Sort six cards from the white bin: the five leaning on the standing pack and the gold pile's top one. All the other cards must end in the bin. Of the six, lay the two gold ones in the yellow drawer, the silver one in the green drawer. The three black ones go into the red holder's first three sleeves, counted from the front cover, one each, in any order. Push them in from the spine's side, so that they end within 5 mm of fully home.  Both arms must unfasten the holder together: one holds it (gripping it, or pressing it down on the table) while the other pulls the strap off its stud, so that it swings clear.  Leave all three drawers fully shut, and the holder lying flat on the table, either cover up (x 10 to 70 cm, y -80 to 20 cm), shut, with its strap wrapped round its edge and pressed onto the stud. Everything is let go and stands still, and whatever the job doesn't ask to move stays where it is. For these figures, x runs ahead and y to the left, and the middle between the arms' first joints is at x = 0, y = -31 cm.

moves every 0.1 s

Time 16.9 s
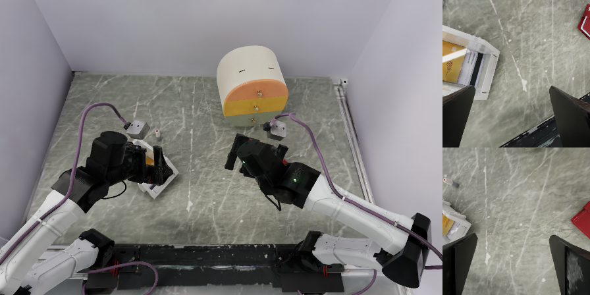C559 R523686358487552584594533494092 L462689353550558564587468463092

R511507503493505501500 L505501500496501494500
R521514507486509502500 L510502499491501487500
R531519510481513502500 L516502498487502481500
R532519510478514503500 L520501498485503477500
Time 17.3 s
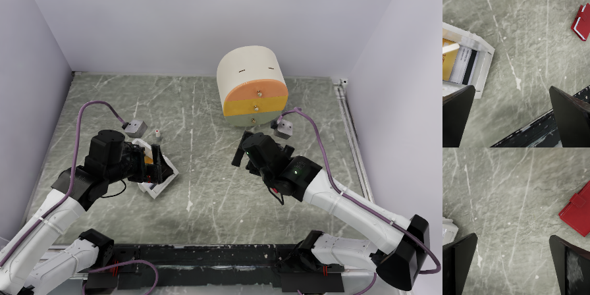C559 R531692361496563578593531480092 L463690352554559560584458466092

R528514507478514505500 L525499498485504474500
R526512506478513506500 L526496497486505473500
R527513506477513507500 L527494497486505472500
R527514506477513506500 L526490497487505471500
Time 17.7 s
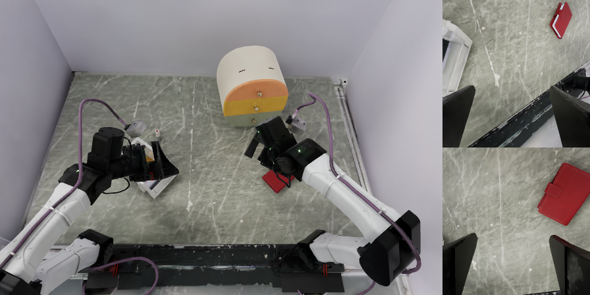C559 R541698364505579562587527458092 L468693352566556550573436476092

R527514506477513506500 L526490498487504471500
R525513505477513506500 L525490498487504471500
R526512505478513506500 L525489498488504471500
R527512506478514506500 L524487499488505471500
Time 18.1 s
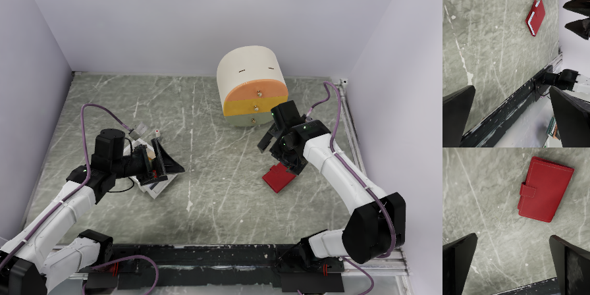C559 R551704366510591540577518439092 L474695351578547542556418487092

R527512506478514506500 L523486499488505471500
R526512506478513505500 L522485499489505472500
R517506502484508504500 L517484499493504478500
R515504500486507504500 L515483499495504480500
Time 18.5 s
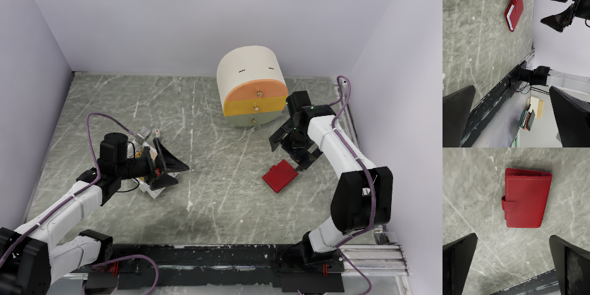C559 R559710369511597520566508426092 L479696351586536536538408500092

R513501500488506504500 L513482499496504481500
R515501502488506503500 L513486498495504483500
R514502503489505502500 L511488497496504485500
R507499499492502502500 L512487497495504484500
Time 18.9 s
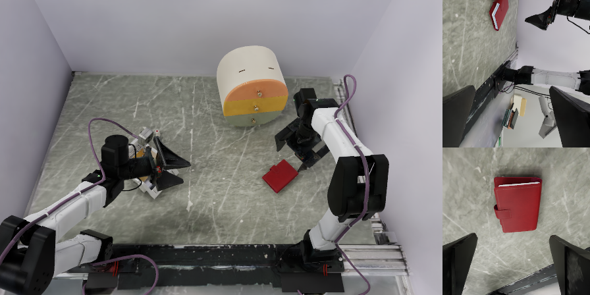C559 R564712371509599509560502420092 L482695352590527535526404507092

R502495497495500501500 L513487496495504483500
R501492497 L514489495494505482500
R501492498 L513488494495505482500
R501492499 L513485495496505481500
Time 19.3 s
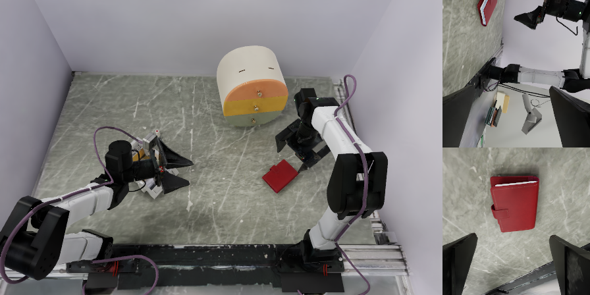C559 R564712370509599506560500420092 L485697352593519532513403518092

R501492500 L512483495497504481500
R501494500 L510482495499504484500
R501497499 L507481494502504488500
R501501498 L504480495504503492500
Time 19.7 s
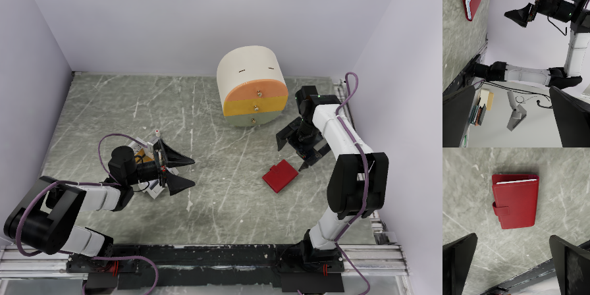C559 R564710370508599506561500420092 L487696352595510531502403524092

L502484494505503495500
L502490494503503497500
L502492494503503497500
L501493494503503498500
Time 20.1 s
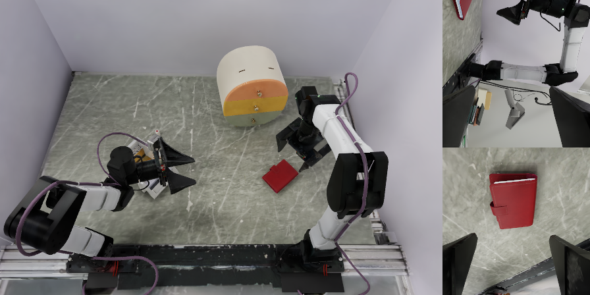C559 R564711370508600505561499421092 L488693352595506530499402521092

L501496495502502499500
L500499497
hold
hold
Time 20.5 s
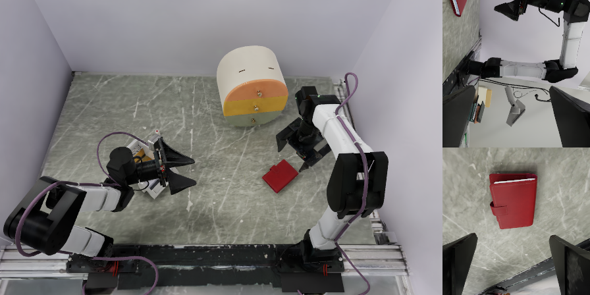C559 R564711370508600505561499421092 L488692351596505529499402520092

hold
hold
hold
hold
R501512501
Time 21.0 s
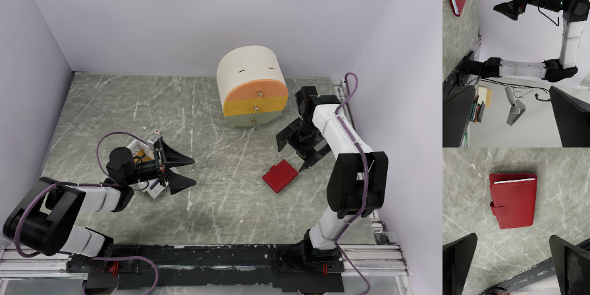C559 R564711370508599505561499421092 L488692350596504529499402520092

R502525501501499500500
R503537500500498500500
R503547496498497500500
R503546497499497500500
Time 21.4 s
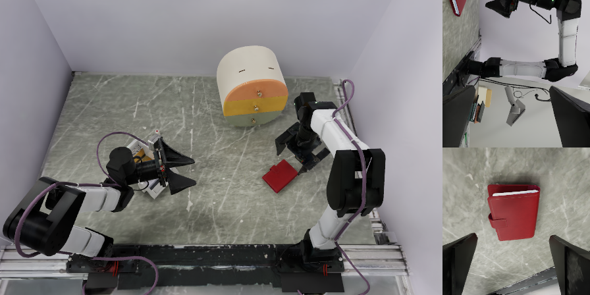C559 R565719370508599506562499421092 L488692350596505528499402520092

R502541499
R501529499
R501525499
R500523498
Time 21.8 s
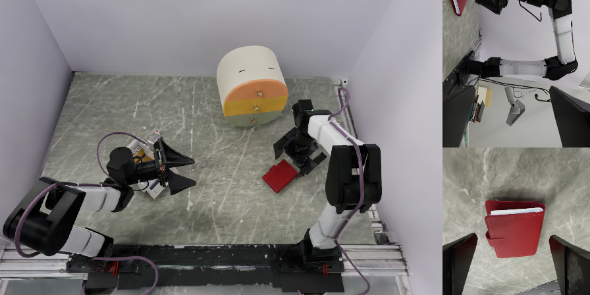C559 R565727371508599508562501422092 L488693350596505528499402521092

R500523495
R500519493
R500517492
R500516492
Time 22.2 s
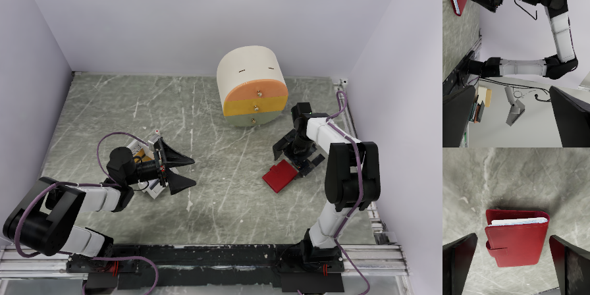C559 R565730372508599509562502422092 L488693350596505528499402521092

R501518490497499500500
R501519490496499500500
R501519489496499500500
R500515490497499500500
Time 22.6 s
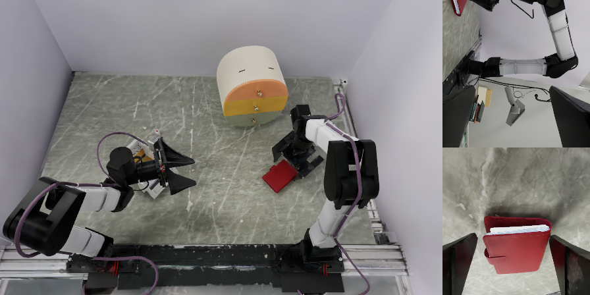C559 R565733372508599508563502422092 L488693350596505528499402521092

R500512489
R500509490
R500508490
R500508489497500500500
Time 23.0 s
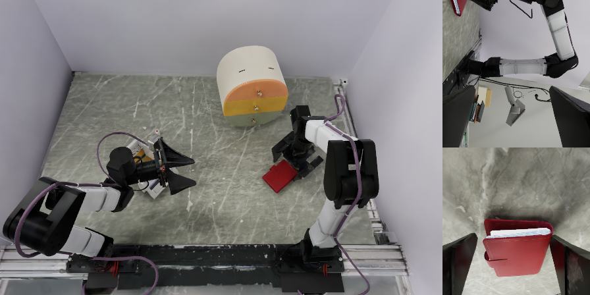C559 R565734373508599509563502422092 L488693350596505528499402521092

R500508489497500500500
R500507490497500500500
R500504494
R500503496
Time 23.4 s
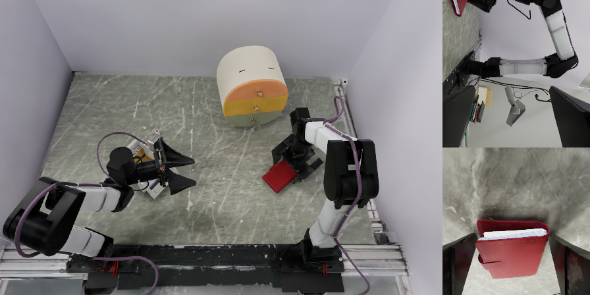C559 R565735371508599507563501422092 L488693350596505529499402521092

R500503496
R500503496499500500463
R500503496498500500463
R500503496499500500473
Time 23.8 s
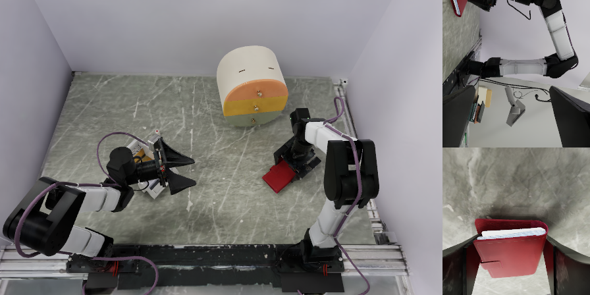C559 R565735370507600506563500422073 L488693350596505529499402521092

R500502497499500500482
R500502497499500499482
R500502497499500499482
R500502498
R501502498
R501502498
R500502498
R500502498
R500502498
R501502498
R501502498
R500484498
R500465498
R493454498501499502490
R487443501504499505490
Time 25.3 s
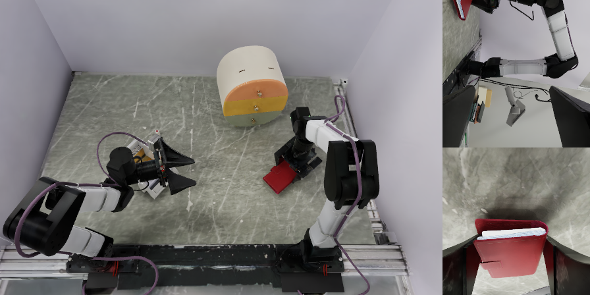C559 R565731368507600503563498422073 L488693350596505529499402521092

R480445505510498512490
R475453504513497517490
R469462502514495521490
R466469501514494523490
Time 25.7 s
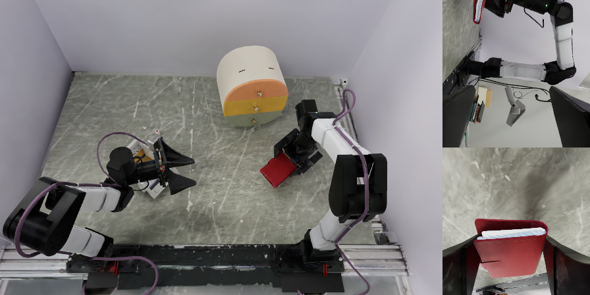C559 R559721369494599513564514424073 L488693350596505529499402521092

R464473500514493525490
R462474503515494526490
R462472506517494526490
R461469508519494527490
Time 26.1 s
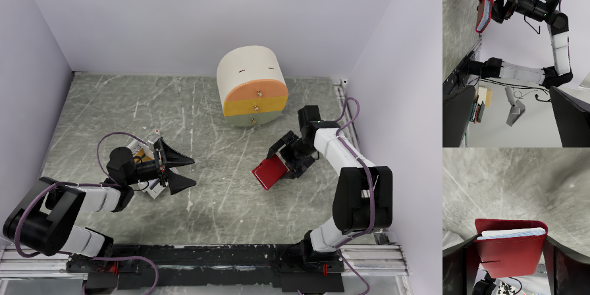C559 R550718366473594520562533429073 L488693350596505529499402521092

R461467509519494527490
R460466509520494528490
R459465510519495528490
R458465509519495529490
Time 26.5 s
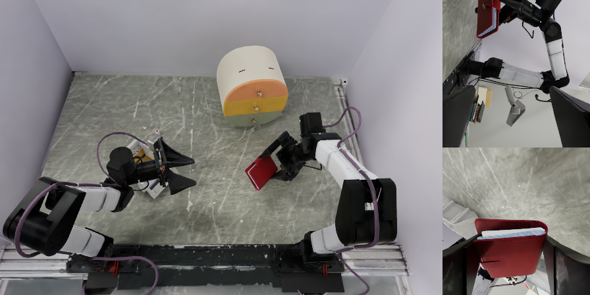C559 R542714366453583530555555437073 L488693350596505529499402521092

R458462510519495529490
R456460509520494530490
R456458508520493530490
R456456508521493530490
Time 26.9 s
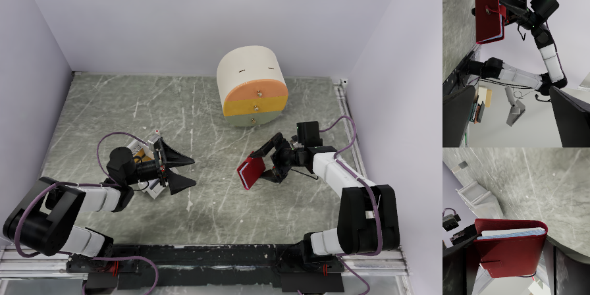C559 R532711366435566538543572446073 L488693350596505529499402521092

R457454508521493530490
R458452508522493531490
R461451508521493530490
R465452508520494527490
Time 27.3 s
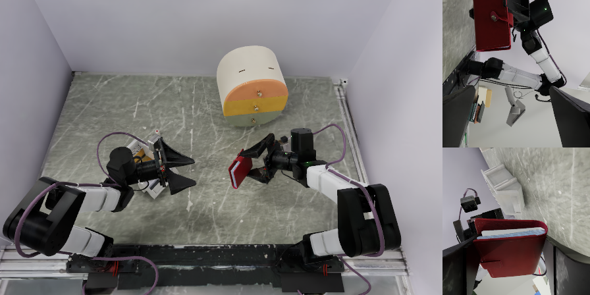C559 R522707366422545543527586458073 L488693350596505529499402521092

R470455507518494524490
R478462506515495518490
R481465504513495516490
R483467503512495514490
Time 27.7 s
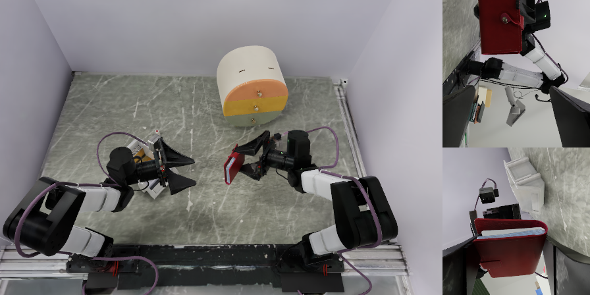C559 R517702367416530545515593466073 L488693350596505529499402521092

R483470501511495513490
R484473499510495512490
R485473499510495512490
R486474499510495512490
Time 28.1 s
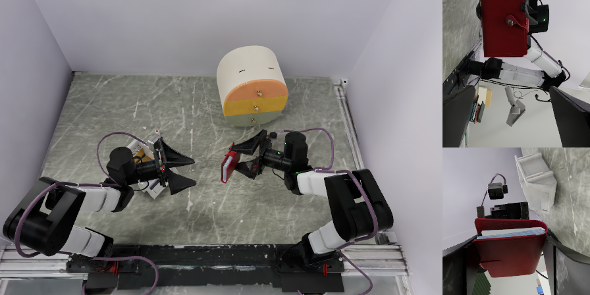C559 R514700368413522544508595470073 L488693350596505529499402521092

R487475499510496511490
R490477499509496509490
R493477498508497507490
R494478499507497505490
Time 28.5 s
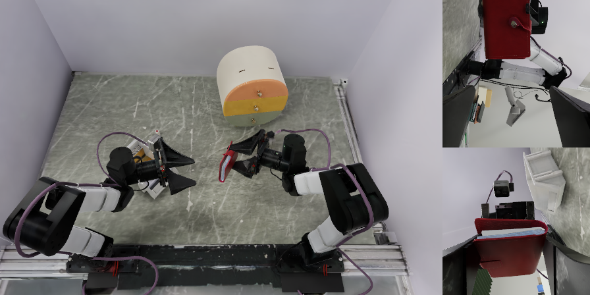C559 R512699368412516544504596473073 L488693350596505529499402521092

R495481499506497504490
R495482498505497504490
R496483499505497504490
R497485500505498503490
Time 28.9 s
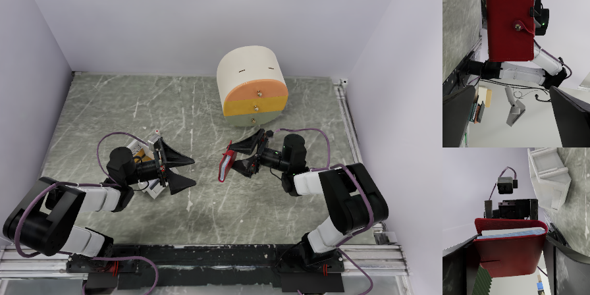C559 R512697367411513543502597475073 L488693350596505529499402521092

R498489501504499502490
R498492502503500501490
R499493503
R499494503
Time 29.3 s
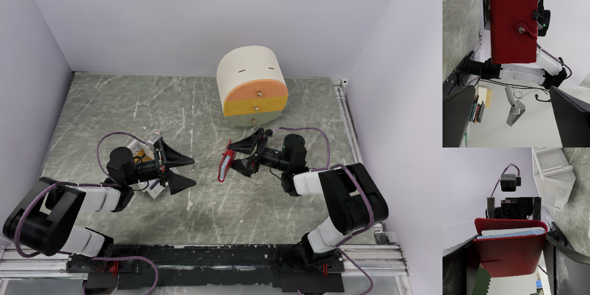C559 R511695367410511542501597477073 L488693350596505529499402521092

R500495503
R500498502
hold
R501502501
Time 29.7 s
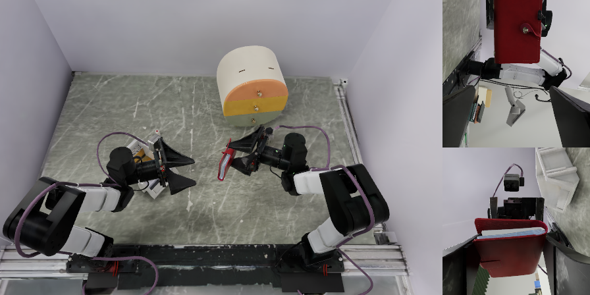C559 R511694367410510542501598478073 L488693350596505529499402521092

R501502501
R501502501
R501502501
R501502501
R500502501
R501502501
R501501501
L514499505
L529499509
L529499510
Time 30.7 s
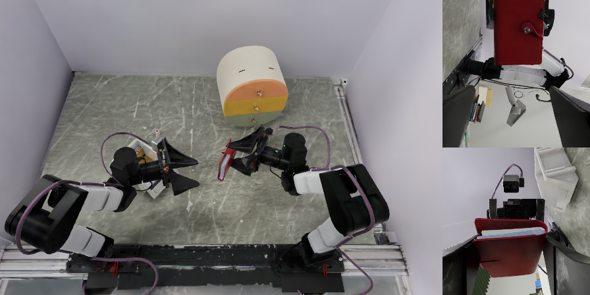C559 R511694367410511542501597478073 L492693350596506527500402521092

L532497515
L528495518501497499500
L530494519501497498500
L524495514
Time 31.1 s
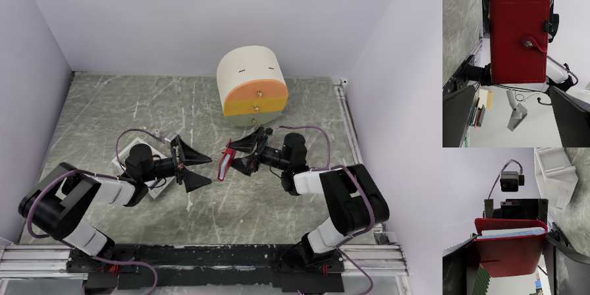C559 R511694367410511542501597478073 L501694352596506527501402520092

L519496513
L517495513
L518494512
L517495511
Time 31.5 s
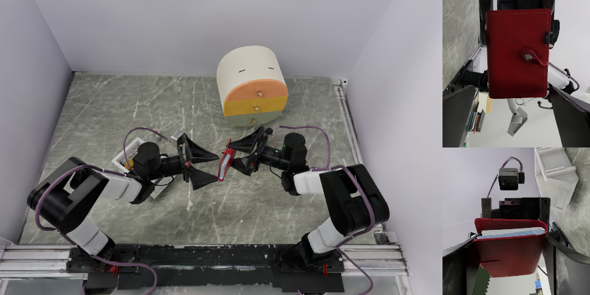C559 R511694367410511542501597478073 L505694354596506528501402520092

L515496509
L514496509
L514495508
L514496508
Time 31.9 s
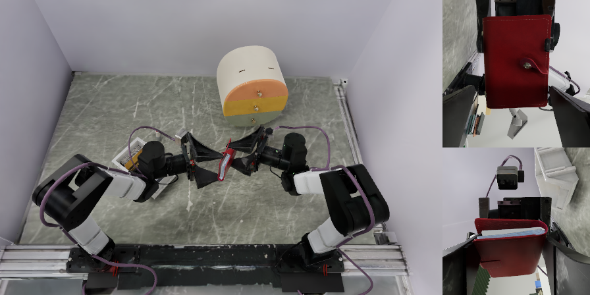C559 R511694367410511542501597478073 L508693355596506528500402519092

L512496507
L509497507
L507497506
L506498505
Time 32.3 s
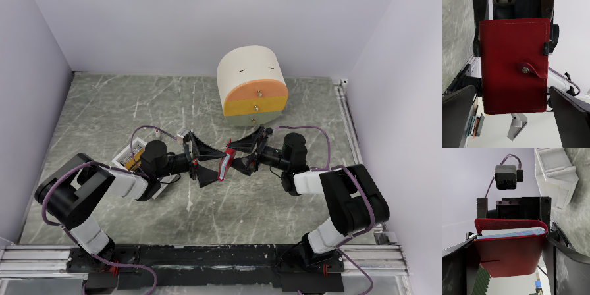C559 R511694367410511542501597478073 L509693356596506529500402519092

L505498505
L505498505
L505498504
L505499503
L503499501
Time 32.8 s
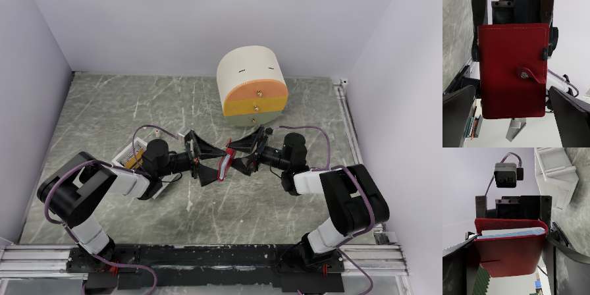C559 R511694367410511542501597478073 L510693357596506529500402520092

hold
L500498501
hold
hold
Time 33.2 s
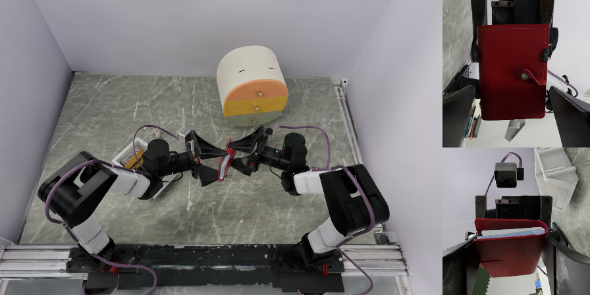C559 R511694367410511542501597478073 L511693357596505529499402521092

L500500500501500500463
L500500500501500500463
L500499500501500500474
L500498500501500500480
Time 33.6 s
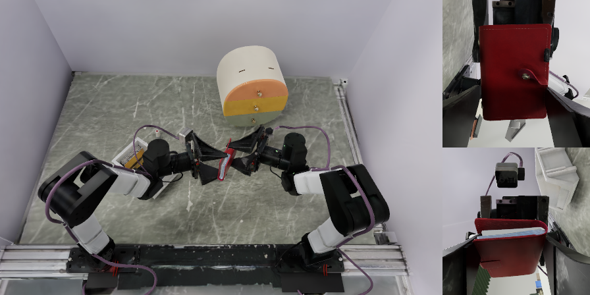C559 R511694367410511542501597478073 L511693357596506529500402521076

L500499500500500500480
L500499500500500500480
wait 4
R500501500500500500519
R500501500500500500519
R499501500500500500518
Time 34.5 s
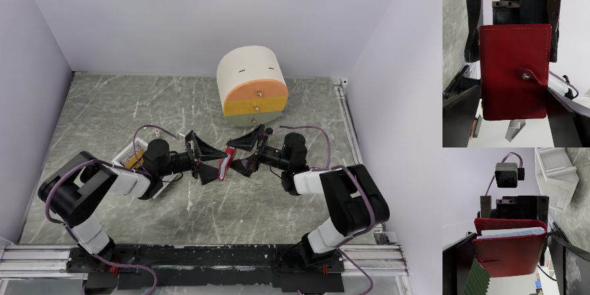C559 R511694367410511542501597478090 L511693357596506529500402521076

hold
hold
hold
hold
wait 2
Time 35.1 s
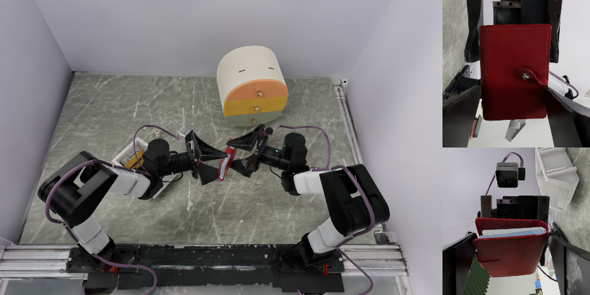C559 R511694367410510542501598478091 L511693357596506529500402521076

hold
hold
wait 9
R514499494
R528498488
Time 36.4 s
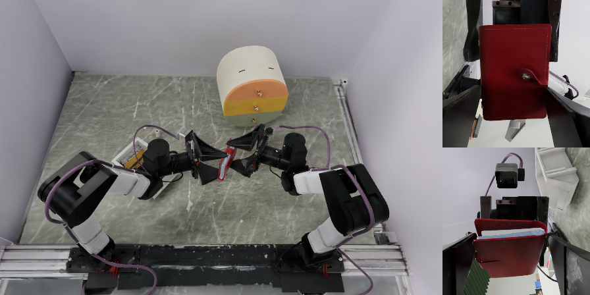C559 R511694367410510542501598478091 L511693357596506529500402521076

R540497482
R534497480
R531500475501495498500
R531506471500493496500
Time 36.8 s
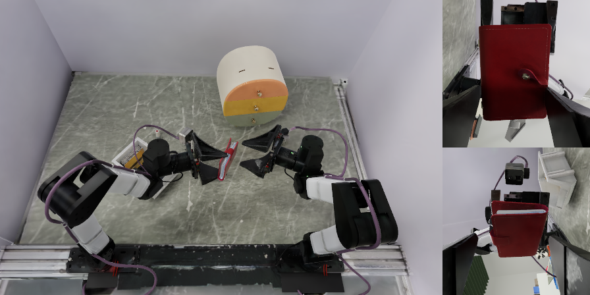C559 R523691365412509546500598481091 L511693357596506529500402521076

R530511471499493496500
R527512473503493491495
R518514473506490486495
R517516474509488482492 L503502499504501507490
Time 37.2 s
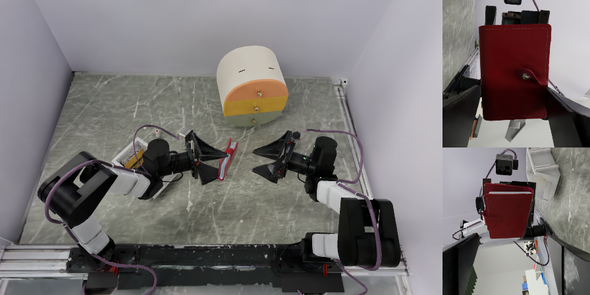C559 R531694361412515545510599487086 L511693357596506529500402521076

R518513478512488480495 L506505498507502514490
R519514477513488480492 L509507497511503521490
R518518473512488480495 L510512496512504525490
R517518471512488480492 L509522495511504528490
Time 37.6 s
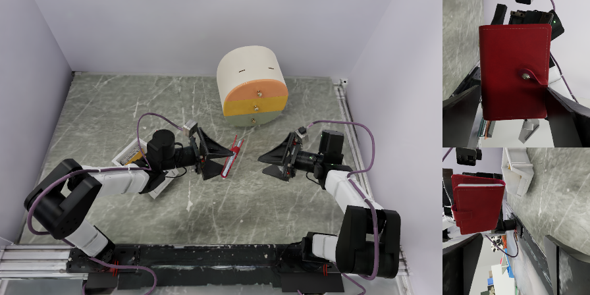C559 R537698358413528541532595502078 L514688357595515527513401508076

R517516472513488480495 L508531495510503531490
R518514475514489479492 L506535495509503532490
R519513477515490479500 L505533494510503532490
R519512478515491479493 L503529495511503532490
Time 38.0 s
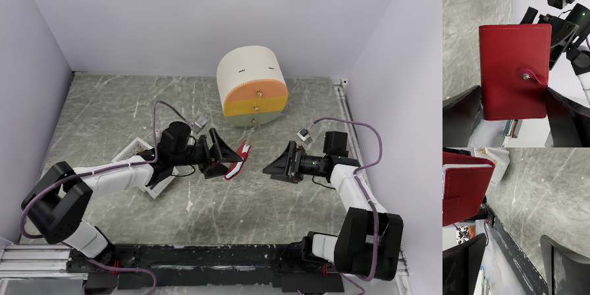C559 R542703354417540538550585518069 L518692356590535527537407497076

R519511479515491479500 L502528495511503532490
R520510481516491479492 L502527496512503532490
R520510482516491479495 L501529497511503532490
R520510483516491479492 L500534498511503533490
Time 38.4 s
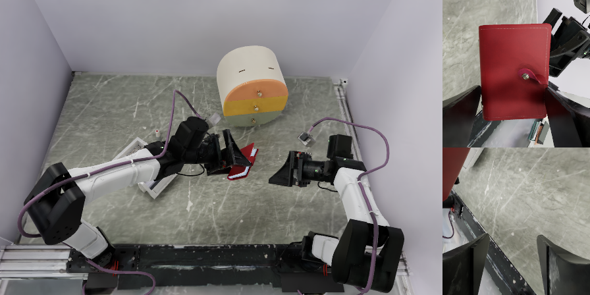C559 R548707350424551539564568536061 L522691354581550530557419483076

R520510483515491479495 L499540499510503534490
R520511483514492479492 L498542498509502534490
R520513482513492479495 L497539498510502534490
R520515481513492479493 L496536499511502534490
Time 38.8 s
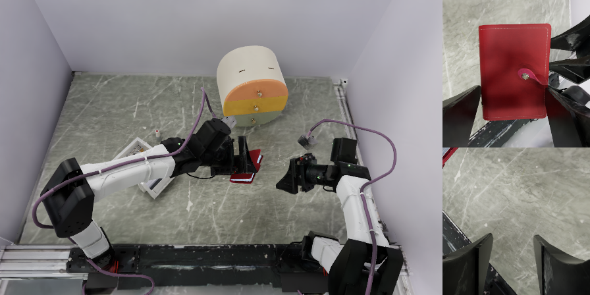C559 R554708348433560544573544552052 L525696353567566534574439472076

R519519478512492480495 L496534500511503533490
R519522477510492480492 L499539500511503534490
R519522477510493480495 L502545499511502534490
R518520479509493481493 L506553497511502533490
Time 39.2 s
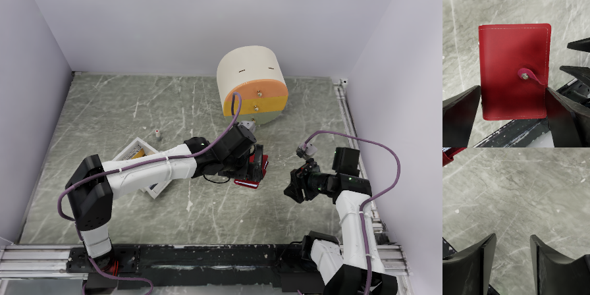C559 R560712345443565550576518562044 L530700352552575541585462463076

R517520480508493482495 L508559495510502532490
R513518482506494486500 L504554497509501527490
R508516484501496491500 L502551500509500525490
R503513486498498496500 L499546502509500522490
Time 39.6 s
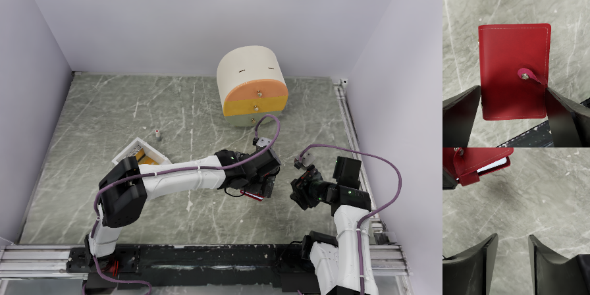C559 R565714344451568555575499566040 L535713349537581545589483458076

R500511488496499499500 L500541503509500520490
R498511488495499501500 L498537503507500518490
R498511488494500502500 L493535502505499515490
R497510488494500503500 L490532503503499512490
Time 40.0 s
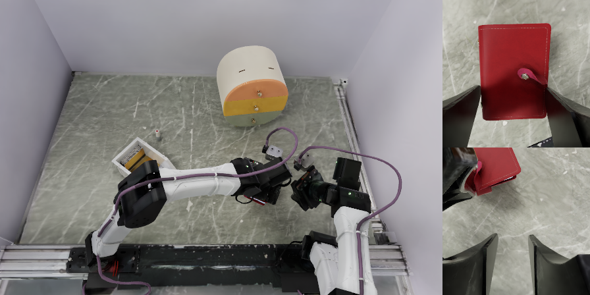C559 R565714343452569555574498567040 L538720349530581550590494456076

R497509489495500503500 L488530503502499510490
R497505493497500502500 L489529503502499508490
R497502496 L489531502501500508490
R497499499 L489534502501500508490
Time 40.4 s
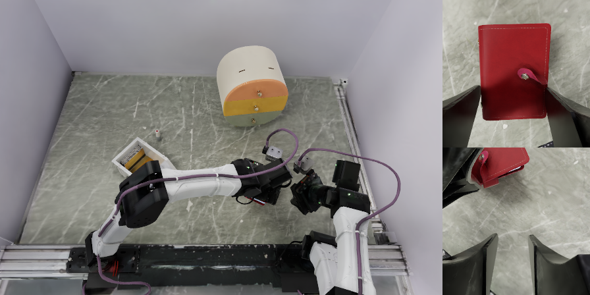C559 R565717340452570552575502566040 L539721349530581551590494457076

R497498500 L488536501501500509490
R498499501 L488537501501500509490
R498499501 L487535501501500509490
R498499501 L487531501501500509490
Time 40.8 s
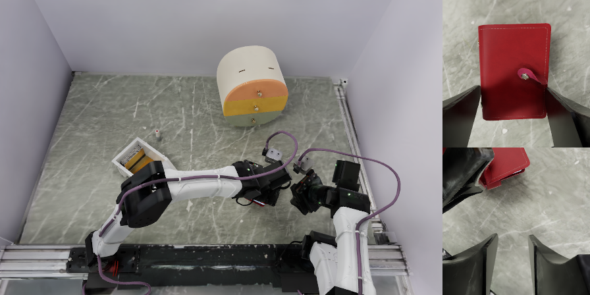C559 R565717340452570552575502566040 L539724349530581551590494456076

R498499501 L487528501501499509490
L488526501501499509490
L487526501501499509490
L488526500501500508490
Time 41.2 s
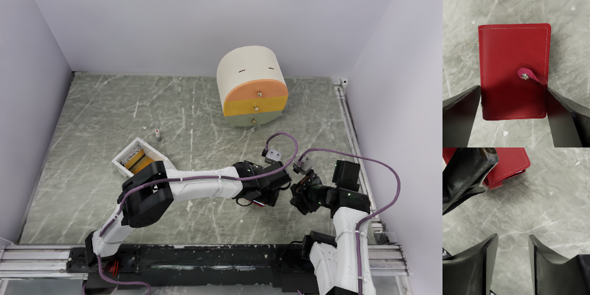C559 R565717340451570552574502567040 L538726349528581551590496457076

L489522500500500507490
L491515499500500505490
L496506500
L498500500
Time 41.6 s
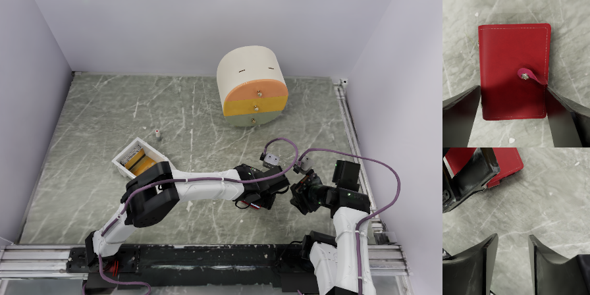C559 R565716340451570552575502567040 L536731349523583551590501457076

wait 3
L500498499
L500498499
L500498499
L501498500
L501497500
L501497500
L501497500
L501497500
L501497500
L501498500
L501498500
L501498500
L501498500
L501501500
L501504500
L501504500
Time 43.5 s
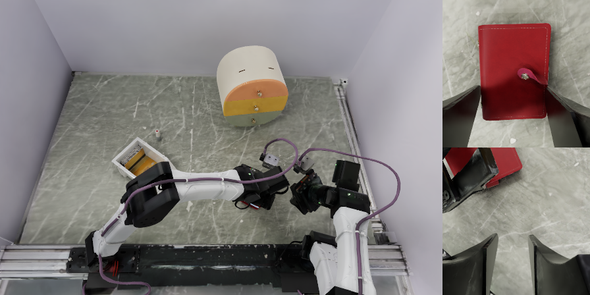C559 R565716341451570553575502567040 L535731349523583552590502457076

L501507500
L500510500
L500510500
L500500500
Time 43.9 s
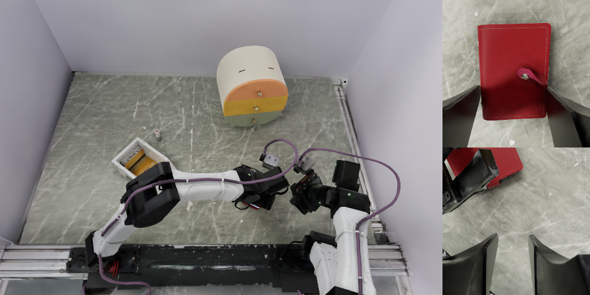C559 R565716341451570553575502567040 L536732349524582552590501457076

L500500500
hold
hold
L500500500500500500517
L500500500500500500517
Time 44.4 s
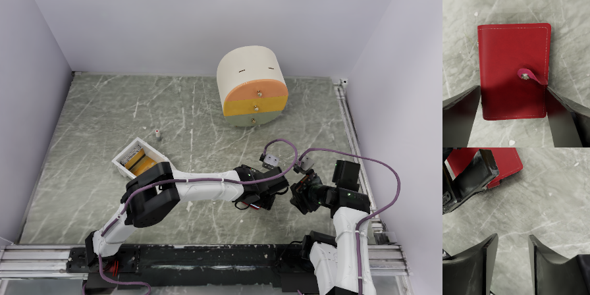C559 R565716341451570553575502567040 L536732349524582552590501457084

L500500500500500500515
hold
hold
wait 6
L499477498
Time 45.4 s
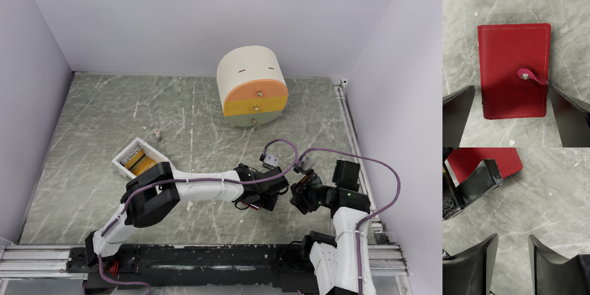C559 R565716341451570553575502567040 L535732349523582552590501457092

L498453496
L497447498500505499495
L496447500502510496495
L493465501502517494489
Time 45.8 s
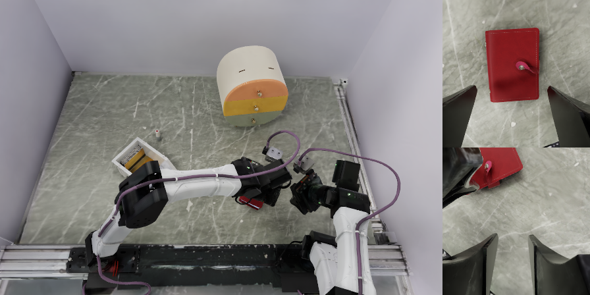C559 R565716341451570553575502567040 L536718349528581552588500453086

L493484501502522494492
L495500503502525493486
L500503508502527491491
L505499509503528488486
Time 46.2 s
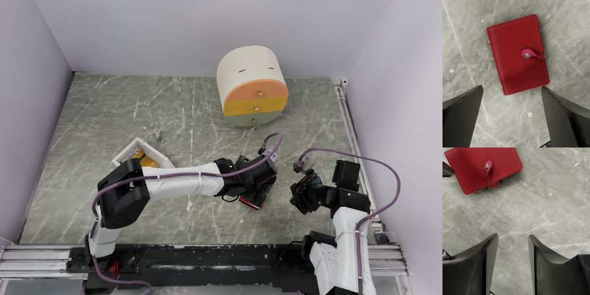C559 R565716341451570553575502567040 L531719349540580544576498435071

L509493509504529486492
L511489508505530484486
L511489507505530483491
L510490507505531484486
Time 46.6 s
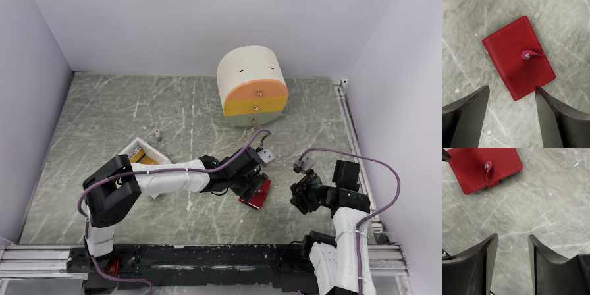C559 R565716341451570553575502567040 L530719351557575534558492419055

L509491506505531484492
L509491505505531484486
L507491503505532484491
L506490502505532484486
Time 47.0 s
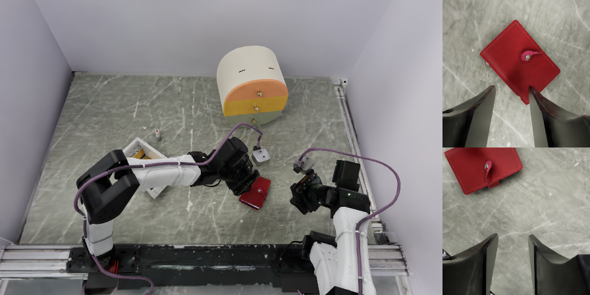C559 R565716341451570553575502567040 L530720354571568519535489407039

L506490501505533484492
L505491500504533484486
L503494499504533484491
L502499498503533485486
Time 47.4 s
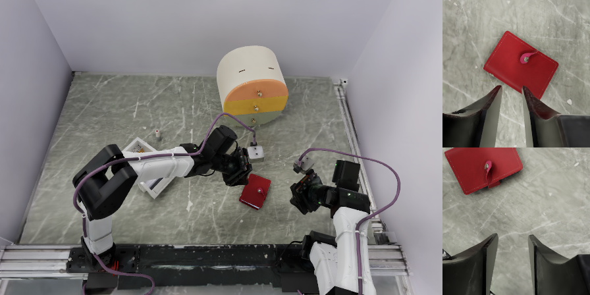C559 R565716341451570553575502567040 L530716357582558502509491401023

L501504497503533486492
L501507497502534487487
L502504498502534487492
L501501498502534486486
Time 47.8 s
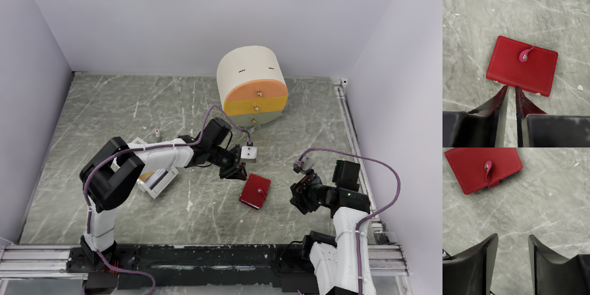C559 R565716341451570553575502567040 L530717359585550482481496402005

L497501496501533487492
L496504491498526490500
L495505488496518494500
L496505486494511496500
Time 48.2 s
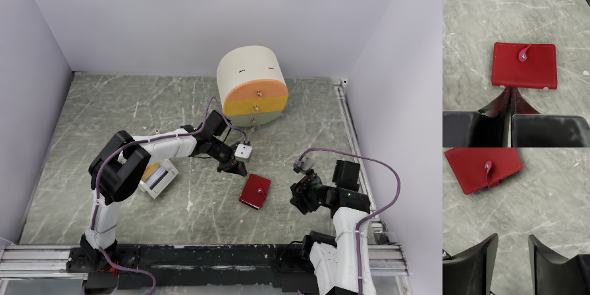C559 R565716341451570553575502567040 L530717360583545467462502408000

L497504488494507497500
L499503492494505497500
L499503493494505497500
L499504494494504498500
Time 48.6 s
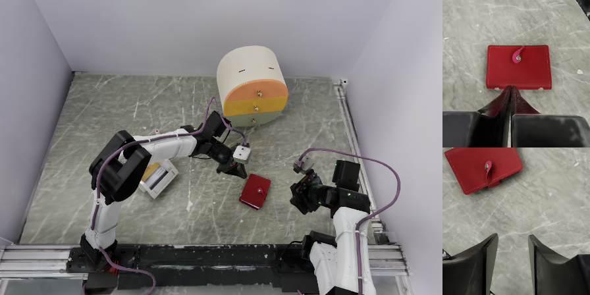C559 R565716341451570553575502567040 L530717358582543462458501409000

L499503496495502499500
L499500499497501499500
L500497500
L501497501
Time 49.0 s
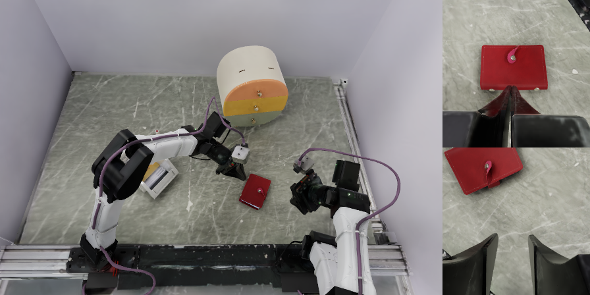C559 R565716341451570553575502567040 L529718357582541459456498410000

L501498501
hold
hold
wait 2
R494504502501494503500 L512506494500499499538
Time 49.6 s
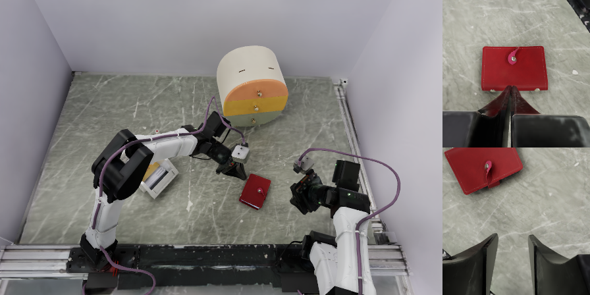C559 R565716341451570553575502567040 L529718357582540459456498410003

R488507504503489505500 L524511489499498498538
R488506505504489505500 L524512489499498498531
R486507507505486506500 L526519484498499498534
R485504509508485506500 L524522485498498499532
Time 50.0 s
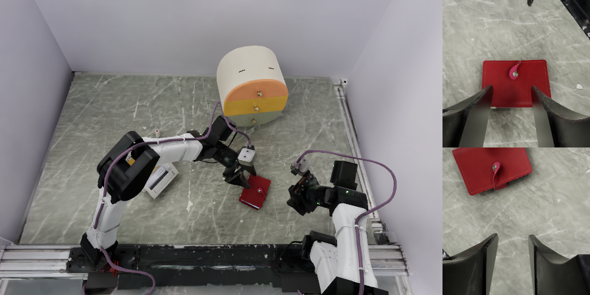C559 R562719341444568548569505572040 L536719355583536459456499410058

R485503509508485506500 L521520489499497499523
R483504509508484507500 L515520492500497500500
R483503510509484507500 L509517495501497501500
R484503510509484507500 L505516498501497501500
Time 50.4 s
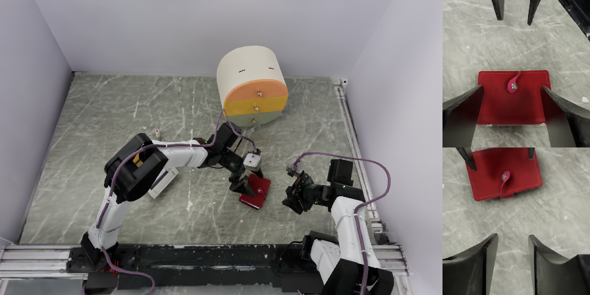C559 R558722342435563542559506581040 L540722352584534458456498410070

R488501508508488506500 L502515499501497502500
R489499507508490505500 L501517497500497502500
R489498507508490505500 L500517497500497503500
R488500506507490505500 L500518496500497503500
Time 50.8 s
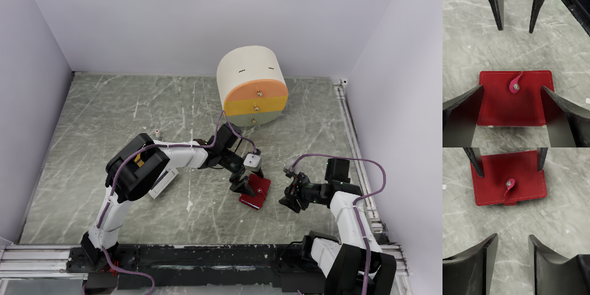C559 R556724344429559539551505586040 L541723353585534459457499410070

R488501505506490506500 L500518497501498503500
R488501505506490506500 L500518496501498503500
R491499504506492505500 L500517496501498503500
R493497503505494504500 L500515496501498502500
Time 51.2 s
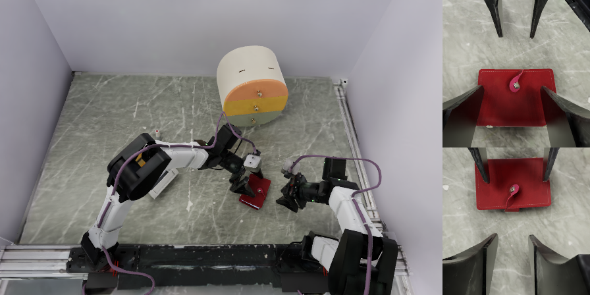C559 R554725345425556535545505589040 L541724353585534459457498410070

R495496502504496503500 L500513496501498502500
R495496501503497503500 L500513496501498502500
R495496501503497503500 L500512496501498503500
R495497501502498503500 L499513496500498503500
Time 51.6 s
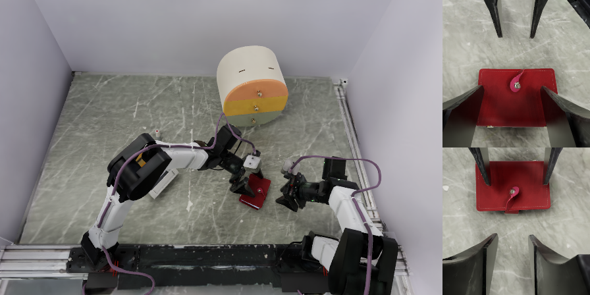C559 R553725345424555535544504590040 L541725353585534460457499410070

R496497501502498503500 L499511496500498503500
R498498500 L500508497
R499500499 L500504499
L500504499
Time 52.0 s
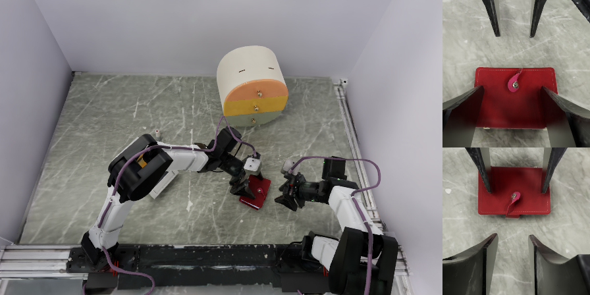C559 R552724346422553534542503591040 L541727352585535461458499409070

L499504499
L499504498
L496512500
L494520501500500503500
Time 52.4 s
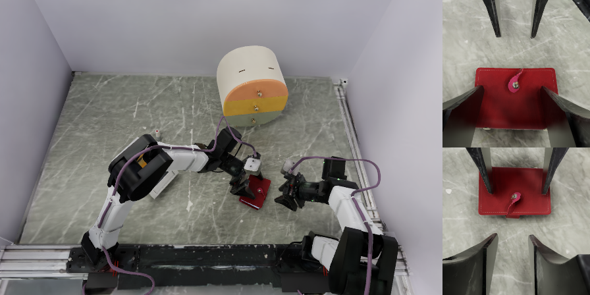C559 R552724346422552534541503591040 L541727352585535461458500409070

L493526502500500504500
L492530502500500505500
L491534503500500506500
L490534502500499506500
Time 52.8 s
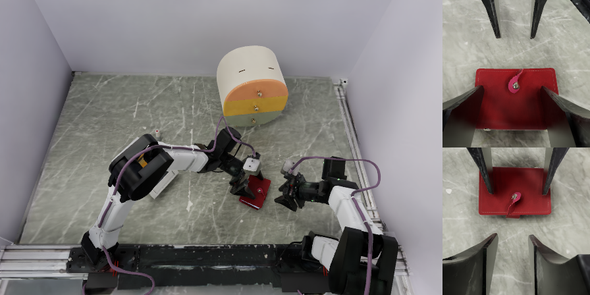C559 R552724345422552534541503591040 L541727352585533460457500410070

L490537503500499508500
L489540503501498508500
L488543504501498509500
L487546504501498510500
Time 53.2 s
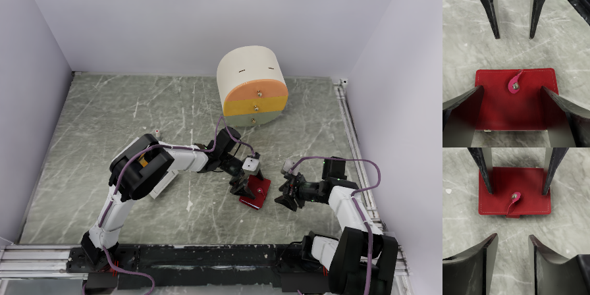C559 R552724345422552534542503591040 L541727352585531458456501410070

L487548504501497511500
L486550505502497511500
L486550505502497512500
L486549505502496512500
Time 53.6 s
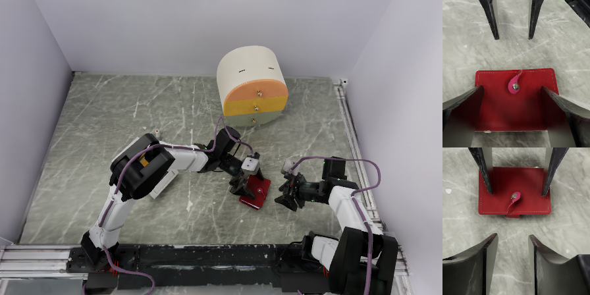C559 R552724346422552534542503591040 L541727352585530457455501411070

L486549505502496512500
L486550505502496513500
L486549505502496513500
L486549505502496513500
L486549505502496513500
L486550505503495513500
R497507502 L486549505503495513500
R495513502499500499500 L486550505502495513500
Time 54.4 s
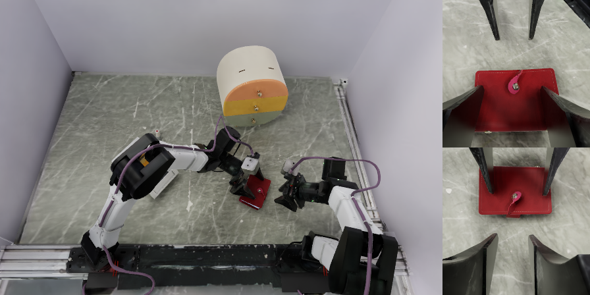C559 R552725345422553534542504591040 L541727352585530457455501411070

R493517503 L486550505502495513500
R495511506 L486550505502495513500
R497509509502500497500 L486550505503495513500
R499507510503501497500 L486550505503495513500
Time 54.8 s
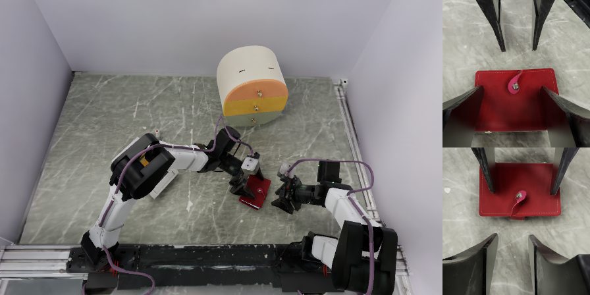C559 R550729345421553532541505591040 L541727352585530457455501411070

R498509508502501497500 L486550505502495513500
R498509507501501497500 L486550505502495513500
R498509507502501497500 L486550505502495513500
R498508508502501497500 L486550505502495513500
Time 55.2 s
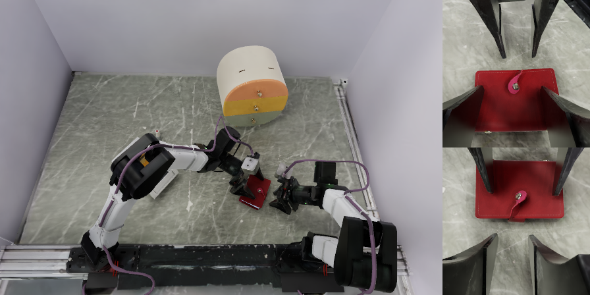C559 R549732345422554532541505591040 L541727352585530457455501411070

R499507507502501498500 L486550505503495513500
R500503507 L486550505503495513500
R501501507 L486549505502495513500
R501501505 L486550505503495513500
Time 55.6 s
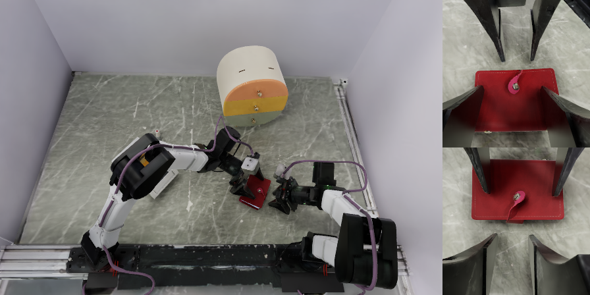C559 R549733346422553532541504591040 L541727352585530457455501411070

R500501504 L486550505503495513500
R500501504 L486550505502495513500
R500501503 L486550505502495513500
R501501502 L486549505503495513500
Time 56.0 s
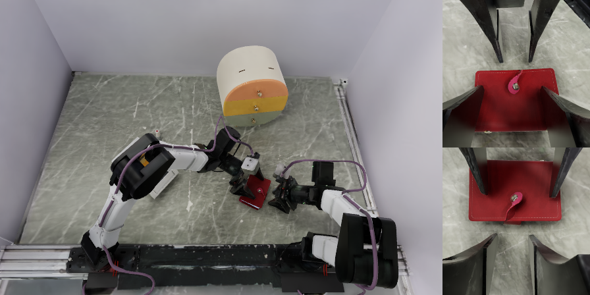C559 R549733347423554533541503591040 L541727352585530457455501411070

L486550505503495513500
L486550505502495513500
R496500501 L486550505503495513500
R492500503 L486550505503495513500
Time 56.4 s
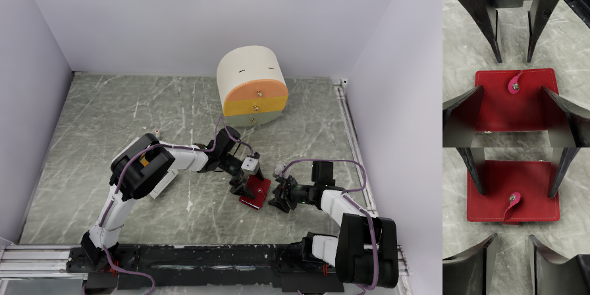C559 R549733347423554533541503591040 L541727352585530457455501411070

R493500502 L486549505503495513500
R494500503 L486550505502495513500
R494500504 L486550505502495513500
R493500504 L486549505503495513500
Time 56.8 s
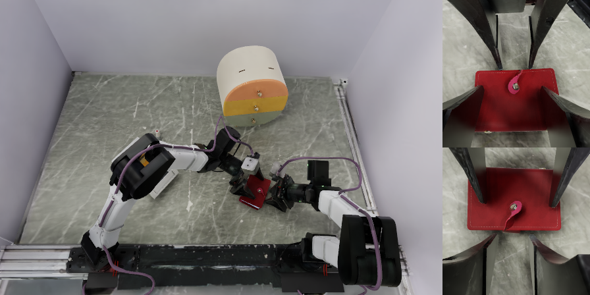C559 R546733348423555533541503591040 L541727352585530457455501411070

R493500504 L486549505503495513500
R493500504 L486550505502495513500
R493500504 L486550505502495513500
R495500503 L486550505502495513500
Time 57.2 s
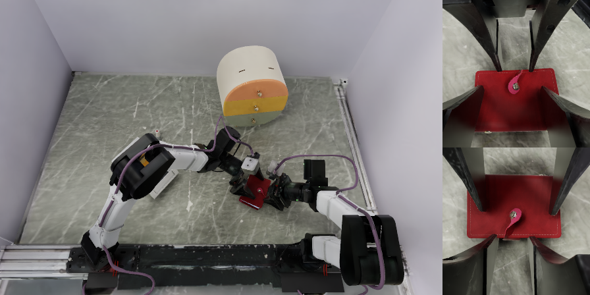C559 R545733349423555533542504591039 L541727352585530457455501411070

R496501502 L486550505502495513500
R497501502 L486550505502495513500
R497501501 L486550504502495513500
R497501501 L486550504502495513500
R497501501 L486550504502495513500
R497501501 L486550504502495513500
R497501501 L486550504502495513500
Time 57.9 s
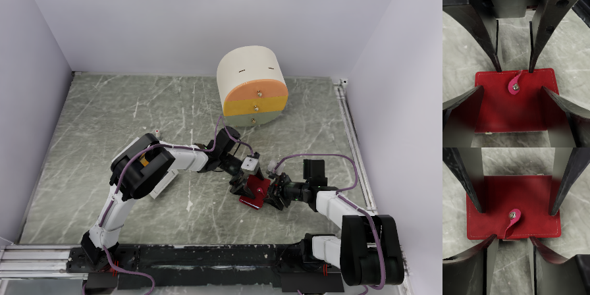C559 R544733349424555534543504590039 L541727352585529457455501411070

R497501501501498500460 L486550504502495513500
R497501501501498500460 L486550504502495513500
R497500502501498500473 L486550504502495513500
R498501503502499499481 L485550504502495514500
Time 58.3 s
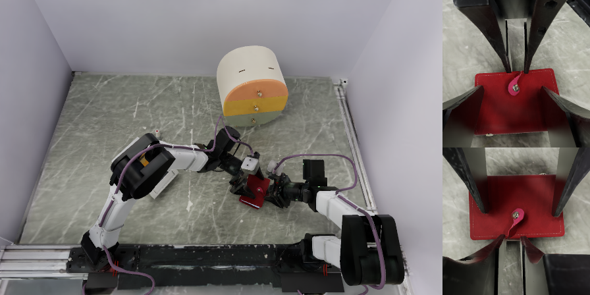C559 R544733349423555533542504591020 L541727353585529457455502411070

R498501503502499499481 L485550503502495514500
R498501503502499499481 L485550504502495514500
R499501503 L485550504502495514500
R498500503 L485550503502495514500
R498501503 L485550503502495514500
R498500503 L485550503502495514500
R498501503 L485550503502495514500
R498501503 L485550504502495514500
R498501503 L485550504502495514500
R498500503 L485550504502495514500
R500500501503499504490 L485550503502495514500
R502499500505499509490 L485550504502495514500
R504499499507499513490 L485550504502495514500
R504498497508499516490 L485550504502495514500
R505498496507499515490 L485550504502495514500
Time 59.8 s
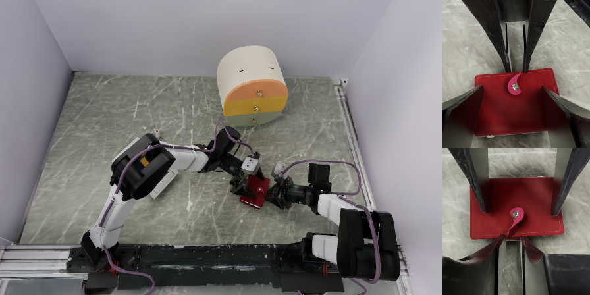C559 R544733349417543536541503591020 L542726352586529457454503411070

R505498496507499514490 L484550504501495514500
R505497496506499514490 L484550505501495514500
R505497495506500514490 L483550505500495515500
R504497496504500510490 L482550505500494515500
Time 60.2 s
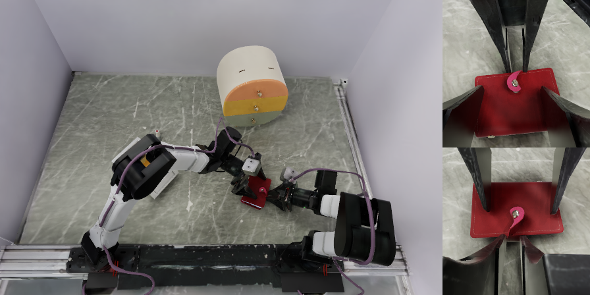C559 R546733348413530538540502591020 L543726352586529457454505411070

R502497497502500506490 L481551506500494515500
R501497498501500503490 L480551505499494515500
R501497498 L480551505499494516500
R501497497 L480551505499494516500
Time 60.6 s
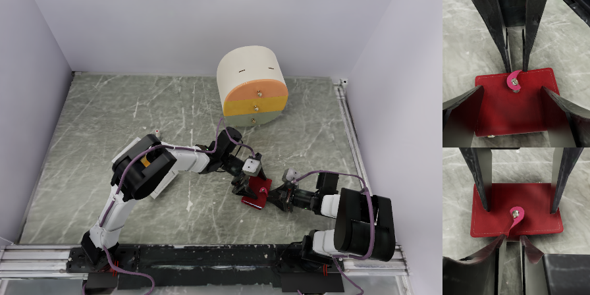C559 R546733348412528538541502591020 L543726352586529457454505412070

R500498497 L480551505499494515500
R500497498 L479551506499494516500
R500497498 L479551505499494516500
R500498497 L480551504499494516500
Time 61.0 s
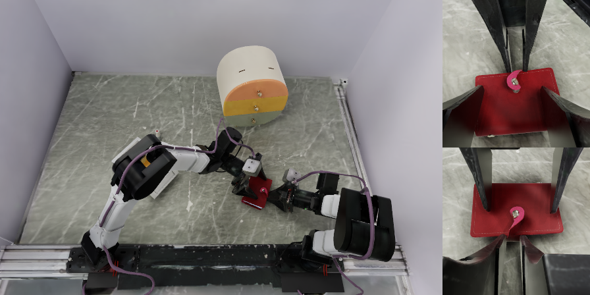C559 R546733348412528539541502591020 L543726352586528457454505412070

R500498498 L480551504499494516500
R500497499 L479551505499494516500
R499497499 L479551505499494516500
R499497499 L479551505499494516500
R499497499500499502531 L479551505499494516500
R499497499500500502531 L479551505499494516500
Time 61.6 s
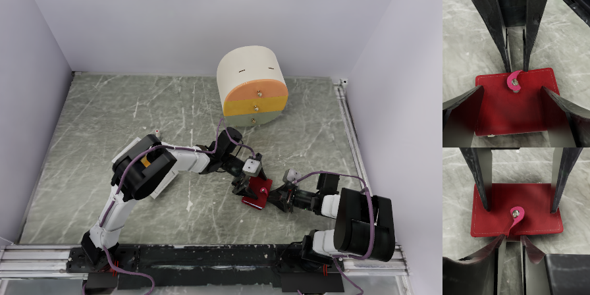C559 R546733348412527539541503591034 L543726352586528457454505412070

R499498499500500502528 L479551505499494516500
L479551505499494516500
L479551505499494516500
L479551505499494516500
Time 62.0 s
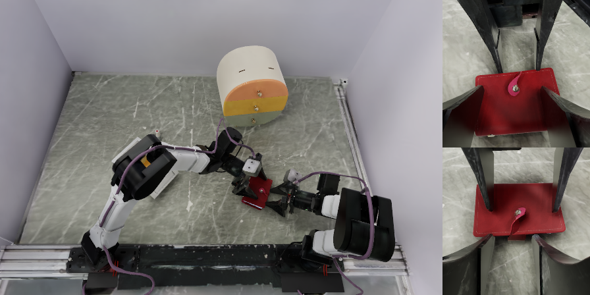C559 R546733347412527539541504591049 L543726352586528457454505412070

L479551505499494516500
L479551505499494516500
L479551505499494516500
L479551505499494516500
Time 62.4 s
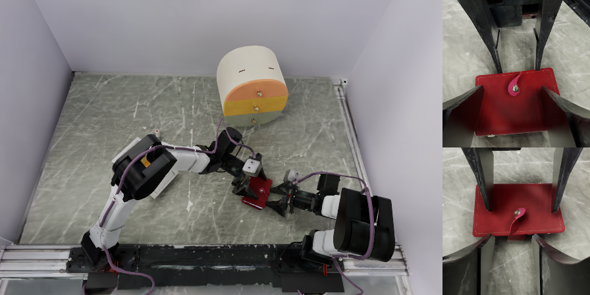C559 R546733348412526539541503591049 L543726352586528457454505412070

L479551505499494516500
L479551505499494516500
L479551505499494516500
L479551505499494516500
L479551505499494516500
R504490499498499496500 L479551505499494516500
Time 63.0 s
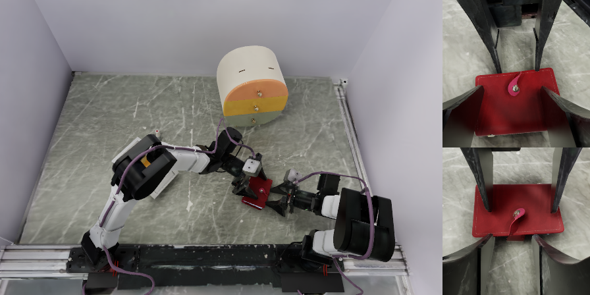C559 R546733348412526539541503591049 L543726352586528457454505412070

R507481499496499492500 L479551505499494516500
R511472500496499489500 L479551505499494516500
R515471500496500486500 L479551505499494516500
R520477491493501491500 L479551505499494516500
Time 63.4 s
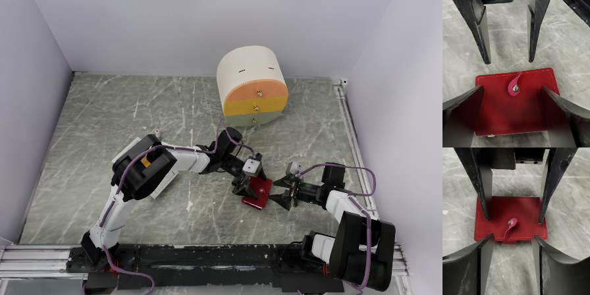C559 R548722349413531538540499592049 L543726352586528457454505412070

R524481484493501495500 L479551505499494516500
R520489485494500497484 L479551505499494516500
R509495486496497498484 L479551505499494516500
R499498487497496498488 L479551505499494516500
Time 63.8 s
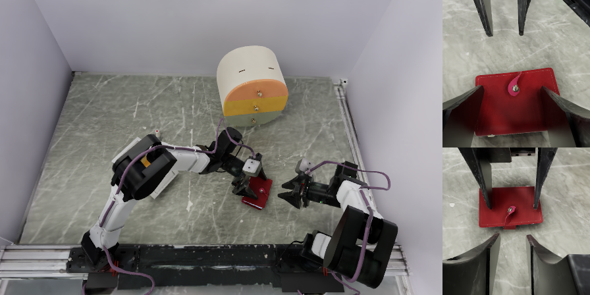C559 R554719347415534539543504590034 L543726352586528457454505412070

R499498493499497498500 L479551505499494516500
R501497498500498497500 L479551505499494516500
R502497500501498497500 L479551505499494516500
R503497501501499497483 L484539504498494514500
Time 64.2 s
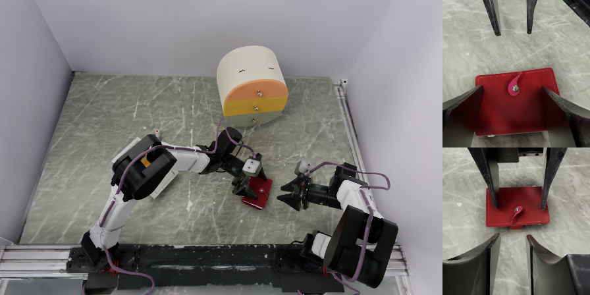C559 R553719345414534538541504591031 L543726352586528457454505412070

R503498502501499497483 L488526503497494512500
R502501500500500498471 L493514503496494511500
R502502500500500498482 L496503504496494509500
R501501500500500499491 L496502504496495508500
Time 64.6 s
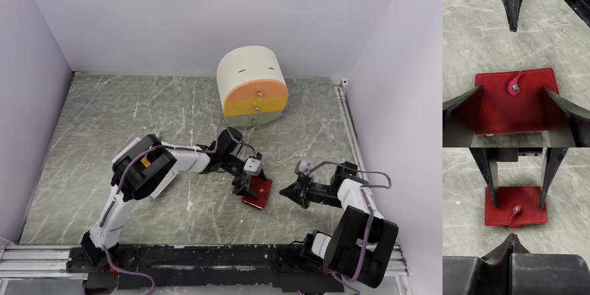C559 R554719345414535537541503591000 L543726352586530458455502411070

L491495503499496509500
L487488502501497510500
L485482501502497510500
L486483502501498508500
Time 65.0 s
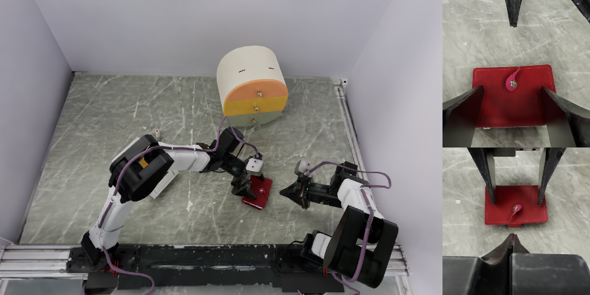C559 R554719345414536537541503591000 L541727352584537461458498409070

L485484504501499506472
L486485507502500503472
L485486508501500503480
L485485506
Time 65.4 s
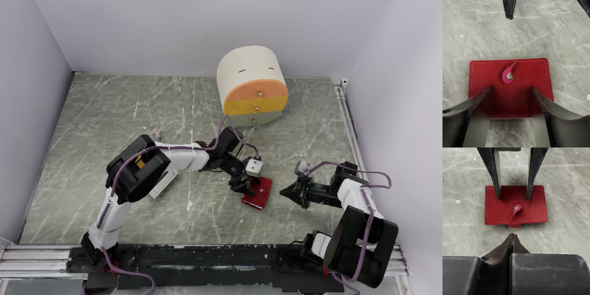C559 R554719345414536537541503591000 L539727351582541461458499409042

L484486508500500502500
L483486509501500502500
L482487511
L484487511501499502500
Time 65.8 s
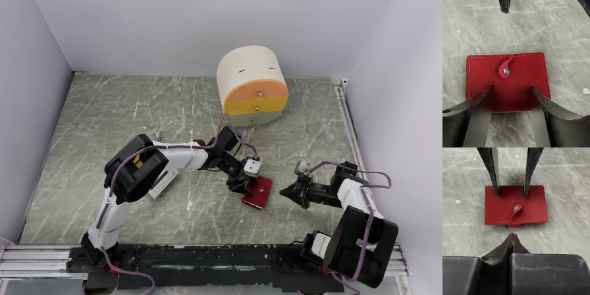C559 R554719345414536537541503591000 L537727351581543460457498410042

L486486511
L488486510
L490486510
L490486510
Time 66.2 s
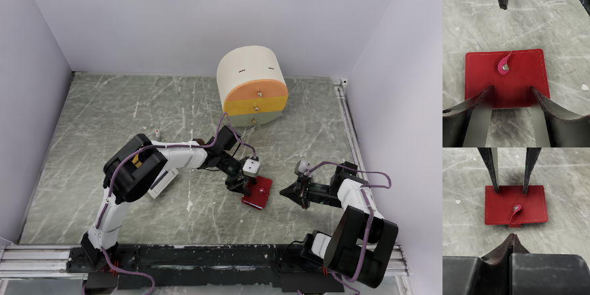C559 R554719345414536537541503591000 L536727352581544460457498410042

L491486510
L492487510
L498487508
L503488504502501497500
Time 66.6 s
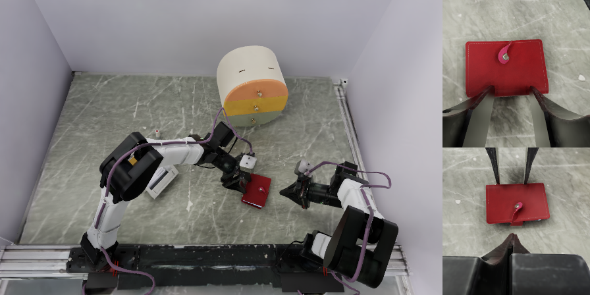C559 R554719345414536537541503591000 L532726354580546462460494409042

L506489502503502496500
L507490501503502496500
L507491500503502496500
L506492500502501496500
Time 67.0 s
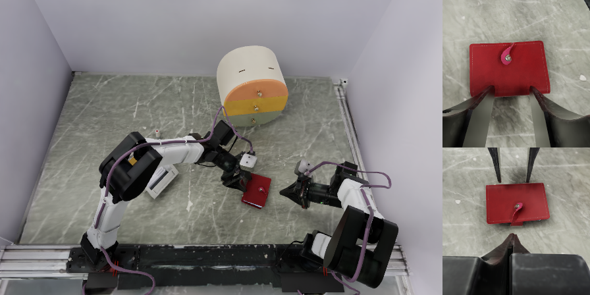C559 R554719345414536537541503591000 L533725355580546462459496409042

L505494499501501497500
L504496498501501497500
L503498498
L502499498
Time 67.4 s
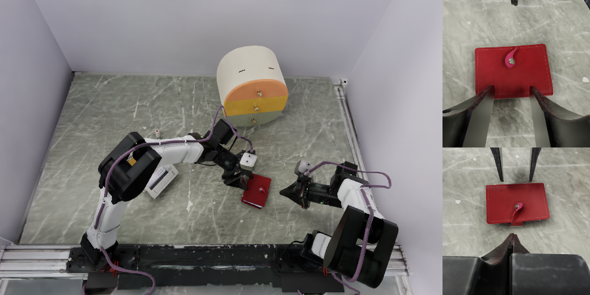C559 R554719345414536537541503591000 L534723355581545463459499409042

L500500498
L500501497
L499501497
L499502496
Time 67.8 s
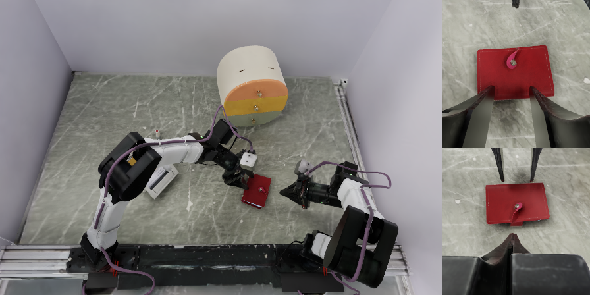C559 R554719345414536537541503591000 L534723356582544463459500409042

L498502497
L498503497
L498503497
L498503498
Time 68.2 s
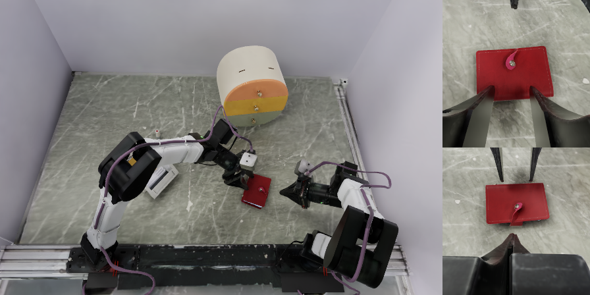C559 R554719345414536537541503591000 L534723355582544463459499409042

L498503498
L499502499
L499502499
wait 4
R499509502498497494523 L513500496498496497524
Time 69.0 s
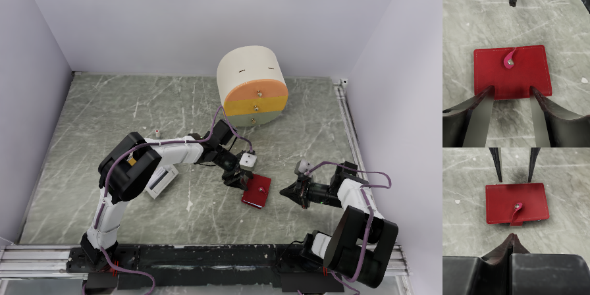C559 R554719346414536537541503591001 L534723355582544463459498409046

R499517504496495489523 L523500492497493494524
R499519504495495487520 L526499492497492493517
R501525504493496485519 L524500497499493493505
R503527504493498485517 L519500506502493494500
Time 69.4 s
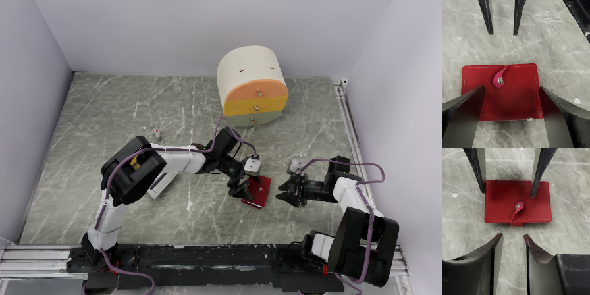C559 R552722346415544530534501594033 L539724349585537463461495408068

R503528504493499485512 L513505511502493496500
R503525504494500488500 L509510510502494499500
R503523502495502490500 L505514510502494500500
R502522500495502493500 L503518508502495502500
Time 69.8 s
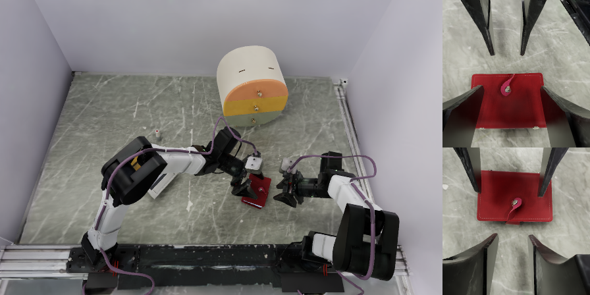C559 R551726348419552527532500595039 L541722351588534465464498407070

R501522498495502494500 L502521507501496503500
R500523495494502495500 L502521507501496503500
R499525492494502495500 L502522506501496503500
R500522492494502496500 L502523506501496503500
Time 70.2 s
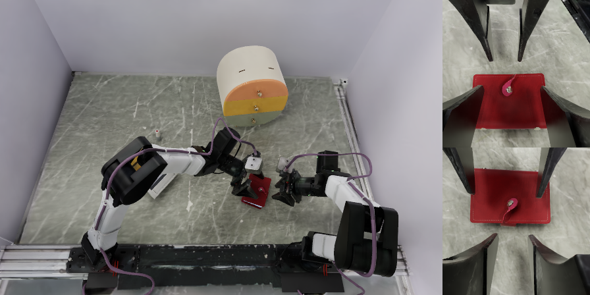C559 R551728350420554527532500595039 L542722351588533466464499407070

R501519492495502496500 L502524505500497504500
R503516492495502497500 L501523505500497504500
R503515491495502497500 L501523505500497504500
R502515490494501497500 L501521505500497504500
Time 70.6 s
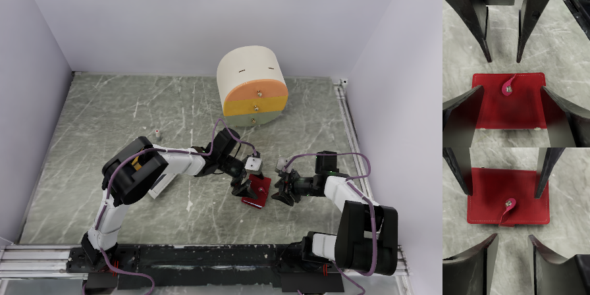C559 R551729350421554528533499594039 L542723351588533466465499406070

R502515489494501497500 L501521505500497504500
R502513490495501497500 L501518505500497504500
R501508494497501498500 L502511504501498502500
R501503498 L502504503
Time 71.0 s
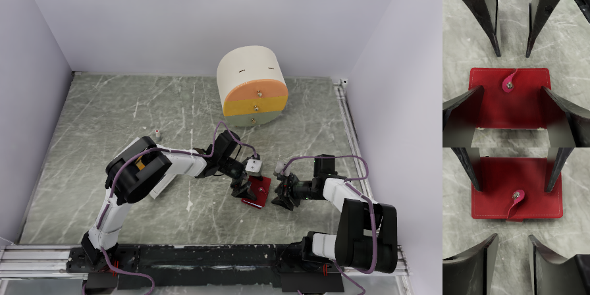C559 R551733347422558526534504594039 L542726352588535468466498406070

L502504503
L501504502
L500503502
L498510501
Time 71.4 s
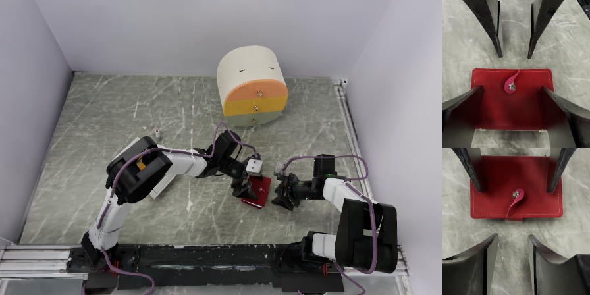C559 R551733347423558526534503594039 L542727352588535468466499406070

L496517501500499503500
L494523501500499504500
L491529501500499505500
L489533500499499506500
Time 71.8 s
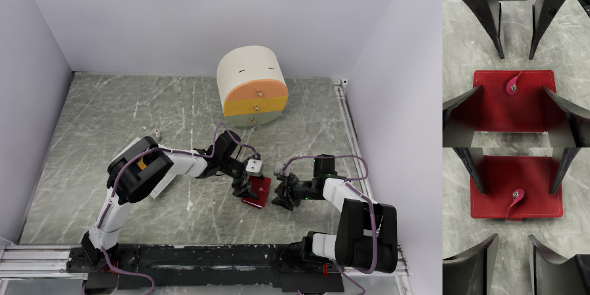C559 R551733347423558526534503594039 L543727352589533468466500406070

L488537500499499507500
L487541500500498508500
L486541500500498509500
L486544500500497510500
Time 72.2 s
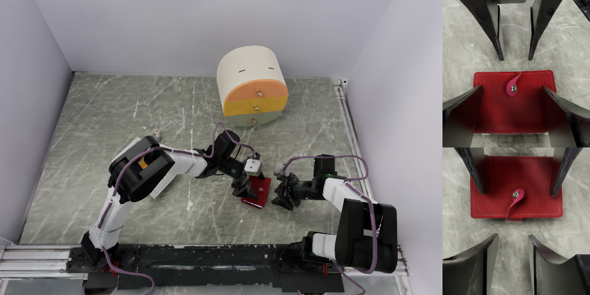C559 R551733347423558526534503594039 L543727352589531466464501407070

L485547500500496511500
L484549500500496512500
L483552501501496513500
L482554501501495513500
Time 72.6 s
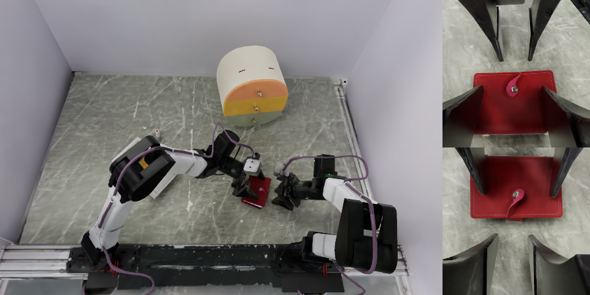C559 R551733347423558526534503594039 L543727352589529465463501407070

L482554501501495514500
L482554501501495514500
L482554501501494514500
L482554501501494514500
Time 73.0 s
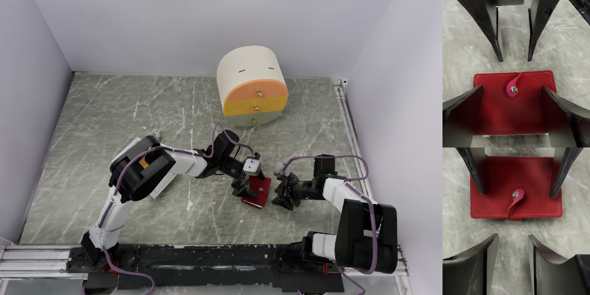C559 R551733347423558526534503594039 L543727352589529464462502408070

L482554501501494515500
L482554501501494515500
L482554501501494515500
L482554501501494515500
R495500502 L482554501501494515500
R490500504500499499500 L482554501501494515500
R487501505 L482554501501494515500
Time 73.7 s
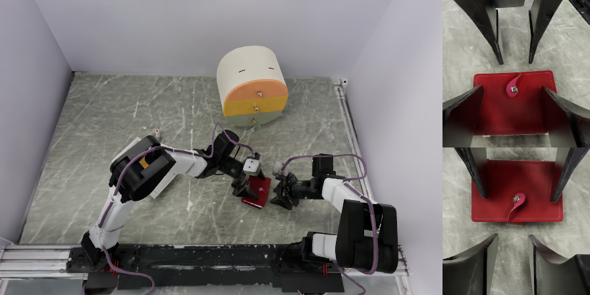C559 R549732348422557525532503595039 L543727352589528464462502408070

R489501506 L482554501501494515500
R493503507499502497500 L482554501501494515500
R495504507499503496500 L482554501501494515500
R495505506499503496500 L482554501501494515500
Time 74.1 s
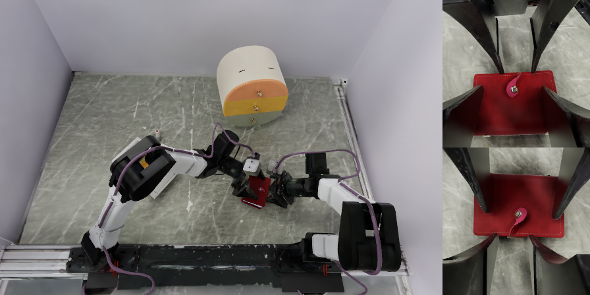C559 R546732349422558523531504595039 L543727352589528464462502408070

R495505507499503496500 L482554501501494515500
R495503507500502497500 L482554501501494515500
R495502507 L482554501501494515500
R496500506 L482554501501494515500
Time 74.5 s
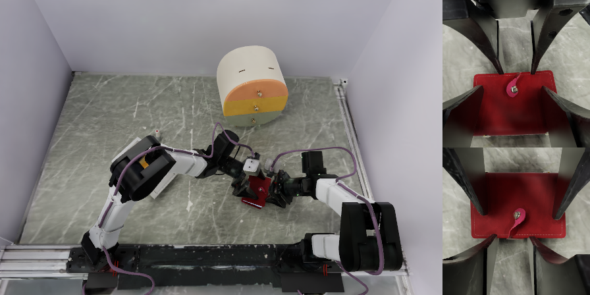C559 R546733349425562524534506594039 L543727352589528464462502408070

R496500506503499501500 L482554501501494515500
R496499506503499501500 L482554501501494515500
R496499506503499501500 L482554501501494515500
R496499506503499501500 L482554501501494515500
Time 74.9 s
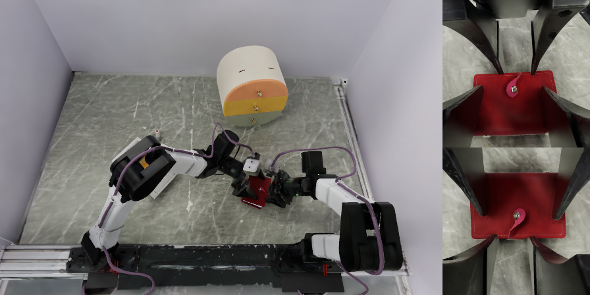C559 R546733349425562524535506594039 L543726352589528464462502408070

R496499506504498501500 L482554501501494515500
R496499506504498501500 L482554501501494515500
R496499506504498500461 L482554501501494515500
R496499506504498501461 L482554501501494515500
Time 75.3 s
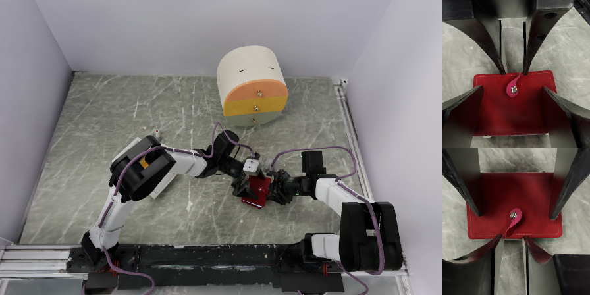C559 R546733350426562525535505593023 L543726352589528464462502408070

R495499503502498501474 L482554501501494515500
R496500503502498501481 L481554500500494516500
R496500503502498501481 L481554500500494516500
R496500503502498501481 L481554500500494516500
R496500503502498501490 L481554500500494516500
R496500503502498501490 L481554500500494516500
R496500503502498501490 L481554500500494516500
R496499503502498501490 L481554500500494516500
R496500503502498501490 L481554500500494516500
R496500503502498501490 L481554500500494516500
R496500503502498501490 L481554500500494516500
R496500503502498501490 L481554500500494516500
R499499502504498507490 L481554500500494516500
R501498501506498513490 L481554500500494516500
R503498499508498518490 L481554500500494516500
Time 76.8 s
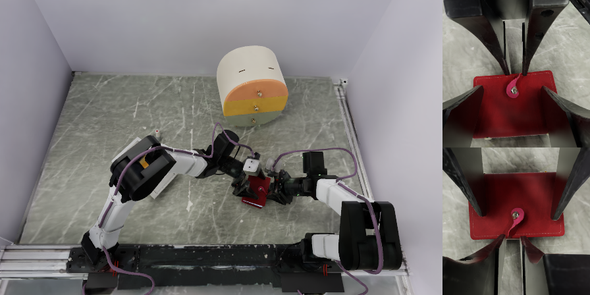C559 R546733350422558525534505594020 L543726353589528464462503408070

R504497498509498521490 L481554500500494516500
R504497498507499516490 L481554500500494516500
R505497497506499516490 L481554500500494516500
R507496496506499517490 L480555500499494516500
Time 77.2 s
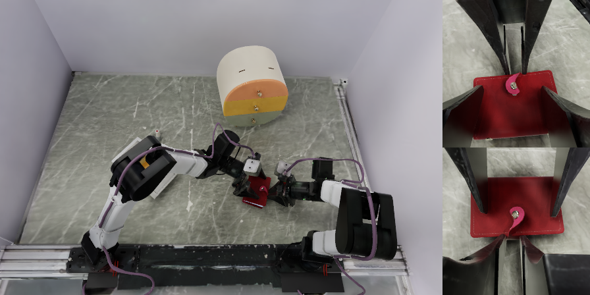C559 R547733350414543528533503594020 L544726353589528464462505408070

R508496495507500521490 L479555500499494516500
R508495494507500522490 L478555500498494517500
R506495495505500516490 L476555500497493517500
R504495495502500509490 L476555499497493518500
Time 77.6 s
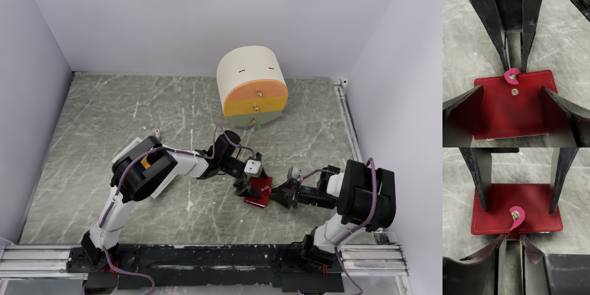C559 R548733350407522530531501595020 L545726353589527464461507408070

R503495495500501503490 L475556499497493518500
R502495496 L475556499496493518500
R502496496497501502490 L474556500496493518500
R502496496497502502490 L475556500496493518500
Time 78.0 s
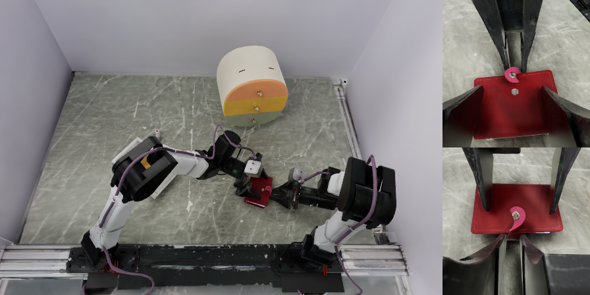C559 R548733350407522530531500595020 L545726352589527464461507408070

R502496496497501502490 L475556499496493518500
R501496497496501502490 L475556499496493518500
R500496497496501502490 L474556499496493518500
R500496498496501502490 L474556499496493519500
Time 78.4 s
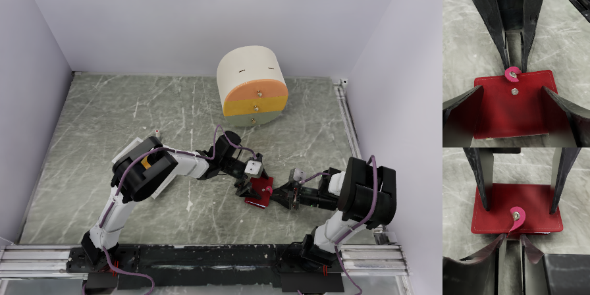C559 R549733349407522530531499595020 L546726352590527464461508408070

R500497498496501502490 L474556499496493519500
R500498499496501502531 L474556499496493519500
R501499501497501502531 L473556499496493519500
R500499501497501503528 L473556500495493519500
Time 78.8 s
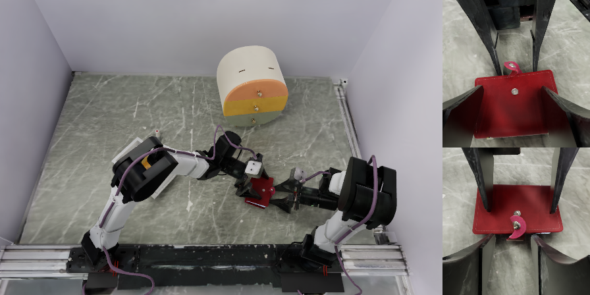C559 R549732349407522530532502595048 L546726352590527465461508408070

L473556499495493518500
L473556499495493518500
R500502501 L473556499495493518500
R500502501 L473556499495493518500
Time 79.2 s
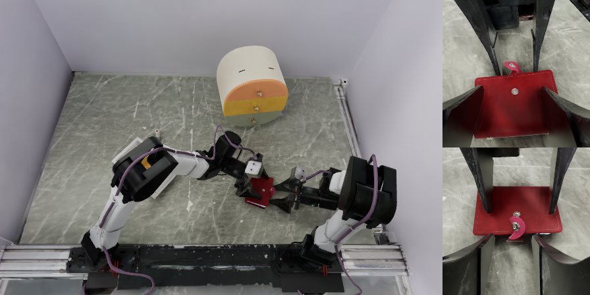C559 R549732349407521530532503595049 L546726352590527465461508408070

R500502501 L473556499495493518500
L473556499495493518500
L473556499495493518500
L473556499495493518500
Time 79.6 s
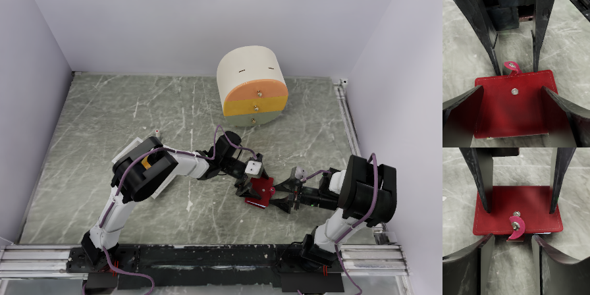C559 R549732349407520530532504595049 L546726352590527465461508408070

R505493500500500495500 L473556499495493518500
R509484498498500490500 L473556499495493518500
R514475496497500487500 L473556499495493518500
R518472493496500486500 L473556499495493518500
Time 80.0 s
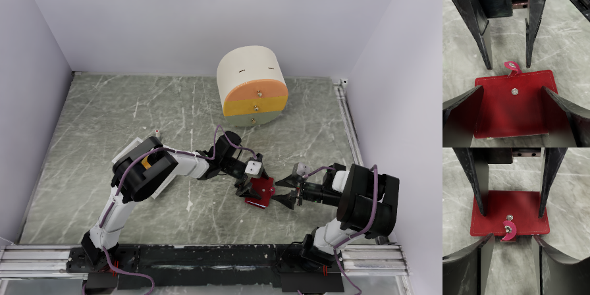C559 R552726352409524533533498594049 L546726352590527465461508408070

R519474486492499488500 L473556499495493518500
R518478480489499491500 L473556499495493518500
R511487478490497493500 L473556499495493518500
R504494479492496495500 L473556499495493518500
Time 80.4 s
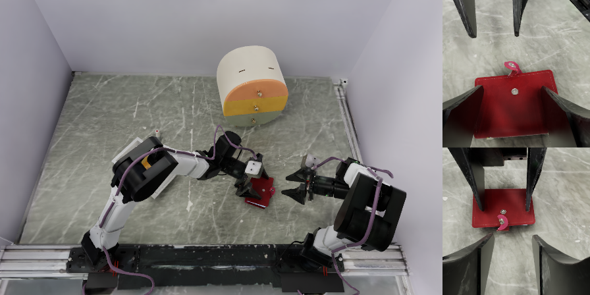C559 R557718351411531534536500593049 L546726352590527465461508408070

R499500481494495496500 L473556499495493518500
R499502486496496496500 L473556499495493518500
R501502490497497495500 L473556499495493518500
R501503492498497495500 L473556499495493518500
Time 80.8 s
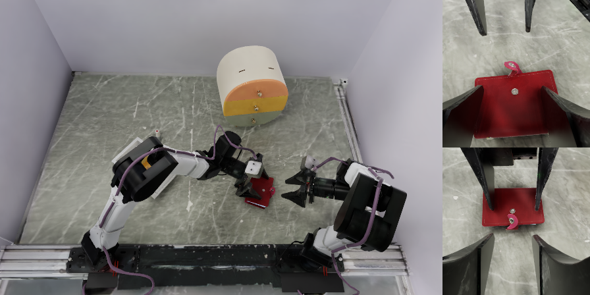C559 R557718348411532531534503594049 L546726352590527465461508408070

R501502494499498496500 L473556499495493518500
R501501496500499497500 L473556499495493518500
R501501498 L473556499495493518500
L473556499495493518500
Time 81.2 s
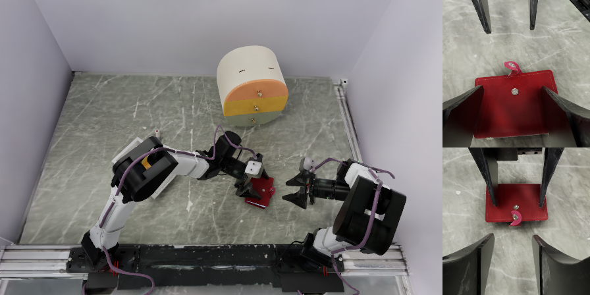C559 R557718347411536529532502595049 L546726352590527465461508408070

L473556499495493518500
L473556499495493518500
L473556499495493518500
R493506504498499495494 L473556499495493518500
R488512507497497491494 L473556499495493518500
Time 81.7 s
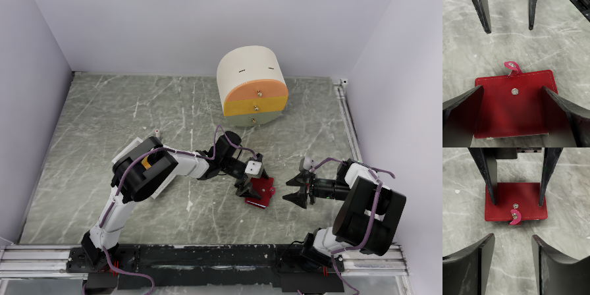C559 R557719347412538529531501595046 L546726352590527465461508408070

R487514508497497490500 L473556499495493518500
R487516506495499491500 L473556499495493518500
R490517505493502493500 L473556499495493518500
R490515504494503494500 L473556499495493518500
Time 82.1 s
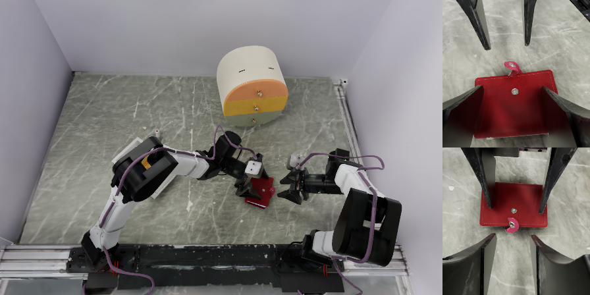C559 R553721349415546524527500596044 L546726352590527465461508408070

R491512503496502496500 L473556499495493518500
R493511503497503497500 L473556499495493518500
R493510503497503498500 L473556499495493518500
R491509502497502498500 L473556499495493518500
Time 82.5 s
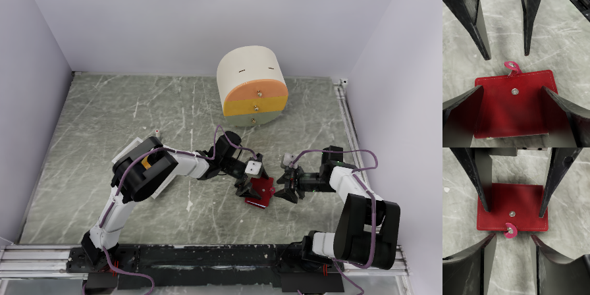C559 R551723350417550524528501596044 L546726352590527465461508408070

R489508502498501498500 L473556499495493518500
R492507502 L473556499495493518500
R495507500 L473556499495493518500
R497506500 L473556499495493518500
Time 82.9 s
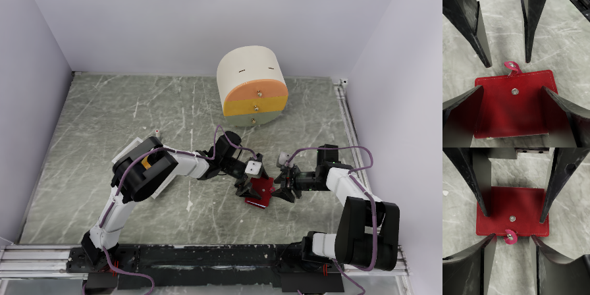C559 R549724351417551523528502596044 L546726352590527465461508408070

R497505499 L473556499495493518500
R497505498 L473556499495493518500
R497505497 L473556499495493518500
R497504498 L473556499495493518500
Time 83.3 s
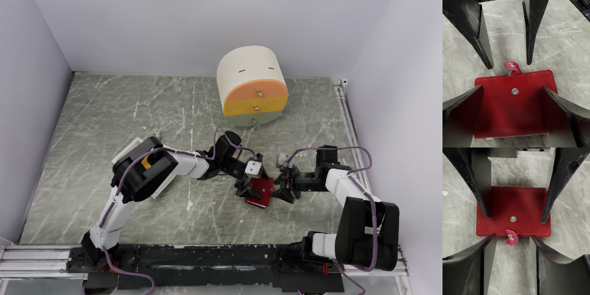C559 R549725351418552523529503596044 L546726352590527465461508408070

R499502499 L473556499495493518500
L473556499495493518500
L473556499495493518500
R500500500500500500470 L473556499495493518500
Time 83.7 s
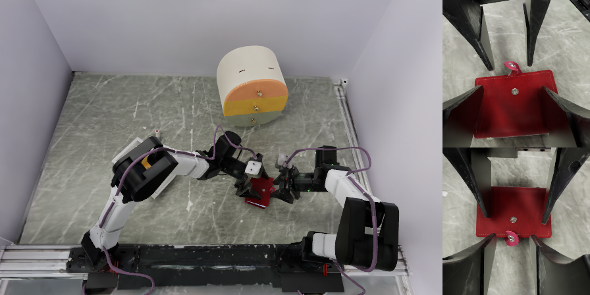C559 R549725351418552523529503596040 L546726352590527465461508408070

R500500500500500500470 L473556499495493518500
R500500500500500500479 L473556499495493518500
R502500504502500499494 L473556499495493518500
R502500504502500499494 L473556499495493519500
R502499504503500499494 L473556499495493519500
R502500504502500499504 L473556499495493518500
R501500504 L473556499495493518500
R501500504 L473556499495493518500
R501500504 L473556499495493518500
R501499504 L473556499495493518500
R501500504 L473556499495493518500
R501500504 L473556499495493518500
R501500504 L473556499495493518500
R501499504 L473556499495493519500
R501499504 L473556499495493518500
R501499504 L473556499495493518500
R501500504 L473556499495493518500
R501499503 L473556499495493519500
R506501502503500503500 L473556499495493518500
R511502500504500507500 L473556499495493519500
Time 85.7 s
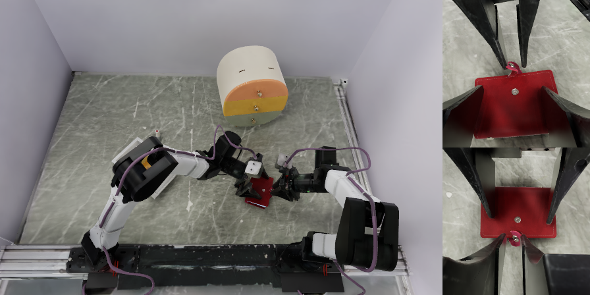C559 R548725349416550522529506596020 L546726352590527465461508408070

R515505499505500510500 L473556499495493518500
R517507498505500511500 L473556499495493519500
R515507498505500506500 L473556499495494519500
R515509498504500503500 L473556498495494519500
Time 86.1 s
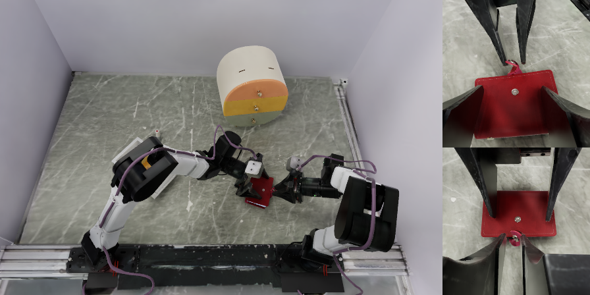C559 R550725349410535525529507596020 L546726352590527465461508408070

R516512498503500499500 L473556498495494519500
R517513498503500499500 L473556499495493519500
R516513498502499497500 L473556498495494519500
R517516498501499495500 L473556498495494519500
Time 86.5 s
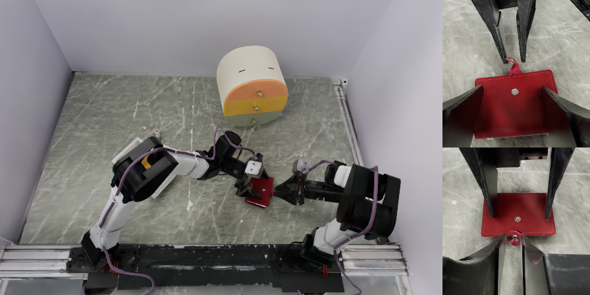C559 R551725349407526527530506595020 L546726352590527465461508408070

R517518498501498494500 L473556499495494519500
R518520498501498494500 L473556499495493519500
R518520498501498492500 L473556498495494519500
R517520498502497490500 L473556499495494519500
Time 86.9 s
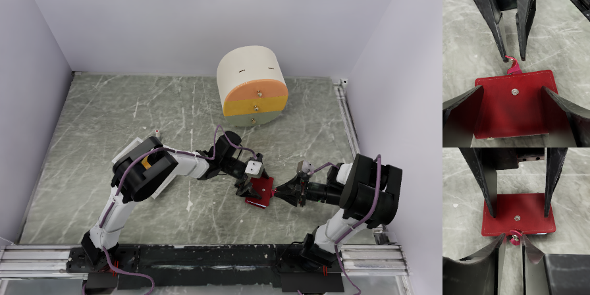C559 R551725349406520529531509595020 L546726352590527465461508408070

R516519499502496488500 L473556499495494519500
R515519499502496487500 L473556499495493519500
R514519499501496487500 L473556499495493519500
R514519499501496487500 L473556499495494518500
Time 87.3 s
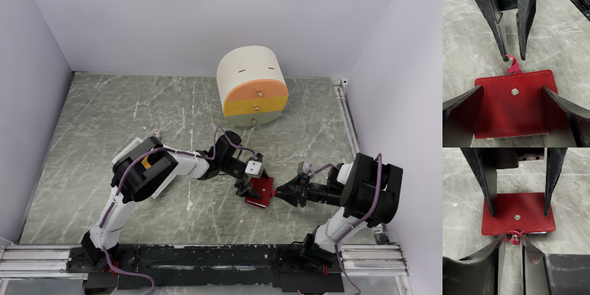C559 R552725349406520529531508595020 L546726352590527465461508408070

R514519499501496487500 L473556499495494519500
R514519499501496487500 L473556498495494519500
R514519499501496487500 L473556498495494518500
R511514500502496490500 L473556499495493518500
R509509500503496492500 L473556498495494519500
R506504500503496494500 L473556498495494518500
R503500500504497497500 L473556498495494518500
R503500500503497497514 L473556499495493519500
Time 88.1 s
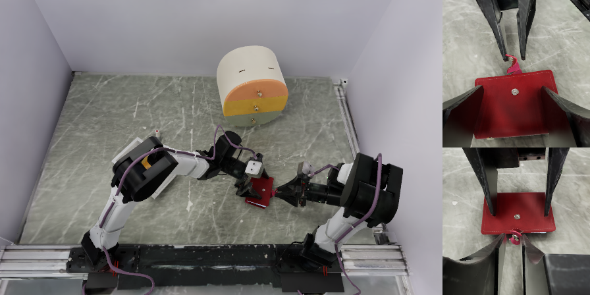C559 R552725349406521529530506595021 L546726352590527465461508408070

R503500500502497498510 L473556499495493519500
R503499500501498499508 L473556498495494519500
R499494496497499503500 L473556498495494518500
R497491493494500505500 L473556499495494518500
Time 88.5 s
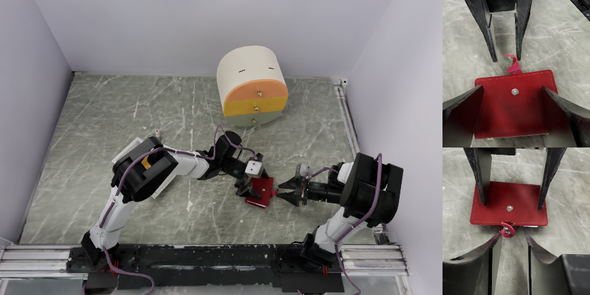C559 R554728351407526528528496596030 L546726352590527465461508408070

R496491492494501506500 L473556499495493519500
R495492492493501506515 L473556499495493519500
R495493492494501506516 L473556499495494518500
R496493493495501505512 L473556499495494518500
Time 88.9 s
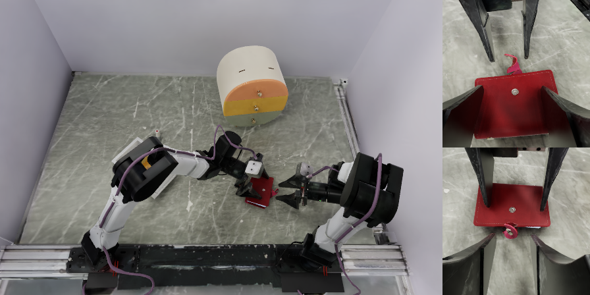C559 R554727350407525527528500596045 L546726352590527465461508408070

R497494495496501505500 L473556498495494519500
R498495498498501504500 L473556498495494519500
R499496500 L473556498495494518500
R500498501 L473556499495494518500
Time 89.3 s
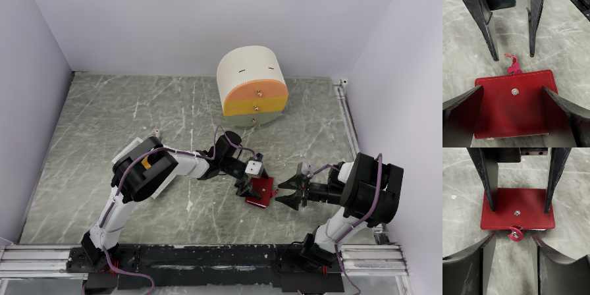C559 R553726348407523527529504596046 L546726352590527465461508408070

R506493500501499497500 L473556499495494518500
R513488500500499493500 L473556498495494519500
R522481498499499489500 L473556498495494519500
R528478495498498485500 L473556499495494518500
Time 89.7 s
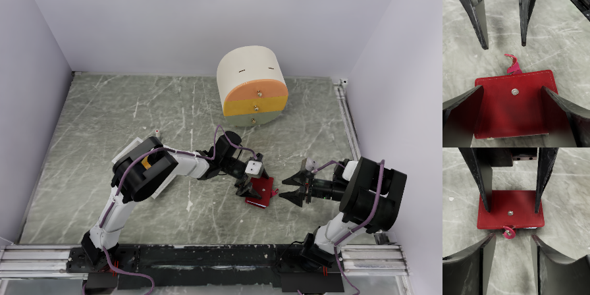C559 R557721351408526530532502595046 L546726352590527465461508408070

R520487490496496488500 L472556499495493518500
R511497487495495491500 L473556499495493518500
R503505486494494495500 L473556499495494519500
R502507488496494496500 L473556498495494519500
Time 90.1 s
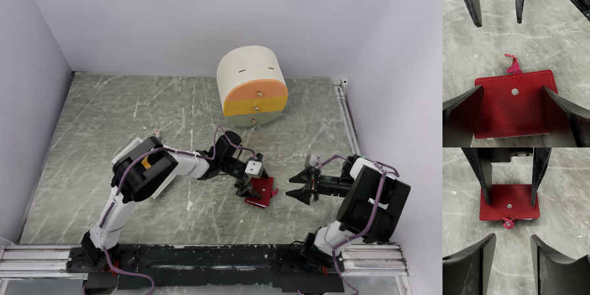C559 R560717349410533529532503595046 L546726352590527465461508408070

R503506493498495497500 L473556499495494519500
R503504496500496498500 L473556499495493518500
R503502499502497499500 L473556499495493518500
R502501501503498500500 L473556498495494518500
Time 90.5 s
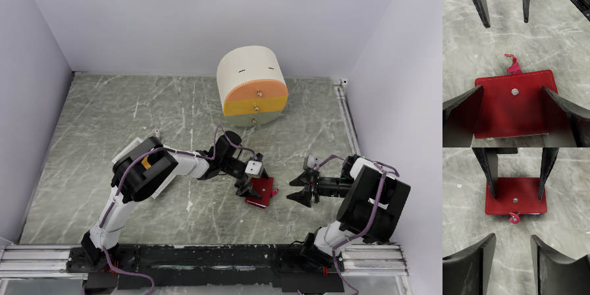C559 R560719347411537526530505595046 L546726352590527465461508408070

R502499502503499501500 L473556498495494518500
R502499502503499501500 L473556498495494518500
R502499502503499501500 L472556499495494518500
R502499502503499501500 L473556499495494518500
R502499502503499501500 L473556498495494519500
R502499502503499502500 L473556498495494518500
R502500502503499502500 L473556499495493518500
R502500502502499502500 L473556499495493518500
R501499502502499502500 L473556499495494518500
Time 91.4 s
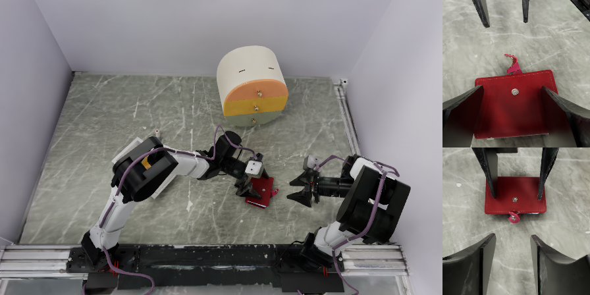C559 R561719347411537526530504595046 L546726352590527465461508408070

R501499502 L473556498495494518500
L473556498495494518500
L473556498495494518500
L473556499495493519500
R497499501500500499489 L473556498495493519500
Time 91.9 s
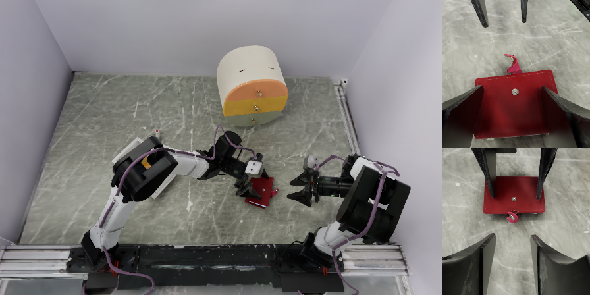C559 R561719348411538526530503595044 L546726352590527465461508408070

R495499502499500498489 L473556499495494518500
R492498502498501496480 L472556499495494518500
R492497501496502496488 L473556498495494518500
R492498499492505496480 L473556498495494518500
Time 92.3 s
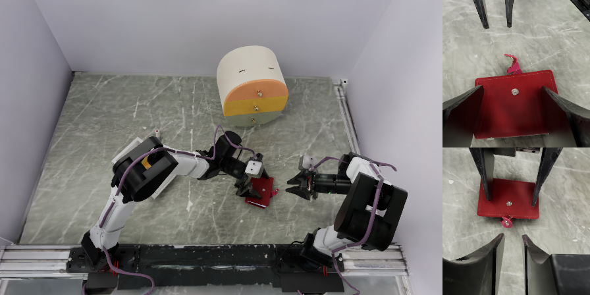C559 R559717350412540526525493597022 L546726352590527465461508408070

R492501496488506497488 L473556499495493518500
R492504494485507497485 L472556499495494518500
R492507492484507497492 L472556499495494519500
R488513493483507494490 L473556498495494519500
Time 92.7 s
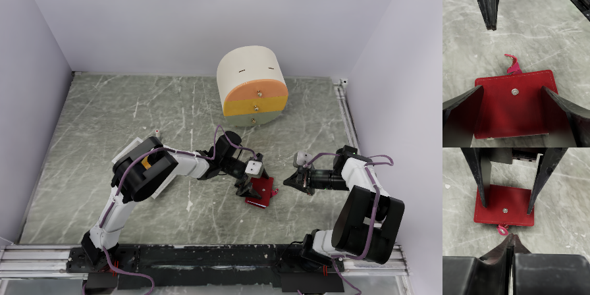C559 R556715352414544525524491597001 L546726352590527465461508408070

R482517494483508492500 L473556499495494518500
R486522494484508493500 L473556499495493518500
R495525496485511494500 L473556498495494518500
R507529497486512497500 L473556498495494518500
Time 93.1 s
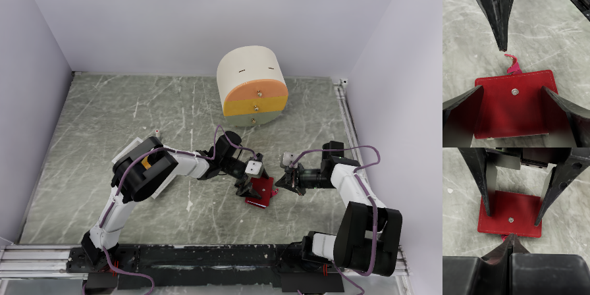C559 R551718351416550522521493597000 L546726352590527465461508408070

R512531495487511498500 L473556499495493518500
R514531493488510500500 L473556498495494518500
R515530491489509500500 L473556498495494518500
R512524491490507500500 L473556498495494518500
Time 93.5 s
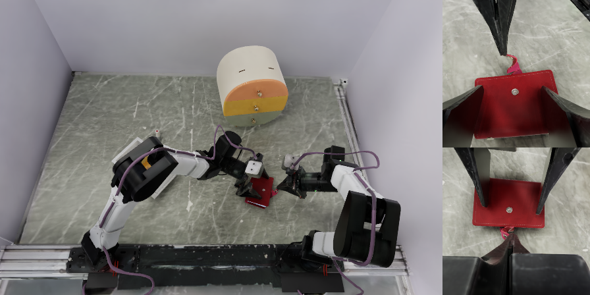C559 R553723351417551524525496597000 L546726352590527465461508408070

R510521491491505501500 L473556499495494518500
R508519491492505502500 L473556499495494518500
R508519490492505503500 L473556499495493518500
R505516489492505503500 L473556498495494518500
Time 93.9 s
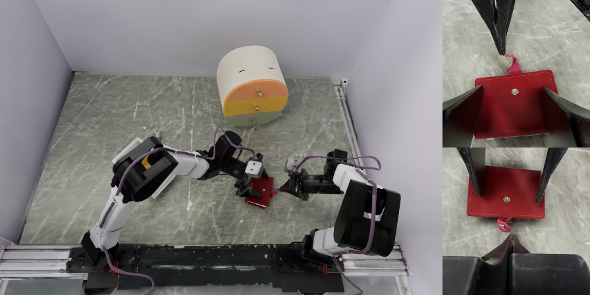C559 R556727351417551524526496597000 L546726352590527465461508408070

R503515488492505504500 L473556498495494518500
R501514488492505505500 L473556498495494518500
R501514489491505506500 L473556499495493519500
R500511489491505506500 L473556499495493518500
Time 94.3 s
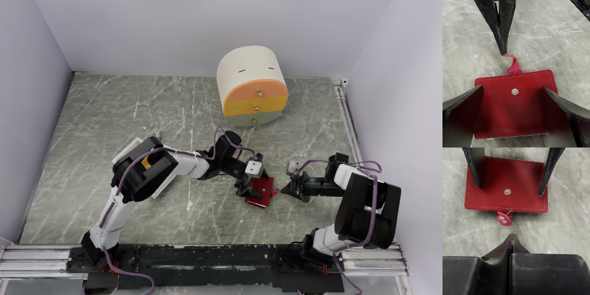C559 R558730351417550524525495597000 L546726352590527465461508408070

R499508490491506505500 L473556499495494518500
R498505491492506505500 L472556498495494519500
R497504490491506505500 L473556498495494518500
R497504490491506505500 L473556499495493518500
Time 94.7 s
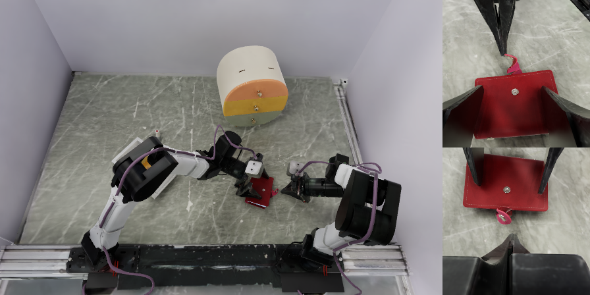C559 R558731351416549524525495597000 L546726352590527465461508408070

R497504489490506505500 L473556499495493518500
R497504491491506504500 L472556499495494518500
R498502494492505503500 L472556499495494519500
R499501497494504502500 L473556498495493519500
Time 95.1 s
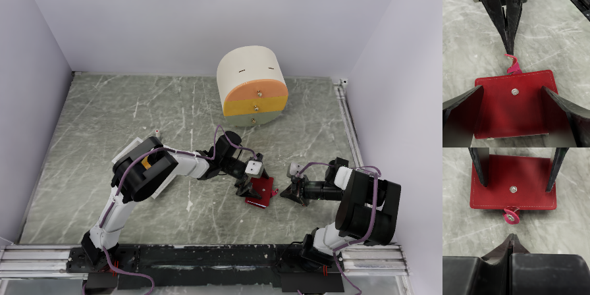C559 R557732348416548524528500596000 L546726352590527465461508408070

R500500499495503501500 L473556498495494518500
R500500499497502501500 L472556499495494518500
L473556499495494519500
L473556498495494518500
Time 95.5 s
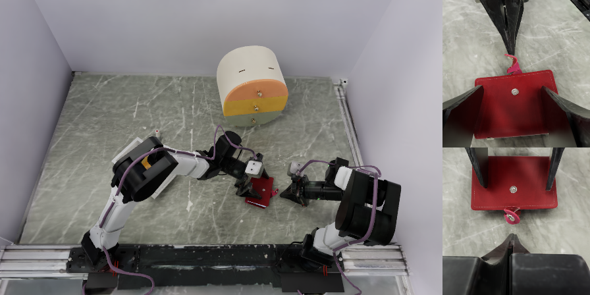C559 R557732348416548525530504595000 L546726352590527465461508408070

L473556498495493518500
L473556498495494518500
R508496499 L472556499495494518500
R517492497501499501500 L473556498495494518500
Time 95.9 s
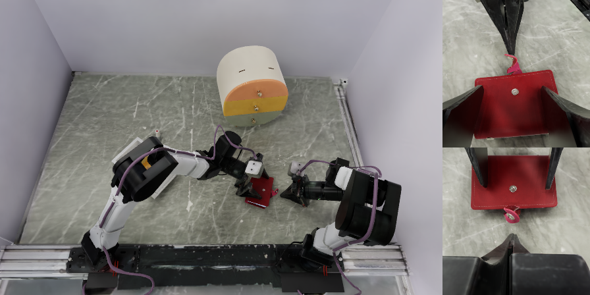C559 R558732348416547525531505595000 L546726352590527465461508408070

R519482496502499503500 L473556498495494518500
R517473498503497504500 L473556498495494518500
R510464496505495505500 L473556499495493518500
R504459496503496505500 L473556499495493518500
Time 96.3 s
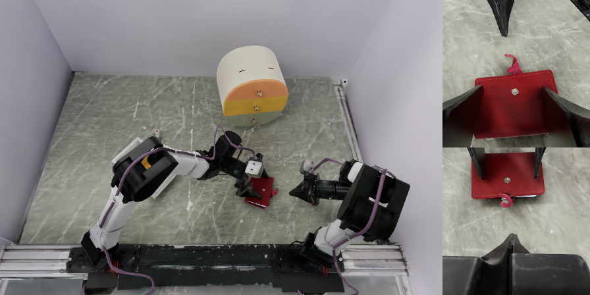C559 R564726348415544528533504594000 L546726352590527465461508408070

R500469495501497504500 L473556498495494519500
R498478496501497503500 L473556499495494518500
R498486496501497501500 L472556499495493518500
R499490499502498500500 L473556499495494518500
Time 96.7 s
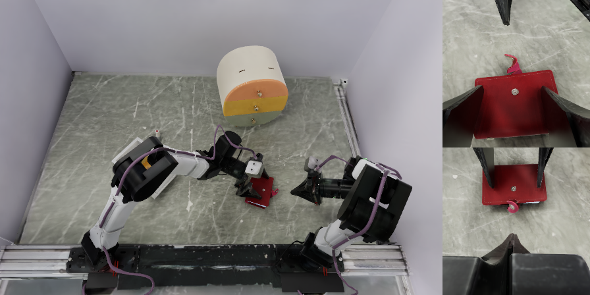C559 R563721346413541527532507594000 L546726352590527465461508408070

R501491501503498499500 L472556498495494519500
R501491502504498498500 L473556498495494519500
R502492502503498498500 L473556498495494518500
R501495502 L473556499495493518500
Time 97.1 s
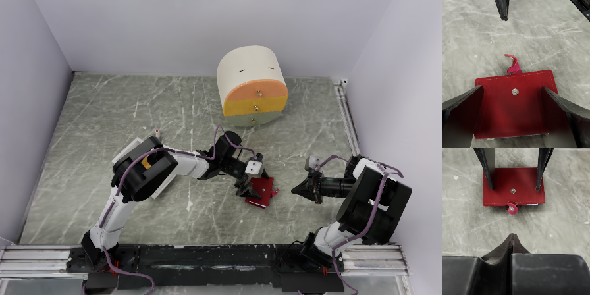C559 R564719347413541527531504595000 L546726352590527465461508408070

L472556499495493518500
L473556499495494518500
R500502499 L473556498495494518500
R500502499 L473556498495494518500
R500502499 L472556499495493518500
R500502499 L473556499495493518500
R500502499 L473556498495494519500
L473556498495494518500
R501502499 L473556499495494518500
L473556499495493518500
L473556498495494518500
L473556498495494518500
L473556499495494518500
L473556499495493518500
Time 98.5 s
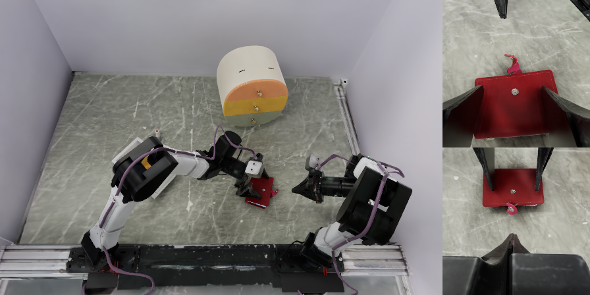C559 R564719347413541527531504595000 L546726352590527465461508408070

L473556499495493518500
L473556499495494518500
L473556499495494518500
L473556498495494518500
L473556499495494518500
L478546499494494517500
L483537500494495515500
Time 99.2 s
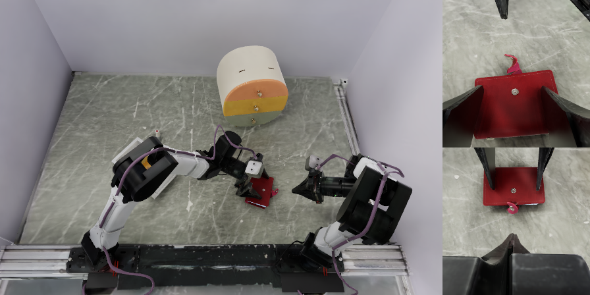C559 R564719347413542526531505595000 L546726352590527465461508408070

L488527501493495513500
L493517501493496511500
L493513500493498509500
L493509500494500507500
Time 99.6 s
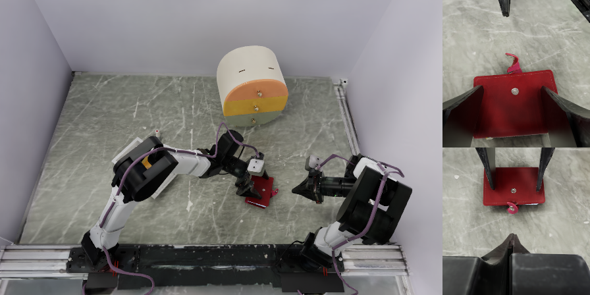C559 R564719347413542526531505595000 L546726353589530464462502408070

L490508499496504506500
L487507498497507505500
L487507496498507504500
L484507495498509503500
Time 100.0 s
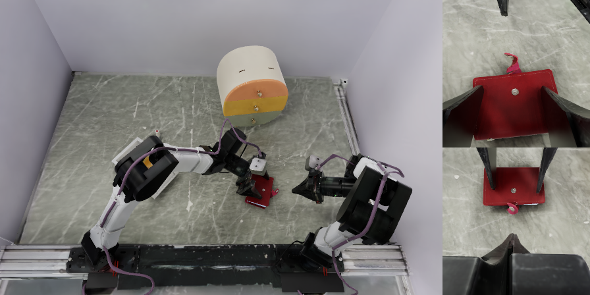C559 R564719347413542526531505595000 L546726352587532461459501409070

L481507494497510503500
L480507493496510503500
L481508494495508503500
L482508494495505503500
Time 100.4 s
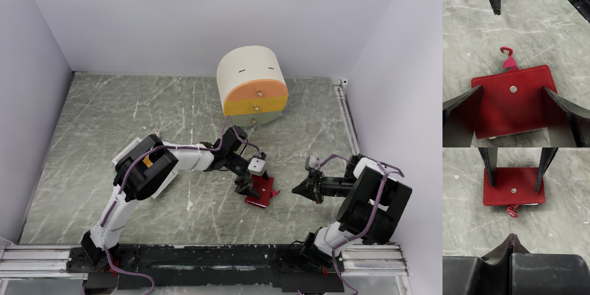C559 R564719347413542526531505595000 L545726352584533456453503412070

L484507494495504503500
L485508495495503503500
L485508495494502503500
L486508495494502503500
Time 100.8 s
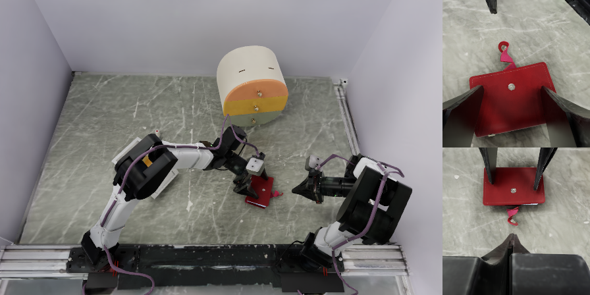C559 R564719347413542526531505595000 L544726352583532454451503413070

L489508495495501503500
L491507495496501503500
L493507495497500503500
L494507495497500503500
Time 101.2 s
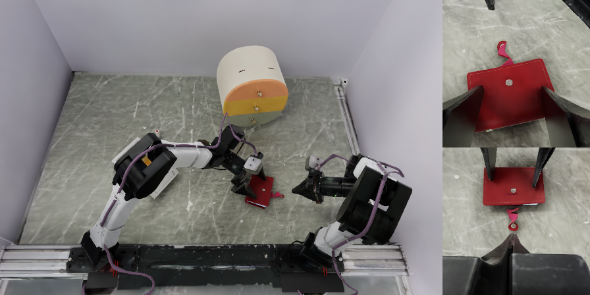C559 R564719347413542526531505595000 L543726352583531453450501413070

L495506496498500503500
L496506496498500503500
L496506496498499503500
L496506496498499503500
L496506496498501503500
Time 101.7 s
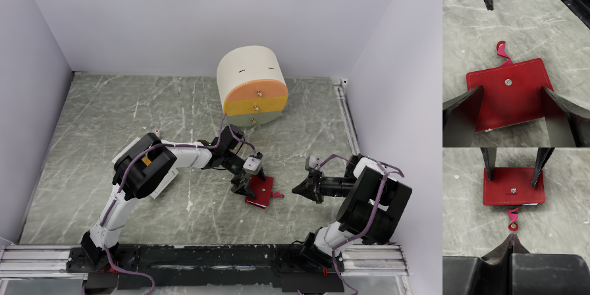C559 R564719347413542526531505595000 L542726352583531453450502414070

L497506497498503503500
L497507496498505503500
L497507497498507504500
L498507498499507503500
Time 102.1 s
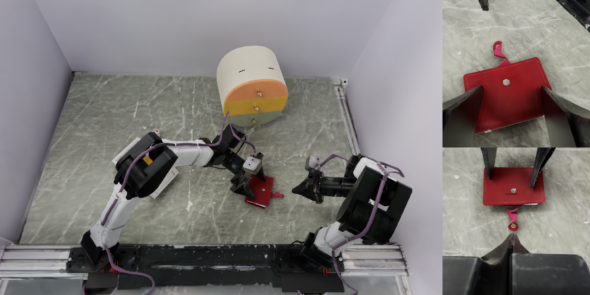C559 R564719347413542526531505595000 L542726351580530448445501416070

L497507498499507503500
L498507498499507503500
L499508498500507503500
L499508498500505503500
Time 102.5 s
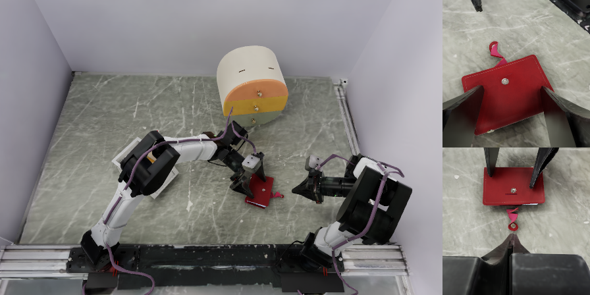C559 R564719347413542526531505595000 L542726352576529442439500421070

L500508497500502504500
L500508497500500504500
L501508498500500504500
L501508498500500504500
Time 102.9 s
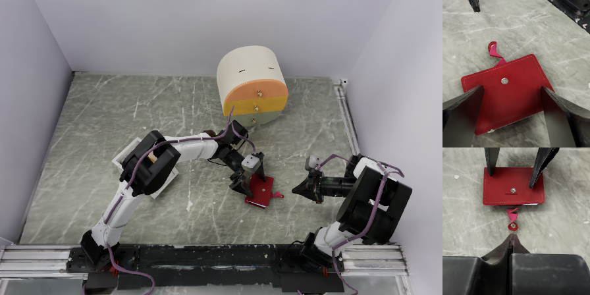C559 R564719347413542526531505595000 L541726352575529441438501422070

L501508498500500504500
L501508498500499504500
L501508498500499504500
R493499496503506503500 L501502499500499504500
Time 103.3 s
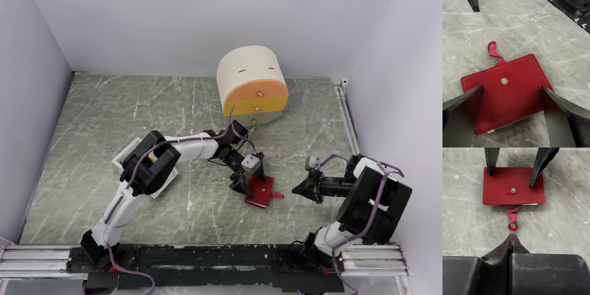C559 R564719347413542526531505595000 L541726351575529440438501422070

R487499492505511506500 L501498499500499504500
R486498491505513507500 L500496499500499504500
R492494498504512506500 L500492501501497505496
R498493506500510506500 L499488503501495506495
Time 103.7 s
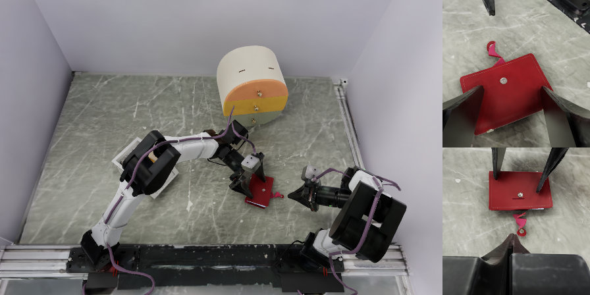C559 R560720343414539534535496594000 L541726351575530440437501422068

R499494505496508506500 L499488503501494506500
R498496503494507506500 L497488505502490507487
R497496501493507507500 L495487506503487509488
R497496501493507507500 L496487508504485509491
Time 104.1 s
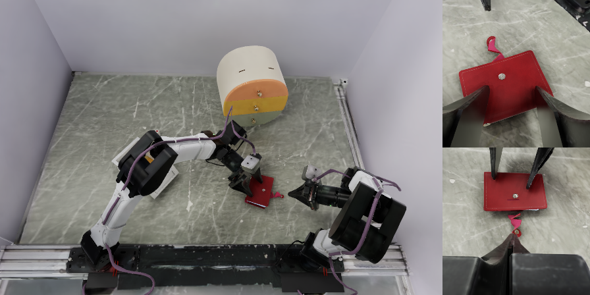C559 R561720345414537536536493593000 L539726351576534445442499419055

R497496500492507507500 L497486510504484509487
R498497499491506506500 L499486513505483508488
R499498498490506505500 L499485513505483507491
R499499496489505505500 L501484511504487505500
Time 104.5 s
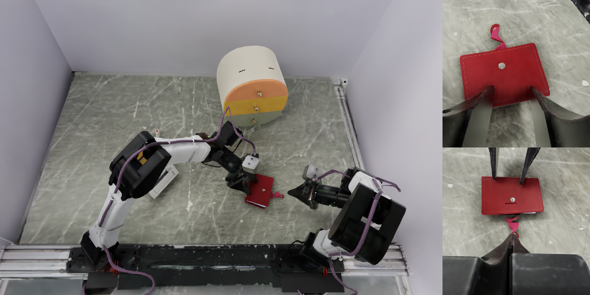C559 R560719345414535538538493592000 L537726353579541454451496413043

R499500496490505504500 L503485510504490503500
R499500496491504504500 L505485509504493501500
R499501497492503503500 L505485509504494500500
R499501497494502502500 L505485508504495499500
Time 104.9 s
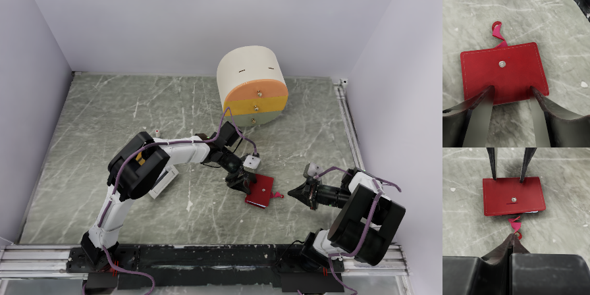C559 R560719345415535538541499591000 L537726353579543456454494412043

R499501498496501501500 L505485508504495499500
L505485508505495498500
L505486508505497497500
L506486506504499496500
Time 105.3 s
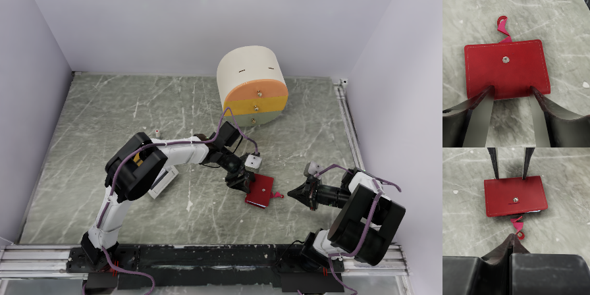C559 R560719344415535539542503591000 L536726354579547461459493409042

L507486504503501495500
L508486502503502494500
L507486502503502494500
L507487501503502495500
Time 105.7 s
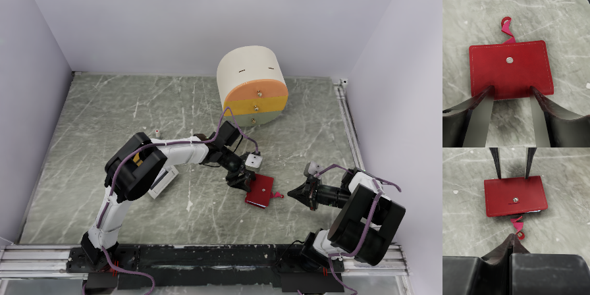C559 R560719344415535539542503591000 L537726355580547463460495408042

L505489500502503496500
L504492499501502497500
L503495499500502497500
L503495498500502498500
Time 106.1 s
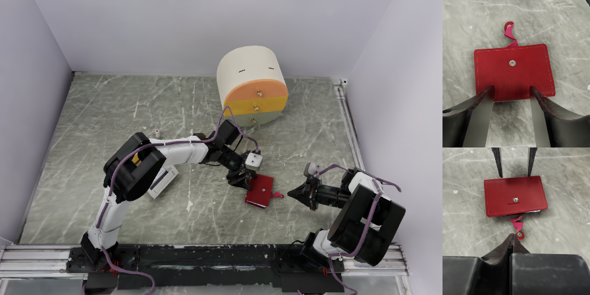C559 R560719344415535539542502591000 L537724355581546463460497408042

L502496498
L501497498
hold
hold
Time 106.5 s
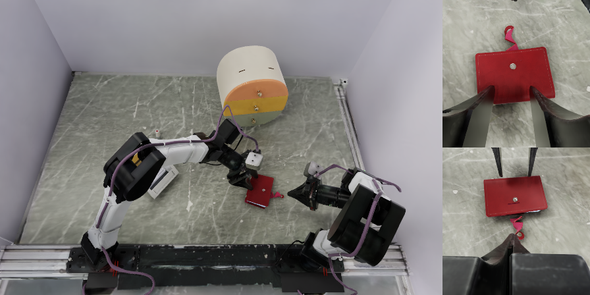C559 R560719344415535539542502591000 L538723355581544462459498409042

hold
hold
hold
L498505500499497501500
L497508499499495501500
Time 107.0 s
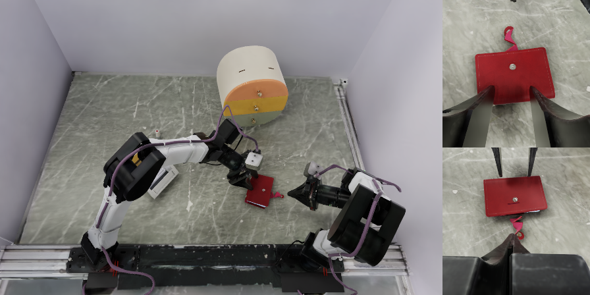C559 R560719345415535539542502591000 L538723355581544462458499409042

L496512499499492501500
L494516499499490501500
L495518502499488502500
L496518504500487502500
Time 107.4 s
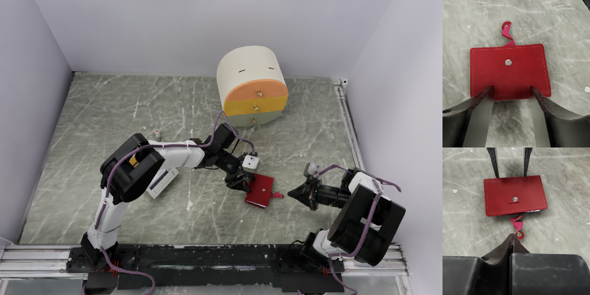C559 R560719344415535538542502591000 L536726354584543466463497407042

L495514505501489502500
L493510506501492501500
L491509506501494502500
L488510507500494502500
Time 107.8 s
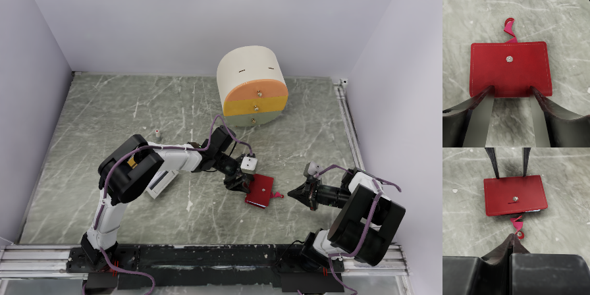C559 R560719344415536538542502591000 L535726354585542469467499406042

L487511506500495503500
L485511507500495503500
L486511507499495503500
L485512507499496503500
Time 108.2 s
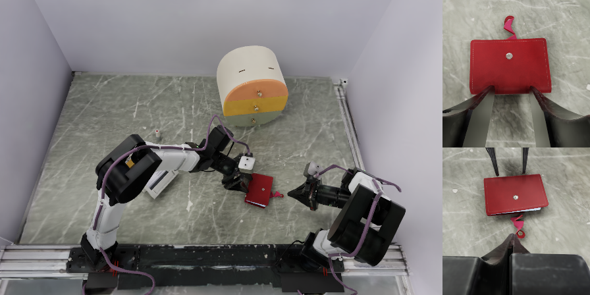C559 R560719344415536538542502591000 L534726355586542470468499405042

L484513506499496503500
L484513506499496503500
L486513504499497503500
L490512503500497503500
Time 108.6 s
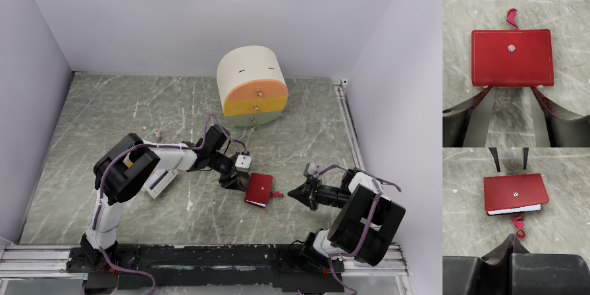C559 R560719344415536538542502591000 L531727356586542472469499405042

L492511501500498503500
L493511500499498503500
L493511500499498503500
L493510500499498503500
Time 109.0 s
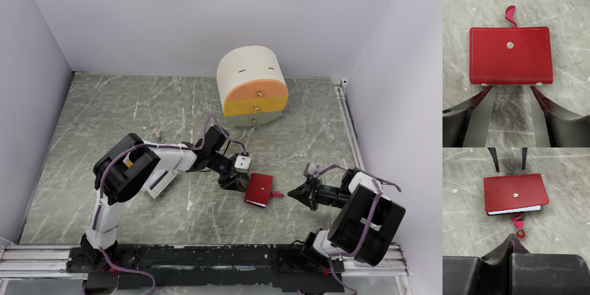C559 R560719344415536538542502591000 L531728356586543471469498405042

L495507502500498502500
L497505503
L499503504
L500501503
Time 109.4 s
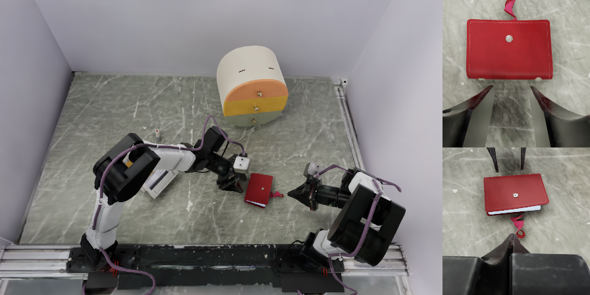C559 R560719344415536538542502591000 L529729356585544472470497405042

L501500502
hold
hold
L500493501
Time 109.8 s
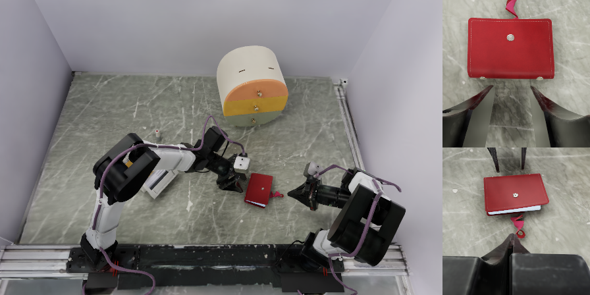C559 R560719344415536538542502591000 L529729356585544473471498404042

L499486501
L496480502
L493474502
L487470504
L482469504
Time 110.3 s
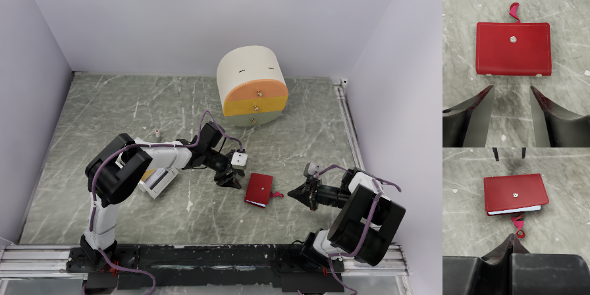C559 R560719344415536538542502591000 L527723358586545475472499404042

L486477502
L492485499498502500500
L499491495497503500500
L502494493497504499500
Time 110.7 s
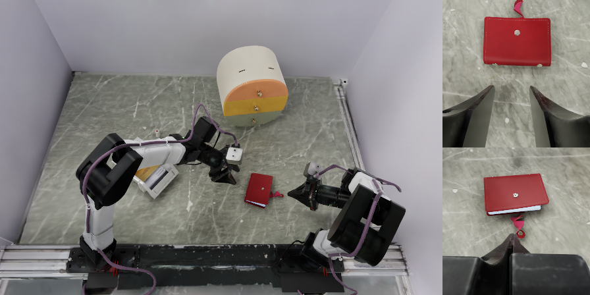C559 R560719344415536538542502591000 L523720360586546476474500404042

L503493494497503499500
L504492495498503498500
L504492496498503498500
L503495496498502498500
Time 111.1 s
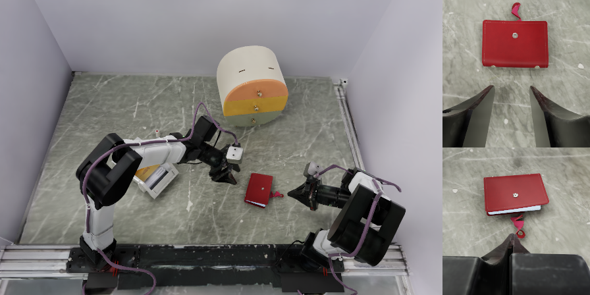C559 R560719344415536538542502591000 L523719359586545474472499404042

L502497496
L501500497
hold
hold
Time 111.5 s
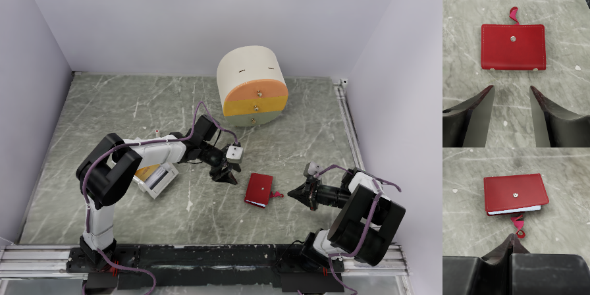C559 R560719344415536538542502591000 L524718359586544473471498404042

hold
L512507497
L522511494
L523512494
L526517496
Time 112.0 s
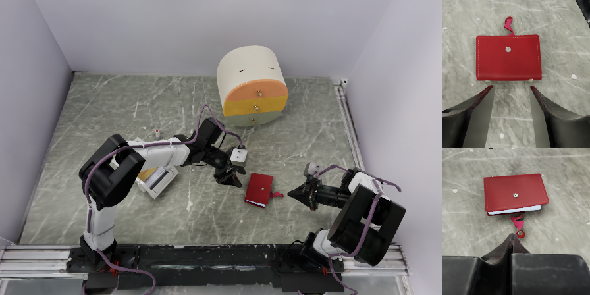C559 R560719344415536538542502591000 L528718355586542470468498405042

L523521501501497502500
L521521505501496503500
L518519505501496503500
L514518506502496502500
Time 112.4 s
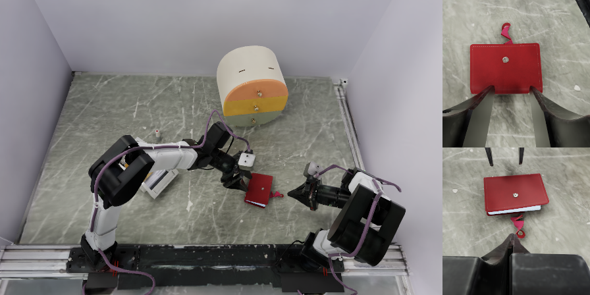C559 R560719344415536538542502591000 L533721354585542470468497405042

L511519507502496502500
L509520507502496502500
L507521506501496502500
L506521506501497502500
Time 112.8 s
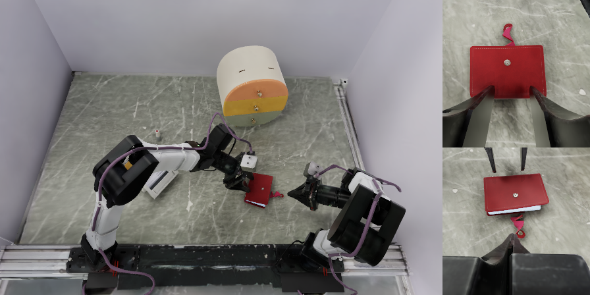C559 R560719344415536538542502591000 L535723354586542470468498405042

L504521506501497502500
L503522506501497503500
L502520505501497503500
L502518505501497503500
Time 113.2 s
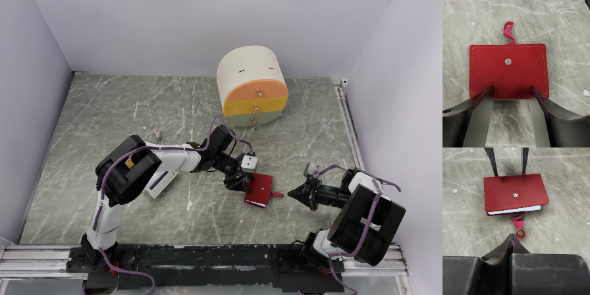C559 R560719344415536538542502591000 L535724354586542470469498405042

L502516505501497502500
L502516505501497502500
L502516504501497503500
L501517504501497503500
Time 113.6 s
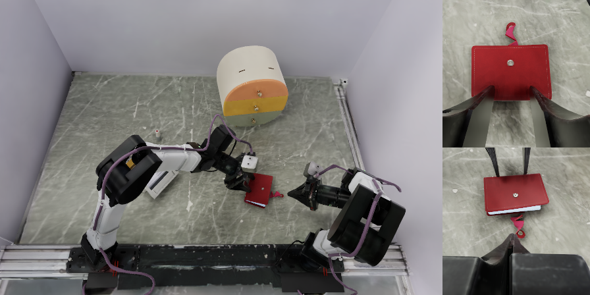C559 R560719344415536538542502591000 L536725355586542471469498405042

L500515503500497503500
L500509502500498502500
L499507501
L498506501
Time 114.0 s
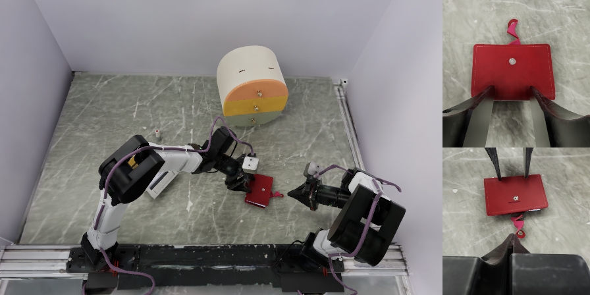C559 R560719344415536538542502591000 L536727355586543472470499405042

L498506501
L498506501
L498506501
L498506501
L498506500
L495506501
L491506502
L488507502
L485508502
L483509503
L481509503
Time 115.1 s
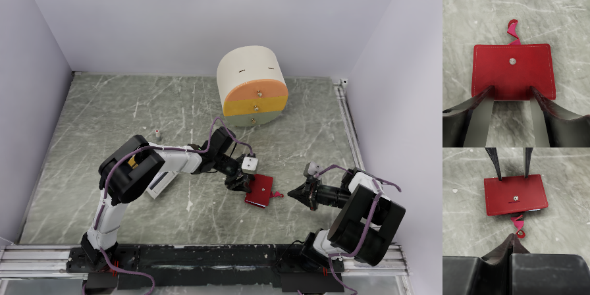C559 R560719344415536538542502591000 L536727355587542472469500405042

L480510503499499503500
L478510504499499504500
L475511505499498504500
L475512504498498505500
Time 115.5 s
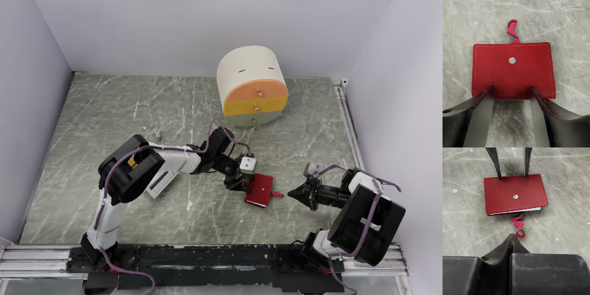C559 R560719344415536538542502591000 L536727355587540471468501405042

L476512503498498505500
L477512503498498506500
L479512503499498507500
L479512502499498507500
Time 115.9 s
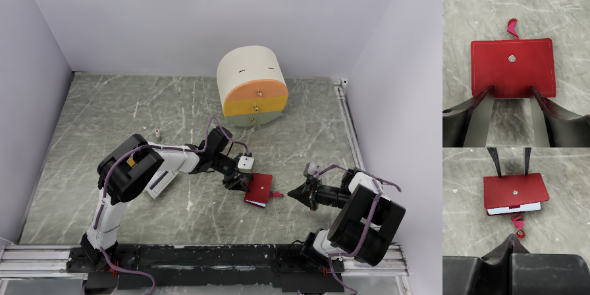C559 R560719344415536538542502591000 L535726355587539471468501405042

L480512502499497507500
L480512502499497507500
L480512502499497507500
L480512503499497507500
L477512503499497507500
L475511504499497507500
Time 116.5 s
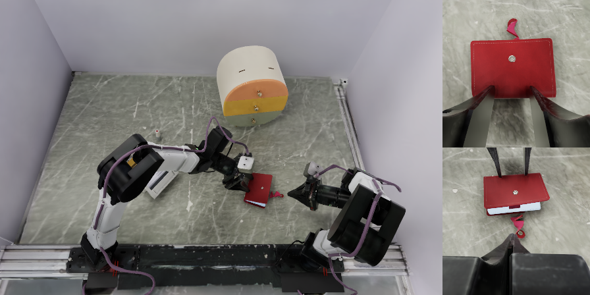C559 R560719344415536538542502591000 L535726356587539471468501405042

L472511504499497507500
L471511504498498507500
L471510504498498507500
L473509502498498506500
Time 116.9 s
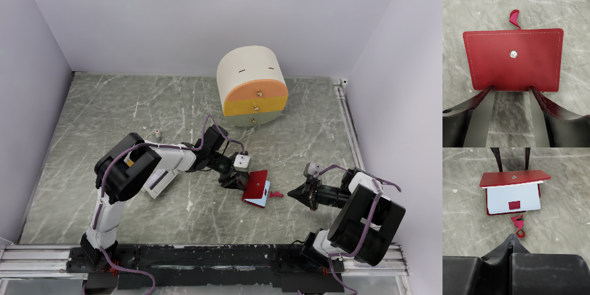C559 R560719344415536538542502591000 L531728358587540472470500405042

L477507500499499506500
L482504498499499505500
L489497497
L494491498
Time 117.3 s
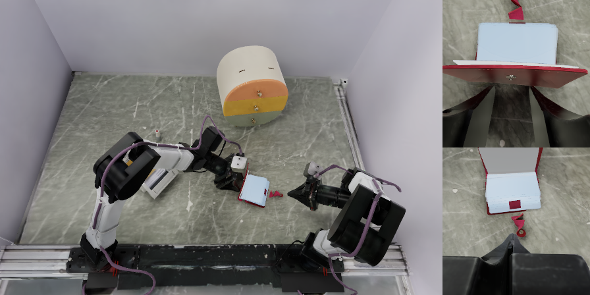C559 R560719344415536538542502591000 L527732358585545474472497404042

L494490498
L494490498
L494490498
L495490498
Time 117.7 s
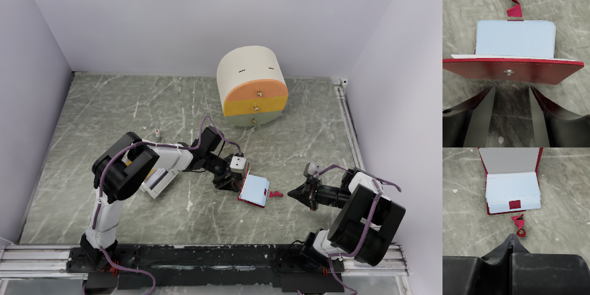C559 R560719344415536538542502591000 L526732358585546474472497404042

L498491499
L502491499501502497500
L504492499501502497500
L504494499501502497500
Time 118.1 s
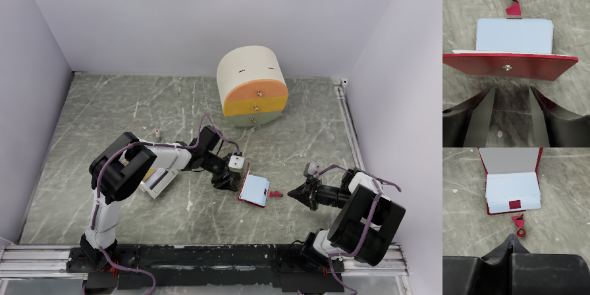C559 R560719344415536538542502591000 L525731358585546474472497404042

L503495499500501497500
L503496500
L503496500
L502497501
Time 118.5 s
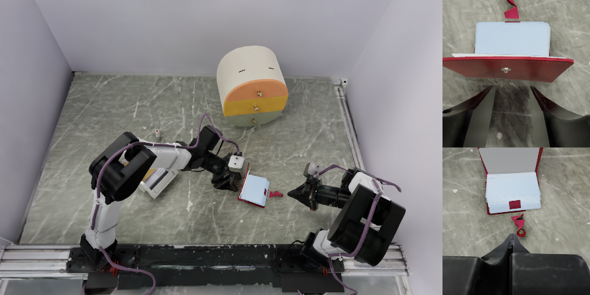C559 R560719344415536538542502591000 L525730357585545473471497404042

L502498501
hold
hold
hold
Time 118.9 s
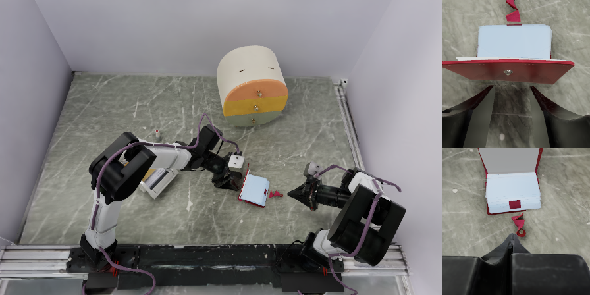C559 R560719344415536538542502591000 L526729358586544473471499404042

hold
hold
R487502507500496501500 L489490502500500503500
R475504513500492502500 L479480505501500505500
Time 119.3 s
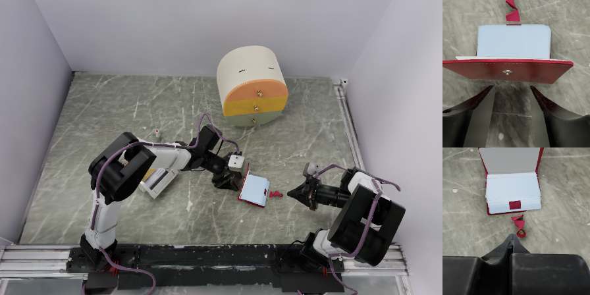C559 R558719345414536536539502592000 L525728358585545473471497404042

R464506519501489503500 L470470508502500507500
R474503519501494504500 L476475508502501505500
R477500522501498504500 L478474508503501508500
R477497522501500503500 L478475505502502511500
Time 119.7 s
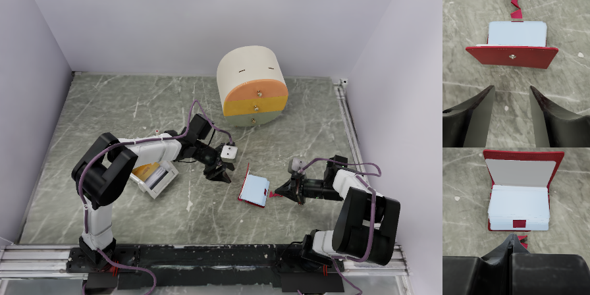C559 R550722348411537526529503596000 L518719360584548475472498404042

R470497521501499502500 L474470504502502515500
R477495518 L478476505503501513500
R477494520501502498500 L471479507503496514500
R475496521500504494500 L463485505501492517500
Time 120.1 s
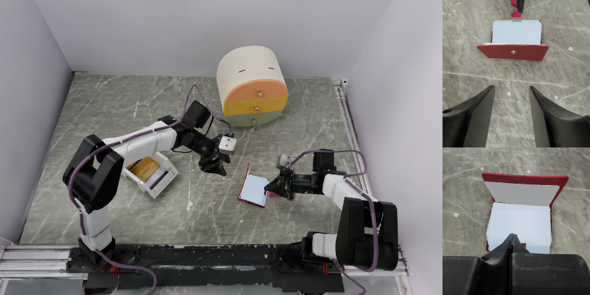C559 R541722350410537522525504597000 L513709362580555476472498404042

R478497517500503494500 L467492506500492515500
R480497518499505488500 L467489510501487514500
R484498520497507483500 L467490511500483514500
R480497520497506477500 L462493512499478515500
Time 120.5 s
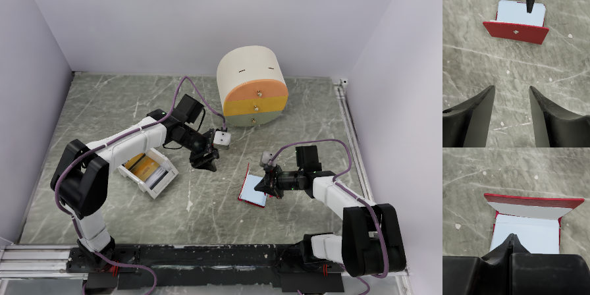C559 R533723350414548517523507597000 L505703364577562485483498401042

R478491525499505475500 L457496512497475515500
R482495526498507474500 L453501511495473516500
R485504523495508473500 L452505510494472517500
R488511519494509472500 L452505510494471517500
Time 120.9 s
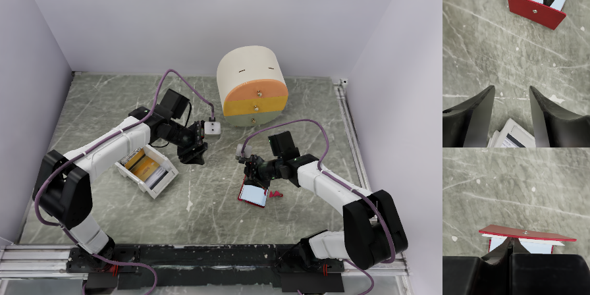C559 R525721354427567513522505597000 L494699368573569502507497400042

R488512518495508471500 L452505509494471517500
R487513518497507472500 L452504509494471517500
R486514519498507473500 L451504510494471516500
R489517518499506475500 L451506509494471516500
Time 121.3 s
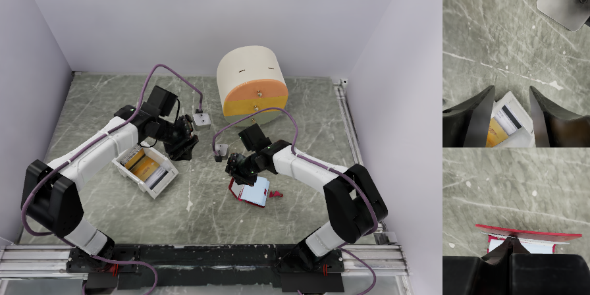C559 R520726356447585508524506597000 L483697371563576518532496405042

R491517517499506477500 L450506509494471516500
R496510515501506484500 L447508509495472516505
R499503513503505491500 L444510509494473515505
R501497512504504496500 L453511507495479512500
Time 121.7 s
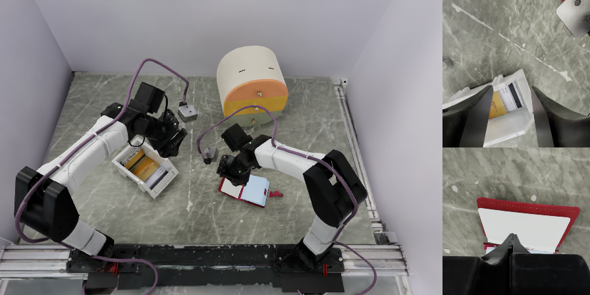C559 R519731357462592505527506596000 L470696374550581529554497416046

R498495513505503498500 L453515506495482511510
R496494513505503499500 L452519504494484510510
R495494513505503500500 L450520505494485509507
R494494512504502501500 L458517504495487508500
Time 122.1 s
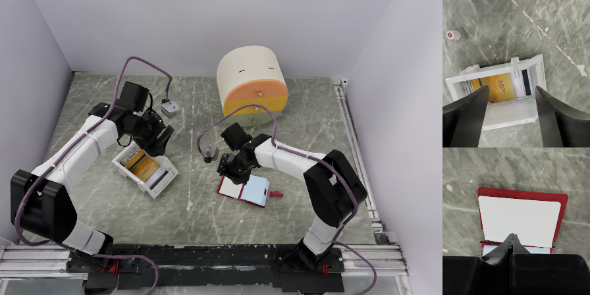C559 R520730358464593507529504596000 L458699377541585534567497426056

R495497508503501501500 L465515503496490507510
R496499505 L471514501497492507510
R498501503 L472513502497492506507
R498501502 L473512503498493506500
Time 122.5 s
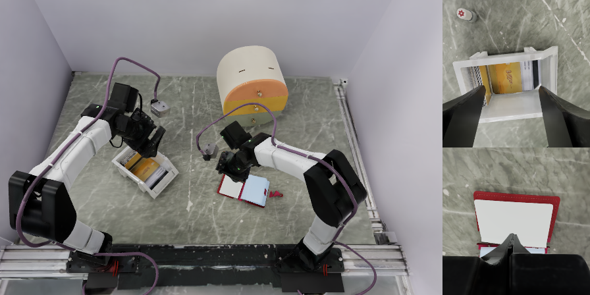C559 R519729360463593510530502595000 L451702377537586534573496432066

R498501501 L476510503498494506500
L480510503498495506500
L482509504499496506500
L482509503499496506500
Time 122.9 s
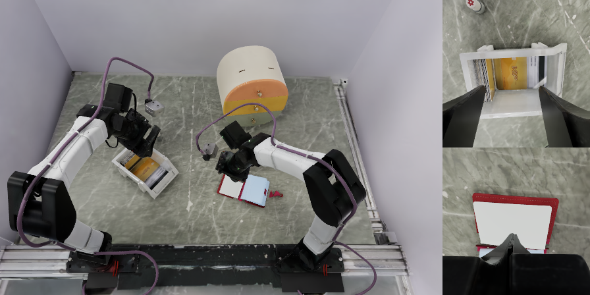C559 R519730360463592510530502596000 L447703377535587535576496435066

L482509503499496506500
L481509504499496506500
L485507504499497506500
L488507504499498505500
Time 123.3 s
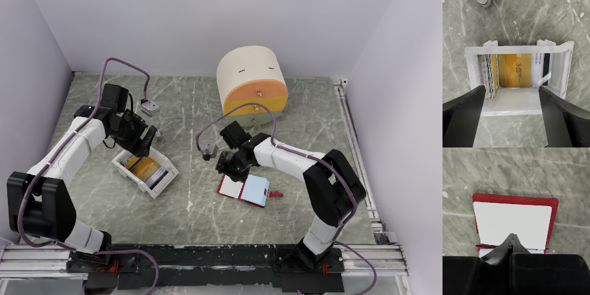C559 R519730360463592510530501596000 L445704378534587536578496437066

L490506503499499505500
L491506503499499505500
L491506503499499505500
L491506503499499505500
L492506503499500505500
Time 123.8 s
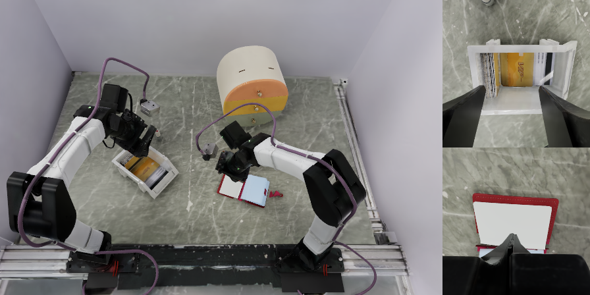C559 R519730360463592510530501596000 L443704378532588536578497438066

L494506502499500504500
L496505501
L499504501
hold
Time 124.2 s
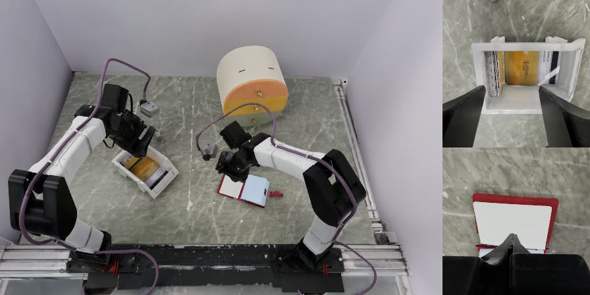C559 R519730360463592510530501596000 L442705378529589535579499438066

hold
hold
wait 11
R505486499501500504500 L504506495499500500500
R509471498502500509500 L508513491498500501500
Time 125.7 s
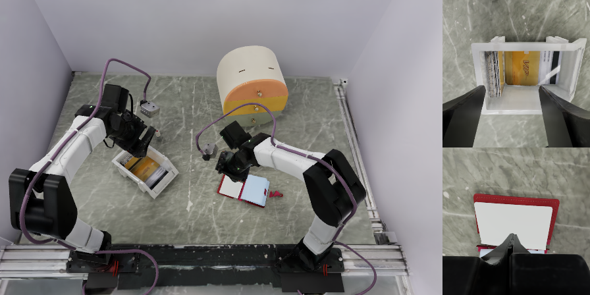C559 R518729360462592509529502596000 L442706378529589535578499438066

R514457497504500513500 L510520486497499502500
R514461498504500511500 L509520486497499502500
R517465500505503512500 L507526486496497503500
R519474501504506511500 L505528489497496503500
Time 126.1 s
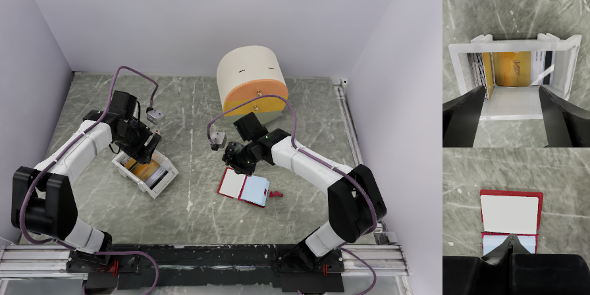C559 R520716361450585517532500595000 L445711375528591531577498437066

R521479505505512512500 L503535491498496503500
R520478511508517513500 L501538493499497502500
R515478516510520514500 L498540498500497502500
R512480521511522514500 L497540502501497501500
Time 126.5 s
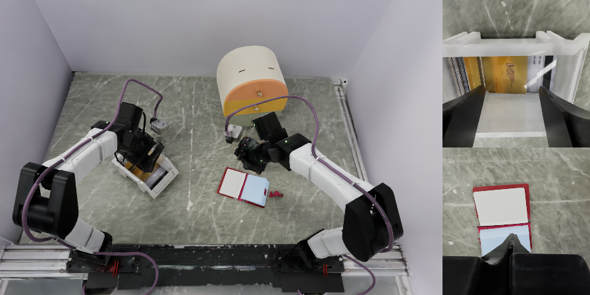C559 R526710363445578530545498589000 L446721372526592530578498437066

R513481525511524514500 L498532503
R514481527512525514500 L498523503
R517479530512526514500 L499516503
R518478531513527514500 L498514501
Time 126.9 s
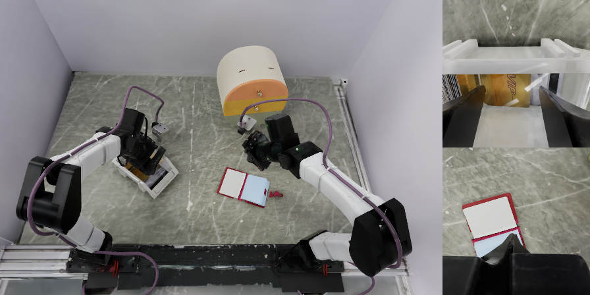C559 R529705369443567547562497579000 L446727374526591531578499437066

R519477533514528514500 L498516498
R519478532514528514500 L497518496498498502500
R519478532514528514500 L497515496498498502500
R519477533514529514500 L496512496498498502500
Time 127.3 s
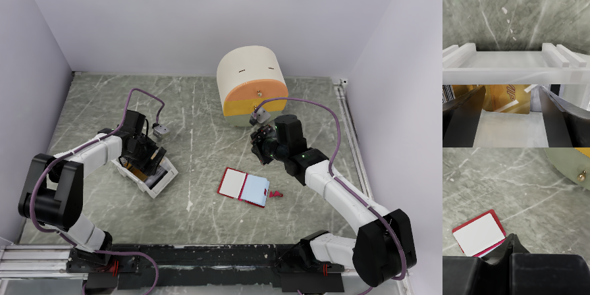C559 R532701375448556565577499563000 L446729374526591531578499438066

R520478534515529513514 L496510495
R521478536516530513509 L496509495
R521481536516529510522 L496509495
R519482535516527508513 L496509495
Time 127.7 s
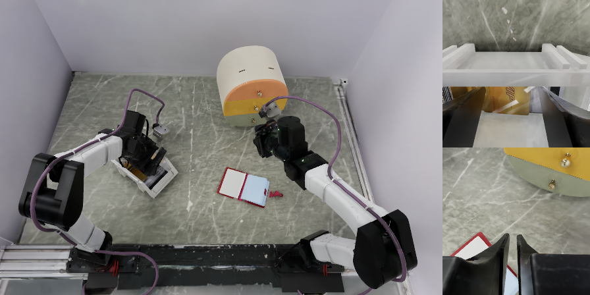C559 R535697383460544580590501545017 L446730374526591531578499438066

R517485532514524506511 L496508495
R514492524510519505500 L497506496
R512496519509516504517 L498502498
R512496516508515503517
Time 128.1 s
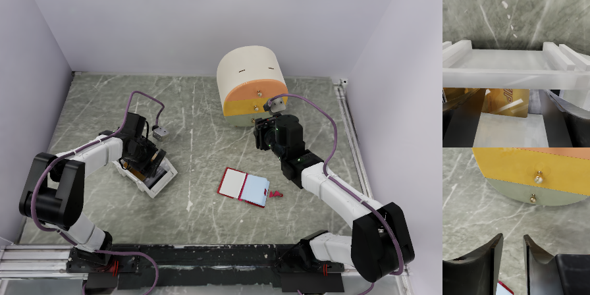C559 R537695390470536588595501532033 L446731373525592531579499439066

R511497516508514503512
R511498515507514502500
R511498515507514502500
R511497514507514502500
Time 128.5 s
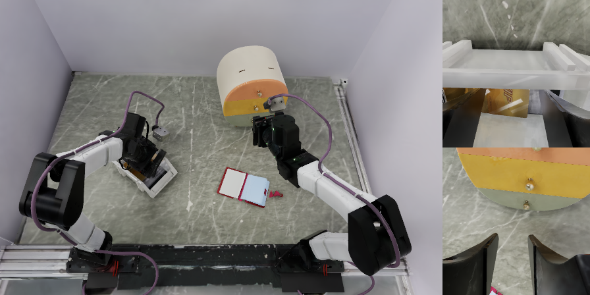C559 R538696393477533592597500524039 L446731373525592531579499439066

R511497511507512502500
R510496509506510502500
R510495506505508502500
R508498504504507502500
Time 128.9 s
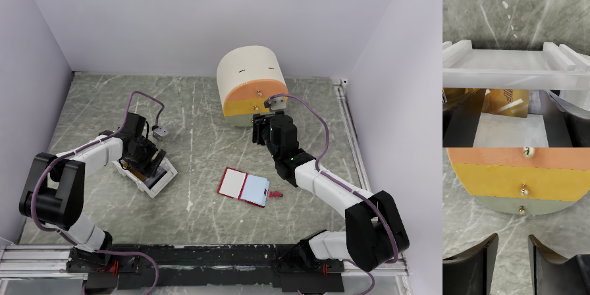C559 R538695395481530594598500519039 L446731373525592531579499439066

R508499503503506502500
R508500503503505501500
R507501502502504501500
R505501501502503500500
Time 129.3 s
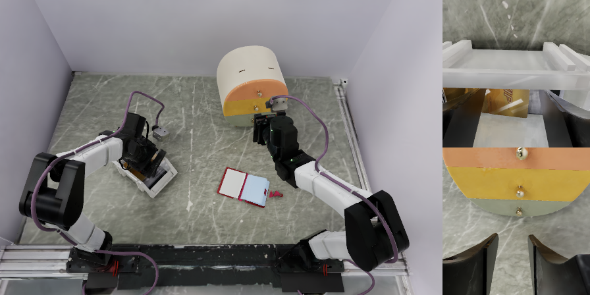C559 R540695395484528595599501516039 L446731373525592531579499439066

R503500501
R502499501
hold
hold
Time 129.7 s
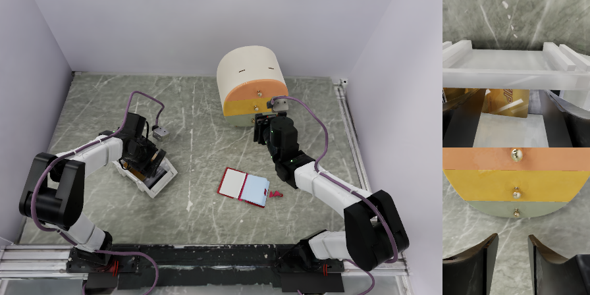C559 R540694396486526595599501514039 L446731373525592531579499439066

hold
R498508513499500500500 L500501498500500500478
R497514526 L500501499500500500478
R496516531498500500500 L501501498499500499484
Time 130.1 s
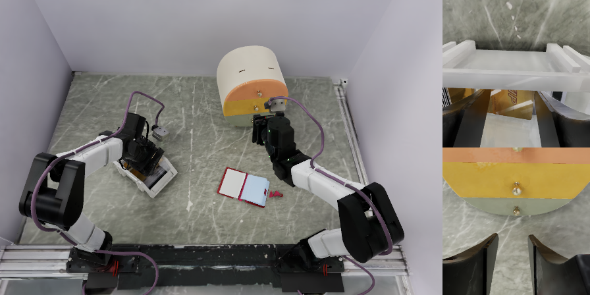C559 R540701398487531594599499514039 L445731374524592532579501439052

R495507537 L501501496499500499492
R492490538505499503500 L501500496499500499493
R490484538507499504500 L501500496499500499493
R491486533506499503500 L501501496
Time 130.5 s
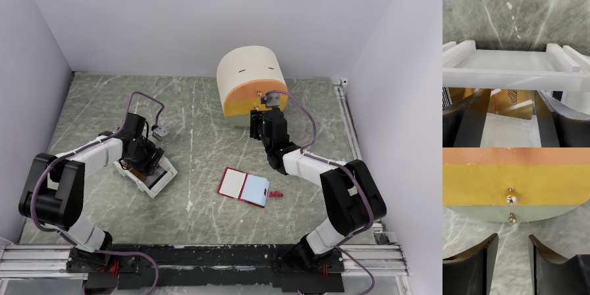C559 R540707407489533594599499511039 L445731374524591533579501439052

R493487528505498503500 L501501496
R494485525505498502500 L501500496
R495483522505498502500 L501501496
R495482518504498502500 L501501496
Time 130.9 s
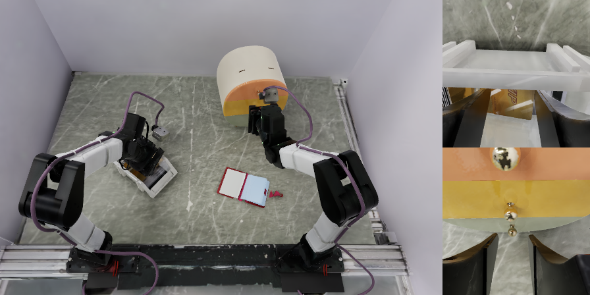C559 R539708412490532594599500511039 L445731374524591533579501439052

R495483516504498502500 L501501496
R495483516504498502500 L501501496
R495486517503498501500 L501501496
R495486517503498501500 L501501496
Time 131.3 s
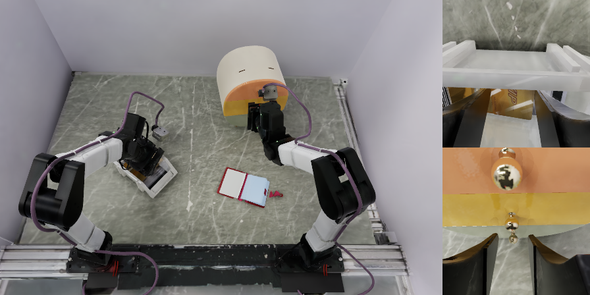C559 R539707415490531594599500511039 L445731374524591533579501439052

R496486516503498501500 L501501496
R497486512503498501500 L501501496
R498486510503498501500 L501500496
R497486508503498501500 L501501496
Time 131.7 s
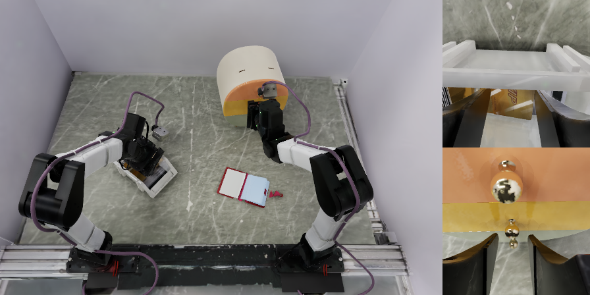C559 R538707416490531594599500511039 L445731374524591533579501439052

R497486508503498501500 L501501496
R497486508503498501500 L501501496
R497486508503498501500 L501501496
R498488507502498501500 L501501496
R499493504 L501501496
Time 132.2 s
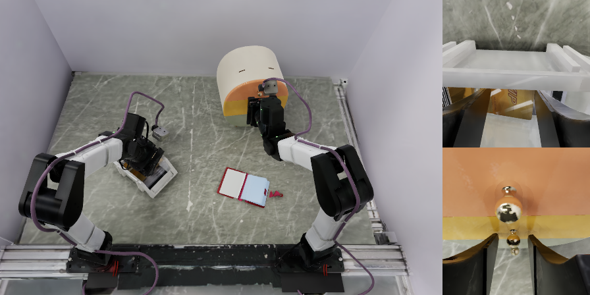C559 R538704418488529595599502512039 L445731374524591533579501439052

L501501496
L501501496
L501501496
L501501496
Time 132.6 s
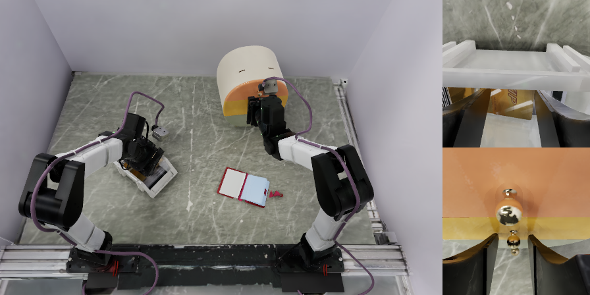C559 R538703418487529595599502513039 L445731374524591533579501439052

R500500500500500499492 L501501496
R500500500500500500492 L501501496
R500500500500500500484 L501501496
R501500500500501500484 L501501496
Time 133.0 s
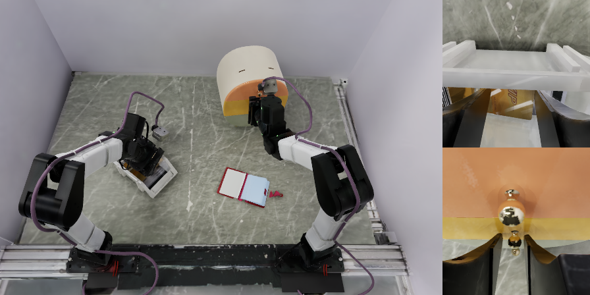C559 R537703418487529595599502514025 L445731374524591533579501439052

R501500500500501500484 L501501496
R501500500500500500486 L501501496
R500500500500500500489 L501501496
R498500500500500500490 L501501496
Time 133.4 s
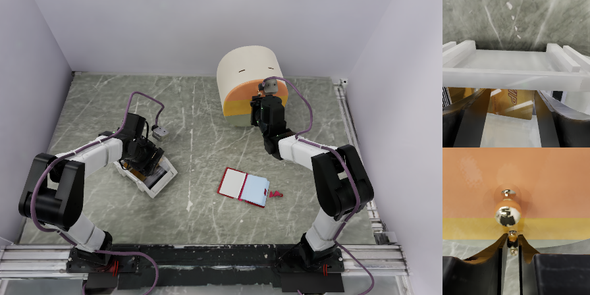C559 R538703418487529595599501513014 L445731374524591533579501439052

R499500500500500500494 L501501496
R499500500500500500494 L501501496
R499500500500500500494 L501501496
L501501496
L501501496
L501501496
L501501496
L501501496
L501501496
L501501496
R501500491497500500490 L501497497
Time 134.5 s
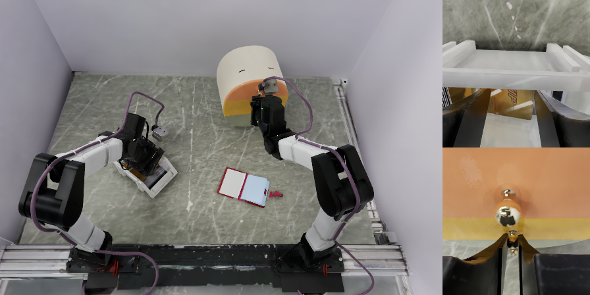C559 R538703418487529595599501513014 L445731374524591533579501439052

R503501481493500499490 L501494499
R504501472490500499490 L501490500497500500490
R506502463486500498490 L501487500497500500490
R507502459485500498490 L501483501491500504490
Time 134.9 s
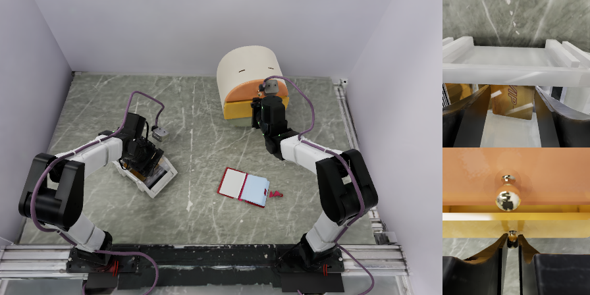C559 R539704414488537592599501513014 L445731372523593530580500439052

R507502457485500498490 L502479505488500508490
R507502457486500498490 L503476508484500511490
R507501457486500498490 L502477503482500513490
R507501457486500498490 L500477497485500510490
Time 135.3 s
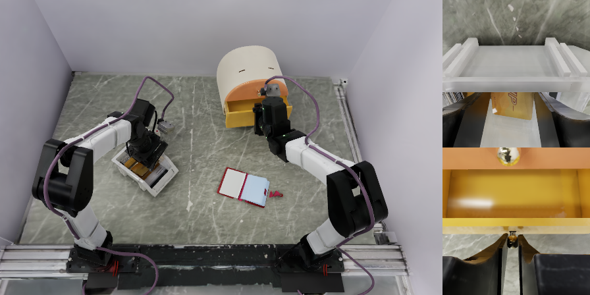C559 R540704404488549587599501513014 L446726375513598516579500438052

R506501457486500498490 L499475495489499507490
R506501457486500498490 L499472495494499503490
R506500458487500498490 L499471497497499502490
R505500467490500499490 L501478499
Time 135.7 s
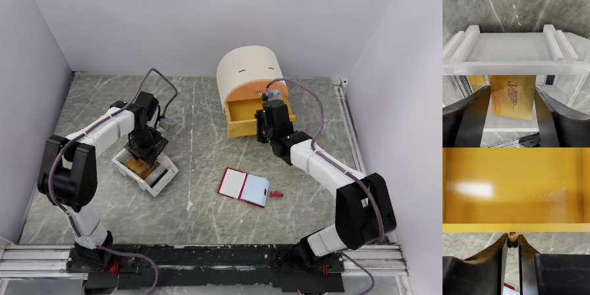C559 R541704394489559580599501512015 L445721374508599510579500439052

R503499476493500499490 L501476500
R501499485496500500490 L502474501
R501498488 L503474504
R501498490 L503475504
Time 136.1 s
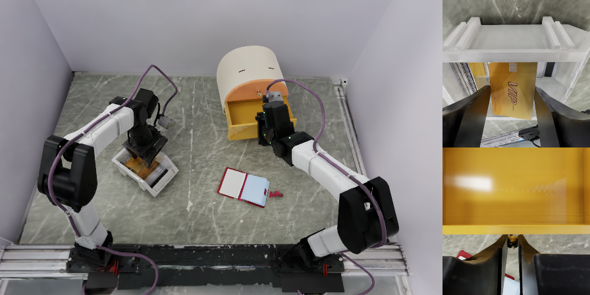C559 R542704392490561578599501512014 L445718374507599508579499439052

R501498490 L503476503
R501498491 L503475503
R500498494 L504475504502500498490
R500498498 L504474504503500498490
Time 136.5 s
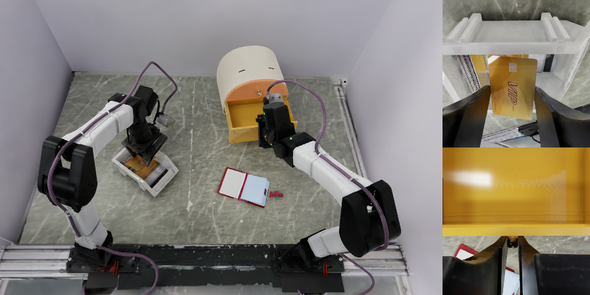C559 R542704389490564577599501512014 L444715374507600507579499439052

R499498500 L504475504503500498490
R499498502 L503478503503500498490
R499498502 L503480503503500498490
R499498502 L504482503503500498490
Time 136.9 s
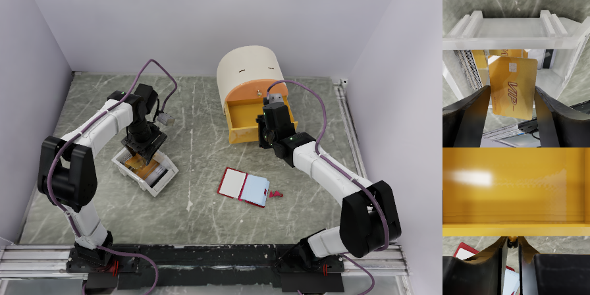C559 R542704389490564576599501512014 L444714373506600506579499439052

R499498502 L504482504503500498490
R499498502 L504482505504500498490
R498498503 L504482505504500498490
R498498503 L504485504504500498490
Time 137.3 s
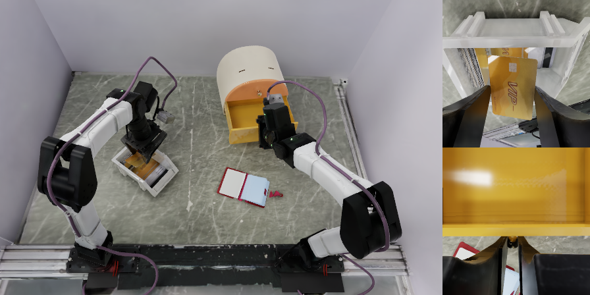C559 R542704388490564576599501512014 L445711374507599508579500439052

R498498503 L503489501502500498490
R498498503 L502493500
R498498503 L501497500
R498498503
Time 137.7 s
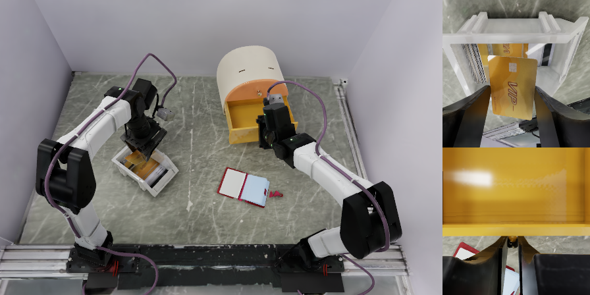C559 R542704388490563577599501512014 L445709375507599510579500439052

R499498503 L501502500
R499498503
R499498503
R499498503
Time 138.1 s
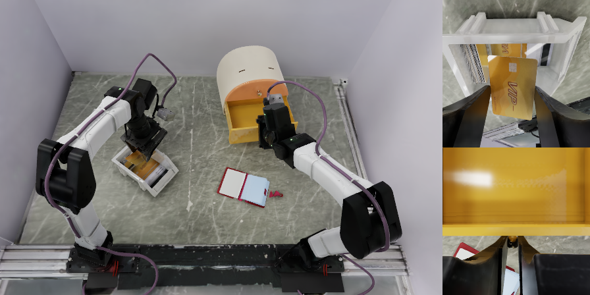C559 R542704388490563577599501512014 L445709374508599509579499439052

R499498502
R499498502
R499498502
R499498502
R499498502
R499498502
R499498502
R499499502
R499499502
hold
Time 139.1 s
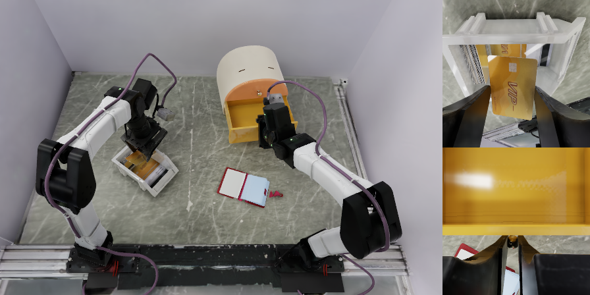C559 R542704389490563577599501512014 L446709375509599509579499439052

hold
hold
hold
hold
R500501500499500499514 L511491502504504498490
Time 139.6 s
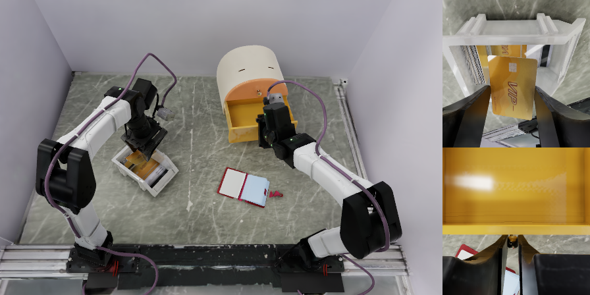C559 R542704389489562578599501512015 L446709375509599510579499439052

L522481506508508495490
R501501500499500499496 L526477507509509494490
R504507495496501498500 L533468511512512492490
R506511492494501497504 L535460514515513490490
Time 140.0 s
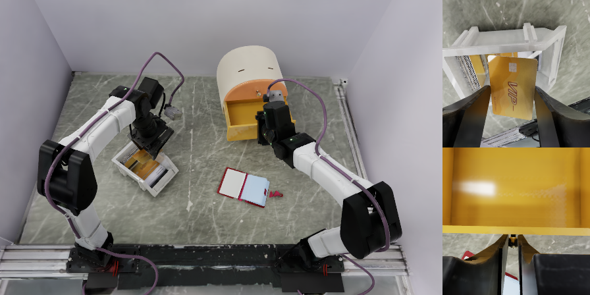C559 R541701391488558581599503513015 L452706376513598513574499433052

R505511492494501497513 L531462514515513491490
R505511492494501497523 L533461513516514490490
R505511492494501498514 L535461513516515490490
R505511493495500498510 L533464513515514491490
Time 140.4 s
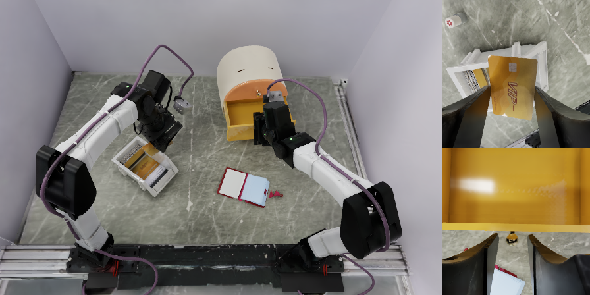C559 R541702390489560579599502513039 L461698378523595522566501425052

R508508480490500498500 L536463514516514490490
R511506468486500497500 L539464515516515489490
R510503464486500498500 L535467514515513490490
R521493470494497501492 L539468517515515491490
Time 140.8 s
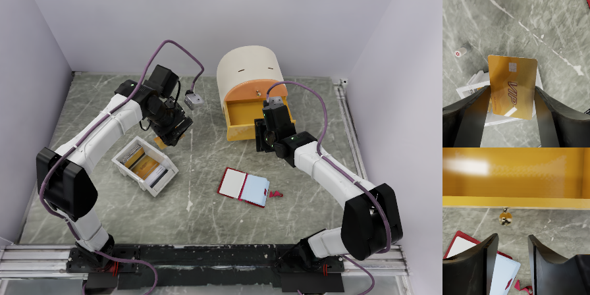C559 R544705383492570571599499513039 L471692381533590528558504418052

R532485478502494503492 L542471518515516493490
R538483484507492504488 L544473520514517494490
R543490484508490502484 L549482522513517495490
R538495486508487502484 L550492522511517496490
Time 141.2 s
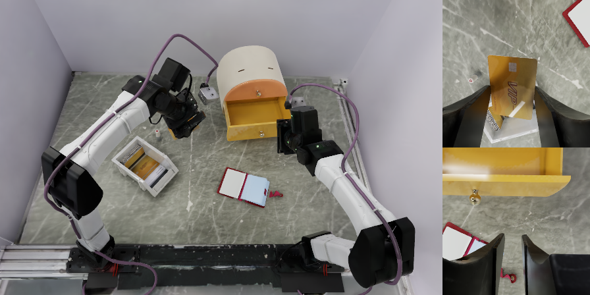C559 R557698379489564576599502513020 L483685385542585533546511412052

R536496488508485502489 L550495523511517497490
R535493490510484502489 L551494523512518497490
R532490491512482502490 L552491524513518496490
R529490491512481502492 L552490524513518496490
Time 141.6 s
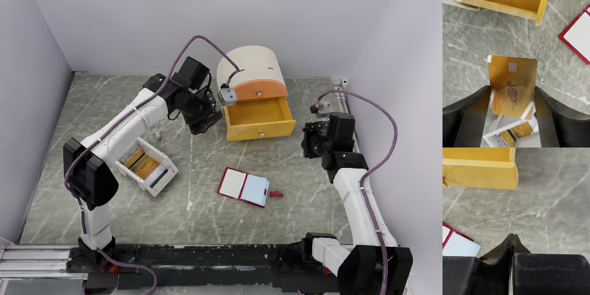C559 R573695377483558580598503519001 L497685390548582532532517407052

R514495493509483502500 L553491523512518496490
R499500495506485501500 L553492523512518496490
R487503496504487501500 L550493520512518496490
R487504496503490501500 L538494515509514497490
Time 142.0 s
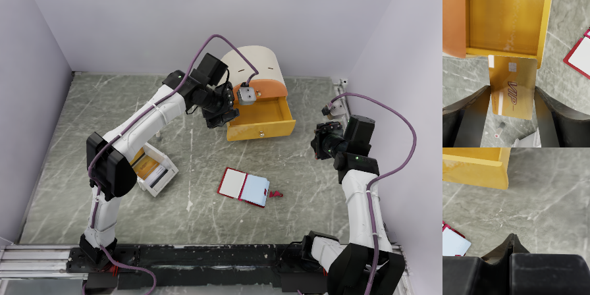C559 R577693376476554581596502527000 L511685395555578531519524405052

R491505496502493501500 L533493512509512497490
R492505496502494501500 L529492511508511497490
R494504497501496501500 L528493510507510498490
R497501499502497500500 L526495508506510498490
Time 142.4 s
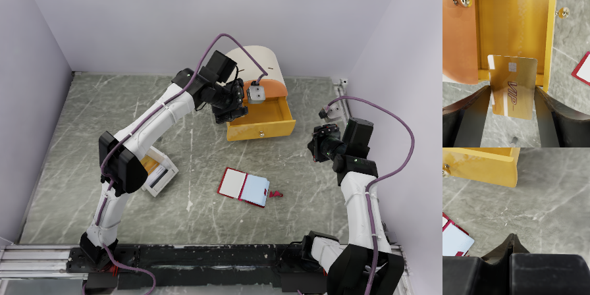C559 R575694375472553580595503532000 L518683399560574531512531406052

L521499504504509499490
L516501501503508500490
L514499501503507500490
L515498502503506500490
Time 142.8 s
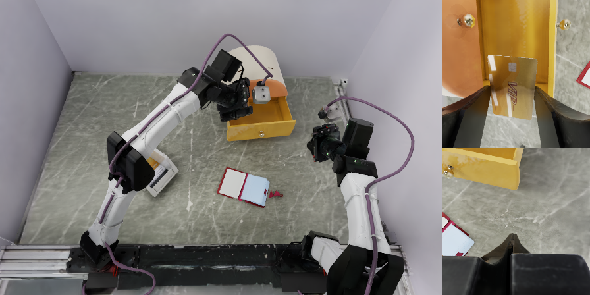C559 R574694375470552580594502533000 L522683401561573530507533406052

L515499501502506500490
L515501501502506500490
L511503498501506500490
L507503497500505501490
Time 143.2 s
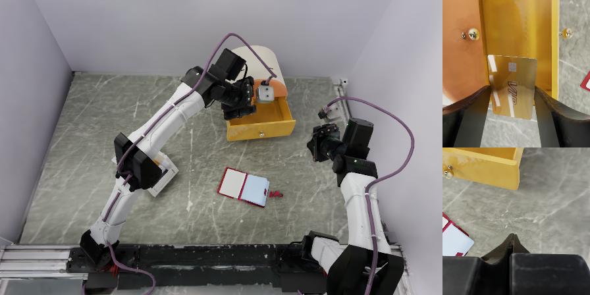C559 R574694375470551580594502533000 L525683402562572530505534406052

L505501497500504500490
L505500498501503500490
L505502497
L504502497
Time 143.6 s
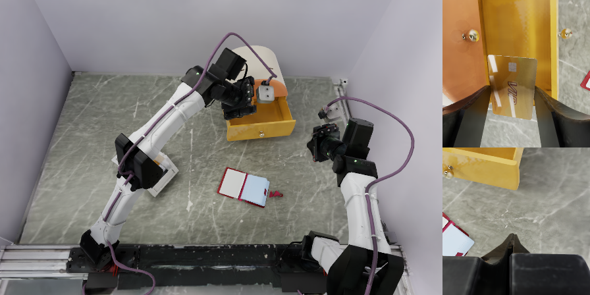C559 R574694375470551580594502533000 L525683402563572529504535406052

L504502497
L503502498
L502500500
L501499501
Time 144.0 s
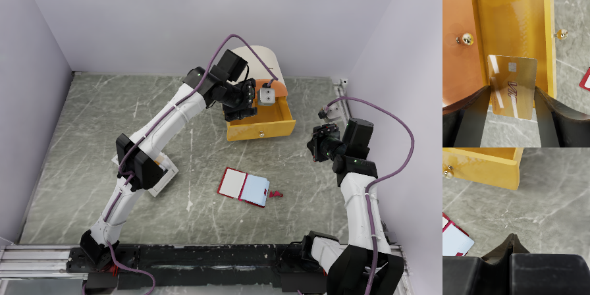C559 R574694375470551580594502533000 L526684401563573528502535406052

L501499501
L501498501
L501497501
L501495502
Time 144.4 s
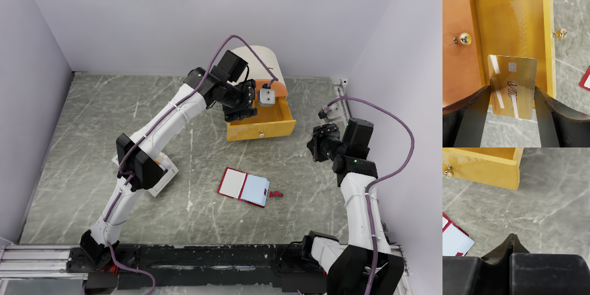C559 R574694375470551580594502533000 L526684401562573527501534406052

L501496501
L500496501
L500496501
L500497500
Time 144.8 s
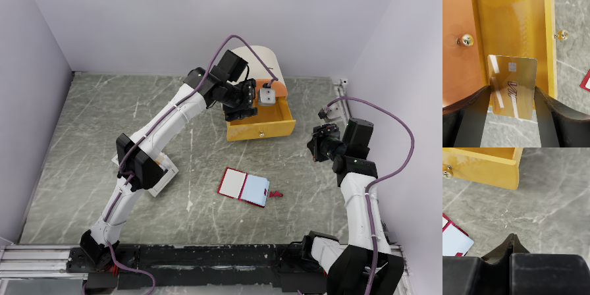C559 R574694375471552580594502533000 L526684401563573528502535406052

L500497500
L500497500
L500497500
L500497500
L499498500
hold
L499502499
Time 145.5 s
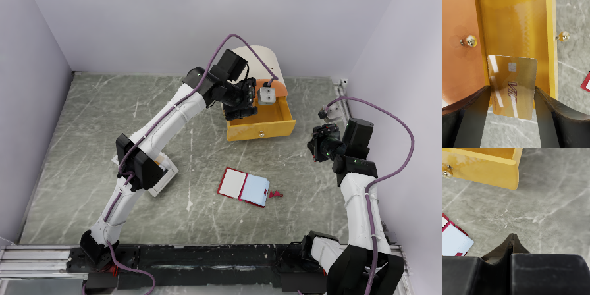C559 R574694375471552580594502533000 L527683401563572529502536407052

L499502499
L503512504
L508521509
L512531513
L515540516
L513537514
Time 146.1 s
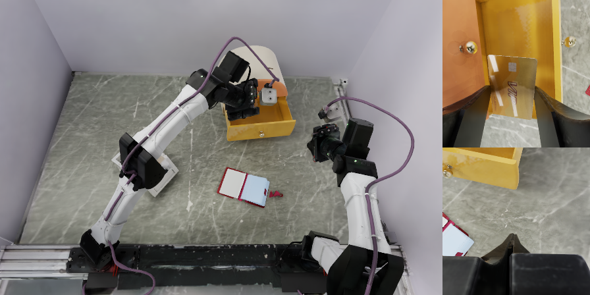C559 R574694375471552580594502533000 L529687404564571529502536407052

L512537513
L511532512
L510523511
L510520511
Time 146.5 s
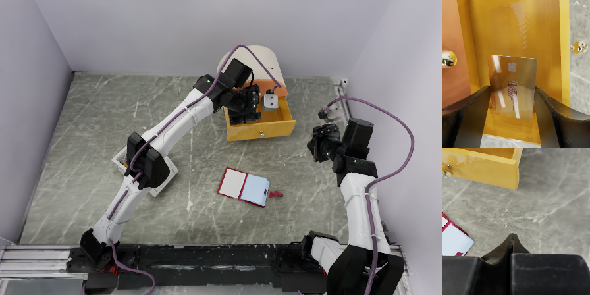C559 R574694375471552580594502533000 L531696406562573527501534406052

L509516510
L509513510
L507510508
L507510508
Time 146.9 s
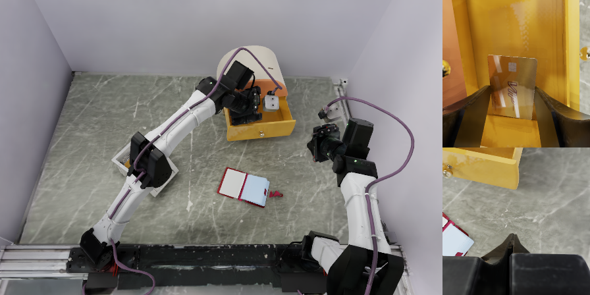C559 R574694375471552580594502533000 L532699407562573528501534406052

L506511508
L507513508
L506515508
L505514507
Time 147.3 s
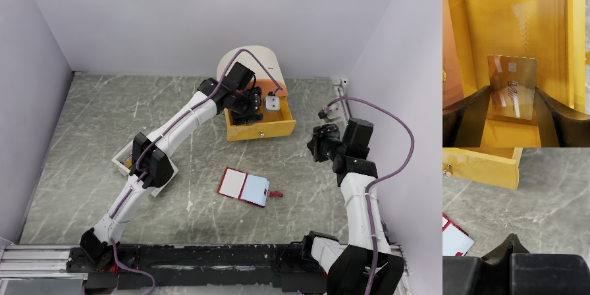C559 R574694375471552580594502533000 L534700408563573528501534406052

L504510507
L504508507
L503508507
L501509506
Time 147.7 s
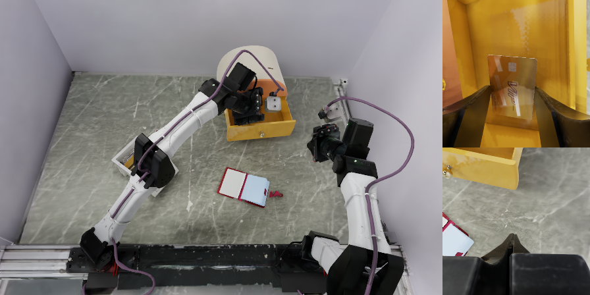C559 R574694375471552580594502533000 L535701408564572528501535406052

L499509506
L499509505
L500508504
L500508503
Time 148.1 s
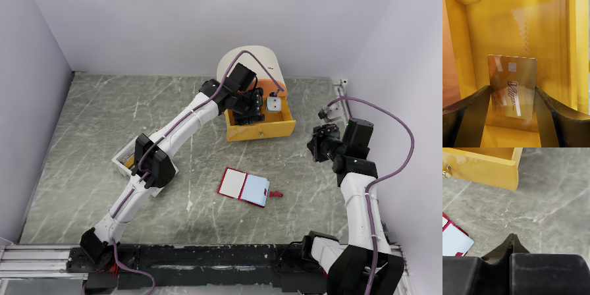C559 R574694375471552580594502533000 L535701408564572527501535406052

L499506503
L499504503
L498503503
L498503503
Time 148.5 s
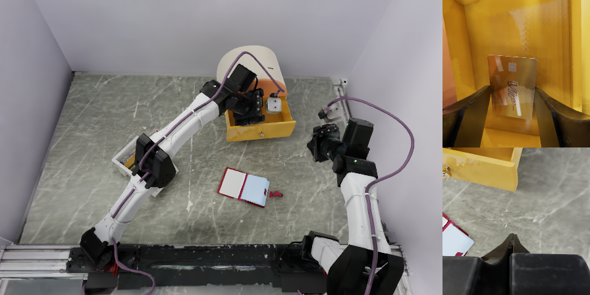C559 R574694375471552580594502533000 L536702409564572527501535406052

L498502502
L497500502
L497499502
L497499502
L497499501
L497499501
L497499501
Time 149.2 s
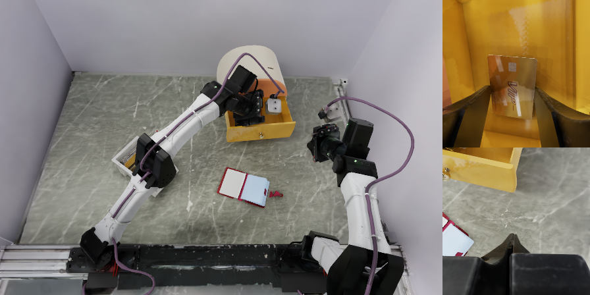C559 R574694375471552580594502533000 L536704409563573527501534406052

L498496501
L499493501
L499493501
L499493501
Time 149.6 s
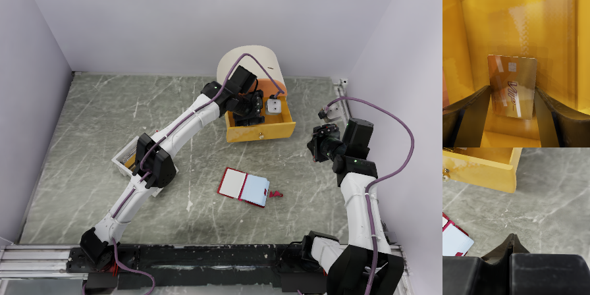C559 R574694375471552580594502533000 L536704409563573527501534406052

L499494501
L499496500
L499499500500500500514
L499500500499500500508
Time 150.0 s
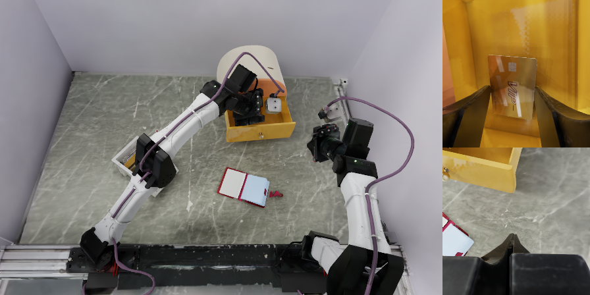C559 R574694375471552580594502533000 L535703409563573528501535406057

L499500500499500500506
hold
L500503499
L501505499
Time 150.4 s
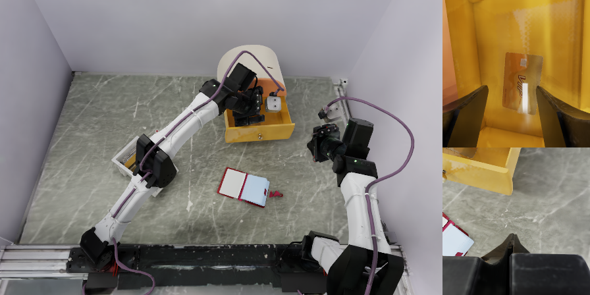C559 R574694375471552580594502533000 L535702409563572528502535406059

L500505499
L501504499
L501504499
L501504499
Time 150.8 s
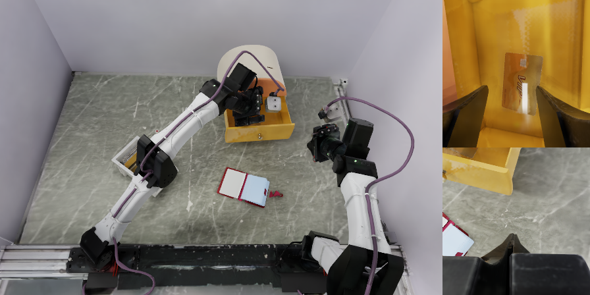C559 R574694375471552580594502533000 L535702409563572528502535406059

L500503499
hold
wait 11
L497490495
L493481490
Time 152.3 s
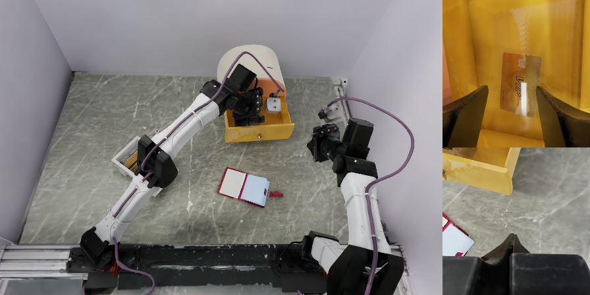C559 R574694375471552580594502533000 L535704409562574527501533406059

L490472486
L490455483503501498500
L487438476504501497500
L483428469504501497500
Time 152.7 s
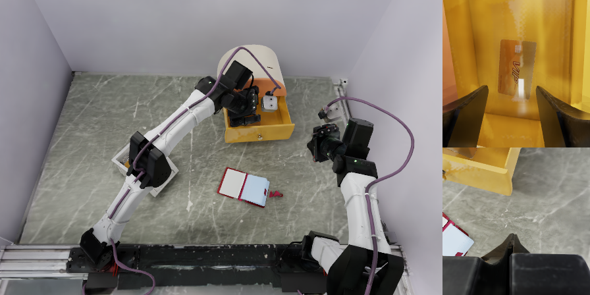C559 R574694375471552580594502533000 L530697406562574526501532405059

L474435468501497498500
L468448468498494499500
L470469473496493500500
L465485478494489501500
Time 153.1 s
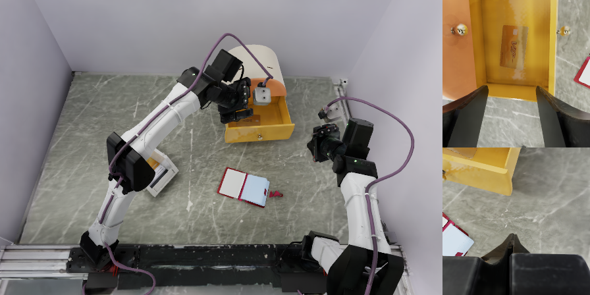C559 R574694375471552580594502533000 L521682398562574528505532405059

L462496482492485502500
L461499483492484502500
L461492486494482500500
L460489485496482499500
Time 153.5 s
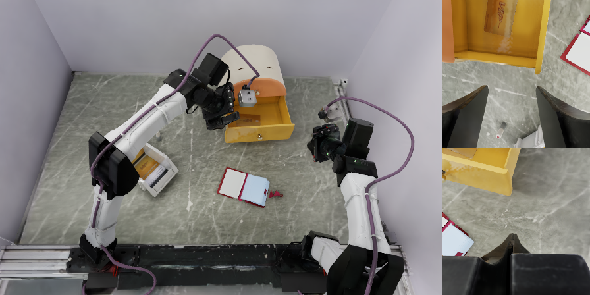C559 R574694375471552580594502533000 L508686393553580527517521404059

L462488486496482498500
L462489486496482498500
L462490487496482498500
L463494486495483499500
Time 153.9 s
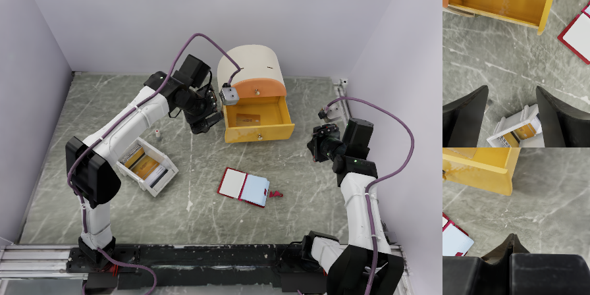C559 R574694375471552580594502533000 L494685389548582530532515407059

L462497485494483500500
L461498485494482501500
L461501483493483501500
L459504482493481505495
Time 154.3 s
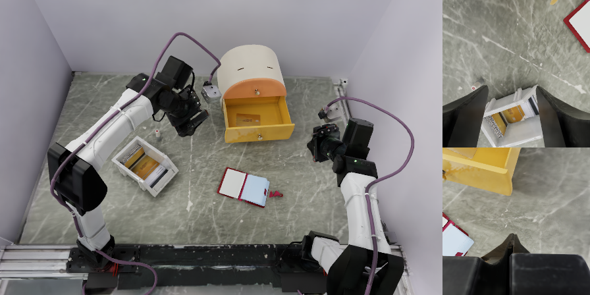C559 R574694375471552580594502533000 L482686387543584532547510412058

L458506481492479508495
L457508481492478511490
L456511481492476513493
L453513481492476514489
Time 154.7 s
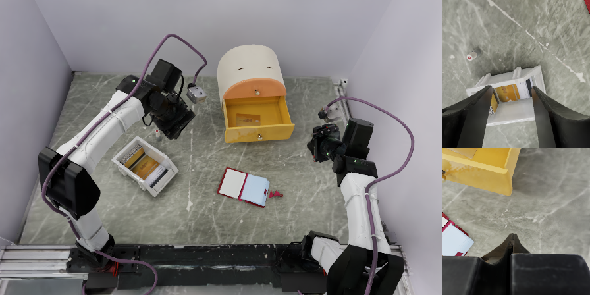C559 R574694375471552580594502533000 L470689384528590533563509422047

L452513481492475515493
L452513481493475516490
L452512481493475516494
L452512481493475516489
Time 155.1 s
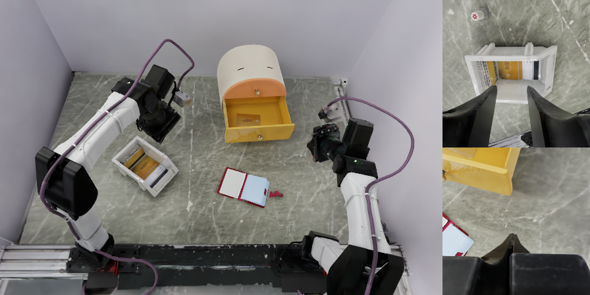C559 R574694375471552580594502533000 L457694380509595530577512437036

L452512481493475516493
L453513482493475516489
L456515482493476517493
L464517485494475516494
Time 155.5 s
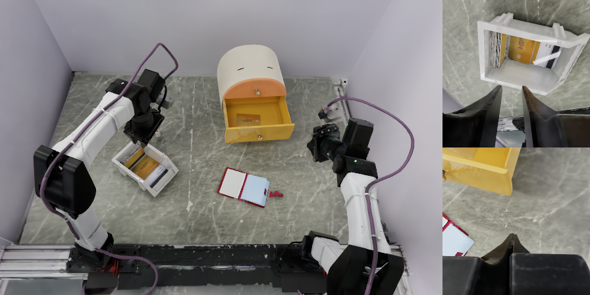C559 R574694375471552580594502533000 L445697377491596525587519455024

L470519488495474516500
L478524491496473515500
L481527493497473516500
L484529494498472516500
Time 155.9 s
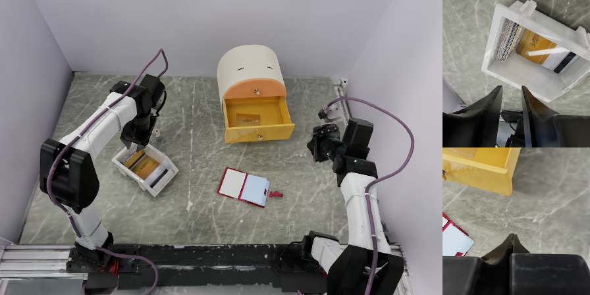C559 R574694375471552580594502533000 L439703377477595519593528476023

L485527496499472516500
L487527497499475514500
L488525496499480513500
L489520496500484511500
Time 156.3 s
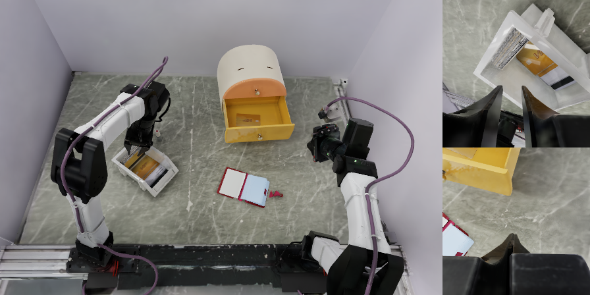C559 R574694375471552580594502533000 L437711377465593512593535497023

L490516495500490510500
L491514496500494508500
L492514497499497507500
L493514498499498507500
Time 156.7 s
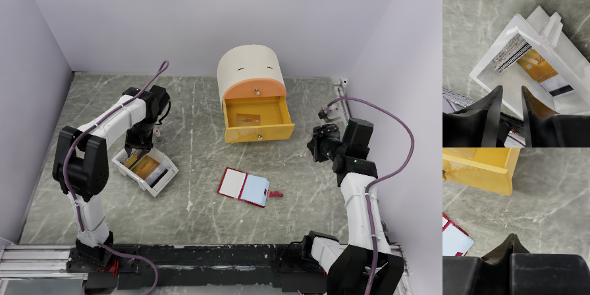C559 R574694375471552580594502533000 L436714377463592510593537503023

L493514498499499506500
L494514498499499506500
L494513497499499506500
L494509498499499506500
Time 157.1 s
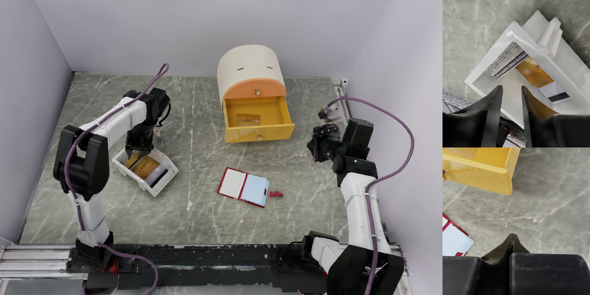C559 R574694375471552580594502533000 L436717377462592511593537503023

L494507497498500506500
L494505496498500506500
L494505496498500506500
L494505495498500506500
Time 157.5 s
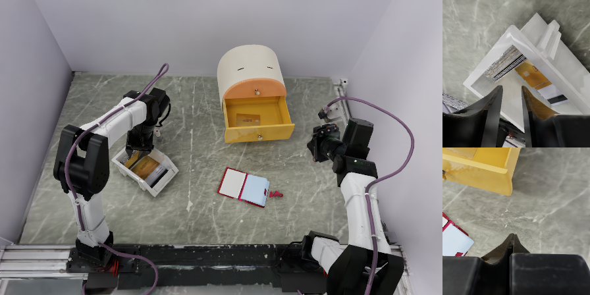C559 R574694375471552580594502533000 L436718377462592511593537504023

L494504495498500507500
L495504495498500506500
L497502496498500504500
L499500496
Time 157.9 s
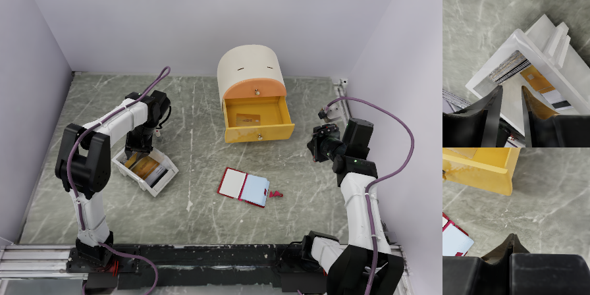C559 R574694375471552580594502533000 L434719377458590510591542504023

L500499497
L501499498
L501499498
L501499499
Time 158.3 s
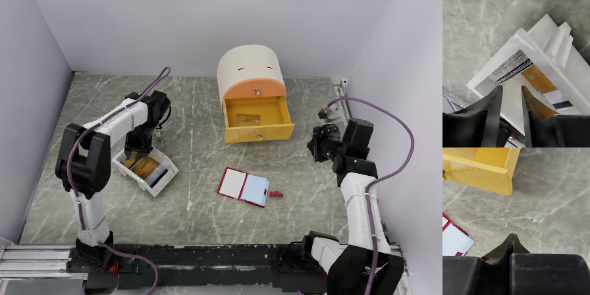C559 R574694375471552580594502533000 L434719377457590510590542504023

L502499499
hold
hold
hold
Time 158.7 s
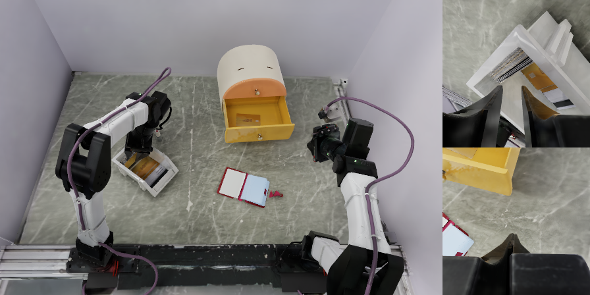C559 R574694375471552580594502533000 L434719376457590509590543503023

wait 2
L499501502
L497503503
L497503503
L498503503
L498503502
L498503502
L498502502
L498502502
L499502502
L499502502
L498502501
L498501501
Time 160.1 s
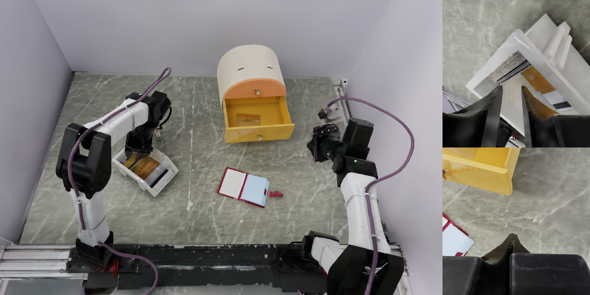C559 R574694375471552580594502533000 L434719377457590509590542503023

L499501500
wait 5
L501501499
L501502499
L501503499
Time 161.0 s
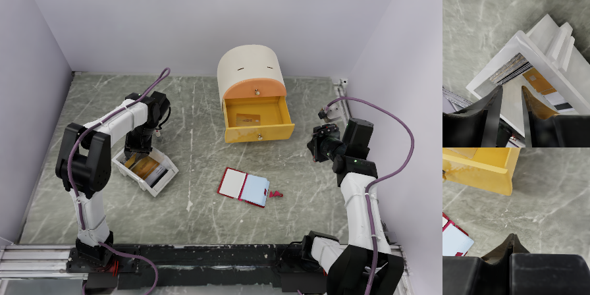C559 R574694375471552580594502533000 L434720377457590509590543503023

L501503500
L501503501
L501504501
L501503501
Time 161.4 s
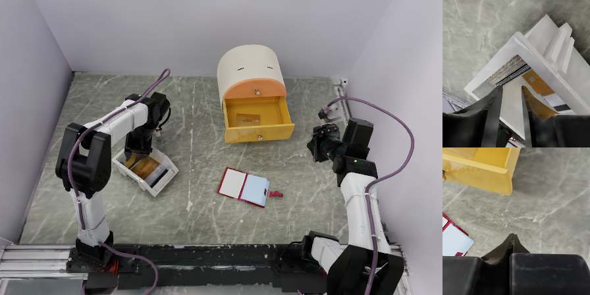C559 R574694375471552580594502533000 L434721377458590509591542503023

L501502501
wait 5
L501501501
hold
L501502501
L501503500
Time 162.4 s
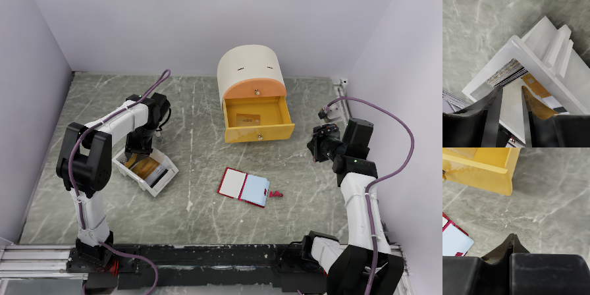C559 R574694375471552580594502533000 L434721377458590509591542503023

L502502499
L503503499
L504503498
L504503497
L505503496
L506503495
L506503495
L505503495
L505502496
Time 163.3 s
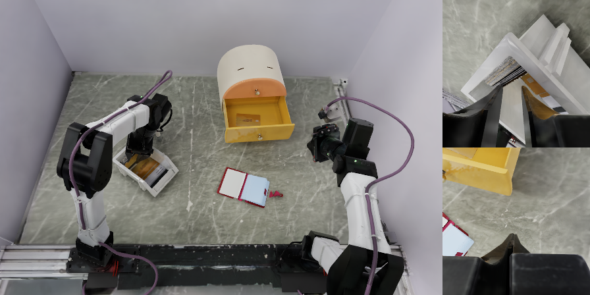C559 R574694375471552580594502533000 L434721376457590509590543502023

L504502496
L504502496
L504502496
L504502496
L503502497
L502502498
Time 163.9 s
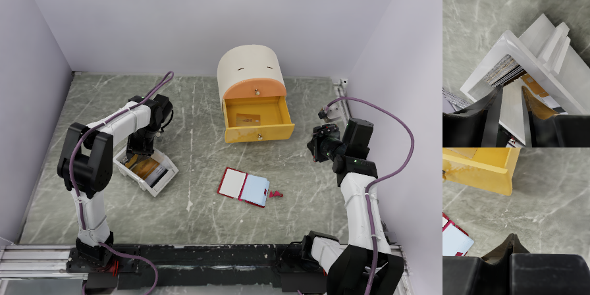C559 R574694375471552580594502533000 L434721376456589510590544502023

L502502498
L504502497
L505502496
L504502496
L504502496
L504502497
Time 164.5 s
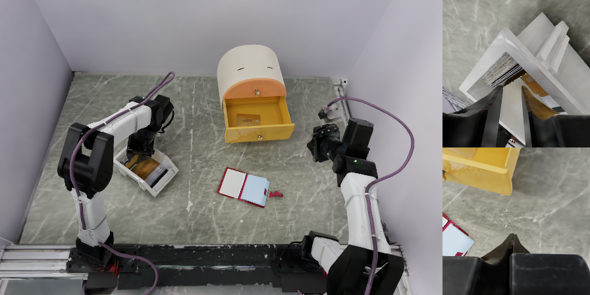C559 R574694375471552580594502533000 L435722376456589510590544502023

L503502497
L503502497
L503502497
L503502497
L503502497
L503501498500499500500
L502501498500499501500
L502500499500499503500
L501500499500499504500
L499500500499499505500
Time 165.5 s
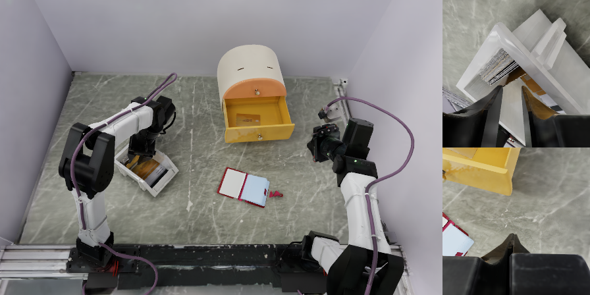C559 R574694375471552580594502533000 L436722375455589510589545502023

L497499502499499506500
L496498503500499506500
L496498504500498507500
L496498503500499506500
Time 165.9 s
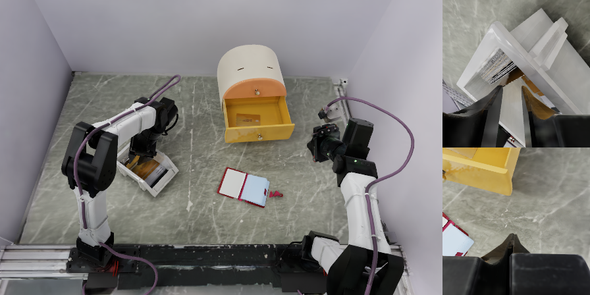C559 R574694375471552580594502533000 L436722375451587509587549502023

L497498504501499505500
L497497504501499503500
L497498504
L497498504
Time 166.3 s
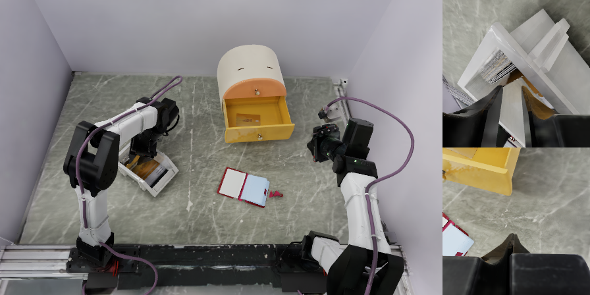C559 R574694375471552580594502533000 L435722375450586509586551502023

L498498504
L498498504
L499498503
L499498502
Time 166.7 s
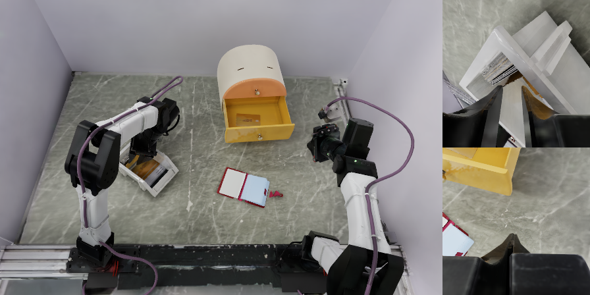C559 R574694375471552580594502533000 L435722375448585508585552502023

L500498502
L500498502
L500498502
L500498501
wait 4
L501499500
hold
L501500499
hold
hold
L500499499
L500498499
L500497499
L500497499
L500497500
L501498500
L501498500
L500498500
L500498500
L500498500
L500498500
L500498500
L500498500
L500498500
L500498500
L500498500
L500498500
hold
hold
hold
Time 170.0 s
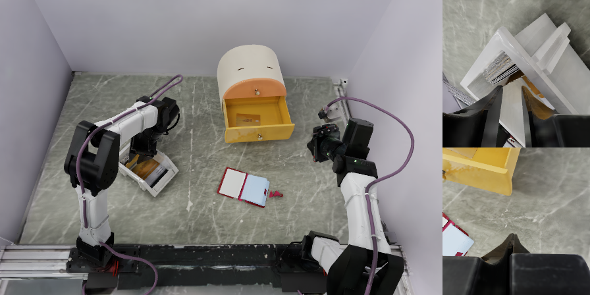C559 R574694375471552580594502533000 L435721376449585509586551503023

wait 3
L500499499499500501500
L499499499
L499498500499500502500
hold
hold
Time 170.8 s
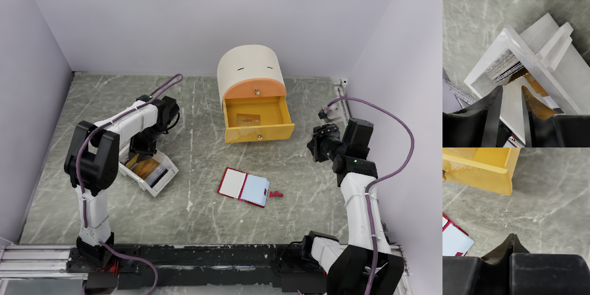C559 R574694375471552580594502533000 L435720376448585510585552504023

L500503499
L500503499
L501503499
L501504499
L500503499
L500504500
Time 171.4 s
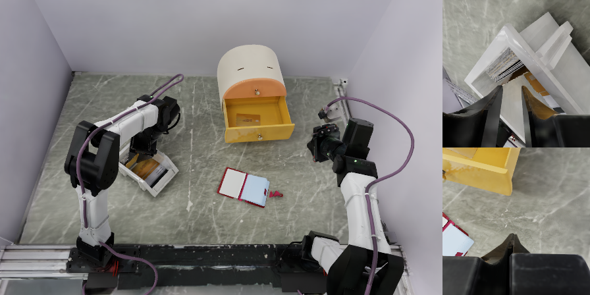C559 R574694375471552580594502533000 L435720376447584510585553503023

L499503500
L499503500
L500503500
L500503500
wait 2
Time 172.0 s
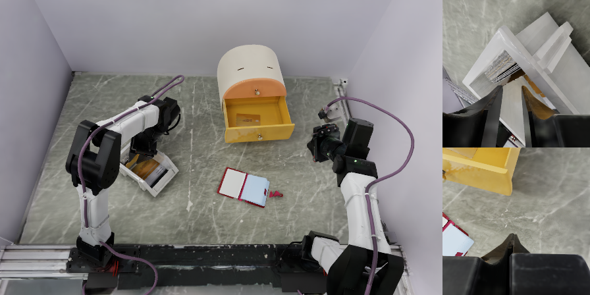C559 R574694375471552580594502533000 L435721376447584509585553503023

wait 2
L500499501501507498500
L501499501500514497500
L501499501500520495500
L502496501501524493500
L504494503502526492495
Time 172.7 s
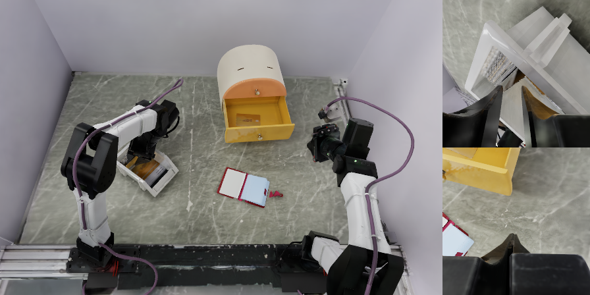C559 R574694375471552580594502533000 L434721375450585514585552489022

L506495504502527490495
L508497504501528490495
L509499504500528490500
L509499505500528490500
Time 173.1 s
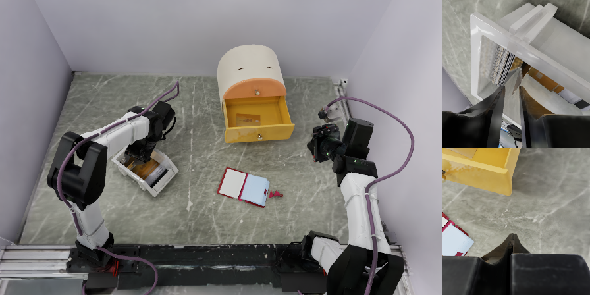C559 R574694375471552580594502533000 L434720375459588524583547470017

L509499505500528489500
L508499505500528489500
L509498505501529489500
L507498506501522491500
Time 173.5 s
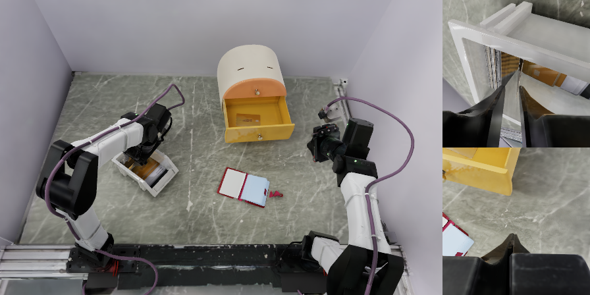C559 R574694375471552580594502533000 L436720375471591530576540450017

L506499506502515492500
L505500506502509494500
L504501504502505495500
L503501502502504495500
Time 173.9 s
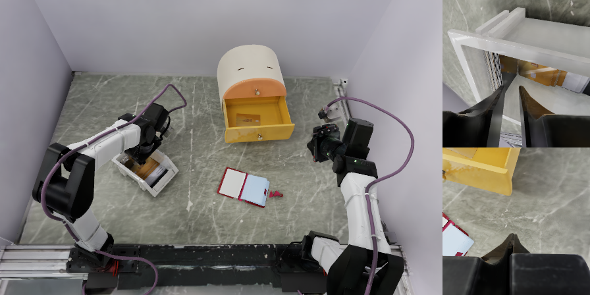C559 R574694375471552580594502533000 L436720376476592532573539444017

L503501501502503495500
L502500501502502496500
L502498502502501497500
L502498502
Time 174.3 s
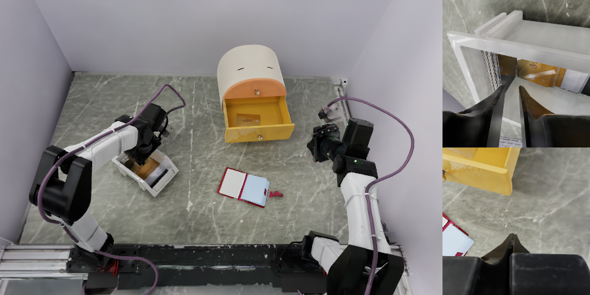C559 R574694375471552580594502533000 L437720376480592534573537443017

hold
hold
hold
hold
L502500500499501494492
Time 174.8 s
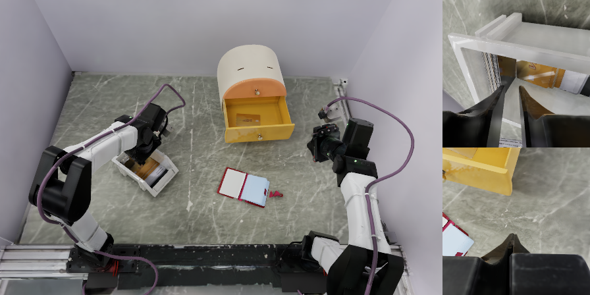C559 R574694375471552580594502533000 L437720376481592534573536442015

L504499501498501487492
L507499501498502482492
L510499502498503478500
L515503501499505477495
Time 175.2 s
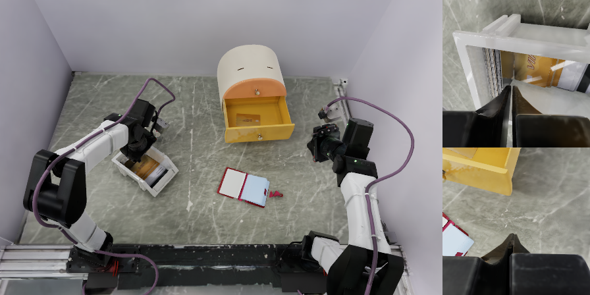C559 R574694375471552580594502533000 L437720377495595532579524443001

L517507500499505477500
L516507500500505482500
L516506501501505483500
L515505502502504484500
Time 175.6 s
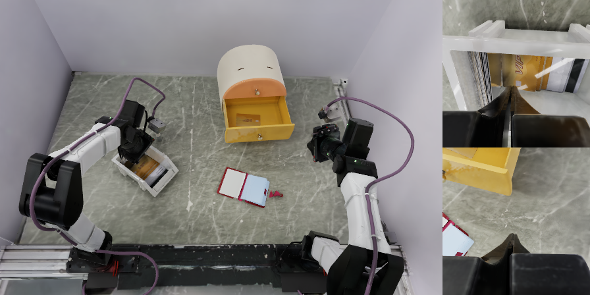C559 R574694375471552580594502533000 L439722376511595530580509441000

L514505502502503483500
L512503503502503486500
L511501504502503490500
L510499504502503494500
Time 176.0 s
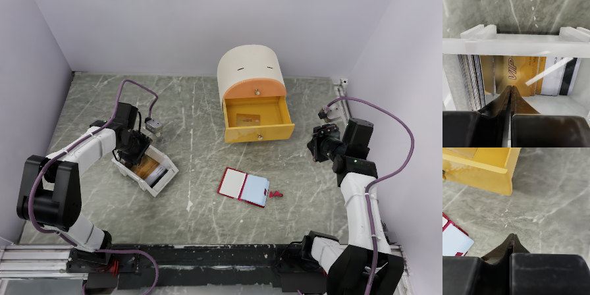C559 R574694375471552580594502533000 L440724375521593530581501441000

L509498503502503496500
L507498502501502497500
L506498502501502497500
L505499501
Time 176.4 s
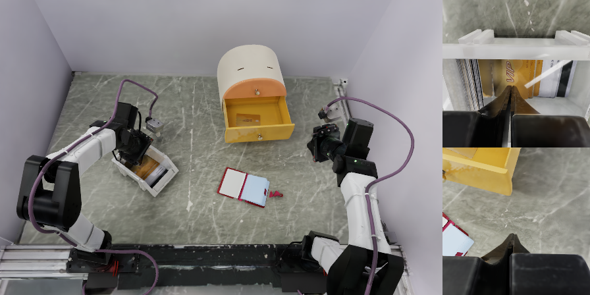C559 R574694375471552580594502533000 L441724376523592531580500440000

L504499501
L502499501
hold
hold
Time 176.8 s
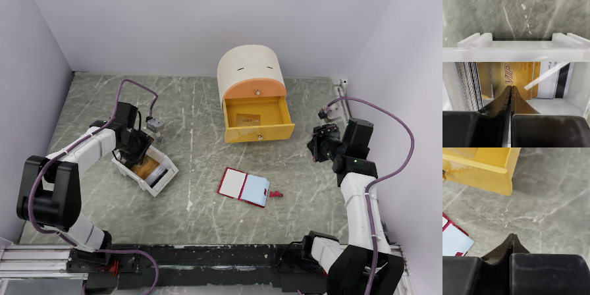C559 R574694375471552580594502533000 L442724376525592531580499439000

hold
L500506500
L499511500
L499515500
L499514500
L499513501
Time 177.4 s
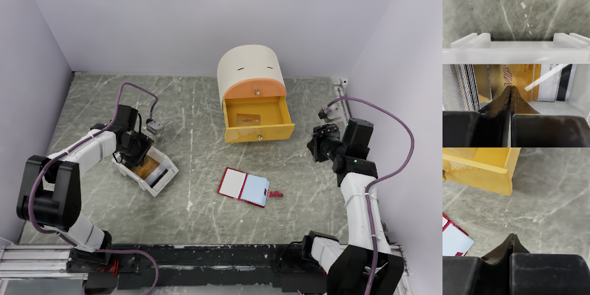C559 R574694375471552580594502533000 L442726376525591532579499439000

L499514502
L499515500
L499517500
L499518499
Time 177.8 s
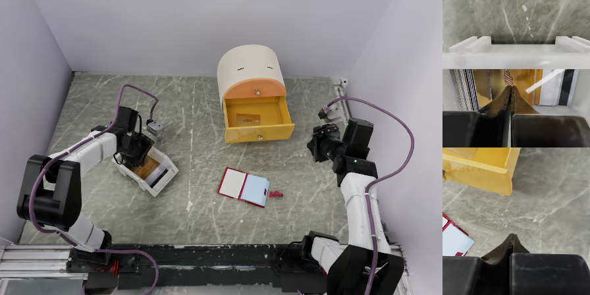C559 R574694375471552580594502533000 L442728376525591533579500439000

L499516499497500501500
L499513499497500501500
L499510499
L499509499
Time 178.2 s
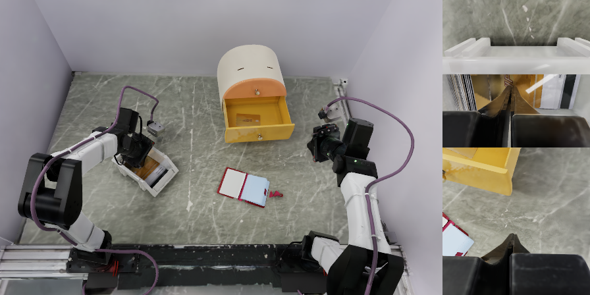C559 R574694375471552580594502533000 L442729377525591533579500439000

L499509498
L499509498497499501500
L499508498
L499505499
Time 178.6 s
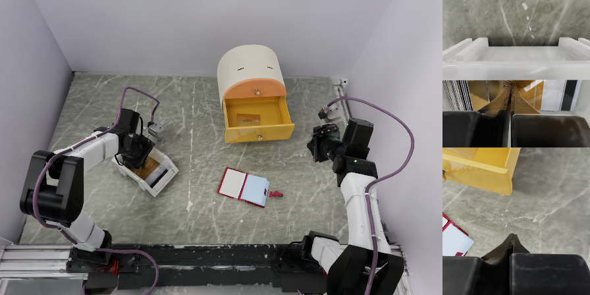C559 R574694375471552580594502533000 L442731376525592532579499439000

L499502499
L499502499
L499502499
L499502499
L499502499
L499502499
L499502499
L499502499
L499501499
L498501499
L498501499
L499501499
hold
L501501497
L503501496
L505501494
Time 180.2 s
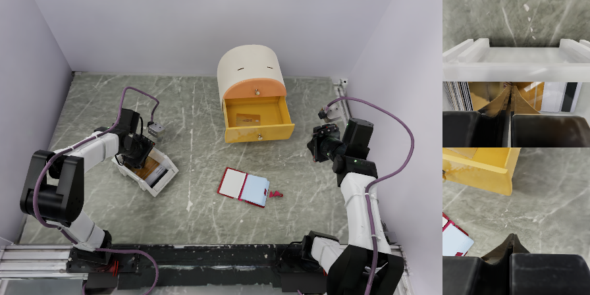C559 R574694375471552580594502533000 L442731377524592532580500440000

L507500493
L509500491
L511500490
L513500488
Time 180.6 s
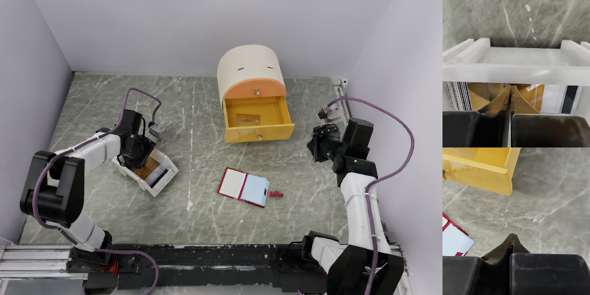C559 R574694375471552580594502533000 L442731377521592534581503441000

L515499486498502497500
L514499487497502496500
L512500487497502496500
L510500488496502496500
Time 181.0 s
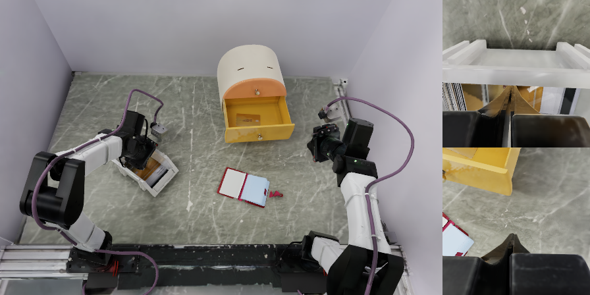C559 R574694375471552580594502533000 L443731376521591535581504441000

L509500488496502496500
L509500488496502496500
L509500488496502496500
L509500488496502496500
L509500488496502496500
L511500486496502496500
L513499485496502496500
L514499484496502496500
L515499483496502496500
L515499482496502496500
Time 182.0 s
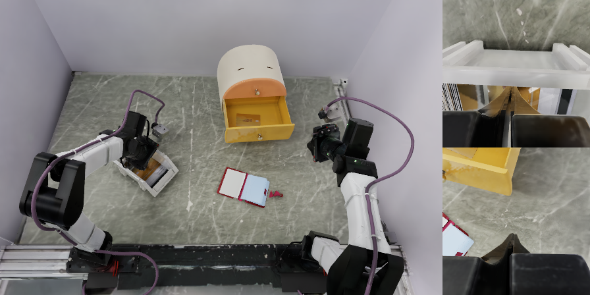C559 R574694375471552580594502533000 L444730376521591535581504441000

L515499482496502496500
L513500483496502496500
L511500484495502496500
L510500485495502496500
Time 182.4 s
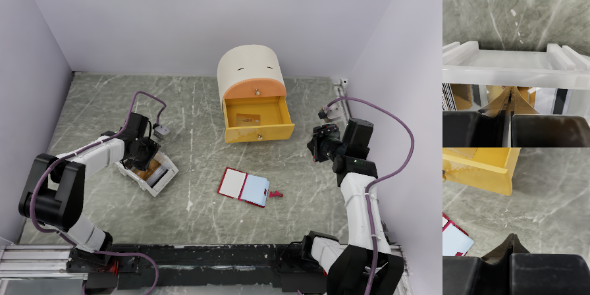C559 R574694375471552580594502533000 L446730375521591536581505441000

L509500485495502496500
L509500485495502496500
L509500485495502497500
L509500485495502497500
L509500485495502496500
L509500485495502496500
L509500485495503496500
L511500484495503496500
L513499482495503496500
L515499481495502496500
L517499479495502496500
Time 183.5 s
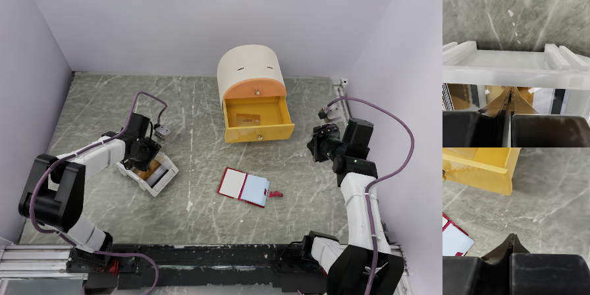C559 R574694375471552580594502533000 L447730375521591536581505441000

L515499481495502496500
L511500482495502496500
L509500484495502496500
L508500484495502496500
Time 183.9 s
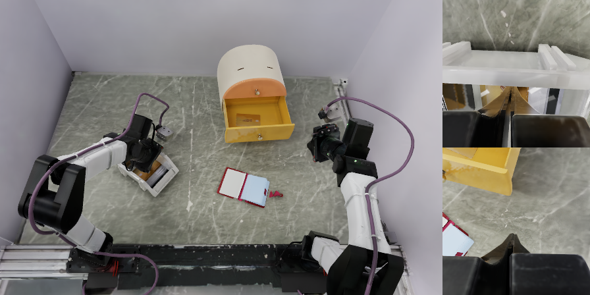C559 R574694375471552580594502533000 L448730374521591536581505441000

L508500484495502497500
L508500484495502497500
L508500484495502497500
L508500484495502497500
L505496488495502496500
L502492491495502496500
L500490492495503496514
L499488493495503496509
L499487494495503497520
L500487495496504497511
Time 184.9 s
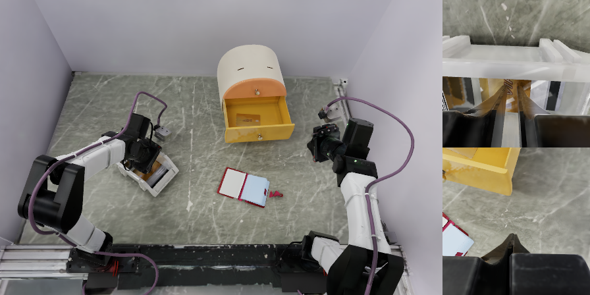C559 R574694375471552580594502533000 L447730372521592533581502442016

L501486498498504497522
L501485502500503497514
L500484505501503497522
L501482506502503497514
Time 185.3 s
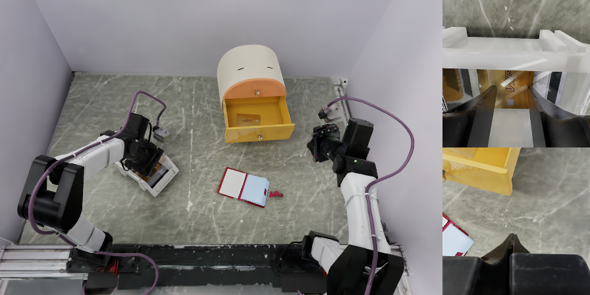C559 R574694375471552580594502533000 L446730371521593530581501442042

L501481507502503497522
L501480509503503496514
L502481509503504496510
L503482509504503496500
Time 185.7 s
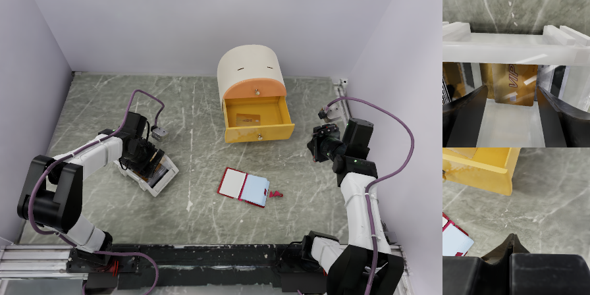C559 R574694375471552580594502533000 L444729371520594529581500442060

L505482509504504496500
L506482509504504496500
L506482509504503496500
L506483509504503496500
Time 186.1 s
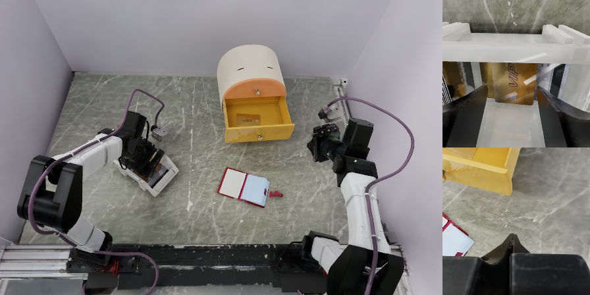C559 R574694375471552580594502533000 L445729371522593529581499441060

L505484509504503497500
L503489505503502498500
L501492502
L500495500
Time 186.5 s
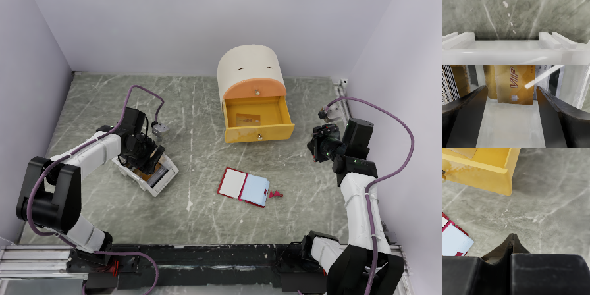C559 R574694375471552580594502533000 L446726373524592530579499439060

L500497500
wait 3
L501506500
L502510499
L503513498
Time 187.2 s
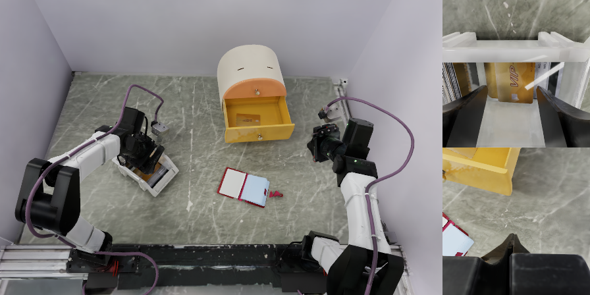C559 R574694375471552580594502533000 L446725373525592531579499439060

L503514498
L502517496
L501520496
L501519496
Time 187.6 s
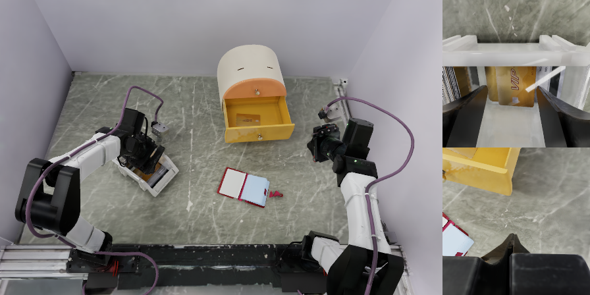C559 R574694375471552580594502533000 L446726373525591533579500439060

L501520496
L500522495
L500521494
L500519494497499501500
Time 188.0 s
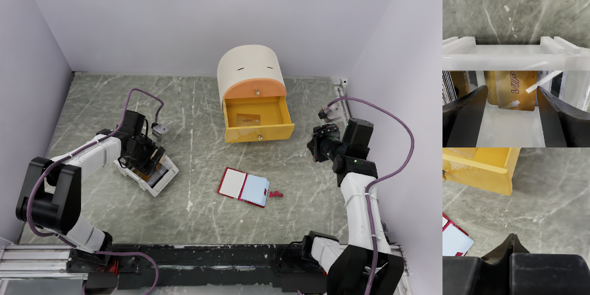C559 R574694375471552580594502533000 L446728374525591533579500439060

L501516495
L501515495
L500515494497499501500
L500515494497499501500
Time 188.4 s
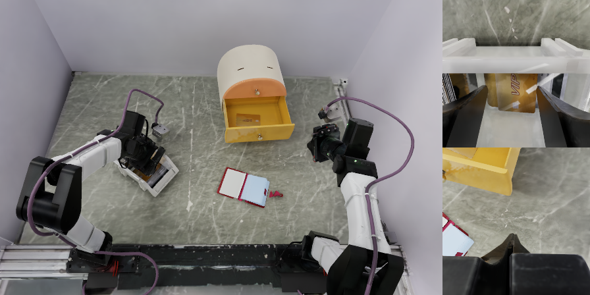C559 R574694375471552580594502533000 L446729373525591533579500439060

L500513494497499501500
L501508497
L501502500
hold
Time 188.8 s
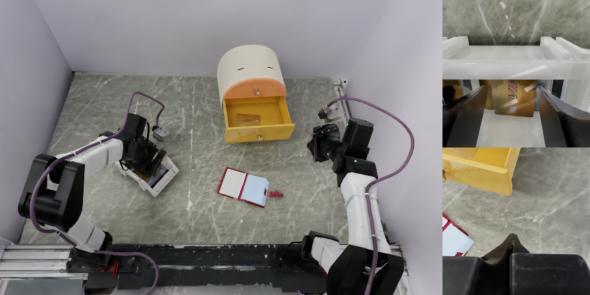C559 R574694375471552580594502533000 L446731373525591532580499440060

L499502499
L499502498
L499502498
L499501498
L499501498
L499501498
L499502498
L499501498
L499501498
L499501498499500500484
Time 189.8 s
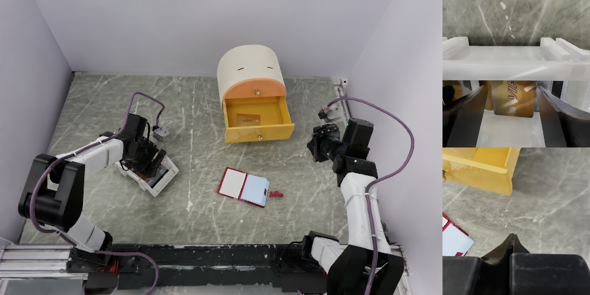C559 R574694375471552580594502533000 L446731373525591532580499440058

L499501498499500500484
L499501499499500500488
L499501498499500500493
L499501498499501500493
L499501498499501500493
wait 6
L501501498
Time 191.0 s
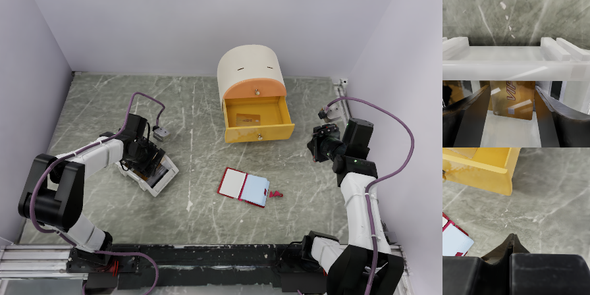C559 R574694375471552580594502533000 L446731373525591532580500440052

L501501498
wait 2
L500497499
L500493500
L500488501496500502490
L501484501494500504490
L501479503488499508490
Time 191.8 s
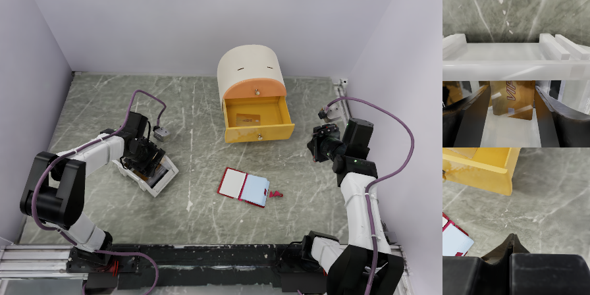C559 R574694375471552580594502533000 L446731372523594526579498439052

L501475506486499512490
L500471506486499513490
L499470505488498513490
L497468501493497509490
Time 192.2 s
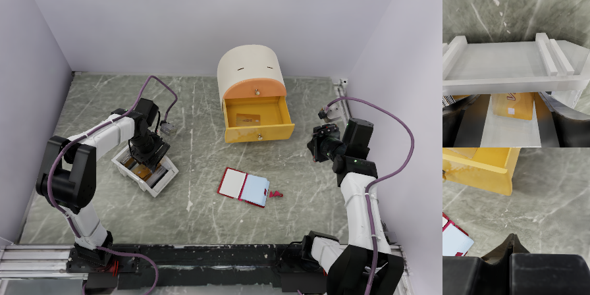C559 R574694375471552580594502533000 L447726373513599510578496437052

L496466501498497506490
L497465502501497504490
L499464506504497502490
L501457510506497501490
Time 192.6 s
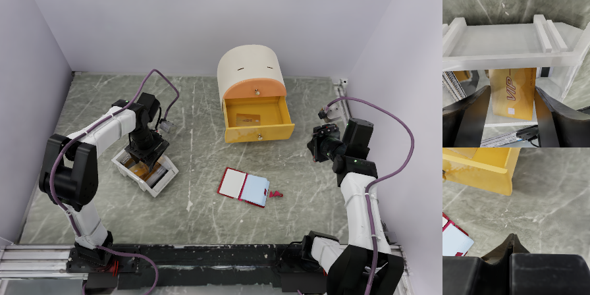C559 R574694375471552580594502533000 L446720371509600503578495438052

L502452510507497501490
L502458510507497500490
L501468509507497500490
L501477507507497500490
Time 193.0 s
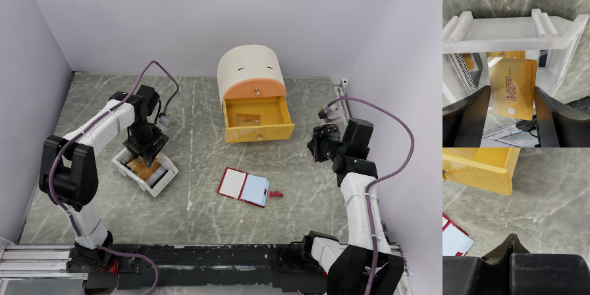C559 R574694375471552580594502533000 L446714371508600502578495438052

L501479508508497500490
L502480510509497500490
L502480511509497500490
L502481511509498499490
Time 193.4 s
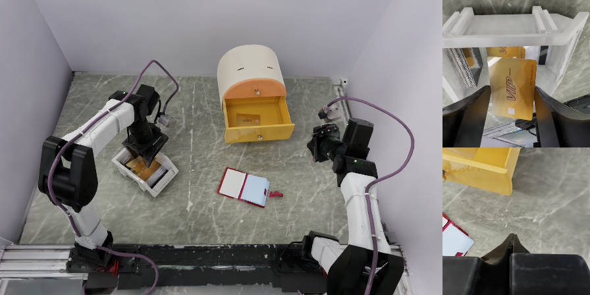C559 R574694375471552580594502533000 L446713371507600503579496439052

L502484509507499499490
L501491505504499499490
L500499503
L500503501
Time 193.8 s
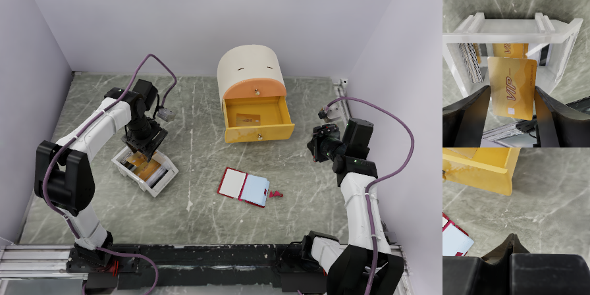C559 R574694375471552580594502533000 L446708374509599510580499440052

L500504500
L500504500
L500504500
L500504500
L500503500
L500503500
L500503500
L500503500
L500503500
L500503500
L500503500
hold
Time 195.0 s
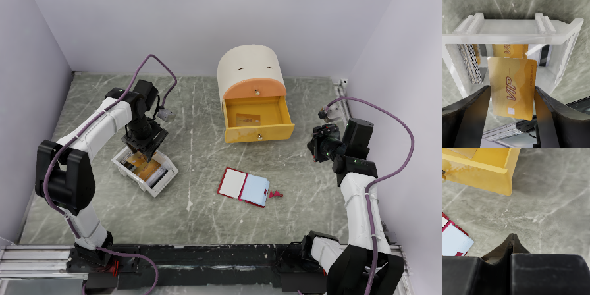C559 R574694375471552580594502533000 L446709374508599510580499440052

hold
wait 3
L516487504505498496490
L532474509511497492490
L546461514516495487490
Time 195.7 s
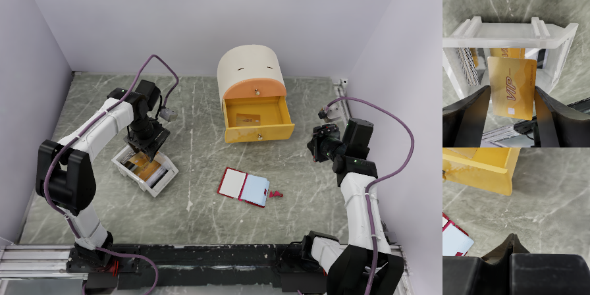C559 R574694375471552580594502533000 L450708374510599512580499440052

L556448520521493484490
L557440524524491481490
L557437524525490480490
L554444523523490481490
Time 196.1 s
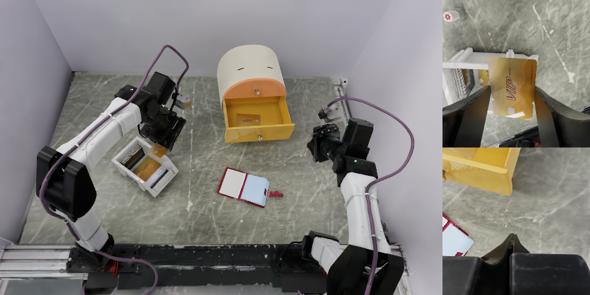C559 R574694375471552580594502533000 L466698378522593529583498444052

L551451522521490482490
L543458522518491485490
L541462524516489487490
L542464527515487488490
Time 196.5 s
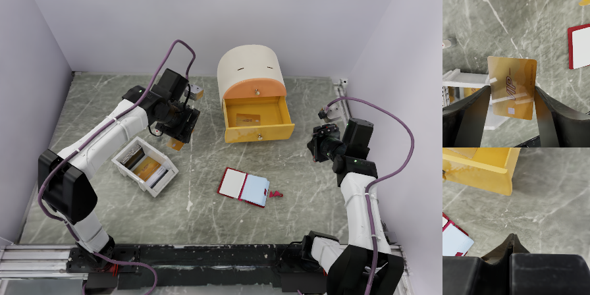C559 R574694375471552580594502533000 L479690382530586541585495448052

L543469528513487489490
L545478529511487490490
L544484529509486491490
L543483529509486491490
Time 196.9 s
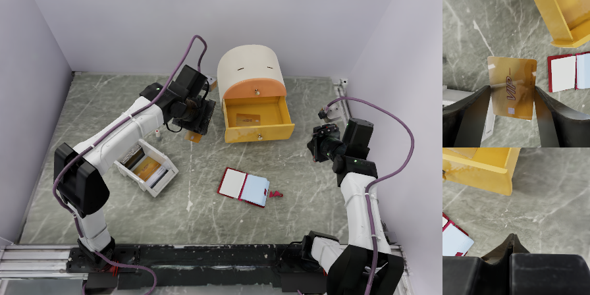C559 R574694375471552580594502533000 L492688387531582549589492455052

L545481529510486490490
L545480529511485490490
L544480528511485490490
L545480528511485489490
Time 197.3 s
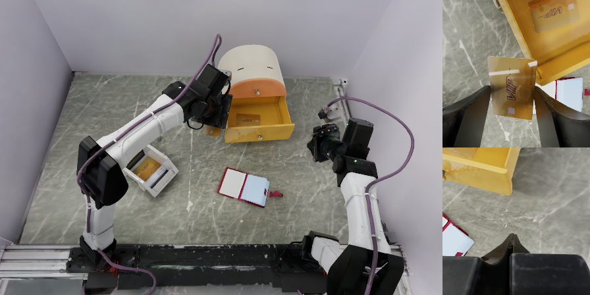C559 R574694375471552580594502533000 L505688393531577556593489464052

L544480528510486489490
L541480527510486490490
L529480522509488492490
L522483517508489493490
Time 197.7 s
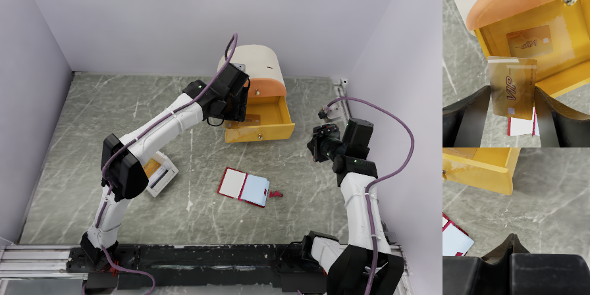C559 R574694375471552580594502533000 L518686399530572563595485472052

L517484513506490494490
L520486513506491494490
L518489511505493496490
L513490508504494497490
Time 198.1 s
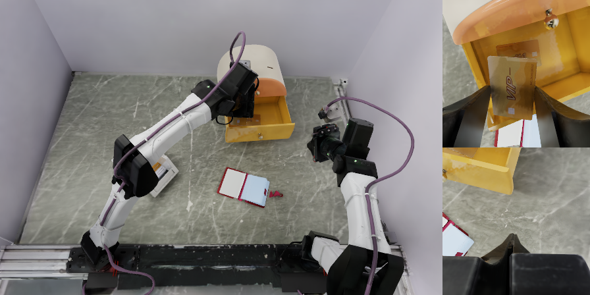C559 R574694375471552580594502533000 L524686402530569566595482476052

L509488506504494497490
L507486506504494497490
L507486506504494497490
L508487506504495497490
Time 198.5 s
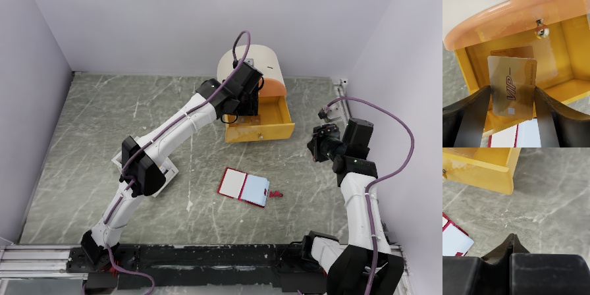C559 R574694375471552580594502533000 L527685404529567568596480478052

L507489505504495498490
L503491502503496499490
L501490501503496499490
L499489500503496499490
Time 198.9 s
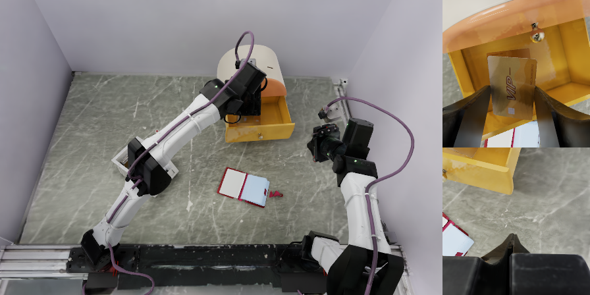C559 R574694375471552580594502533000 L528686404528567568596480480052

L499488502503497499490
L500487502504497498490
L500487502504497498490
L500490501503497499490
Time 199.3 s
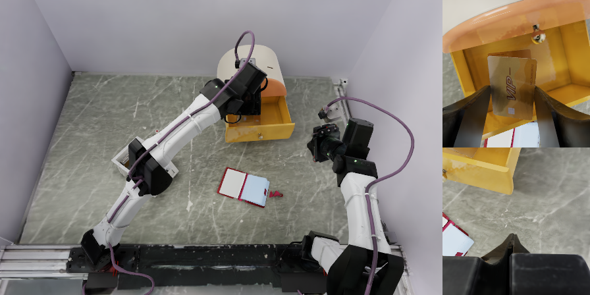C559 R574694375471552580594502533000 L528685404527567569596480481052

L500490501503498498490
L500490501502499498490
L500495501
L499493501
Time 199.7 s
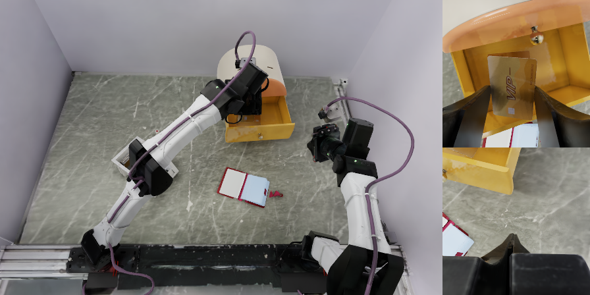C559 R574694375471552580594502533000 L528684404527566571596480482052

L499493501
L499495500
L499497500
L499497500
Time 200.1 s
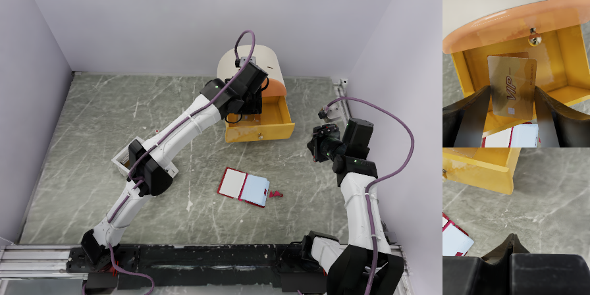C559 R574694375471552580594502533000 L528684404527565571596480482052

L499498500
hold
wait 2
L506511500
L512521501
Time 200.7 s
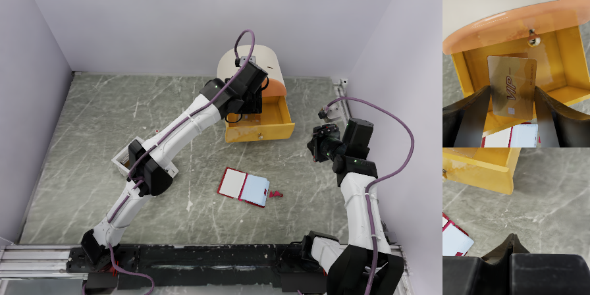C559 R574694375471552580594502533000 L529684404527565571596480482052

L515528504
L518530507
L517521507
L517524509
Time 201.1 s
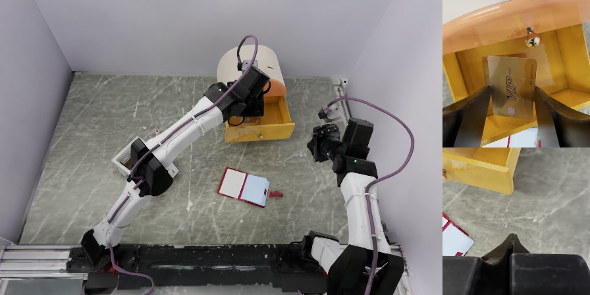C559 R574694375471552580594502533000 L531687405528565571596479482052

L516531509
L515533509
L514532508
L513526507
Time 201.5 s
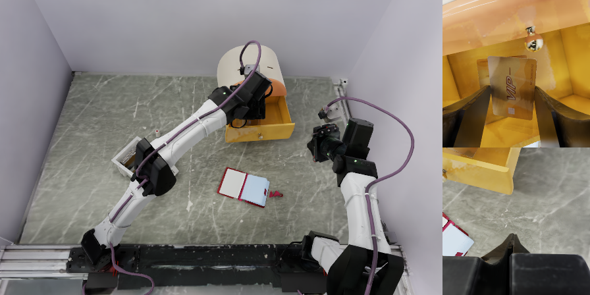C559 R574694375471552580594502533000 L533694407527566570596480482052

L513520507
L512514506
L512515506
L512517506
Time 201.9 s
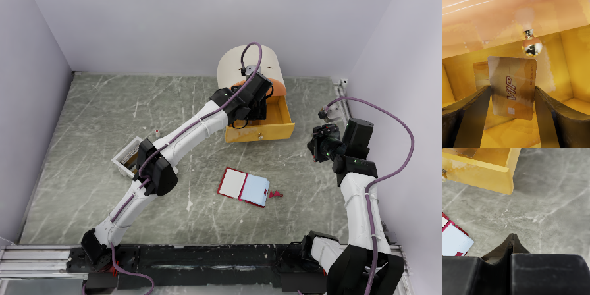C559 R574694375471552580594502533000 L534695408527565571596479482052

L512520506
L511521506
L510519504
L509516503
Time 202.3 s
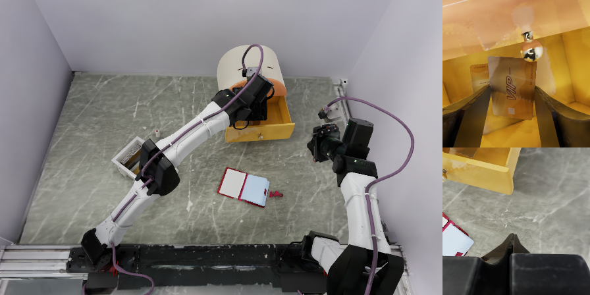C559 R574694375471552580594502533000 L535698409527565571596479482052

L508512503
L508512502
L508512502
L508512502
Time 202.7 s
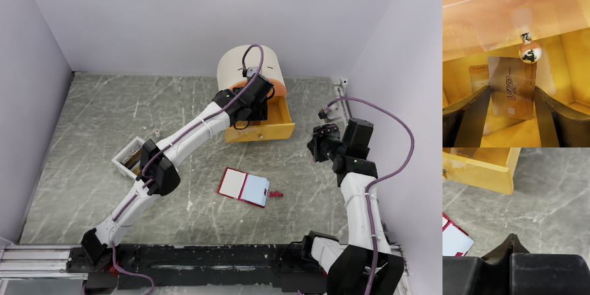C559 R574694375471552580594502533000 L536698409527565571596479482052

L507512502
L504509501
L501503501
L500497502
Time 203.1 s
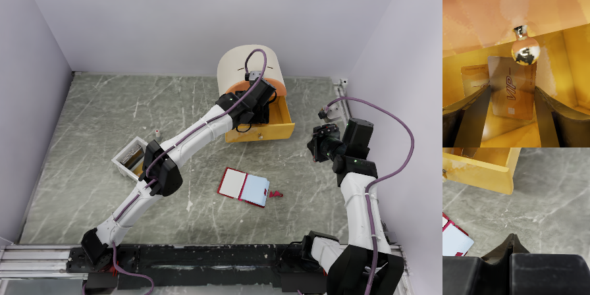C559 R574694375471552580594502533000 L537702409527565571596480482052

L499496501
L499497501
L498499500
L498499499
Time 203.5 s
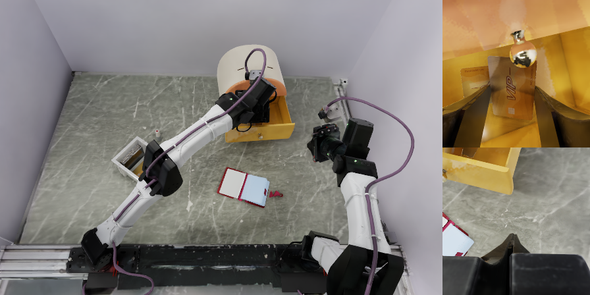C559 R574694375471552580594502533000 L538701409528565571596479482052

L498499499
L498499499
L498500499
L498499499
L498500499
L498499500
L498498500
L499495500
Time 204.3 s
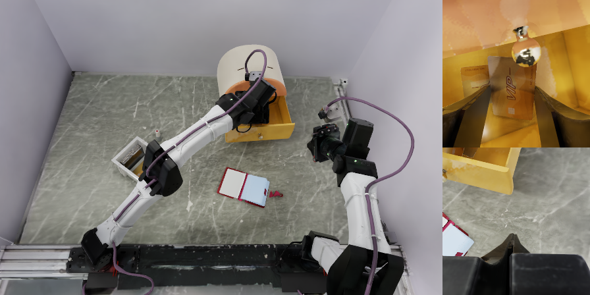C559 R574694375471552580594502533000 L537702409527565571596480482052

L500495500
L500495499
L500495500
L500495500501500500514
L500495500501500500507
L500495500501500500505
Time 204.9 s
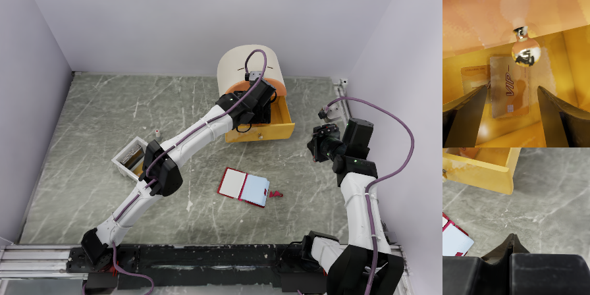C559 R574694375471552580594502533000 L537702409527565571596480482061

L499496500
L499498500
hold
hold
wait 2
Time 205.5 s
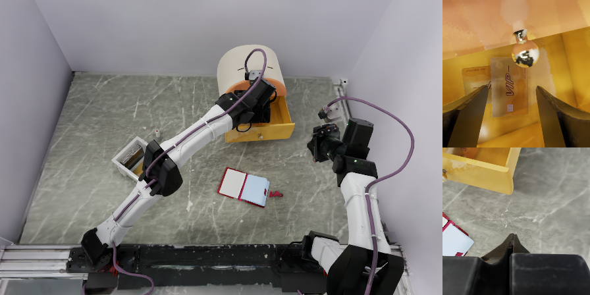C559 R574694375471552580594502533000 L537701409527565571596480482059

hold
hold
hold
hold
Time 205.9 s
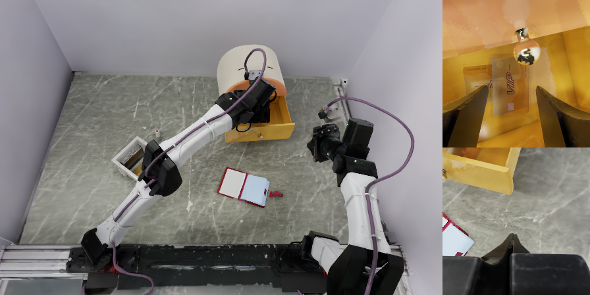C559 R574694375471552580594502533000 L537701409527565571596480482059

hold
hold
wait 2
L497491497
L492482493
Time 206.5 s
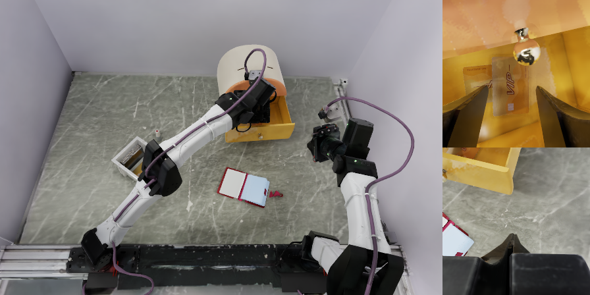C559 R574694375471552580594502533000 L537701409527565571596480482059

L487472489
L484463487
L481457485
L477461483
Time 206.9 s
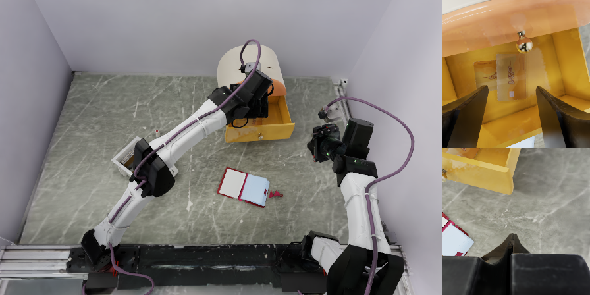C559 R574694375471552580594502533000 L533688406529562573596477482059

L474468481498500502500
L466483479495503506500
L460494478493506509500
L457502479491508511500
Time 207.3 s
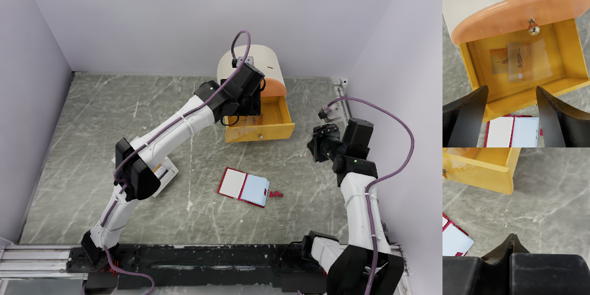C559 R574694375471552580594502533000 L524679399528564571596480480059

R486501502496504499500 L455506482491510510500
R473501503493507499500 L455510484490511510500
R462501505490510498500 L455516481490512511500
R474499505491512498500 L469512486492511508500
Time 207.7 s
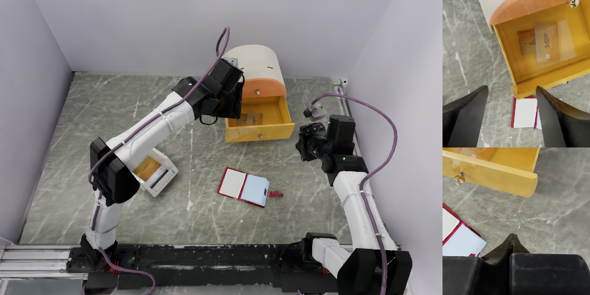C559 R564695375471557577594503534000 L510679395527571565596487474059

R481498507491516497500 L469513484492511508500
R480498506491519497500 L468513484491512508500
R472499507489519497500 L460516481490512510500
R478498505492516498500 L467512485491510508500
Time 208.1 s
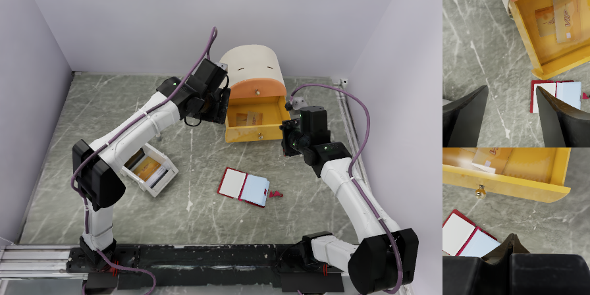C559 R553695377479565573597503526000 L499680392527576560594493467059

R485501508494517497500 L466511484491510508500
R488504510495517497500 L466513481490512508500
R481504513496516497500 L459518478488513510500
R483502511497512498500 L466516481489511508500
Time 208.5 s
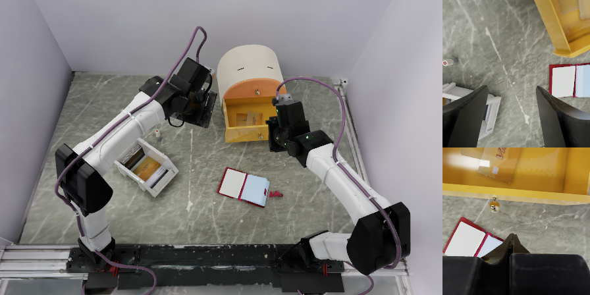C559 R546698380488571569599502515000 L488681389525580554592498461059

R494503517503510499500 L466516482489509508500
R502503525508508500500 L465518481489509509500
R502505533512506500500 L459522478487509511500
R502506529511505500500 L467519482488507509500
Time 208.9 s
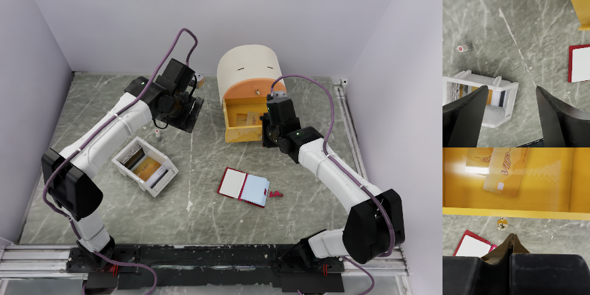C559 R543699385490568573599503511000 L477683385522585549590503456059

R504507528510504499500 L466518482487503510487
R504502529511504499500 L466521481486501511487
R503499534513503500500 L458525479484498513490
R504501526511503499500 L465522482486498511500
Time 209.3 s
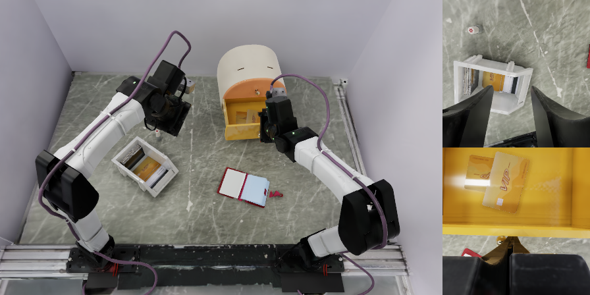C559 R542701393490562578599504510000 L468686382514590542589507455046

R504500528511503498500 L463521482487497512490
R504498530512502498500 L461521482487496513490
R504497535514502498500 L454524480486495515493
R505497528512502498500 L462519484488496513500
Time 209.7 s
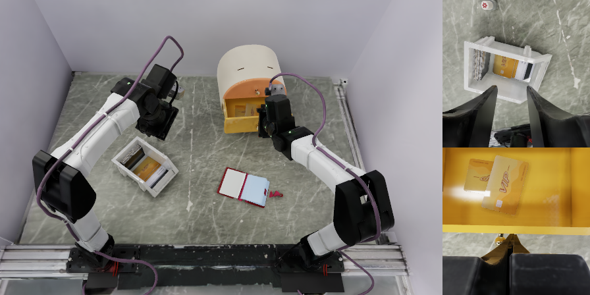C559 R542702400490555583599504510000 L457691379503593536590513459036

R504496529512502499500 L461520483487496513490
R503496530513502499500 L460520482487496514490
R503497534514502499500 L454524480485495516492
R503496539516502499500 L454527482486489517500
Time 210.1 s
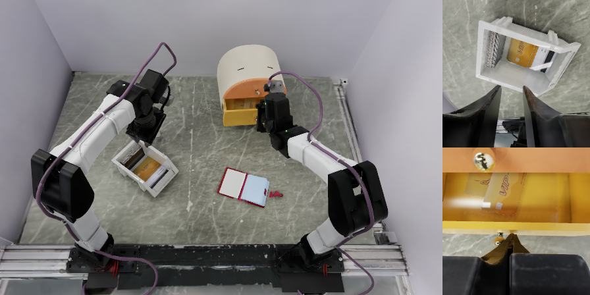C559 R541703408490548587599503510000 L447695377491595530590521462026

R502495542517502499500 L460528485487485516500
R502492537516502499500 L470530489490480515500
R502490532514502500500 L477533491491476514500
R502485527514502500500 L482538493492472514500
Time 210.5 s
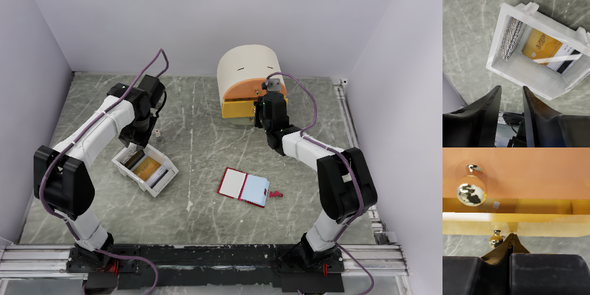C559 R541706416490540591599502510000 L440700376476594525592530476026

R503482526513502500500 L484540494492470513500
R503482521511502500500 L486539494493472512500
R503483516509502500500 L487535494494476511500
R503482513508502500500 L488530493494481509500
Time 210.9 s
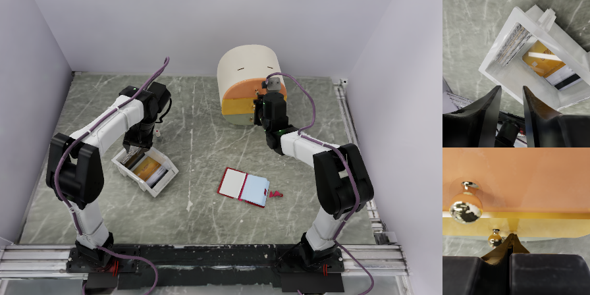C559 R541706419490536593599503510000 L438708377464592518593537496026

R503482512507502499500 L489527493494487507500
R503483511507502499500 L490525493494491505500
R503484511506502499500 L491525493493494505500
R503486509506502500500 L491524494493495504500
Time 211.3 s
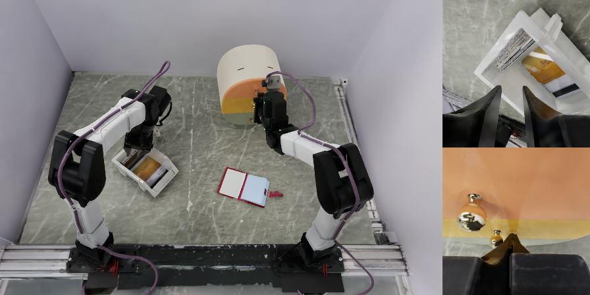C559 R541704420490534594599502510000 L437712376461591517592539502026

R503489507504502500500 L492524494493496504500
R503490506504502500500 L492524494493496504500
R503490506504502500500 L492523493492496504500
R502491505503501501500 L492520493492496504500
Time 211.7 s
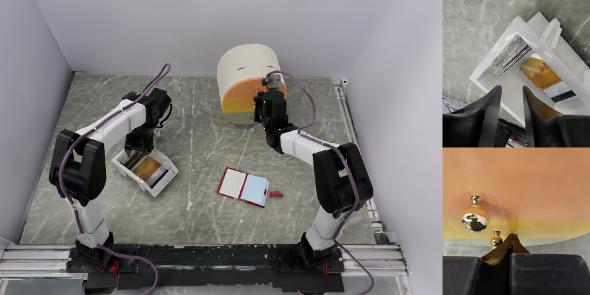C559 R542703421491533594600501509000 L437714377461591517592539503026

R501493503 L492517492492496504500
R500495502 L492515492492497504500
R498497500 L492514491492497504500
R498499499 L492514491492497504500
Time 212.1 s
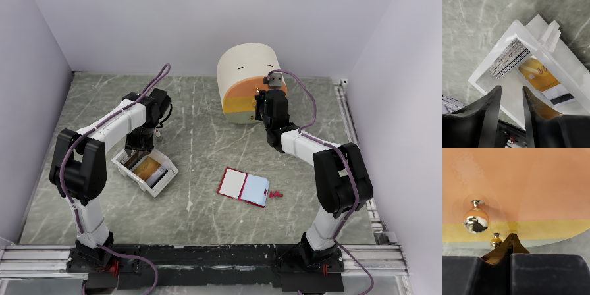C559 R542702422492531595600501508000 L436715377461591517592539503026

R498500499 L492514490491497504500
R498500499 L493513490492497504500
R498500499 L495508491494498503500
R498500499 L497502493496499502500
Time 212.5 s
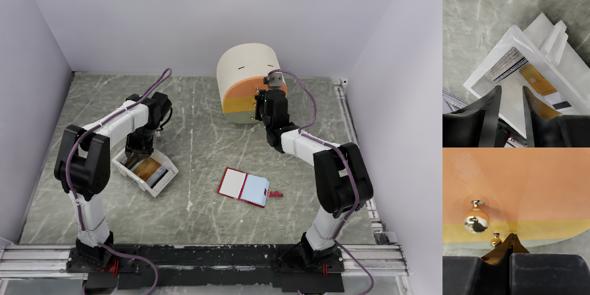C559 R542702422492531595600501508000 L435719376458590511591542503026

R498500499 L498498496
R498500499 L499498499
R498500499
R498500499 L501499502
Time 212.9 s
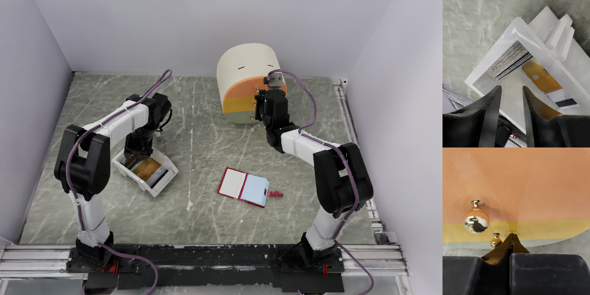C559 R542702422492531595600501508000 L434719375457590509590543503026

R498500499 L501499502
L501499503
L501499503
L501499503
L501499503
L501499503
L501499502
L501499502
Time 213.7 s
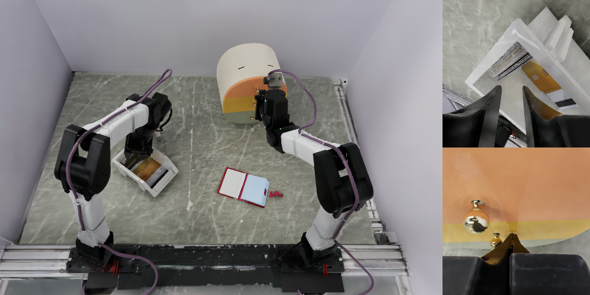C559 R542702422492531595600501508000 L435719375457590509590543503026

hold
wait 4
R503500489496498499500 L498502503
R505500478491497499500 L496504506
R509499468488496498500 L495505506
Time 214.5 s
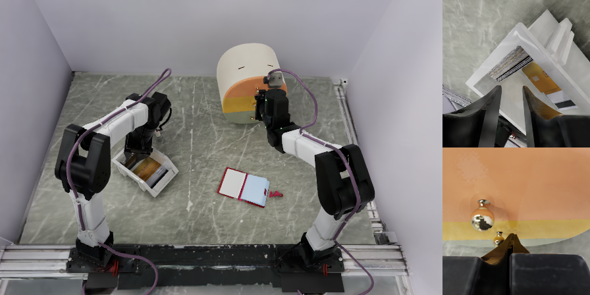C559 R542699421490531594599502510000 L434719376457590509590543504026

R514502460485496497500 L496506505
R520509458486498497500 L498505504
R521519458486499496500 L500504504
R521528459487500496500 L500504502
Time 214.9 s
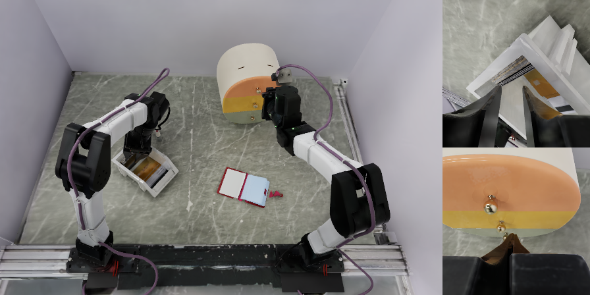C559 R544690413486532594599504513000 L433720376457590509590543504026

R517536466486500495500 L500504501
R515535471487500495500 L499504501
R514533474488501495500 L499503500
R515532474489501495500 L499503500
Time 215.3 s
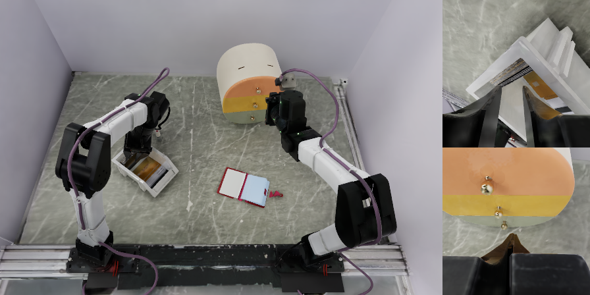C559 R546691408486534593599504514000 L433720377457590509591542504026

R515530474490501496500 L499503499
R515528476490501496500 L499503498
R514529477490501496500 L499503498
R513530478490501495500 L499502497
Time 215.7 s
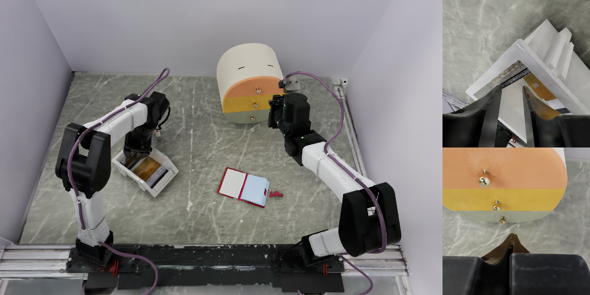C559 R548689405486534593599504513000 L433721377458590510591542503026

R512532478489501495500 L499502498
R512533481489501495500
R511533483489501495500
R510534484489501495500
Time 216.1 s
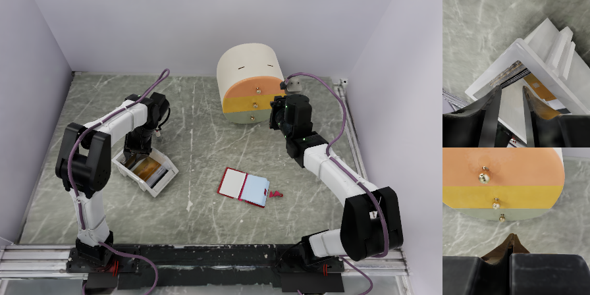C559 R549689404486534593599504513000 L433721377457590509590542503026

R510534485489501495500
R509533485490501495500
R509533485490501495500
R508529487491501496500
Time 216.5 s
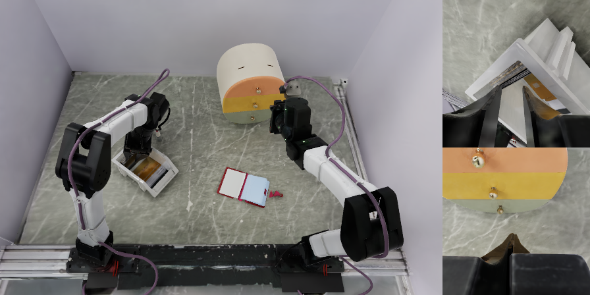C559 R550694401487539591599503513000 L433721377457590509590543503026

R506518492494500497500
R504506497498500498500
hold
hold
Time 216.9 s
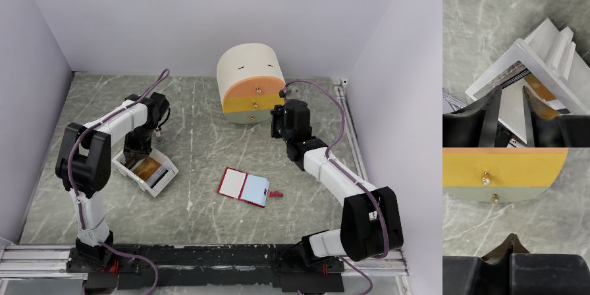C559 R551697399488543589599502513000 L433721377457590509590543503026

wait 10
L501500499
hold
L502500499
L502500499
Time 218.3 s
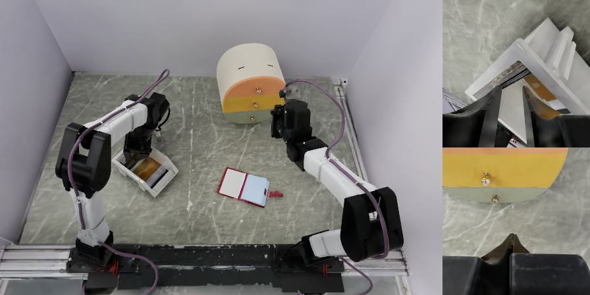C559 R551697399488543590599501513000 L433721377457590509590543503026

L502500499
L502500499
L502499499
L502499499
L502499499
hold
L501499499
L502500499
L502500499
L503500498
L503500498
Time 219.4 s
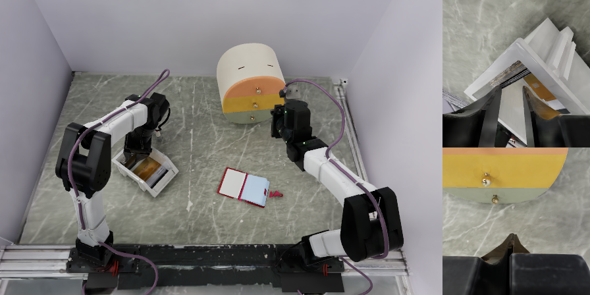C559 R551697400488543590599501513000 L433721377457590509590543503026

L502500499
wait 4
L501501500
hold
L501502499
L502502499
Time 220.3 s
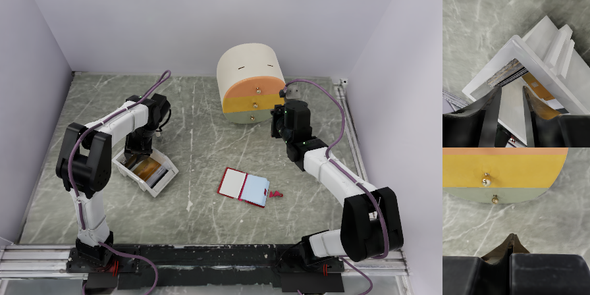C559 R551697400488543590599501513000 L434721376457590509590543503026

L503502498
L504501498
L504501498
L505501498
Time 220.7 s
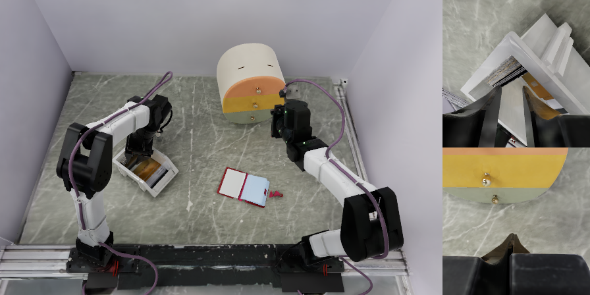C559 R551697400488543590599501513000 L434722376456589509590544503026

L505501497
L505501497
L506501496
L505501497
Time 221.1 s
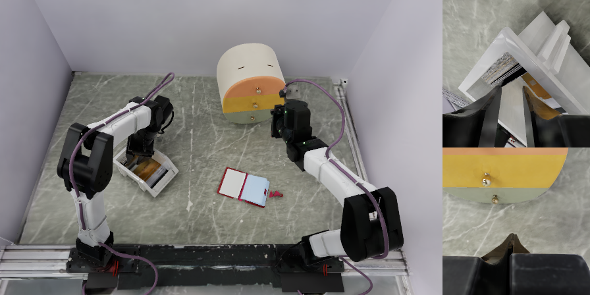C559 R551697400488543590599501513000 L435722375456589509590544502026

L504501498
L503501498
L503501499
L503501499
L503501499
L502501499
L502501499
L502501499
L501500499500500501500
L500499500500500504500
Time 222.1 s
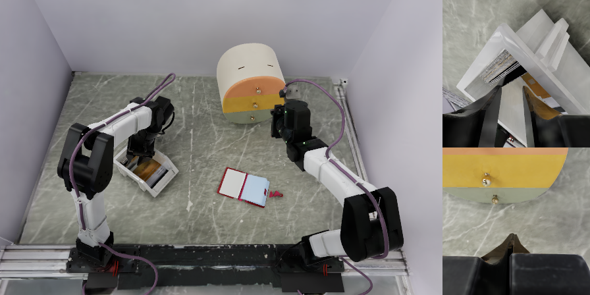C559 R551697400488543590599501513000 L435722375456589509590544503026

L499498501500500507500
L498498501500500509500
L495497503499500511500
L491495505499500513500
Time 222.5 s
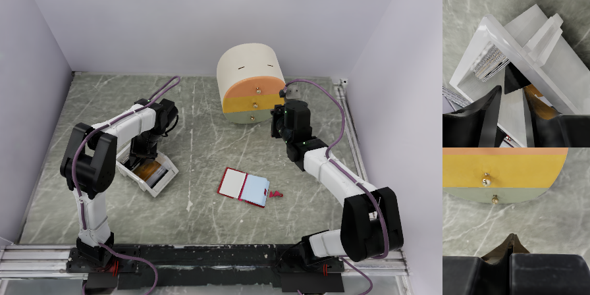C559 R551697400488543590599501513000 L437723373453588508588547503025

L490494506500501512500
L492493508501501509500
L493494508501501507500
L494494508501501507500
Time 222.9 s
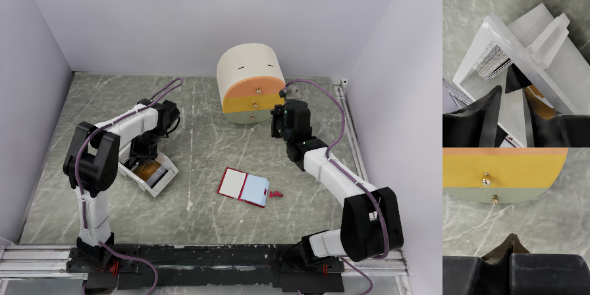C559 R551697400488543590599501513000 L436722373450586508586550504025

L494494508501502506500
L495495507501502505500
L496496504501501504500
L498497503
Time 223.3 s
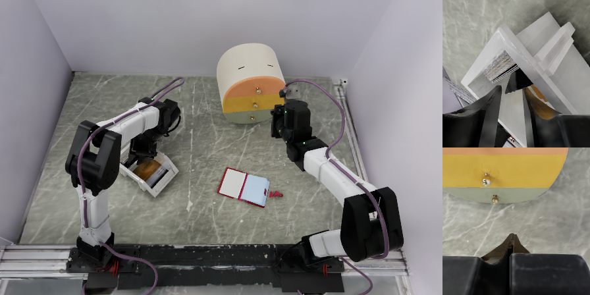C559 R551697400488543590599501513000 L435721375446583509584554504025

L499498501
hold
hold
hold
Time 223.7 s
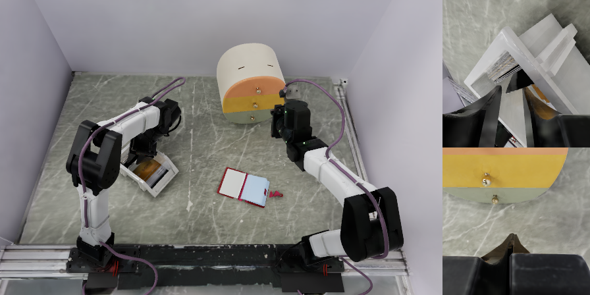C559 R551697400488543590599501513000 L434721375445583509583555503025

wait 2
L501503500500507497500
L500505500501514495495
L501507500501520493494
L502506502502523490495
L507503508503525489500
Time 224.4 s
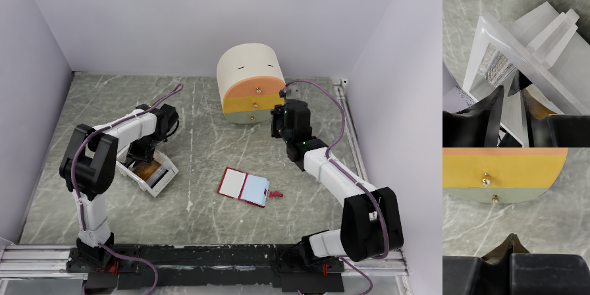C559 R551697400488543590599501513000 L433723373448584515584553489019

L509503510504526488500
L509503510503527489494
L510504510503527489494
L510503511502528489493
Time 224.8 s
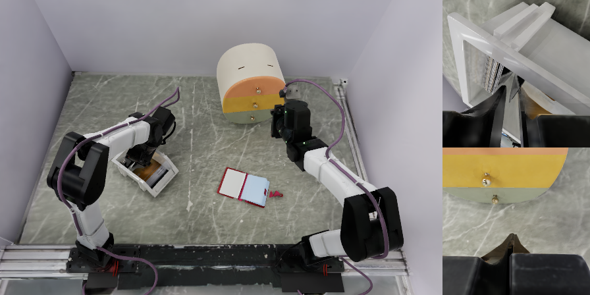C559 R551697400488543590599501513000 L433724374459588525582548469013

L510503511501528489500
L509503510500528489500
L509502510500527488500
L507501509501520490500
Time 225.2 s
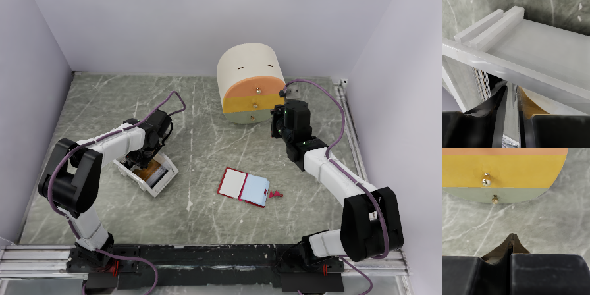C559 R551697400488543590599501513000 L435726375471591530575541448011

L506500509502513492500
L506499508503508493500
L505500506503505494500
L503499504503503495500
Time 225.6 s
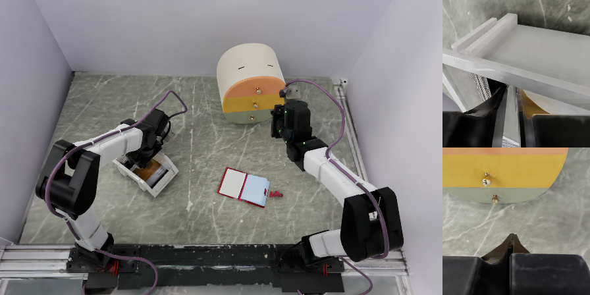C559 R551697400488543590599501513000 L436726376476592531572538443011

L502499504503502495500
L502499503503501496500
L502498504502500497500
L502499502
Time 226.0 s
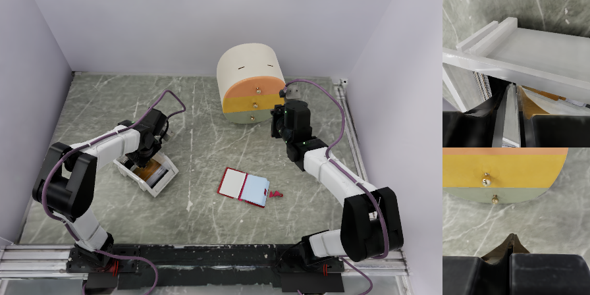C559 R551697400488543590599501513000 L437726376480592533573537442011

hold
hold
hold
hold
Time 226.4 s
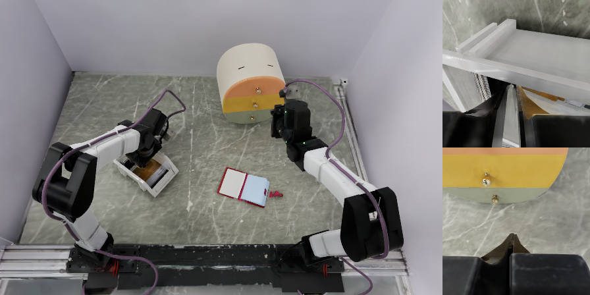C559 R551697400488543590599501513000 L437726377480592533573536442011

L499500500500500500489
L499500500500500500489
L499500500500500500495
hold
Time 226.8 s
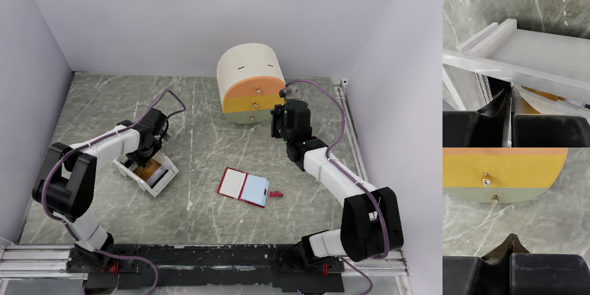C559 R551697400488543590599501513000 L437726377480592534573537443001

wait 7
L500499501496500494500
L499497502492500489500
L498495503488500484500
L500494503485500481500
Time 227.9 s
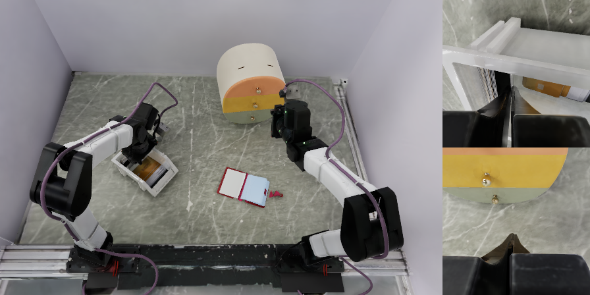C559 R551697400488543590599501513000 L435724378489595528578526443001

L503492501488502486500
L506492498491503492500
L507490495494503497500
L507487495495503498500
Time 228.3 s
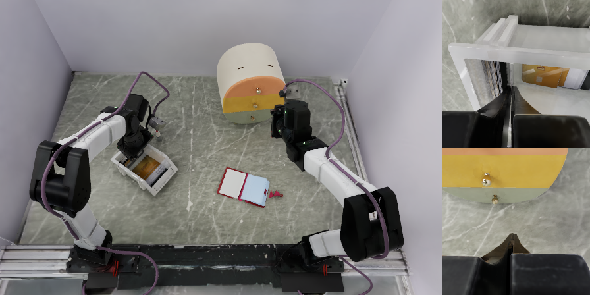C559 R551697400488543590599501513000 L434722378497597522579516441001

L507480497497502499500
L507475497
L507470497499502501500
L506467496
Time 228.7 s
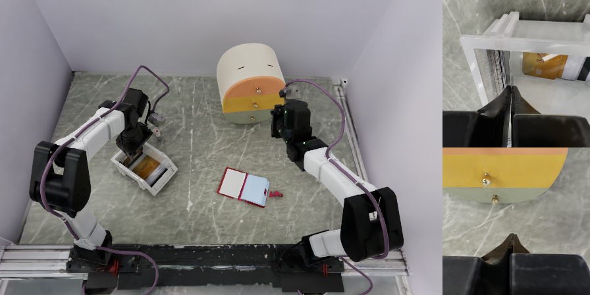C559 R551697400488543590599501513000 L435717378497598521579515441001

L506465495
L506464495500501502500
L506459494501500504500
L507455492502500506500
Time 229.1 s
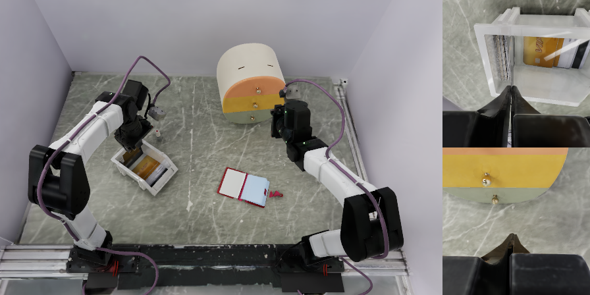C559 R551697400488543590599501513000 L436708379497598522578516439001

L506464492502500505500
L504475493501499503500
L500487493499498502500
L500493495499498502500
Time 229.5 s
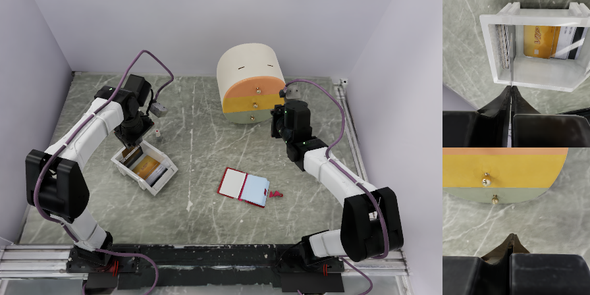C559 R551697400488543590599501513000 L437702377495597523577518439001

L501493498
L501493499
L502494499
L502496499
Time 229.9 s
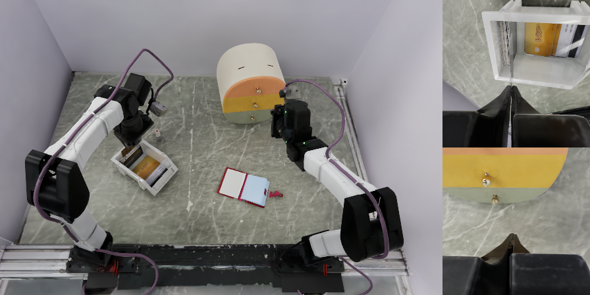C559 R551697400488543590599501513000 L437700377494597523577519440001

L501498499
hold
hold
hold
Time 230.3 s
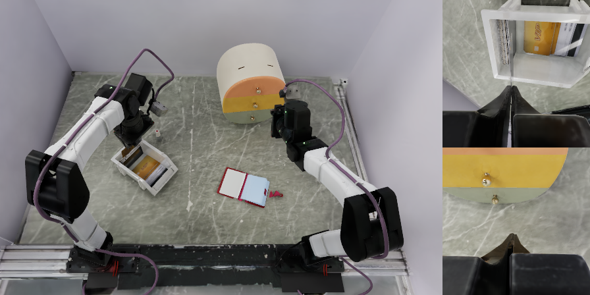C559 R551697400488543590599501513000 L437700377493597523578520440001

hold
R499499494500498507500 L514497498497499493500
R498497487499495515500 L528494495493498486500
R498496481499494522500 L540492493490497479500
R497492480500493526500 L548497489486497475500
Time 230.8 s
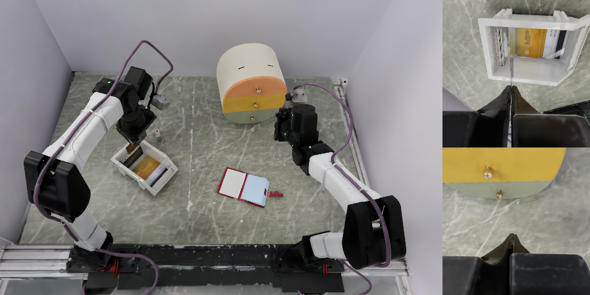C559 R552697396481542589598513515000 L443695377503597523581511442001

R492491480501491528500 L550503484482497474500
R489492480500490529500 L551503482481497473500
R488491480500489529500 L553500482482497472500
R487490479501489529500 L554497483482497472500
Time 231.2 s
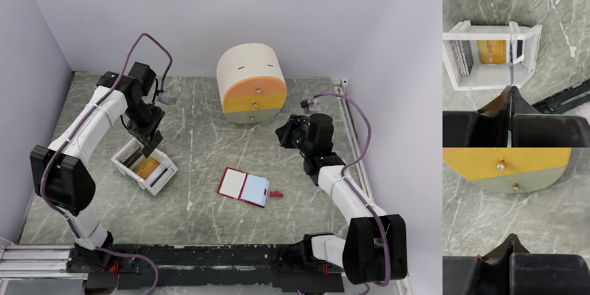C559 R552696389467536587591537519000 L455694374524596511582486445001

R486489479501489530500 L555496484482497471500
R485489478502489530500 L556495485482497471500
R485488479502488530500 L555496485482497471500
R485487479502488529500 L556495487483497470500
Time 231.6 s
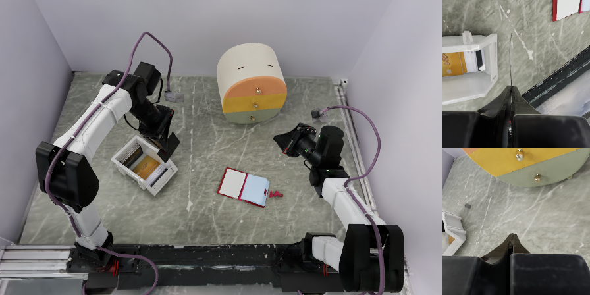C559 R550696383453525585576560525000 L468692370545589500578460452001

R484486479499487527507 L556495489484497469500
R483486478495486525507 L556498491484497469500
R483487478492485523509 L554503490483497469500
R483492476488484521506 L552503490483497469500
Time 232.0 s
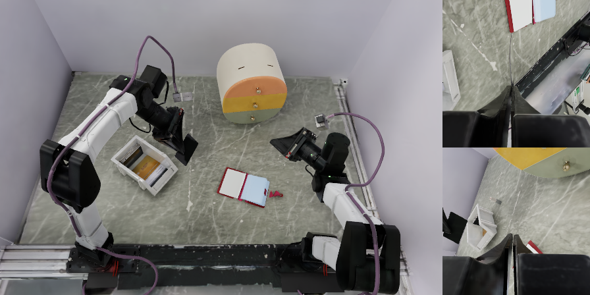C559 R546693378440516578557577529006 L482691367565576493568438462001

R483498474485484520509 L551503492484497468500
R482503474483483520506 L549500493485497468500
R482507473482483520510 L548498494486498467500
R482509474481483519506 L547495494488498466500
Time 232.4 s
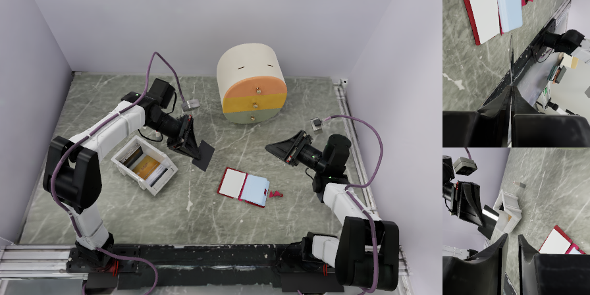C559 R541692371427513567538589524016 L494695364581558487554419478001

R482507474481483519509 L546493495489498466500
R482504474482484519506 L544491495490498466500
R483504475484484518509 L541486496492499466500
R485503477485486516506 L536482497495500468500
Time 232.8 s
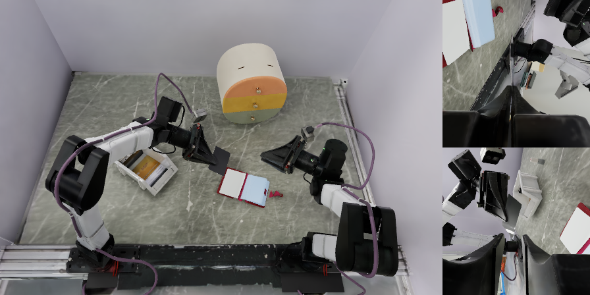C559 R537694365418510556519597512026 L505698362593536488535407493001

R486500480488487514500 L530482497497501471500
R489498485493490510500 L520486497498502478500
R491498487494491508505 L516493495497503482500
R492500489494492507505 L511497494497503486500
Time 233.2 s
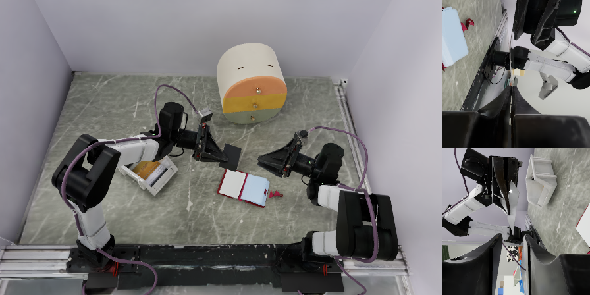C559 R534694361413505549509599506031 L513695363598517490517402497001

R493501489494493507500 L510499493498503487500
R493503489493493506500 L508503491498503489500
R493503489494494506500 L507504491498503490500
R493502490495494505500 L507505491499502490500
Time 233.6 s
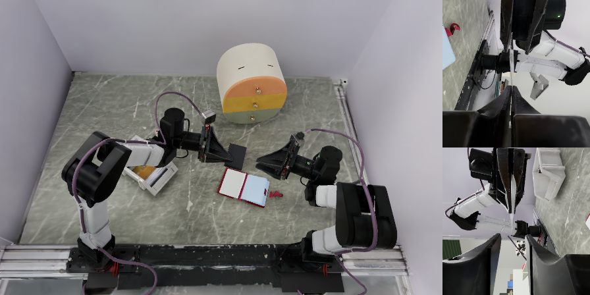C559 R533694359410502544503600502033 L516694362599508490508400501001

R494503490494494505500 L506506492499502491500
R495502493495495504500 L503506492500502493500
R497502495497497502500 L500506494501501496500
R497503496497497501500 L498505495
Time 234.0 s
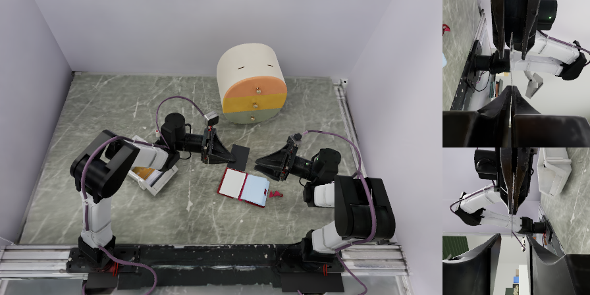C559 R532693358409500542500600499033 L518694361599502489502400503001

R498504496497498501500 L497507495
R498504496497498501500 L497509495
R498504497 L497509495
R499503498 L498508496
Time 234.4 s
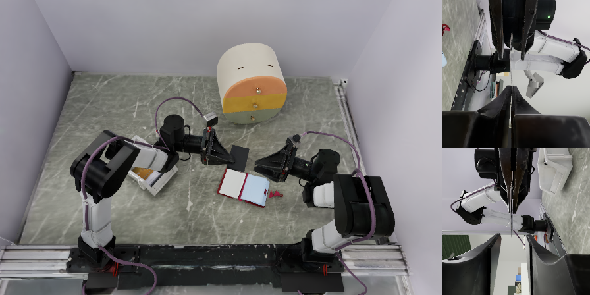C559 R531694357409500540499600498033 L518694360599501489502400502001

L499506498
L499505499
L499503499
hold
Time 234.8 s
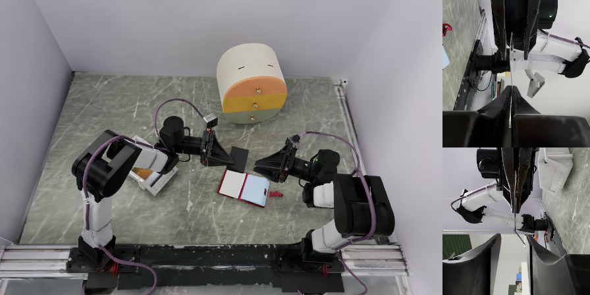C559 R531694357408500540499600497033 L517695360599501489501400502001

hold
hold
R492502504
R486502506
R482502509
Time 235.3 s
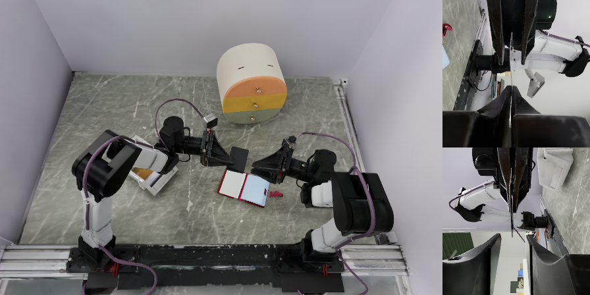C559 R528695356407501537499600495033 L517695360599501489501400502001

R488499511502503500500
R491496515503504500500
R492494516504505500500
R491494516504504500500
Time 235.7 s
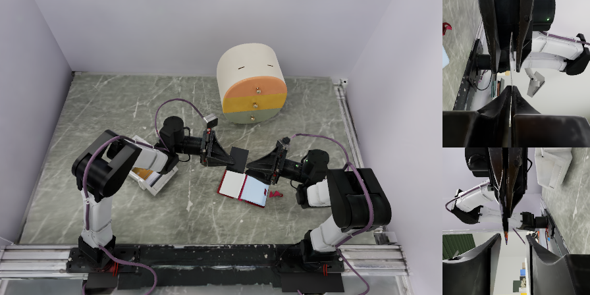C559 R525697356407502537499600493033 L517695360599501488501400502001

R491493517505504500500
R492492518505504500500
R492492517505504500500
R493491516506504500500
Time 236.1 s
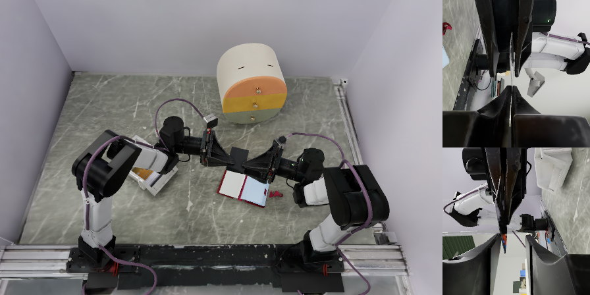C559 R522697357407502537499600492033 L517695360599501488501400502001

R496492515505503500500
R498492514505503500500
R499491513505503500500
R499491512505503500500
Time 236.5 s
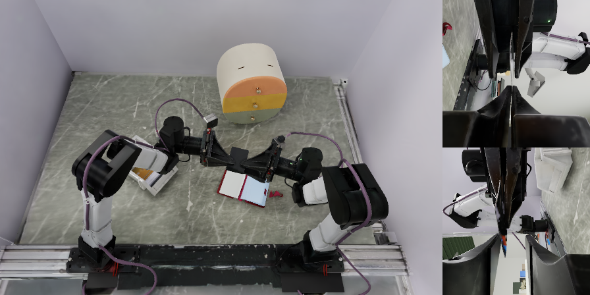C559 R522697358407502537499600492033 L517695360599501488501400502001

R499492512505503500500
R499492511505503500500
R500493510505502500500
R500496506503502500500
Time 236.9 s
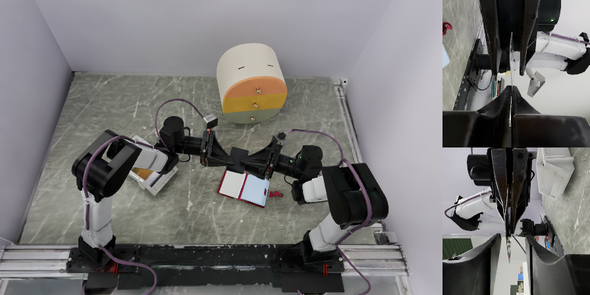C559 R521696360408501539499600495033 L517696360599501488502400502001

R500498503
hold
hold
hold
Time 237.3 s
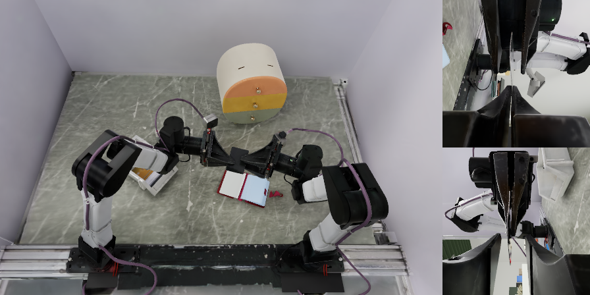C559 R521696361408501540499600496033 L517696360599501488502400502001

hold
R500499499501499500489
R500498499501499500489
R500498499500499500481
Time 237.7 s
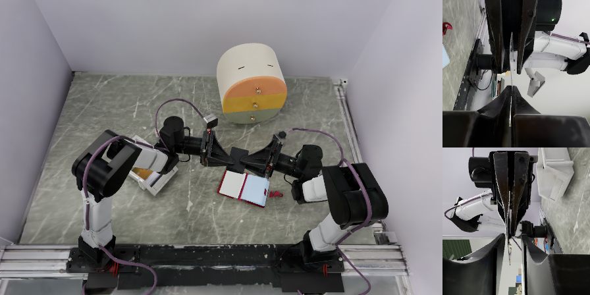C559 R521696361408501540499600497021 L517696360599501488502400502001

R500497499500499500488
R500497499500499500480
R500497499500500500488
R500498499500500500494
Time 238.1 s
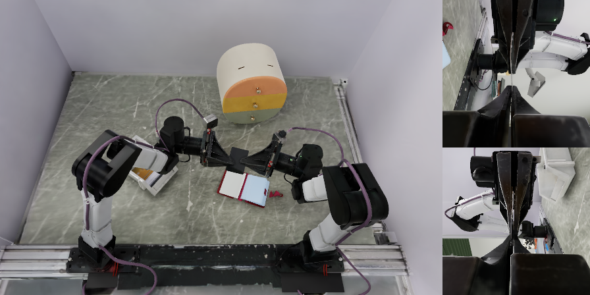C559 R521695361408500540499600498000 L517696360599502488502400502000

hold
hold
hold
hold
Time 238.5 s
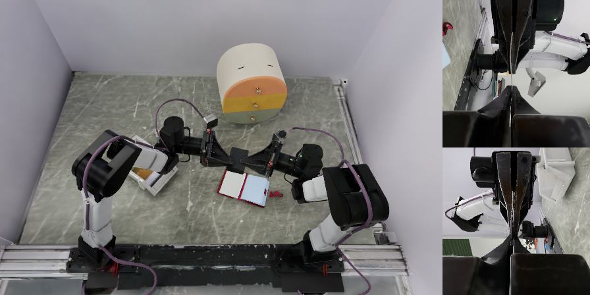C559 R521695361408500540499600497000 L517696360599502488502400501000

hold
L501499500499500500514
L501499500499500500509
L501499500499500500508
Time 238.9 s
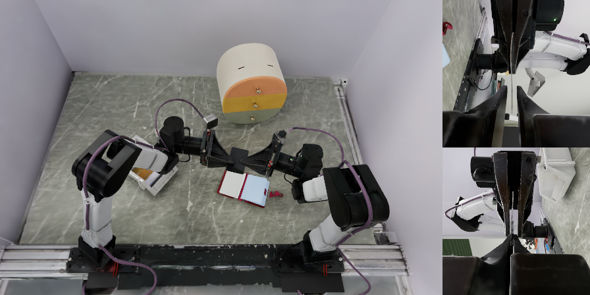C559 R521695361408500540499600497000 L517696360599502488502400502010

L500500501
hold
hold
hold
L501500500501500499507
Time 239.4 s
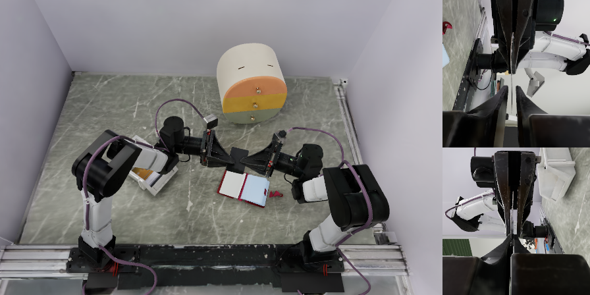C559 R521695361408500540499600497001 L517696360599502488502400502010

L500500500501500499507
L500500500501500500505
hold
hold
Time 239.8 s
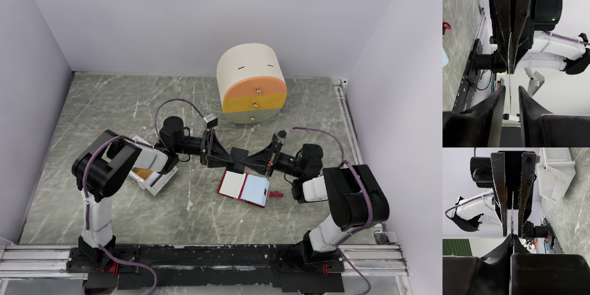C559 R521695361408500540499600497001 L517695360599501488501400502016

hold
L487502505500500500512
L473502508500500500512
L474504507506502501517
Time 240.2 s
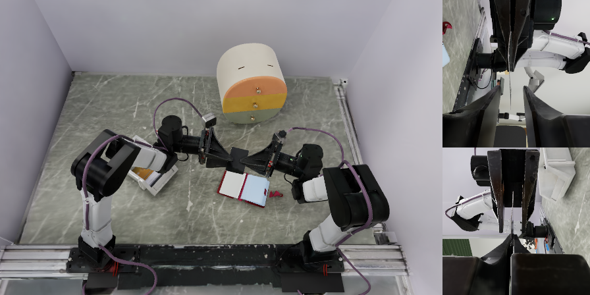C559 R521695361408500540499600497001 L515695361599501488501400502028

L478506505512504501509
R503506498499500499500 L490506498519508501513
R506511497499500498500 L498505494524510501507
R508516497499500497500 L502502495528511501512
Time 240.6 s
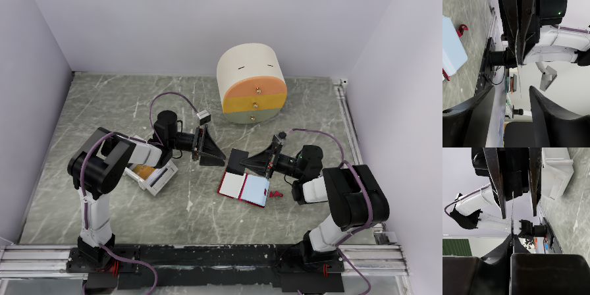C559 R522696360408501540500600497001 L511699364599504485502401487043

R509519497499500496500 L504502495530511501508
R511522498498500495500 L505502493530512501513
R511524497497499495500 L506502491530512501508
R511526496496499495500 L506503489530513501512
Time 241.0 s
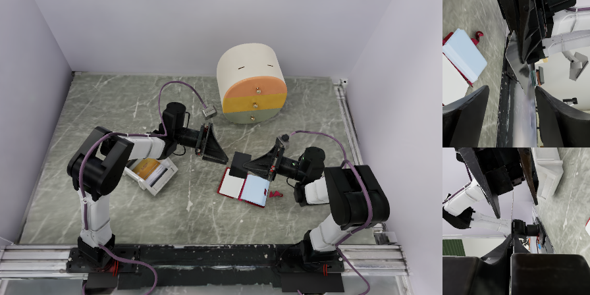C559 R524700360409504541504600499001 L513701365597511479502408461058

R510527495495499495500 L505503489529513501507
R510527494495499495500 L504503490529512501512
R510526494495499496500 L504502490529512500508
R511526495495499496500 L504503491529511501513
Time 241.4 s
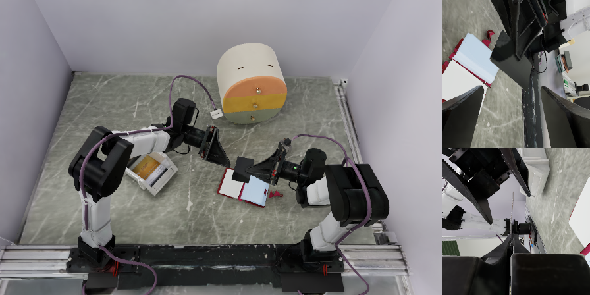C559 R527706359409509541508600498001 L515703364594518472497421438071

R511527494495498496500 L504503492530511501508
R510525494495498496500 L505503494530510501512
R510525493495498496500 L504504494530510501507
R510525492495498496500 L504505494529510502512
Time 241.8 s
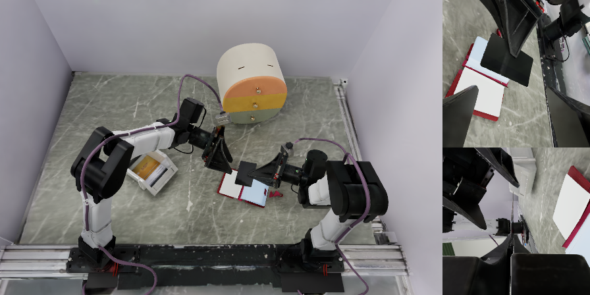C559 R530711358410513542513599496001 L518706363591527470491441420085

R510526491495498496500 L504504494530510502508
R507520491495498498500 L507504494530510502506
R504514492495498499500 L510506493530510501500
R502509493496497500500 L511504493528510501500
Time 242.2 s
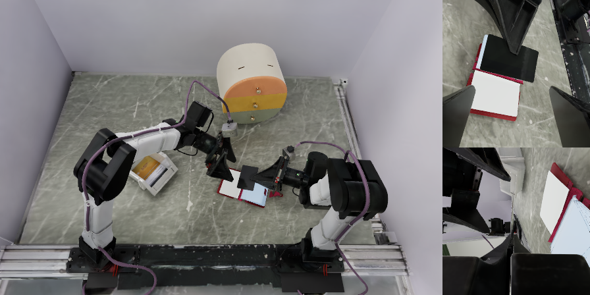C559 R531716357411517542517599495001 L520710361588537469483463409092

R502505495496498501500 L511502495526509500500
R502504496496498501500 L509499496523507500500
R502503496496498502500 L505495499517505499500
R501503497497498501500 L504494498515504499500
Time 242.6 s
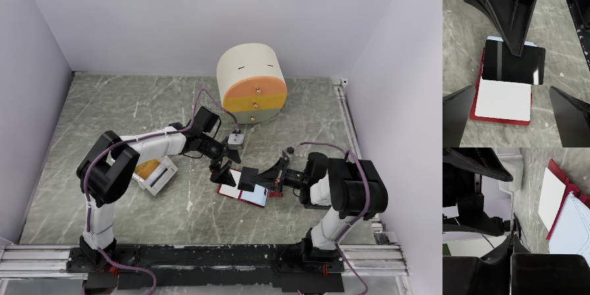C559 R532717356410518540516598494001 L523713360585543471477480405092

R500502498 L504494497514504499500
L506494496514505499500
L507495494515505499500
R500498502 L506494495513505499500
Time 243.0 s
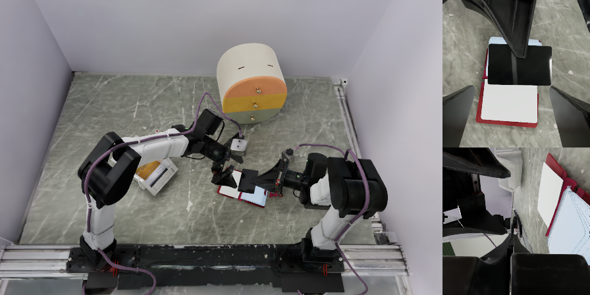C559 R532717355410518539516598492001 L525715359584547472474490404092

R500498503 L503492496510503498500
R500498503 L501491497507502498500
R500498503 L499490497505501498500
R500498503 L499490496503501498500
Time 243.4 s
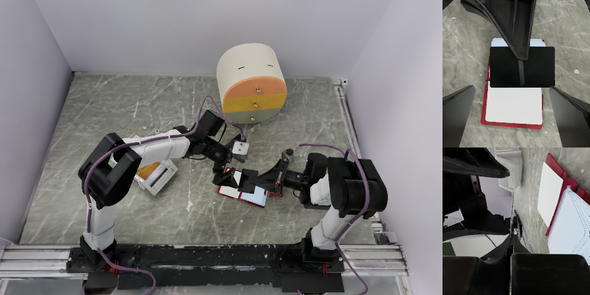C559 R532717355410518539516598492001 L525715360584548474473496404092

R500498503 L499491495502501498500
R500499502 L499491496
L500495497
L500499497
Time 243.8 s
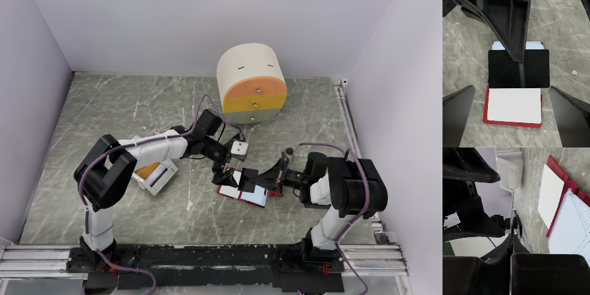C559 R532717356410518539516598492001 L525712359584547475472499404092

L500502498
L500503498
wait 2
L502501497
L504502495
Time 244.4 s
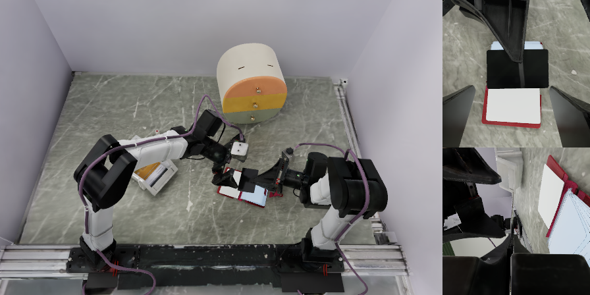C559 R532717356410518539516598492001 L525712359584547474472498404092

L505502495499499499500
L506502495
L506501496499497499500
L506499498499496499500
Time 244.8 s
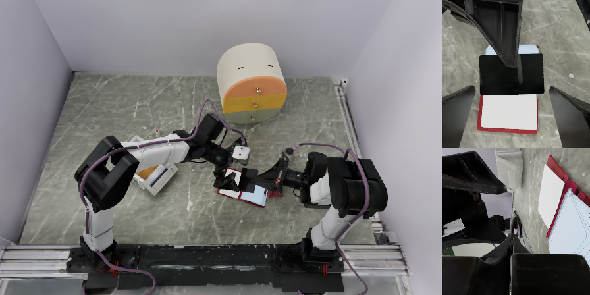C559 R532717356410518539516598493001 L527714356585546473471499404092

L504498500499496500500
L502497503500496500500
L501495505500497500500
L500496504
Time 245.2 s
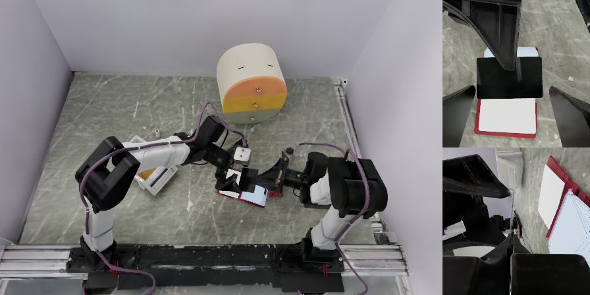C559 R532717356410517539516598493001 L528714355585546474471498404092

L500496504
L500496504
L500497503
L500498503
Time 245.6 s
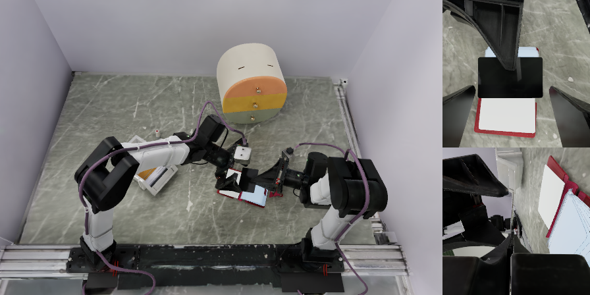C559 R532717356410517539516598493001 L528714356585546475473498404092

L500498502
L500498502
hold
hold
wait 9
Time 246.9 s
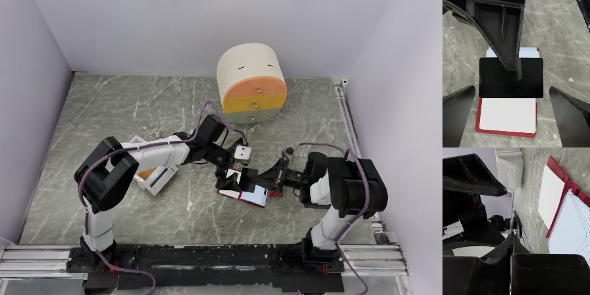C559 R532717356410518539516598493001 L528713356585546475473498404092

hold
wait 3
L501501500
hold
L502501501
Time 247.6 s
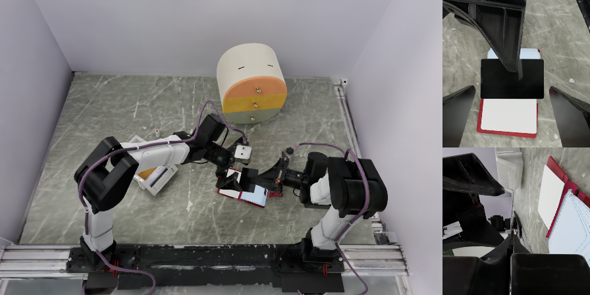C559 R532717356410518539516598493001 L528713356585546476473498404092

L501502501
L501505500
L501509499
L501512499
L501514499
L501514500
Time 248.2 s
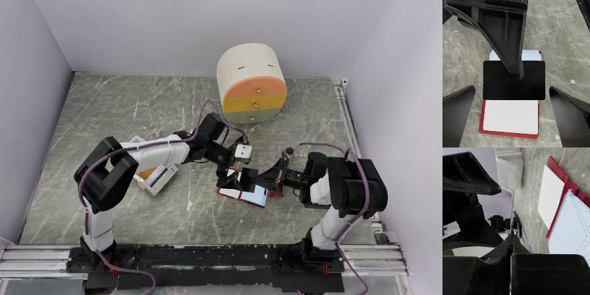C559 R532717356410518539516598493001 L529712357586545476473499404092

L501514499
L500515499
L500515499
L500515499
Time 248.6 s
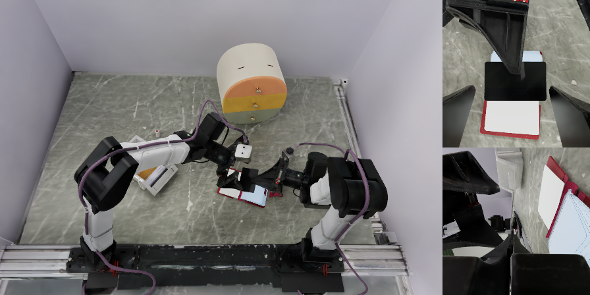C559 R532717356410518539516598493001 L529711357586545476473500404092

L500515498
L500515498
L499515498498500502500
L498513497498500502500
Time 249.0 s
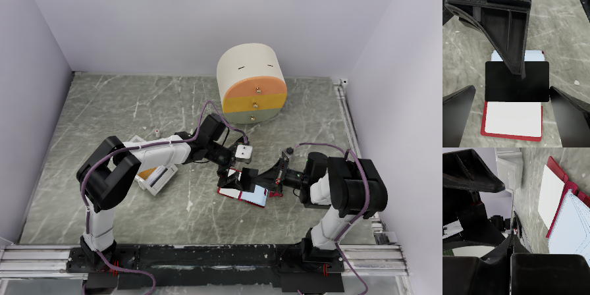C559 R532717356410518539516598493001 L529714357586545476473500404092

L498509497
L499504497
L499501498
L499502498
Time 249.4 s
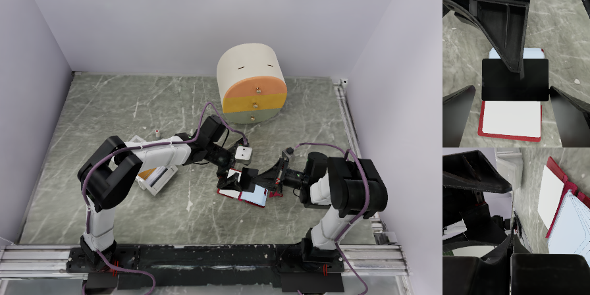C559 R532717356410518539516598493001 L529715357586545476473499404092

L499501498
L499501498
L499501498
L499501498
hold
hold
L499501498
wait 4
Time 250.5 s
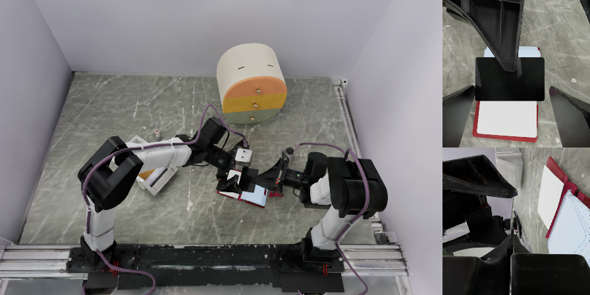C559 R532717356410518539516598493001 L529716356585546475473498404092

L501496504
L501496505
L501496504
L501496505501499499494
L501496505501499499494
L501496505501499499488
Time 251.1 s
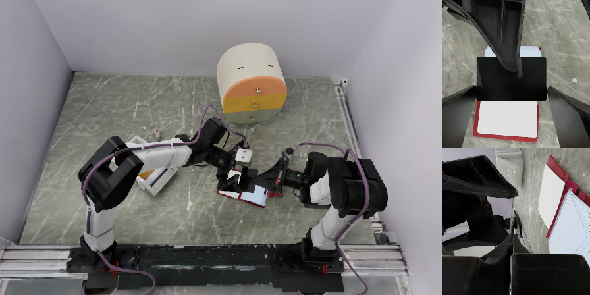C559 R532717356410517539516598493001 L529716356585547476473498404086

L502496503500500499488
L502496503500500499488
L502496503500500499488
L502496503500500499494
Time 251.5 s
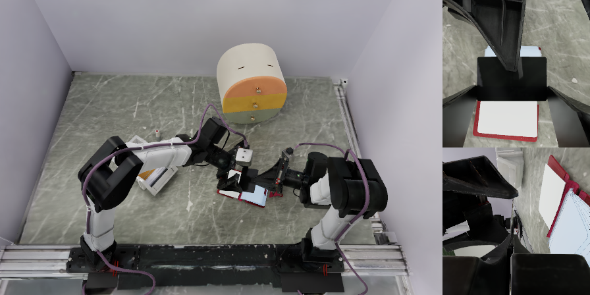C559 R532717356409517539516598492001 L529716356585547475473498404084

L502497503500500499494
L502497503501500499494
L502497503501500499504
L502497503
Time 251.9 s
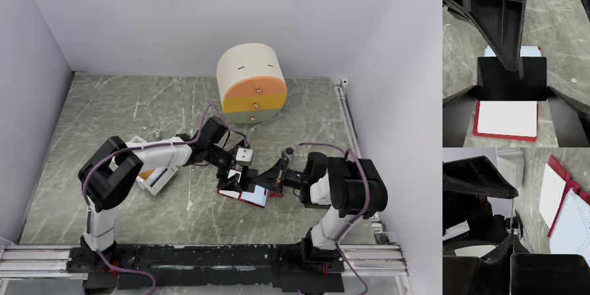C559 R532717356409517539515598492000 L529716356585547475473497404085

L502497503
L502497503
L502497502
L502497502
L502497502
L501497502
L501497502
L501497502
L502498502
L502498502
L501498502
L501498502
L501498501
L501498501
L501497501
L501498501
R500500500500500500514 L501498501
R500500500500500500509 L501498501
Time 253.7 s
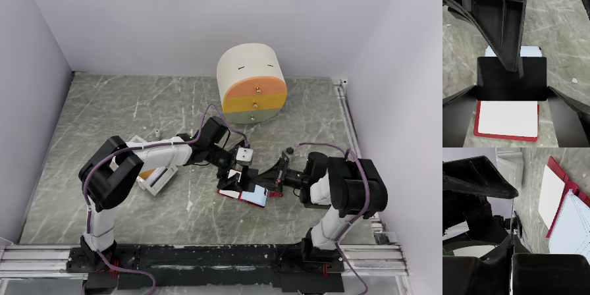C559 R532717356410518540516598494006 L529716357585547476474498404085

R500500500499500501507 L501498501
R500499498 L499501497
R500500498497500502500 L499501497
R499500497496500502500 L499501497
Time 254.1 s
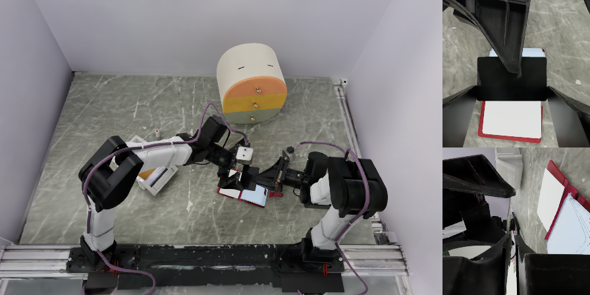C559 R532717357410517540517598496009 L529715357585546477474499403085

R499500497496500502500 L499501497
R499500497496500501507 L499501497
R500500497497500501507 L499501497
R500500498498500501506 L498501497
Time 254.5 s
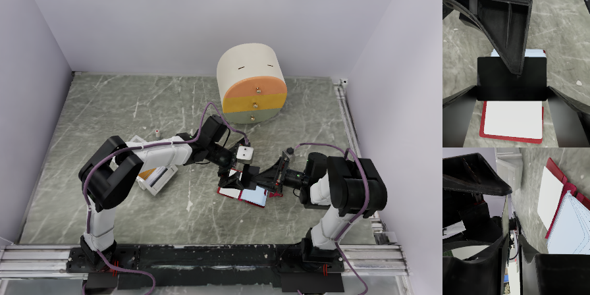C559 R532717356410517540516598493015 L530715358586546477474500403085

L497503496
L497503496
L497503496
R511497497500498499506 L497503496
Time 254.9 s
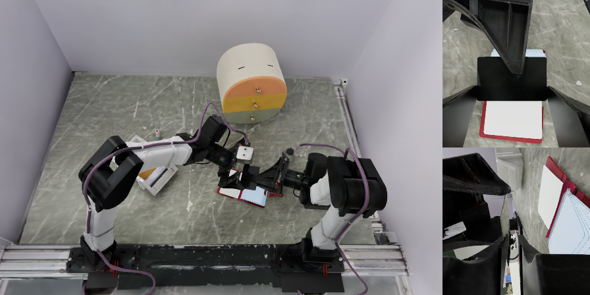C559 R532717356410518540515598491016 L530715357586546477474500403085

R522494495500497498506 L498503496
R533493495500495496510 L498503497
R536491497501494494506 L498502497
R525493492500492496505 L498502497
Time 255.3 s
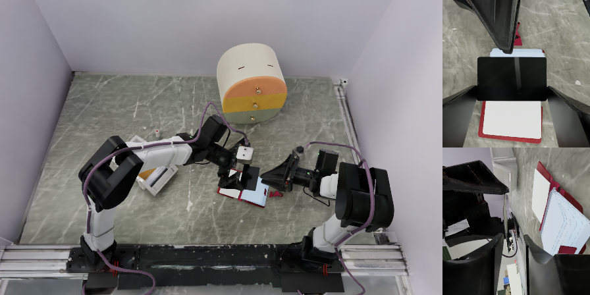C559 R541717358411523541520597490027 L530715357586546476474499404085

R522497487497491496507 L498502497
R520497487497491496507 L498502498
R518497490498491497505 L498502498
R514497490498492497500 L499501498
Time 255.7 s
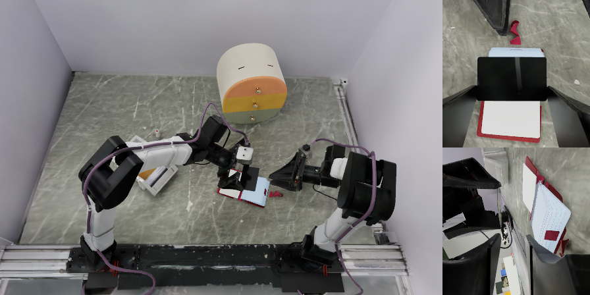C559 R547718357411528535526596488033 L529715357585546476474498404085

R511496491499494497500
R510496494500495497500
R511496498501496497500
R511497501501496496500
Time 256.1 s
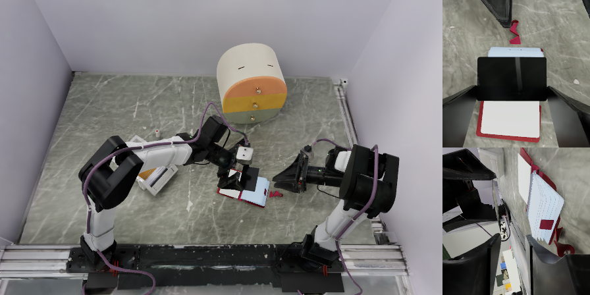C559 R550718355410531530528595487033 L529715357585547476474498404085

R512497502501497496500
R509496502501497497500
R507495503501498498500
R505495502
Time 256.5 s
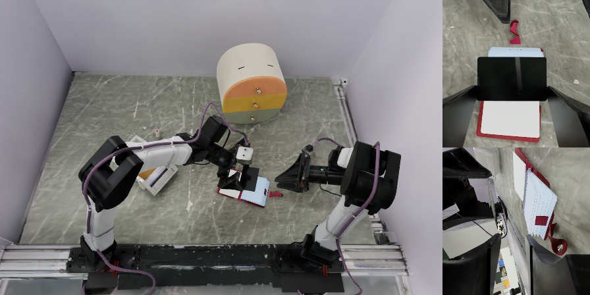C559 R552719355410534528531594486033 L529715357585547476474498404085

R504494503
R504494504
R504494505
R503495504
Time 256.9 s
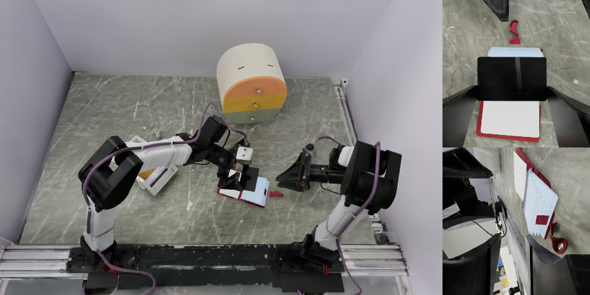C559 R553718355410534528532594488033 L529715357585547476474498404085

R501497502
R500499500
hold
hold
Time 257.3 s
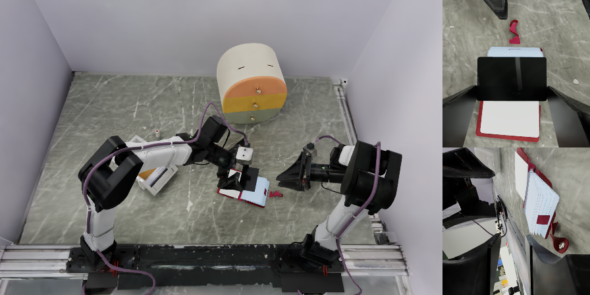C559 R553718355410534528532594488033 L529715357585547476474498404085

hold
L492509503501502504500
L485516506502503508500
L484517507503504509500
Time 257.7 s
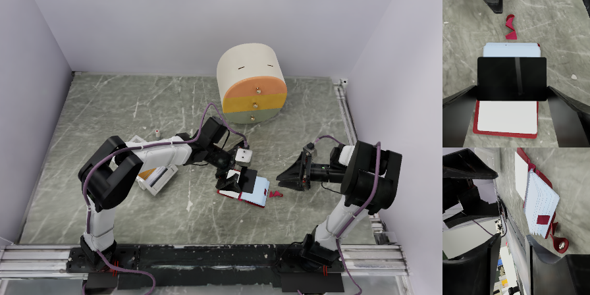C559 R553718355410534528532594488033 L527717356583549474472497404085

L484518511503503510500
L487518513504503510500
L488521513504502510500
L488525512503501511500
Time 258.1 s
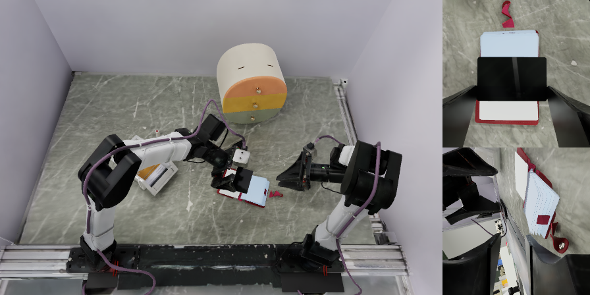C559 R553718355410534528532594488033 L524718357579554472468499405085

L489525511502500510500
L492524512502499509500
L495522512502499507500
L496522513502499507500
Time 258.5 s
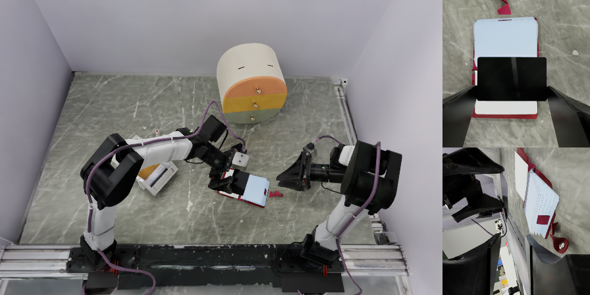C559 R553718355410534528532594488033 L522722357576559472466498406085

L496522513502499507500
L497520512502498506500
L498516512502498505500
L498514511502498504500
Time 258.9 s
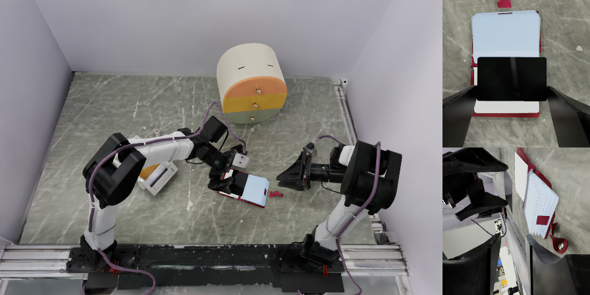C559 R553718355410534528532594488033 L521723357574561472466498406085

L499513510502498504500
L499513510501498503500
L499513510501498503500
L499512509501499503500
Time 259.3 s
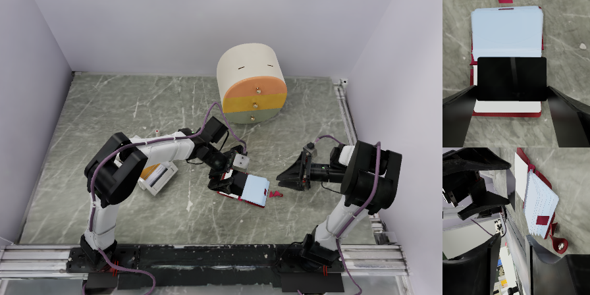C559 R553718356410534528532594488033 L521726358573562473467497406085

L500507508
L500501506
L500498502
hold
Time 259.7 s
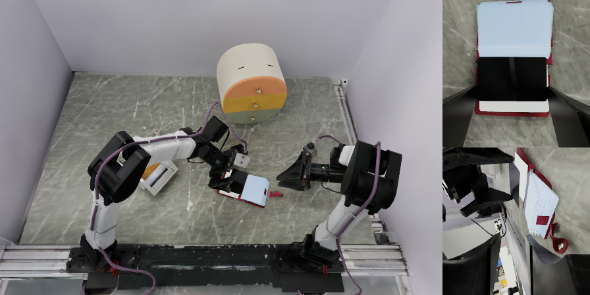C559 R553718356410534528532594488033 L521727360573563474468499405085

L499499498
L499499498
hold
hold
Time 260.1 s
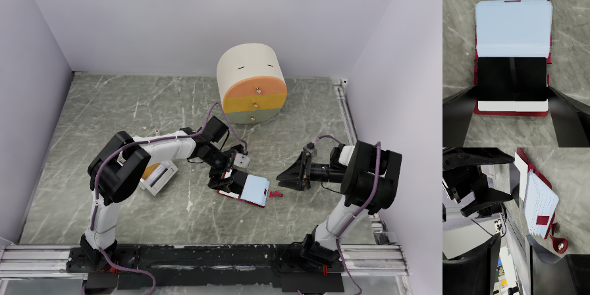C559 R553718356410534528532594488033 L521727360572564474468498405085

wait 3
L502501499501500503500
L503504498502501506500
L504504498502501507500
L503505498502501505500
L502509494500501504500
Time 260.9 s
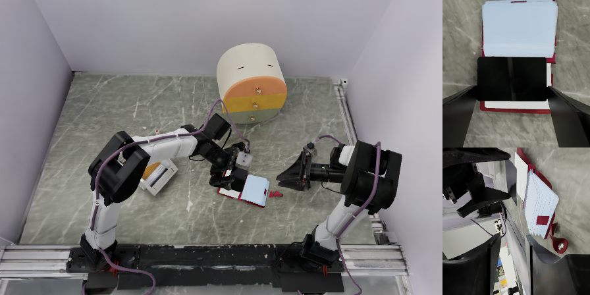C559 R553718356410534528532594488033 L521726361571567476468500405085

L501510493499501504500
L501510494499501503500
L501509494
L502507495
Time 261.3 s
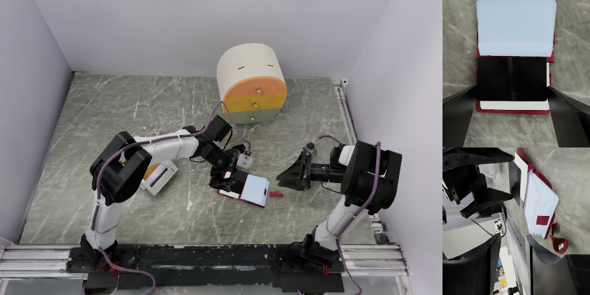C559 R553718356410534528532594488033 L521728360569568475468498405085

L502504497
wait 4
L501500501
L501502501
L501502501
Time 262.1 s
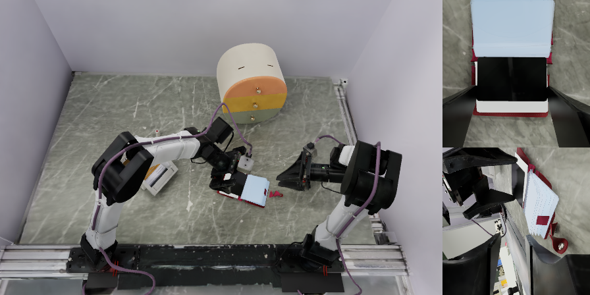C559 R553718356410534528532594488033 L521729359568569475467497406085

L501501501
hold
hold
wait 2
L501501501
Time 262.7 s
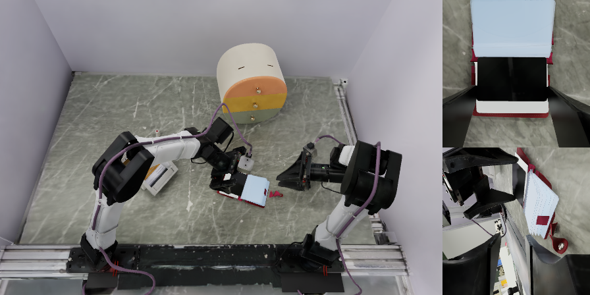C559 R553718356410534528532594488033 L521729360568569475467498406085

L501502500
L500502500
L500503499
L499503498
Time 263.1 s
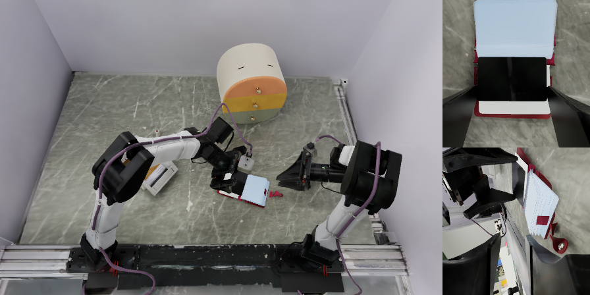C559 R553718356410534528532594488033 L522729360569568475467499406085

L499503498
L499503498
L499503498
L499503498
L499502498
L499502498
L499501498
L499501498
L498501498
L498502499
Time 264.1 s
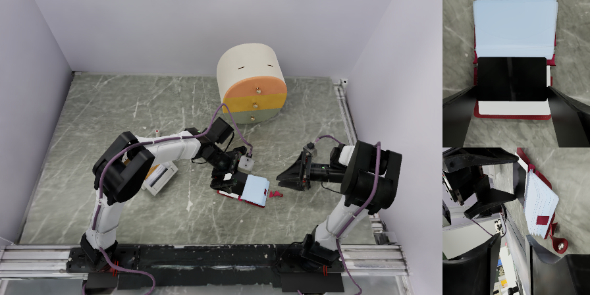C559 R553718356410534528532594488033 L522729360569568475467499406085

L498501499
hold
hold
hold
L500500500
L500502500
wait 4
L500502500
L500503500
L500503500
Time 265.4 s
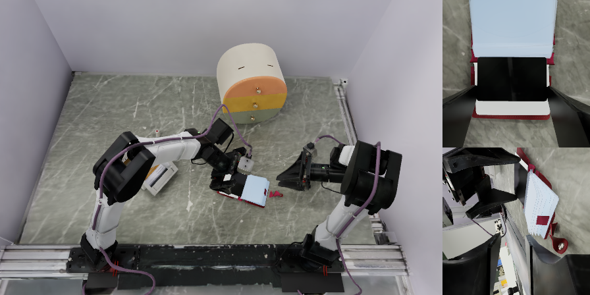C559 R553718356410534528532594488033 L521730359568569475467498406085

hold
hold
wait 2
L501500501
L500501501
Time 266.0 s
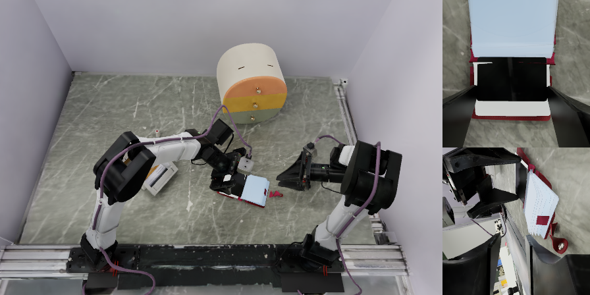C559 R553718356410534528532594488033 L521731360568569475467498406085

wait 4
L499497500
L499493500
L499491500
L500489499
L502490499
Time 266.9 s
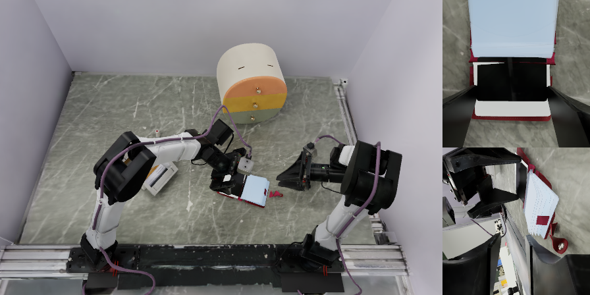C559 R553718356410534528532594488033 L521731359568569475467498406085

L504490498
L505490499
L505490499
L504490500
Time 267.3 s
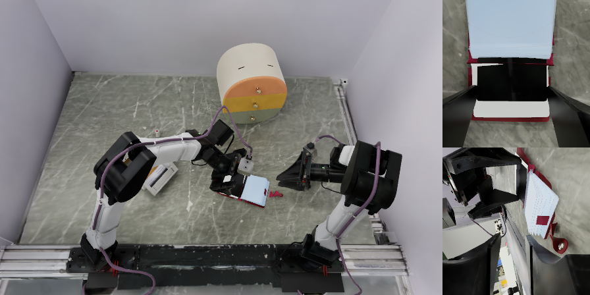C559 R553718356410534528532594488033 L522731359568569474467498406085

L503490501
L503490501
L503490501
L503490502
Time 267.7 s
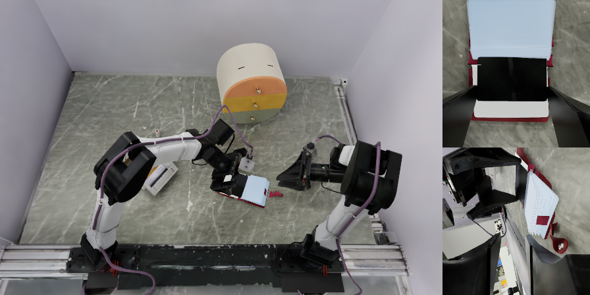C559 R553718356410534528532594488033 L522730359568569474467497406085

L502493501
L501495501
L500496501
L501496501
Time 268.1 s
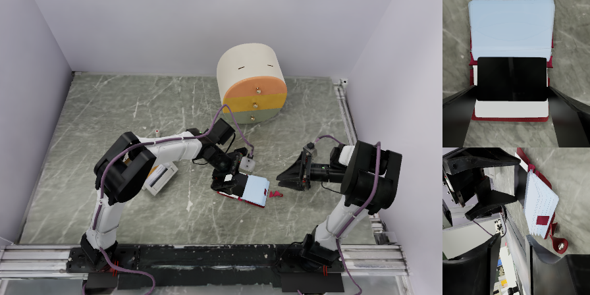C559 R553718356410534528532594488033 L522730359568569474467497406085

L501496501
L501496501
L501496501
L501496501
L501496501
L501497501
L501497501
hold
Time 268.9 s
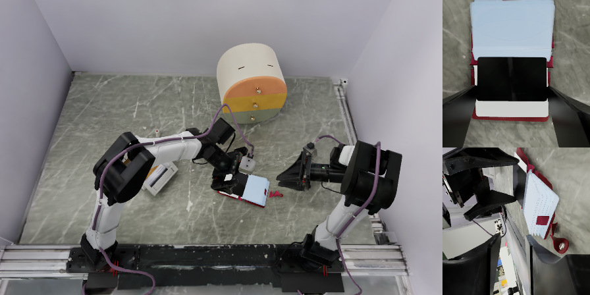C559 R553718356410534528532594488033 L522729359568569475467498406085

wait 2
L501500500
L501502500
L501502499
L501502499
L501502500
L501502500
L501502500
L501502500
L501502500
L501502500
L500502500
L500502499
L499502499
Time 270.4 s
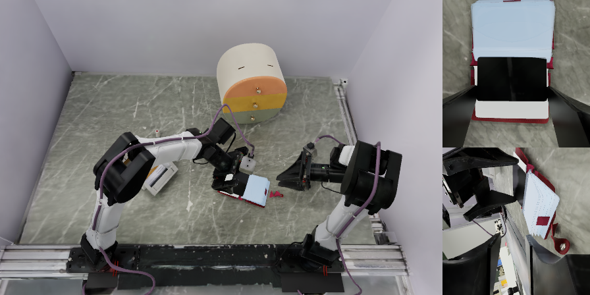C559 R553718356410534528532594488033 L523729359569568475467498406085

L499503499
L499503499
L499503499
L498503499
L498503499
L498503499
L499503499
L499503499
L499503499
L499503499
L498502499
L499502499
L499502499
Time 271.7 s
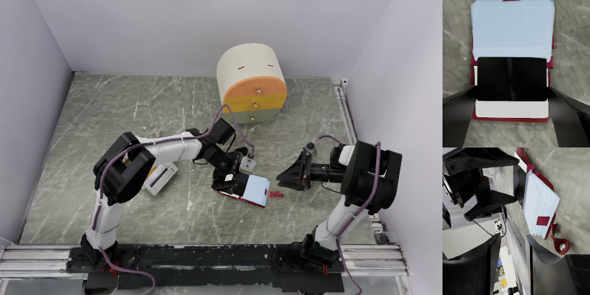C559 R553718356410534528532594488033 L523729359568568475467498406085

hold
hold
L500502500
L500502500
hold
hold
hold
L500502500
hold
L500502500
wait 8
L500501499
L499502499
L499502500
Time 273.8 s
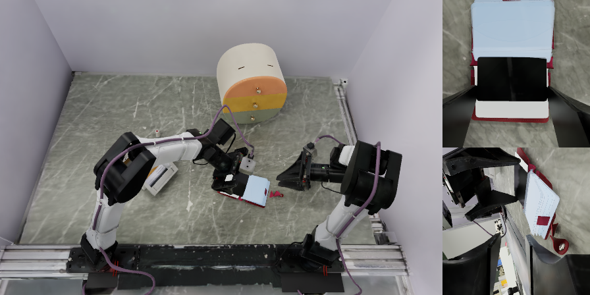C559 R553718356410534528532594488033 L523730359568568475467498406085

L500501500
hold
hold
hold
L500500500
L500501500
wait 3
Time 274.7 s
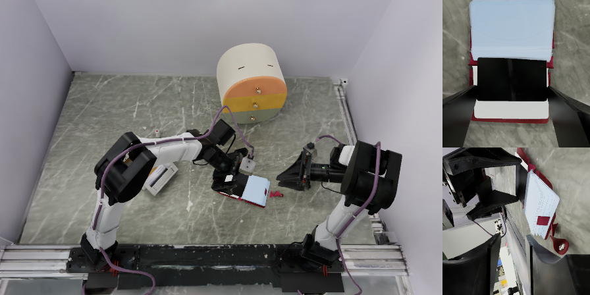C559 R553718356410534528532594488033 L523730359568569475467498406085

hold
hold
hold
L500501500
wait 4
L501501499
L502501499
L502501499
L502501499
L502500499
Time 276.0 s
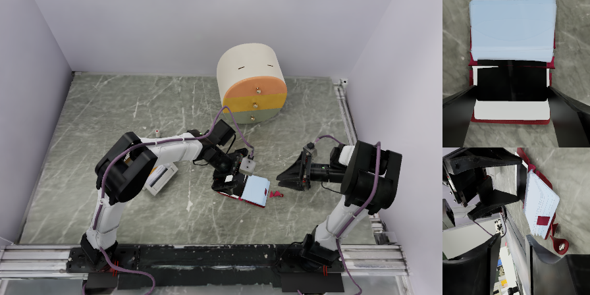C559 R553718356410534528532594488033 L523731359568569475467498406085

L502499499
L502498499
L502499499
hold
hold
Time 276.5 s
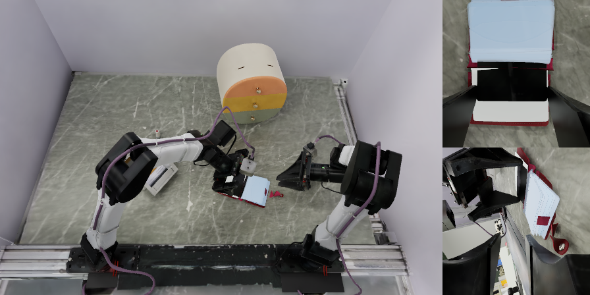C559 R553718356410534528532594488033 L523731359568569475467498406085

hold
L500499501
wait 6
L501499501
L503499500
L503499500
L503499500
L502499501
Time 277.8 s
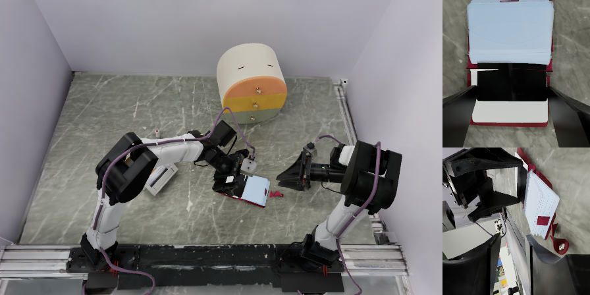C559 R553718356410534528532594488033 L524731358568568474467497406085

L502499501
L502499502
L502499502
L502499502
hold
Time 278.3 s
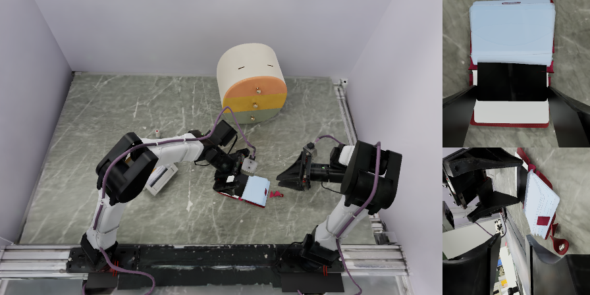C559 R553718356410534528532594488033 L524730359568568475467498406085

hold
L501501499
L502501499
L502501499
L502500499
hold
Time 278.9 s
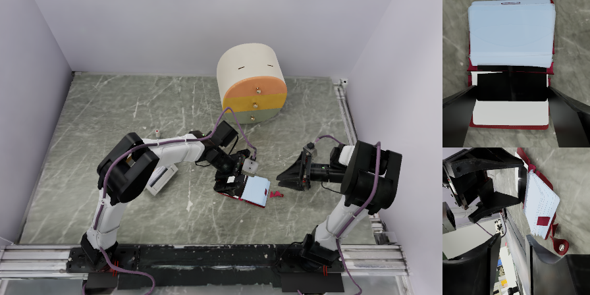C559 R553718356410534528532594488033 L525731358568569475467498406085

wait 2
L502499500
L504499499
L504499499
L503500499
hold
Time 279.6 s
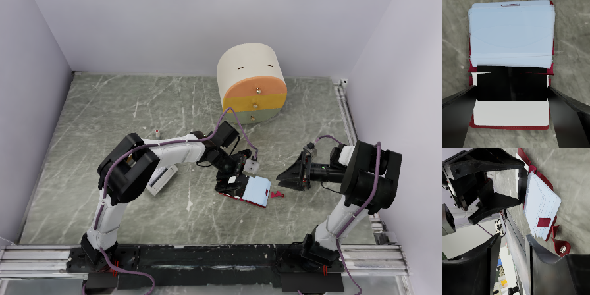C559 R553718356410534528532594488033 L525731358568569475467498406085

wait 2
L496500502
L492500503
L489500504
L485500503500499500500
L485497503
L484495503
L488490501
L490487499
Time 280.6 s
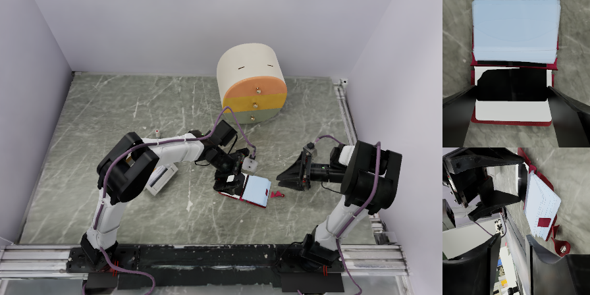C559 R553718356410534528532594488033 L524731359568569476469498405085

L494487497
L497487496
L500487496
L503487495
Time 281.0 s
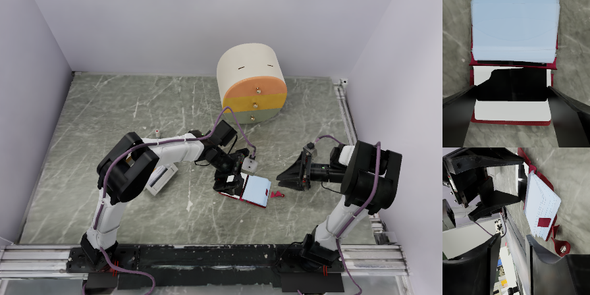C559 R553718356410534528532594488033 L524731359568569476469497405085

L502487497
L501488497
L499489497
L497490498
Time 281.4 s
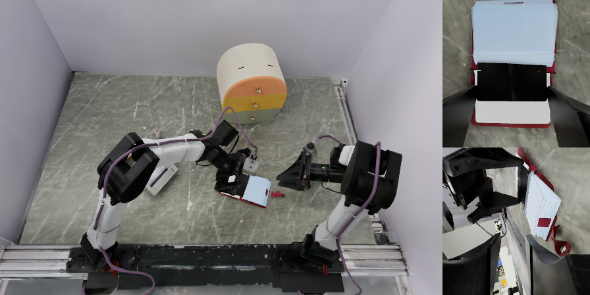C559 R553718356410534528532594488033 L525731359568569475468498405085

L497490498
L497490499
L498491499
L498491499
L499494500
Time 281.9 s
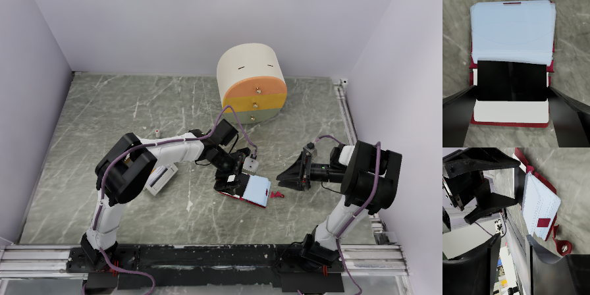C559 R553718356410534528532594488033 L525728358568569476468498405085

L500497500
hold
L500502500
L500502500
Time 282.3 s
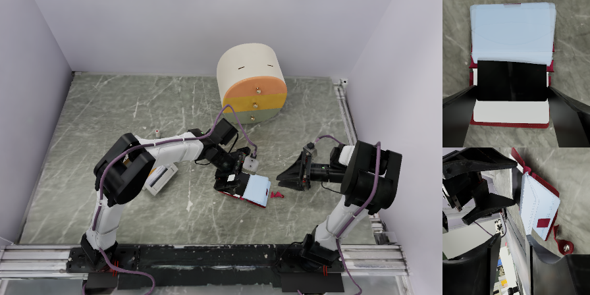C559 R553718356410534528532594488033 L525728358569569476468498405085

hold
L500502500
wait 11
L499504500
L499507500
L499510500
L498512500
L495512501
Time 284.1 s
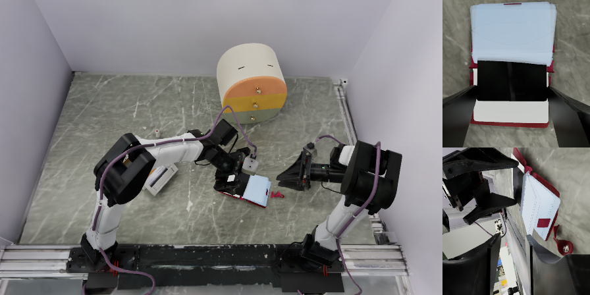C559 R553718356410534528532594488033 L525728358569568476468499405085

L493511502
L490509502
L489508502
L489506503
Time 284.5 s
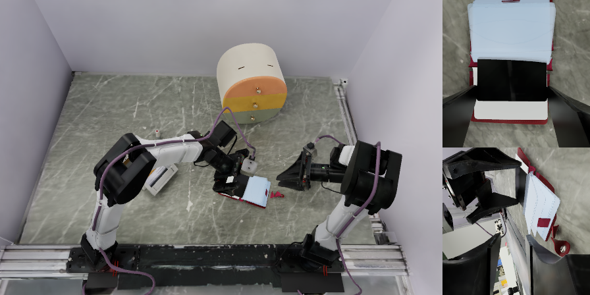C559 R553718356410534528532594488033 L523730358568569476468498405085

L488504505
L487503504
L487502503
L490501501
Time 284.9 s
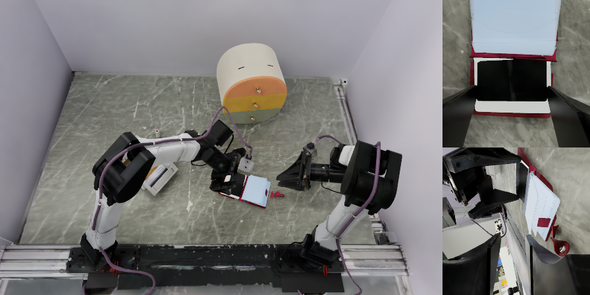C559 R553718356410534528532594488033 L521731360568569477469498405085

L493499500
L495498498
L495498498
L495498498
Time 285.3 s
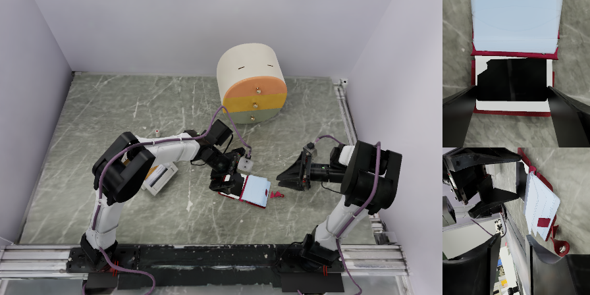C559 R553718356410534528532594488033 L521731360568569477469499405085

L495498498
L496498498
L497497498
L498497498
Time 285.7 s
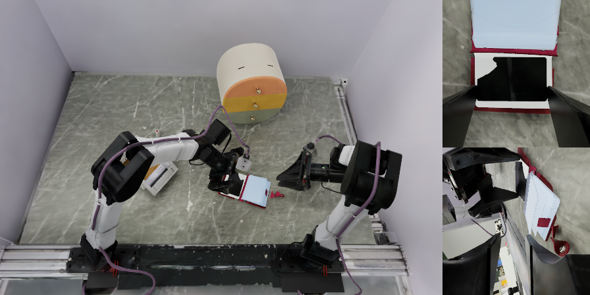C559 R553718356410534528532594488033 L520731360568569476468499405085

L499498497
L499500498
hold
hold
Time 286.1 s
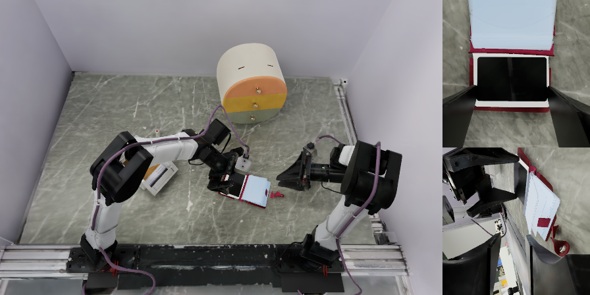C559 R553718356410534528532594488033 L520730360569569475468498405085

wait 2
L500496500
L501491500
L505490499
L509489499
L512490501
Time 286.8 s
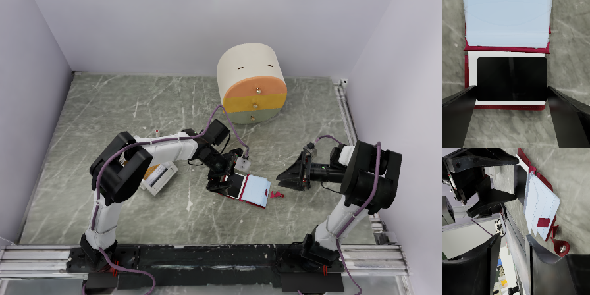C559 R553718356410534528532594488033 L519730359567569474468496405085

L514490501
L517491501
L517492501
L518493500
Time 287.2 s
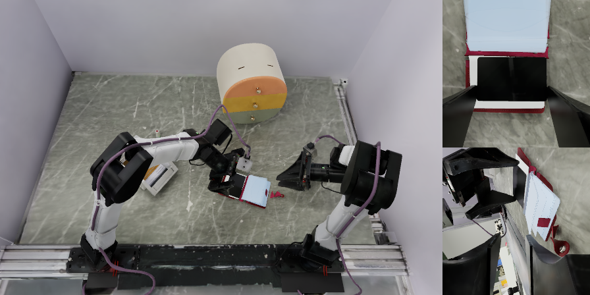C559 R553718356410534528532594488033 L520729358568569474467496406085

L518495501
L515497502
L514498504
L512499505
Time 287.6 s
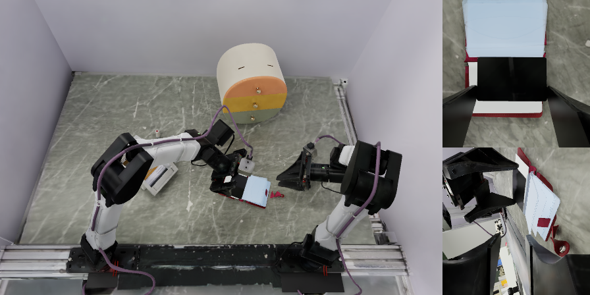C559 R553718356410534528532594488033 L522729357568568474467496406085

L511499506
L511499505
L511499505
L510501505
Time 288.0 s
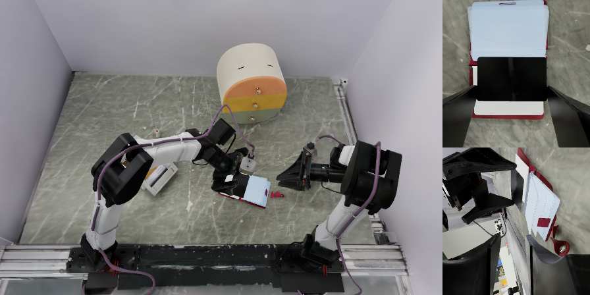C559 R553718356410534528532594488033 L523727357569568474467498405085

L506504504
L502507503
L499508502
L498505501
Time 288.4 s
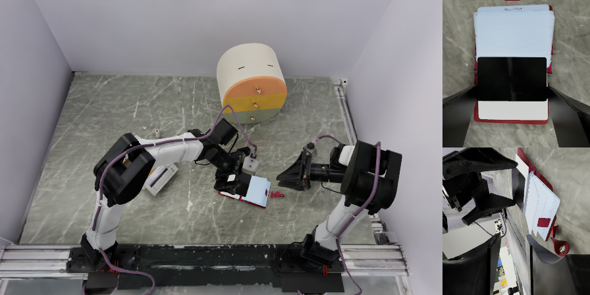C559 R553718356410534528532594488033 L525727358569568476468499405085

L498503500
L498503500
L498503500
L498503500
L498503500
L498503500
L498503500
L498503500
L498503500
L498503500
L498502499
L498502499
L498502499
L498502499
L498500499500500503500
L498498499501500504500
L496498500501500504500
L495498499501500503500
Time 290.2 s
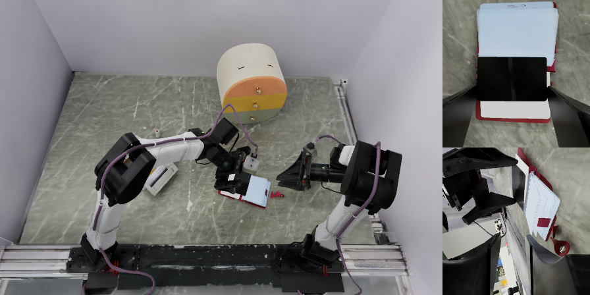C559 R553718356410534528532594488033 L525728359568570477469499405085

L494498498
L493498498
L494500498
L494502497
L495502496
L494502496
L494502497
L494502497
L495501496
L495501496
L495501496
L495502497
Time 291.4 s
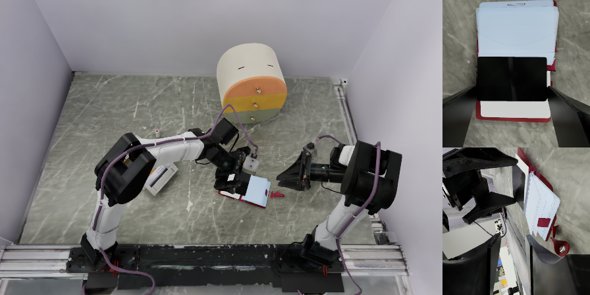C559 R553718356410534528532594488033 L524728359567570477468499405085

L495501497
L497499497
L500495498
L501494498
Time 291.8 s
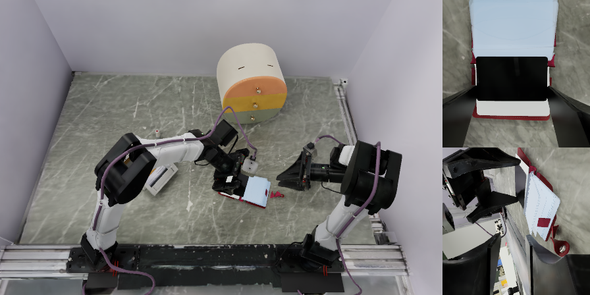C559 R553718356410534528532594488033 L523730359566572477468499405085

L501494498
L501494498
L501494499
L502494500
L505492502
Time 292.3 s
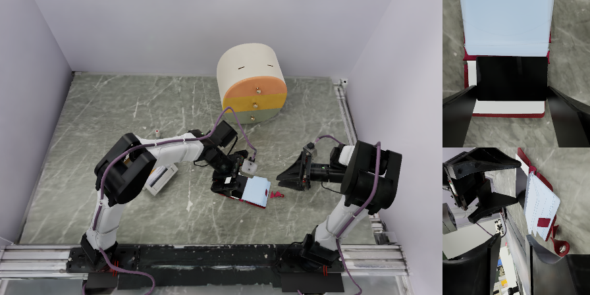C559 R553718356410534528532594488033 L521731357564573475468496405085

L507491503501500496500
L507492504502500496500
L507492504502500496500
L506492504502500496500
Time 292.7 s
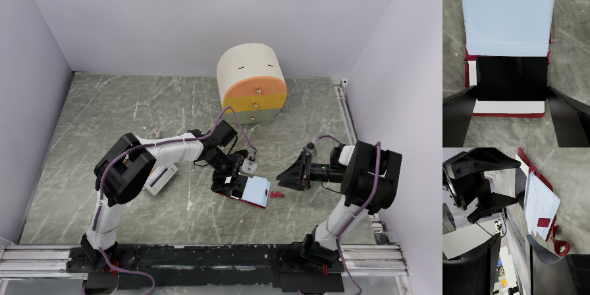C559 R553718356410534528532594488033 L522730358565572476468497405085

L506494503501501497500
L504496502
L503498501
L503498501
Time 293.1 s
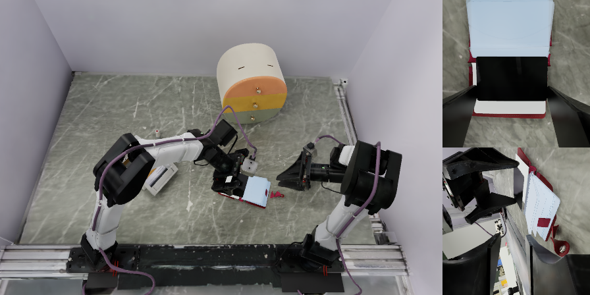C559 R553718356410534528532594488033 L522729358566571476468498405085

L503498501
L502499502
L502500502
hold
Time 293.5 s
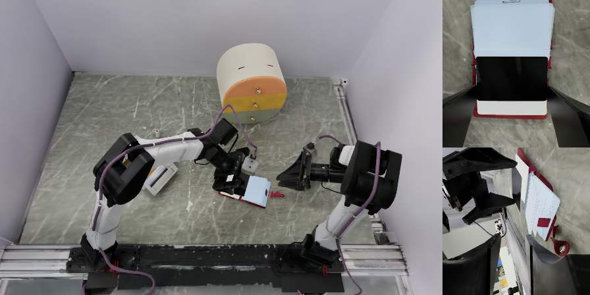C559 R553718356410534528532594488033 L523728358567570476468499405085

L499503500
L498504499
L498505499
L498505499
L499504499501500505500
L500504499502500509500
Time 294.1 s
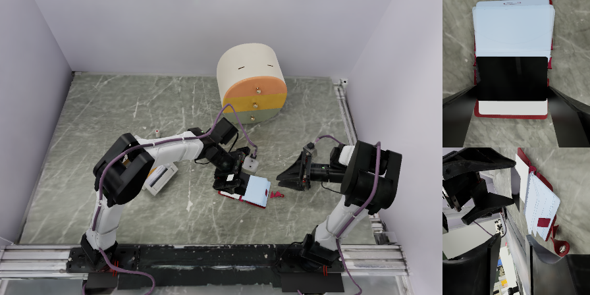C559 R553718356410534528532594488033 L524727359567571476468499405085

L500504500503500512500
L499507500504499515500
L495512497503499514500
L492514496501499512500
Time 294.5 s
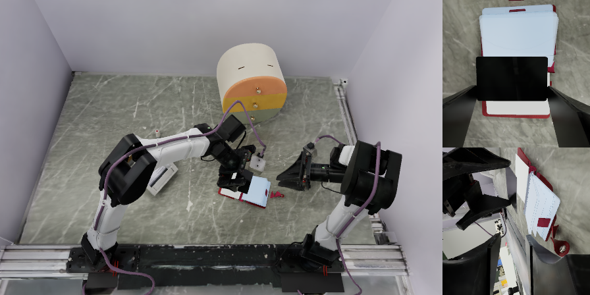C559 R553718356410534528532594488033 L526725359562575478467500406085

L491514498501499509500
L492512500501498507500
L494510501501499505500
L495510501501499505500
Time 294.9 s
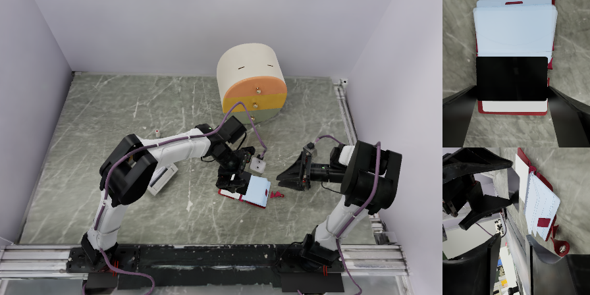C559 R553718356410534528532594488033 L524726359559578478468498405085

L496509500501499504500
L498507500501499503500
L500503500
hold
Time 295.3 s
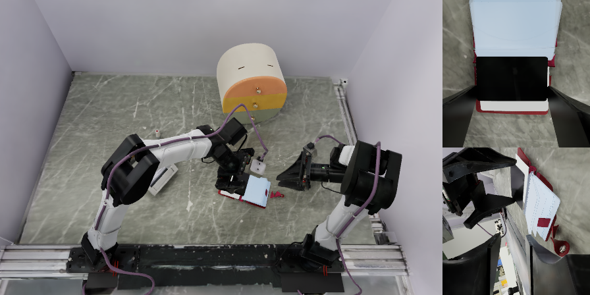C559 R553718356410534528532594488033 L524728359557580480468498405085

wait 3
L501500498
L502500496
L502500496
L502500497
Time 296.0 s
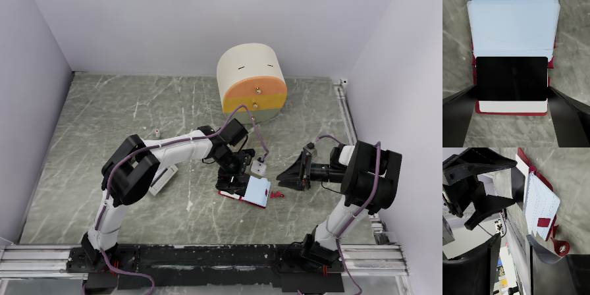C559 R553718356410534528532594488033 L524728358556580480468499405085

hold
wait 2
L501501499
L501502499
L501502499
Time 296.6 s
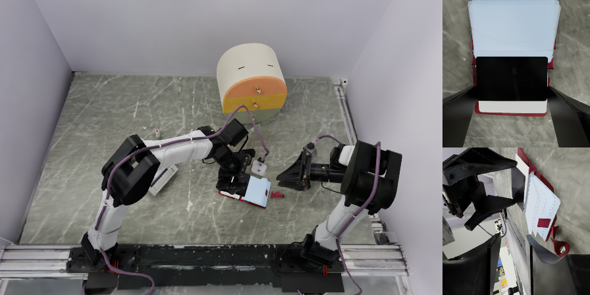C559 R553718356410534528532594488033 L524728358557580480468499405085

L500502499
L500502499
L500502499
hold
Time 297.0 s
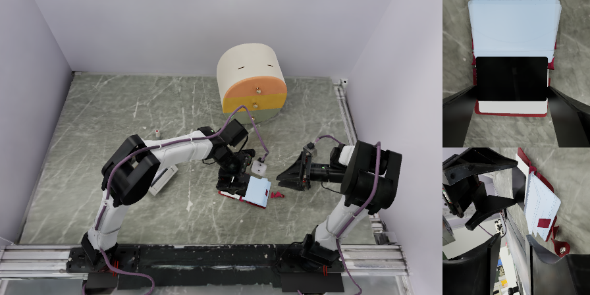C559 R553718356410534528532594488033 L524728358557580480468499405085

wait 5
L499501499
L499501500
L499502499
L499501499
L499501499
L499501500
L499502499
L499501499
hold
hold
L500501499
L502501498
L502501498
L502501499
L502501498
L502501499
L502500499
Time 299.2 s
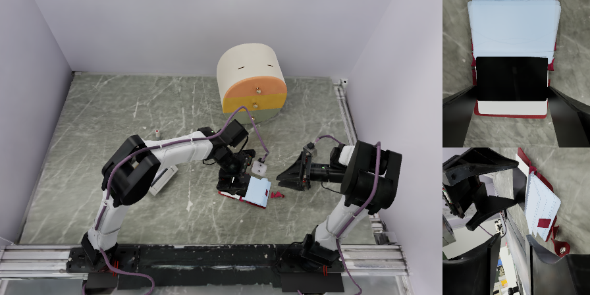C559 R553718356410534528532594488033 L525729358557580480469499405085

L502501499
L502500499
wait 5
L503500498
L504500498
L503500499
hold
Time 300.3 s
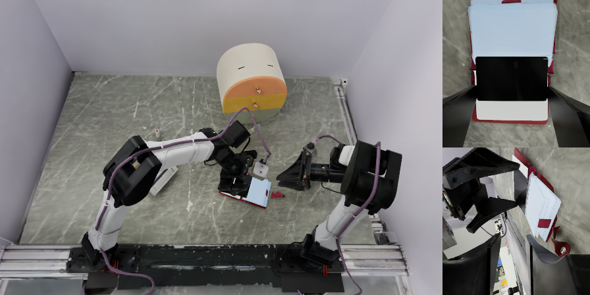C559 R553718356410534528532594488033 L526729357557580480468499405085

hold
hold
hold
L501499500
L503499500
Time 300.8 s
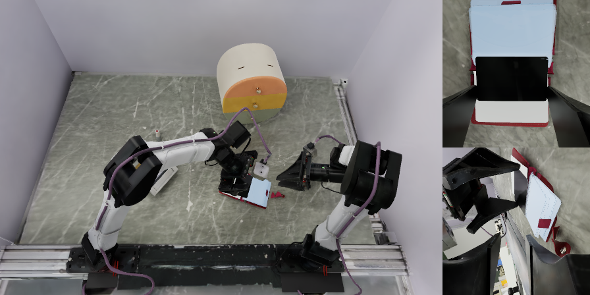C559 R553718356410534528532594488033 L526729357557580480468499405085

L503499500
hold
hold
hold
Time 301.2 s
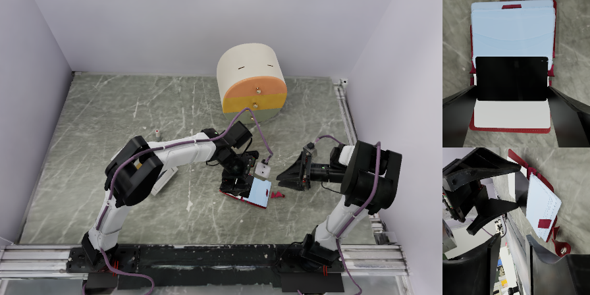C559 R553718356410534528532594488033 L527729357557580480468499405085

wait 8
L501500500
L503500500
L504500500
L506501499
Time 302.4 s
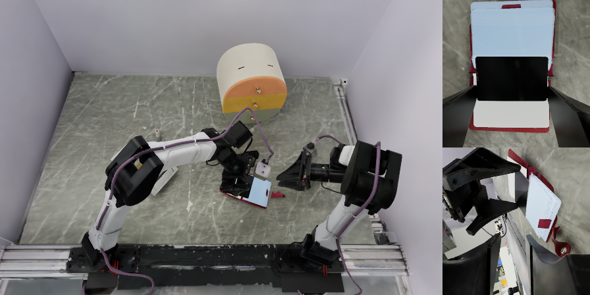C559 R553718356410534528532594488033 L527729357557580479469498405085

L506501499
L505501500
L504501500
L503501501
L503501501
L503501501
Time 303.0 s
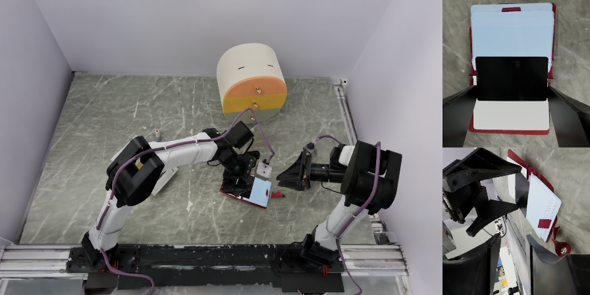C559 R553718356410534528532594488033 L528729357557580479469498405085

L503501501
L502501501
L502501501
L502501501
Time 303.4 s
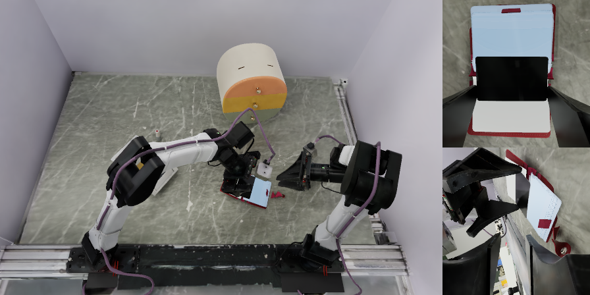C559 R553718356410534528532594488033 L528729357557580479468498405085

hold
hold
hold
hold
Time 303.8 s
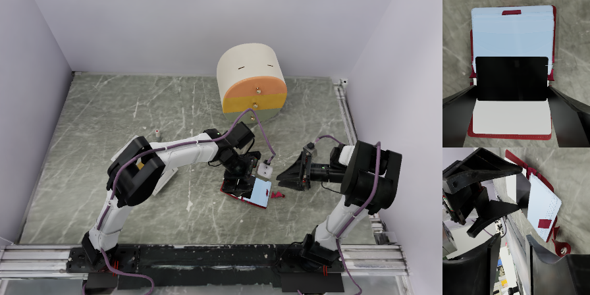C559 R553718356410534528532594488033 L529729357557580480468498405085

hold
L501500500500500499500
L503500499
L505500498499500498500
L506500497
L508500497498500497500
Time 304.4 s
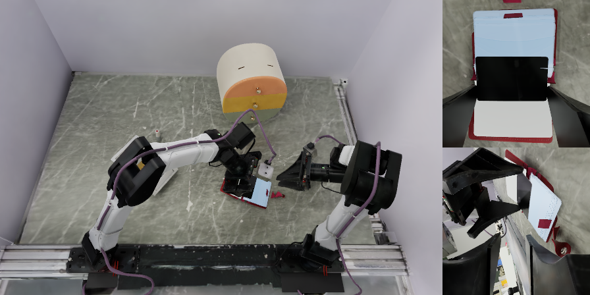C559 R553718356410534528532594488033 L530729357558579480469499405085

L509500496498500497500
L510500496498501496500
L511499495498501496500
L509499496498501496500
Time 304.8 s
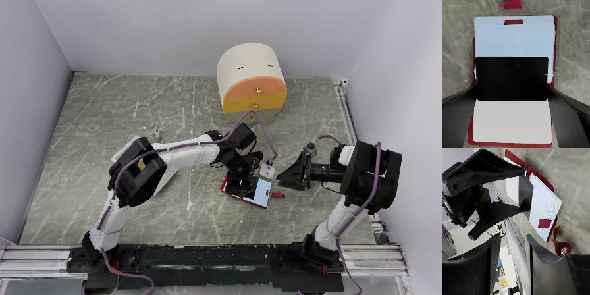C559 R553718356410534528532594488033 L531729356559578480469499405085

L507499496498501497500
L505499497
L504499497
L504499497
L504499497
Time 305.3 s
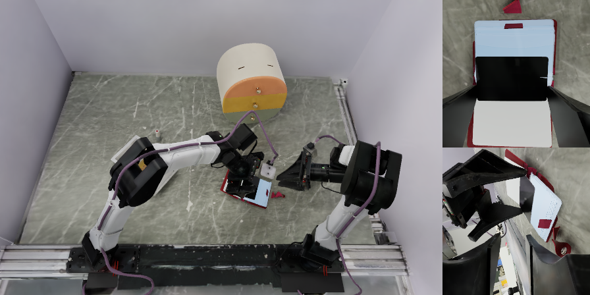C559 R553718356410534528532594488033 L532729356560577480469499405085

L503499497
L502499498
L501499498
L501498498
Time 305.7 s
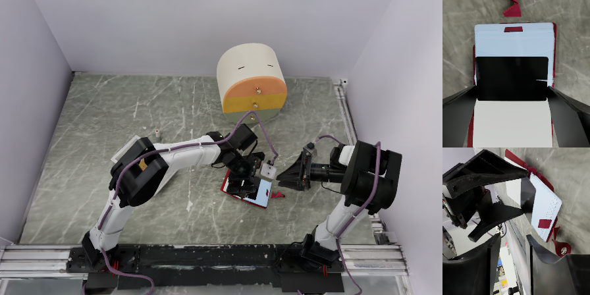C559 R553718356410534528532594488033 L533729356561577479468499405085

L500498498
L500498498
L499498499
L499498499
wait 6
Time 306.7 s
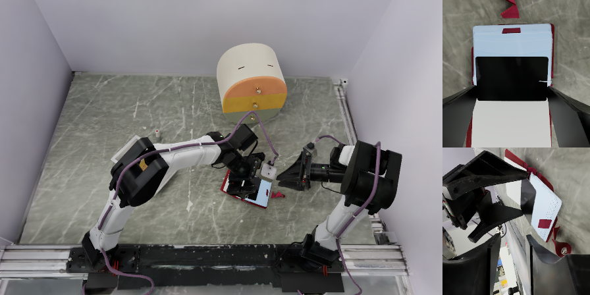C559 R553718356410534528532594488033 L533729355561576478468498405085

hold
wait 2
L499499501499499495500
L499500501497500489500
L499500501496500484500
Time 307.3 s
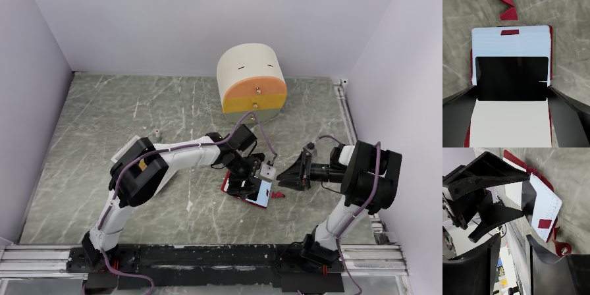C559 R553718356410534528532594488033 L534730355564574477467498406085

L498499500495500480500
L498499500494499479500
L498499500494499479500
L499499500495499485500
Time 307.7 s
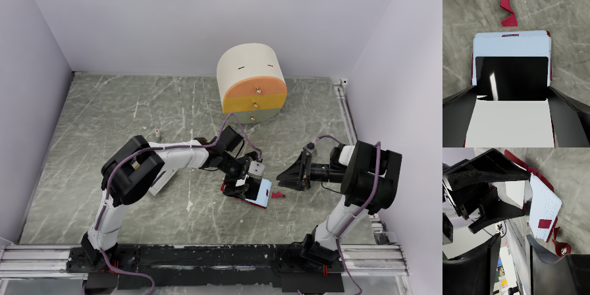C559 R553718356410534528532594488033 L533730355576559473467499406085

L499498500497499491500
L499499500498499496500
hold
L498500500
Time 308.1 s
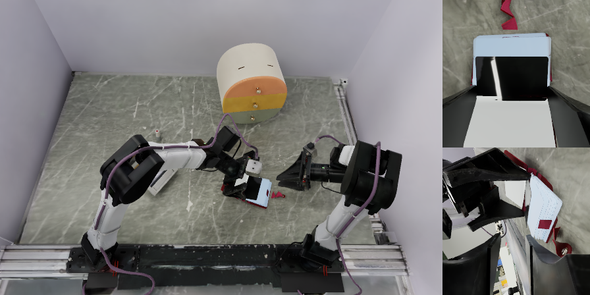C559 R553718356410534528532594488033 L533729355579555472468498405085

L498500500
L498500500
L498500500
L498500500
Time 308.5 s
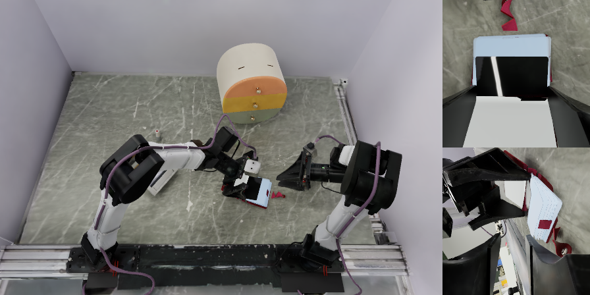C559 R553718356410534528532594488033 L533730355580553471467498406085

L498500500
L498499500
L498500501
L498500500
L498500500
L498500500
L498500501
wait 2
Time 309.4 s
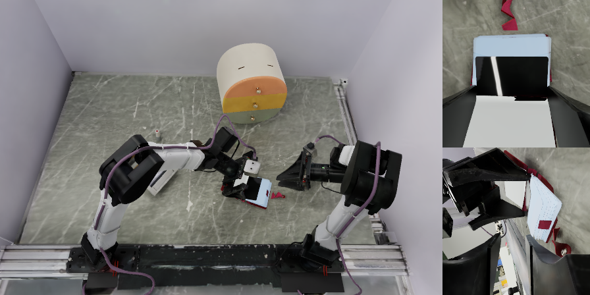C559 R553718356410534528532594488033 L533730355580553472467498405085

hold
hold
hold
hold
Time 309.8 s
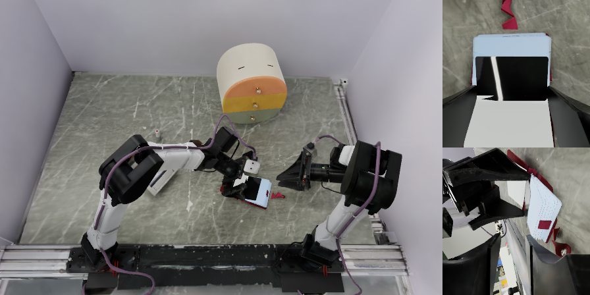C559 R553718356410534528532594488033 L533730355580554472468498405085

hold
hold
hold
L500499501499500494500
L500499501497500489500
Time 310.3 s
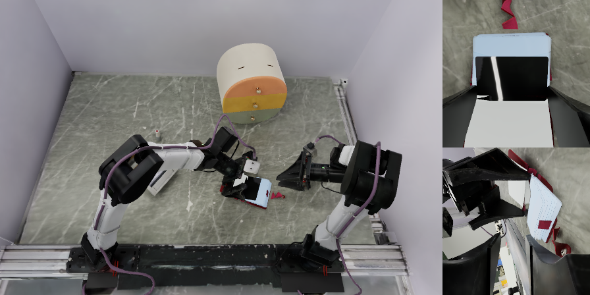C559 R553718356410534528532594488033 L532730355580553472468498405085

L500499501496500484500
L502498501494500480500
L504497501496501484500
L506496500497501488500
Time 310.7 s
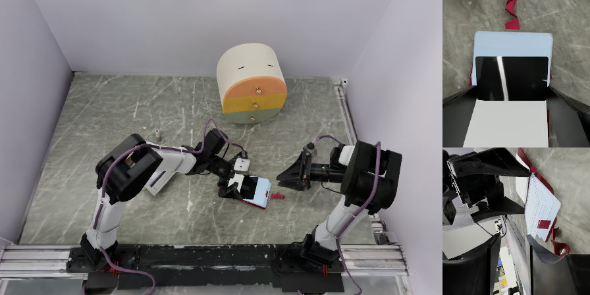C559 R553718356410534528532594488033 L531730355587542472470497405085

L508495500499502492500
L508497499500503493500
L507499499501503494500
L506500499501503495500
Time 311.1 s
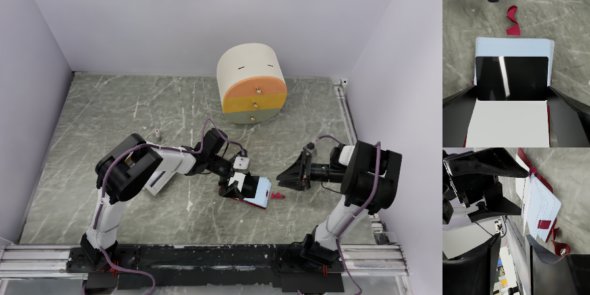C559 R553718356410534528532594488033 L532729355588538471470497405085

L505502499501503496500
L503503499501502497500
L502502500
hold
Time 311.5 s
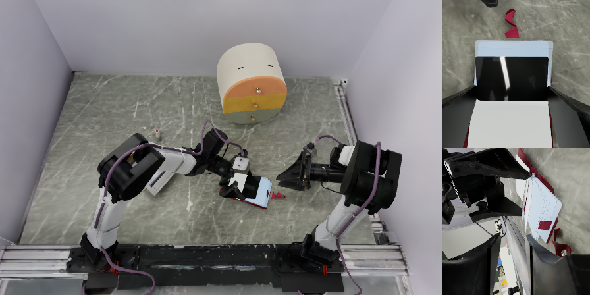C559 R553718356410534528532594488033 L533729355589535470468499405085

hold
hold
hold
R494503500499501496494
R490506501499501493494
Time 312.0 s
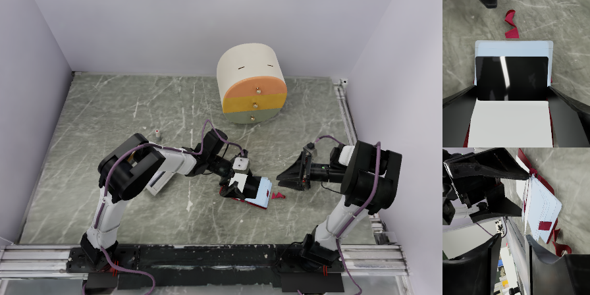C559 R552718355410535528532594487030 L533729355589535470468499405085

R487507501499501490500
R491505503500501491500
R494506506500502491494
R496508505499502492494
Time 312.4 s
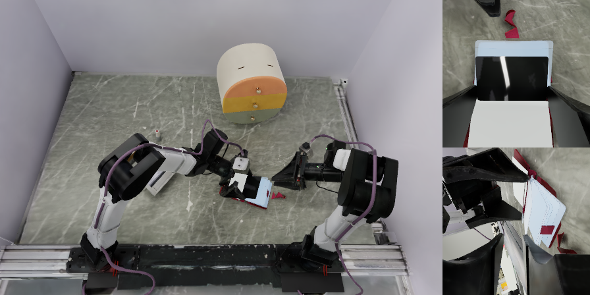C559 R549719356413540528537592485025 L533729355589535470468499405085

R494509503499502491495
R493508503500501491500
R493508503500502490500
R495507504501501492500
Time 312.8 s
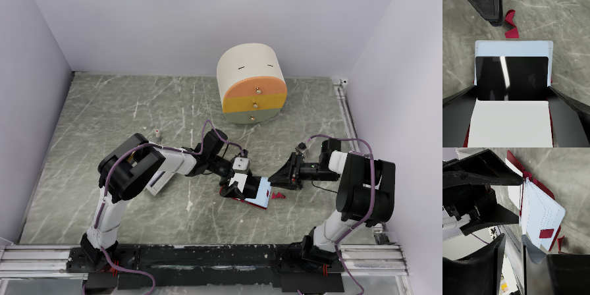C559 R546720356415546527543589482022 L533729355589535470468499405085

R498506503501501493500
R500504503502501495500
R501504503502501496500
R501503502503500496500
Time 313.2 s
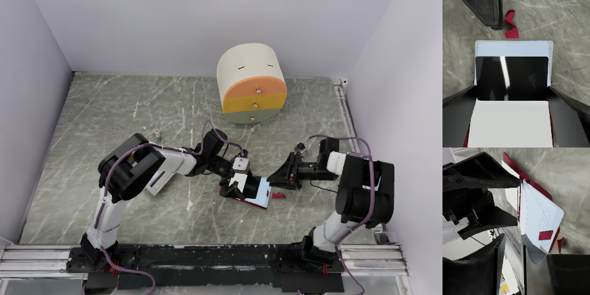C559 R546721356417548527544587480022 L533729355589535470468499405085

R500502501503500497500
R500502500503500497500
hold
hold
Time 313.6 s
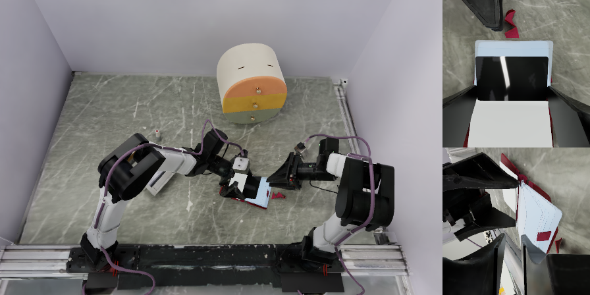C559 R546722356418550528547587482022 L533729355589535470468499405085

hold
hold
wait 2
R497501500
R495503501
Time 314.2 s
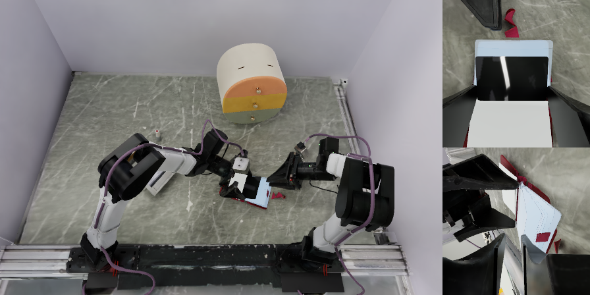C559 R546722356418550528547587483022 L533729355589535470468498405085

R495503501
R495503502
R495504503
R496504503
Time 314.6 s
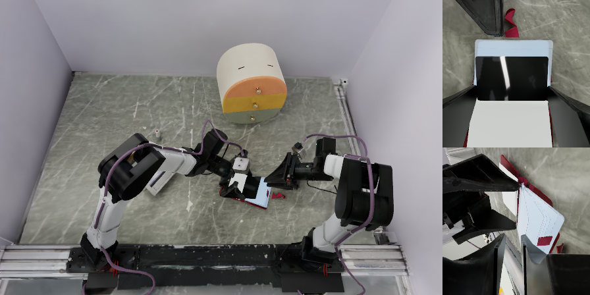C559 R544723356418550528547587483022 L533729355589535470468498405085

R495504504
R495505504
R495505503
R497504502
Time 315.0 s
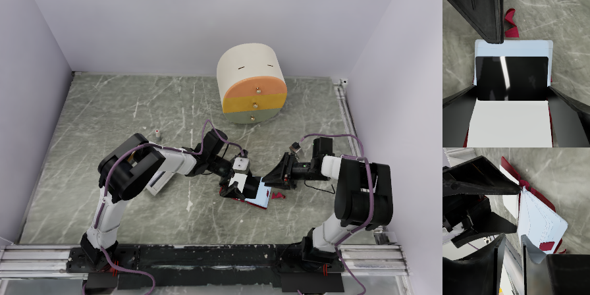C559 R542723357418550528547587484022 L533729355589535470468498405085

R500503502
R501503502
R501503501
R501503501
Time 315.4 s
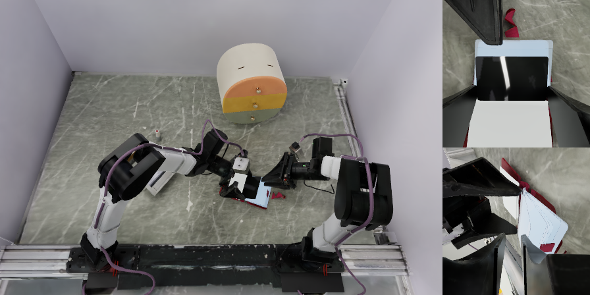C559 R542723357418550529547587484022 L533729355589535470468498405085

R501503501
R501503500
R500502500
hold
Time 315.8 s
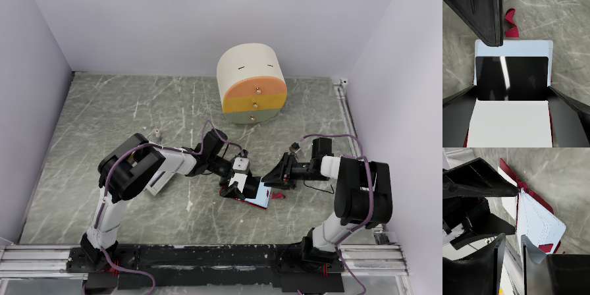C559 R542724357418550528547587483022 L533729355589535470468498405085

hold
hold
hold
R501500500500500500493
R501501500500500500493
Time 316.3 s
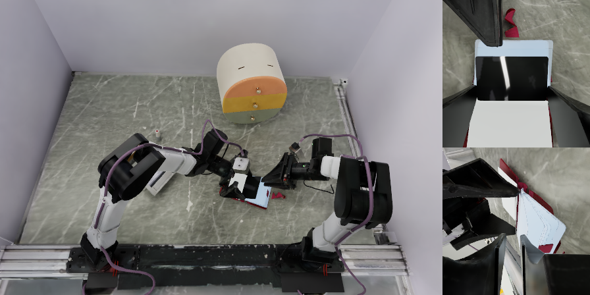C559 R542724357418550528547587483018 L533729355589535470468498405085

R501501500500500500489
R501502500499500500493
R501502499500500500490
R501501500500499501493
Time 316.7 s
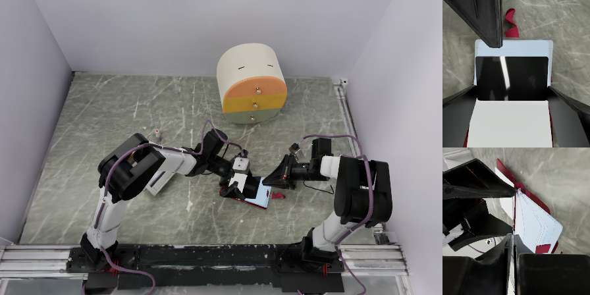C559 R542725357419551528548586481004 L533729355589535470468499405085

R501500500501499501495
hold
hold
hold
hold
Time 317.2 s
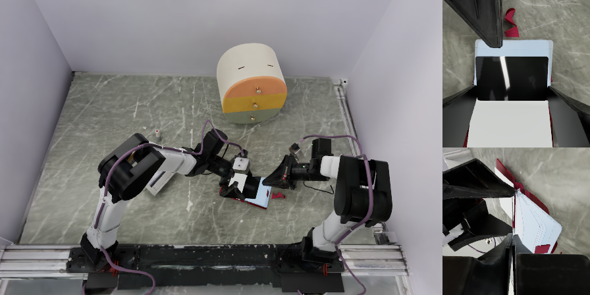C559 R542725357418551528547586482003 L533729355589536470468498405085

R501500500502499504497 L500500500502500507500
R501501500503499507497 L500501500504500513500
R502502499503500510497 L500500500503500513500
R502502499504500511497 L499500501503499510500
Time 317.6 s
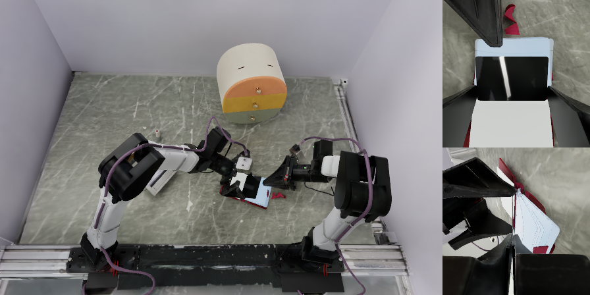C559 R543726357415545528541589482003 L533729355586541469467498406085

R501501499504500508497 L498500500503499507500
R500500499503500505497 L498500500502498505500
R499499499502500502498 L499499500502498504500
R499498499 L499498500501498504500
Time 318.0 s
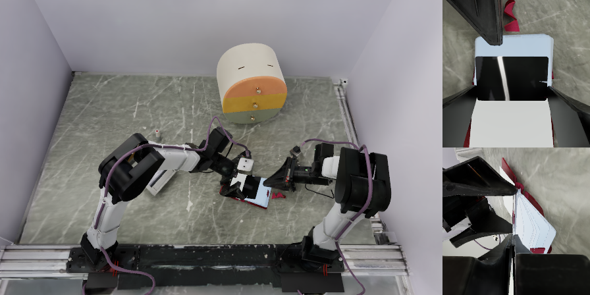C559 R543726357413540529537591485003 L533730355585544470468499405085

R499498499 L499498500501498503500
R499498499 L499498500
R500498499 L499498500
R500498500 L499497500
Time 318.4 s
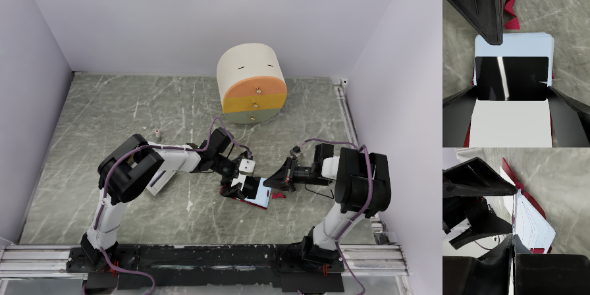C559 R543727357413540529537592486003 L532730355584547472469499405085

R500498499 L499497500
R500498500 L499497501
R500498500 L500498500
R500498500 L500498500
R500498500 L501498499
R500498500 L500498499
R500498500 L501498499
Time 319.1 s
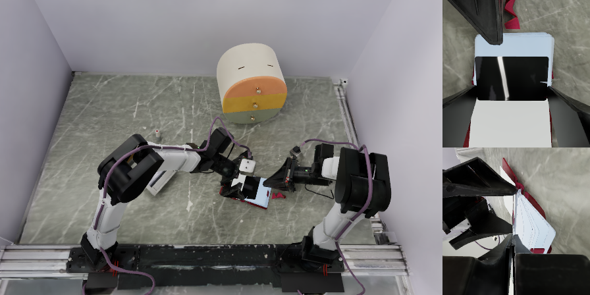C559 R543727357413540529537592486003 L532730355584547472469499405085

R500498500 L501498499
R500498501 L501498499
L501498499
L501498499
L501498499
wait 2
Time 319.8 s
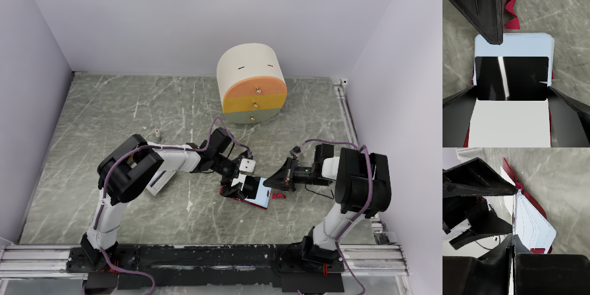C559 R543726357413540530537592485003 L532730355584547472469498405085

hold
hold
hold
L500499500500501499514
L500499500500501499508
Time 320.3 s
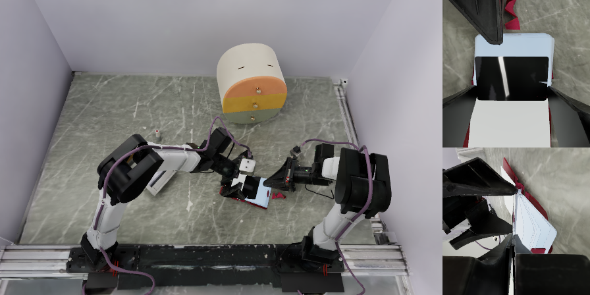C559 R543726357413540529537592485003 L532730355584547472469498405088

L500499499500501499507
hold
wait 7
L495500500501501504500
L489500502502501509500
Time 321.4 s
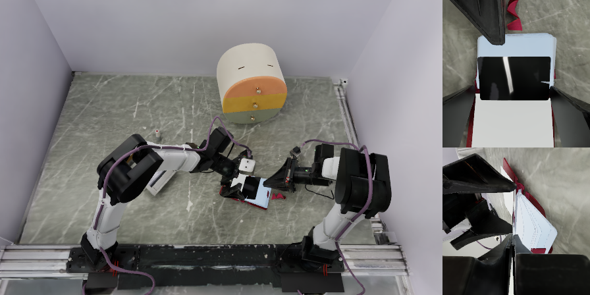C559 R543726357413540529536592484003 L532729355584547472468499405091

L485501503501500508500
L485501506500499505500
L486501509
L489502509500498501500
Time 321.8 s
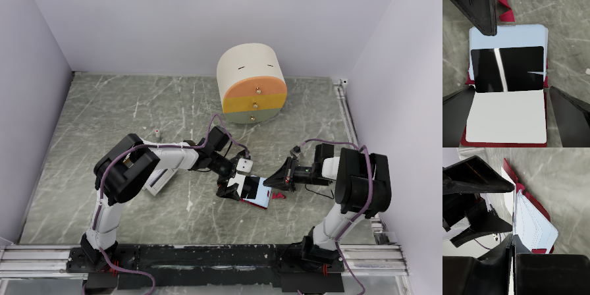C559 R543726357413539530536592486003 L529729355582550470467497406092

L489503509
L490502508501498499500
L489502509501498498500
L490501510501498498500
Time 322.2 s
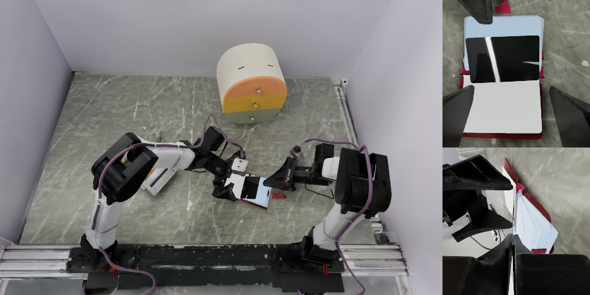C559 R543726357413539530536592486003 L526730355582548469467495406092

L494499512502498498500
L497500511503498499500
L499500510504498499500
L500500509504498500500
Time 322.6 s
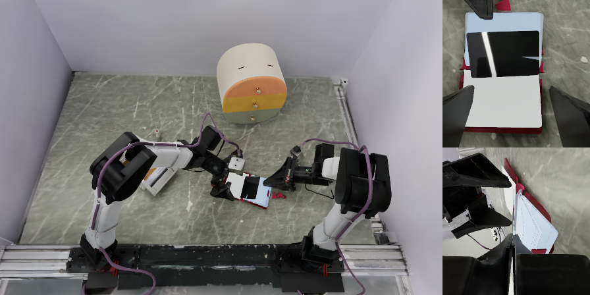C559 R543726357413539530536592486003 L524730355583547468467495406092

L500500510504498500500
L500500510504498500500
L500500509503498500500
L500500509503498500500
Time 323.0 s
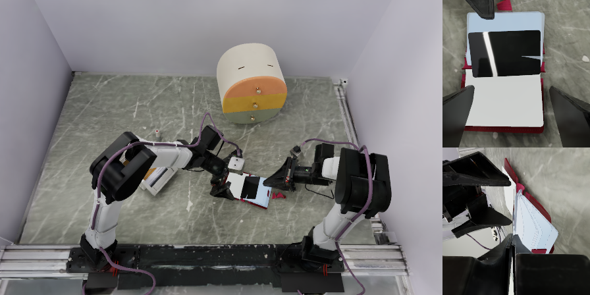C559 R543726357413539530536592486003 L524730356583546469467496406092

L500500507503498501500
L501500506502498501500
L501500504
L501499503
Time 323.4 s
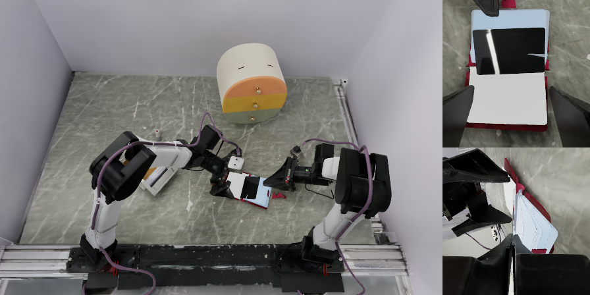C559 R543726357413539530536592486003 L524731357583547471468497405092

L502499502
L502499502
L502498501
L502498501
L502498501
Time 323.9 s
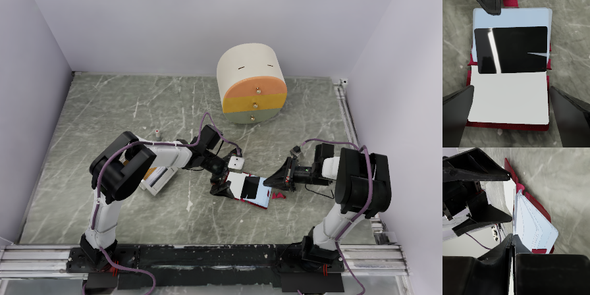C559 R543726357413539530536592485003 L524731358583548471469498405092

L502498500
hold
hold
hold
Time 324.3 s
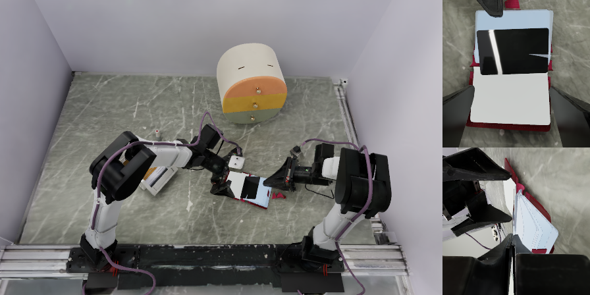C559 R543726357413539530536592485003 L524730358583548472469498405092

L501501499500500500487
L502502498500500500487
L503503498500500500478
L503504498499500500487
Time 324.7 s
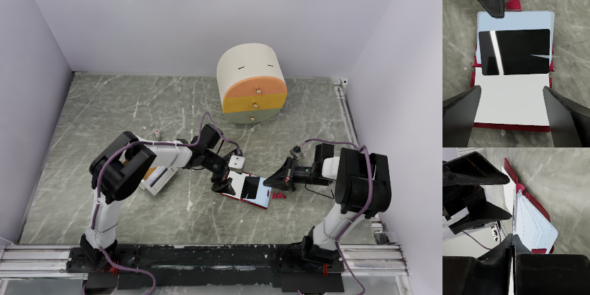C559 R543726357413539530536592485003 L525730358584547472469499405072

L503506498499500500478
L503507497499500501487
L502507497499500501491
L502508496
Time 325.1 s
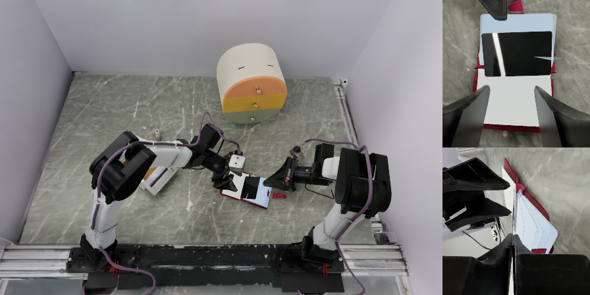C559 R543726357413539530536592485003 L525729359584547473470500405055

L501508496
L501508496
L501508496
L500508496
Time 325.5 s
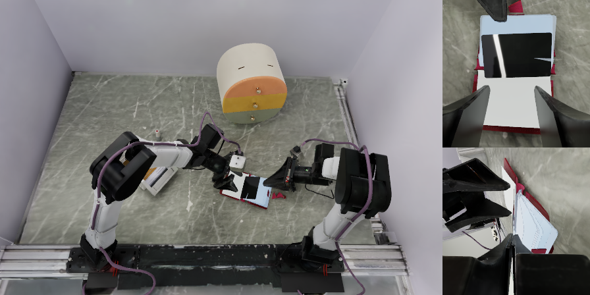C559 R543726357413539530536592485003 L526729358584547473469500405055

L500508497
L499508498
L499507499
L499505499
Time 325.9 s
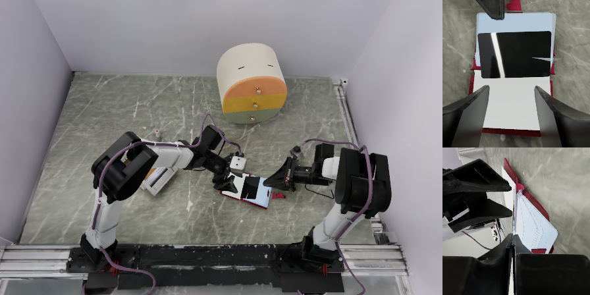C559 R543726357413539530537592485003 L526731358584547472469499405055

L499502499
L499502499
hold
L499502499
L499502499
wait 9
L502501498
L504500497
L507500496
L509500496
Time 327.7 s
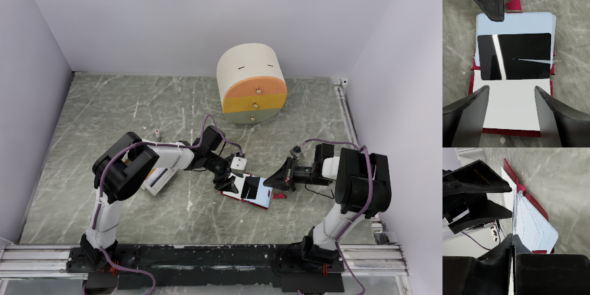C559 R543726357413540530537592485003 L527731358584547472469499405055

L509499496
L509498496
L510498496
L510497496
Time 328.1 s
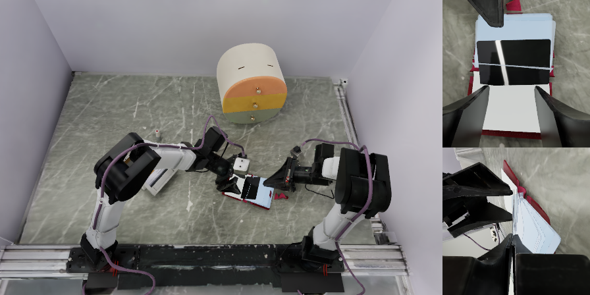C559 R543727357414540530538591485003 L528731357584547473470499405055

R499498499 L511497496
R499498499 L511496496
R499498499 L512496496
R499498499 L513496496
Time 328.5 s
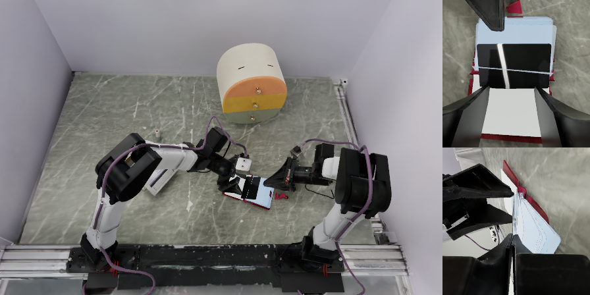C559 R543727357414541530538591485003 L529731357584548473471498404055

R499498499 L512496496
R499498499 L512496495
R499498499 L511496495
R499498499 L511496495501503499500
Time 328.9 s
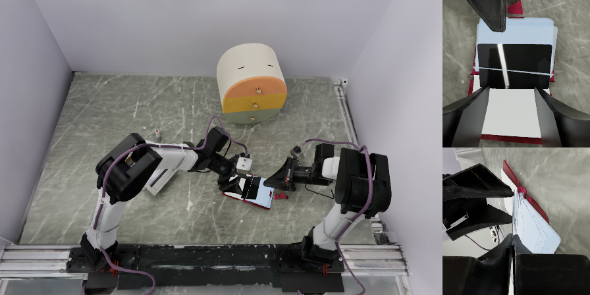C559 R543727357414541530538591485003 L530731357583548473471497404055

R499498499 L511496495501503499500
L511496495501503499500
L511496495502503498500
L510496495502503498500
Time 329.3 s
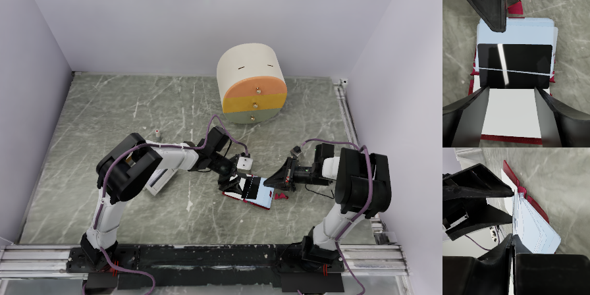C559 R543727357414540530538591485003 L530731357583548473471496404055

L510496495502503498500
L510496495502503498500
L506496496502503498500
L501496498502503498500
L501496498502503498500
L498496498502503498500
L495496499502503498500
L493496500502503498500
L490496501501503498500
L488495500501503499500
L488495499
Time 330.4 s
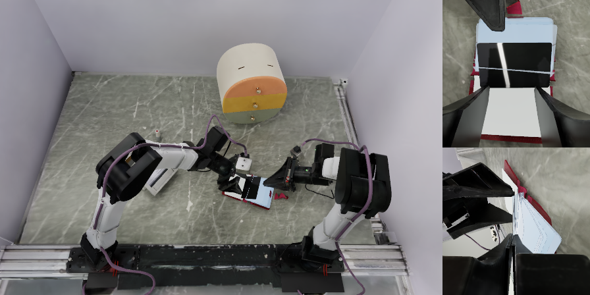C559 R543726357413540530537592486003 L529731357583548472469498405055

R500500500501500503497 L489495499
R500501500502500505497 L490496499
R500501499502500507497 L491496499
R500501498502500509497 L491496498
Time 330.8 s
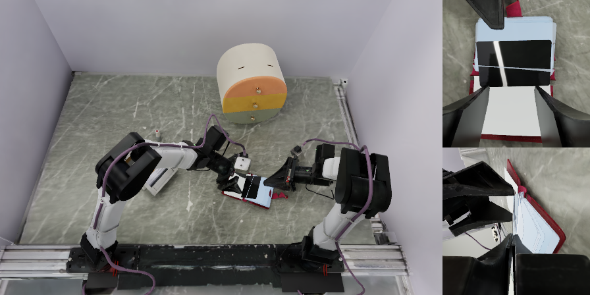C559 R543726357412537531535593486003 L529731357584547472468499405055

R500502498501499508497 L491497498
R500502498501499506497 L492498498
R500503498500499503497 L493499497
R500505499 L495500498
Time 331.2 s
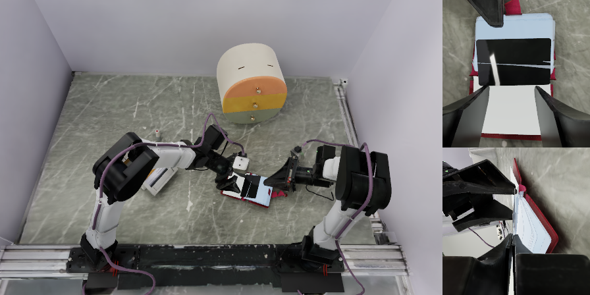C559 R543725357410531531529595489003 L528729357583547472468500405055

R501506499 L496501498
R501506499 L497502499
R501505500 L498501500
R501503501
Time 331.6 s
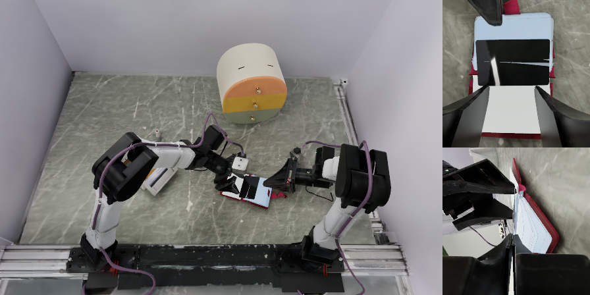C559 R543725357410530530528595488003 L527730357583548471468498405055

R501503501
R501503501
R501503501
R501503501
R501502501
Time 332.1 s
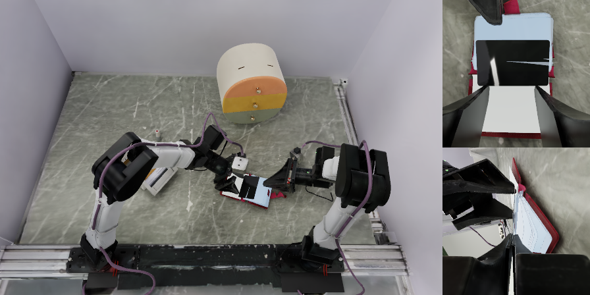C559 R543726357410530530528595488003 L527730357583548471468498405055

R501502501
R501502500
R501502500
R501502500
R501502500
R501502500
R501502500
R501502500
R501502500
R501502500
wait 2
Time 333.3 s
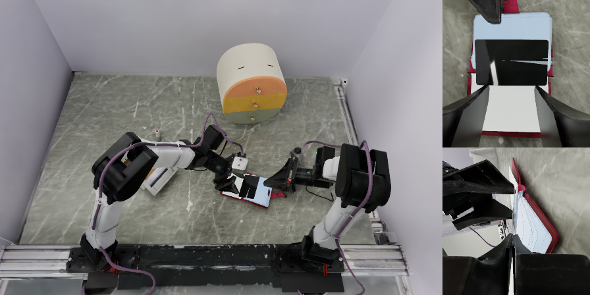C559 R543726357410531530528595488003 L527730357583548471468498405055

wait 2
L502498500
L504497499
L506496499
L508495498
L510494498
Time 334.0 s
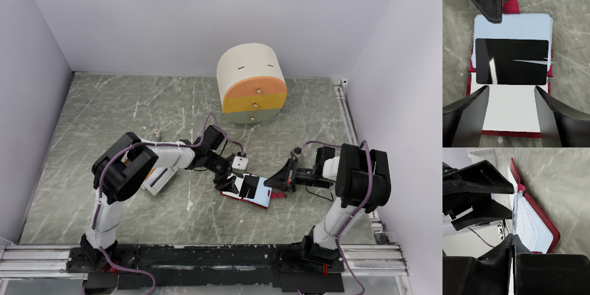C559 R543726357410531530529595488003 L527730357583548471469497405055

L511494499
L511493499
L511493499
L511493499502501498500
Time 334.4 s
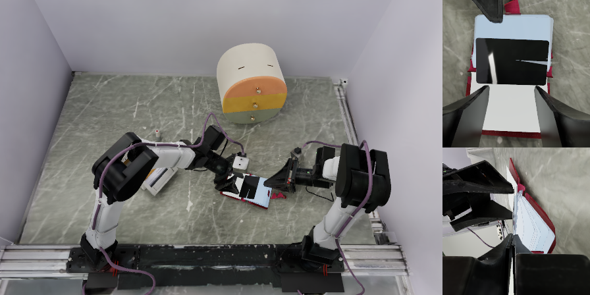C559 R544726357410532531530595488003 L527730357583549472470496405055

L511493499502501497500
L511493499502501497500
L510493499502502497500
L509493499502502497500
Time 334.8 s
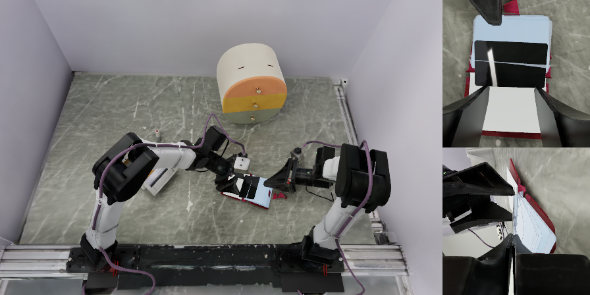C559 R544726357410532531530595488003 L527730356583549472470496405055

L508493501502502497500
L507493502502501497500
L506494502502501497500
L505496501
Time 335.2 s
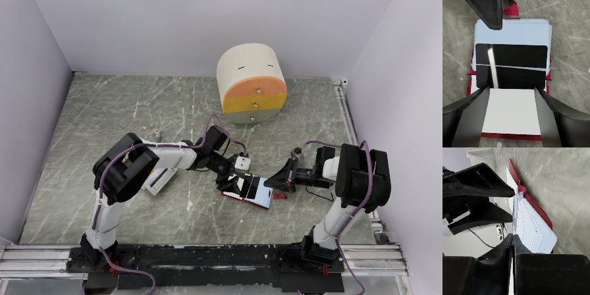C559 R544726357410532531530595488003 L528729356583549472470496405055

L504496501
L503497501
L503497501
L502498501
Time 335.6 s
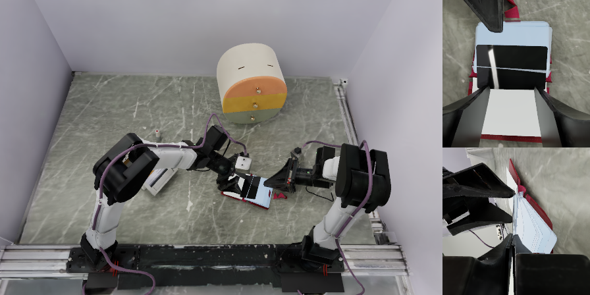C559 R544726357410532531530595488003 L529729356583548472470497405055

L501498501
hold
hold
L497502499
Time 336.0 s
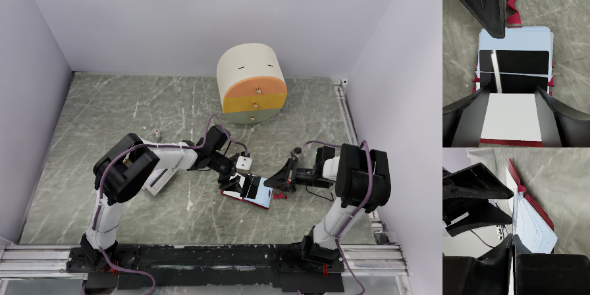C559 R543726357410532531529595488003 L530728357584547472469500405055

L496503499
L496502499
L496503499
L496503500
L497503499
L497503499
L493502500498500499500
L490500501497500497500
L489500501498500496500
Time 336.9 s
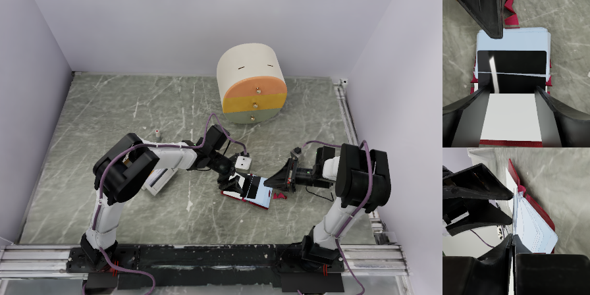C559 R543726357410531531529595488003 L529728356584545471468498405055

L488502503498500496500
L489501503499499495500
L490499503499500494500
L492499503500500494500
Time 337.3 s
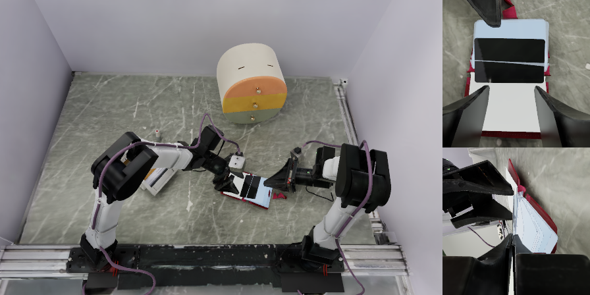C559 R543726357410531530529595488003 L526729357586542470468496405055

L496499503500500494500
L499502502500499494500
L500502501500499495500
L499503501499499496500
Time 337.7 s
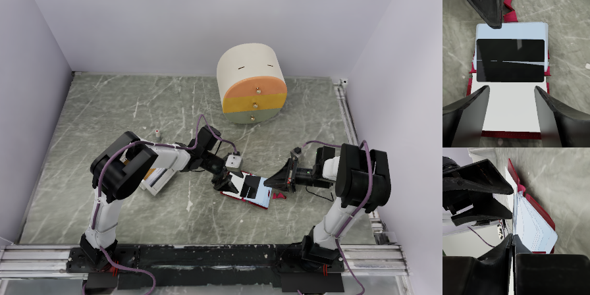C559 R543726357410531530529595488003 L526728357587538469468498405055

L498503502
L497504501
L496506501
L496507501
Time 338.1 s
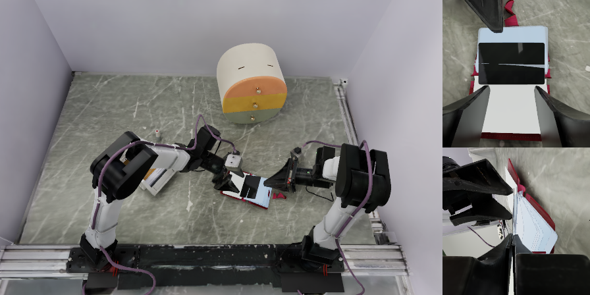C559 R543726357410531530529595488003 L527728357588536469468499405055

L496507501
L498505501
L499505500
L500503499
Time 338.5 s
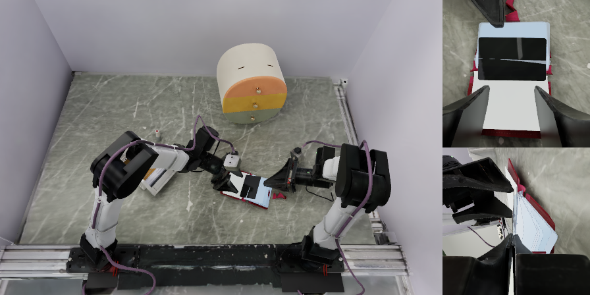C559 R543726357410531530529595488003 L526729357588536470469498405055

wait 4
L502500499
L504500498
L506500498
L508499497
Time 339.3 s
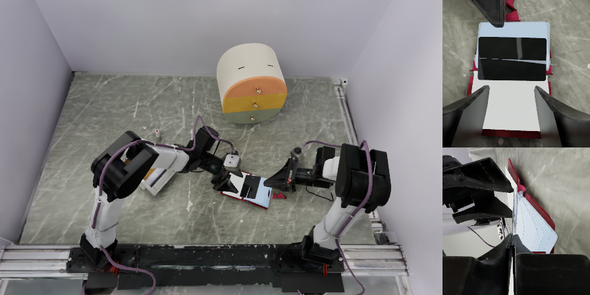C559 R543726357410531531529595488003 L526729357589535470469497405055

L509499498
L511498497
L513497497
L514497498
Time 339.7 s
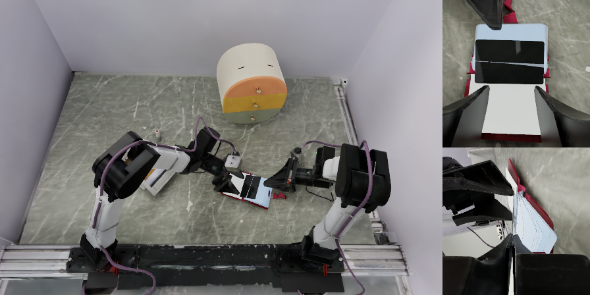C559 R543726357410532531529595488003 L527730356588535469468496405055

L514496500
L514495501503499501500
L515495502503499501500
L517494502503499500500
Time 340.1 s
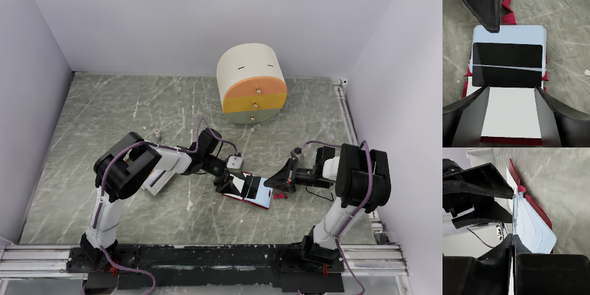C559 R544727357410532531530595488003 L528730355588536469469495405055

L516494502503499500500
R499498500 L514493501504500500500
R499497500 L513493501504500499500
R499497500 L513493501504500499500
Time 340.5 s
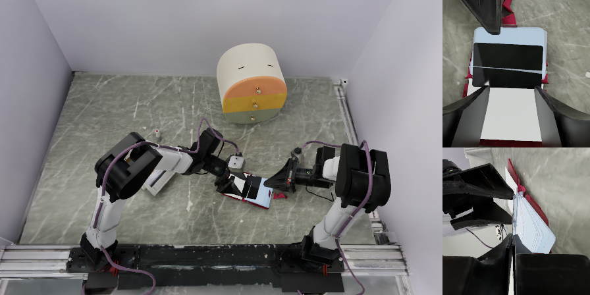C559 R544727357411533531531594488003 L529730355588536469469494405055

R499497500 L513493501504500499500
R499497500 L512494502504500499500
R499497500 L511494502504500499500
R499497500 L509495501503500499500
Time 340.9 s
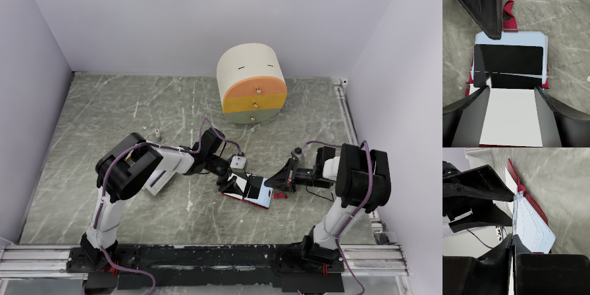C559 R544727357411533531530594488003 L530729355588536470469496405055

R499497499 L506497501
R499497500 L505497502
R499498500 L504498502
L503498502
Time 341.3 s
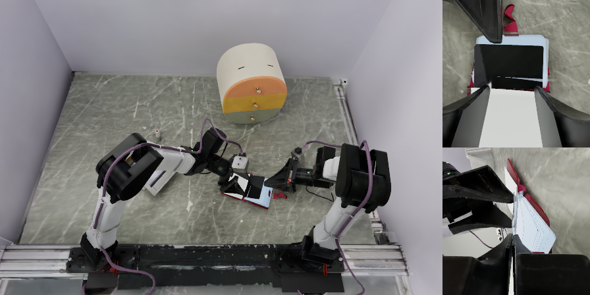C559 R544727357411532531530595488003 L531729355588536470469497405055

L502499501
hold
hold
hold
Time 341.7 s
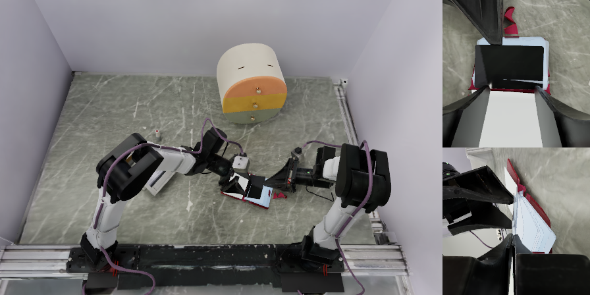C559 R544726357411532531530595488003 L532728355588536470469498405055

hold
hold
hold
hold
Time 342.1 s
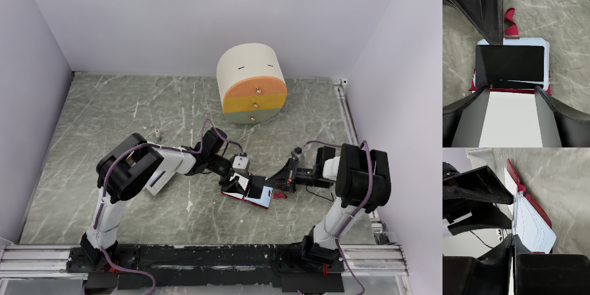C559 R544726357410532531530595488003 L532728356589536470469498405055

L499501501
L499501501
L499501501
L498501500
L498501500
L498501500
L498501500
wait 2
L500501499
L501501499
L502500499
L503500498
L503500498
L503500498
L503500499
L503500498
L503500499
L503500498
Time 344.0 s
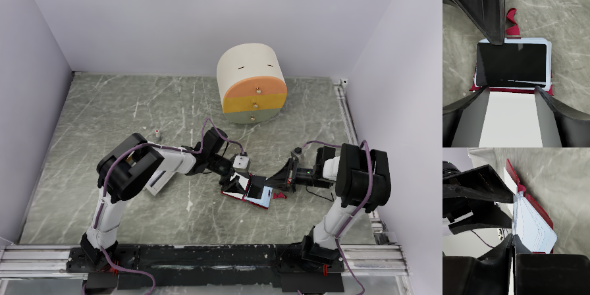C559 R544726357410531531529595488003 L532728356589536471469497405055

L503500499
L503499499
L495499501501501501500
L488499503
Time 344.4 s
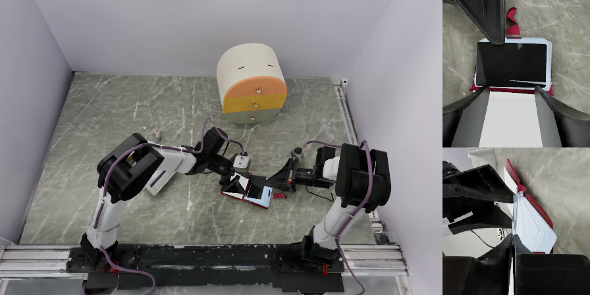C559 R544726357410531531529595488003 L532728356588537471470497405055

R500501500499500497497 L477489506503501504500
R500503499498500494497 L467480510504501507500
R501504500498501492497 L466474510504501507500
R503503502500501493514 L461464515504499507500
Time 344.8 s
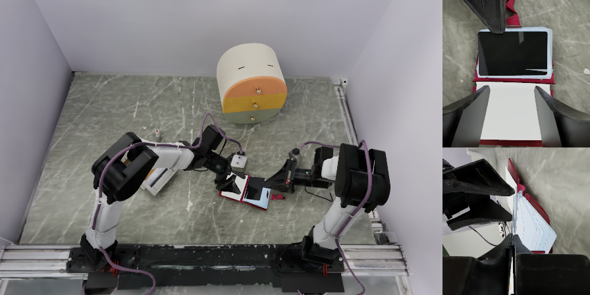C559 R542726356409532528529595486003 L527727357585543470469496405055

R505503504501502493506 L459459515505499507500
R506505504501502493500 L458459512504499509500
R506505505502502494504 L454462511502492510500
R506504505503502494506 L452467509500486512500
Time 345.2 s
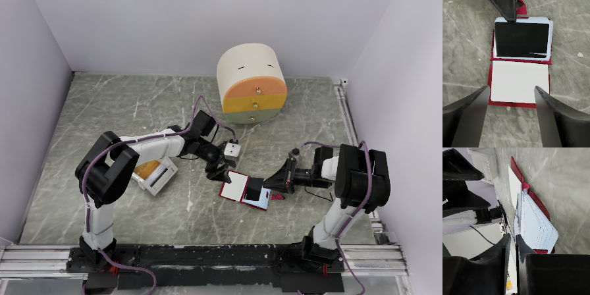C559 R542726356409532528529595486012 L518717362582551475473497404055

R504500506503502494515 L448473507499481513500
R501496507502502495510 L446478507497478514500
R497492507501501497519 L443484505495475514500
R495491506500501498512 L443487506494474515500
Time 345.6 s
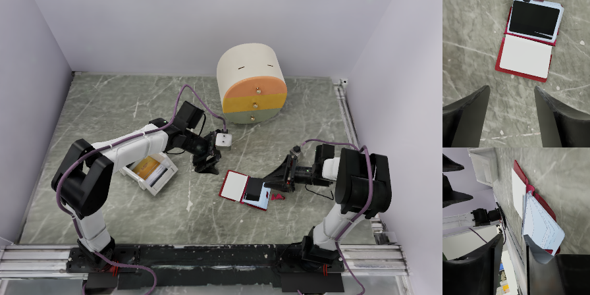C559 R542723357410533529531594487031 L507709366579560492492497400055

R494491506500501499519 L442488505493473515500
R494489507501501499512 L443487506494473515500
R491489508501501498517 L443487505494473514500
R488490509501501498510 L443486505494473514500
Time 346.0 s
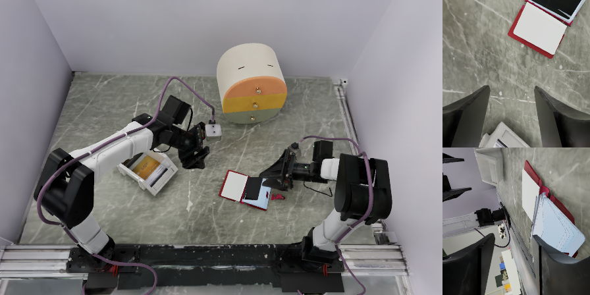C559 R539719358410533529530594486052 L494705369570571508516495401055

R483491510501501498511 L443484505495473514500
R480493512501502498505 L444482506496473514500
R476497512501503498500 L445480506497473513500
R474500513500503498500 L445479506498472513500
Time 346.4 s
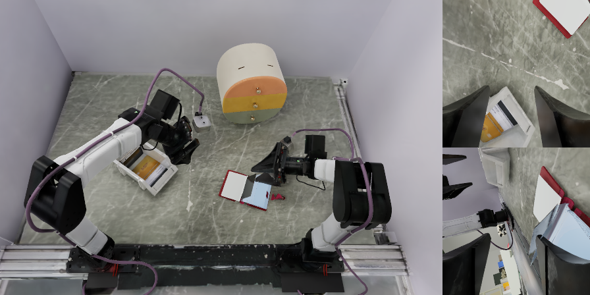C559 R532715360410533527531594488059 L480702372556580520539496408055

R473506512500504498500 L446482504497473513500
R474509513500505498500 L447484502496473514500
R476517513500505499500 L449488500495474515491
R477525513499505499500 L451491498494475516491
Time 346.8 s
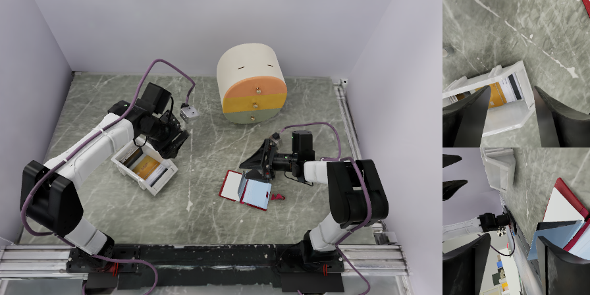C559 R523715363409533527531594489059 L469699374539588529559501420049

R486524511499505498500 L451494496494475517488
R494518508500505498500 L451497495493475517494
R500510506501505498500 L450502494492475518490
R502509504501504498500 L450505494491475518494
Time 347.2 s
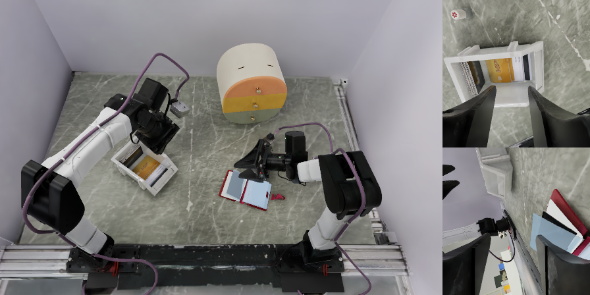C559 R520718365410533528531594488059 L458697375518593532574508433037

R502510502500504498500 L450504493491475518490
R502511501500503498500 L450503493491474518494
R502510500 L452504493492474518490
R502508500 L454505493492474519494
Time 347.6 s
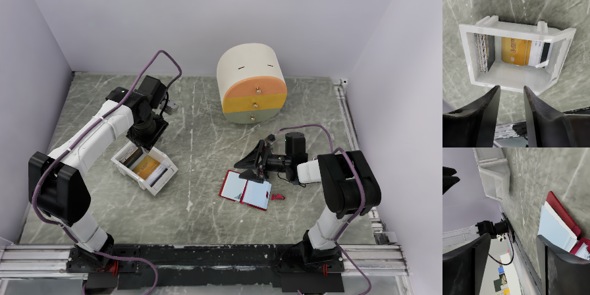C559 R521719365411534530532594487059 L448699375497596527584517449026

R501505500 L459509492493474517494
R501502500 L463510493495473516500
L468513494497471514500
L471515496499470514500
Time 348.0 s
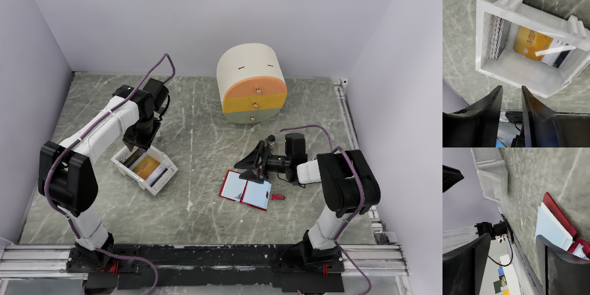C559 R521720365411535531532594487059 L441704375478596520591527468022

L475517497501470513500
L477519498501470513500
L478519497502473512500
L479518497501477510500
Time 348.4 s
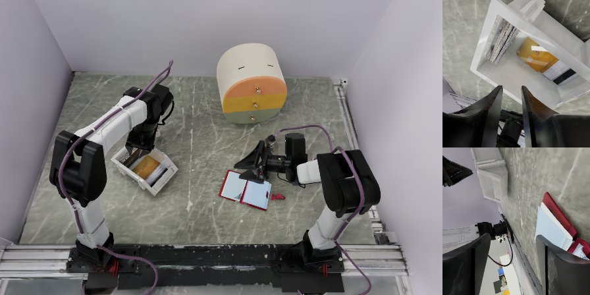C559 R521720365411535531532594487059 L439711375465593514592537490022

L480514496501481508500
L481512496501487506500
L483511496500491505500
L484511495499494504500
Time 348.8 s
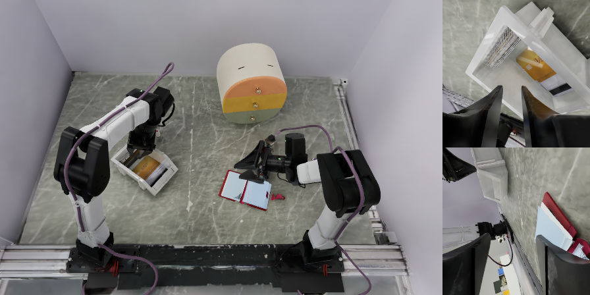C559 R521720365411535531532594487059 L438714377461591513592539500022

L484513493498495504500
L483513492497496504500
L483513492497496504500
L483511493498497504500
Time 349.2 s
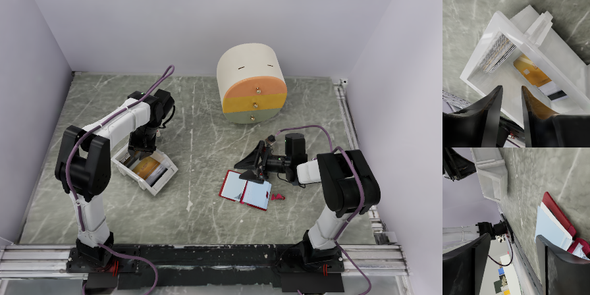C559 R521720365411535530532594486059 L438717377461591513592539501022

L483508492498497504500
L483506492497497504500
L484503492497497504500
L484502492497497504500
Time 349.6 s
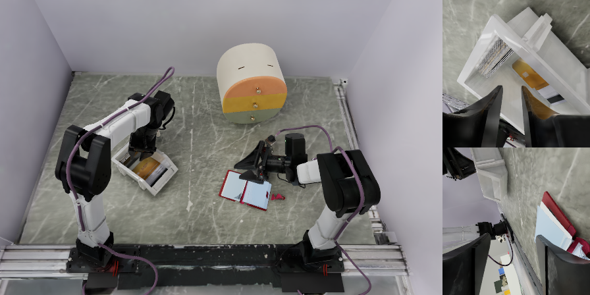C559 R521720365411535530532594486059 L438718377461591513592539501022

L484502492497497504500
L484502492497497504500
L485502492497497504500
L490501493498498503500
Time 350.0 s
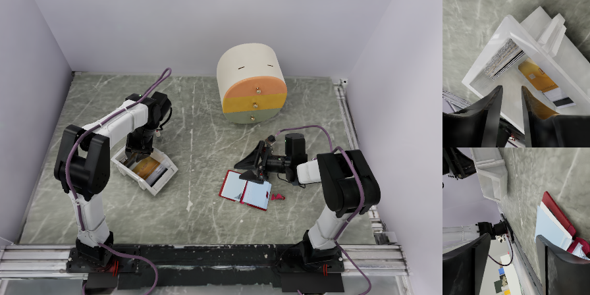C559 R521720365411535530532594486059 L435719376458590511591542503022

L495499495
L499499497
L501498498
L501498498
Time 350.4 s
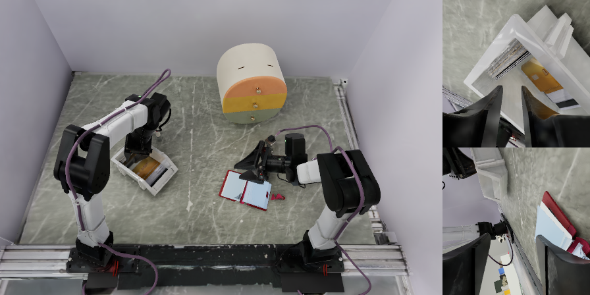C559 R521720365411535530532594486059 L434719375457590510590543503022

L501498499
L501498499
L501498499
hold
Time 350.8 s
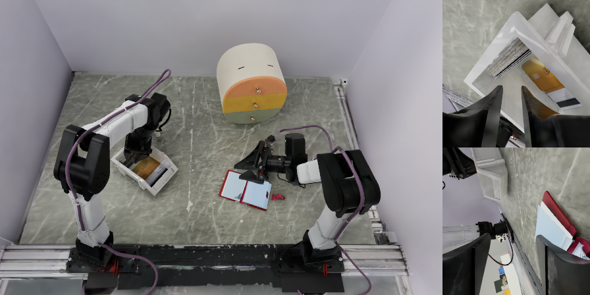C559 R521720365411535530532594486059 L434719375457590509590543503022

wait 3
R509489497501500500492 L499500504
R518479495501500500492 L497501507
R532477491501500500484 L496502508
R538476490502500500489 L495502510
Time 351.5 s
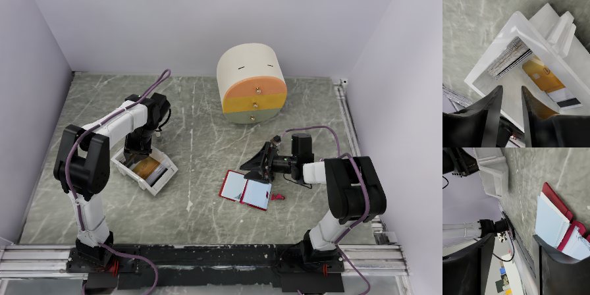C559 R527717363412535531532593485045 L433719375457590509590543503022

R537483488502499500493 L495503511
R523489490 L496503511
R518489490501496501492 L497503510
R516487492502496501492 L499504510
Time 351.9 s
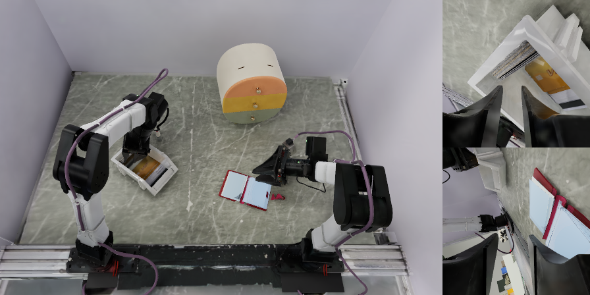C559 R535716360412536530533593483037 L432719375457590509590543504022

R518485495503497501494 L499504510
R517486497504499501500 L499505510
R513487495503498501500 L499505510
R510488496503498501500 L499505510
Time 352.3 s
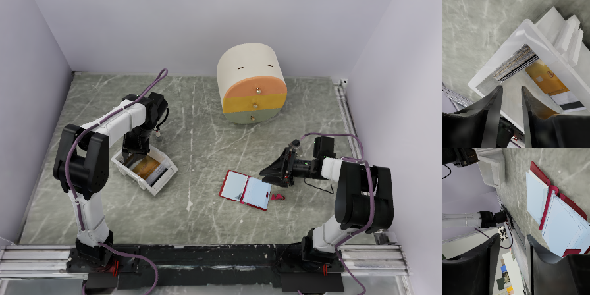C559 R540716358412536530533593484034 L432720376457590508590543504022

R510487498503498501500 L500503509
R510487500503499501500 L500503509
R509488499503499502500 L500503508
R506489500 L500504508
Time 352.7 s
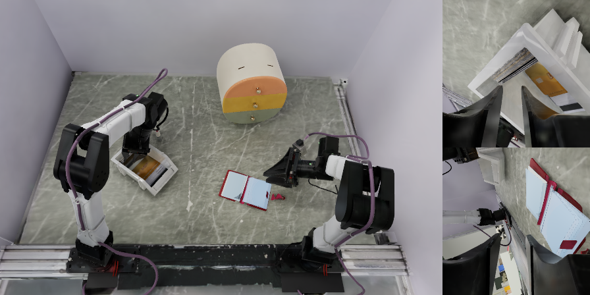C559 R543715357412536530533593486034 L432720376457590509590543503022

R503490501 L500505507
R502491503 L501503505
R502491504 L501501504
R502491505 L500501503
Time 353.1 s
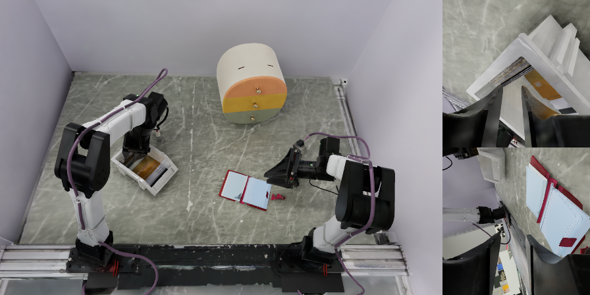C559 R543714357411536530533593487034 L432721377457590509590543503022

R502491505 L500501503
R501492504 L500501503
R500495502 L500500502
R500498500
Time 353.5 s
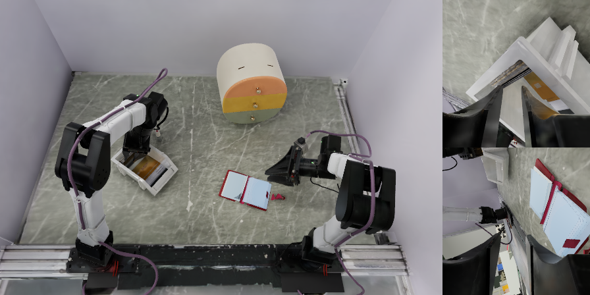C559 R543712358411534530532594488034 L432721378457590509590543503022

hold
hold
hold
hold
L501500499
L502500499
L502500499
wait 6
L501499498
L502499498
L502499498
L501499498
L502499498
L502499498
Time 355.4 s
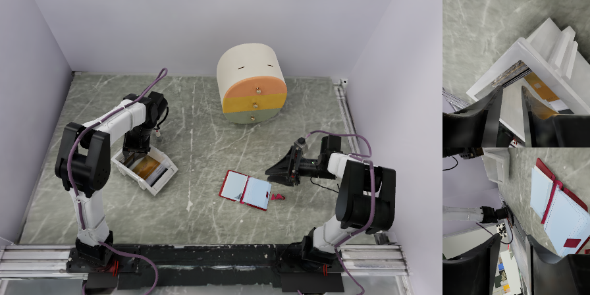C559 R543712358411534530531594487034 L432721378457590509590543503022

L501499498
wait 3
L500501499
L500501499
L500502499
L500503499
L501503498
L502504497
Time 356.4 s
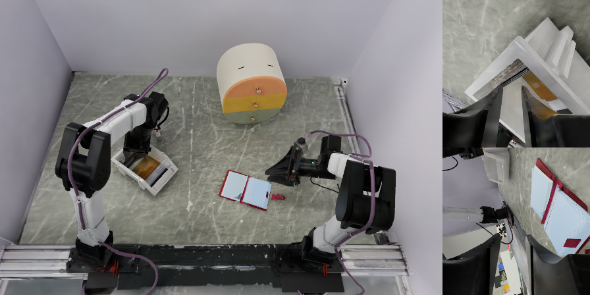C559 R543712358411534530531594487034 L432721378457590510590543504022

L503503496
L503503495
L502504495
L502504494
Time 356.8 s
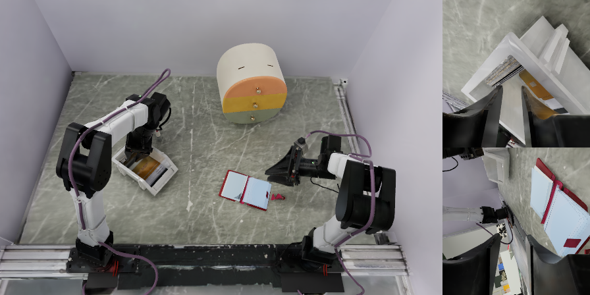C559 R543712358411534530531594487034 L434721378457590510590543504022

L501504494
L502504493
L500504493
L499504493
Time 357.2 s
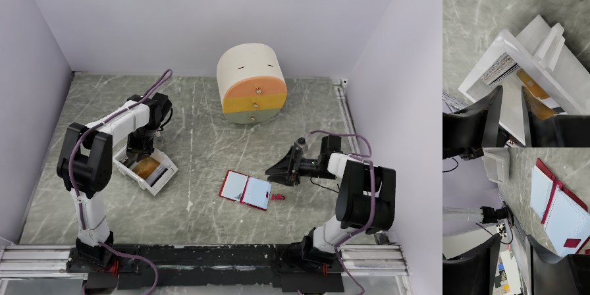C559 R543712358411534530531594487034 L435721377457590511590543504022

L498503494
L498503494
L498503494
L498503495
L499501497
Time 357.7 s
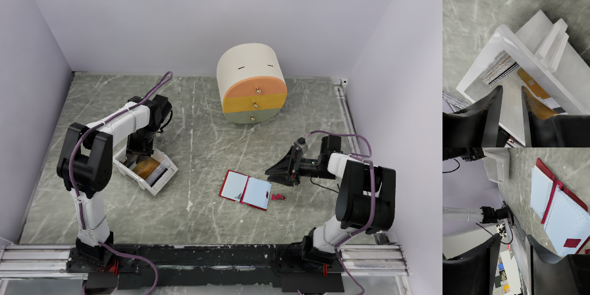C559 R543712358411534530531594487034 L434722376457590509590543503022

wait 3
L499496501
L497492503
L495492504
L493492507
L494492507
L493493508
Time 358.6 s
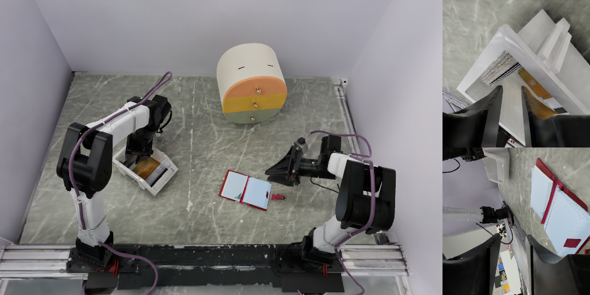C559 R543712358411534530531594487034 L434722376456590509590543503022

L493493509
L495495508
L496496508
L497496508
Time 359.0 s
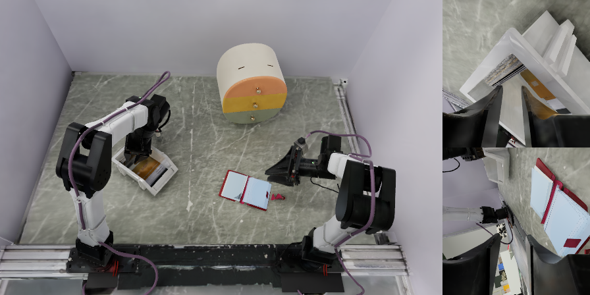C559 R543712358411534530531594487034 L433722376456590508590543503022

L497496508
L497496507
L497495507
L498496507
L499496506
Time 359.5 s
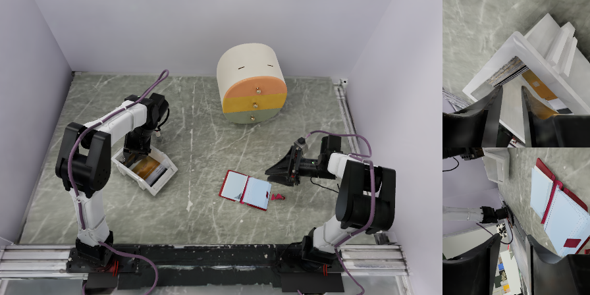C559 R543712358411534530531594487034 L432721377457590509590543503022

L499498503
hold
hold
hold
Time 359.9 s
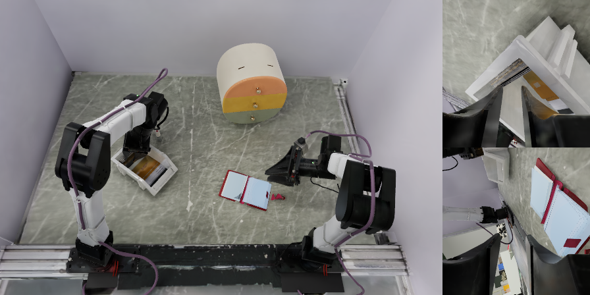C559 R543712358411534530531594487034 L432721378457590509590543503022

L501501500
L501502500
L501502500
L500502500
L501502500
L501502500
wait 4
L500502499
L500502499
L500501498
L500501498
L500501498
L500501498
L500501498
L499501498
L499501498
L499501499
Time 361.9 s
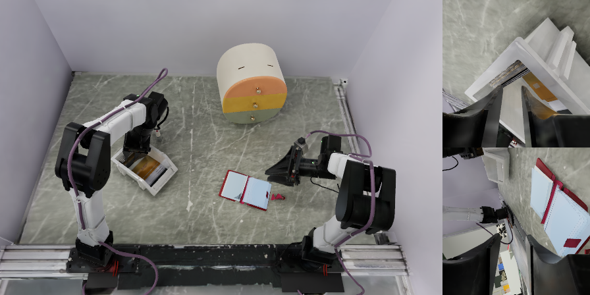C559 R543712358411534530531594488034 L432721378457590510590543503022

hold
hold
hold
L500501500
L500502500
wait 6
L500502500
L500502500
L500502500
L500502500
L500502500
L500502500
L500502500
hold
L500502500
L501502499
L502502499
L502502498
L502502498
L503502497
L504502496
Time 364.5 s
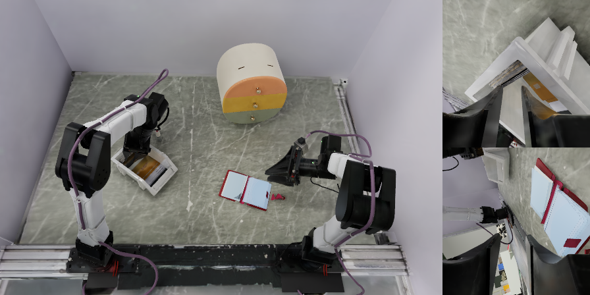C559 R543712358411534530531594488034 L432721378456589510590544503022

L505502495
L507502495
L507502495499498498500
L506502495499498497500
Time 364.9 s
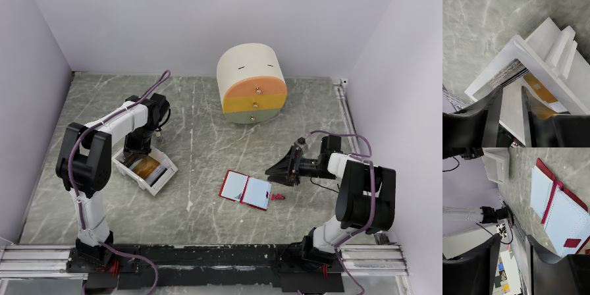C559 R543712358411534530531594488034 L432721378455589511589545502022

L506502495499498497500
L506502495499498497500
L506502495499498497500
L506502495499498497500
L506502495499498497500
L506502495499498497500
L506501495499498497500
L506501495499498497500
L506500495499498497500
L506500495499498497500
L506501495499499496500
L506501495498499496500
L506501495498499496500
L506500495499499497500
L506500495499499497500
L506500495499499497500
L506500495498499496500
L506499495498499496500
L506499495499499496500
L506499495499499497500
L506499495499499497500
L506499495499499497500
L506499495499499496500
L506499495498499496500
L506499495499499496500
L506499495499499497500
L506498495499499497500
L506498495499499497500
L506498495498499496500
L506498495498499496500
L506498495499499496500
L506498495499499497500
L506498495499499497500
L506498495499499497500
L506498495498499496500
L506498495498499496500
L506498496499499497500
L506498497499499497500
L506497497499499497500
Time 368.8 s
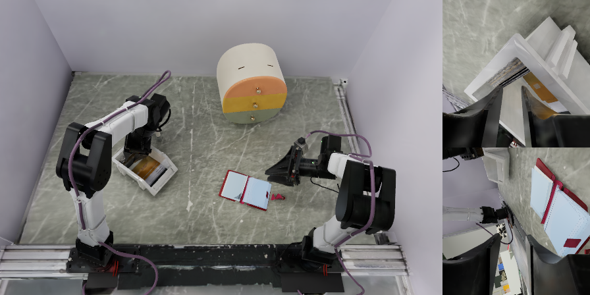C559 R543712358411534530531594488034 L432721377454588511589545503022

L505496498499499497500
L505496498500499497500
L504496500
L503496501
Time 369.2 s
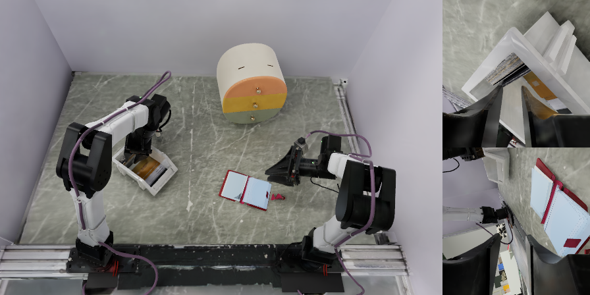C559 R543712358411534530531594488034 L433722376455589509589545503022

L503496502
L503496502
L503496502
L503496502
L503496502
L501496502
L500497503
L499497504
L497497504
L497497504
L497497505
L496497506
L496497507
L496497507
L496497507
L496497507
L496497507
L496497507
L496497507
L496497507
L496497507
L495497508
L494496509
L493496509
L493496510
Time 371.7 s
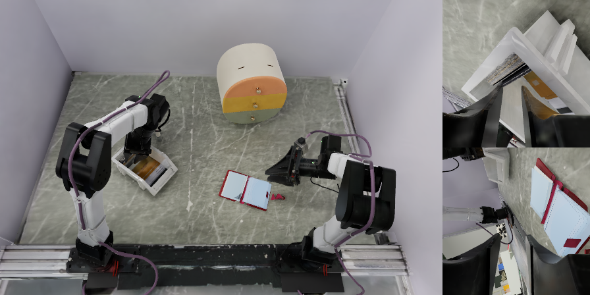C559 R543712358411534530531594488034 L432722376456590508590544503022

L492496511
L493496511
L493496511
L494496510
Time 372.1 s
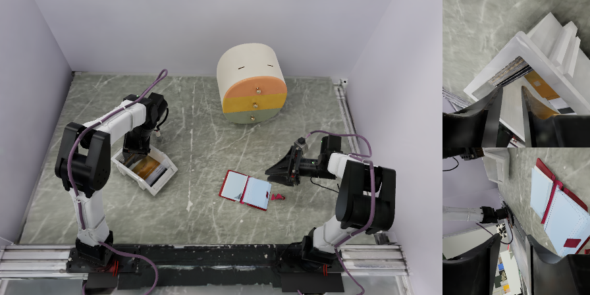C559 R543712358411534530531594488034 L432721377457590508590543503022

L495497510
L495497510
L495497510
L496497509
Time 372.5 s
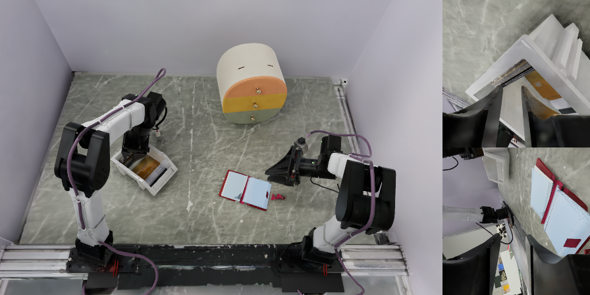C559 R543712358411534530531594488034 L431721377458590508591542504022

L497497508
L499498506
L500498504
L499498502
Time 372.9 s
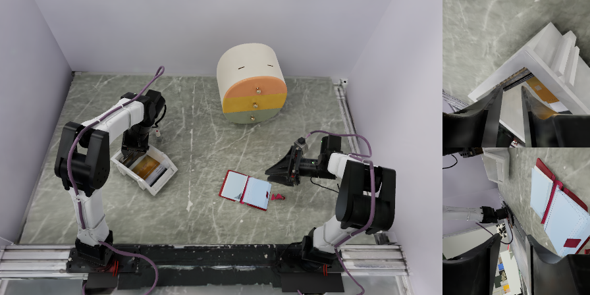C559 R543712358411534530531594488034 L431721379458590509591542503022

L499498500
L499498499
L499498499
L499498499
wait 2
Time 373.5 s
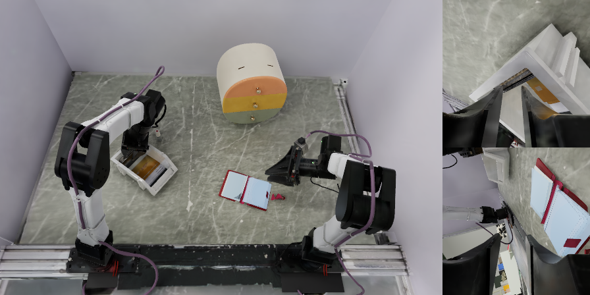C559 R543712358411534530531594488034 L431721379458590510591542503022

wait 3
L502499498
L503498496
L505498495
L506499494
L506500494
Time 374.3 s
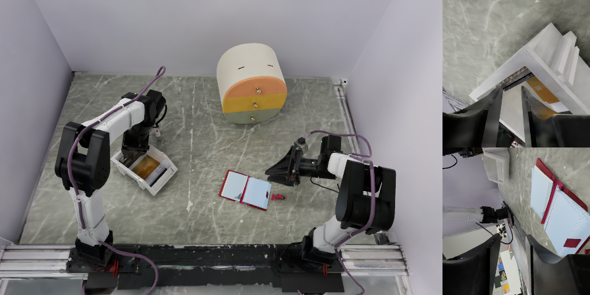C559 R543712358411534530531594488034 L431721379457590510590543503022

L505501494
L503501494
L502501495
L502501495
L502501495
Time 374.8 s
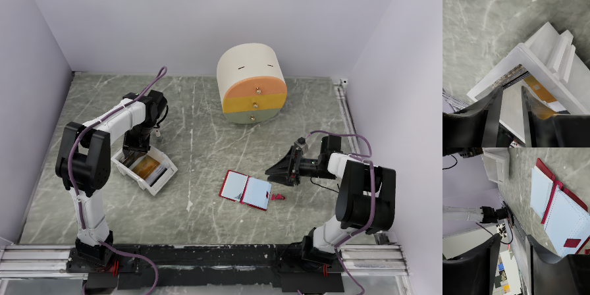C559 R543712358411534530531594488034 L432721379457590510590543503022

L502501495
L502501495
L500501495
L500500496
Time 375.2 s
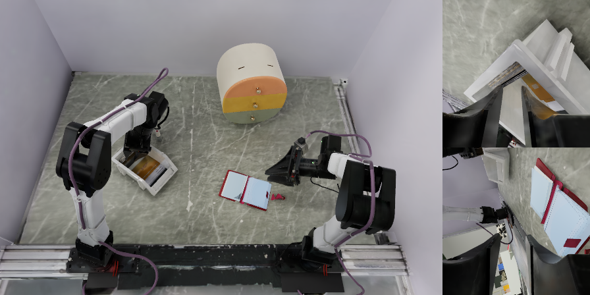C559 R543712358411534530531594488034 L432721378457590510590543504022

L500499497
hold
hold
hold
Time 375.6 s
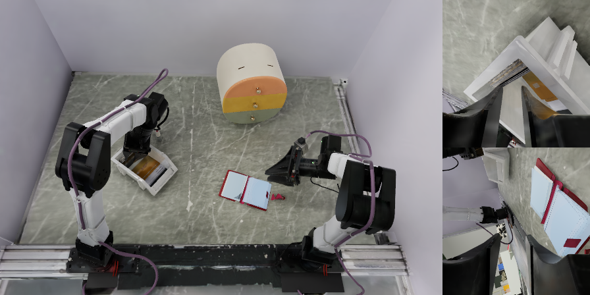C559 R543712358411534530531594488034 L432721378457590510590543504022

hold
hold
L501500500
L501502500
L501502500
L501502501
hold
hold
hold
hold
hold
L500502501
L500502501
L500502501
L500502501
L500502501
L500502501
L500502501
L500502501
L500502501
L500502501
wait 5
L502501500
L503501499
L504501498
L504501497
L505501496
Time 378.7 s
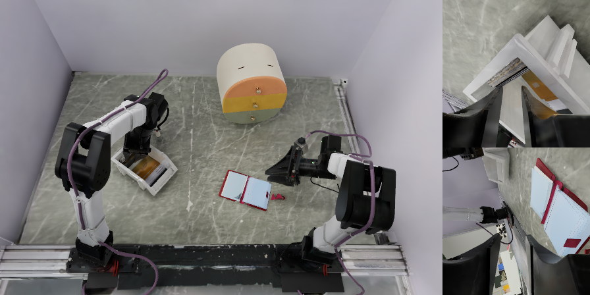C559 R543712358411534530531594487034 L432722377457590509590543503022

L506501496
L505500497
L502498497
L501498496
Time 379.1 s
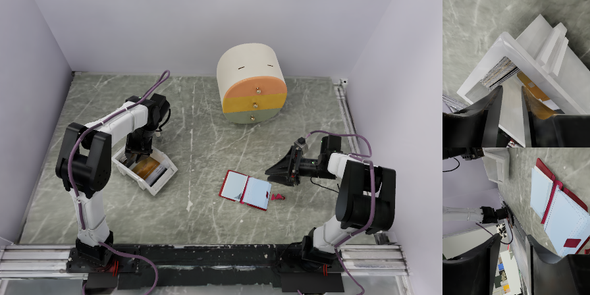C559 R543712358411534530531594487034 L434722377458590510591542503022

L500498496
L500497496
L500497496
L499497496
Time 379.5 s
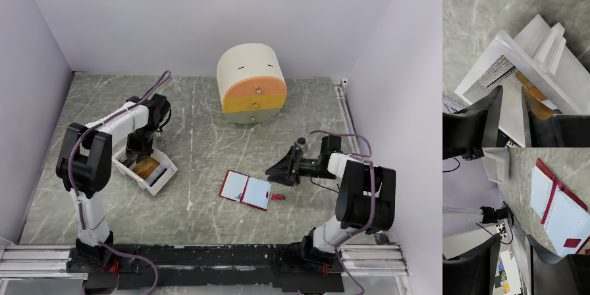C559 R543712358411534530531594487034 L434723377458590510591541504022

L498497498
L498497498
L498497499
L498498500
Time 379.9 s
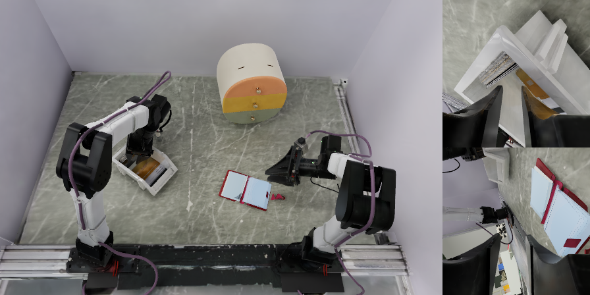C559 R543712358411534530531594487034 L434722376458590509591542504022

L499498501
L499498502
L499498502
L499498502
L499498502
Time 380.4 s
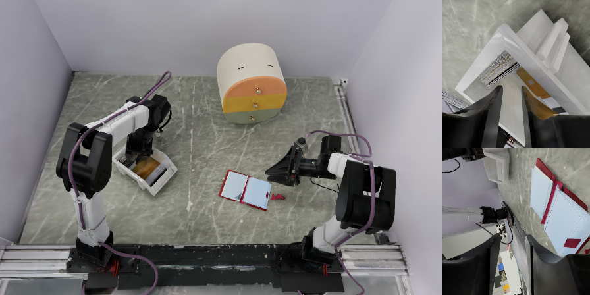C559 R543712358411534530531594487034 L434722376457590509590542504022

L500499502
L500499502
L500499502
L500499502
L500499502
hold
L500499502
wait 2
L500495502
L499492503
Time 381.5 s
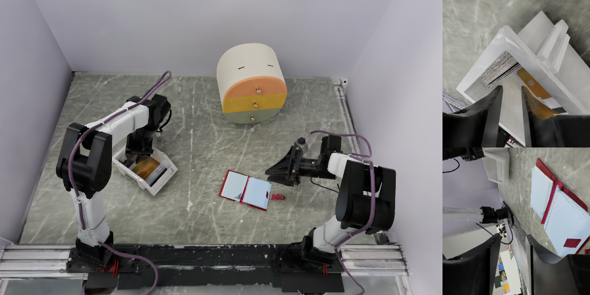C559 R543712358411534530531594487034 L434722377457590510590543504022

L496493504
L493495503
L493497500
L492499500
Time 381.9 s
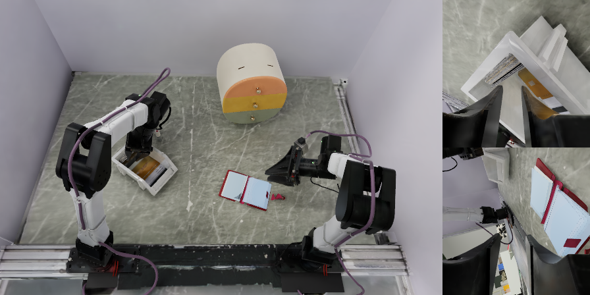C559 R543712358411534530531594487034 L434721378458590511591542504022

L494500500
L495502500
L496503500
L496503499
L496503499
L496503498
L496503498
L496503498
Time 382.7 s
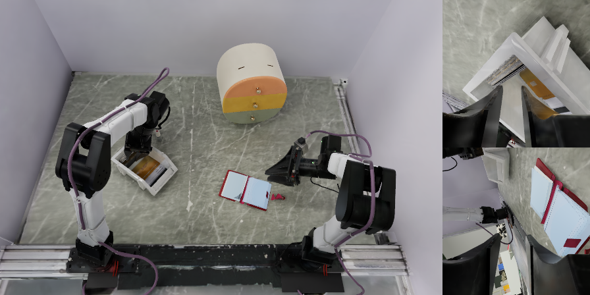C559 R543712358411534530531594487034 L433721378458590510591542504022

L496503498
L497503498
L498503498
L499503498
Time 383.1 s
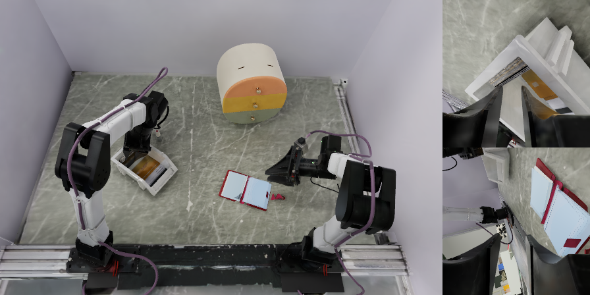C559 R543712358411534530531594487034 L432721378458590510591542504022

L499503498
L500503498
L500502499
hold
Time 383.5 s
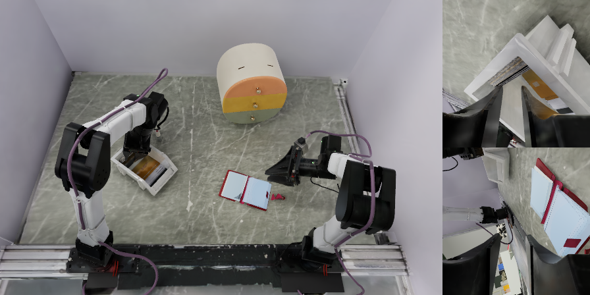C559 R543712358411534530531594487034 L432721378457590510590543503022

hold
hold
L500501501
L499501501
L499501500
hold
hold
hold
L500502500
L499503500
L500503500
L500502500
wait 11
L501501499
L503501498
L504501497
L505501496
L507501495
L507502494
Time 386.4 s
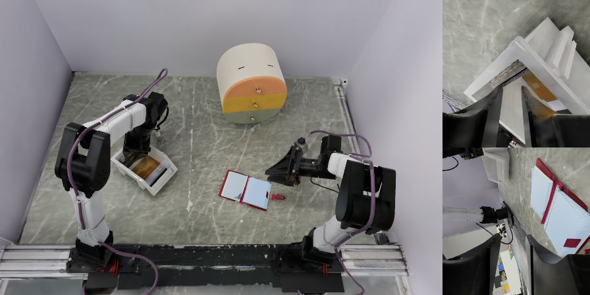C559 R543712358411534530531594487034 L432721378457590510590543503022

L507501494
L506501494
L506501495
L506501495
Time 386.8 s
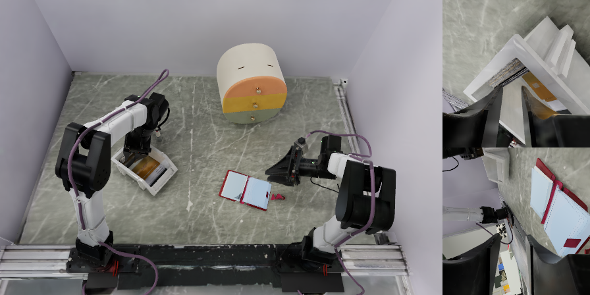C559 R543712358411534530531594487034 L432721377456589510590544503022

L506501495
L506501495
L505501496
L503501497
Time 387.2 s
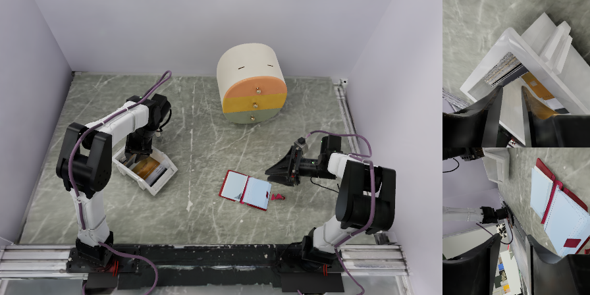C559 R543712358411534530531594487034 L433722377456589510590544503022

L501501498
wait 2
L502500499
L502500498
L502500498
L502500498
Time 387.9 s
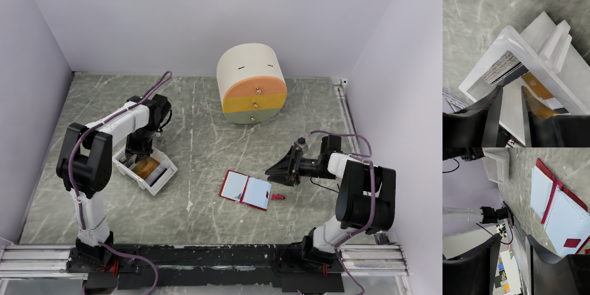C559 R543712358411534530531594487034 L434722376456589510590544504022

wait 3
L500499500499500503500
L499498500499500507500
L498498501499500511500
L497497504499500514500
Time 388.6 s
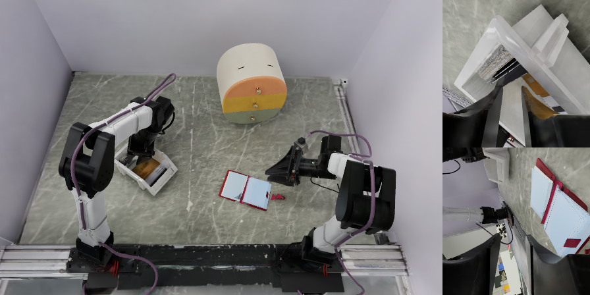C559 R543712358411534530531594487034 L435722375453588508588547503022

L495496506500500512500
L494495508501500509500
L493494508503500506500
L494494509503500505500
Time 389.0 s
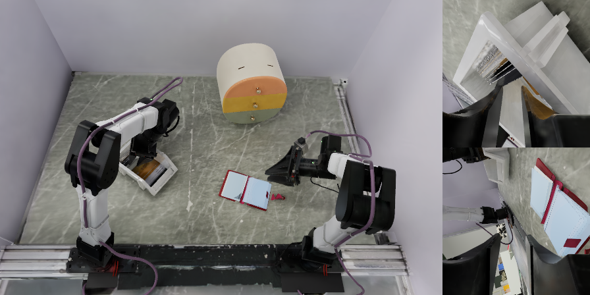C559 R543712358411534530531594487034 L435722374449586507586551503022

L494494509503501505500
L493494509502501505500
L495494508502501504500
L496495507502501503500
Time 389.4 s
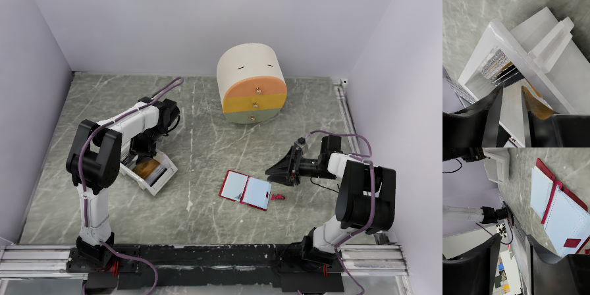C559 R543712358411534530531594487034 L434722376446584508584554503022

L499496505
L499497503
L500498502
hold
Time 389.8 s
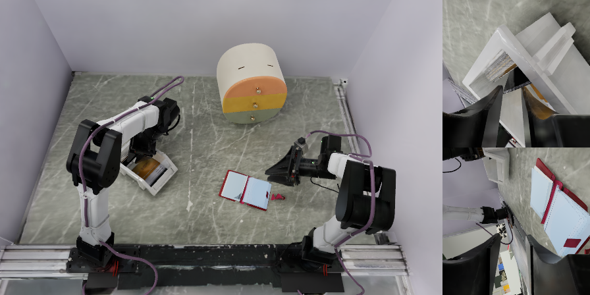C559 R543712358411534530531594487034 L434721377445583509583555503022

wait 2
L499499501
L498499502
L497499503
L496499504
L494499504
L492500505
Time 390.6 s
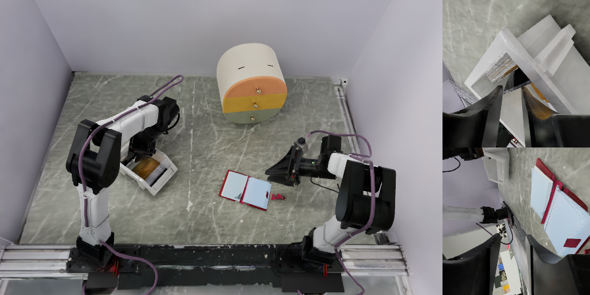C559 R543712358411534530531594487034 L433721377445583509583555503022

L492500505
L492500506
L493500506
L493501506
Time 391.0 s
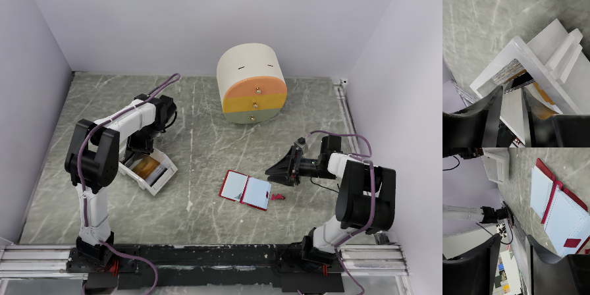C559 R543712358411534530531594487034 L431720378445583509583555502022

L494501505
L496502504
L497502504
L498502503
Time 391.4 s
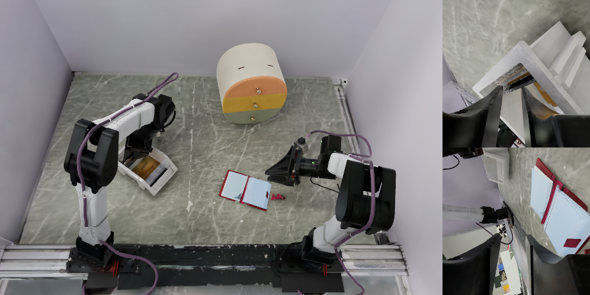C559 R543712358411534530531594487034 L431720378445583509583555502022

L498502503
L498502502
L498502502
L498501502
hold
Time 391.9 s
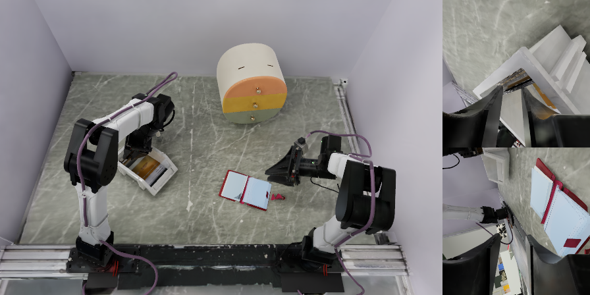C559 R543712358411534530531594487034 L430721379445583509583555503022

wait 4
L499500500
L499500501
L498500501
hold
hold
hold
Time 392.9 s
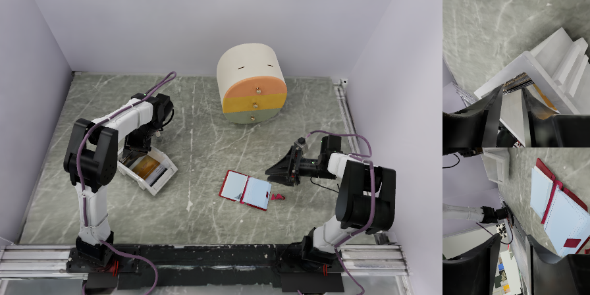C559 R543712358411534530531594487034 L430721379445583509584555503022

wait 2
L501499499500500499500
L503499498500500497500
L505499497500500495500
L506499496500500493500
L509498494501499490500
L510497491501499488500
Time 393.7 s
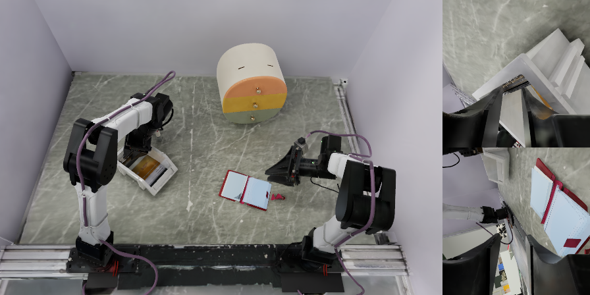C559 R543712358411534530531594487034 L430721380447585509585553503022

L510496491501500488500
L509496491501500488500
L506497493500500490500
L503498494500500493500
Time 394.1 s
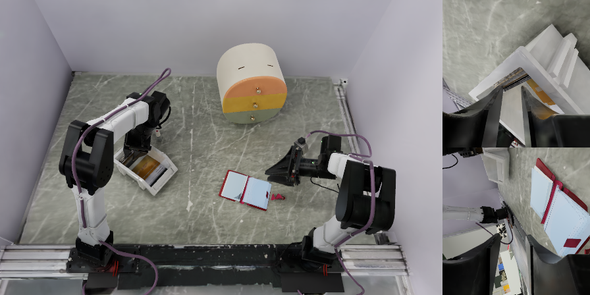C559 R543712358411534530531594487034 L431721379453588509588547503022

L503500494500500494500
L503501493500500495500
L504500493500500495500
L504500493500500496500
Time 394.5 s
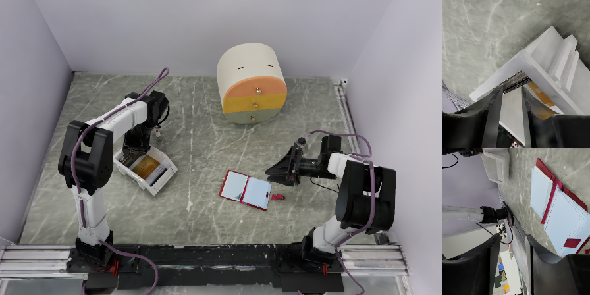C559 R543712358411534530531594487034 L431721380454588509589546503022

L504500493500500496500
L504500493500500496500
L504500493500500496500
L504500493500500496500
L504500493499499496500
L504500495499499497500
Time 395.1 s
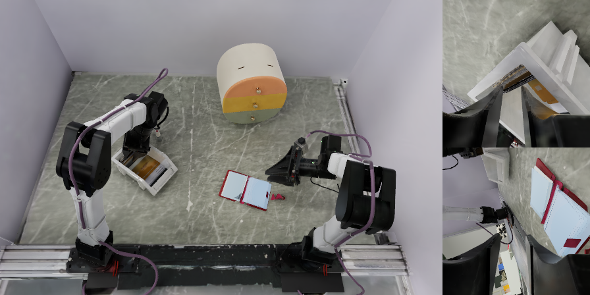C559 R543712358411534530531594487034 L431721378456589510590544503022

L503500497
L501499498
hold
hold
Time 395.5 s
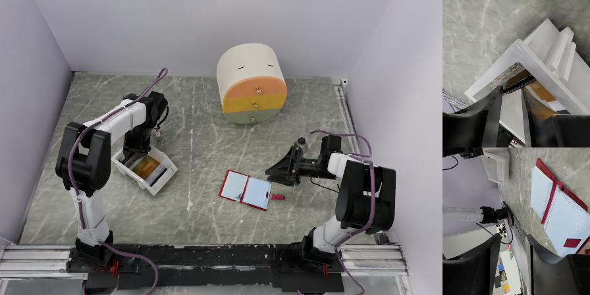C559 R543712358411534530531594487034 L432721378457590509590543503022

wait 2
L501500499501503501500
L502502499501506501500
L503503499502509501500
L504503501502512502500
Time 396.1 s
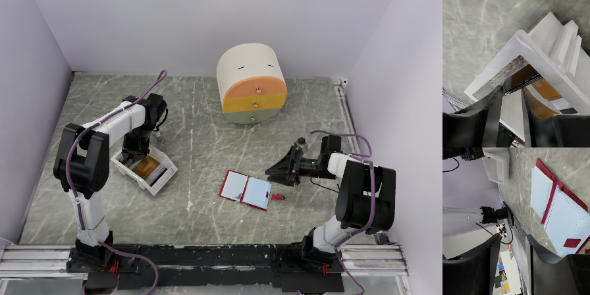C559 R543712358411534530531594487034 L431722376457590509590543501022

L506503504503516502500
L507501507504520501500
L507500509504524500500
L506499510505527500500
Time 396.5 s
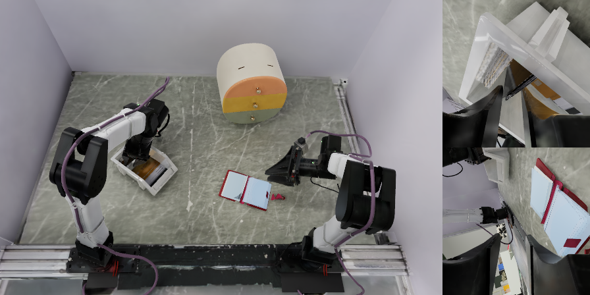C559 R543712358411534530531594487034 L432723375460590516590542487022

L506500512504528499495
L507501512504529498495
L508501513503529497494
L508501513502530497500
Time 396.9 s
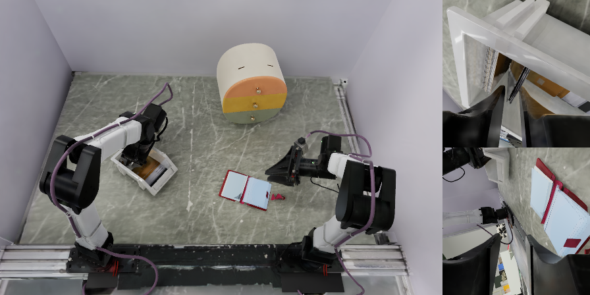C559 R543712358411534530531594487034 L432724374467591525585540466016

L509500513502530496495
L508500513501530496500
L507500513502523497500
L506499513502515498500
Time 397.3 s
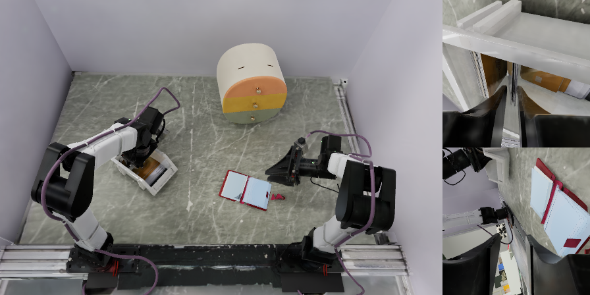C559 R543712358411534530531594487034 L434725375477593530577536447012

L505499513503509499500
L503500511503505500500
L502500510503504500500
L502500509503503500500
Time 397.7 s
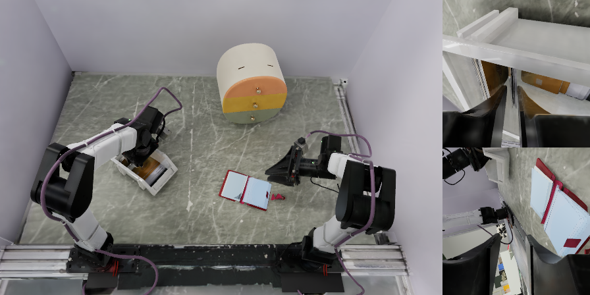C559 R543712358411534530531594487034 L435724376480593532574536443012

L502500507502502500500
L501500504
L500501502
hold
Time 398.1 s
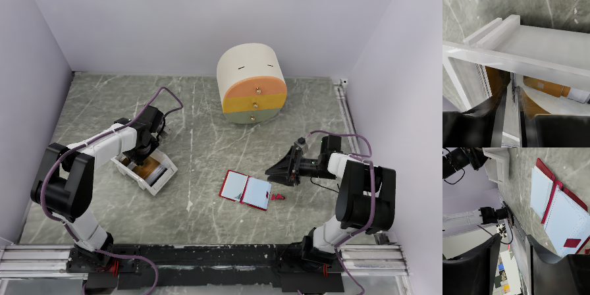C559 R543712358411534530531594487034 L435724378480592534573537443012

hold
hold
hold
L499501499500499500488
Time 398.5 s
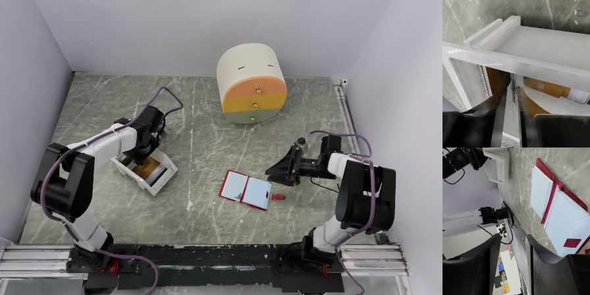C559 R543712358411534530531594487034 L435724378480592534573537443009

L500501499500499500488
L500501499500499500494
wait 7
L500500500498500499497
L499498500498500498497
L499497500496500496497
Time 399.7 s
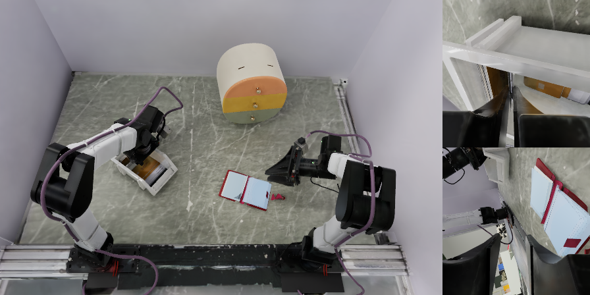C559 R543712358411534530531594487034 L435724378480592534574537443004

L498496501495500494497
L498495501493500491497
L499495500491501490497
L500495500490502489497
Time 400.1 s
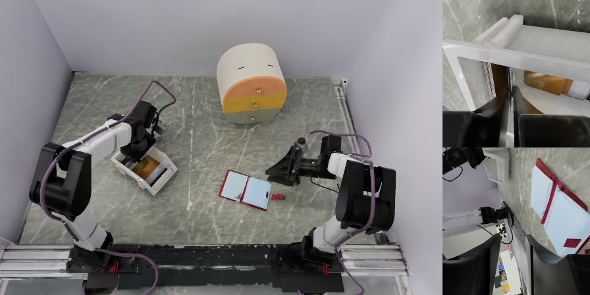C559 R543712358411534530531594487034 L434724378487595529578528444004

L502496500490503489497
L502495499490504489497
L502495499490504488497
L503495498492504491497
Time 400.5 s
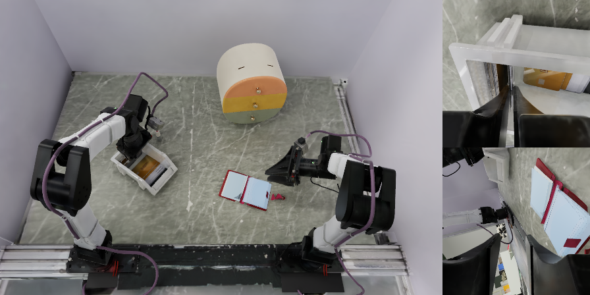C559 R543712358411534530531594487034 L433723379497598522581516443004

L504496498494504494497
L505496497496505497497
L504496498497504498497
L503496499497504498497
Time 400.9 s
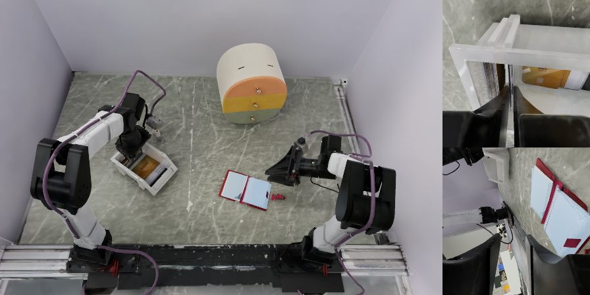C559 R543712358411534530531594487034 L433723379500598520581512442004

L503496499497504499497
L502496499498503499497
L501497500
L500498501
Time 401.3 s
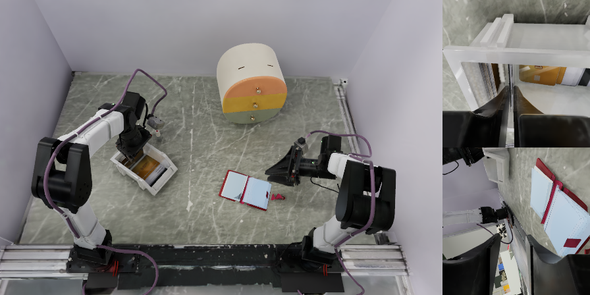C559 R543712358411534530531594487034 L434723378501599517579509440004

L500498501
L500498501
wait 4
L498499502501499500497
L497500503501498500497
L496500504501497500497
L496501504501497500497
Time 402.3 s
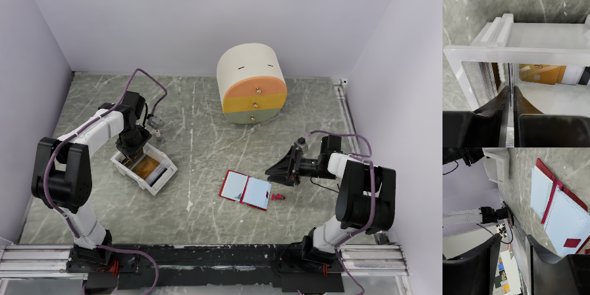C559 R543712358411534530531594487034 L434723378502599517579509440004

L496502504501497500497
L497503503
L498503503
L498503503
L498503503
L498503503
L498503503
L498503503
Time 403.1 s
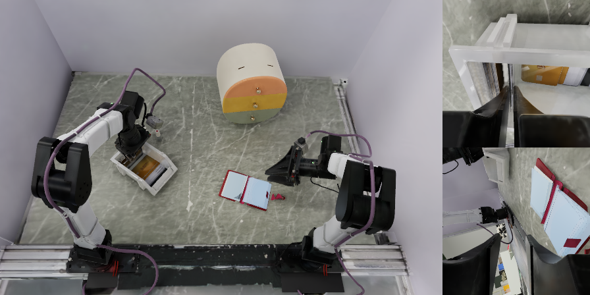C559 R543712358411534530531594487034 L433723379501599517580509441004

L499502502
hold
hold
hold
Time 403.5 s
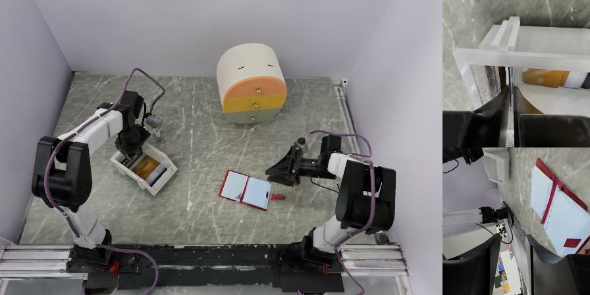C559 R543712358411534530531594487034 L433723379501598518581509442004

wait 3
L500501498498500499497
L500502498497500498497
L500502498498500498497
hold
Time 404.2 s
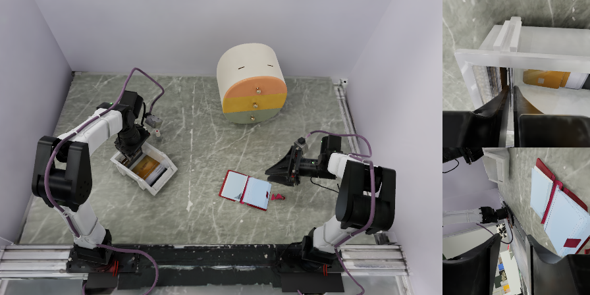C559 R543712358411534530531594487034 L433723380502598518581509442004

L501501498
L501500498
L501501498
L501500498
L501501498
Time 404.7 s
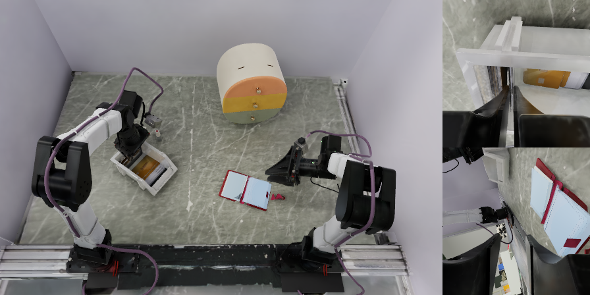C559 R543712358411534530531594487034 L433723380502598518581508443004

L502501498
L502500498
L502501498
L502501498
L502501498
L501500498
L501501498
L501501498
L501500499
hold
L501500499499501501514
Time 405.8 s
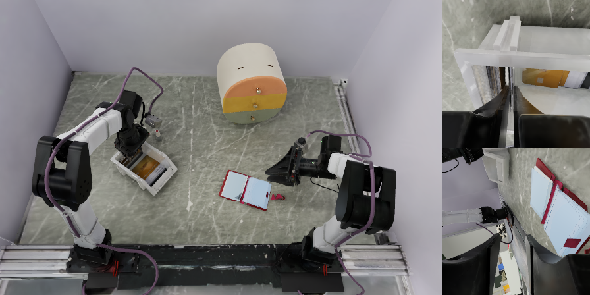C559 R543712358411534530531594487034 L433723379503599517581507442004

L500500500
L499500500501500502500
L497497504503500503494
L497493506507493507493
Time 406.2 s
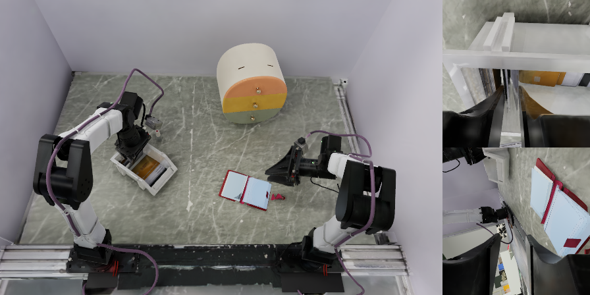C559 R543712358411534530531594487034 L433725378503599513581505442013

L497492506509486511495
L497492505510480514500
L497491505511476515500
L495491505511473516500
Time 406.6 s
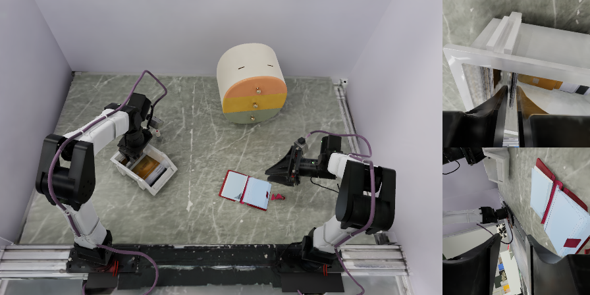C559 R543712358411534530531594487034 L434724378490598517587517453010

L493491505511472517500
L492491505510472518506
L492492505509472519506
L491493504507472520508
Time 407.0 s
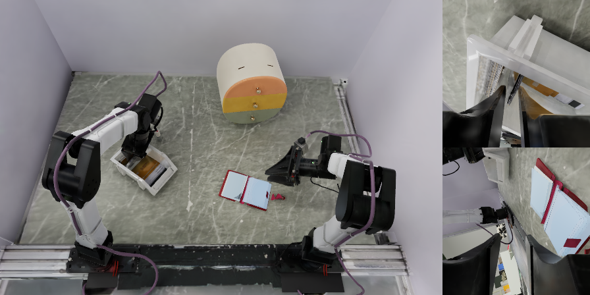C559 R543712358411534530531594487034 L434723378472594519591532474016

L490493502506472521500
L490493501505472521506
L489492499505472522500
L489492497505479518500
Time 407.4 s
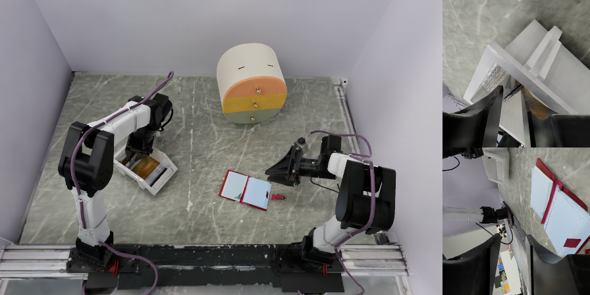C559 R543712358411534530531594487034 L433722379454588511588547495022

L490493498505486513500
L491494498505492509500
L493495501504495507500
L494495502503497506500
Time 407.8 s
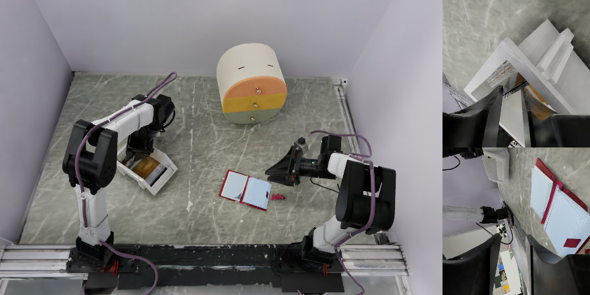C559 R543712358411534530531594487034 L432722378449585509586551503022

L494495502503498506500
L495496503503499505500
L497496502502500503500
L499498502
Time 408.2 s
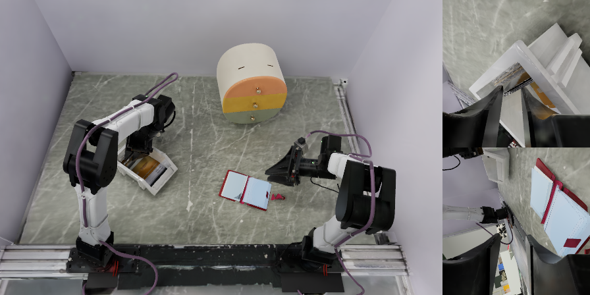C559 R543712358411534530531594487034 L431721379445583510584555506022

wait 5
L500500500
L499500501
L498500502
L497500502
L496500503
L495501503
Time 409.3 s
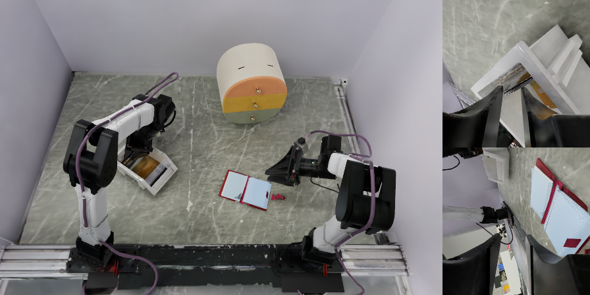C559 R543712358411534530531594487034 L431720379445583511583555506022

L496501503
L497501503
L497501503
L497501503
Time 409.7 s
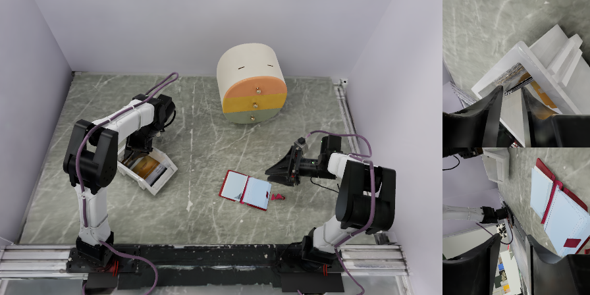C559 R543712358411534530531594487034 L431720379445583511583555505022

L497501502
L497501502
hold
hold
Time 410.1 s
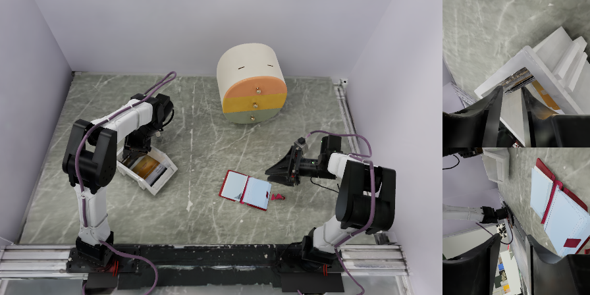C559 R543712358411534530531594487034 L430720379445583510583555505022

hold
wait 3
L502500498499498498500
L503500497498497497500
L505499495498496494500
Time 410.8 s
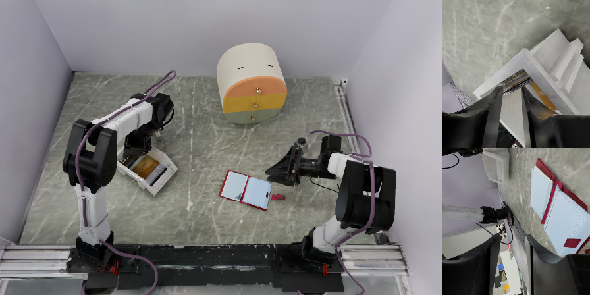C559 R543712358411534530531594487034 L430720380446583511584554505022

L507499494498496491500
L507499490498497489500
L509497490499498488500
L506496492500499490500
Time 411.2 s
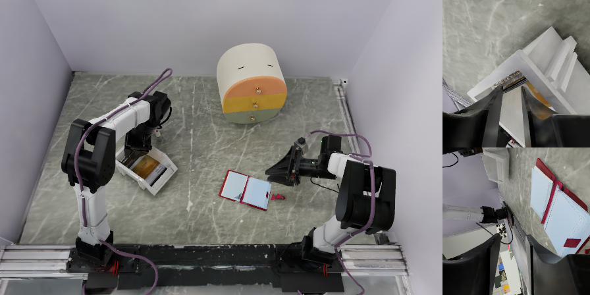C559 R543712358411534530531594487034 L432721380452587508588548506022

L504496492500499492500
L501497493500499495500
L501498493500500497500
L501498493
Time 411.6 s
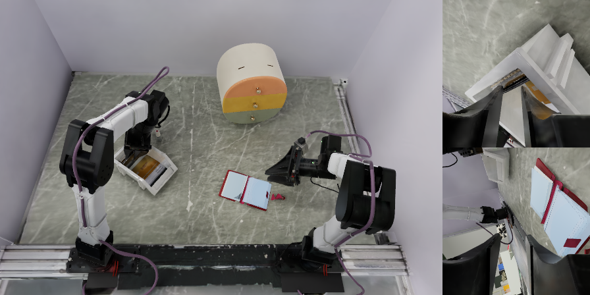C559 R543712358411534530531594487034 L432721379455589507589545507022

L501498493
L501498493
L501498493
L501498493
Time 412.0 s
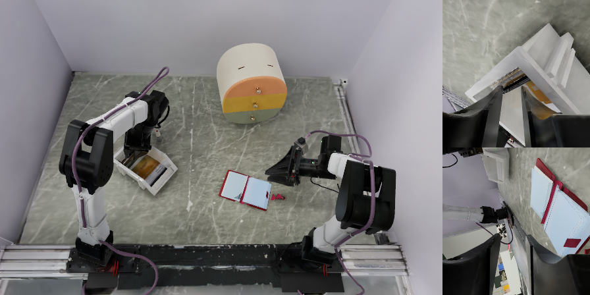C559 R543712358411534530531594487034 L432721379455589507589545506022

L501498494
L501498497
L501498499
L500498500
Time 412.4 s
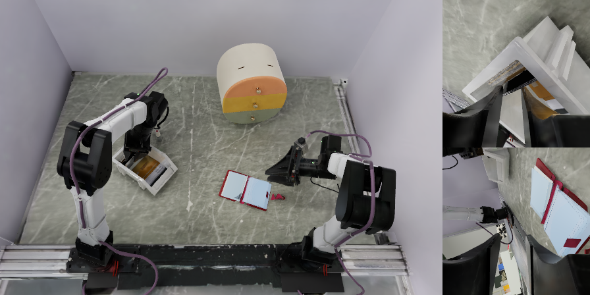C559 R543712358411534530531594487034 L432721378457590507590543506022

L499498501
L499498501
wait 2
L500500500501504501500
L501502500501508501500
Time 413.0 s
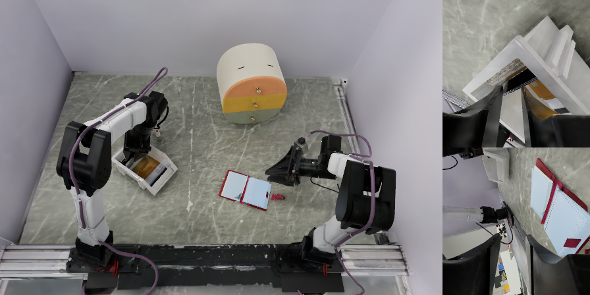C559 R543712358411534530531594487034 L432721377457590508590542506022

L502503499502512502500
L504504500502516502500
L505503502503521500500
L506503505503526499500
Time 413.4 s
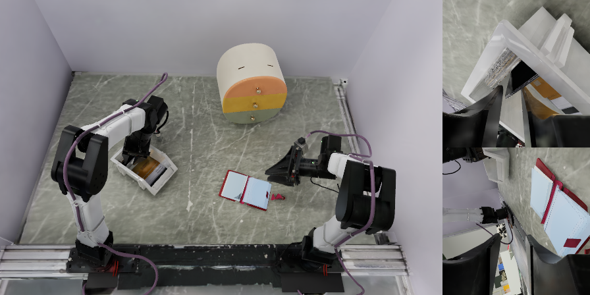C559 R543712358411534530531594487034 L432722375459590513591542495022

L505501507503529497493
L506501509502530496493
L508503510501531494492
L509504510499531494500
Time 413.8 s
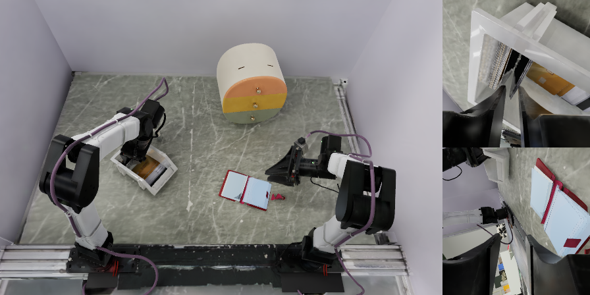C559 R543712358411534530531594487034 L432722375467591524588539472014

L509505509498532493500
L509505509498532493500
L507504508499524495500
L506503508500515496500
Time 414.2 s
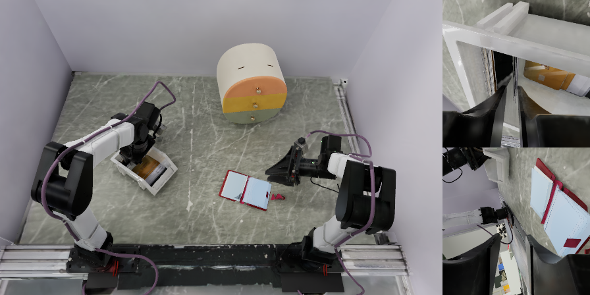C559 R543712358411534530531594487034 L433723376479594528580533450013

L506503508501509497500
L505504506501505498500
L504504504500503498500
L503503504
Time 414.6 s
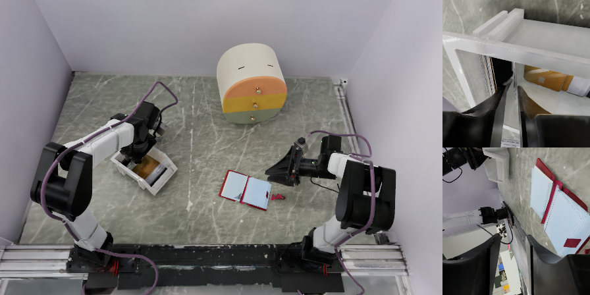C559 R543712358411534530531594487034 L434723377482594529577532446013

L503503503
L502502503
L501502502
L501502501
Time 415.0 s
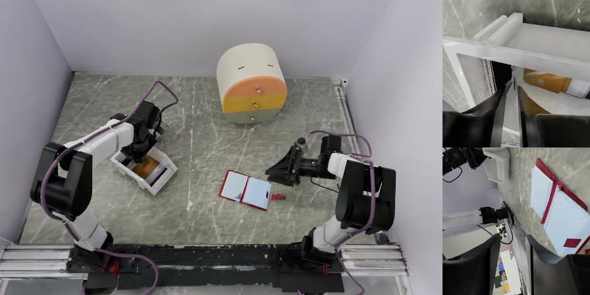C559 R543712358411534530531594487034 L434723378483594530577532445013

L500502500
hold
hold
hold
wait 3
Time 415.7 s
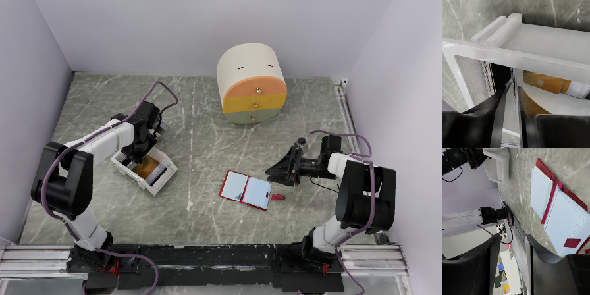C559 R543712358411534530531594487034 L434723378483594530577531445013

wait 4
L501500500
L502500500499500499494
L502500500499500498494
L502500500499500498490
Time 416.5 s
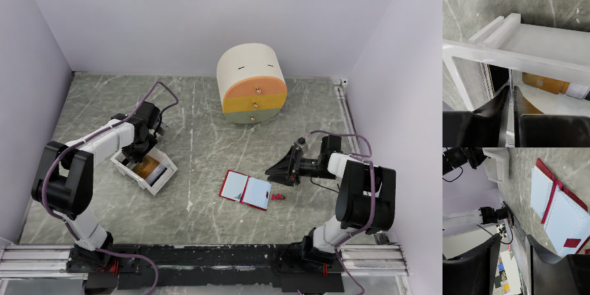C559 R543712358411534530531594487034 L434724378483594529577531445004

L502498500499500498500
L503499499
L503499499
L502499499
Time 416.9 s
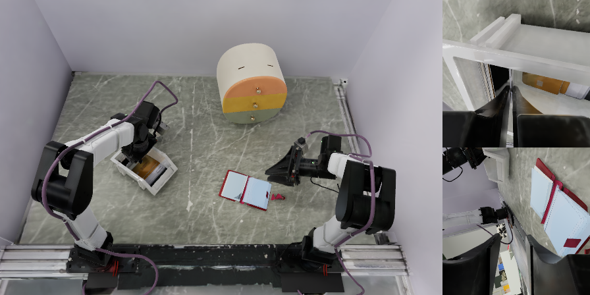C559 R543712358411534530531594487034 L434724378484594529578530445003

L502499499
L502499499
L502499499
hold
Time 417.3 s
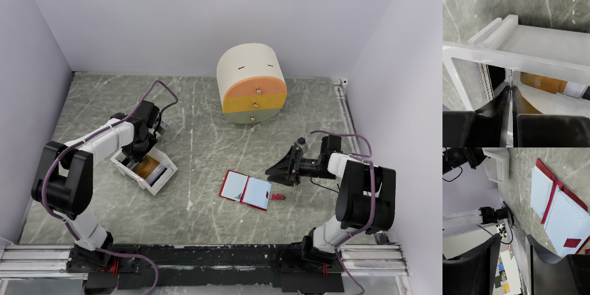C559 R543712358411534530531594487034 L435724378485595528578529444003

hold
hold
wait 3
L499498501499499497498
L499496502497500494498
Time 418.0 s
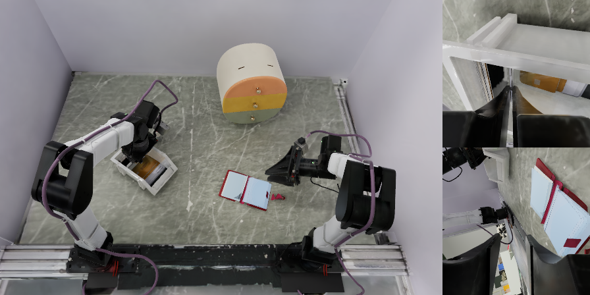C559 R543712358411534530531594487034 L435723378486595528578528444003

L498495502495500491498
L497495502493500490498
L498496499491502488498
L500497498489503486498
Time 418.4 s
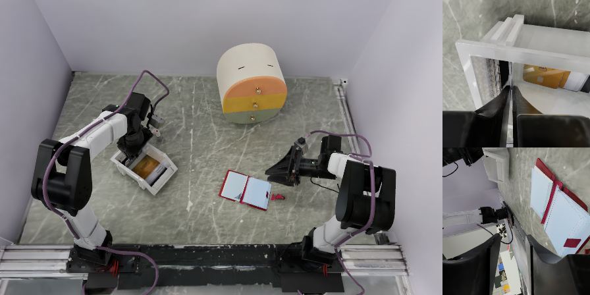C559 R543712358411534530531594487034 L434721379494597522582517446003

L500497498489503484498
L500497498488503483498
L501498497488504482498
L502499497488504482498
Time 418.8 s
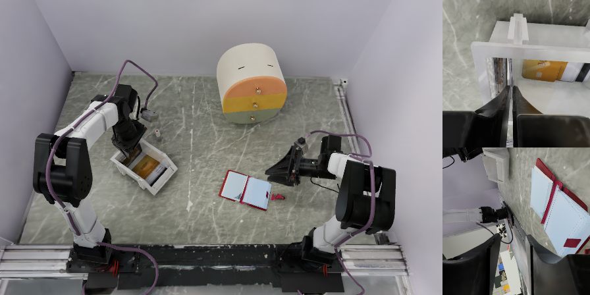C559 R543712358411534530531594487034 L432720380509599511584499446003

L503500495492504486498
L504500495495504491498
L504500494497504495498
L504500496498504496498
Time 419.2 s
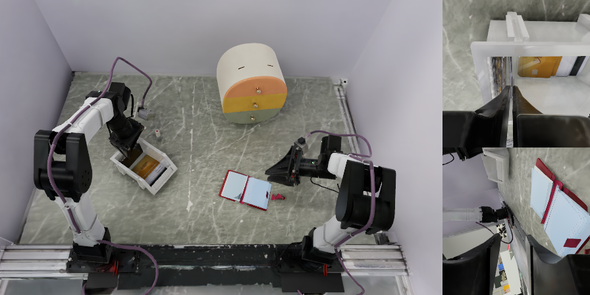C559 R543712358411534530531594487034 L432720380516598506583490446003

L504500497499503497498
L503500497499503497498
L502500497
L501500498
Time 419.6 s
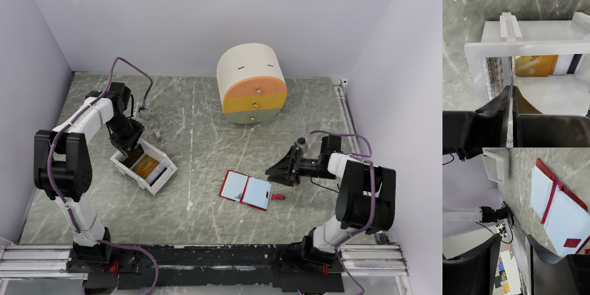C559 R543712358411534530531594487034 L433720380519598505582487444003

hold
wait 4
L499500501
L498500501
L497500502499500500498
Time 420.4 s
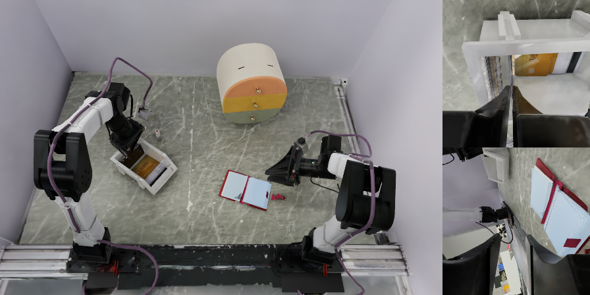C559 R543712358411534530531594487034 L433721379519598504581486443003

L496500503500501499498
L496500504
L497499503500502499498
L499499502
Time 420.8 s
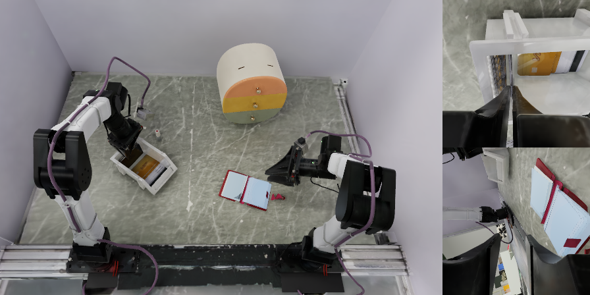C559 R543712358411534530531594487034 L432721380520598504581485443003

L499499502
L499499502
L499499502
L499499502
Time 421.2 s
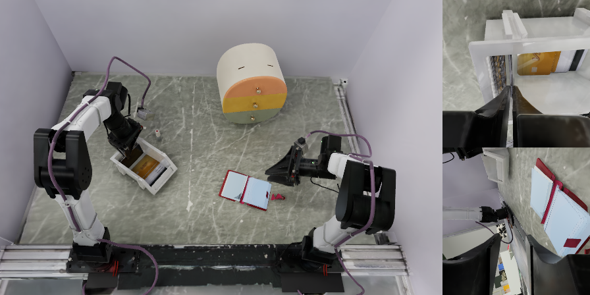C559 R543712358411534530531594487034 L432721380521598503580485442003

L499499502
L499500502
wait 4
L499500502
L499500502
L499500502501500501514
L499500501501500501505
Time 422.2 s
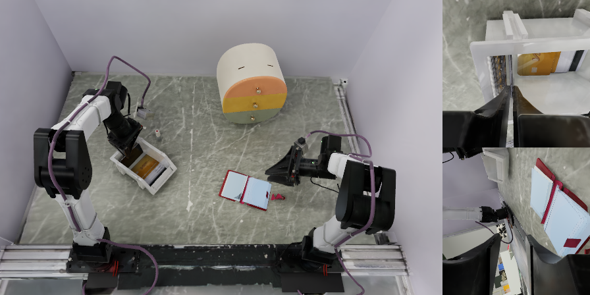C559 R543712358411534530531594487034 L431720380521598503580485442007

hold
hold
hold
hold
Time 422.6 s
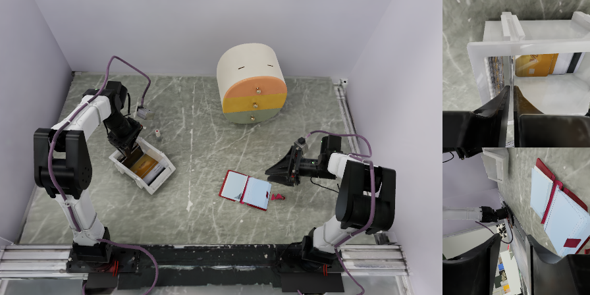C559 R543712358411534530531594487034 L431720381520598504580485442004

hold
hold
hold
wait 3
L501500498500500500506
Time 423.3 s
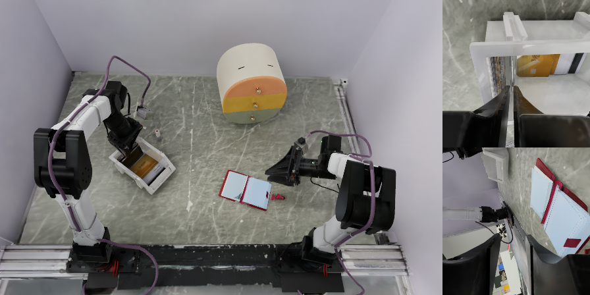C559 R543712358411534530531594487034 L431721381520598504580486442004

L501500498499500500506
L501500498499500500505
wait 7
L500496499500499500500
L500493499500498500500
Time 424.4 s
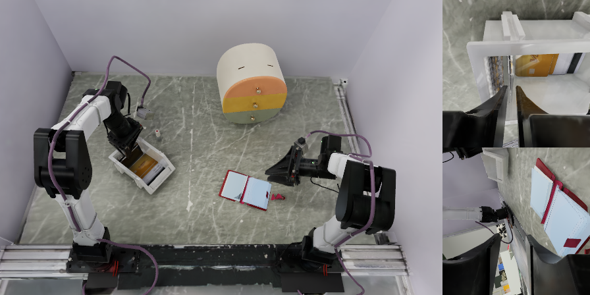C559 R543712358411534530531594487034 L431721381520598504580486442009

L500482500
L500472501500498499500
L495466507501498499491
L491465511501498498491
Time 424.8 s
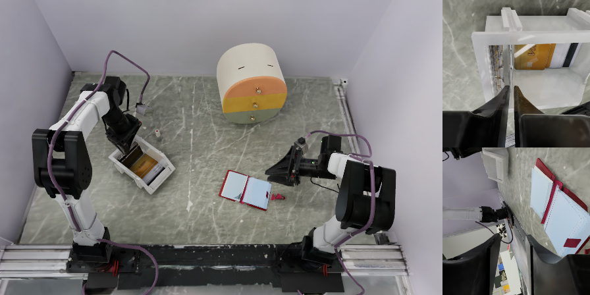C559 R543712358411534530531594487034 L431715382520598504581486442003

L481477514500498498500
L475488515498499497500
L478500512496500497500
L482507510495502496500
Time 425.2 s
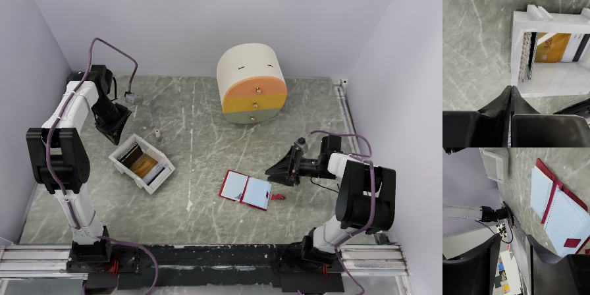C559 R543712358411534530531594487034 L423710386519598505583486446000

L488506509497503496500
L489503511499503496500
L491502511500502496500
L494505509500502496500
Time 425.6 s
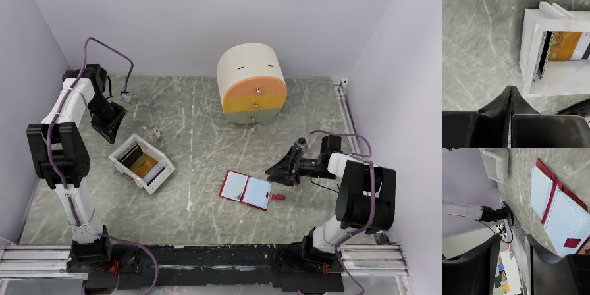C559 R543712358411534530531594487034 L419711389520598502582485445000

L498508506499501496500
L500510505500501496500
L501510505500501496500
L500512505500501496500
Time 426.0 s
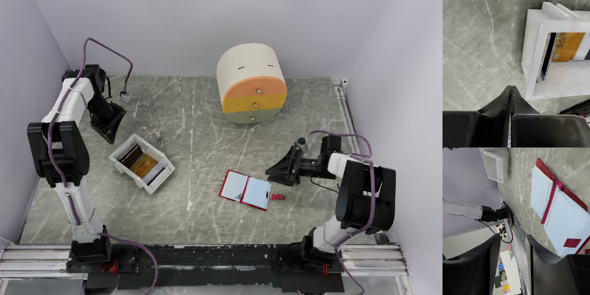C559 R543712358411534530531594487034 L419712389521598502582484445000

L500512505500501497500
L501512504500501497500
L501511503500501497500
L501509503500501497500
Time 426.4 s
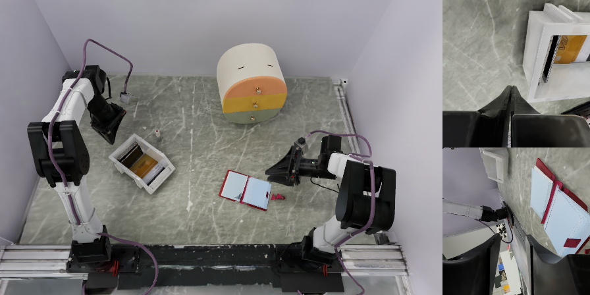C559 R543712358411534530531594487034 L419714389521598502582484445000

L501508503500501497500
L501507503500501497500
L501507503500500497500
L501505501
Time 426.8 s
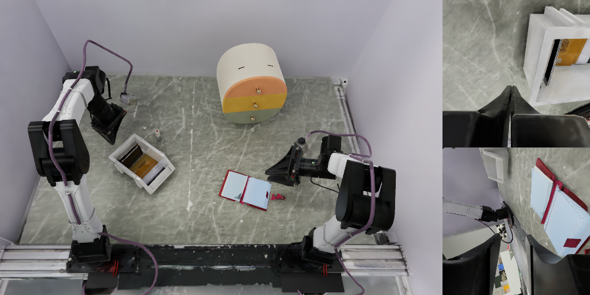C559 R543712358411534530531594487034 L419715390522597502581482444000

L501503501
hold
hold
hold
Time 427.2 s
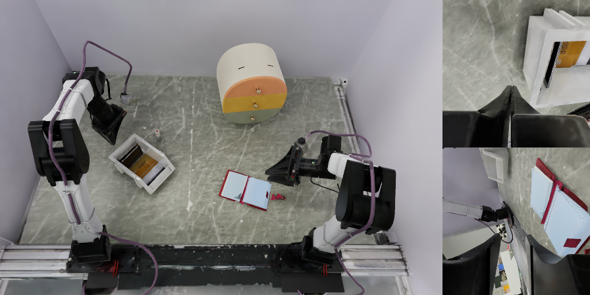C559 R543712358411534530531594487034 L419716390524597502581481444000

hold
L506505498
L511511497
L511511497
L514505497
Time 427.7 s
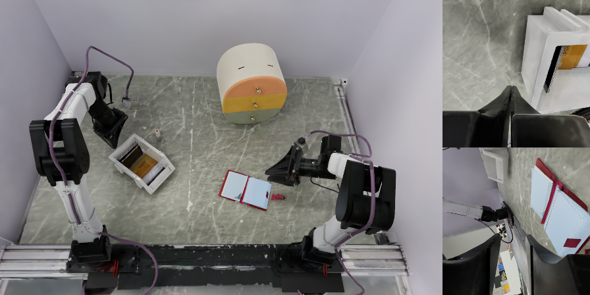C559 R543712358411534530531594487034 L420720388524597500581480444000

L516499498
L515497498
L514494497
L512490498503499501500
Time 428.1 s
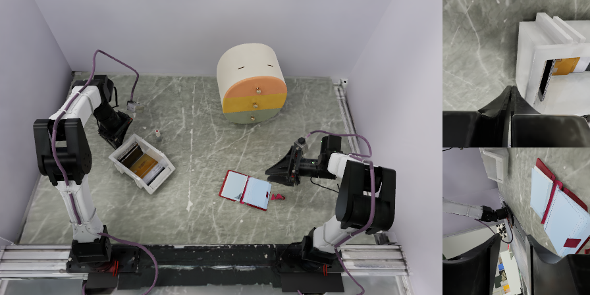C559 R543712358411534530531594487034 L423722387524597498580479444000

L510488498503498501500
L511487497504499501500
L511485497504499501500
L511485496504499501500
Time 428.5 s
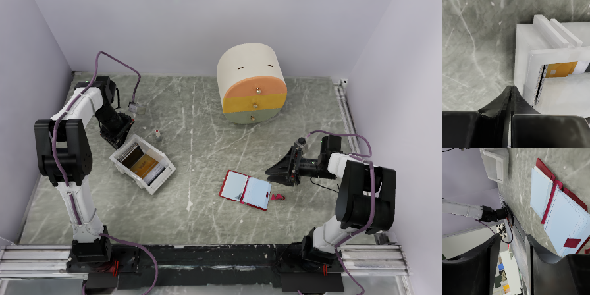C559 R543712358411534530531594487034 L424723387524597499580480444000

L512485495503499501500
L512486494503498501500
L511487495503498500500
L509487496503498500500
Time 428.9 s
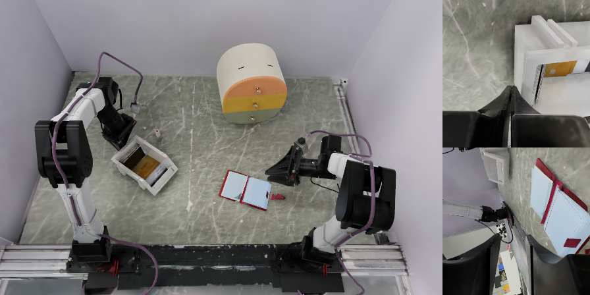C559 R543712358411534530531594487034 L426722386524597499580480444000

L507487498503499501500
L507487498
L507487498
L507487498
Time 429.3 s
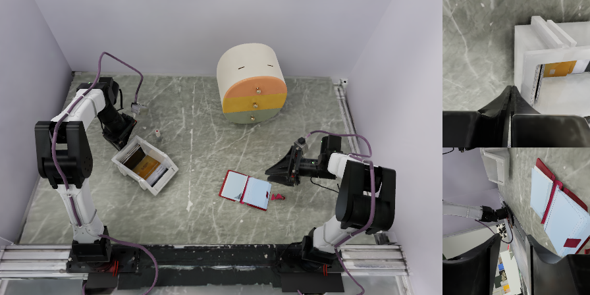C559 R543712358411534530531594487034 L427722385524597500580480444000

L505488499
L502492499
L500497498
L498501498
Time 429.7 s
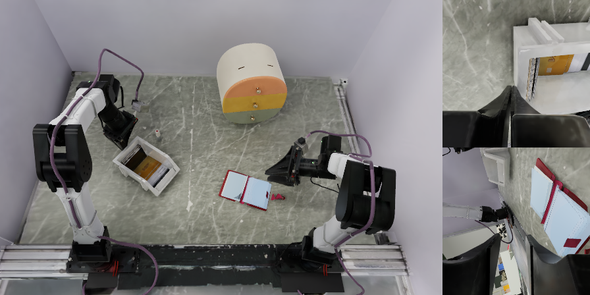C559 R543712358411534530531594487034 L428719386524597503581482444000

L498502498
L498502498
L498502498
L498502498
L499502499
L499502499
L499502500
L499502500
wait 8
L498495501
L497489502500500501500
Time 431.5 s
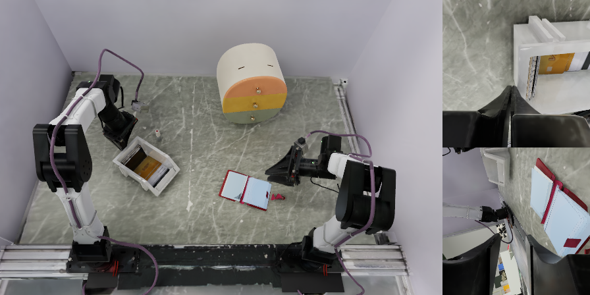C559 R543712358411534530531594487034 L428719385523597502581482444000

L497480501501499502500
L499473502503499503500
L501475501504493508514
L503479500505487513507
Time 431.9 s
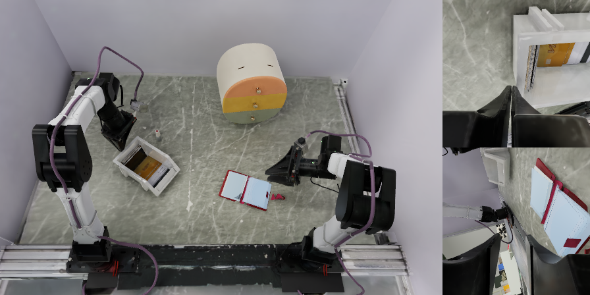C559 R543712358411534530531594487034 L427716384519598500583484446006

L506481499507482516507
L509482497509479517500
L508485495509477518505
L506488497509475519505
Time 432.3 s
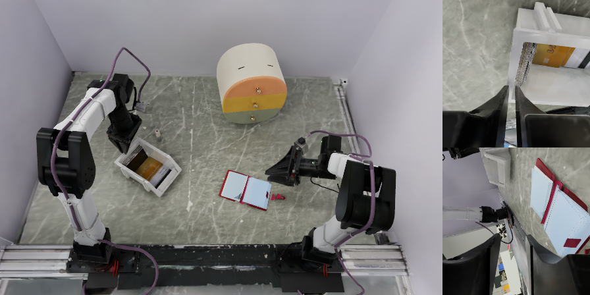C559 R543712358411534530531594487034 L430714380501600503591500459008

L504490500510475519507
L503491500511474519500
L503491499511474519506
L503490498511474520500
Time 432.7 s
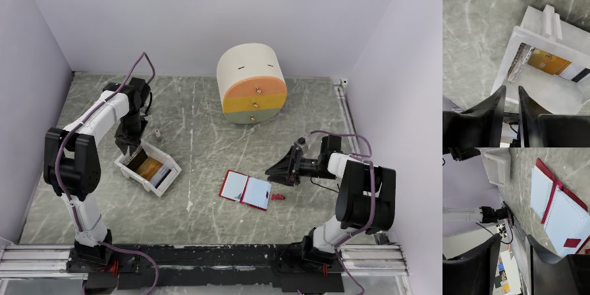C559 R543712358411534530531594487034 L433713378483598506596518477016

L503491497510475520506
L501492495509475520500
L500498497508477518500
L500503499508480516500
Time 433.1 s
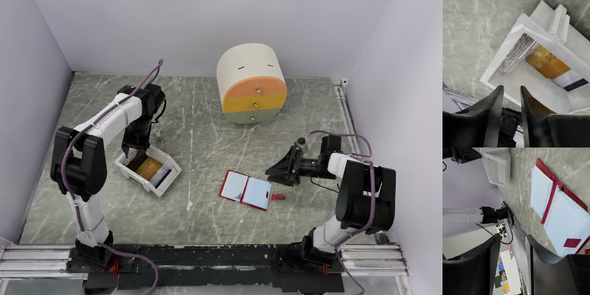C559 R543712358411534530531594487034 L435714375465594506594535497020

L499501503507486512500
L498501505507491508500
L497502506506494505500
L497504507505496504500
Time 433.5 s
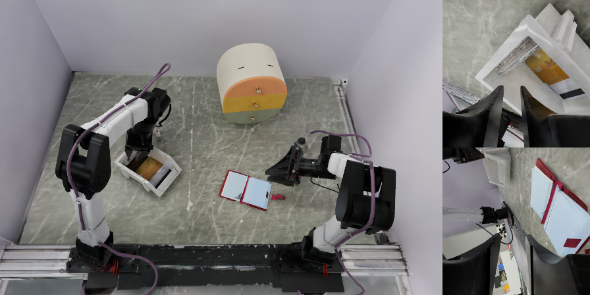C559 R543712358411534530531594487034 L436715374459591505591540505020

L497507506504497503500
L497510505503498503500
L498511505503499503500
L498509506504499503500
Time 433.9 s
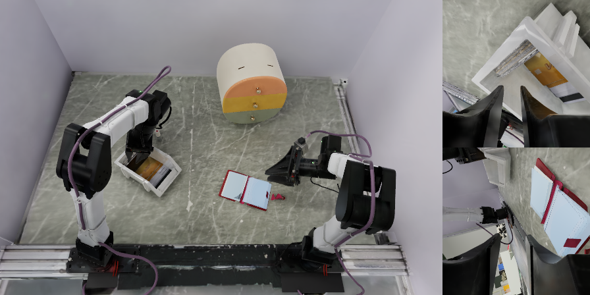C559 R543712358411534530531594487034 L435717374459591504591541506020

L498506507504499503500
L498503507505499502500
L498501508504499502500
L498501507504499503500
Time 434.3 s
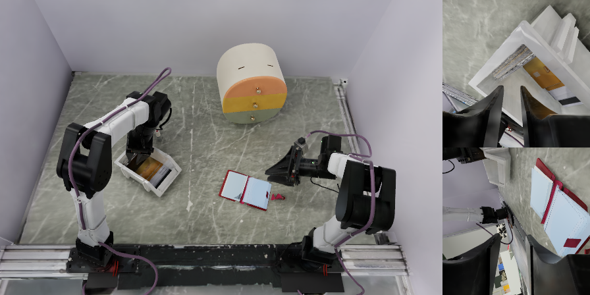C559 R543712358411534530531594487034 L435718374459591504591541506020

L498500507504499503500
L498500507504499503500
L499500506503499502500
L500500504
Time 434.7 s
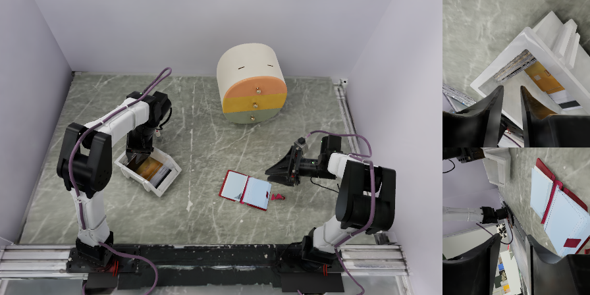C559 R543712358411534530531594487034 L435719375457590505590542508020

L500499503
L501499502
L501498502
L501499502
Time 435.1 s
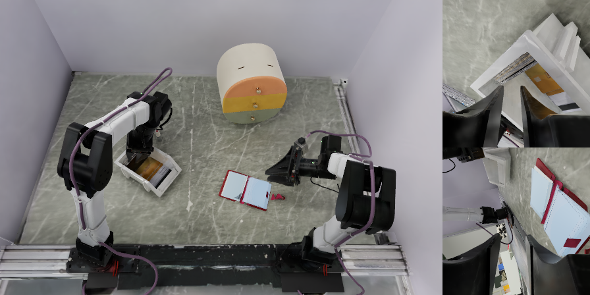C559 R543712358411534530531594487034 L435719375456590506590543508020

L501499501
L501499501
L501499501
L501499501
L501499501
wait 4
L504500500501508499500
L508500500502516497500
L511501500502523496490
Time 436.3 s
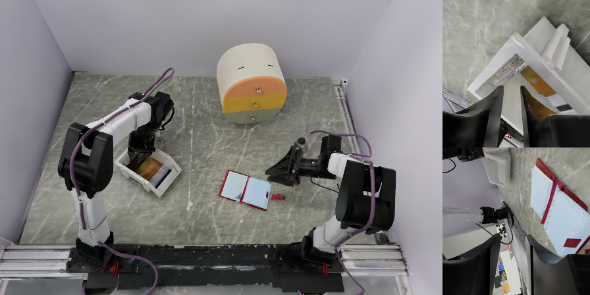C559 R543712358411534530531594487034 L436720376458590509591542503019

L511500498502527496490
L511497500503528495490
L511498502503529494500
L509504501501529494500
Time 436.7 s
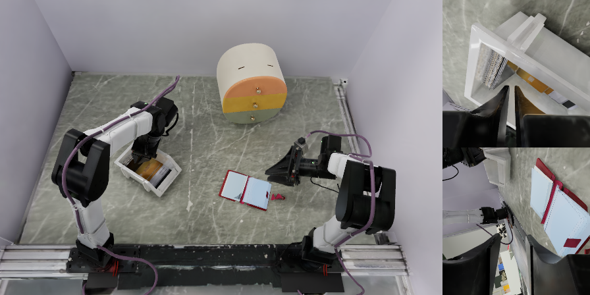C559 R543712358411534530531594487034 L439720375464591520590540481006

L507508501500530494500
L506512501500530494500
L506512501500530494500
L507507503501524495500
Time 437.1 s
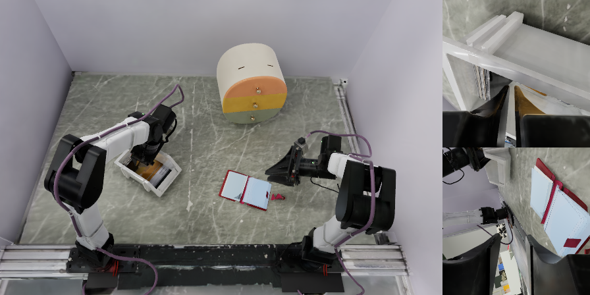C559 R543712358411534530531594487034 L440725374472593525583536458006

L507505505502518495494
L506504505502514495494
L503505502502511496500
L501505501502508496500
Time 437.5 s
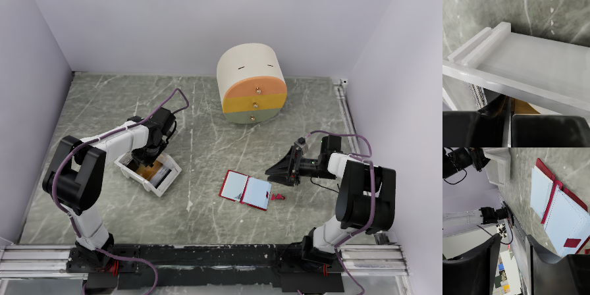C559 R543712358411534530531594487034 L441727375477593528578535449000

L500505502502505496500
L500504502502503496500
L501503501502503497500
L500503500501502497500
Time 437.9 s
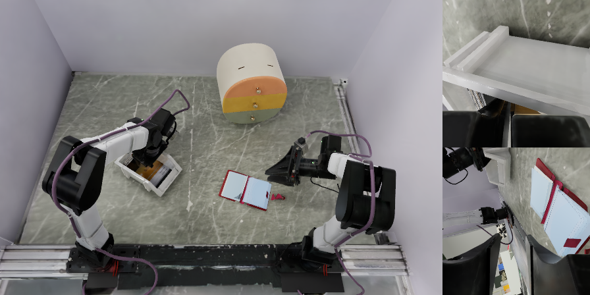C559 R543712358411534530531594487034 L441728376478593530577535447000

L500503499501502497500
L500503498501502497500
L500503498501502497500
L500503498501502497500
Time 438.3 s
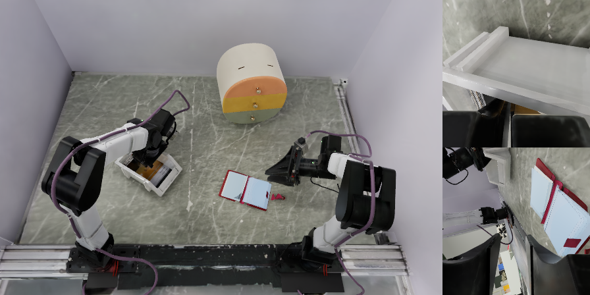C559 R543712358411534530531594487034 L441728376478593530577535447000

L500502498500501497500
hold
hold
hold
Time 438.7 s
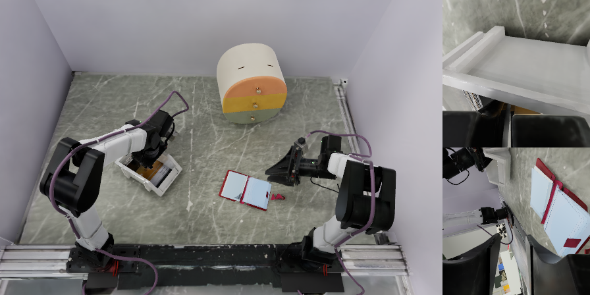C559 R543712358411534530531594487034 L441729376481593530577533446000

hold
hold
L499498501
L499498500
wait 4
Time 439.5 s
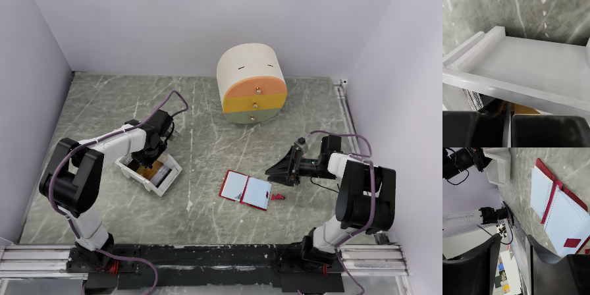C559 R543712358411534530531594487034 L441728376482593530577533446000

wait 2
L498499502503502495500
L497499505506504489500
L497499507509505483500
L501498511510507480500
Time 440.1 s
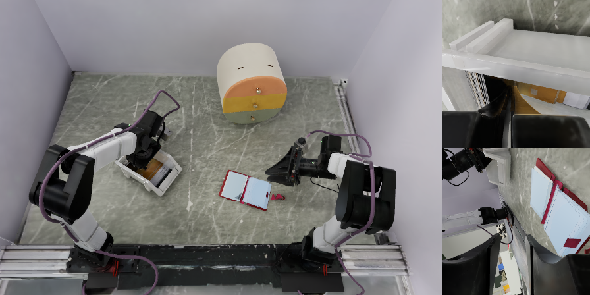C559 R543712358411534530531594487034 L438728375490593535580528448000

L507499512508507484500
L510501510505507489500
L511503507503506494500
L509504504501504497500
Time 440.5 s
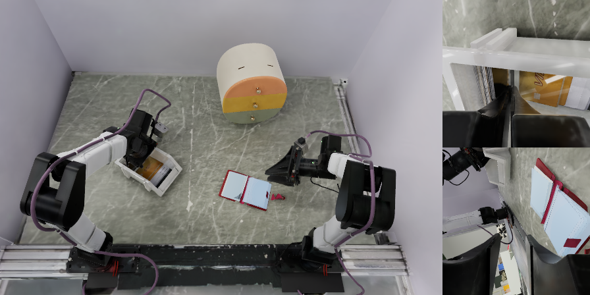C559 R543712358411534530531594487034 L438727377500592539581523446000

L506504502501503498500
L505503503
L505503502
L504502501
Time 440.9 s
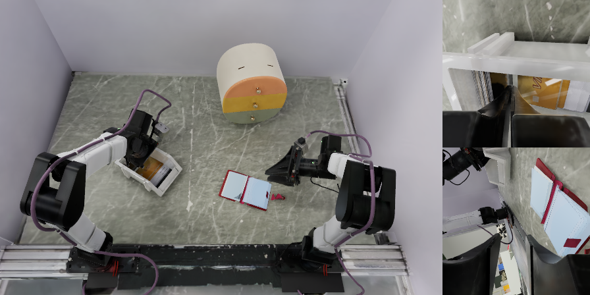C559 R543712358411534530531594487034 L439727378502591541580522445000

L502502500
L501502499
L500503498
L500502498
L500502499
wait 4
L500495497498499504514
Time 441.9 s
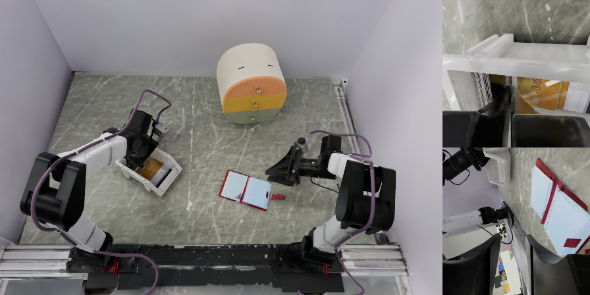C559 R543712358411534530531594487034 L440728378503591541580522445000

L501488495496498508507
L500483494495494511508
L499479497495490512500
L494482497495482511500
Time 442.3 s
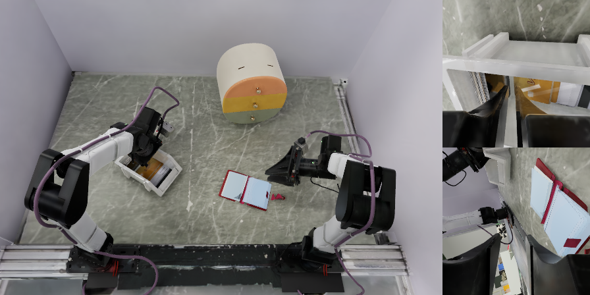C559 R543712358411534530531594487034 L442724378496593537579526445008

L490487494495476511500
L488491493495472510505
L488491493495470510505
L489490494496469509507
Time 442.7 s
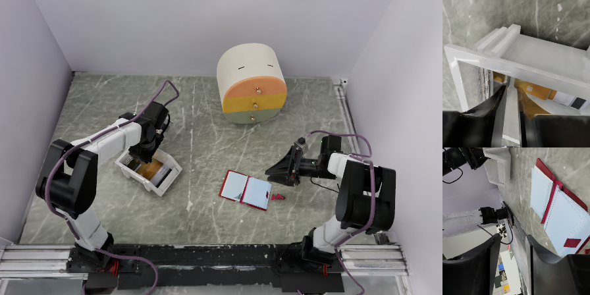C559 R543712358411534530531594487034 L441723377481594529587530461013

L489489494497468509500
L489488492497468510505
L489488491497468510500
L489488492496469510505
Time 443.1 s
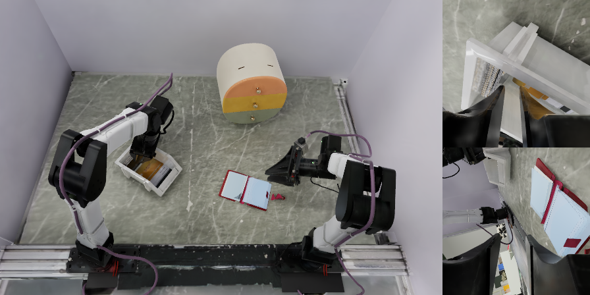C559 R543712358411534530531594487034 L440722377469593519593534485018

L489489491496469511500
L487491492497475510500
L485493493498482509500
L484493494499488507500
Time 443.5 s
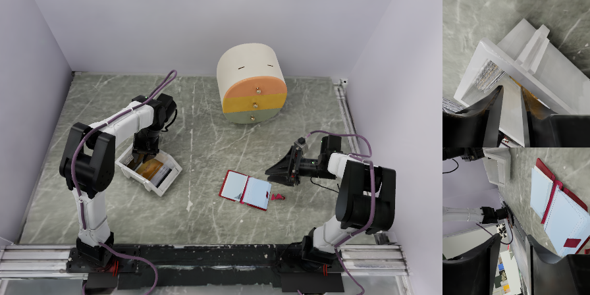C559 R543712358411534530531594487034 L440722377462592510592538503021

L484492498499492506500
L485493501500494505500
L487495501500496505500
L489495500500497505500
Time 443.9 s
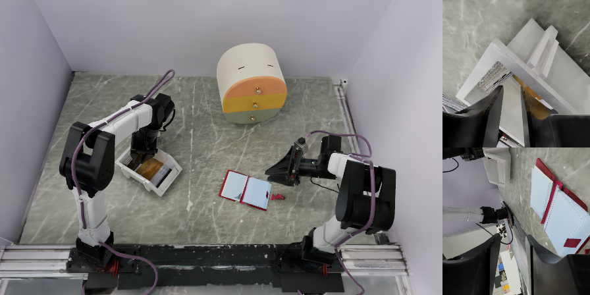C559 R543712358411534530531594487034 L438722376461592508592539505021

L490494500500497505500
L490494500500497505500
L490494500500497505500
L491494500500497504500
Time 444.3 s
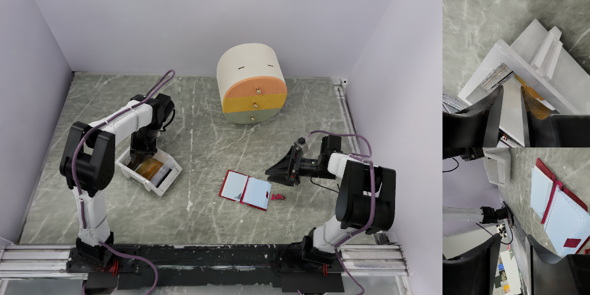C559 R543712358411534530531594487034 L437722376459591508591540506021

L493495500500498503500
L494496500
L497498500
hold
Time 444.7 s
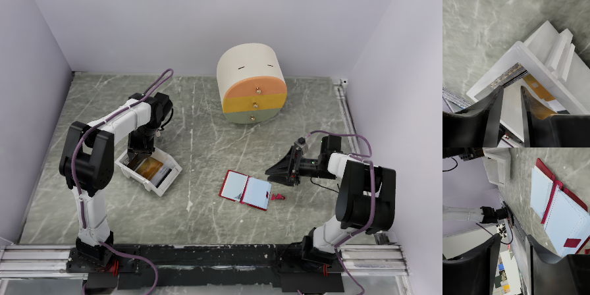C559 R543712358411534530531594487034 L435721377456590507590543508021

hold
L502501500
L502501500
L502501500
L502501500
L502501500
L502501500
L502501500
hold
L502501500
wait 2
L503500498
L504499497
L504498497
L504498497
L502498498
L500498499
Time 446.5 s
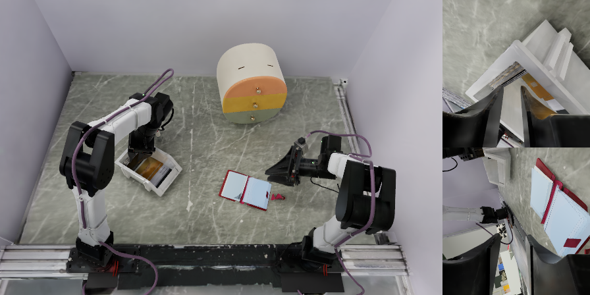C559 R543712358411534530531594487034 L436721376457590507590543508021

L499499499
L499500499
hold
hold
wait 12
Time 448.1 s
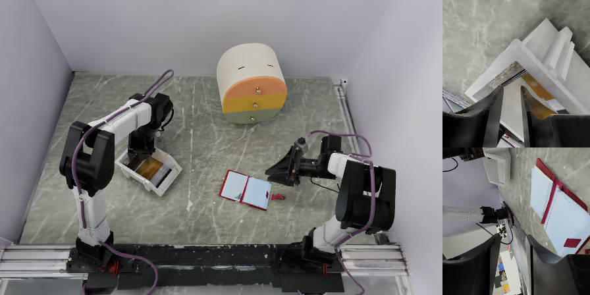C559 R543712358411534530531594487034 L435721376456590506590543508021

hold
hold
L501499500
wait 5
L501500499
L502500499
L502500499
L502500500
L502500500
L502499500
L502499499
L502499500
hold
hold
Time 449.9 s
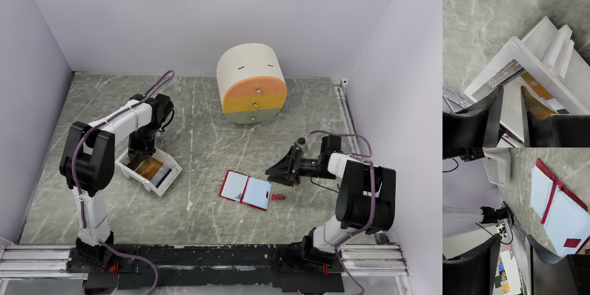C559 R543712358411534530531594487034 L436721375456590506590543507021

hold
hold
hold
L499500501
L499500501
L499500501
hold
hold
hold
hold
hold
L498500501
L498500501
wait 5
L498500501
L498500501
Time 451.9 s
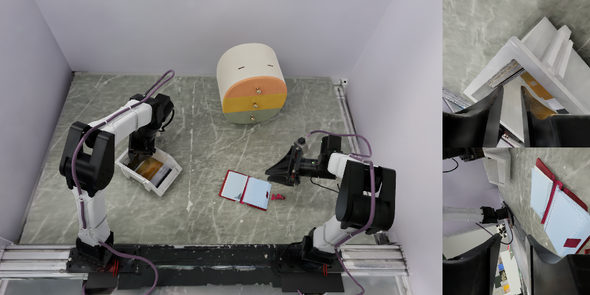C559 R543712358411534530531594487034 L436721376457590507590543508021

L498500501
hold
hold
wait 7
L500500500500500500496
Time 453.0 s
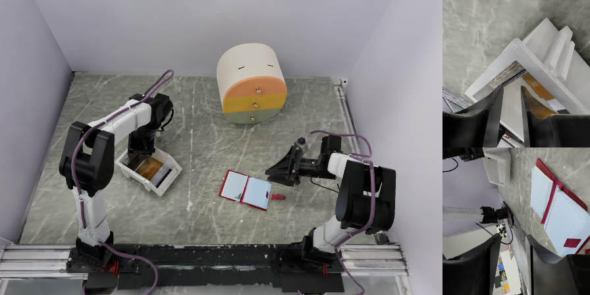C559 R543712358411534530531594487034 L435721376457590507590543508021

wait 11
L500501500
L501501500
L501501500
L500501500
L500501500
hold
L501502500
L502502500
L502502499
L503502498
L504502498
L505502497
L505502496
L506502496
L507502495
L508502494
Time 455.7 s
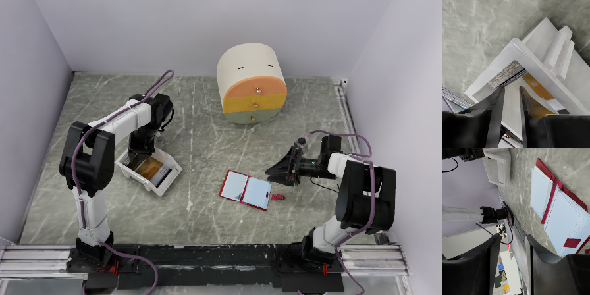C559 R543712358411534530531594487034 L436721376457590507590543507018

L507502495
L506502495
L505503495
L504502495
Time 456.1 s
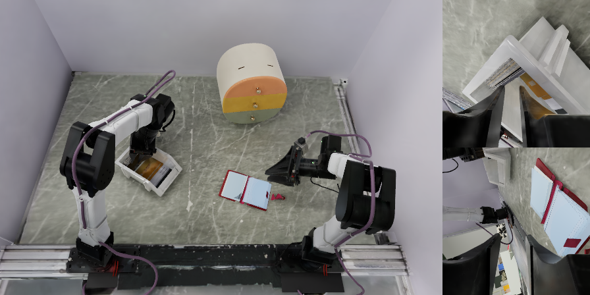C559 R543712358411534530531594487034 L436721376457590507590543508018

L504502495
L503501495
L502501497
L500500497
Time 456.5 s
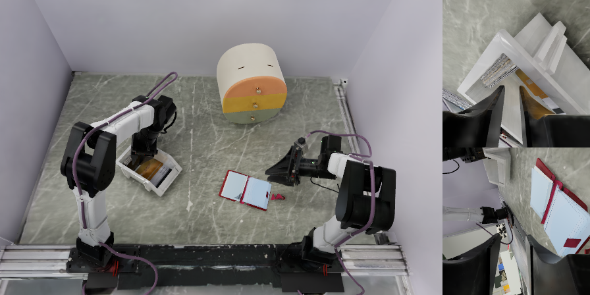C559 R543712358411534530531594487034 L437722375457590507590543508018

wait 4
L499497501
L499495501
L497494502
L495494503
L494494504
L493494505
L493495506
L492496506
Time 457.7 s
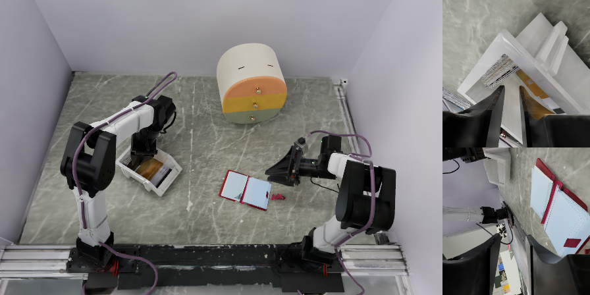C559 R543712358411534530531594487034 L437722375457590507590543508018

L493496506
L495496506
L496496505
L496496505
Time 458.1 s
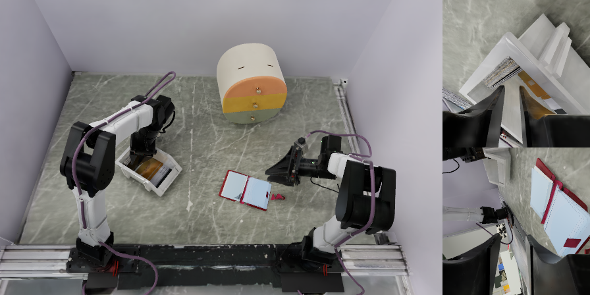C559 R543712358411534530531594487034 L436722375457590506590543508018

L496496505
L496496505
L498496505
L499496504
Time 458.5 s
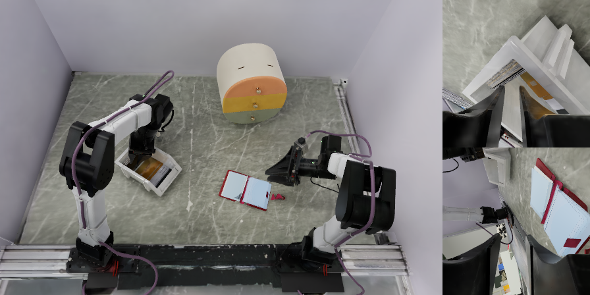C559 R543712358411534530531594487034 L436722376457590506590543508017

L500497503
hold
hold
hold
hold
L499500500
hold
hold
L498500500
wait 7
L499500501
hold
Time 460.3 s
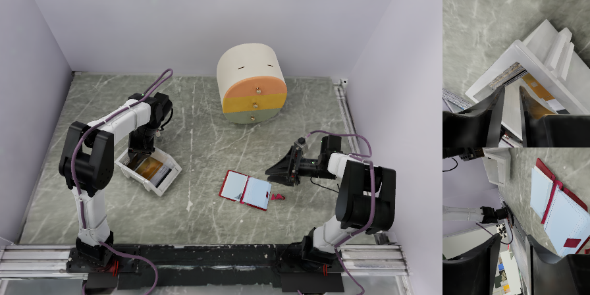C559 R543712358411534530531594487034 L435721376457590507590543508017

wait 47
L500501499
L501501499
L501502499
L501502499
L501502499
L501502499
L501502499
L501502499
L501501499
L500501498
L500501498
L500501498
L500501498
L499501498
L499501498
L499501498
hold
hold
hold
hold
L500501500
L501501500
L501502499
L502502499
L502502498
L503502498
L504502497
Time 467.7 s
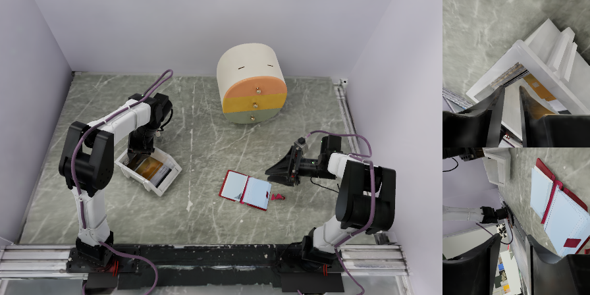C559 R543712358411534530531594487034 L435721376456590507590543507017

L505502497
L505502497
L505502498
L505502498
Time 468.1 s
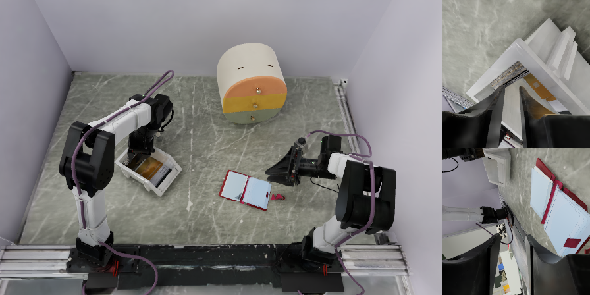C559 R543712358411534530531594487034 L435721376455589507589544507017

L505502498
L505502498
L505502498
L504502498
L504502499
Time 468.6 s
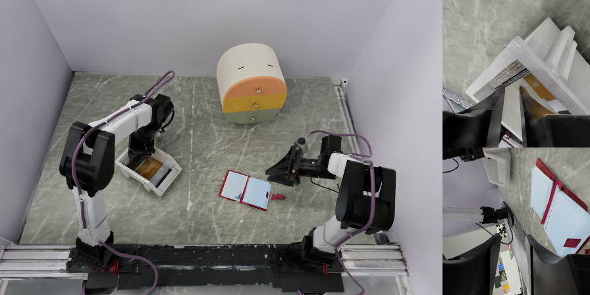C559 R543712358411534530531594487034 L435721376455589507589545508017

L503501499
L503501499
L503501499
L504501498
L504501498
L505501498
L505501498
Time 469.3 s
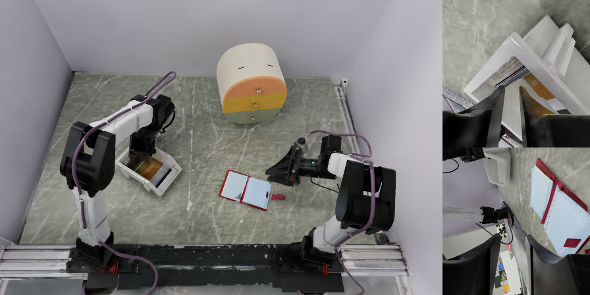C559 R543712358411534530531594487034 L436721375455589507589545508017

L505501498
L504501499
L503501499
L502501500
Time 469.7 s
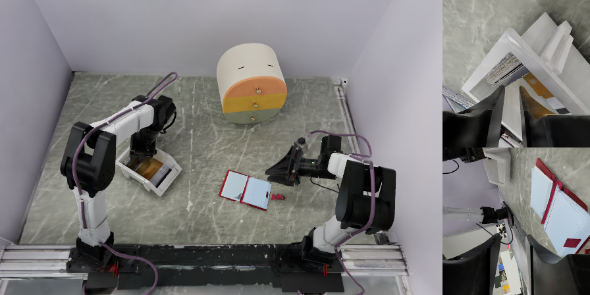C559 R543712358411534530531594487034 L436721375455589507589545508017

L502501500
L502501500
L502501500
L502501500
L502501500
L503500500
L504500499
L505500499
L505500498
L504500499
L503500500
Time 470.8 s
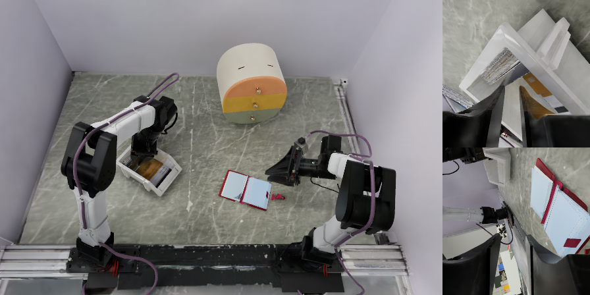C559 R543712358411534530531594487034 L437721374455589507589545508017

L502500500
hold
hold
hold
hold
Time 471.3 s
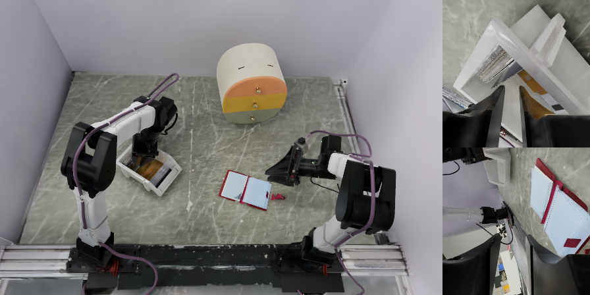C559 R543712358411534530531594487034 L438722373457590505590542508017

L499498503
L497496504
L497496504
L497496504
L497496503
L497496504
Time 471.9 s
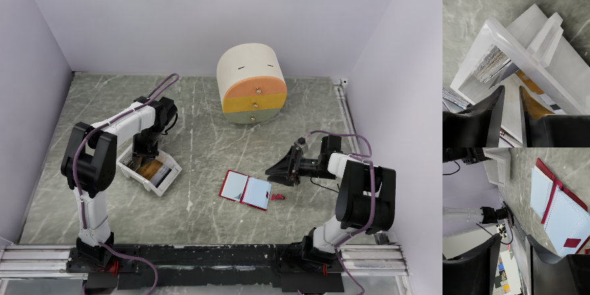C559 R543712358411534530531594487034 L439722373458590505591542508017

L497496504
L498497504
L499497503
L500498503
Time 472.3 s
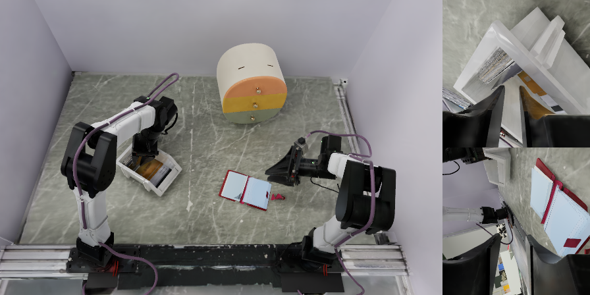C559 R543712358411534530531594487034 L438722374457590506590543508017

L500498502
hold
hold
hold
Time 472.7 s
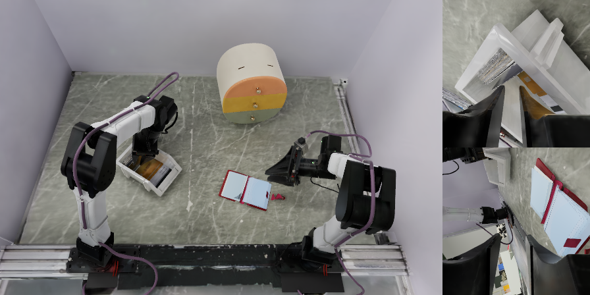C559 R543712358411534530531594487034 L438722374457590507590543508017

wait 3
L499500500
L499499500
L498499501
L498499501
L498499501
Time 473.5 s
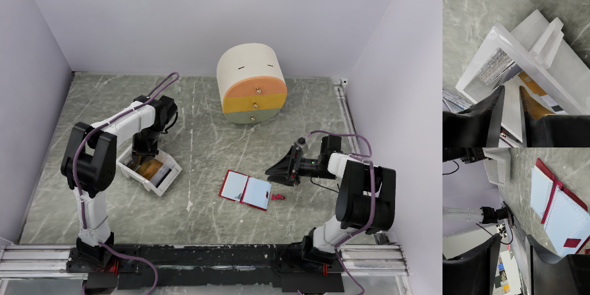C559 R543712358411534530531594487034 L438722374457590507590543507017

hold
hold
hold
hold
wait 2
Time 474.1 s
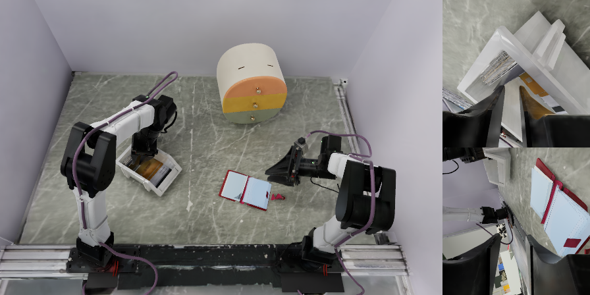C559 R543712358411534530531594487034 L438721375457590507590543508017

hold
hold
hold
L500499500
L499499500
L499498501
L498498500
L498498500
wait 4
L499498499
L499498499
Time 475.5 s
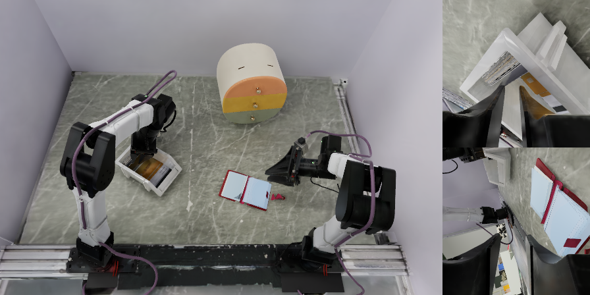C559 R543712358411534530531594487034 L437721375457590507590543508017

L499498500
L498498501
L498499502
L498500502
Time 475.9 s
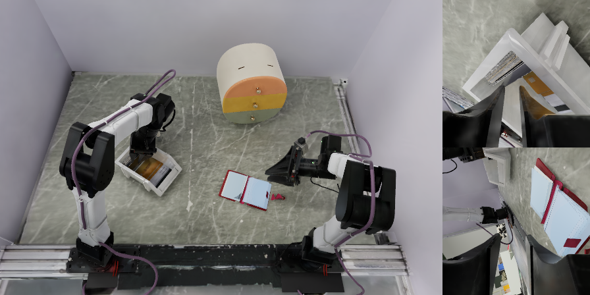C559 R543712358411534530531594487034 L437720375457590507590543508017

L499501501
L499502501
L500503501
L499504501
L500504501
L500504501
L500504501
L500504501
L500504501
L500504500
L500503500
L500503499
L500503499
L500503499
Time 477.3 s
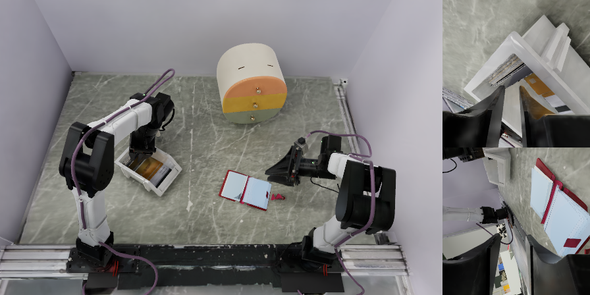C559 R543712358411534530531594487034 L436720376457590507590542508017

L500503498
L499503498
L499503498
L499502498
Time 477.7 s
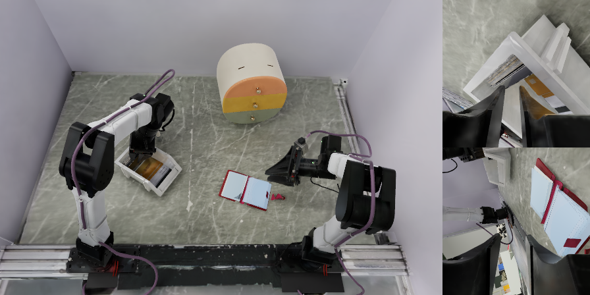C559 R543712358411534530531594487034 L436721376457590507590542508017

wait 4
L500501500
L500502500
L500503500
L500503500
L501503499
L502502499
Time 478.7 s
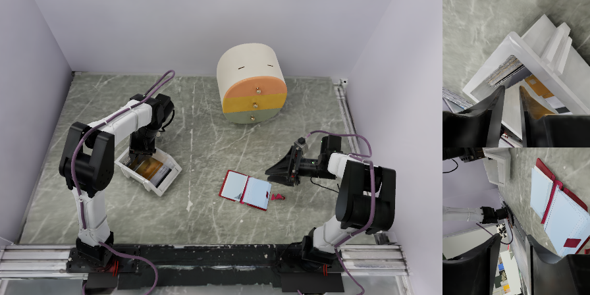C559 R543712358411534530531594487034 L436721375457590507590543508017

L503502499
L504502498
L504502498
L505502497
L504502498
L504503498
L504502498
L504502498
L504502498
L504502498
L504502498
L504502498
L503502498
L502502499
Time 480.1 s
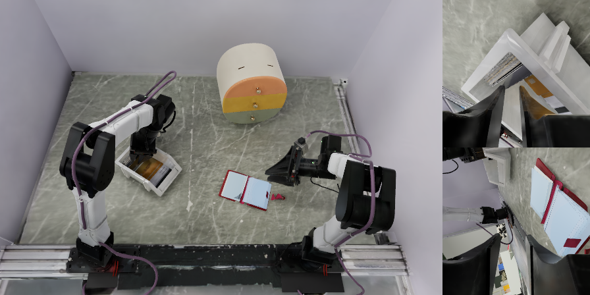C559 R543712358411534530531594487034 L437721375456590507590543508017

L501502499
L501502499
L501502499
L501502499
L501502499
L501502499
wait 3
L500501500500500502500
L500500500499500504500
L500499500499500507500
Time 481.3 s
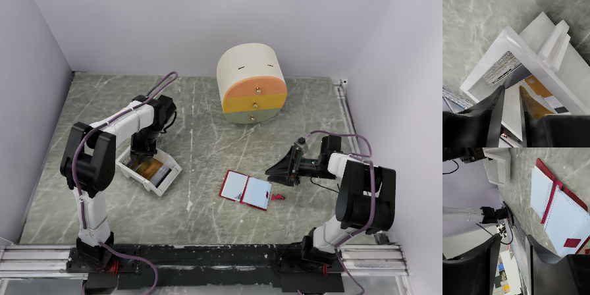C559 R543712358411534530531594487034 L437721375455589507589545508017

L499497501499500508500
L498497502499499506500
L497497503500499504500
L497496504
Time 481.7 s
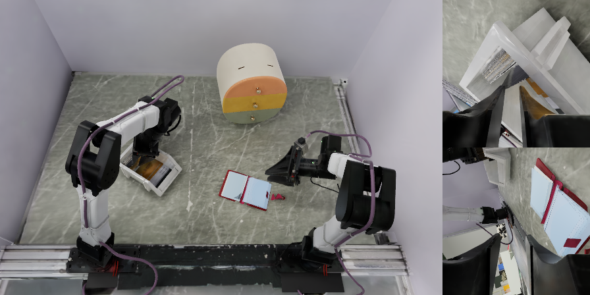C559 R543712358411534530531594487034 L437721374450587506587549506017

L498497505
L498497505
L498497506
L498497506
L498497506
L498496506
L498496505
L499495505
L499494505
L499495505
L499495506
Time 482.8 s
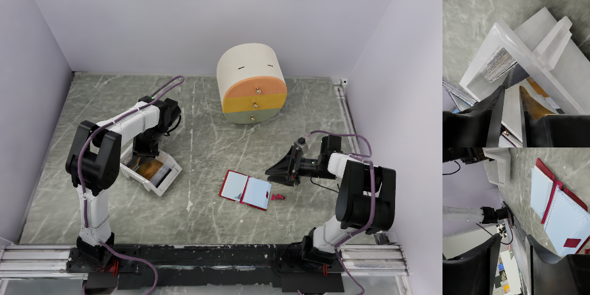C559 R543712358411534530531594487034 L437721374450586506587550507017

L499495506
L499494506
L499494506
L499495506
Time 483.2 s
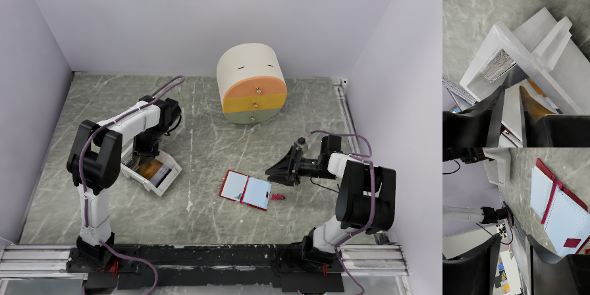C559 R543712358411534530531594487034 L437721374450586505586550507017

L499495505
L498495504
L498496503
L498496502
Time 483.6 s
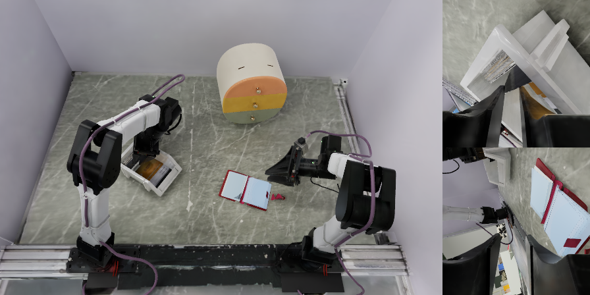C559 R543712358411534530531594487034 L438721375450586505586550507017

L499497501
L499497501
L499497501
L499497501
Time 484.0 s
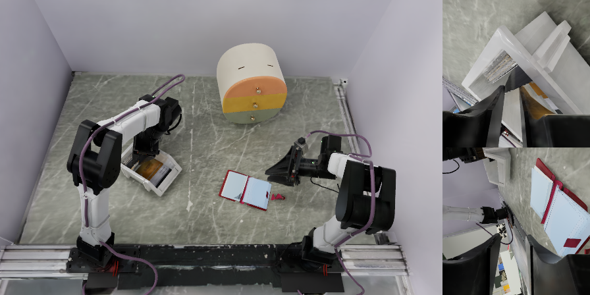C559 R543712358411534530531594487034 L437721375449586506586551507017

L500498501
L500498500
L500498500
L500498500
L500498500
L500498500
L500498500
L500498500
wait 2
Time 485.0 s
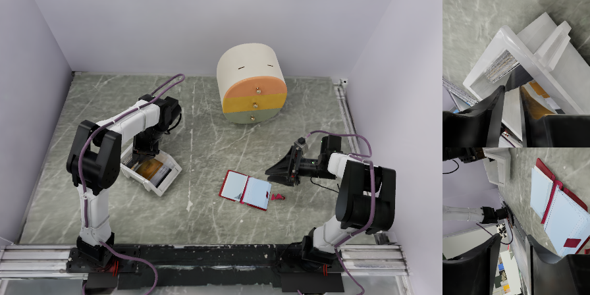C559 R543712358411534530531594487034 L437720375449586507586550508017

hold
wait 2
L500502500500504498500
L501504500501509497500
L501506500501513495500
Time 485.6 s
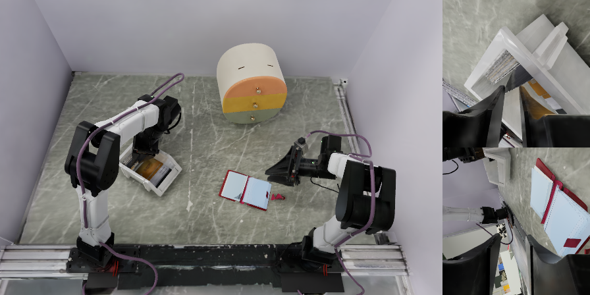C559 R543712358411534530531594487034 L437720375451586510587549505017

L501508498500516493500
L502509499499519491500
L504511501498522489500
L506512502497524488494
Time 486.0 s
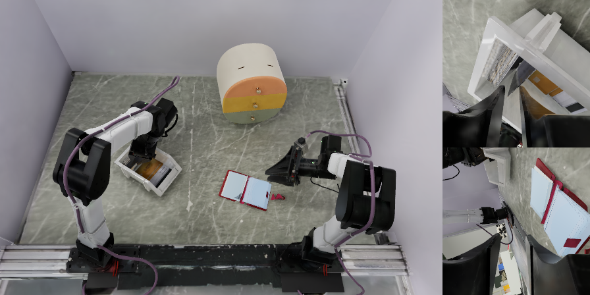C559 R543712358411534530531594487034 L437720375459589519589544489017

L506512503497525487494
L505513503496525486494
L506513503495525485500
L507513503495525485500
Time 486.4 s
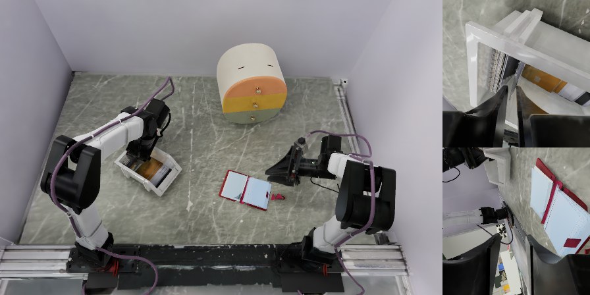C559 R543712358411534530531594487034 L437721375473593524589534468010

L508513503495525484500
L509514502494523485500
L509514502493521485500
L509513502494515488500
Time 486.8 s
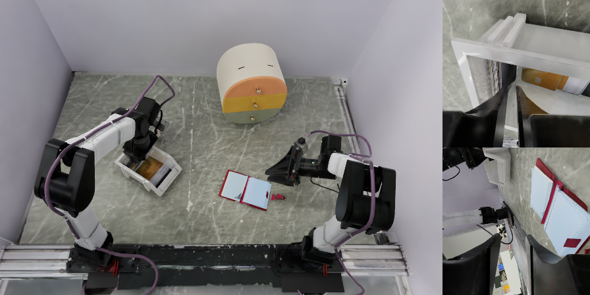C559 R543712358411534530531594487034 L437722377488596523584523450010

L508512500495510491500
L507511498497506493500
L507511498497504495500
L505510498497502495500
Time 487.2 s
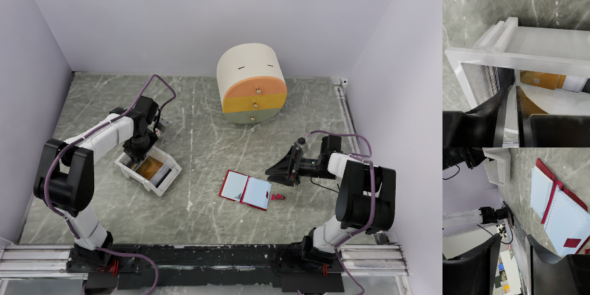C559 R543712358411534530531594487034 L438723377492597522581519445010

L504510497497501496500
L504510497498501496500
L502509497498500498500
L502506498
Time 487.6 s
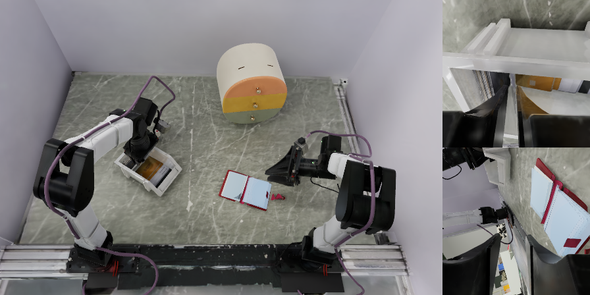C559 R543712358411534530531594487034 L439724376496598521581515444010

L501503501
L500502501
L499502500
hold
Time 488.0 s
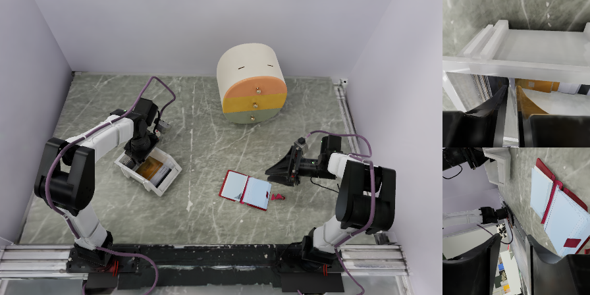C559 R543712358411534530531594487034 L439725376496598520581515444010

hold
hold
L499499501500500500491
L499500501500500500491
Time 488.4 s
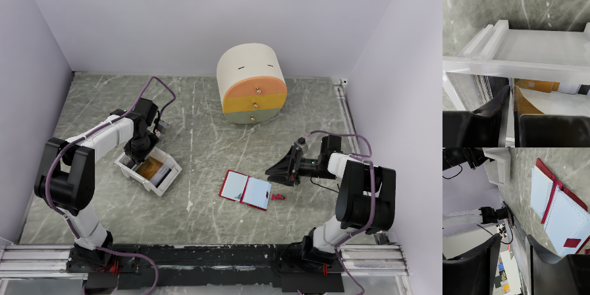C559 R543712358411534530531594487034 L439725376496598521581515444003

hold
L502500499
L502500499
L502500499
L502500499
L502500499
L502500499
L502500499
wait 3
L501499500
L501497500
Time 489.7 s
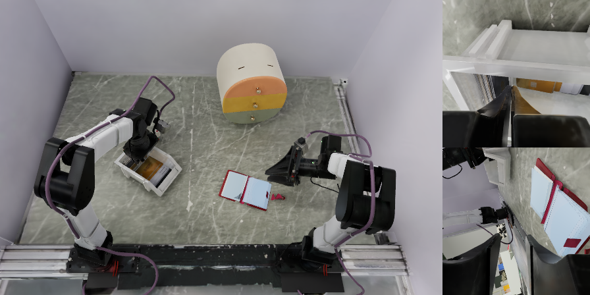C559 R543712358411534530531594487034 L439725377496598521581515444001

L501496500499500499500
L501494501
L500490502
L499486502
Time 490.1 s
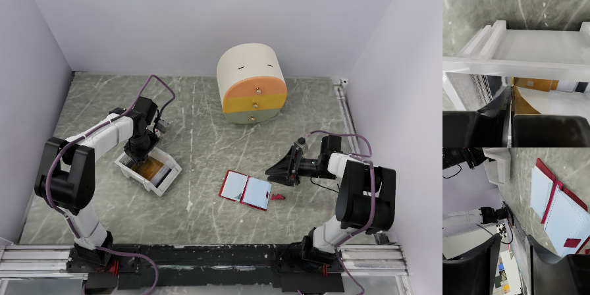C559 R543712358411534530531594487034 L440724376498598519581512443001

L499482502
L498480502
L498475501
L497470500502499502500
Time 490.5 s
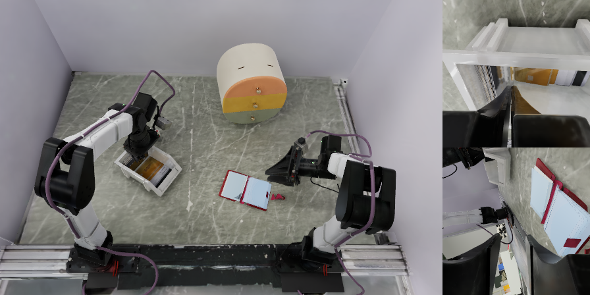C559 R543712358411534530531594487034 L440721377498598518581512443001

L498466499503499503500
L498463499503499503500
L498461498504499504500
L498458498505499504500
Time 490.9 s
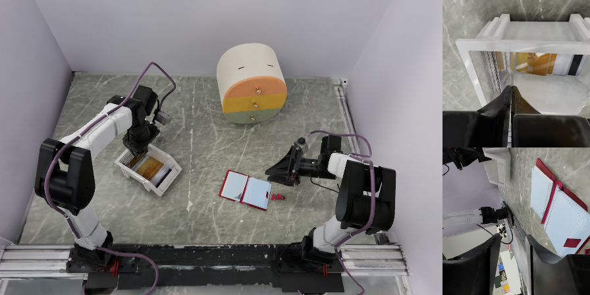C559 R543712358411534530531594487034 L441714377498599517581511442001

L498453496506498506500
L499447495507498507500
L497457495506498507500
L494469495505497506500
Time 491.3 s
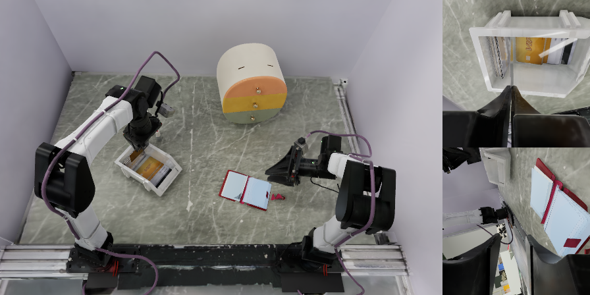C559 R543712358411534530531594487034 L444704377497598520580514442001

L490481495504497505500
L490486496504497505500
L491486499505497504500
L492486500505497504500
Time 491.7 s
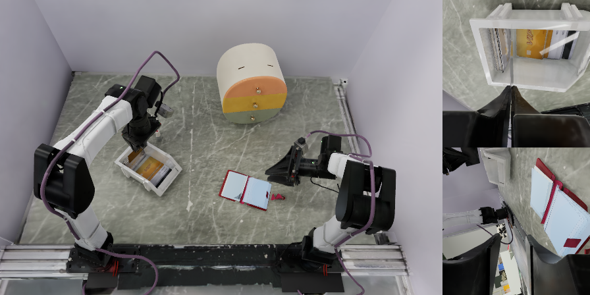C559 R543712358411534530531594487034 L442702376494598519580516443001

L494487501505498503500
L496491501504499502500
L498495502
hold
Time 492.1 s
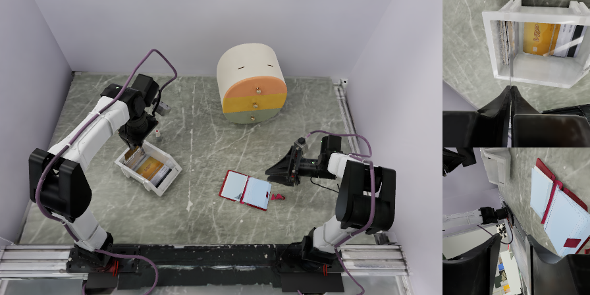C559 R543712358411534530531594487034 L441699376492597523581520445001

L501501501
L502501501
L502501501
L502501501
L501502501
L501502501
L501502501
L501502501
L501502501
L501502501
L501502501
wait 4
R493488499502502506500 L513498498497499493500
R486476497504504512500 L526495495493498486500
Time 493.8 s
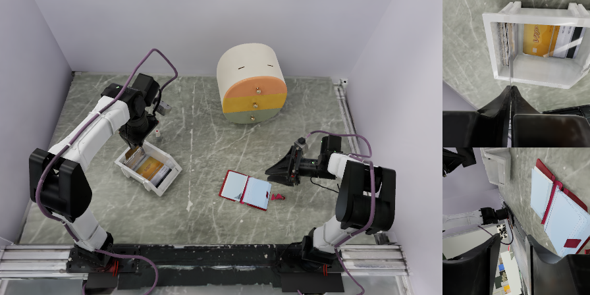C559 R543712358411533531530594487034 L442699376494597523581518445001

R480464495506506518500 L538492492490497480500
R476454497509506522500 L544492486487497476500
R476448501511505524500 L546493481484497475500
R477445504512506525500 L547493478483497474500
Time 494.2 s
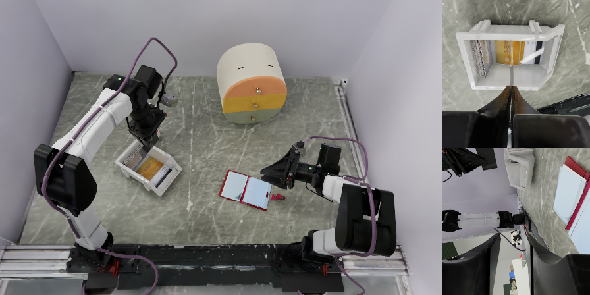C559 R537705356410519539515598489034 L454696376514598516584497446001

R481453502510504521500 L548492478483497474500
R484459499509503517500 L549491478483497473500
R488465497508502514500 L549489479483497473500
R492471497508502510500 L550488480483497472500
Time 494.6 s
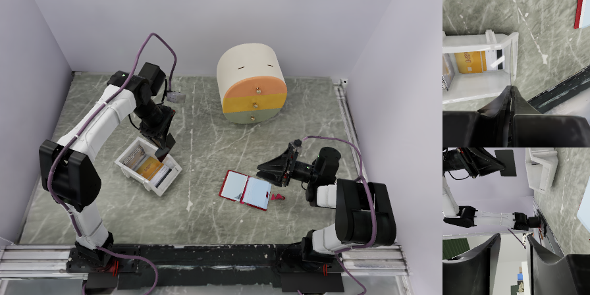C559 R534699356409506540503600492034 L466694373535593505582472451001

R496478501507503506500 L550488481483497472500
R499485503506503503500 L550488482484498471500
R499492503503503502500 L551489485485498470500
R499496502502503501500 L551491486485497470500
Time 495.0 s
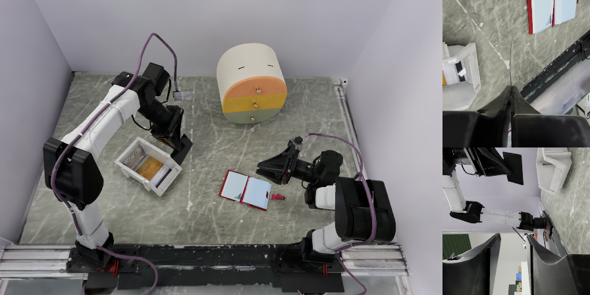C559 R533694356408501540499600497034 L479692370556582496574447458001

R499498502501503501500 L549495485484497471500
R500500502 L548497485483498471500
R500500503 L546496487484498470500
R501501503 L545495488485498469500
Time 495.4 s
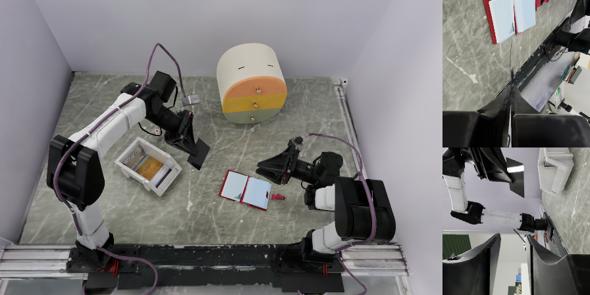C559 R533694356409500541499600498034 L491693366574566489561427470000

R500501502 L543496489486498469500
L543493490487498468500
L542490492489498467500
L541486493490498467500
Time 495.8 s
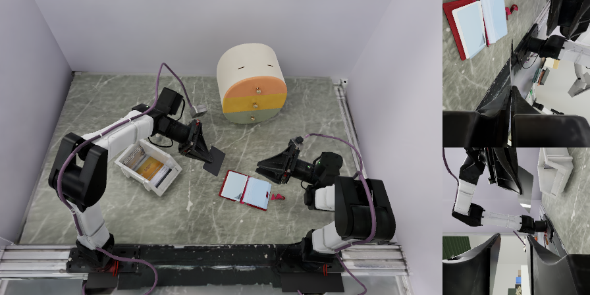C559 R533694356409500542499600498034 L502699363587546485544411486000

L538483494492499468500
L534479495494500470500
L528479496496501473500
L518483497498502480500
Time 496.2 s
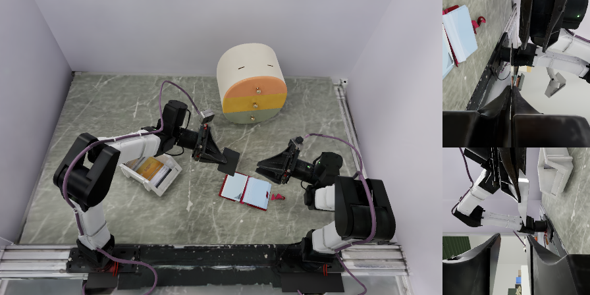C559 R533694356409500542499600498034 L512698362596523486523403496000

L512488495498502484500
L509489494498502487500
L508493492498502488500
L508497491497502489500
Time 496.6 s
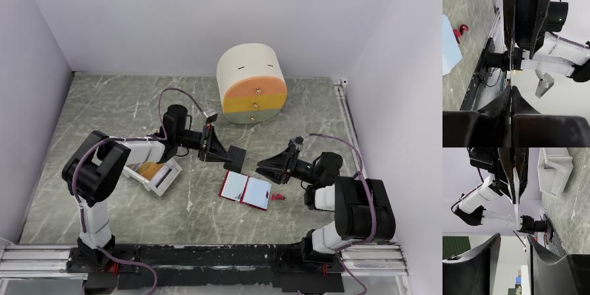C559 R533694356409500542499600498034 L516696363598512487512401499000

L507499491497502490500
L507499491498502491500
L505498492499501492500
L502497493500501494500
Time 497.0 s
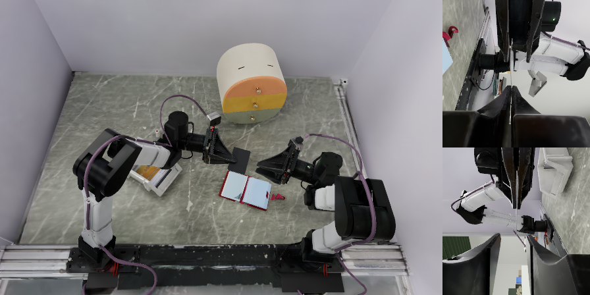C559 R533694356409500542498600497034 L519696361599504486504400502001

L500498494500500496500
L498499496
L498502495
L498504495
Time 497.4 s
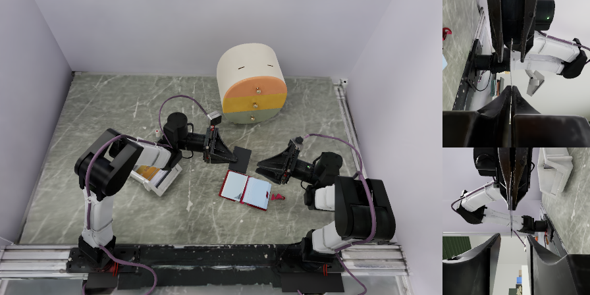C559 R533694356409500542498600497034 L519694361599501486501400501001

L498505496
L498504497
L499502498
hold
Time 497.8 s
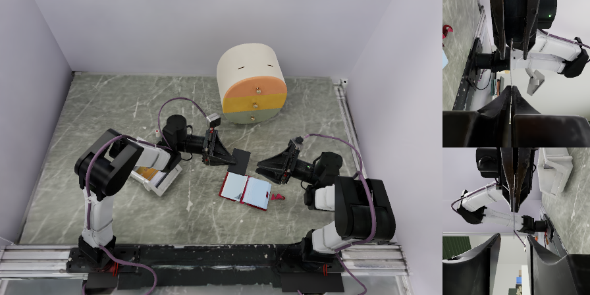C559 R533694356409500542499600497034 L519695360599501486502400502001

hold
hold
hold
R494500502
R487500505
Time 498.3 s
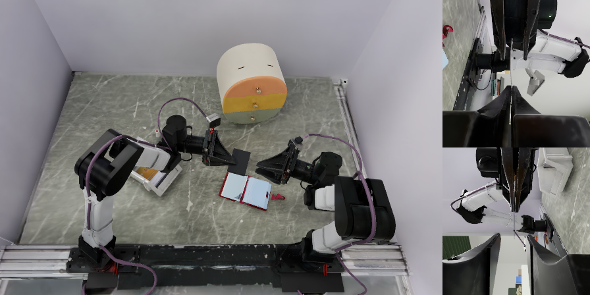C559 R532694356409500541499600497034 L519695360599501486501400502001

R482500507
R484499510
R488496513502503500500
R494494514503504500500
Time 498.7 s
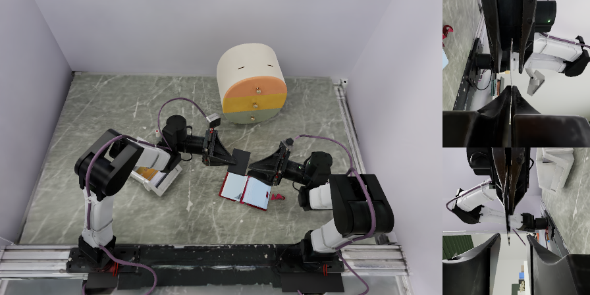C559 R527696355408501539499600494034 L519695360599501486501400502001

R495493514503504500500
R494492514504503500500
R492492514504503500500
R492492514504502500500
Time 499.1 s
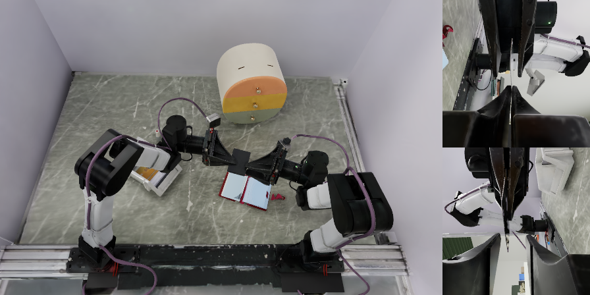C559 R524696356408502540499600494034 L519695360599501486501400502001

R493492514504503500500
R496492513504503500500
R498492512504503501500
R500491511504502501500
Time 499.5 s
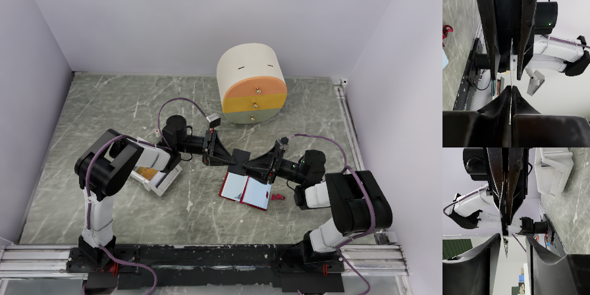C559 R523697357409503540500600493034 L519695360599501486501400502001

R500491511504502501500
R500489510505502501500
R500488510505502501500
R500489508505501501500
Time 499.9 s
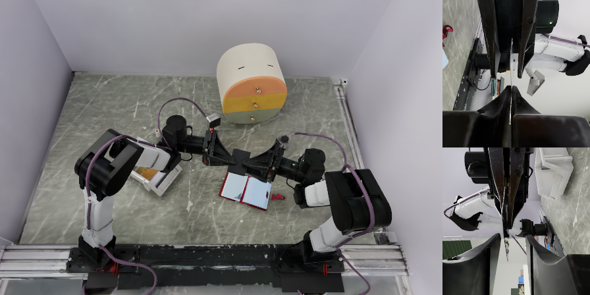C559 R523696359409502541500600495034 L519695360599501486501400502001

R500492505503501501500
R500495502
R500498500
hold
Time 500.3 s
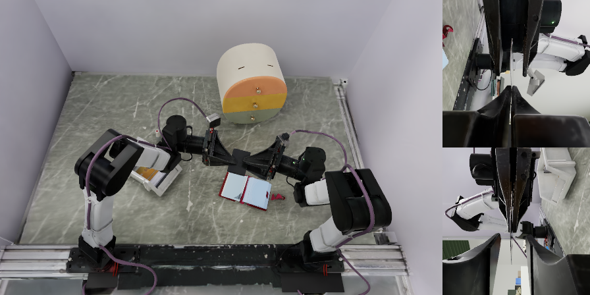C559 R523695360409500542499600497034 L519695360599501486501400502001

hold
hold
hold
R500500499500500500489
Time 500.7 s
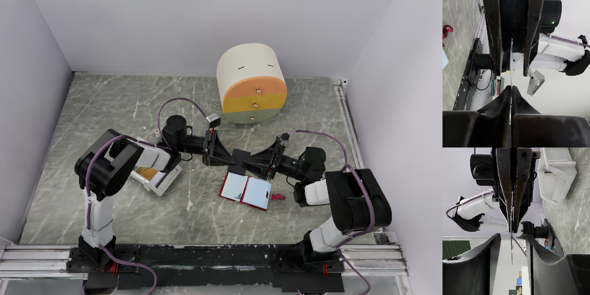C559 R523695360409500542499600497033 L519695360599501486501400502001

R500500499500500500489
R500499499500500500480
R500499499500500500487
R500499499500500500480
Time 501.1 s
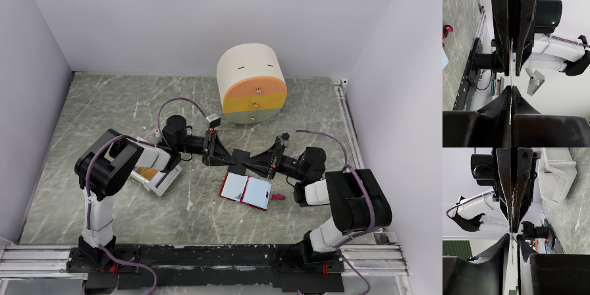C559 R523694360409500542499600497009 L519696360599501486502400502001

R500500499500500500488
R500501499500500499495
hold
hold
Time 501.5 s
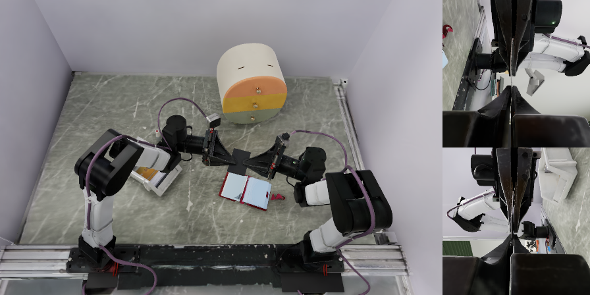C559 R523694360409501542499600496000 L519695360599501486501400502000

hold
hold
L500501501500500500514
L500501501500500500509
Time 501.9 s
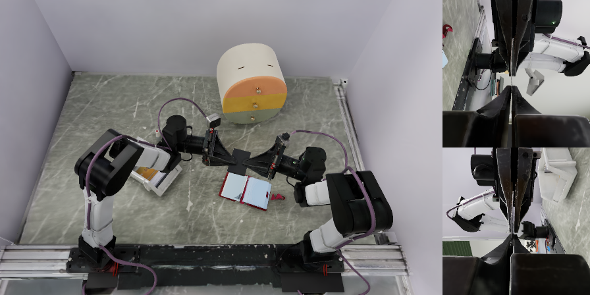C559 R523694360409501542499600497000 L519695360599501486502400502006

L500501501500500500508
hold
hold
hold
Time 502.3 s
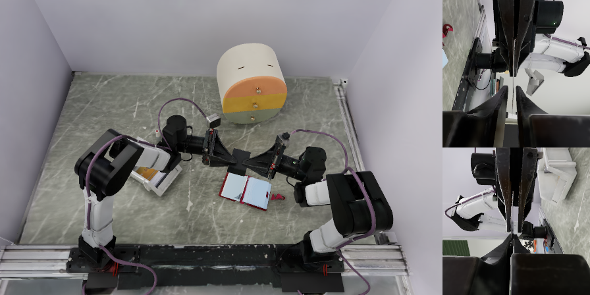C559 R523694360409500542500600498001 L519696360599501486502400503009

hold
L500500500501500499507
L500500500501500500507
L500500500501500500505
hold
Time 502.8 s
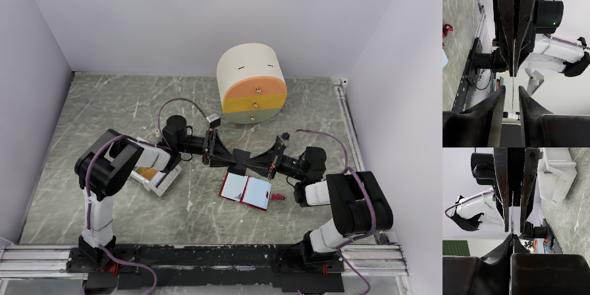C559 R523694360409500542500600498001 L519696360599501486502400503016

hold
hold
L487500505501500500512
L473500509501500500512
L474502508506503500517
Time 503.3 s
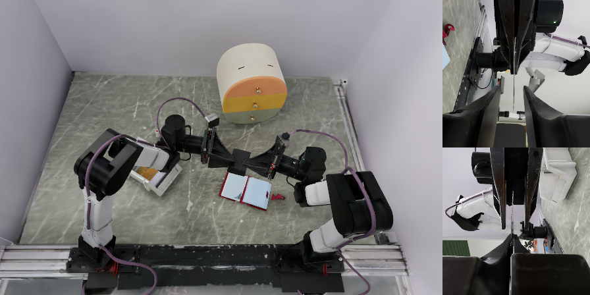C559 R523694360409501542500600498001 L516696361599502486502400502029

L478503506512505500509
R503506499 L490502499520508500513
R505512498498500498500 L498501495524511500507
R508517497498500497500 L502499496528511500512
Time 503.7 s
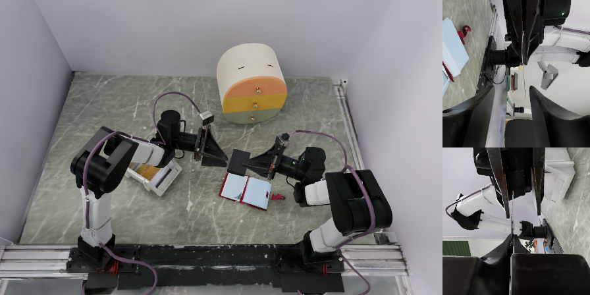C559 R523695360409501542500600497001 L513700364598505483503401487043

R510520496499500496500 L504498496529511499508
R511523495499499495500 L505498494530512499512
R511524493499499495500 L506497492530513499508
R510524492499498495500 L506495492530513499512
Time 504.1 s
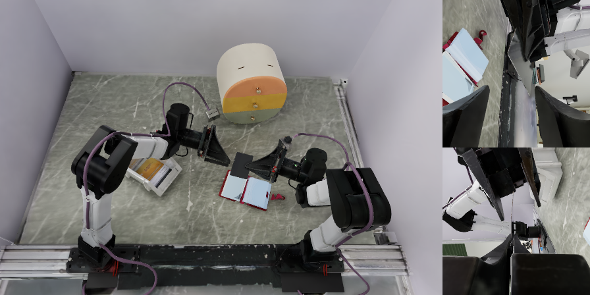C559 R526700360410505544504600495001 L515703364597512476502408461057

R510524491499498495500 L505495491530513499508
R510524492499498495500 L504496491529512499512
R510524491499498495500 L504496491529512499508
R510524491499498496500 L504496492530511499512
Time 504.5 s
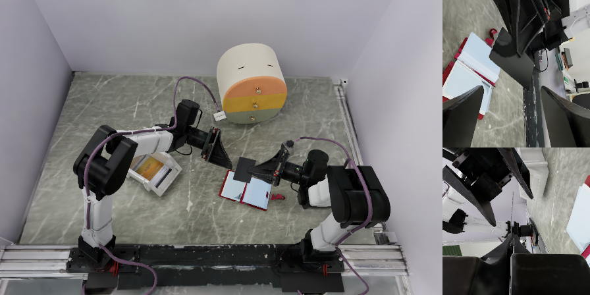C559 R529706359411510544508599494001 L517705363593519470496421438071

R510524490499497496500 L505496494530511500508
R510523490499497496500 L505496495530510500512
R510522490499497496500 L505496495530510500508
R509522489499497496500 L505498495529510500512
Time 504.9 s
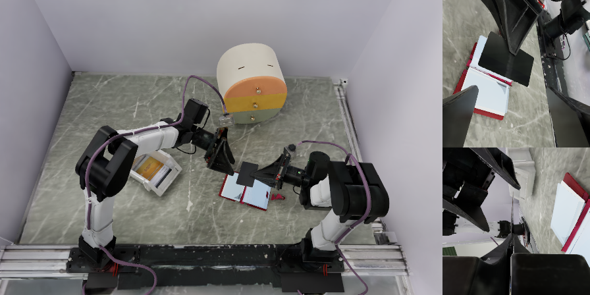C559 R531712358411514544512599493001 L519707362590528467489441420085

R509523489498497496500 L505498495529510500508
R507517489499497497500 L508497496530510500506
R504510490499497499500 L510499496530510499500
R502505492500497500500 L511498496528509499500
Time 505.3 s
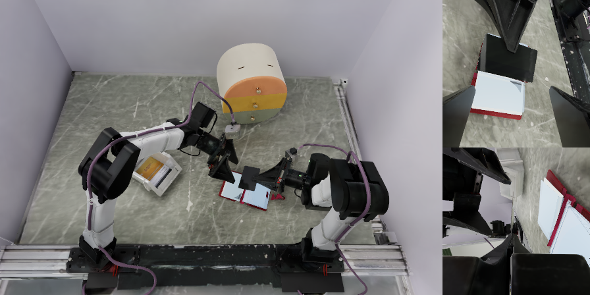C559 R533717357412518544516598492001 L522711360587537466481463409092

R501502492500497501500 L511496496526508499500
R501502493500497501500 L510494498522506499500
R501501493500497501500 L506490499516504498500
R501501494 L505488499514504498500
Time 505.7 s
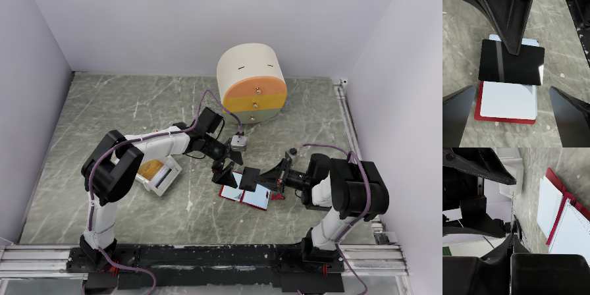C559 R533717356411518543516598492001 L525715359584544468475480405092

R500501495 L505488499514504498500
R500501497 L506489497514504498500
L507489495514505498500
L506488496512504497500
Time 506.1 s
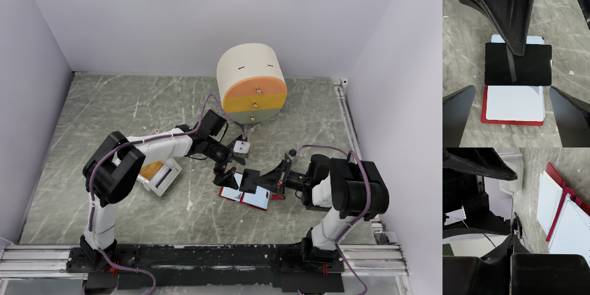C559 R533717355410517541515599492001 L526716359582548470471490405092

L503486498509502497500
L501485499506501497500
L500484498504501497500
L501484497503501497500
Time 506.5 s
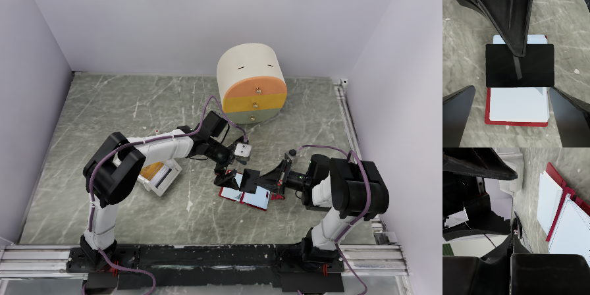C559 R533717355410517541515599492001 L527717359582549471470495405092

L501484497503501497500
L501485497502500497500
L501490497
L500497498
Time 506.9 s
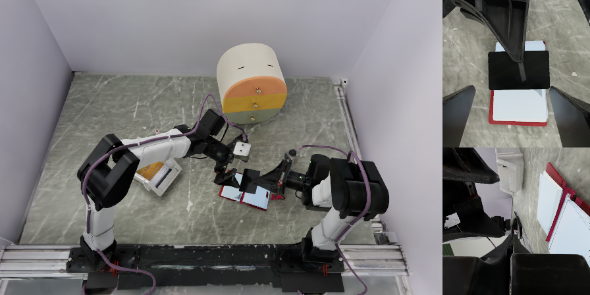C559 R533717355410517541515599492001 L527712359584547472469499405092

L500503499
L499504499
L500504499
L500504500
L500503500
L500503500
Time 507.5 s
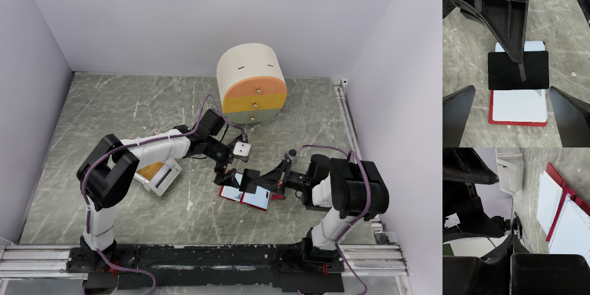C559 R533717355410517541515599492001 L527712358584547472469499405092

L500503500
L500503500
L500503500
L500503500
L500503500
L500503500
L500503500
L500503500
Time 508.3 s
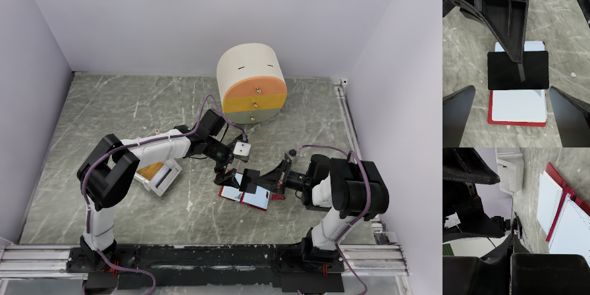C559 R533717355410517541515599492001 L527712358584547472469498405092

hold
hold
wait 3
L502500498
L503500495500499500500
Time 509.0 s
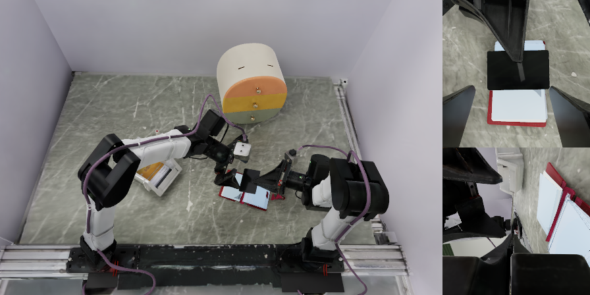C559 R533717355410517541515599492001 L527713358584547472469498405092

L503500495
L504501493500498500500
L505499494
L505498496501497499500
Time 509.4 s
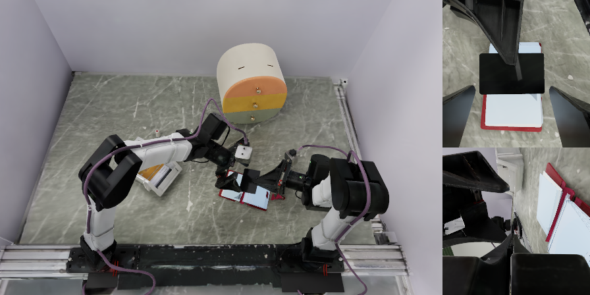C559 R533717355411517541516598492001 L528714356584547471469496405092

L504496499502497499500
L502494502503497499500
L501493503503498499500
L500492502503498500500
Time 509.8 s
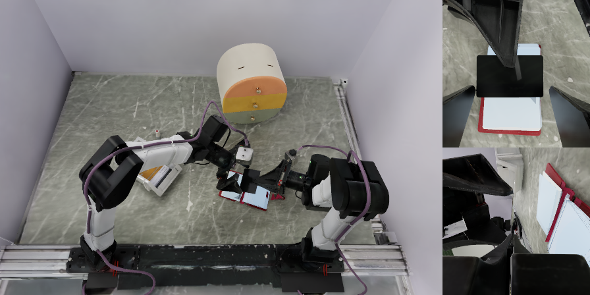C559 R533717355411517541516598492001 L529715355584546472470496405092

L500492502503498500500
L500492502
L500492501
L500491501
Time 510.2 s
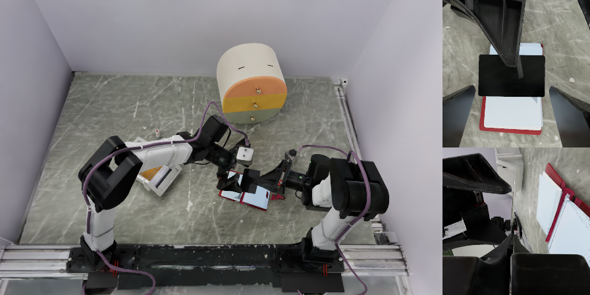C559 R533717355411517541516598492001 L529714356584547474472497404092

L500494500
L500497500
hold
L500502499
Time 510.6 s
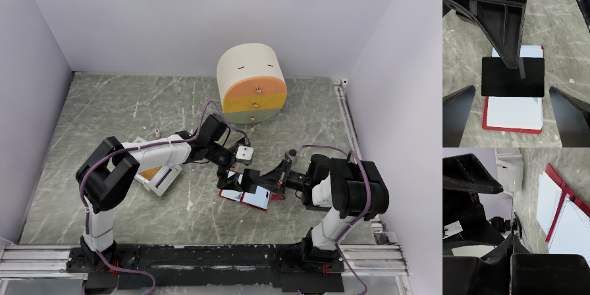C559 R533717355411517541516598492001 L529713356585547475472499404092

L500502499
L500502499
L500502500
L500502500
L500502500
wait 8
L501504500
L501506499
L502508499
L502511499499501500500
L503513499
L503515500
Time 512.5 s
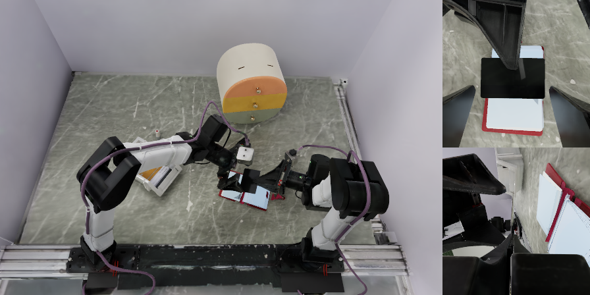C559 R533717355411517541516598492001 L529714356585547475472499404092

L502512499
L501509499
L501506499
L501505499
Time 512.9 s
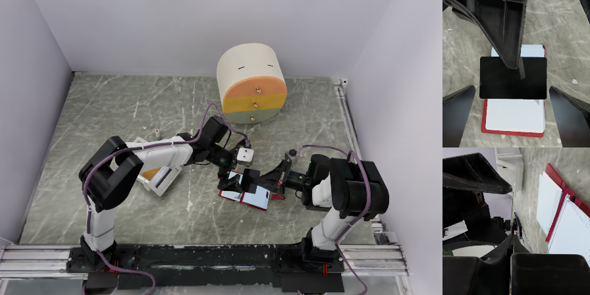C559 R533717355411517541516598492001 L530715356585547475472499404092

L501506499
L501506498
L501506498
L500504498
hold
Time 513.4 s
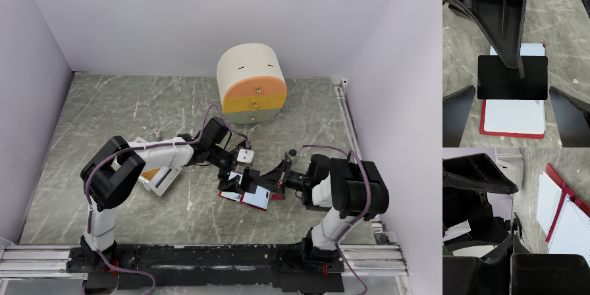C559 R533717355411517541516598492001 L530717356584547474472498404092

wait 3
L500498499
L500497499
L500497499
L500497500
L500497500
L500497500
L500497500
L500497500
L500497500
L500497500
L500497500
L500497500
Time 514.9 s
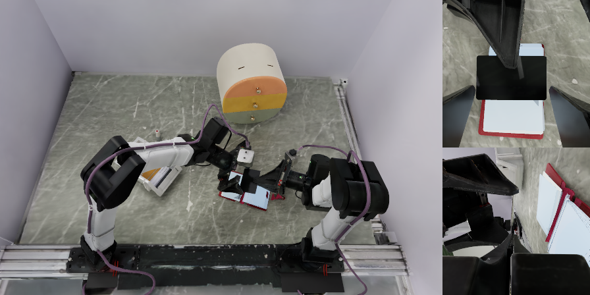C559 R533717355411517541516598492001 L530717355584547474471498404092

L500497501
L501497501
L501497501
L501497501
L501497501
L501497501
L501497501
L501497501
L501497501
L501497501
L501497501
L501497501
L501498501
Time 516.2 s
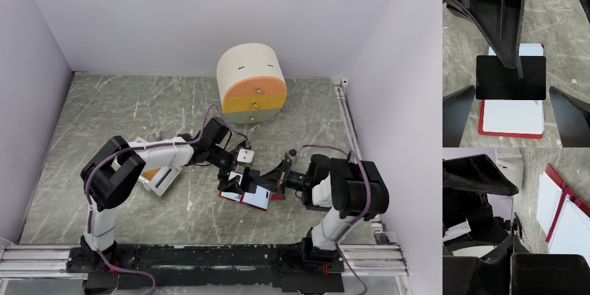C559 R533717355411517541516598492001 L530717355584547474471498404092

L500498501
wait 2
L500499500500500499494
L500499500500500499494
L500499500500500499488
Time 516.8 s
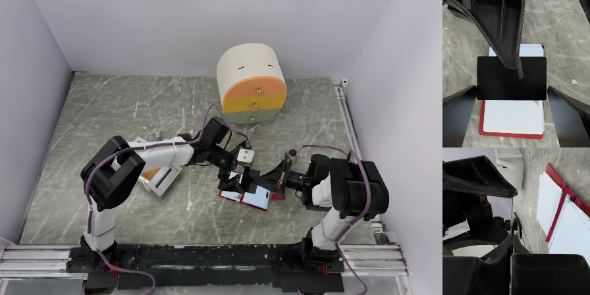C559 R533717355411517541516598492001 L530716355584547474471498404086

L500499500500500499488
L500500500500500499488
L500500500500500499488
L500500500500500499494
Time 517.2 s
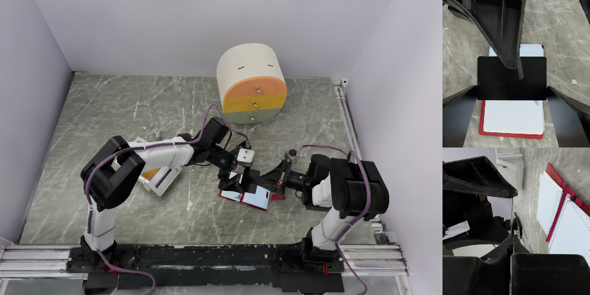C559 R533717355411517541515599492001 L530716355584547474471498404085

L500500500500500499494
L500500500500500499494
L500500500501500499504
hold
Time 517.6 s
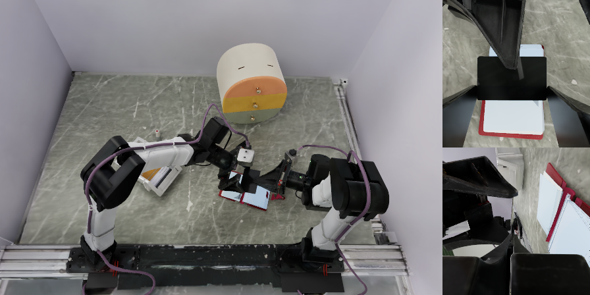C559 R533717355410517541515599492000 L530716355585547474472498404085

hold
hold
hold
R500500500499501500514
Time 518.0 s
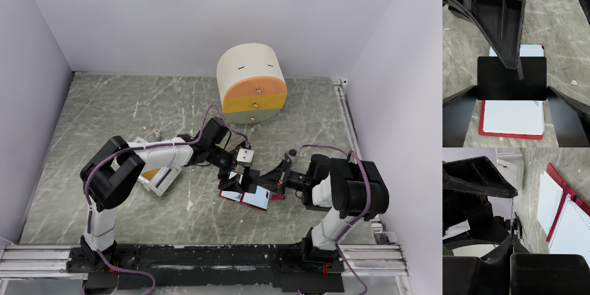C559 R533717355410517541515599493001 L530716355585546474472498404085

R500500500499501500509
R500500500499501500507
L498502499
L497504498
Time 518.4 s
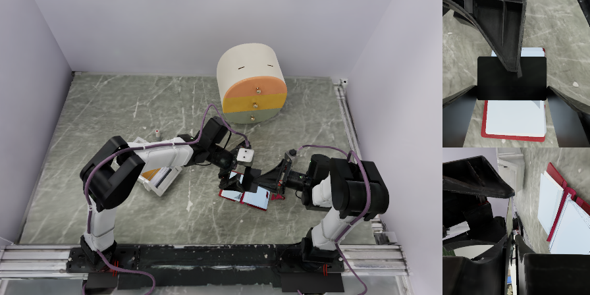C559 R533717355410517541515599492008 L531715356586545474471499404085

L497504499
L497504499
R500501500500500500508 L498503499
R500501499500500500508 L498503499
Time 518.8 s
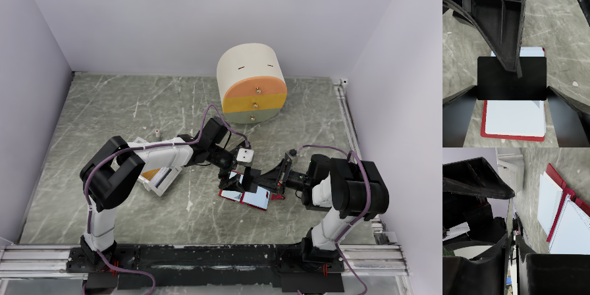C559 R533717355411517542515598492012 L530716356585545474471499404085

R499501499501500500506 L498503499
L498503500
L499502501
R500502497
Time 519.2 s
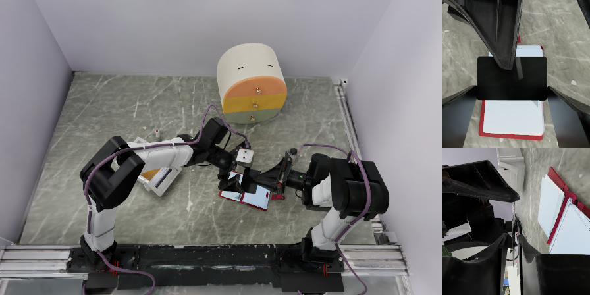C559 R534716356411516542515599494015 L530716355585546473471498404085

R511501494497498499506
R522499491496497498506
R532496490496495496510
R534492490499492496507
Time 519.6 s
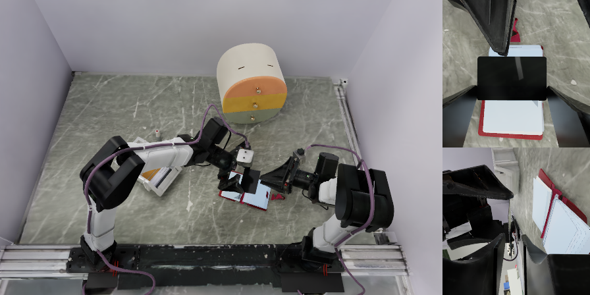C559 R540717357413521544519598492024 L530716355585546474471498404085

R523495485497491497505
R521499481494490498507
R520498481494490498507
R518498484494491499505
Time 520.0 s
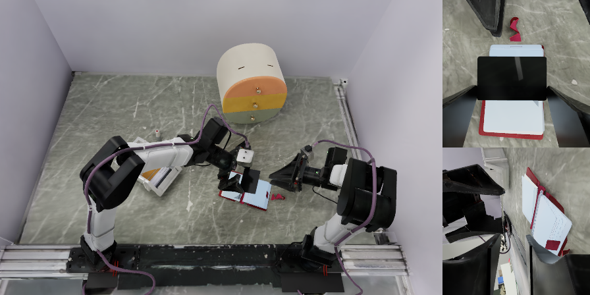C559 R548718357413528540526596490033 L530716355585546474471498404085

R514496485495492499500
R509496485496493499500
R506496487497494499500
R507496491497495499500
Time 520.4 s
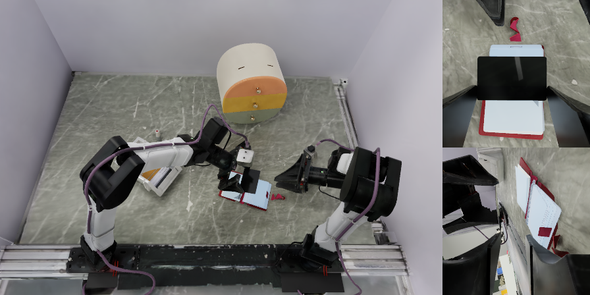C559 R552719355411532534530595489033 L530716355585546474471498404085

R509496495497496499500
R509495497498497499500
R507495497498498499500
R503494497
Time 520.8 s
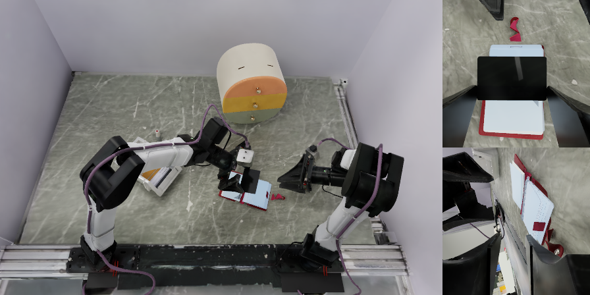C559 R554719355412534531532594489033 L530716355585546474471498404085

R501494497
R501493499
R501493500
R501492500
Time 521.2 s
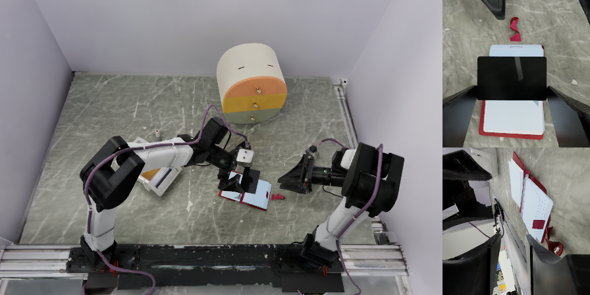C559 R554719354412535531533594488033 L530716355585546474471498404085

R501493500
R500495499
R499497499
R499498499
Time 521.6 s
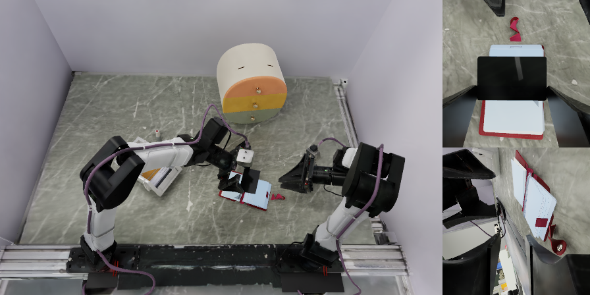C559 R555718354411535530532594487033 L530716355585546474471498404085

hold
hold
hold
hold
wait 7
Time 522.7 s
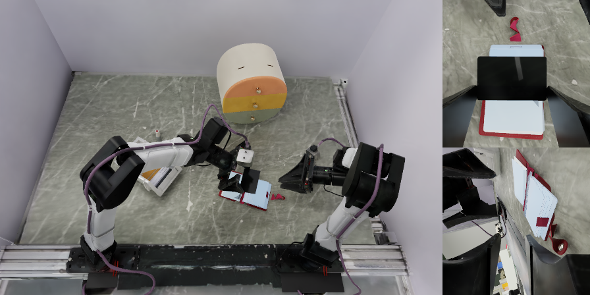C559 R554718354411534530532594487033 L530716355585546474471498404085

L493505503501501506500
L487510505502502511500
L486511505502502512500
L483517504502502515500
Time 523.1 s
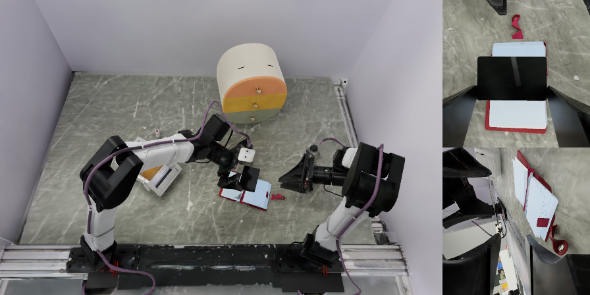C559 R554718354411534530532594488033 L529715357582551474469501405085

L480524502501501516500
L480527503500501517500
L482525502500500515500
L485524502500500515500
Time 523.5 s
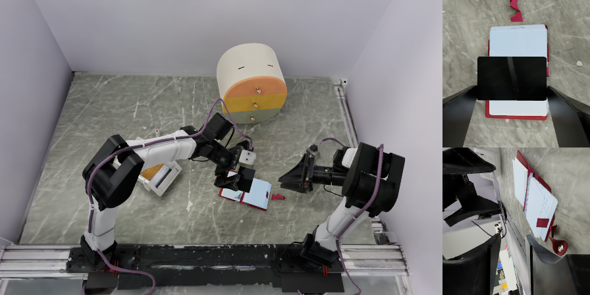C559 R554718354411534530532594488033 L526718358576560475468501405085

L487523501500500514500
L490522501500500514500
L490523500500500515500
L491521498500500513500
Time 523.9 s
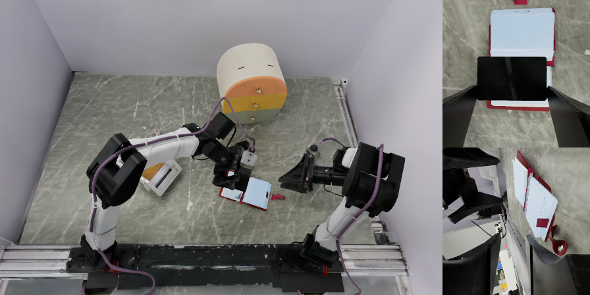C559 R554718354411534530532594488033 L524721360570568478469500405085

L493518496499500510500
L494515494498500507500
L496512495498500505500
L496512496498500504500
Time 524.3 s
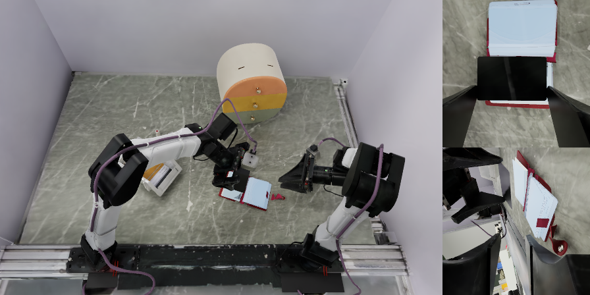C559 R554718354411534530532594488033 L523722360567571479469500405085

L497511495497501504500
L497511495497501504500
L498508496498501503500
L499503498
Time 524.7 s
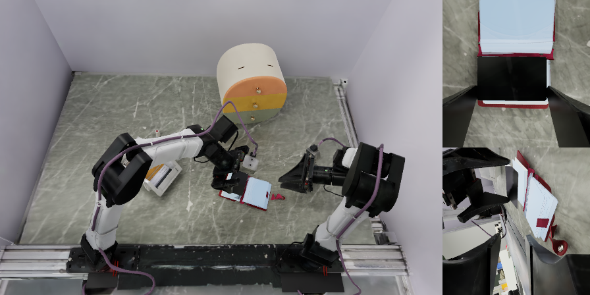C559 R554718354411534530532594488033 L522726358564573476469496405085

L501497500
L501496501
L501496501
L501496501
L501497501
L501497501
L501497501
L501497501
L501497501
L501497501
L501497501
L501497501
L501497501
L501497501
L501497501
L501497501
L501497501
L503499499
L504500498501500501500
L506502496
L507503495502500502500
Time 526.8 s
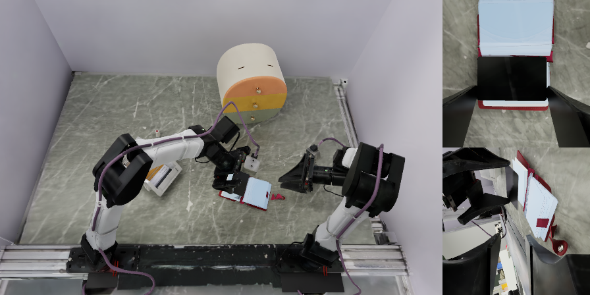C559 R554718354411534530532594488033 L523725358564573476468498405085

L507505494501500503500
L506507496501500504500
L504506498500499503500
L500509499499498503500
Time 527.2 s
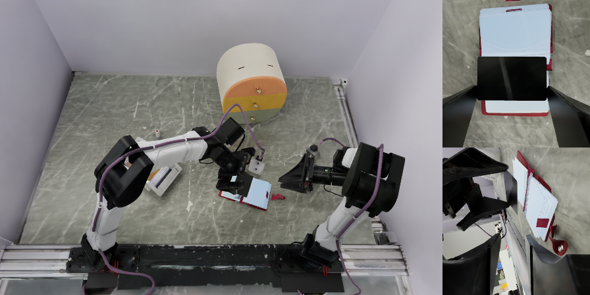C559 R554718354411534530532594488033 L526724357564574478466501406085

L496512498497498504500
L496512498497498504500
L496512497497498504500
L496512497497498504500
L496512497497498504500
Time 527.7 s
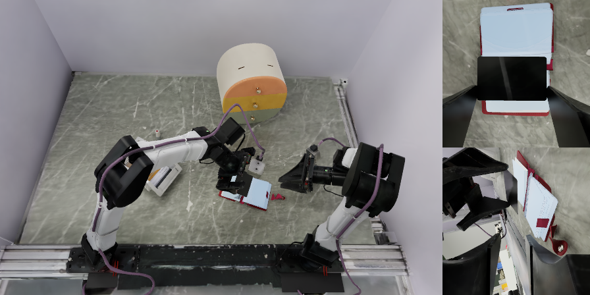C559 R554718354411534530532594488033 L526724357563574479467501406085

L497511497497499503500
L497511497497499503500
L497509497498500502500
L498505497
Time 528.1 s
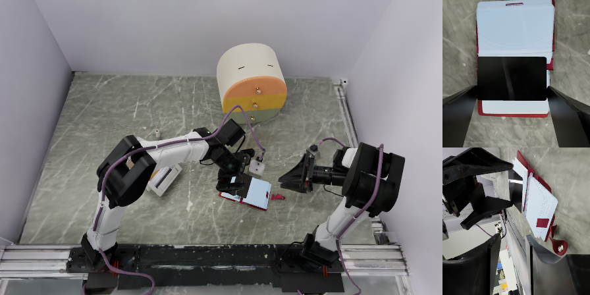C559 R554718354411534530532594488033 L525726357562575478468499405085

L498502498
L498501498
L498501498
L498501498
L498501498
L499501499
hold
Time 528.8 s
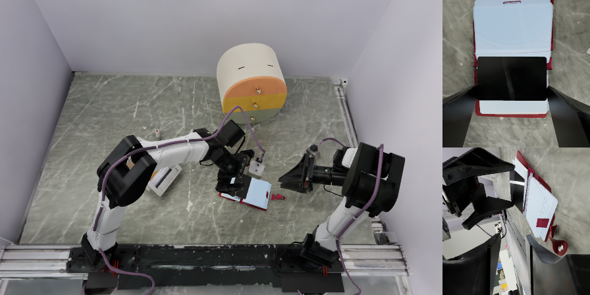C559 R554718354411534530532594488033 L525727356562575477468498405085

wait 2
L500501500
L500503499
L500503499
hold
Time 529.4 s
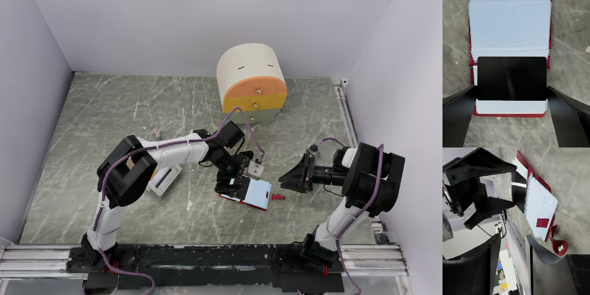C559 R554718354411534530532594488033 L524728356561576477468497405085

L503499501
L503498502
L503498502
L503498502
L502498501
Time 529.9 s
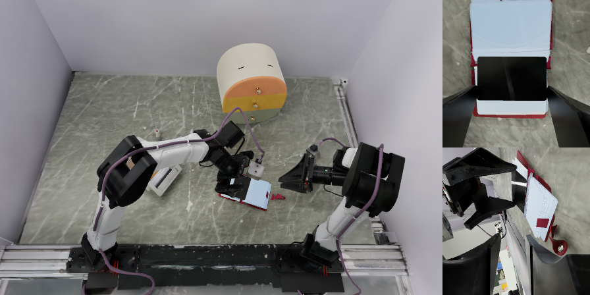C559 R554718354411534530532594488033 L524728356561576477467498405085

L501499501
hold
hold
hold
L500500500
L500501500
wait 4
L500502500
L500503500
L500502500
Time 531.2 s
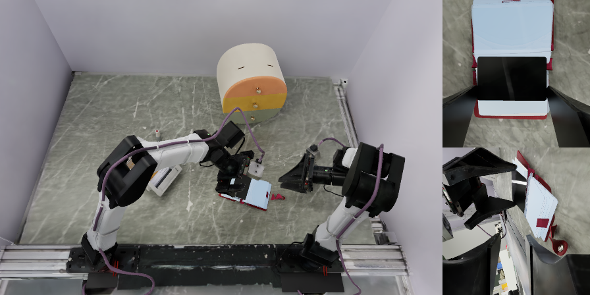C559 R554718354411534530532594488033 L525728356562575478467499405085

L500502500
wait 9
L500502500
L500503500
L500503500
L499503499
L499503499
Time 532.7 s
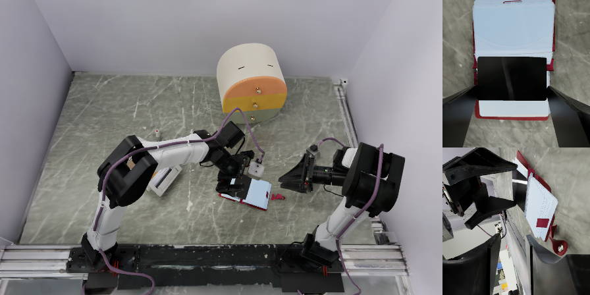C559 R554718354411534530532594488033 L525728356562575478467499405085

L499503499
L498502499
L498502499
L499502499
L499502499
L499502499
L499502499
L499502499
L499502499
L499502499
L499502499
L499502499
L499502499
L499502499
L499502499
L499502499
L499502499
L499502499
L499502499
L499501498
L500501497
L501500497
L501500496
L501500496
L501500496
L501500496
L501500496
L501500496
L501500497
L501499497
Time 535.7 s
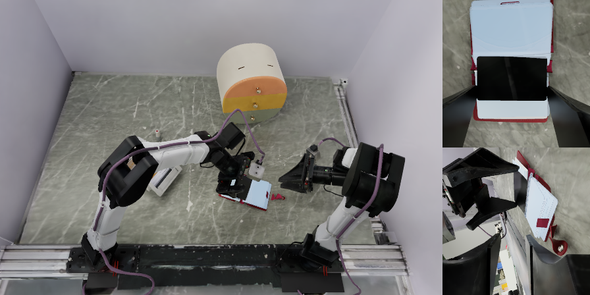C559 R554718354411534530532594488033 L526729355562575477467499406085

hold
L499498502
L499498502
L499498502
L499498502
L499498502
L499498501
L499498501
L499498501
L499498501
L499498501
L499498501
L499498501
L499498501
L499499501
L500498501
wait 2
L501498501
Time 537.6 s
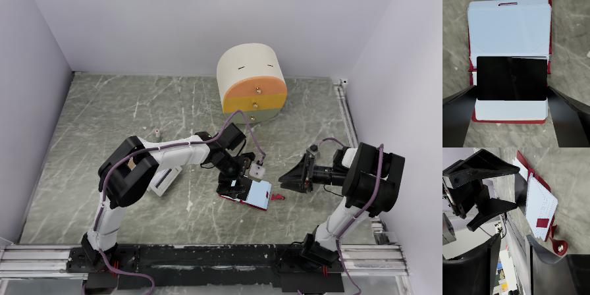C559 R554718354411534530532594488033 L526729355562575477467499406085

L502498501
L503498500
L504498500
L504498500
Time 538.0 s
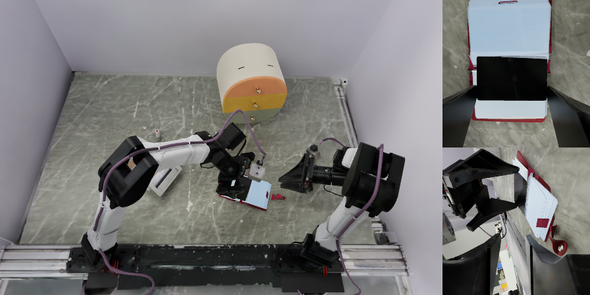C559 R554718354411534530532594488033 L525729355561576477468498405085

L504498500
L505499500
L505499501
L505499501
L505498501
L505499501
L505499501
L505499501
L504499501
L504499501
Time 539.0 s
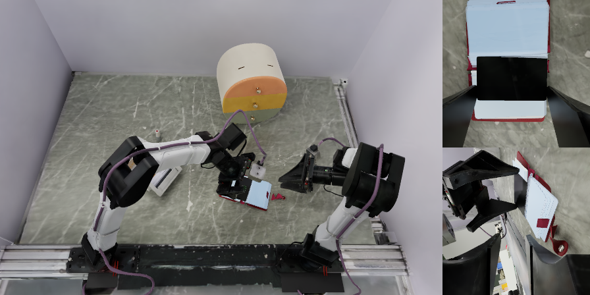C559 R554718354411534530532594488033 L525729355561576477468498405085

L503499502
L503499502
L503499502
L503499502
L502499502
L501499501
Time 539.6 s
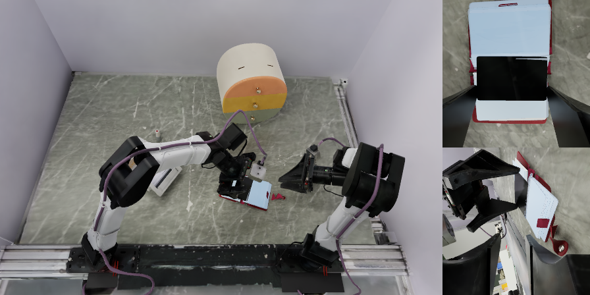C559 R554718354411534530532594488033 L526729355561576478467498405085

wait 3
L501499500
L502499499500499500500
L503499499
L504499499
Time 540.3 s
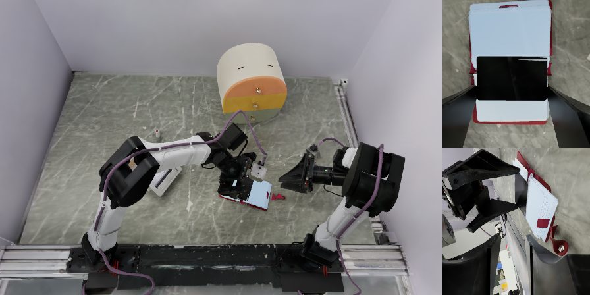C559 R554718354411534530532594488033 L527729355562575478467499405085

L502499500
hold
hold
hold
L502499501
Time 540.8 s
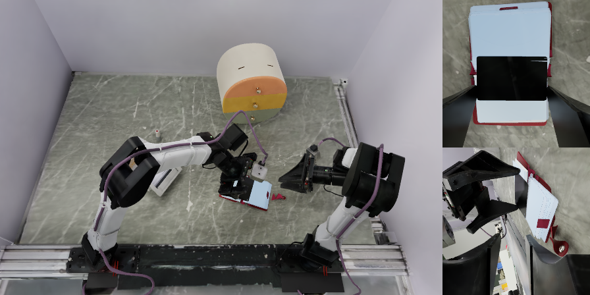C559 R554718354411534530532594488033 L527729355562575478468499405085

L503500500
L503500500
L503501499
L503501500
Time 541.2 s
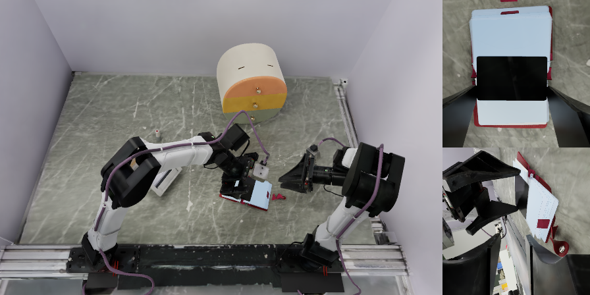C559 R554718354411534530532594488033 L528728355562575478468499405085

L503501500
hold
hold
hold
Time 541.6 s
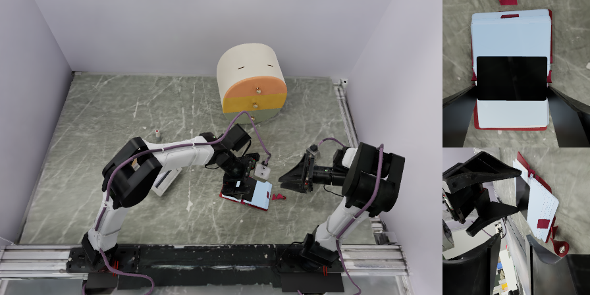C559 R554718354411534530532594488033 L529728354562575478468498405085

hold
hold
hold
hold
hold
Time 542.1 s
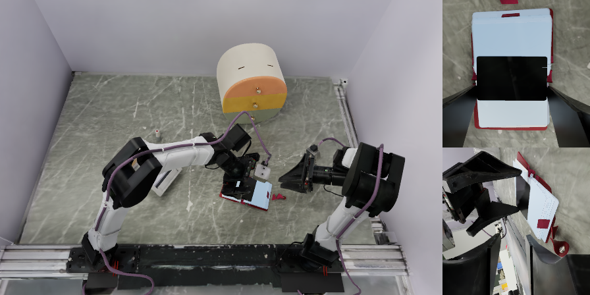C559 R554718354411534530532594488033 L529729354562575478468499405085

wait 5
L501500499499500498500
L503500498498500496500
L505501498498500495500
L506501497497500494500
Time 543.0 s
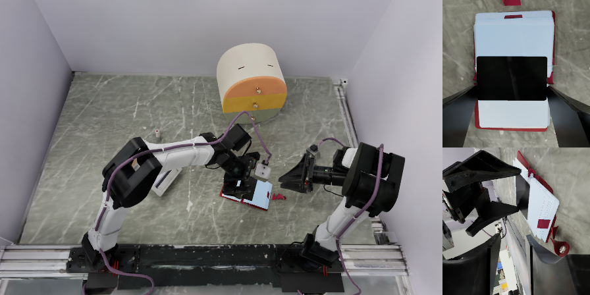C559 R554718354411534530532594488033 L530728355563575479469500405085

L505502495497501494500
L504503493496501495500
L504504492496501495500
L505504492496501496500
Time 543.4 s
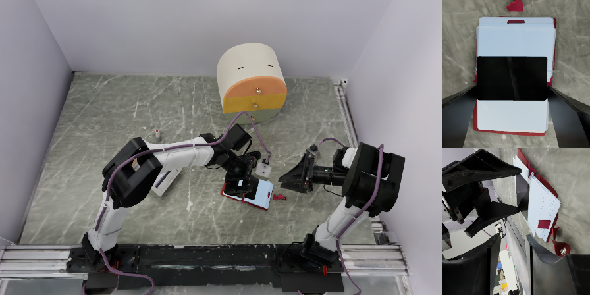C559 R554718354411534530532594488033 L532728355566572480470501405085

L503504492496502496500
L502504492496502497500
L501504491497502498500
L500504492497502498500
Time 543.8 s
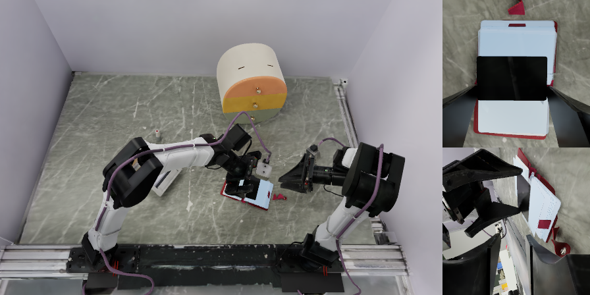C559 R554718354411534530532594488033 L532728356567571479470501405085

L500504492497502498500
L499504492497502498500
L499504492497502499500
L499502494
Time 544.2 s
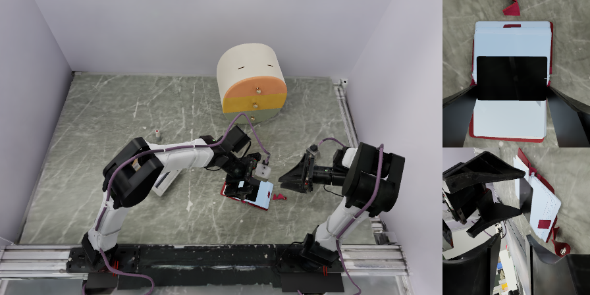C559 R554718354411534530532594488033 L532729354567570477469499405085

L500500497
L500500498
L499500498
hold
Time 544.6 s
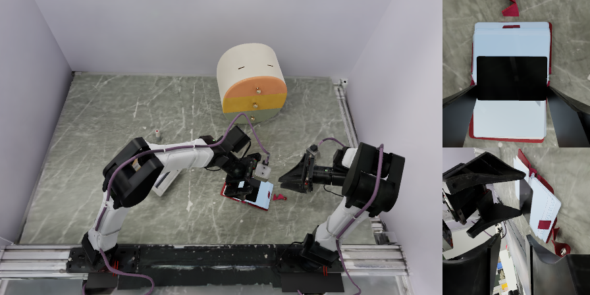C559 R554718354411534530532594488033 L533729354568570477468499405085

hold
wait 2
L499500499498500493500
L499500500495500486500
L498499500493500479500
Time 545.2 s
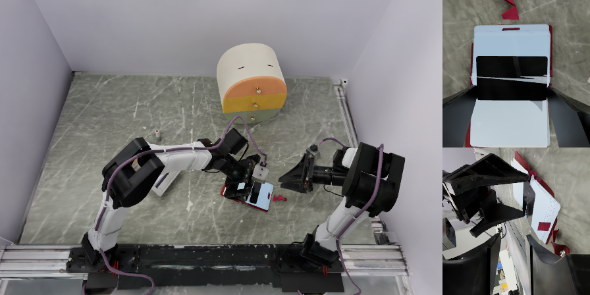C559 R554718354411534530532594488033 L533730353573564474467499406085

L497496501492499477500
L497495501492499476500
L498494501492499476500
L499494501494499483500
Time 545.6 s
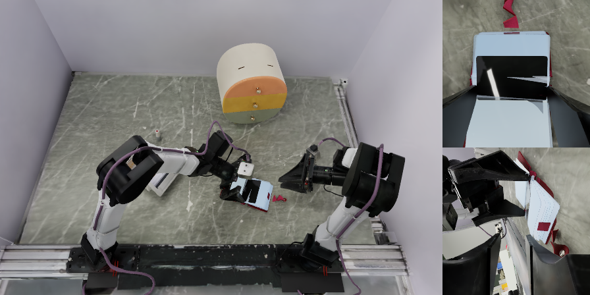C559 R554718354411534530532594488033 L532731352585543471468499405085

L500493502496500490500
L502494503498500495500
L502495505499499497500
L501496507
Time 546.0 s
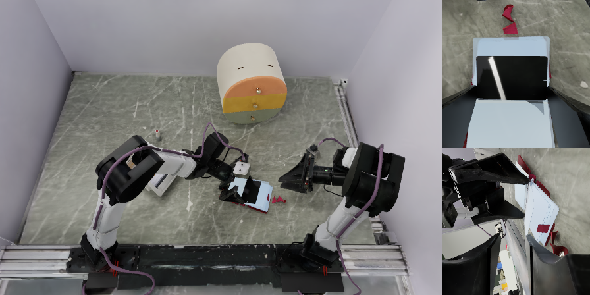C559 R554718354411534530532594488033 L532729351587538469467498406085

L501498507
L500499507
L500500507
L499499506
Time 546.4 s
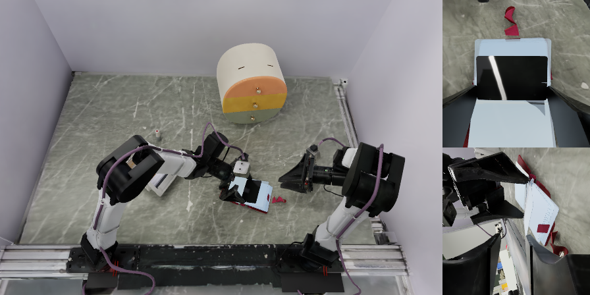C559 R554718354411534530532594488033 L532729352588537469468497405085

L500499505
L500499503
L501499502
L501499502
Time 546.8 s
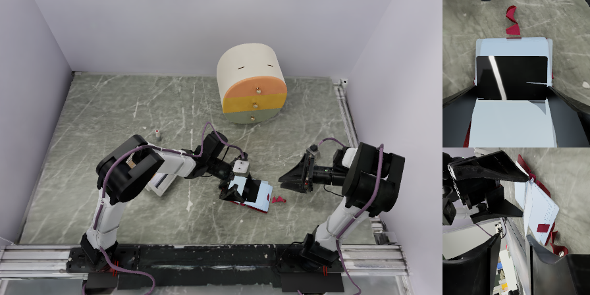C559 R554718354411534530532594488033 L532729352588537469468497405085

L501499502
L501499502
L501499502
L501499502
L501499502
L501499502
L501499502
L501499502
L501499502
L501499502
L501499502
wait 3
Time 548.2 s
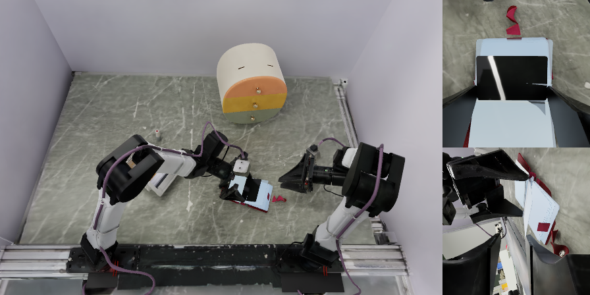C559 R554718354411534530532594488033 L532729353588537470469498405085

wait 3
R495504500500500499500
R490507499499500497500
R486510498499499496494
R485510498500499495494
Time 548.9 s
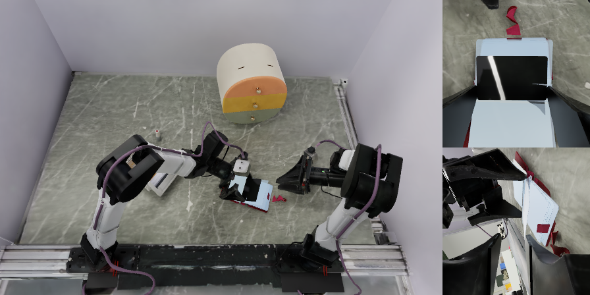C559 R552719353411535529532594484030 L532729353588537470469498405085

R488508500502499494495
R493507502502500494500
R494506502502500494500
R494507501502500495500
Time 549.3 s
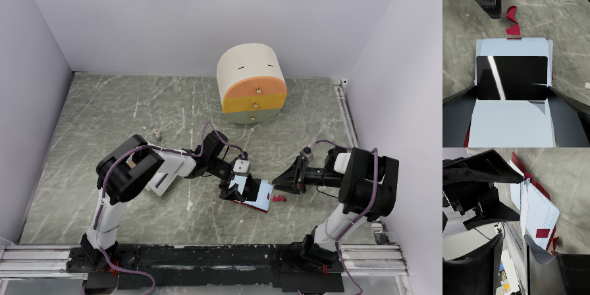C559 R550721354412538529535592484028 L532729353588537470469498405085

R492508499502500495500
R492508499502499495500
R494506500502499495500
R497504502503499495500
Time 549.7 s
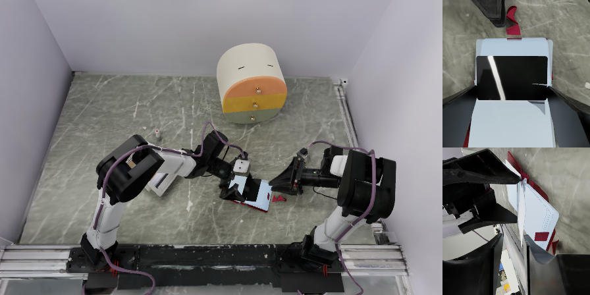C559 R548722353413540529536592483028 L532729353588537470469498405085

R498503501503500496500
R499503500503500497500
R498502499503499497500
R499502499503499497500
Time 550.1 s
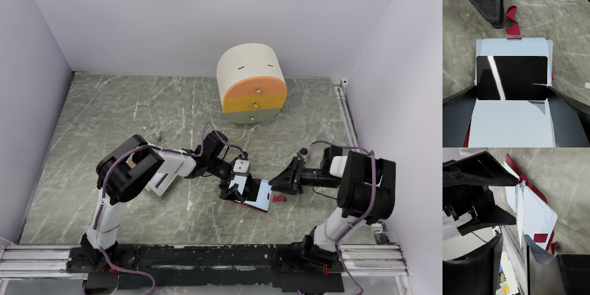C559 R547723354414541529538591483028 L532729353588537470469498405085

R499501499502499498500
hold
hold
hold
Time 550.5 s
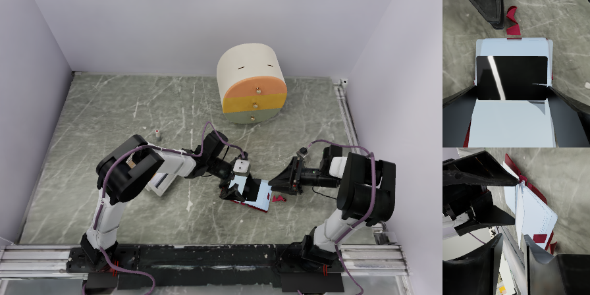C559 R547723353414542530539591485028 L532729353588537470469498405085

hold
hold
R497502501500500500494
R494504502500500500494
R492505502500500500494
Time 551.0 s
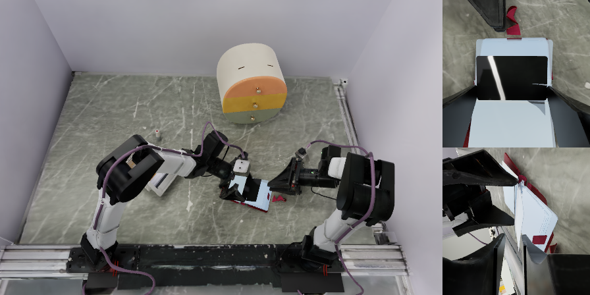C559 R546724353414542529539591485022 L532729353588537470469498405085

R492504504
R494503505
R495503507
R495503507
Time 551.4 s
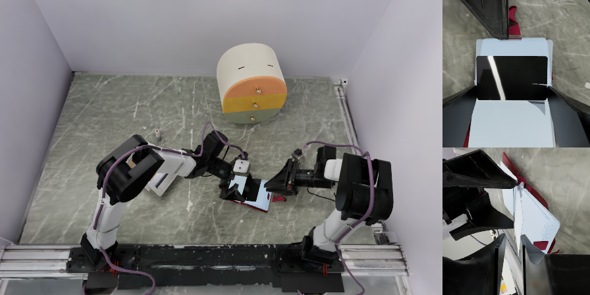C559 R544725353414542528539591484021 L532729353588537470469498405085

R495502506
R497502505
R499501504
R501500504
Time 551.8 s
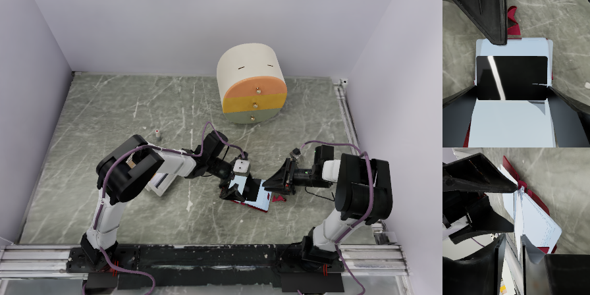C559 R543725354414542529539591484021 L532729353588537470469498405085

R501500502
hold
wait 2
R501501501500500500492
R501501501500500500492
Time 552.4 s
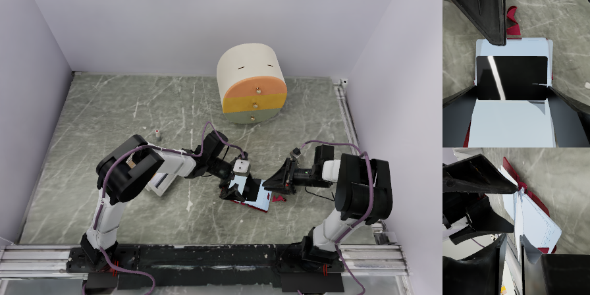C559 R543725354414542529539591485016 L532729353588537470469498405085

R501501501500500500489
R501501501500500500494
R500502501500500500491
R500501501500500500494
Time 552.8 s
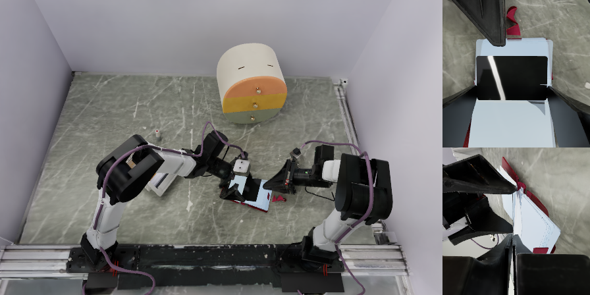C559 R543726354414543529540590484004 L532729353588537470469498405085

hold
hold
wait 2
L499500499500500500514
L499500500500500500508
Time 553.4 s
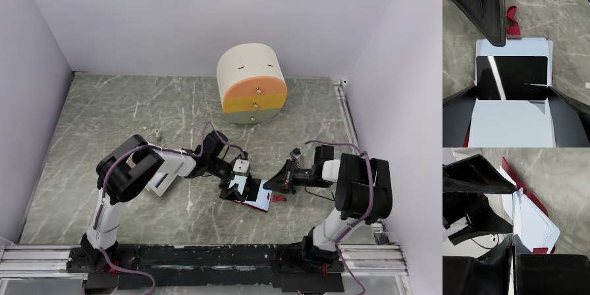C559 R543726354414542529540591484003 L532729353588537470469498405088

L499500499500500500507
hold
L500500498
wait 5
R500499500501500502497 L495500500
R501499500501500504497 L490499503
R501499500502500505497 L485498504
R501499499502500506497 L482498504
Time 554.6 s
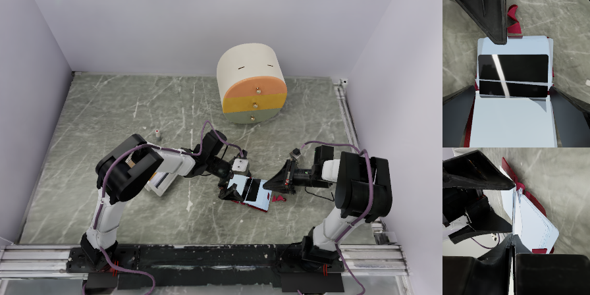C559 R543726355414541529538591484003 L531729354588537470469498405092

R502499499502500505497 L484498503
R501499498503499505497 L485496502
R501498497503499506497 L487494501
R501498497503499506497 L486494501
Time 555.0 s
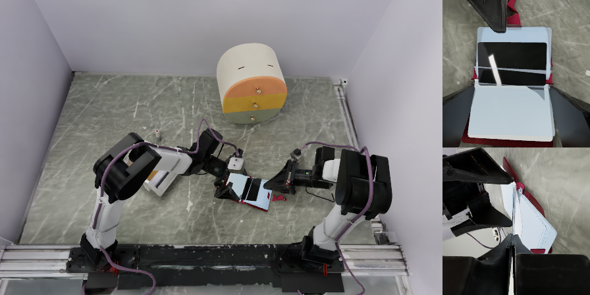C559 R543727355413539530536592485003 L528730355588537470469497405092

R500498497502499506497 L487494502
R500497497503499506497 L490495500501500499488
R500497496503499507497 L494495499501500499488
R500496496503499507497 L496495498501500499478
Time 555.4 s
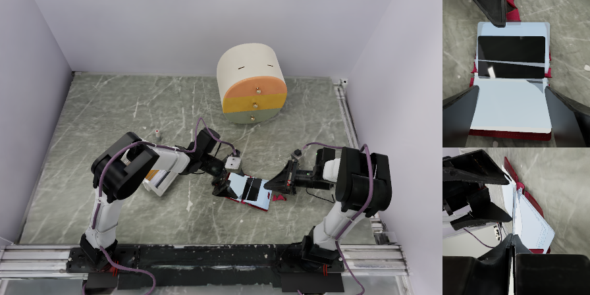C559 R544727355412536530533593486003 L526730356588537470469497405079

R500496496502499506497 L498496499501500499486
R499496497502499505497 L499496499501500499478
R499495497502499504497 L499497498501500499487
R499495497501499504497 L499497498501500499491
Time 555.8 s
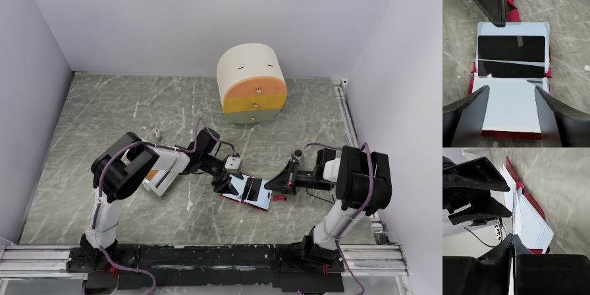C559 R544727355411534530532594487003 L526730356588537470469497405055

R499496497501499504497 L499497498
R499496497500500503497 L499497498
R499497497 L498498498
R498497497 L498498499
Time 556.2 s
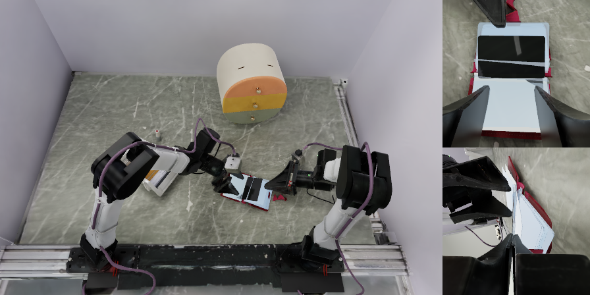C559 R544726355410532531530595489003 L526729356588536470469498405055

R498498497 L498498499
R499498498
hold
hold
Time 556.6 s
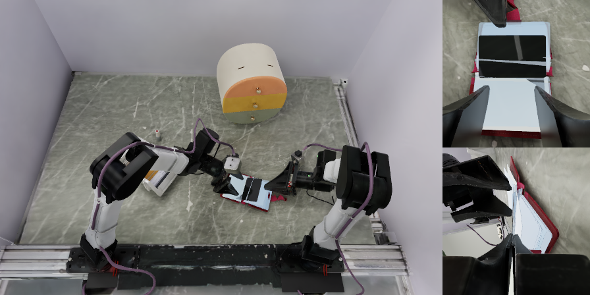C559 R544726354410531530529595489003 L526729355588536470468498405055

hold
hold
hold
hold
hold
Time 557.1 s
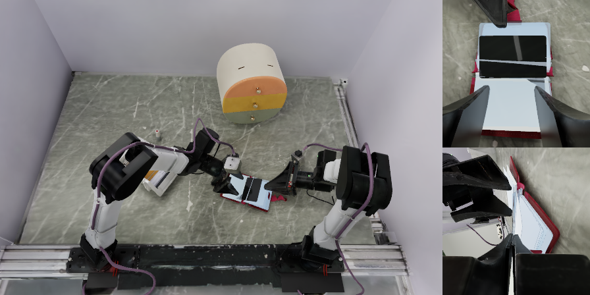C559 R544726354410531531529595489003 L526729355588536470468498405055

hold
hold
hold
hold
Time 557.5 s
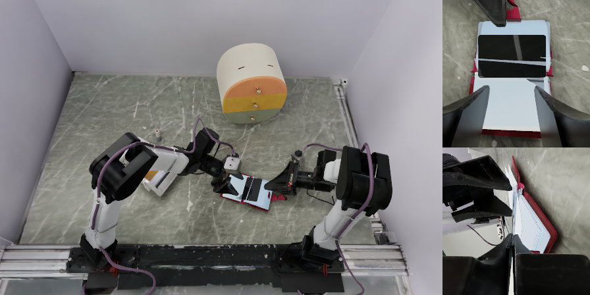C559 R544726354410531531529595489003 L526729355588536470468498405055

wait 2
L503501500
L505501499
L508501499
L509501499
L511501499
L512501499
L513500499
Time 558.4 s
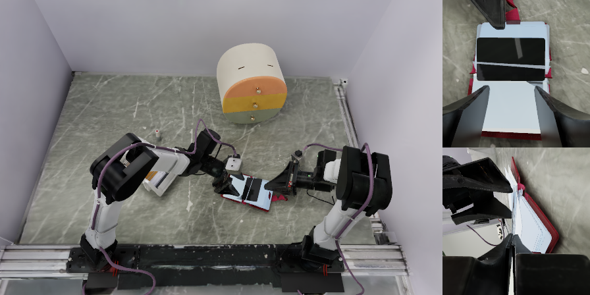C559 R544726354410531531529595488003 L527729354588536470469498405055

L513500500
L513499501
L513499502
L513499502
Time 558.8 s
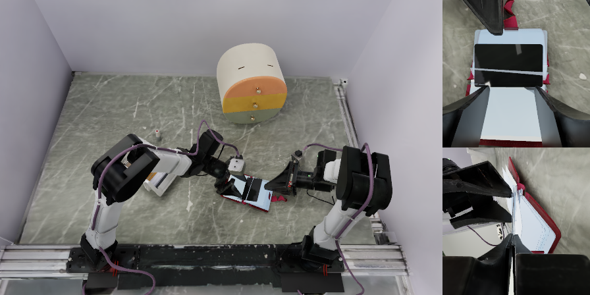C559 R544726354410531531529595488003 L529728353588537470469497405055

L514500502
L514500502
L515500502
L514500502
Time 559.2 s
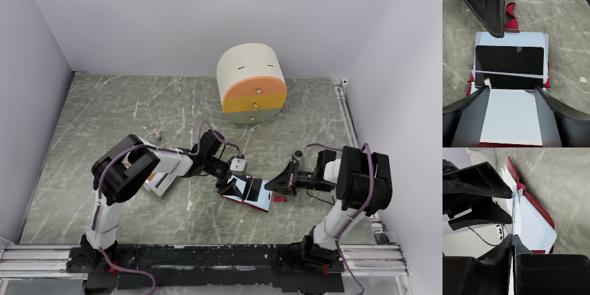C559 R544726354410532531529595488003 L530728353588537471470496405055

L513500501
L512501501
L512501501
L511501500
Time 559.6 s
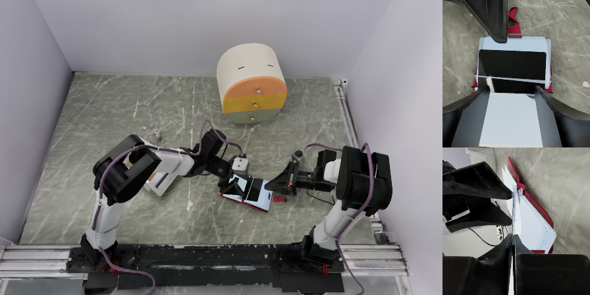C559 R544726354410532531530595488003 L532727354588537471469498405055

L507503499
L500505500
L496506502
L496506501
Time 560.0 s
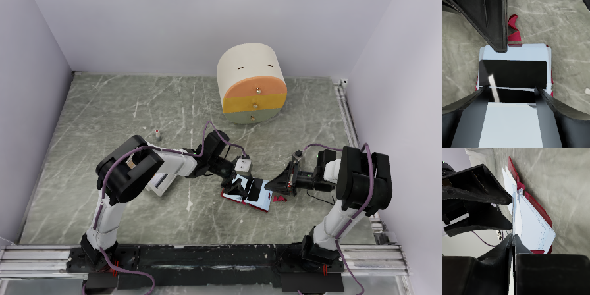C559 R544726354411532531530595488003 L534727353589535470469500405055

L496505501
L496505500
R499498500 L496504500
R499498500 L497504499
L497504499
L497504499
L497504499
L497504499
L497504499
L497504499
L497504499
L497504499
L498504499
L498503499
L498503499
L498503499
L497501499
L496498499499500500500
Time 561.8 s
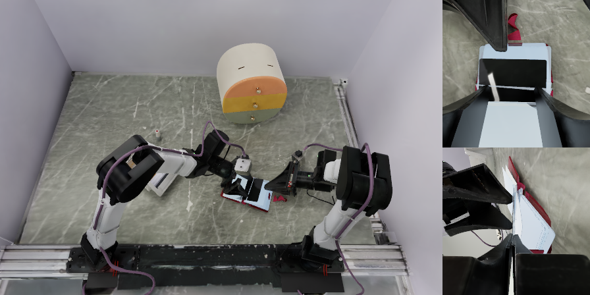C559 R544726354411532531530595488003 L534727353589535470468499405055

L493497500
L491496501
L489496502499500499500
L488496502
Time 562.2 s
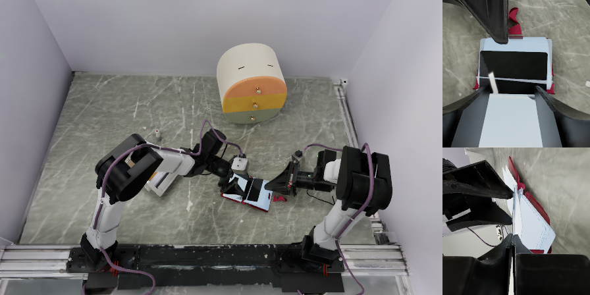C559 R544726354411532531530595488003 L531728354589535470469498405055

L488496501
L490494500500500497500
L493492500501500497500
L494494501
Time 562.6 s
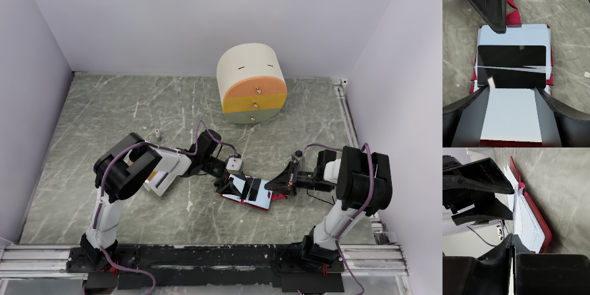C559 R544726354410532531529595488003 L528729355589533469468498405055

L495496501
L496498501
L497500501500499499500
L497500501
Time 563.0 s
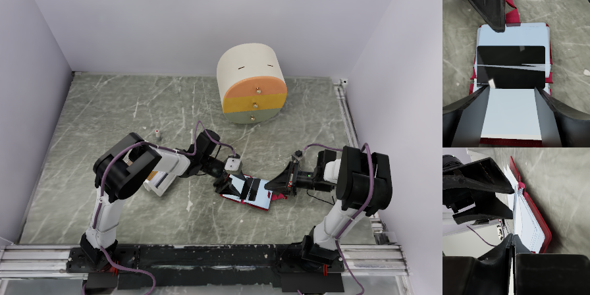C559 R544726354410532531529595488003 L528729355589532469467499405055

L498499501
L498499501
L498499501
L498500501
hold
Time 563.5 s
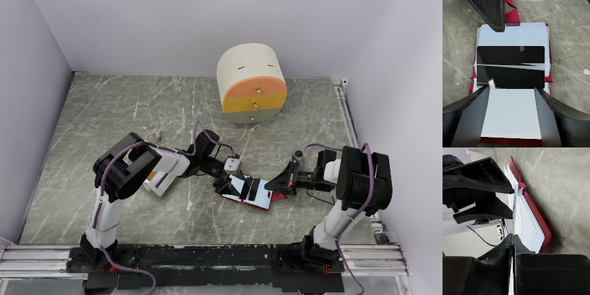C559 R544726354410532531529595488003 L528729355589532469467499406055

hold
hold
hold
hold
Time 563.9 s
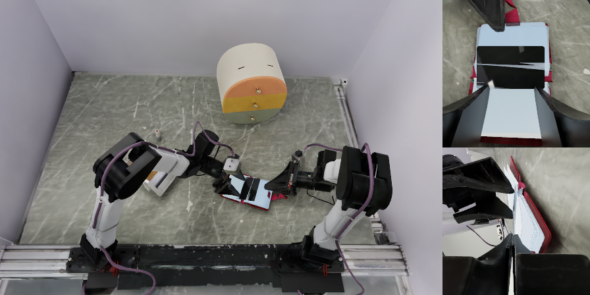C559 R544726354410532531529595488003 L527729355590532469467499405055

L500497501
L500496501
L500494501
L500492501
L500489501
L499487501
L500487501
L501488501
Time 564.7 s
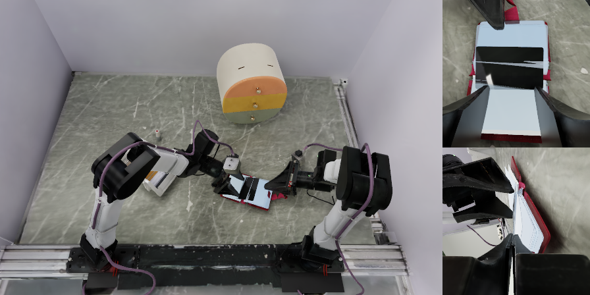C559 R544726354410531531529595488003 L527729355589532469468498405055

L502488501
L503488502
L503489501
L503489502
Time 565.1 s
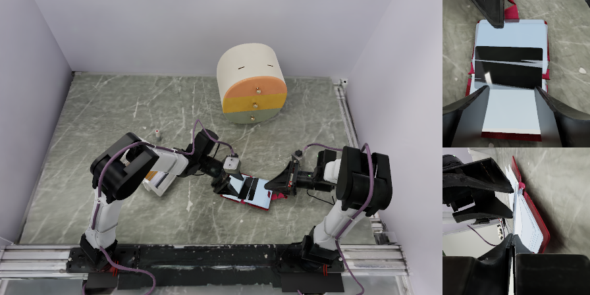C559 R544725354410531531528595489003 L526729354589533469469496405055

R501502500 L504489502
R501502500 L505490502502501497500
R501503500 L505491503503501497500
R501503500 L505492503503501497500
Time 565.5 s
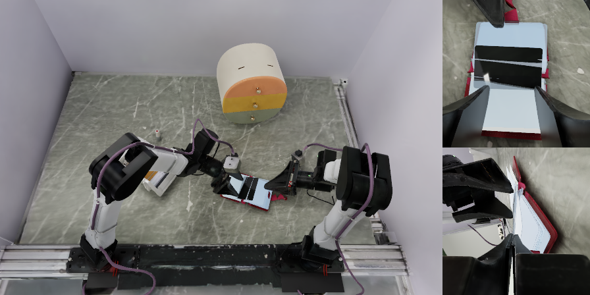C559 R544725354410530531528595489003 L526729354589534470469495405055

R501503500 L505492503503501497500
R501503500 L505492503503501497500
R500503500 L505492503503501497500
R501503501 L505492502503501497500
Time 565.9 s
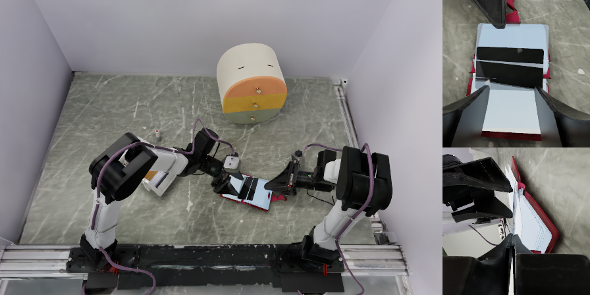C559 R544725354410530531528595488003 L526728355589534470469495405055

R501503501 L504493502502501497500
R501503501 L503495501502501497500
R501503501 L502495501502501498500
R501503501 L502496501
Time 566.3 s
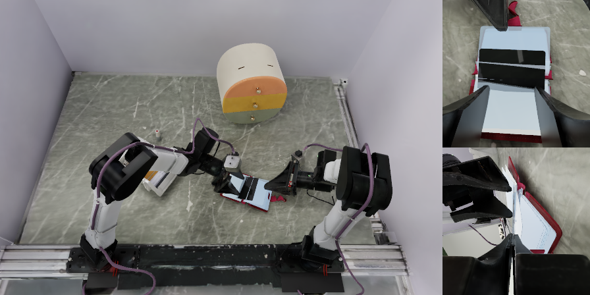C559 R543725354410530531528595488003 L527727355589533470469496405055

R501503501 L502496500
R501502501 L501497500
R501502501 L501498500
R501502501
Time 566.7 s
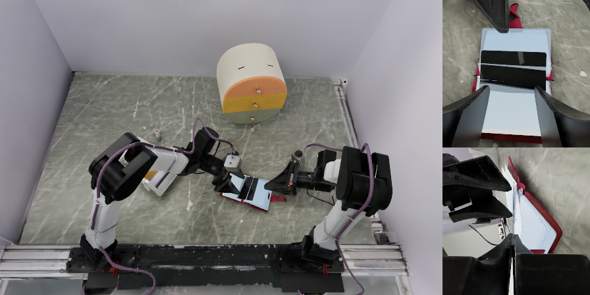C559 R544725354410530531528595488003 L527727355590533470469497405055

R501502501
R501502501
R501502501
R500502501 L495498501
R500502501 L490496502500500498500
L490496501
L487499502
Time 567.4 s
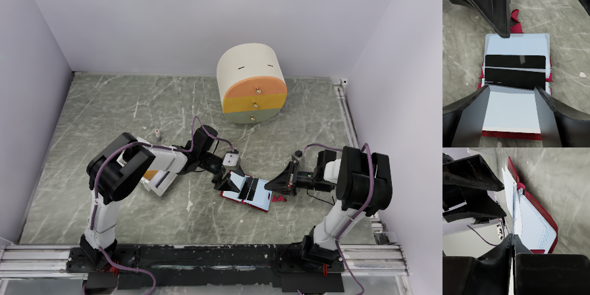C559 R544726354410531531529595488003 L527724356590531470469500405055

L485505501498500500500
L483510498497500500500
L483512497496500501500
R500499500500500502497 L486512496496500501500
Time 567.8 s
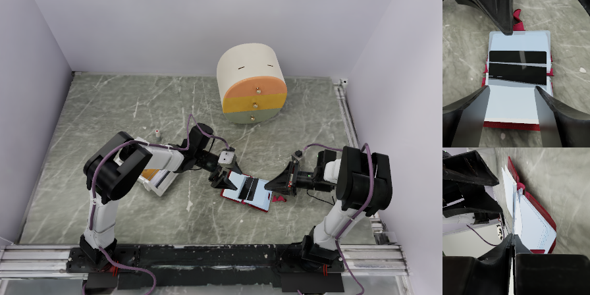C559 R544726354410531531529595488003 L524723358591529470469501405055

R501498500 L490509496497500502500
R501497500500500504497 L492509495497500502500
R500496500501499504497 L492510495497500502500
R500495500502499505497 L492510495497500502500
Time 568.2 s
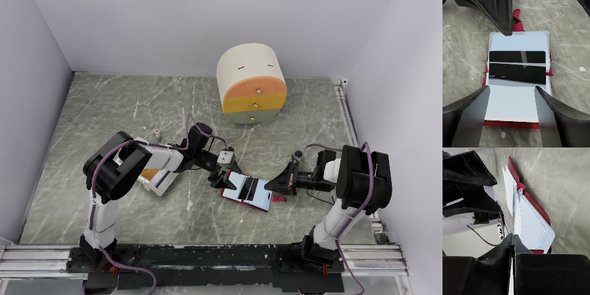C559 R544726354410531530529595488003 L524723358591529470468501405055

R500493500503499506497 L492510495497499502500
R500492499503500507497 L492509496497499502500
R500491499503500508497 L495506498
R500491499502500507497 L498502500
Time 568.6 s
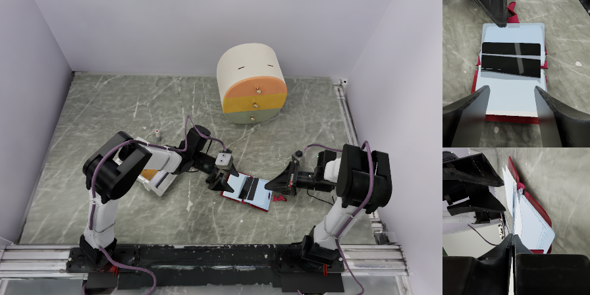C559 R544726354410530531527596488003 L522726357591529470469498405055

R500492498502499506497
R499492499502499505497
R499492499502499505497
R499493499502500505497
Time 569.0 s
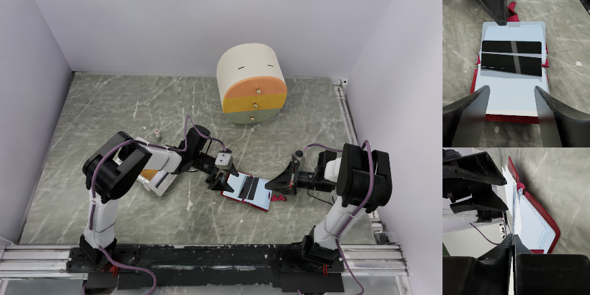C559 R544725354409527531525596490003 L522726357591529470469499405055

R499495499501500504497
R500497499
hold
hold
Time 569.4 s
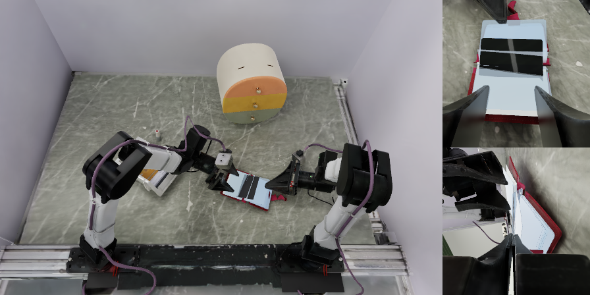C559 R544724354408524531522597491003 L522725357591529470469499405055

hold
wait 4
L502503500
L504505500
L505507500499500499500
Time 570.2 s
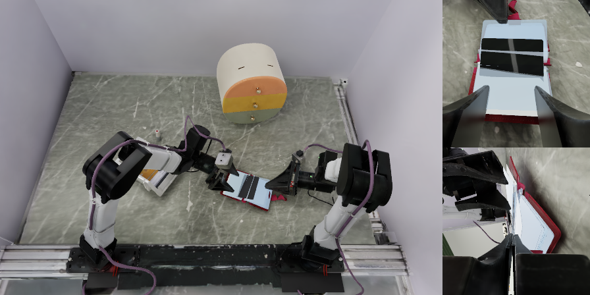C559 R544724354408524531522597491003 L522725357591529470469499405055

L507508499
L508510498
L508513496
L506515496
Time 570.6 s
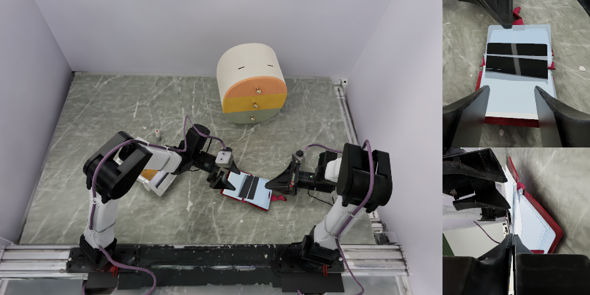C559 R544724354408524531522597491003 L523724358592527471470500405055

L505514496
L504513496
L504513496
L504513496
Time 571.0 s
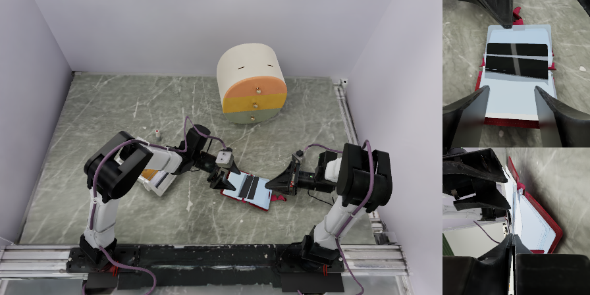C559 R544724354408524531522597491003 L523725358592527471470500405055

L504513496
L503512496
L502507498
L501502501
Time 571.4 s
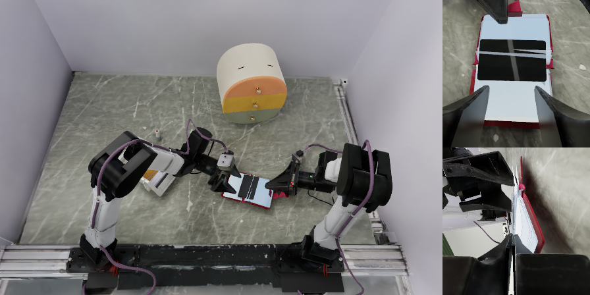C559 R544724354408524531522597491003 L524728356591528469469498405055

L501501502
L501501502
hold
hold
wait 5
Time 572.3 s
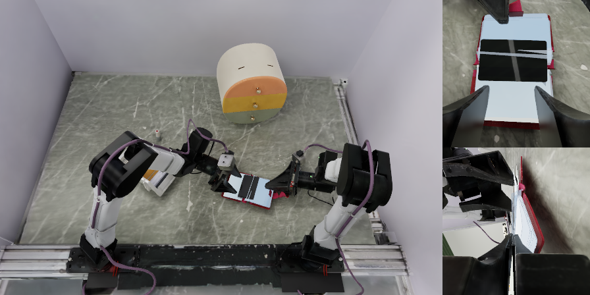C559 R544724354408524531522597491003 L524728357591528470469498405055

hold
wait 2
L501499499
L503499498
L505499498
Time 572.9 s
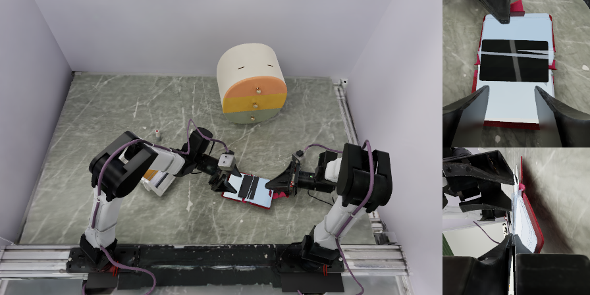C559 R544724354408524531522597491003 L525728357591528470469498405055

L506499497
L507498496
L507498496
L507497496
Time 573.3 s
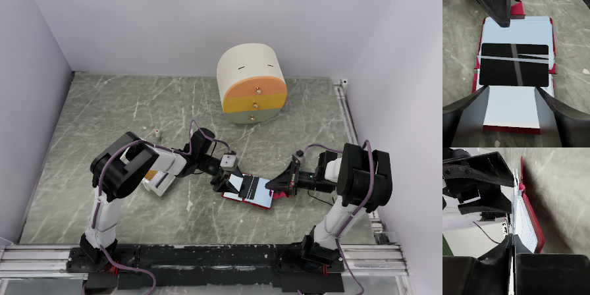C559 R544724354408524531522597491003 L526728356591529471470498405055

L509497496
L510496496
L511496496
L511495495
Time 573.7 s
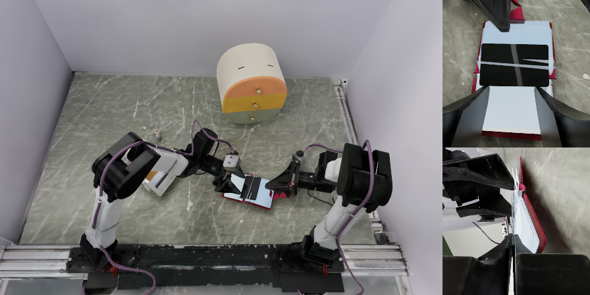C559 R544724354408525531523597491003 L528727356591529470470497405055

L510496496
L507497497
L505497498
L505497498
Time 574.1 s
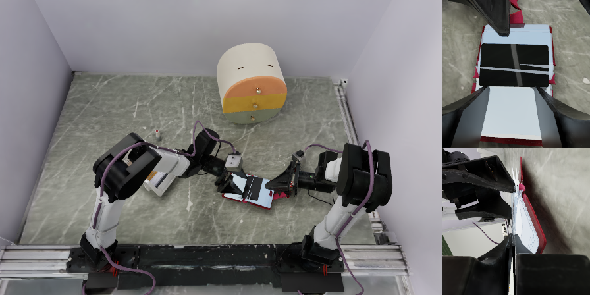C559 R544724354408525531523597491003 L529727355591529471470497405055

L504497498
L504497498
L503497498
L503497498
L502498498
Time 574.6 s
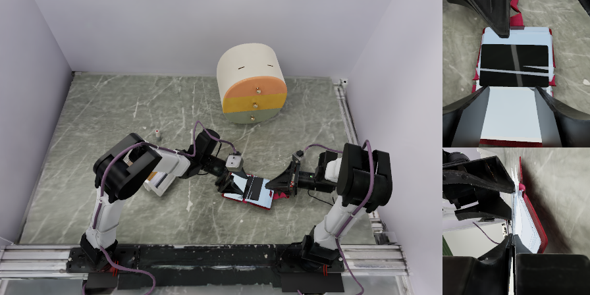C559 R544724354408525531523597491003 L530727355591529471470497405055

L502498499
L501499499
hold
hold
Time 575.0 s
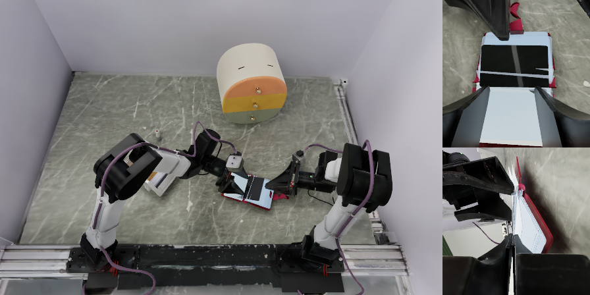C559 R544724354408524531523597491003 L530726355591528470470498405055

hold
hold
hold
hold
hold
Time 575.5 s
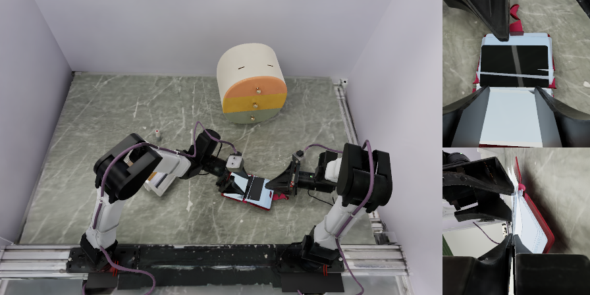C559 R544724354408524531523597491003 L530726355591528470470499405055

hold
hold
hold
hold
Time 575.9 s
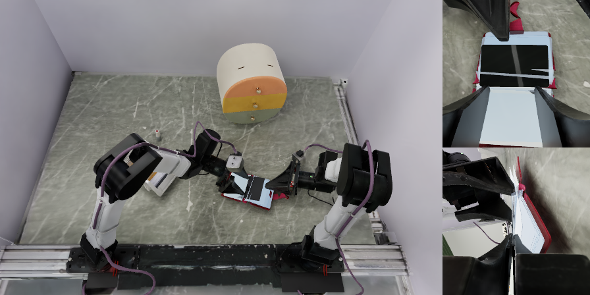C559 R544724354408524531522597491003 L530726355591528470470499405055

hold
hold
hold
hold
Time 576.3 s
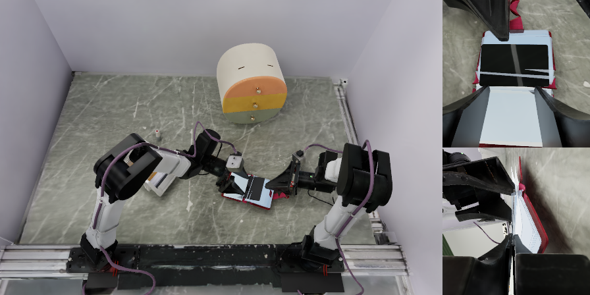C559 R544724354408524531522597491003 L530726355591528470469499405055

hold
hold
hold
hold
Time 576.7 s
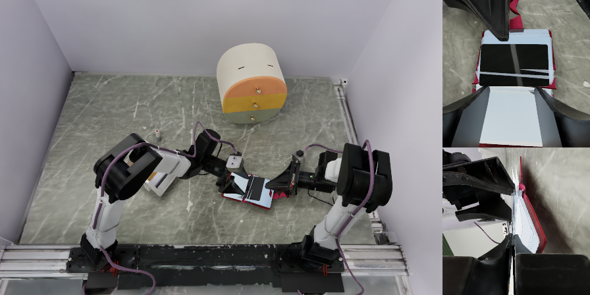C559 R544724354408524531522597491003 L530726355591528470469499405055

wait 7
L502500499
L503499499
L505499499
L506498498
L508498498
L509497497
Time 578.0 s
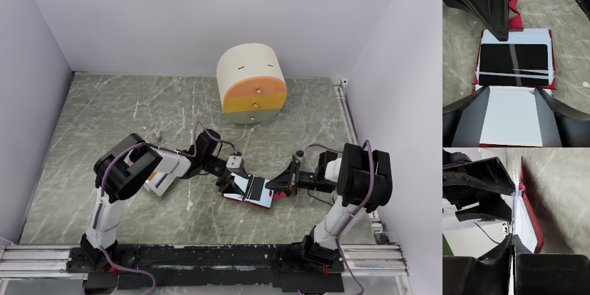C559 R544724354408524531522597491003 L531726355591528470469498405055

L509497498
L508497498
L508498498
L507498498
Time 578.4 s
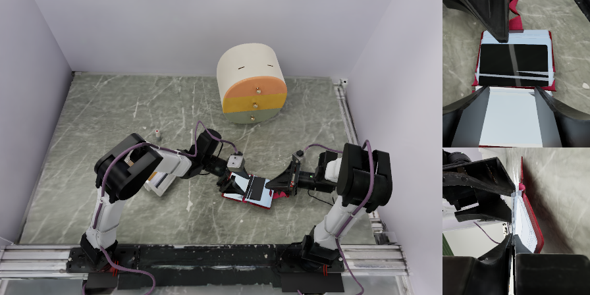C559 R544724354408524531522597491003 L531726355591528470469498405055

L507498498
L507498498
L506498498
L505498499
L504498499
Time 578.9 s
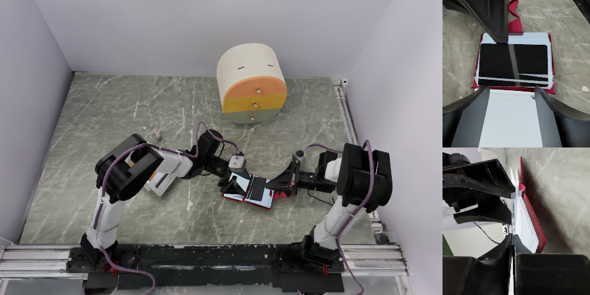C559 R544724354408524531522597491003 L532726354591528470469497405055

L503498500
L502498501
L501498501
L501498501
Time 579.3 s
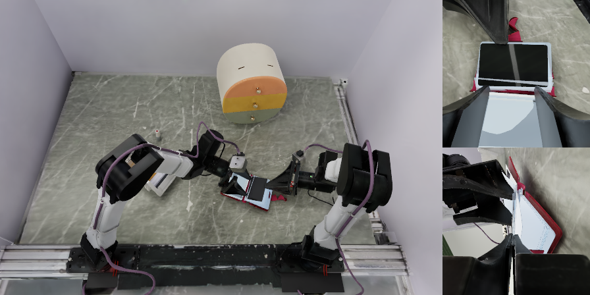C559 R544724354408524531522597491003 L532726354591529470470497405055

L501498501
L501498501
L502498500
L503498500
L504498500
L505498500
L504498500
L504498499
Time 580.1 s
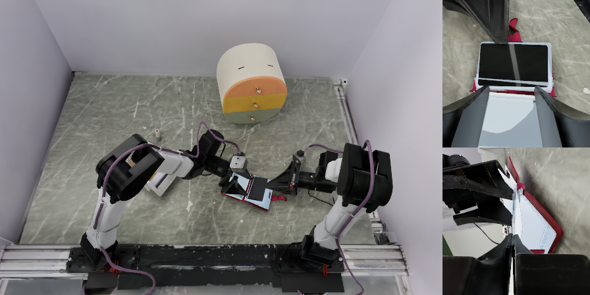C559 R544724354408524532522597491003 L533726354591529470470497405055

L503498499
L503498499
L503498499
L503498499
L503498499
L504498499
L496499501
L488500503501500500500
L478495506503500505500
L469489508504500509500
R498501500499500497497 L459479511504500514500
R498503500498500495497 L454469515505499517500
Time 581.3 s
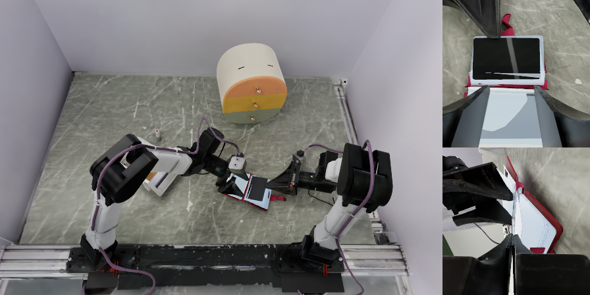C559 R544724354408524532522597490003 L529724354588536468467497406055

R497505500498500492497 L451464519506498518500
R498508501498500488497 L447467517504492518500
R498511502498500484497 L443474513501486519500
R501512503498501485514 L438482511498480519500
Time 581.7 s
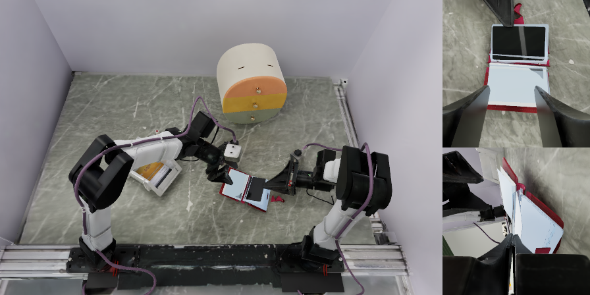C559 R542724354408528529525596488003 L519713359584549476473498404055

R502512502498501488506 L438484514497476518500
R504512502499502491510 L437487515496473518500
R504513502500502492500 L436490514495472518500
R502508503500502492515 L436491513494471518500
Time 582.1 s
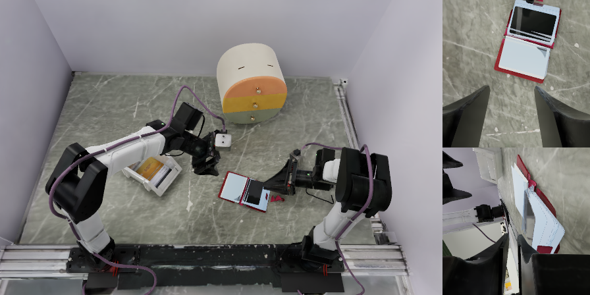C559 R542724354409529529526596487015 L506707364579561494494497400055

R500504505500501492511 L436491512494471518500
R498499507501501492518 L435491511494470517500
R497496508502501492511 L435490511494470517500
R497495509502502492519 L436487511495470516500
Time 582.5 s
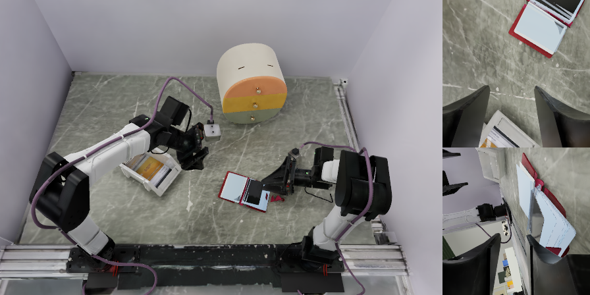C559 R540721354408529528526596486035 L492704368569572509520494402055

R498494510502502493512 L437485512495470516500
R495495511501502493518 L438482513496470516500
R492495511501503493510 L438481512497471515500
R486495514502503492512 L439484508497471516500
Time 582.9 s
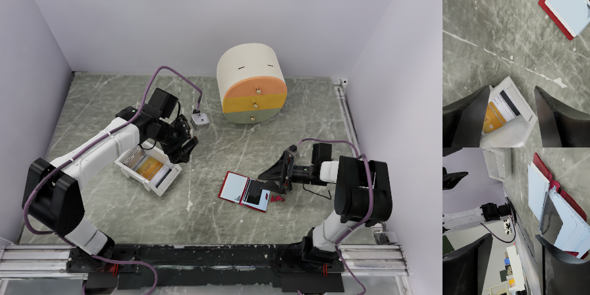C559 R538717355408528527525596486055 L479701372554581522543496410055

R483496516503504492505 L440487505496471516500
R479500517502504492500 L444490502495472517491
R478504520502506492500 L447491501494472518491
R477508522502507492500 L448494499494472518488
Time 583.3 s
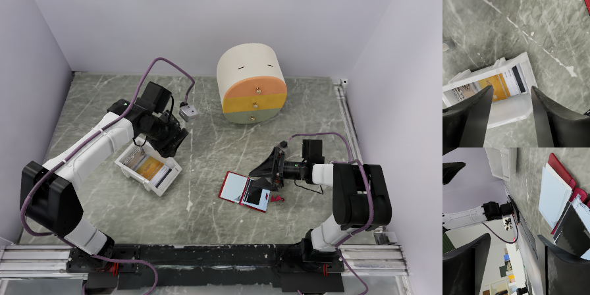C559 R530715355407529523526595486059 L468697374536588530563501422045

R477511524503508492500 L449498498493472519494
R478516526504509493500 L448504497491471520491
R479523527504509493500 L447506496490471520494
R487521524503510493500 L447505496490471520490
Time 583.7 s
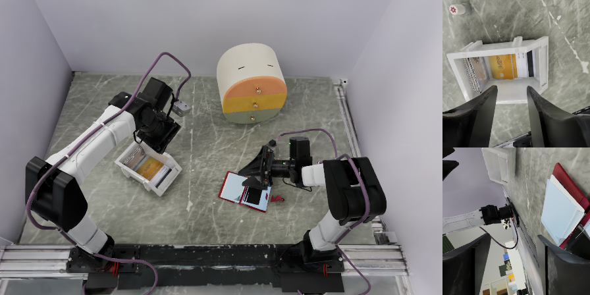C559 R522717357407531521528595485059 L459698374515594530577508437035

R495514523505510494500 L447503494491471520494
R501507521506510494500 L449503494491472520491
R503506519506509494500 L450505493491472520494
R503508516505508494500 L454508493493471519494
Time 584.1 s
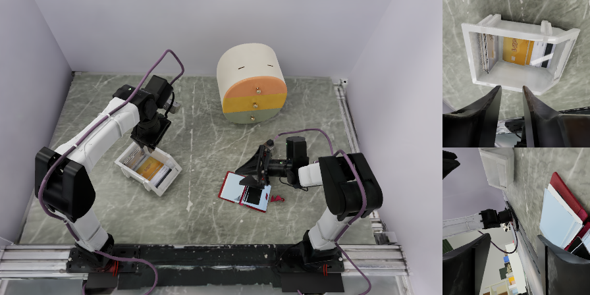C559 R521718359408531523528595485059 L450699375494597525588517455025

R503508515505508494500 L456510493494470518500
R503508514504507494500 L460513494496469517500
R503507511503506495500 L464514496498469516500
R502505508502504496500 L467517497500468516500
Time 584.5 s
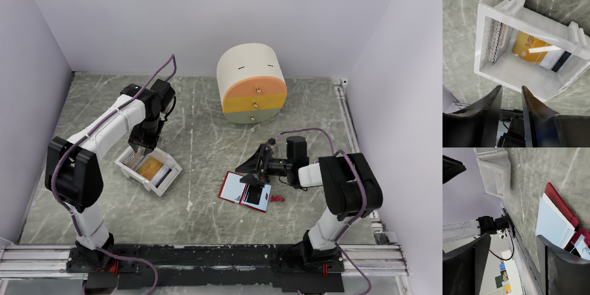C559 R521720362410533529531594487059 L445705375476596518593527476023

R501504505501503498500 L470518498500468516500
R501502502 L471519498500471515500
L472518498500475513500
L473513497500480511500
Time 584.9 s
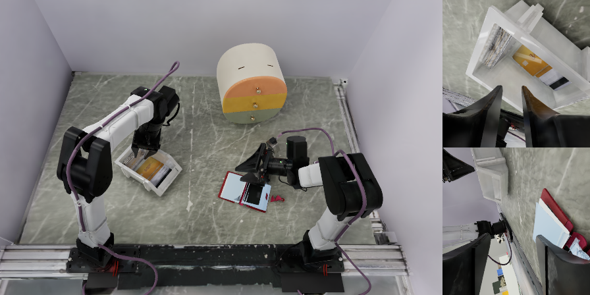C559 R522720363412535531532594487059 L443713375464593511593536498023

L475509496501486509500
L476507496500490507500
L477508495499493506500
L477510494498494506500
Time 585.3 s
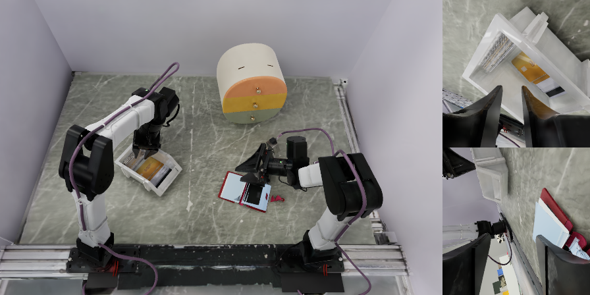C559 R522720363412535531532594487059 L442714376462592511593537505023

L477512493497495506500
L477512493497496506500
L477511493497496506500
L477508493497496506500
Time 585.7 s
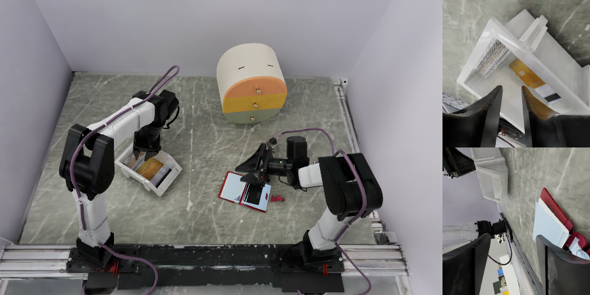C559 R522720363412535531532594487059 L442717376462592511593537506023

L477505493497496506500
L477503493497496507500
L477502492496496507500
L477502491496496507500
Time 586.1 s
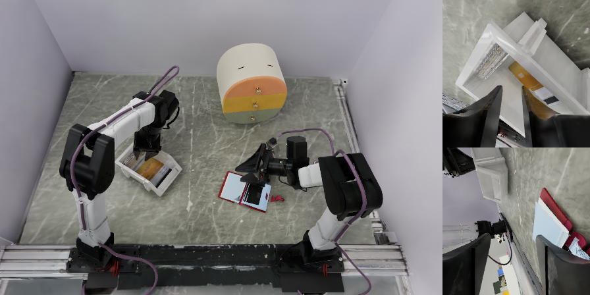C559 R522720363412535531532594487059 L442718377462592511592538506023

L477502491496496506500
L480501491496497506500
L486499493497498504500
L494497496
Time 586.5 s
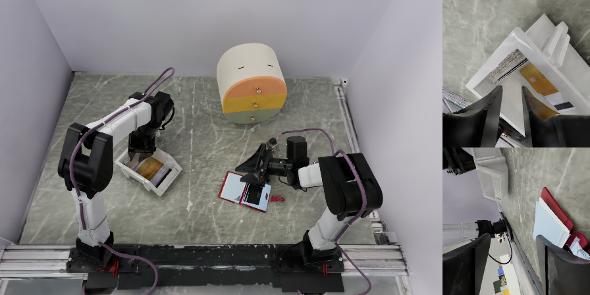C559 R521720363411534531532594487059 L437719376457590508590542509023

L498498496
L500499497
L500499498
hold
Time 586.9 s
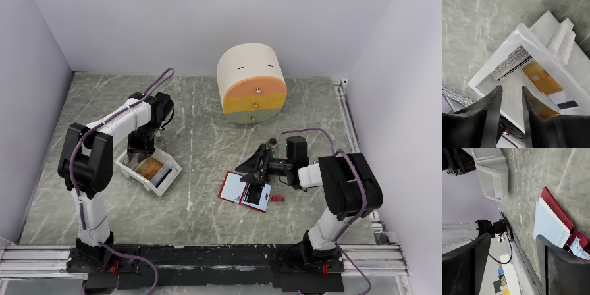C559 R521720362411534531532594487059 L436719375456590507590543508023

hold
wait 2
R510492498501500502500
R521483494501500504500
R534481490501500505505
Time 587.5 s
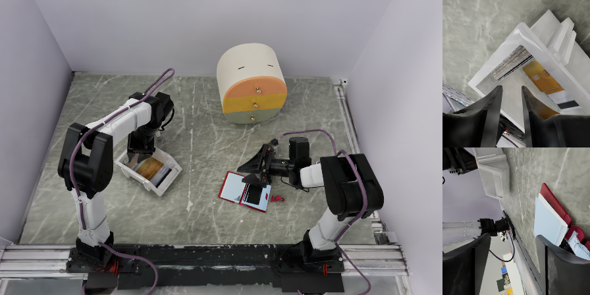C559 R524719362411533531530594484060 L436719375456590507590543508023

R542480487504499505505
R535485485505497504500
R530491482503495503506
R525491484503495503506
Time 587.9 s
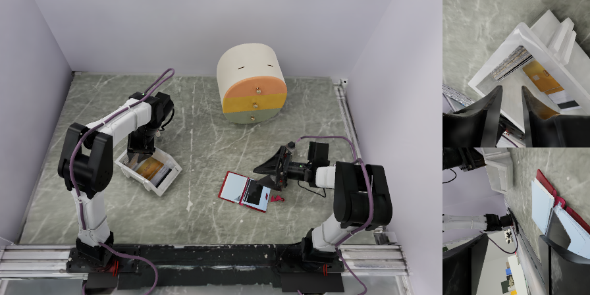C559 R536717358410530533526595483067 L436719375456590507590543508023

R524489488505495503505
R522488492506496503500
R513490492505496502500
R509494492504496503500
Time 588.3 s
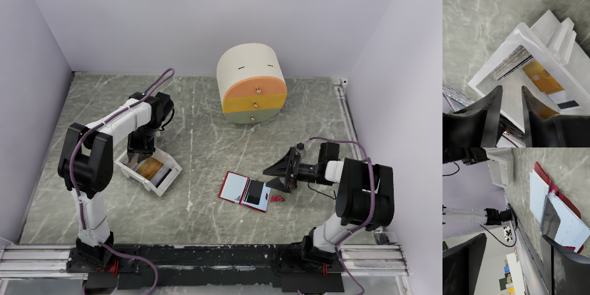C559 R542716356410528532525596486069 L436719375456590507590543508023

R508495493503497503500
R510495497503498503500
R511495500504498502500
R510494500504498502500
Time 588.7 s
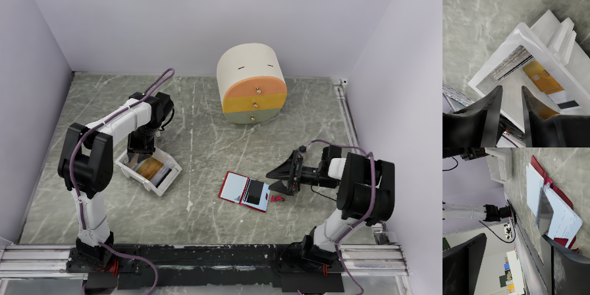C559 R545717355409527531524596487069 L436719375456590507590543508023

R509494499504498502500
R508494499504499502500
R506493499504499502500
R504492501503499502500
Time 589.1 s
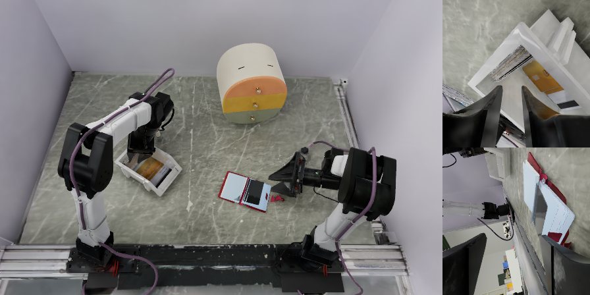C559 R547718353409527530524596488069 L436719375457590507590543508023

R503491503503499502500
R502490504503500502500
R502490505503500502500
R502491505503501502500
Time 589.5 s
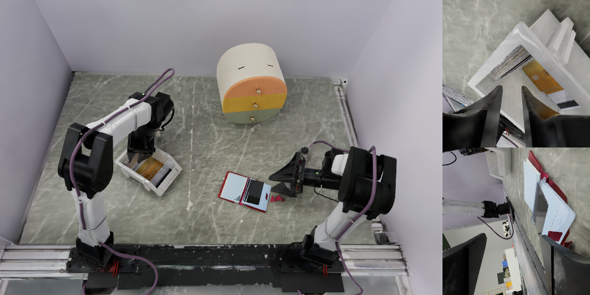C559 R547717353408526530524597489069 L436719375457590507590543508023

R502492505502501502500
R502494503
R501496502
R500497501
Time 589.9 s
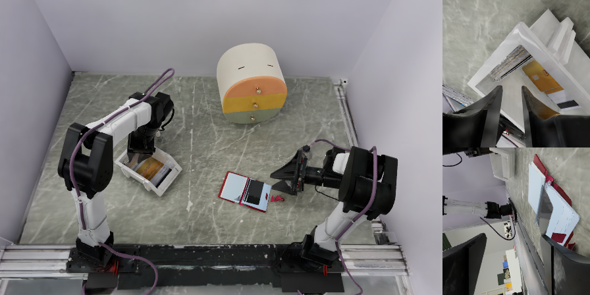C559 R547716354408524531522597490069 L436719375457590507590543508023

hold
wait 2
R496503498
R493505498
R491508497
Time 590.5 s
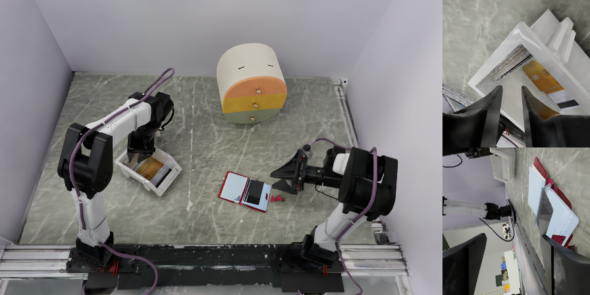C559 R547716355408524532522597491069 L436718375457590507590543508023

R491508495
R491509495
R492509496
R492509496
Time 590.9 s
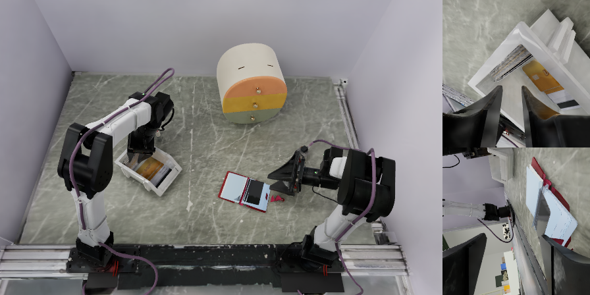C559 R546718355408524532522597491069 L436718375457590507590543508023

R493509496
R494509497
R495507496
R495507495
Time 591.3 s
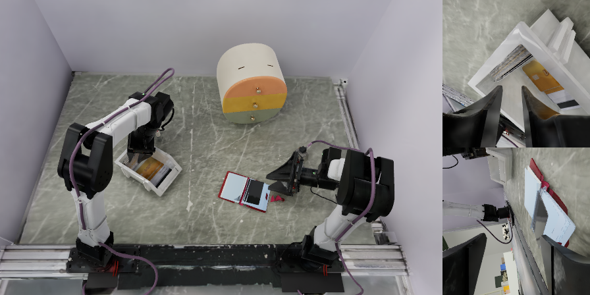C559 R545719355409524533522597492069 L436718375457590507590543508023

R495506495
R495506494
R496505493
R496505493
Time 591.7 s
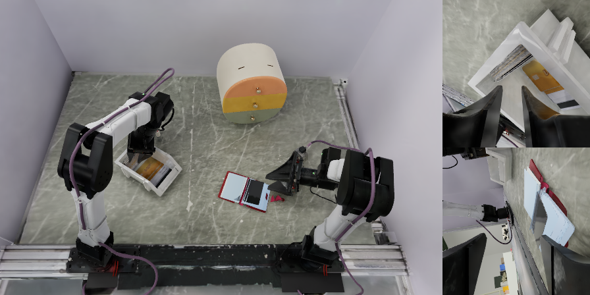C559 R544719355408524533522597492069 L436718375457590507590543508023

R497504494
R498503496
R499502499
R500502500
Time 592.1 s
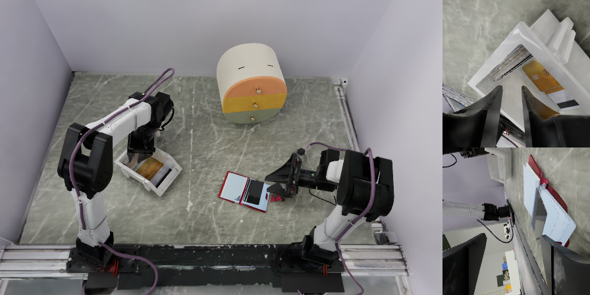C559 R544720354408524532522597490069 L436718375457590507590543508023

hold
hold
hold
hold
hold
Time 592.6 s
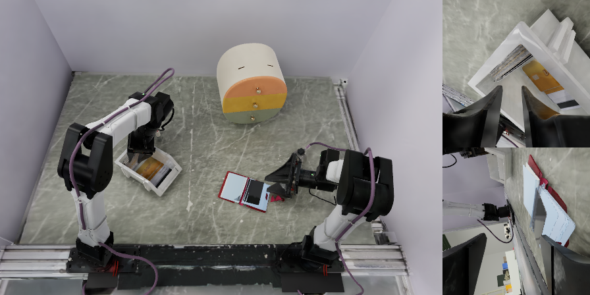C559 R544720354408524532522597490069 L436718375457590507590543508023

hold
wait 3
R498501500
R497502501
R496503501
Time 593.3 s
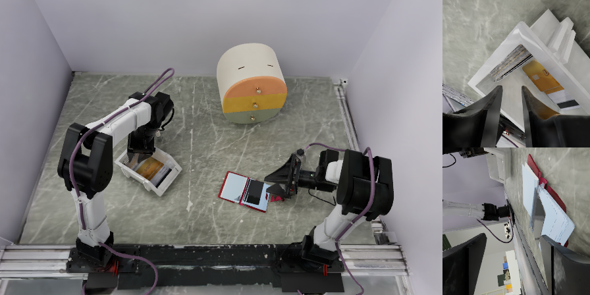C559 R543720353408524531522597489069 L436718375457590507590543508023

R496503502
R497503503
R498503503
R499502503
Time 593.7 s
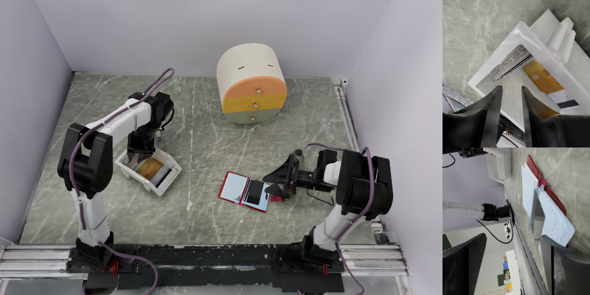C559 R542721354408524531521597490069 L436718375457590507590543508023

R500502502
hold
hold
hold
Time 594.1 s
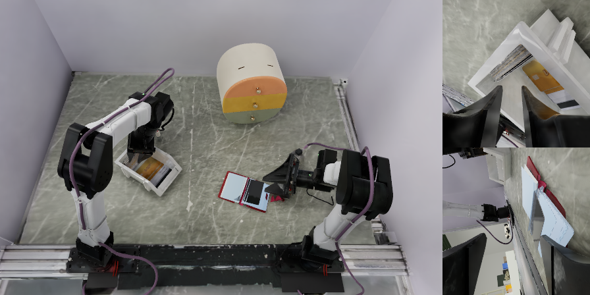C559 R542721354408523532521597490069 L436718375457590507590543508023

hold
R500502500
R500503500
R499504500
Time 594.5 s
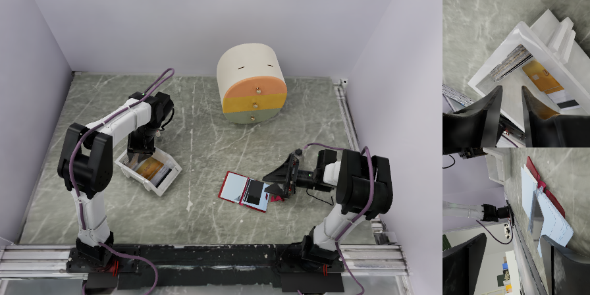C559 R542721354408523532521597490069 L436718375457590507590543508023

R500504500
R500503500
hold
hold
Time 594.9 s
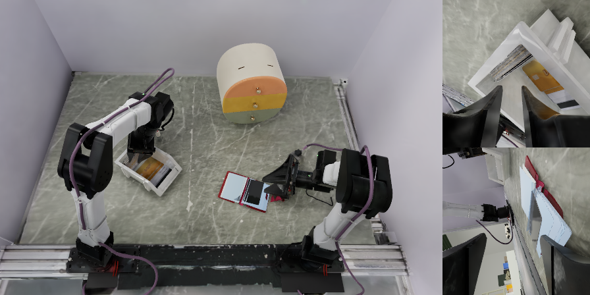C559 R542722354408523531521597489069 L436718375457590507590543508023

hold
hold
R499500501
R498500501
R496499502
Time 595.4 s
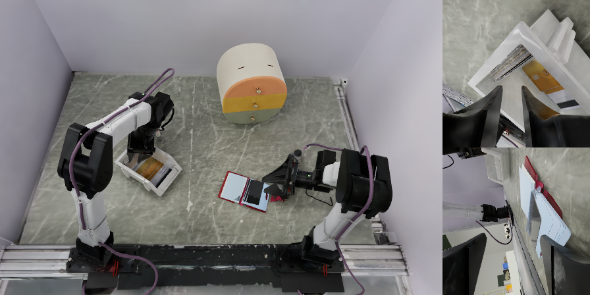C559 R542722354408524531521597489069 L436718375457590507590543508023

R496498502
R496496503
R496495503
R496493503
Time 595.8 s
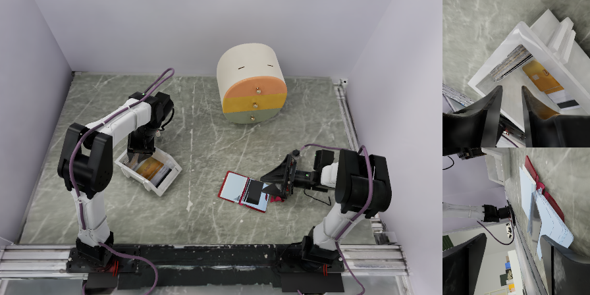C559 R540722354408524531521597488069 L436718375457590507590543508023

R497491503
R497488503503500499500
R498487504503500499500
R498489503503500499500
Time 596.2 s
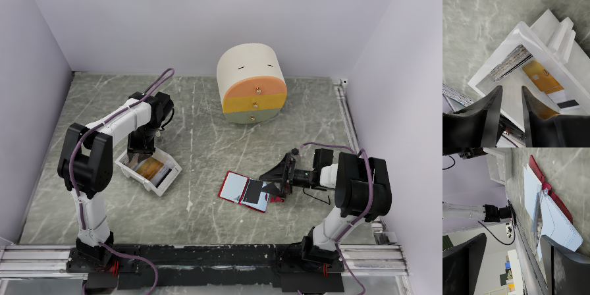C559 R539720354408524530521597488069 L436718375457590507590543508023

R499492503503500499500
R500494503
R500495503503500499500
R501495503503500499500
R501495503503500499500
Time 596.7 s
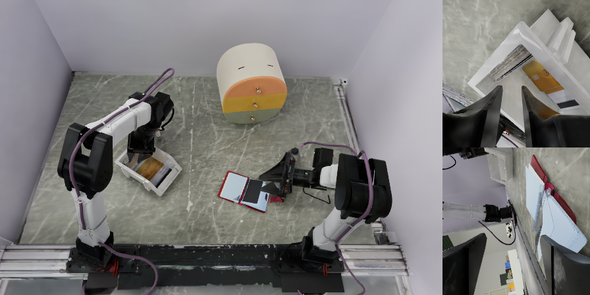C559 R539720354408524530521597488069 L436718375457590507590543508023

R501495503
R500496502
R500498502
R500499502
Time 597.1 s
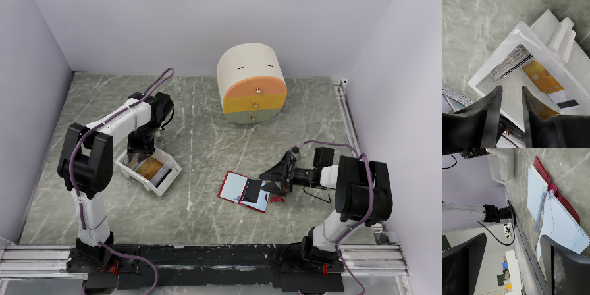C559 R539719355408524531522597490069 L436718375457590507590543508023

hold
hold
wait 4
R498497502
R495495502
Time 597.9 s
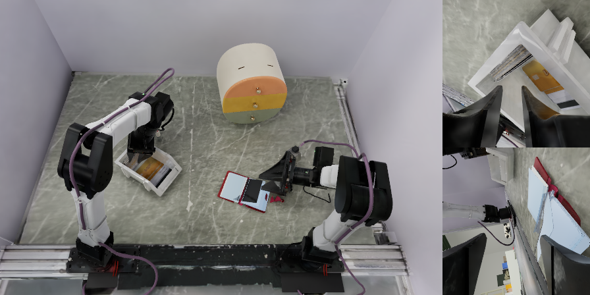C559 R539718355408524531522597489069 L436718375457590507590543508023

R491492502
R490490503
R488491504501501499500
R486494503
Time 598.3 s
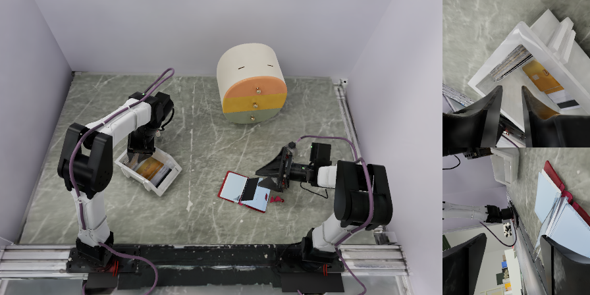C559 R535715357408524530522597491069 L436718375457590507590543508023

R483498502499502498500
R481501502498502497500
R479503505499503496500
R478504507499503496500
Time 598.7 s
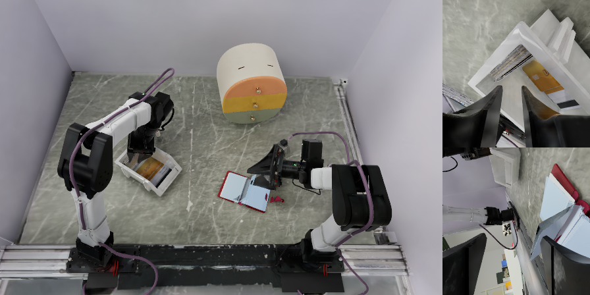C559 R529714358408527528525596490069 L436718375457590507590543508023

R479507508499504496500
R482509507499504497500
R486510508499504497500
R493511506499504498500
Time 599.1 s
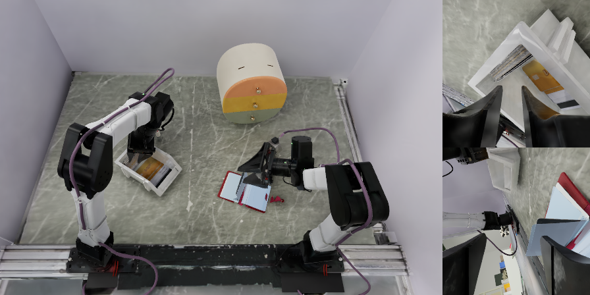C559 R522715359409530528528595489069 L436718375457590507590543508023

R495511505499504497500
R495510505500503497500
R494511504500502497500
R493511504500502497500
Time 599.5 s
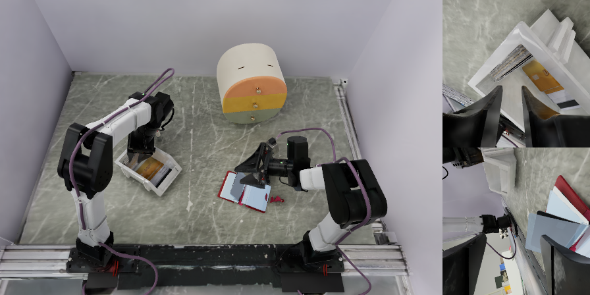C559 R520717360410532528530595487069 L436718375457590507590543508023

R494510506500502497500
R494508507501502497500
R496505507501502498500
R499504507502502499500
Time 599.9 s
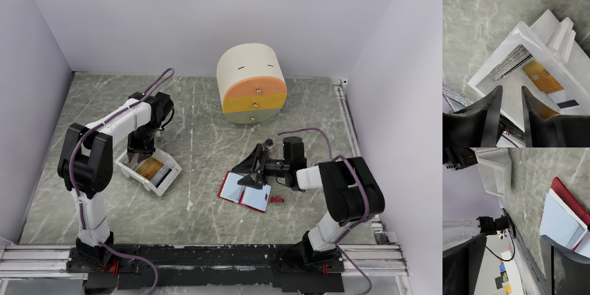C559 R518718360411535528532594486069 L436718375457590507590543508023

R500503507
R501502506
R501502506
R501502506
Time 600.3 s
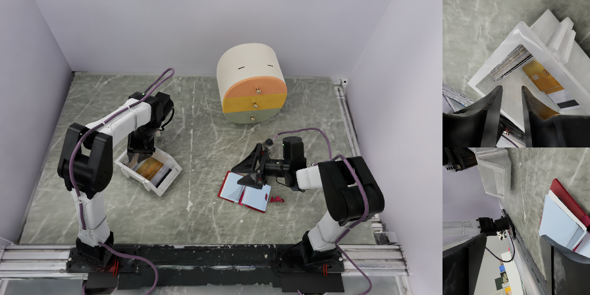C559 R518719360411535529532594486069 L436718375457590507590543508023

R501502505
R501501504
R500499503
R500499501
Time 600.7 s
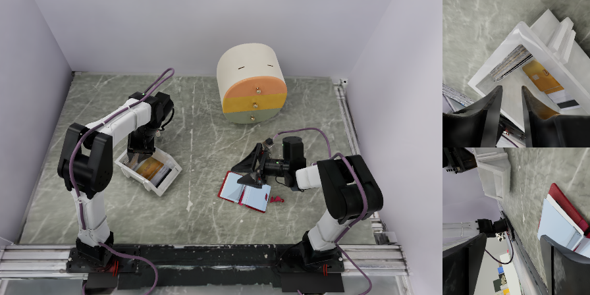C559 R518719361411535530532594487069 L436718375457590507590543508023

hold
hold
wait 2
R507490499500500500492 L499502502500500500494
R514480499500500499492 L498504504500500500494
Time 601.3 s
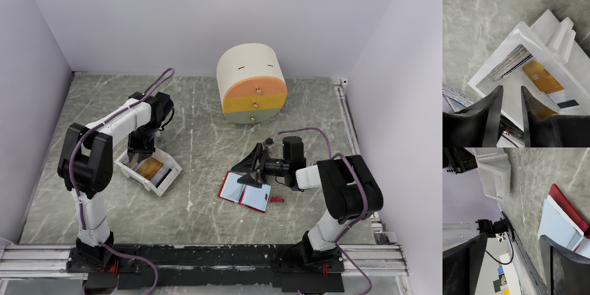C559 R519719361411535530532594486065 L436718375457590507590543508020

R517476502505502494492 L497505505500500500495
R517474505512503488500 L496507505
R514481505516504484500 L496507505
R514490507515506480500 L496508504
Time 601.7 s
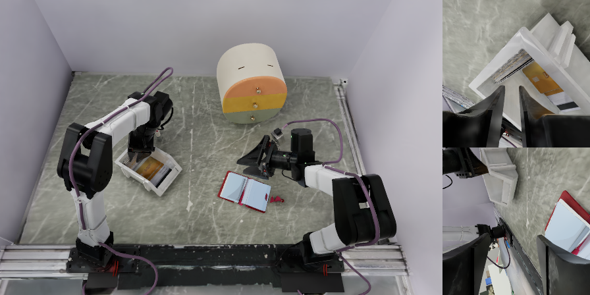C559 R523710365416538539540592496060 L436719376457590508590542509017

R515495509515507478500 L496508503
R516495512516508477500 L496508502
R516493513517507477500 L496508501
R516493514518507477500 L496507501
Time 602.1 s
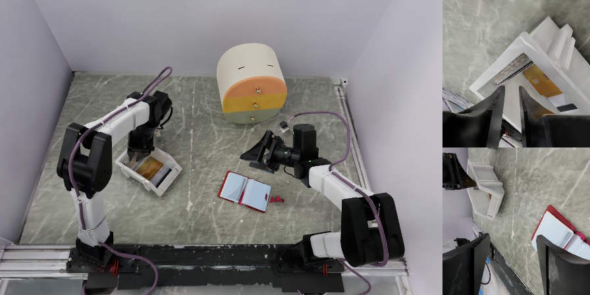C559 R527707369428546552556582505060 L435719376457590508590542509017

R516492516518508477500 L497507501
R516492516518508476500 L497507501
R516492518519508476500 L497507500
R516491520520508476500 L498506500
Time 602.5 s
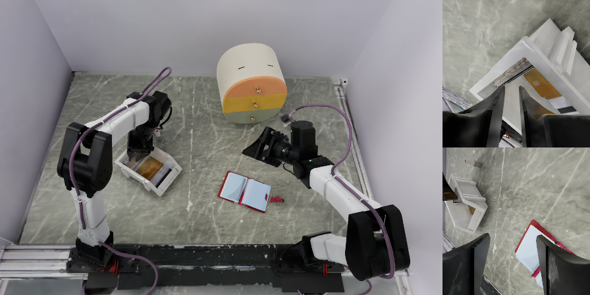C559 R530705374442550564572568513060 L435720376457590508590542508017

R516491525520508476500 L499504499
R517490529520509476500
R516488534522509476492
R515489538522509477492
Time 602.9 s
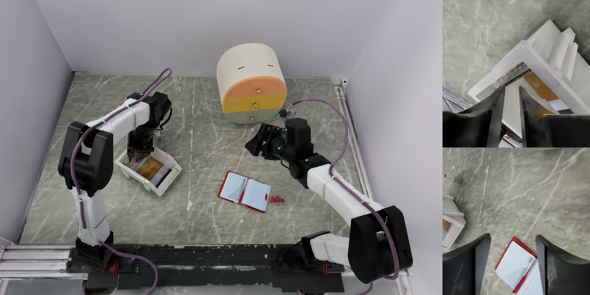C559 R533703380456549575585549517056 L435721376457590507590543508017

R514492540522509477490
R513492542523509477495
R511490532519507482500
R509486531519507484495
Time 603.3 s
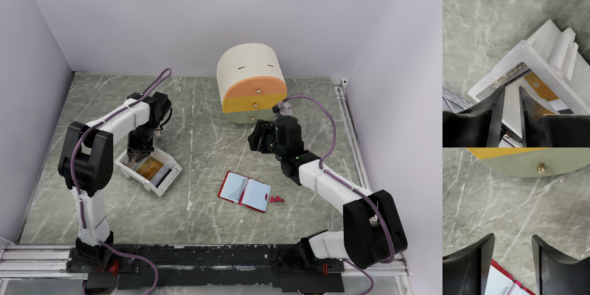C559 R536705389470545584594530518048 L435721376457590507590543508017

R509483529518506485495
R507484529517506486500
R506487522514505489500
R505487519512504490500
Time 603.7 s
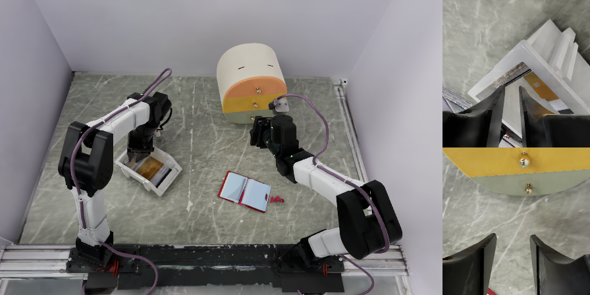C559 R538704396478538590597517516044 L435721376457590507590543508017

R505487517512504491500
R504488517511503491500
R503489516510503492500
R503489515510503492500
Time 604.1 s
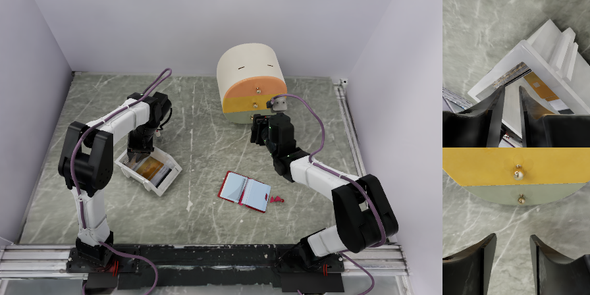C559 R539704399483534592598509515044 L435721376457590507590543508017

R502488515510503492500
R502488513509503493500
R502489510508502495500
R501489507506502497500
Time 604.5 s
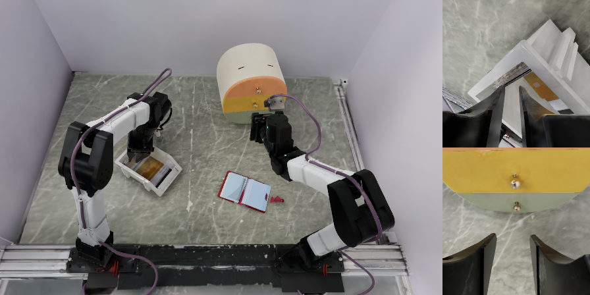C559 R540703402486530594599504513044 L435721376457590507590543508017

R501490505505501497500
R501492504504501498500
R500493504503501498500
R500494503503500498500
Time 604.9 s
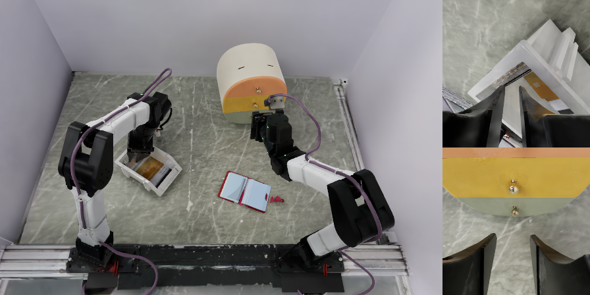C559 R540702403487528595599502513044 L435721376457590507590543508017

R499496502
R500498501
hold
hold
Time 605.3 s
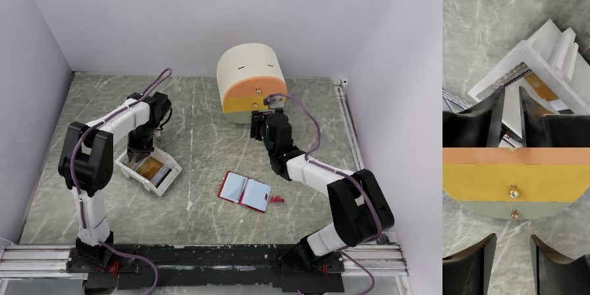C559 R540701403487527596599501513044 L435721376457590507590543508017

hold
L500501500
L501501500
L501502500
L501502500
L502502499
L503502499
L505502499
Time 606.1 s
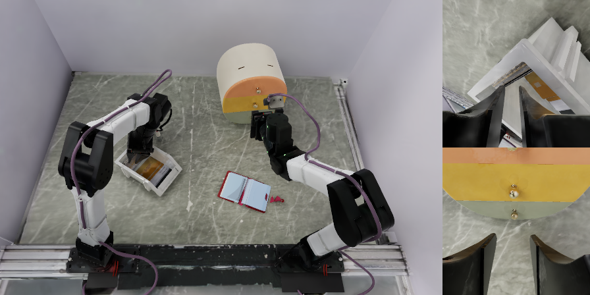C559 R540701403487527596599501513044 L434721376456590506590543507017

L505501499
L506501499
L508501498
L509501497
L509501496
L509501496
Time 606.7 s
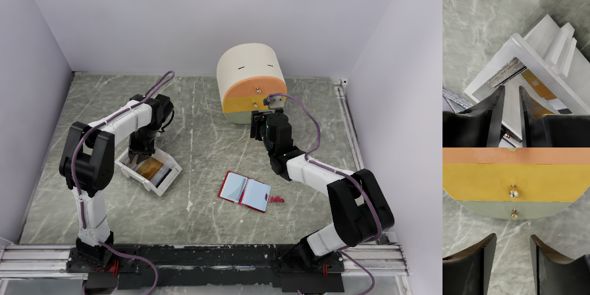C559 R540701403487527596599501513044 L436721375456590506590544507017

L509500497
L508500498
L506500498
L505500499
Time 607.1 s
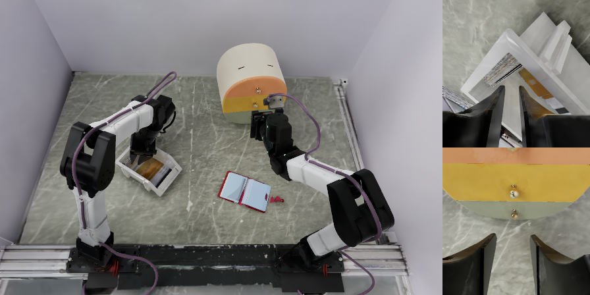C559 R540701403487527596599501513044 L436722375456590507590544507017

L505500499
L505499499
L504499499
L503499499
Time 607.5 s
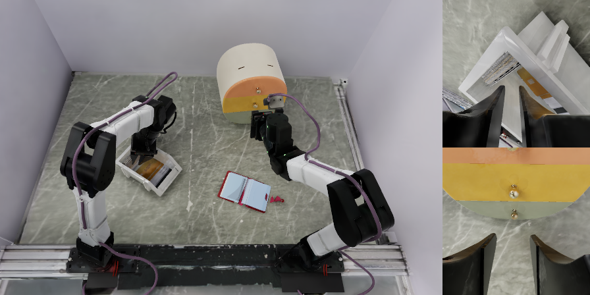C559 R540701403487527596599501513044 L437722375456589507590543508017

L502499499
hold
hold
hold
L500497500
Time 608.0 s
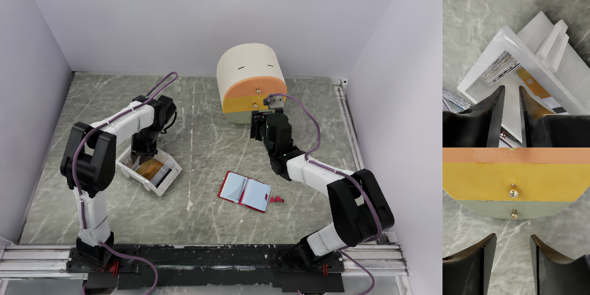C559 R540701403487527595599501513044 L437722375456590507590543509017

L499495501
L496495502
L495495504
L493495505
L492495507
L492495507
L491496507
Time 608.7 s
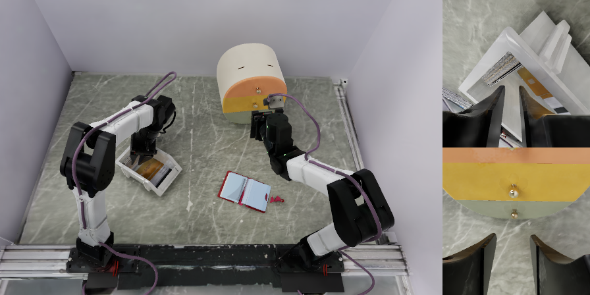C559 R540701403487527595599501513044 L437722375456590506590543509017

L492496508
L493496508
L494496508
L494497508
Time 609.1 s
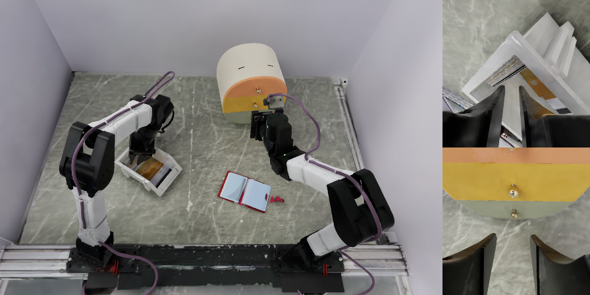C559 R540701403487527595599501513044 L436722375456590506590543508017

L495497508
L495497508
L496497508
L496497508
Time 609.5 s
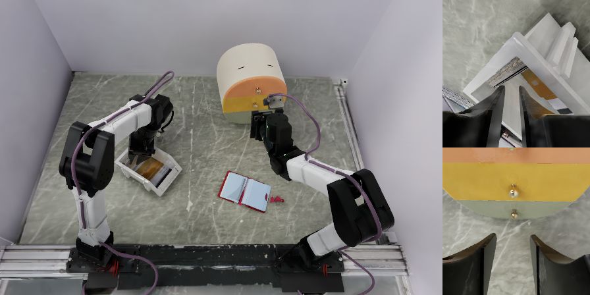C559 R540701403487527595599501513044 L435722375456590506590543508017

L496497507
L498497506
L500498504
L500499503
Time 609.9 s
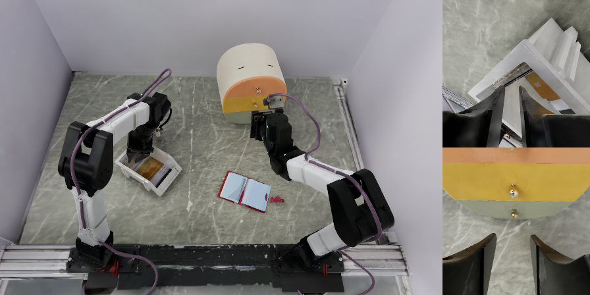C559 R540701403487527595599501513044 L434721376457590506590543508017

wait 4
L500501500
hold
L500502500
L500503500
L500503499
L500503499
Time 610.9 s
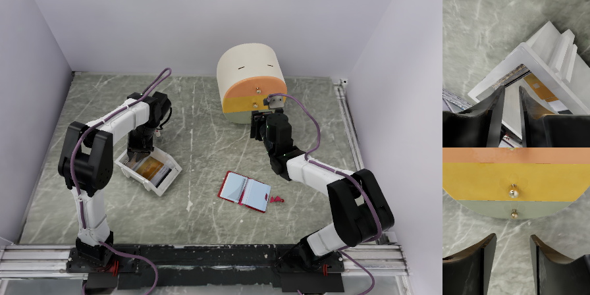C559 R540701403487527595599501513044 L435721377457590507590542508017

L499502498
L499502498
L499502498
L499502498
L499502498
L499502498
L499502498
L499502498
L499502498
L499502498
L499502498
L499502498
hold
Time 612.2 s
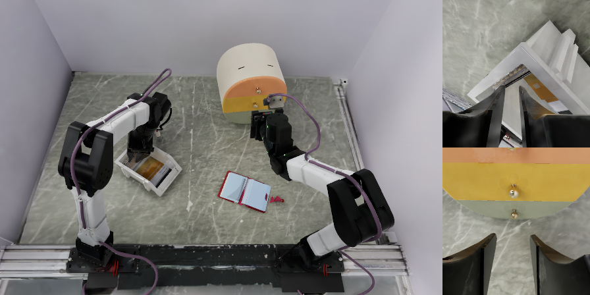C559 R540701403487527595599501513044 L434721377457590507590542508017

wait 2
L501501499
L501501499
L503501498
L504501498
L505501497
L505502496
L504502496
L504501497
L504501497
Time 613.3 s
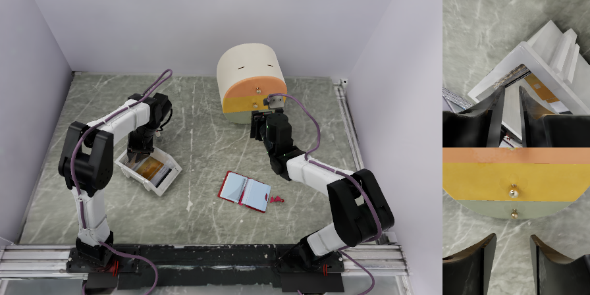C559 R540701403487527595599501513044 L434721376456589507590544508017

L505501497
L505501497
L505501497
L504501497
L504501498
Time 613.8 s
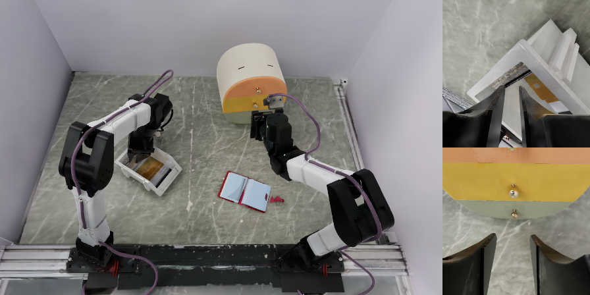C559 R540701403487527595599501513044 L435721376455589507589544508017

L503501498
L503501498
L502501499
L502501499
hold
hold
hold
hold
L501500499
hold
L502499499
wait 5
L501499501
hold
L500499502
L500499502
L500499502
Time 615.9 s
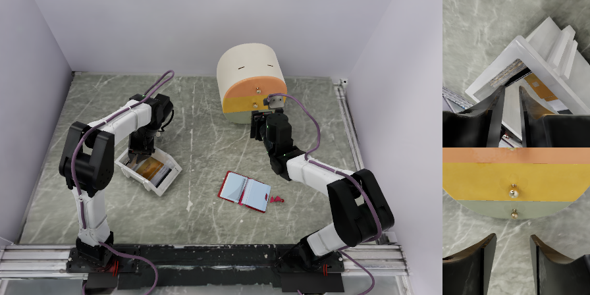C559 R540701403487527595599501513044 L435721375456589507590544508017

L500499502
L500499502
L500499502
L500499502
L500499502
L500499502
L500499501
L499498502
L499498502
L499497502
L498497503
L499496503
L499495503
L499496503
L498495503
L498495503
L499495503
L499495503
L499496503
L499496503
L499496503
L499495504
L498495504
L498494504
L498494504
L499494504
L499494504
L499494504
L499494504
L499494504
L499494504
L498494504
L498494504
L498493504
L498493504
L498492504
L498492505
L498491505
L498491505
L498491506
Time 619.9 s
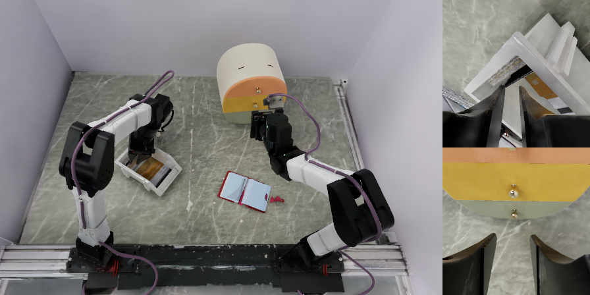C559 R540701403487527595599501513044 L435721375456590506590543508017

L497491506
L497491506
L497491507503501501500
L496492507503501501500
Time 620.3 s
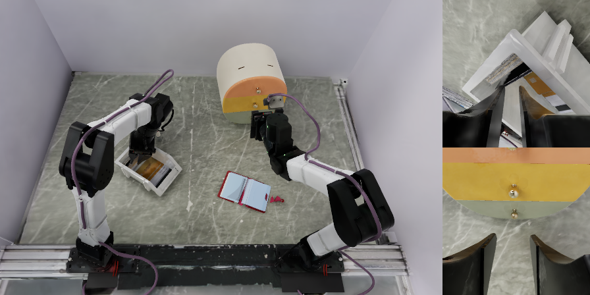C559 R540701403487527595599501513044 L436721375458591506591541508017

L495492506503501502500
L495494504
L495495502
L496495502
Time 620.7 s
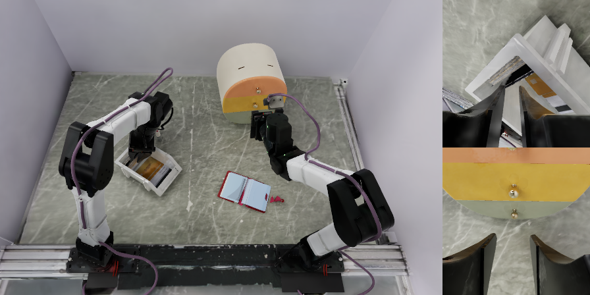C559 R540701403487527595599501513044 L436720376458590506591542508017

L497496501
L498496501
L499497501
L499499500
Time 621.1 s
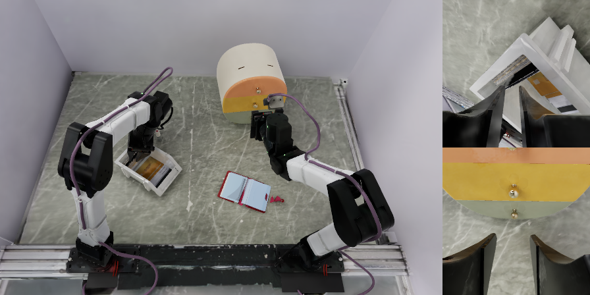C559 R540701403487527595599501513044 L435719376457590508590543508017

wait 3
L502501499
L504502497
L506502496
L507502495
L507503495
L507504495
L506505495
L505506495
L504506496
L504506496
L503507497
L502507497
L502507497
L503507496
L503507496
L503507496
L502506496
L503505498
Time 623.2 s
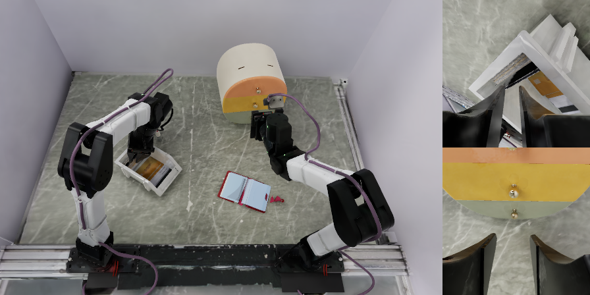C559 R540701403487527595599501513044 L435720375456590507590543508017

L503504499
L503502500
L502502500
hold
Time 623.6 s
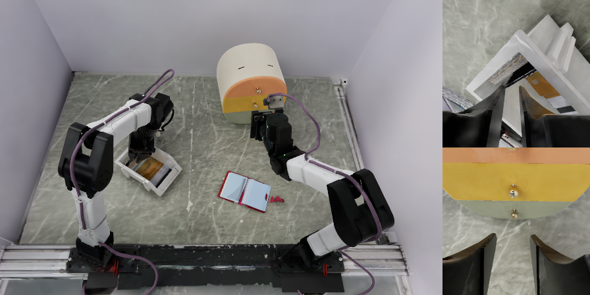C559 R540701403487527595599501513044 L436720375456590508590543509017

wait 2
L500501499498500503500
L500502499498500507500
L500502499498500510500
L499502501497500513500
L497500502498500510500
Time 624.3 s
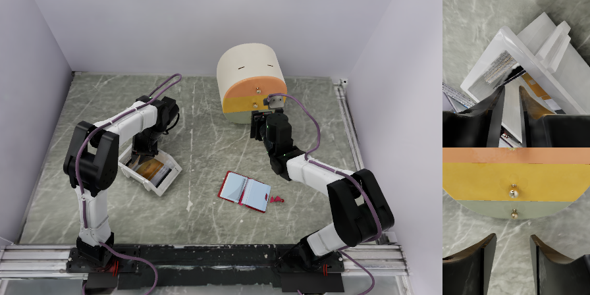C559 R540701403487527595599501513044 L437722375451587507587549507017

L495497503499499507500
L494496502499499505500
L495495502499499504500
L496496502499500504500
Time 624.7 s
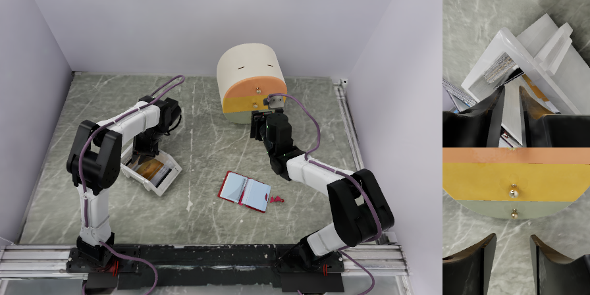C559 R540701403487527595599501513044 L437721375448585507586551508017

L496497503499500503500
L497498502
L497500501
L498500500
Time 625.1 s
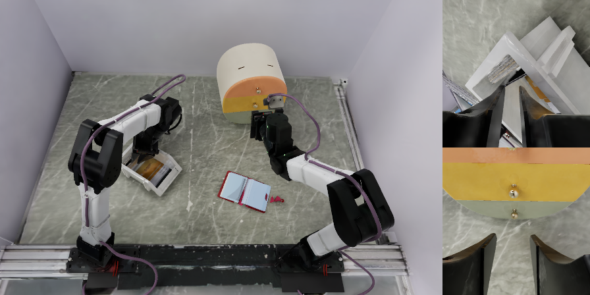C559 R540701403487527595599501513044 L436721376446584507584553507017

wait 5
L500502500
L500502500
L500503500
L500503500
L500503500
L500503500
L500503500
L500503500
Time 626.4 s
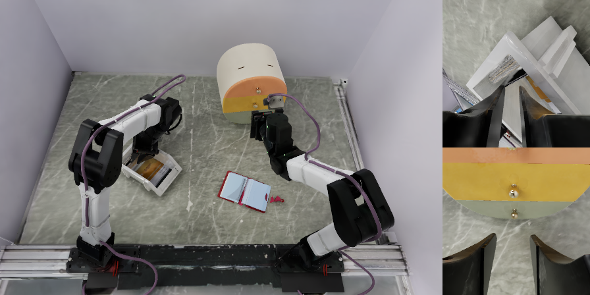C559 R540701403487527595599501513044 L436721376446584507584553507017

L500503500
L500503499
L500502499
L499502498
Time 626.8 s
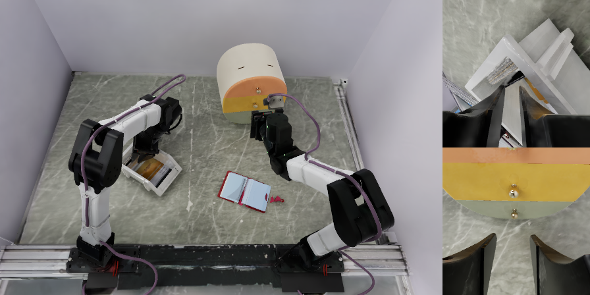C559 R540701403487527595599501513044 L436721376447584507584553508017

L499501498
L499501498
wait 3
L501501499
L501501499
L503501498
L504501497
L504501496
L504501496
L504501496
L504501496
L504501496
L504501497
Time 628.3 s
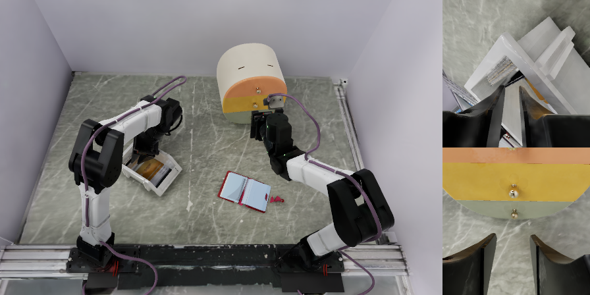C559 R540701403487527595599501513044 L436721375446584507584554507017

L504501497
L503501497
L502501498
hold
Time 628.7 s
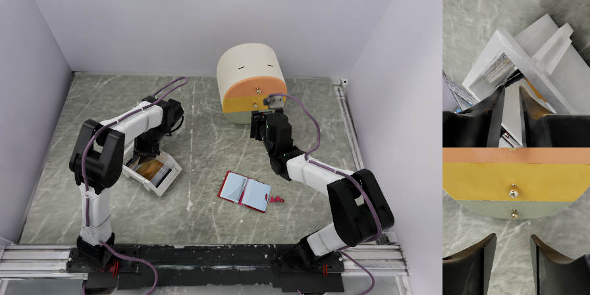C559 R540701403487527595599501513044 L437721375446584507584554507017

hold
hold
L501500499
L501499499
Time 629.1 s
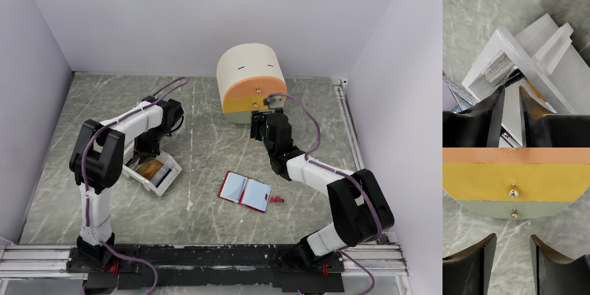C559 R540701403487527595599501513044 L437721375446584507584554508017

L501498499
L501498500
L501497500
L501496501
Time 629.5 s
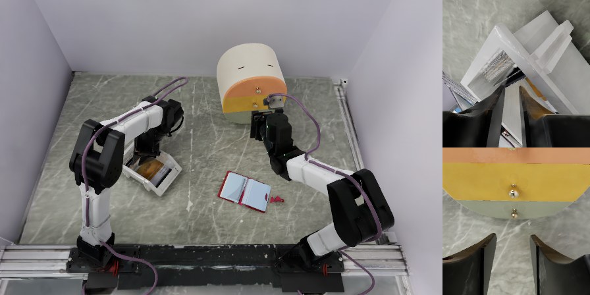C559 R540701403487527595599501513044 L437721374446584506584553508017

L501496501
L501496501
L501496502
L500496502
L500496502
L500496503
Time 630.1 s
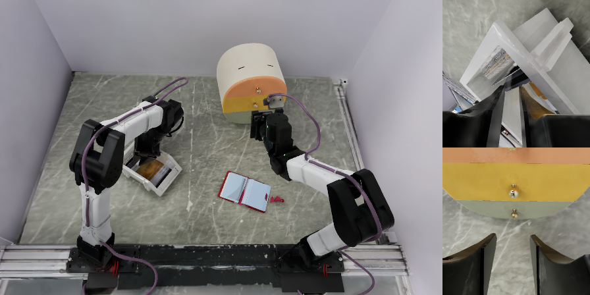C559 R540701403487527595599501513044 L438721374446584505584553507017

L500496503
L500496503
L500497504
L500497504
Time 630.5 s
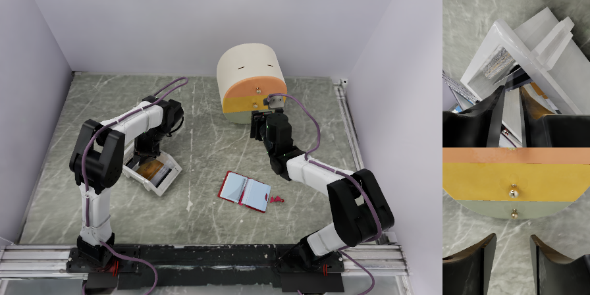C559 R540701403487527595599501513044 L438721374446584505584553507017

L500498503
L500498502
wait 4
L499500501501508499500
L499500502501515498500
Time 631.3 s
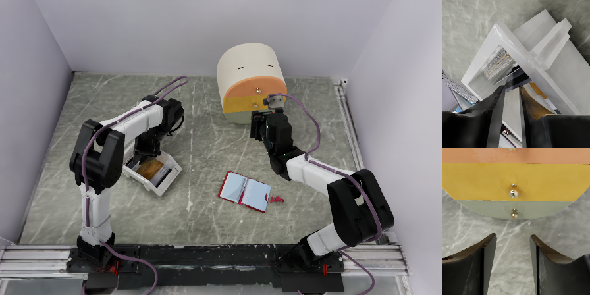C559 R540701403487527595599501513044 L438721374447584507585553505017

L499501502502522497500
L500499503503525496500
L501498507504527494495
L502498510504527493495
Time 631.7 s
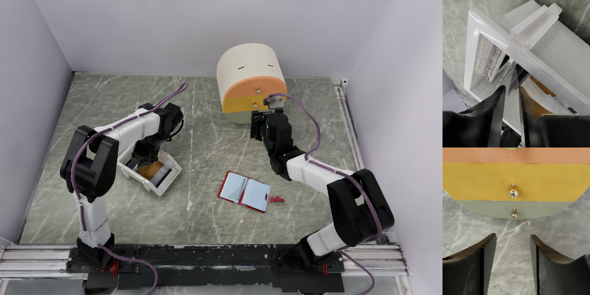C559 R540701403487527595599501513044 L437721373452586516585551486014

L502501510503528493495
L504502509503528492500
L505503508502527490500
L507503508501526489500
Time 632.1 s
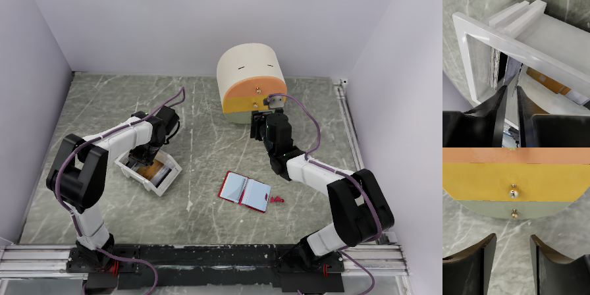C559 R540701403487527595599501513044 L437721374461588527581547464011

L507503509500521488500
L507505508499517488500
L505506507498513487500
L504507505497511487500
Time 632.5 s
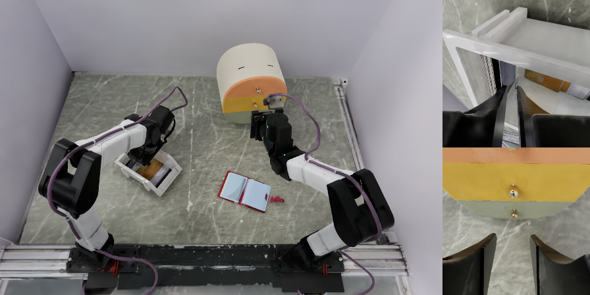C559 R540701403487527595599501513044 L438722375472592529577539450011

L504507504497508486500
L504507504497505486500
L504508504497503486500
L505508504497502486500
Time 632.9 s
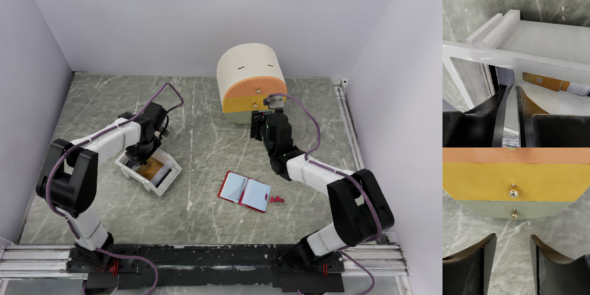C559 R540701403487527595599501513044 L437724375481595525578530445011

L505506504498501488500
L506505505500501490500
L506504505501501492500
L506503505501501494500
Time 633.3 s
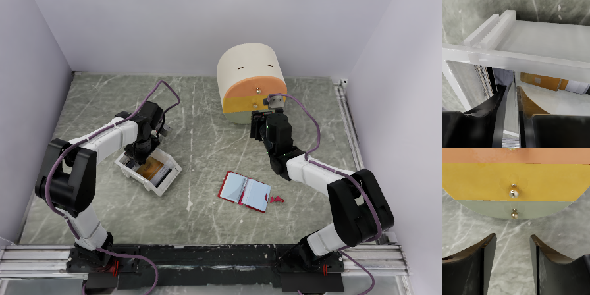C559 R540701403487527595599501513044 L437724375486596523579525444011

L505503506502501495500
L504502506502500495500
L503502505502500495500
L502502504501500497500
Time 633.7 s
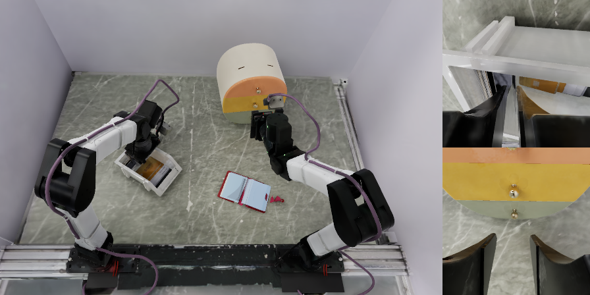C559 R540701403487527595599501513044 L438725376489596524580523445011

L501502501
hold
L500501498
L500501498
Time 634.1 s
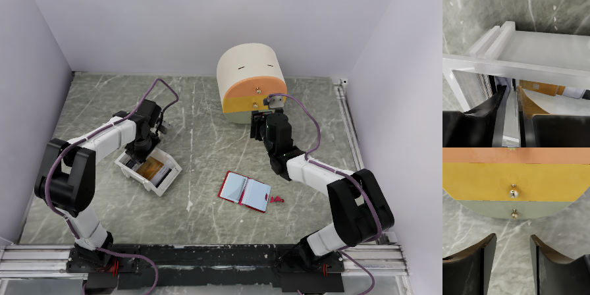C559 R540701403487527595599501513044 L439725377491596525580522444011

L499501497
L499501497
L499501497
L499501498
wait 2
L500500499500500500495
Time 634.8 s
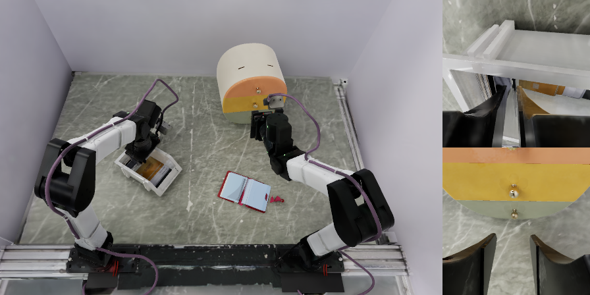C559 R540701403487527595599501513044 L439725377491597524580522444010

L500500498500500500495
L501500498
hold
L501500499500500500496
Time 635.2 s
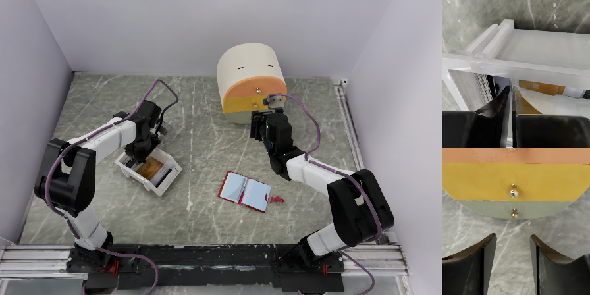C559 R540701403487527595599501513044 L438725377490597524580522444002

hold
hold
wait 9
R499513508500500500495 L501497499
R498526515499500500494 L502494498499500498500
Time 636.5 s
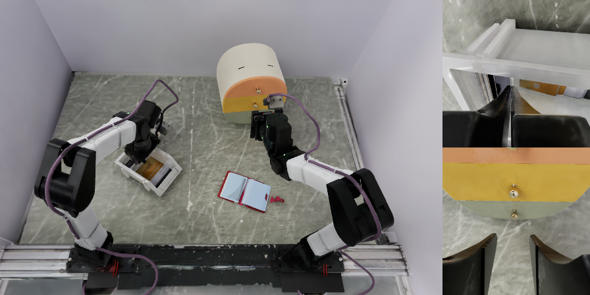C559 R540702404487527595599501513041 L438725377490596524580522444000

R497525515 L502494498
R497528518 L502491498
R498521522503501502500 L502487499
R498511521505501503500 L501487499
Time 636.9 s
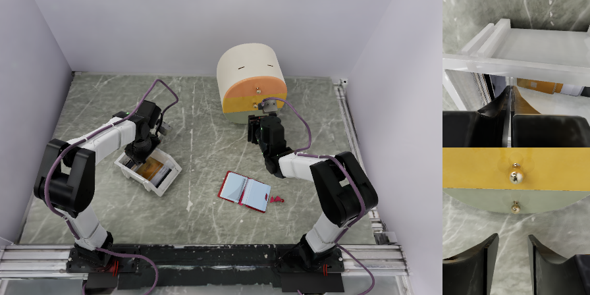C559 R539715407488532594599500513039 L439725375492597523580520444000

R498516525504501502500 L501483501500499499500
R496513529505500503500 L502478503
R496506533506500503500 L502471504
R497503530505500502500 L503466505502499499500
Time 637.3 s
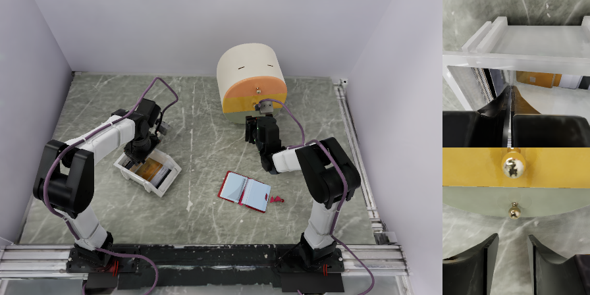C559 R538724414488533594599500513039 L439722374492598520580518443000

R497493527505500502500 L503461504
R495486528505500502500 L504459504
R497487522504500501500 L504458503
R500493514 L503460502
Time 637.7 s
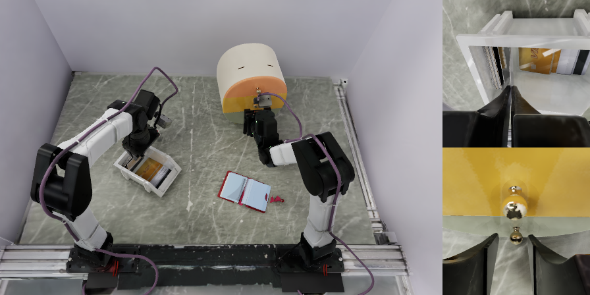C559 R537721420487529595599502513039 L440713375493598521580518443001

R502499506 L502468501
R503501503 L501472501
R502501503 L501475501
R502501503 L502474503503499500500
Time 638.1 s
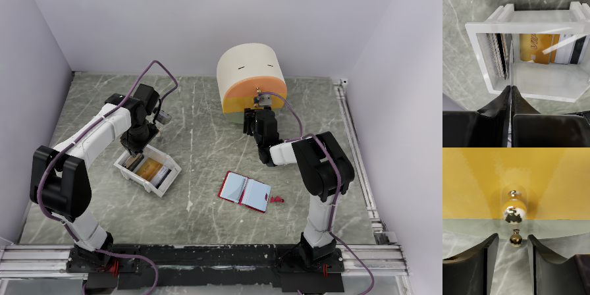C559 R537721421487529595599502513039 L440708374493598520580518443001

R502501503 L503476504504499500500
R502501503 L502477504504499501500
L502477504504498501500
L501476505504498501500
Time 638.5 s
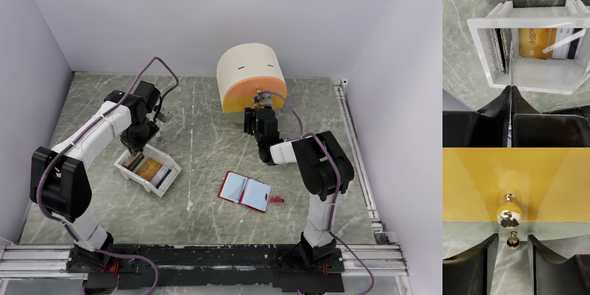C559 R537721422488529595599501513039 L441705374493598519580517442001

L501478506505498501500
L500482506504498501500
L499485505504498501500
L499486506504498501500
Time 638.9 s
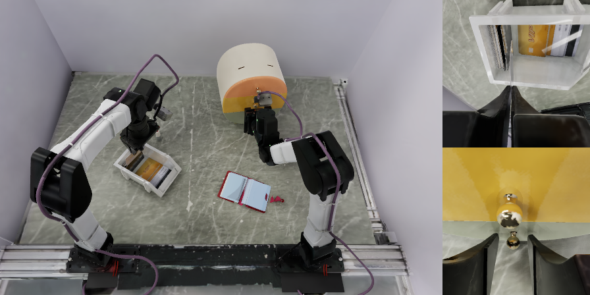C559 R537721422487529595599501513039 L441703373493598519580517443001

L499487507505499501500
L499487508505499501500
L499487508505499501500
L499488507505499501500
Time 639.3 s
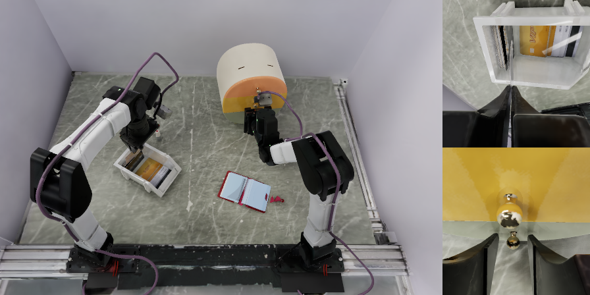C559 R537721422487529595599501513039 L442701374493597521580518443001

L499492504503499501500
L499497501
hold
hold
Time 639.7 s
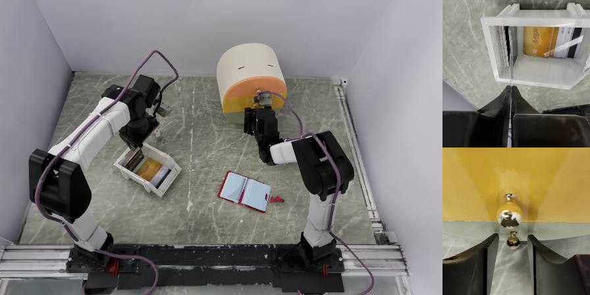C559 R537721422487529595599501513039 L441699375492597523581520444001

hold
hold
R500499500500500501492
R500499500500500501492
R499499500500500501484
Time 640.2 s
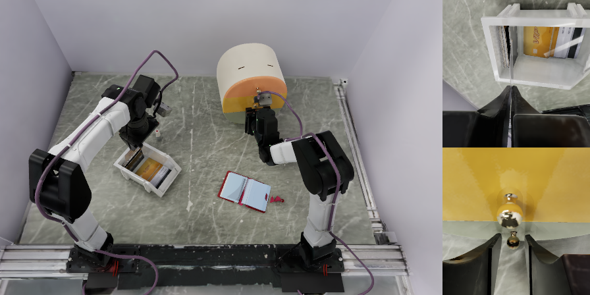C559 R537721422487529595599501513030 L441699375491597523581520444001

R500499500500500501484
R500499500501500501484
R500499500501500501487
R500499500501500500489
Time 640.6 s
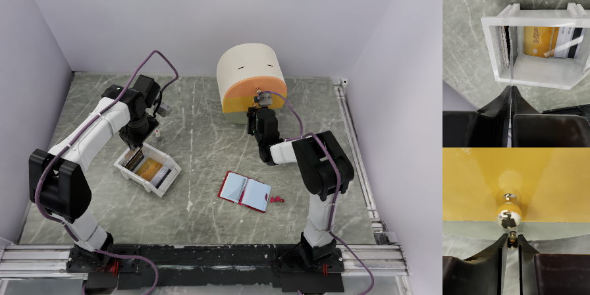C559 R537721422487529595599501513014 L441699375491597523581520444001

R499499500501500500490
R499499500501500500494
R499499500501500500494
R499499500501500500494
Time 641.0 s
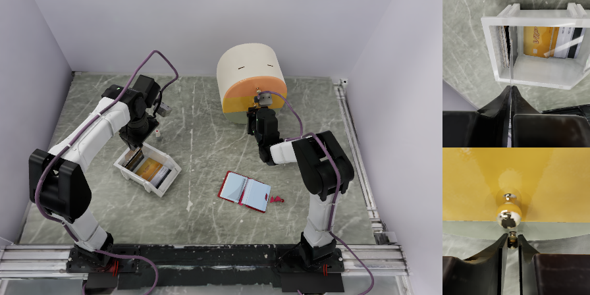C559 R537721422487529595599501513014 L441699375491597523581520444001

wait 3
R502500485495500500490
R504501471489500499490
R507502457484500498490
R509502445479500497490
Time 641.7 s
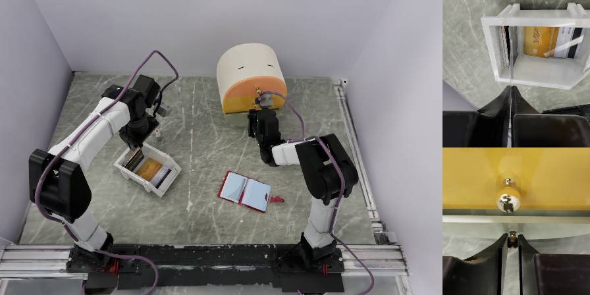C559 R538722416487535593599502513014 L441699375491597523581520444001

R510503441478500496490
R509502444479500496490
R507502455483500497490
R507503459485501497490
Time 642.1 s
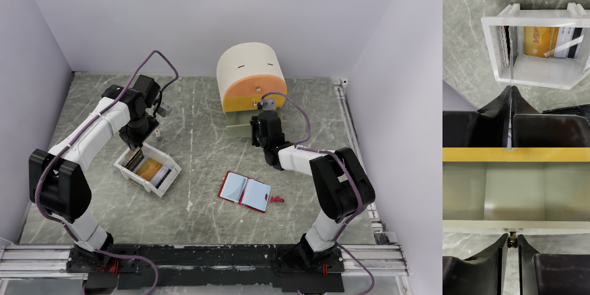C559 R540721404488550586599502513014 L441699375491597523581520444001

R506504463486500497490
R506504464487500497490
R505502467489500497490
R505500471491500498490
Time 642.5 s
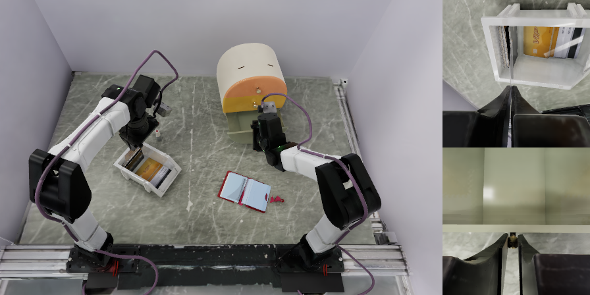C559 R541722398489558581599502512014 L441699375491597523581520444001

R504500473493500498490
R504500475494500498490
R504500475495500498490
R504500476495500498490
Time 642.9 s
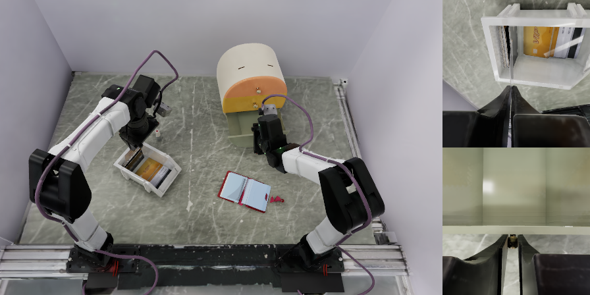C559 R541722394489561579599502512014 L441699375491597523581520444001

R504499477495500498490
R504499480496500499490
R503499483497500499490
R503499485
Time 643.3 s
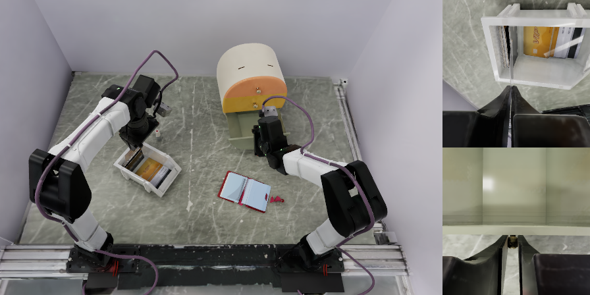C559 R541722392490562578599502512014 L441699375491597523581520444001

R503498486
R502498487
R503498487
R502498489
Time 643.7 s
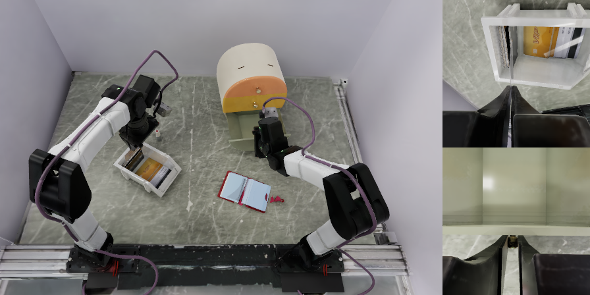C559 R541722390489563577599502512014 L441699375491597523581520444001

R502499493
R501500497
R501501498
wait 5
R502501497
R502501495498500499490
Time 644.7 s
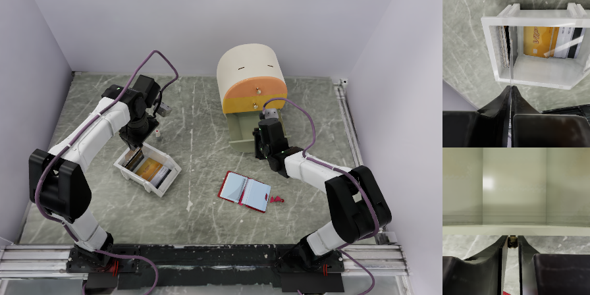C559 R542722389490564577599502512014 L441699375491597523581520444001

R502501493
R502500492
R502501494
R501501496
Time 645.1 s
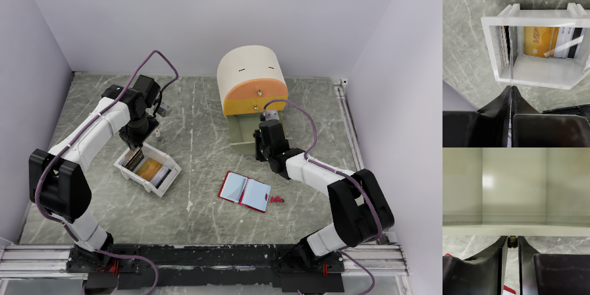C559 R542722386490565576599502512014 L441699375491597523581520444001

hold
hold
hold
R501501500499500499522
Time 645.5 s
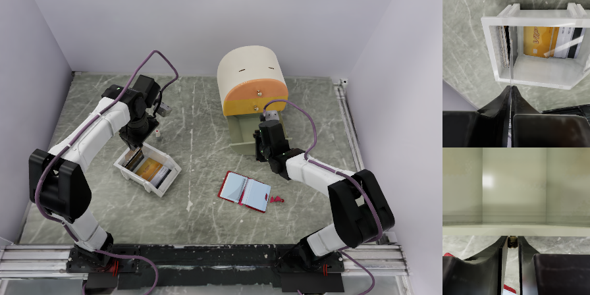C559 R542722386490565576599502512015 L441699375491597523581520444001

R501501500499500499522
R500501501499500500520
R500500503
R500500503
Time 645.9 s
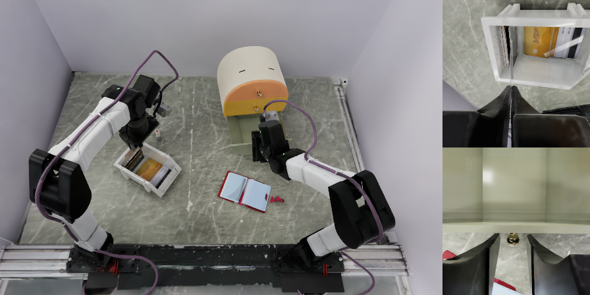C559 R542722385490565575599501512035 L441699375491597523581520444001

R500500503
R500500503
R500500503
R499500503
R498500503
R498500503
R499500503
R499500502
hold
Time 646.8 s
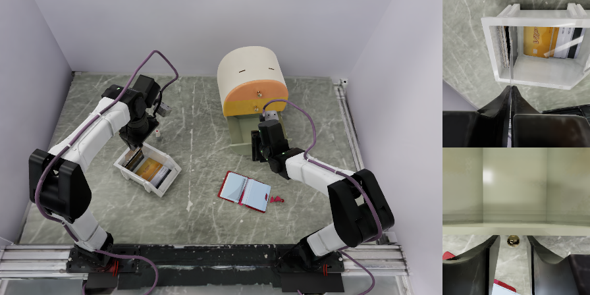C559 R542722386490566575599501512035 L441699375491597523581520444001

hold
R504498490 L510493500503507501500
R510496478501499500500 L520487501506514502500
R523491477503497500490 L525483501507518503500
R536487477504495500490 L524479503509519503500
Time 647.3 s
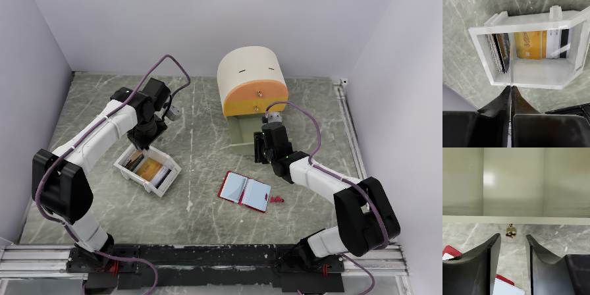C559 R545719383488563577599502513030 L448699374493597525573522435001

R542487483503494500493 L517476505510517503500
R543491485502492499491 L516473507512516502500
R538495483500489499491 L517470508512516502500
R535498481499488499493 L518470508512516501500
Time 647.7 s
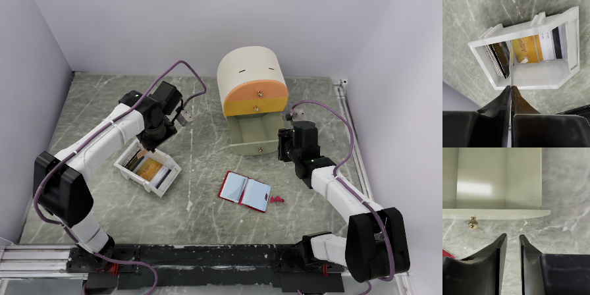C559 R560711383488557581599502513018 L454696374496595531560527425001

R534497481500487499491 L520472509512517501500
R532496480500486499492 L520475508512517502500
R529496481500485500494 L520476508512516502500
R528495481500485501490 L527477511512515501500
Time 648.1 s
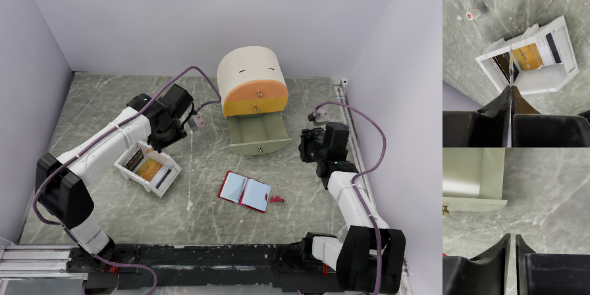C559 R575707380484555582598502518006 L462694374499593536546532417001

R526491484502484501491 L532477513512514500500
R524484488504484501500 L535479515512513500500
R511484492504485501500 L540488516510513501500
R497491494503487501500 L542497517509512502500
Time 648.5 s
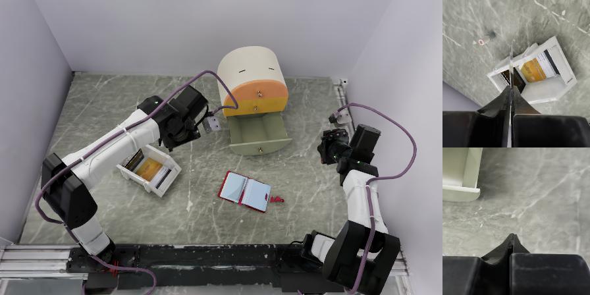C559 R586703378479552583597501524000 L473690375506590543534539414001

R487500494500489502500 L543501518508511503500
R486505494498492503500 L544500519509511502500
R489505495498494502500 L545498520509511501500
R491504495498495502500 L546497521510511500500
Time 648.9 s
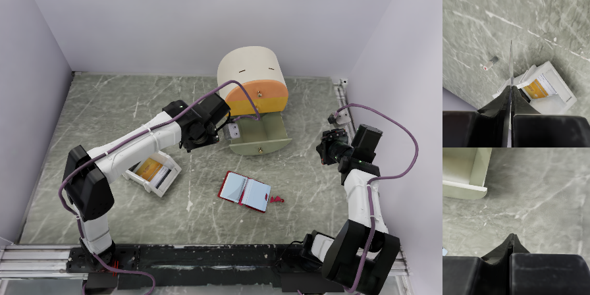C559 R584703378474552582596501529000 L487694378509589546522543412001

R493503496499497502500 L532495517508508500500
R494502497 L533495517508508500500
R496501499 L535495517508508500500
R498502499 L543495519509510500500
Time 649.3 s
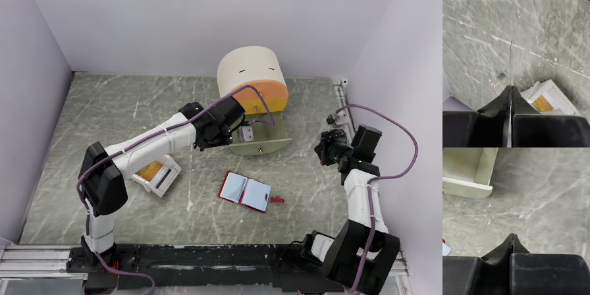C559 R583703377472552581595503532000 L498695381512587548514547413001

R499502499 L534497514507508500500
R500502499 L533498514507508501500
R500502499 L534496515508509501500
R500502499 L543495519509510500500
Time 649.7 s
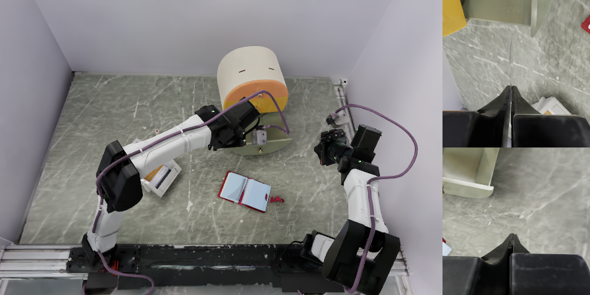C559 R583703377471552581595503532000 L509697383516585550505550414001

R500502499 L533496514507508500500
R500502499 L534498513507508501500
R500502499 L534498514507509501500
R500502499 L539496516508510501500
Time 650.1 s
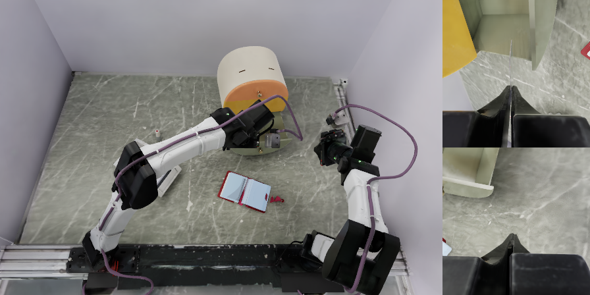C559 R583703377471552580595503532000 L520699386521583552497554416001

L531498512506508501500
L526498510505507502500
L521497510505506502500
R501498501 L519494510505505501500
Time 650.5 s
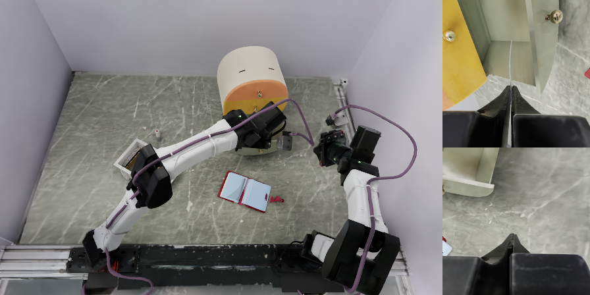C559 R583704377471552580595503532000 L530701388525581553491557418001

R501498501 L515497507504505502500
L511498505503504503500
L509497505503504503500
L508497504503503502500
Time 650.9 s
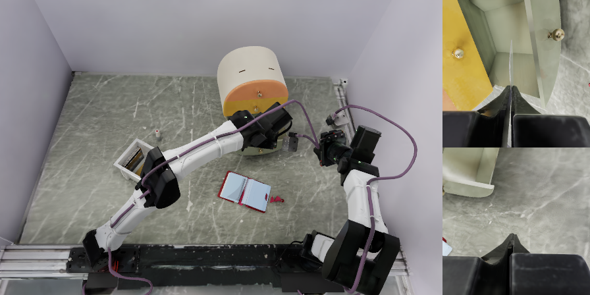C559 R583703377471552581595503532000 L535701390527580554487558420001

L506497504503503502500
L506497504503502502500
L507496504503502502500
L504496504502501502500
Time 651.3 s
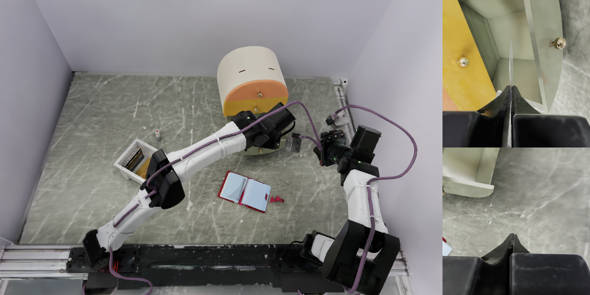C559 R583703377471552581595503532000 L538701390528579554485559421001

L500497502
L496498501
L495497501
L496496501
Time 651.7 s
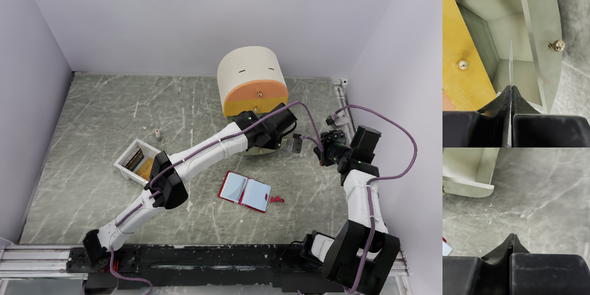C559 R583703377471552581595503532000 L538702390527580554484559421001

L497495502
L497495502
L498495502
L499498501
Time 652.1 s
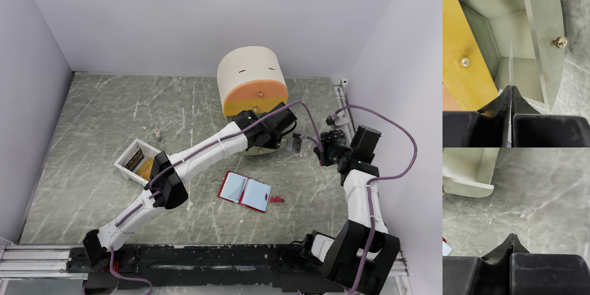C559 R583703377471552581595503532000 L537701390526580555483559421001

hold
hold
hold
L501509509502499497500
L503518517503497496500
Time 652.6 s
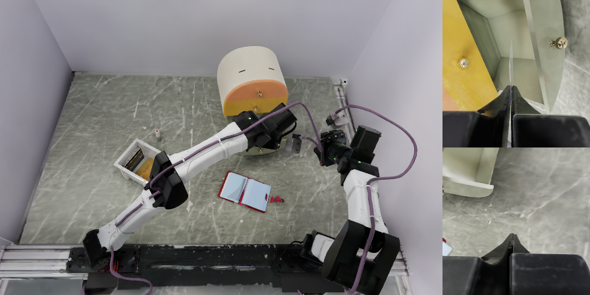C559 R583703377472552581595503532000 L537705391525580554482559421001

L504524525505495494500
L508511531508495489500
L507503531508495489500
L502504528506496491500
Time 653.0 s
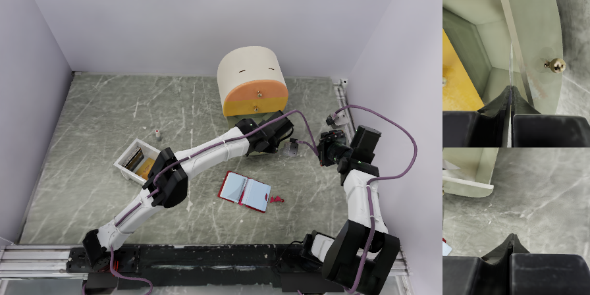C559 R583703377472552581595503532000 L538713395525578557486561422001

L502499526505497492500
L502501520503498494500
L500504518502498496500
L500509517501499497500
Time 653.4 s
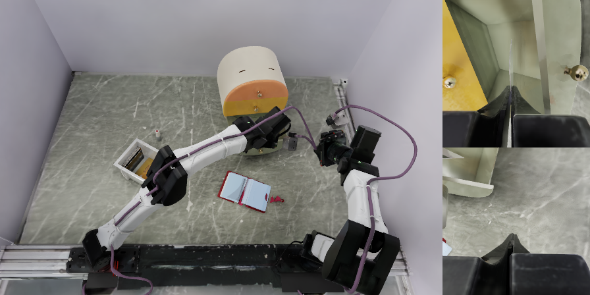C559 R583703377472552581595503532000 L538713399527576559489564424001

L501512517
L501510515
L501507514501499497500
L502505514501500496500
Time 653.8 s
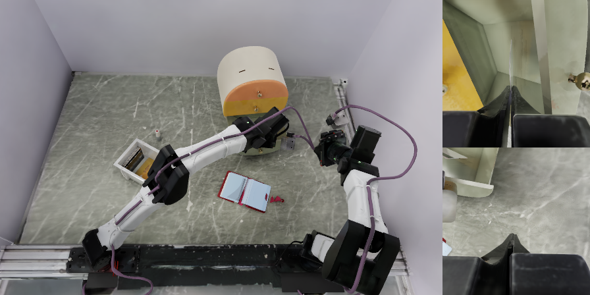C559 R583703377472552581595503532000 L538716401526576560489564424001

L502506514501500496500
L502508515501500496500
L501510514500500497500
L501511511
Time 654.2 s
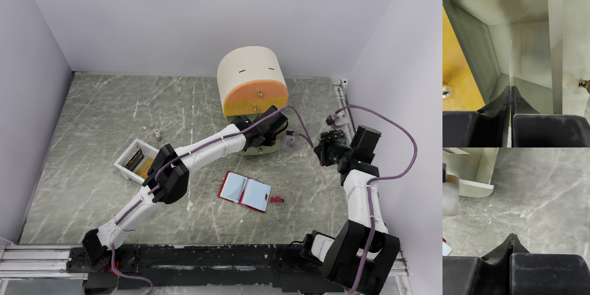C559 R583703377472552581595503532000 L538716403527575561490565425001

L502509509
L503505507500500497500
L503501507500500496500
L503500507500500496500
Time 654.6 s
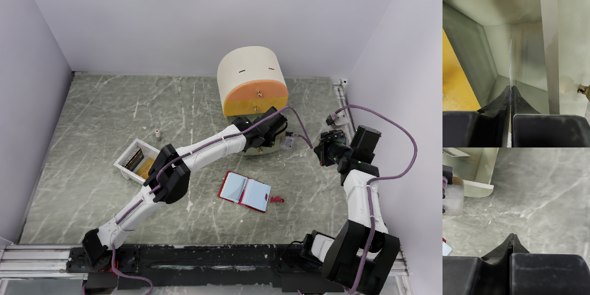C559 R583703377472552581595503532000 L538718404526575560490564424001

L502500507500500497500
L501501505
L501501503
hold
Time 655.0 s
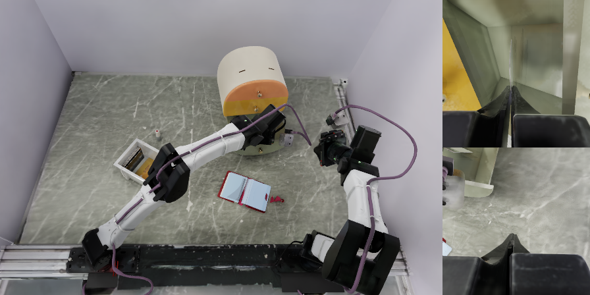C559 R583703377472552581595503532000 L538718406528575561491565424001

L502500499
hold
hold
hold
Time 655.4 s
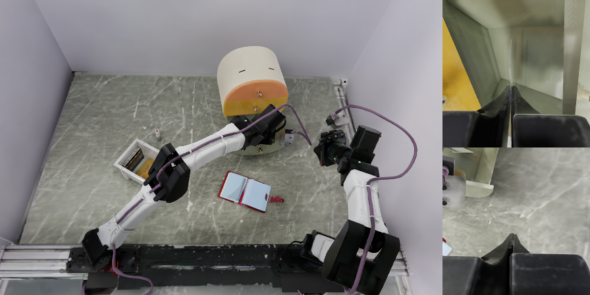C559 R583703377472552581595503532000 L538718406528574561492565424001

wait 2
L500500498500500500517
L500500498500500500517
L499501498500500500515
L499501499
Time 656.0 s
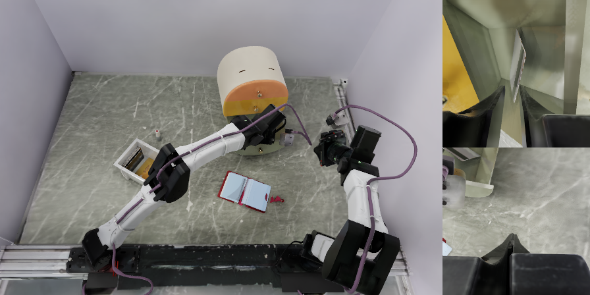C559 R583703377472552581595503532000 L538718406528574561492565424017

hold
hold
hold
L500496499
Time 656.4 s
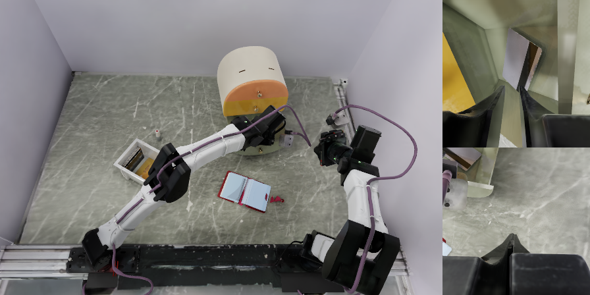C559 R583703377472552581595503532000 L538719406528575560491565424017

L500495500
L499495499
L499495500
L499496499
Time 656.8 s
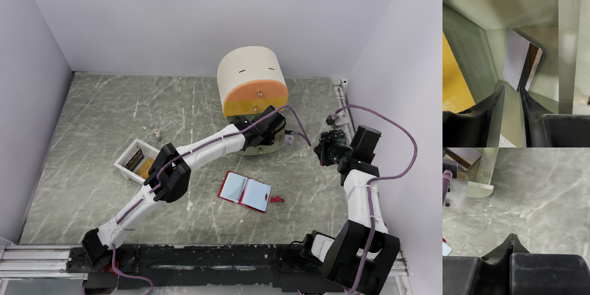C559 R583703377472552581595503532000 L538719406528574561492565424017

L499496499
L499496499
L499496499
L499496499
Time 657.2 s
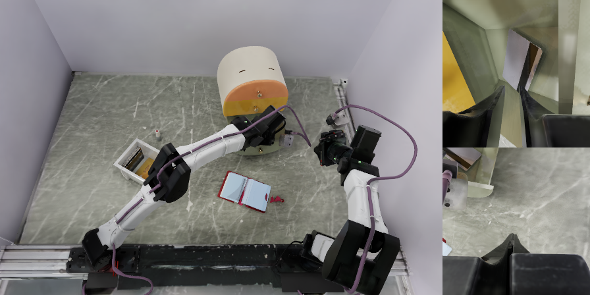C559 R583703377472552581595503532000 L538719406528574561492565424017

L499496500
L499496500
L500496500
L500496500
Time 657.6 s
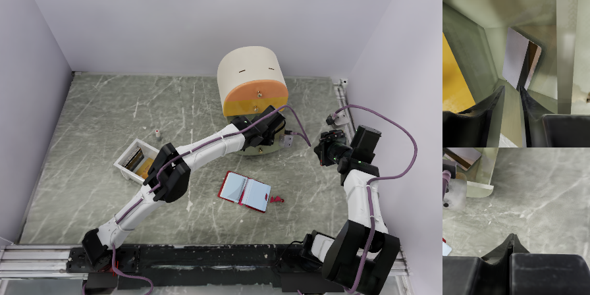C559 R583703377472552581595503532000 L538719405528575560491564424017

L501496500
L501497501
L501497501
L501497501
L501497501
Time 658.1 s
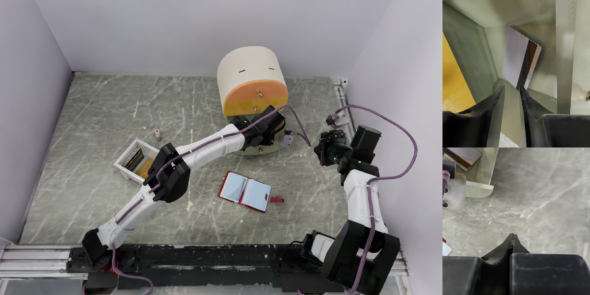C559 R583703377472552581595503532000 L537719405528575560491564424017

L501497501
L501498501
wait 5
L502491493
L503483486
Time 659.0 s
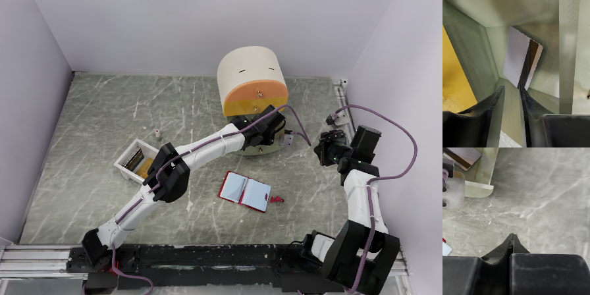C559 R583703377472552581595503532000 L537718405528575560491565424017

L504476480
L504471474
L504469468
L502469466
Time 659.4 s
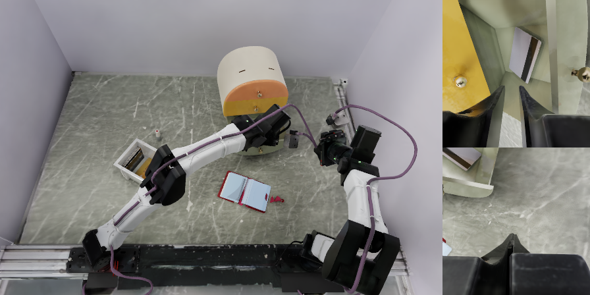C559 R583703377472552581595503532000 L540708398531574560490565425017

L500469467499497502500
L489470469498495502500
L477472470497492502500
L472481475496492503500
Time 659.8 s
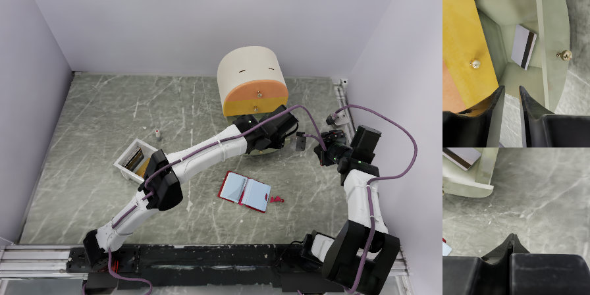C559 R583703377472552581595503532000 L540697389532574560492565425017

L462490481495489503500
L456501487494488503500
L449513488492487504500
L460514492494489503500
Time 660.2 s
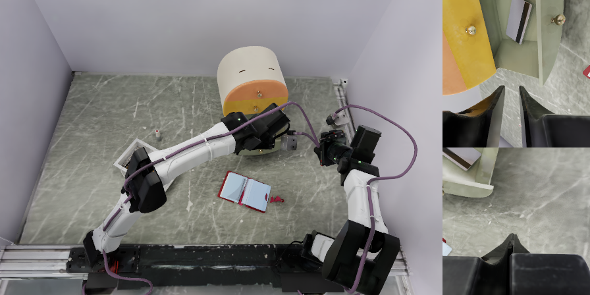C559 R583703377472552581595503532000 L529692384527577558496561421017

R489505501498501499500 L459509497495488501500
R478510503496503499500 L457507499495487500500
R468514505495505498500 L451508496493486500500
R477514503495507499500 L461507498495488500500
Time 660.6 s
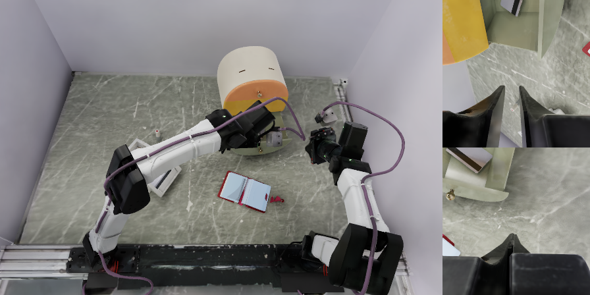C559 R576704378470554579594502534000 L518691383522579558503559419017

R481518502494510499500 L461506497494488500500
R483523501493512499500 L458510494493489501500
R476527501492512499500 L451515490491488502500
R481527500492510500500 L458515492491490502500
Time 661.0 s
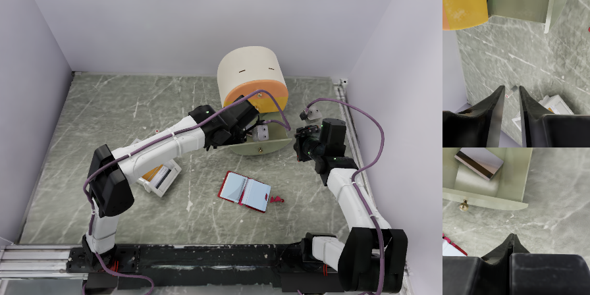C559 R565705380474557578595501530000 L505688382518580557513556418017

R484529500492512499500 L458511492492489501500
R484529501492513499500 L458512491491489501500
R477530502491513498500 L451515488490488503500
R482526501493510499500 L459515491491490503500
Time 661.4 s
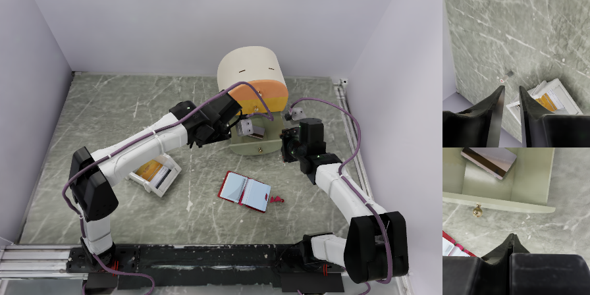C559 R557712380479563574597503525000 L493686381515582556522552418017

R485522504494512498500 L458514490491490503500
R484516508496513498500 L457515489490490502500
R476515510496513498500 L451516487488488503500
R479511509497510499500 L459515489490490503500
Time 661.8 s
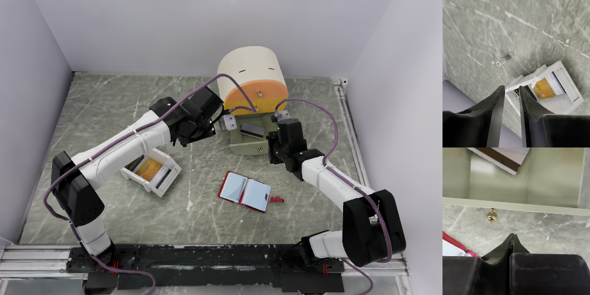C559 R549718381485569571598502519000 L481684379511584554530549418017

R493506507499509499500 L459515489490490503500
R504502506501508499500 L458520487489490503500
R507501505501507499500 L452522486487488503500
R505501504501505499500 L452522488487483502500
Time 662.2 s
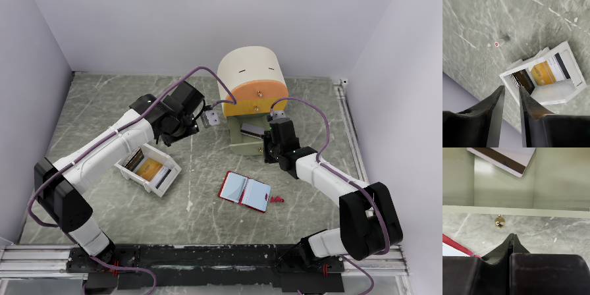C559 R547718382488570571599502515000 L469683378507586551538545419017

R505501504501504499500 L456522488487479501500
R504501504501504499500 L463526488486476501500
R504501503501503499500 L466529487485473501500
R502501502 L468531487485471501500
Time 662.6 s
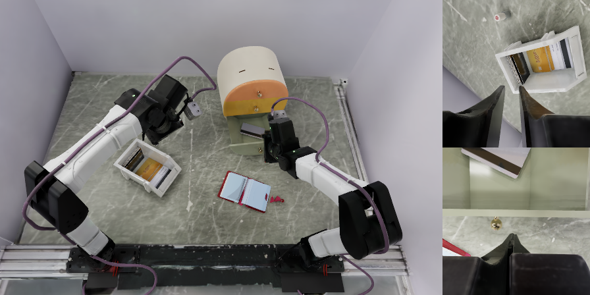C559 R548719382490569571599501513000 L459684377501588547553540425017

L469533487485470501500
L471535488485470501500
L472537489484470502500
L472539489484470502500
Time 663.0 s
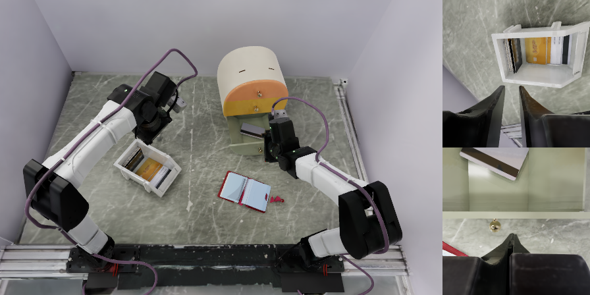C559 R548718383491569572599501512000 L450687376492591540575532442017

L473539489483469502500
L475539489484469502505
L477539489484469502505
L480540490487470504500
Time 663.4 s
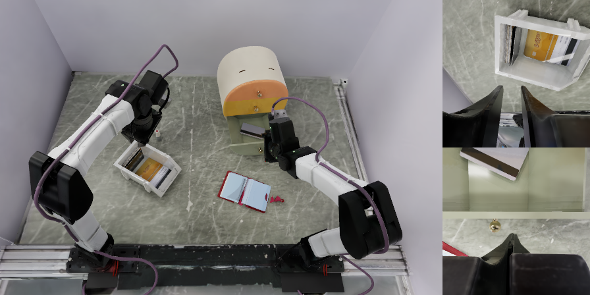C559 R548718383491569572599501512000 L444693376484594530588527462021

L481541491489470507500
L484543492491470511500
L483545493491469514500
L482546493491469515500
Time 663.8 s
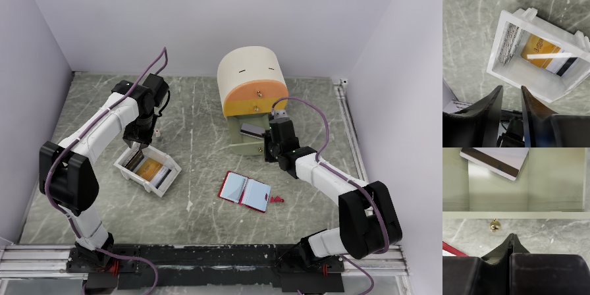C559 R548718383491569572599501512000 L442699376476594524594528482022

L482543492492471515500
L482535491493476514500
L483531491493482512500
L484528490492488510500
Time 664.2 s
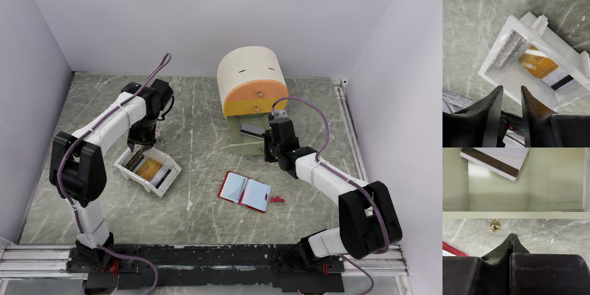C559 R548718383491569572599501512000 L441706377466592517594534503022

L484528489491491509500
L485529489491493509500
L486529491491494509500
L487530492492495508500
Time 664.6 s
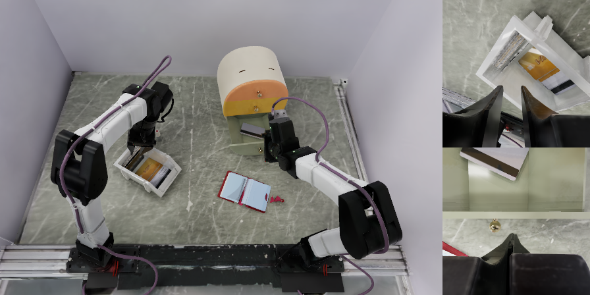C559 R548718383491569572599501512000 L440709377464592515593536507022

L487529492492495508500
L486526491492496508500
L487522492492496508500
L487521492492497508500
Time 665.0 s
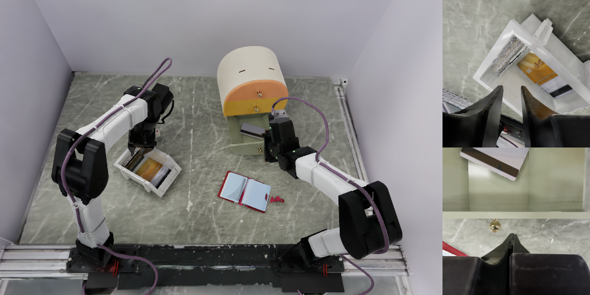C559 R548718383491569572599501512000 L440711377463592514593536508022

L487520491492497508500
L487520491492497508500
L489518491492497507500
L492511493495498504500
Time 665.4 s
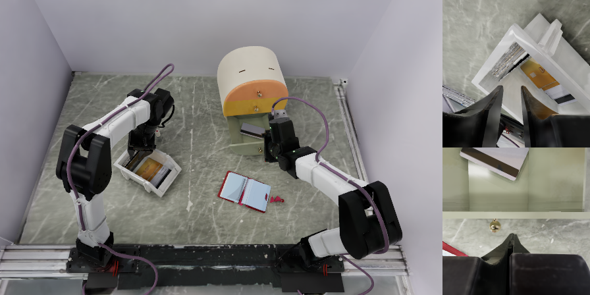C559 R548718383491569572599501512000 L437716376458590509591541508022

L496503496498499502500
L498498498
L500496500
L501497499
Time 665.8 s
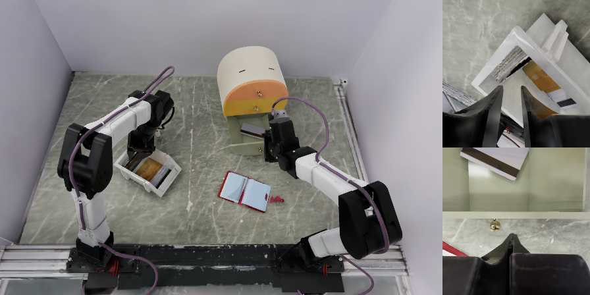C559 R548718383491569572599501512000 L436717375456590507590543508022

L501497499
L501497499
L501497499
L501497499
L501497499
L501497499
L501497499
L501497499
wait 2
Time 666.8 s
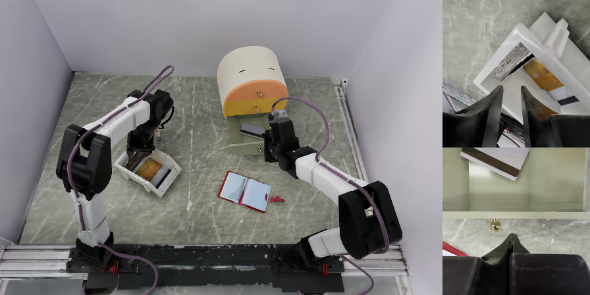C559 R548718383491569572599501512000 L436716375457590508590543509022

hold
hold
R498501515504500501500
R496501530510500502500
R495500530510500502500
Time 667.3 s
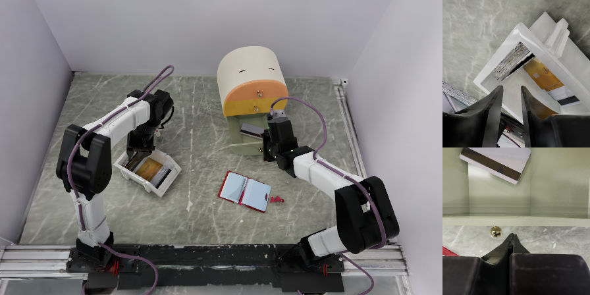C559 R547721385491568573599501512000 L436716375457590508590543509022

R495494539515500502500
R495487546519500503500
R496486541517500502500
R495485546519500502500
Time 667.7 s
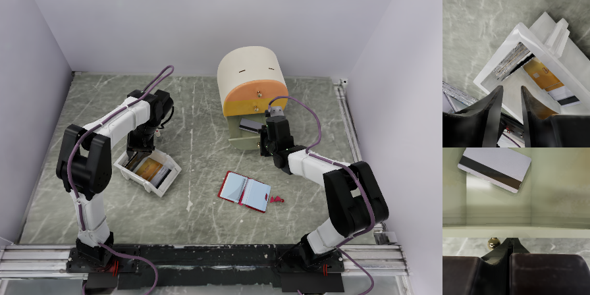C559 R546724394490562578599501512000 L436716375457590508590543509022

R494481551522500503500
R495479546520500503500
R495477549521500503500
R494470549521500503500
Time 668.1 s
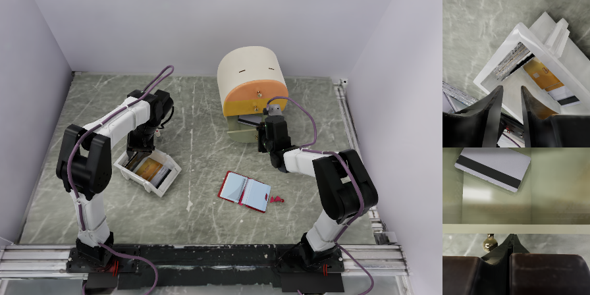C559 R546727402489555583599501512000 L436716375457590508590543509022

R493468551522500503500
R494468543520500503500
R495467539519500503500
R496467536517500503500
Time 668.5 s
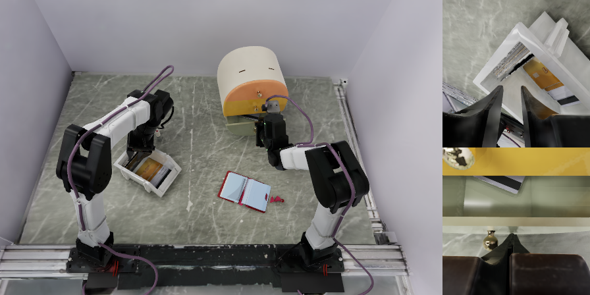C559 R544727409489547588599501512000 L436716375457590508590542509022

R496468535516500502500
R496469533515500502500
R497469531515500502500
R497470529514500502500
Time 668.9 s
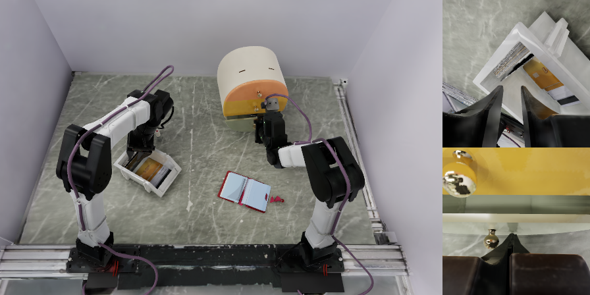C559 R544726413488542590599501512000 L436716375457590508590542509022

R497470528513500502500
R498470528513500502500
R498471528513500502500
R498471525512500502500
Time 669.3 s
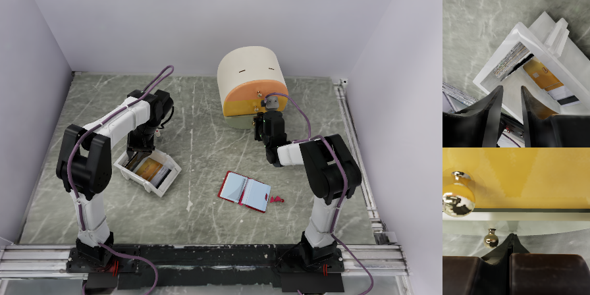C559 R543726416488539591599502512000 L436716375457590508590542509022

R499472522511500501500
R499473519510500501500
R499473518510500501500
R499473518510500501500
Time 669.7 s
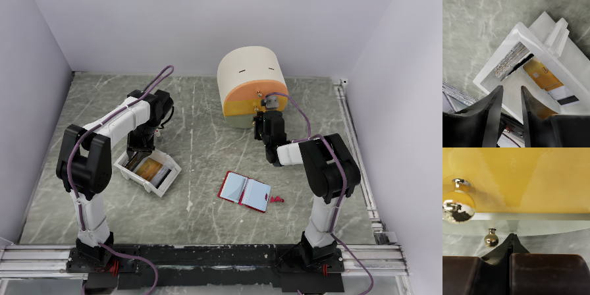C559 R543725417488538592599501512000 L436716375457590508590542509022

R499474518509500501500
R499476516508500501500
R499482511506500501500
R499485509506500501500
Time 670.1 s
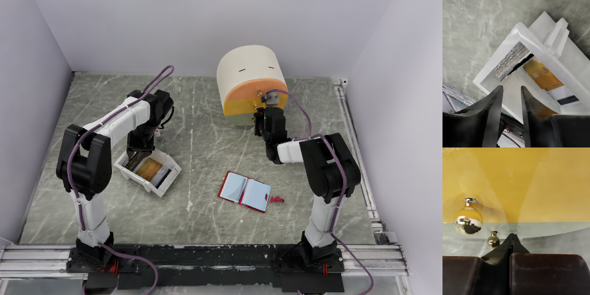C559 R544722420488534593599501513000 L436716375457590508590542509022

R499488507505500501500
R499490505504500501500
R498493503
R499495502
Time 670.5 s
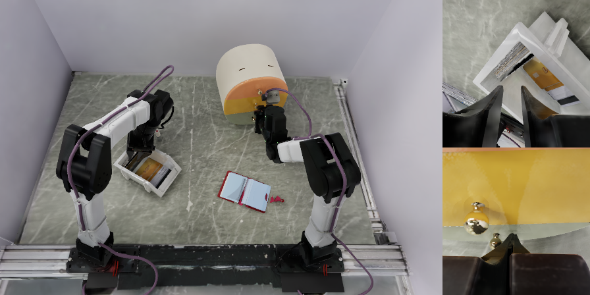C559 R543720422488531594599501513000 L436716375457590508590542509022

R499497500
hold
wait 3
R503497485494499499500 L498503500
R506493471488498499500 L496505499499499500500
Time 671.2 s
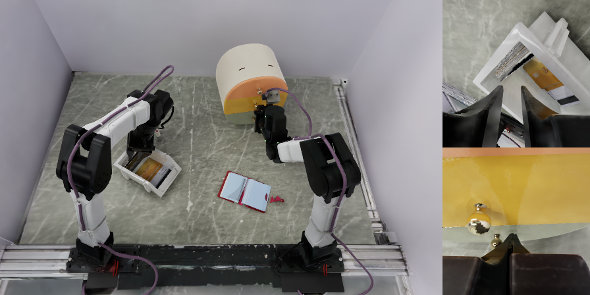C559 R543718422487530594599501513000 L436716375457590508590542509022

R508491461484497498500 L495507498
R510489452482495504500 L493510497499498500500
R512498447480494510500 L491512497
R513510444477492516500 L492512501
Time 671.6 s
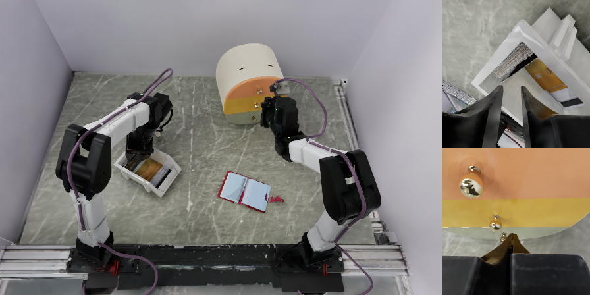C559 R545702416481529594598507517000 L435718373456590505590543509022

R511517441474491520500 L494511504
R505518440474490523500 L497507505
R500515440475489525500 L498506504
R495516438475488527500 L498504502
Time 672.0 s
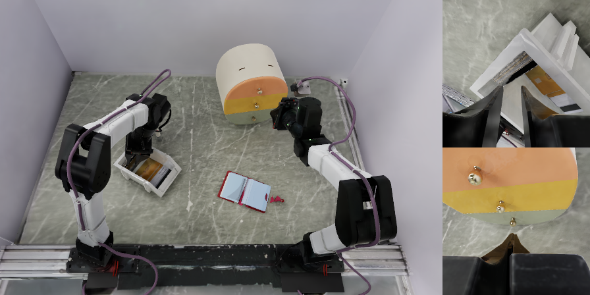C559 R549693406469530590593528523000 L434719374457590506590543510022

R492518437475488527500 L497504501
R489523439473487527514 L497504501
R486527441472487527507 L497504501
R484530444471486526508 L498503501
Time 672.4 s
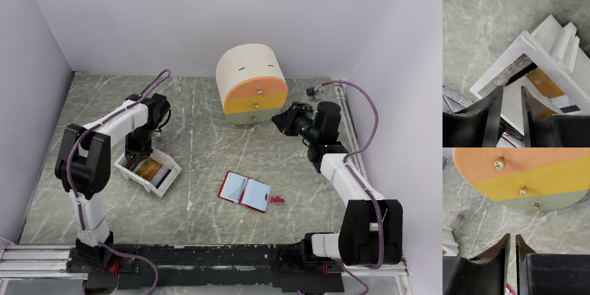C559 R549688396453528584581551529008 L434720374457590506590543510022

R483533444470486526500 L498503500
R481533443470485526506 L499502500
R480531443470486527505
R479529443471486527508
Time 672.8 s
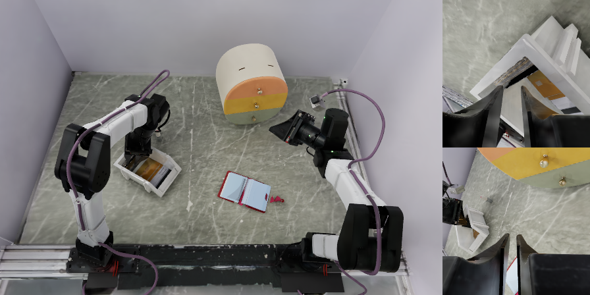C559 R545690386438527574565571529012 L434720374457590506590543510022

R479526443472486527505
R480523445473486527508
R481519446474486527505
R482517448475486527508
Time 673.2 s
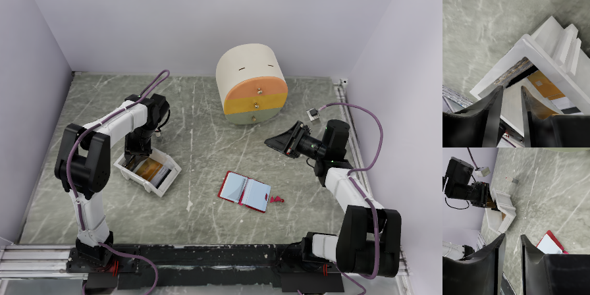C559 R541692375425521563544587523021 L433720374457590506590543510022

R482515448475486527505
R483514451476487526508
R485512455478488524505
R488511461480489521500
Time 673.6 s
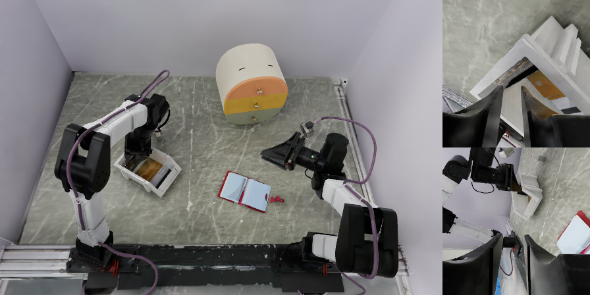C559 R537692365416510553522596517029 L433720374457590506590543510022

R492512470482492515500
R494512474482493512505
R495512476483494511505
R495516476482495510500
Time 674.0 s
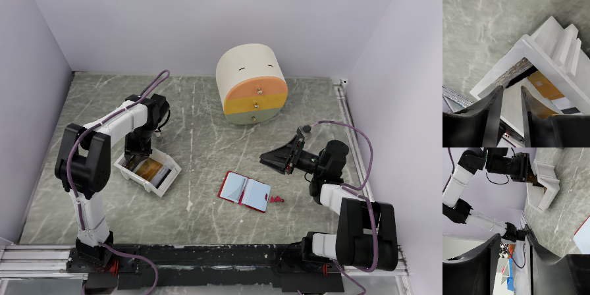C559 R535690361412503547511598515033 L433720374457590506590543510022

R495520476480495510500
R495518477481495510500
R494517478482495510500
R495516480483496508500
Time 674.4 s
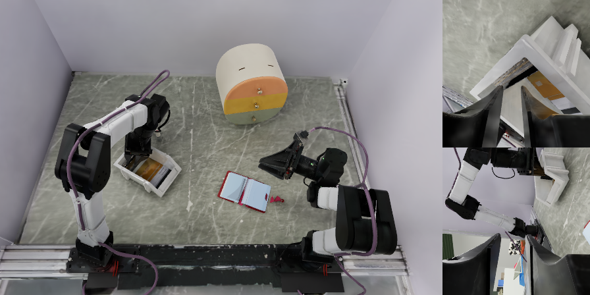C559 R535691358410499544503599510034 L433720374457590506590543510022

R496514483485497506500
R497512485487498504500
R497515487485498503500
R497518488484498503500
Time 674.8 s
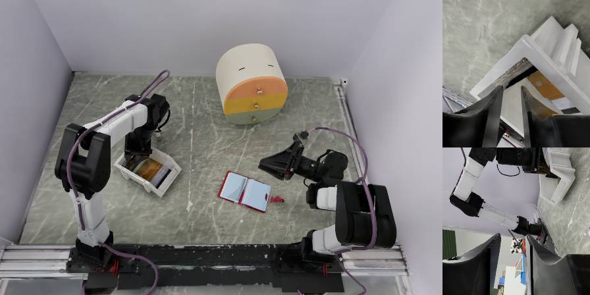C559 R534690356410496543501599512034 L433720374457590506590543510022

R497519489483499502500
R498518491484499502500
R498512494489499501500
R499507497493499501500
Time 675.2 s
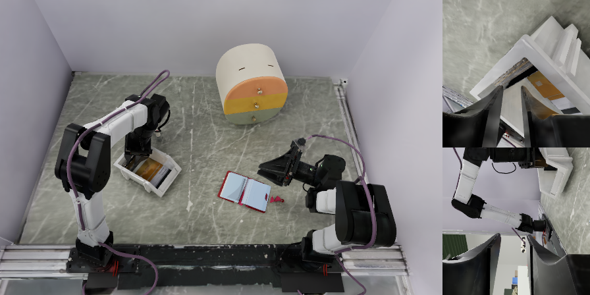C559 R534694354410499543499600500034 L433720374457590506590543510022

R499504498496499500500
R499502499
hold
hold
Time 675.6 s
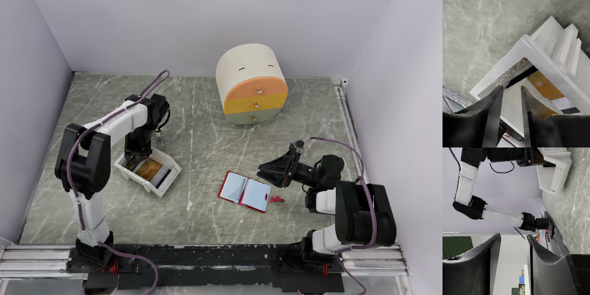C559 R534695354409501542498600494034 L433720374457590506590543510022

R500498500503500500500
R500497500504500500500
R500497500504500500500
hold
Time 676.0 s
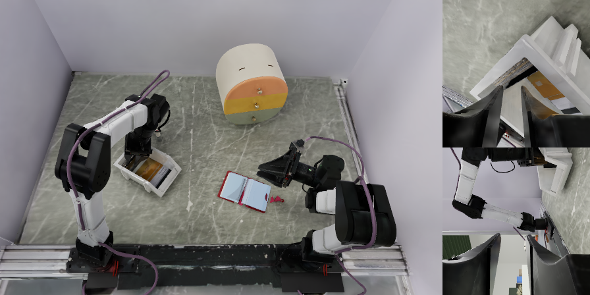C559 R534694354409500542499600497034 L433720374457590506590543510022

hold
hold
hold
hold
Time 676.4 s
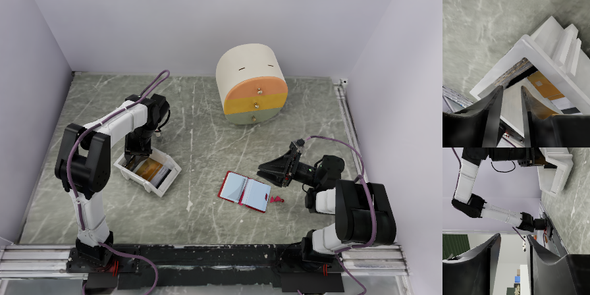C559 R534694354409499542499600499034 L433720374457590506590543510022

hold
hold
hold
L500501500500499501496
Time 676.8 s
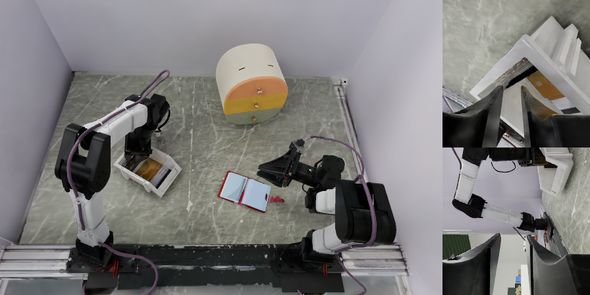C559 R534694354409499542498600498034 L433720374457590506590543510021

L500502500500499502500
L500503499500500503495
L499503499501500504500
L500501500501499503500
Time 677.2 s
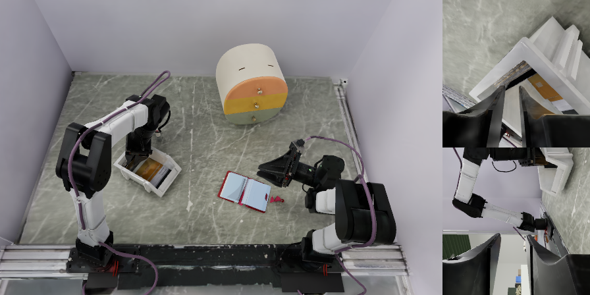C559 R534694354409499542498600498034 L433721374456590505590544509017

L500501499501499503500
L499501499501499503500
hold
hold
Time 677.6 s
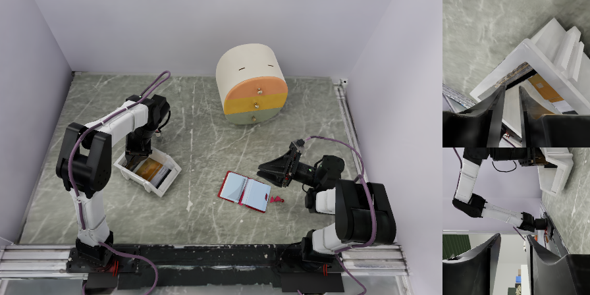C559 R534694354409499542498600498034 L433721374455589505589544510017

hold
hold
L501501499
L501502498
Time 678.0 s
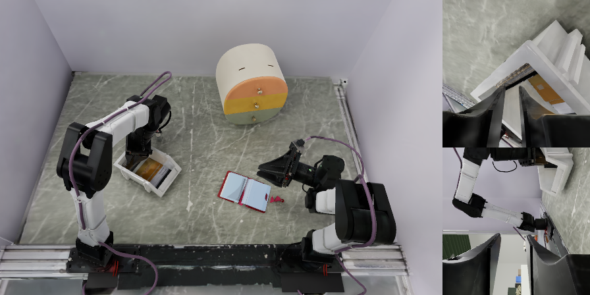C559 R534694354409499542498600498034 L433721374453588506588546511017

L501501498
L501501498
L500501498
L500501498
L500501498
L500501498
L500501498
L500501498
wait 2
L500500499
L500499499
L500498499
L500497499
L501498499
L502498499
L502498499
L502498499
L502498499
L502498499
L502498499
L501498499
L501498500
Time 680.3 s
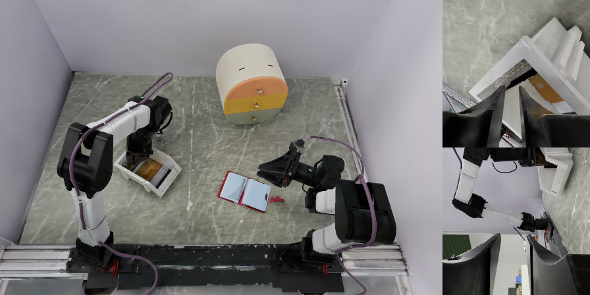C559 R534694354409499542498600498034 L433721374453588506588546510017

hold
hold
hold
L500498501
L500498502
L500498502
L500498502
L500498502
L500498502
L500499502
L500499502
L500498502
hold
L500499502
L500499502
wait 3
L501500501
L502501500
L503501499
L503502499
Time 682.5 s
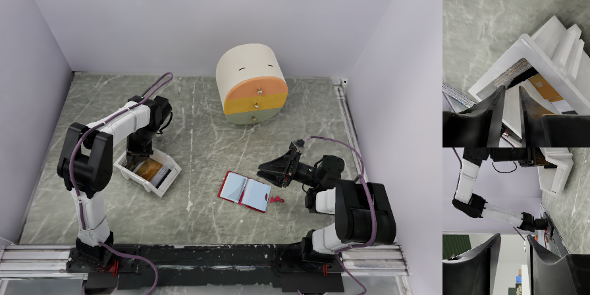C559 R534694354409499542498600498034 L433721373453588505588546511016

L504502498
L505503497500501501500
L506503496
L506503496500500502500
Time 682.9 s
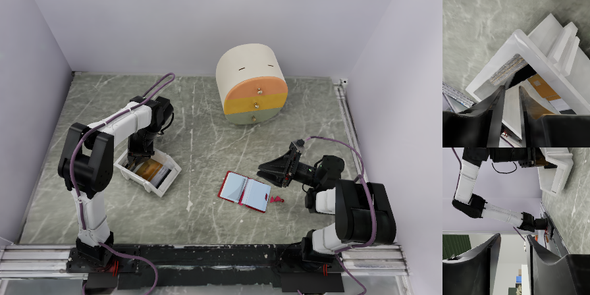C559 R534694354409499542498600498034 L435721373453588506588546511016

L504503497
L501503497
L499503498
L499503498
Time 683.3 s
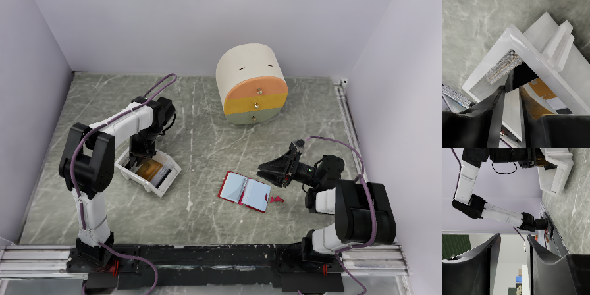C559 R534694354409499542498600498034 L436721373454588506588546512016

L499503498
L498503498
L498503498
L498503498
L498503498
L498503498
L498503498
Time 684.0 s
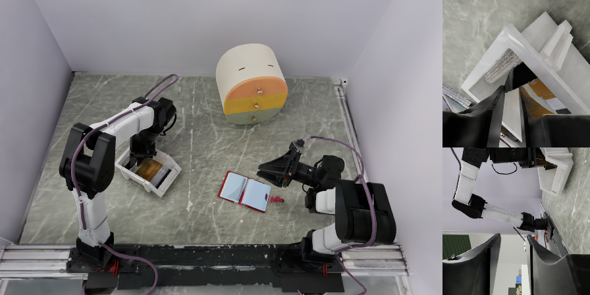C559 R534694354409499542498600498034 L436721373453588507588546512016

L498502498
L498501498
L498501498
L499501498
L499501498
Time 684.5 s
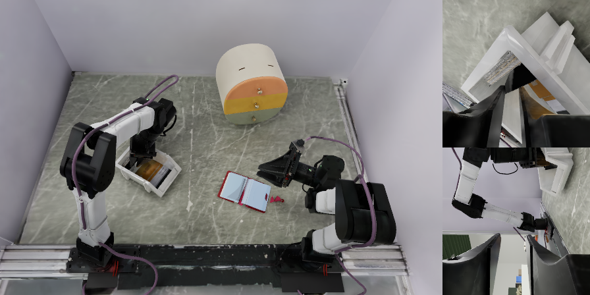C559 R534694354409499542498600498034 L436722373452588506588547511016

hold
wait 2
L500500500500508499500
L500500500500516498500
L501499502501524497500
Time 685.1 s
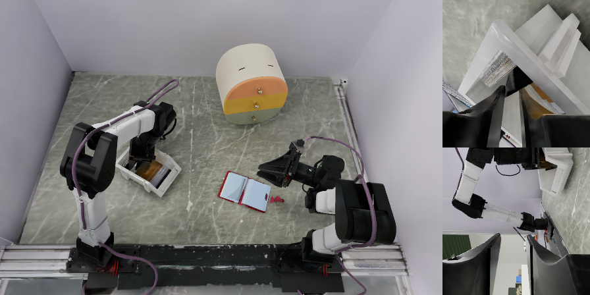C559 R534694354409499542498600498034 L434724370451587505587548504016

L504493508504528495500
L506489513507530493500
L507489516507530492500
L508492516506531491494
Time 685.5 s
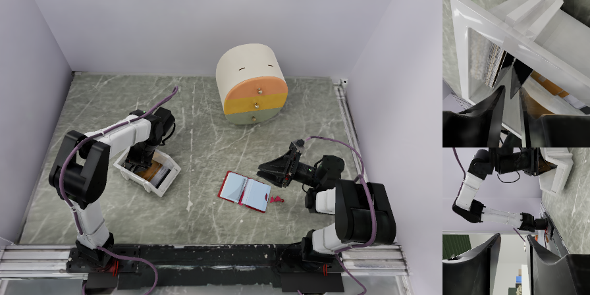C559 R534694354409499542498600498034 L434724369457589516587546482016

L510493516505531490494
L511495515503530487494
L512496516502530486500
L512497517501525484500
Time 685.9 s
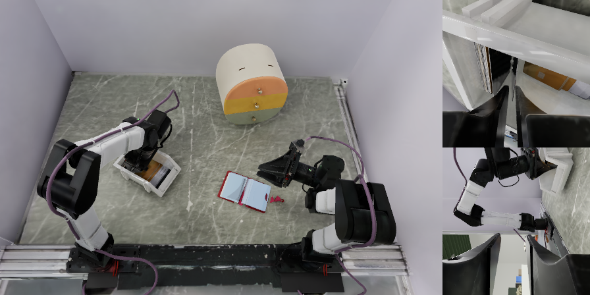C559 R534694354409499542498600498034 L434724369468592524582539459008

L510499517500520483500
L509499516500513484500
L509500515501509485500
L510498512502506488500
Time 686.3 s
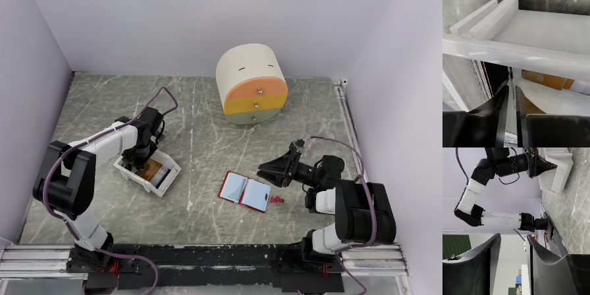C559 R534694354409499542498600498034 L435726371480596522581529449008

L510497512503505490500
L509495511504504492500
L507495511504503493500
L506495511504502494500
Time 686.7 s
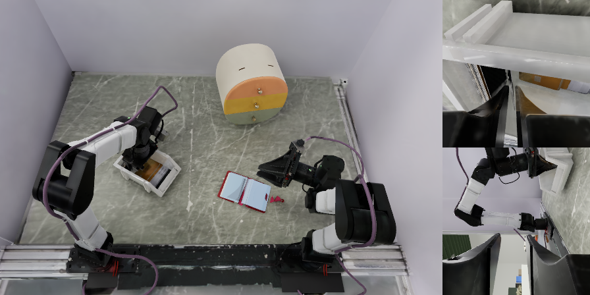C559 R534694354409499542498600498034 L435726371483596521581526447008

L506494511505502494500
L505494511505501495500
L505494509504501496500
L503494506503501497500
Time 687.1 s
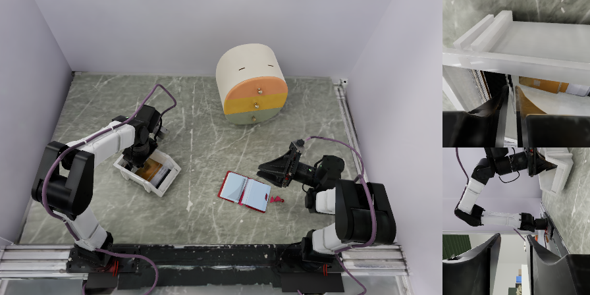C559 R534694354409499542498600498034 L436726373487596523581524447008

L502495504
L501496503
L501498502
L500499502
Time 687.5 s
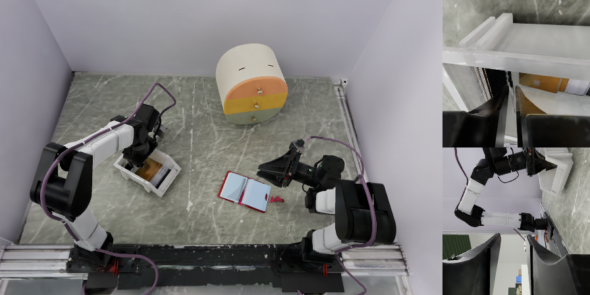C559 R534694354409499542498600498034 L437725374489596524581523446008

L500499501
L500499501
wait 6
L500500500500498501500
L500500500500497501500
L500501500500496501493
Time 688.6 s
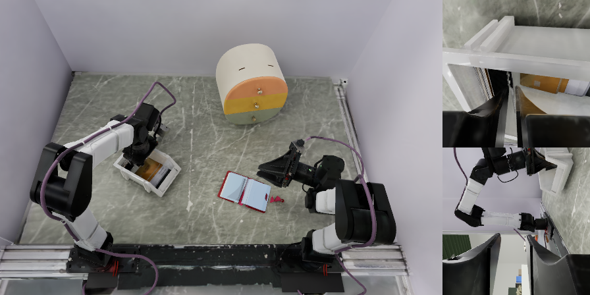C559 R534694354409499542498600498034 L437725374489596525582523447005

L500502498500495501493
L499503497499496501500
L501505495498497500500
L501505495
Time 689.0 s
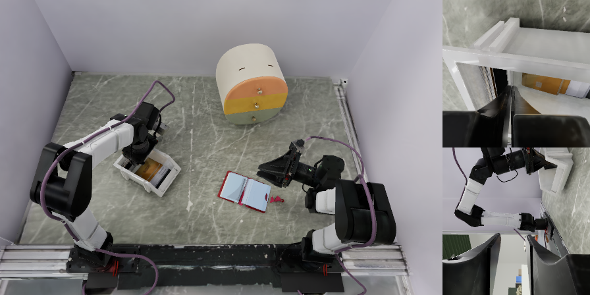C559 R534694354409499542498600498034 L437724375488596527583525450001

L501505495
L501505495
L500505495
L499504495
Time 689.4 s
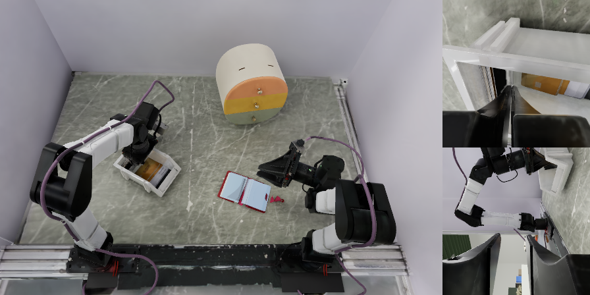C559 R534694354409499542498600498034 L437724375487596527584525451001

L499504496
L499504496
L499504496
L499504496
L499504496
L499504496
L499501496
L500498496
L501492495
L502487496498500499500
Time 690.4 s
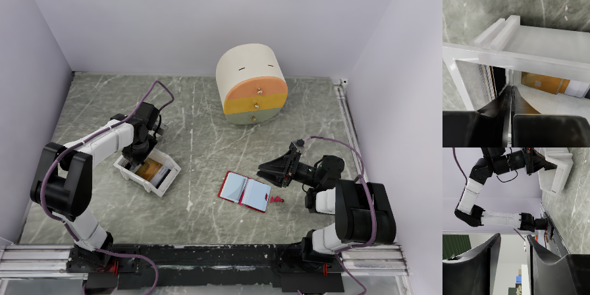C559 R534694354409499542498600498034 L436724374487596525584524451001

L504480497
L505474499499501498500
L507465501
L508459500502502497500
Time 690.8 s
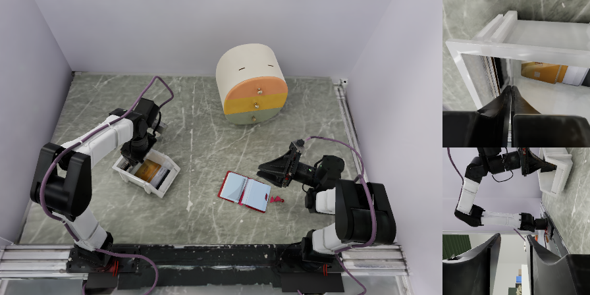C559 R534694354409499542498600498034 L437719373486597521584522451001

L509454500502502497500
L509451499503502497500
L508446499504501497500
L507444498504501497500
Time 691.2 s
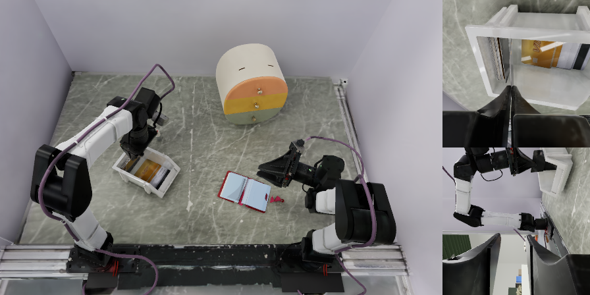C559 R534694354409499542498600498034 L439709373487597519584521451001

L505455497504501497500
L503468497504501498500
L502480496503502498500
L502484498504502498500
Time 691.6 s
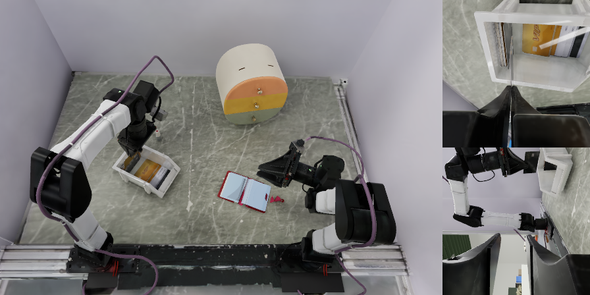C559 R534694354409499542498600498034 L439703371487598517585520451001

L503484502506502498500
L504484504507502497500
L504485504506502498500
L503488505505501498500
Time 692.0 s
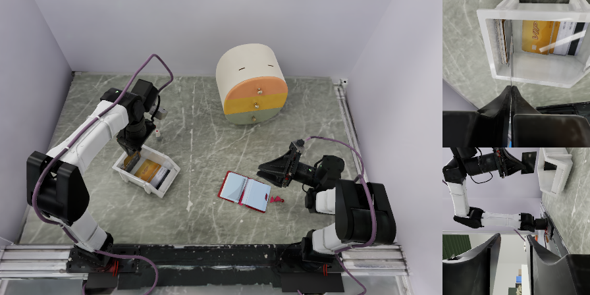C559 R534694354409499542498600498034 L439700372489597521585520451001

L502494504503501499500
hold
L500503500
L500503500
L500503500
L500503500
L500503500
L500503500
L500503500
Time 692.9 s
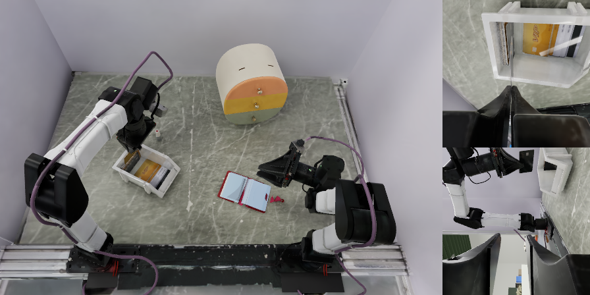C559 R534694354409499542498600498034 L440699372490597523585521451001

L499503500
L499502499
hold
hold
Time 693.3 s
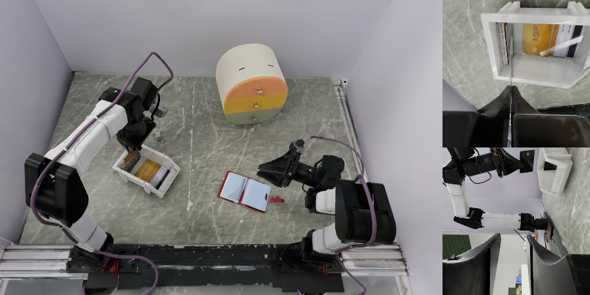C559 R534694354409499542498600498034 L440699372490597523585521451001

hold
L513498498496499493500
L527495495493499486500
L539491494491498479500
L546489493489497476500
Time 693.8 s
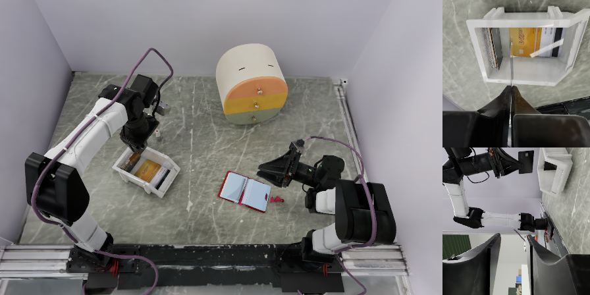C559 R534694354409499542498600498034 L446698372501598520586509449001

L549490490487496474500
L550491488485496474500
L551491487484496473500
L552489487484496473500
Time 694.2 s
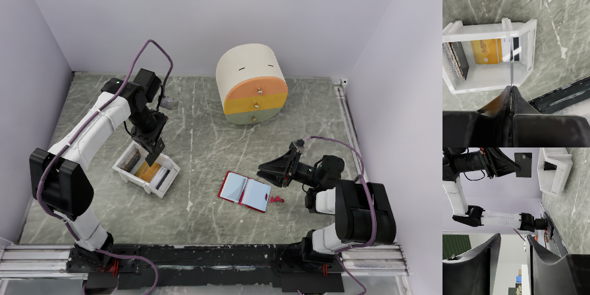C559 R534694354409499542498600498034 L458696370524597510586484451001

L553488488484495473500
L553486488485495472500
L554486489485496472500
L554487491485496471500
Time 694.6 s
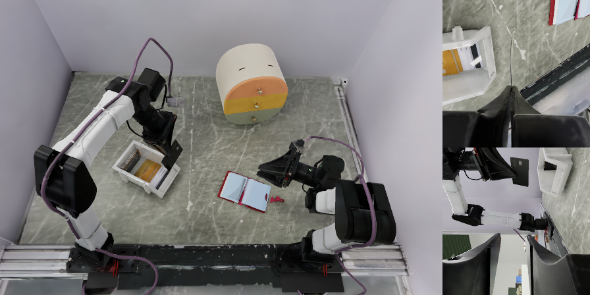C559 R534694354409499542498600498034 L471693366546589500581459457001

L554489494486496471500
L554492494485496471500
L552496493484496471500
L551497494484497470500
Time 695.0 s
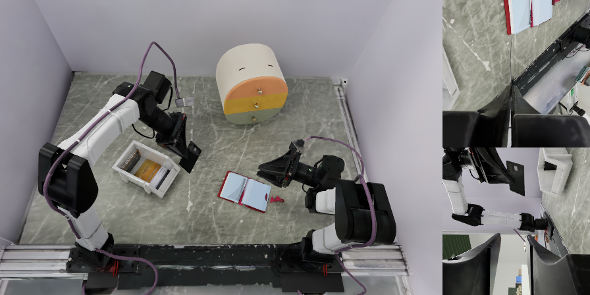C559 R534694354409499542498600498034 L484692363565575493569436466001

L549497495485497470500
L548495497486497469500
L548494498487497469500
L547492499487497468500
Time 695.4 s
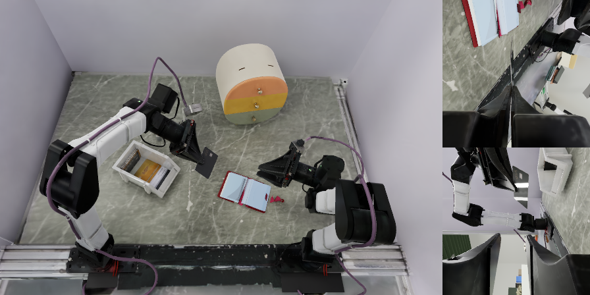C559 R534694354409499542498600498034 L496696360581557487554418479001

L547490500489498468500
L545487501490498467500
L543485502491499468500
L538485503492500471500
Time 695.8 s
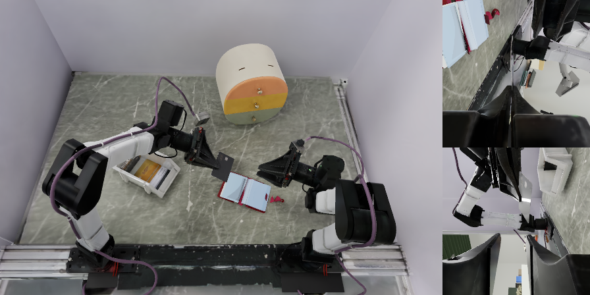C559 R534694354409499542498600498034 L507698358593534486533406491000

L532485504494500475500
L521485505496501481500
L516485503498501484500
L514486502498501486500
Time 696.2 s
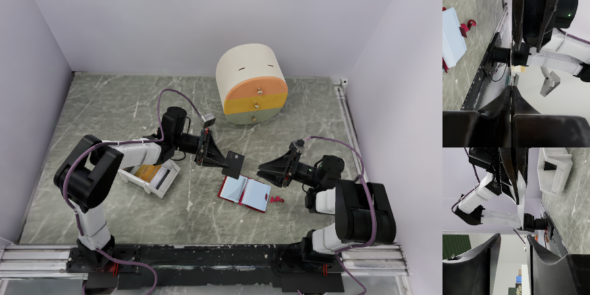C559 R534694354409499542498600498034 L514696359598517487517401496000

L513492500497501488500
L513496498496502489500
L512497498496502490500
L511497498497501490500
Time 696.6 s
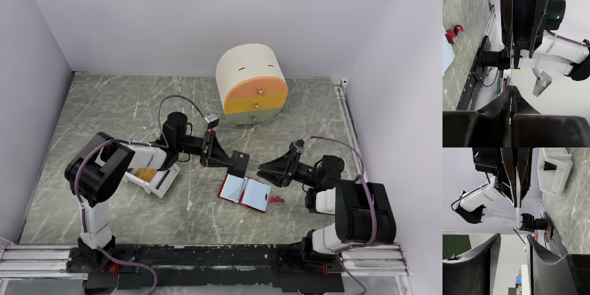C559 R534694354409499542498600498034 L518696359599508487508400500000

L509497498498501491500
L506497499499501494500
L504497501499500496500
L502498502
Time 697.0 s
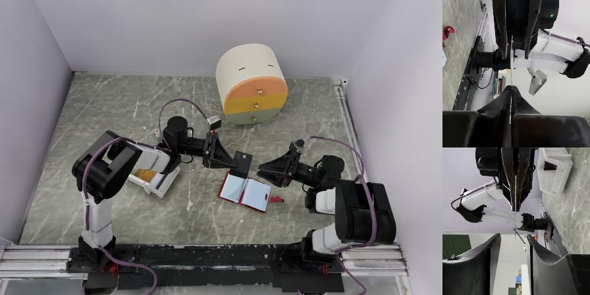C559 R534694354409499542498600498034 L519695358599503486503400501001

L502500502
L502501502
L502503502
L501503502
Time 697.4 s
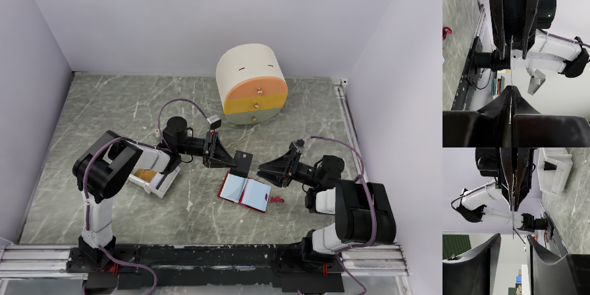C559 R534694354409499542498600498034 L519695358599502486502400501001

L501502501
hold
hold
hold
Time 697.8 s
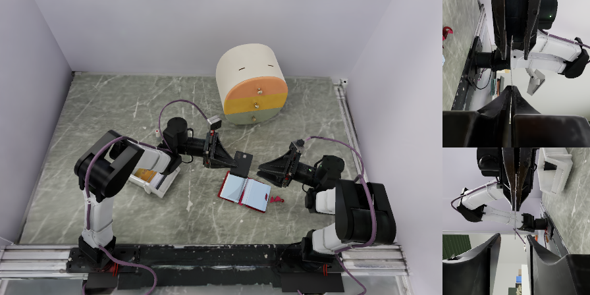C559 R534694354409499542498600498034 L519696358599501486502400502001

hold
hold
R492501503
R486501506
R482501508
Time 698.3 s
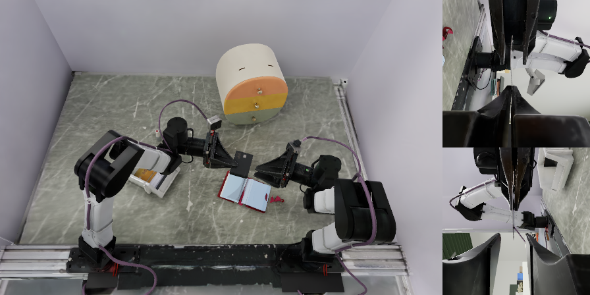C559 R531695353408500539498600496034 L519696358599501486502400502001

R488499510
R491497513502504499500
R492495514503504499500
R491495514503503500500
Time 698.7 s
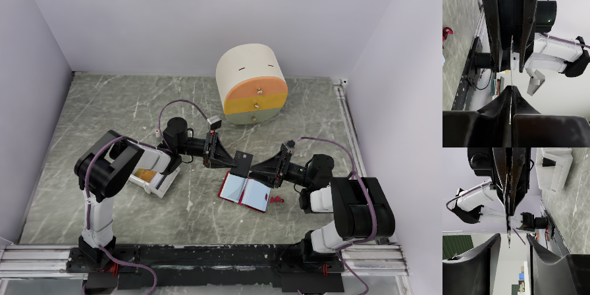C559 R528696353408501540499600494034 L520696358599501486502400502001

R491494513503503500500
R492495513503503500500
R492494513503503500500
R493494513504502500500
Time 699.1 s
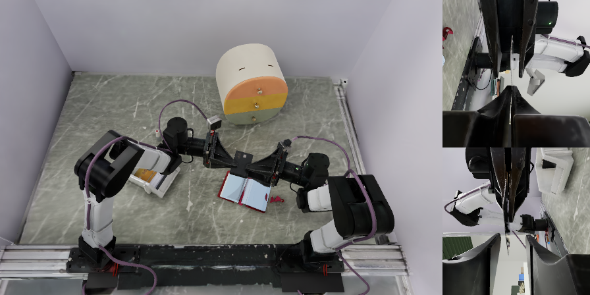C559 R525696355408501540499600494034 L520696358599501486502400502001

R495494512503502500500
R498494510503502500500
R499493509504502500500
R500494508503502500500
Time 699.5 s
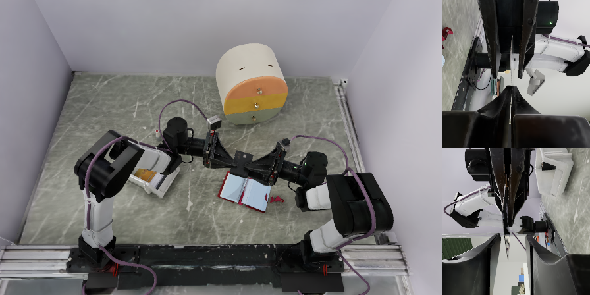C559 R524696356409502541499600494034 L520696358599501486502400502001

R499494508503502500500
R499494508503502500500
R499494506503501500500
R500496504
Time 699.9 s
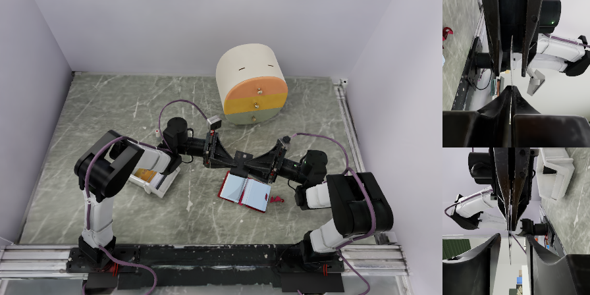C559 R524695357409501542499600496034 L520696358599501486502400502001

R500498501
hold
hold
hold
R500499500500500500489
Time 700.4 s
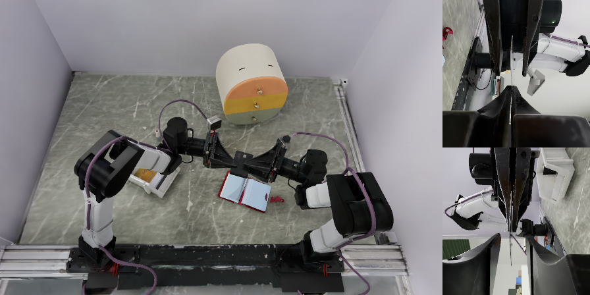C559 R524695358409501542499600497032 L520696358599501486502400502001

R500499500500500500489
R500498500500500500480
R500497500501500500487
R500497500501500500480
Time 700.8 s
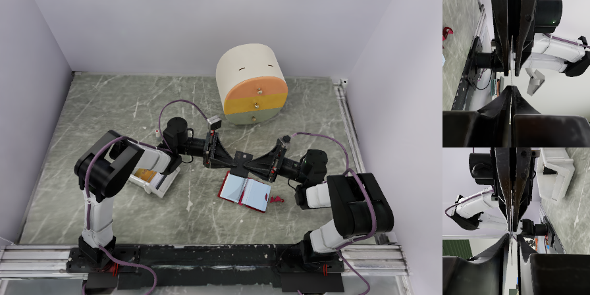C559 R524695358409501542499600496009 L520696358599502486502400502001

R500498500501500500488
R500499500500500500495
hold
hold
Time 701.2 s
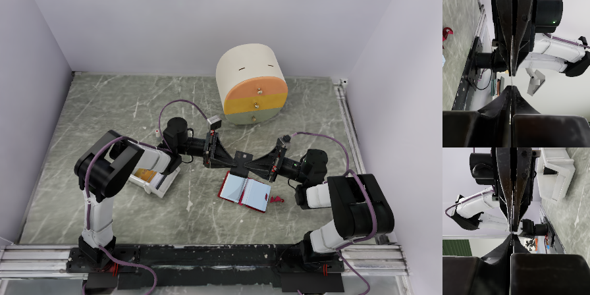C559 R524695358409501542499600496000 L520696358599501486502400502000

hold
hold
L500500500500500500514
L500500500500500500509
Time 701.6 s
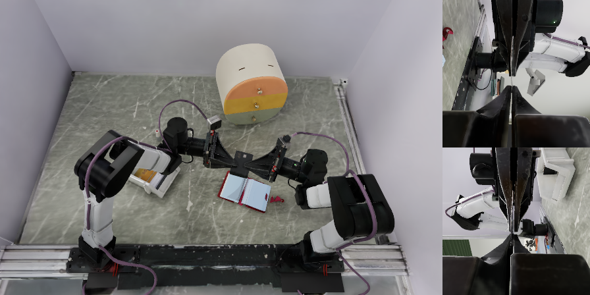C559 R524695358409501542499600496000 L520696358599501486502400502006

L500500500500500500508
hold
hold
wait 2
L500500500500500500507
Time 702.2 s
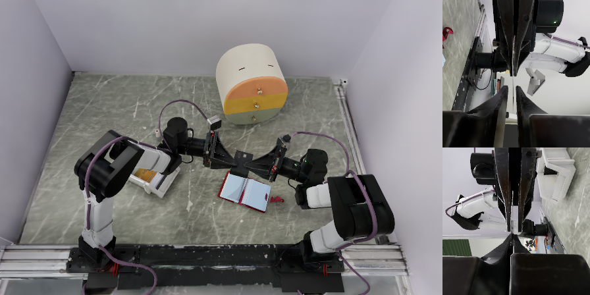C559 R524694358409501542499600497001 L520696358599502486502400502010

L500500500500500500507
L500500500500500500505
hold
hold
hold
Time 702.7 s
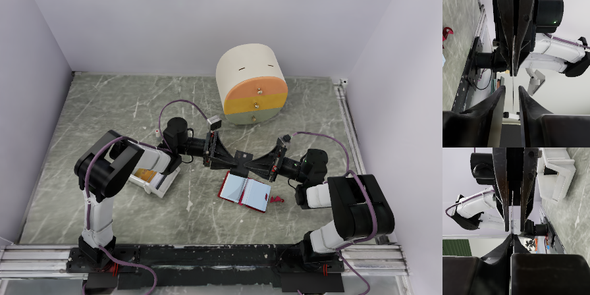C559 R524694358409501542499600497001 L520696358599502486502400502016

L487500504500500500512
L473500509500500500512
L473502508506502500517
L476504506512504500509
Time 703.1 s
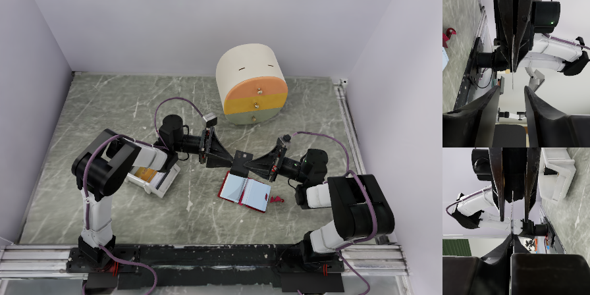C559 R524694358409501542499600497001 L515696361599501487502400501033

R503507499 L487507498520508501513
R506512498499500498500 L495509493525510501507
R508518497498500497500 L500508494528511500512
R510523495497500496500 L501507495530511500508
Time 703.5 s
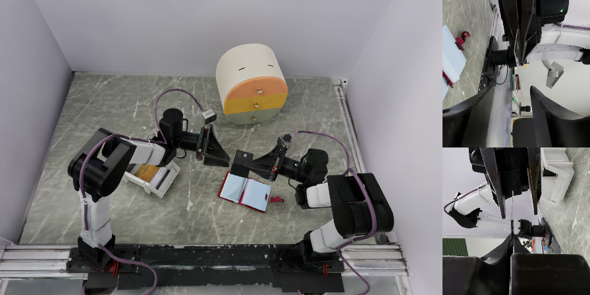C559 R524695358409500542500600501001 L514698362598506482502402480047

R511528494495500495500 L503509493530512500513
R511532491493499495500 L504510492529512501508
R511533489492499495500 L503511491529513501512
R511533488492499495500 L503512491529513501507
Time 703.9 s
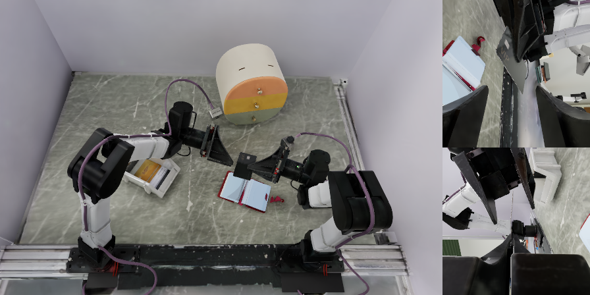C559 R527700358410504543505600501001 L517699362596513475500411454061

R511533487492499495500 L502512491529513501512
R510532487492498496500 L502512490529512500508
R510533486491498496500 L502512491528511501513
R510533486491498496500 L502513493528511501508
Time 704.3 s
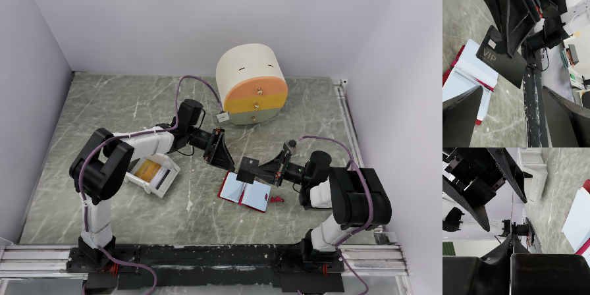C559 R530706358411509544510600500001 L519702360593521469494426433075

R510532485492498496500 L503510495529510501512
R510531484492498496500 L503510496530510500507
R510531483491498497500 L502512496529510501512
R510531482491497497500 L503511496529510501508
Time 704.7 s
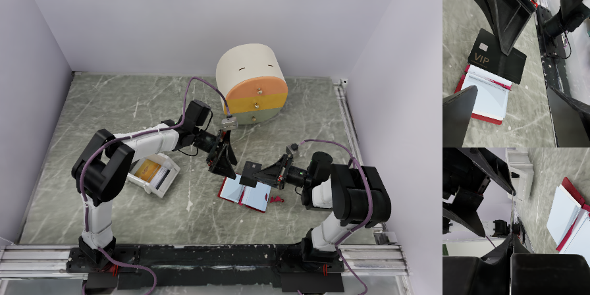C559 R533712358412514545515599499001 L521705359590530468488446417089

R507525483491497499500 L506510497530510500506
R503519483492497500500 L508512496530510500500
R501511485493497501500 L509512495528510500500
R500508486493497502500 L509510496525509500500
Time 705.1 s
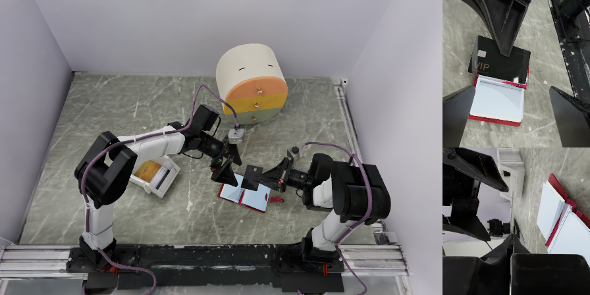C559 R534716357412517544517598497001 L524709357586539468479469407092

R500507486493497502500 L508507498522507500500
R500506487493498502500 L504503501516505499500
R500505488494498502500 L504501501514504499500
R500504491495499502500 L503501501513504499500
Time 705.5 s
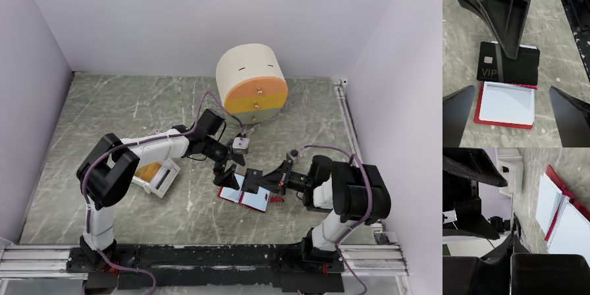C559 R534717354411517542516598493001 L526712357585544470475483405092

R500502495 L505501499514505499500
L506502497514506499500
L505501497512505499500
L502499499509504498500
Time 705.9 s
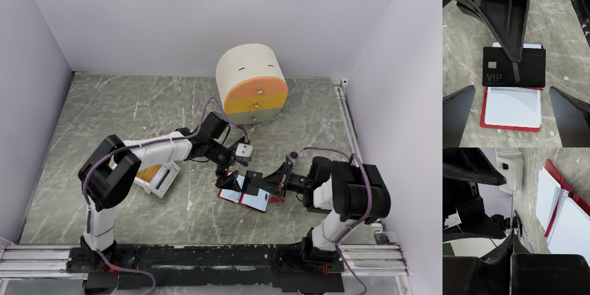C559 R534717353410517541515598492001 L528713356583548471471493405092

L500498500506502498500
L499497501504501498500
L499496500503501498500
L499497499502501498500
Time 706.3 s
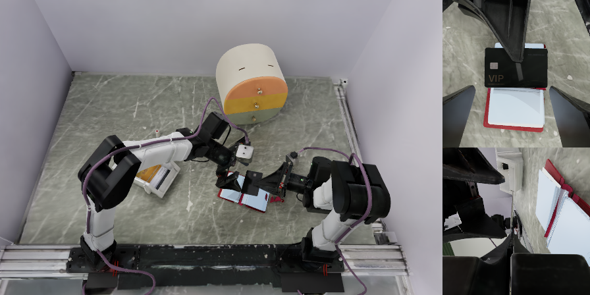C559 R534717353410517541515599492001 L528713356583548472470497405092

L499498499
L498500498
L498502498
L499503498
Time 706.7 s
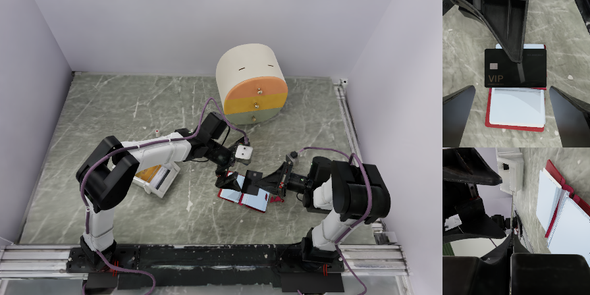C559 R534717353410517541515599492001 L528712356583548473470498405092

hold
hold
hold
L502501498
L505502496
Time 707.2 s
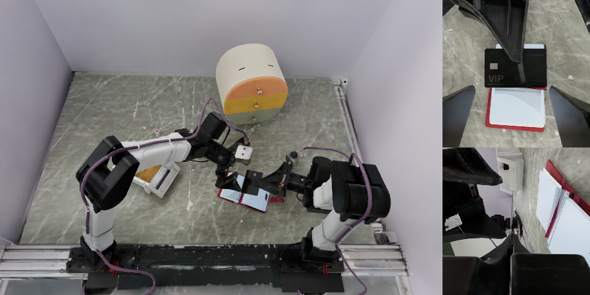C559 R534717353410517541515599492001 L528712356584548473470499405092

L505502496
L507503495499500501500
L508505494
L508506494
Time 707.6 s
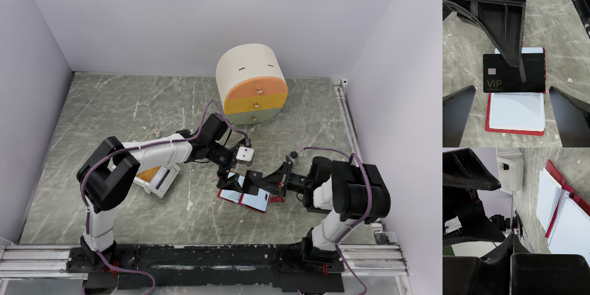C559 R534717353410517541515599492001 L530712355584547472468500405092

L506506497499498502500
L504506500498497503500
L501507502498497503500
L501507501498497503500
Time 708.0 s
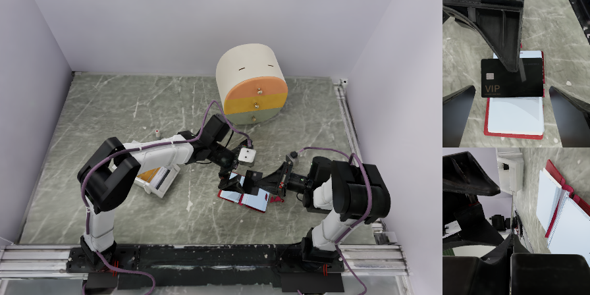C559 R534717353410517541515599492001 L531712354584547472468500405092

L501507501498498503500
L501507501498498503500
L501506501499498502500
L501506501
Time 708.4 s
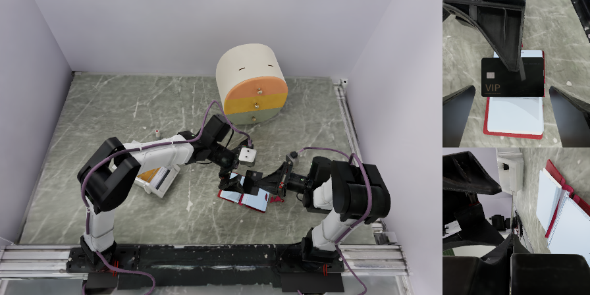C559 R534717353410517541515599492001 L531712354584548473470499405092

L501506500
L501505501
L500505501
L500504500
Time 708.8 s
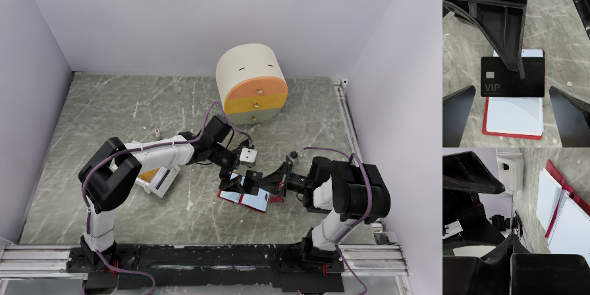C559 R534717353410517541515599492001 L531713354583548473470498405092

hold
hold
hold
L501503499
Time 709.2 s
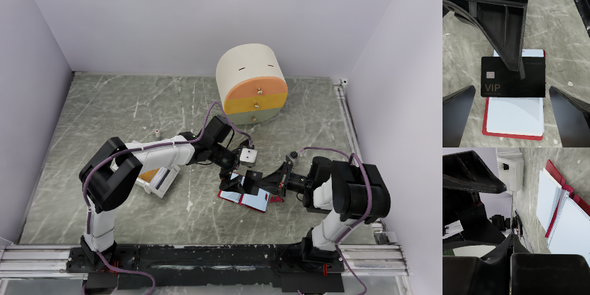C559 R534717353410517541515599492001 L531713354584548473470499405092

L501505499
L502508498
L502511497
L501509497
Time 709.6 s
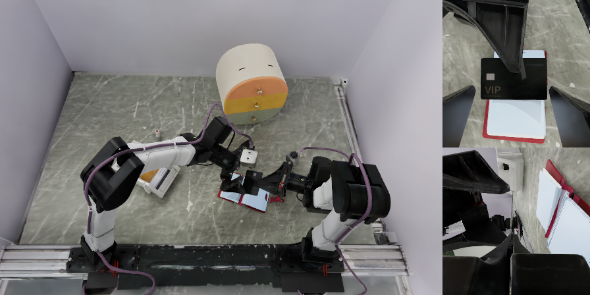C559 R534717353410517541515599492001 L532715354584548473470499405092

L500507498
L500503499
L499502499
L499503499
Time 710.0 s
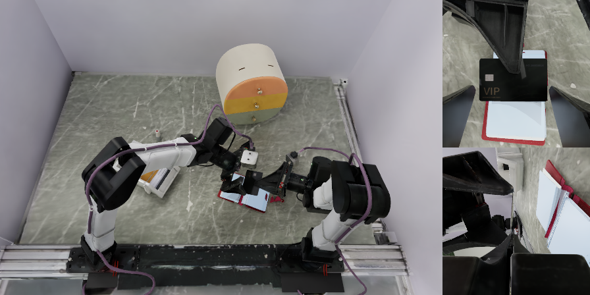C559 R534717353411517541515599492001 L532715354584548473470499405092

L499503499
L499503499
L499502499
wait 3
L500501499499500501494
L500502499499500501494
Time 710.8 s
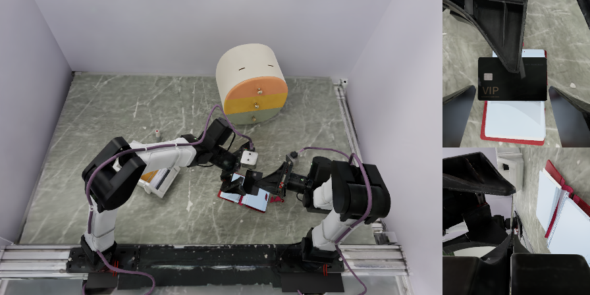C559 R534717353411517541515599492001 L532716354584548473470499405089

L500501500500500500488
L500500500500500500488
L499499500500500500488
L499499500500500500488
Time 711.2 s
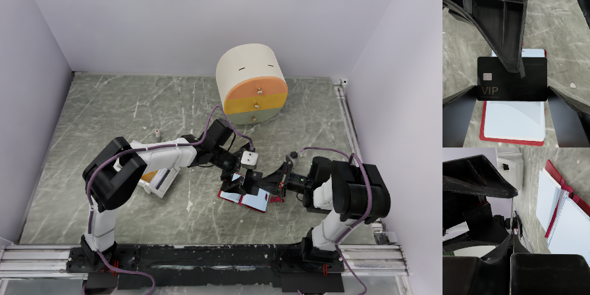C559 R534717353411517541515599492000 L532716354583548473470498405085

L499499500500500500494
R500500500500500500514 L499499500500500500494
R500500500500500500509 L499499500500500500494
R500500500500500500507 L499499500500500500504
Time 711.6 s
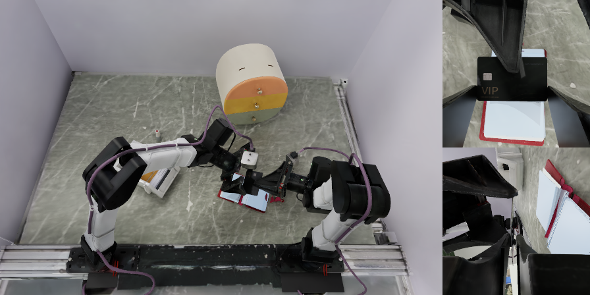C559 R534717353411517541515599492010 L532716354583548473470498405085

hold
hold
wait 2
R500500500500500500508
R500500500500500500508
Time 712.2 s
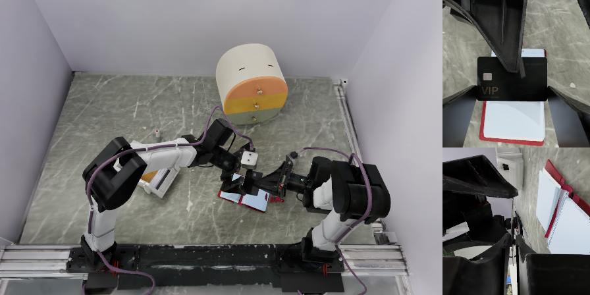C559 R534717353411517541515599492012 L532716354583548473470498405085

R500500500500500500506
hold
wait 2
R511498497500499499506
R522495493499498498506
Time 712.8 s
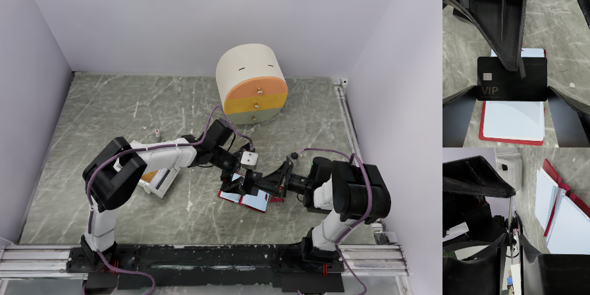C559 R536718353411519542515598488019 L532717354583549473470498405085

R532493492500495496510
R532489491502491495507
R522493486500489497505
R520497482497489497507
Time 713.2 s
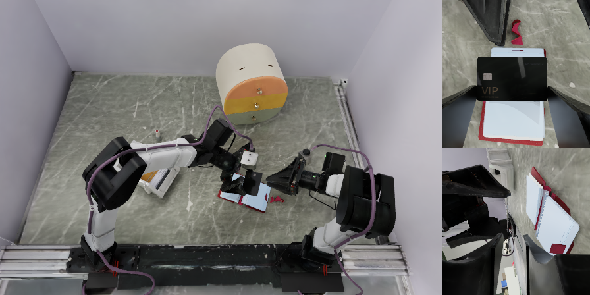C559 R545718355413525542523597489028 L532717354583549473470498405085

R519496482496490498507
R517494485498490498505
R513494487499491498500
R508496488499492497500
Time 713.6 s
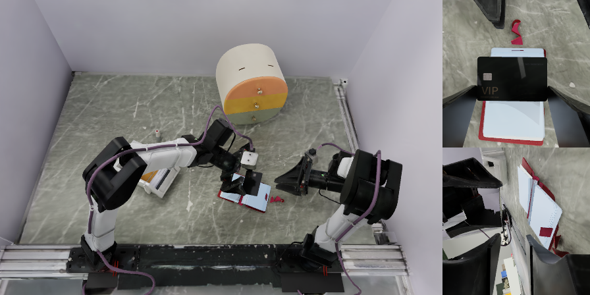C559 R551718353411529536526596487033 L532717354583549473470498405085

R506496491500494497500
R508496496500495497500
R509496499501496497500
R510497501501496497500
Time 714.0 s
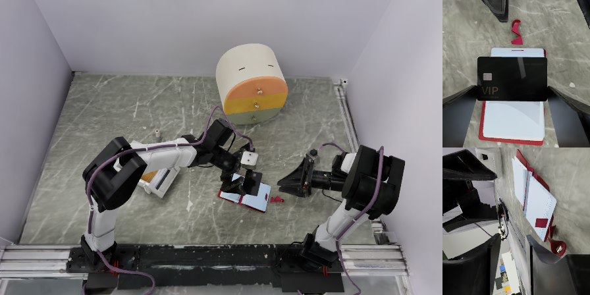C559 R554719352411533532530594486033 L532717354583549473470498405085

R507496501501497498500
R504495501501497499500
R502495501
R501495501
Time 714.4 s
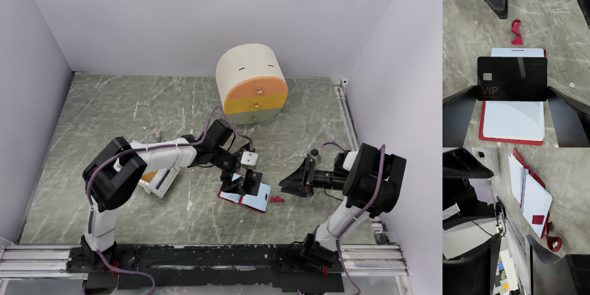C559 R555719351411535530532594486033 L532717354583549473470498405085

R501495502
R501494503
R501495503
R500496502
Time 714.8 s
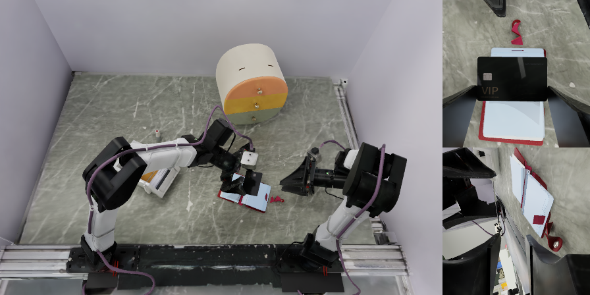C559 R555718352411534530532594488033 L532717354583549473470498405085

R499498500
hold
hold
hold
L493504502502500504500
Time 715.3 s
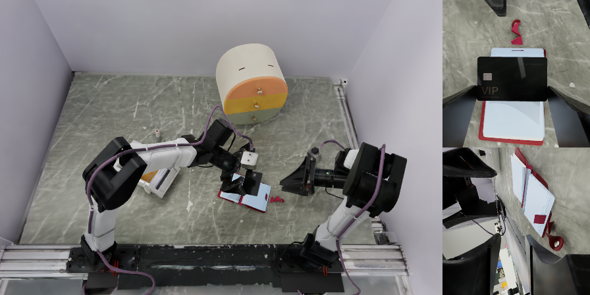C559 R555718352411534529532594488033 L531717354583549473470498405085

L486508504503501508500
L479511506504501512500
L478512508505501513500
L483507511506500510500
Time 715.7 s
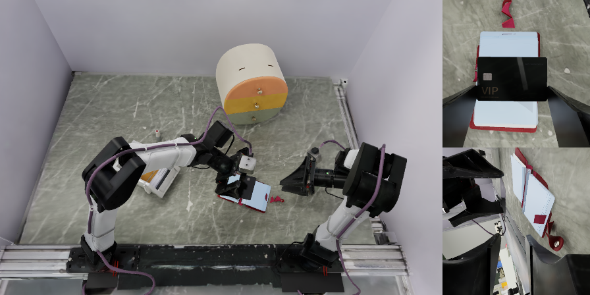C559 R555718352411534529532594488033 L526721352577557471468495405085

L486504513507500509500
L488504513507500508500
L490502513507500508500
L492501513506499507500
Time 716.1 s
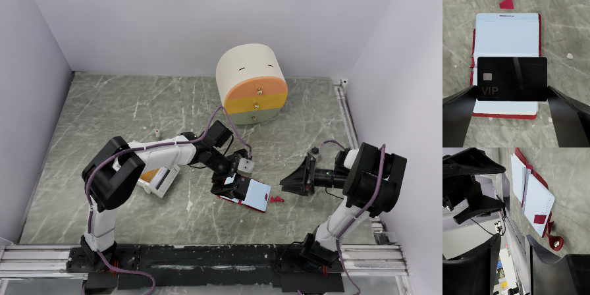C559 R555718352411534529532594488033 L522723353572564473468496405085

L494503512506499508500
L496505511505499508500
L497507510506500509500
L498508508505500509500
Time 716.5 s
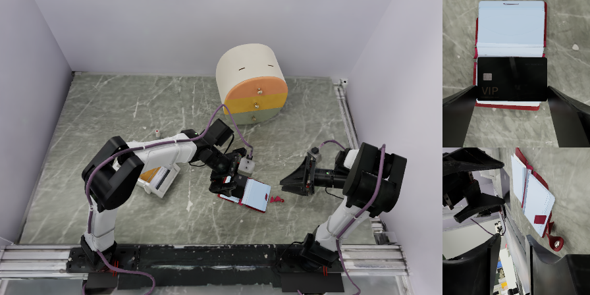C559 R555718352411534530532594488033 L521723355568570477469498405085

L499509507504500508500
L500509504502500506500
L502509503501501504500
L502509503500501503500
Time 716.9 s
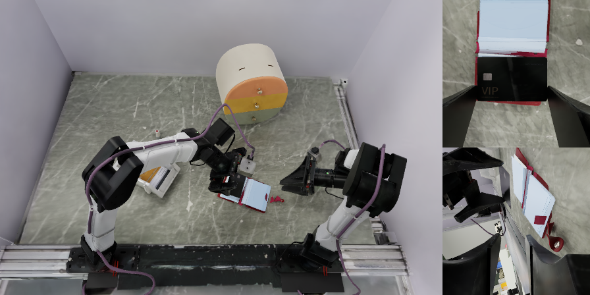C559 R555718352411534530532594488033 L520723356565573478470499405085

L503509503
L503509503
L501508501
L500504500
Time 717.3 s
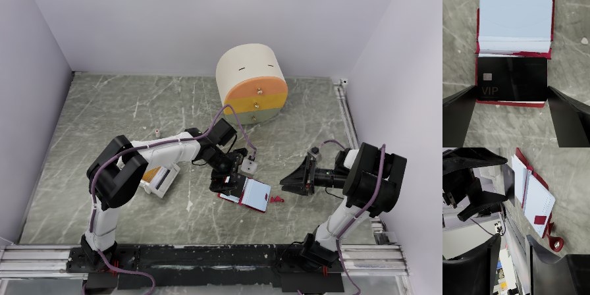C559 R555718352411534530532594488033 L520725356564574478469498405085

hold
L501498501
L501498500
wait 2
L505501498
L508502496500501500500
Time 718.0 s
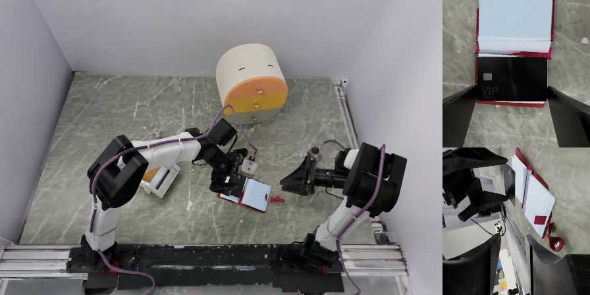C559 R555718352411534530532594488033 L520725356563574478468499405085

L508502496
L509503498
L507504499
L508505500500500500500
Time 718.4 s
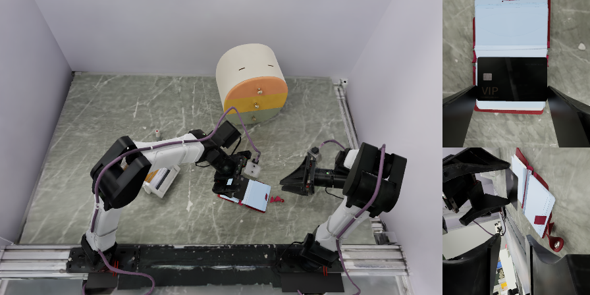C559 R555718352411534530532594488033 L523726355563574476466499406085

L508506499
L508507500
L505506501
L504503503
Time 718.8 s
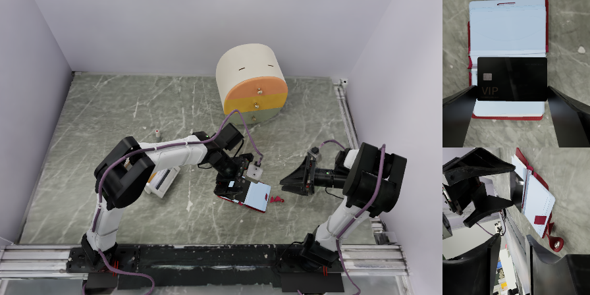C559 R555718352411534530532594488033 L524728353562575475465498406085

L503501504
L503501503
L503501503
L503501503
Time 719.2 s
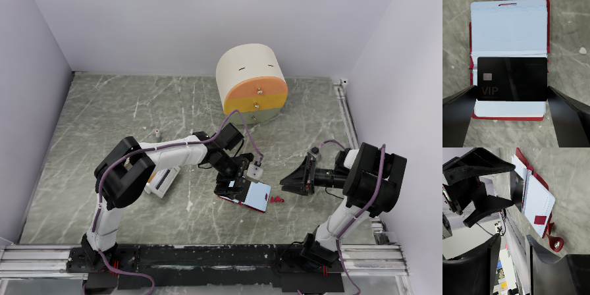C559 R555718352411534530532594488033 L524727354562574476465499406085

L502501503
L501502502
hold
hold
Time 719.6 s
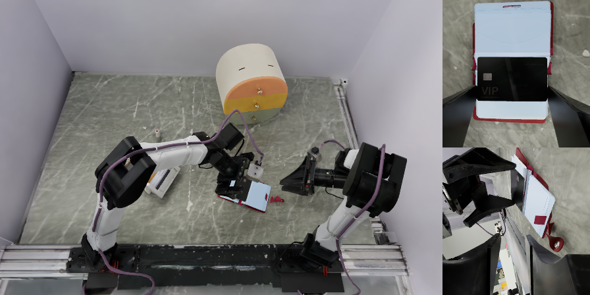C559 R555718352411534530532594488033 L525728354563574477466499406085

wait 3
L499502500
L498503500
L498504500
L498504500
L498504499
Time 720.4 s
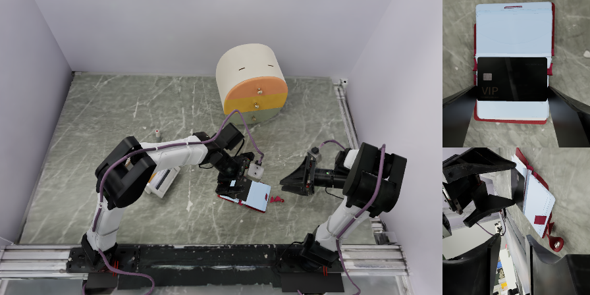C559 R555718352411534530532594488033 L525728355564574477466499406085

L498504498
L498504498
L498503498
L497504498
L497503498
L498502499
hold
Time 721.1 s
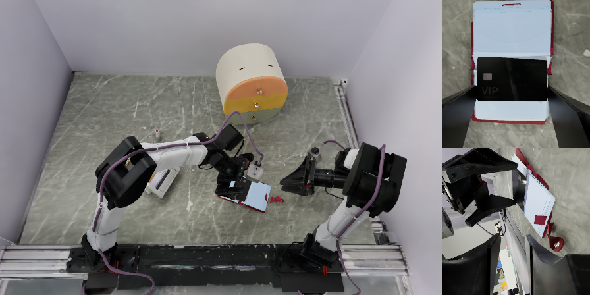C559 R555718352411534530532594488033 L525729354563574477466499406085

hold
hold
L500501500
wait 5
L500502500
L501503499
L501503499
L500502499
L499502500
L499502499
L499502499
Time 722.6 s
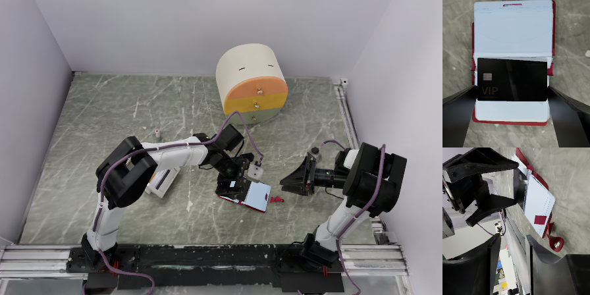C559 R555718352411534530532594488033 L525729354563574477467499406085

L499502499
L499502499
L499502499
L499502499
L498502499
L499502499
L499501499
L499501499
L498502499
L499501499
L499501499
L499501499
L498501499
L499501499
L499501499
hold
L498501499
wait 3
L500501499
L500501498
L501501498
L502500498
L502500498
L502501498
L502500498
L502500498
L502500498
L502500498
L502500498
hold
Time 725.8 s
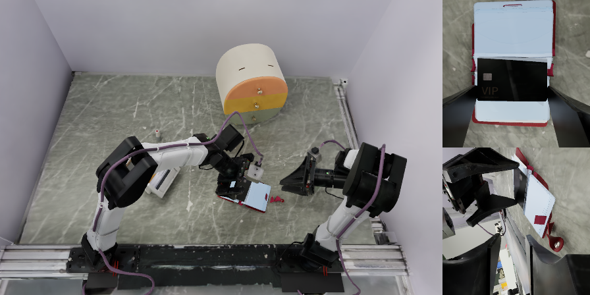C559 R555718352411534530532594488033 L525729354564574477466500406085

L502500498
L502500499
L503499499
L503499499
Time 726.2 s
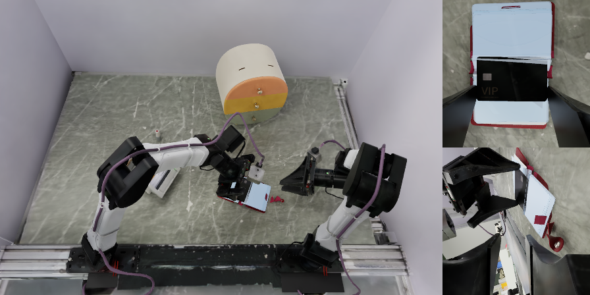C559 R555718352411534530532594488033 L526730354563574477466499406085

L503498500
L502498500
L501498501
L501498501
L501498501
L501498501
L501498501
L501498501
L500498501
L501498501
L501498501
L501498501
L500498501
L500498501
L500498501
L501498501
L501498501
hold
L501498501
hold
L501498501
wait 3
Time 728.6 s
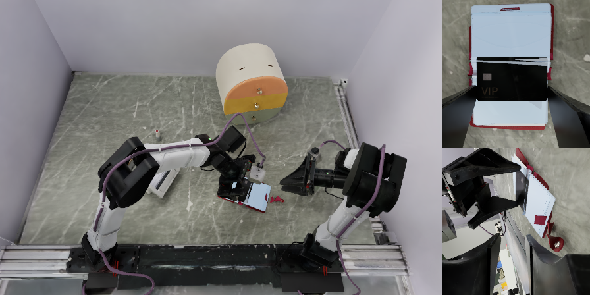C559 R555718352411534530532594488033 L526730353563574477467498406085

hold
L502499501
L503499501
L504498501
L505498501501500500500
L504499501
L504499501
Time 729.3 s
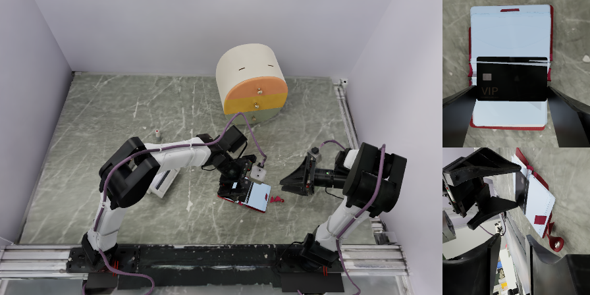C559 R555718352411534530532594488033 L527730353562575476466498406085

L503499502
L503499502
L503499502
L502499502
L502499502
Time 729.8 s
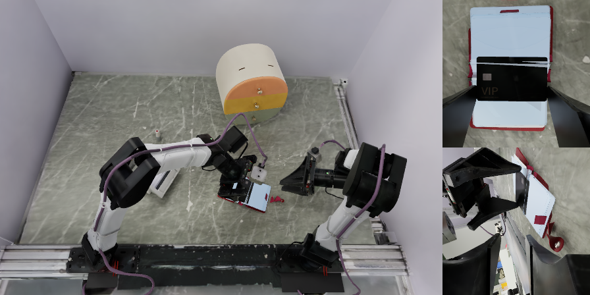C559 R555718352411534530532594488033 L527730353562575476466498406085

L502499502
L502499502
L502499502
L502499502
L502499502
L501499502
L501499502
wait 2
L502499500
L503499500
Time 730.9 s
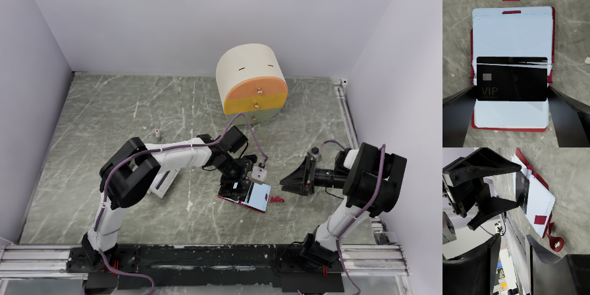C559 R555718352411534530532594488033 L527730354562575477467499406085

L504499499
L504499498
L503499498
L502499498
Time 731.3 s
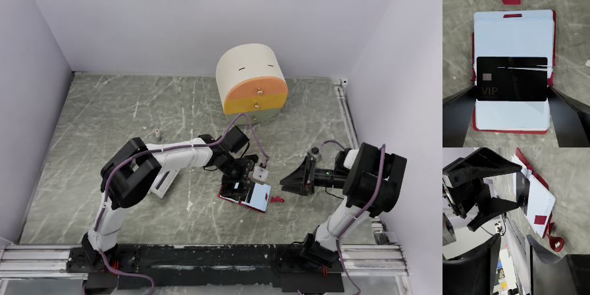C559 R555718352411534530532594488033 L528729353562575477467499406085

hold
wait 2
L502500498499500499500
L504501497499500497500
L505501497498500495500
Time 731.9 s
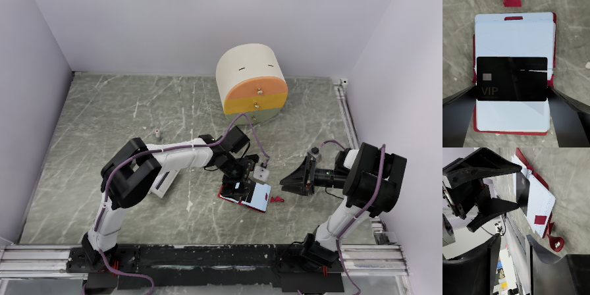C559 R555718352411534530532594488033 L529729354563574478467500406085

L505502496497501494500
L504503494497501494500
L503505491496501495500
L503505491495501495500
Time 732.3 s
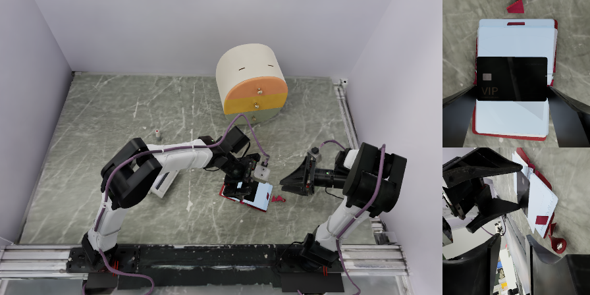C559 R555718352411534530532594488033 L531729354567571479468502405085

L503504490495502494500
L502504490495502495500
L499505490496502497500
L498504491496502498500
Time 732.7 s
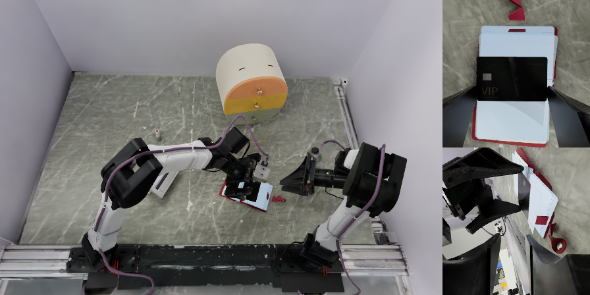C559 R555718352411534530532594488033 L533729354570568478468502405085

L497505491496502499500
L496505491496502500500
L495505491496502500500
L496505492497502500500
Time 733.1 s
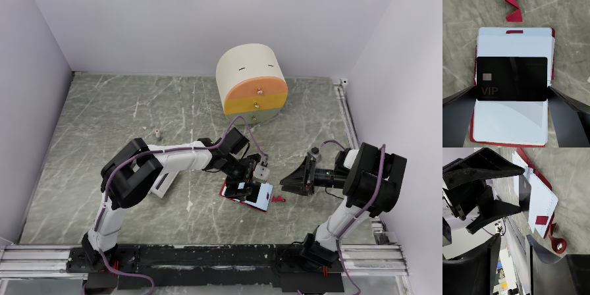C559 R555718352411534530532594488033 L533729353570568476468500405085

L496504494
L498501498
hold
hold
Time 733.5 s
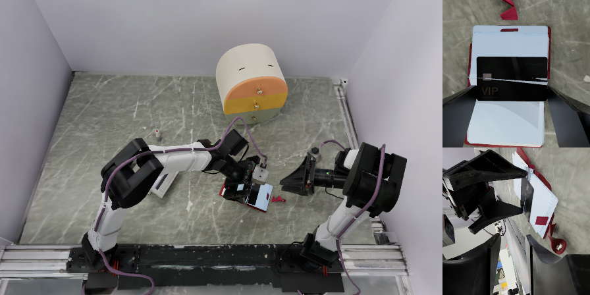C559 R555718352411534530532594488033 L532730352570567475467499406085

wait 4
L499500501497501494500
L499500501495502487500
L500499501493503480500
L500497505493502477500
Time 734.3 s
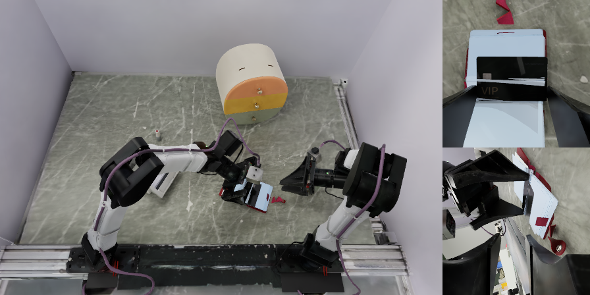C559 R555718352411534530532594488033 L532731350577556469463498407085

L501496506493502477500
L501496507492501477500
L502497506494500484500
L504497506496500489500
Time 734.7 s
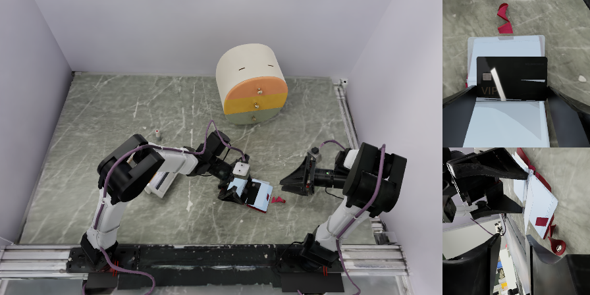C559 R555718352411534530532594488033 L532730351585538464461499408085

L504499505498499495500
L503499505
L502500505
L501501505
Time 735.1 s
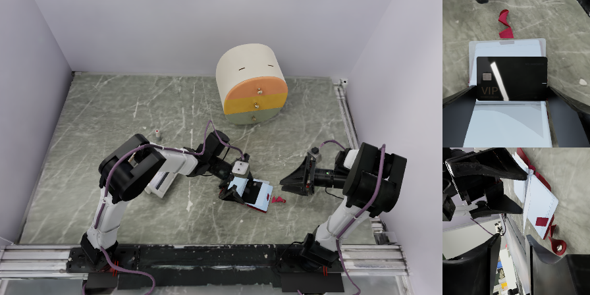C559 R555718352411534530532594488033 L533729351586535463461499408085

L500502505
L500502504
L499501504
L499501503
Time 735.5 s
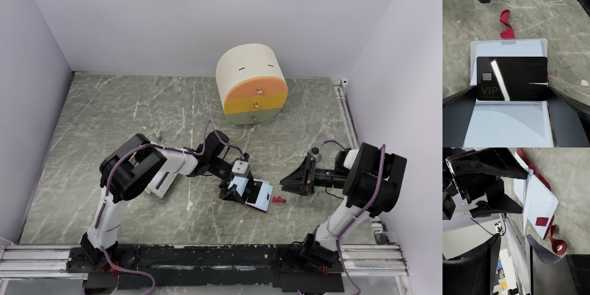C559 R555718352411534530532594488033 L533729352587534463461498408085

L499501502
L500501502
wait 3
R494505498499503498495
R489509497499505496495
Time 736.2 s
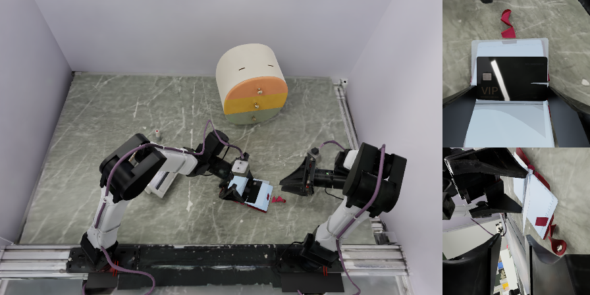C559 R554719351411534530531594485031 L533729352587534463462498408085

R487511496499505495500
R489509503502504493500
R493510509503504493500
R494511509502504494500
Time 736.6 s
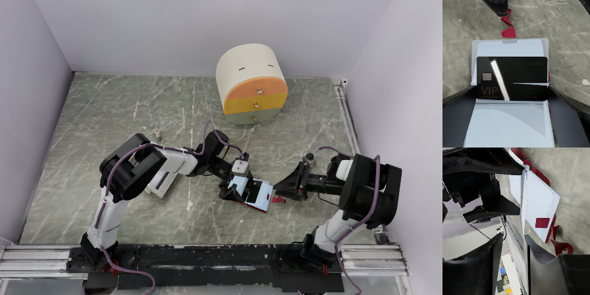C559 R550721349413537533533593482029 L533730352587534464462498408085

R496509508502503495500
R497508509503502495500
R497507510503501496500
R495508508503501496500
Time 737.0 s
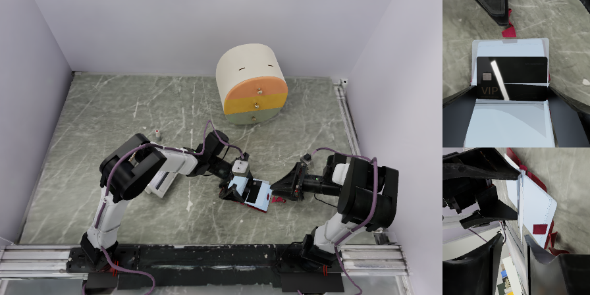C559 R548723350414538534534592481029 L533730352587534464462498408085

R496507507503500496500
R498506506503501496500
R501503507504501496500
R501503505504500496500
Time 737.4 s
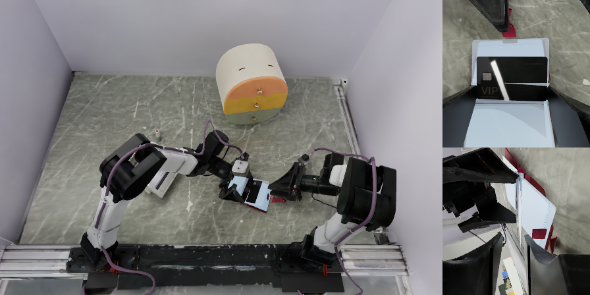C559 R547724351414539534534592480029 L533730352587534464462498408085

R501502505504500496500
R501502504504500496500
R501501503503500497500
R501501502502500498500
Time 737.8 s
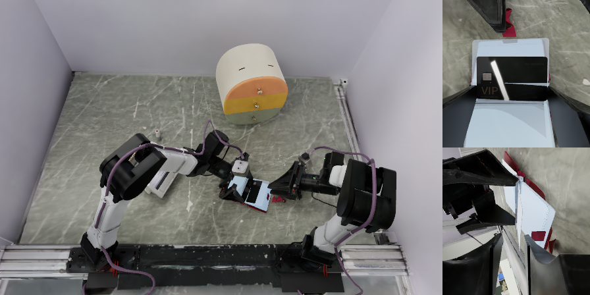C559 R547724351415540535536592482029 L533730352587534464462498407085

hold
hold
hold
hold
R497502500
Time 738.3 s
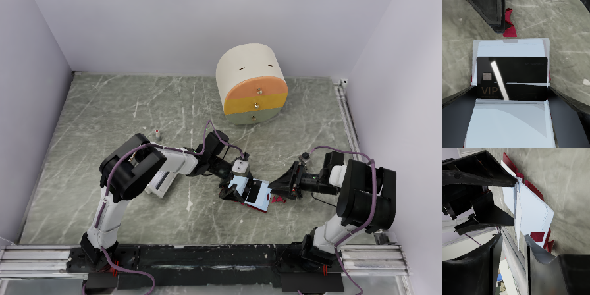C559 R547724352416541535537591483029 L533730352587534464462498407085

R494503501
R493503502
R493504504500500500495
R494503506501501500495
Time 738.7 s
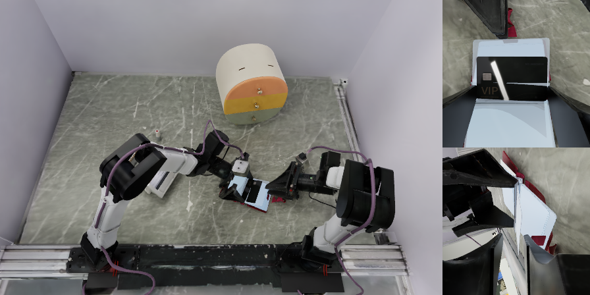C559 R545725352415541534537591483026 L533730352587534464462498407085

R494504505
R496503504
R499502504
R501500504
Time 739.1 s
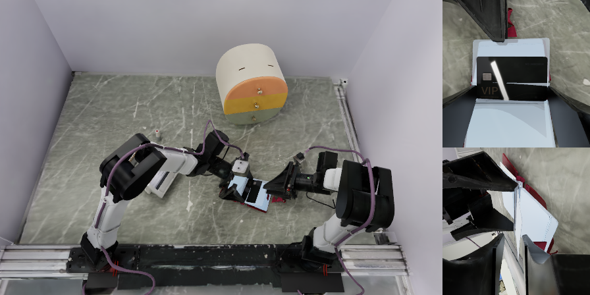C559 R543726352416541535537591483025 L533730352587534464462498407085

R501501503
hold
hold
hold
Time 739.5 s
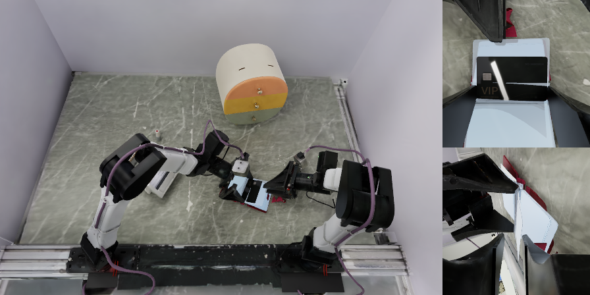C559 R544726353416540536537591484025 L533730352587534464462498407085

hold
hold
hold
R500501500499500500493
R501501499499500500493
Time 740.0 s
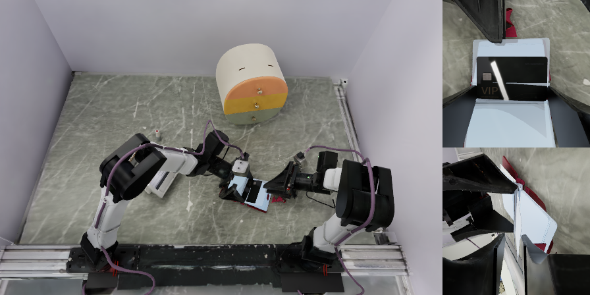C559 R544726353416540536537591483020 L533730352587534464462498407085

R501500500499500500489
R501500500499500500494
R500500500499500500492
R500500500500500500495
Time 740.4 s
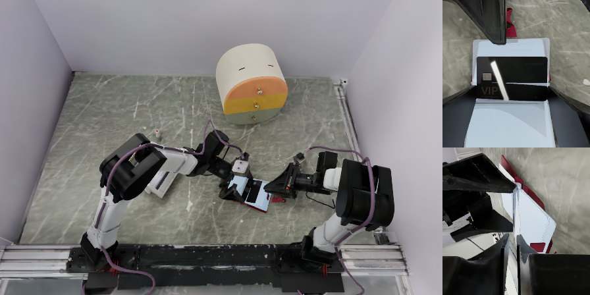C559 R543726353416541535537591482009 L533730352587534464462498407085

R500499501500500500491
R501499501500500500493
hold
hold
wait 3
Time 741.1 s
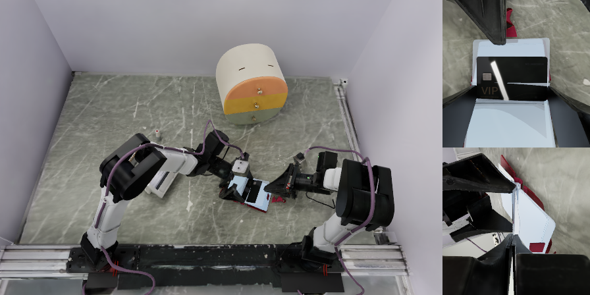C559 R544726353416541535537591482003 L533730352587534464462498407085

hold
L500500499500500500514
L500500499500500500508
L500500499500500500507
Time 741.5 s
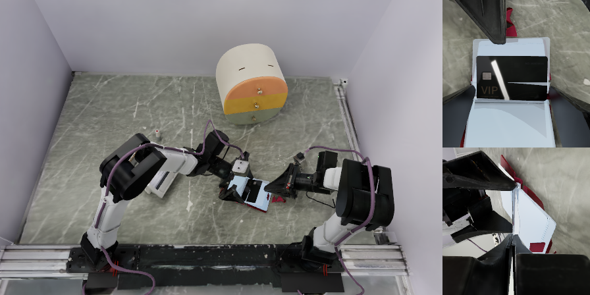C559 R544726353416541535537591482003 L533730352587535464463498407092

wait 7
L496496501
L492492503
L487489504
L481486507499500498500
L477484508498500497500
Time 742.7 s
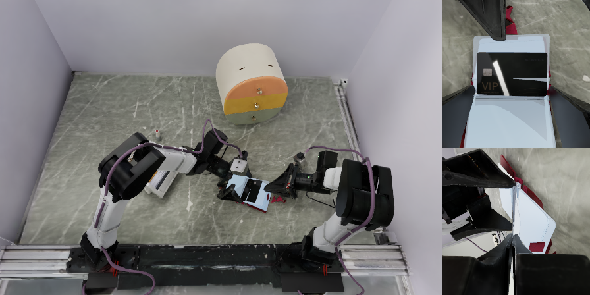C559 R544726353416541535537591482003 L531729354587534464463498407092

L476483509498500497500
L480484505499501496500
R500498500501500503497 L486484499499503495479
R500496499502500506497 L488484495499504495479
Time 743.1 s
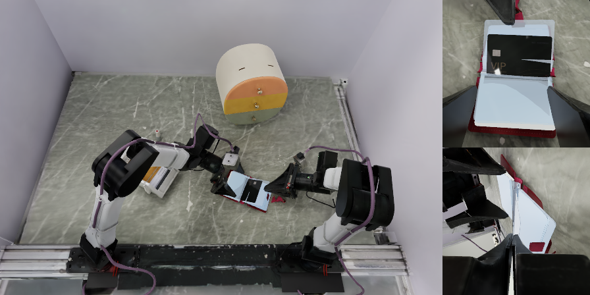C559 R544726353416541535537591482003 L525729357588533466465497406079

R500496499502500505497 L491484495499503495485
R499495499504499507497 L490484497499503495482
R499494498504499507497 L489484498500502494483
R499495498504499507497 L491484499500502494488
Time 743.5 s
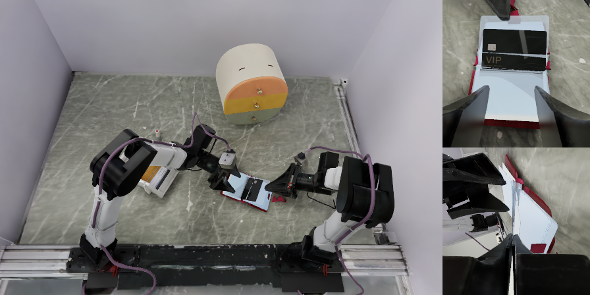C559 R544726353414537536533593483003 L523728357588532465465496407055

R499494497504499508497 L493485498501502495500
R498493496505499510497 L497484499501503495500
R498492495505499511497 L498485498501503496500
R498491495505499512497 L498485498501502496500
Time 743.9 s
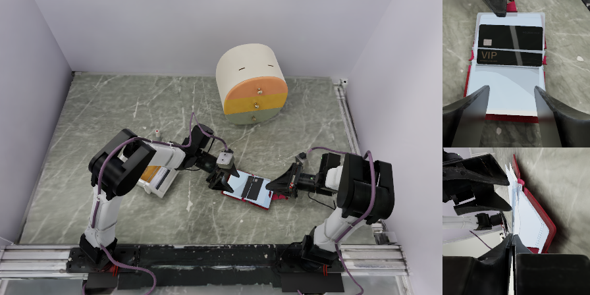C559 R545725354412530537527595486003 L522728357588530464464496407055

R497492494504499510497 L498486498501502497500
R497494493502499507497 L498487498501502497500
R496496492501499505497 L498491498
R496497492499499505497 L498497498
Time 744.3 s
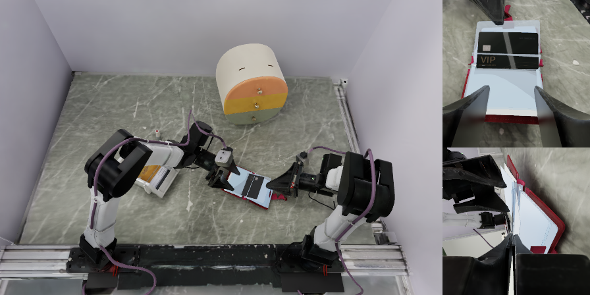C559 R545723354411525538523597490003 L522724357589528464462499407055

R496497492499499504497 L499502498
R497497493499499504497 L499504499
R498498495 L499504500
R499499497 L499503500
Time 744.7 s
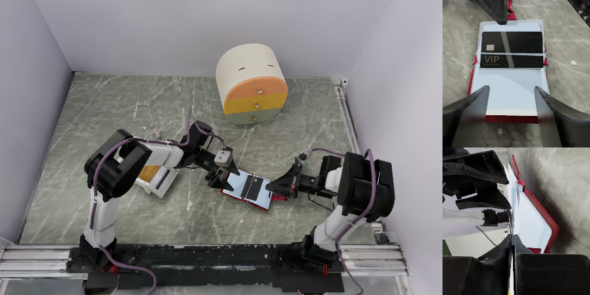C559 R544723353410522537520597490003 L522724357589528463462499408055

L500503500
L500503500
L500503500
L500503500
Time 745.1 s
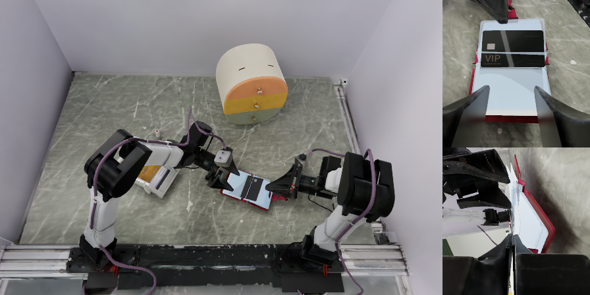C559 R544722352410522537519598490003 L522724357589528463462498408055

L500502501
L500502501
hold
L500502501
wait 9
L505502499499499499500
L509503498499499497500
L512504496498499496500
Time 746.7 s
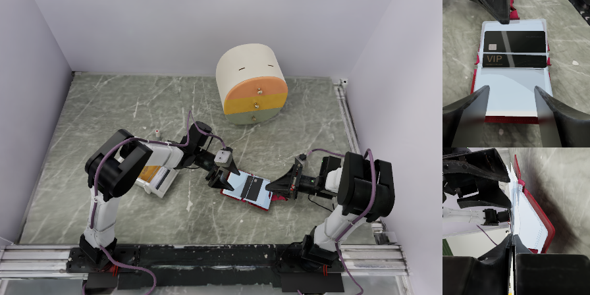C559 R544723352410522537519598490003 L523724357589526464463499407055

L515504493497500496500
L516501493498500497500
L516499491
L514499490
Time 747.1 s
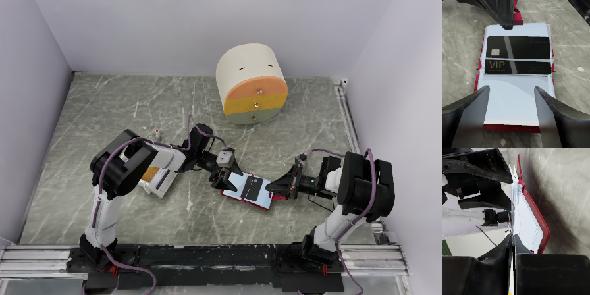C559 R544723352410522537520597490003 L525725357590523464463499407055

L512499491
L511500493
L511500494
L512500494
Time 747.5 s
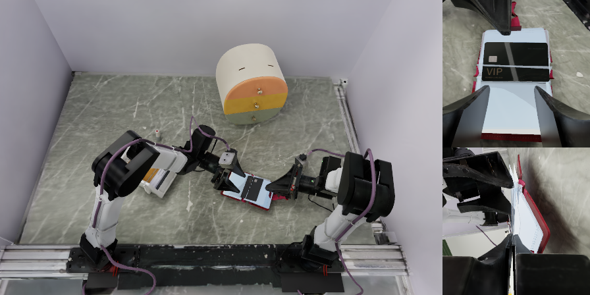C559 R544723352410522537520597490003 L527725356590523464463499407055

L512499494
L512499494
L513499494
L513499495
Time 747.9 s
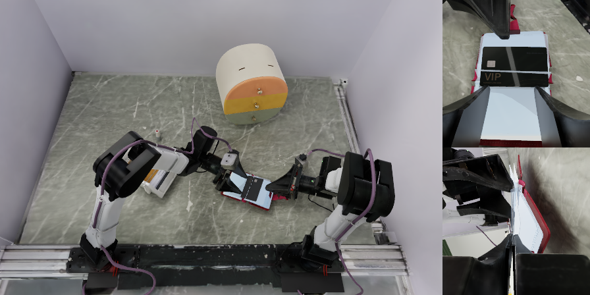C559 R544723352410522537520597490003 L529725355590523464463499407055

L514499495
L513499495
L513499496
L512499495
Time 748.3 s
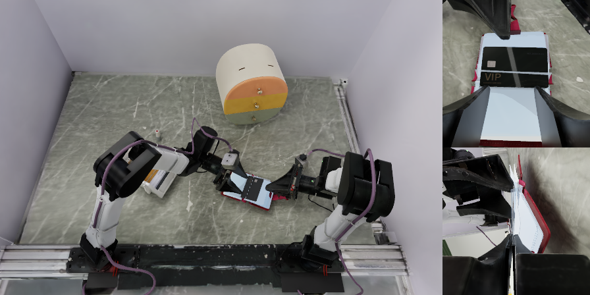C559 R544723352410523537520597490003 L529725355591523464463498407055

L512498495
L512498495
L512498495
L511498495
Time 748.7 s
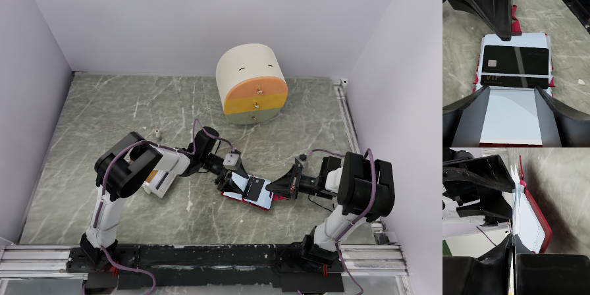C559 R544723352410523537520597489004 L530725354591524465464498407055

L508498496
L504497497
L502497499
L498497505
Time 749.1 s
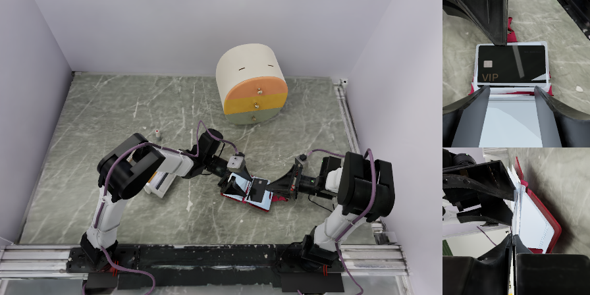C559 R544723352410522537520597489004 L532725352590524463463497407055

L498498505
L498498504
L498498504
L499498502
L499498502
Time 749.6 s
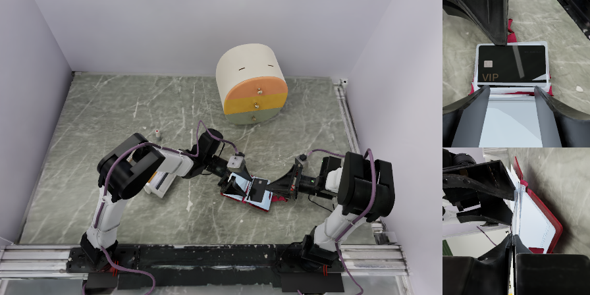C559 R544723352410522537520597489004 L532725352590524463463497407055

L499498502
L499498502
L499499501
hold
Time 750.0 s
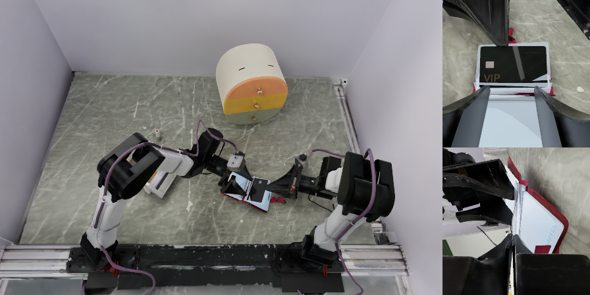C559 R544723352410522537520597489004 L533724353590523463463498407055

hold
hold
hold
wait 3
L498501500
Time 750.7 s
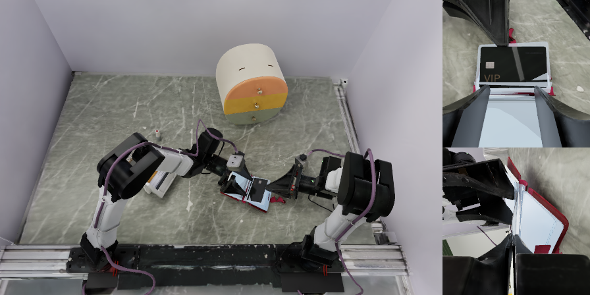C559 R544723352410522537520597489004 L532724353590523463463498407055

L496502501501500502500
L496503500
L497505500
L499504499
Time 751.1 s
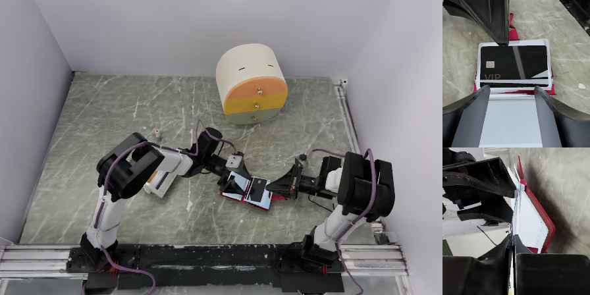C559 R544723352410522537520598490004 L532725353590524463462500407055

L501503498
L502502497
L503502497
L504502497
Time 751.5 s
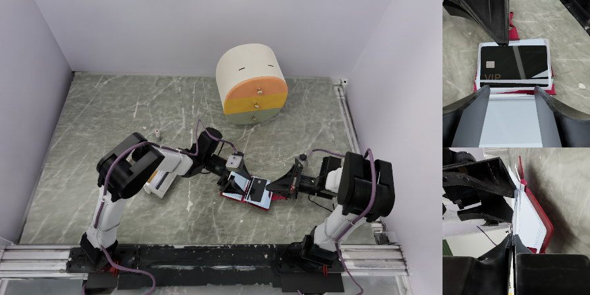C559 R544723352410522537520598490004 L532725353590524463462500407055

L506502496
L506501496
L505502497
L504502497
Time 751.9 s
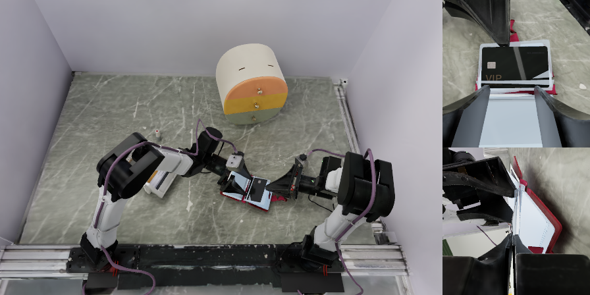C559 R544723352410522537520598490004 L532724354590523463462500407055

L504503497
L504503497
L504503497
L504503497
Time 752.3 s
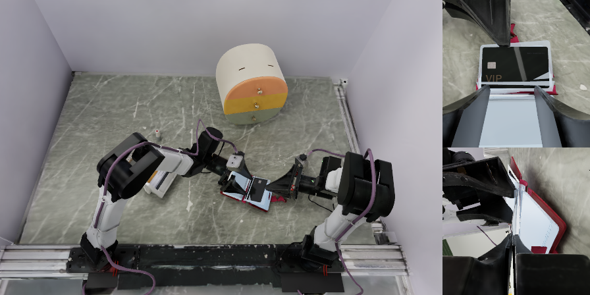C559 R544723352410522537520598490004 L533724354590524464462500407055

L502503497
L501503498
L501503498
L501503498
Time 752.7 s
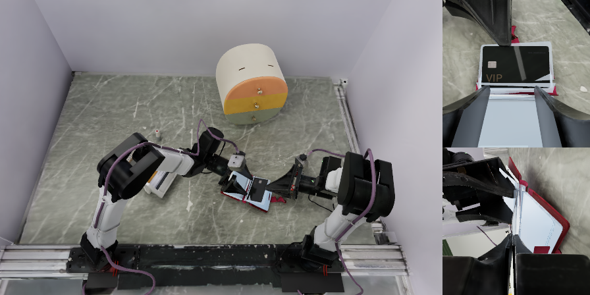C559 R544723352410522537520598490004 L533725354590525464463499407055

L500502498
L500502498
L500502498
L500502498
L500502498
L500501498
L500501498
L500501498
L500501498
L500501498
L500501498
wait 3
L497500500
L494500501
L492499502
L489498502
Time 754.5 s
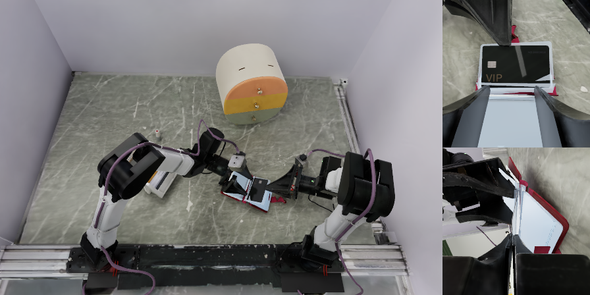C559 R544723352410523538520597489004 L533725353590525464464499407055

L485492504500501502500
L482486505501501504500
L476474509502500506480
L472463512504500507480
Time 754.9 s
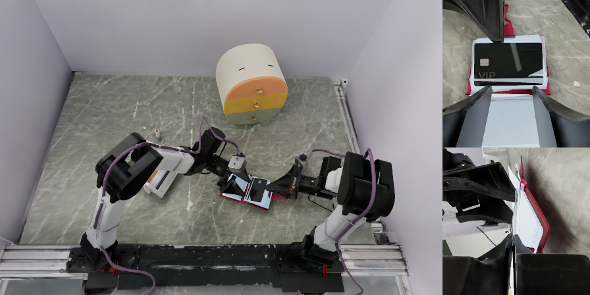C559 R544723352410522537520597490004 L531725352587530461461495408042

L465463524504500506475
L462465535506500505489
R501498502 L459474543506501503485
R500494503 L456483541505503503491
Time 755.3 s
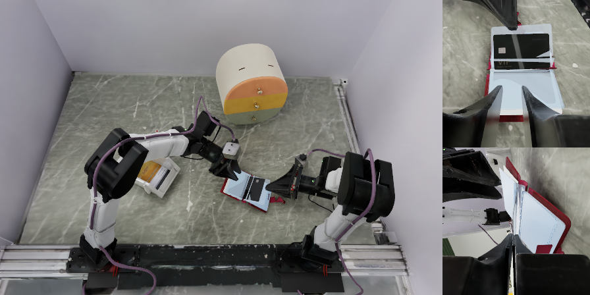C559 R544722352410521537518598490004 L523717362585537463461497408020

R500494503 L465489528503504501494
R499495509499502498497 L465498524500505501492
R498498513499503498497 L464501522499506501493
R498501513498503498497 L470495521499505499495
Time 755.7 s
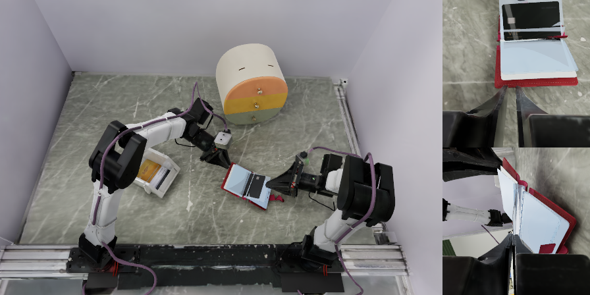C559 R544719354410520538517598490003 L516719371581543460457497410009

R498502516500504497497 L467493526500505499491
R498504516499505497497 L467492523500505499491
R497506514499505497497 L473491519500504498500
R497508516499506496497 L477500511499502497500
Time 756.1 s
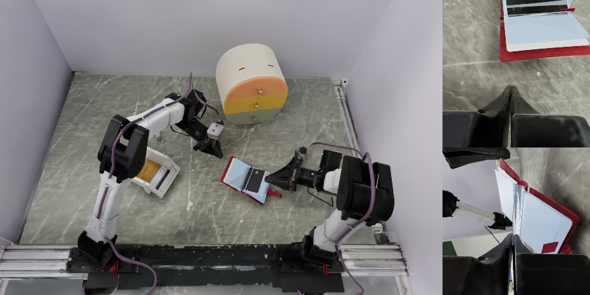C559 R543717358410518539516598491003 L510720378579544457453498412000

R498509517498507496497 L481505505498500497500
R499511517498507495497 L487505506499500496500
R499513516497508495497 L490506507499499496500
R500513514497507495497 L491505507499498496500
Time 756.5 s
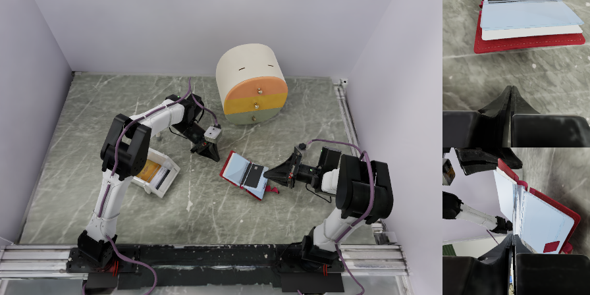C559 R542716361411518541515598491003 L508725377577544454450496413000

R500514512497507495497 L492501509500497495500
R500514511498507495497 L492499509500497495500
R500514512498507495497 L492501508500497495500
R500514511498507495497 L492504507499497495500
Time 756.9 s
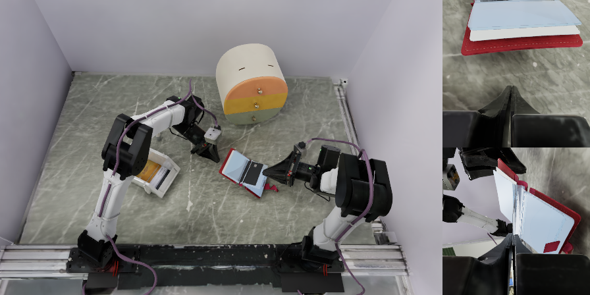C559 R542716363411518543515598490003 L508726377577544454450496413000

R500514511498507495497 L492505507499497495500
R501513509498506495497 L493502507499497495500
R501514507498506495497 L493498508500497495500
R502514506498505495497 L493495508500497495500
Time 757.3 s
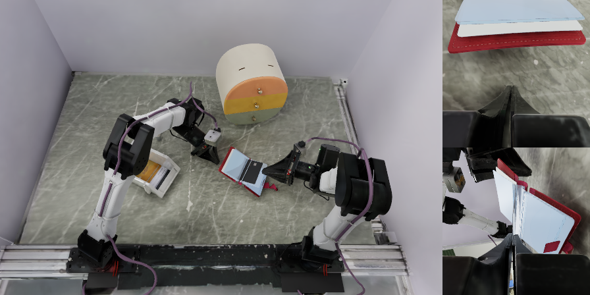C559 R541716364412518543515598489003 L508729377577544454450496413000

R502514506498505495497 L492494507500497495500
R502514506498505495497 L492494507499497495500
R501513505498505496497 L492494506499497495500
R501510504499504497497 L493493507499497495500
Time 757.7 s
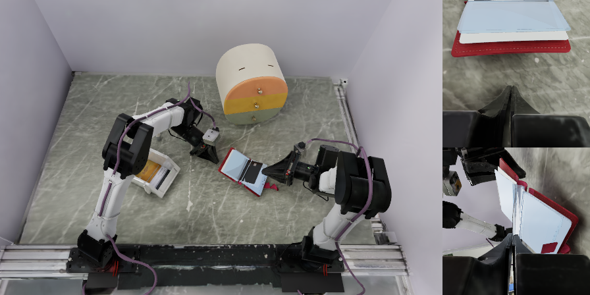C559 R541719365413521545517598487003 L507729378578543455451496413000

R501506503500503498497 L496494504500498496500
R501501502 L499493502
L502494499
L503494500
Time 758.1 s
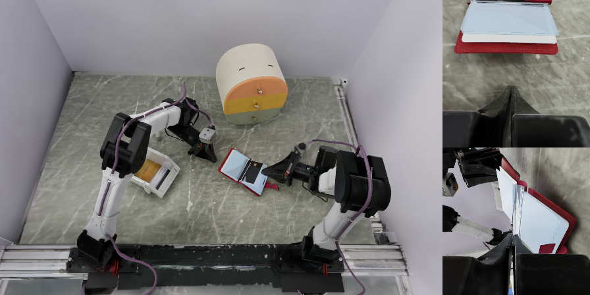C559 R542720366415523547519597487003 L506729379580540456453497412000

L502494500
L502495500
L501495500
L501495500
L501495501
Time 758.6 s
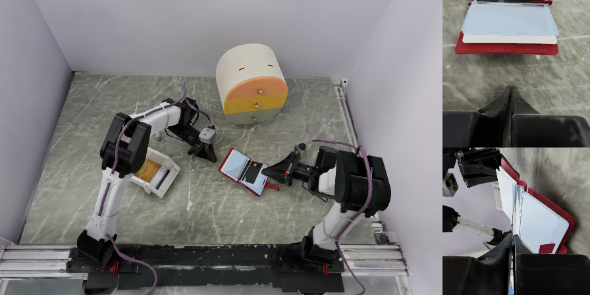C559 R542720365415523547519597486003 L506728379580540456453497412000

L500495501
L500496501
L500498501
hold
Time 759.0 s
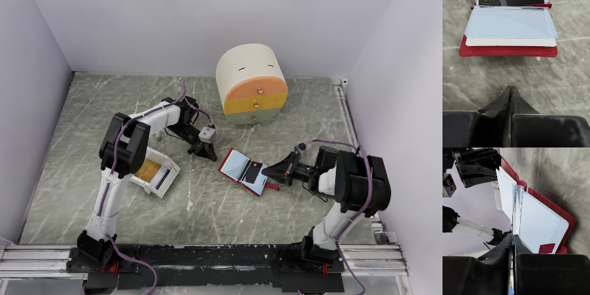C559 R542720365415523547519597486003 L506727379580540456453498412000

hold
hold
R500498500502499502497 L499486500498500498517
R500497500503499504497 L498471501497500495517
R500496500503499506497 L499457501496500492532
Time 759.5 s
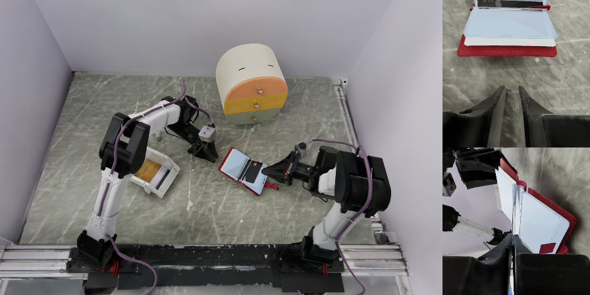C559 R542719365415521548517598489003 L506724379581539455452498412019

R500498500503499507497 L501448501495500489518
R500499500503499508497 L505453496493499489522
R501498500503499508497 L510460492492499489511
R501496501504500507497 L517474487492499491513
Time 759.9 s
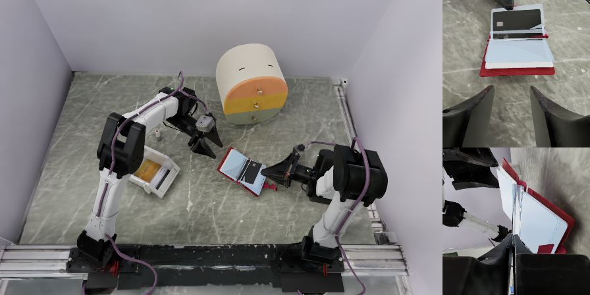C559 R541719365413514547510599490003 L508712380584529455452501412044

R502494503505500506497 L522483486493499492506
R503494503505501505497 L524491485493500494500
R503496503504501504497 L520495489495500496500
R503498503502501502497 L518497493496500496506
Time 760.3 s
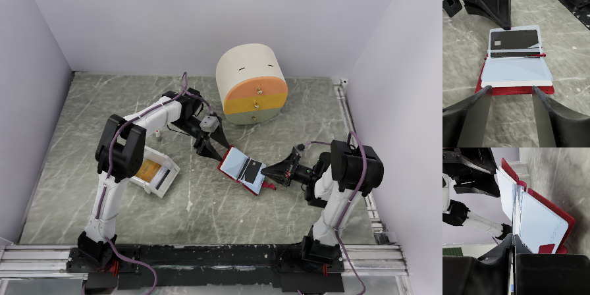C559 R541717365412508546505600494003 L513709375585524453452499412049

R503499503 L514499495496499497506
R503501503 L513499495497499497500
R503502504 L514497495497500496500
R503502504 L514496495498500496500
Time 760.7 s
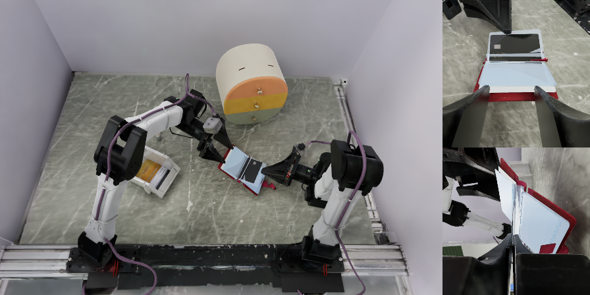C559 R541717365412507547505600495003 L516710374586521454453499412054

R502503503 L513497495498500496500
R501503503 L512498494497500497500
R501503503 L511498496497500498500
R501502503 L509498497
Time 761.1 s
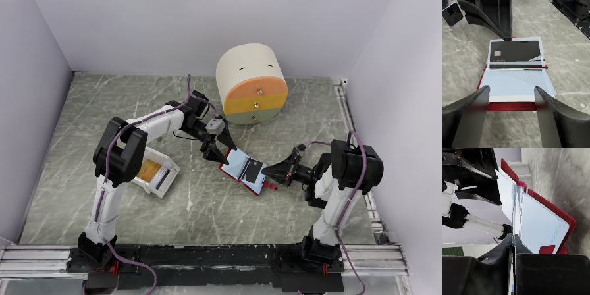C559 R541717365412507547505600494003 L519709373587519454454499411054

R501501503 L506498498
R501500503 L503499497
R501500503 L502499497
R501500503 L502500496
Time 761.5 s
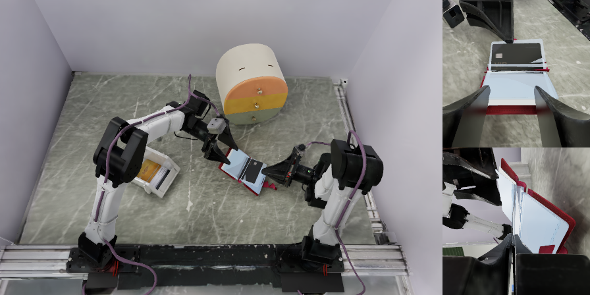C559 R541717365412507547505600494003 L520709373587519454454498411054

R501500503 L502499497
R500500502 L502500498
L501499499
hold
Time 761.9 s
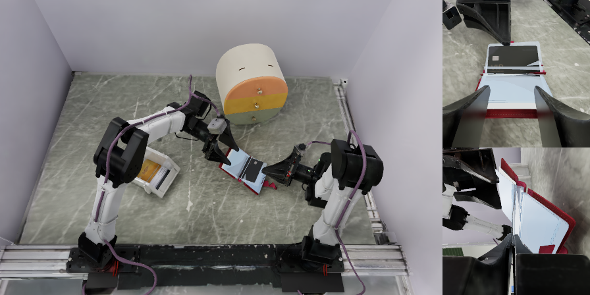C559 R541717365412507547505600494003 L520709373587517454453497412054

hold
hold
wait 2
L506504497
L512507494501498500500
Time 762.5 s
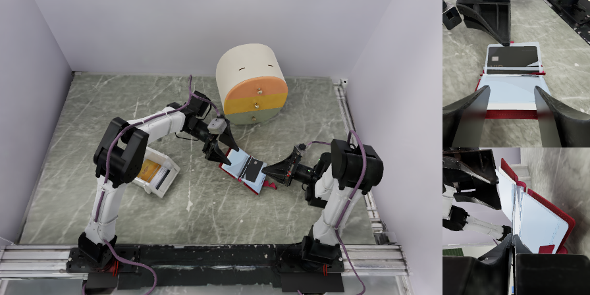C559 R541717366412507548505600494003 L520709372587517454454497412054

L517510492
L520509493502497500500
L518505502503497499500
L512507506504496500500
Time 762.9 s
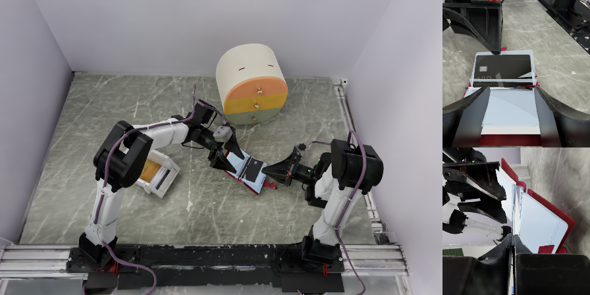C559 R541717366412507548505600493003 L525712367587515452452496412054

L509509510504495501500
L505510509503495502500
L505512508503496502500
L504514507503496503500
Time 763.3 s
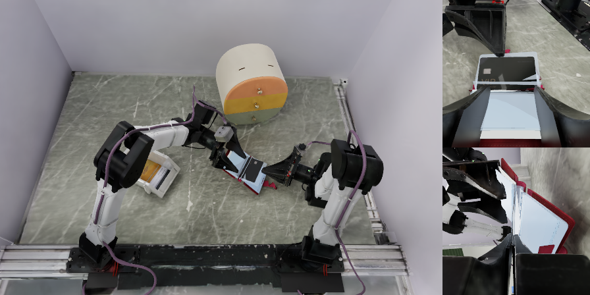C559 R541717366412507548505600493003 L526712367587514453453497412054

L504515507502496503500
L503519506502496503500
L503521505501496504500
L503521505501496504500
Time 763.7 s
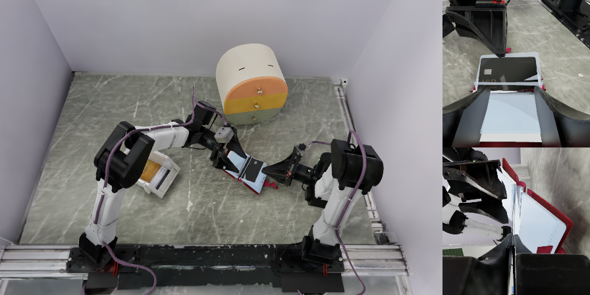C559 R541717366412507548505600493003 L526712367588514454453499412054

L503520506501496504500
L502519506501497504500
L502519506501496504500
L501519506501496504500
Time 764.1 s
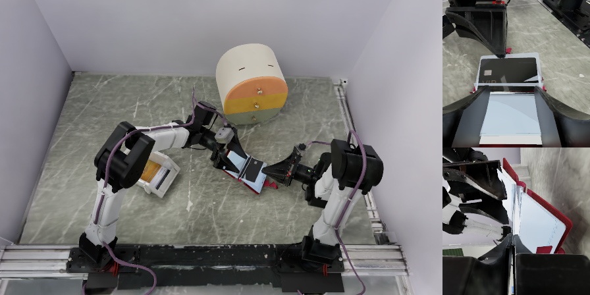C559 R541717366412507548505600493003 L527712367588514454454499411054

L501519506501496504500
L501518505500497504500
L501515504499498504500
L500513502499499503500
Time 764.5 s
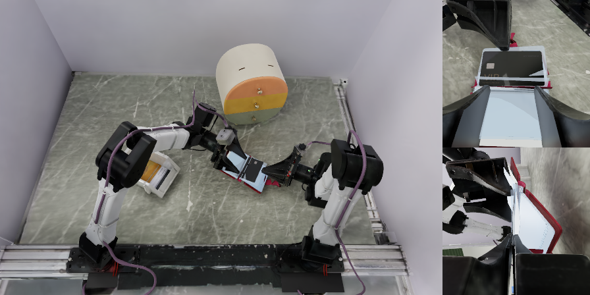C559 R541717366412507548505600494003 L527716368588517456456499410054

L500506501
L501502501
L501502501
L500502501
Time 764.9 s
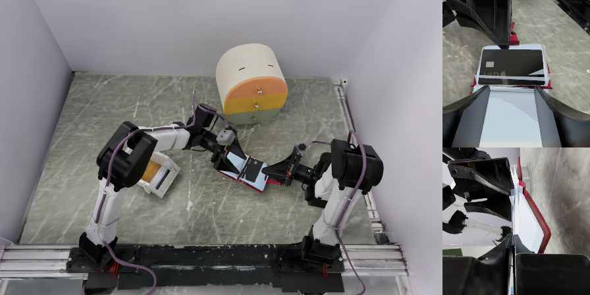C559 R542718366413507548505600494003 L527717369588517456456498410054

hold
hold
hold
L501501500
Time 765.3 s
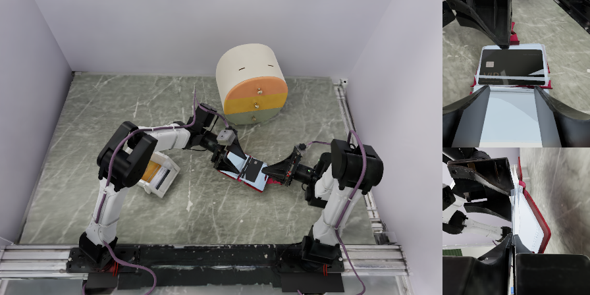C559 R542718366413508548505600494003 L527717369588517456456498410054

L502501499
L503501499
L504501498
L505501498
L506501497
L506501498
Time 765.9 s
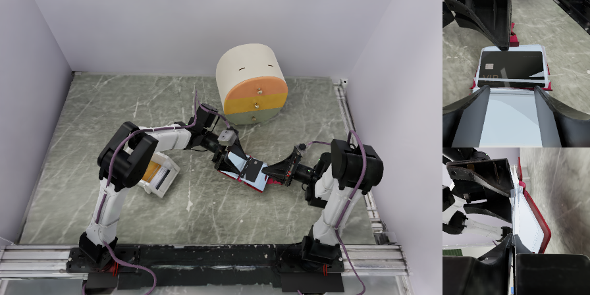C559 R542718366413508548505600494003 L528717368588518456456498410054

L506501498
L504501499
L503500500
hold
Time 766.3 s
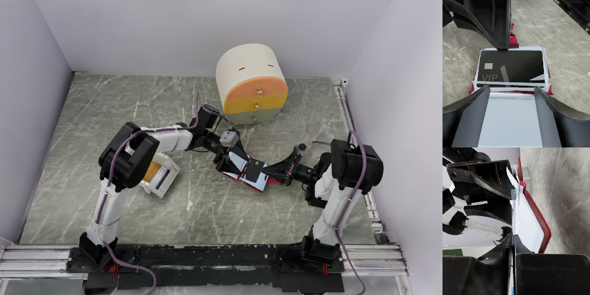C559 R542717366413507548505600494003 L529717368588518456455498410054

hold
hold
hold
hold
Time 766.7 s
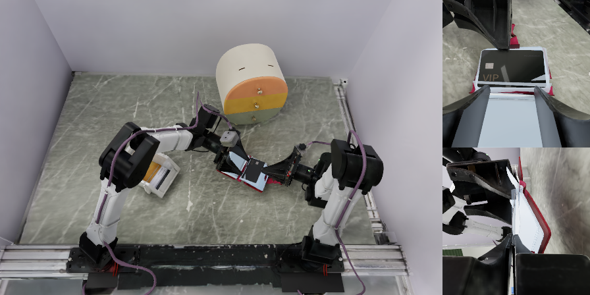C559 R542717366413507548505600494003 L529717368588518456456498410054

hold
hold
hold
L499499498
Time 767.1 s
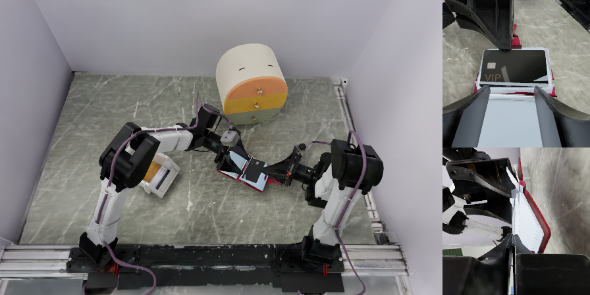C559 R541717366413507548505600494003 L530717368588518457456499410054

L499500498
L499500498
L499499498
L500499497
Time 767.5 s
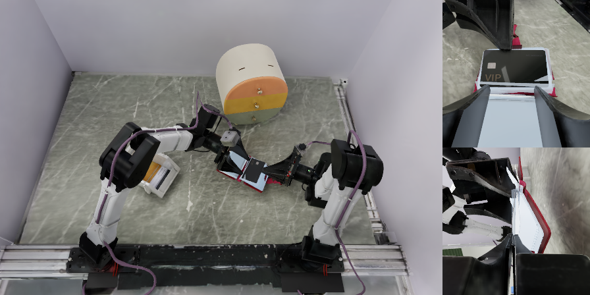C559 R541717366413507548505600494003 L530717368588518457456499410054

L501499497
L502499497
L502499497
L501498497
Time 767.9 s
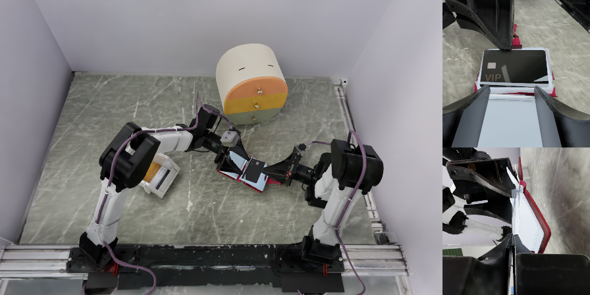C559 R541717365413507548505600494003 L530717368588518457456498410054

L501498497
L501498497
L501499497
L501498498
L501498498
L501498498
L501498498
L501498498
L501498498
L501498498
L501498498
L500496499
L500494499
L499489500
L498484500
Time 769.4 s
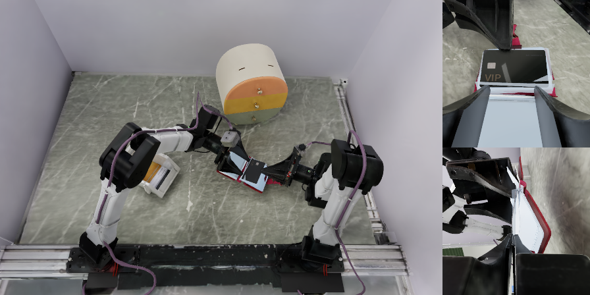C559 R541717365412507547505600493003 L530717368588518457456497410054

L495479502
R501500502 L492474505
R501500503 L485470510502500499500
R501500503 L478465517503500498500
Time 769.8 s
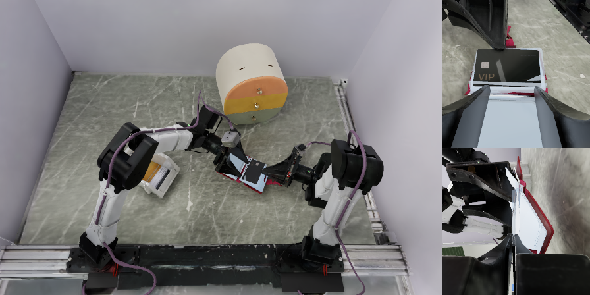C559 R541717365412507547505600494003 L528716365587520455456492411054

R501500503 L481466518504500497500
R501501503 L484469518505499495500
R501501503 L488474515504499495500
R500501502 L492476512504500494500
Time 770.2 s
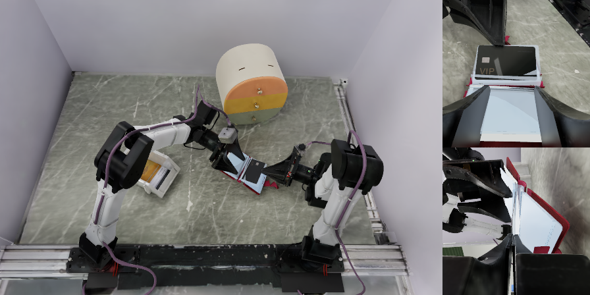C559 R541717365412507547505600494003 L525714367586522455456491411054

R500501502 L494477512504500494500
L495476514505500493500
L497476514505499493500
L498480510504500494500
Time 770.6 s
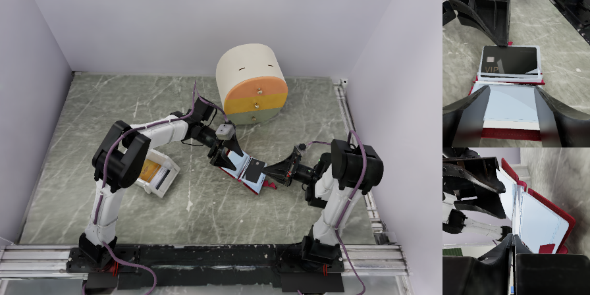C559 R542717365412507548505600494003 L524710370587521457457495410054

L500487503502501496500
L502495500501501497500
L502502498
L501504498
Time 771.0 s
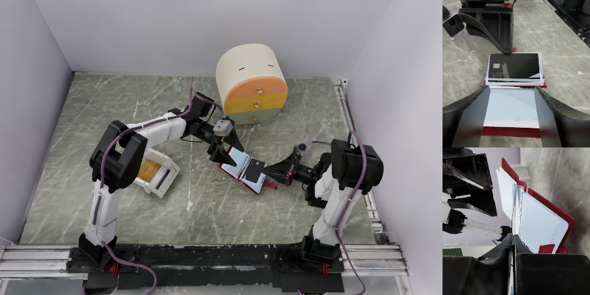C559 R542717365412507548505600494003 L524707371588519456456500410054

L500505498
L500506497
L499506496497500502500
L499506497497500502500
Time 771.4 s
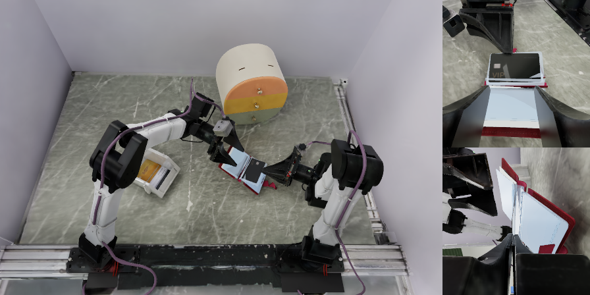C559 R542717365412507548505600494003 L524707371588519457456500410054

L499504498
L499504498
L499504498
L499503499
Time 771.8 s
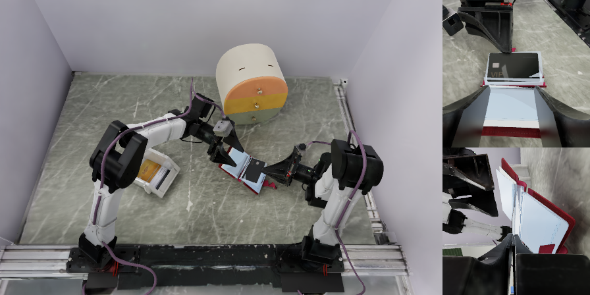C559 R542717366412507548505600494003 L524707370588519456456499410054

L500503500
L500502500
L500502500
hold
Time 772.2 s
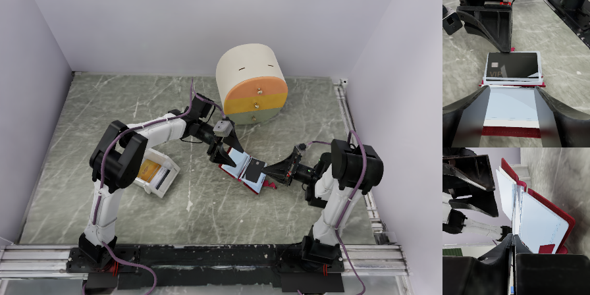C559 R542717366412507548505600494003 L524708370588519456456498410054

hold
hold
hold
L487501507502500502486
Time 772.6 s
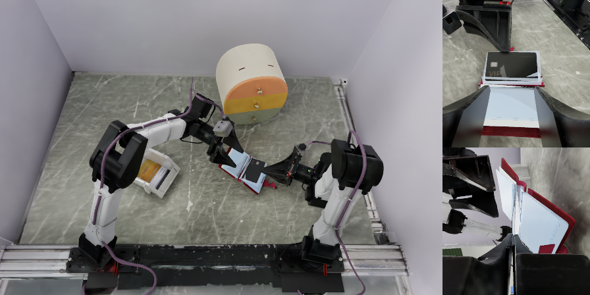C559 R542717366412507548505600494003 L524708370588519456456497410053

L473502514503500504486
L472501515504500505490
L463505519504500506486
L458511516502500508486
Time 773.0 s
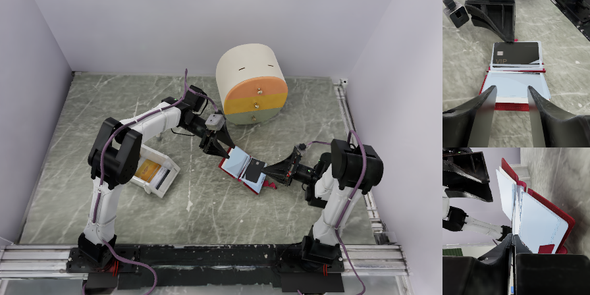C559 R542717366412507548505600494003 L517705375588522457456500410033

L464513510502501508490
L466523507502501509488
L470530504503501510489
L481541502503502509485
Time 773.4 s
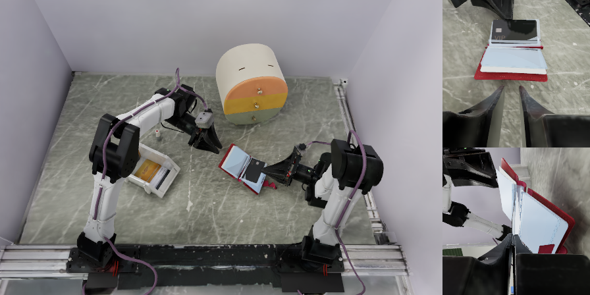C559 R542717366412507548505600494003 L508709378586527458456498410015

L489550502504502509492
L494546502504501507495
L499550499503501507492
L504551499505501507492
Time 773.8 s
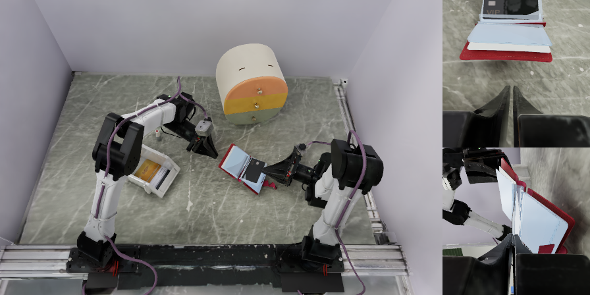C559 R542717366412507548505600494003 L506719378585532457456497410002

R500506500498500495497 L514543496504500506500
R500511500495500491497 L521535491503500505500
R500510500496500490497 L520523493502500504500
R499509499497500490497 L521514496503500502500
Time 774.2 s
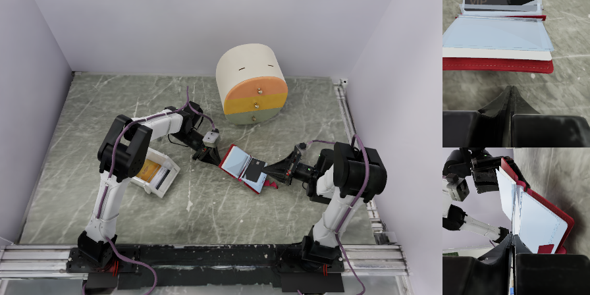C559 R542719367413513548511599491003 L511727374583535456454497411000

R498513496495500491497 L517509499503499502500
R497514495494499491497 L515509498502498502500
R498510496496499492497 L513509497502498503500
R498504497499499493497 L512506497502499502500
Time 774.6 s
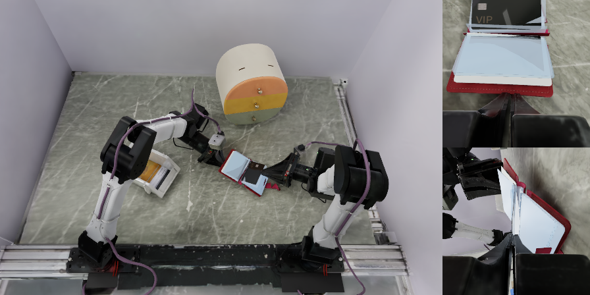C559 R542723366415523548517597485003 L515730373583535457455496411000

R498505497499499492497 L509503499503499502500
R498506498498498491497 L505501500503499501500
R497504498499498492497 L503501501503500501500
R497505498498498491497 L503500501503500501500
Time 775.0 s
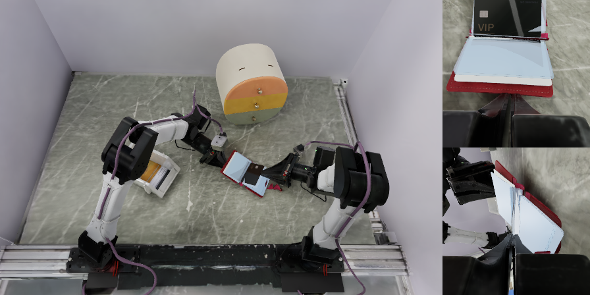C559 R542725366417530547524595481003 L516730373583536457456496410000

R498507497498498490497 L503499500503500501500
R498505497498498491497 L502499501503500501500
R499503497500498494497 L502499501
R499500496501498496497
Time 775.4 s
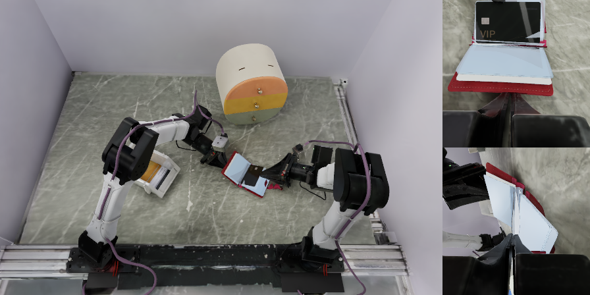C559 R542727366418536545530593479003 L517731373583537458456497410000

R499499496 L500498501
R499499497 L500497501
R499498497 L500497500
R498498497 L500496500
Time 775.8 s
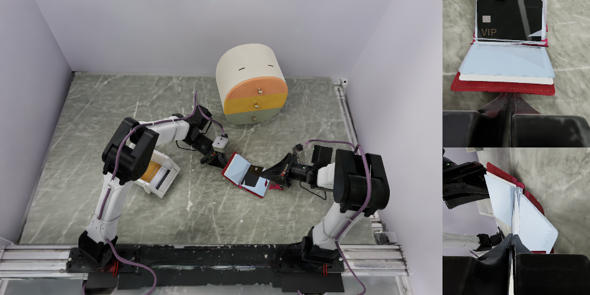C559 R542727366419537545532593480003 L517731373583538458456497410000

R498499497 L500496500
R498499498 L500497500
hold
hold
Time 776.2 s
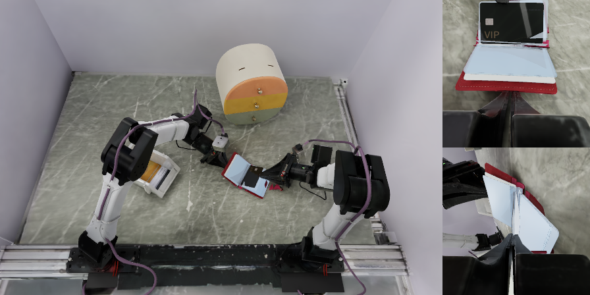C559 R541727366419538544533592480003 L517730373583538459456498410000

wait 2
R500500499499500499497
R500502499498500497497
R500502500498500497514
R500502501499500498505
R501502502
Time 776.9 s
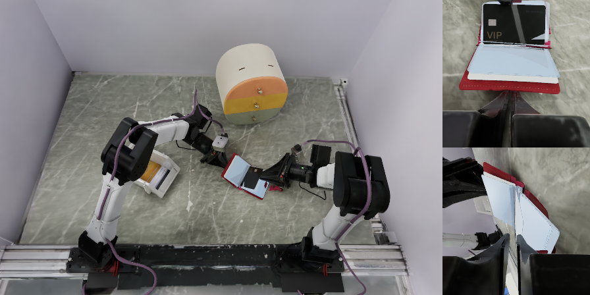C559 R541727365419540543534592478009 L517730373583538459456498410000

R502502503
R502502504
R502502504
R502502504
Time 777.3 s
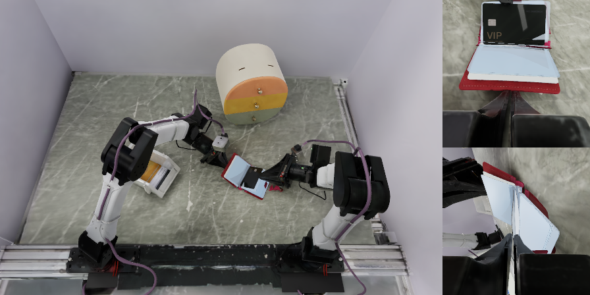C559 R541727365419540543534592478006 L517730373583538459456498410000

R502502504
R502502503
R502502502
R501502501
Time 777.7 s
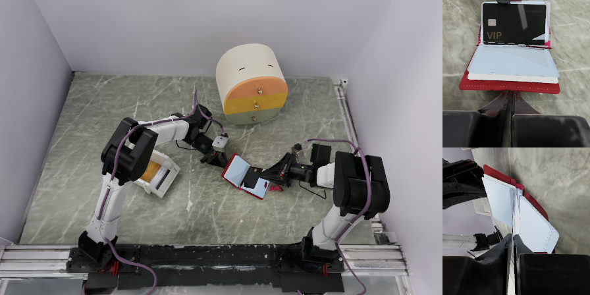C559 R541727365420540543535591479005 L517730373583538459456498410000

hold
R501501500499501500508
R501501500499501500508
R500500500500501500507
hold
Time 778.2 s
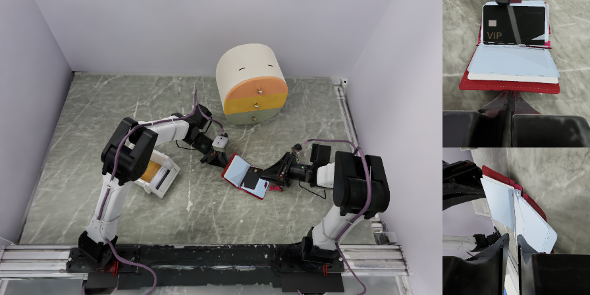C559 R541727366420541544535591479013 L517730373583538459456498410000

hold
hold
R505498495
R511496492
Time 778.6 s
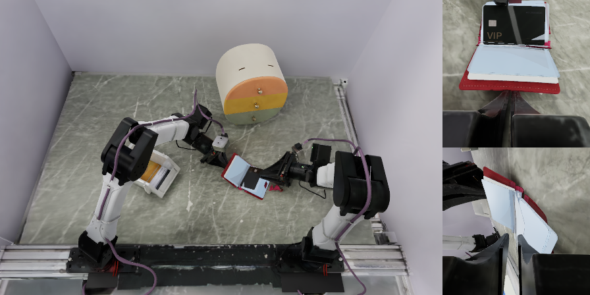C559 R542728366420541544535591479013 L517730373583538459456498410000

R515494489
R517490487
R512487487506494499500
R508486488512490497500
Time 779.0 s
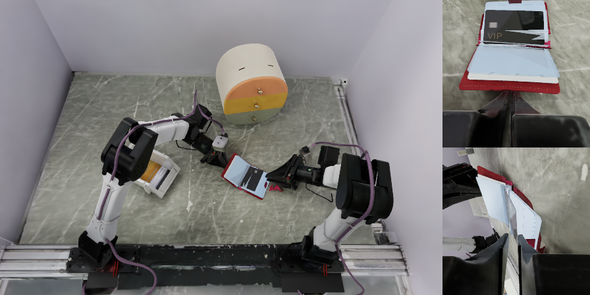C559 R547728364422544546537590477013 L517730373583538459456498410000

R505487489517486494506
R503489488520485493506
R503489489522484492507
R503489489523484492500
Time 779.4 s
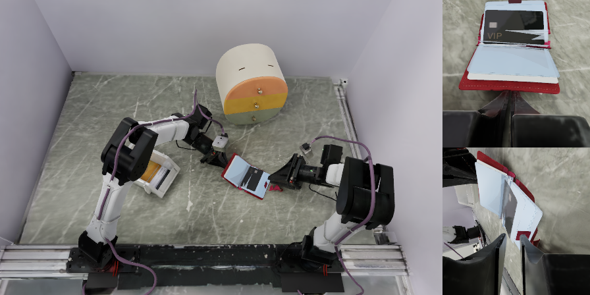C559 R549727361421544543547588496021 L517730373583538458456498410000

R503489490524484491500
R504488491524484491500
R503488491525484491505
R504489492524484491505
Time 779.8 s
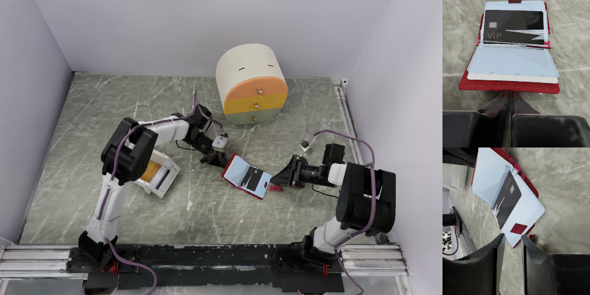C559 R551727359421545541556580521024 L517730373583538458456498410000

R504490492524484491506
R504490492524485491500
R504490492524485491500
R504490492524485491500
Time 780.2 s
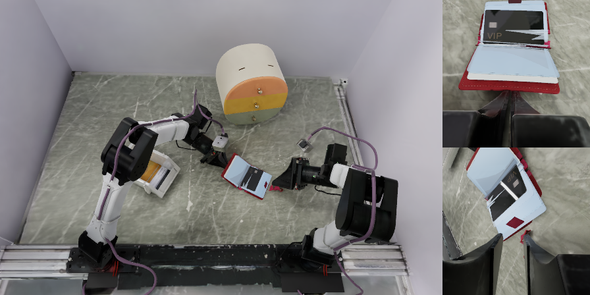C559 R552726358420545540560567544028 L517730373583538458456498410000

R504491491524485491505
R504492491523485490505
R504492491523485490506
R503493491523485490500
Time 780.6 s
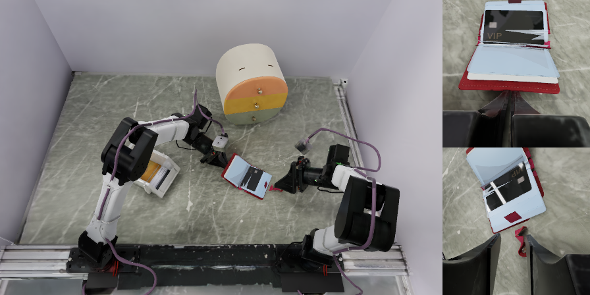C559 R554725357420545539559548565034 L517730373583538458456498410000

R504494490523485490500
R504495490522485490500
R504496489522486489505
R504497488521486489505
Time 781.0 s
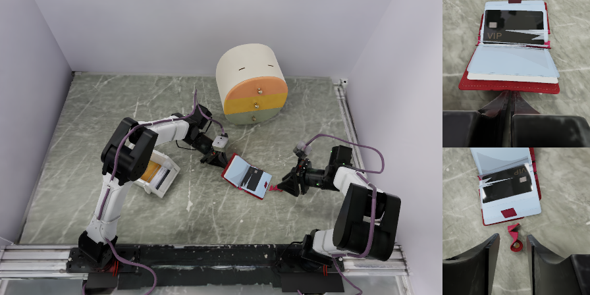C559 R556724357420545539554525580038 L517730373583538458456498410000

R504497487521486489505
R503500484520486489500
R501503484512489493500
R498504485506493496500
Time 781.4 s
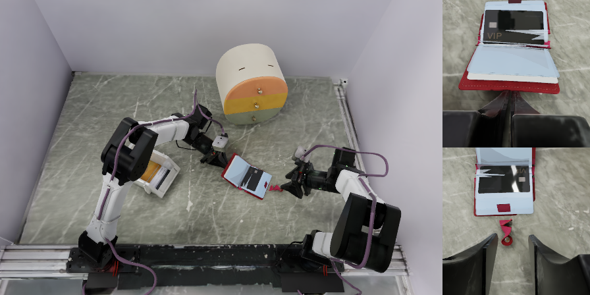C559 R558722356421546540546502589041 L517730373583538458456498410000

R497505486501496499500
R496504487
R496504487497499501500
R496503488497499502500
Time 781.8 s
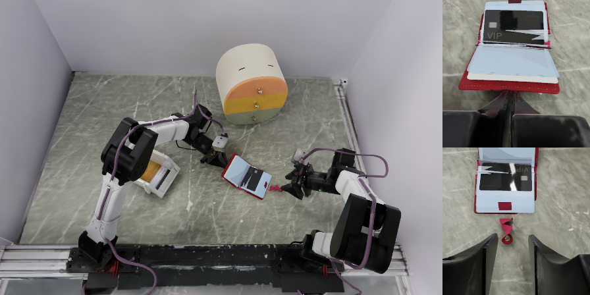C559 R558723355421547539544499590041 L517730373583538458456498410000

R497503489497499502500
R498502493
R498500496
R498499498
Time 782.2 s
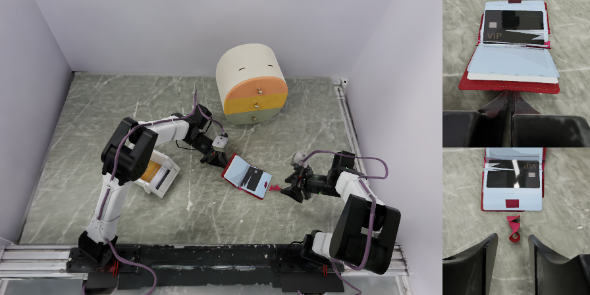C559 R558724353420547537543502590041 L517730373583538458456498410000

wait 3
R499499501
hold
hold
R499499501
R499499502
R499499501
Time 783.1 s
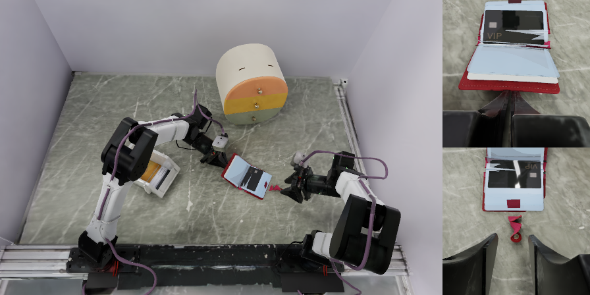C559 R558724353420547537543502590041 L517730373583538458456498410000

hold
hold
hold
R496507503
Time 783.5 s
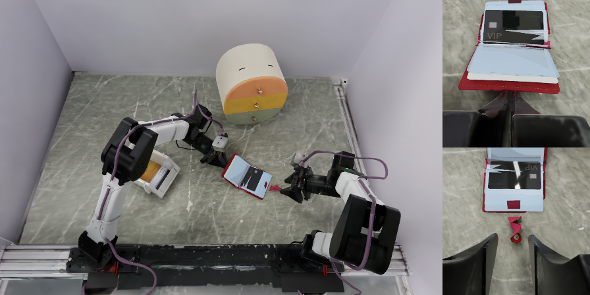C559 R558724353420546537543502590041 L517730373583538458456498410000

R492514505
R490517506
R491517507
R495514509
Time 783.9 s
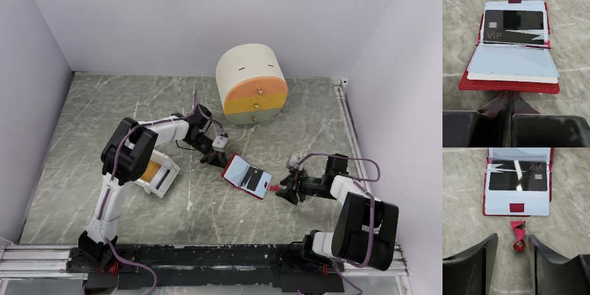C559 R555728353419546537542503591041 L517730373583538458456498410000

R497512509
R497511508
R497511507
R498511506
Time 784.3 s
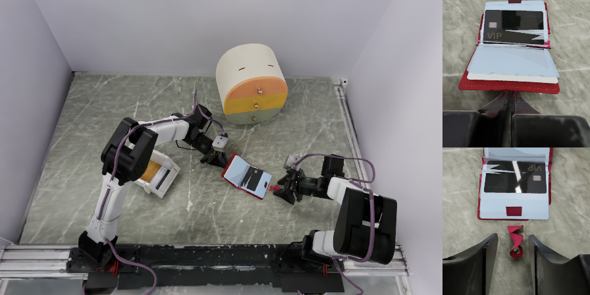C559 R553731354419545537543502590041 L517730373583538458456498410000

R498512505499502498500
R500509504499502498500
R501507503499502497500
R502505504499501497500
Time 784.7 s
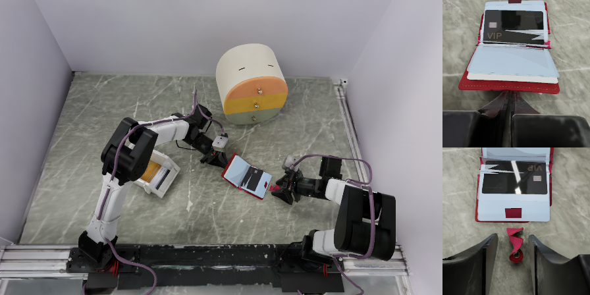C559 R552732355418544538543502590041 L517730373583538458456498410000

R502505503498501497500
R502505502498501497500
R502505502498501497500
R503504502498501497500
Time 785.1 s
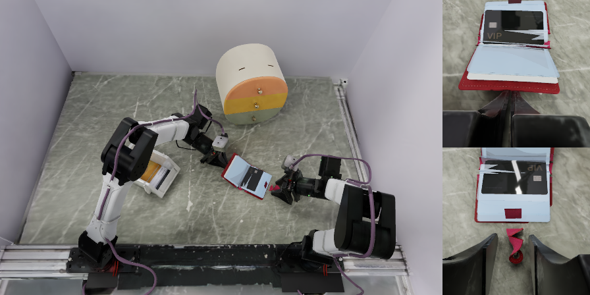C559 R552732355419545537543503590041 L517730373583538458456498410000

R503504502499501497500
R502502502
R501500502
R501500502
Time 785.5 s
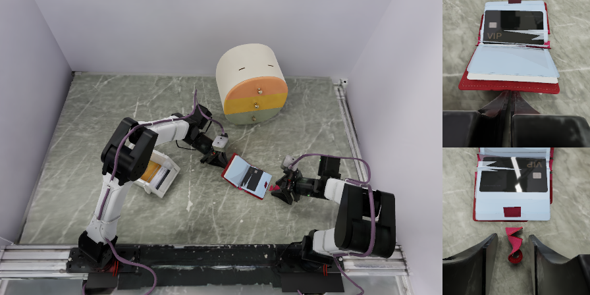C559 R552733355419546537543503590041 L517730373583538458456498410000

R502500501
R502500501
R502500501
R502500501
R502500501
R502500501
hold
R501500501500500500492
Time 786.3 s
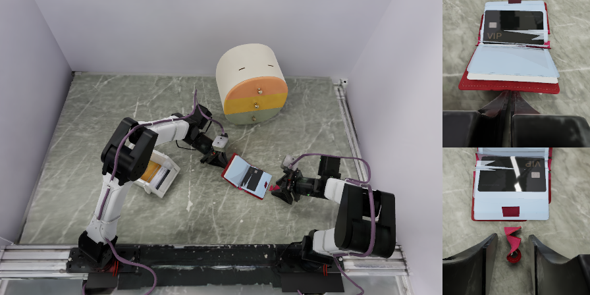C559 R553733356420547538544502590040 L517730373583538458456498410000

R500499501500500500492
R500499500500500500484
R498499499500500501484
R499499499500500501484
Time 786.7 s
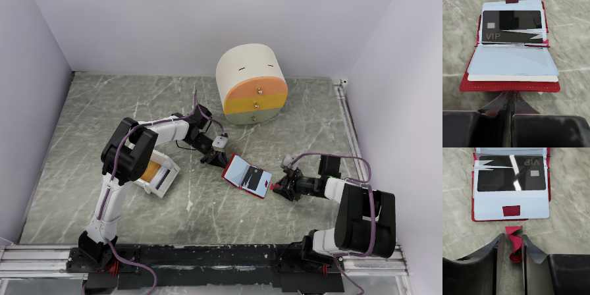C559 R553733356421548538544502590022 L517730373583538458456498410000

R498499498500500502486
R498499498500500502487
R498499498500499501492
R498499498500499501492
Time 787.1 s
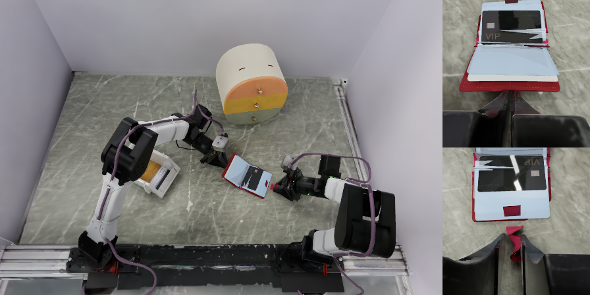C559 R553733356421548538544502590020 L517730373583538458456498410000

R498499498500499502492
R498499498
R498499498
R498499498
R498499498
R498499499
R498499499
R498499499
R498499499
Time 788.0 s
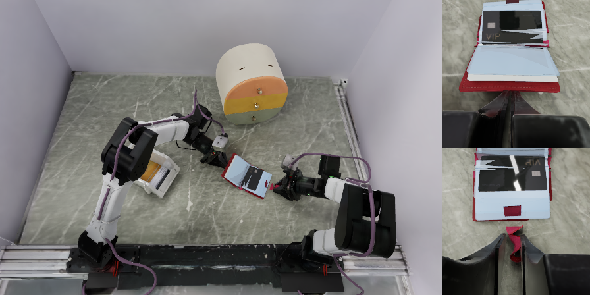C559 R553733356420547538544502590020 L517730373583538458456498410000

hold
hold
hold
L503494499
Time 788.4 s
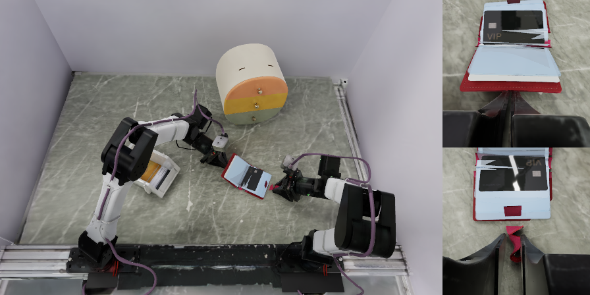C559 R553733355420547537544503590020 L517730373583538458456498410000

L506487497
L511480495
L517473493
L523468491
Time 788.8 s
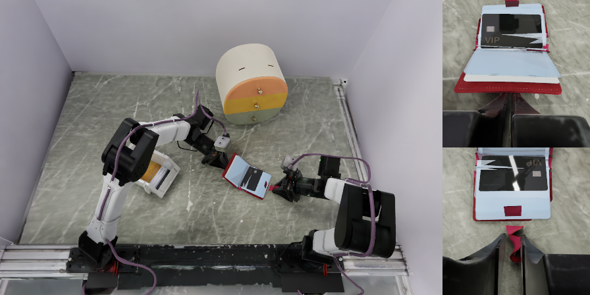C559 R552733355419546537543504590020 L519729371582537457456494411000

R501500502 L528465492503500499500
R501500502 L531467494505499498500
R501501502 L532471496505498498500
R501500502 L533478499506498498500
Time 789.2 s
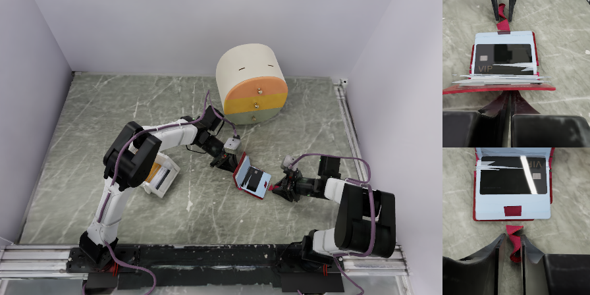C559 R552733355419546537543503590020 L526724365581536454454492412000

R501500502 L531483500506497499500
L525486503507497499500
L523489505507496498500
L520491507506496498500
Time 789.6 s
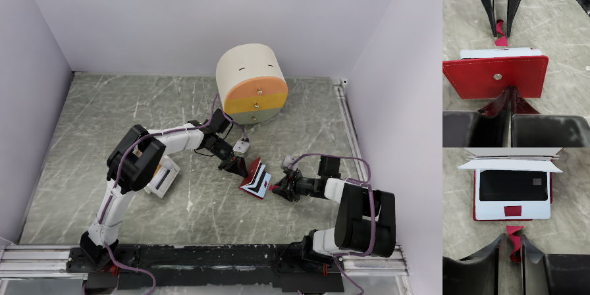C559 R552733355419546537543503590020 L532723362581536454453493412000

L518494508506496498500
L515496507505496498500
L513500506505497499500
L511504506504497499500
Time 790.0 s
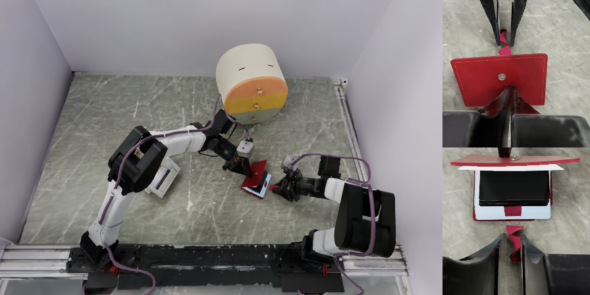C559 R552733355419546537543503590020 L535722362582534455454495412000

L511506506504497499500
L511509505503497499500
L509510505503497499500
L507510505503497500500
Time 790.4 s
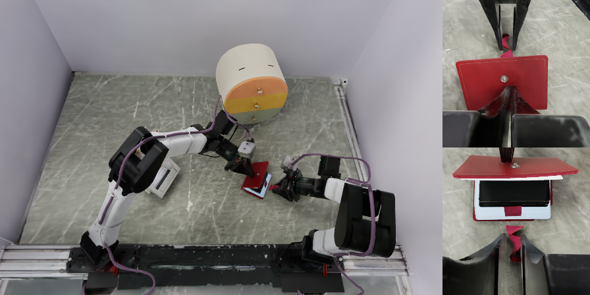C559 R552733355419546537543503590020 L537722362583533455454496411000

L505509506503497501500
L505509506502497501500
L504509506502497501500
L504509506502497501500
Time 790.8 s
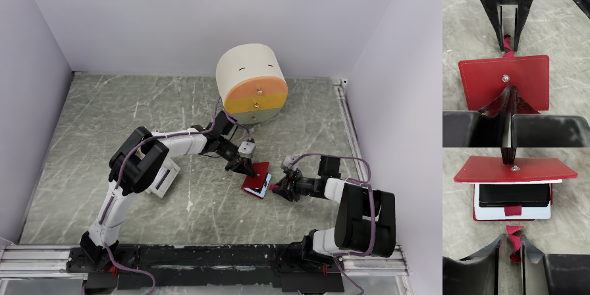C559 R552733355419546537543503590020 L538722362584532456454497411000

L503509504502498502500
L502507503502498502500
L501504502
L501502502
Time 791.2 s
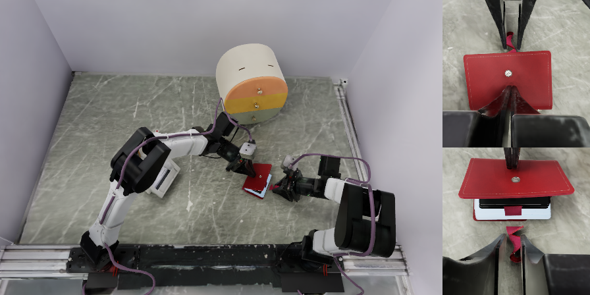C559 R553733355420546537543503590020 L538724363584534458456498410000

L500502502
hold
hold
L500498500
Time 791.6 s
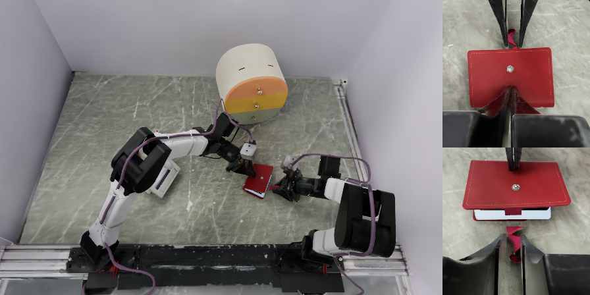C559 R553733355420546537543503590020 L538725363584535459456498410000

L500497500
L500497500
L500497500
L500497500
L500497500
L500497500
L500497500
L500497500
L500498500
L500497500
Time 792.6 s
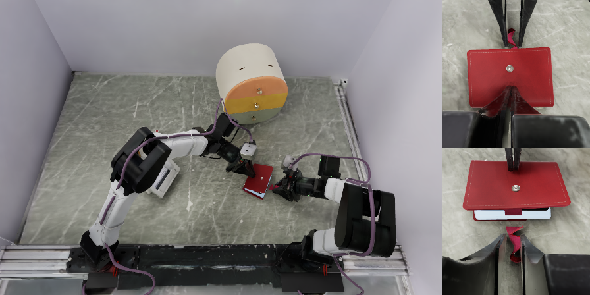C559 R553733355420546537543503590020 L538725363584535458456497410000

L500497500
L500500500
L500503500
L500504500500501498500
L499507500
L499510500
L499511500500501497500
L498511500
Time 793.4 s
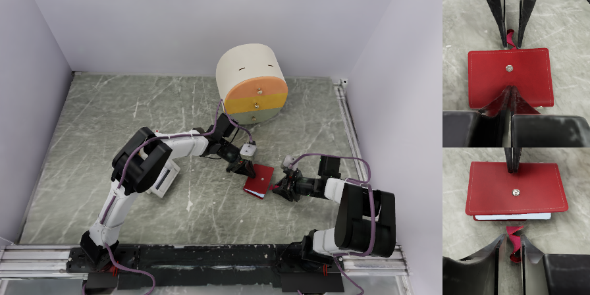C559 R553733355420546537543503590020 L539725363584534457455498410000

L498510500
L497509500
L497508500
L496508500
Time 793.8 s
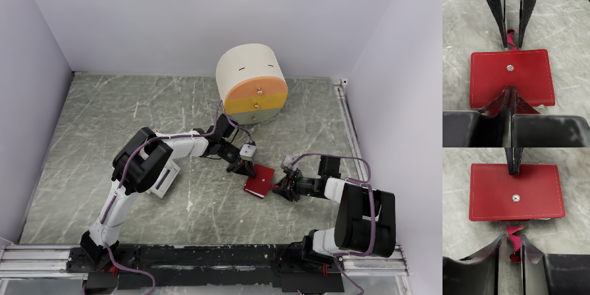C559 R553733355420546537543503590020 L539726363584533457455499411000

L496508500
L496508500
L496507501
L497506501
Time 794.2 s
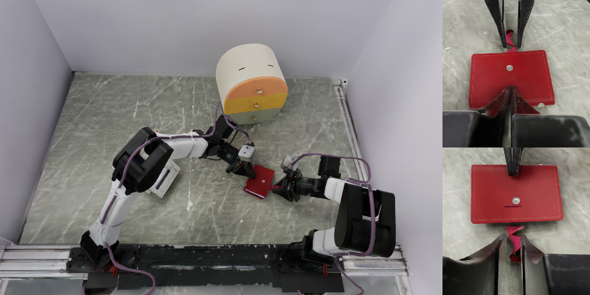C559 R552733355420546537543503590020 L539726362584531457454500411000

L497506501499499502500
L497505501499498503500
L497505501499498503500
L497505501499498503500
L497505501499498503500
L497505501499498503500
L497505501499499503500
R500500500500500499517 L498505501499499503500
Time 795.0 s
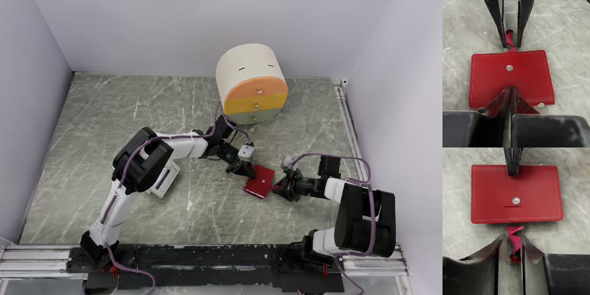C559 R552733355420546537543503590021 L539726362584531456454500411000

R500500500500500499517 L498505501499499503500
R500500500500500499514 L498504501
L498503501
L499503501
L499503501
L499503501
L499503501
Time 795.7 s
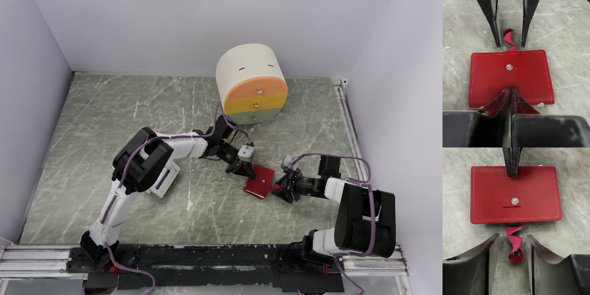C559 R553733356420546537543502590036 L538727362584531457454500411000

L499503501
L499503501
L499503501
L499503501
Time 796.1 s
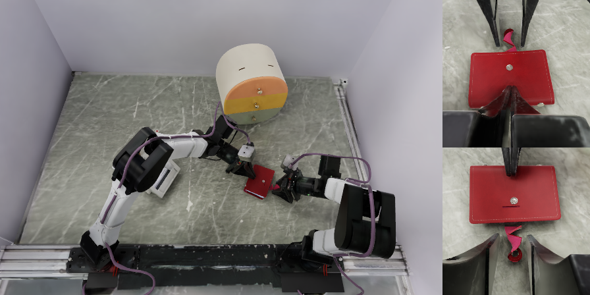C559 R553733356420547538544502590036 L538727362584531457454500411000

L499503501
L499503501
L499503501
R508498495500500502500 L499503501
R515494492501500503500 L499503501
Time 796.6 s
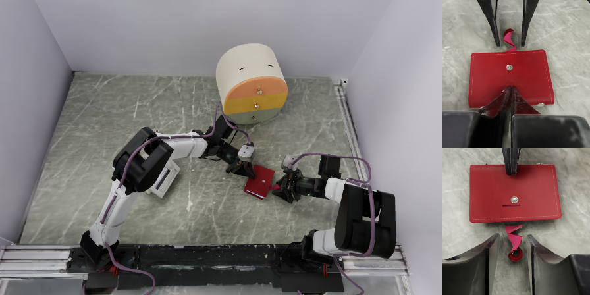C559 R554733355421547538544503590036 L538727362584531457454500411000

R515494493501500503500 L499503501
R512493491503498505500 L499503501
R507495488503496506500 L499503501
R508496489503496507500 L499503501
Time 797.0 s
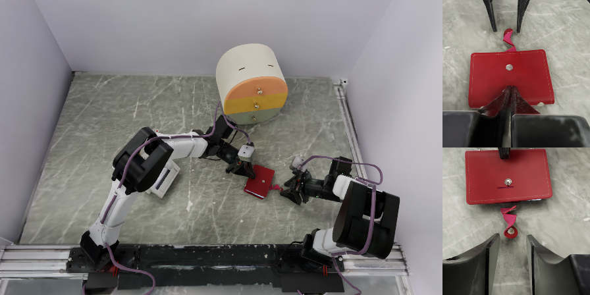C559 R560732354422547540547502588036 L538727362584531457454499411000

R505496490502496507500 L499503501
R502497491503496507495 L499502500
R500496492503496507495 L499502500
R501497492503497507500 L499502500
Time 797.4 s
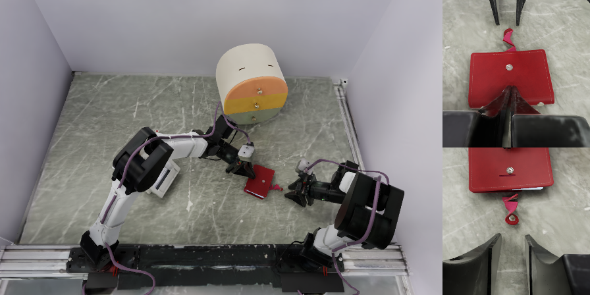C559 R563732352420546539545502589031 L538727362584531457454499411000

R498497495503498506489 L499502500
R496497497503498506489 L499502500
R493497498503499506482 L499502500
R492498499502499506489 L499502500
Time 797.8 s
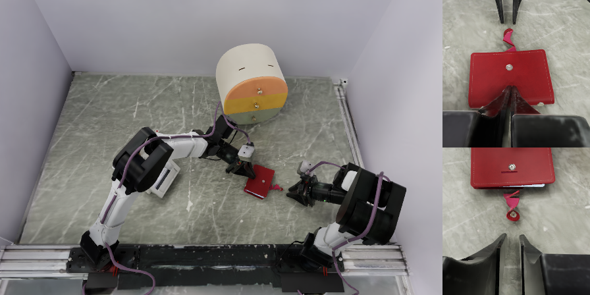C559 R564733351419545538543501590015 L538727362584531457454499411000

R491499499501500506482 L499502500
R491500500501500506489 L499502501
R492500499501500506495 L499502500
R491500497500500506500 L499502500
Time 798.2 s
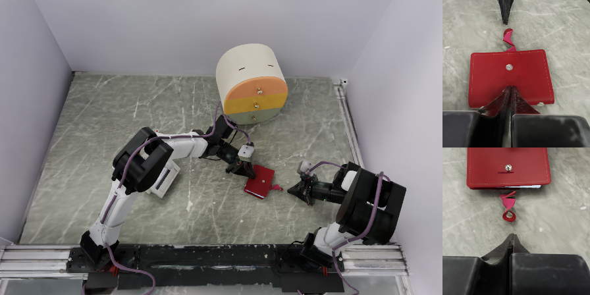C559 R564733353420544540544499590000 L538727362584531457454499411000

R490500495499500506500 L499502500
R490500495499500507500 L499502500
R490500494499500507500 L499502500
R491500494498500506500 L499502500
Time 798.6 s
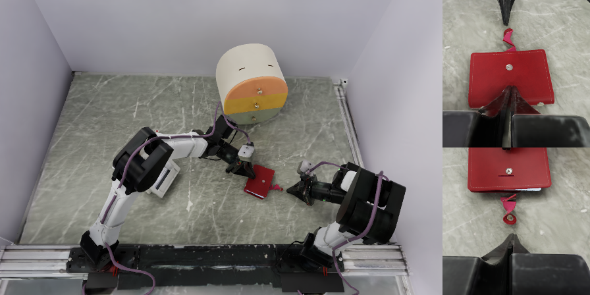C559 R563733352418542540544500590000 L538727362584531457454499411000

R494500495498500504500 L499502500
R497500498 L499502500
L499502500
L499502500
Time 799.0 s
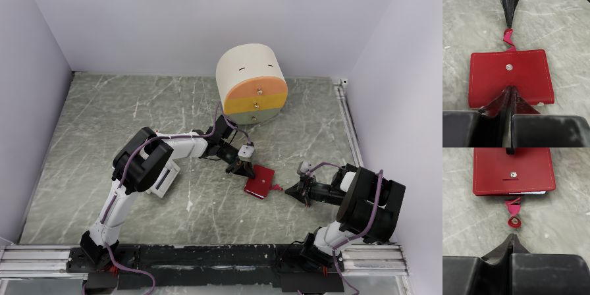C559 R562732352417540539544502590000 L538727362584531457454499411000

L499502500
L499502500
L499503500
R495500503 L499502500
R491499506500499500500 L499502500
R489494508 L499502500
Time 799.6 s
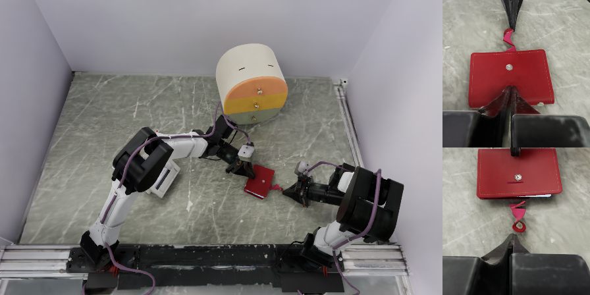C559 R559733351416540537543505590000 L538727363584531457454499411000

R492487511 L499502500
R492481511503501499500 L501502499
R491478511504500499500 L502503498
R489479511504500499500 L503502498
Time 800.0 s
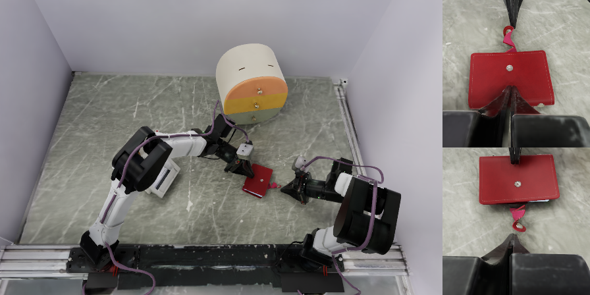C559 R557729353417542538544505590000 L537727363585531457455498411000

R486480512503499499500 L503502498
R484484513 L504502497
R485488513501501497500 L504502497
R488491515500503495500 L504502497
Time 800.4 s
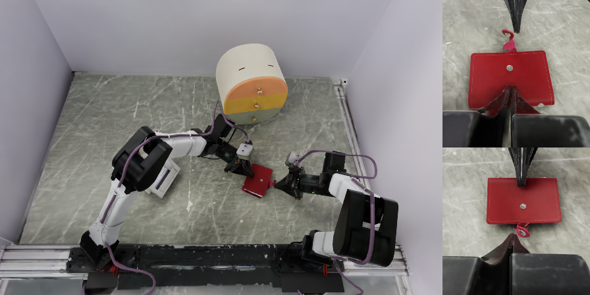C559 R551725354415541534539506592000 L537727363585531457455498411000

R489493516501504493500 L504502497
R497497515501505493500 L504502497
R499499516501506492500 L504502497
R500501516501506492500 L504502497
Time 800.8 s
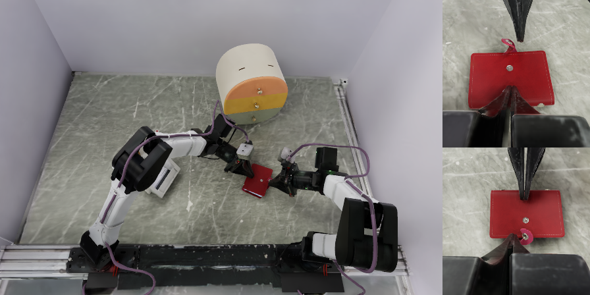C559 R546724355416543532539508592000 L537727363585531457455498411000

R499501516503505491500 L504502497
R502500515504504492500 L504502497
R502501515504504493500 L504502497
R502501515504504493500 L504502497
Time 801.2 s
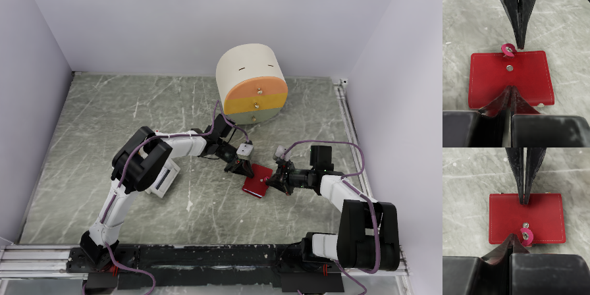C559 R544725356417546532540509591000 L537727363585531457455498411000

R500502516504504492500 L504502497
R499502517504504492500 L504502497
R501502516504504493500 L504502497
R503500515504504495500 L504502497
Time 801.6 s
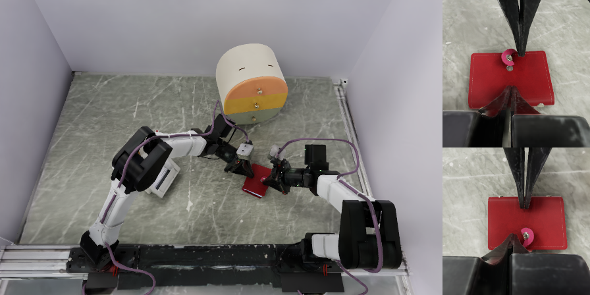C559 R542726357419550531540508591000 L537727363585531457455498411000

R506499514505504496500 L504502497
R507498514505504496500 L504502497
R507499514505503495500 L504502497
R507499513505503495500 L504502497
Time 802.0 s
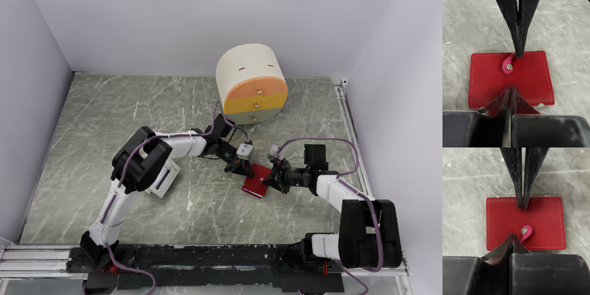C559 R543726358420550532541508591000 L537727363585531457455498411000

R506498512505503496500 L504502497
R504497510505502497500 L504502497
R502496508504501498500 L504502497
R501496505 L504502497
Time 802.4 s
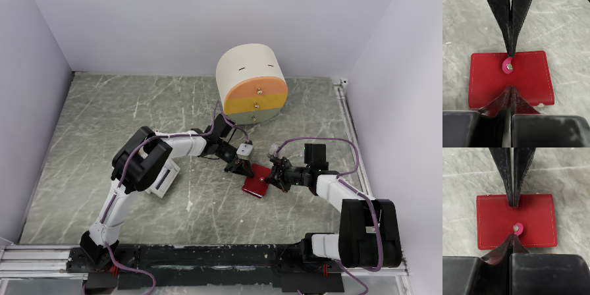C559 R544727360422552535543503590000 L537727363585531457455498411000

R500496503 L504502497
R499496502 L504502497
R499496502 L504502497
R499496502 L504502497
R499496502 L504502497
R499497501 L504502497
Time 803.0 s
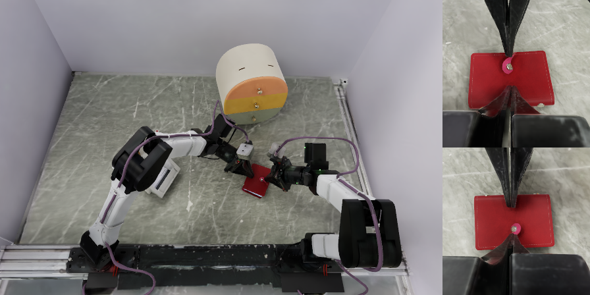C559 R544726360423552536544502590000 L537727363585531457455498411000

R499498500 L504502497
L504502497
L504502497
L504502497
L504502497
R496501500 L504502497
R492502502 L504502497
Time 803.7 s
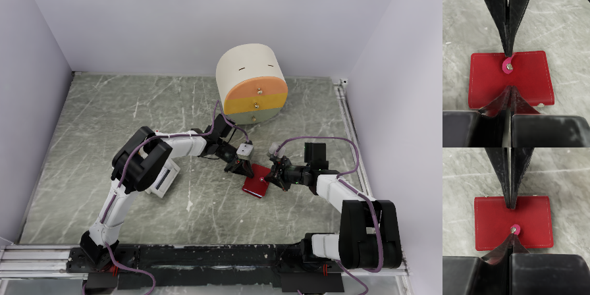C559 R543726361422552536543502590000 L537727363585531457455498411000

R491504503 L504502497
R493506505 L504502497
R498511504 L504502497
R501515502497503500500 L504502497
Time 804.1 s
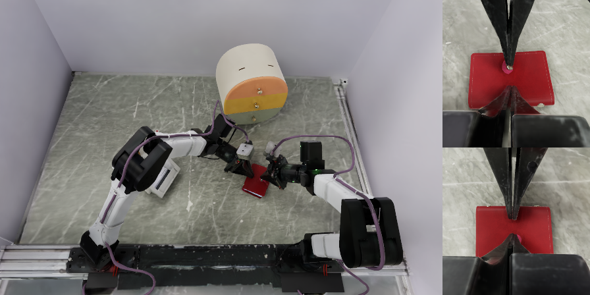C559 R541725362421550536541500591000 L537727363585531457455498411000

R502517500497503499500 L504502497
R503519498497502499500 L504502497
R503521496496502499500 L504502497
R503524493496502499500 L504502497
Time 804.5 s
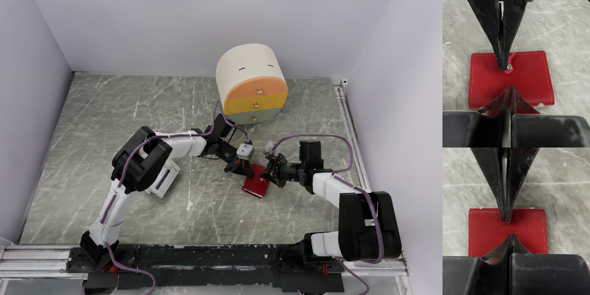C559 R541726364421550537542499591000 L537727363585531457455498411000

R503522491495502499500 L504502497
R503519491496502499500 L504502497
R503516492496502499500 L504502497
R504516491495502499500 L504502497
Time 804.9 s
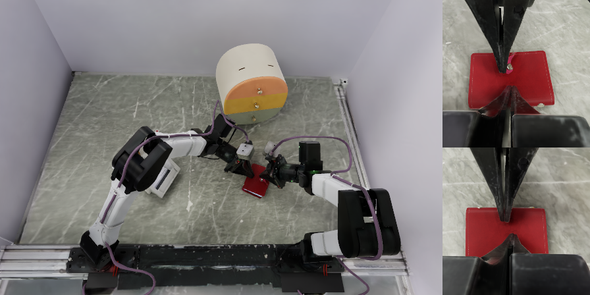C559 R541727364421549537542498591000 L537727363585531457455498411000

R504516490494502499500 L504502497
R504516490494502499500 L504502497
R503515490494502499500 L504502497
R503513490494501499500 L504502497
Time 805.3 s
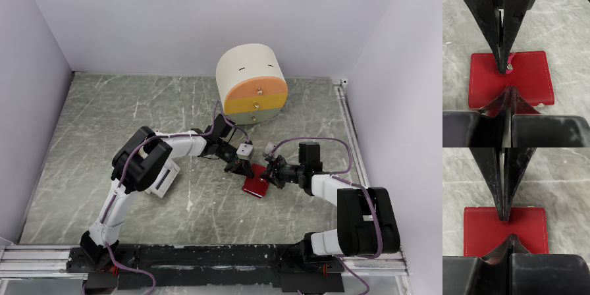C559 R541728364421549538542498591000 L537727363585531457455498411000

R502512489494501499500 L504502497
R503512490494501499500 L504502497
R503509490494501499500 L504502497
R502506490493501499500 L504502497
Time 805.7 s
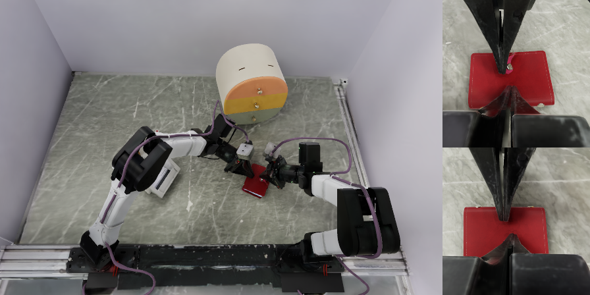C559 R541728364421549538542498591000 L537727363585531457455498411000

R502503490493501499500 L504502497
R502500491494501499500 L504502497
R503496491494501499500 L504502497
R504492491494501499500 L504502497
R505489490494500499500 L504502497
R505486490495500500500 L504502497
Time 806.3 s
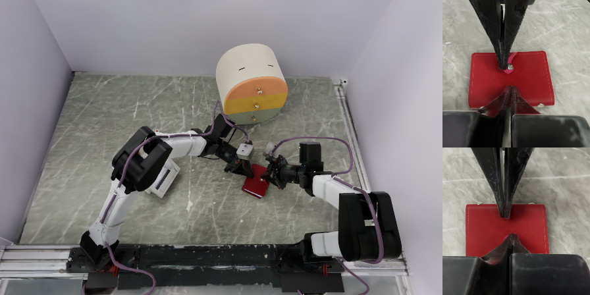C559 R542728363423551538544500590000 L537727363585531457455498411000

R503488491496499501500 L503502498
R502488496 L503502499
R500488501 L502502500
R500488503502498501500 L502502500
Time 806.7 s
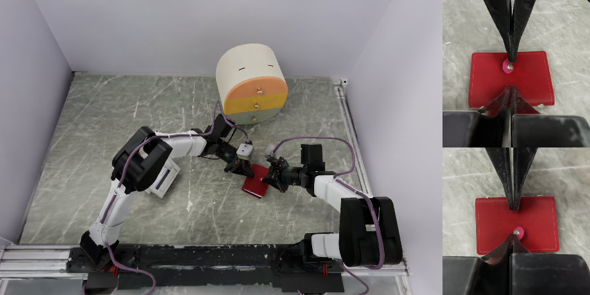C559 R542728360423553535545505589000 L537727363584531457455498411000

R499488504503498501500 L502502500
R499488504503498501500 L503502499
R499488505504498501500 L503502499
R499489506504498502500 L503502499
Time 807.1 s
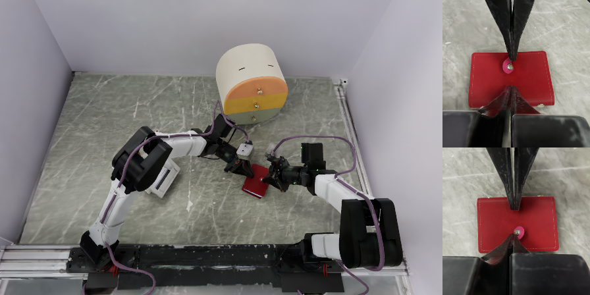C559 R543726360423553535544504590000 L537727363584531457455498411000

R499492504504499502500 L502502500
R499497502 L502502500
L503502499
L503502499
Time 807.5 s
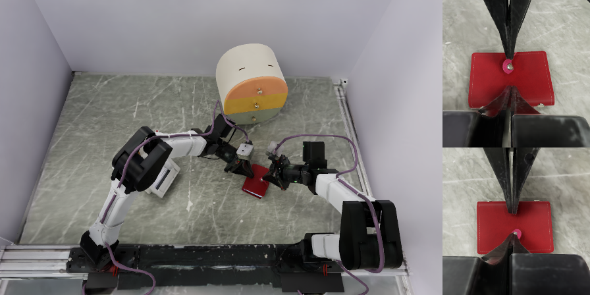C559 R542725361422551535543503590000 L537727363584531457455498411000

L503502499
L502502500
R500502499 L502502499
R500503498 L502502499
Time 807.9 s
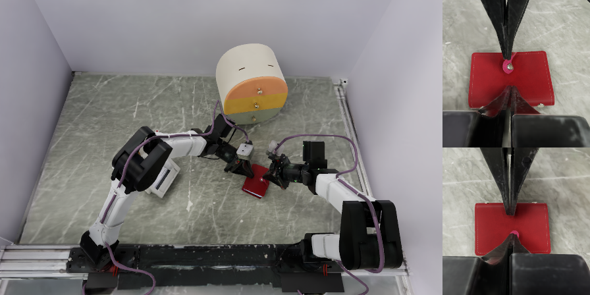C559 R542724362422551536543501590000 L537727363584531457455498411000

R500503497 L503502499
R500503497 L503502500
R500504496 L502502499
R500503496 L502502499
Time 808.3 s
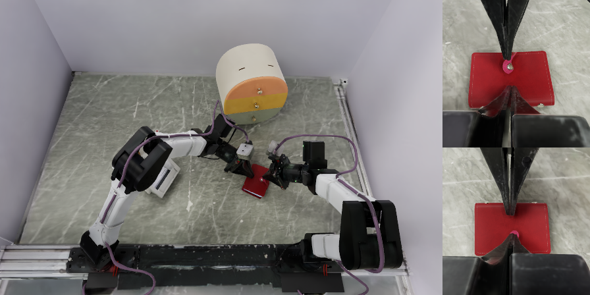C559 R542724361422551536543502590000 L537727363584531457455498411000

R500503497 L502502500
L502502500
L502502499
L503502499
R499503501 L503502499
R498505502 L502502500
R498507502 L502502499
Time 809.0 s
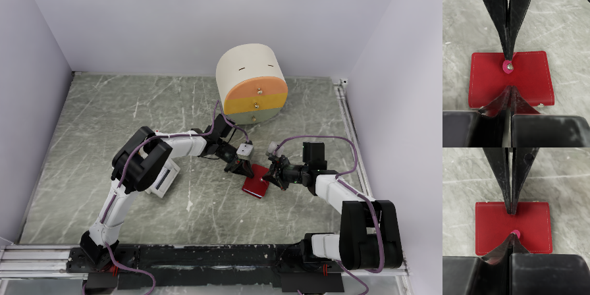C559 R542725361422551537543501590000 L537727363584531457455498411000

R498509503 L502502499
R498511502 L503502499
R498510501 L502502499
R499509501 L502502499
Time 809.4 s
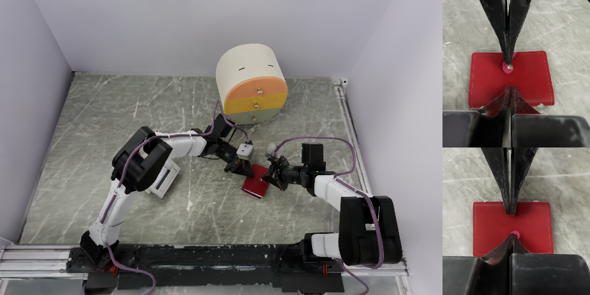C559 R542727361422550537543502590000 L537727363584531457455498411000

R499507501 L502502499
R499506501 L502502499
R499506501 L502502499
R499505500 L502502499
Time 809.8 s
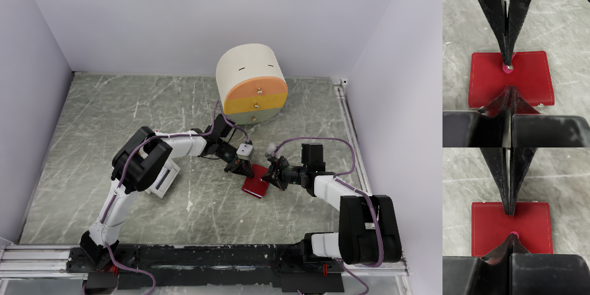C559 R542727362422550537543501590000 L537727363584531457455498411000

R499506500 L502502499
R500505499 L502502500
R501503500 L502502499
R501503500 L502502499
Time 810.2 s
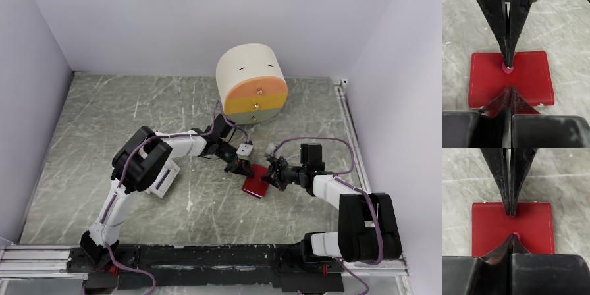C559 R541728362421550536543502590000 L537727363584531457455498411000

R501503500 L503502499
R501503500 L502502500
R502505498498500498500 L502502500
R503507496497501497500 L502502499
R503509494496501497500 L503502499
R504511492495501496500 L503502499
R505513490493502495500 L502502499
R506515488492502495500 L502502500
R506515488492502495500 L502502499
R506517486491502495500 L502502499
R506519484490503494500 L503502499
R506519484490503494500 L502502500
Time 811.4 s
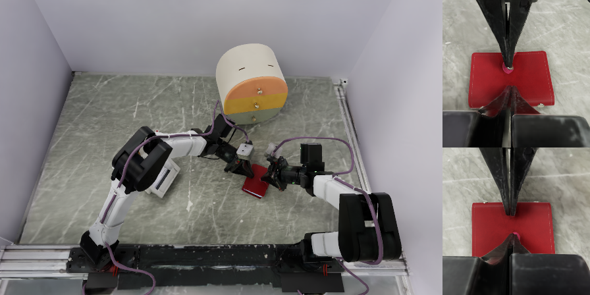C559 R541728362422550536543502590000 L537727363584531457455498411000

R506519484490503494500 L502502499
R506519484490502494500 L502502499
R506519484490502494500 L503502499
R506519484491502494500 L502502500
R506518485491502494500 L502502500
R507518485491502494500 L502502500
R507518484491502495500 L503502499
R506518485491502495500 L503502499
R505515488493501495500 L503502499
R504511490494501496500 L502502500
R503508492496500497500 L502502500
R502505495497500498500 L502502499
R502502497498500498500 L503499499
R502499499499500499500 L502496499
R503495498 L501492500
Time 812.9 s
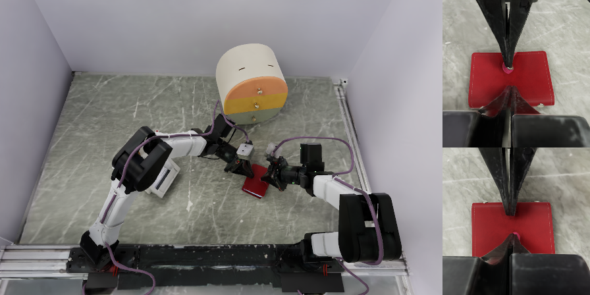C559 R541728362422551537544503590000 L537727363584532457455497411000

R504490498 L501489500
R513485494 L493480504502500502500
R521481491 L485471506504500504500
R519480494 L485471506503500503500
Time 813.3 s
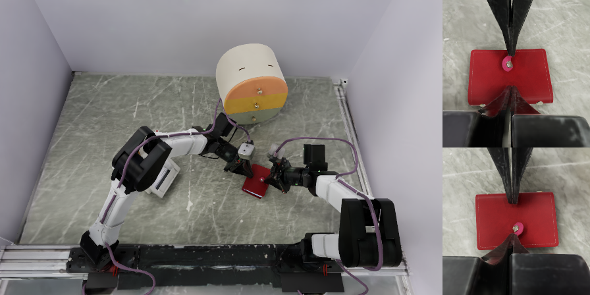C559 R545727359424553536546505589000 L536727363583536457456495411000

R519478494503497500500 L481465509504500503500
R516477492503495501500 L482459511505501500500
R517476492504495501500 L484455511506501499500
R512477495505496501500 L491453509506502495500
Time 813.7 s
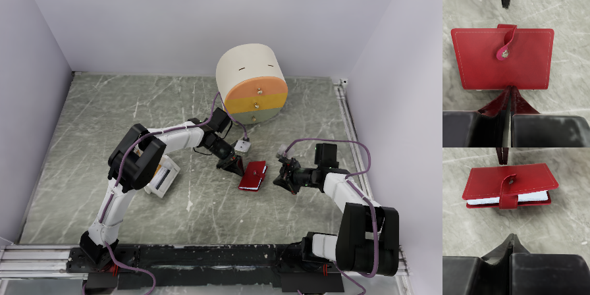C559 R552725357425556536547506588000 L528727365579545458459488410000

R508478494505495502500 L499452507507503492500
R507479495504495503500 L507451506508504488500
R508478497505496503500 L512450506510504486500
R507478498505496503500 L514450507510503485500
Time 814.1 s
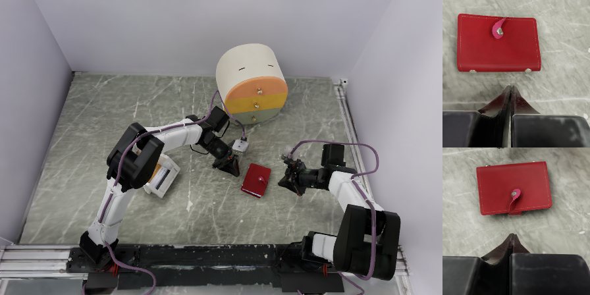C559 R555723355425556535546505589000 L525727365576548457459485410000

R505480497505496503500 L515450508510503485500
R505480498505496503500 L515452508509503485500
R505480499505497503500 L513461506507503487500
R504480500505497503500 L510475502504503490500
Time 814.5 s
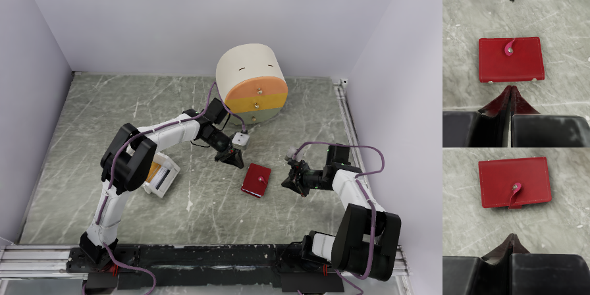C559 R557722354425556535545504589000 L528717368580545460457496410000

R501481501504497503500 L505491498500502495500
R499483502504497503500 L501502497
R498483503504498504500 L500505497
R498484504504498504500 L499506498
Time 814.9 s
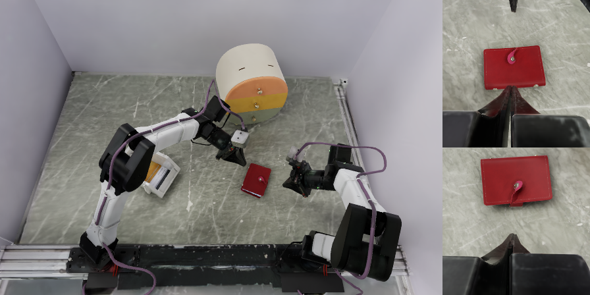C559 R558721353425556534544504590000 L529713368582540459455500410000

R498484504504499504500 L499507498
R498486504504499503500 L499507498
R498491502503499502500 L499507499
R499495500 L499507499
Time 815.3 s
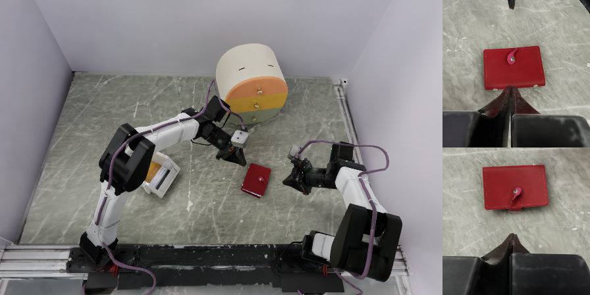C559 R557718354423553535543503590000 L529713368582540459455500411000

R500497500 L499507499
R501498501 L499507499
L499507499
L499506499
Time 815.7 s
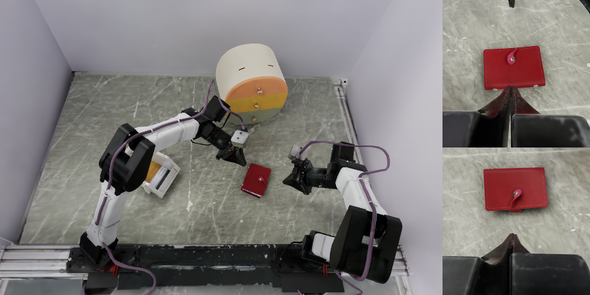C559 R557717354422553535543502590000 L529713368582540459455500411000

L499506499
L499505499
L499504499
L499502499
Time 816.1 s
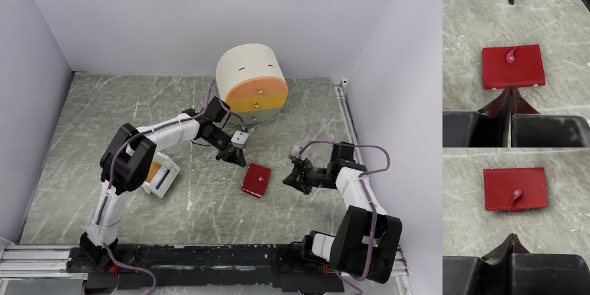C559 R557717354422553535543502590000 L529715367582541459455498411000

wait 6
R504494498498500497523 L485495502500494505514
R509487496497500495523 L472490505501487509507
R509487496497500495520 L473488505501487508506
R511487491496500493526 L468472513505484507500
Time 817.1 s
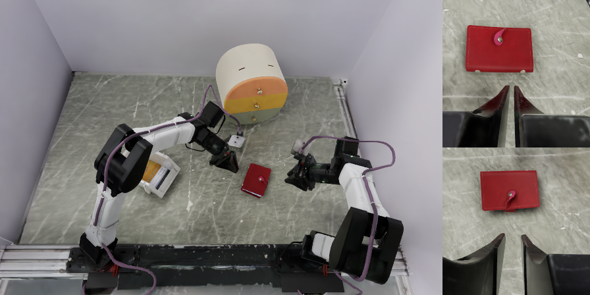C559 R559713356424554536543500590026 L522718365580547462463489408005

R511489486494500491524 L468462519508482507500
R509493487494500492517 L473469516508485506500
R511490488494500491524 L469471516507483508506
R513490486492500491524 L465474514506482510506
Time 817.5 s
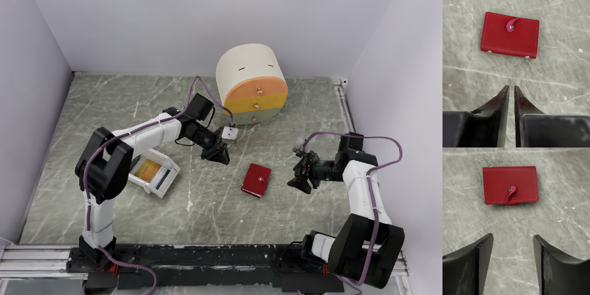C559 R561708354427559535543500590060 L515711369581554476477491403008

R512493487493500492517 L469481510504485509500
R508498489494500494500 L464477512505483510500
R504506489494500496500 L462475513505481511500
R502507490495500497500 L467481510504484509500
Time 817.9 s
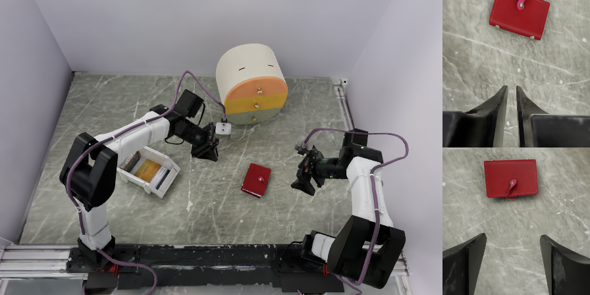C559 R563705353430563533543500590069 L505707371577563489492491401010

R502506493496500498500 L463479511504482510506
R502505494497500498500 L459480511504481511506
R501505495 L466485509504484509505
R501504496 L461483509504483510500
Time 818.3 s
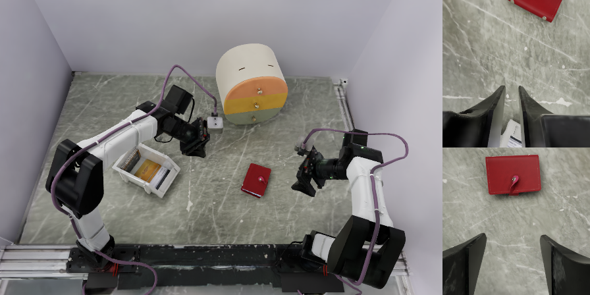C559 R564706352431565532544502590069 L496703373571570500508492401016

R500503497 L458484510505481512500
R500502498 L450485510503478513506
R499502498 L445486511501476513506
R499502498 L457488509501481509500
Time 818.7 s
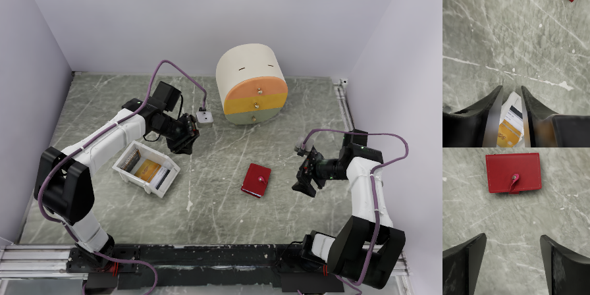C559 R564706351431565532543502590069 L483701375562578512527494404022

R499502499 L457492508500481508500
R499502499 L456494506498481508500
R499502499 L462494505499484507500
L458493506499482507500
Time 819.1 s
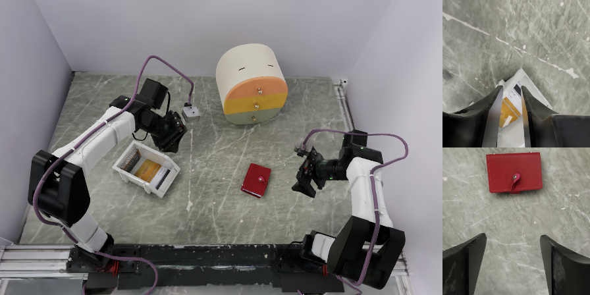C559 R564706351431565532543502590069 L472702377553583518542492410022

L456495506499481508500
L463494504500484506500
L458496505500482507506
L456497504499481508506
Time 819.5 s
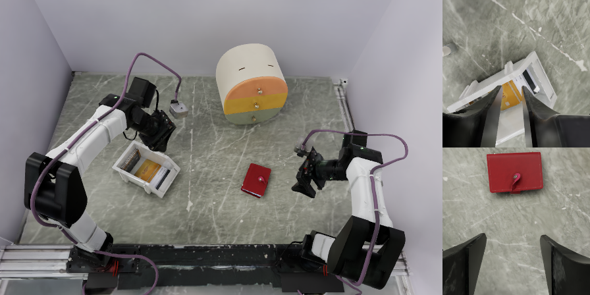C559 R564707351431565532543502590069 L462703378545587522557491418025

L462496504500484507505
L457497505499482508500
L455498505499482508500
L461498504500484507500
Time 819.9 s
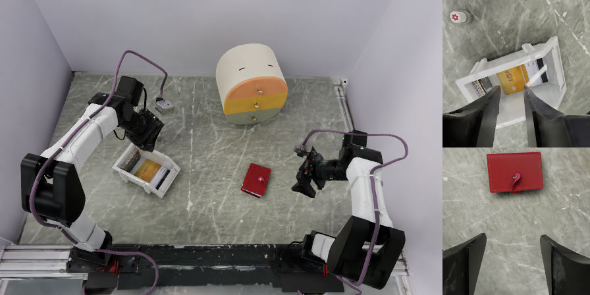C559 R564707351431565532543502590069 L450704380535590524570492429028

L459498504499483508500
L462499503499484508500
L462499503498485508500
L470499504500488506500
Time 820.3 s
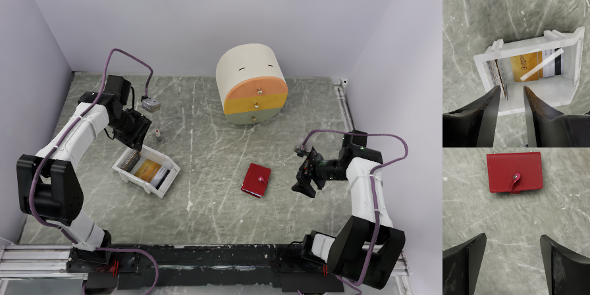C559 R564707351431565532543502590069 L440705380526593525580494440028

L474499505500490506506
L478499505500491505506
L478499505500492505505
L478499506500492505500
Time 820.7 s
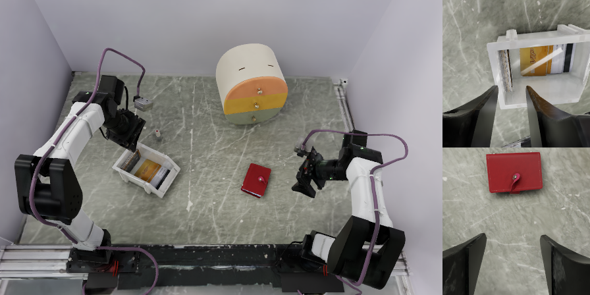C559 R564707351431565532543502590069 L435706380522594525584495446034

L481498507501493505500
L483497507501493505500
L483496508501494505500
L483496508501494505500
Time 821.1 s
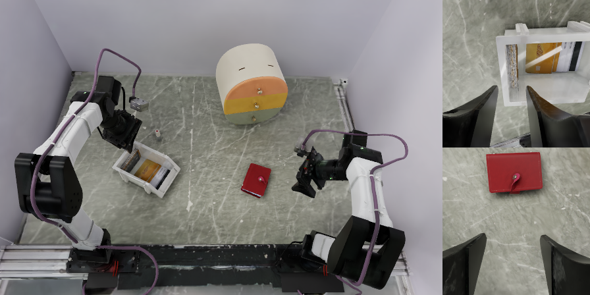C559 R564707351431565532543502590069 L432707379518595524587496451034

L484495509502494504500
L487493509503496504500
L490492509504497503500
L492492509504498503500
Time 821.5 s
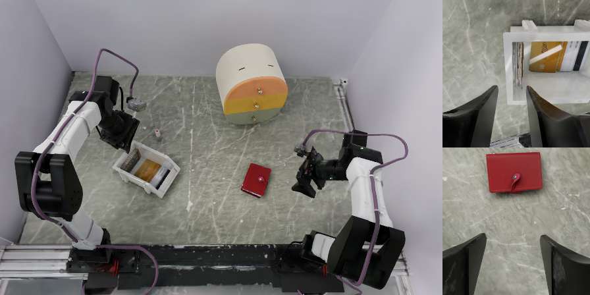C559 R564707351431565532543502590069 L430708379516596523588496453034

L493492509504498503500
L493492509504498503500
L493492509504498502500
L494492508504498502500
L495495506503499501500
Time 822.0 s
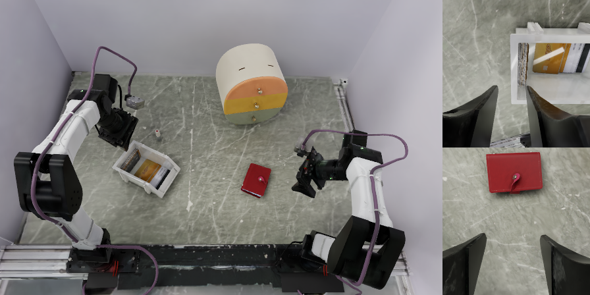C559 R564707351431565532543502590069 L429706381515596525589498454034

L497497503
L499498502
L500498502
L501498502
L501498502
L501498502
L501498502
L501498502
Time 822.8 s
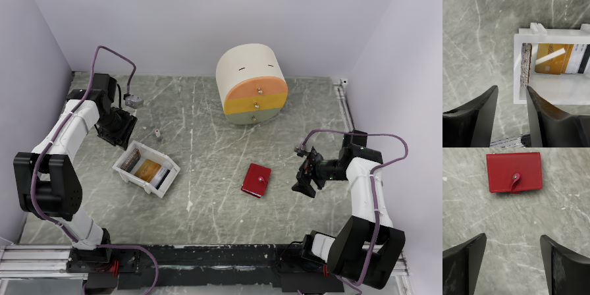C559 R564707351431565532543502590069 L428706381514596526589499455034

hold
hold
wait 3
L501509497
L502517496
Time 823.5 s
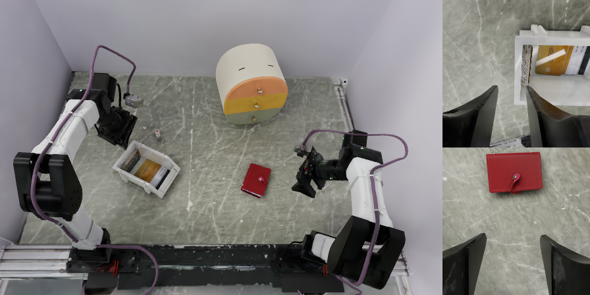C559 R564707351431565532543502590069 L428706382514595527589500455034

L502518495500501500500
L502521492
L502519493
L502518493499502500500
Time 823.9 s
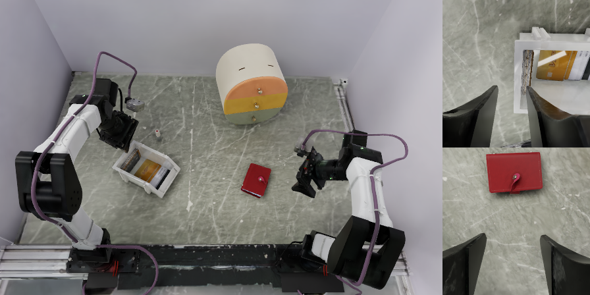C559 R564707351431565532543502590069 L428711382514595527589500455034

L502516493
L502514495
L502513494
L502515494
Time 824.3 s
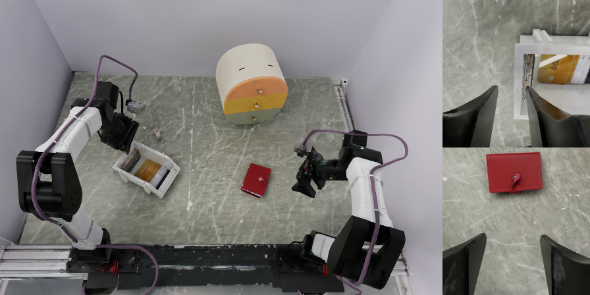C559 R564707351431565532543502590069 L428713382514595528589500455034

L502516493
L502516492
L502514492497501500500
L502512492497501500500
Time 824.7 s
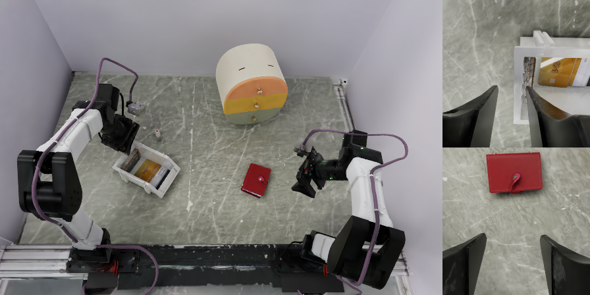C559 R564707351431565532543502590069 L428715382514595529589500455034

L502510492497501500500
L501510492497501500500
L501510491497501500500
L501511491496501500500
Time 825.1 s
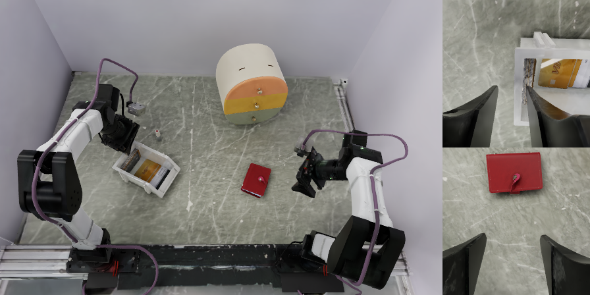C559 R564707351431565532543502590069 L428716382514595529589500455034

L502509491497501500500
L501505495
L501503497
hold
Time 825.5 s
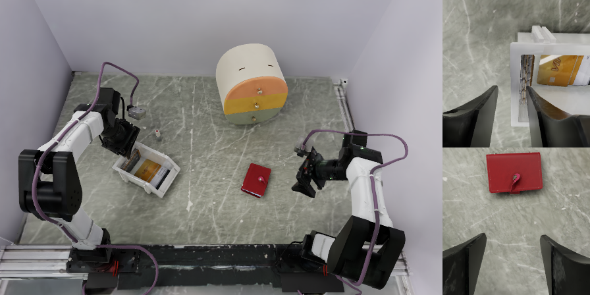C559 R564707351431565532543502590069 L428718380514595526589499454034

hold
L501499501500501500492
L501499501500501500492
L501499500500501500484
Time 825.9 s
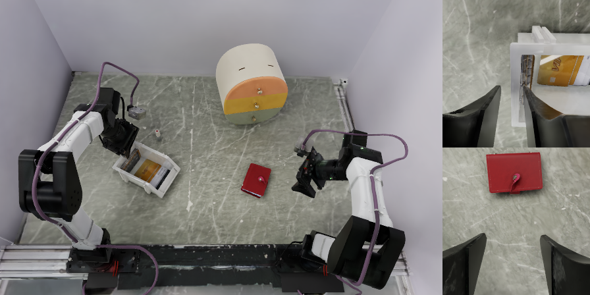C559 R564707351431565532543502590069 L428718380514595526589500454025

L501499500500500500484
L501499500500500500485
L500499500500500500489
L499499501500500500492
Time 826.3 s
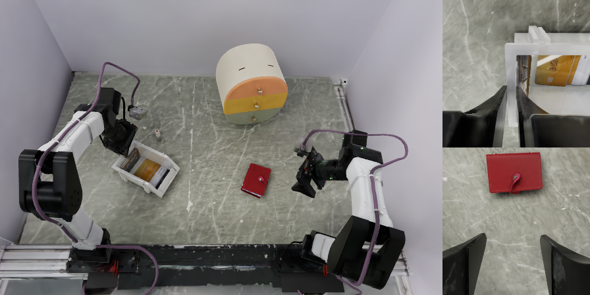C559 R564707351431565532543502590069 L429718380515595526588499453010

L499499500500500500492
L499499500500500500495
L499499500500499500495
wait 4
L500499503500502500491
L501499505500505500491
L502499507500507500491
L502499509500509500491
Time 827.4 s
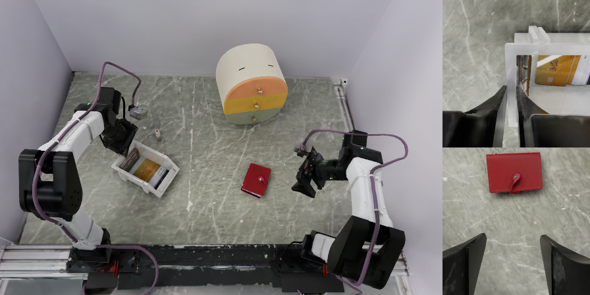C559 R564707351431565532543502590069 L429717380515595526587500451010

L503500510500509500491
L504501510499510499491
L504501510499510499491
L504501510499510499491
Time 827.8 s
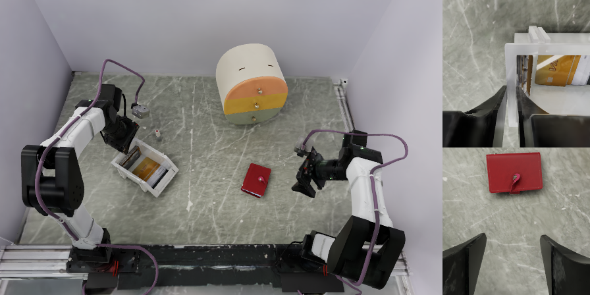C559 R564707351431565532543502590069 L429717383516595525583500444010

L504501507499508499491
L503501504499505499491
L502501502499503499491
L502501501
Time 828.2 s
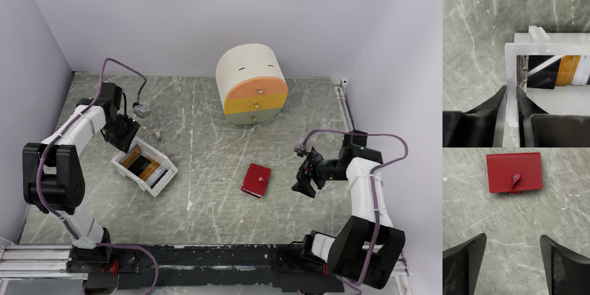C559 R564707351431565532543502590069 L429717384517595525581501441010

L502501501
L502501501
L502501501
L502501501
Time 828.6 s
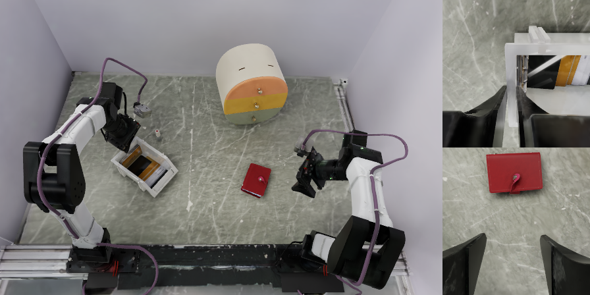C559 R564707351431565532543502590069 L429717384518595524580500440010

hold
hold
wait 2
L501500500500500499514
hold
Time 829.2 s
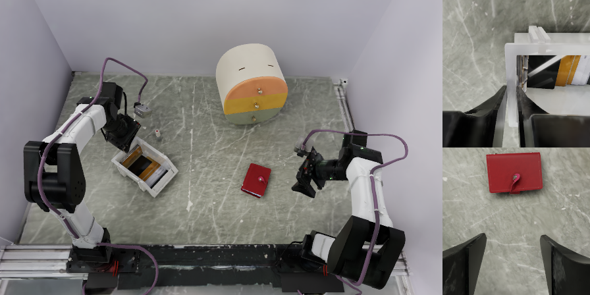C559 R564707351431565532543502590069 L430718385519595523580499439016

hold
L500500500500500501489
L499501499500500501488
L498501499500500501491
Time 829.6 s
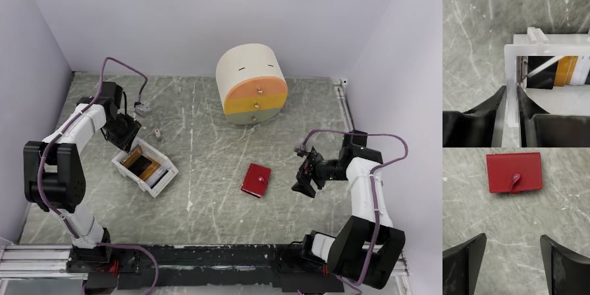C559 R564707351431565532543502590069 L430717385520595523579498439012

L498501500
L498501499
hold
L498501499500500501510
L498501499500500501510
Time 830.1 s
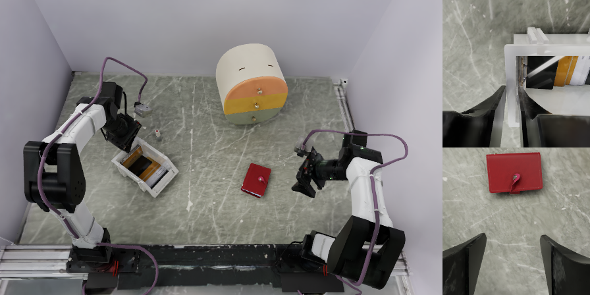C559 R564707351431565532543502590069 L430717385520595523579498439017

L499501499500500501508
hold
hold
L498501500
L498501499500500501511
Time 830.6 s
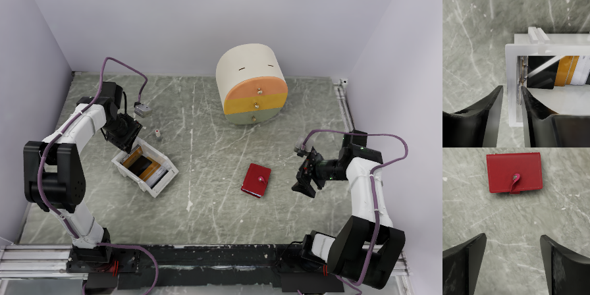C559 R564707351431565532543502590069 L430717385519595523579499439023

L499501499500500501511
L500501500500500500508
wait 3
L501493500
L501486500
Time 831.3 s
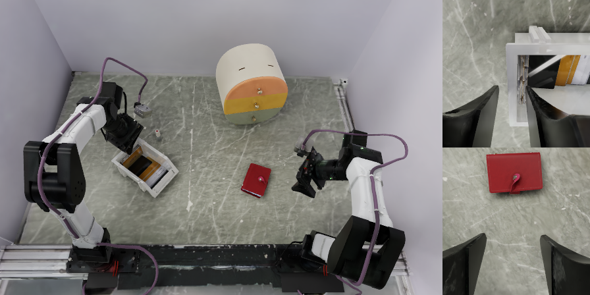C559 R564707351431565532543502590069 L430717384519596523580499439032

L501478500
L500471501
L497459498503496499517
L493451493503493499517
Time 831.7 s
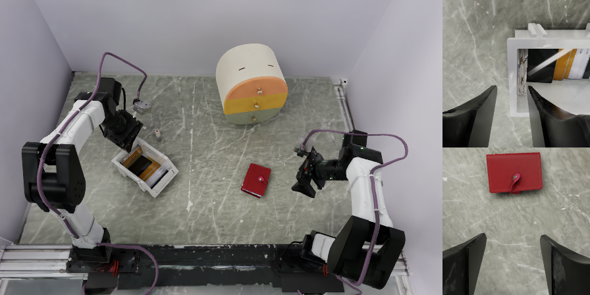C559 R564707351431565532543502590069 L430712384519596522580499439043

L490442486504489498528
L485435483505485497516
L482434480505482497527
L482436478504481497516
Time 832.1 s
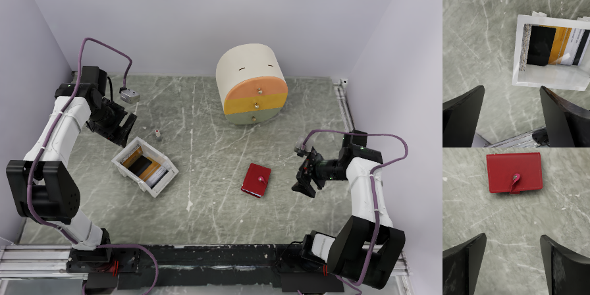C559 R564707351431565532543502590069 L426696381517594530586501448074

L489455482502485497512
L494474487500490498500
L498489490498494498500
L498493494498495499500
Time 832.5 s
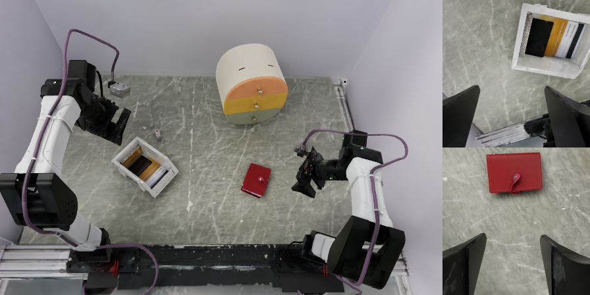C559 R564707351431565532543502590069 L424689378516593532589500454080

L498492498500496499500
L498492499501496499500
L498492501501497500500
L498494501
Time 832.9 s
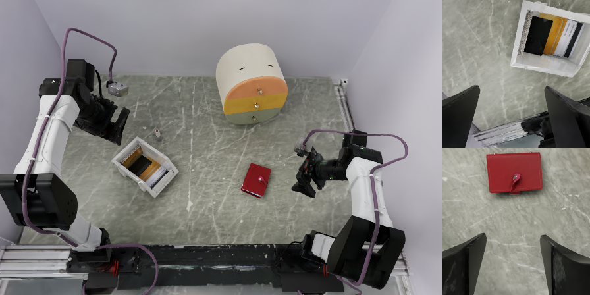C559 R564707351431565532543502590069 L424687377516593532590499457080

L499496501
hold
hold
hold
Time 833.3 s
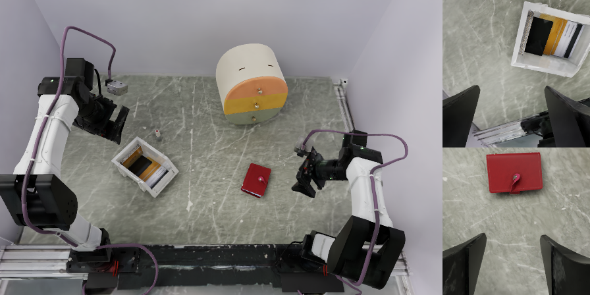C559 R564707351431565532543502590069 L424687377516593533591500458080

hold
hold
hold
hold
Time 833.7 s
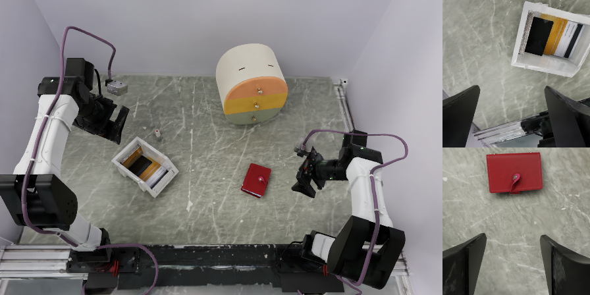C559 R564707351431565532543502590069 L424687377515593533591500458080

hold
hold
hold
hold
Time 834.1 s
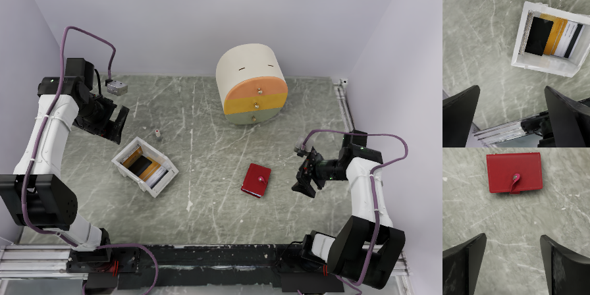C559 R564707351431565532543502590069 L424687377515593533591500458080

hold
hold
hold
hold
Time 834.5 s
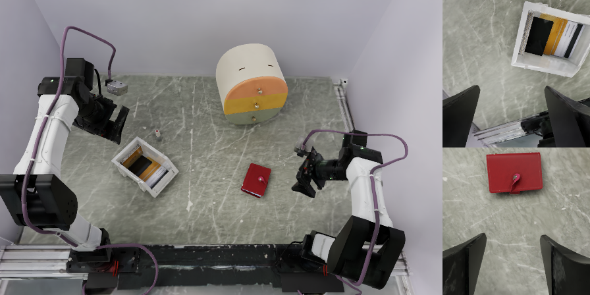C559 R564707351431565532543502590069 L424687377515593533591500458080

done
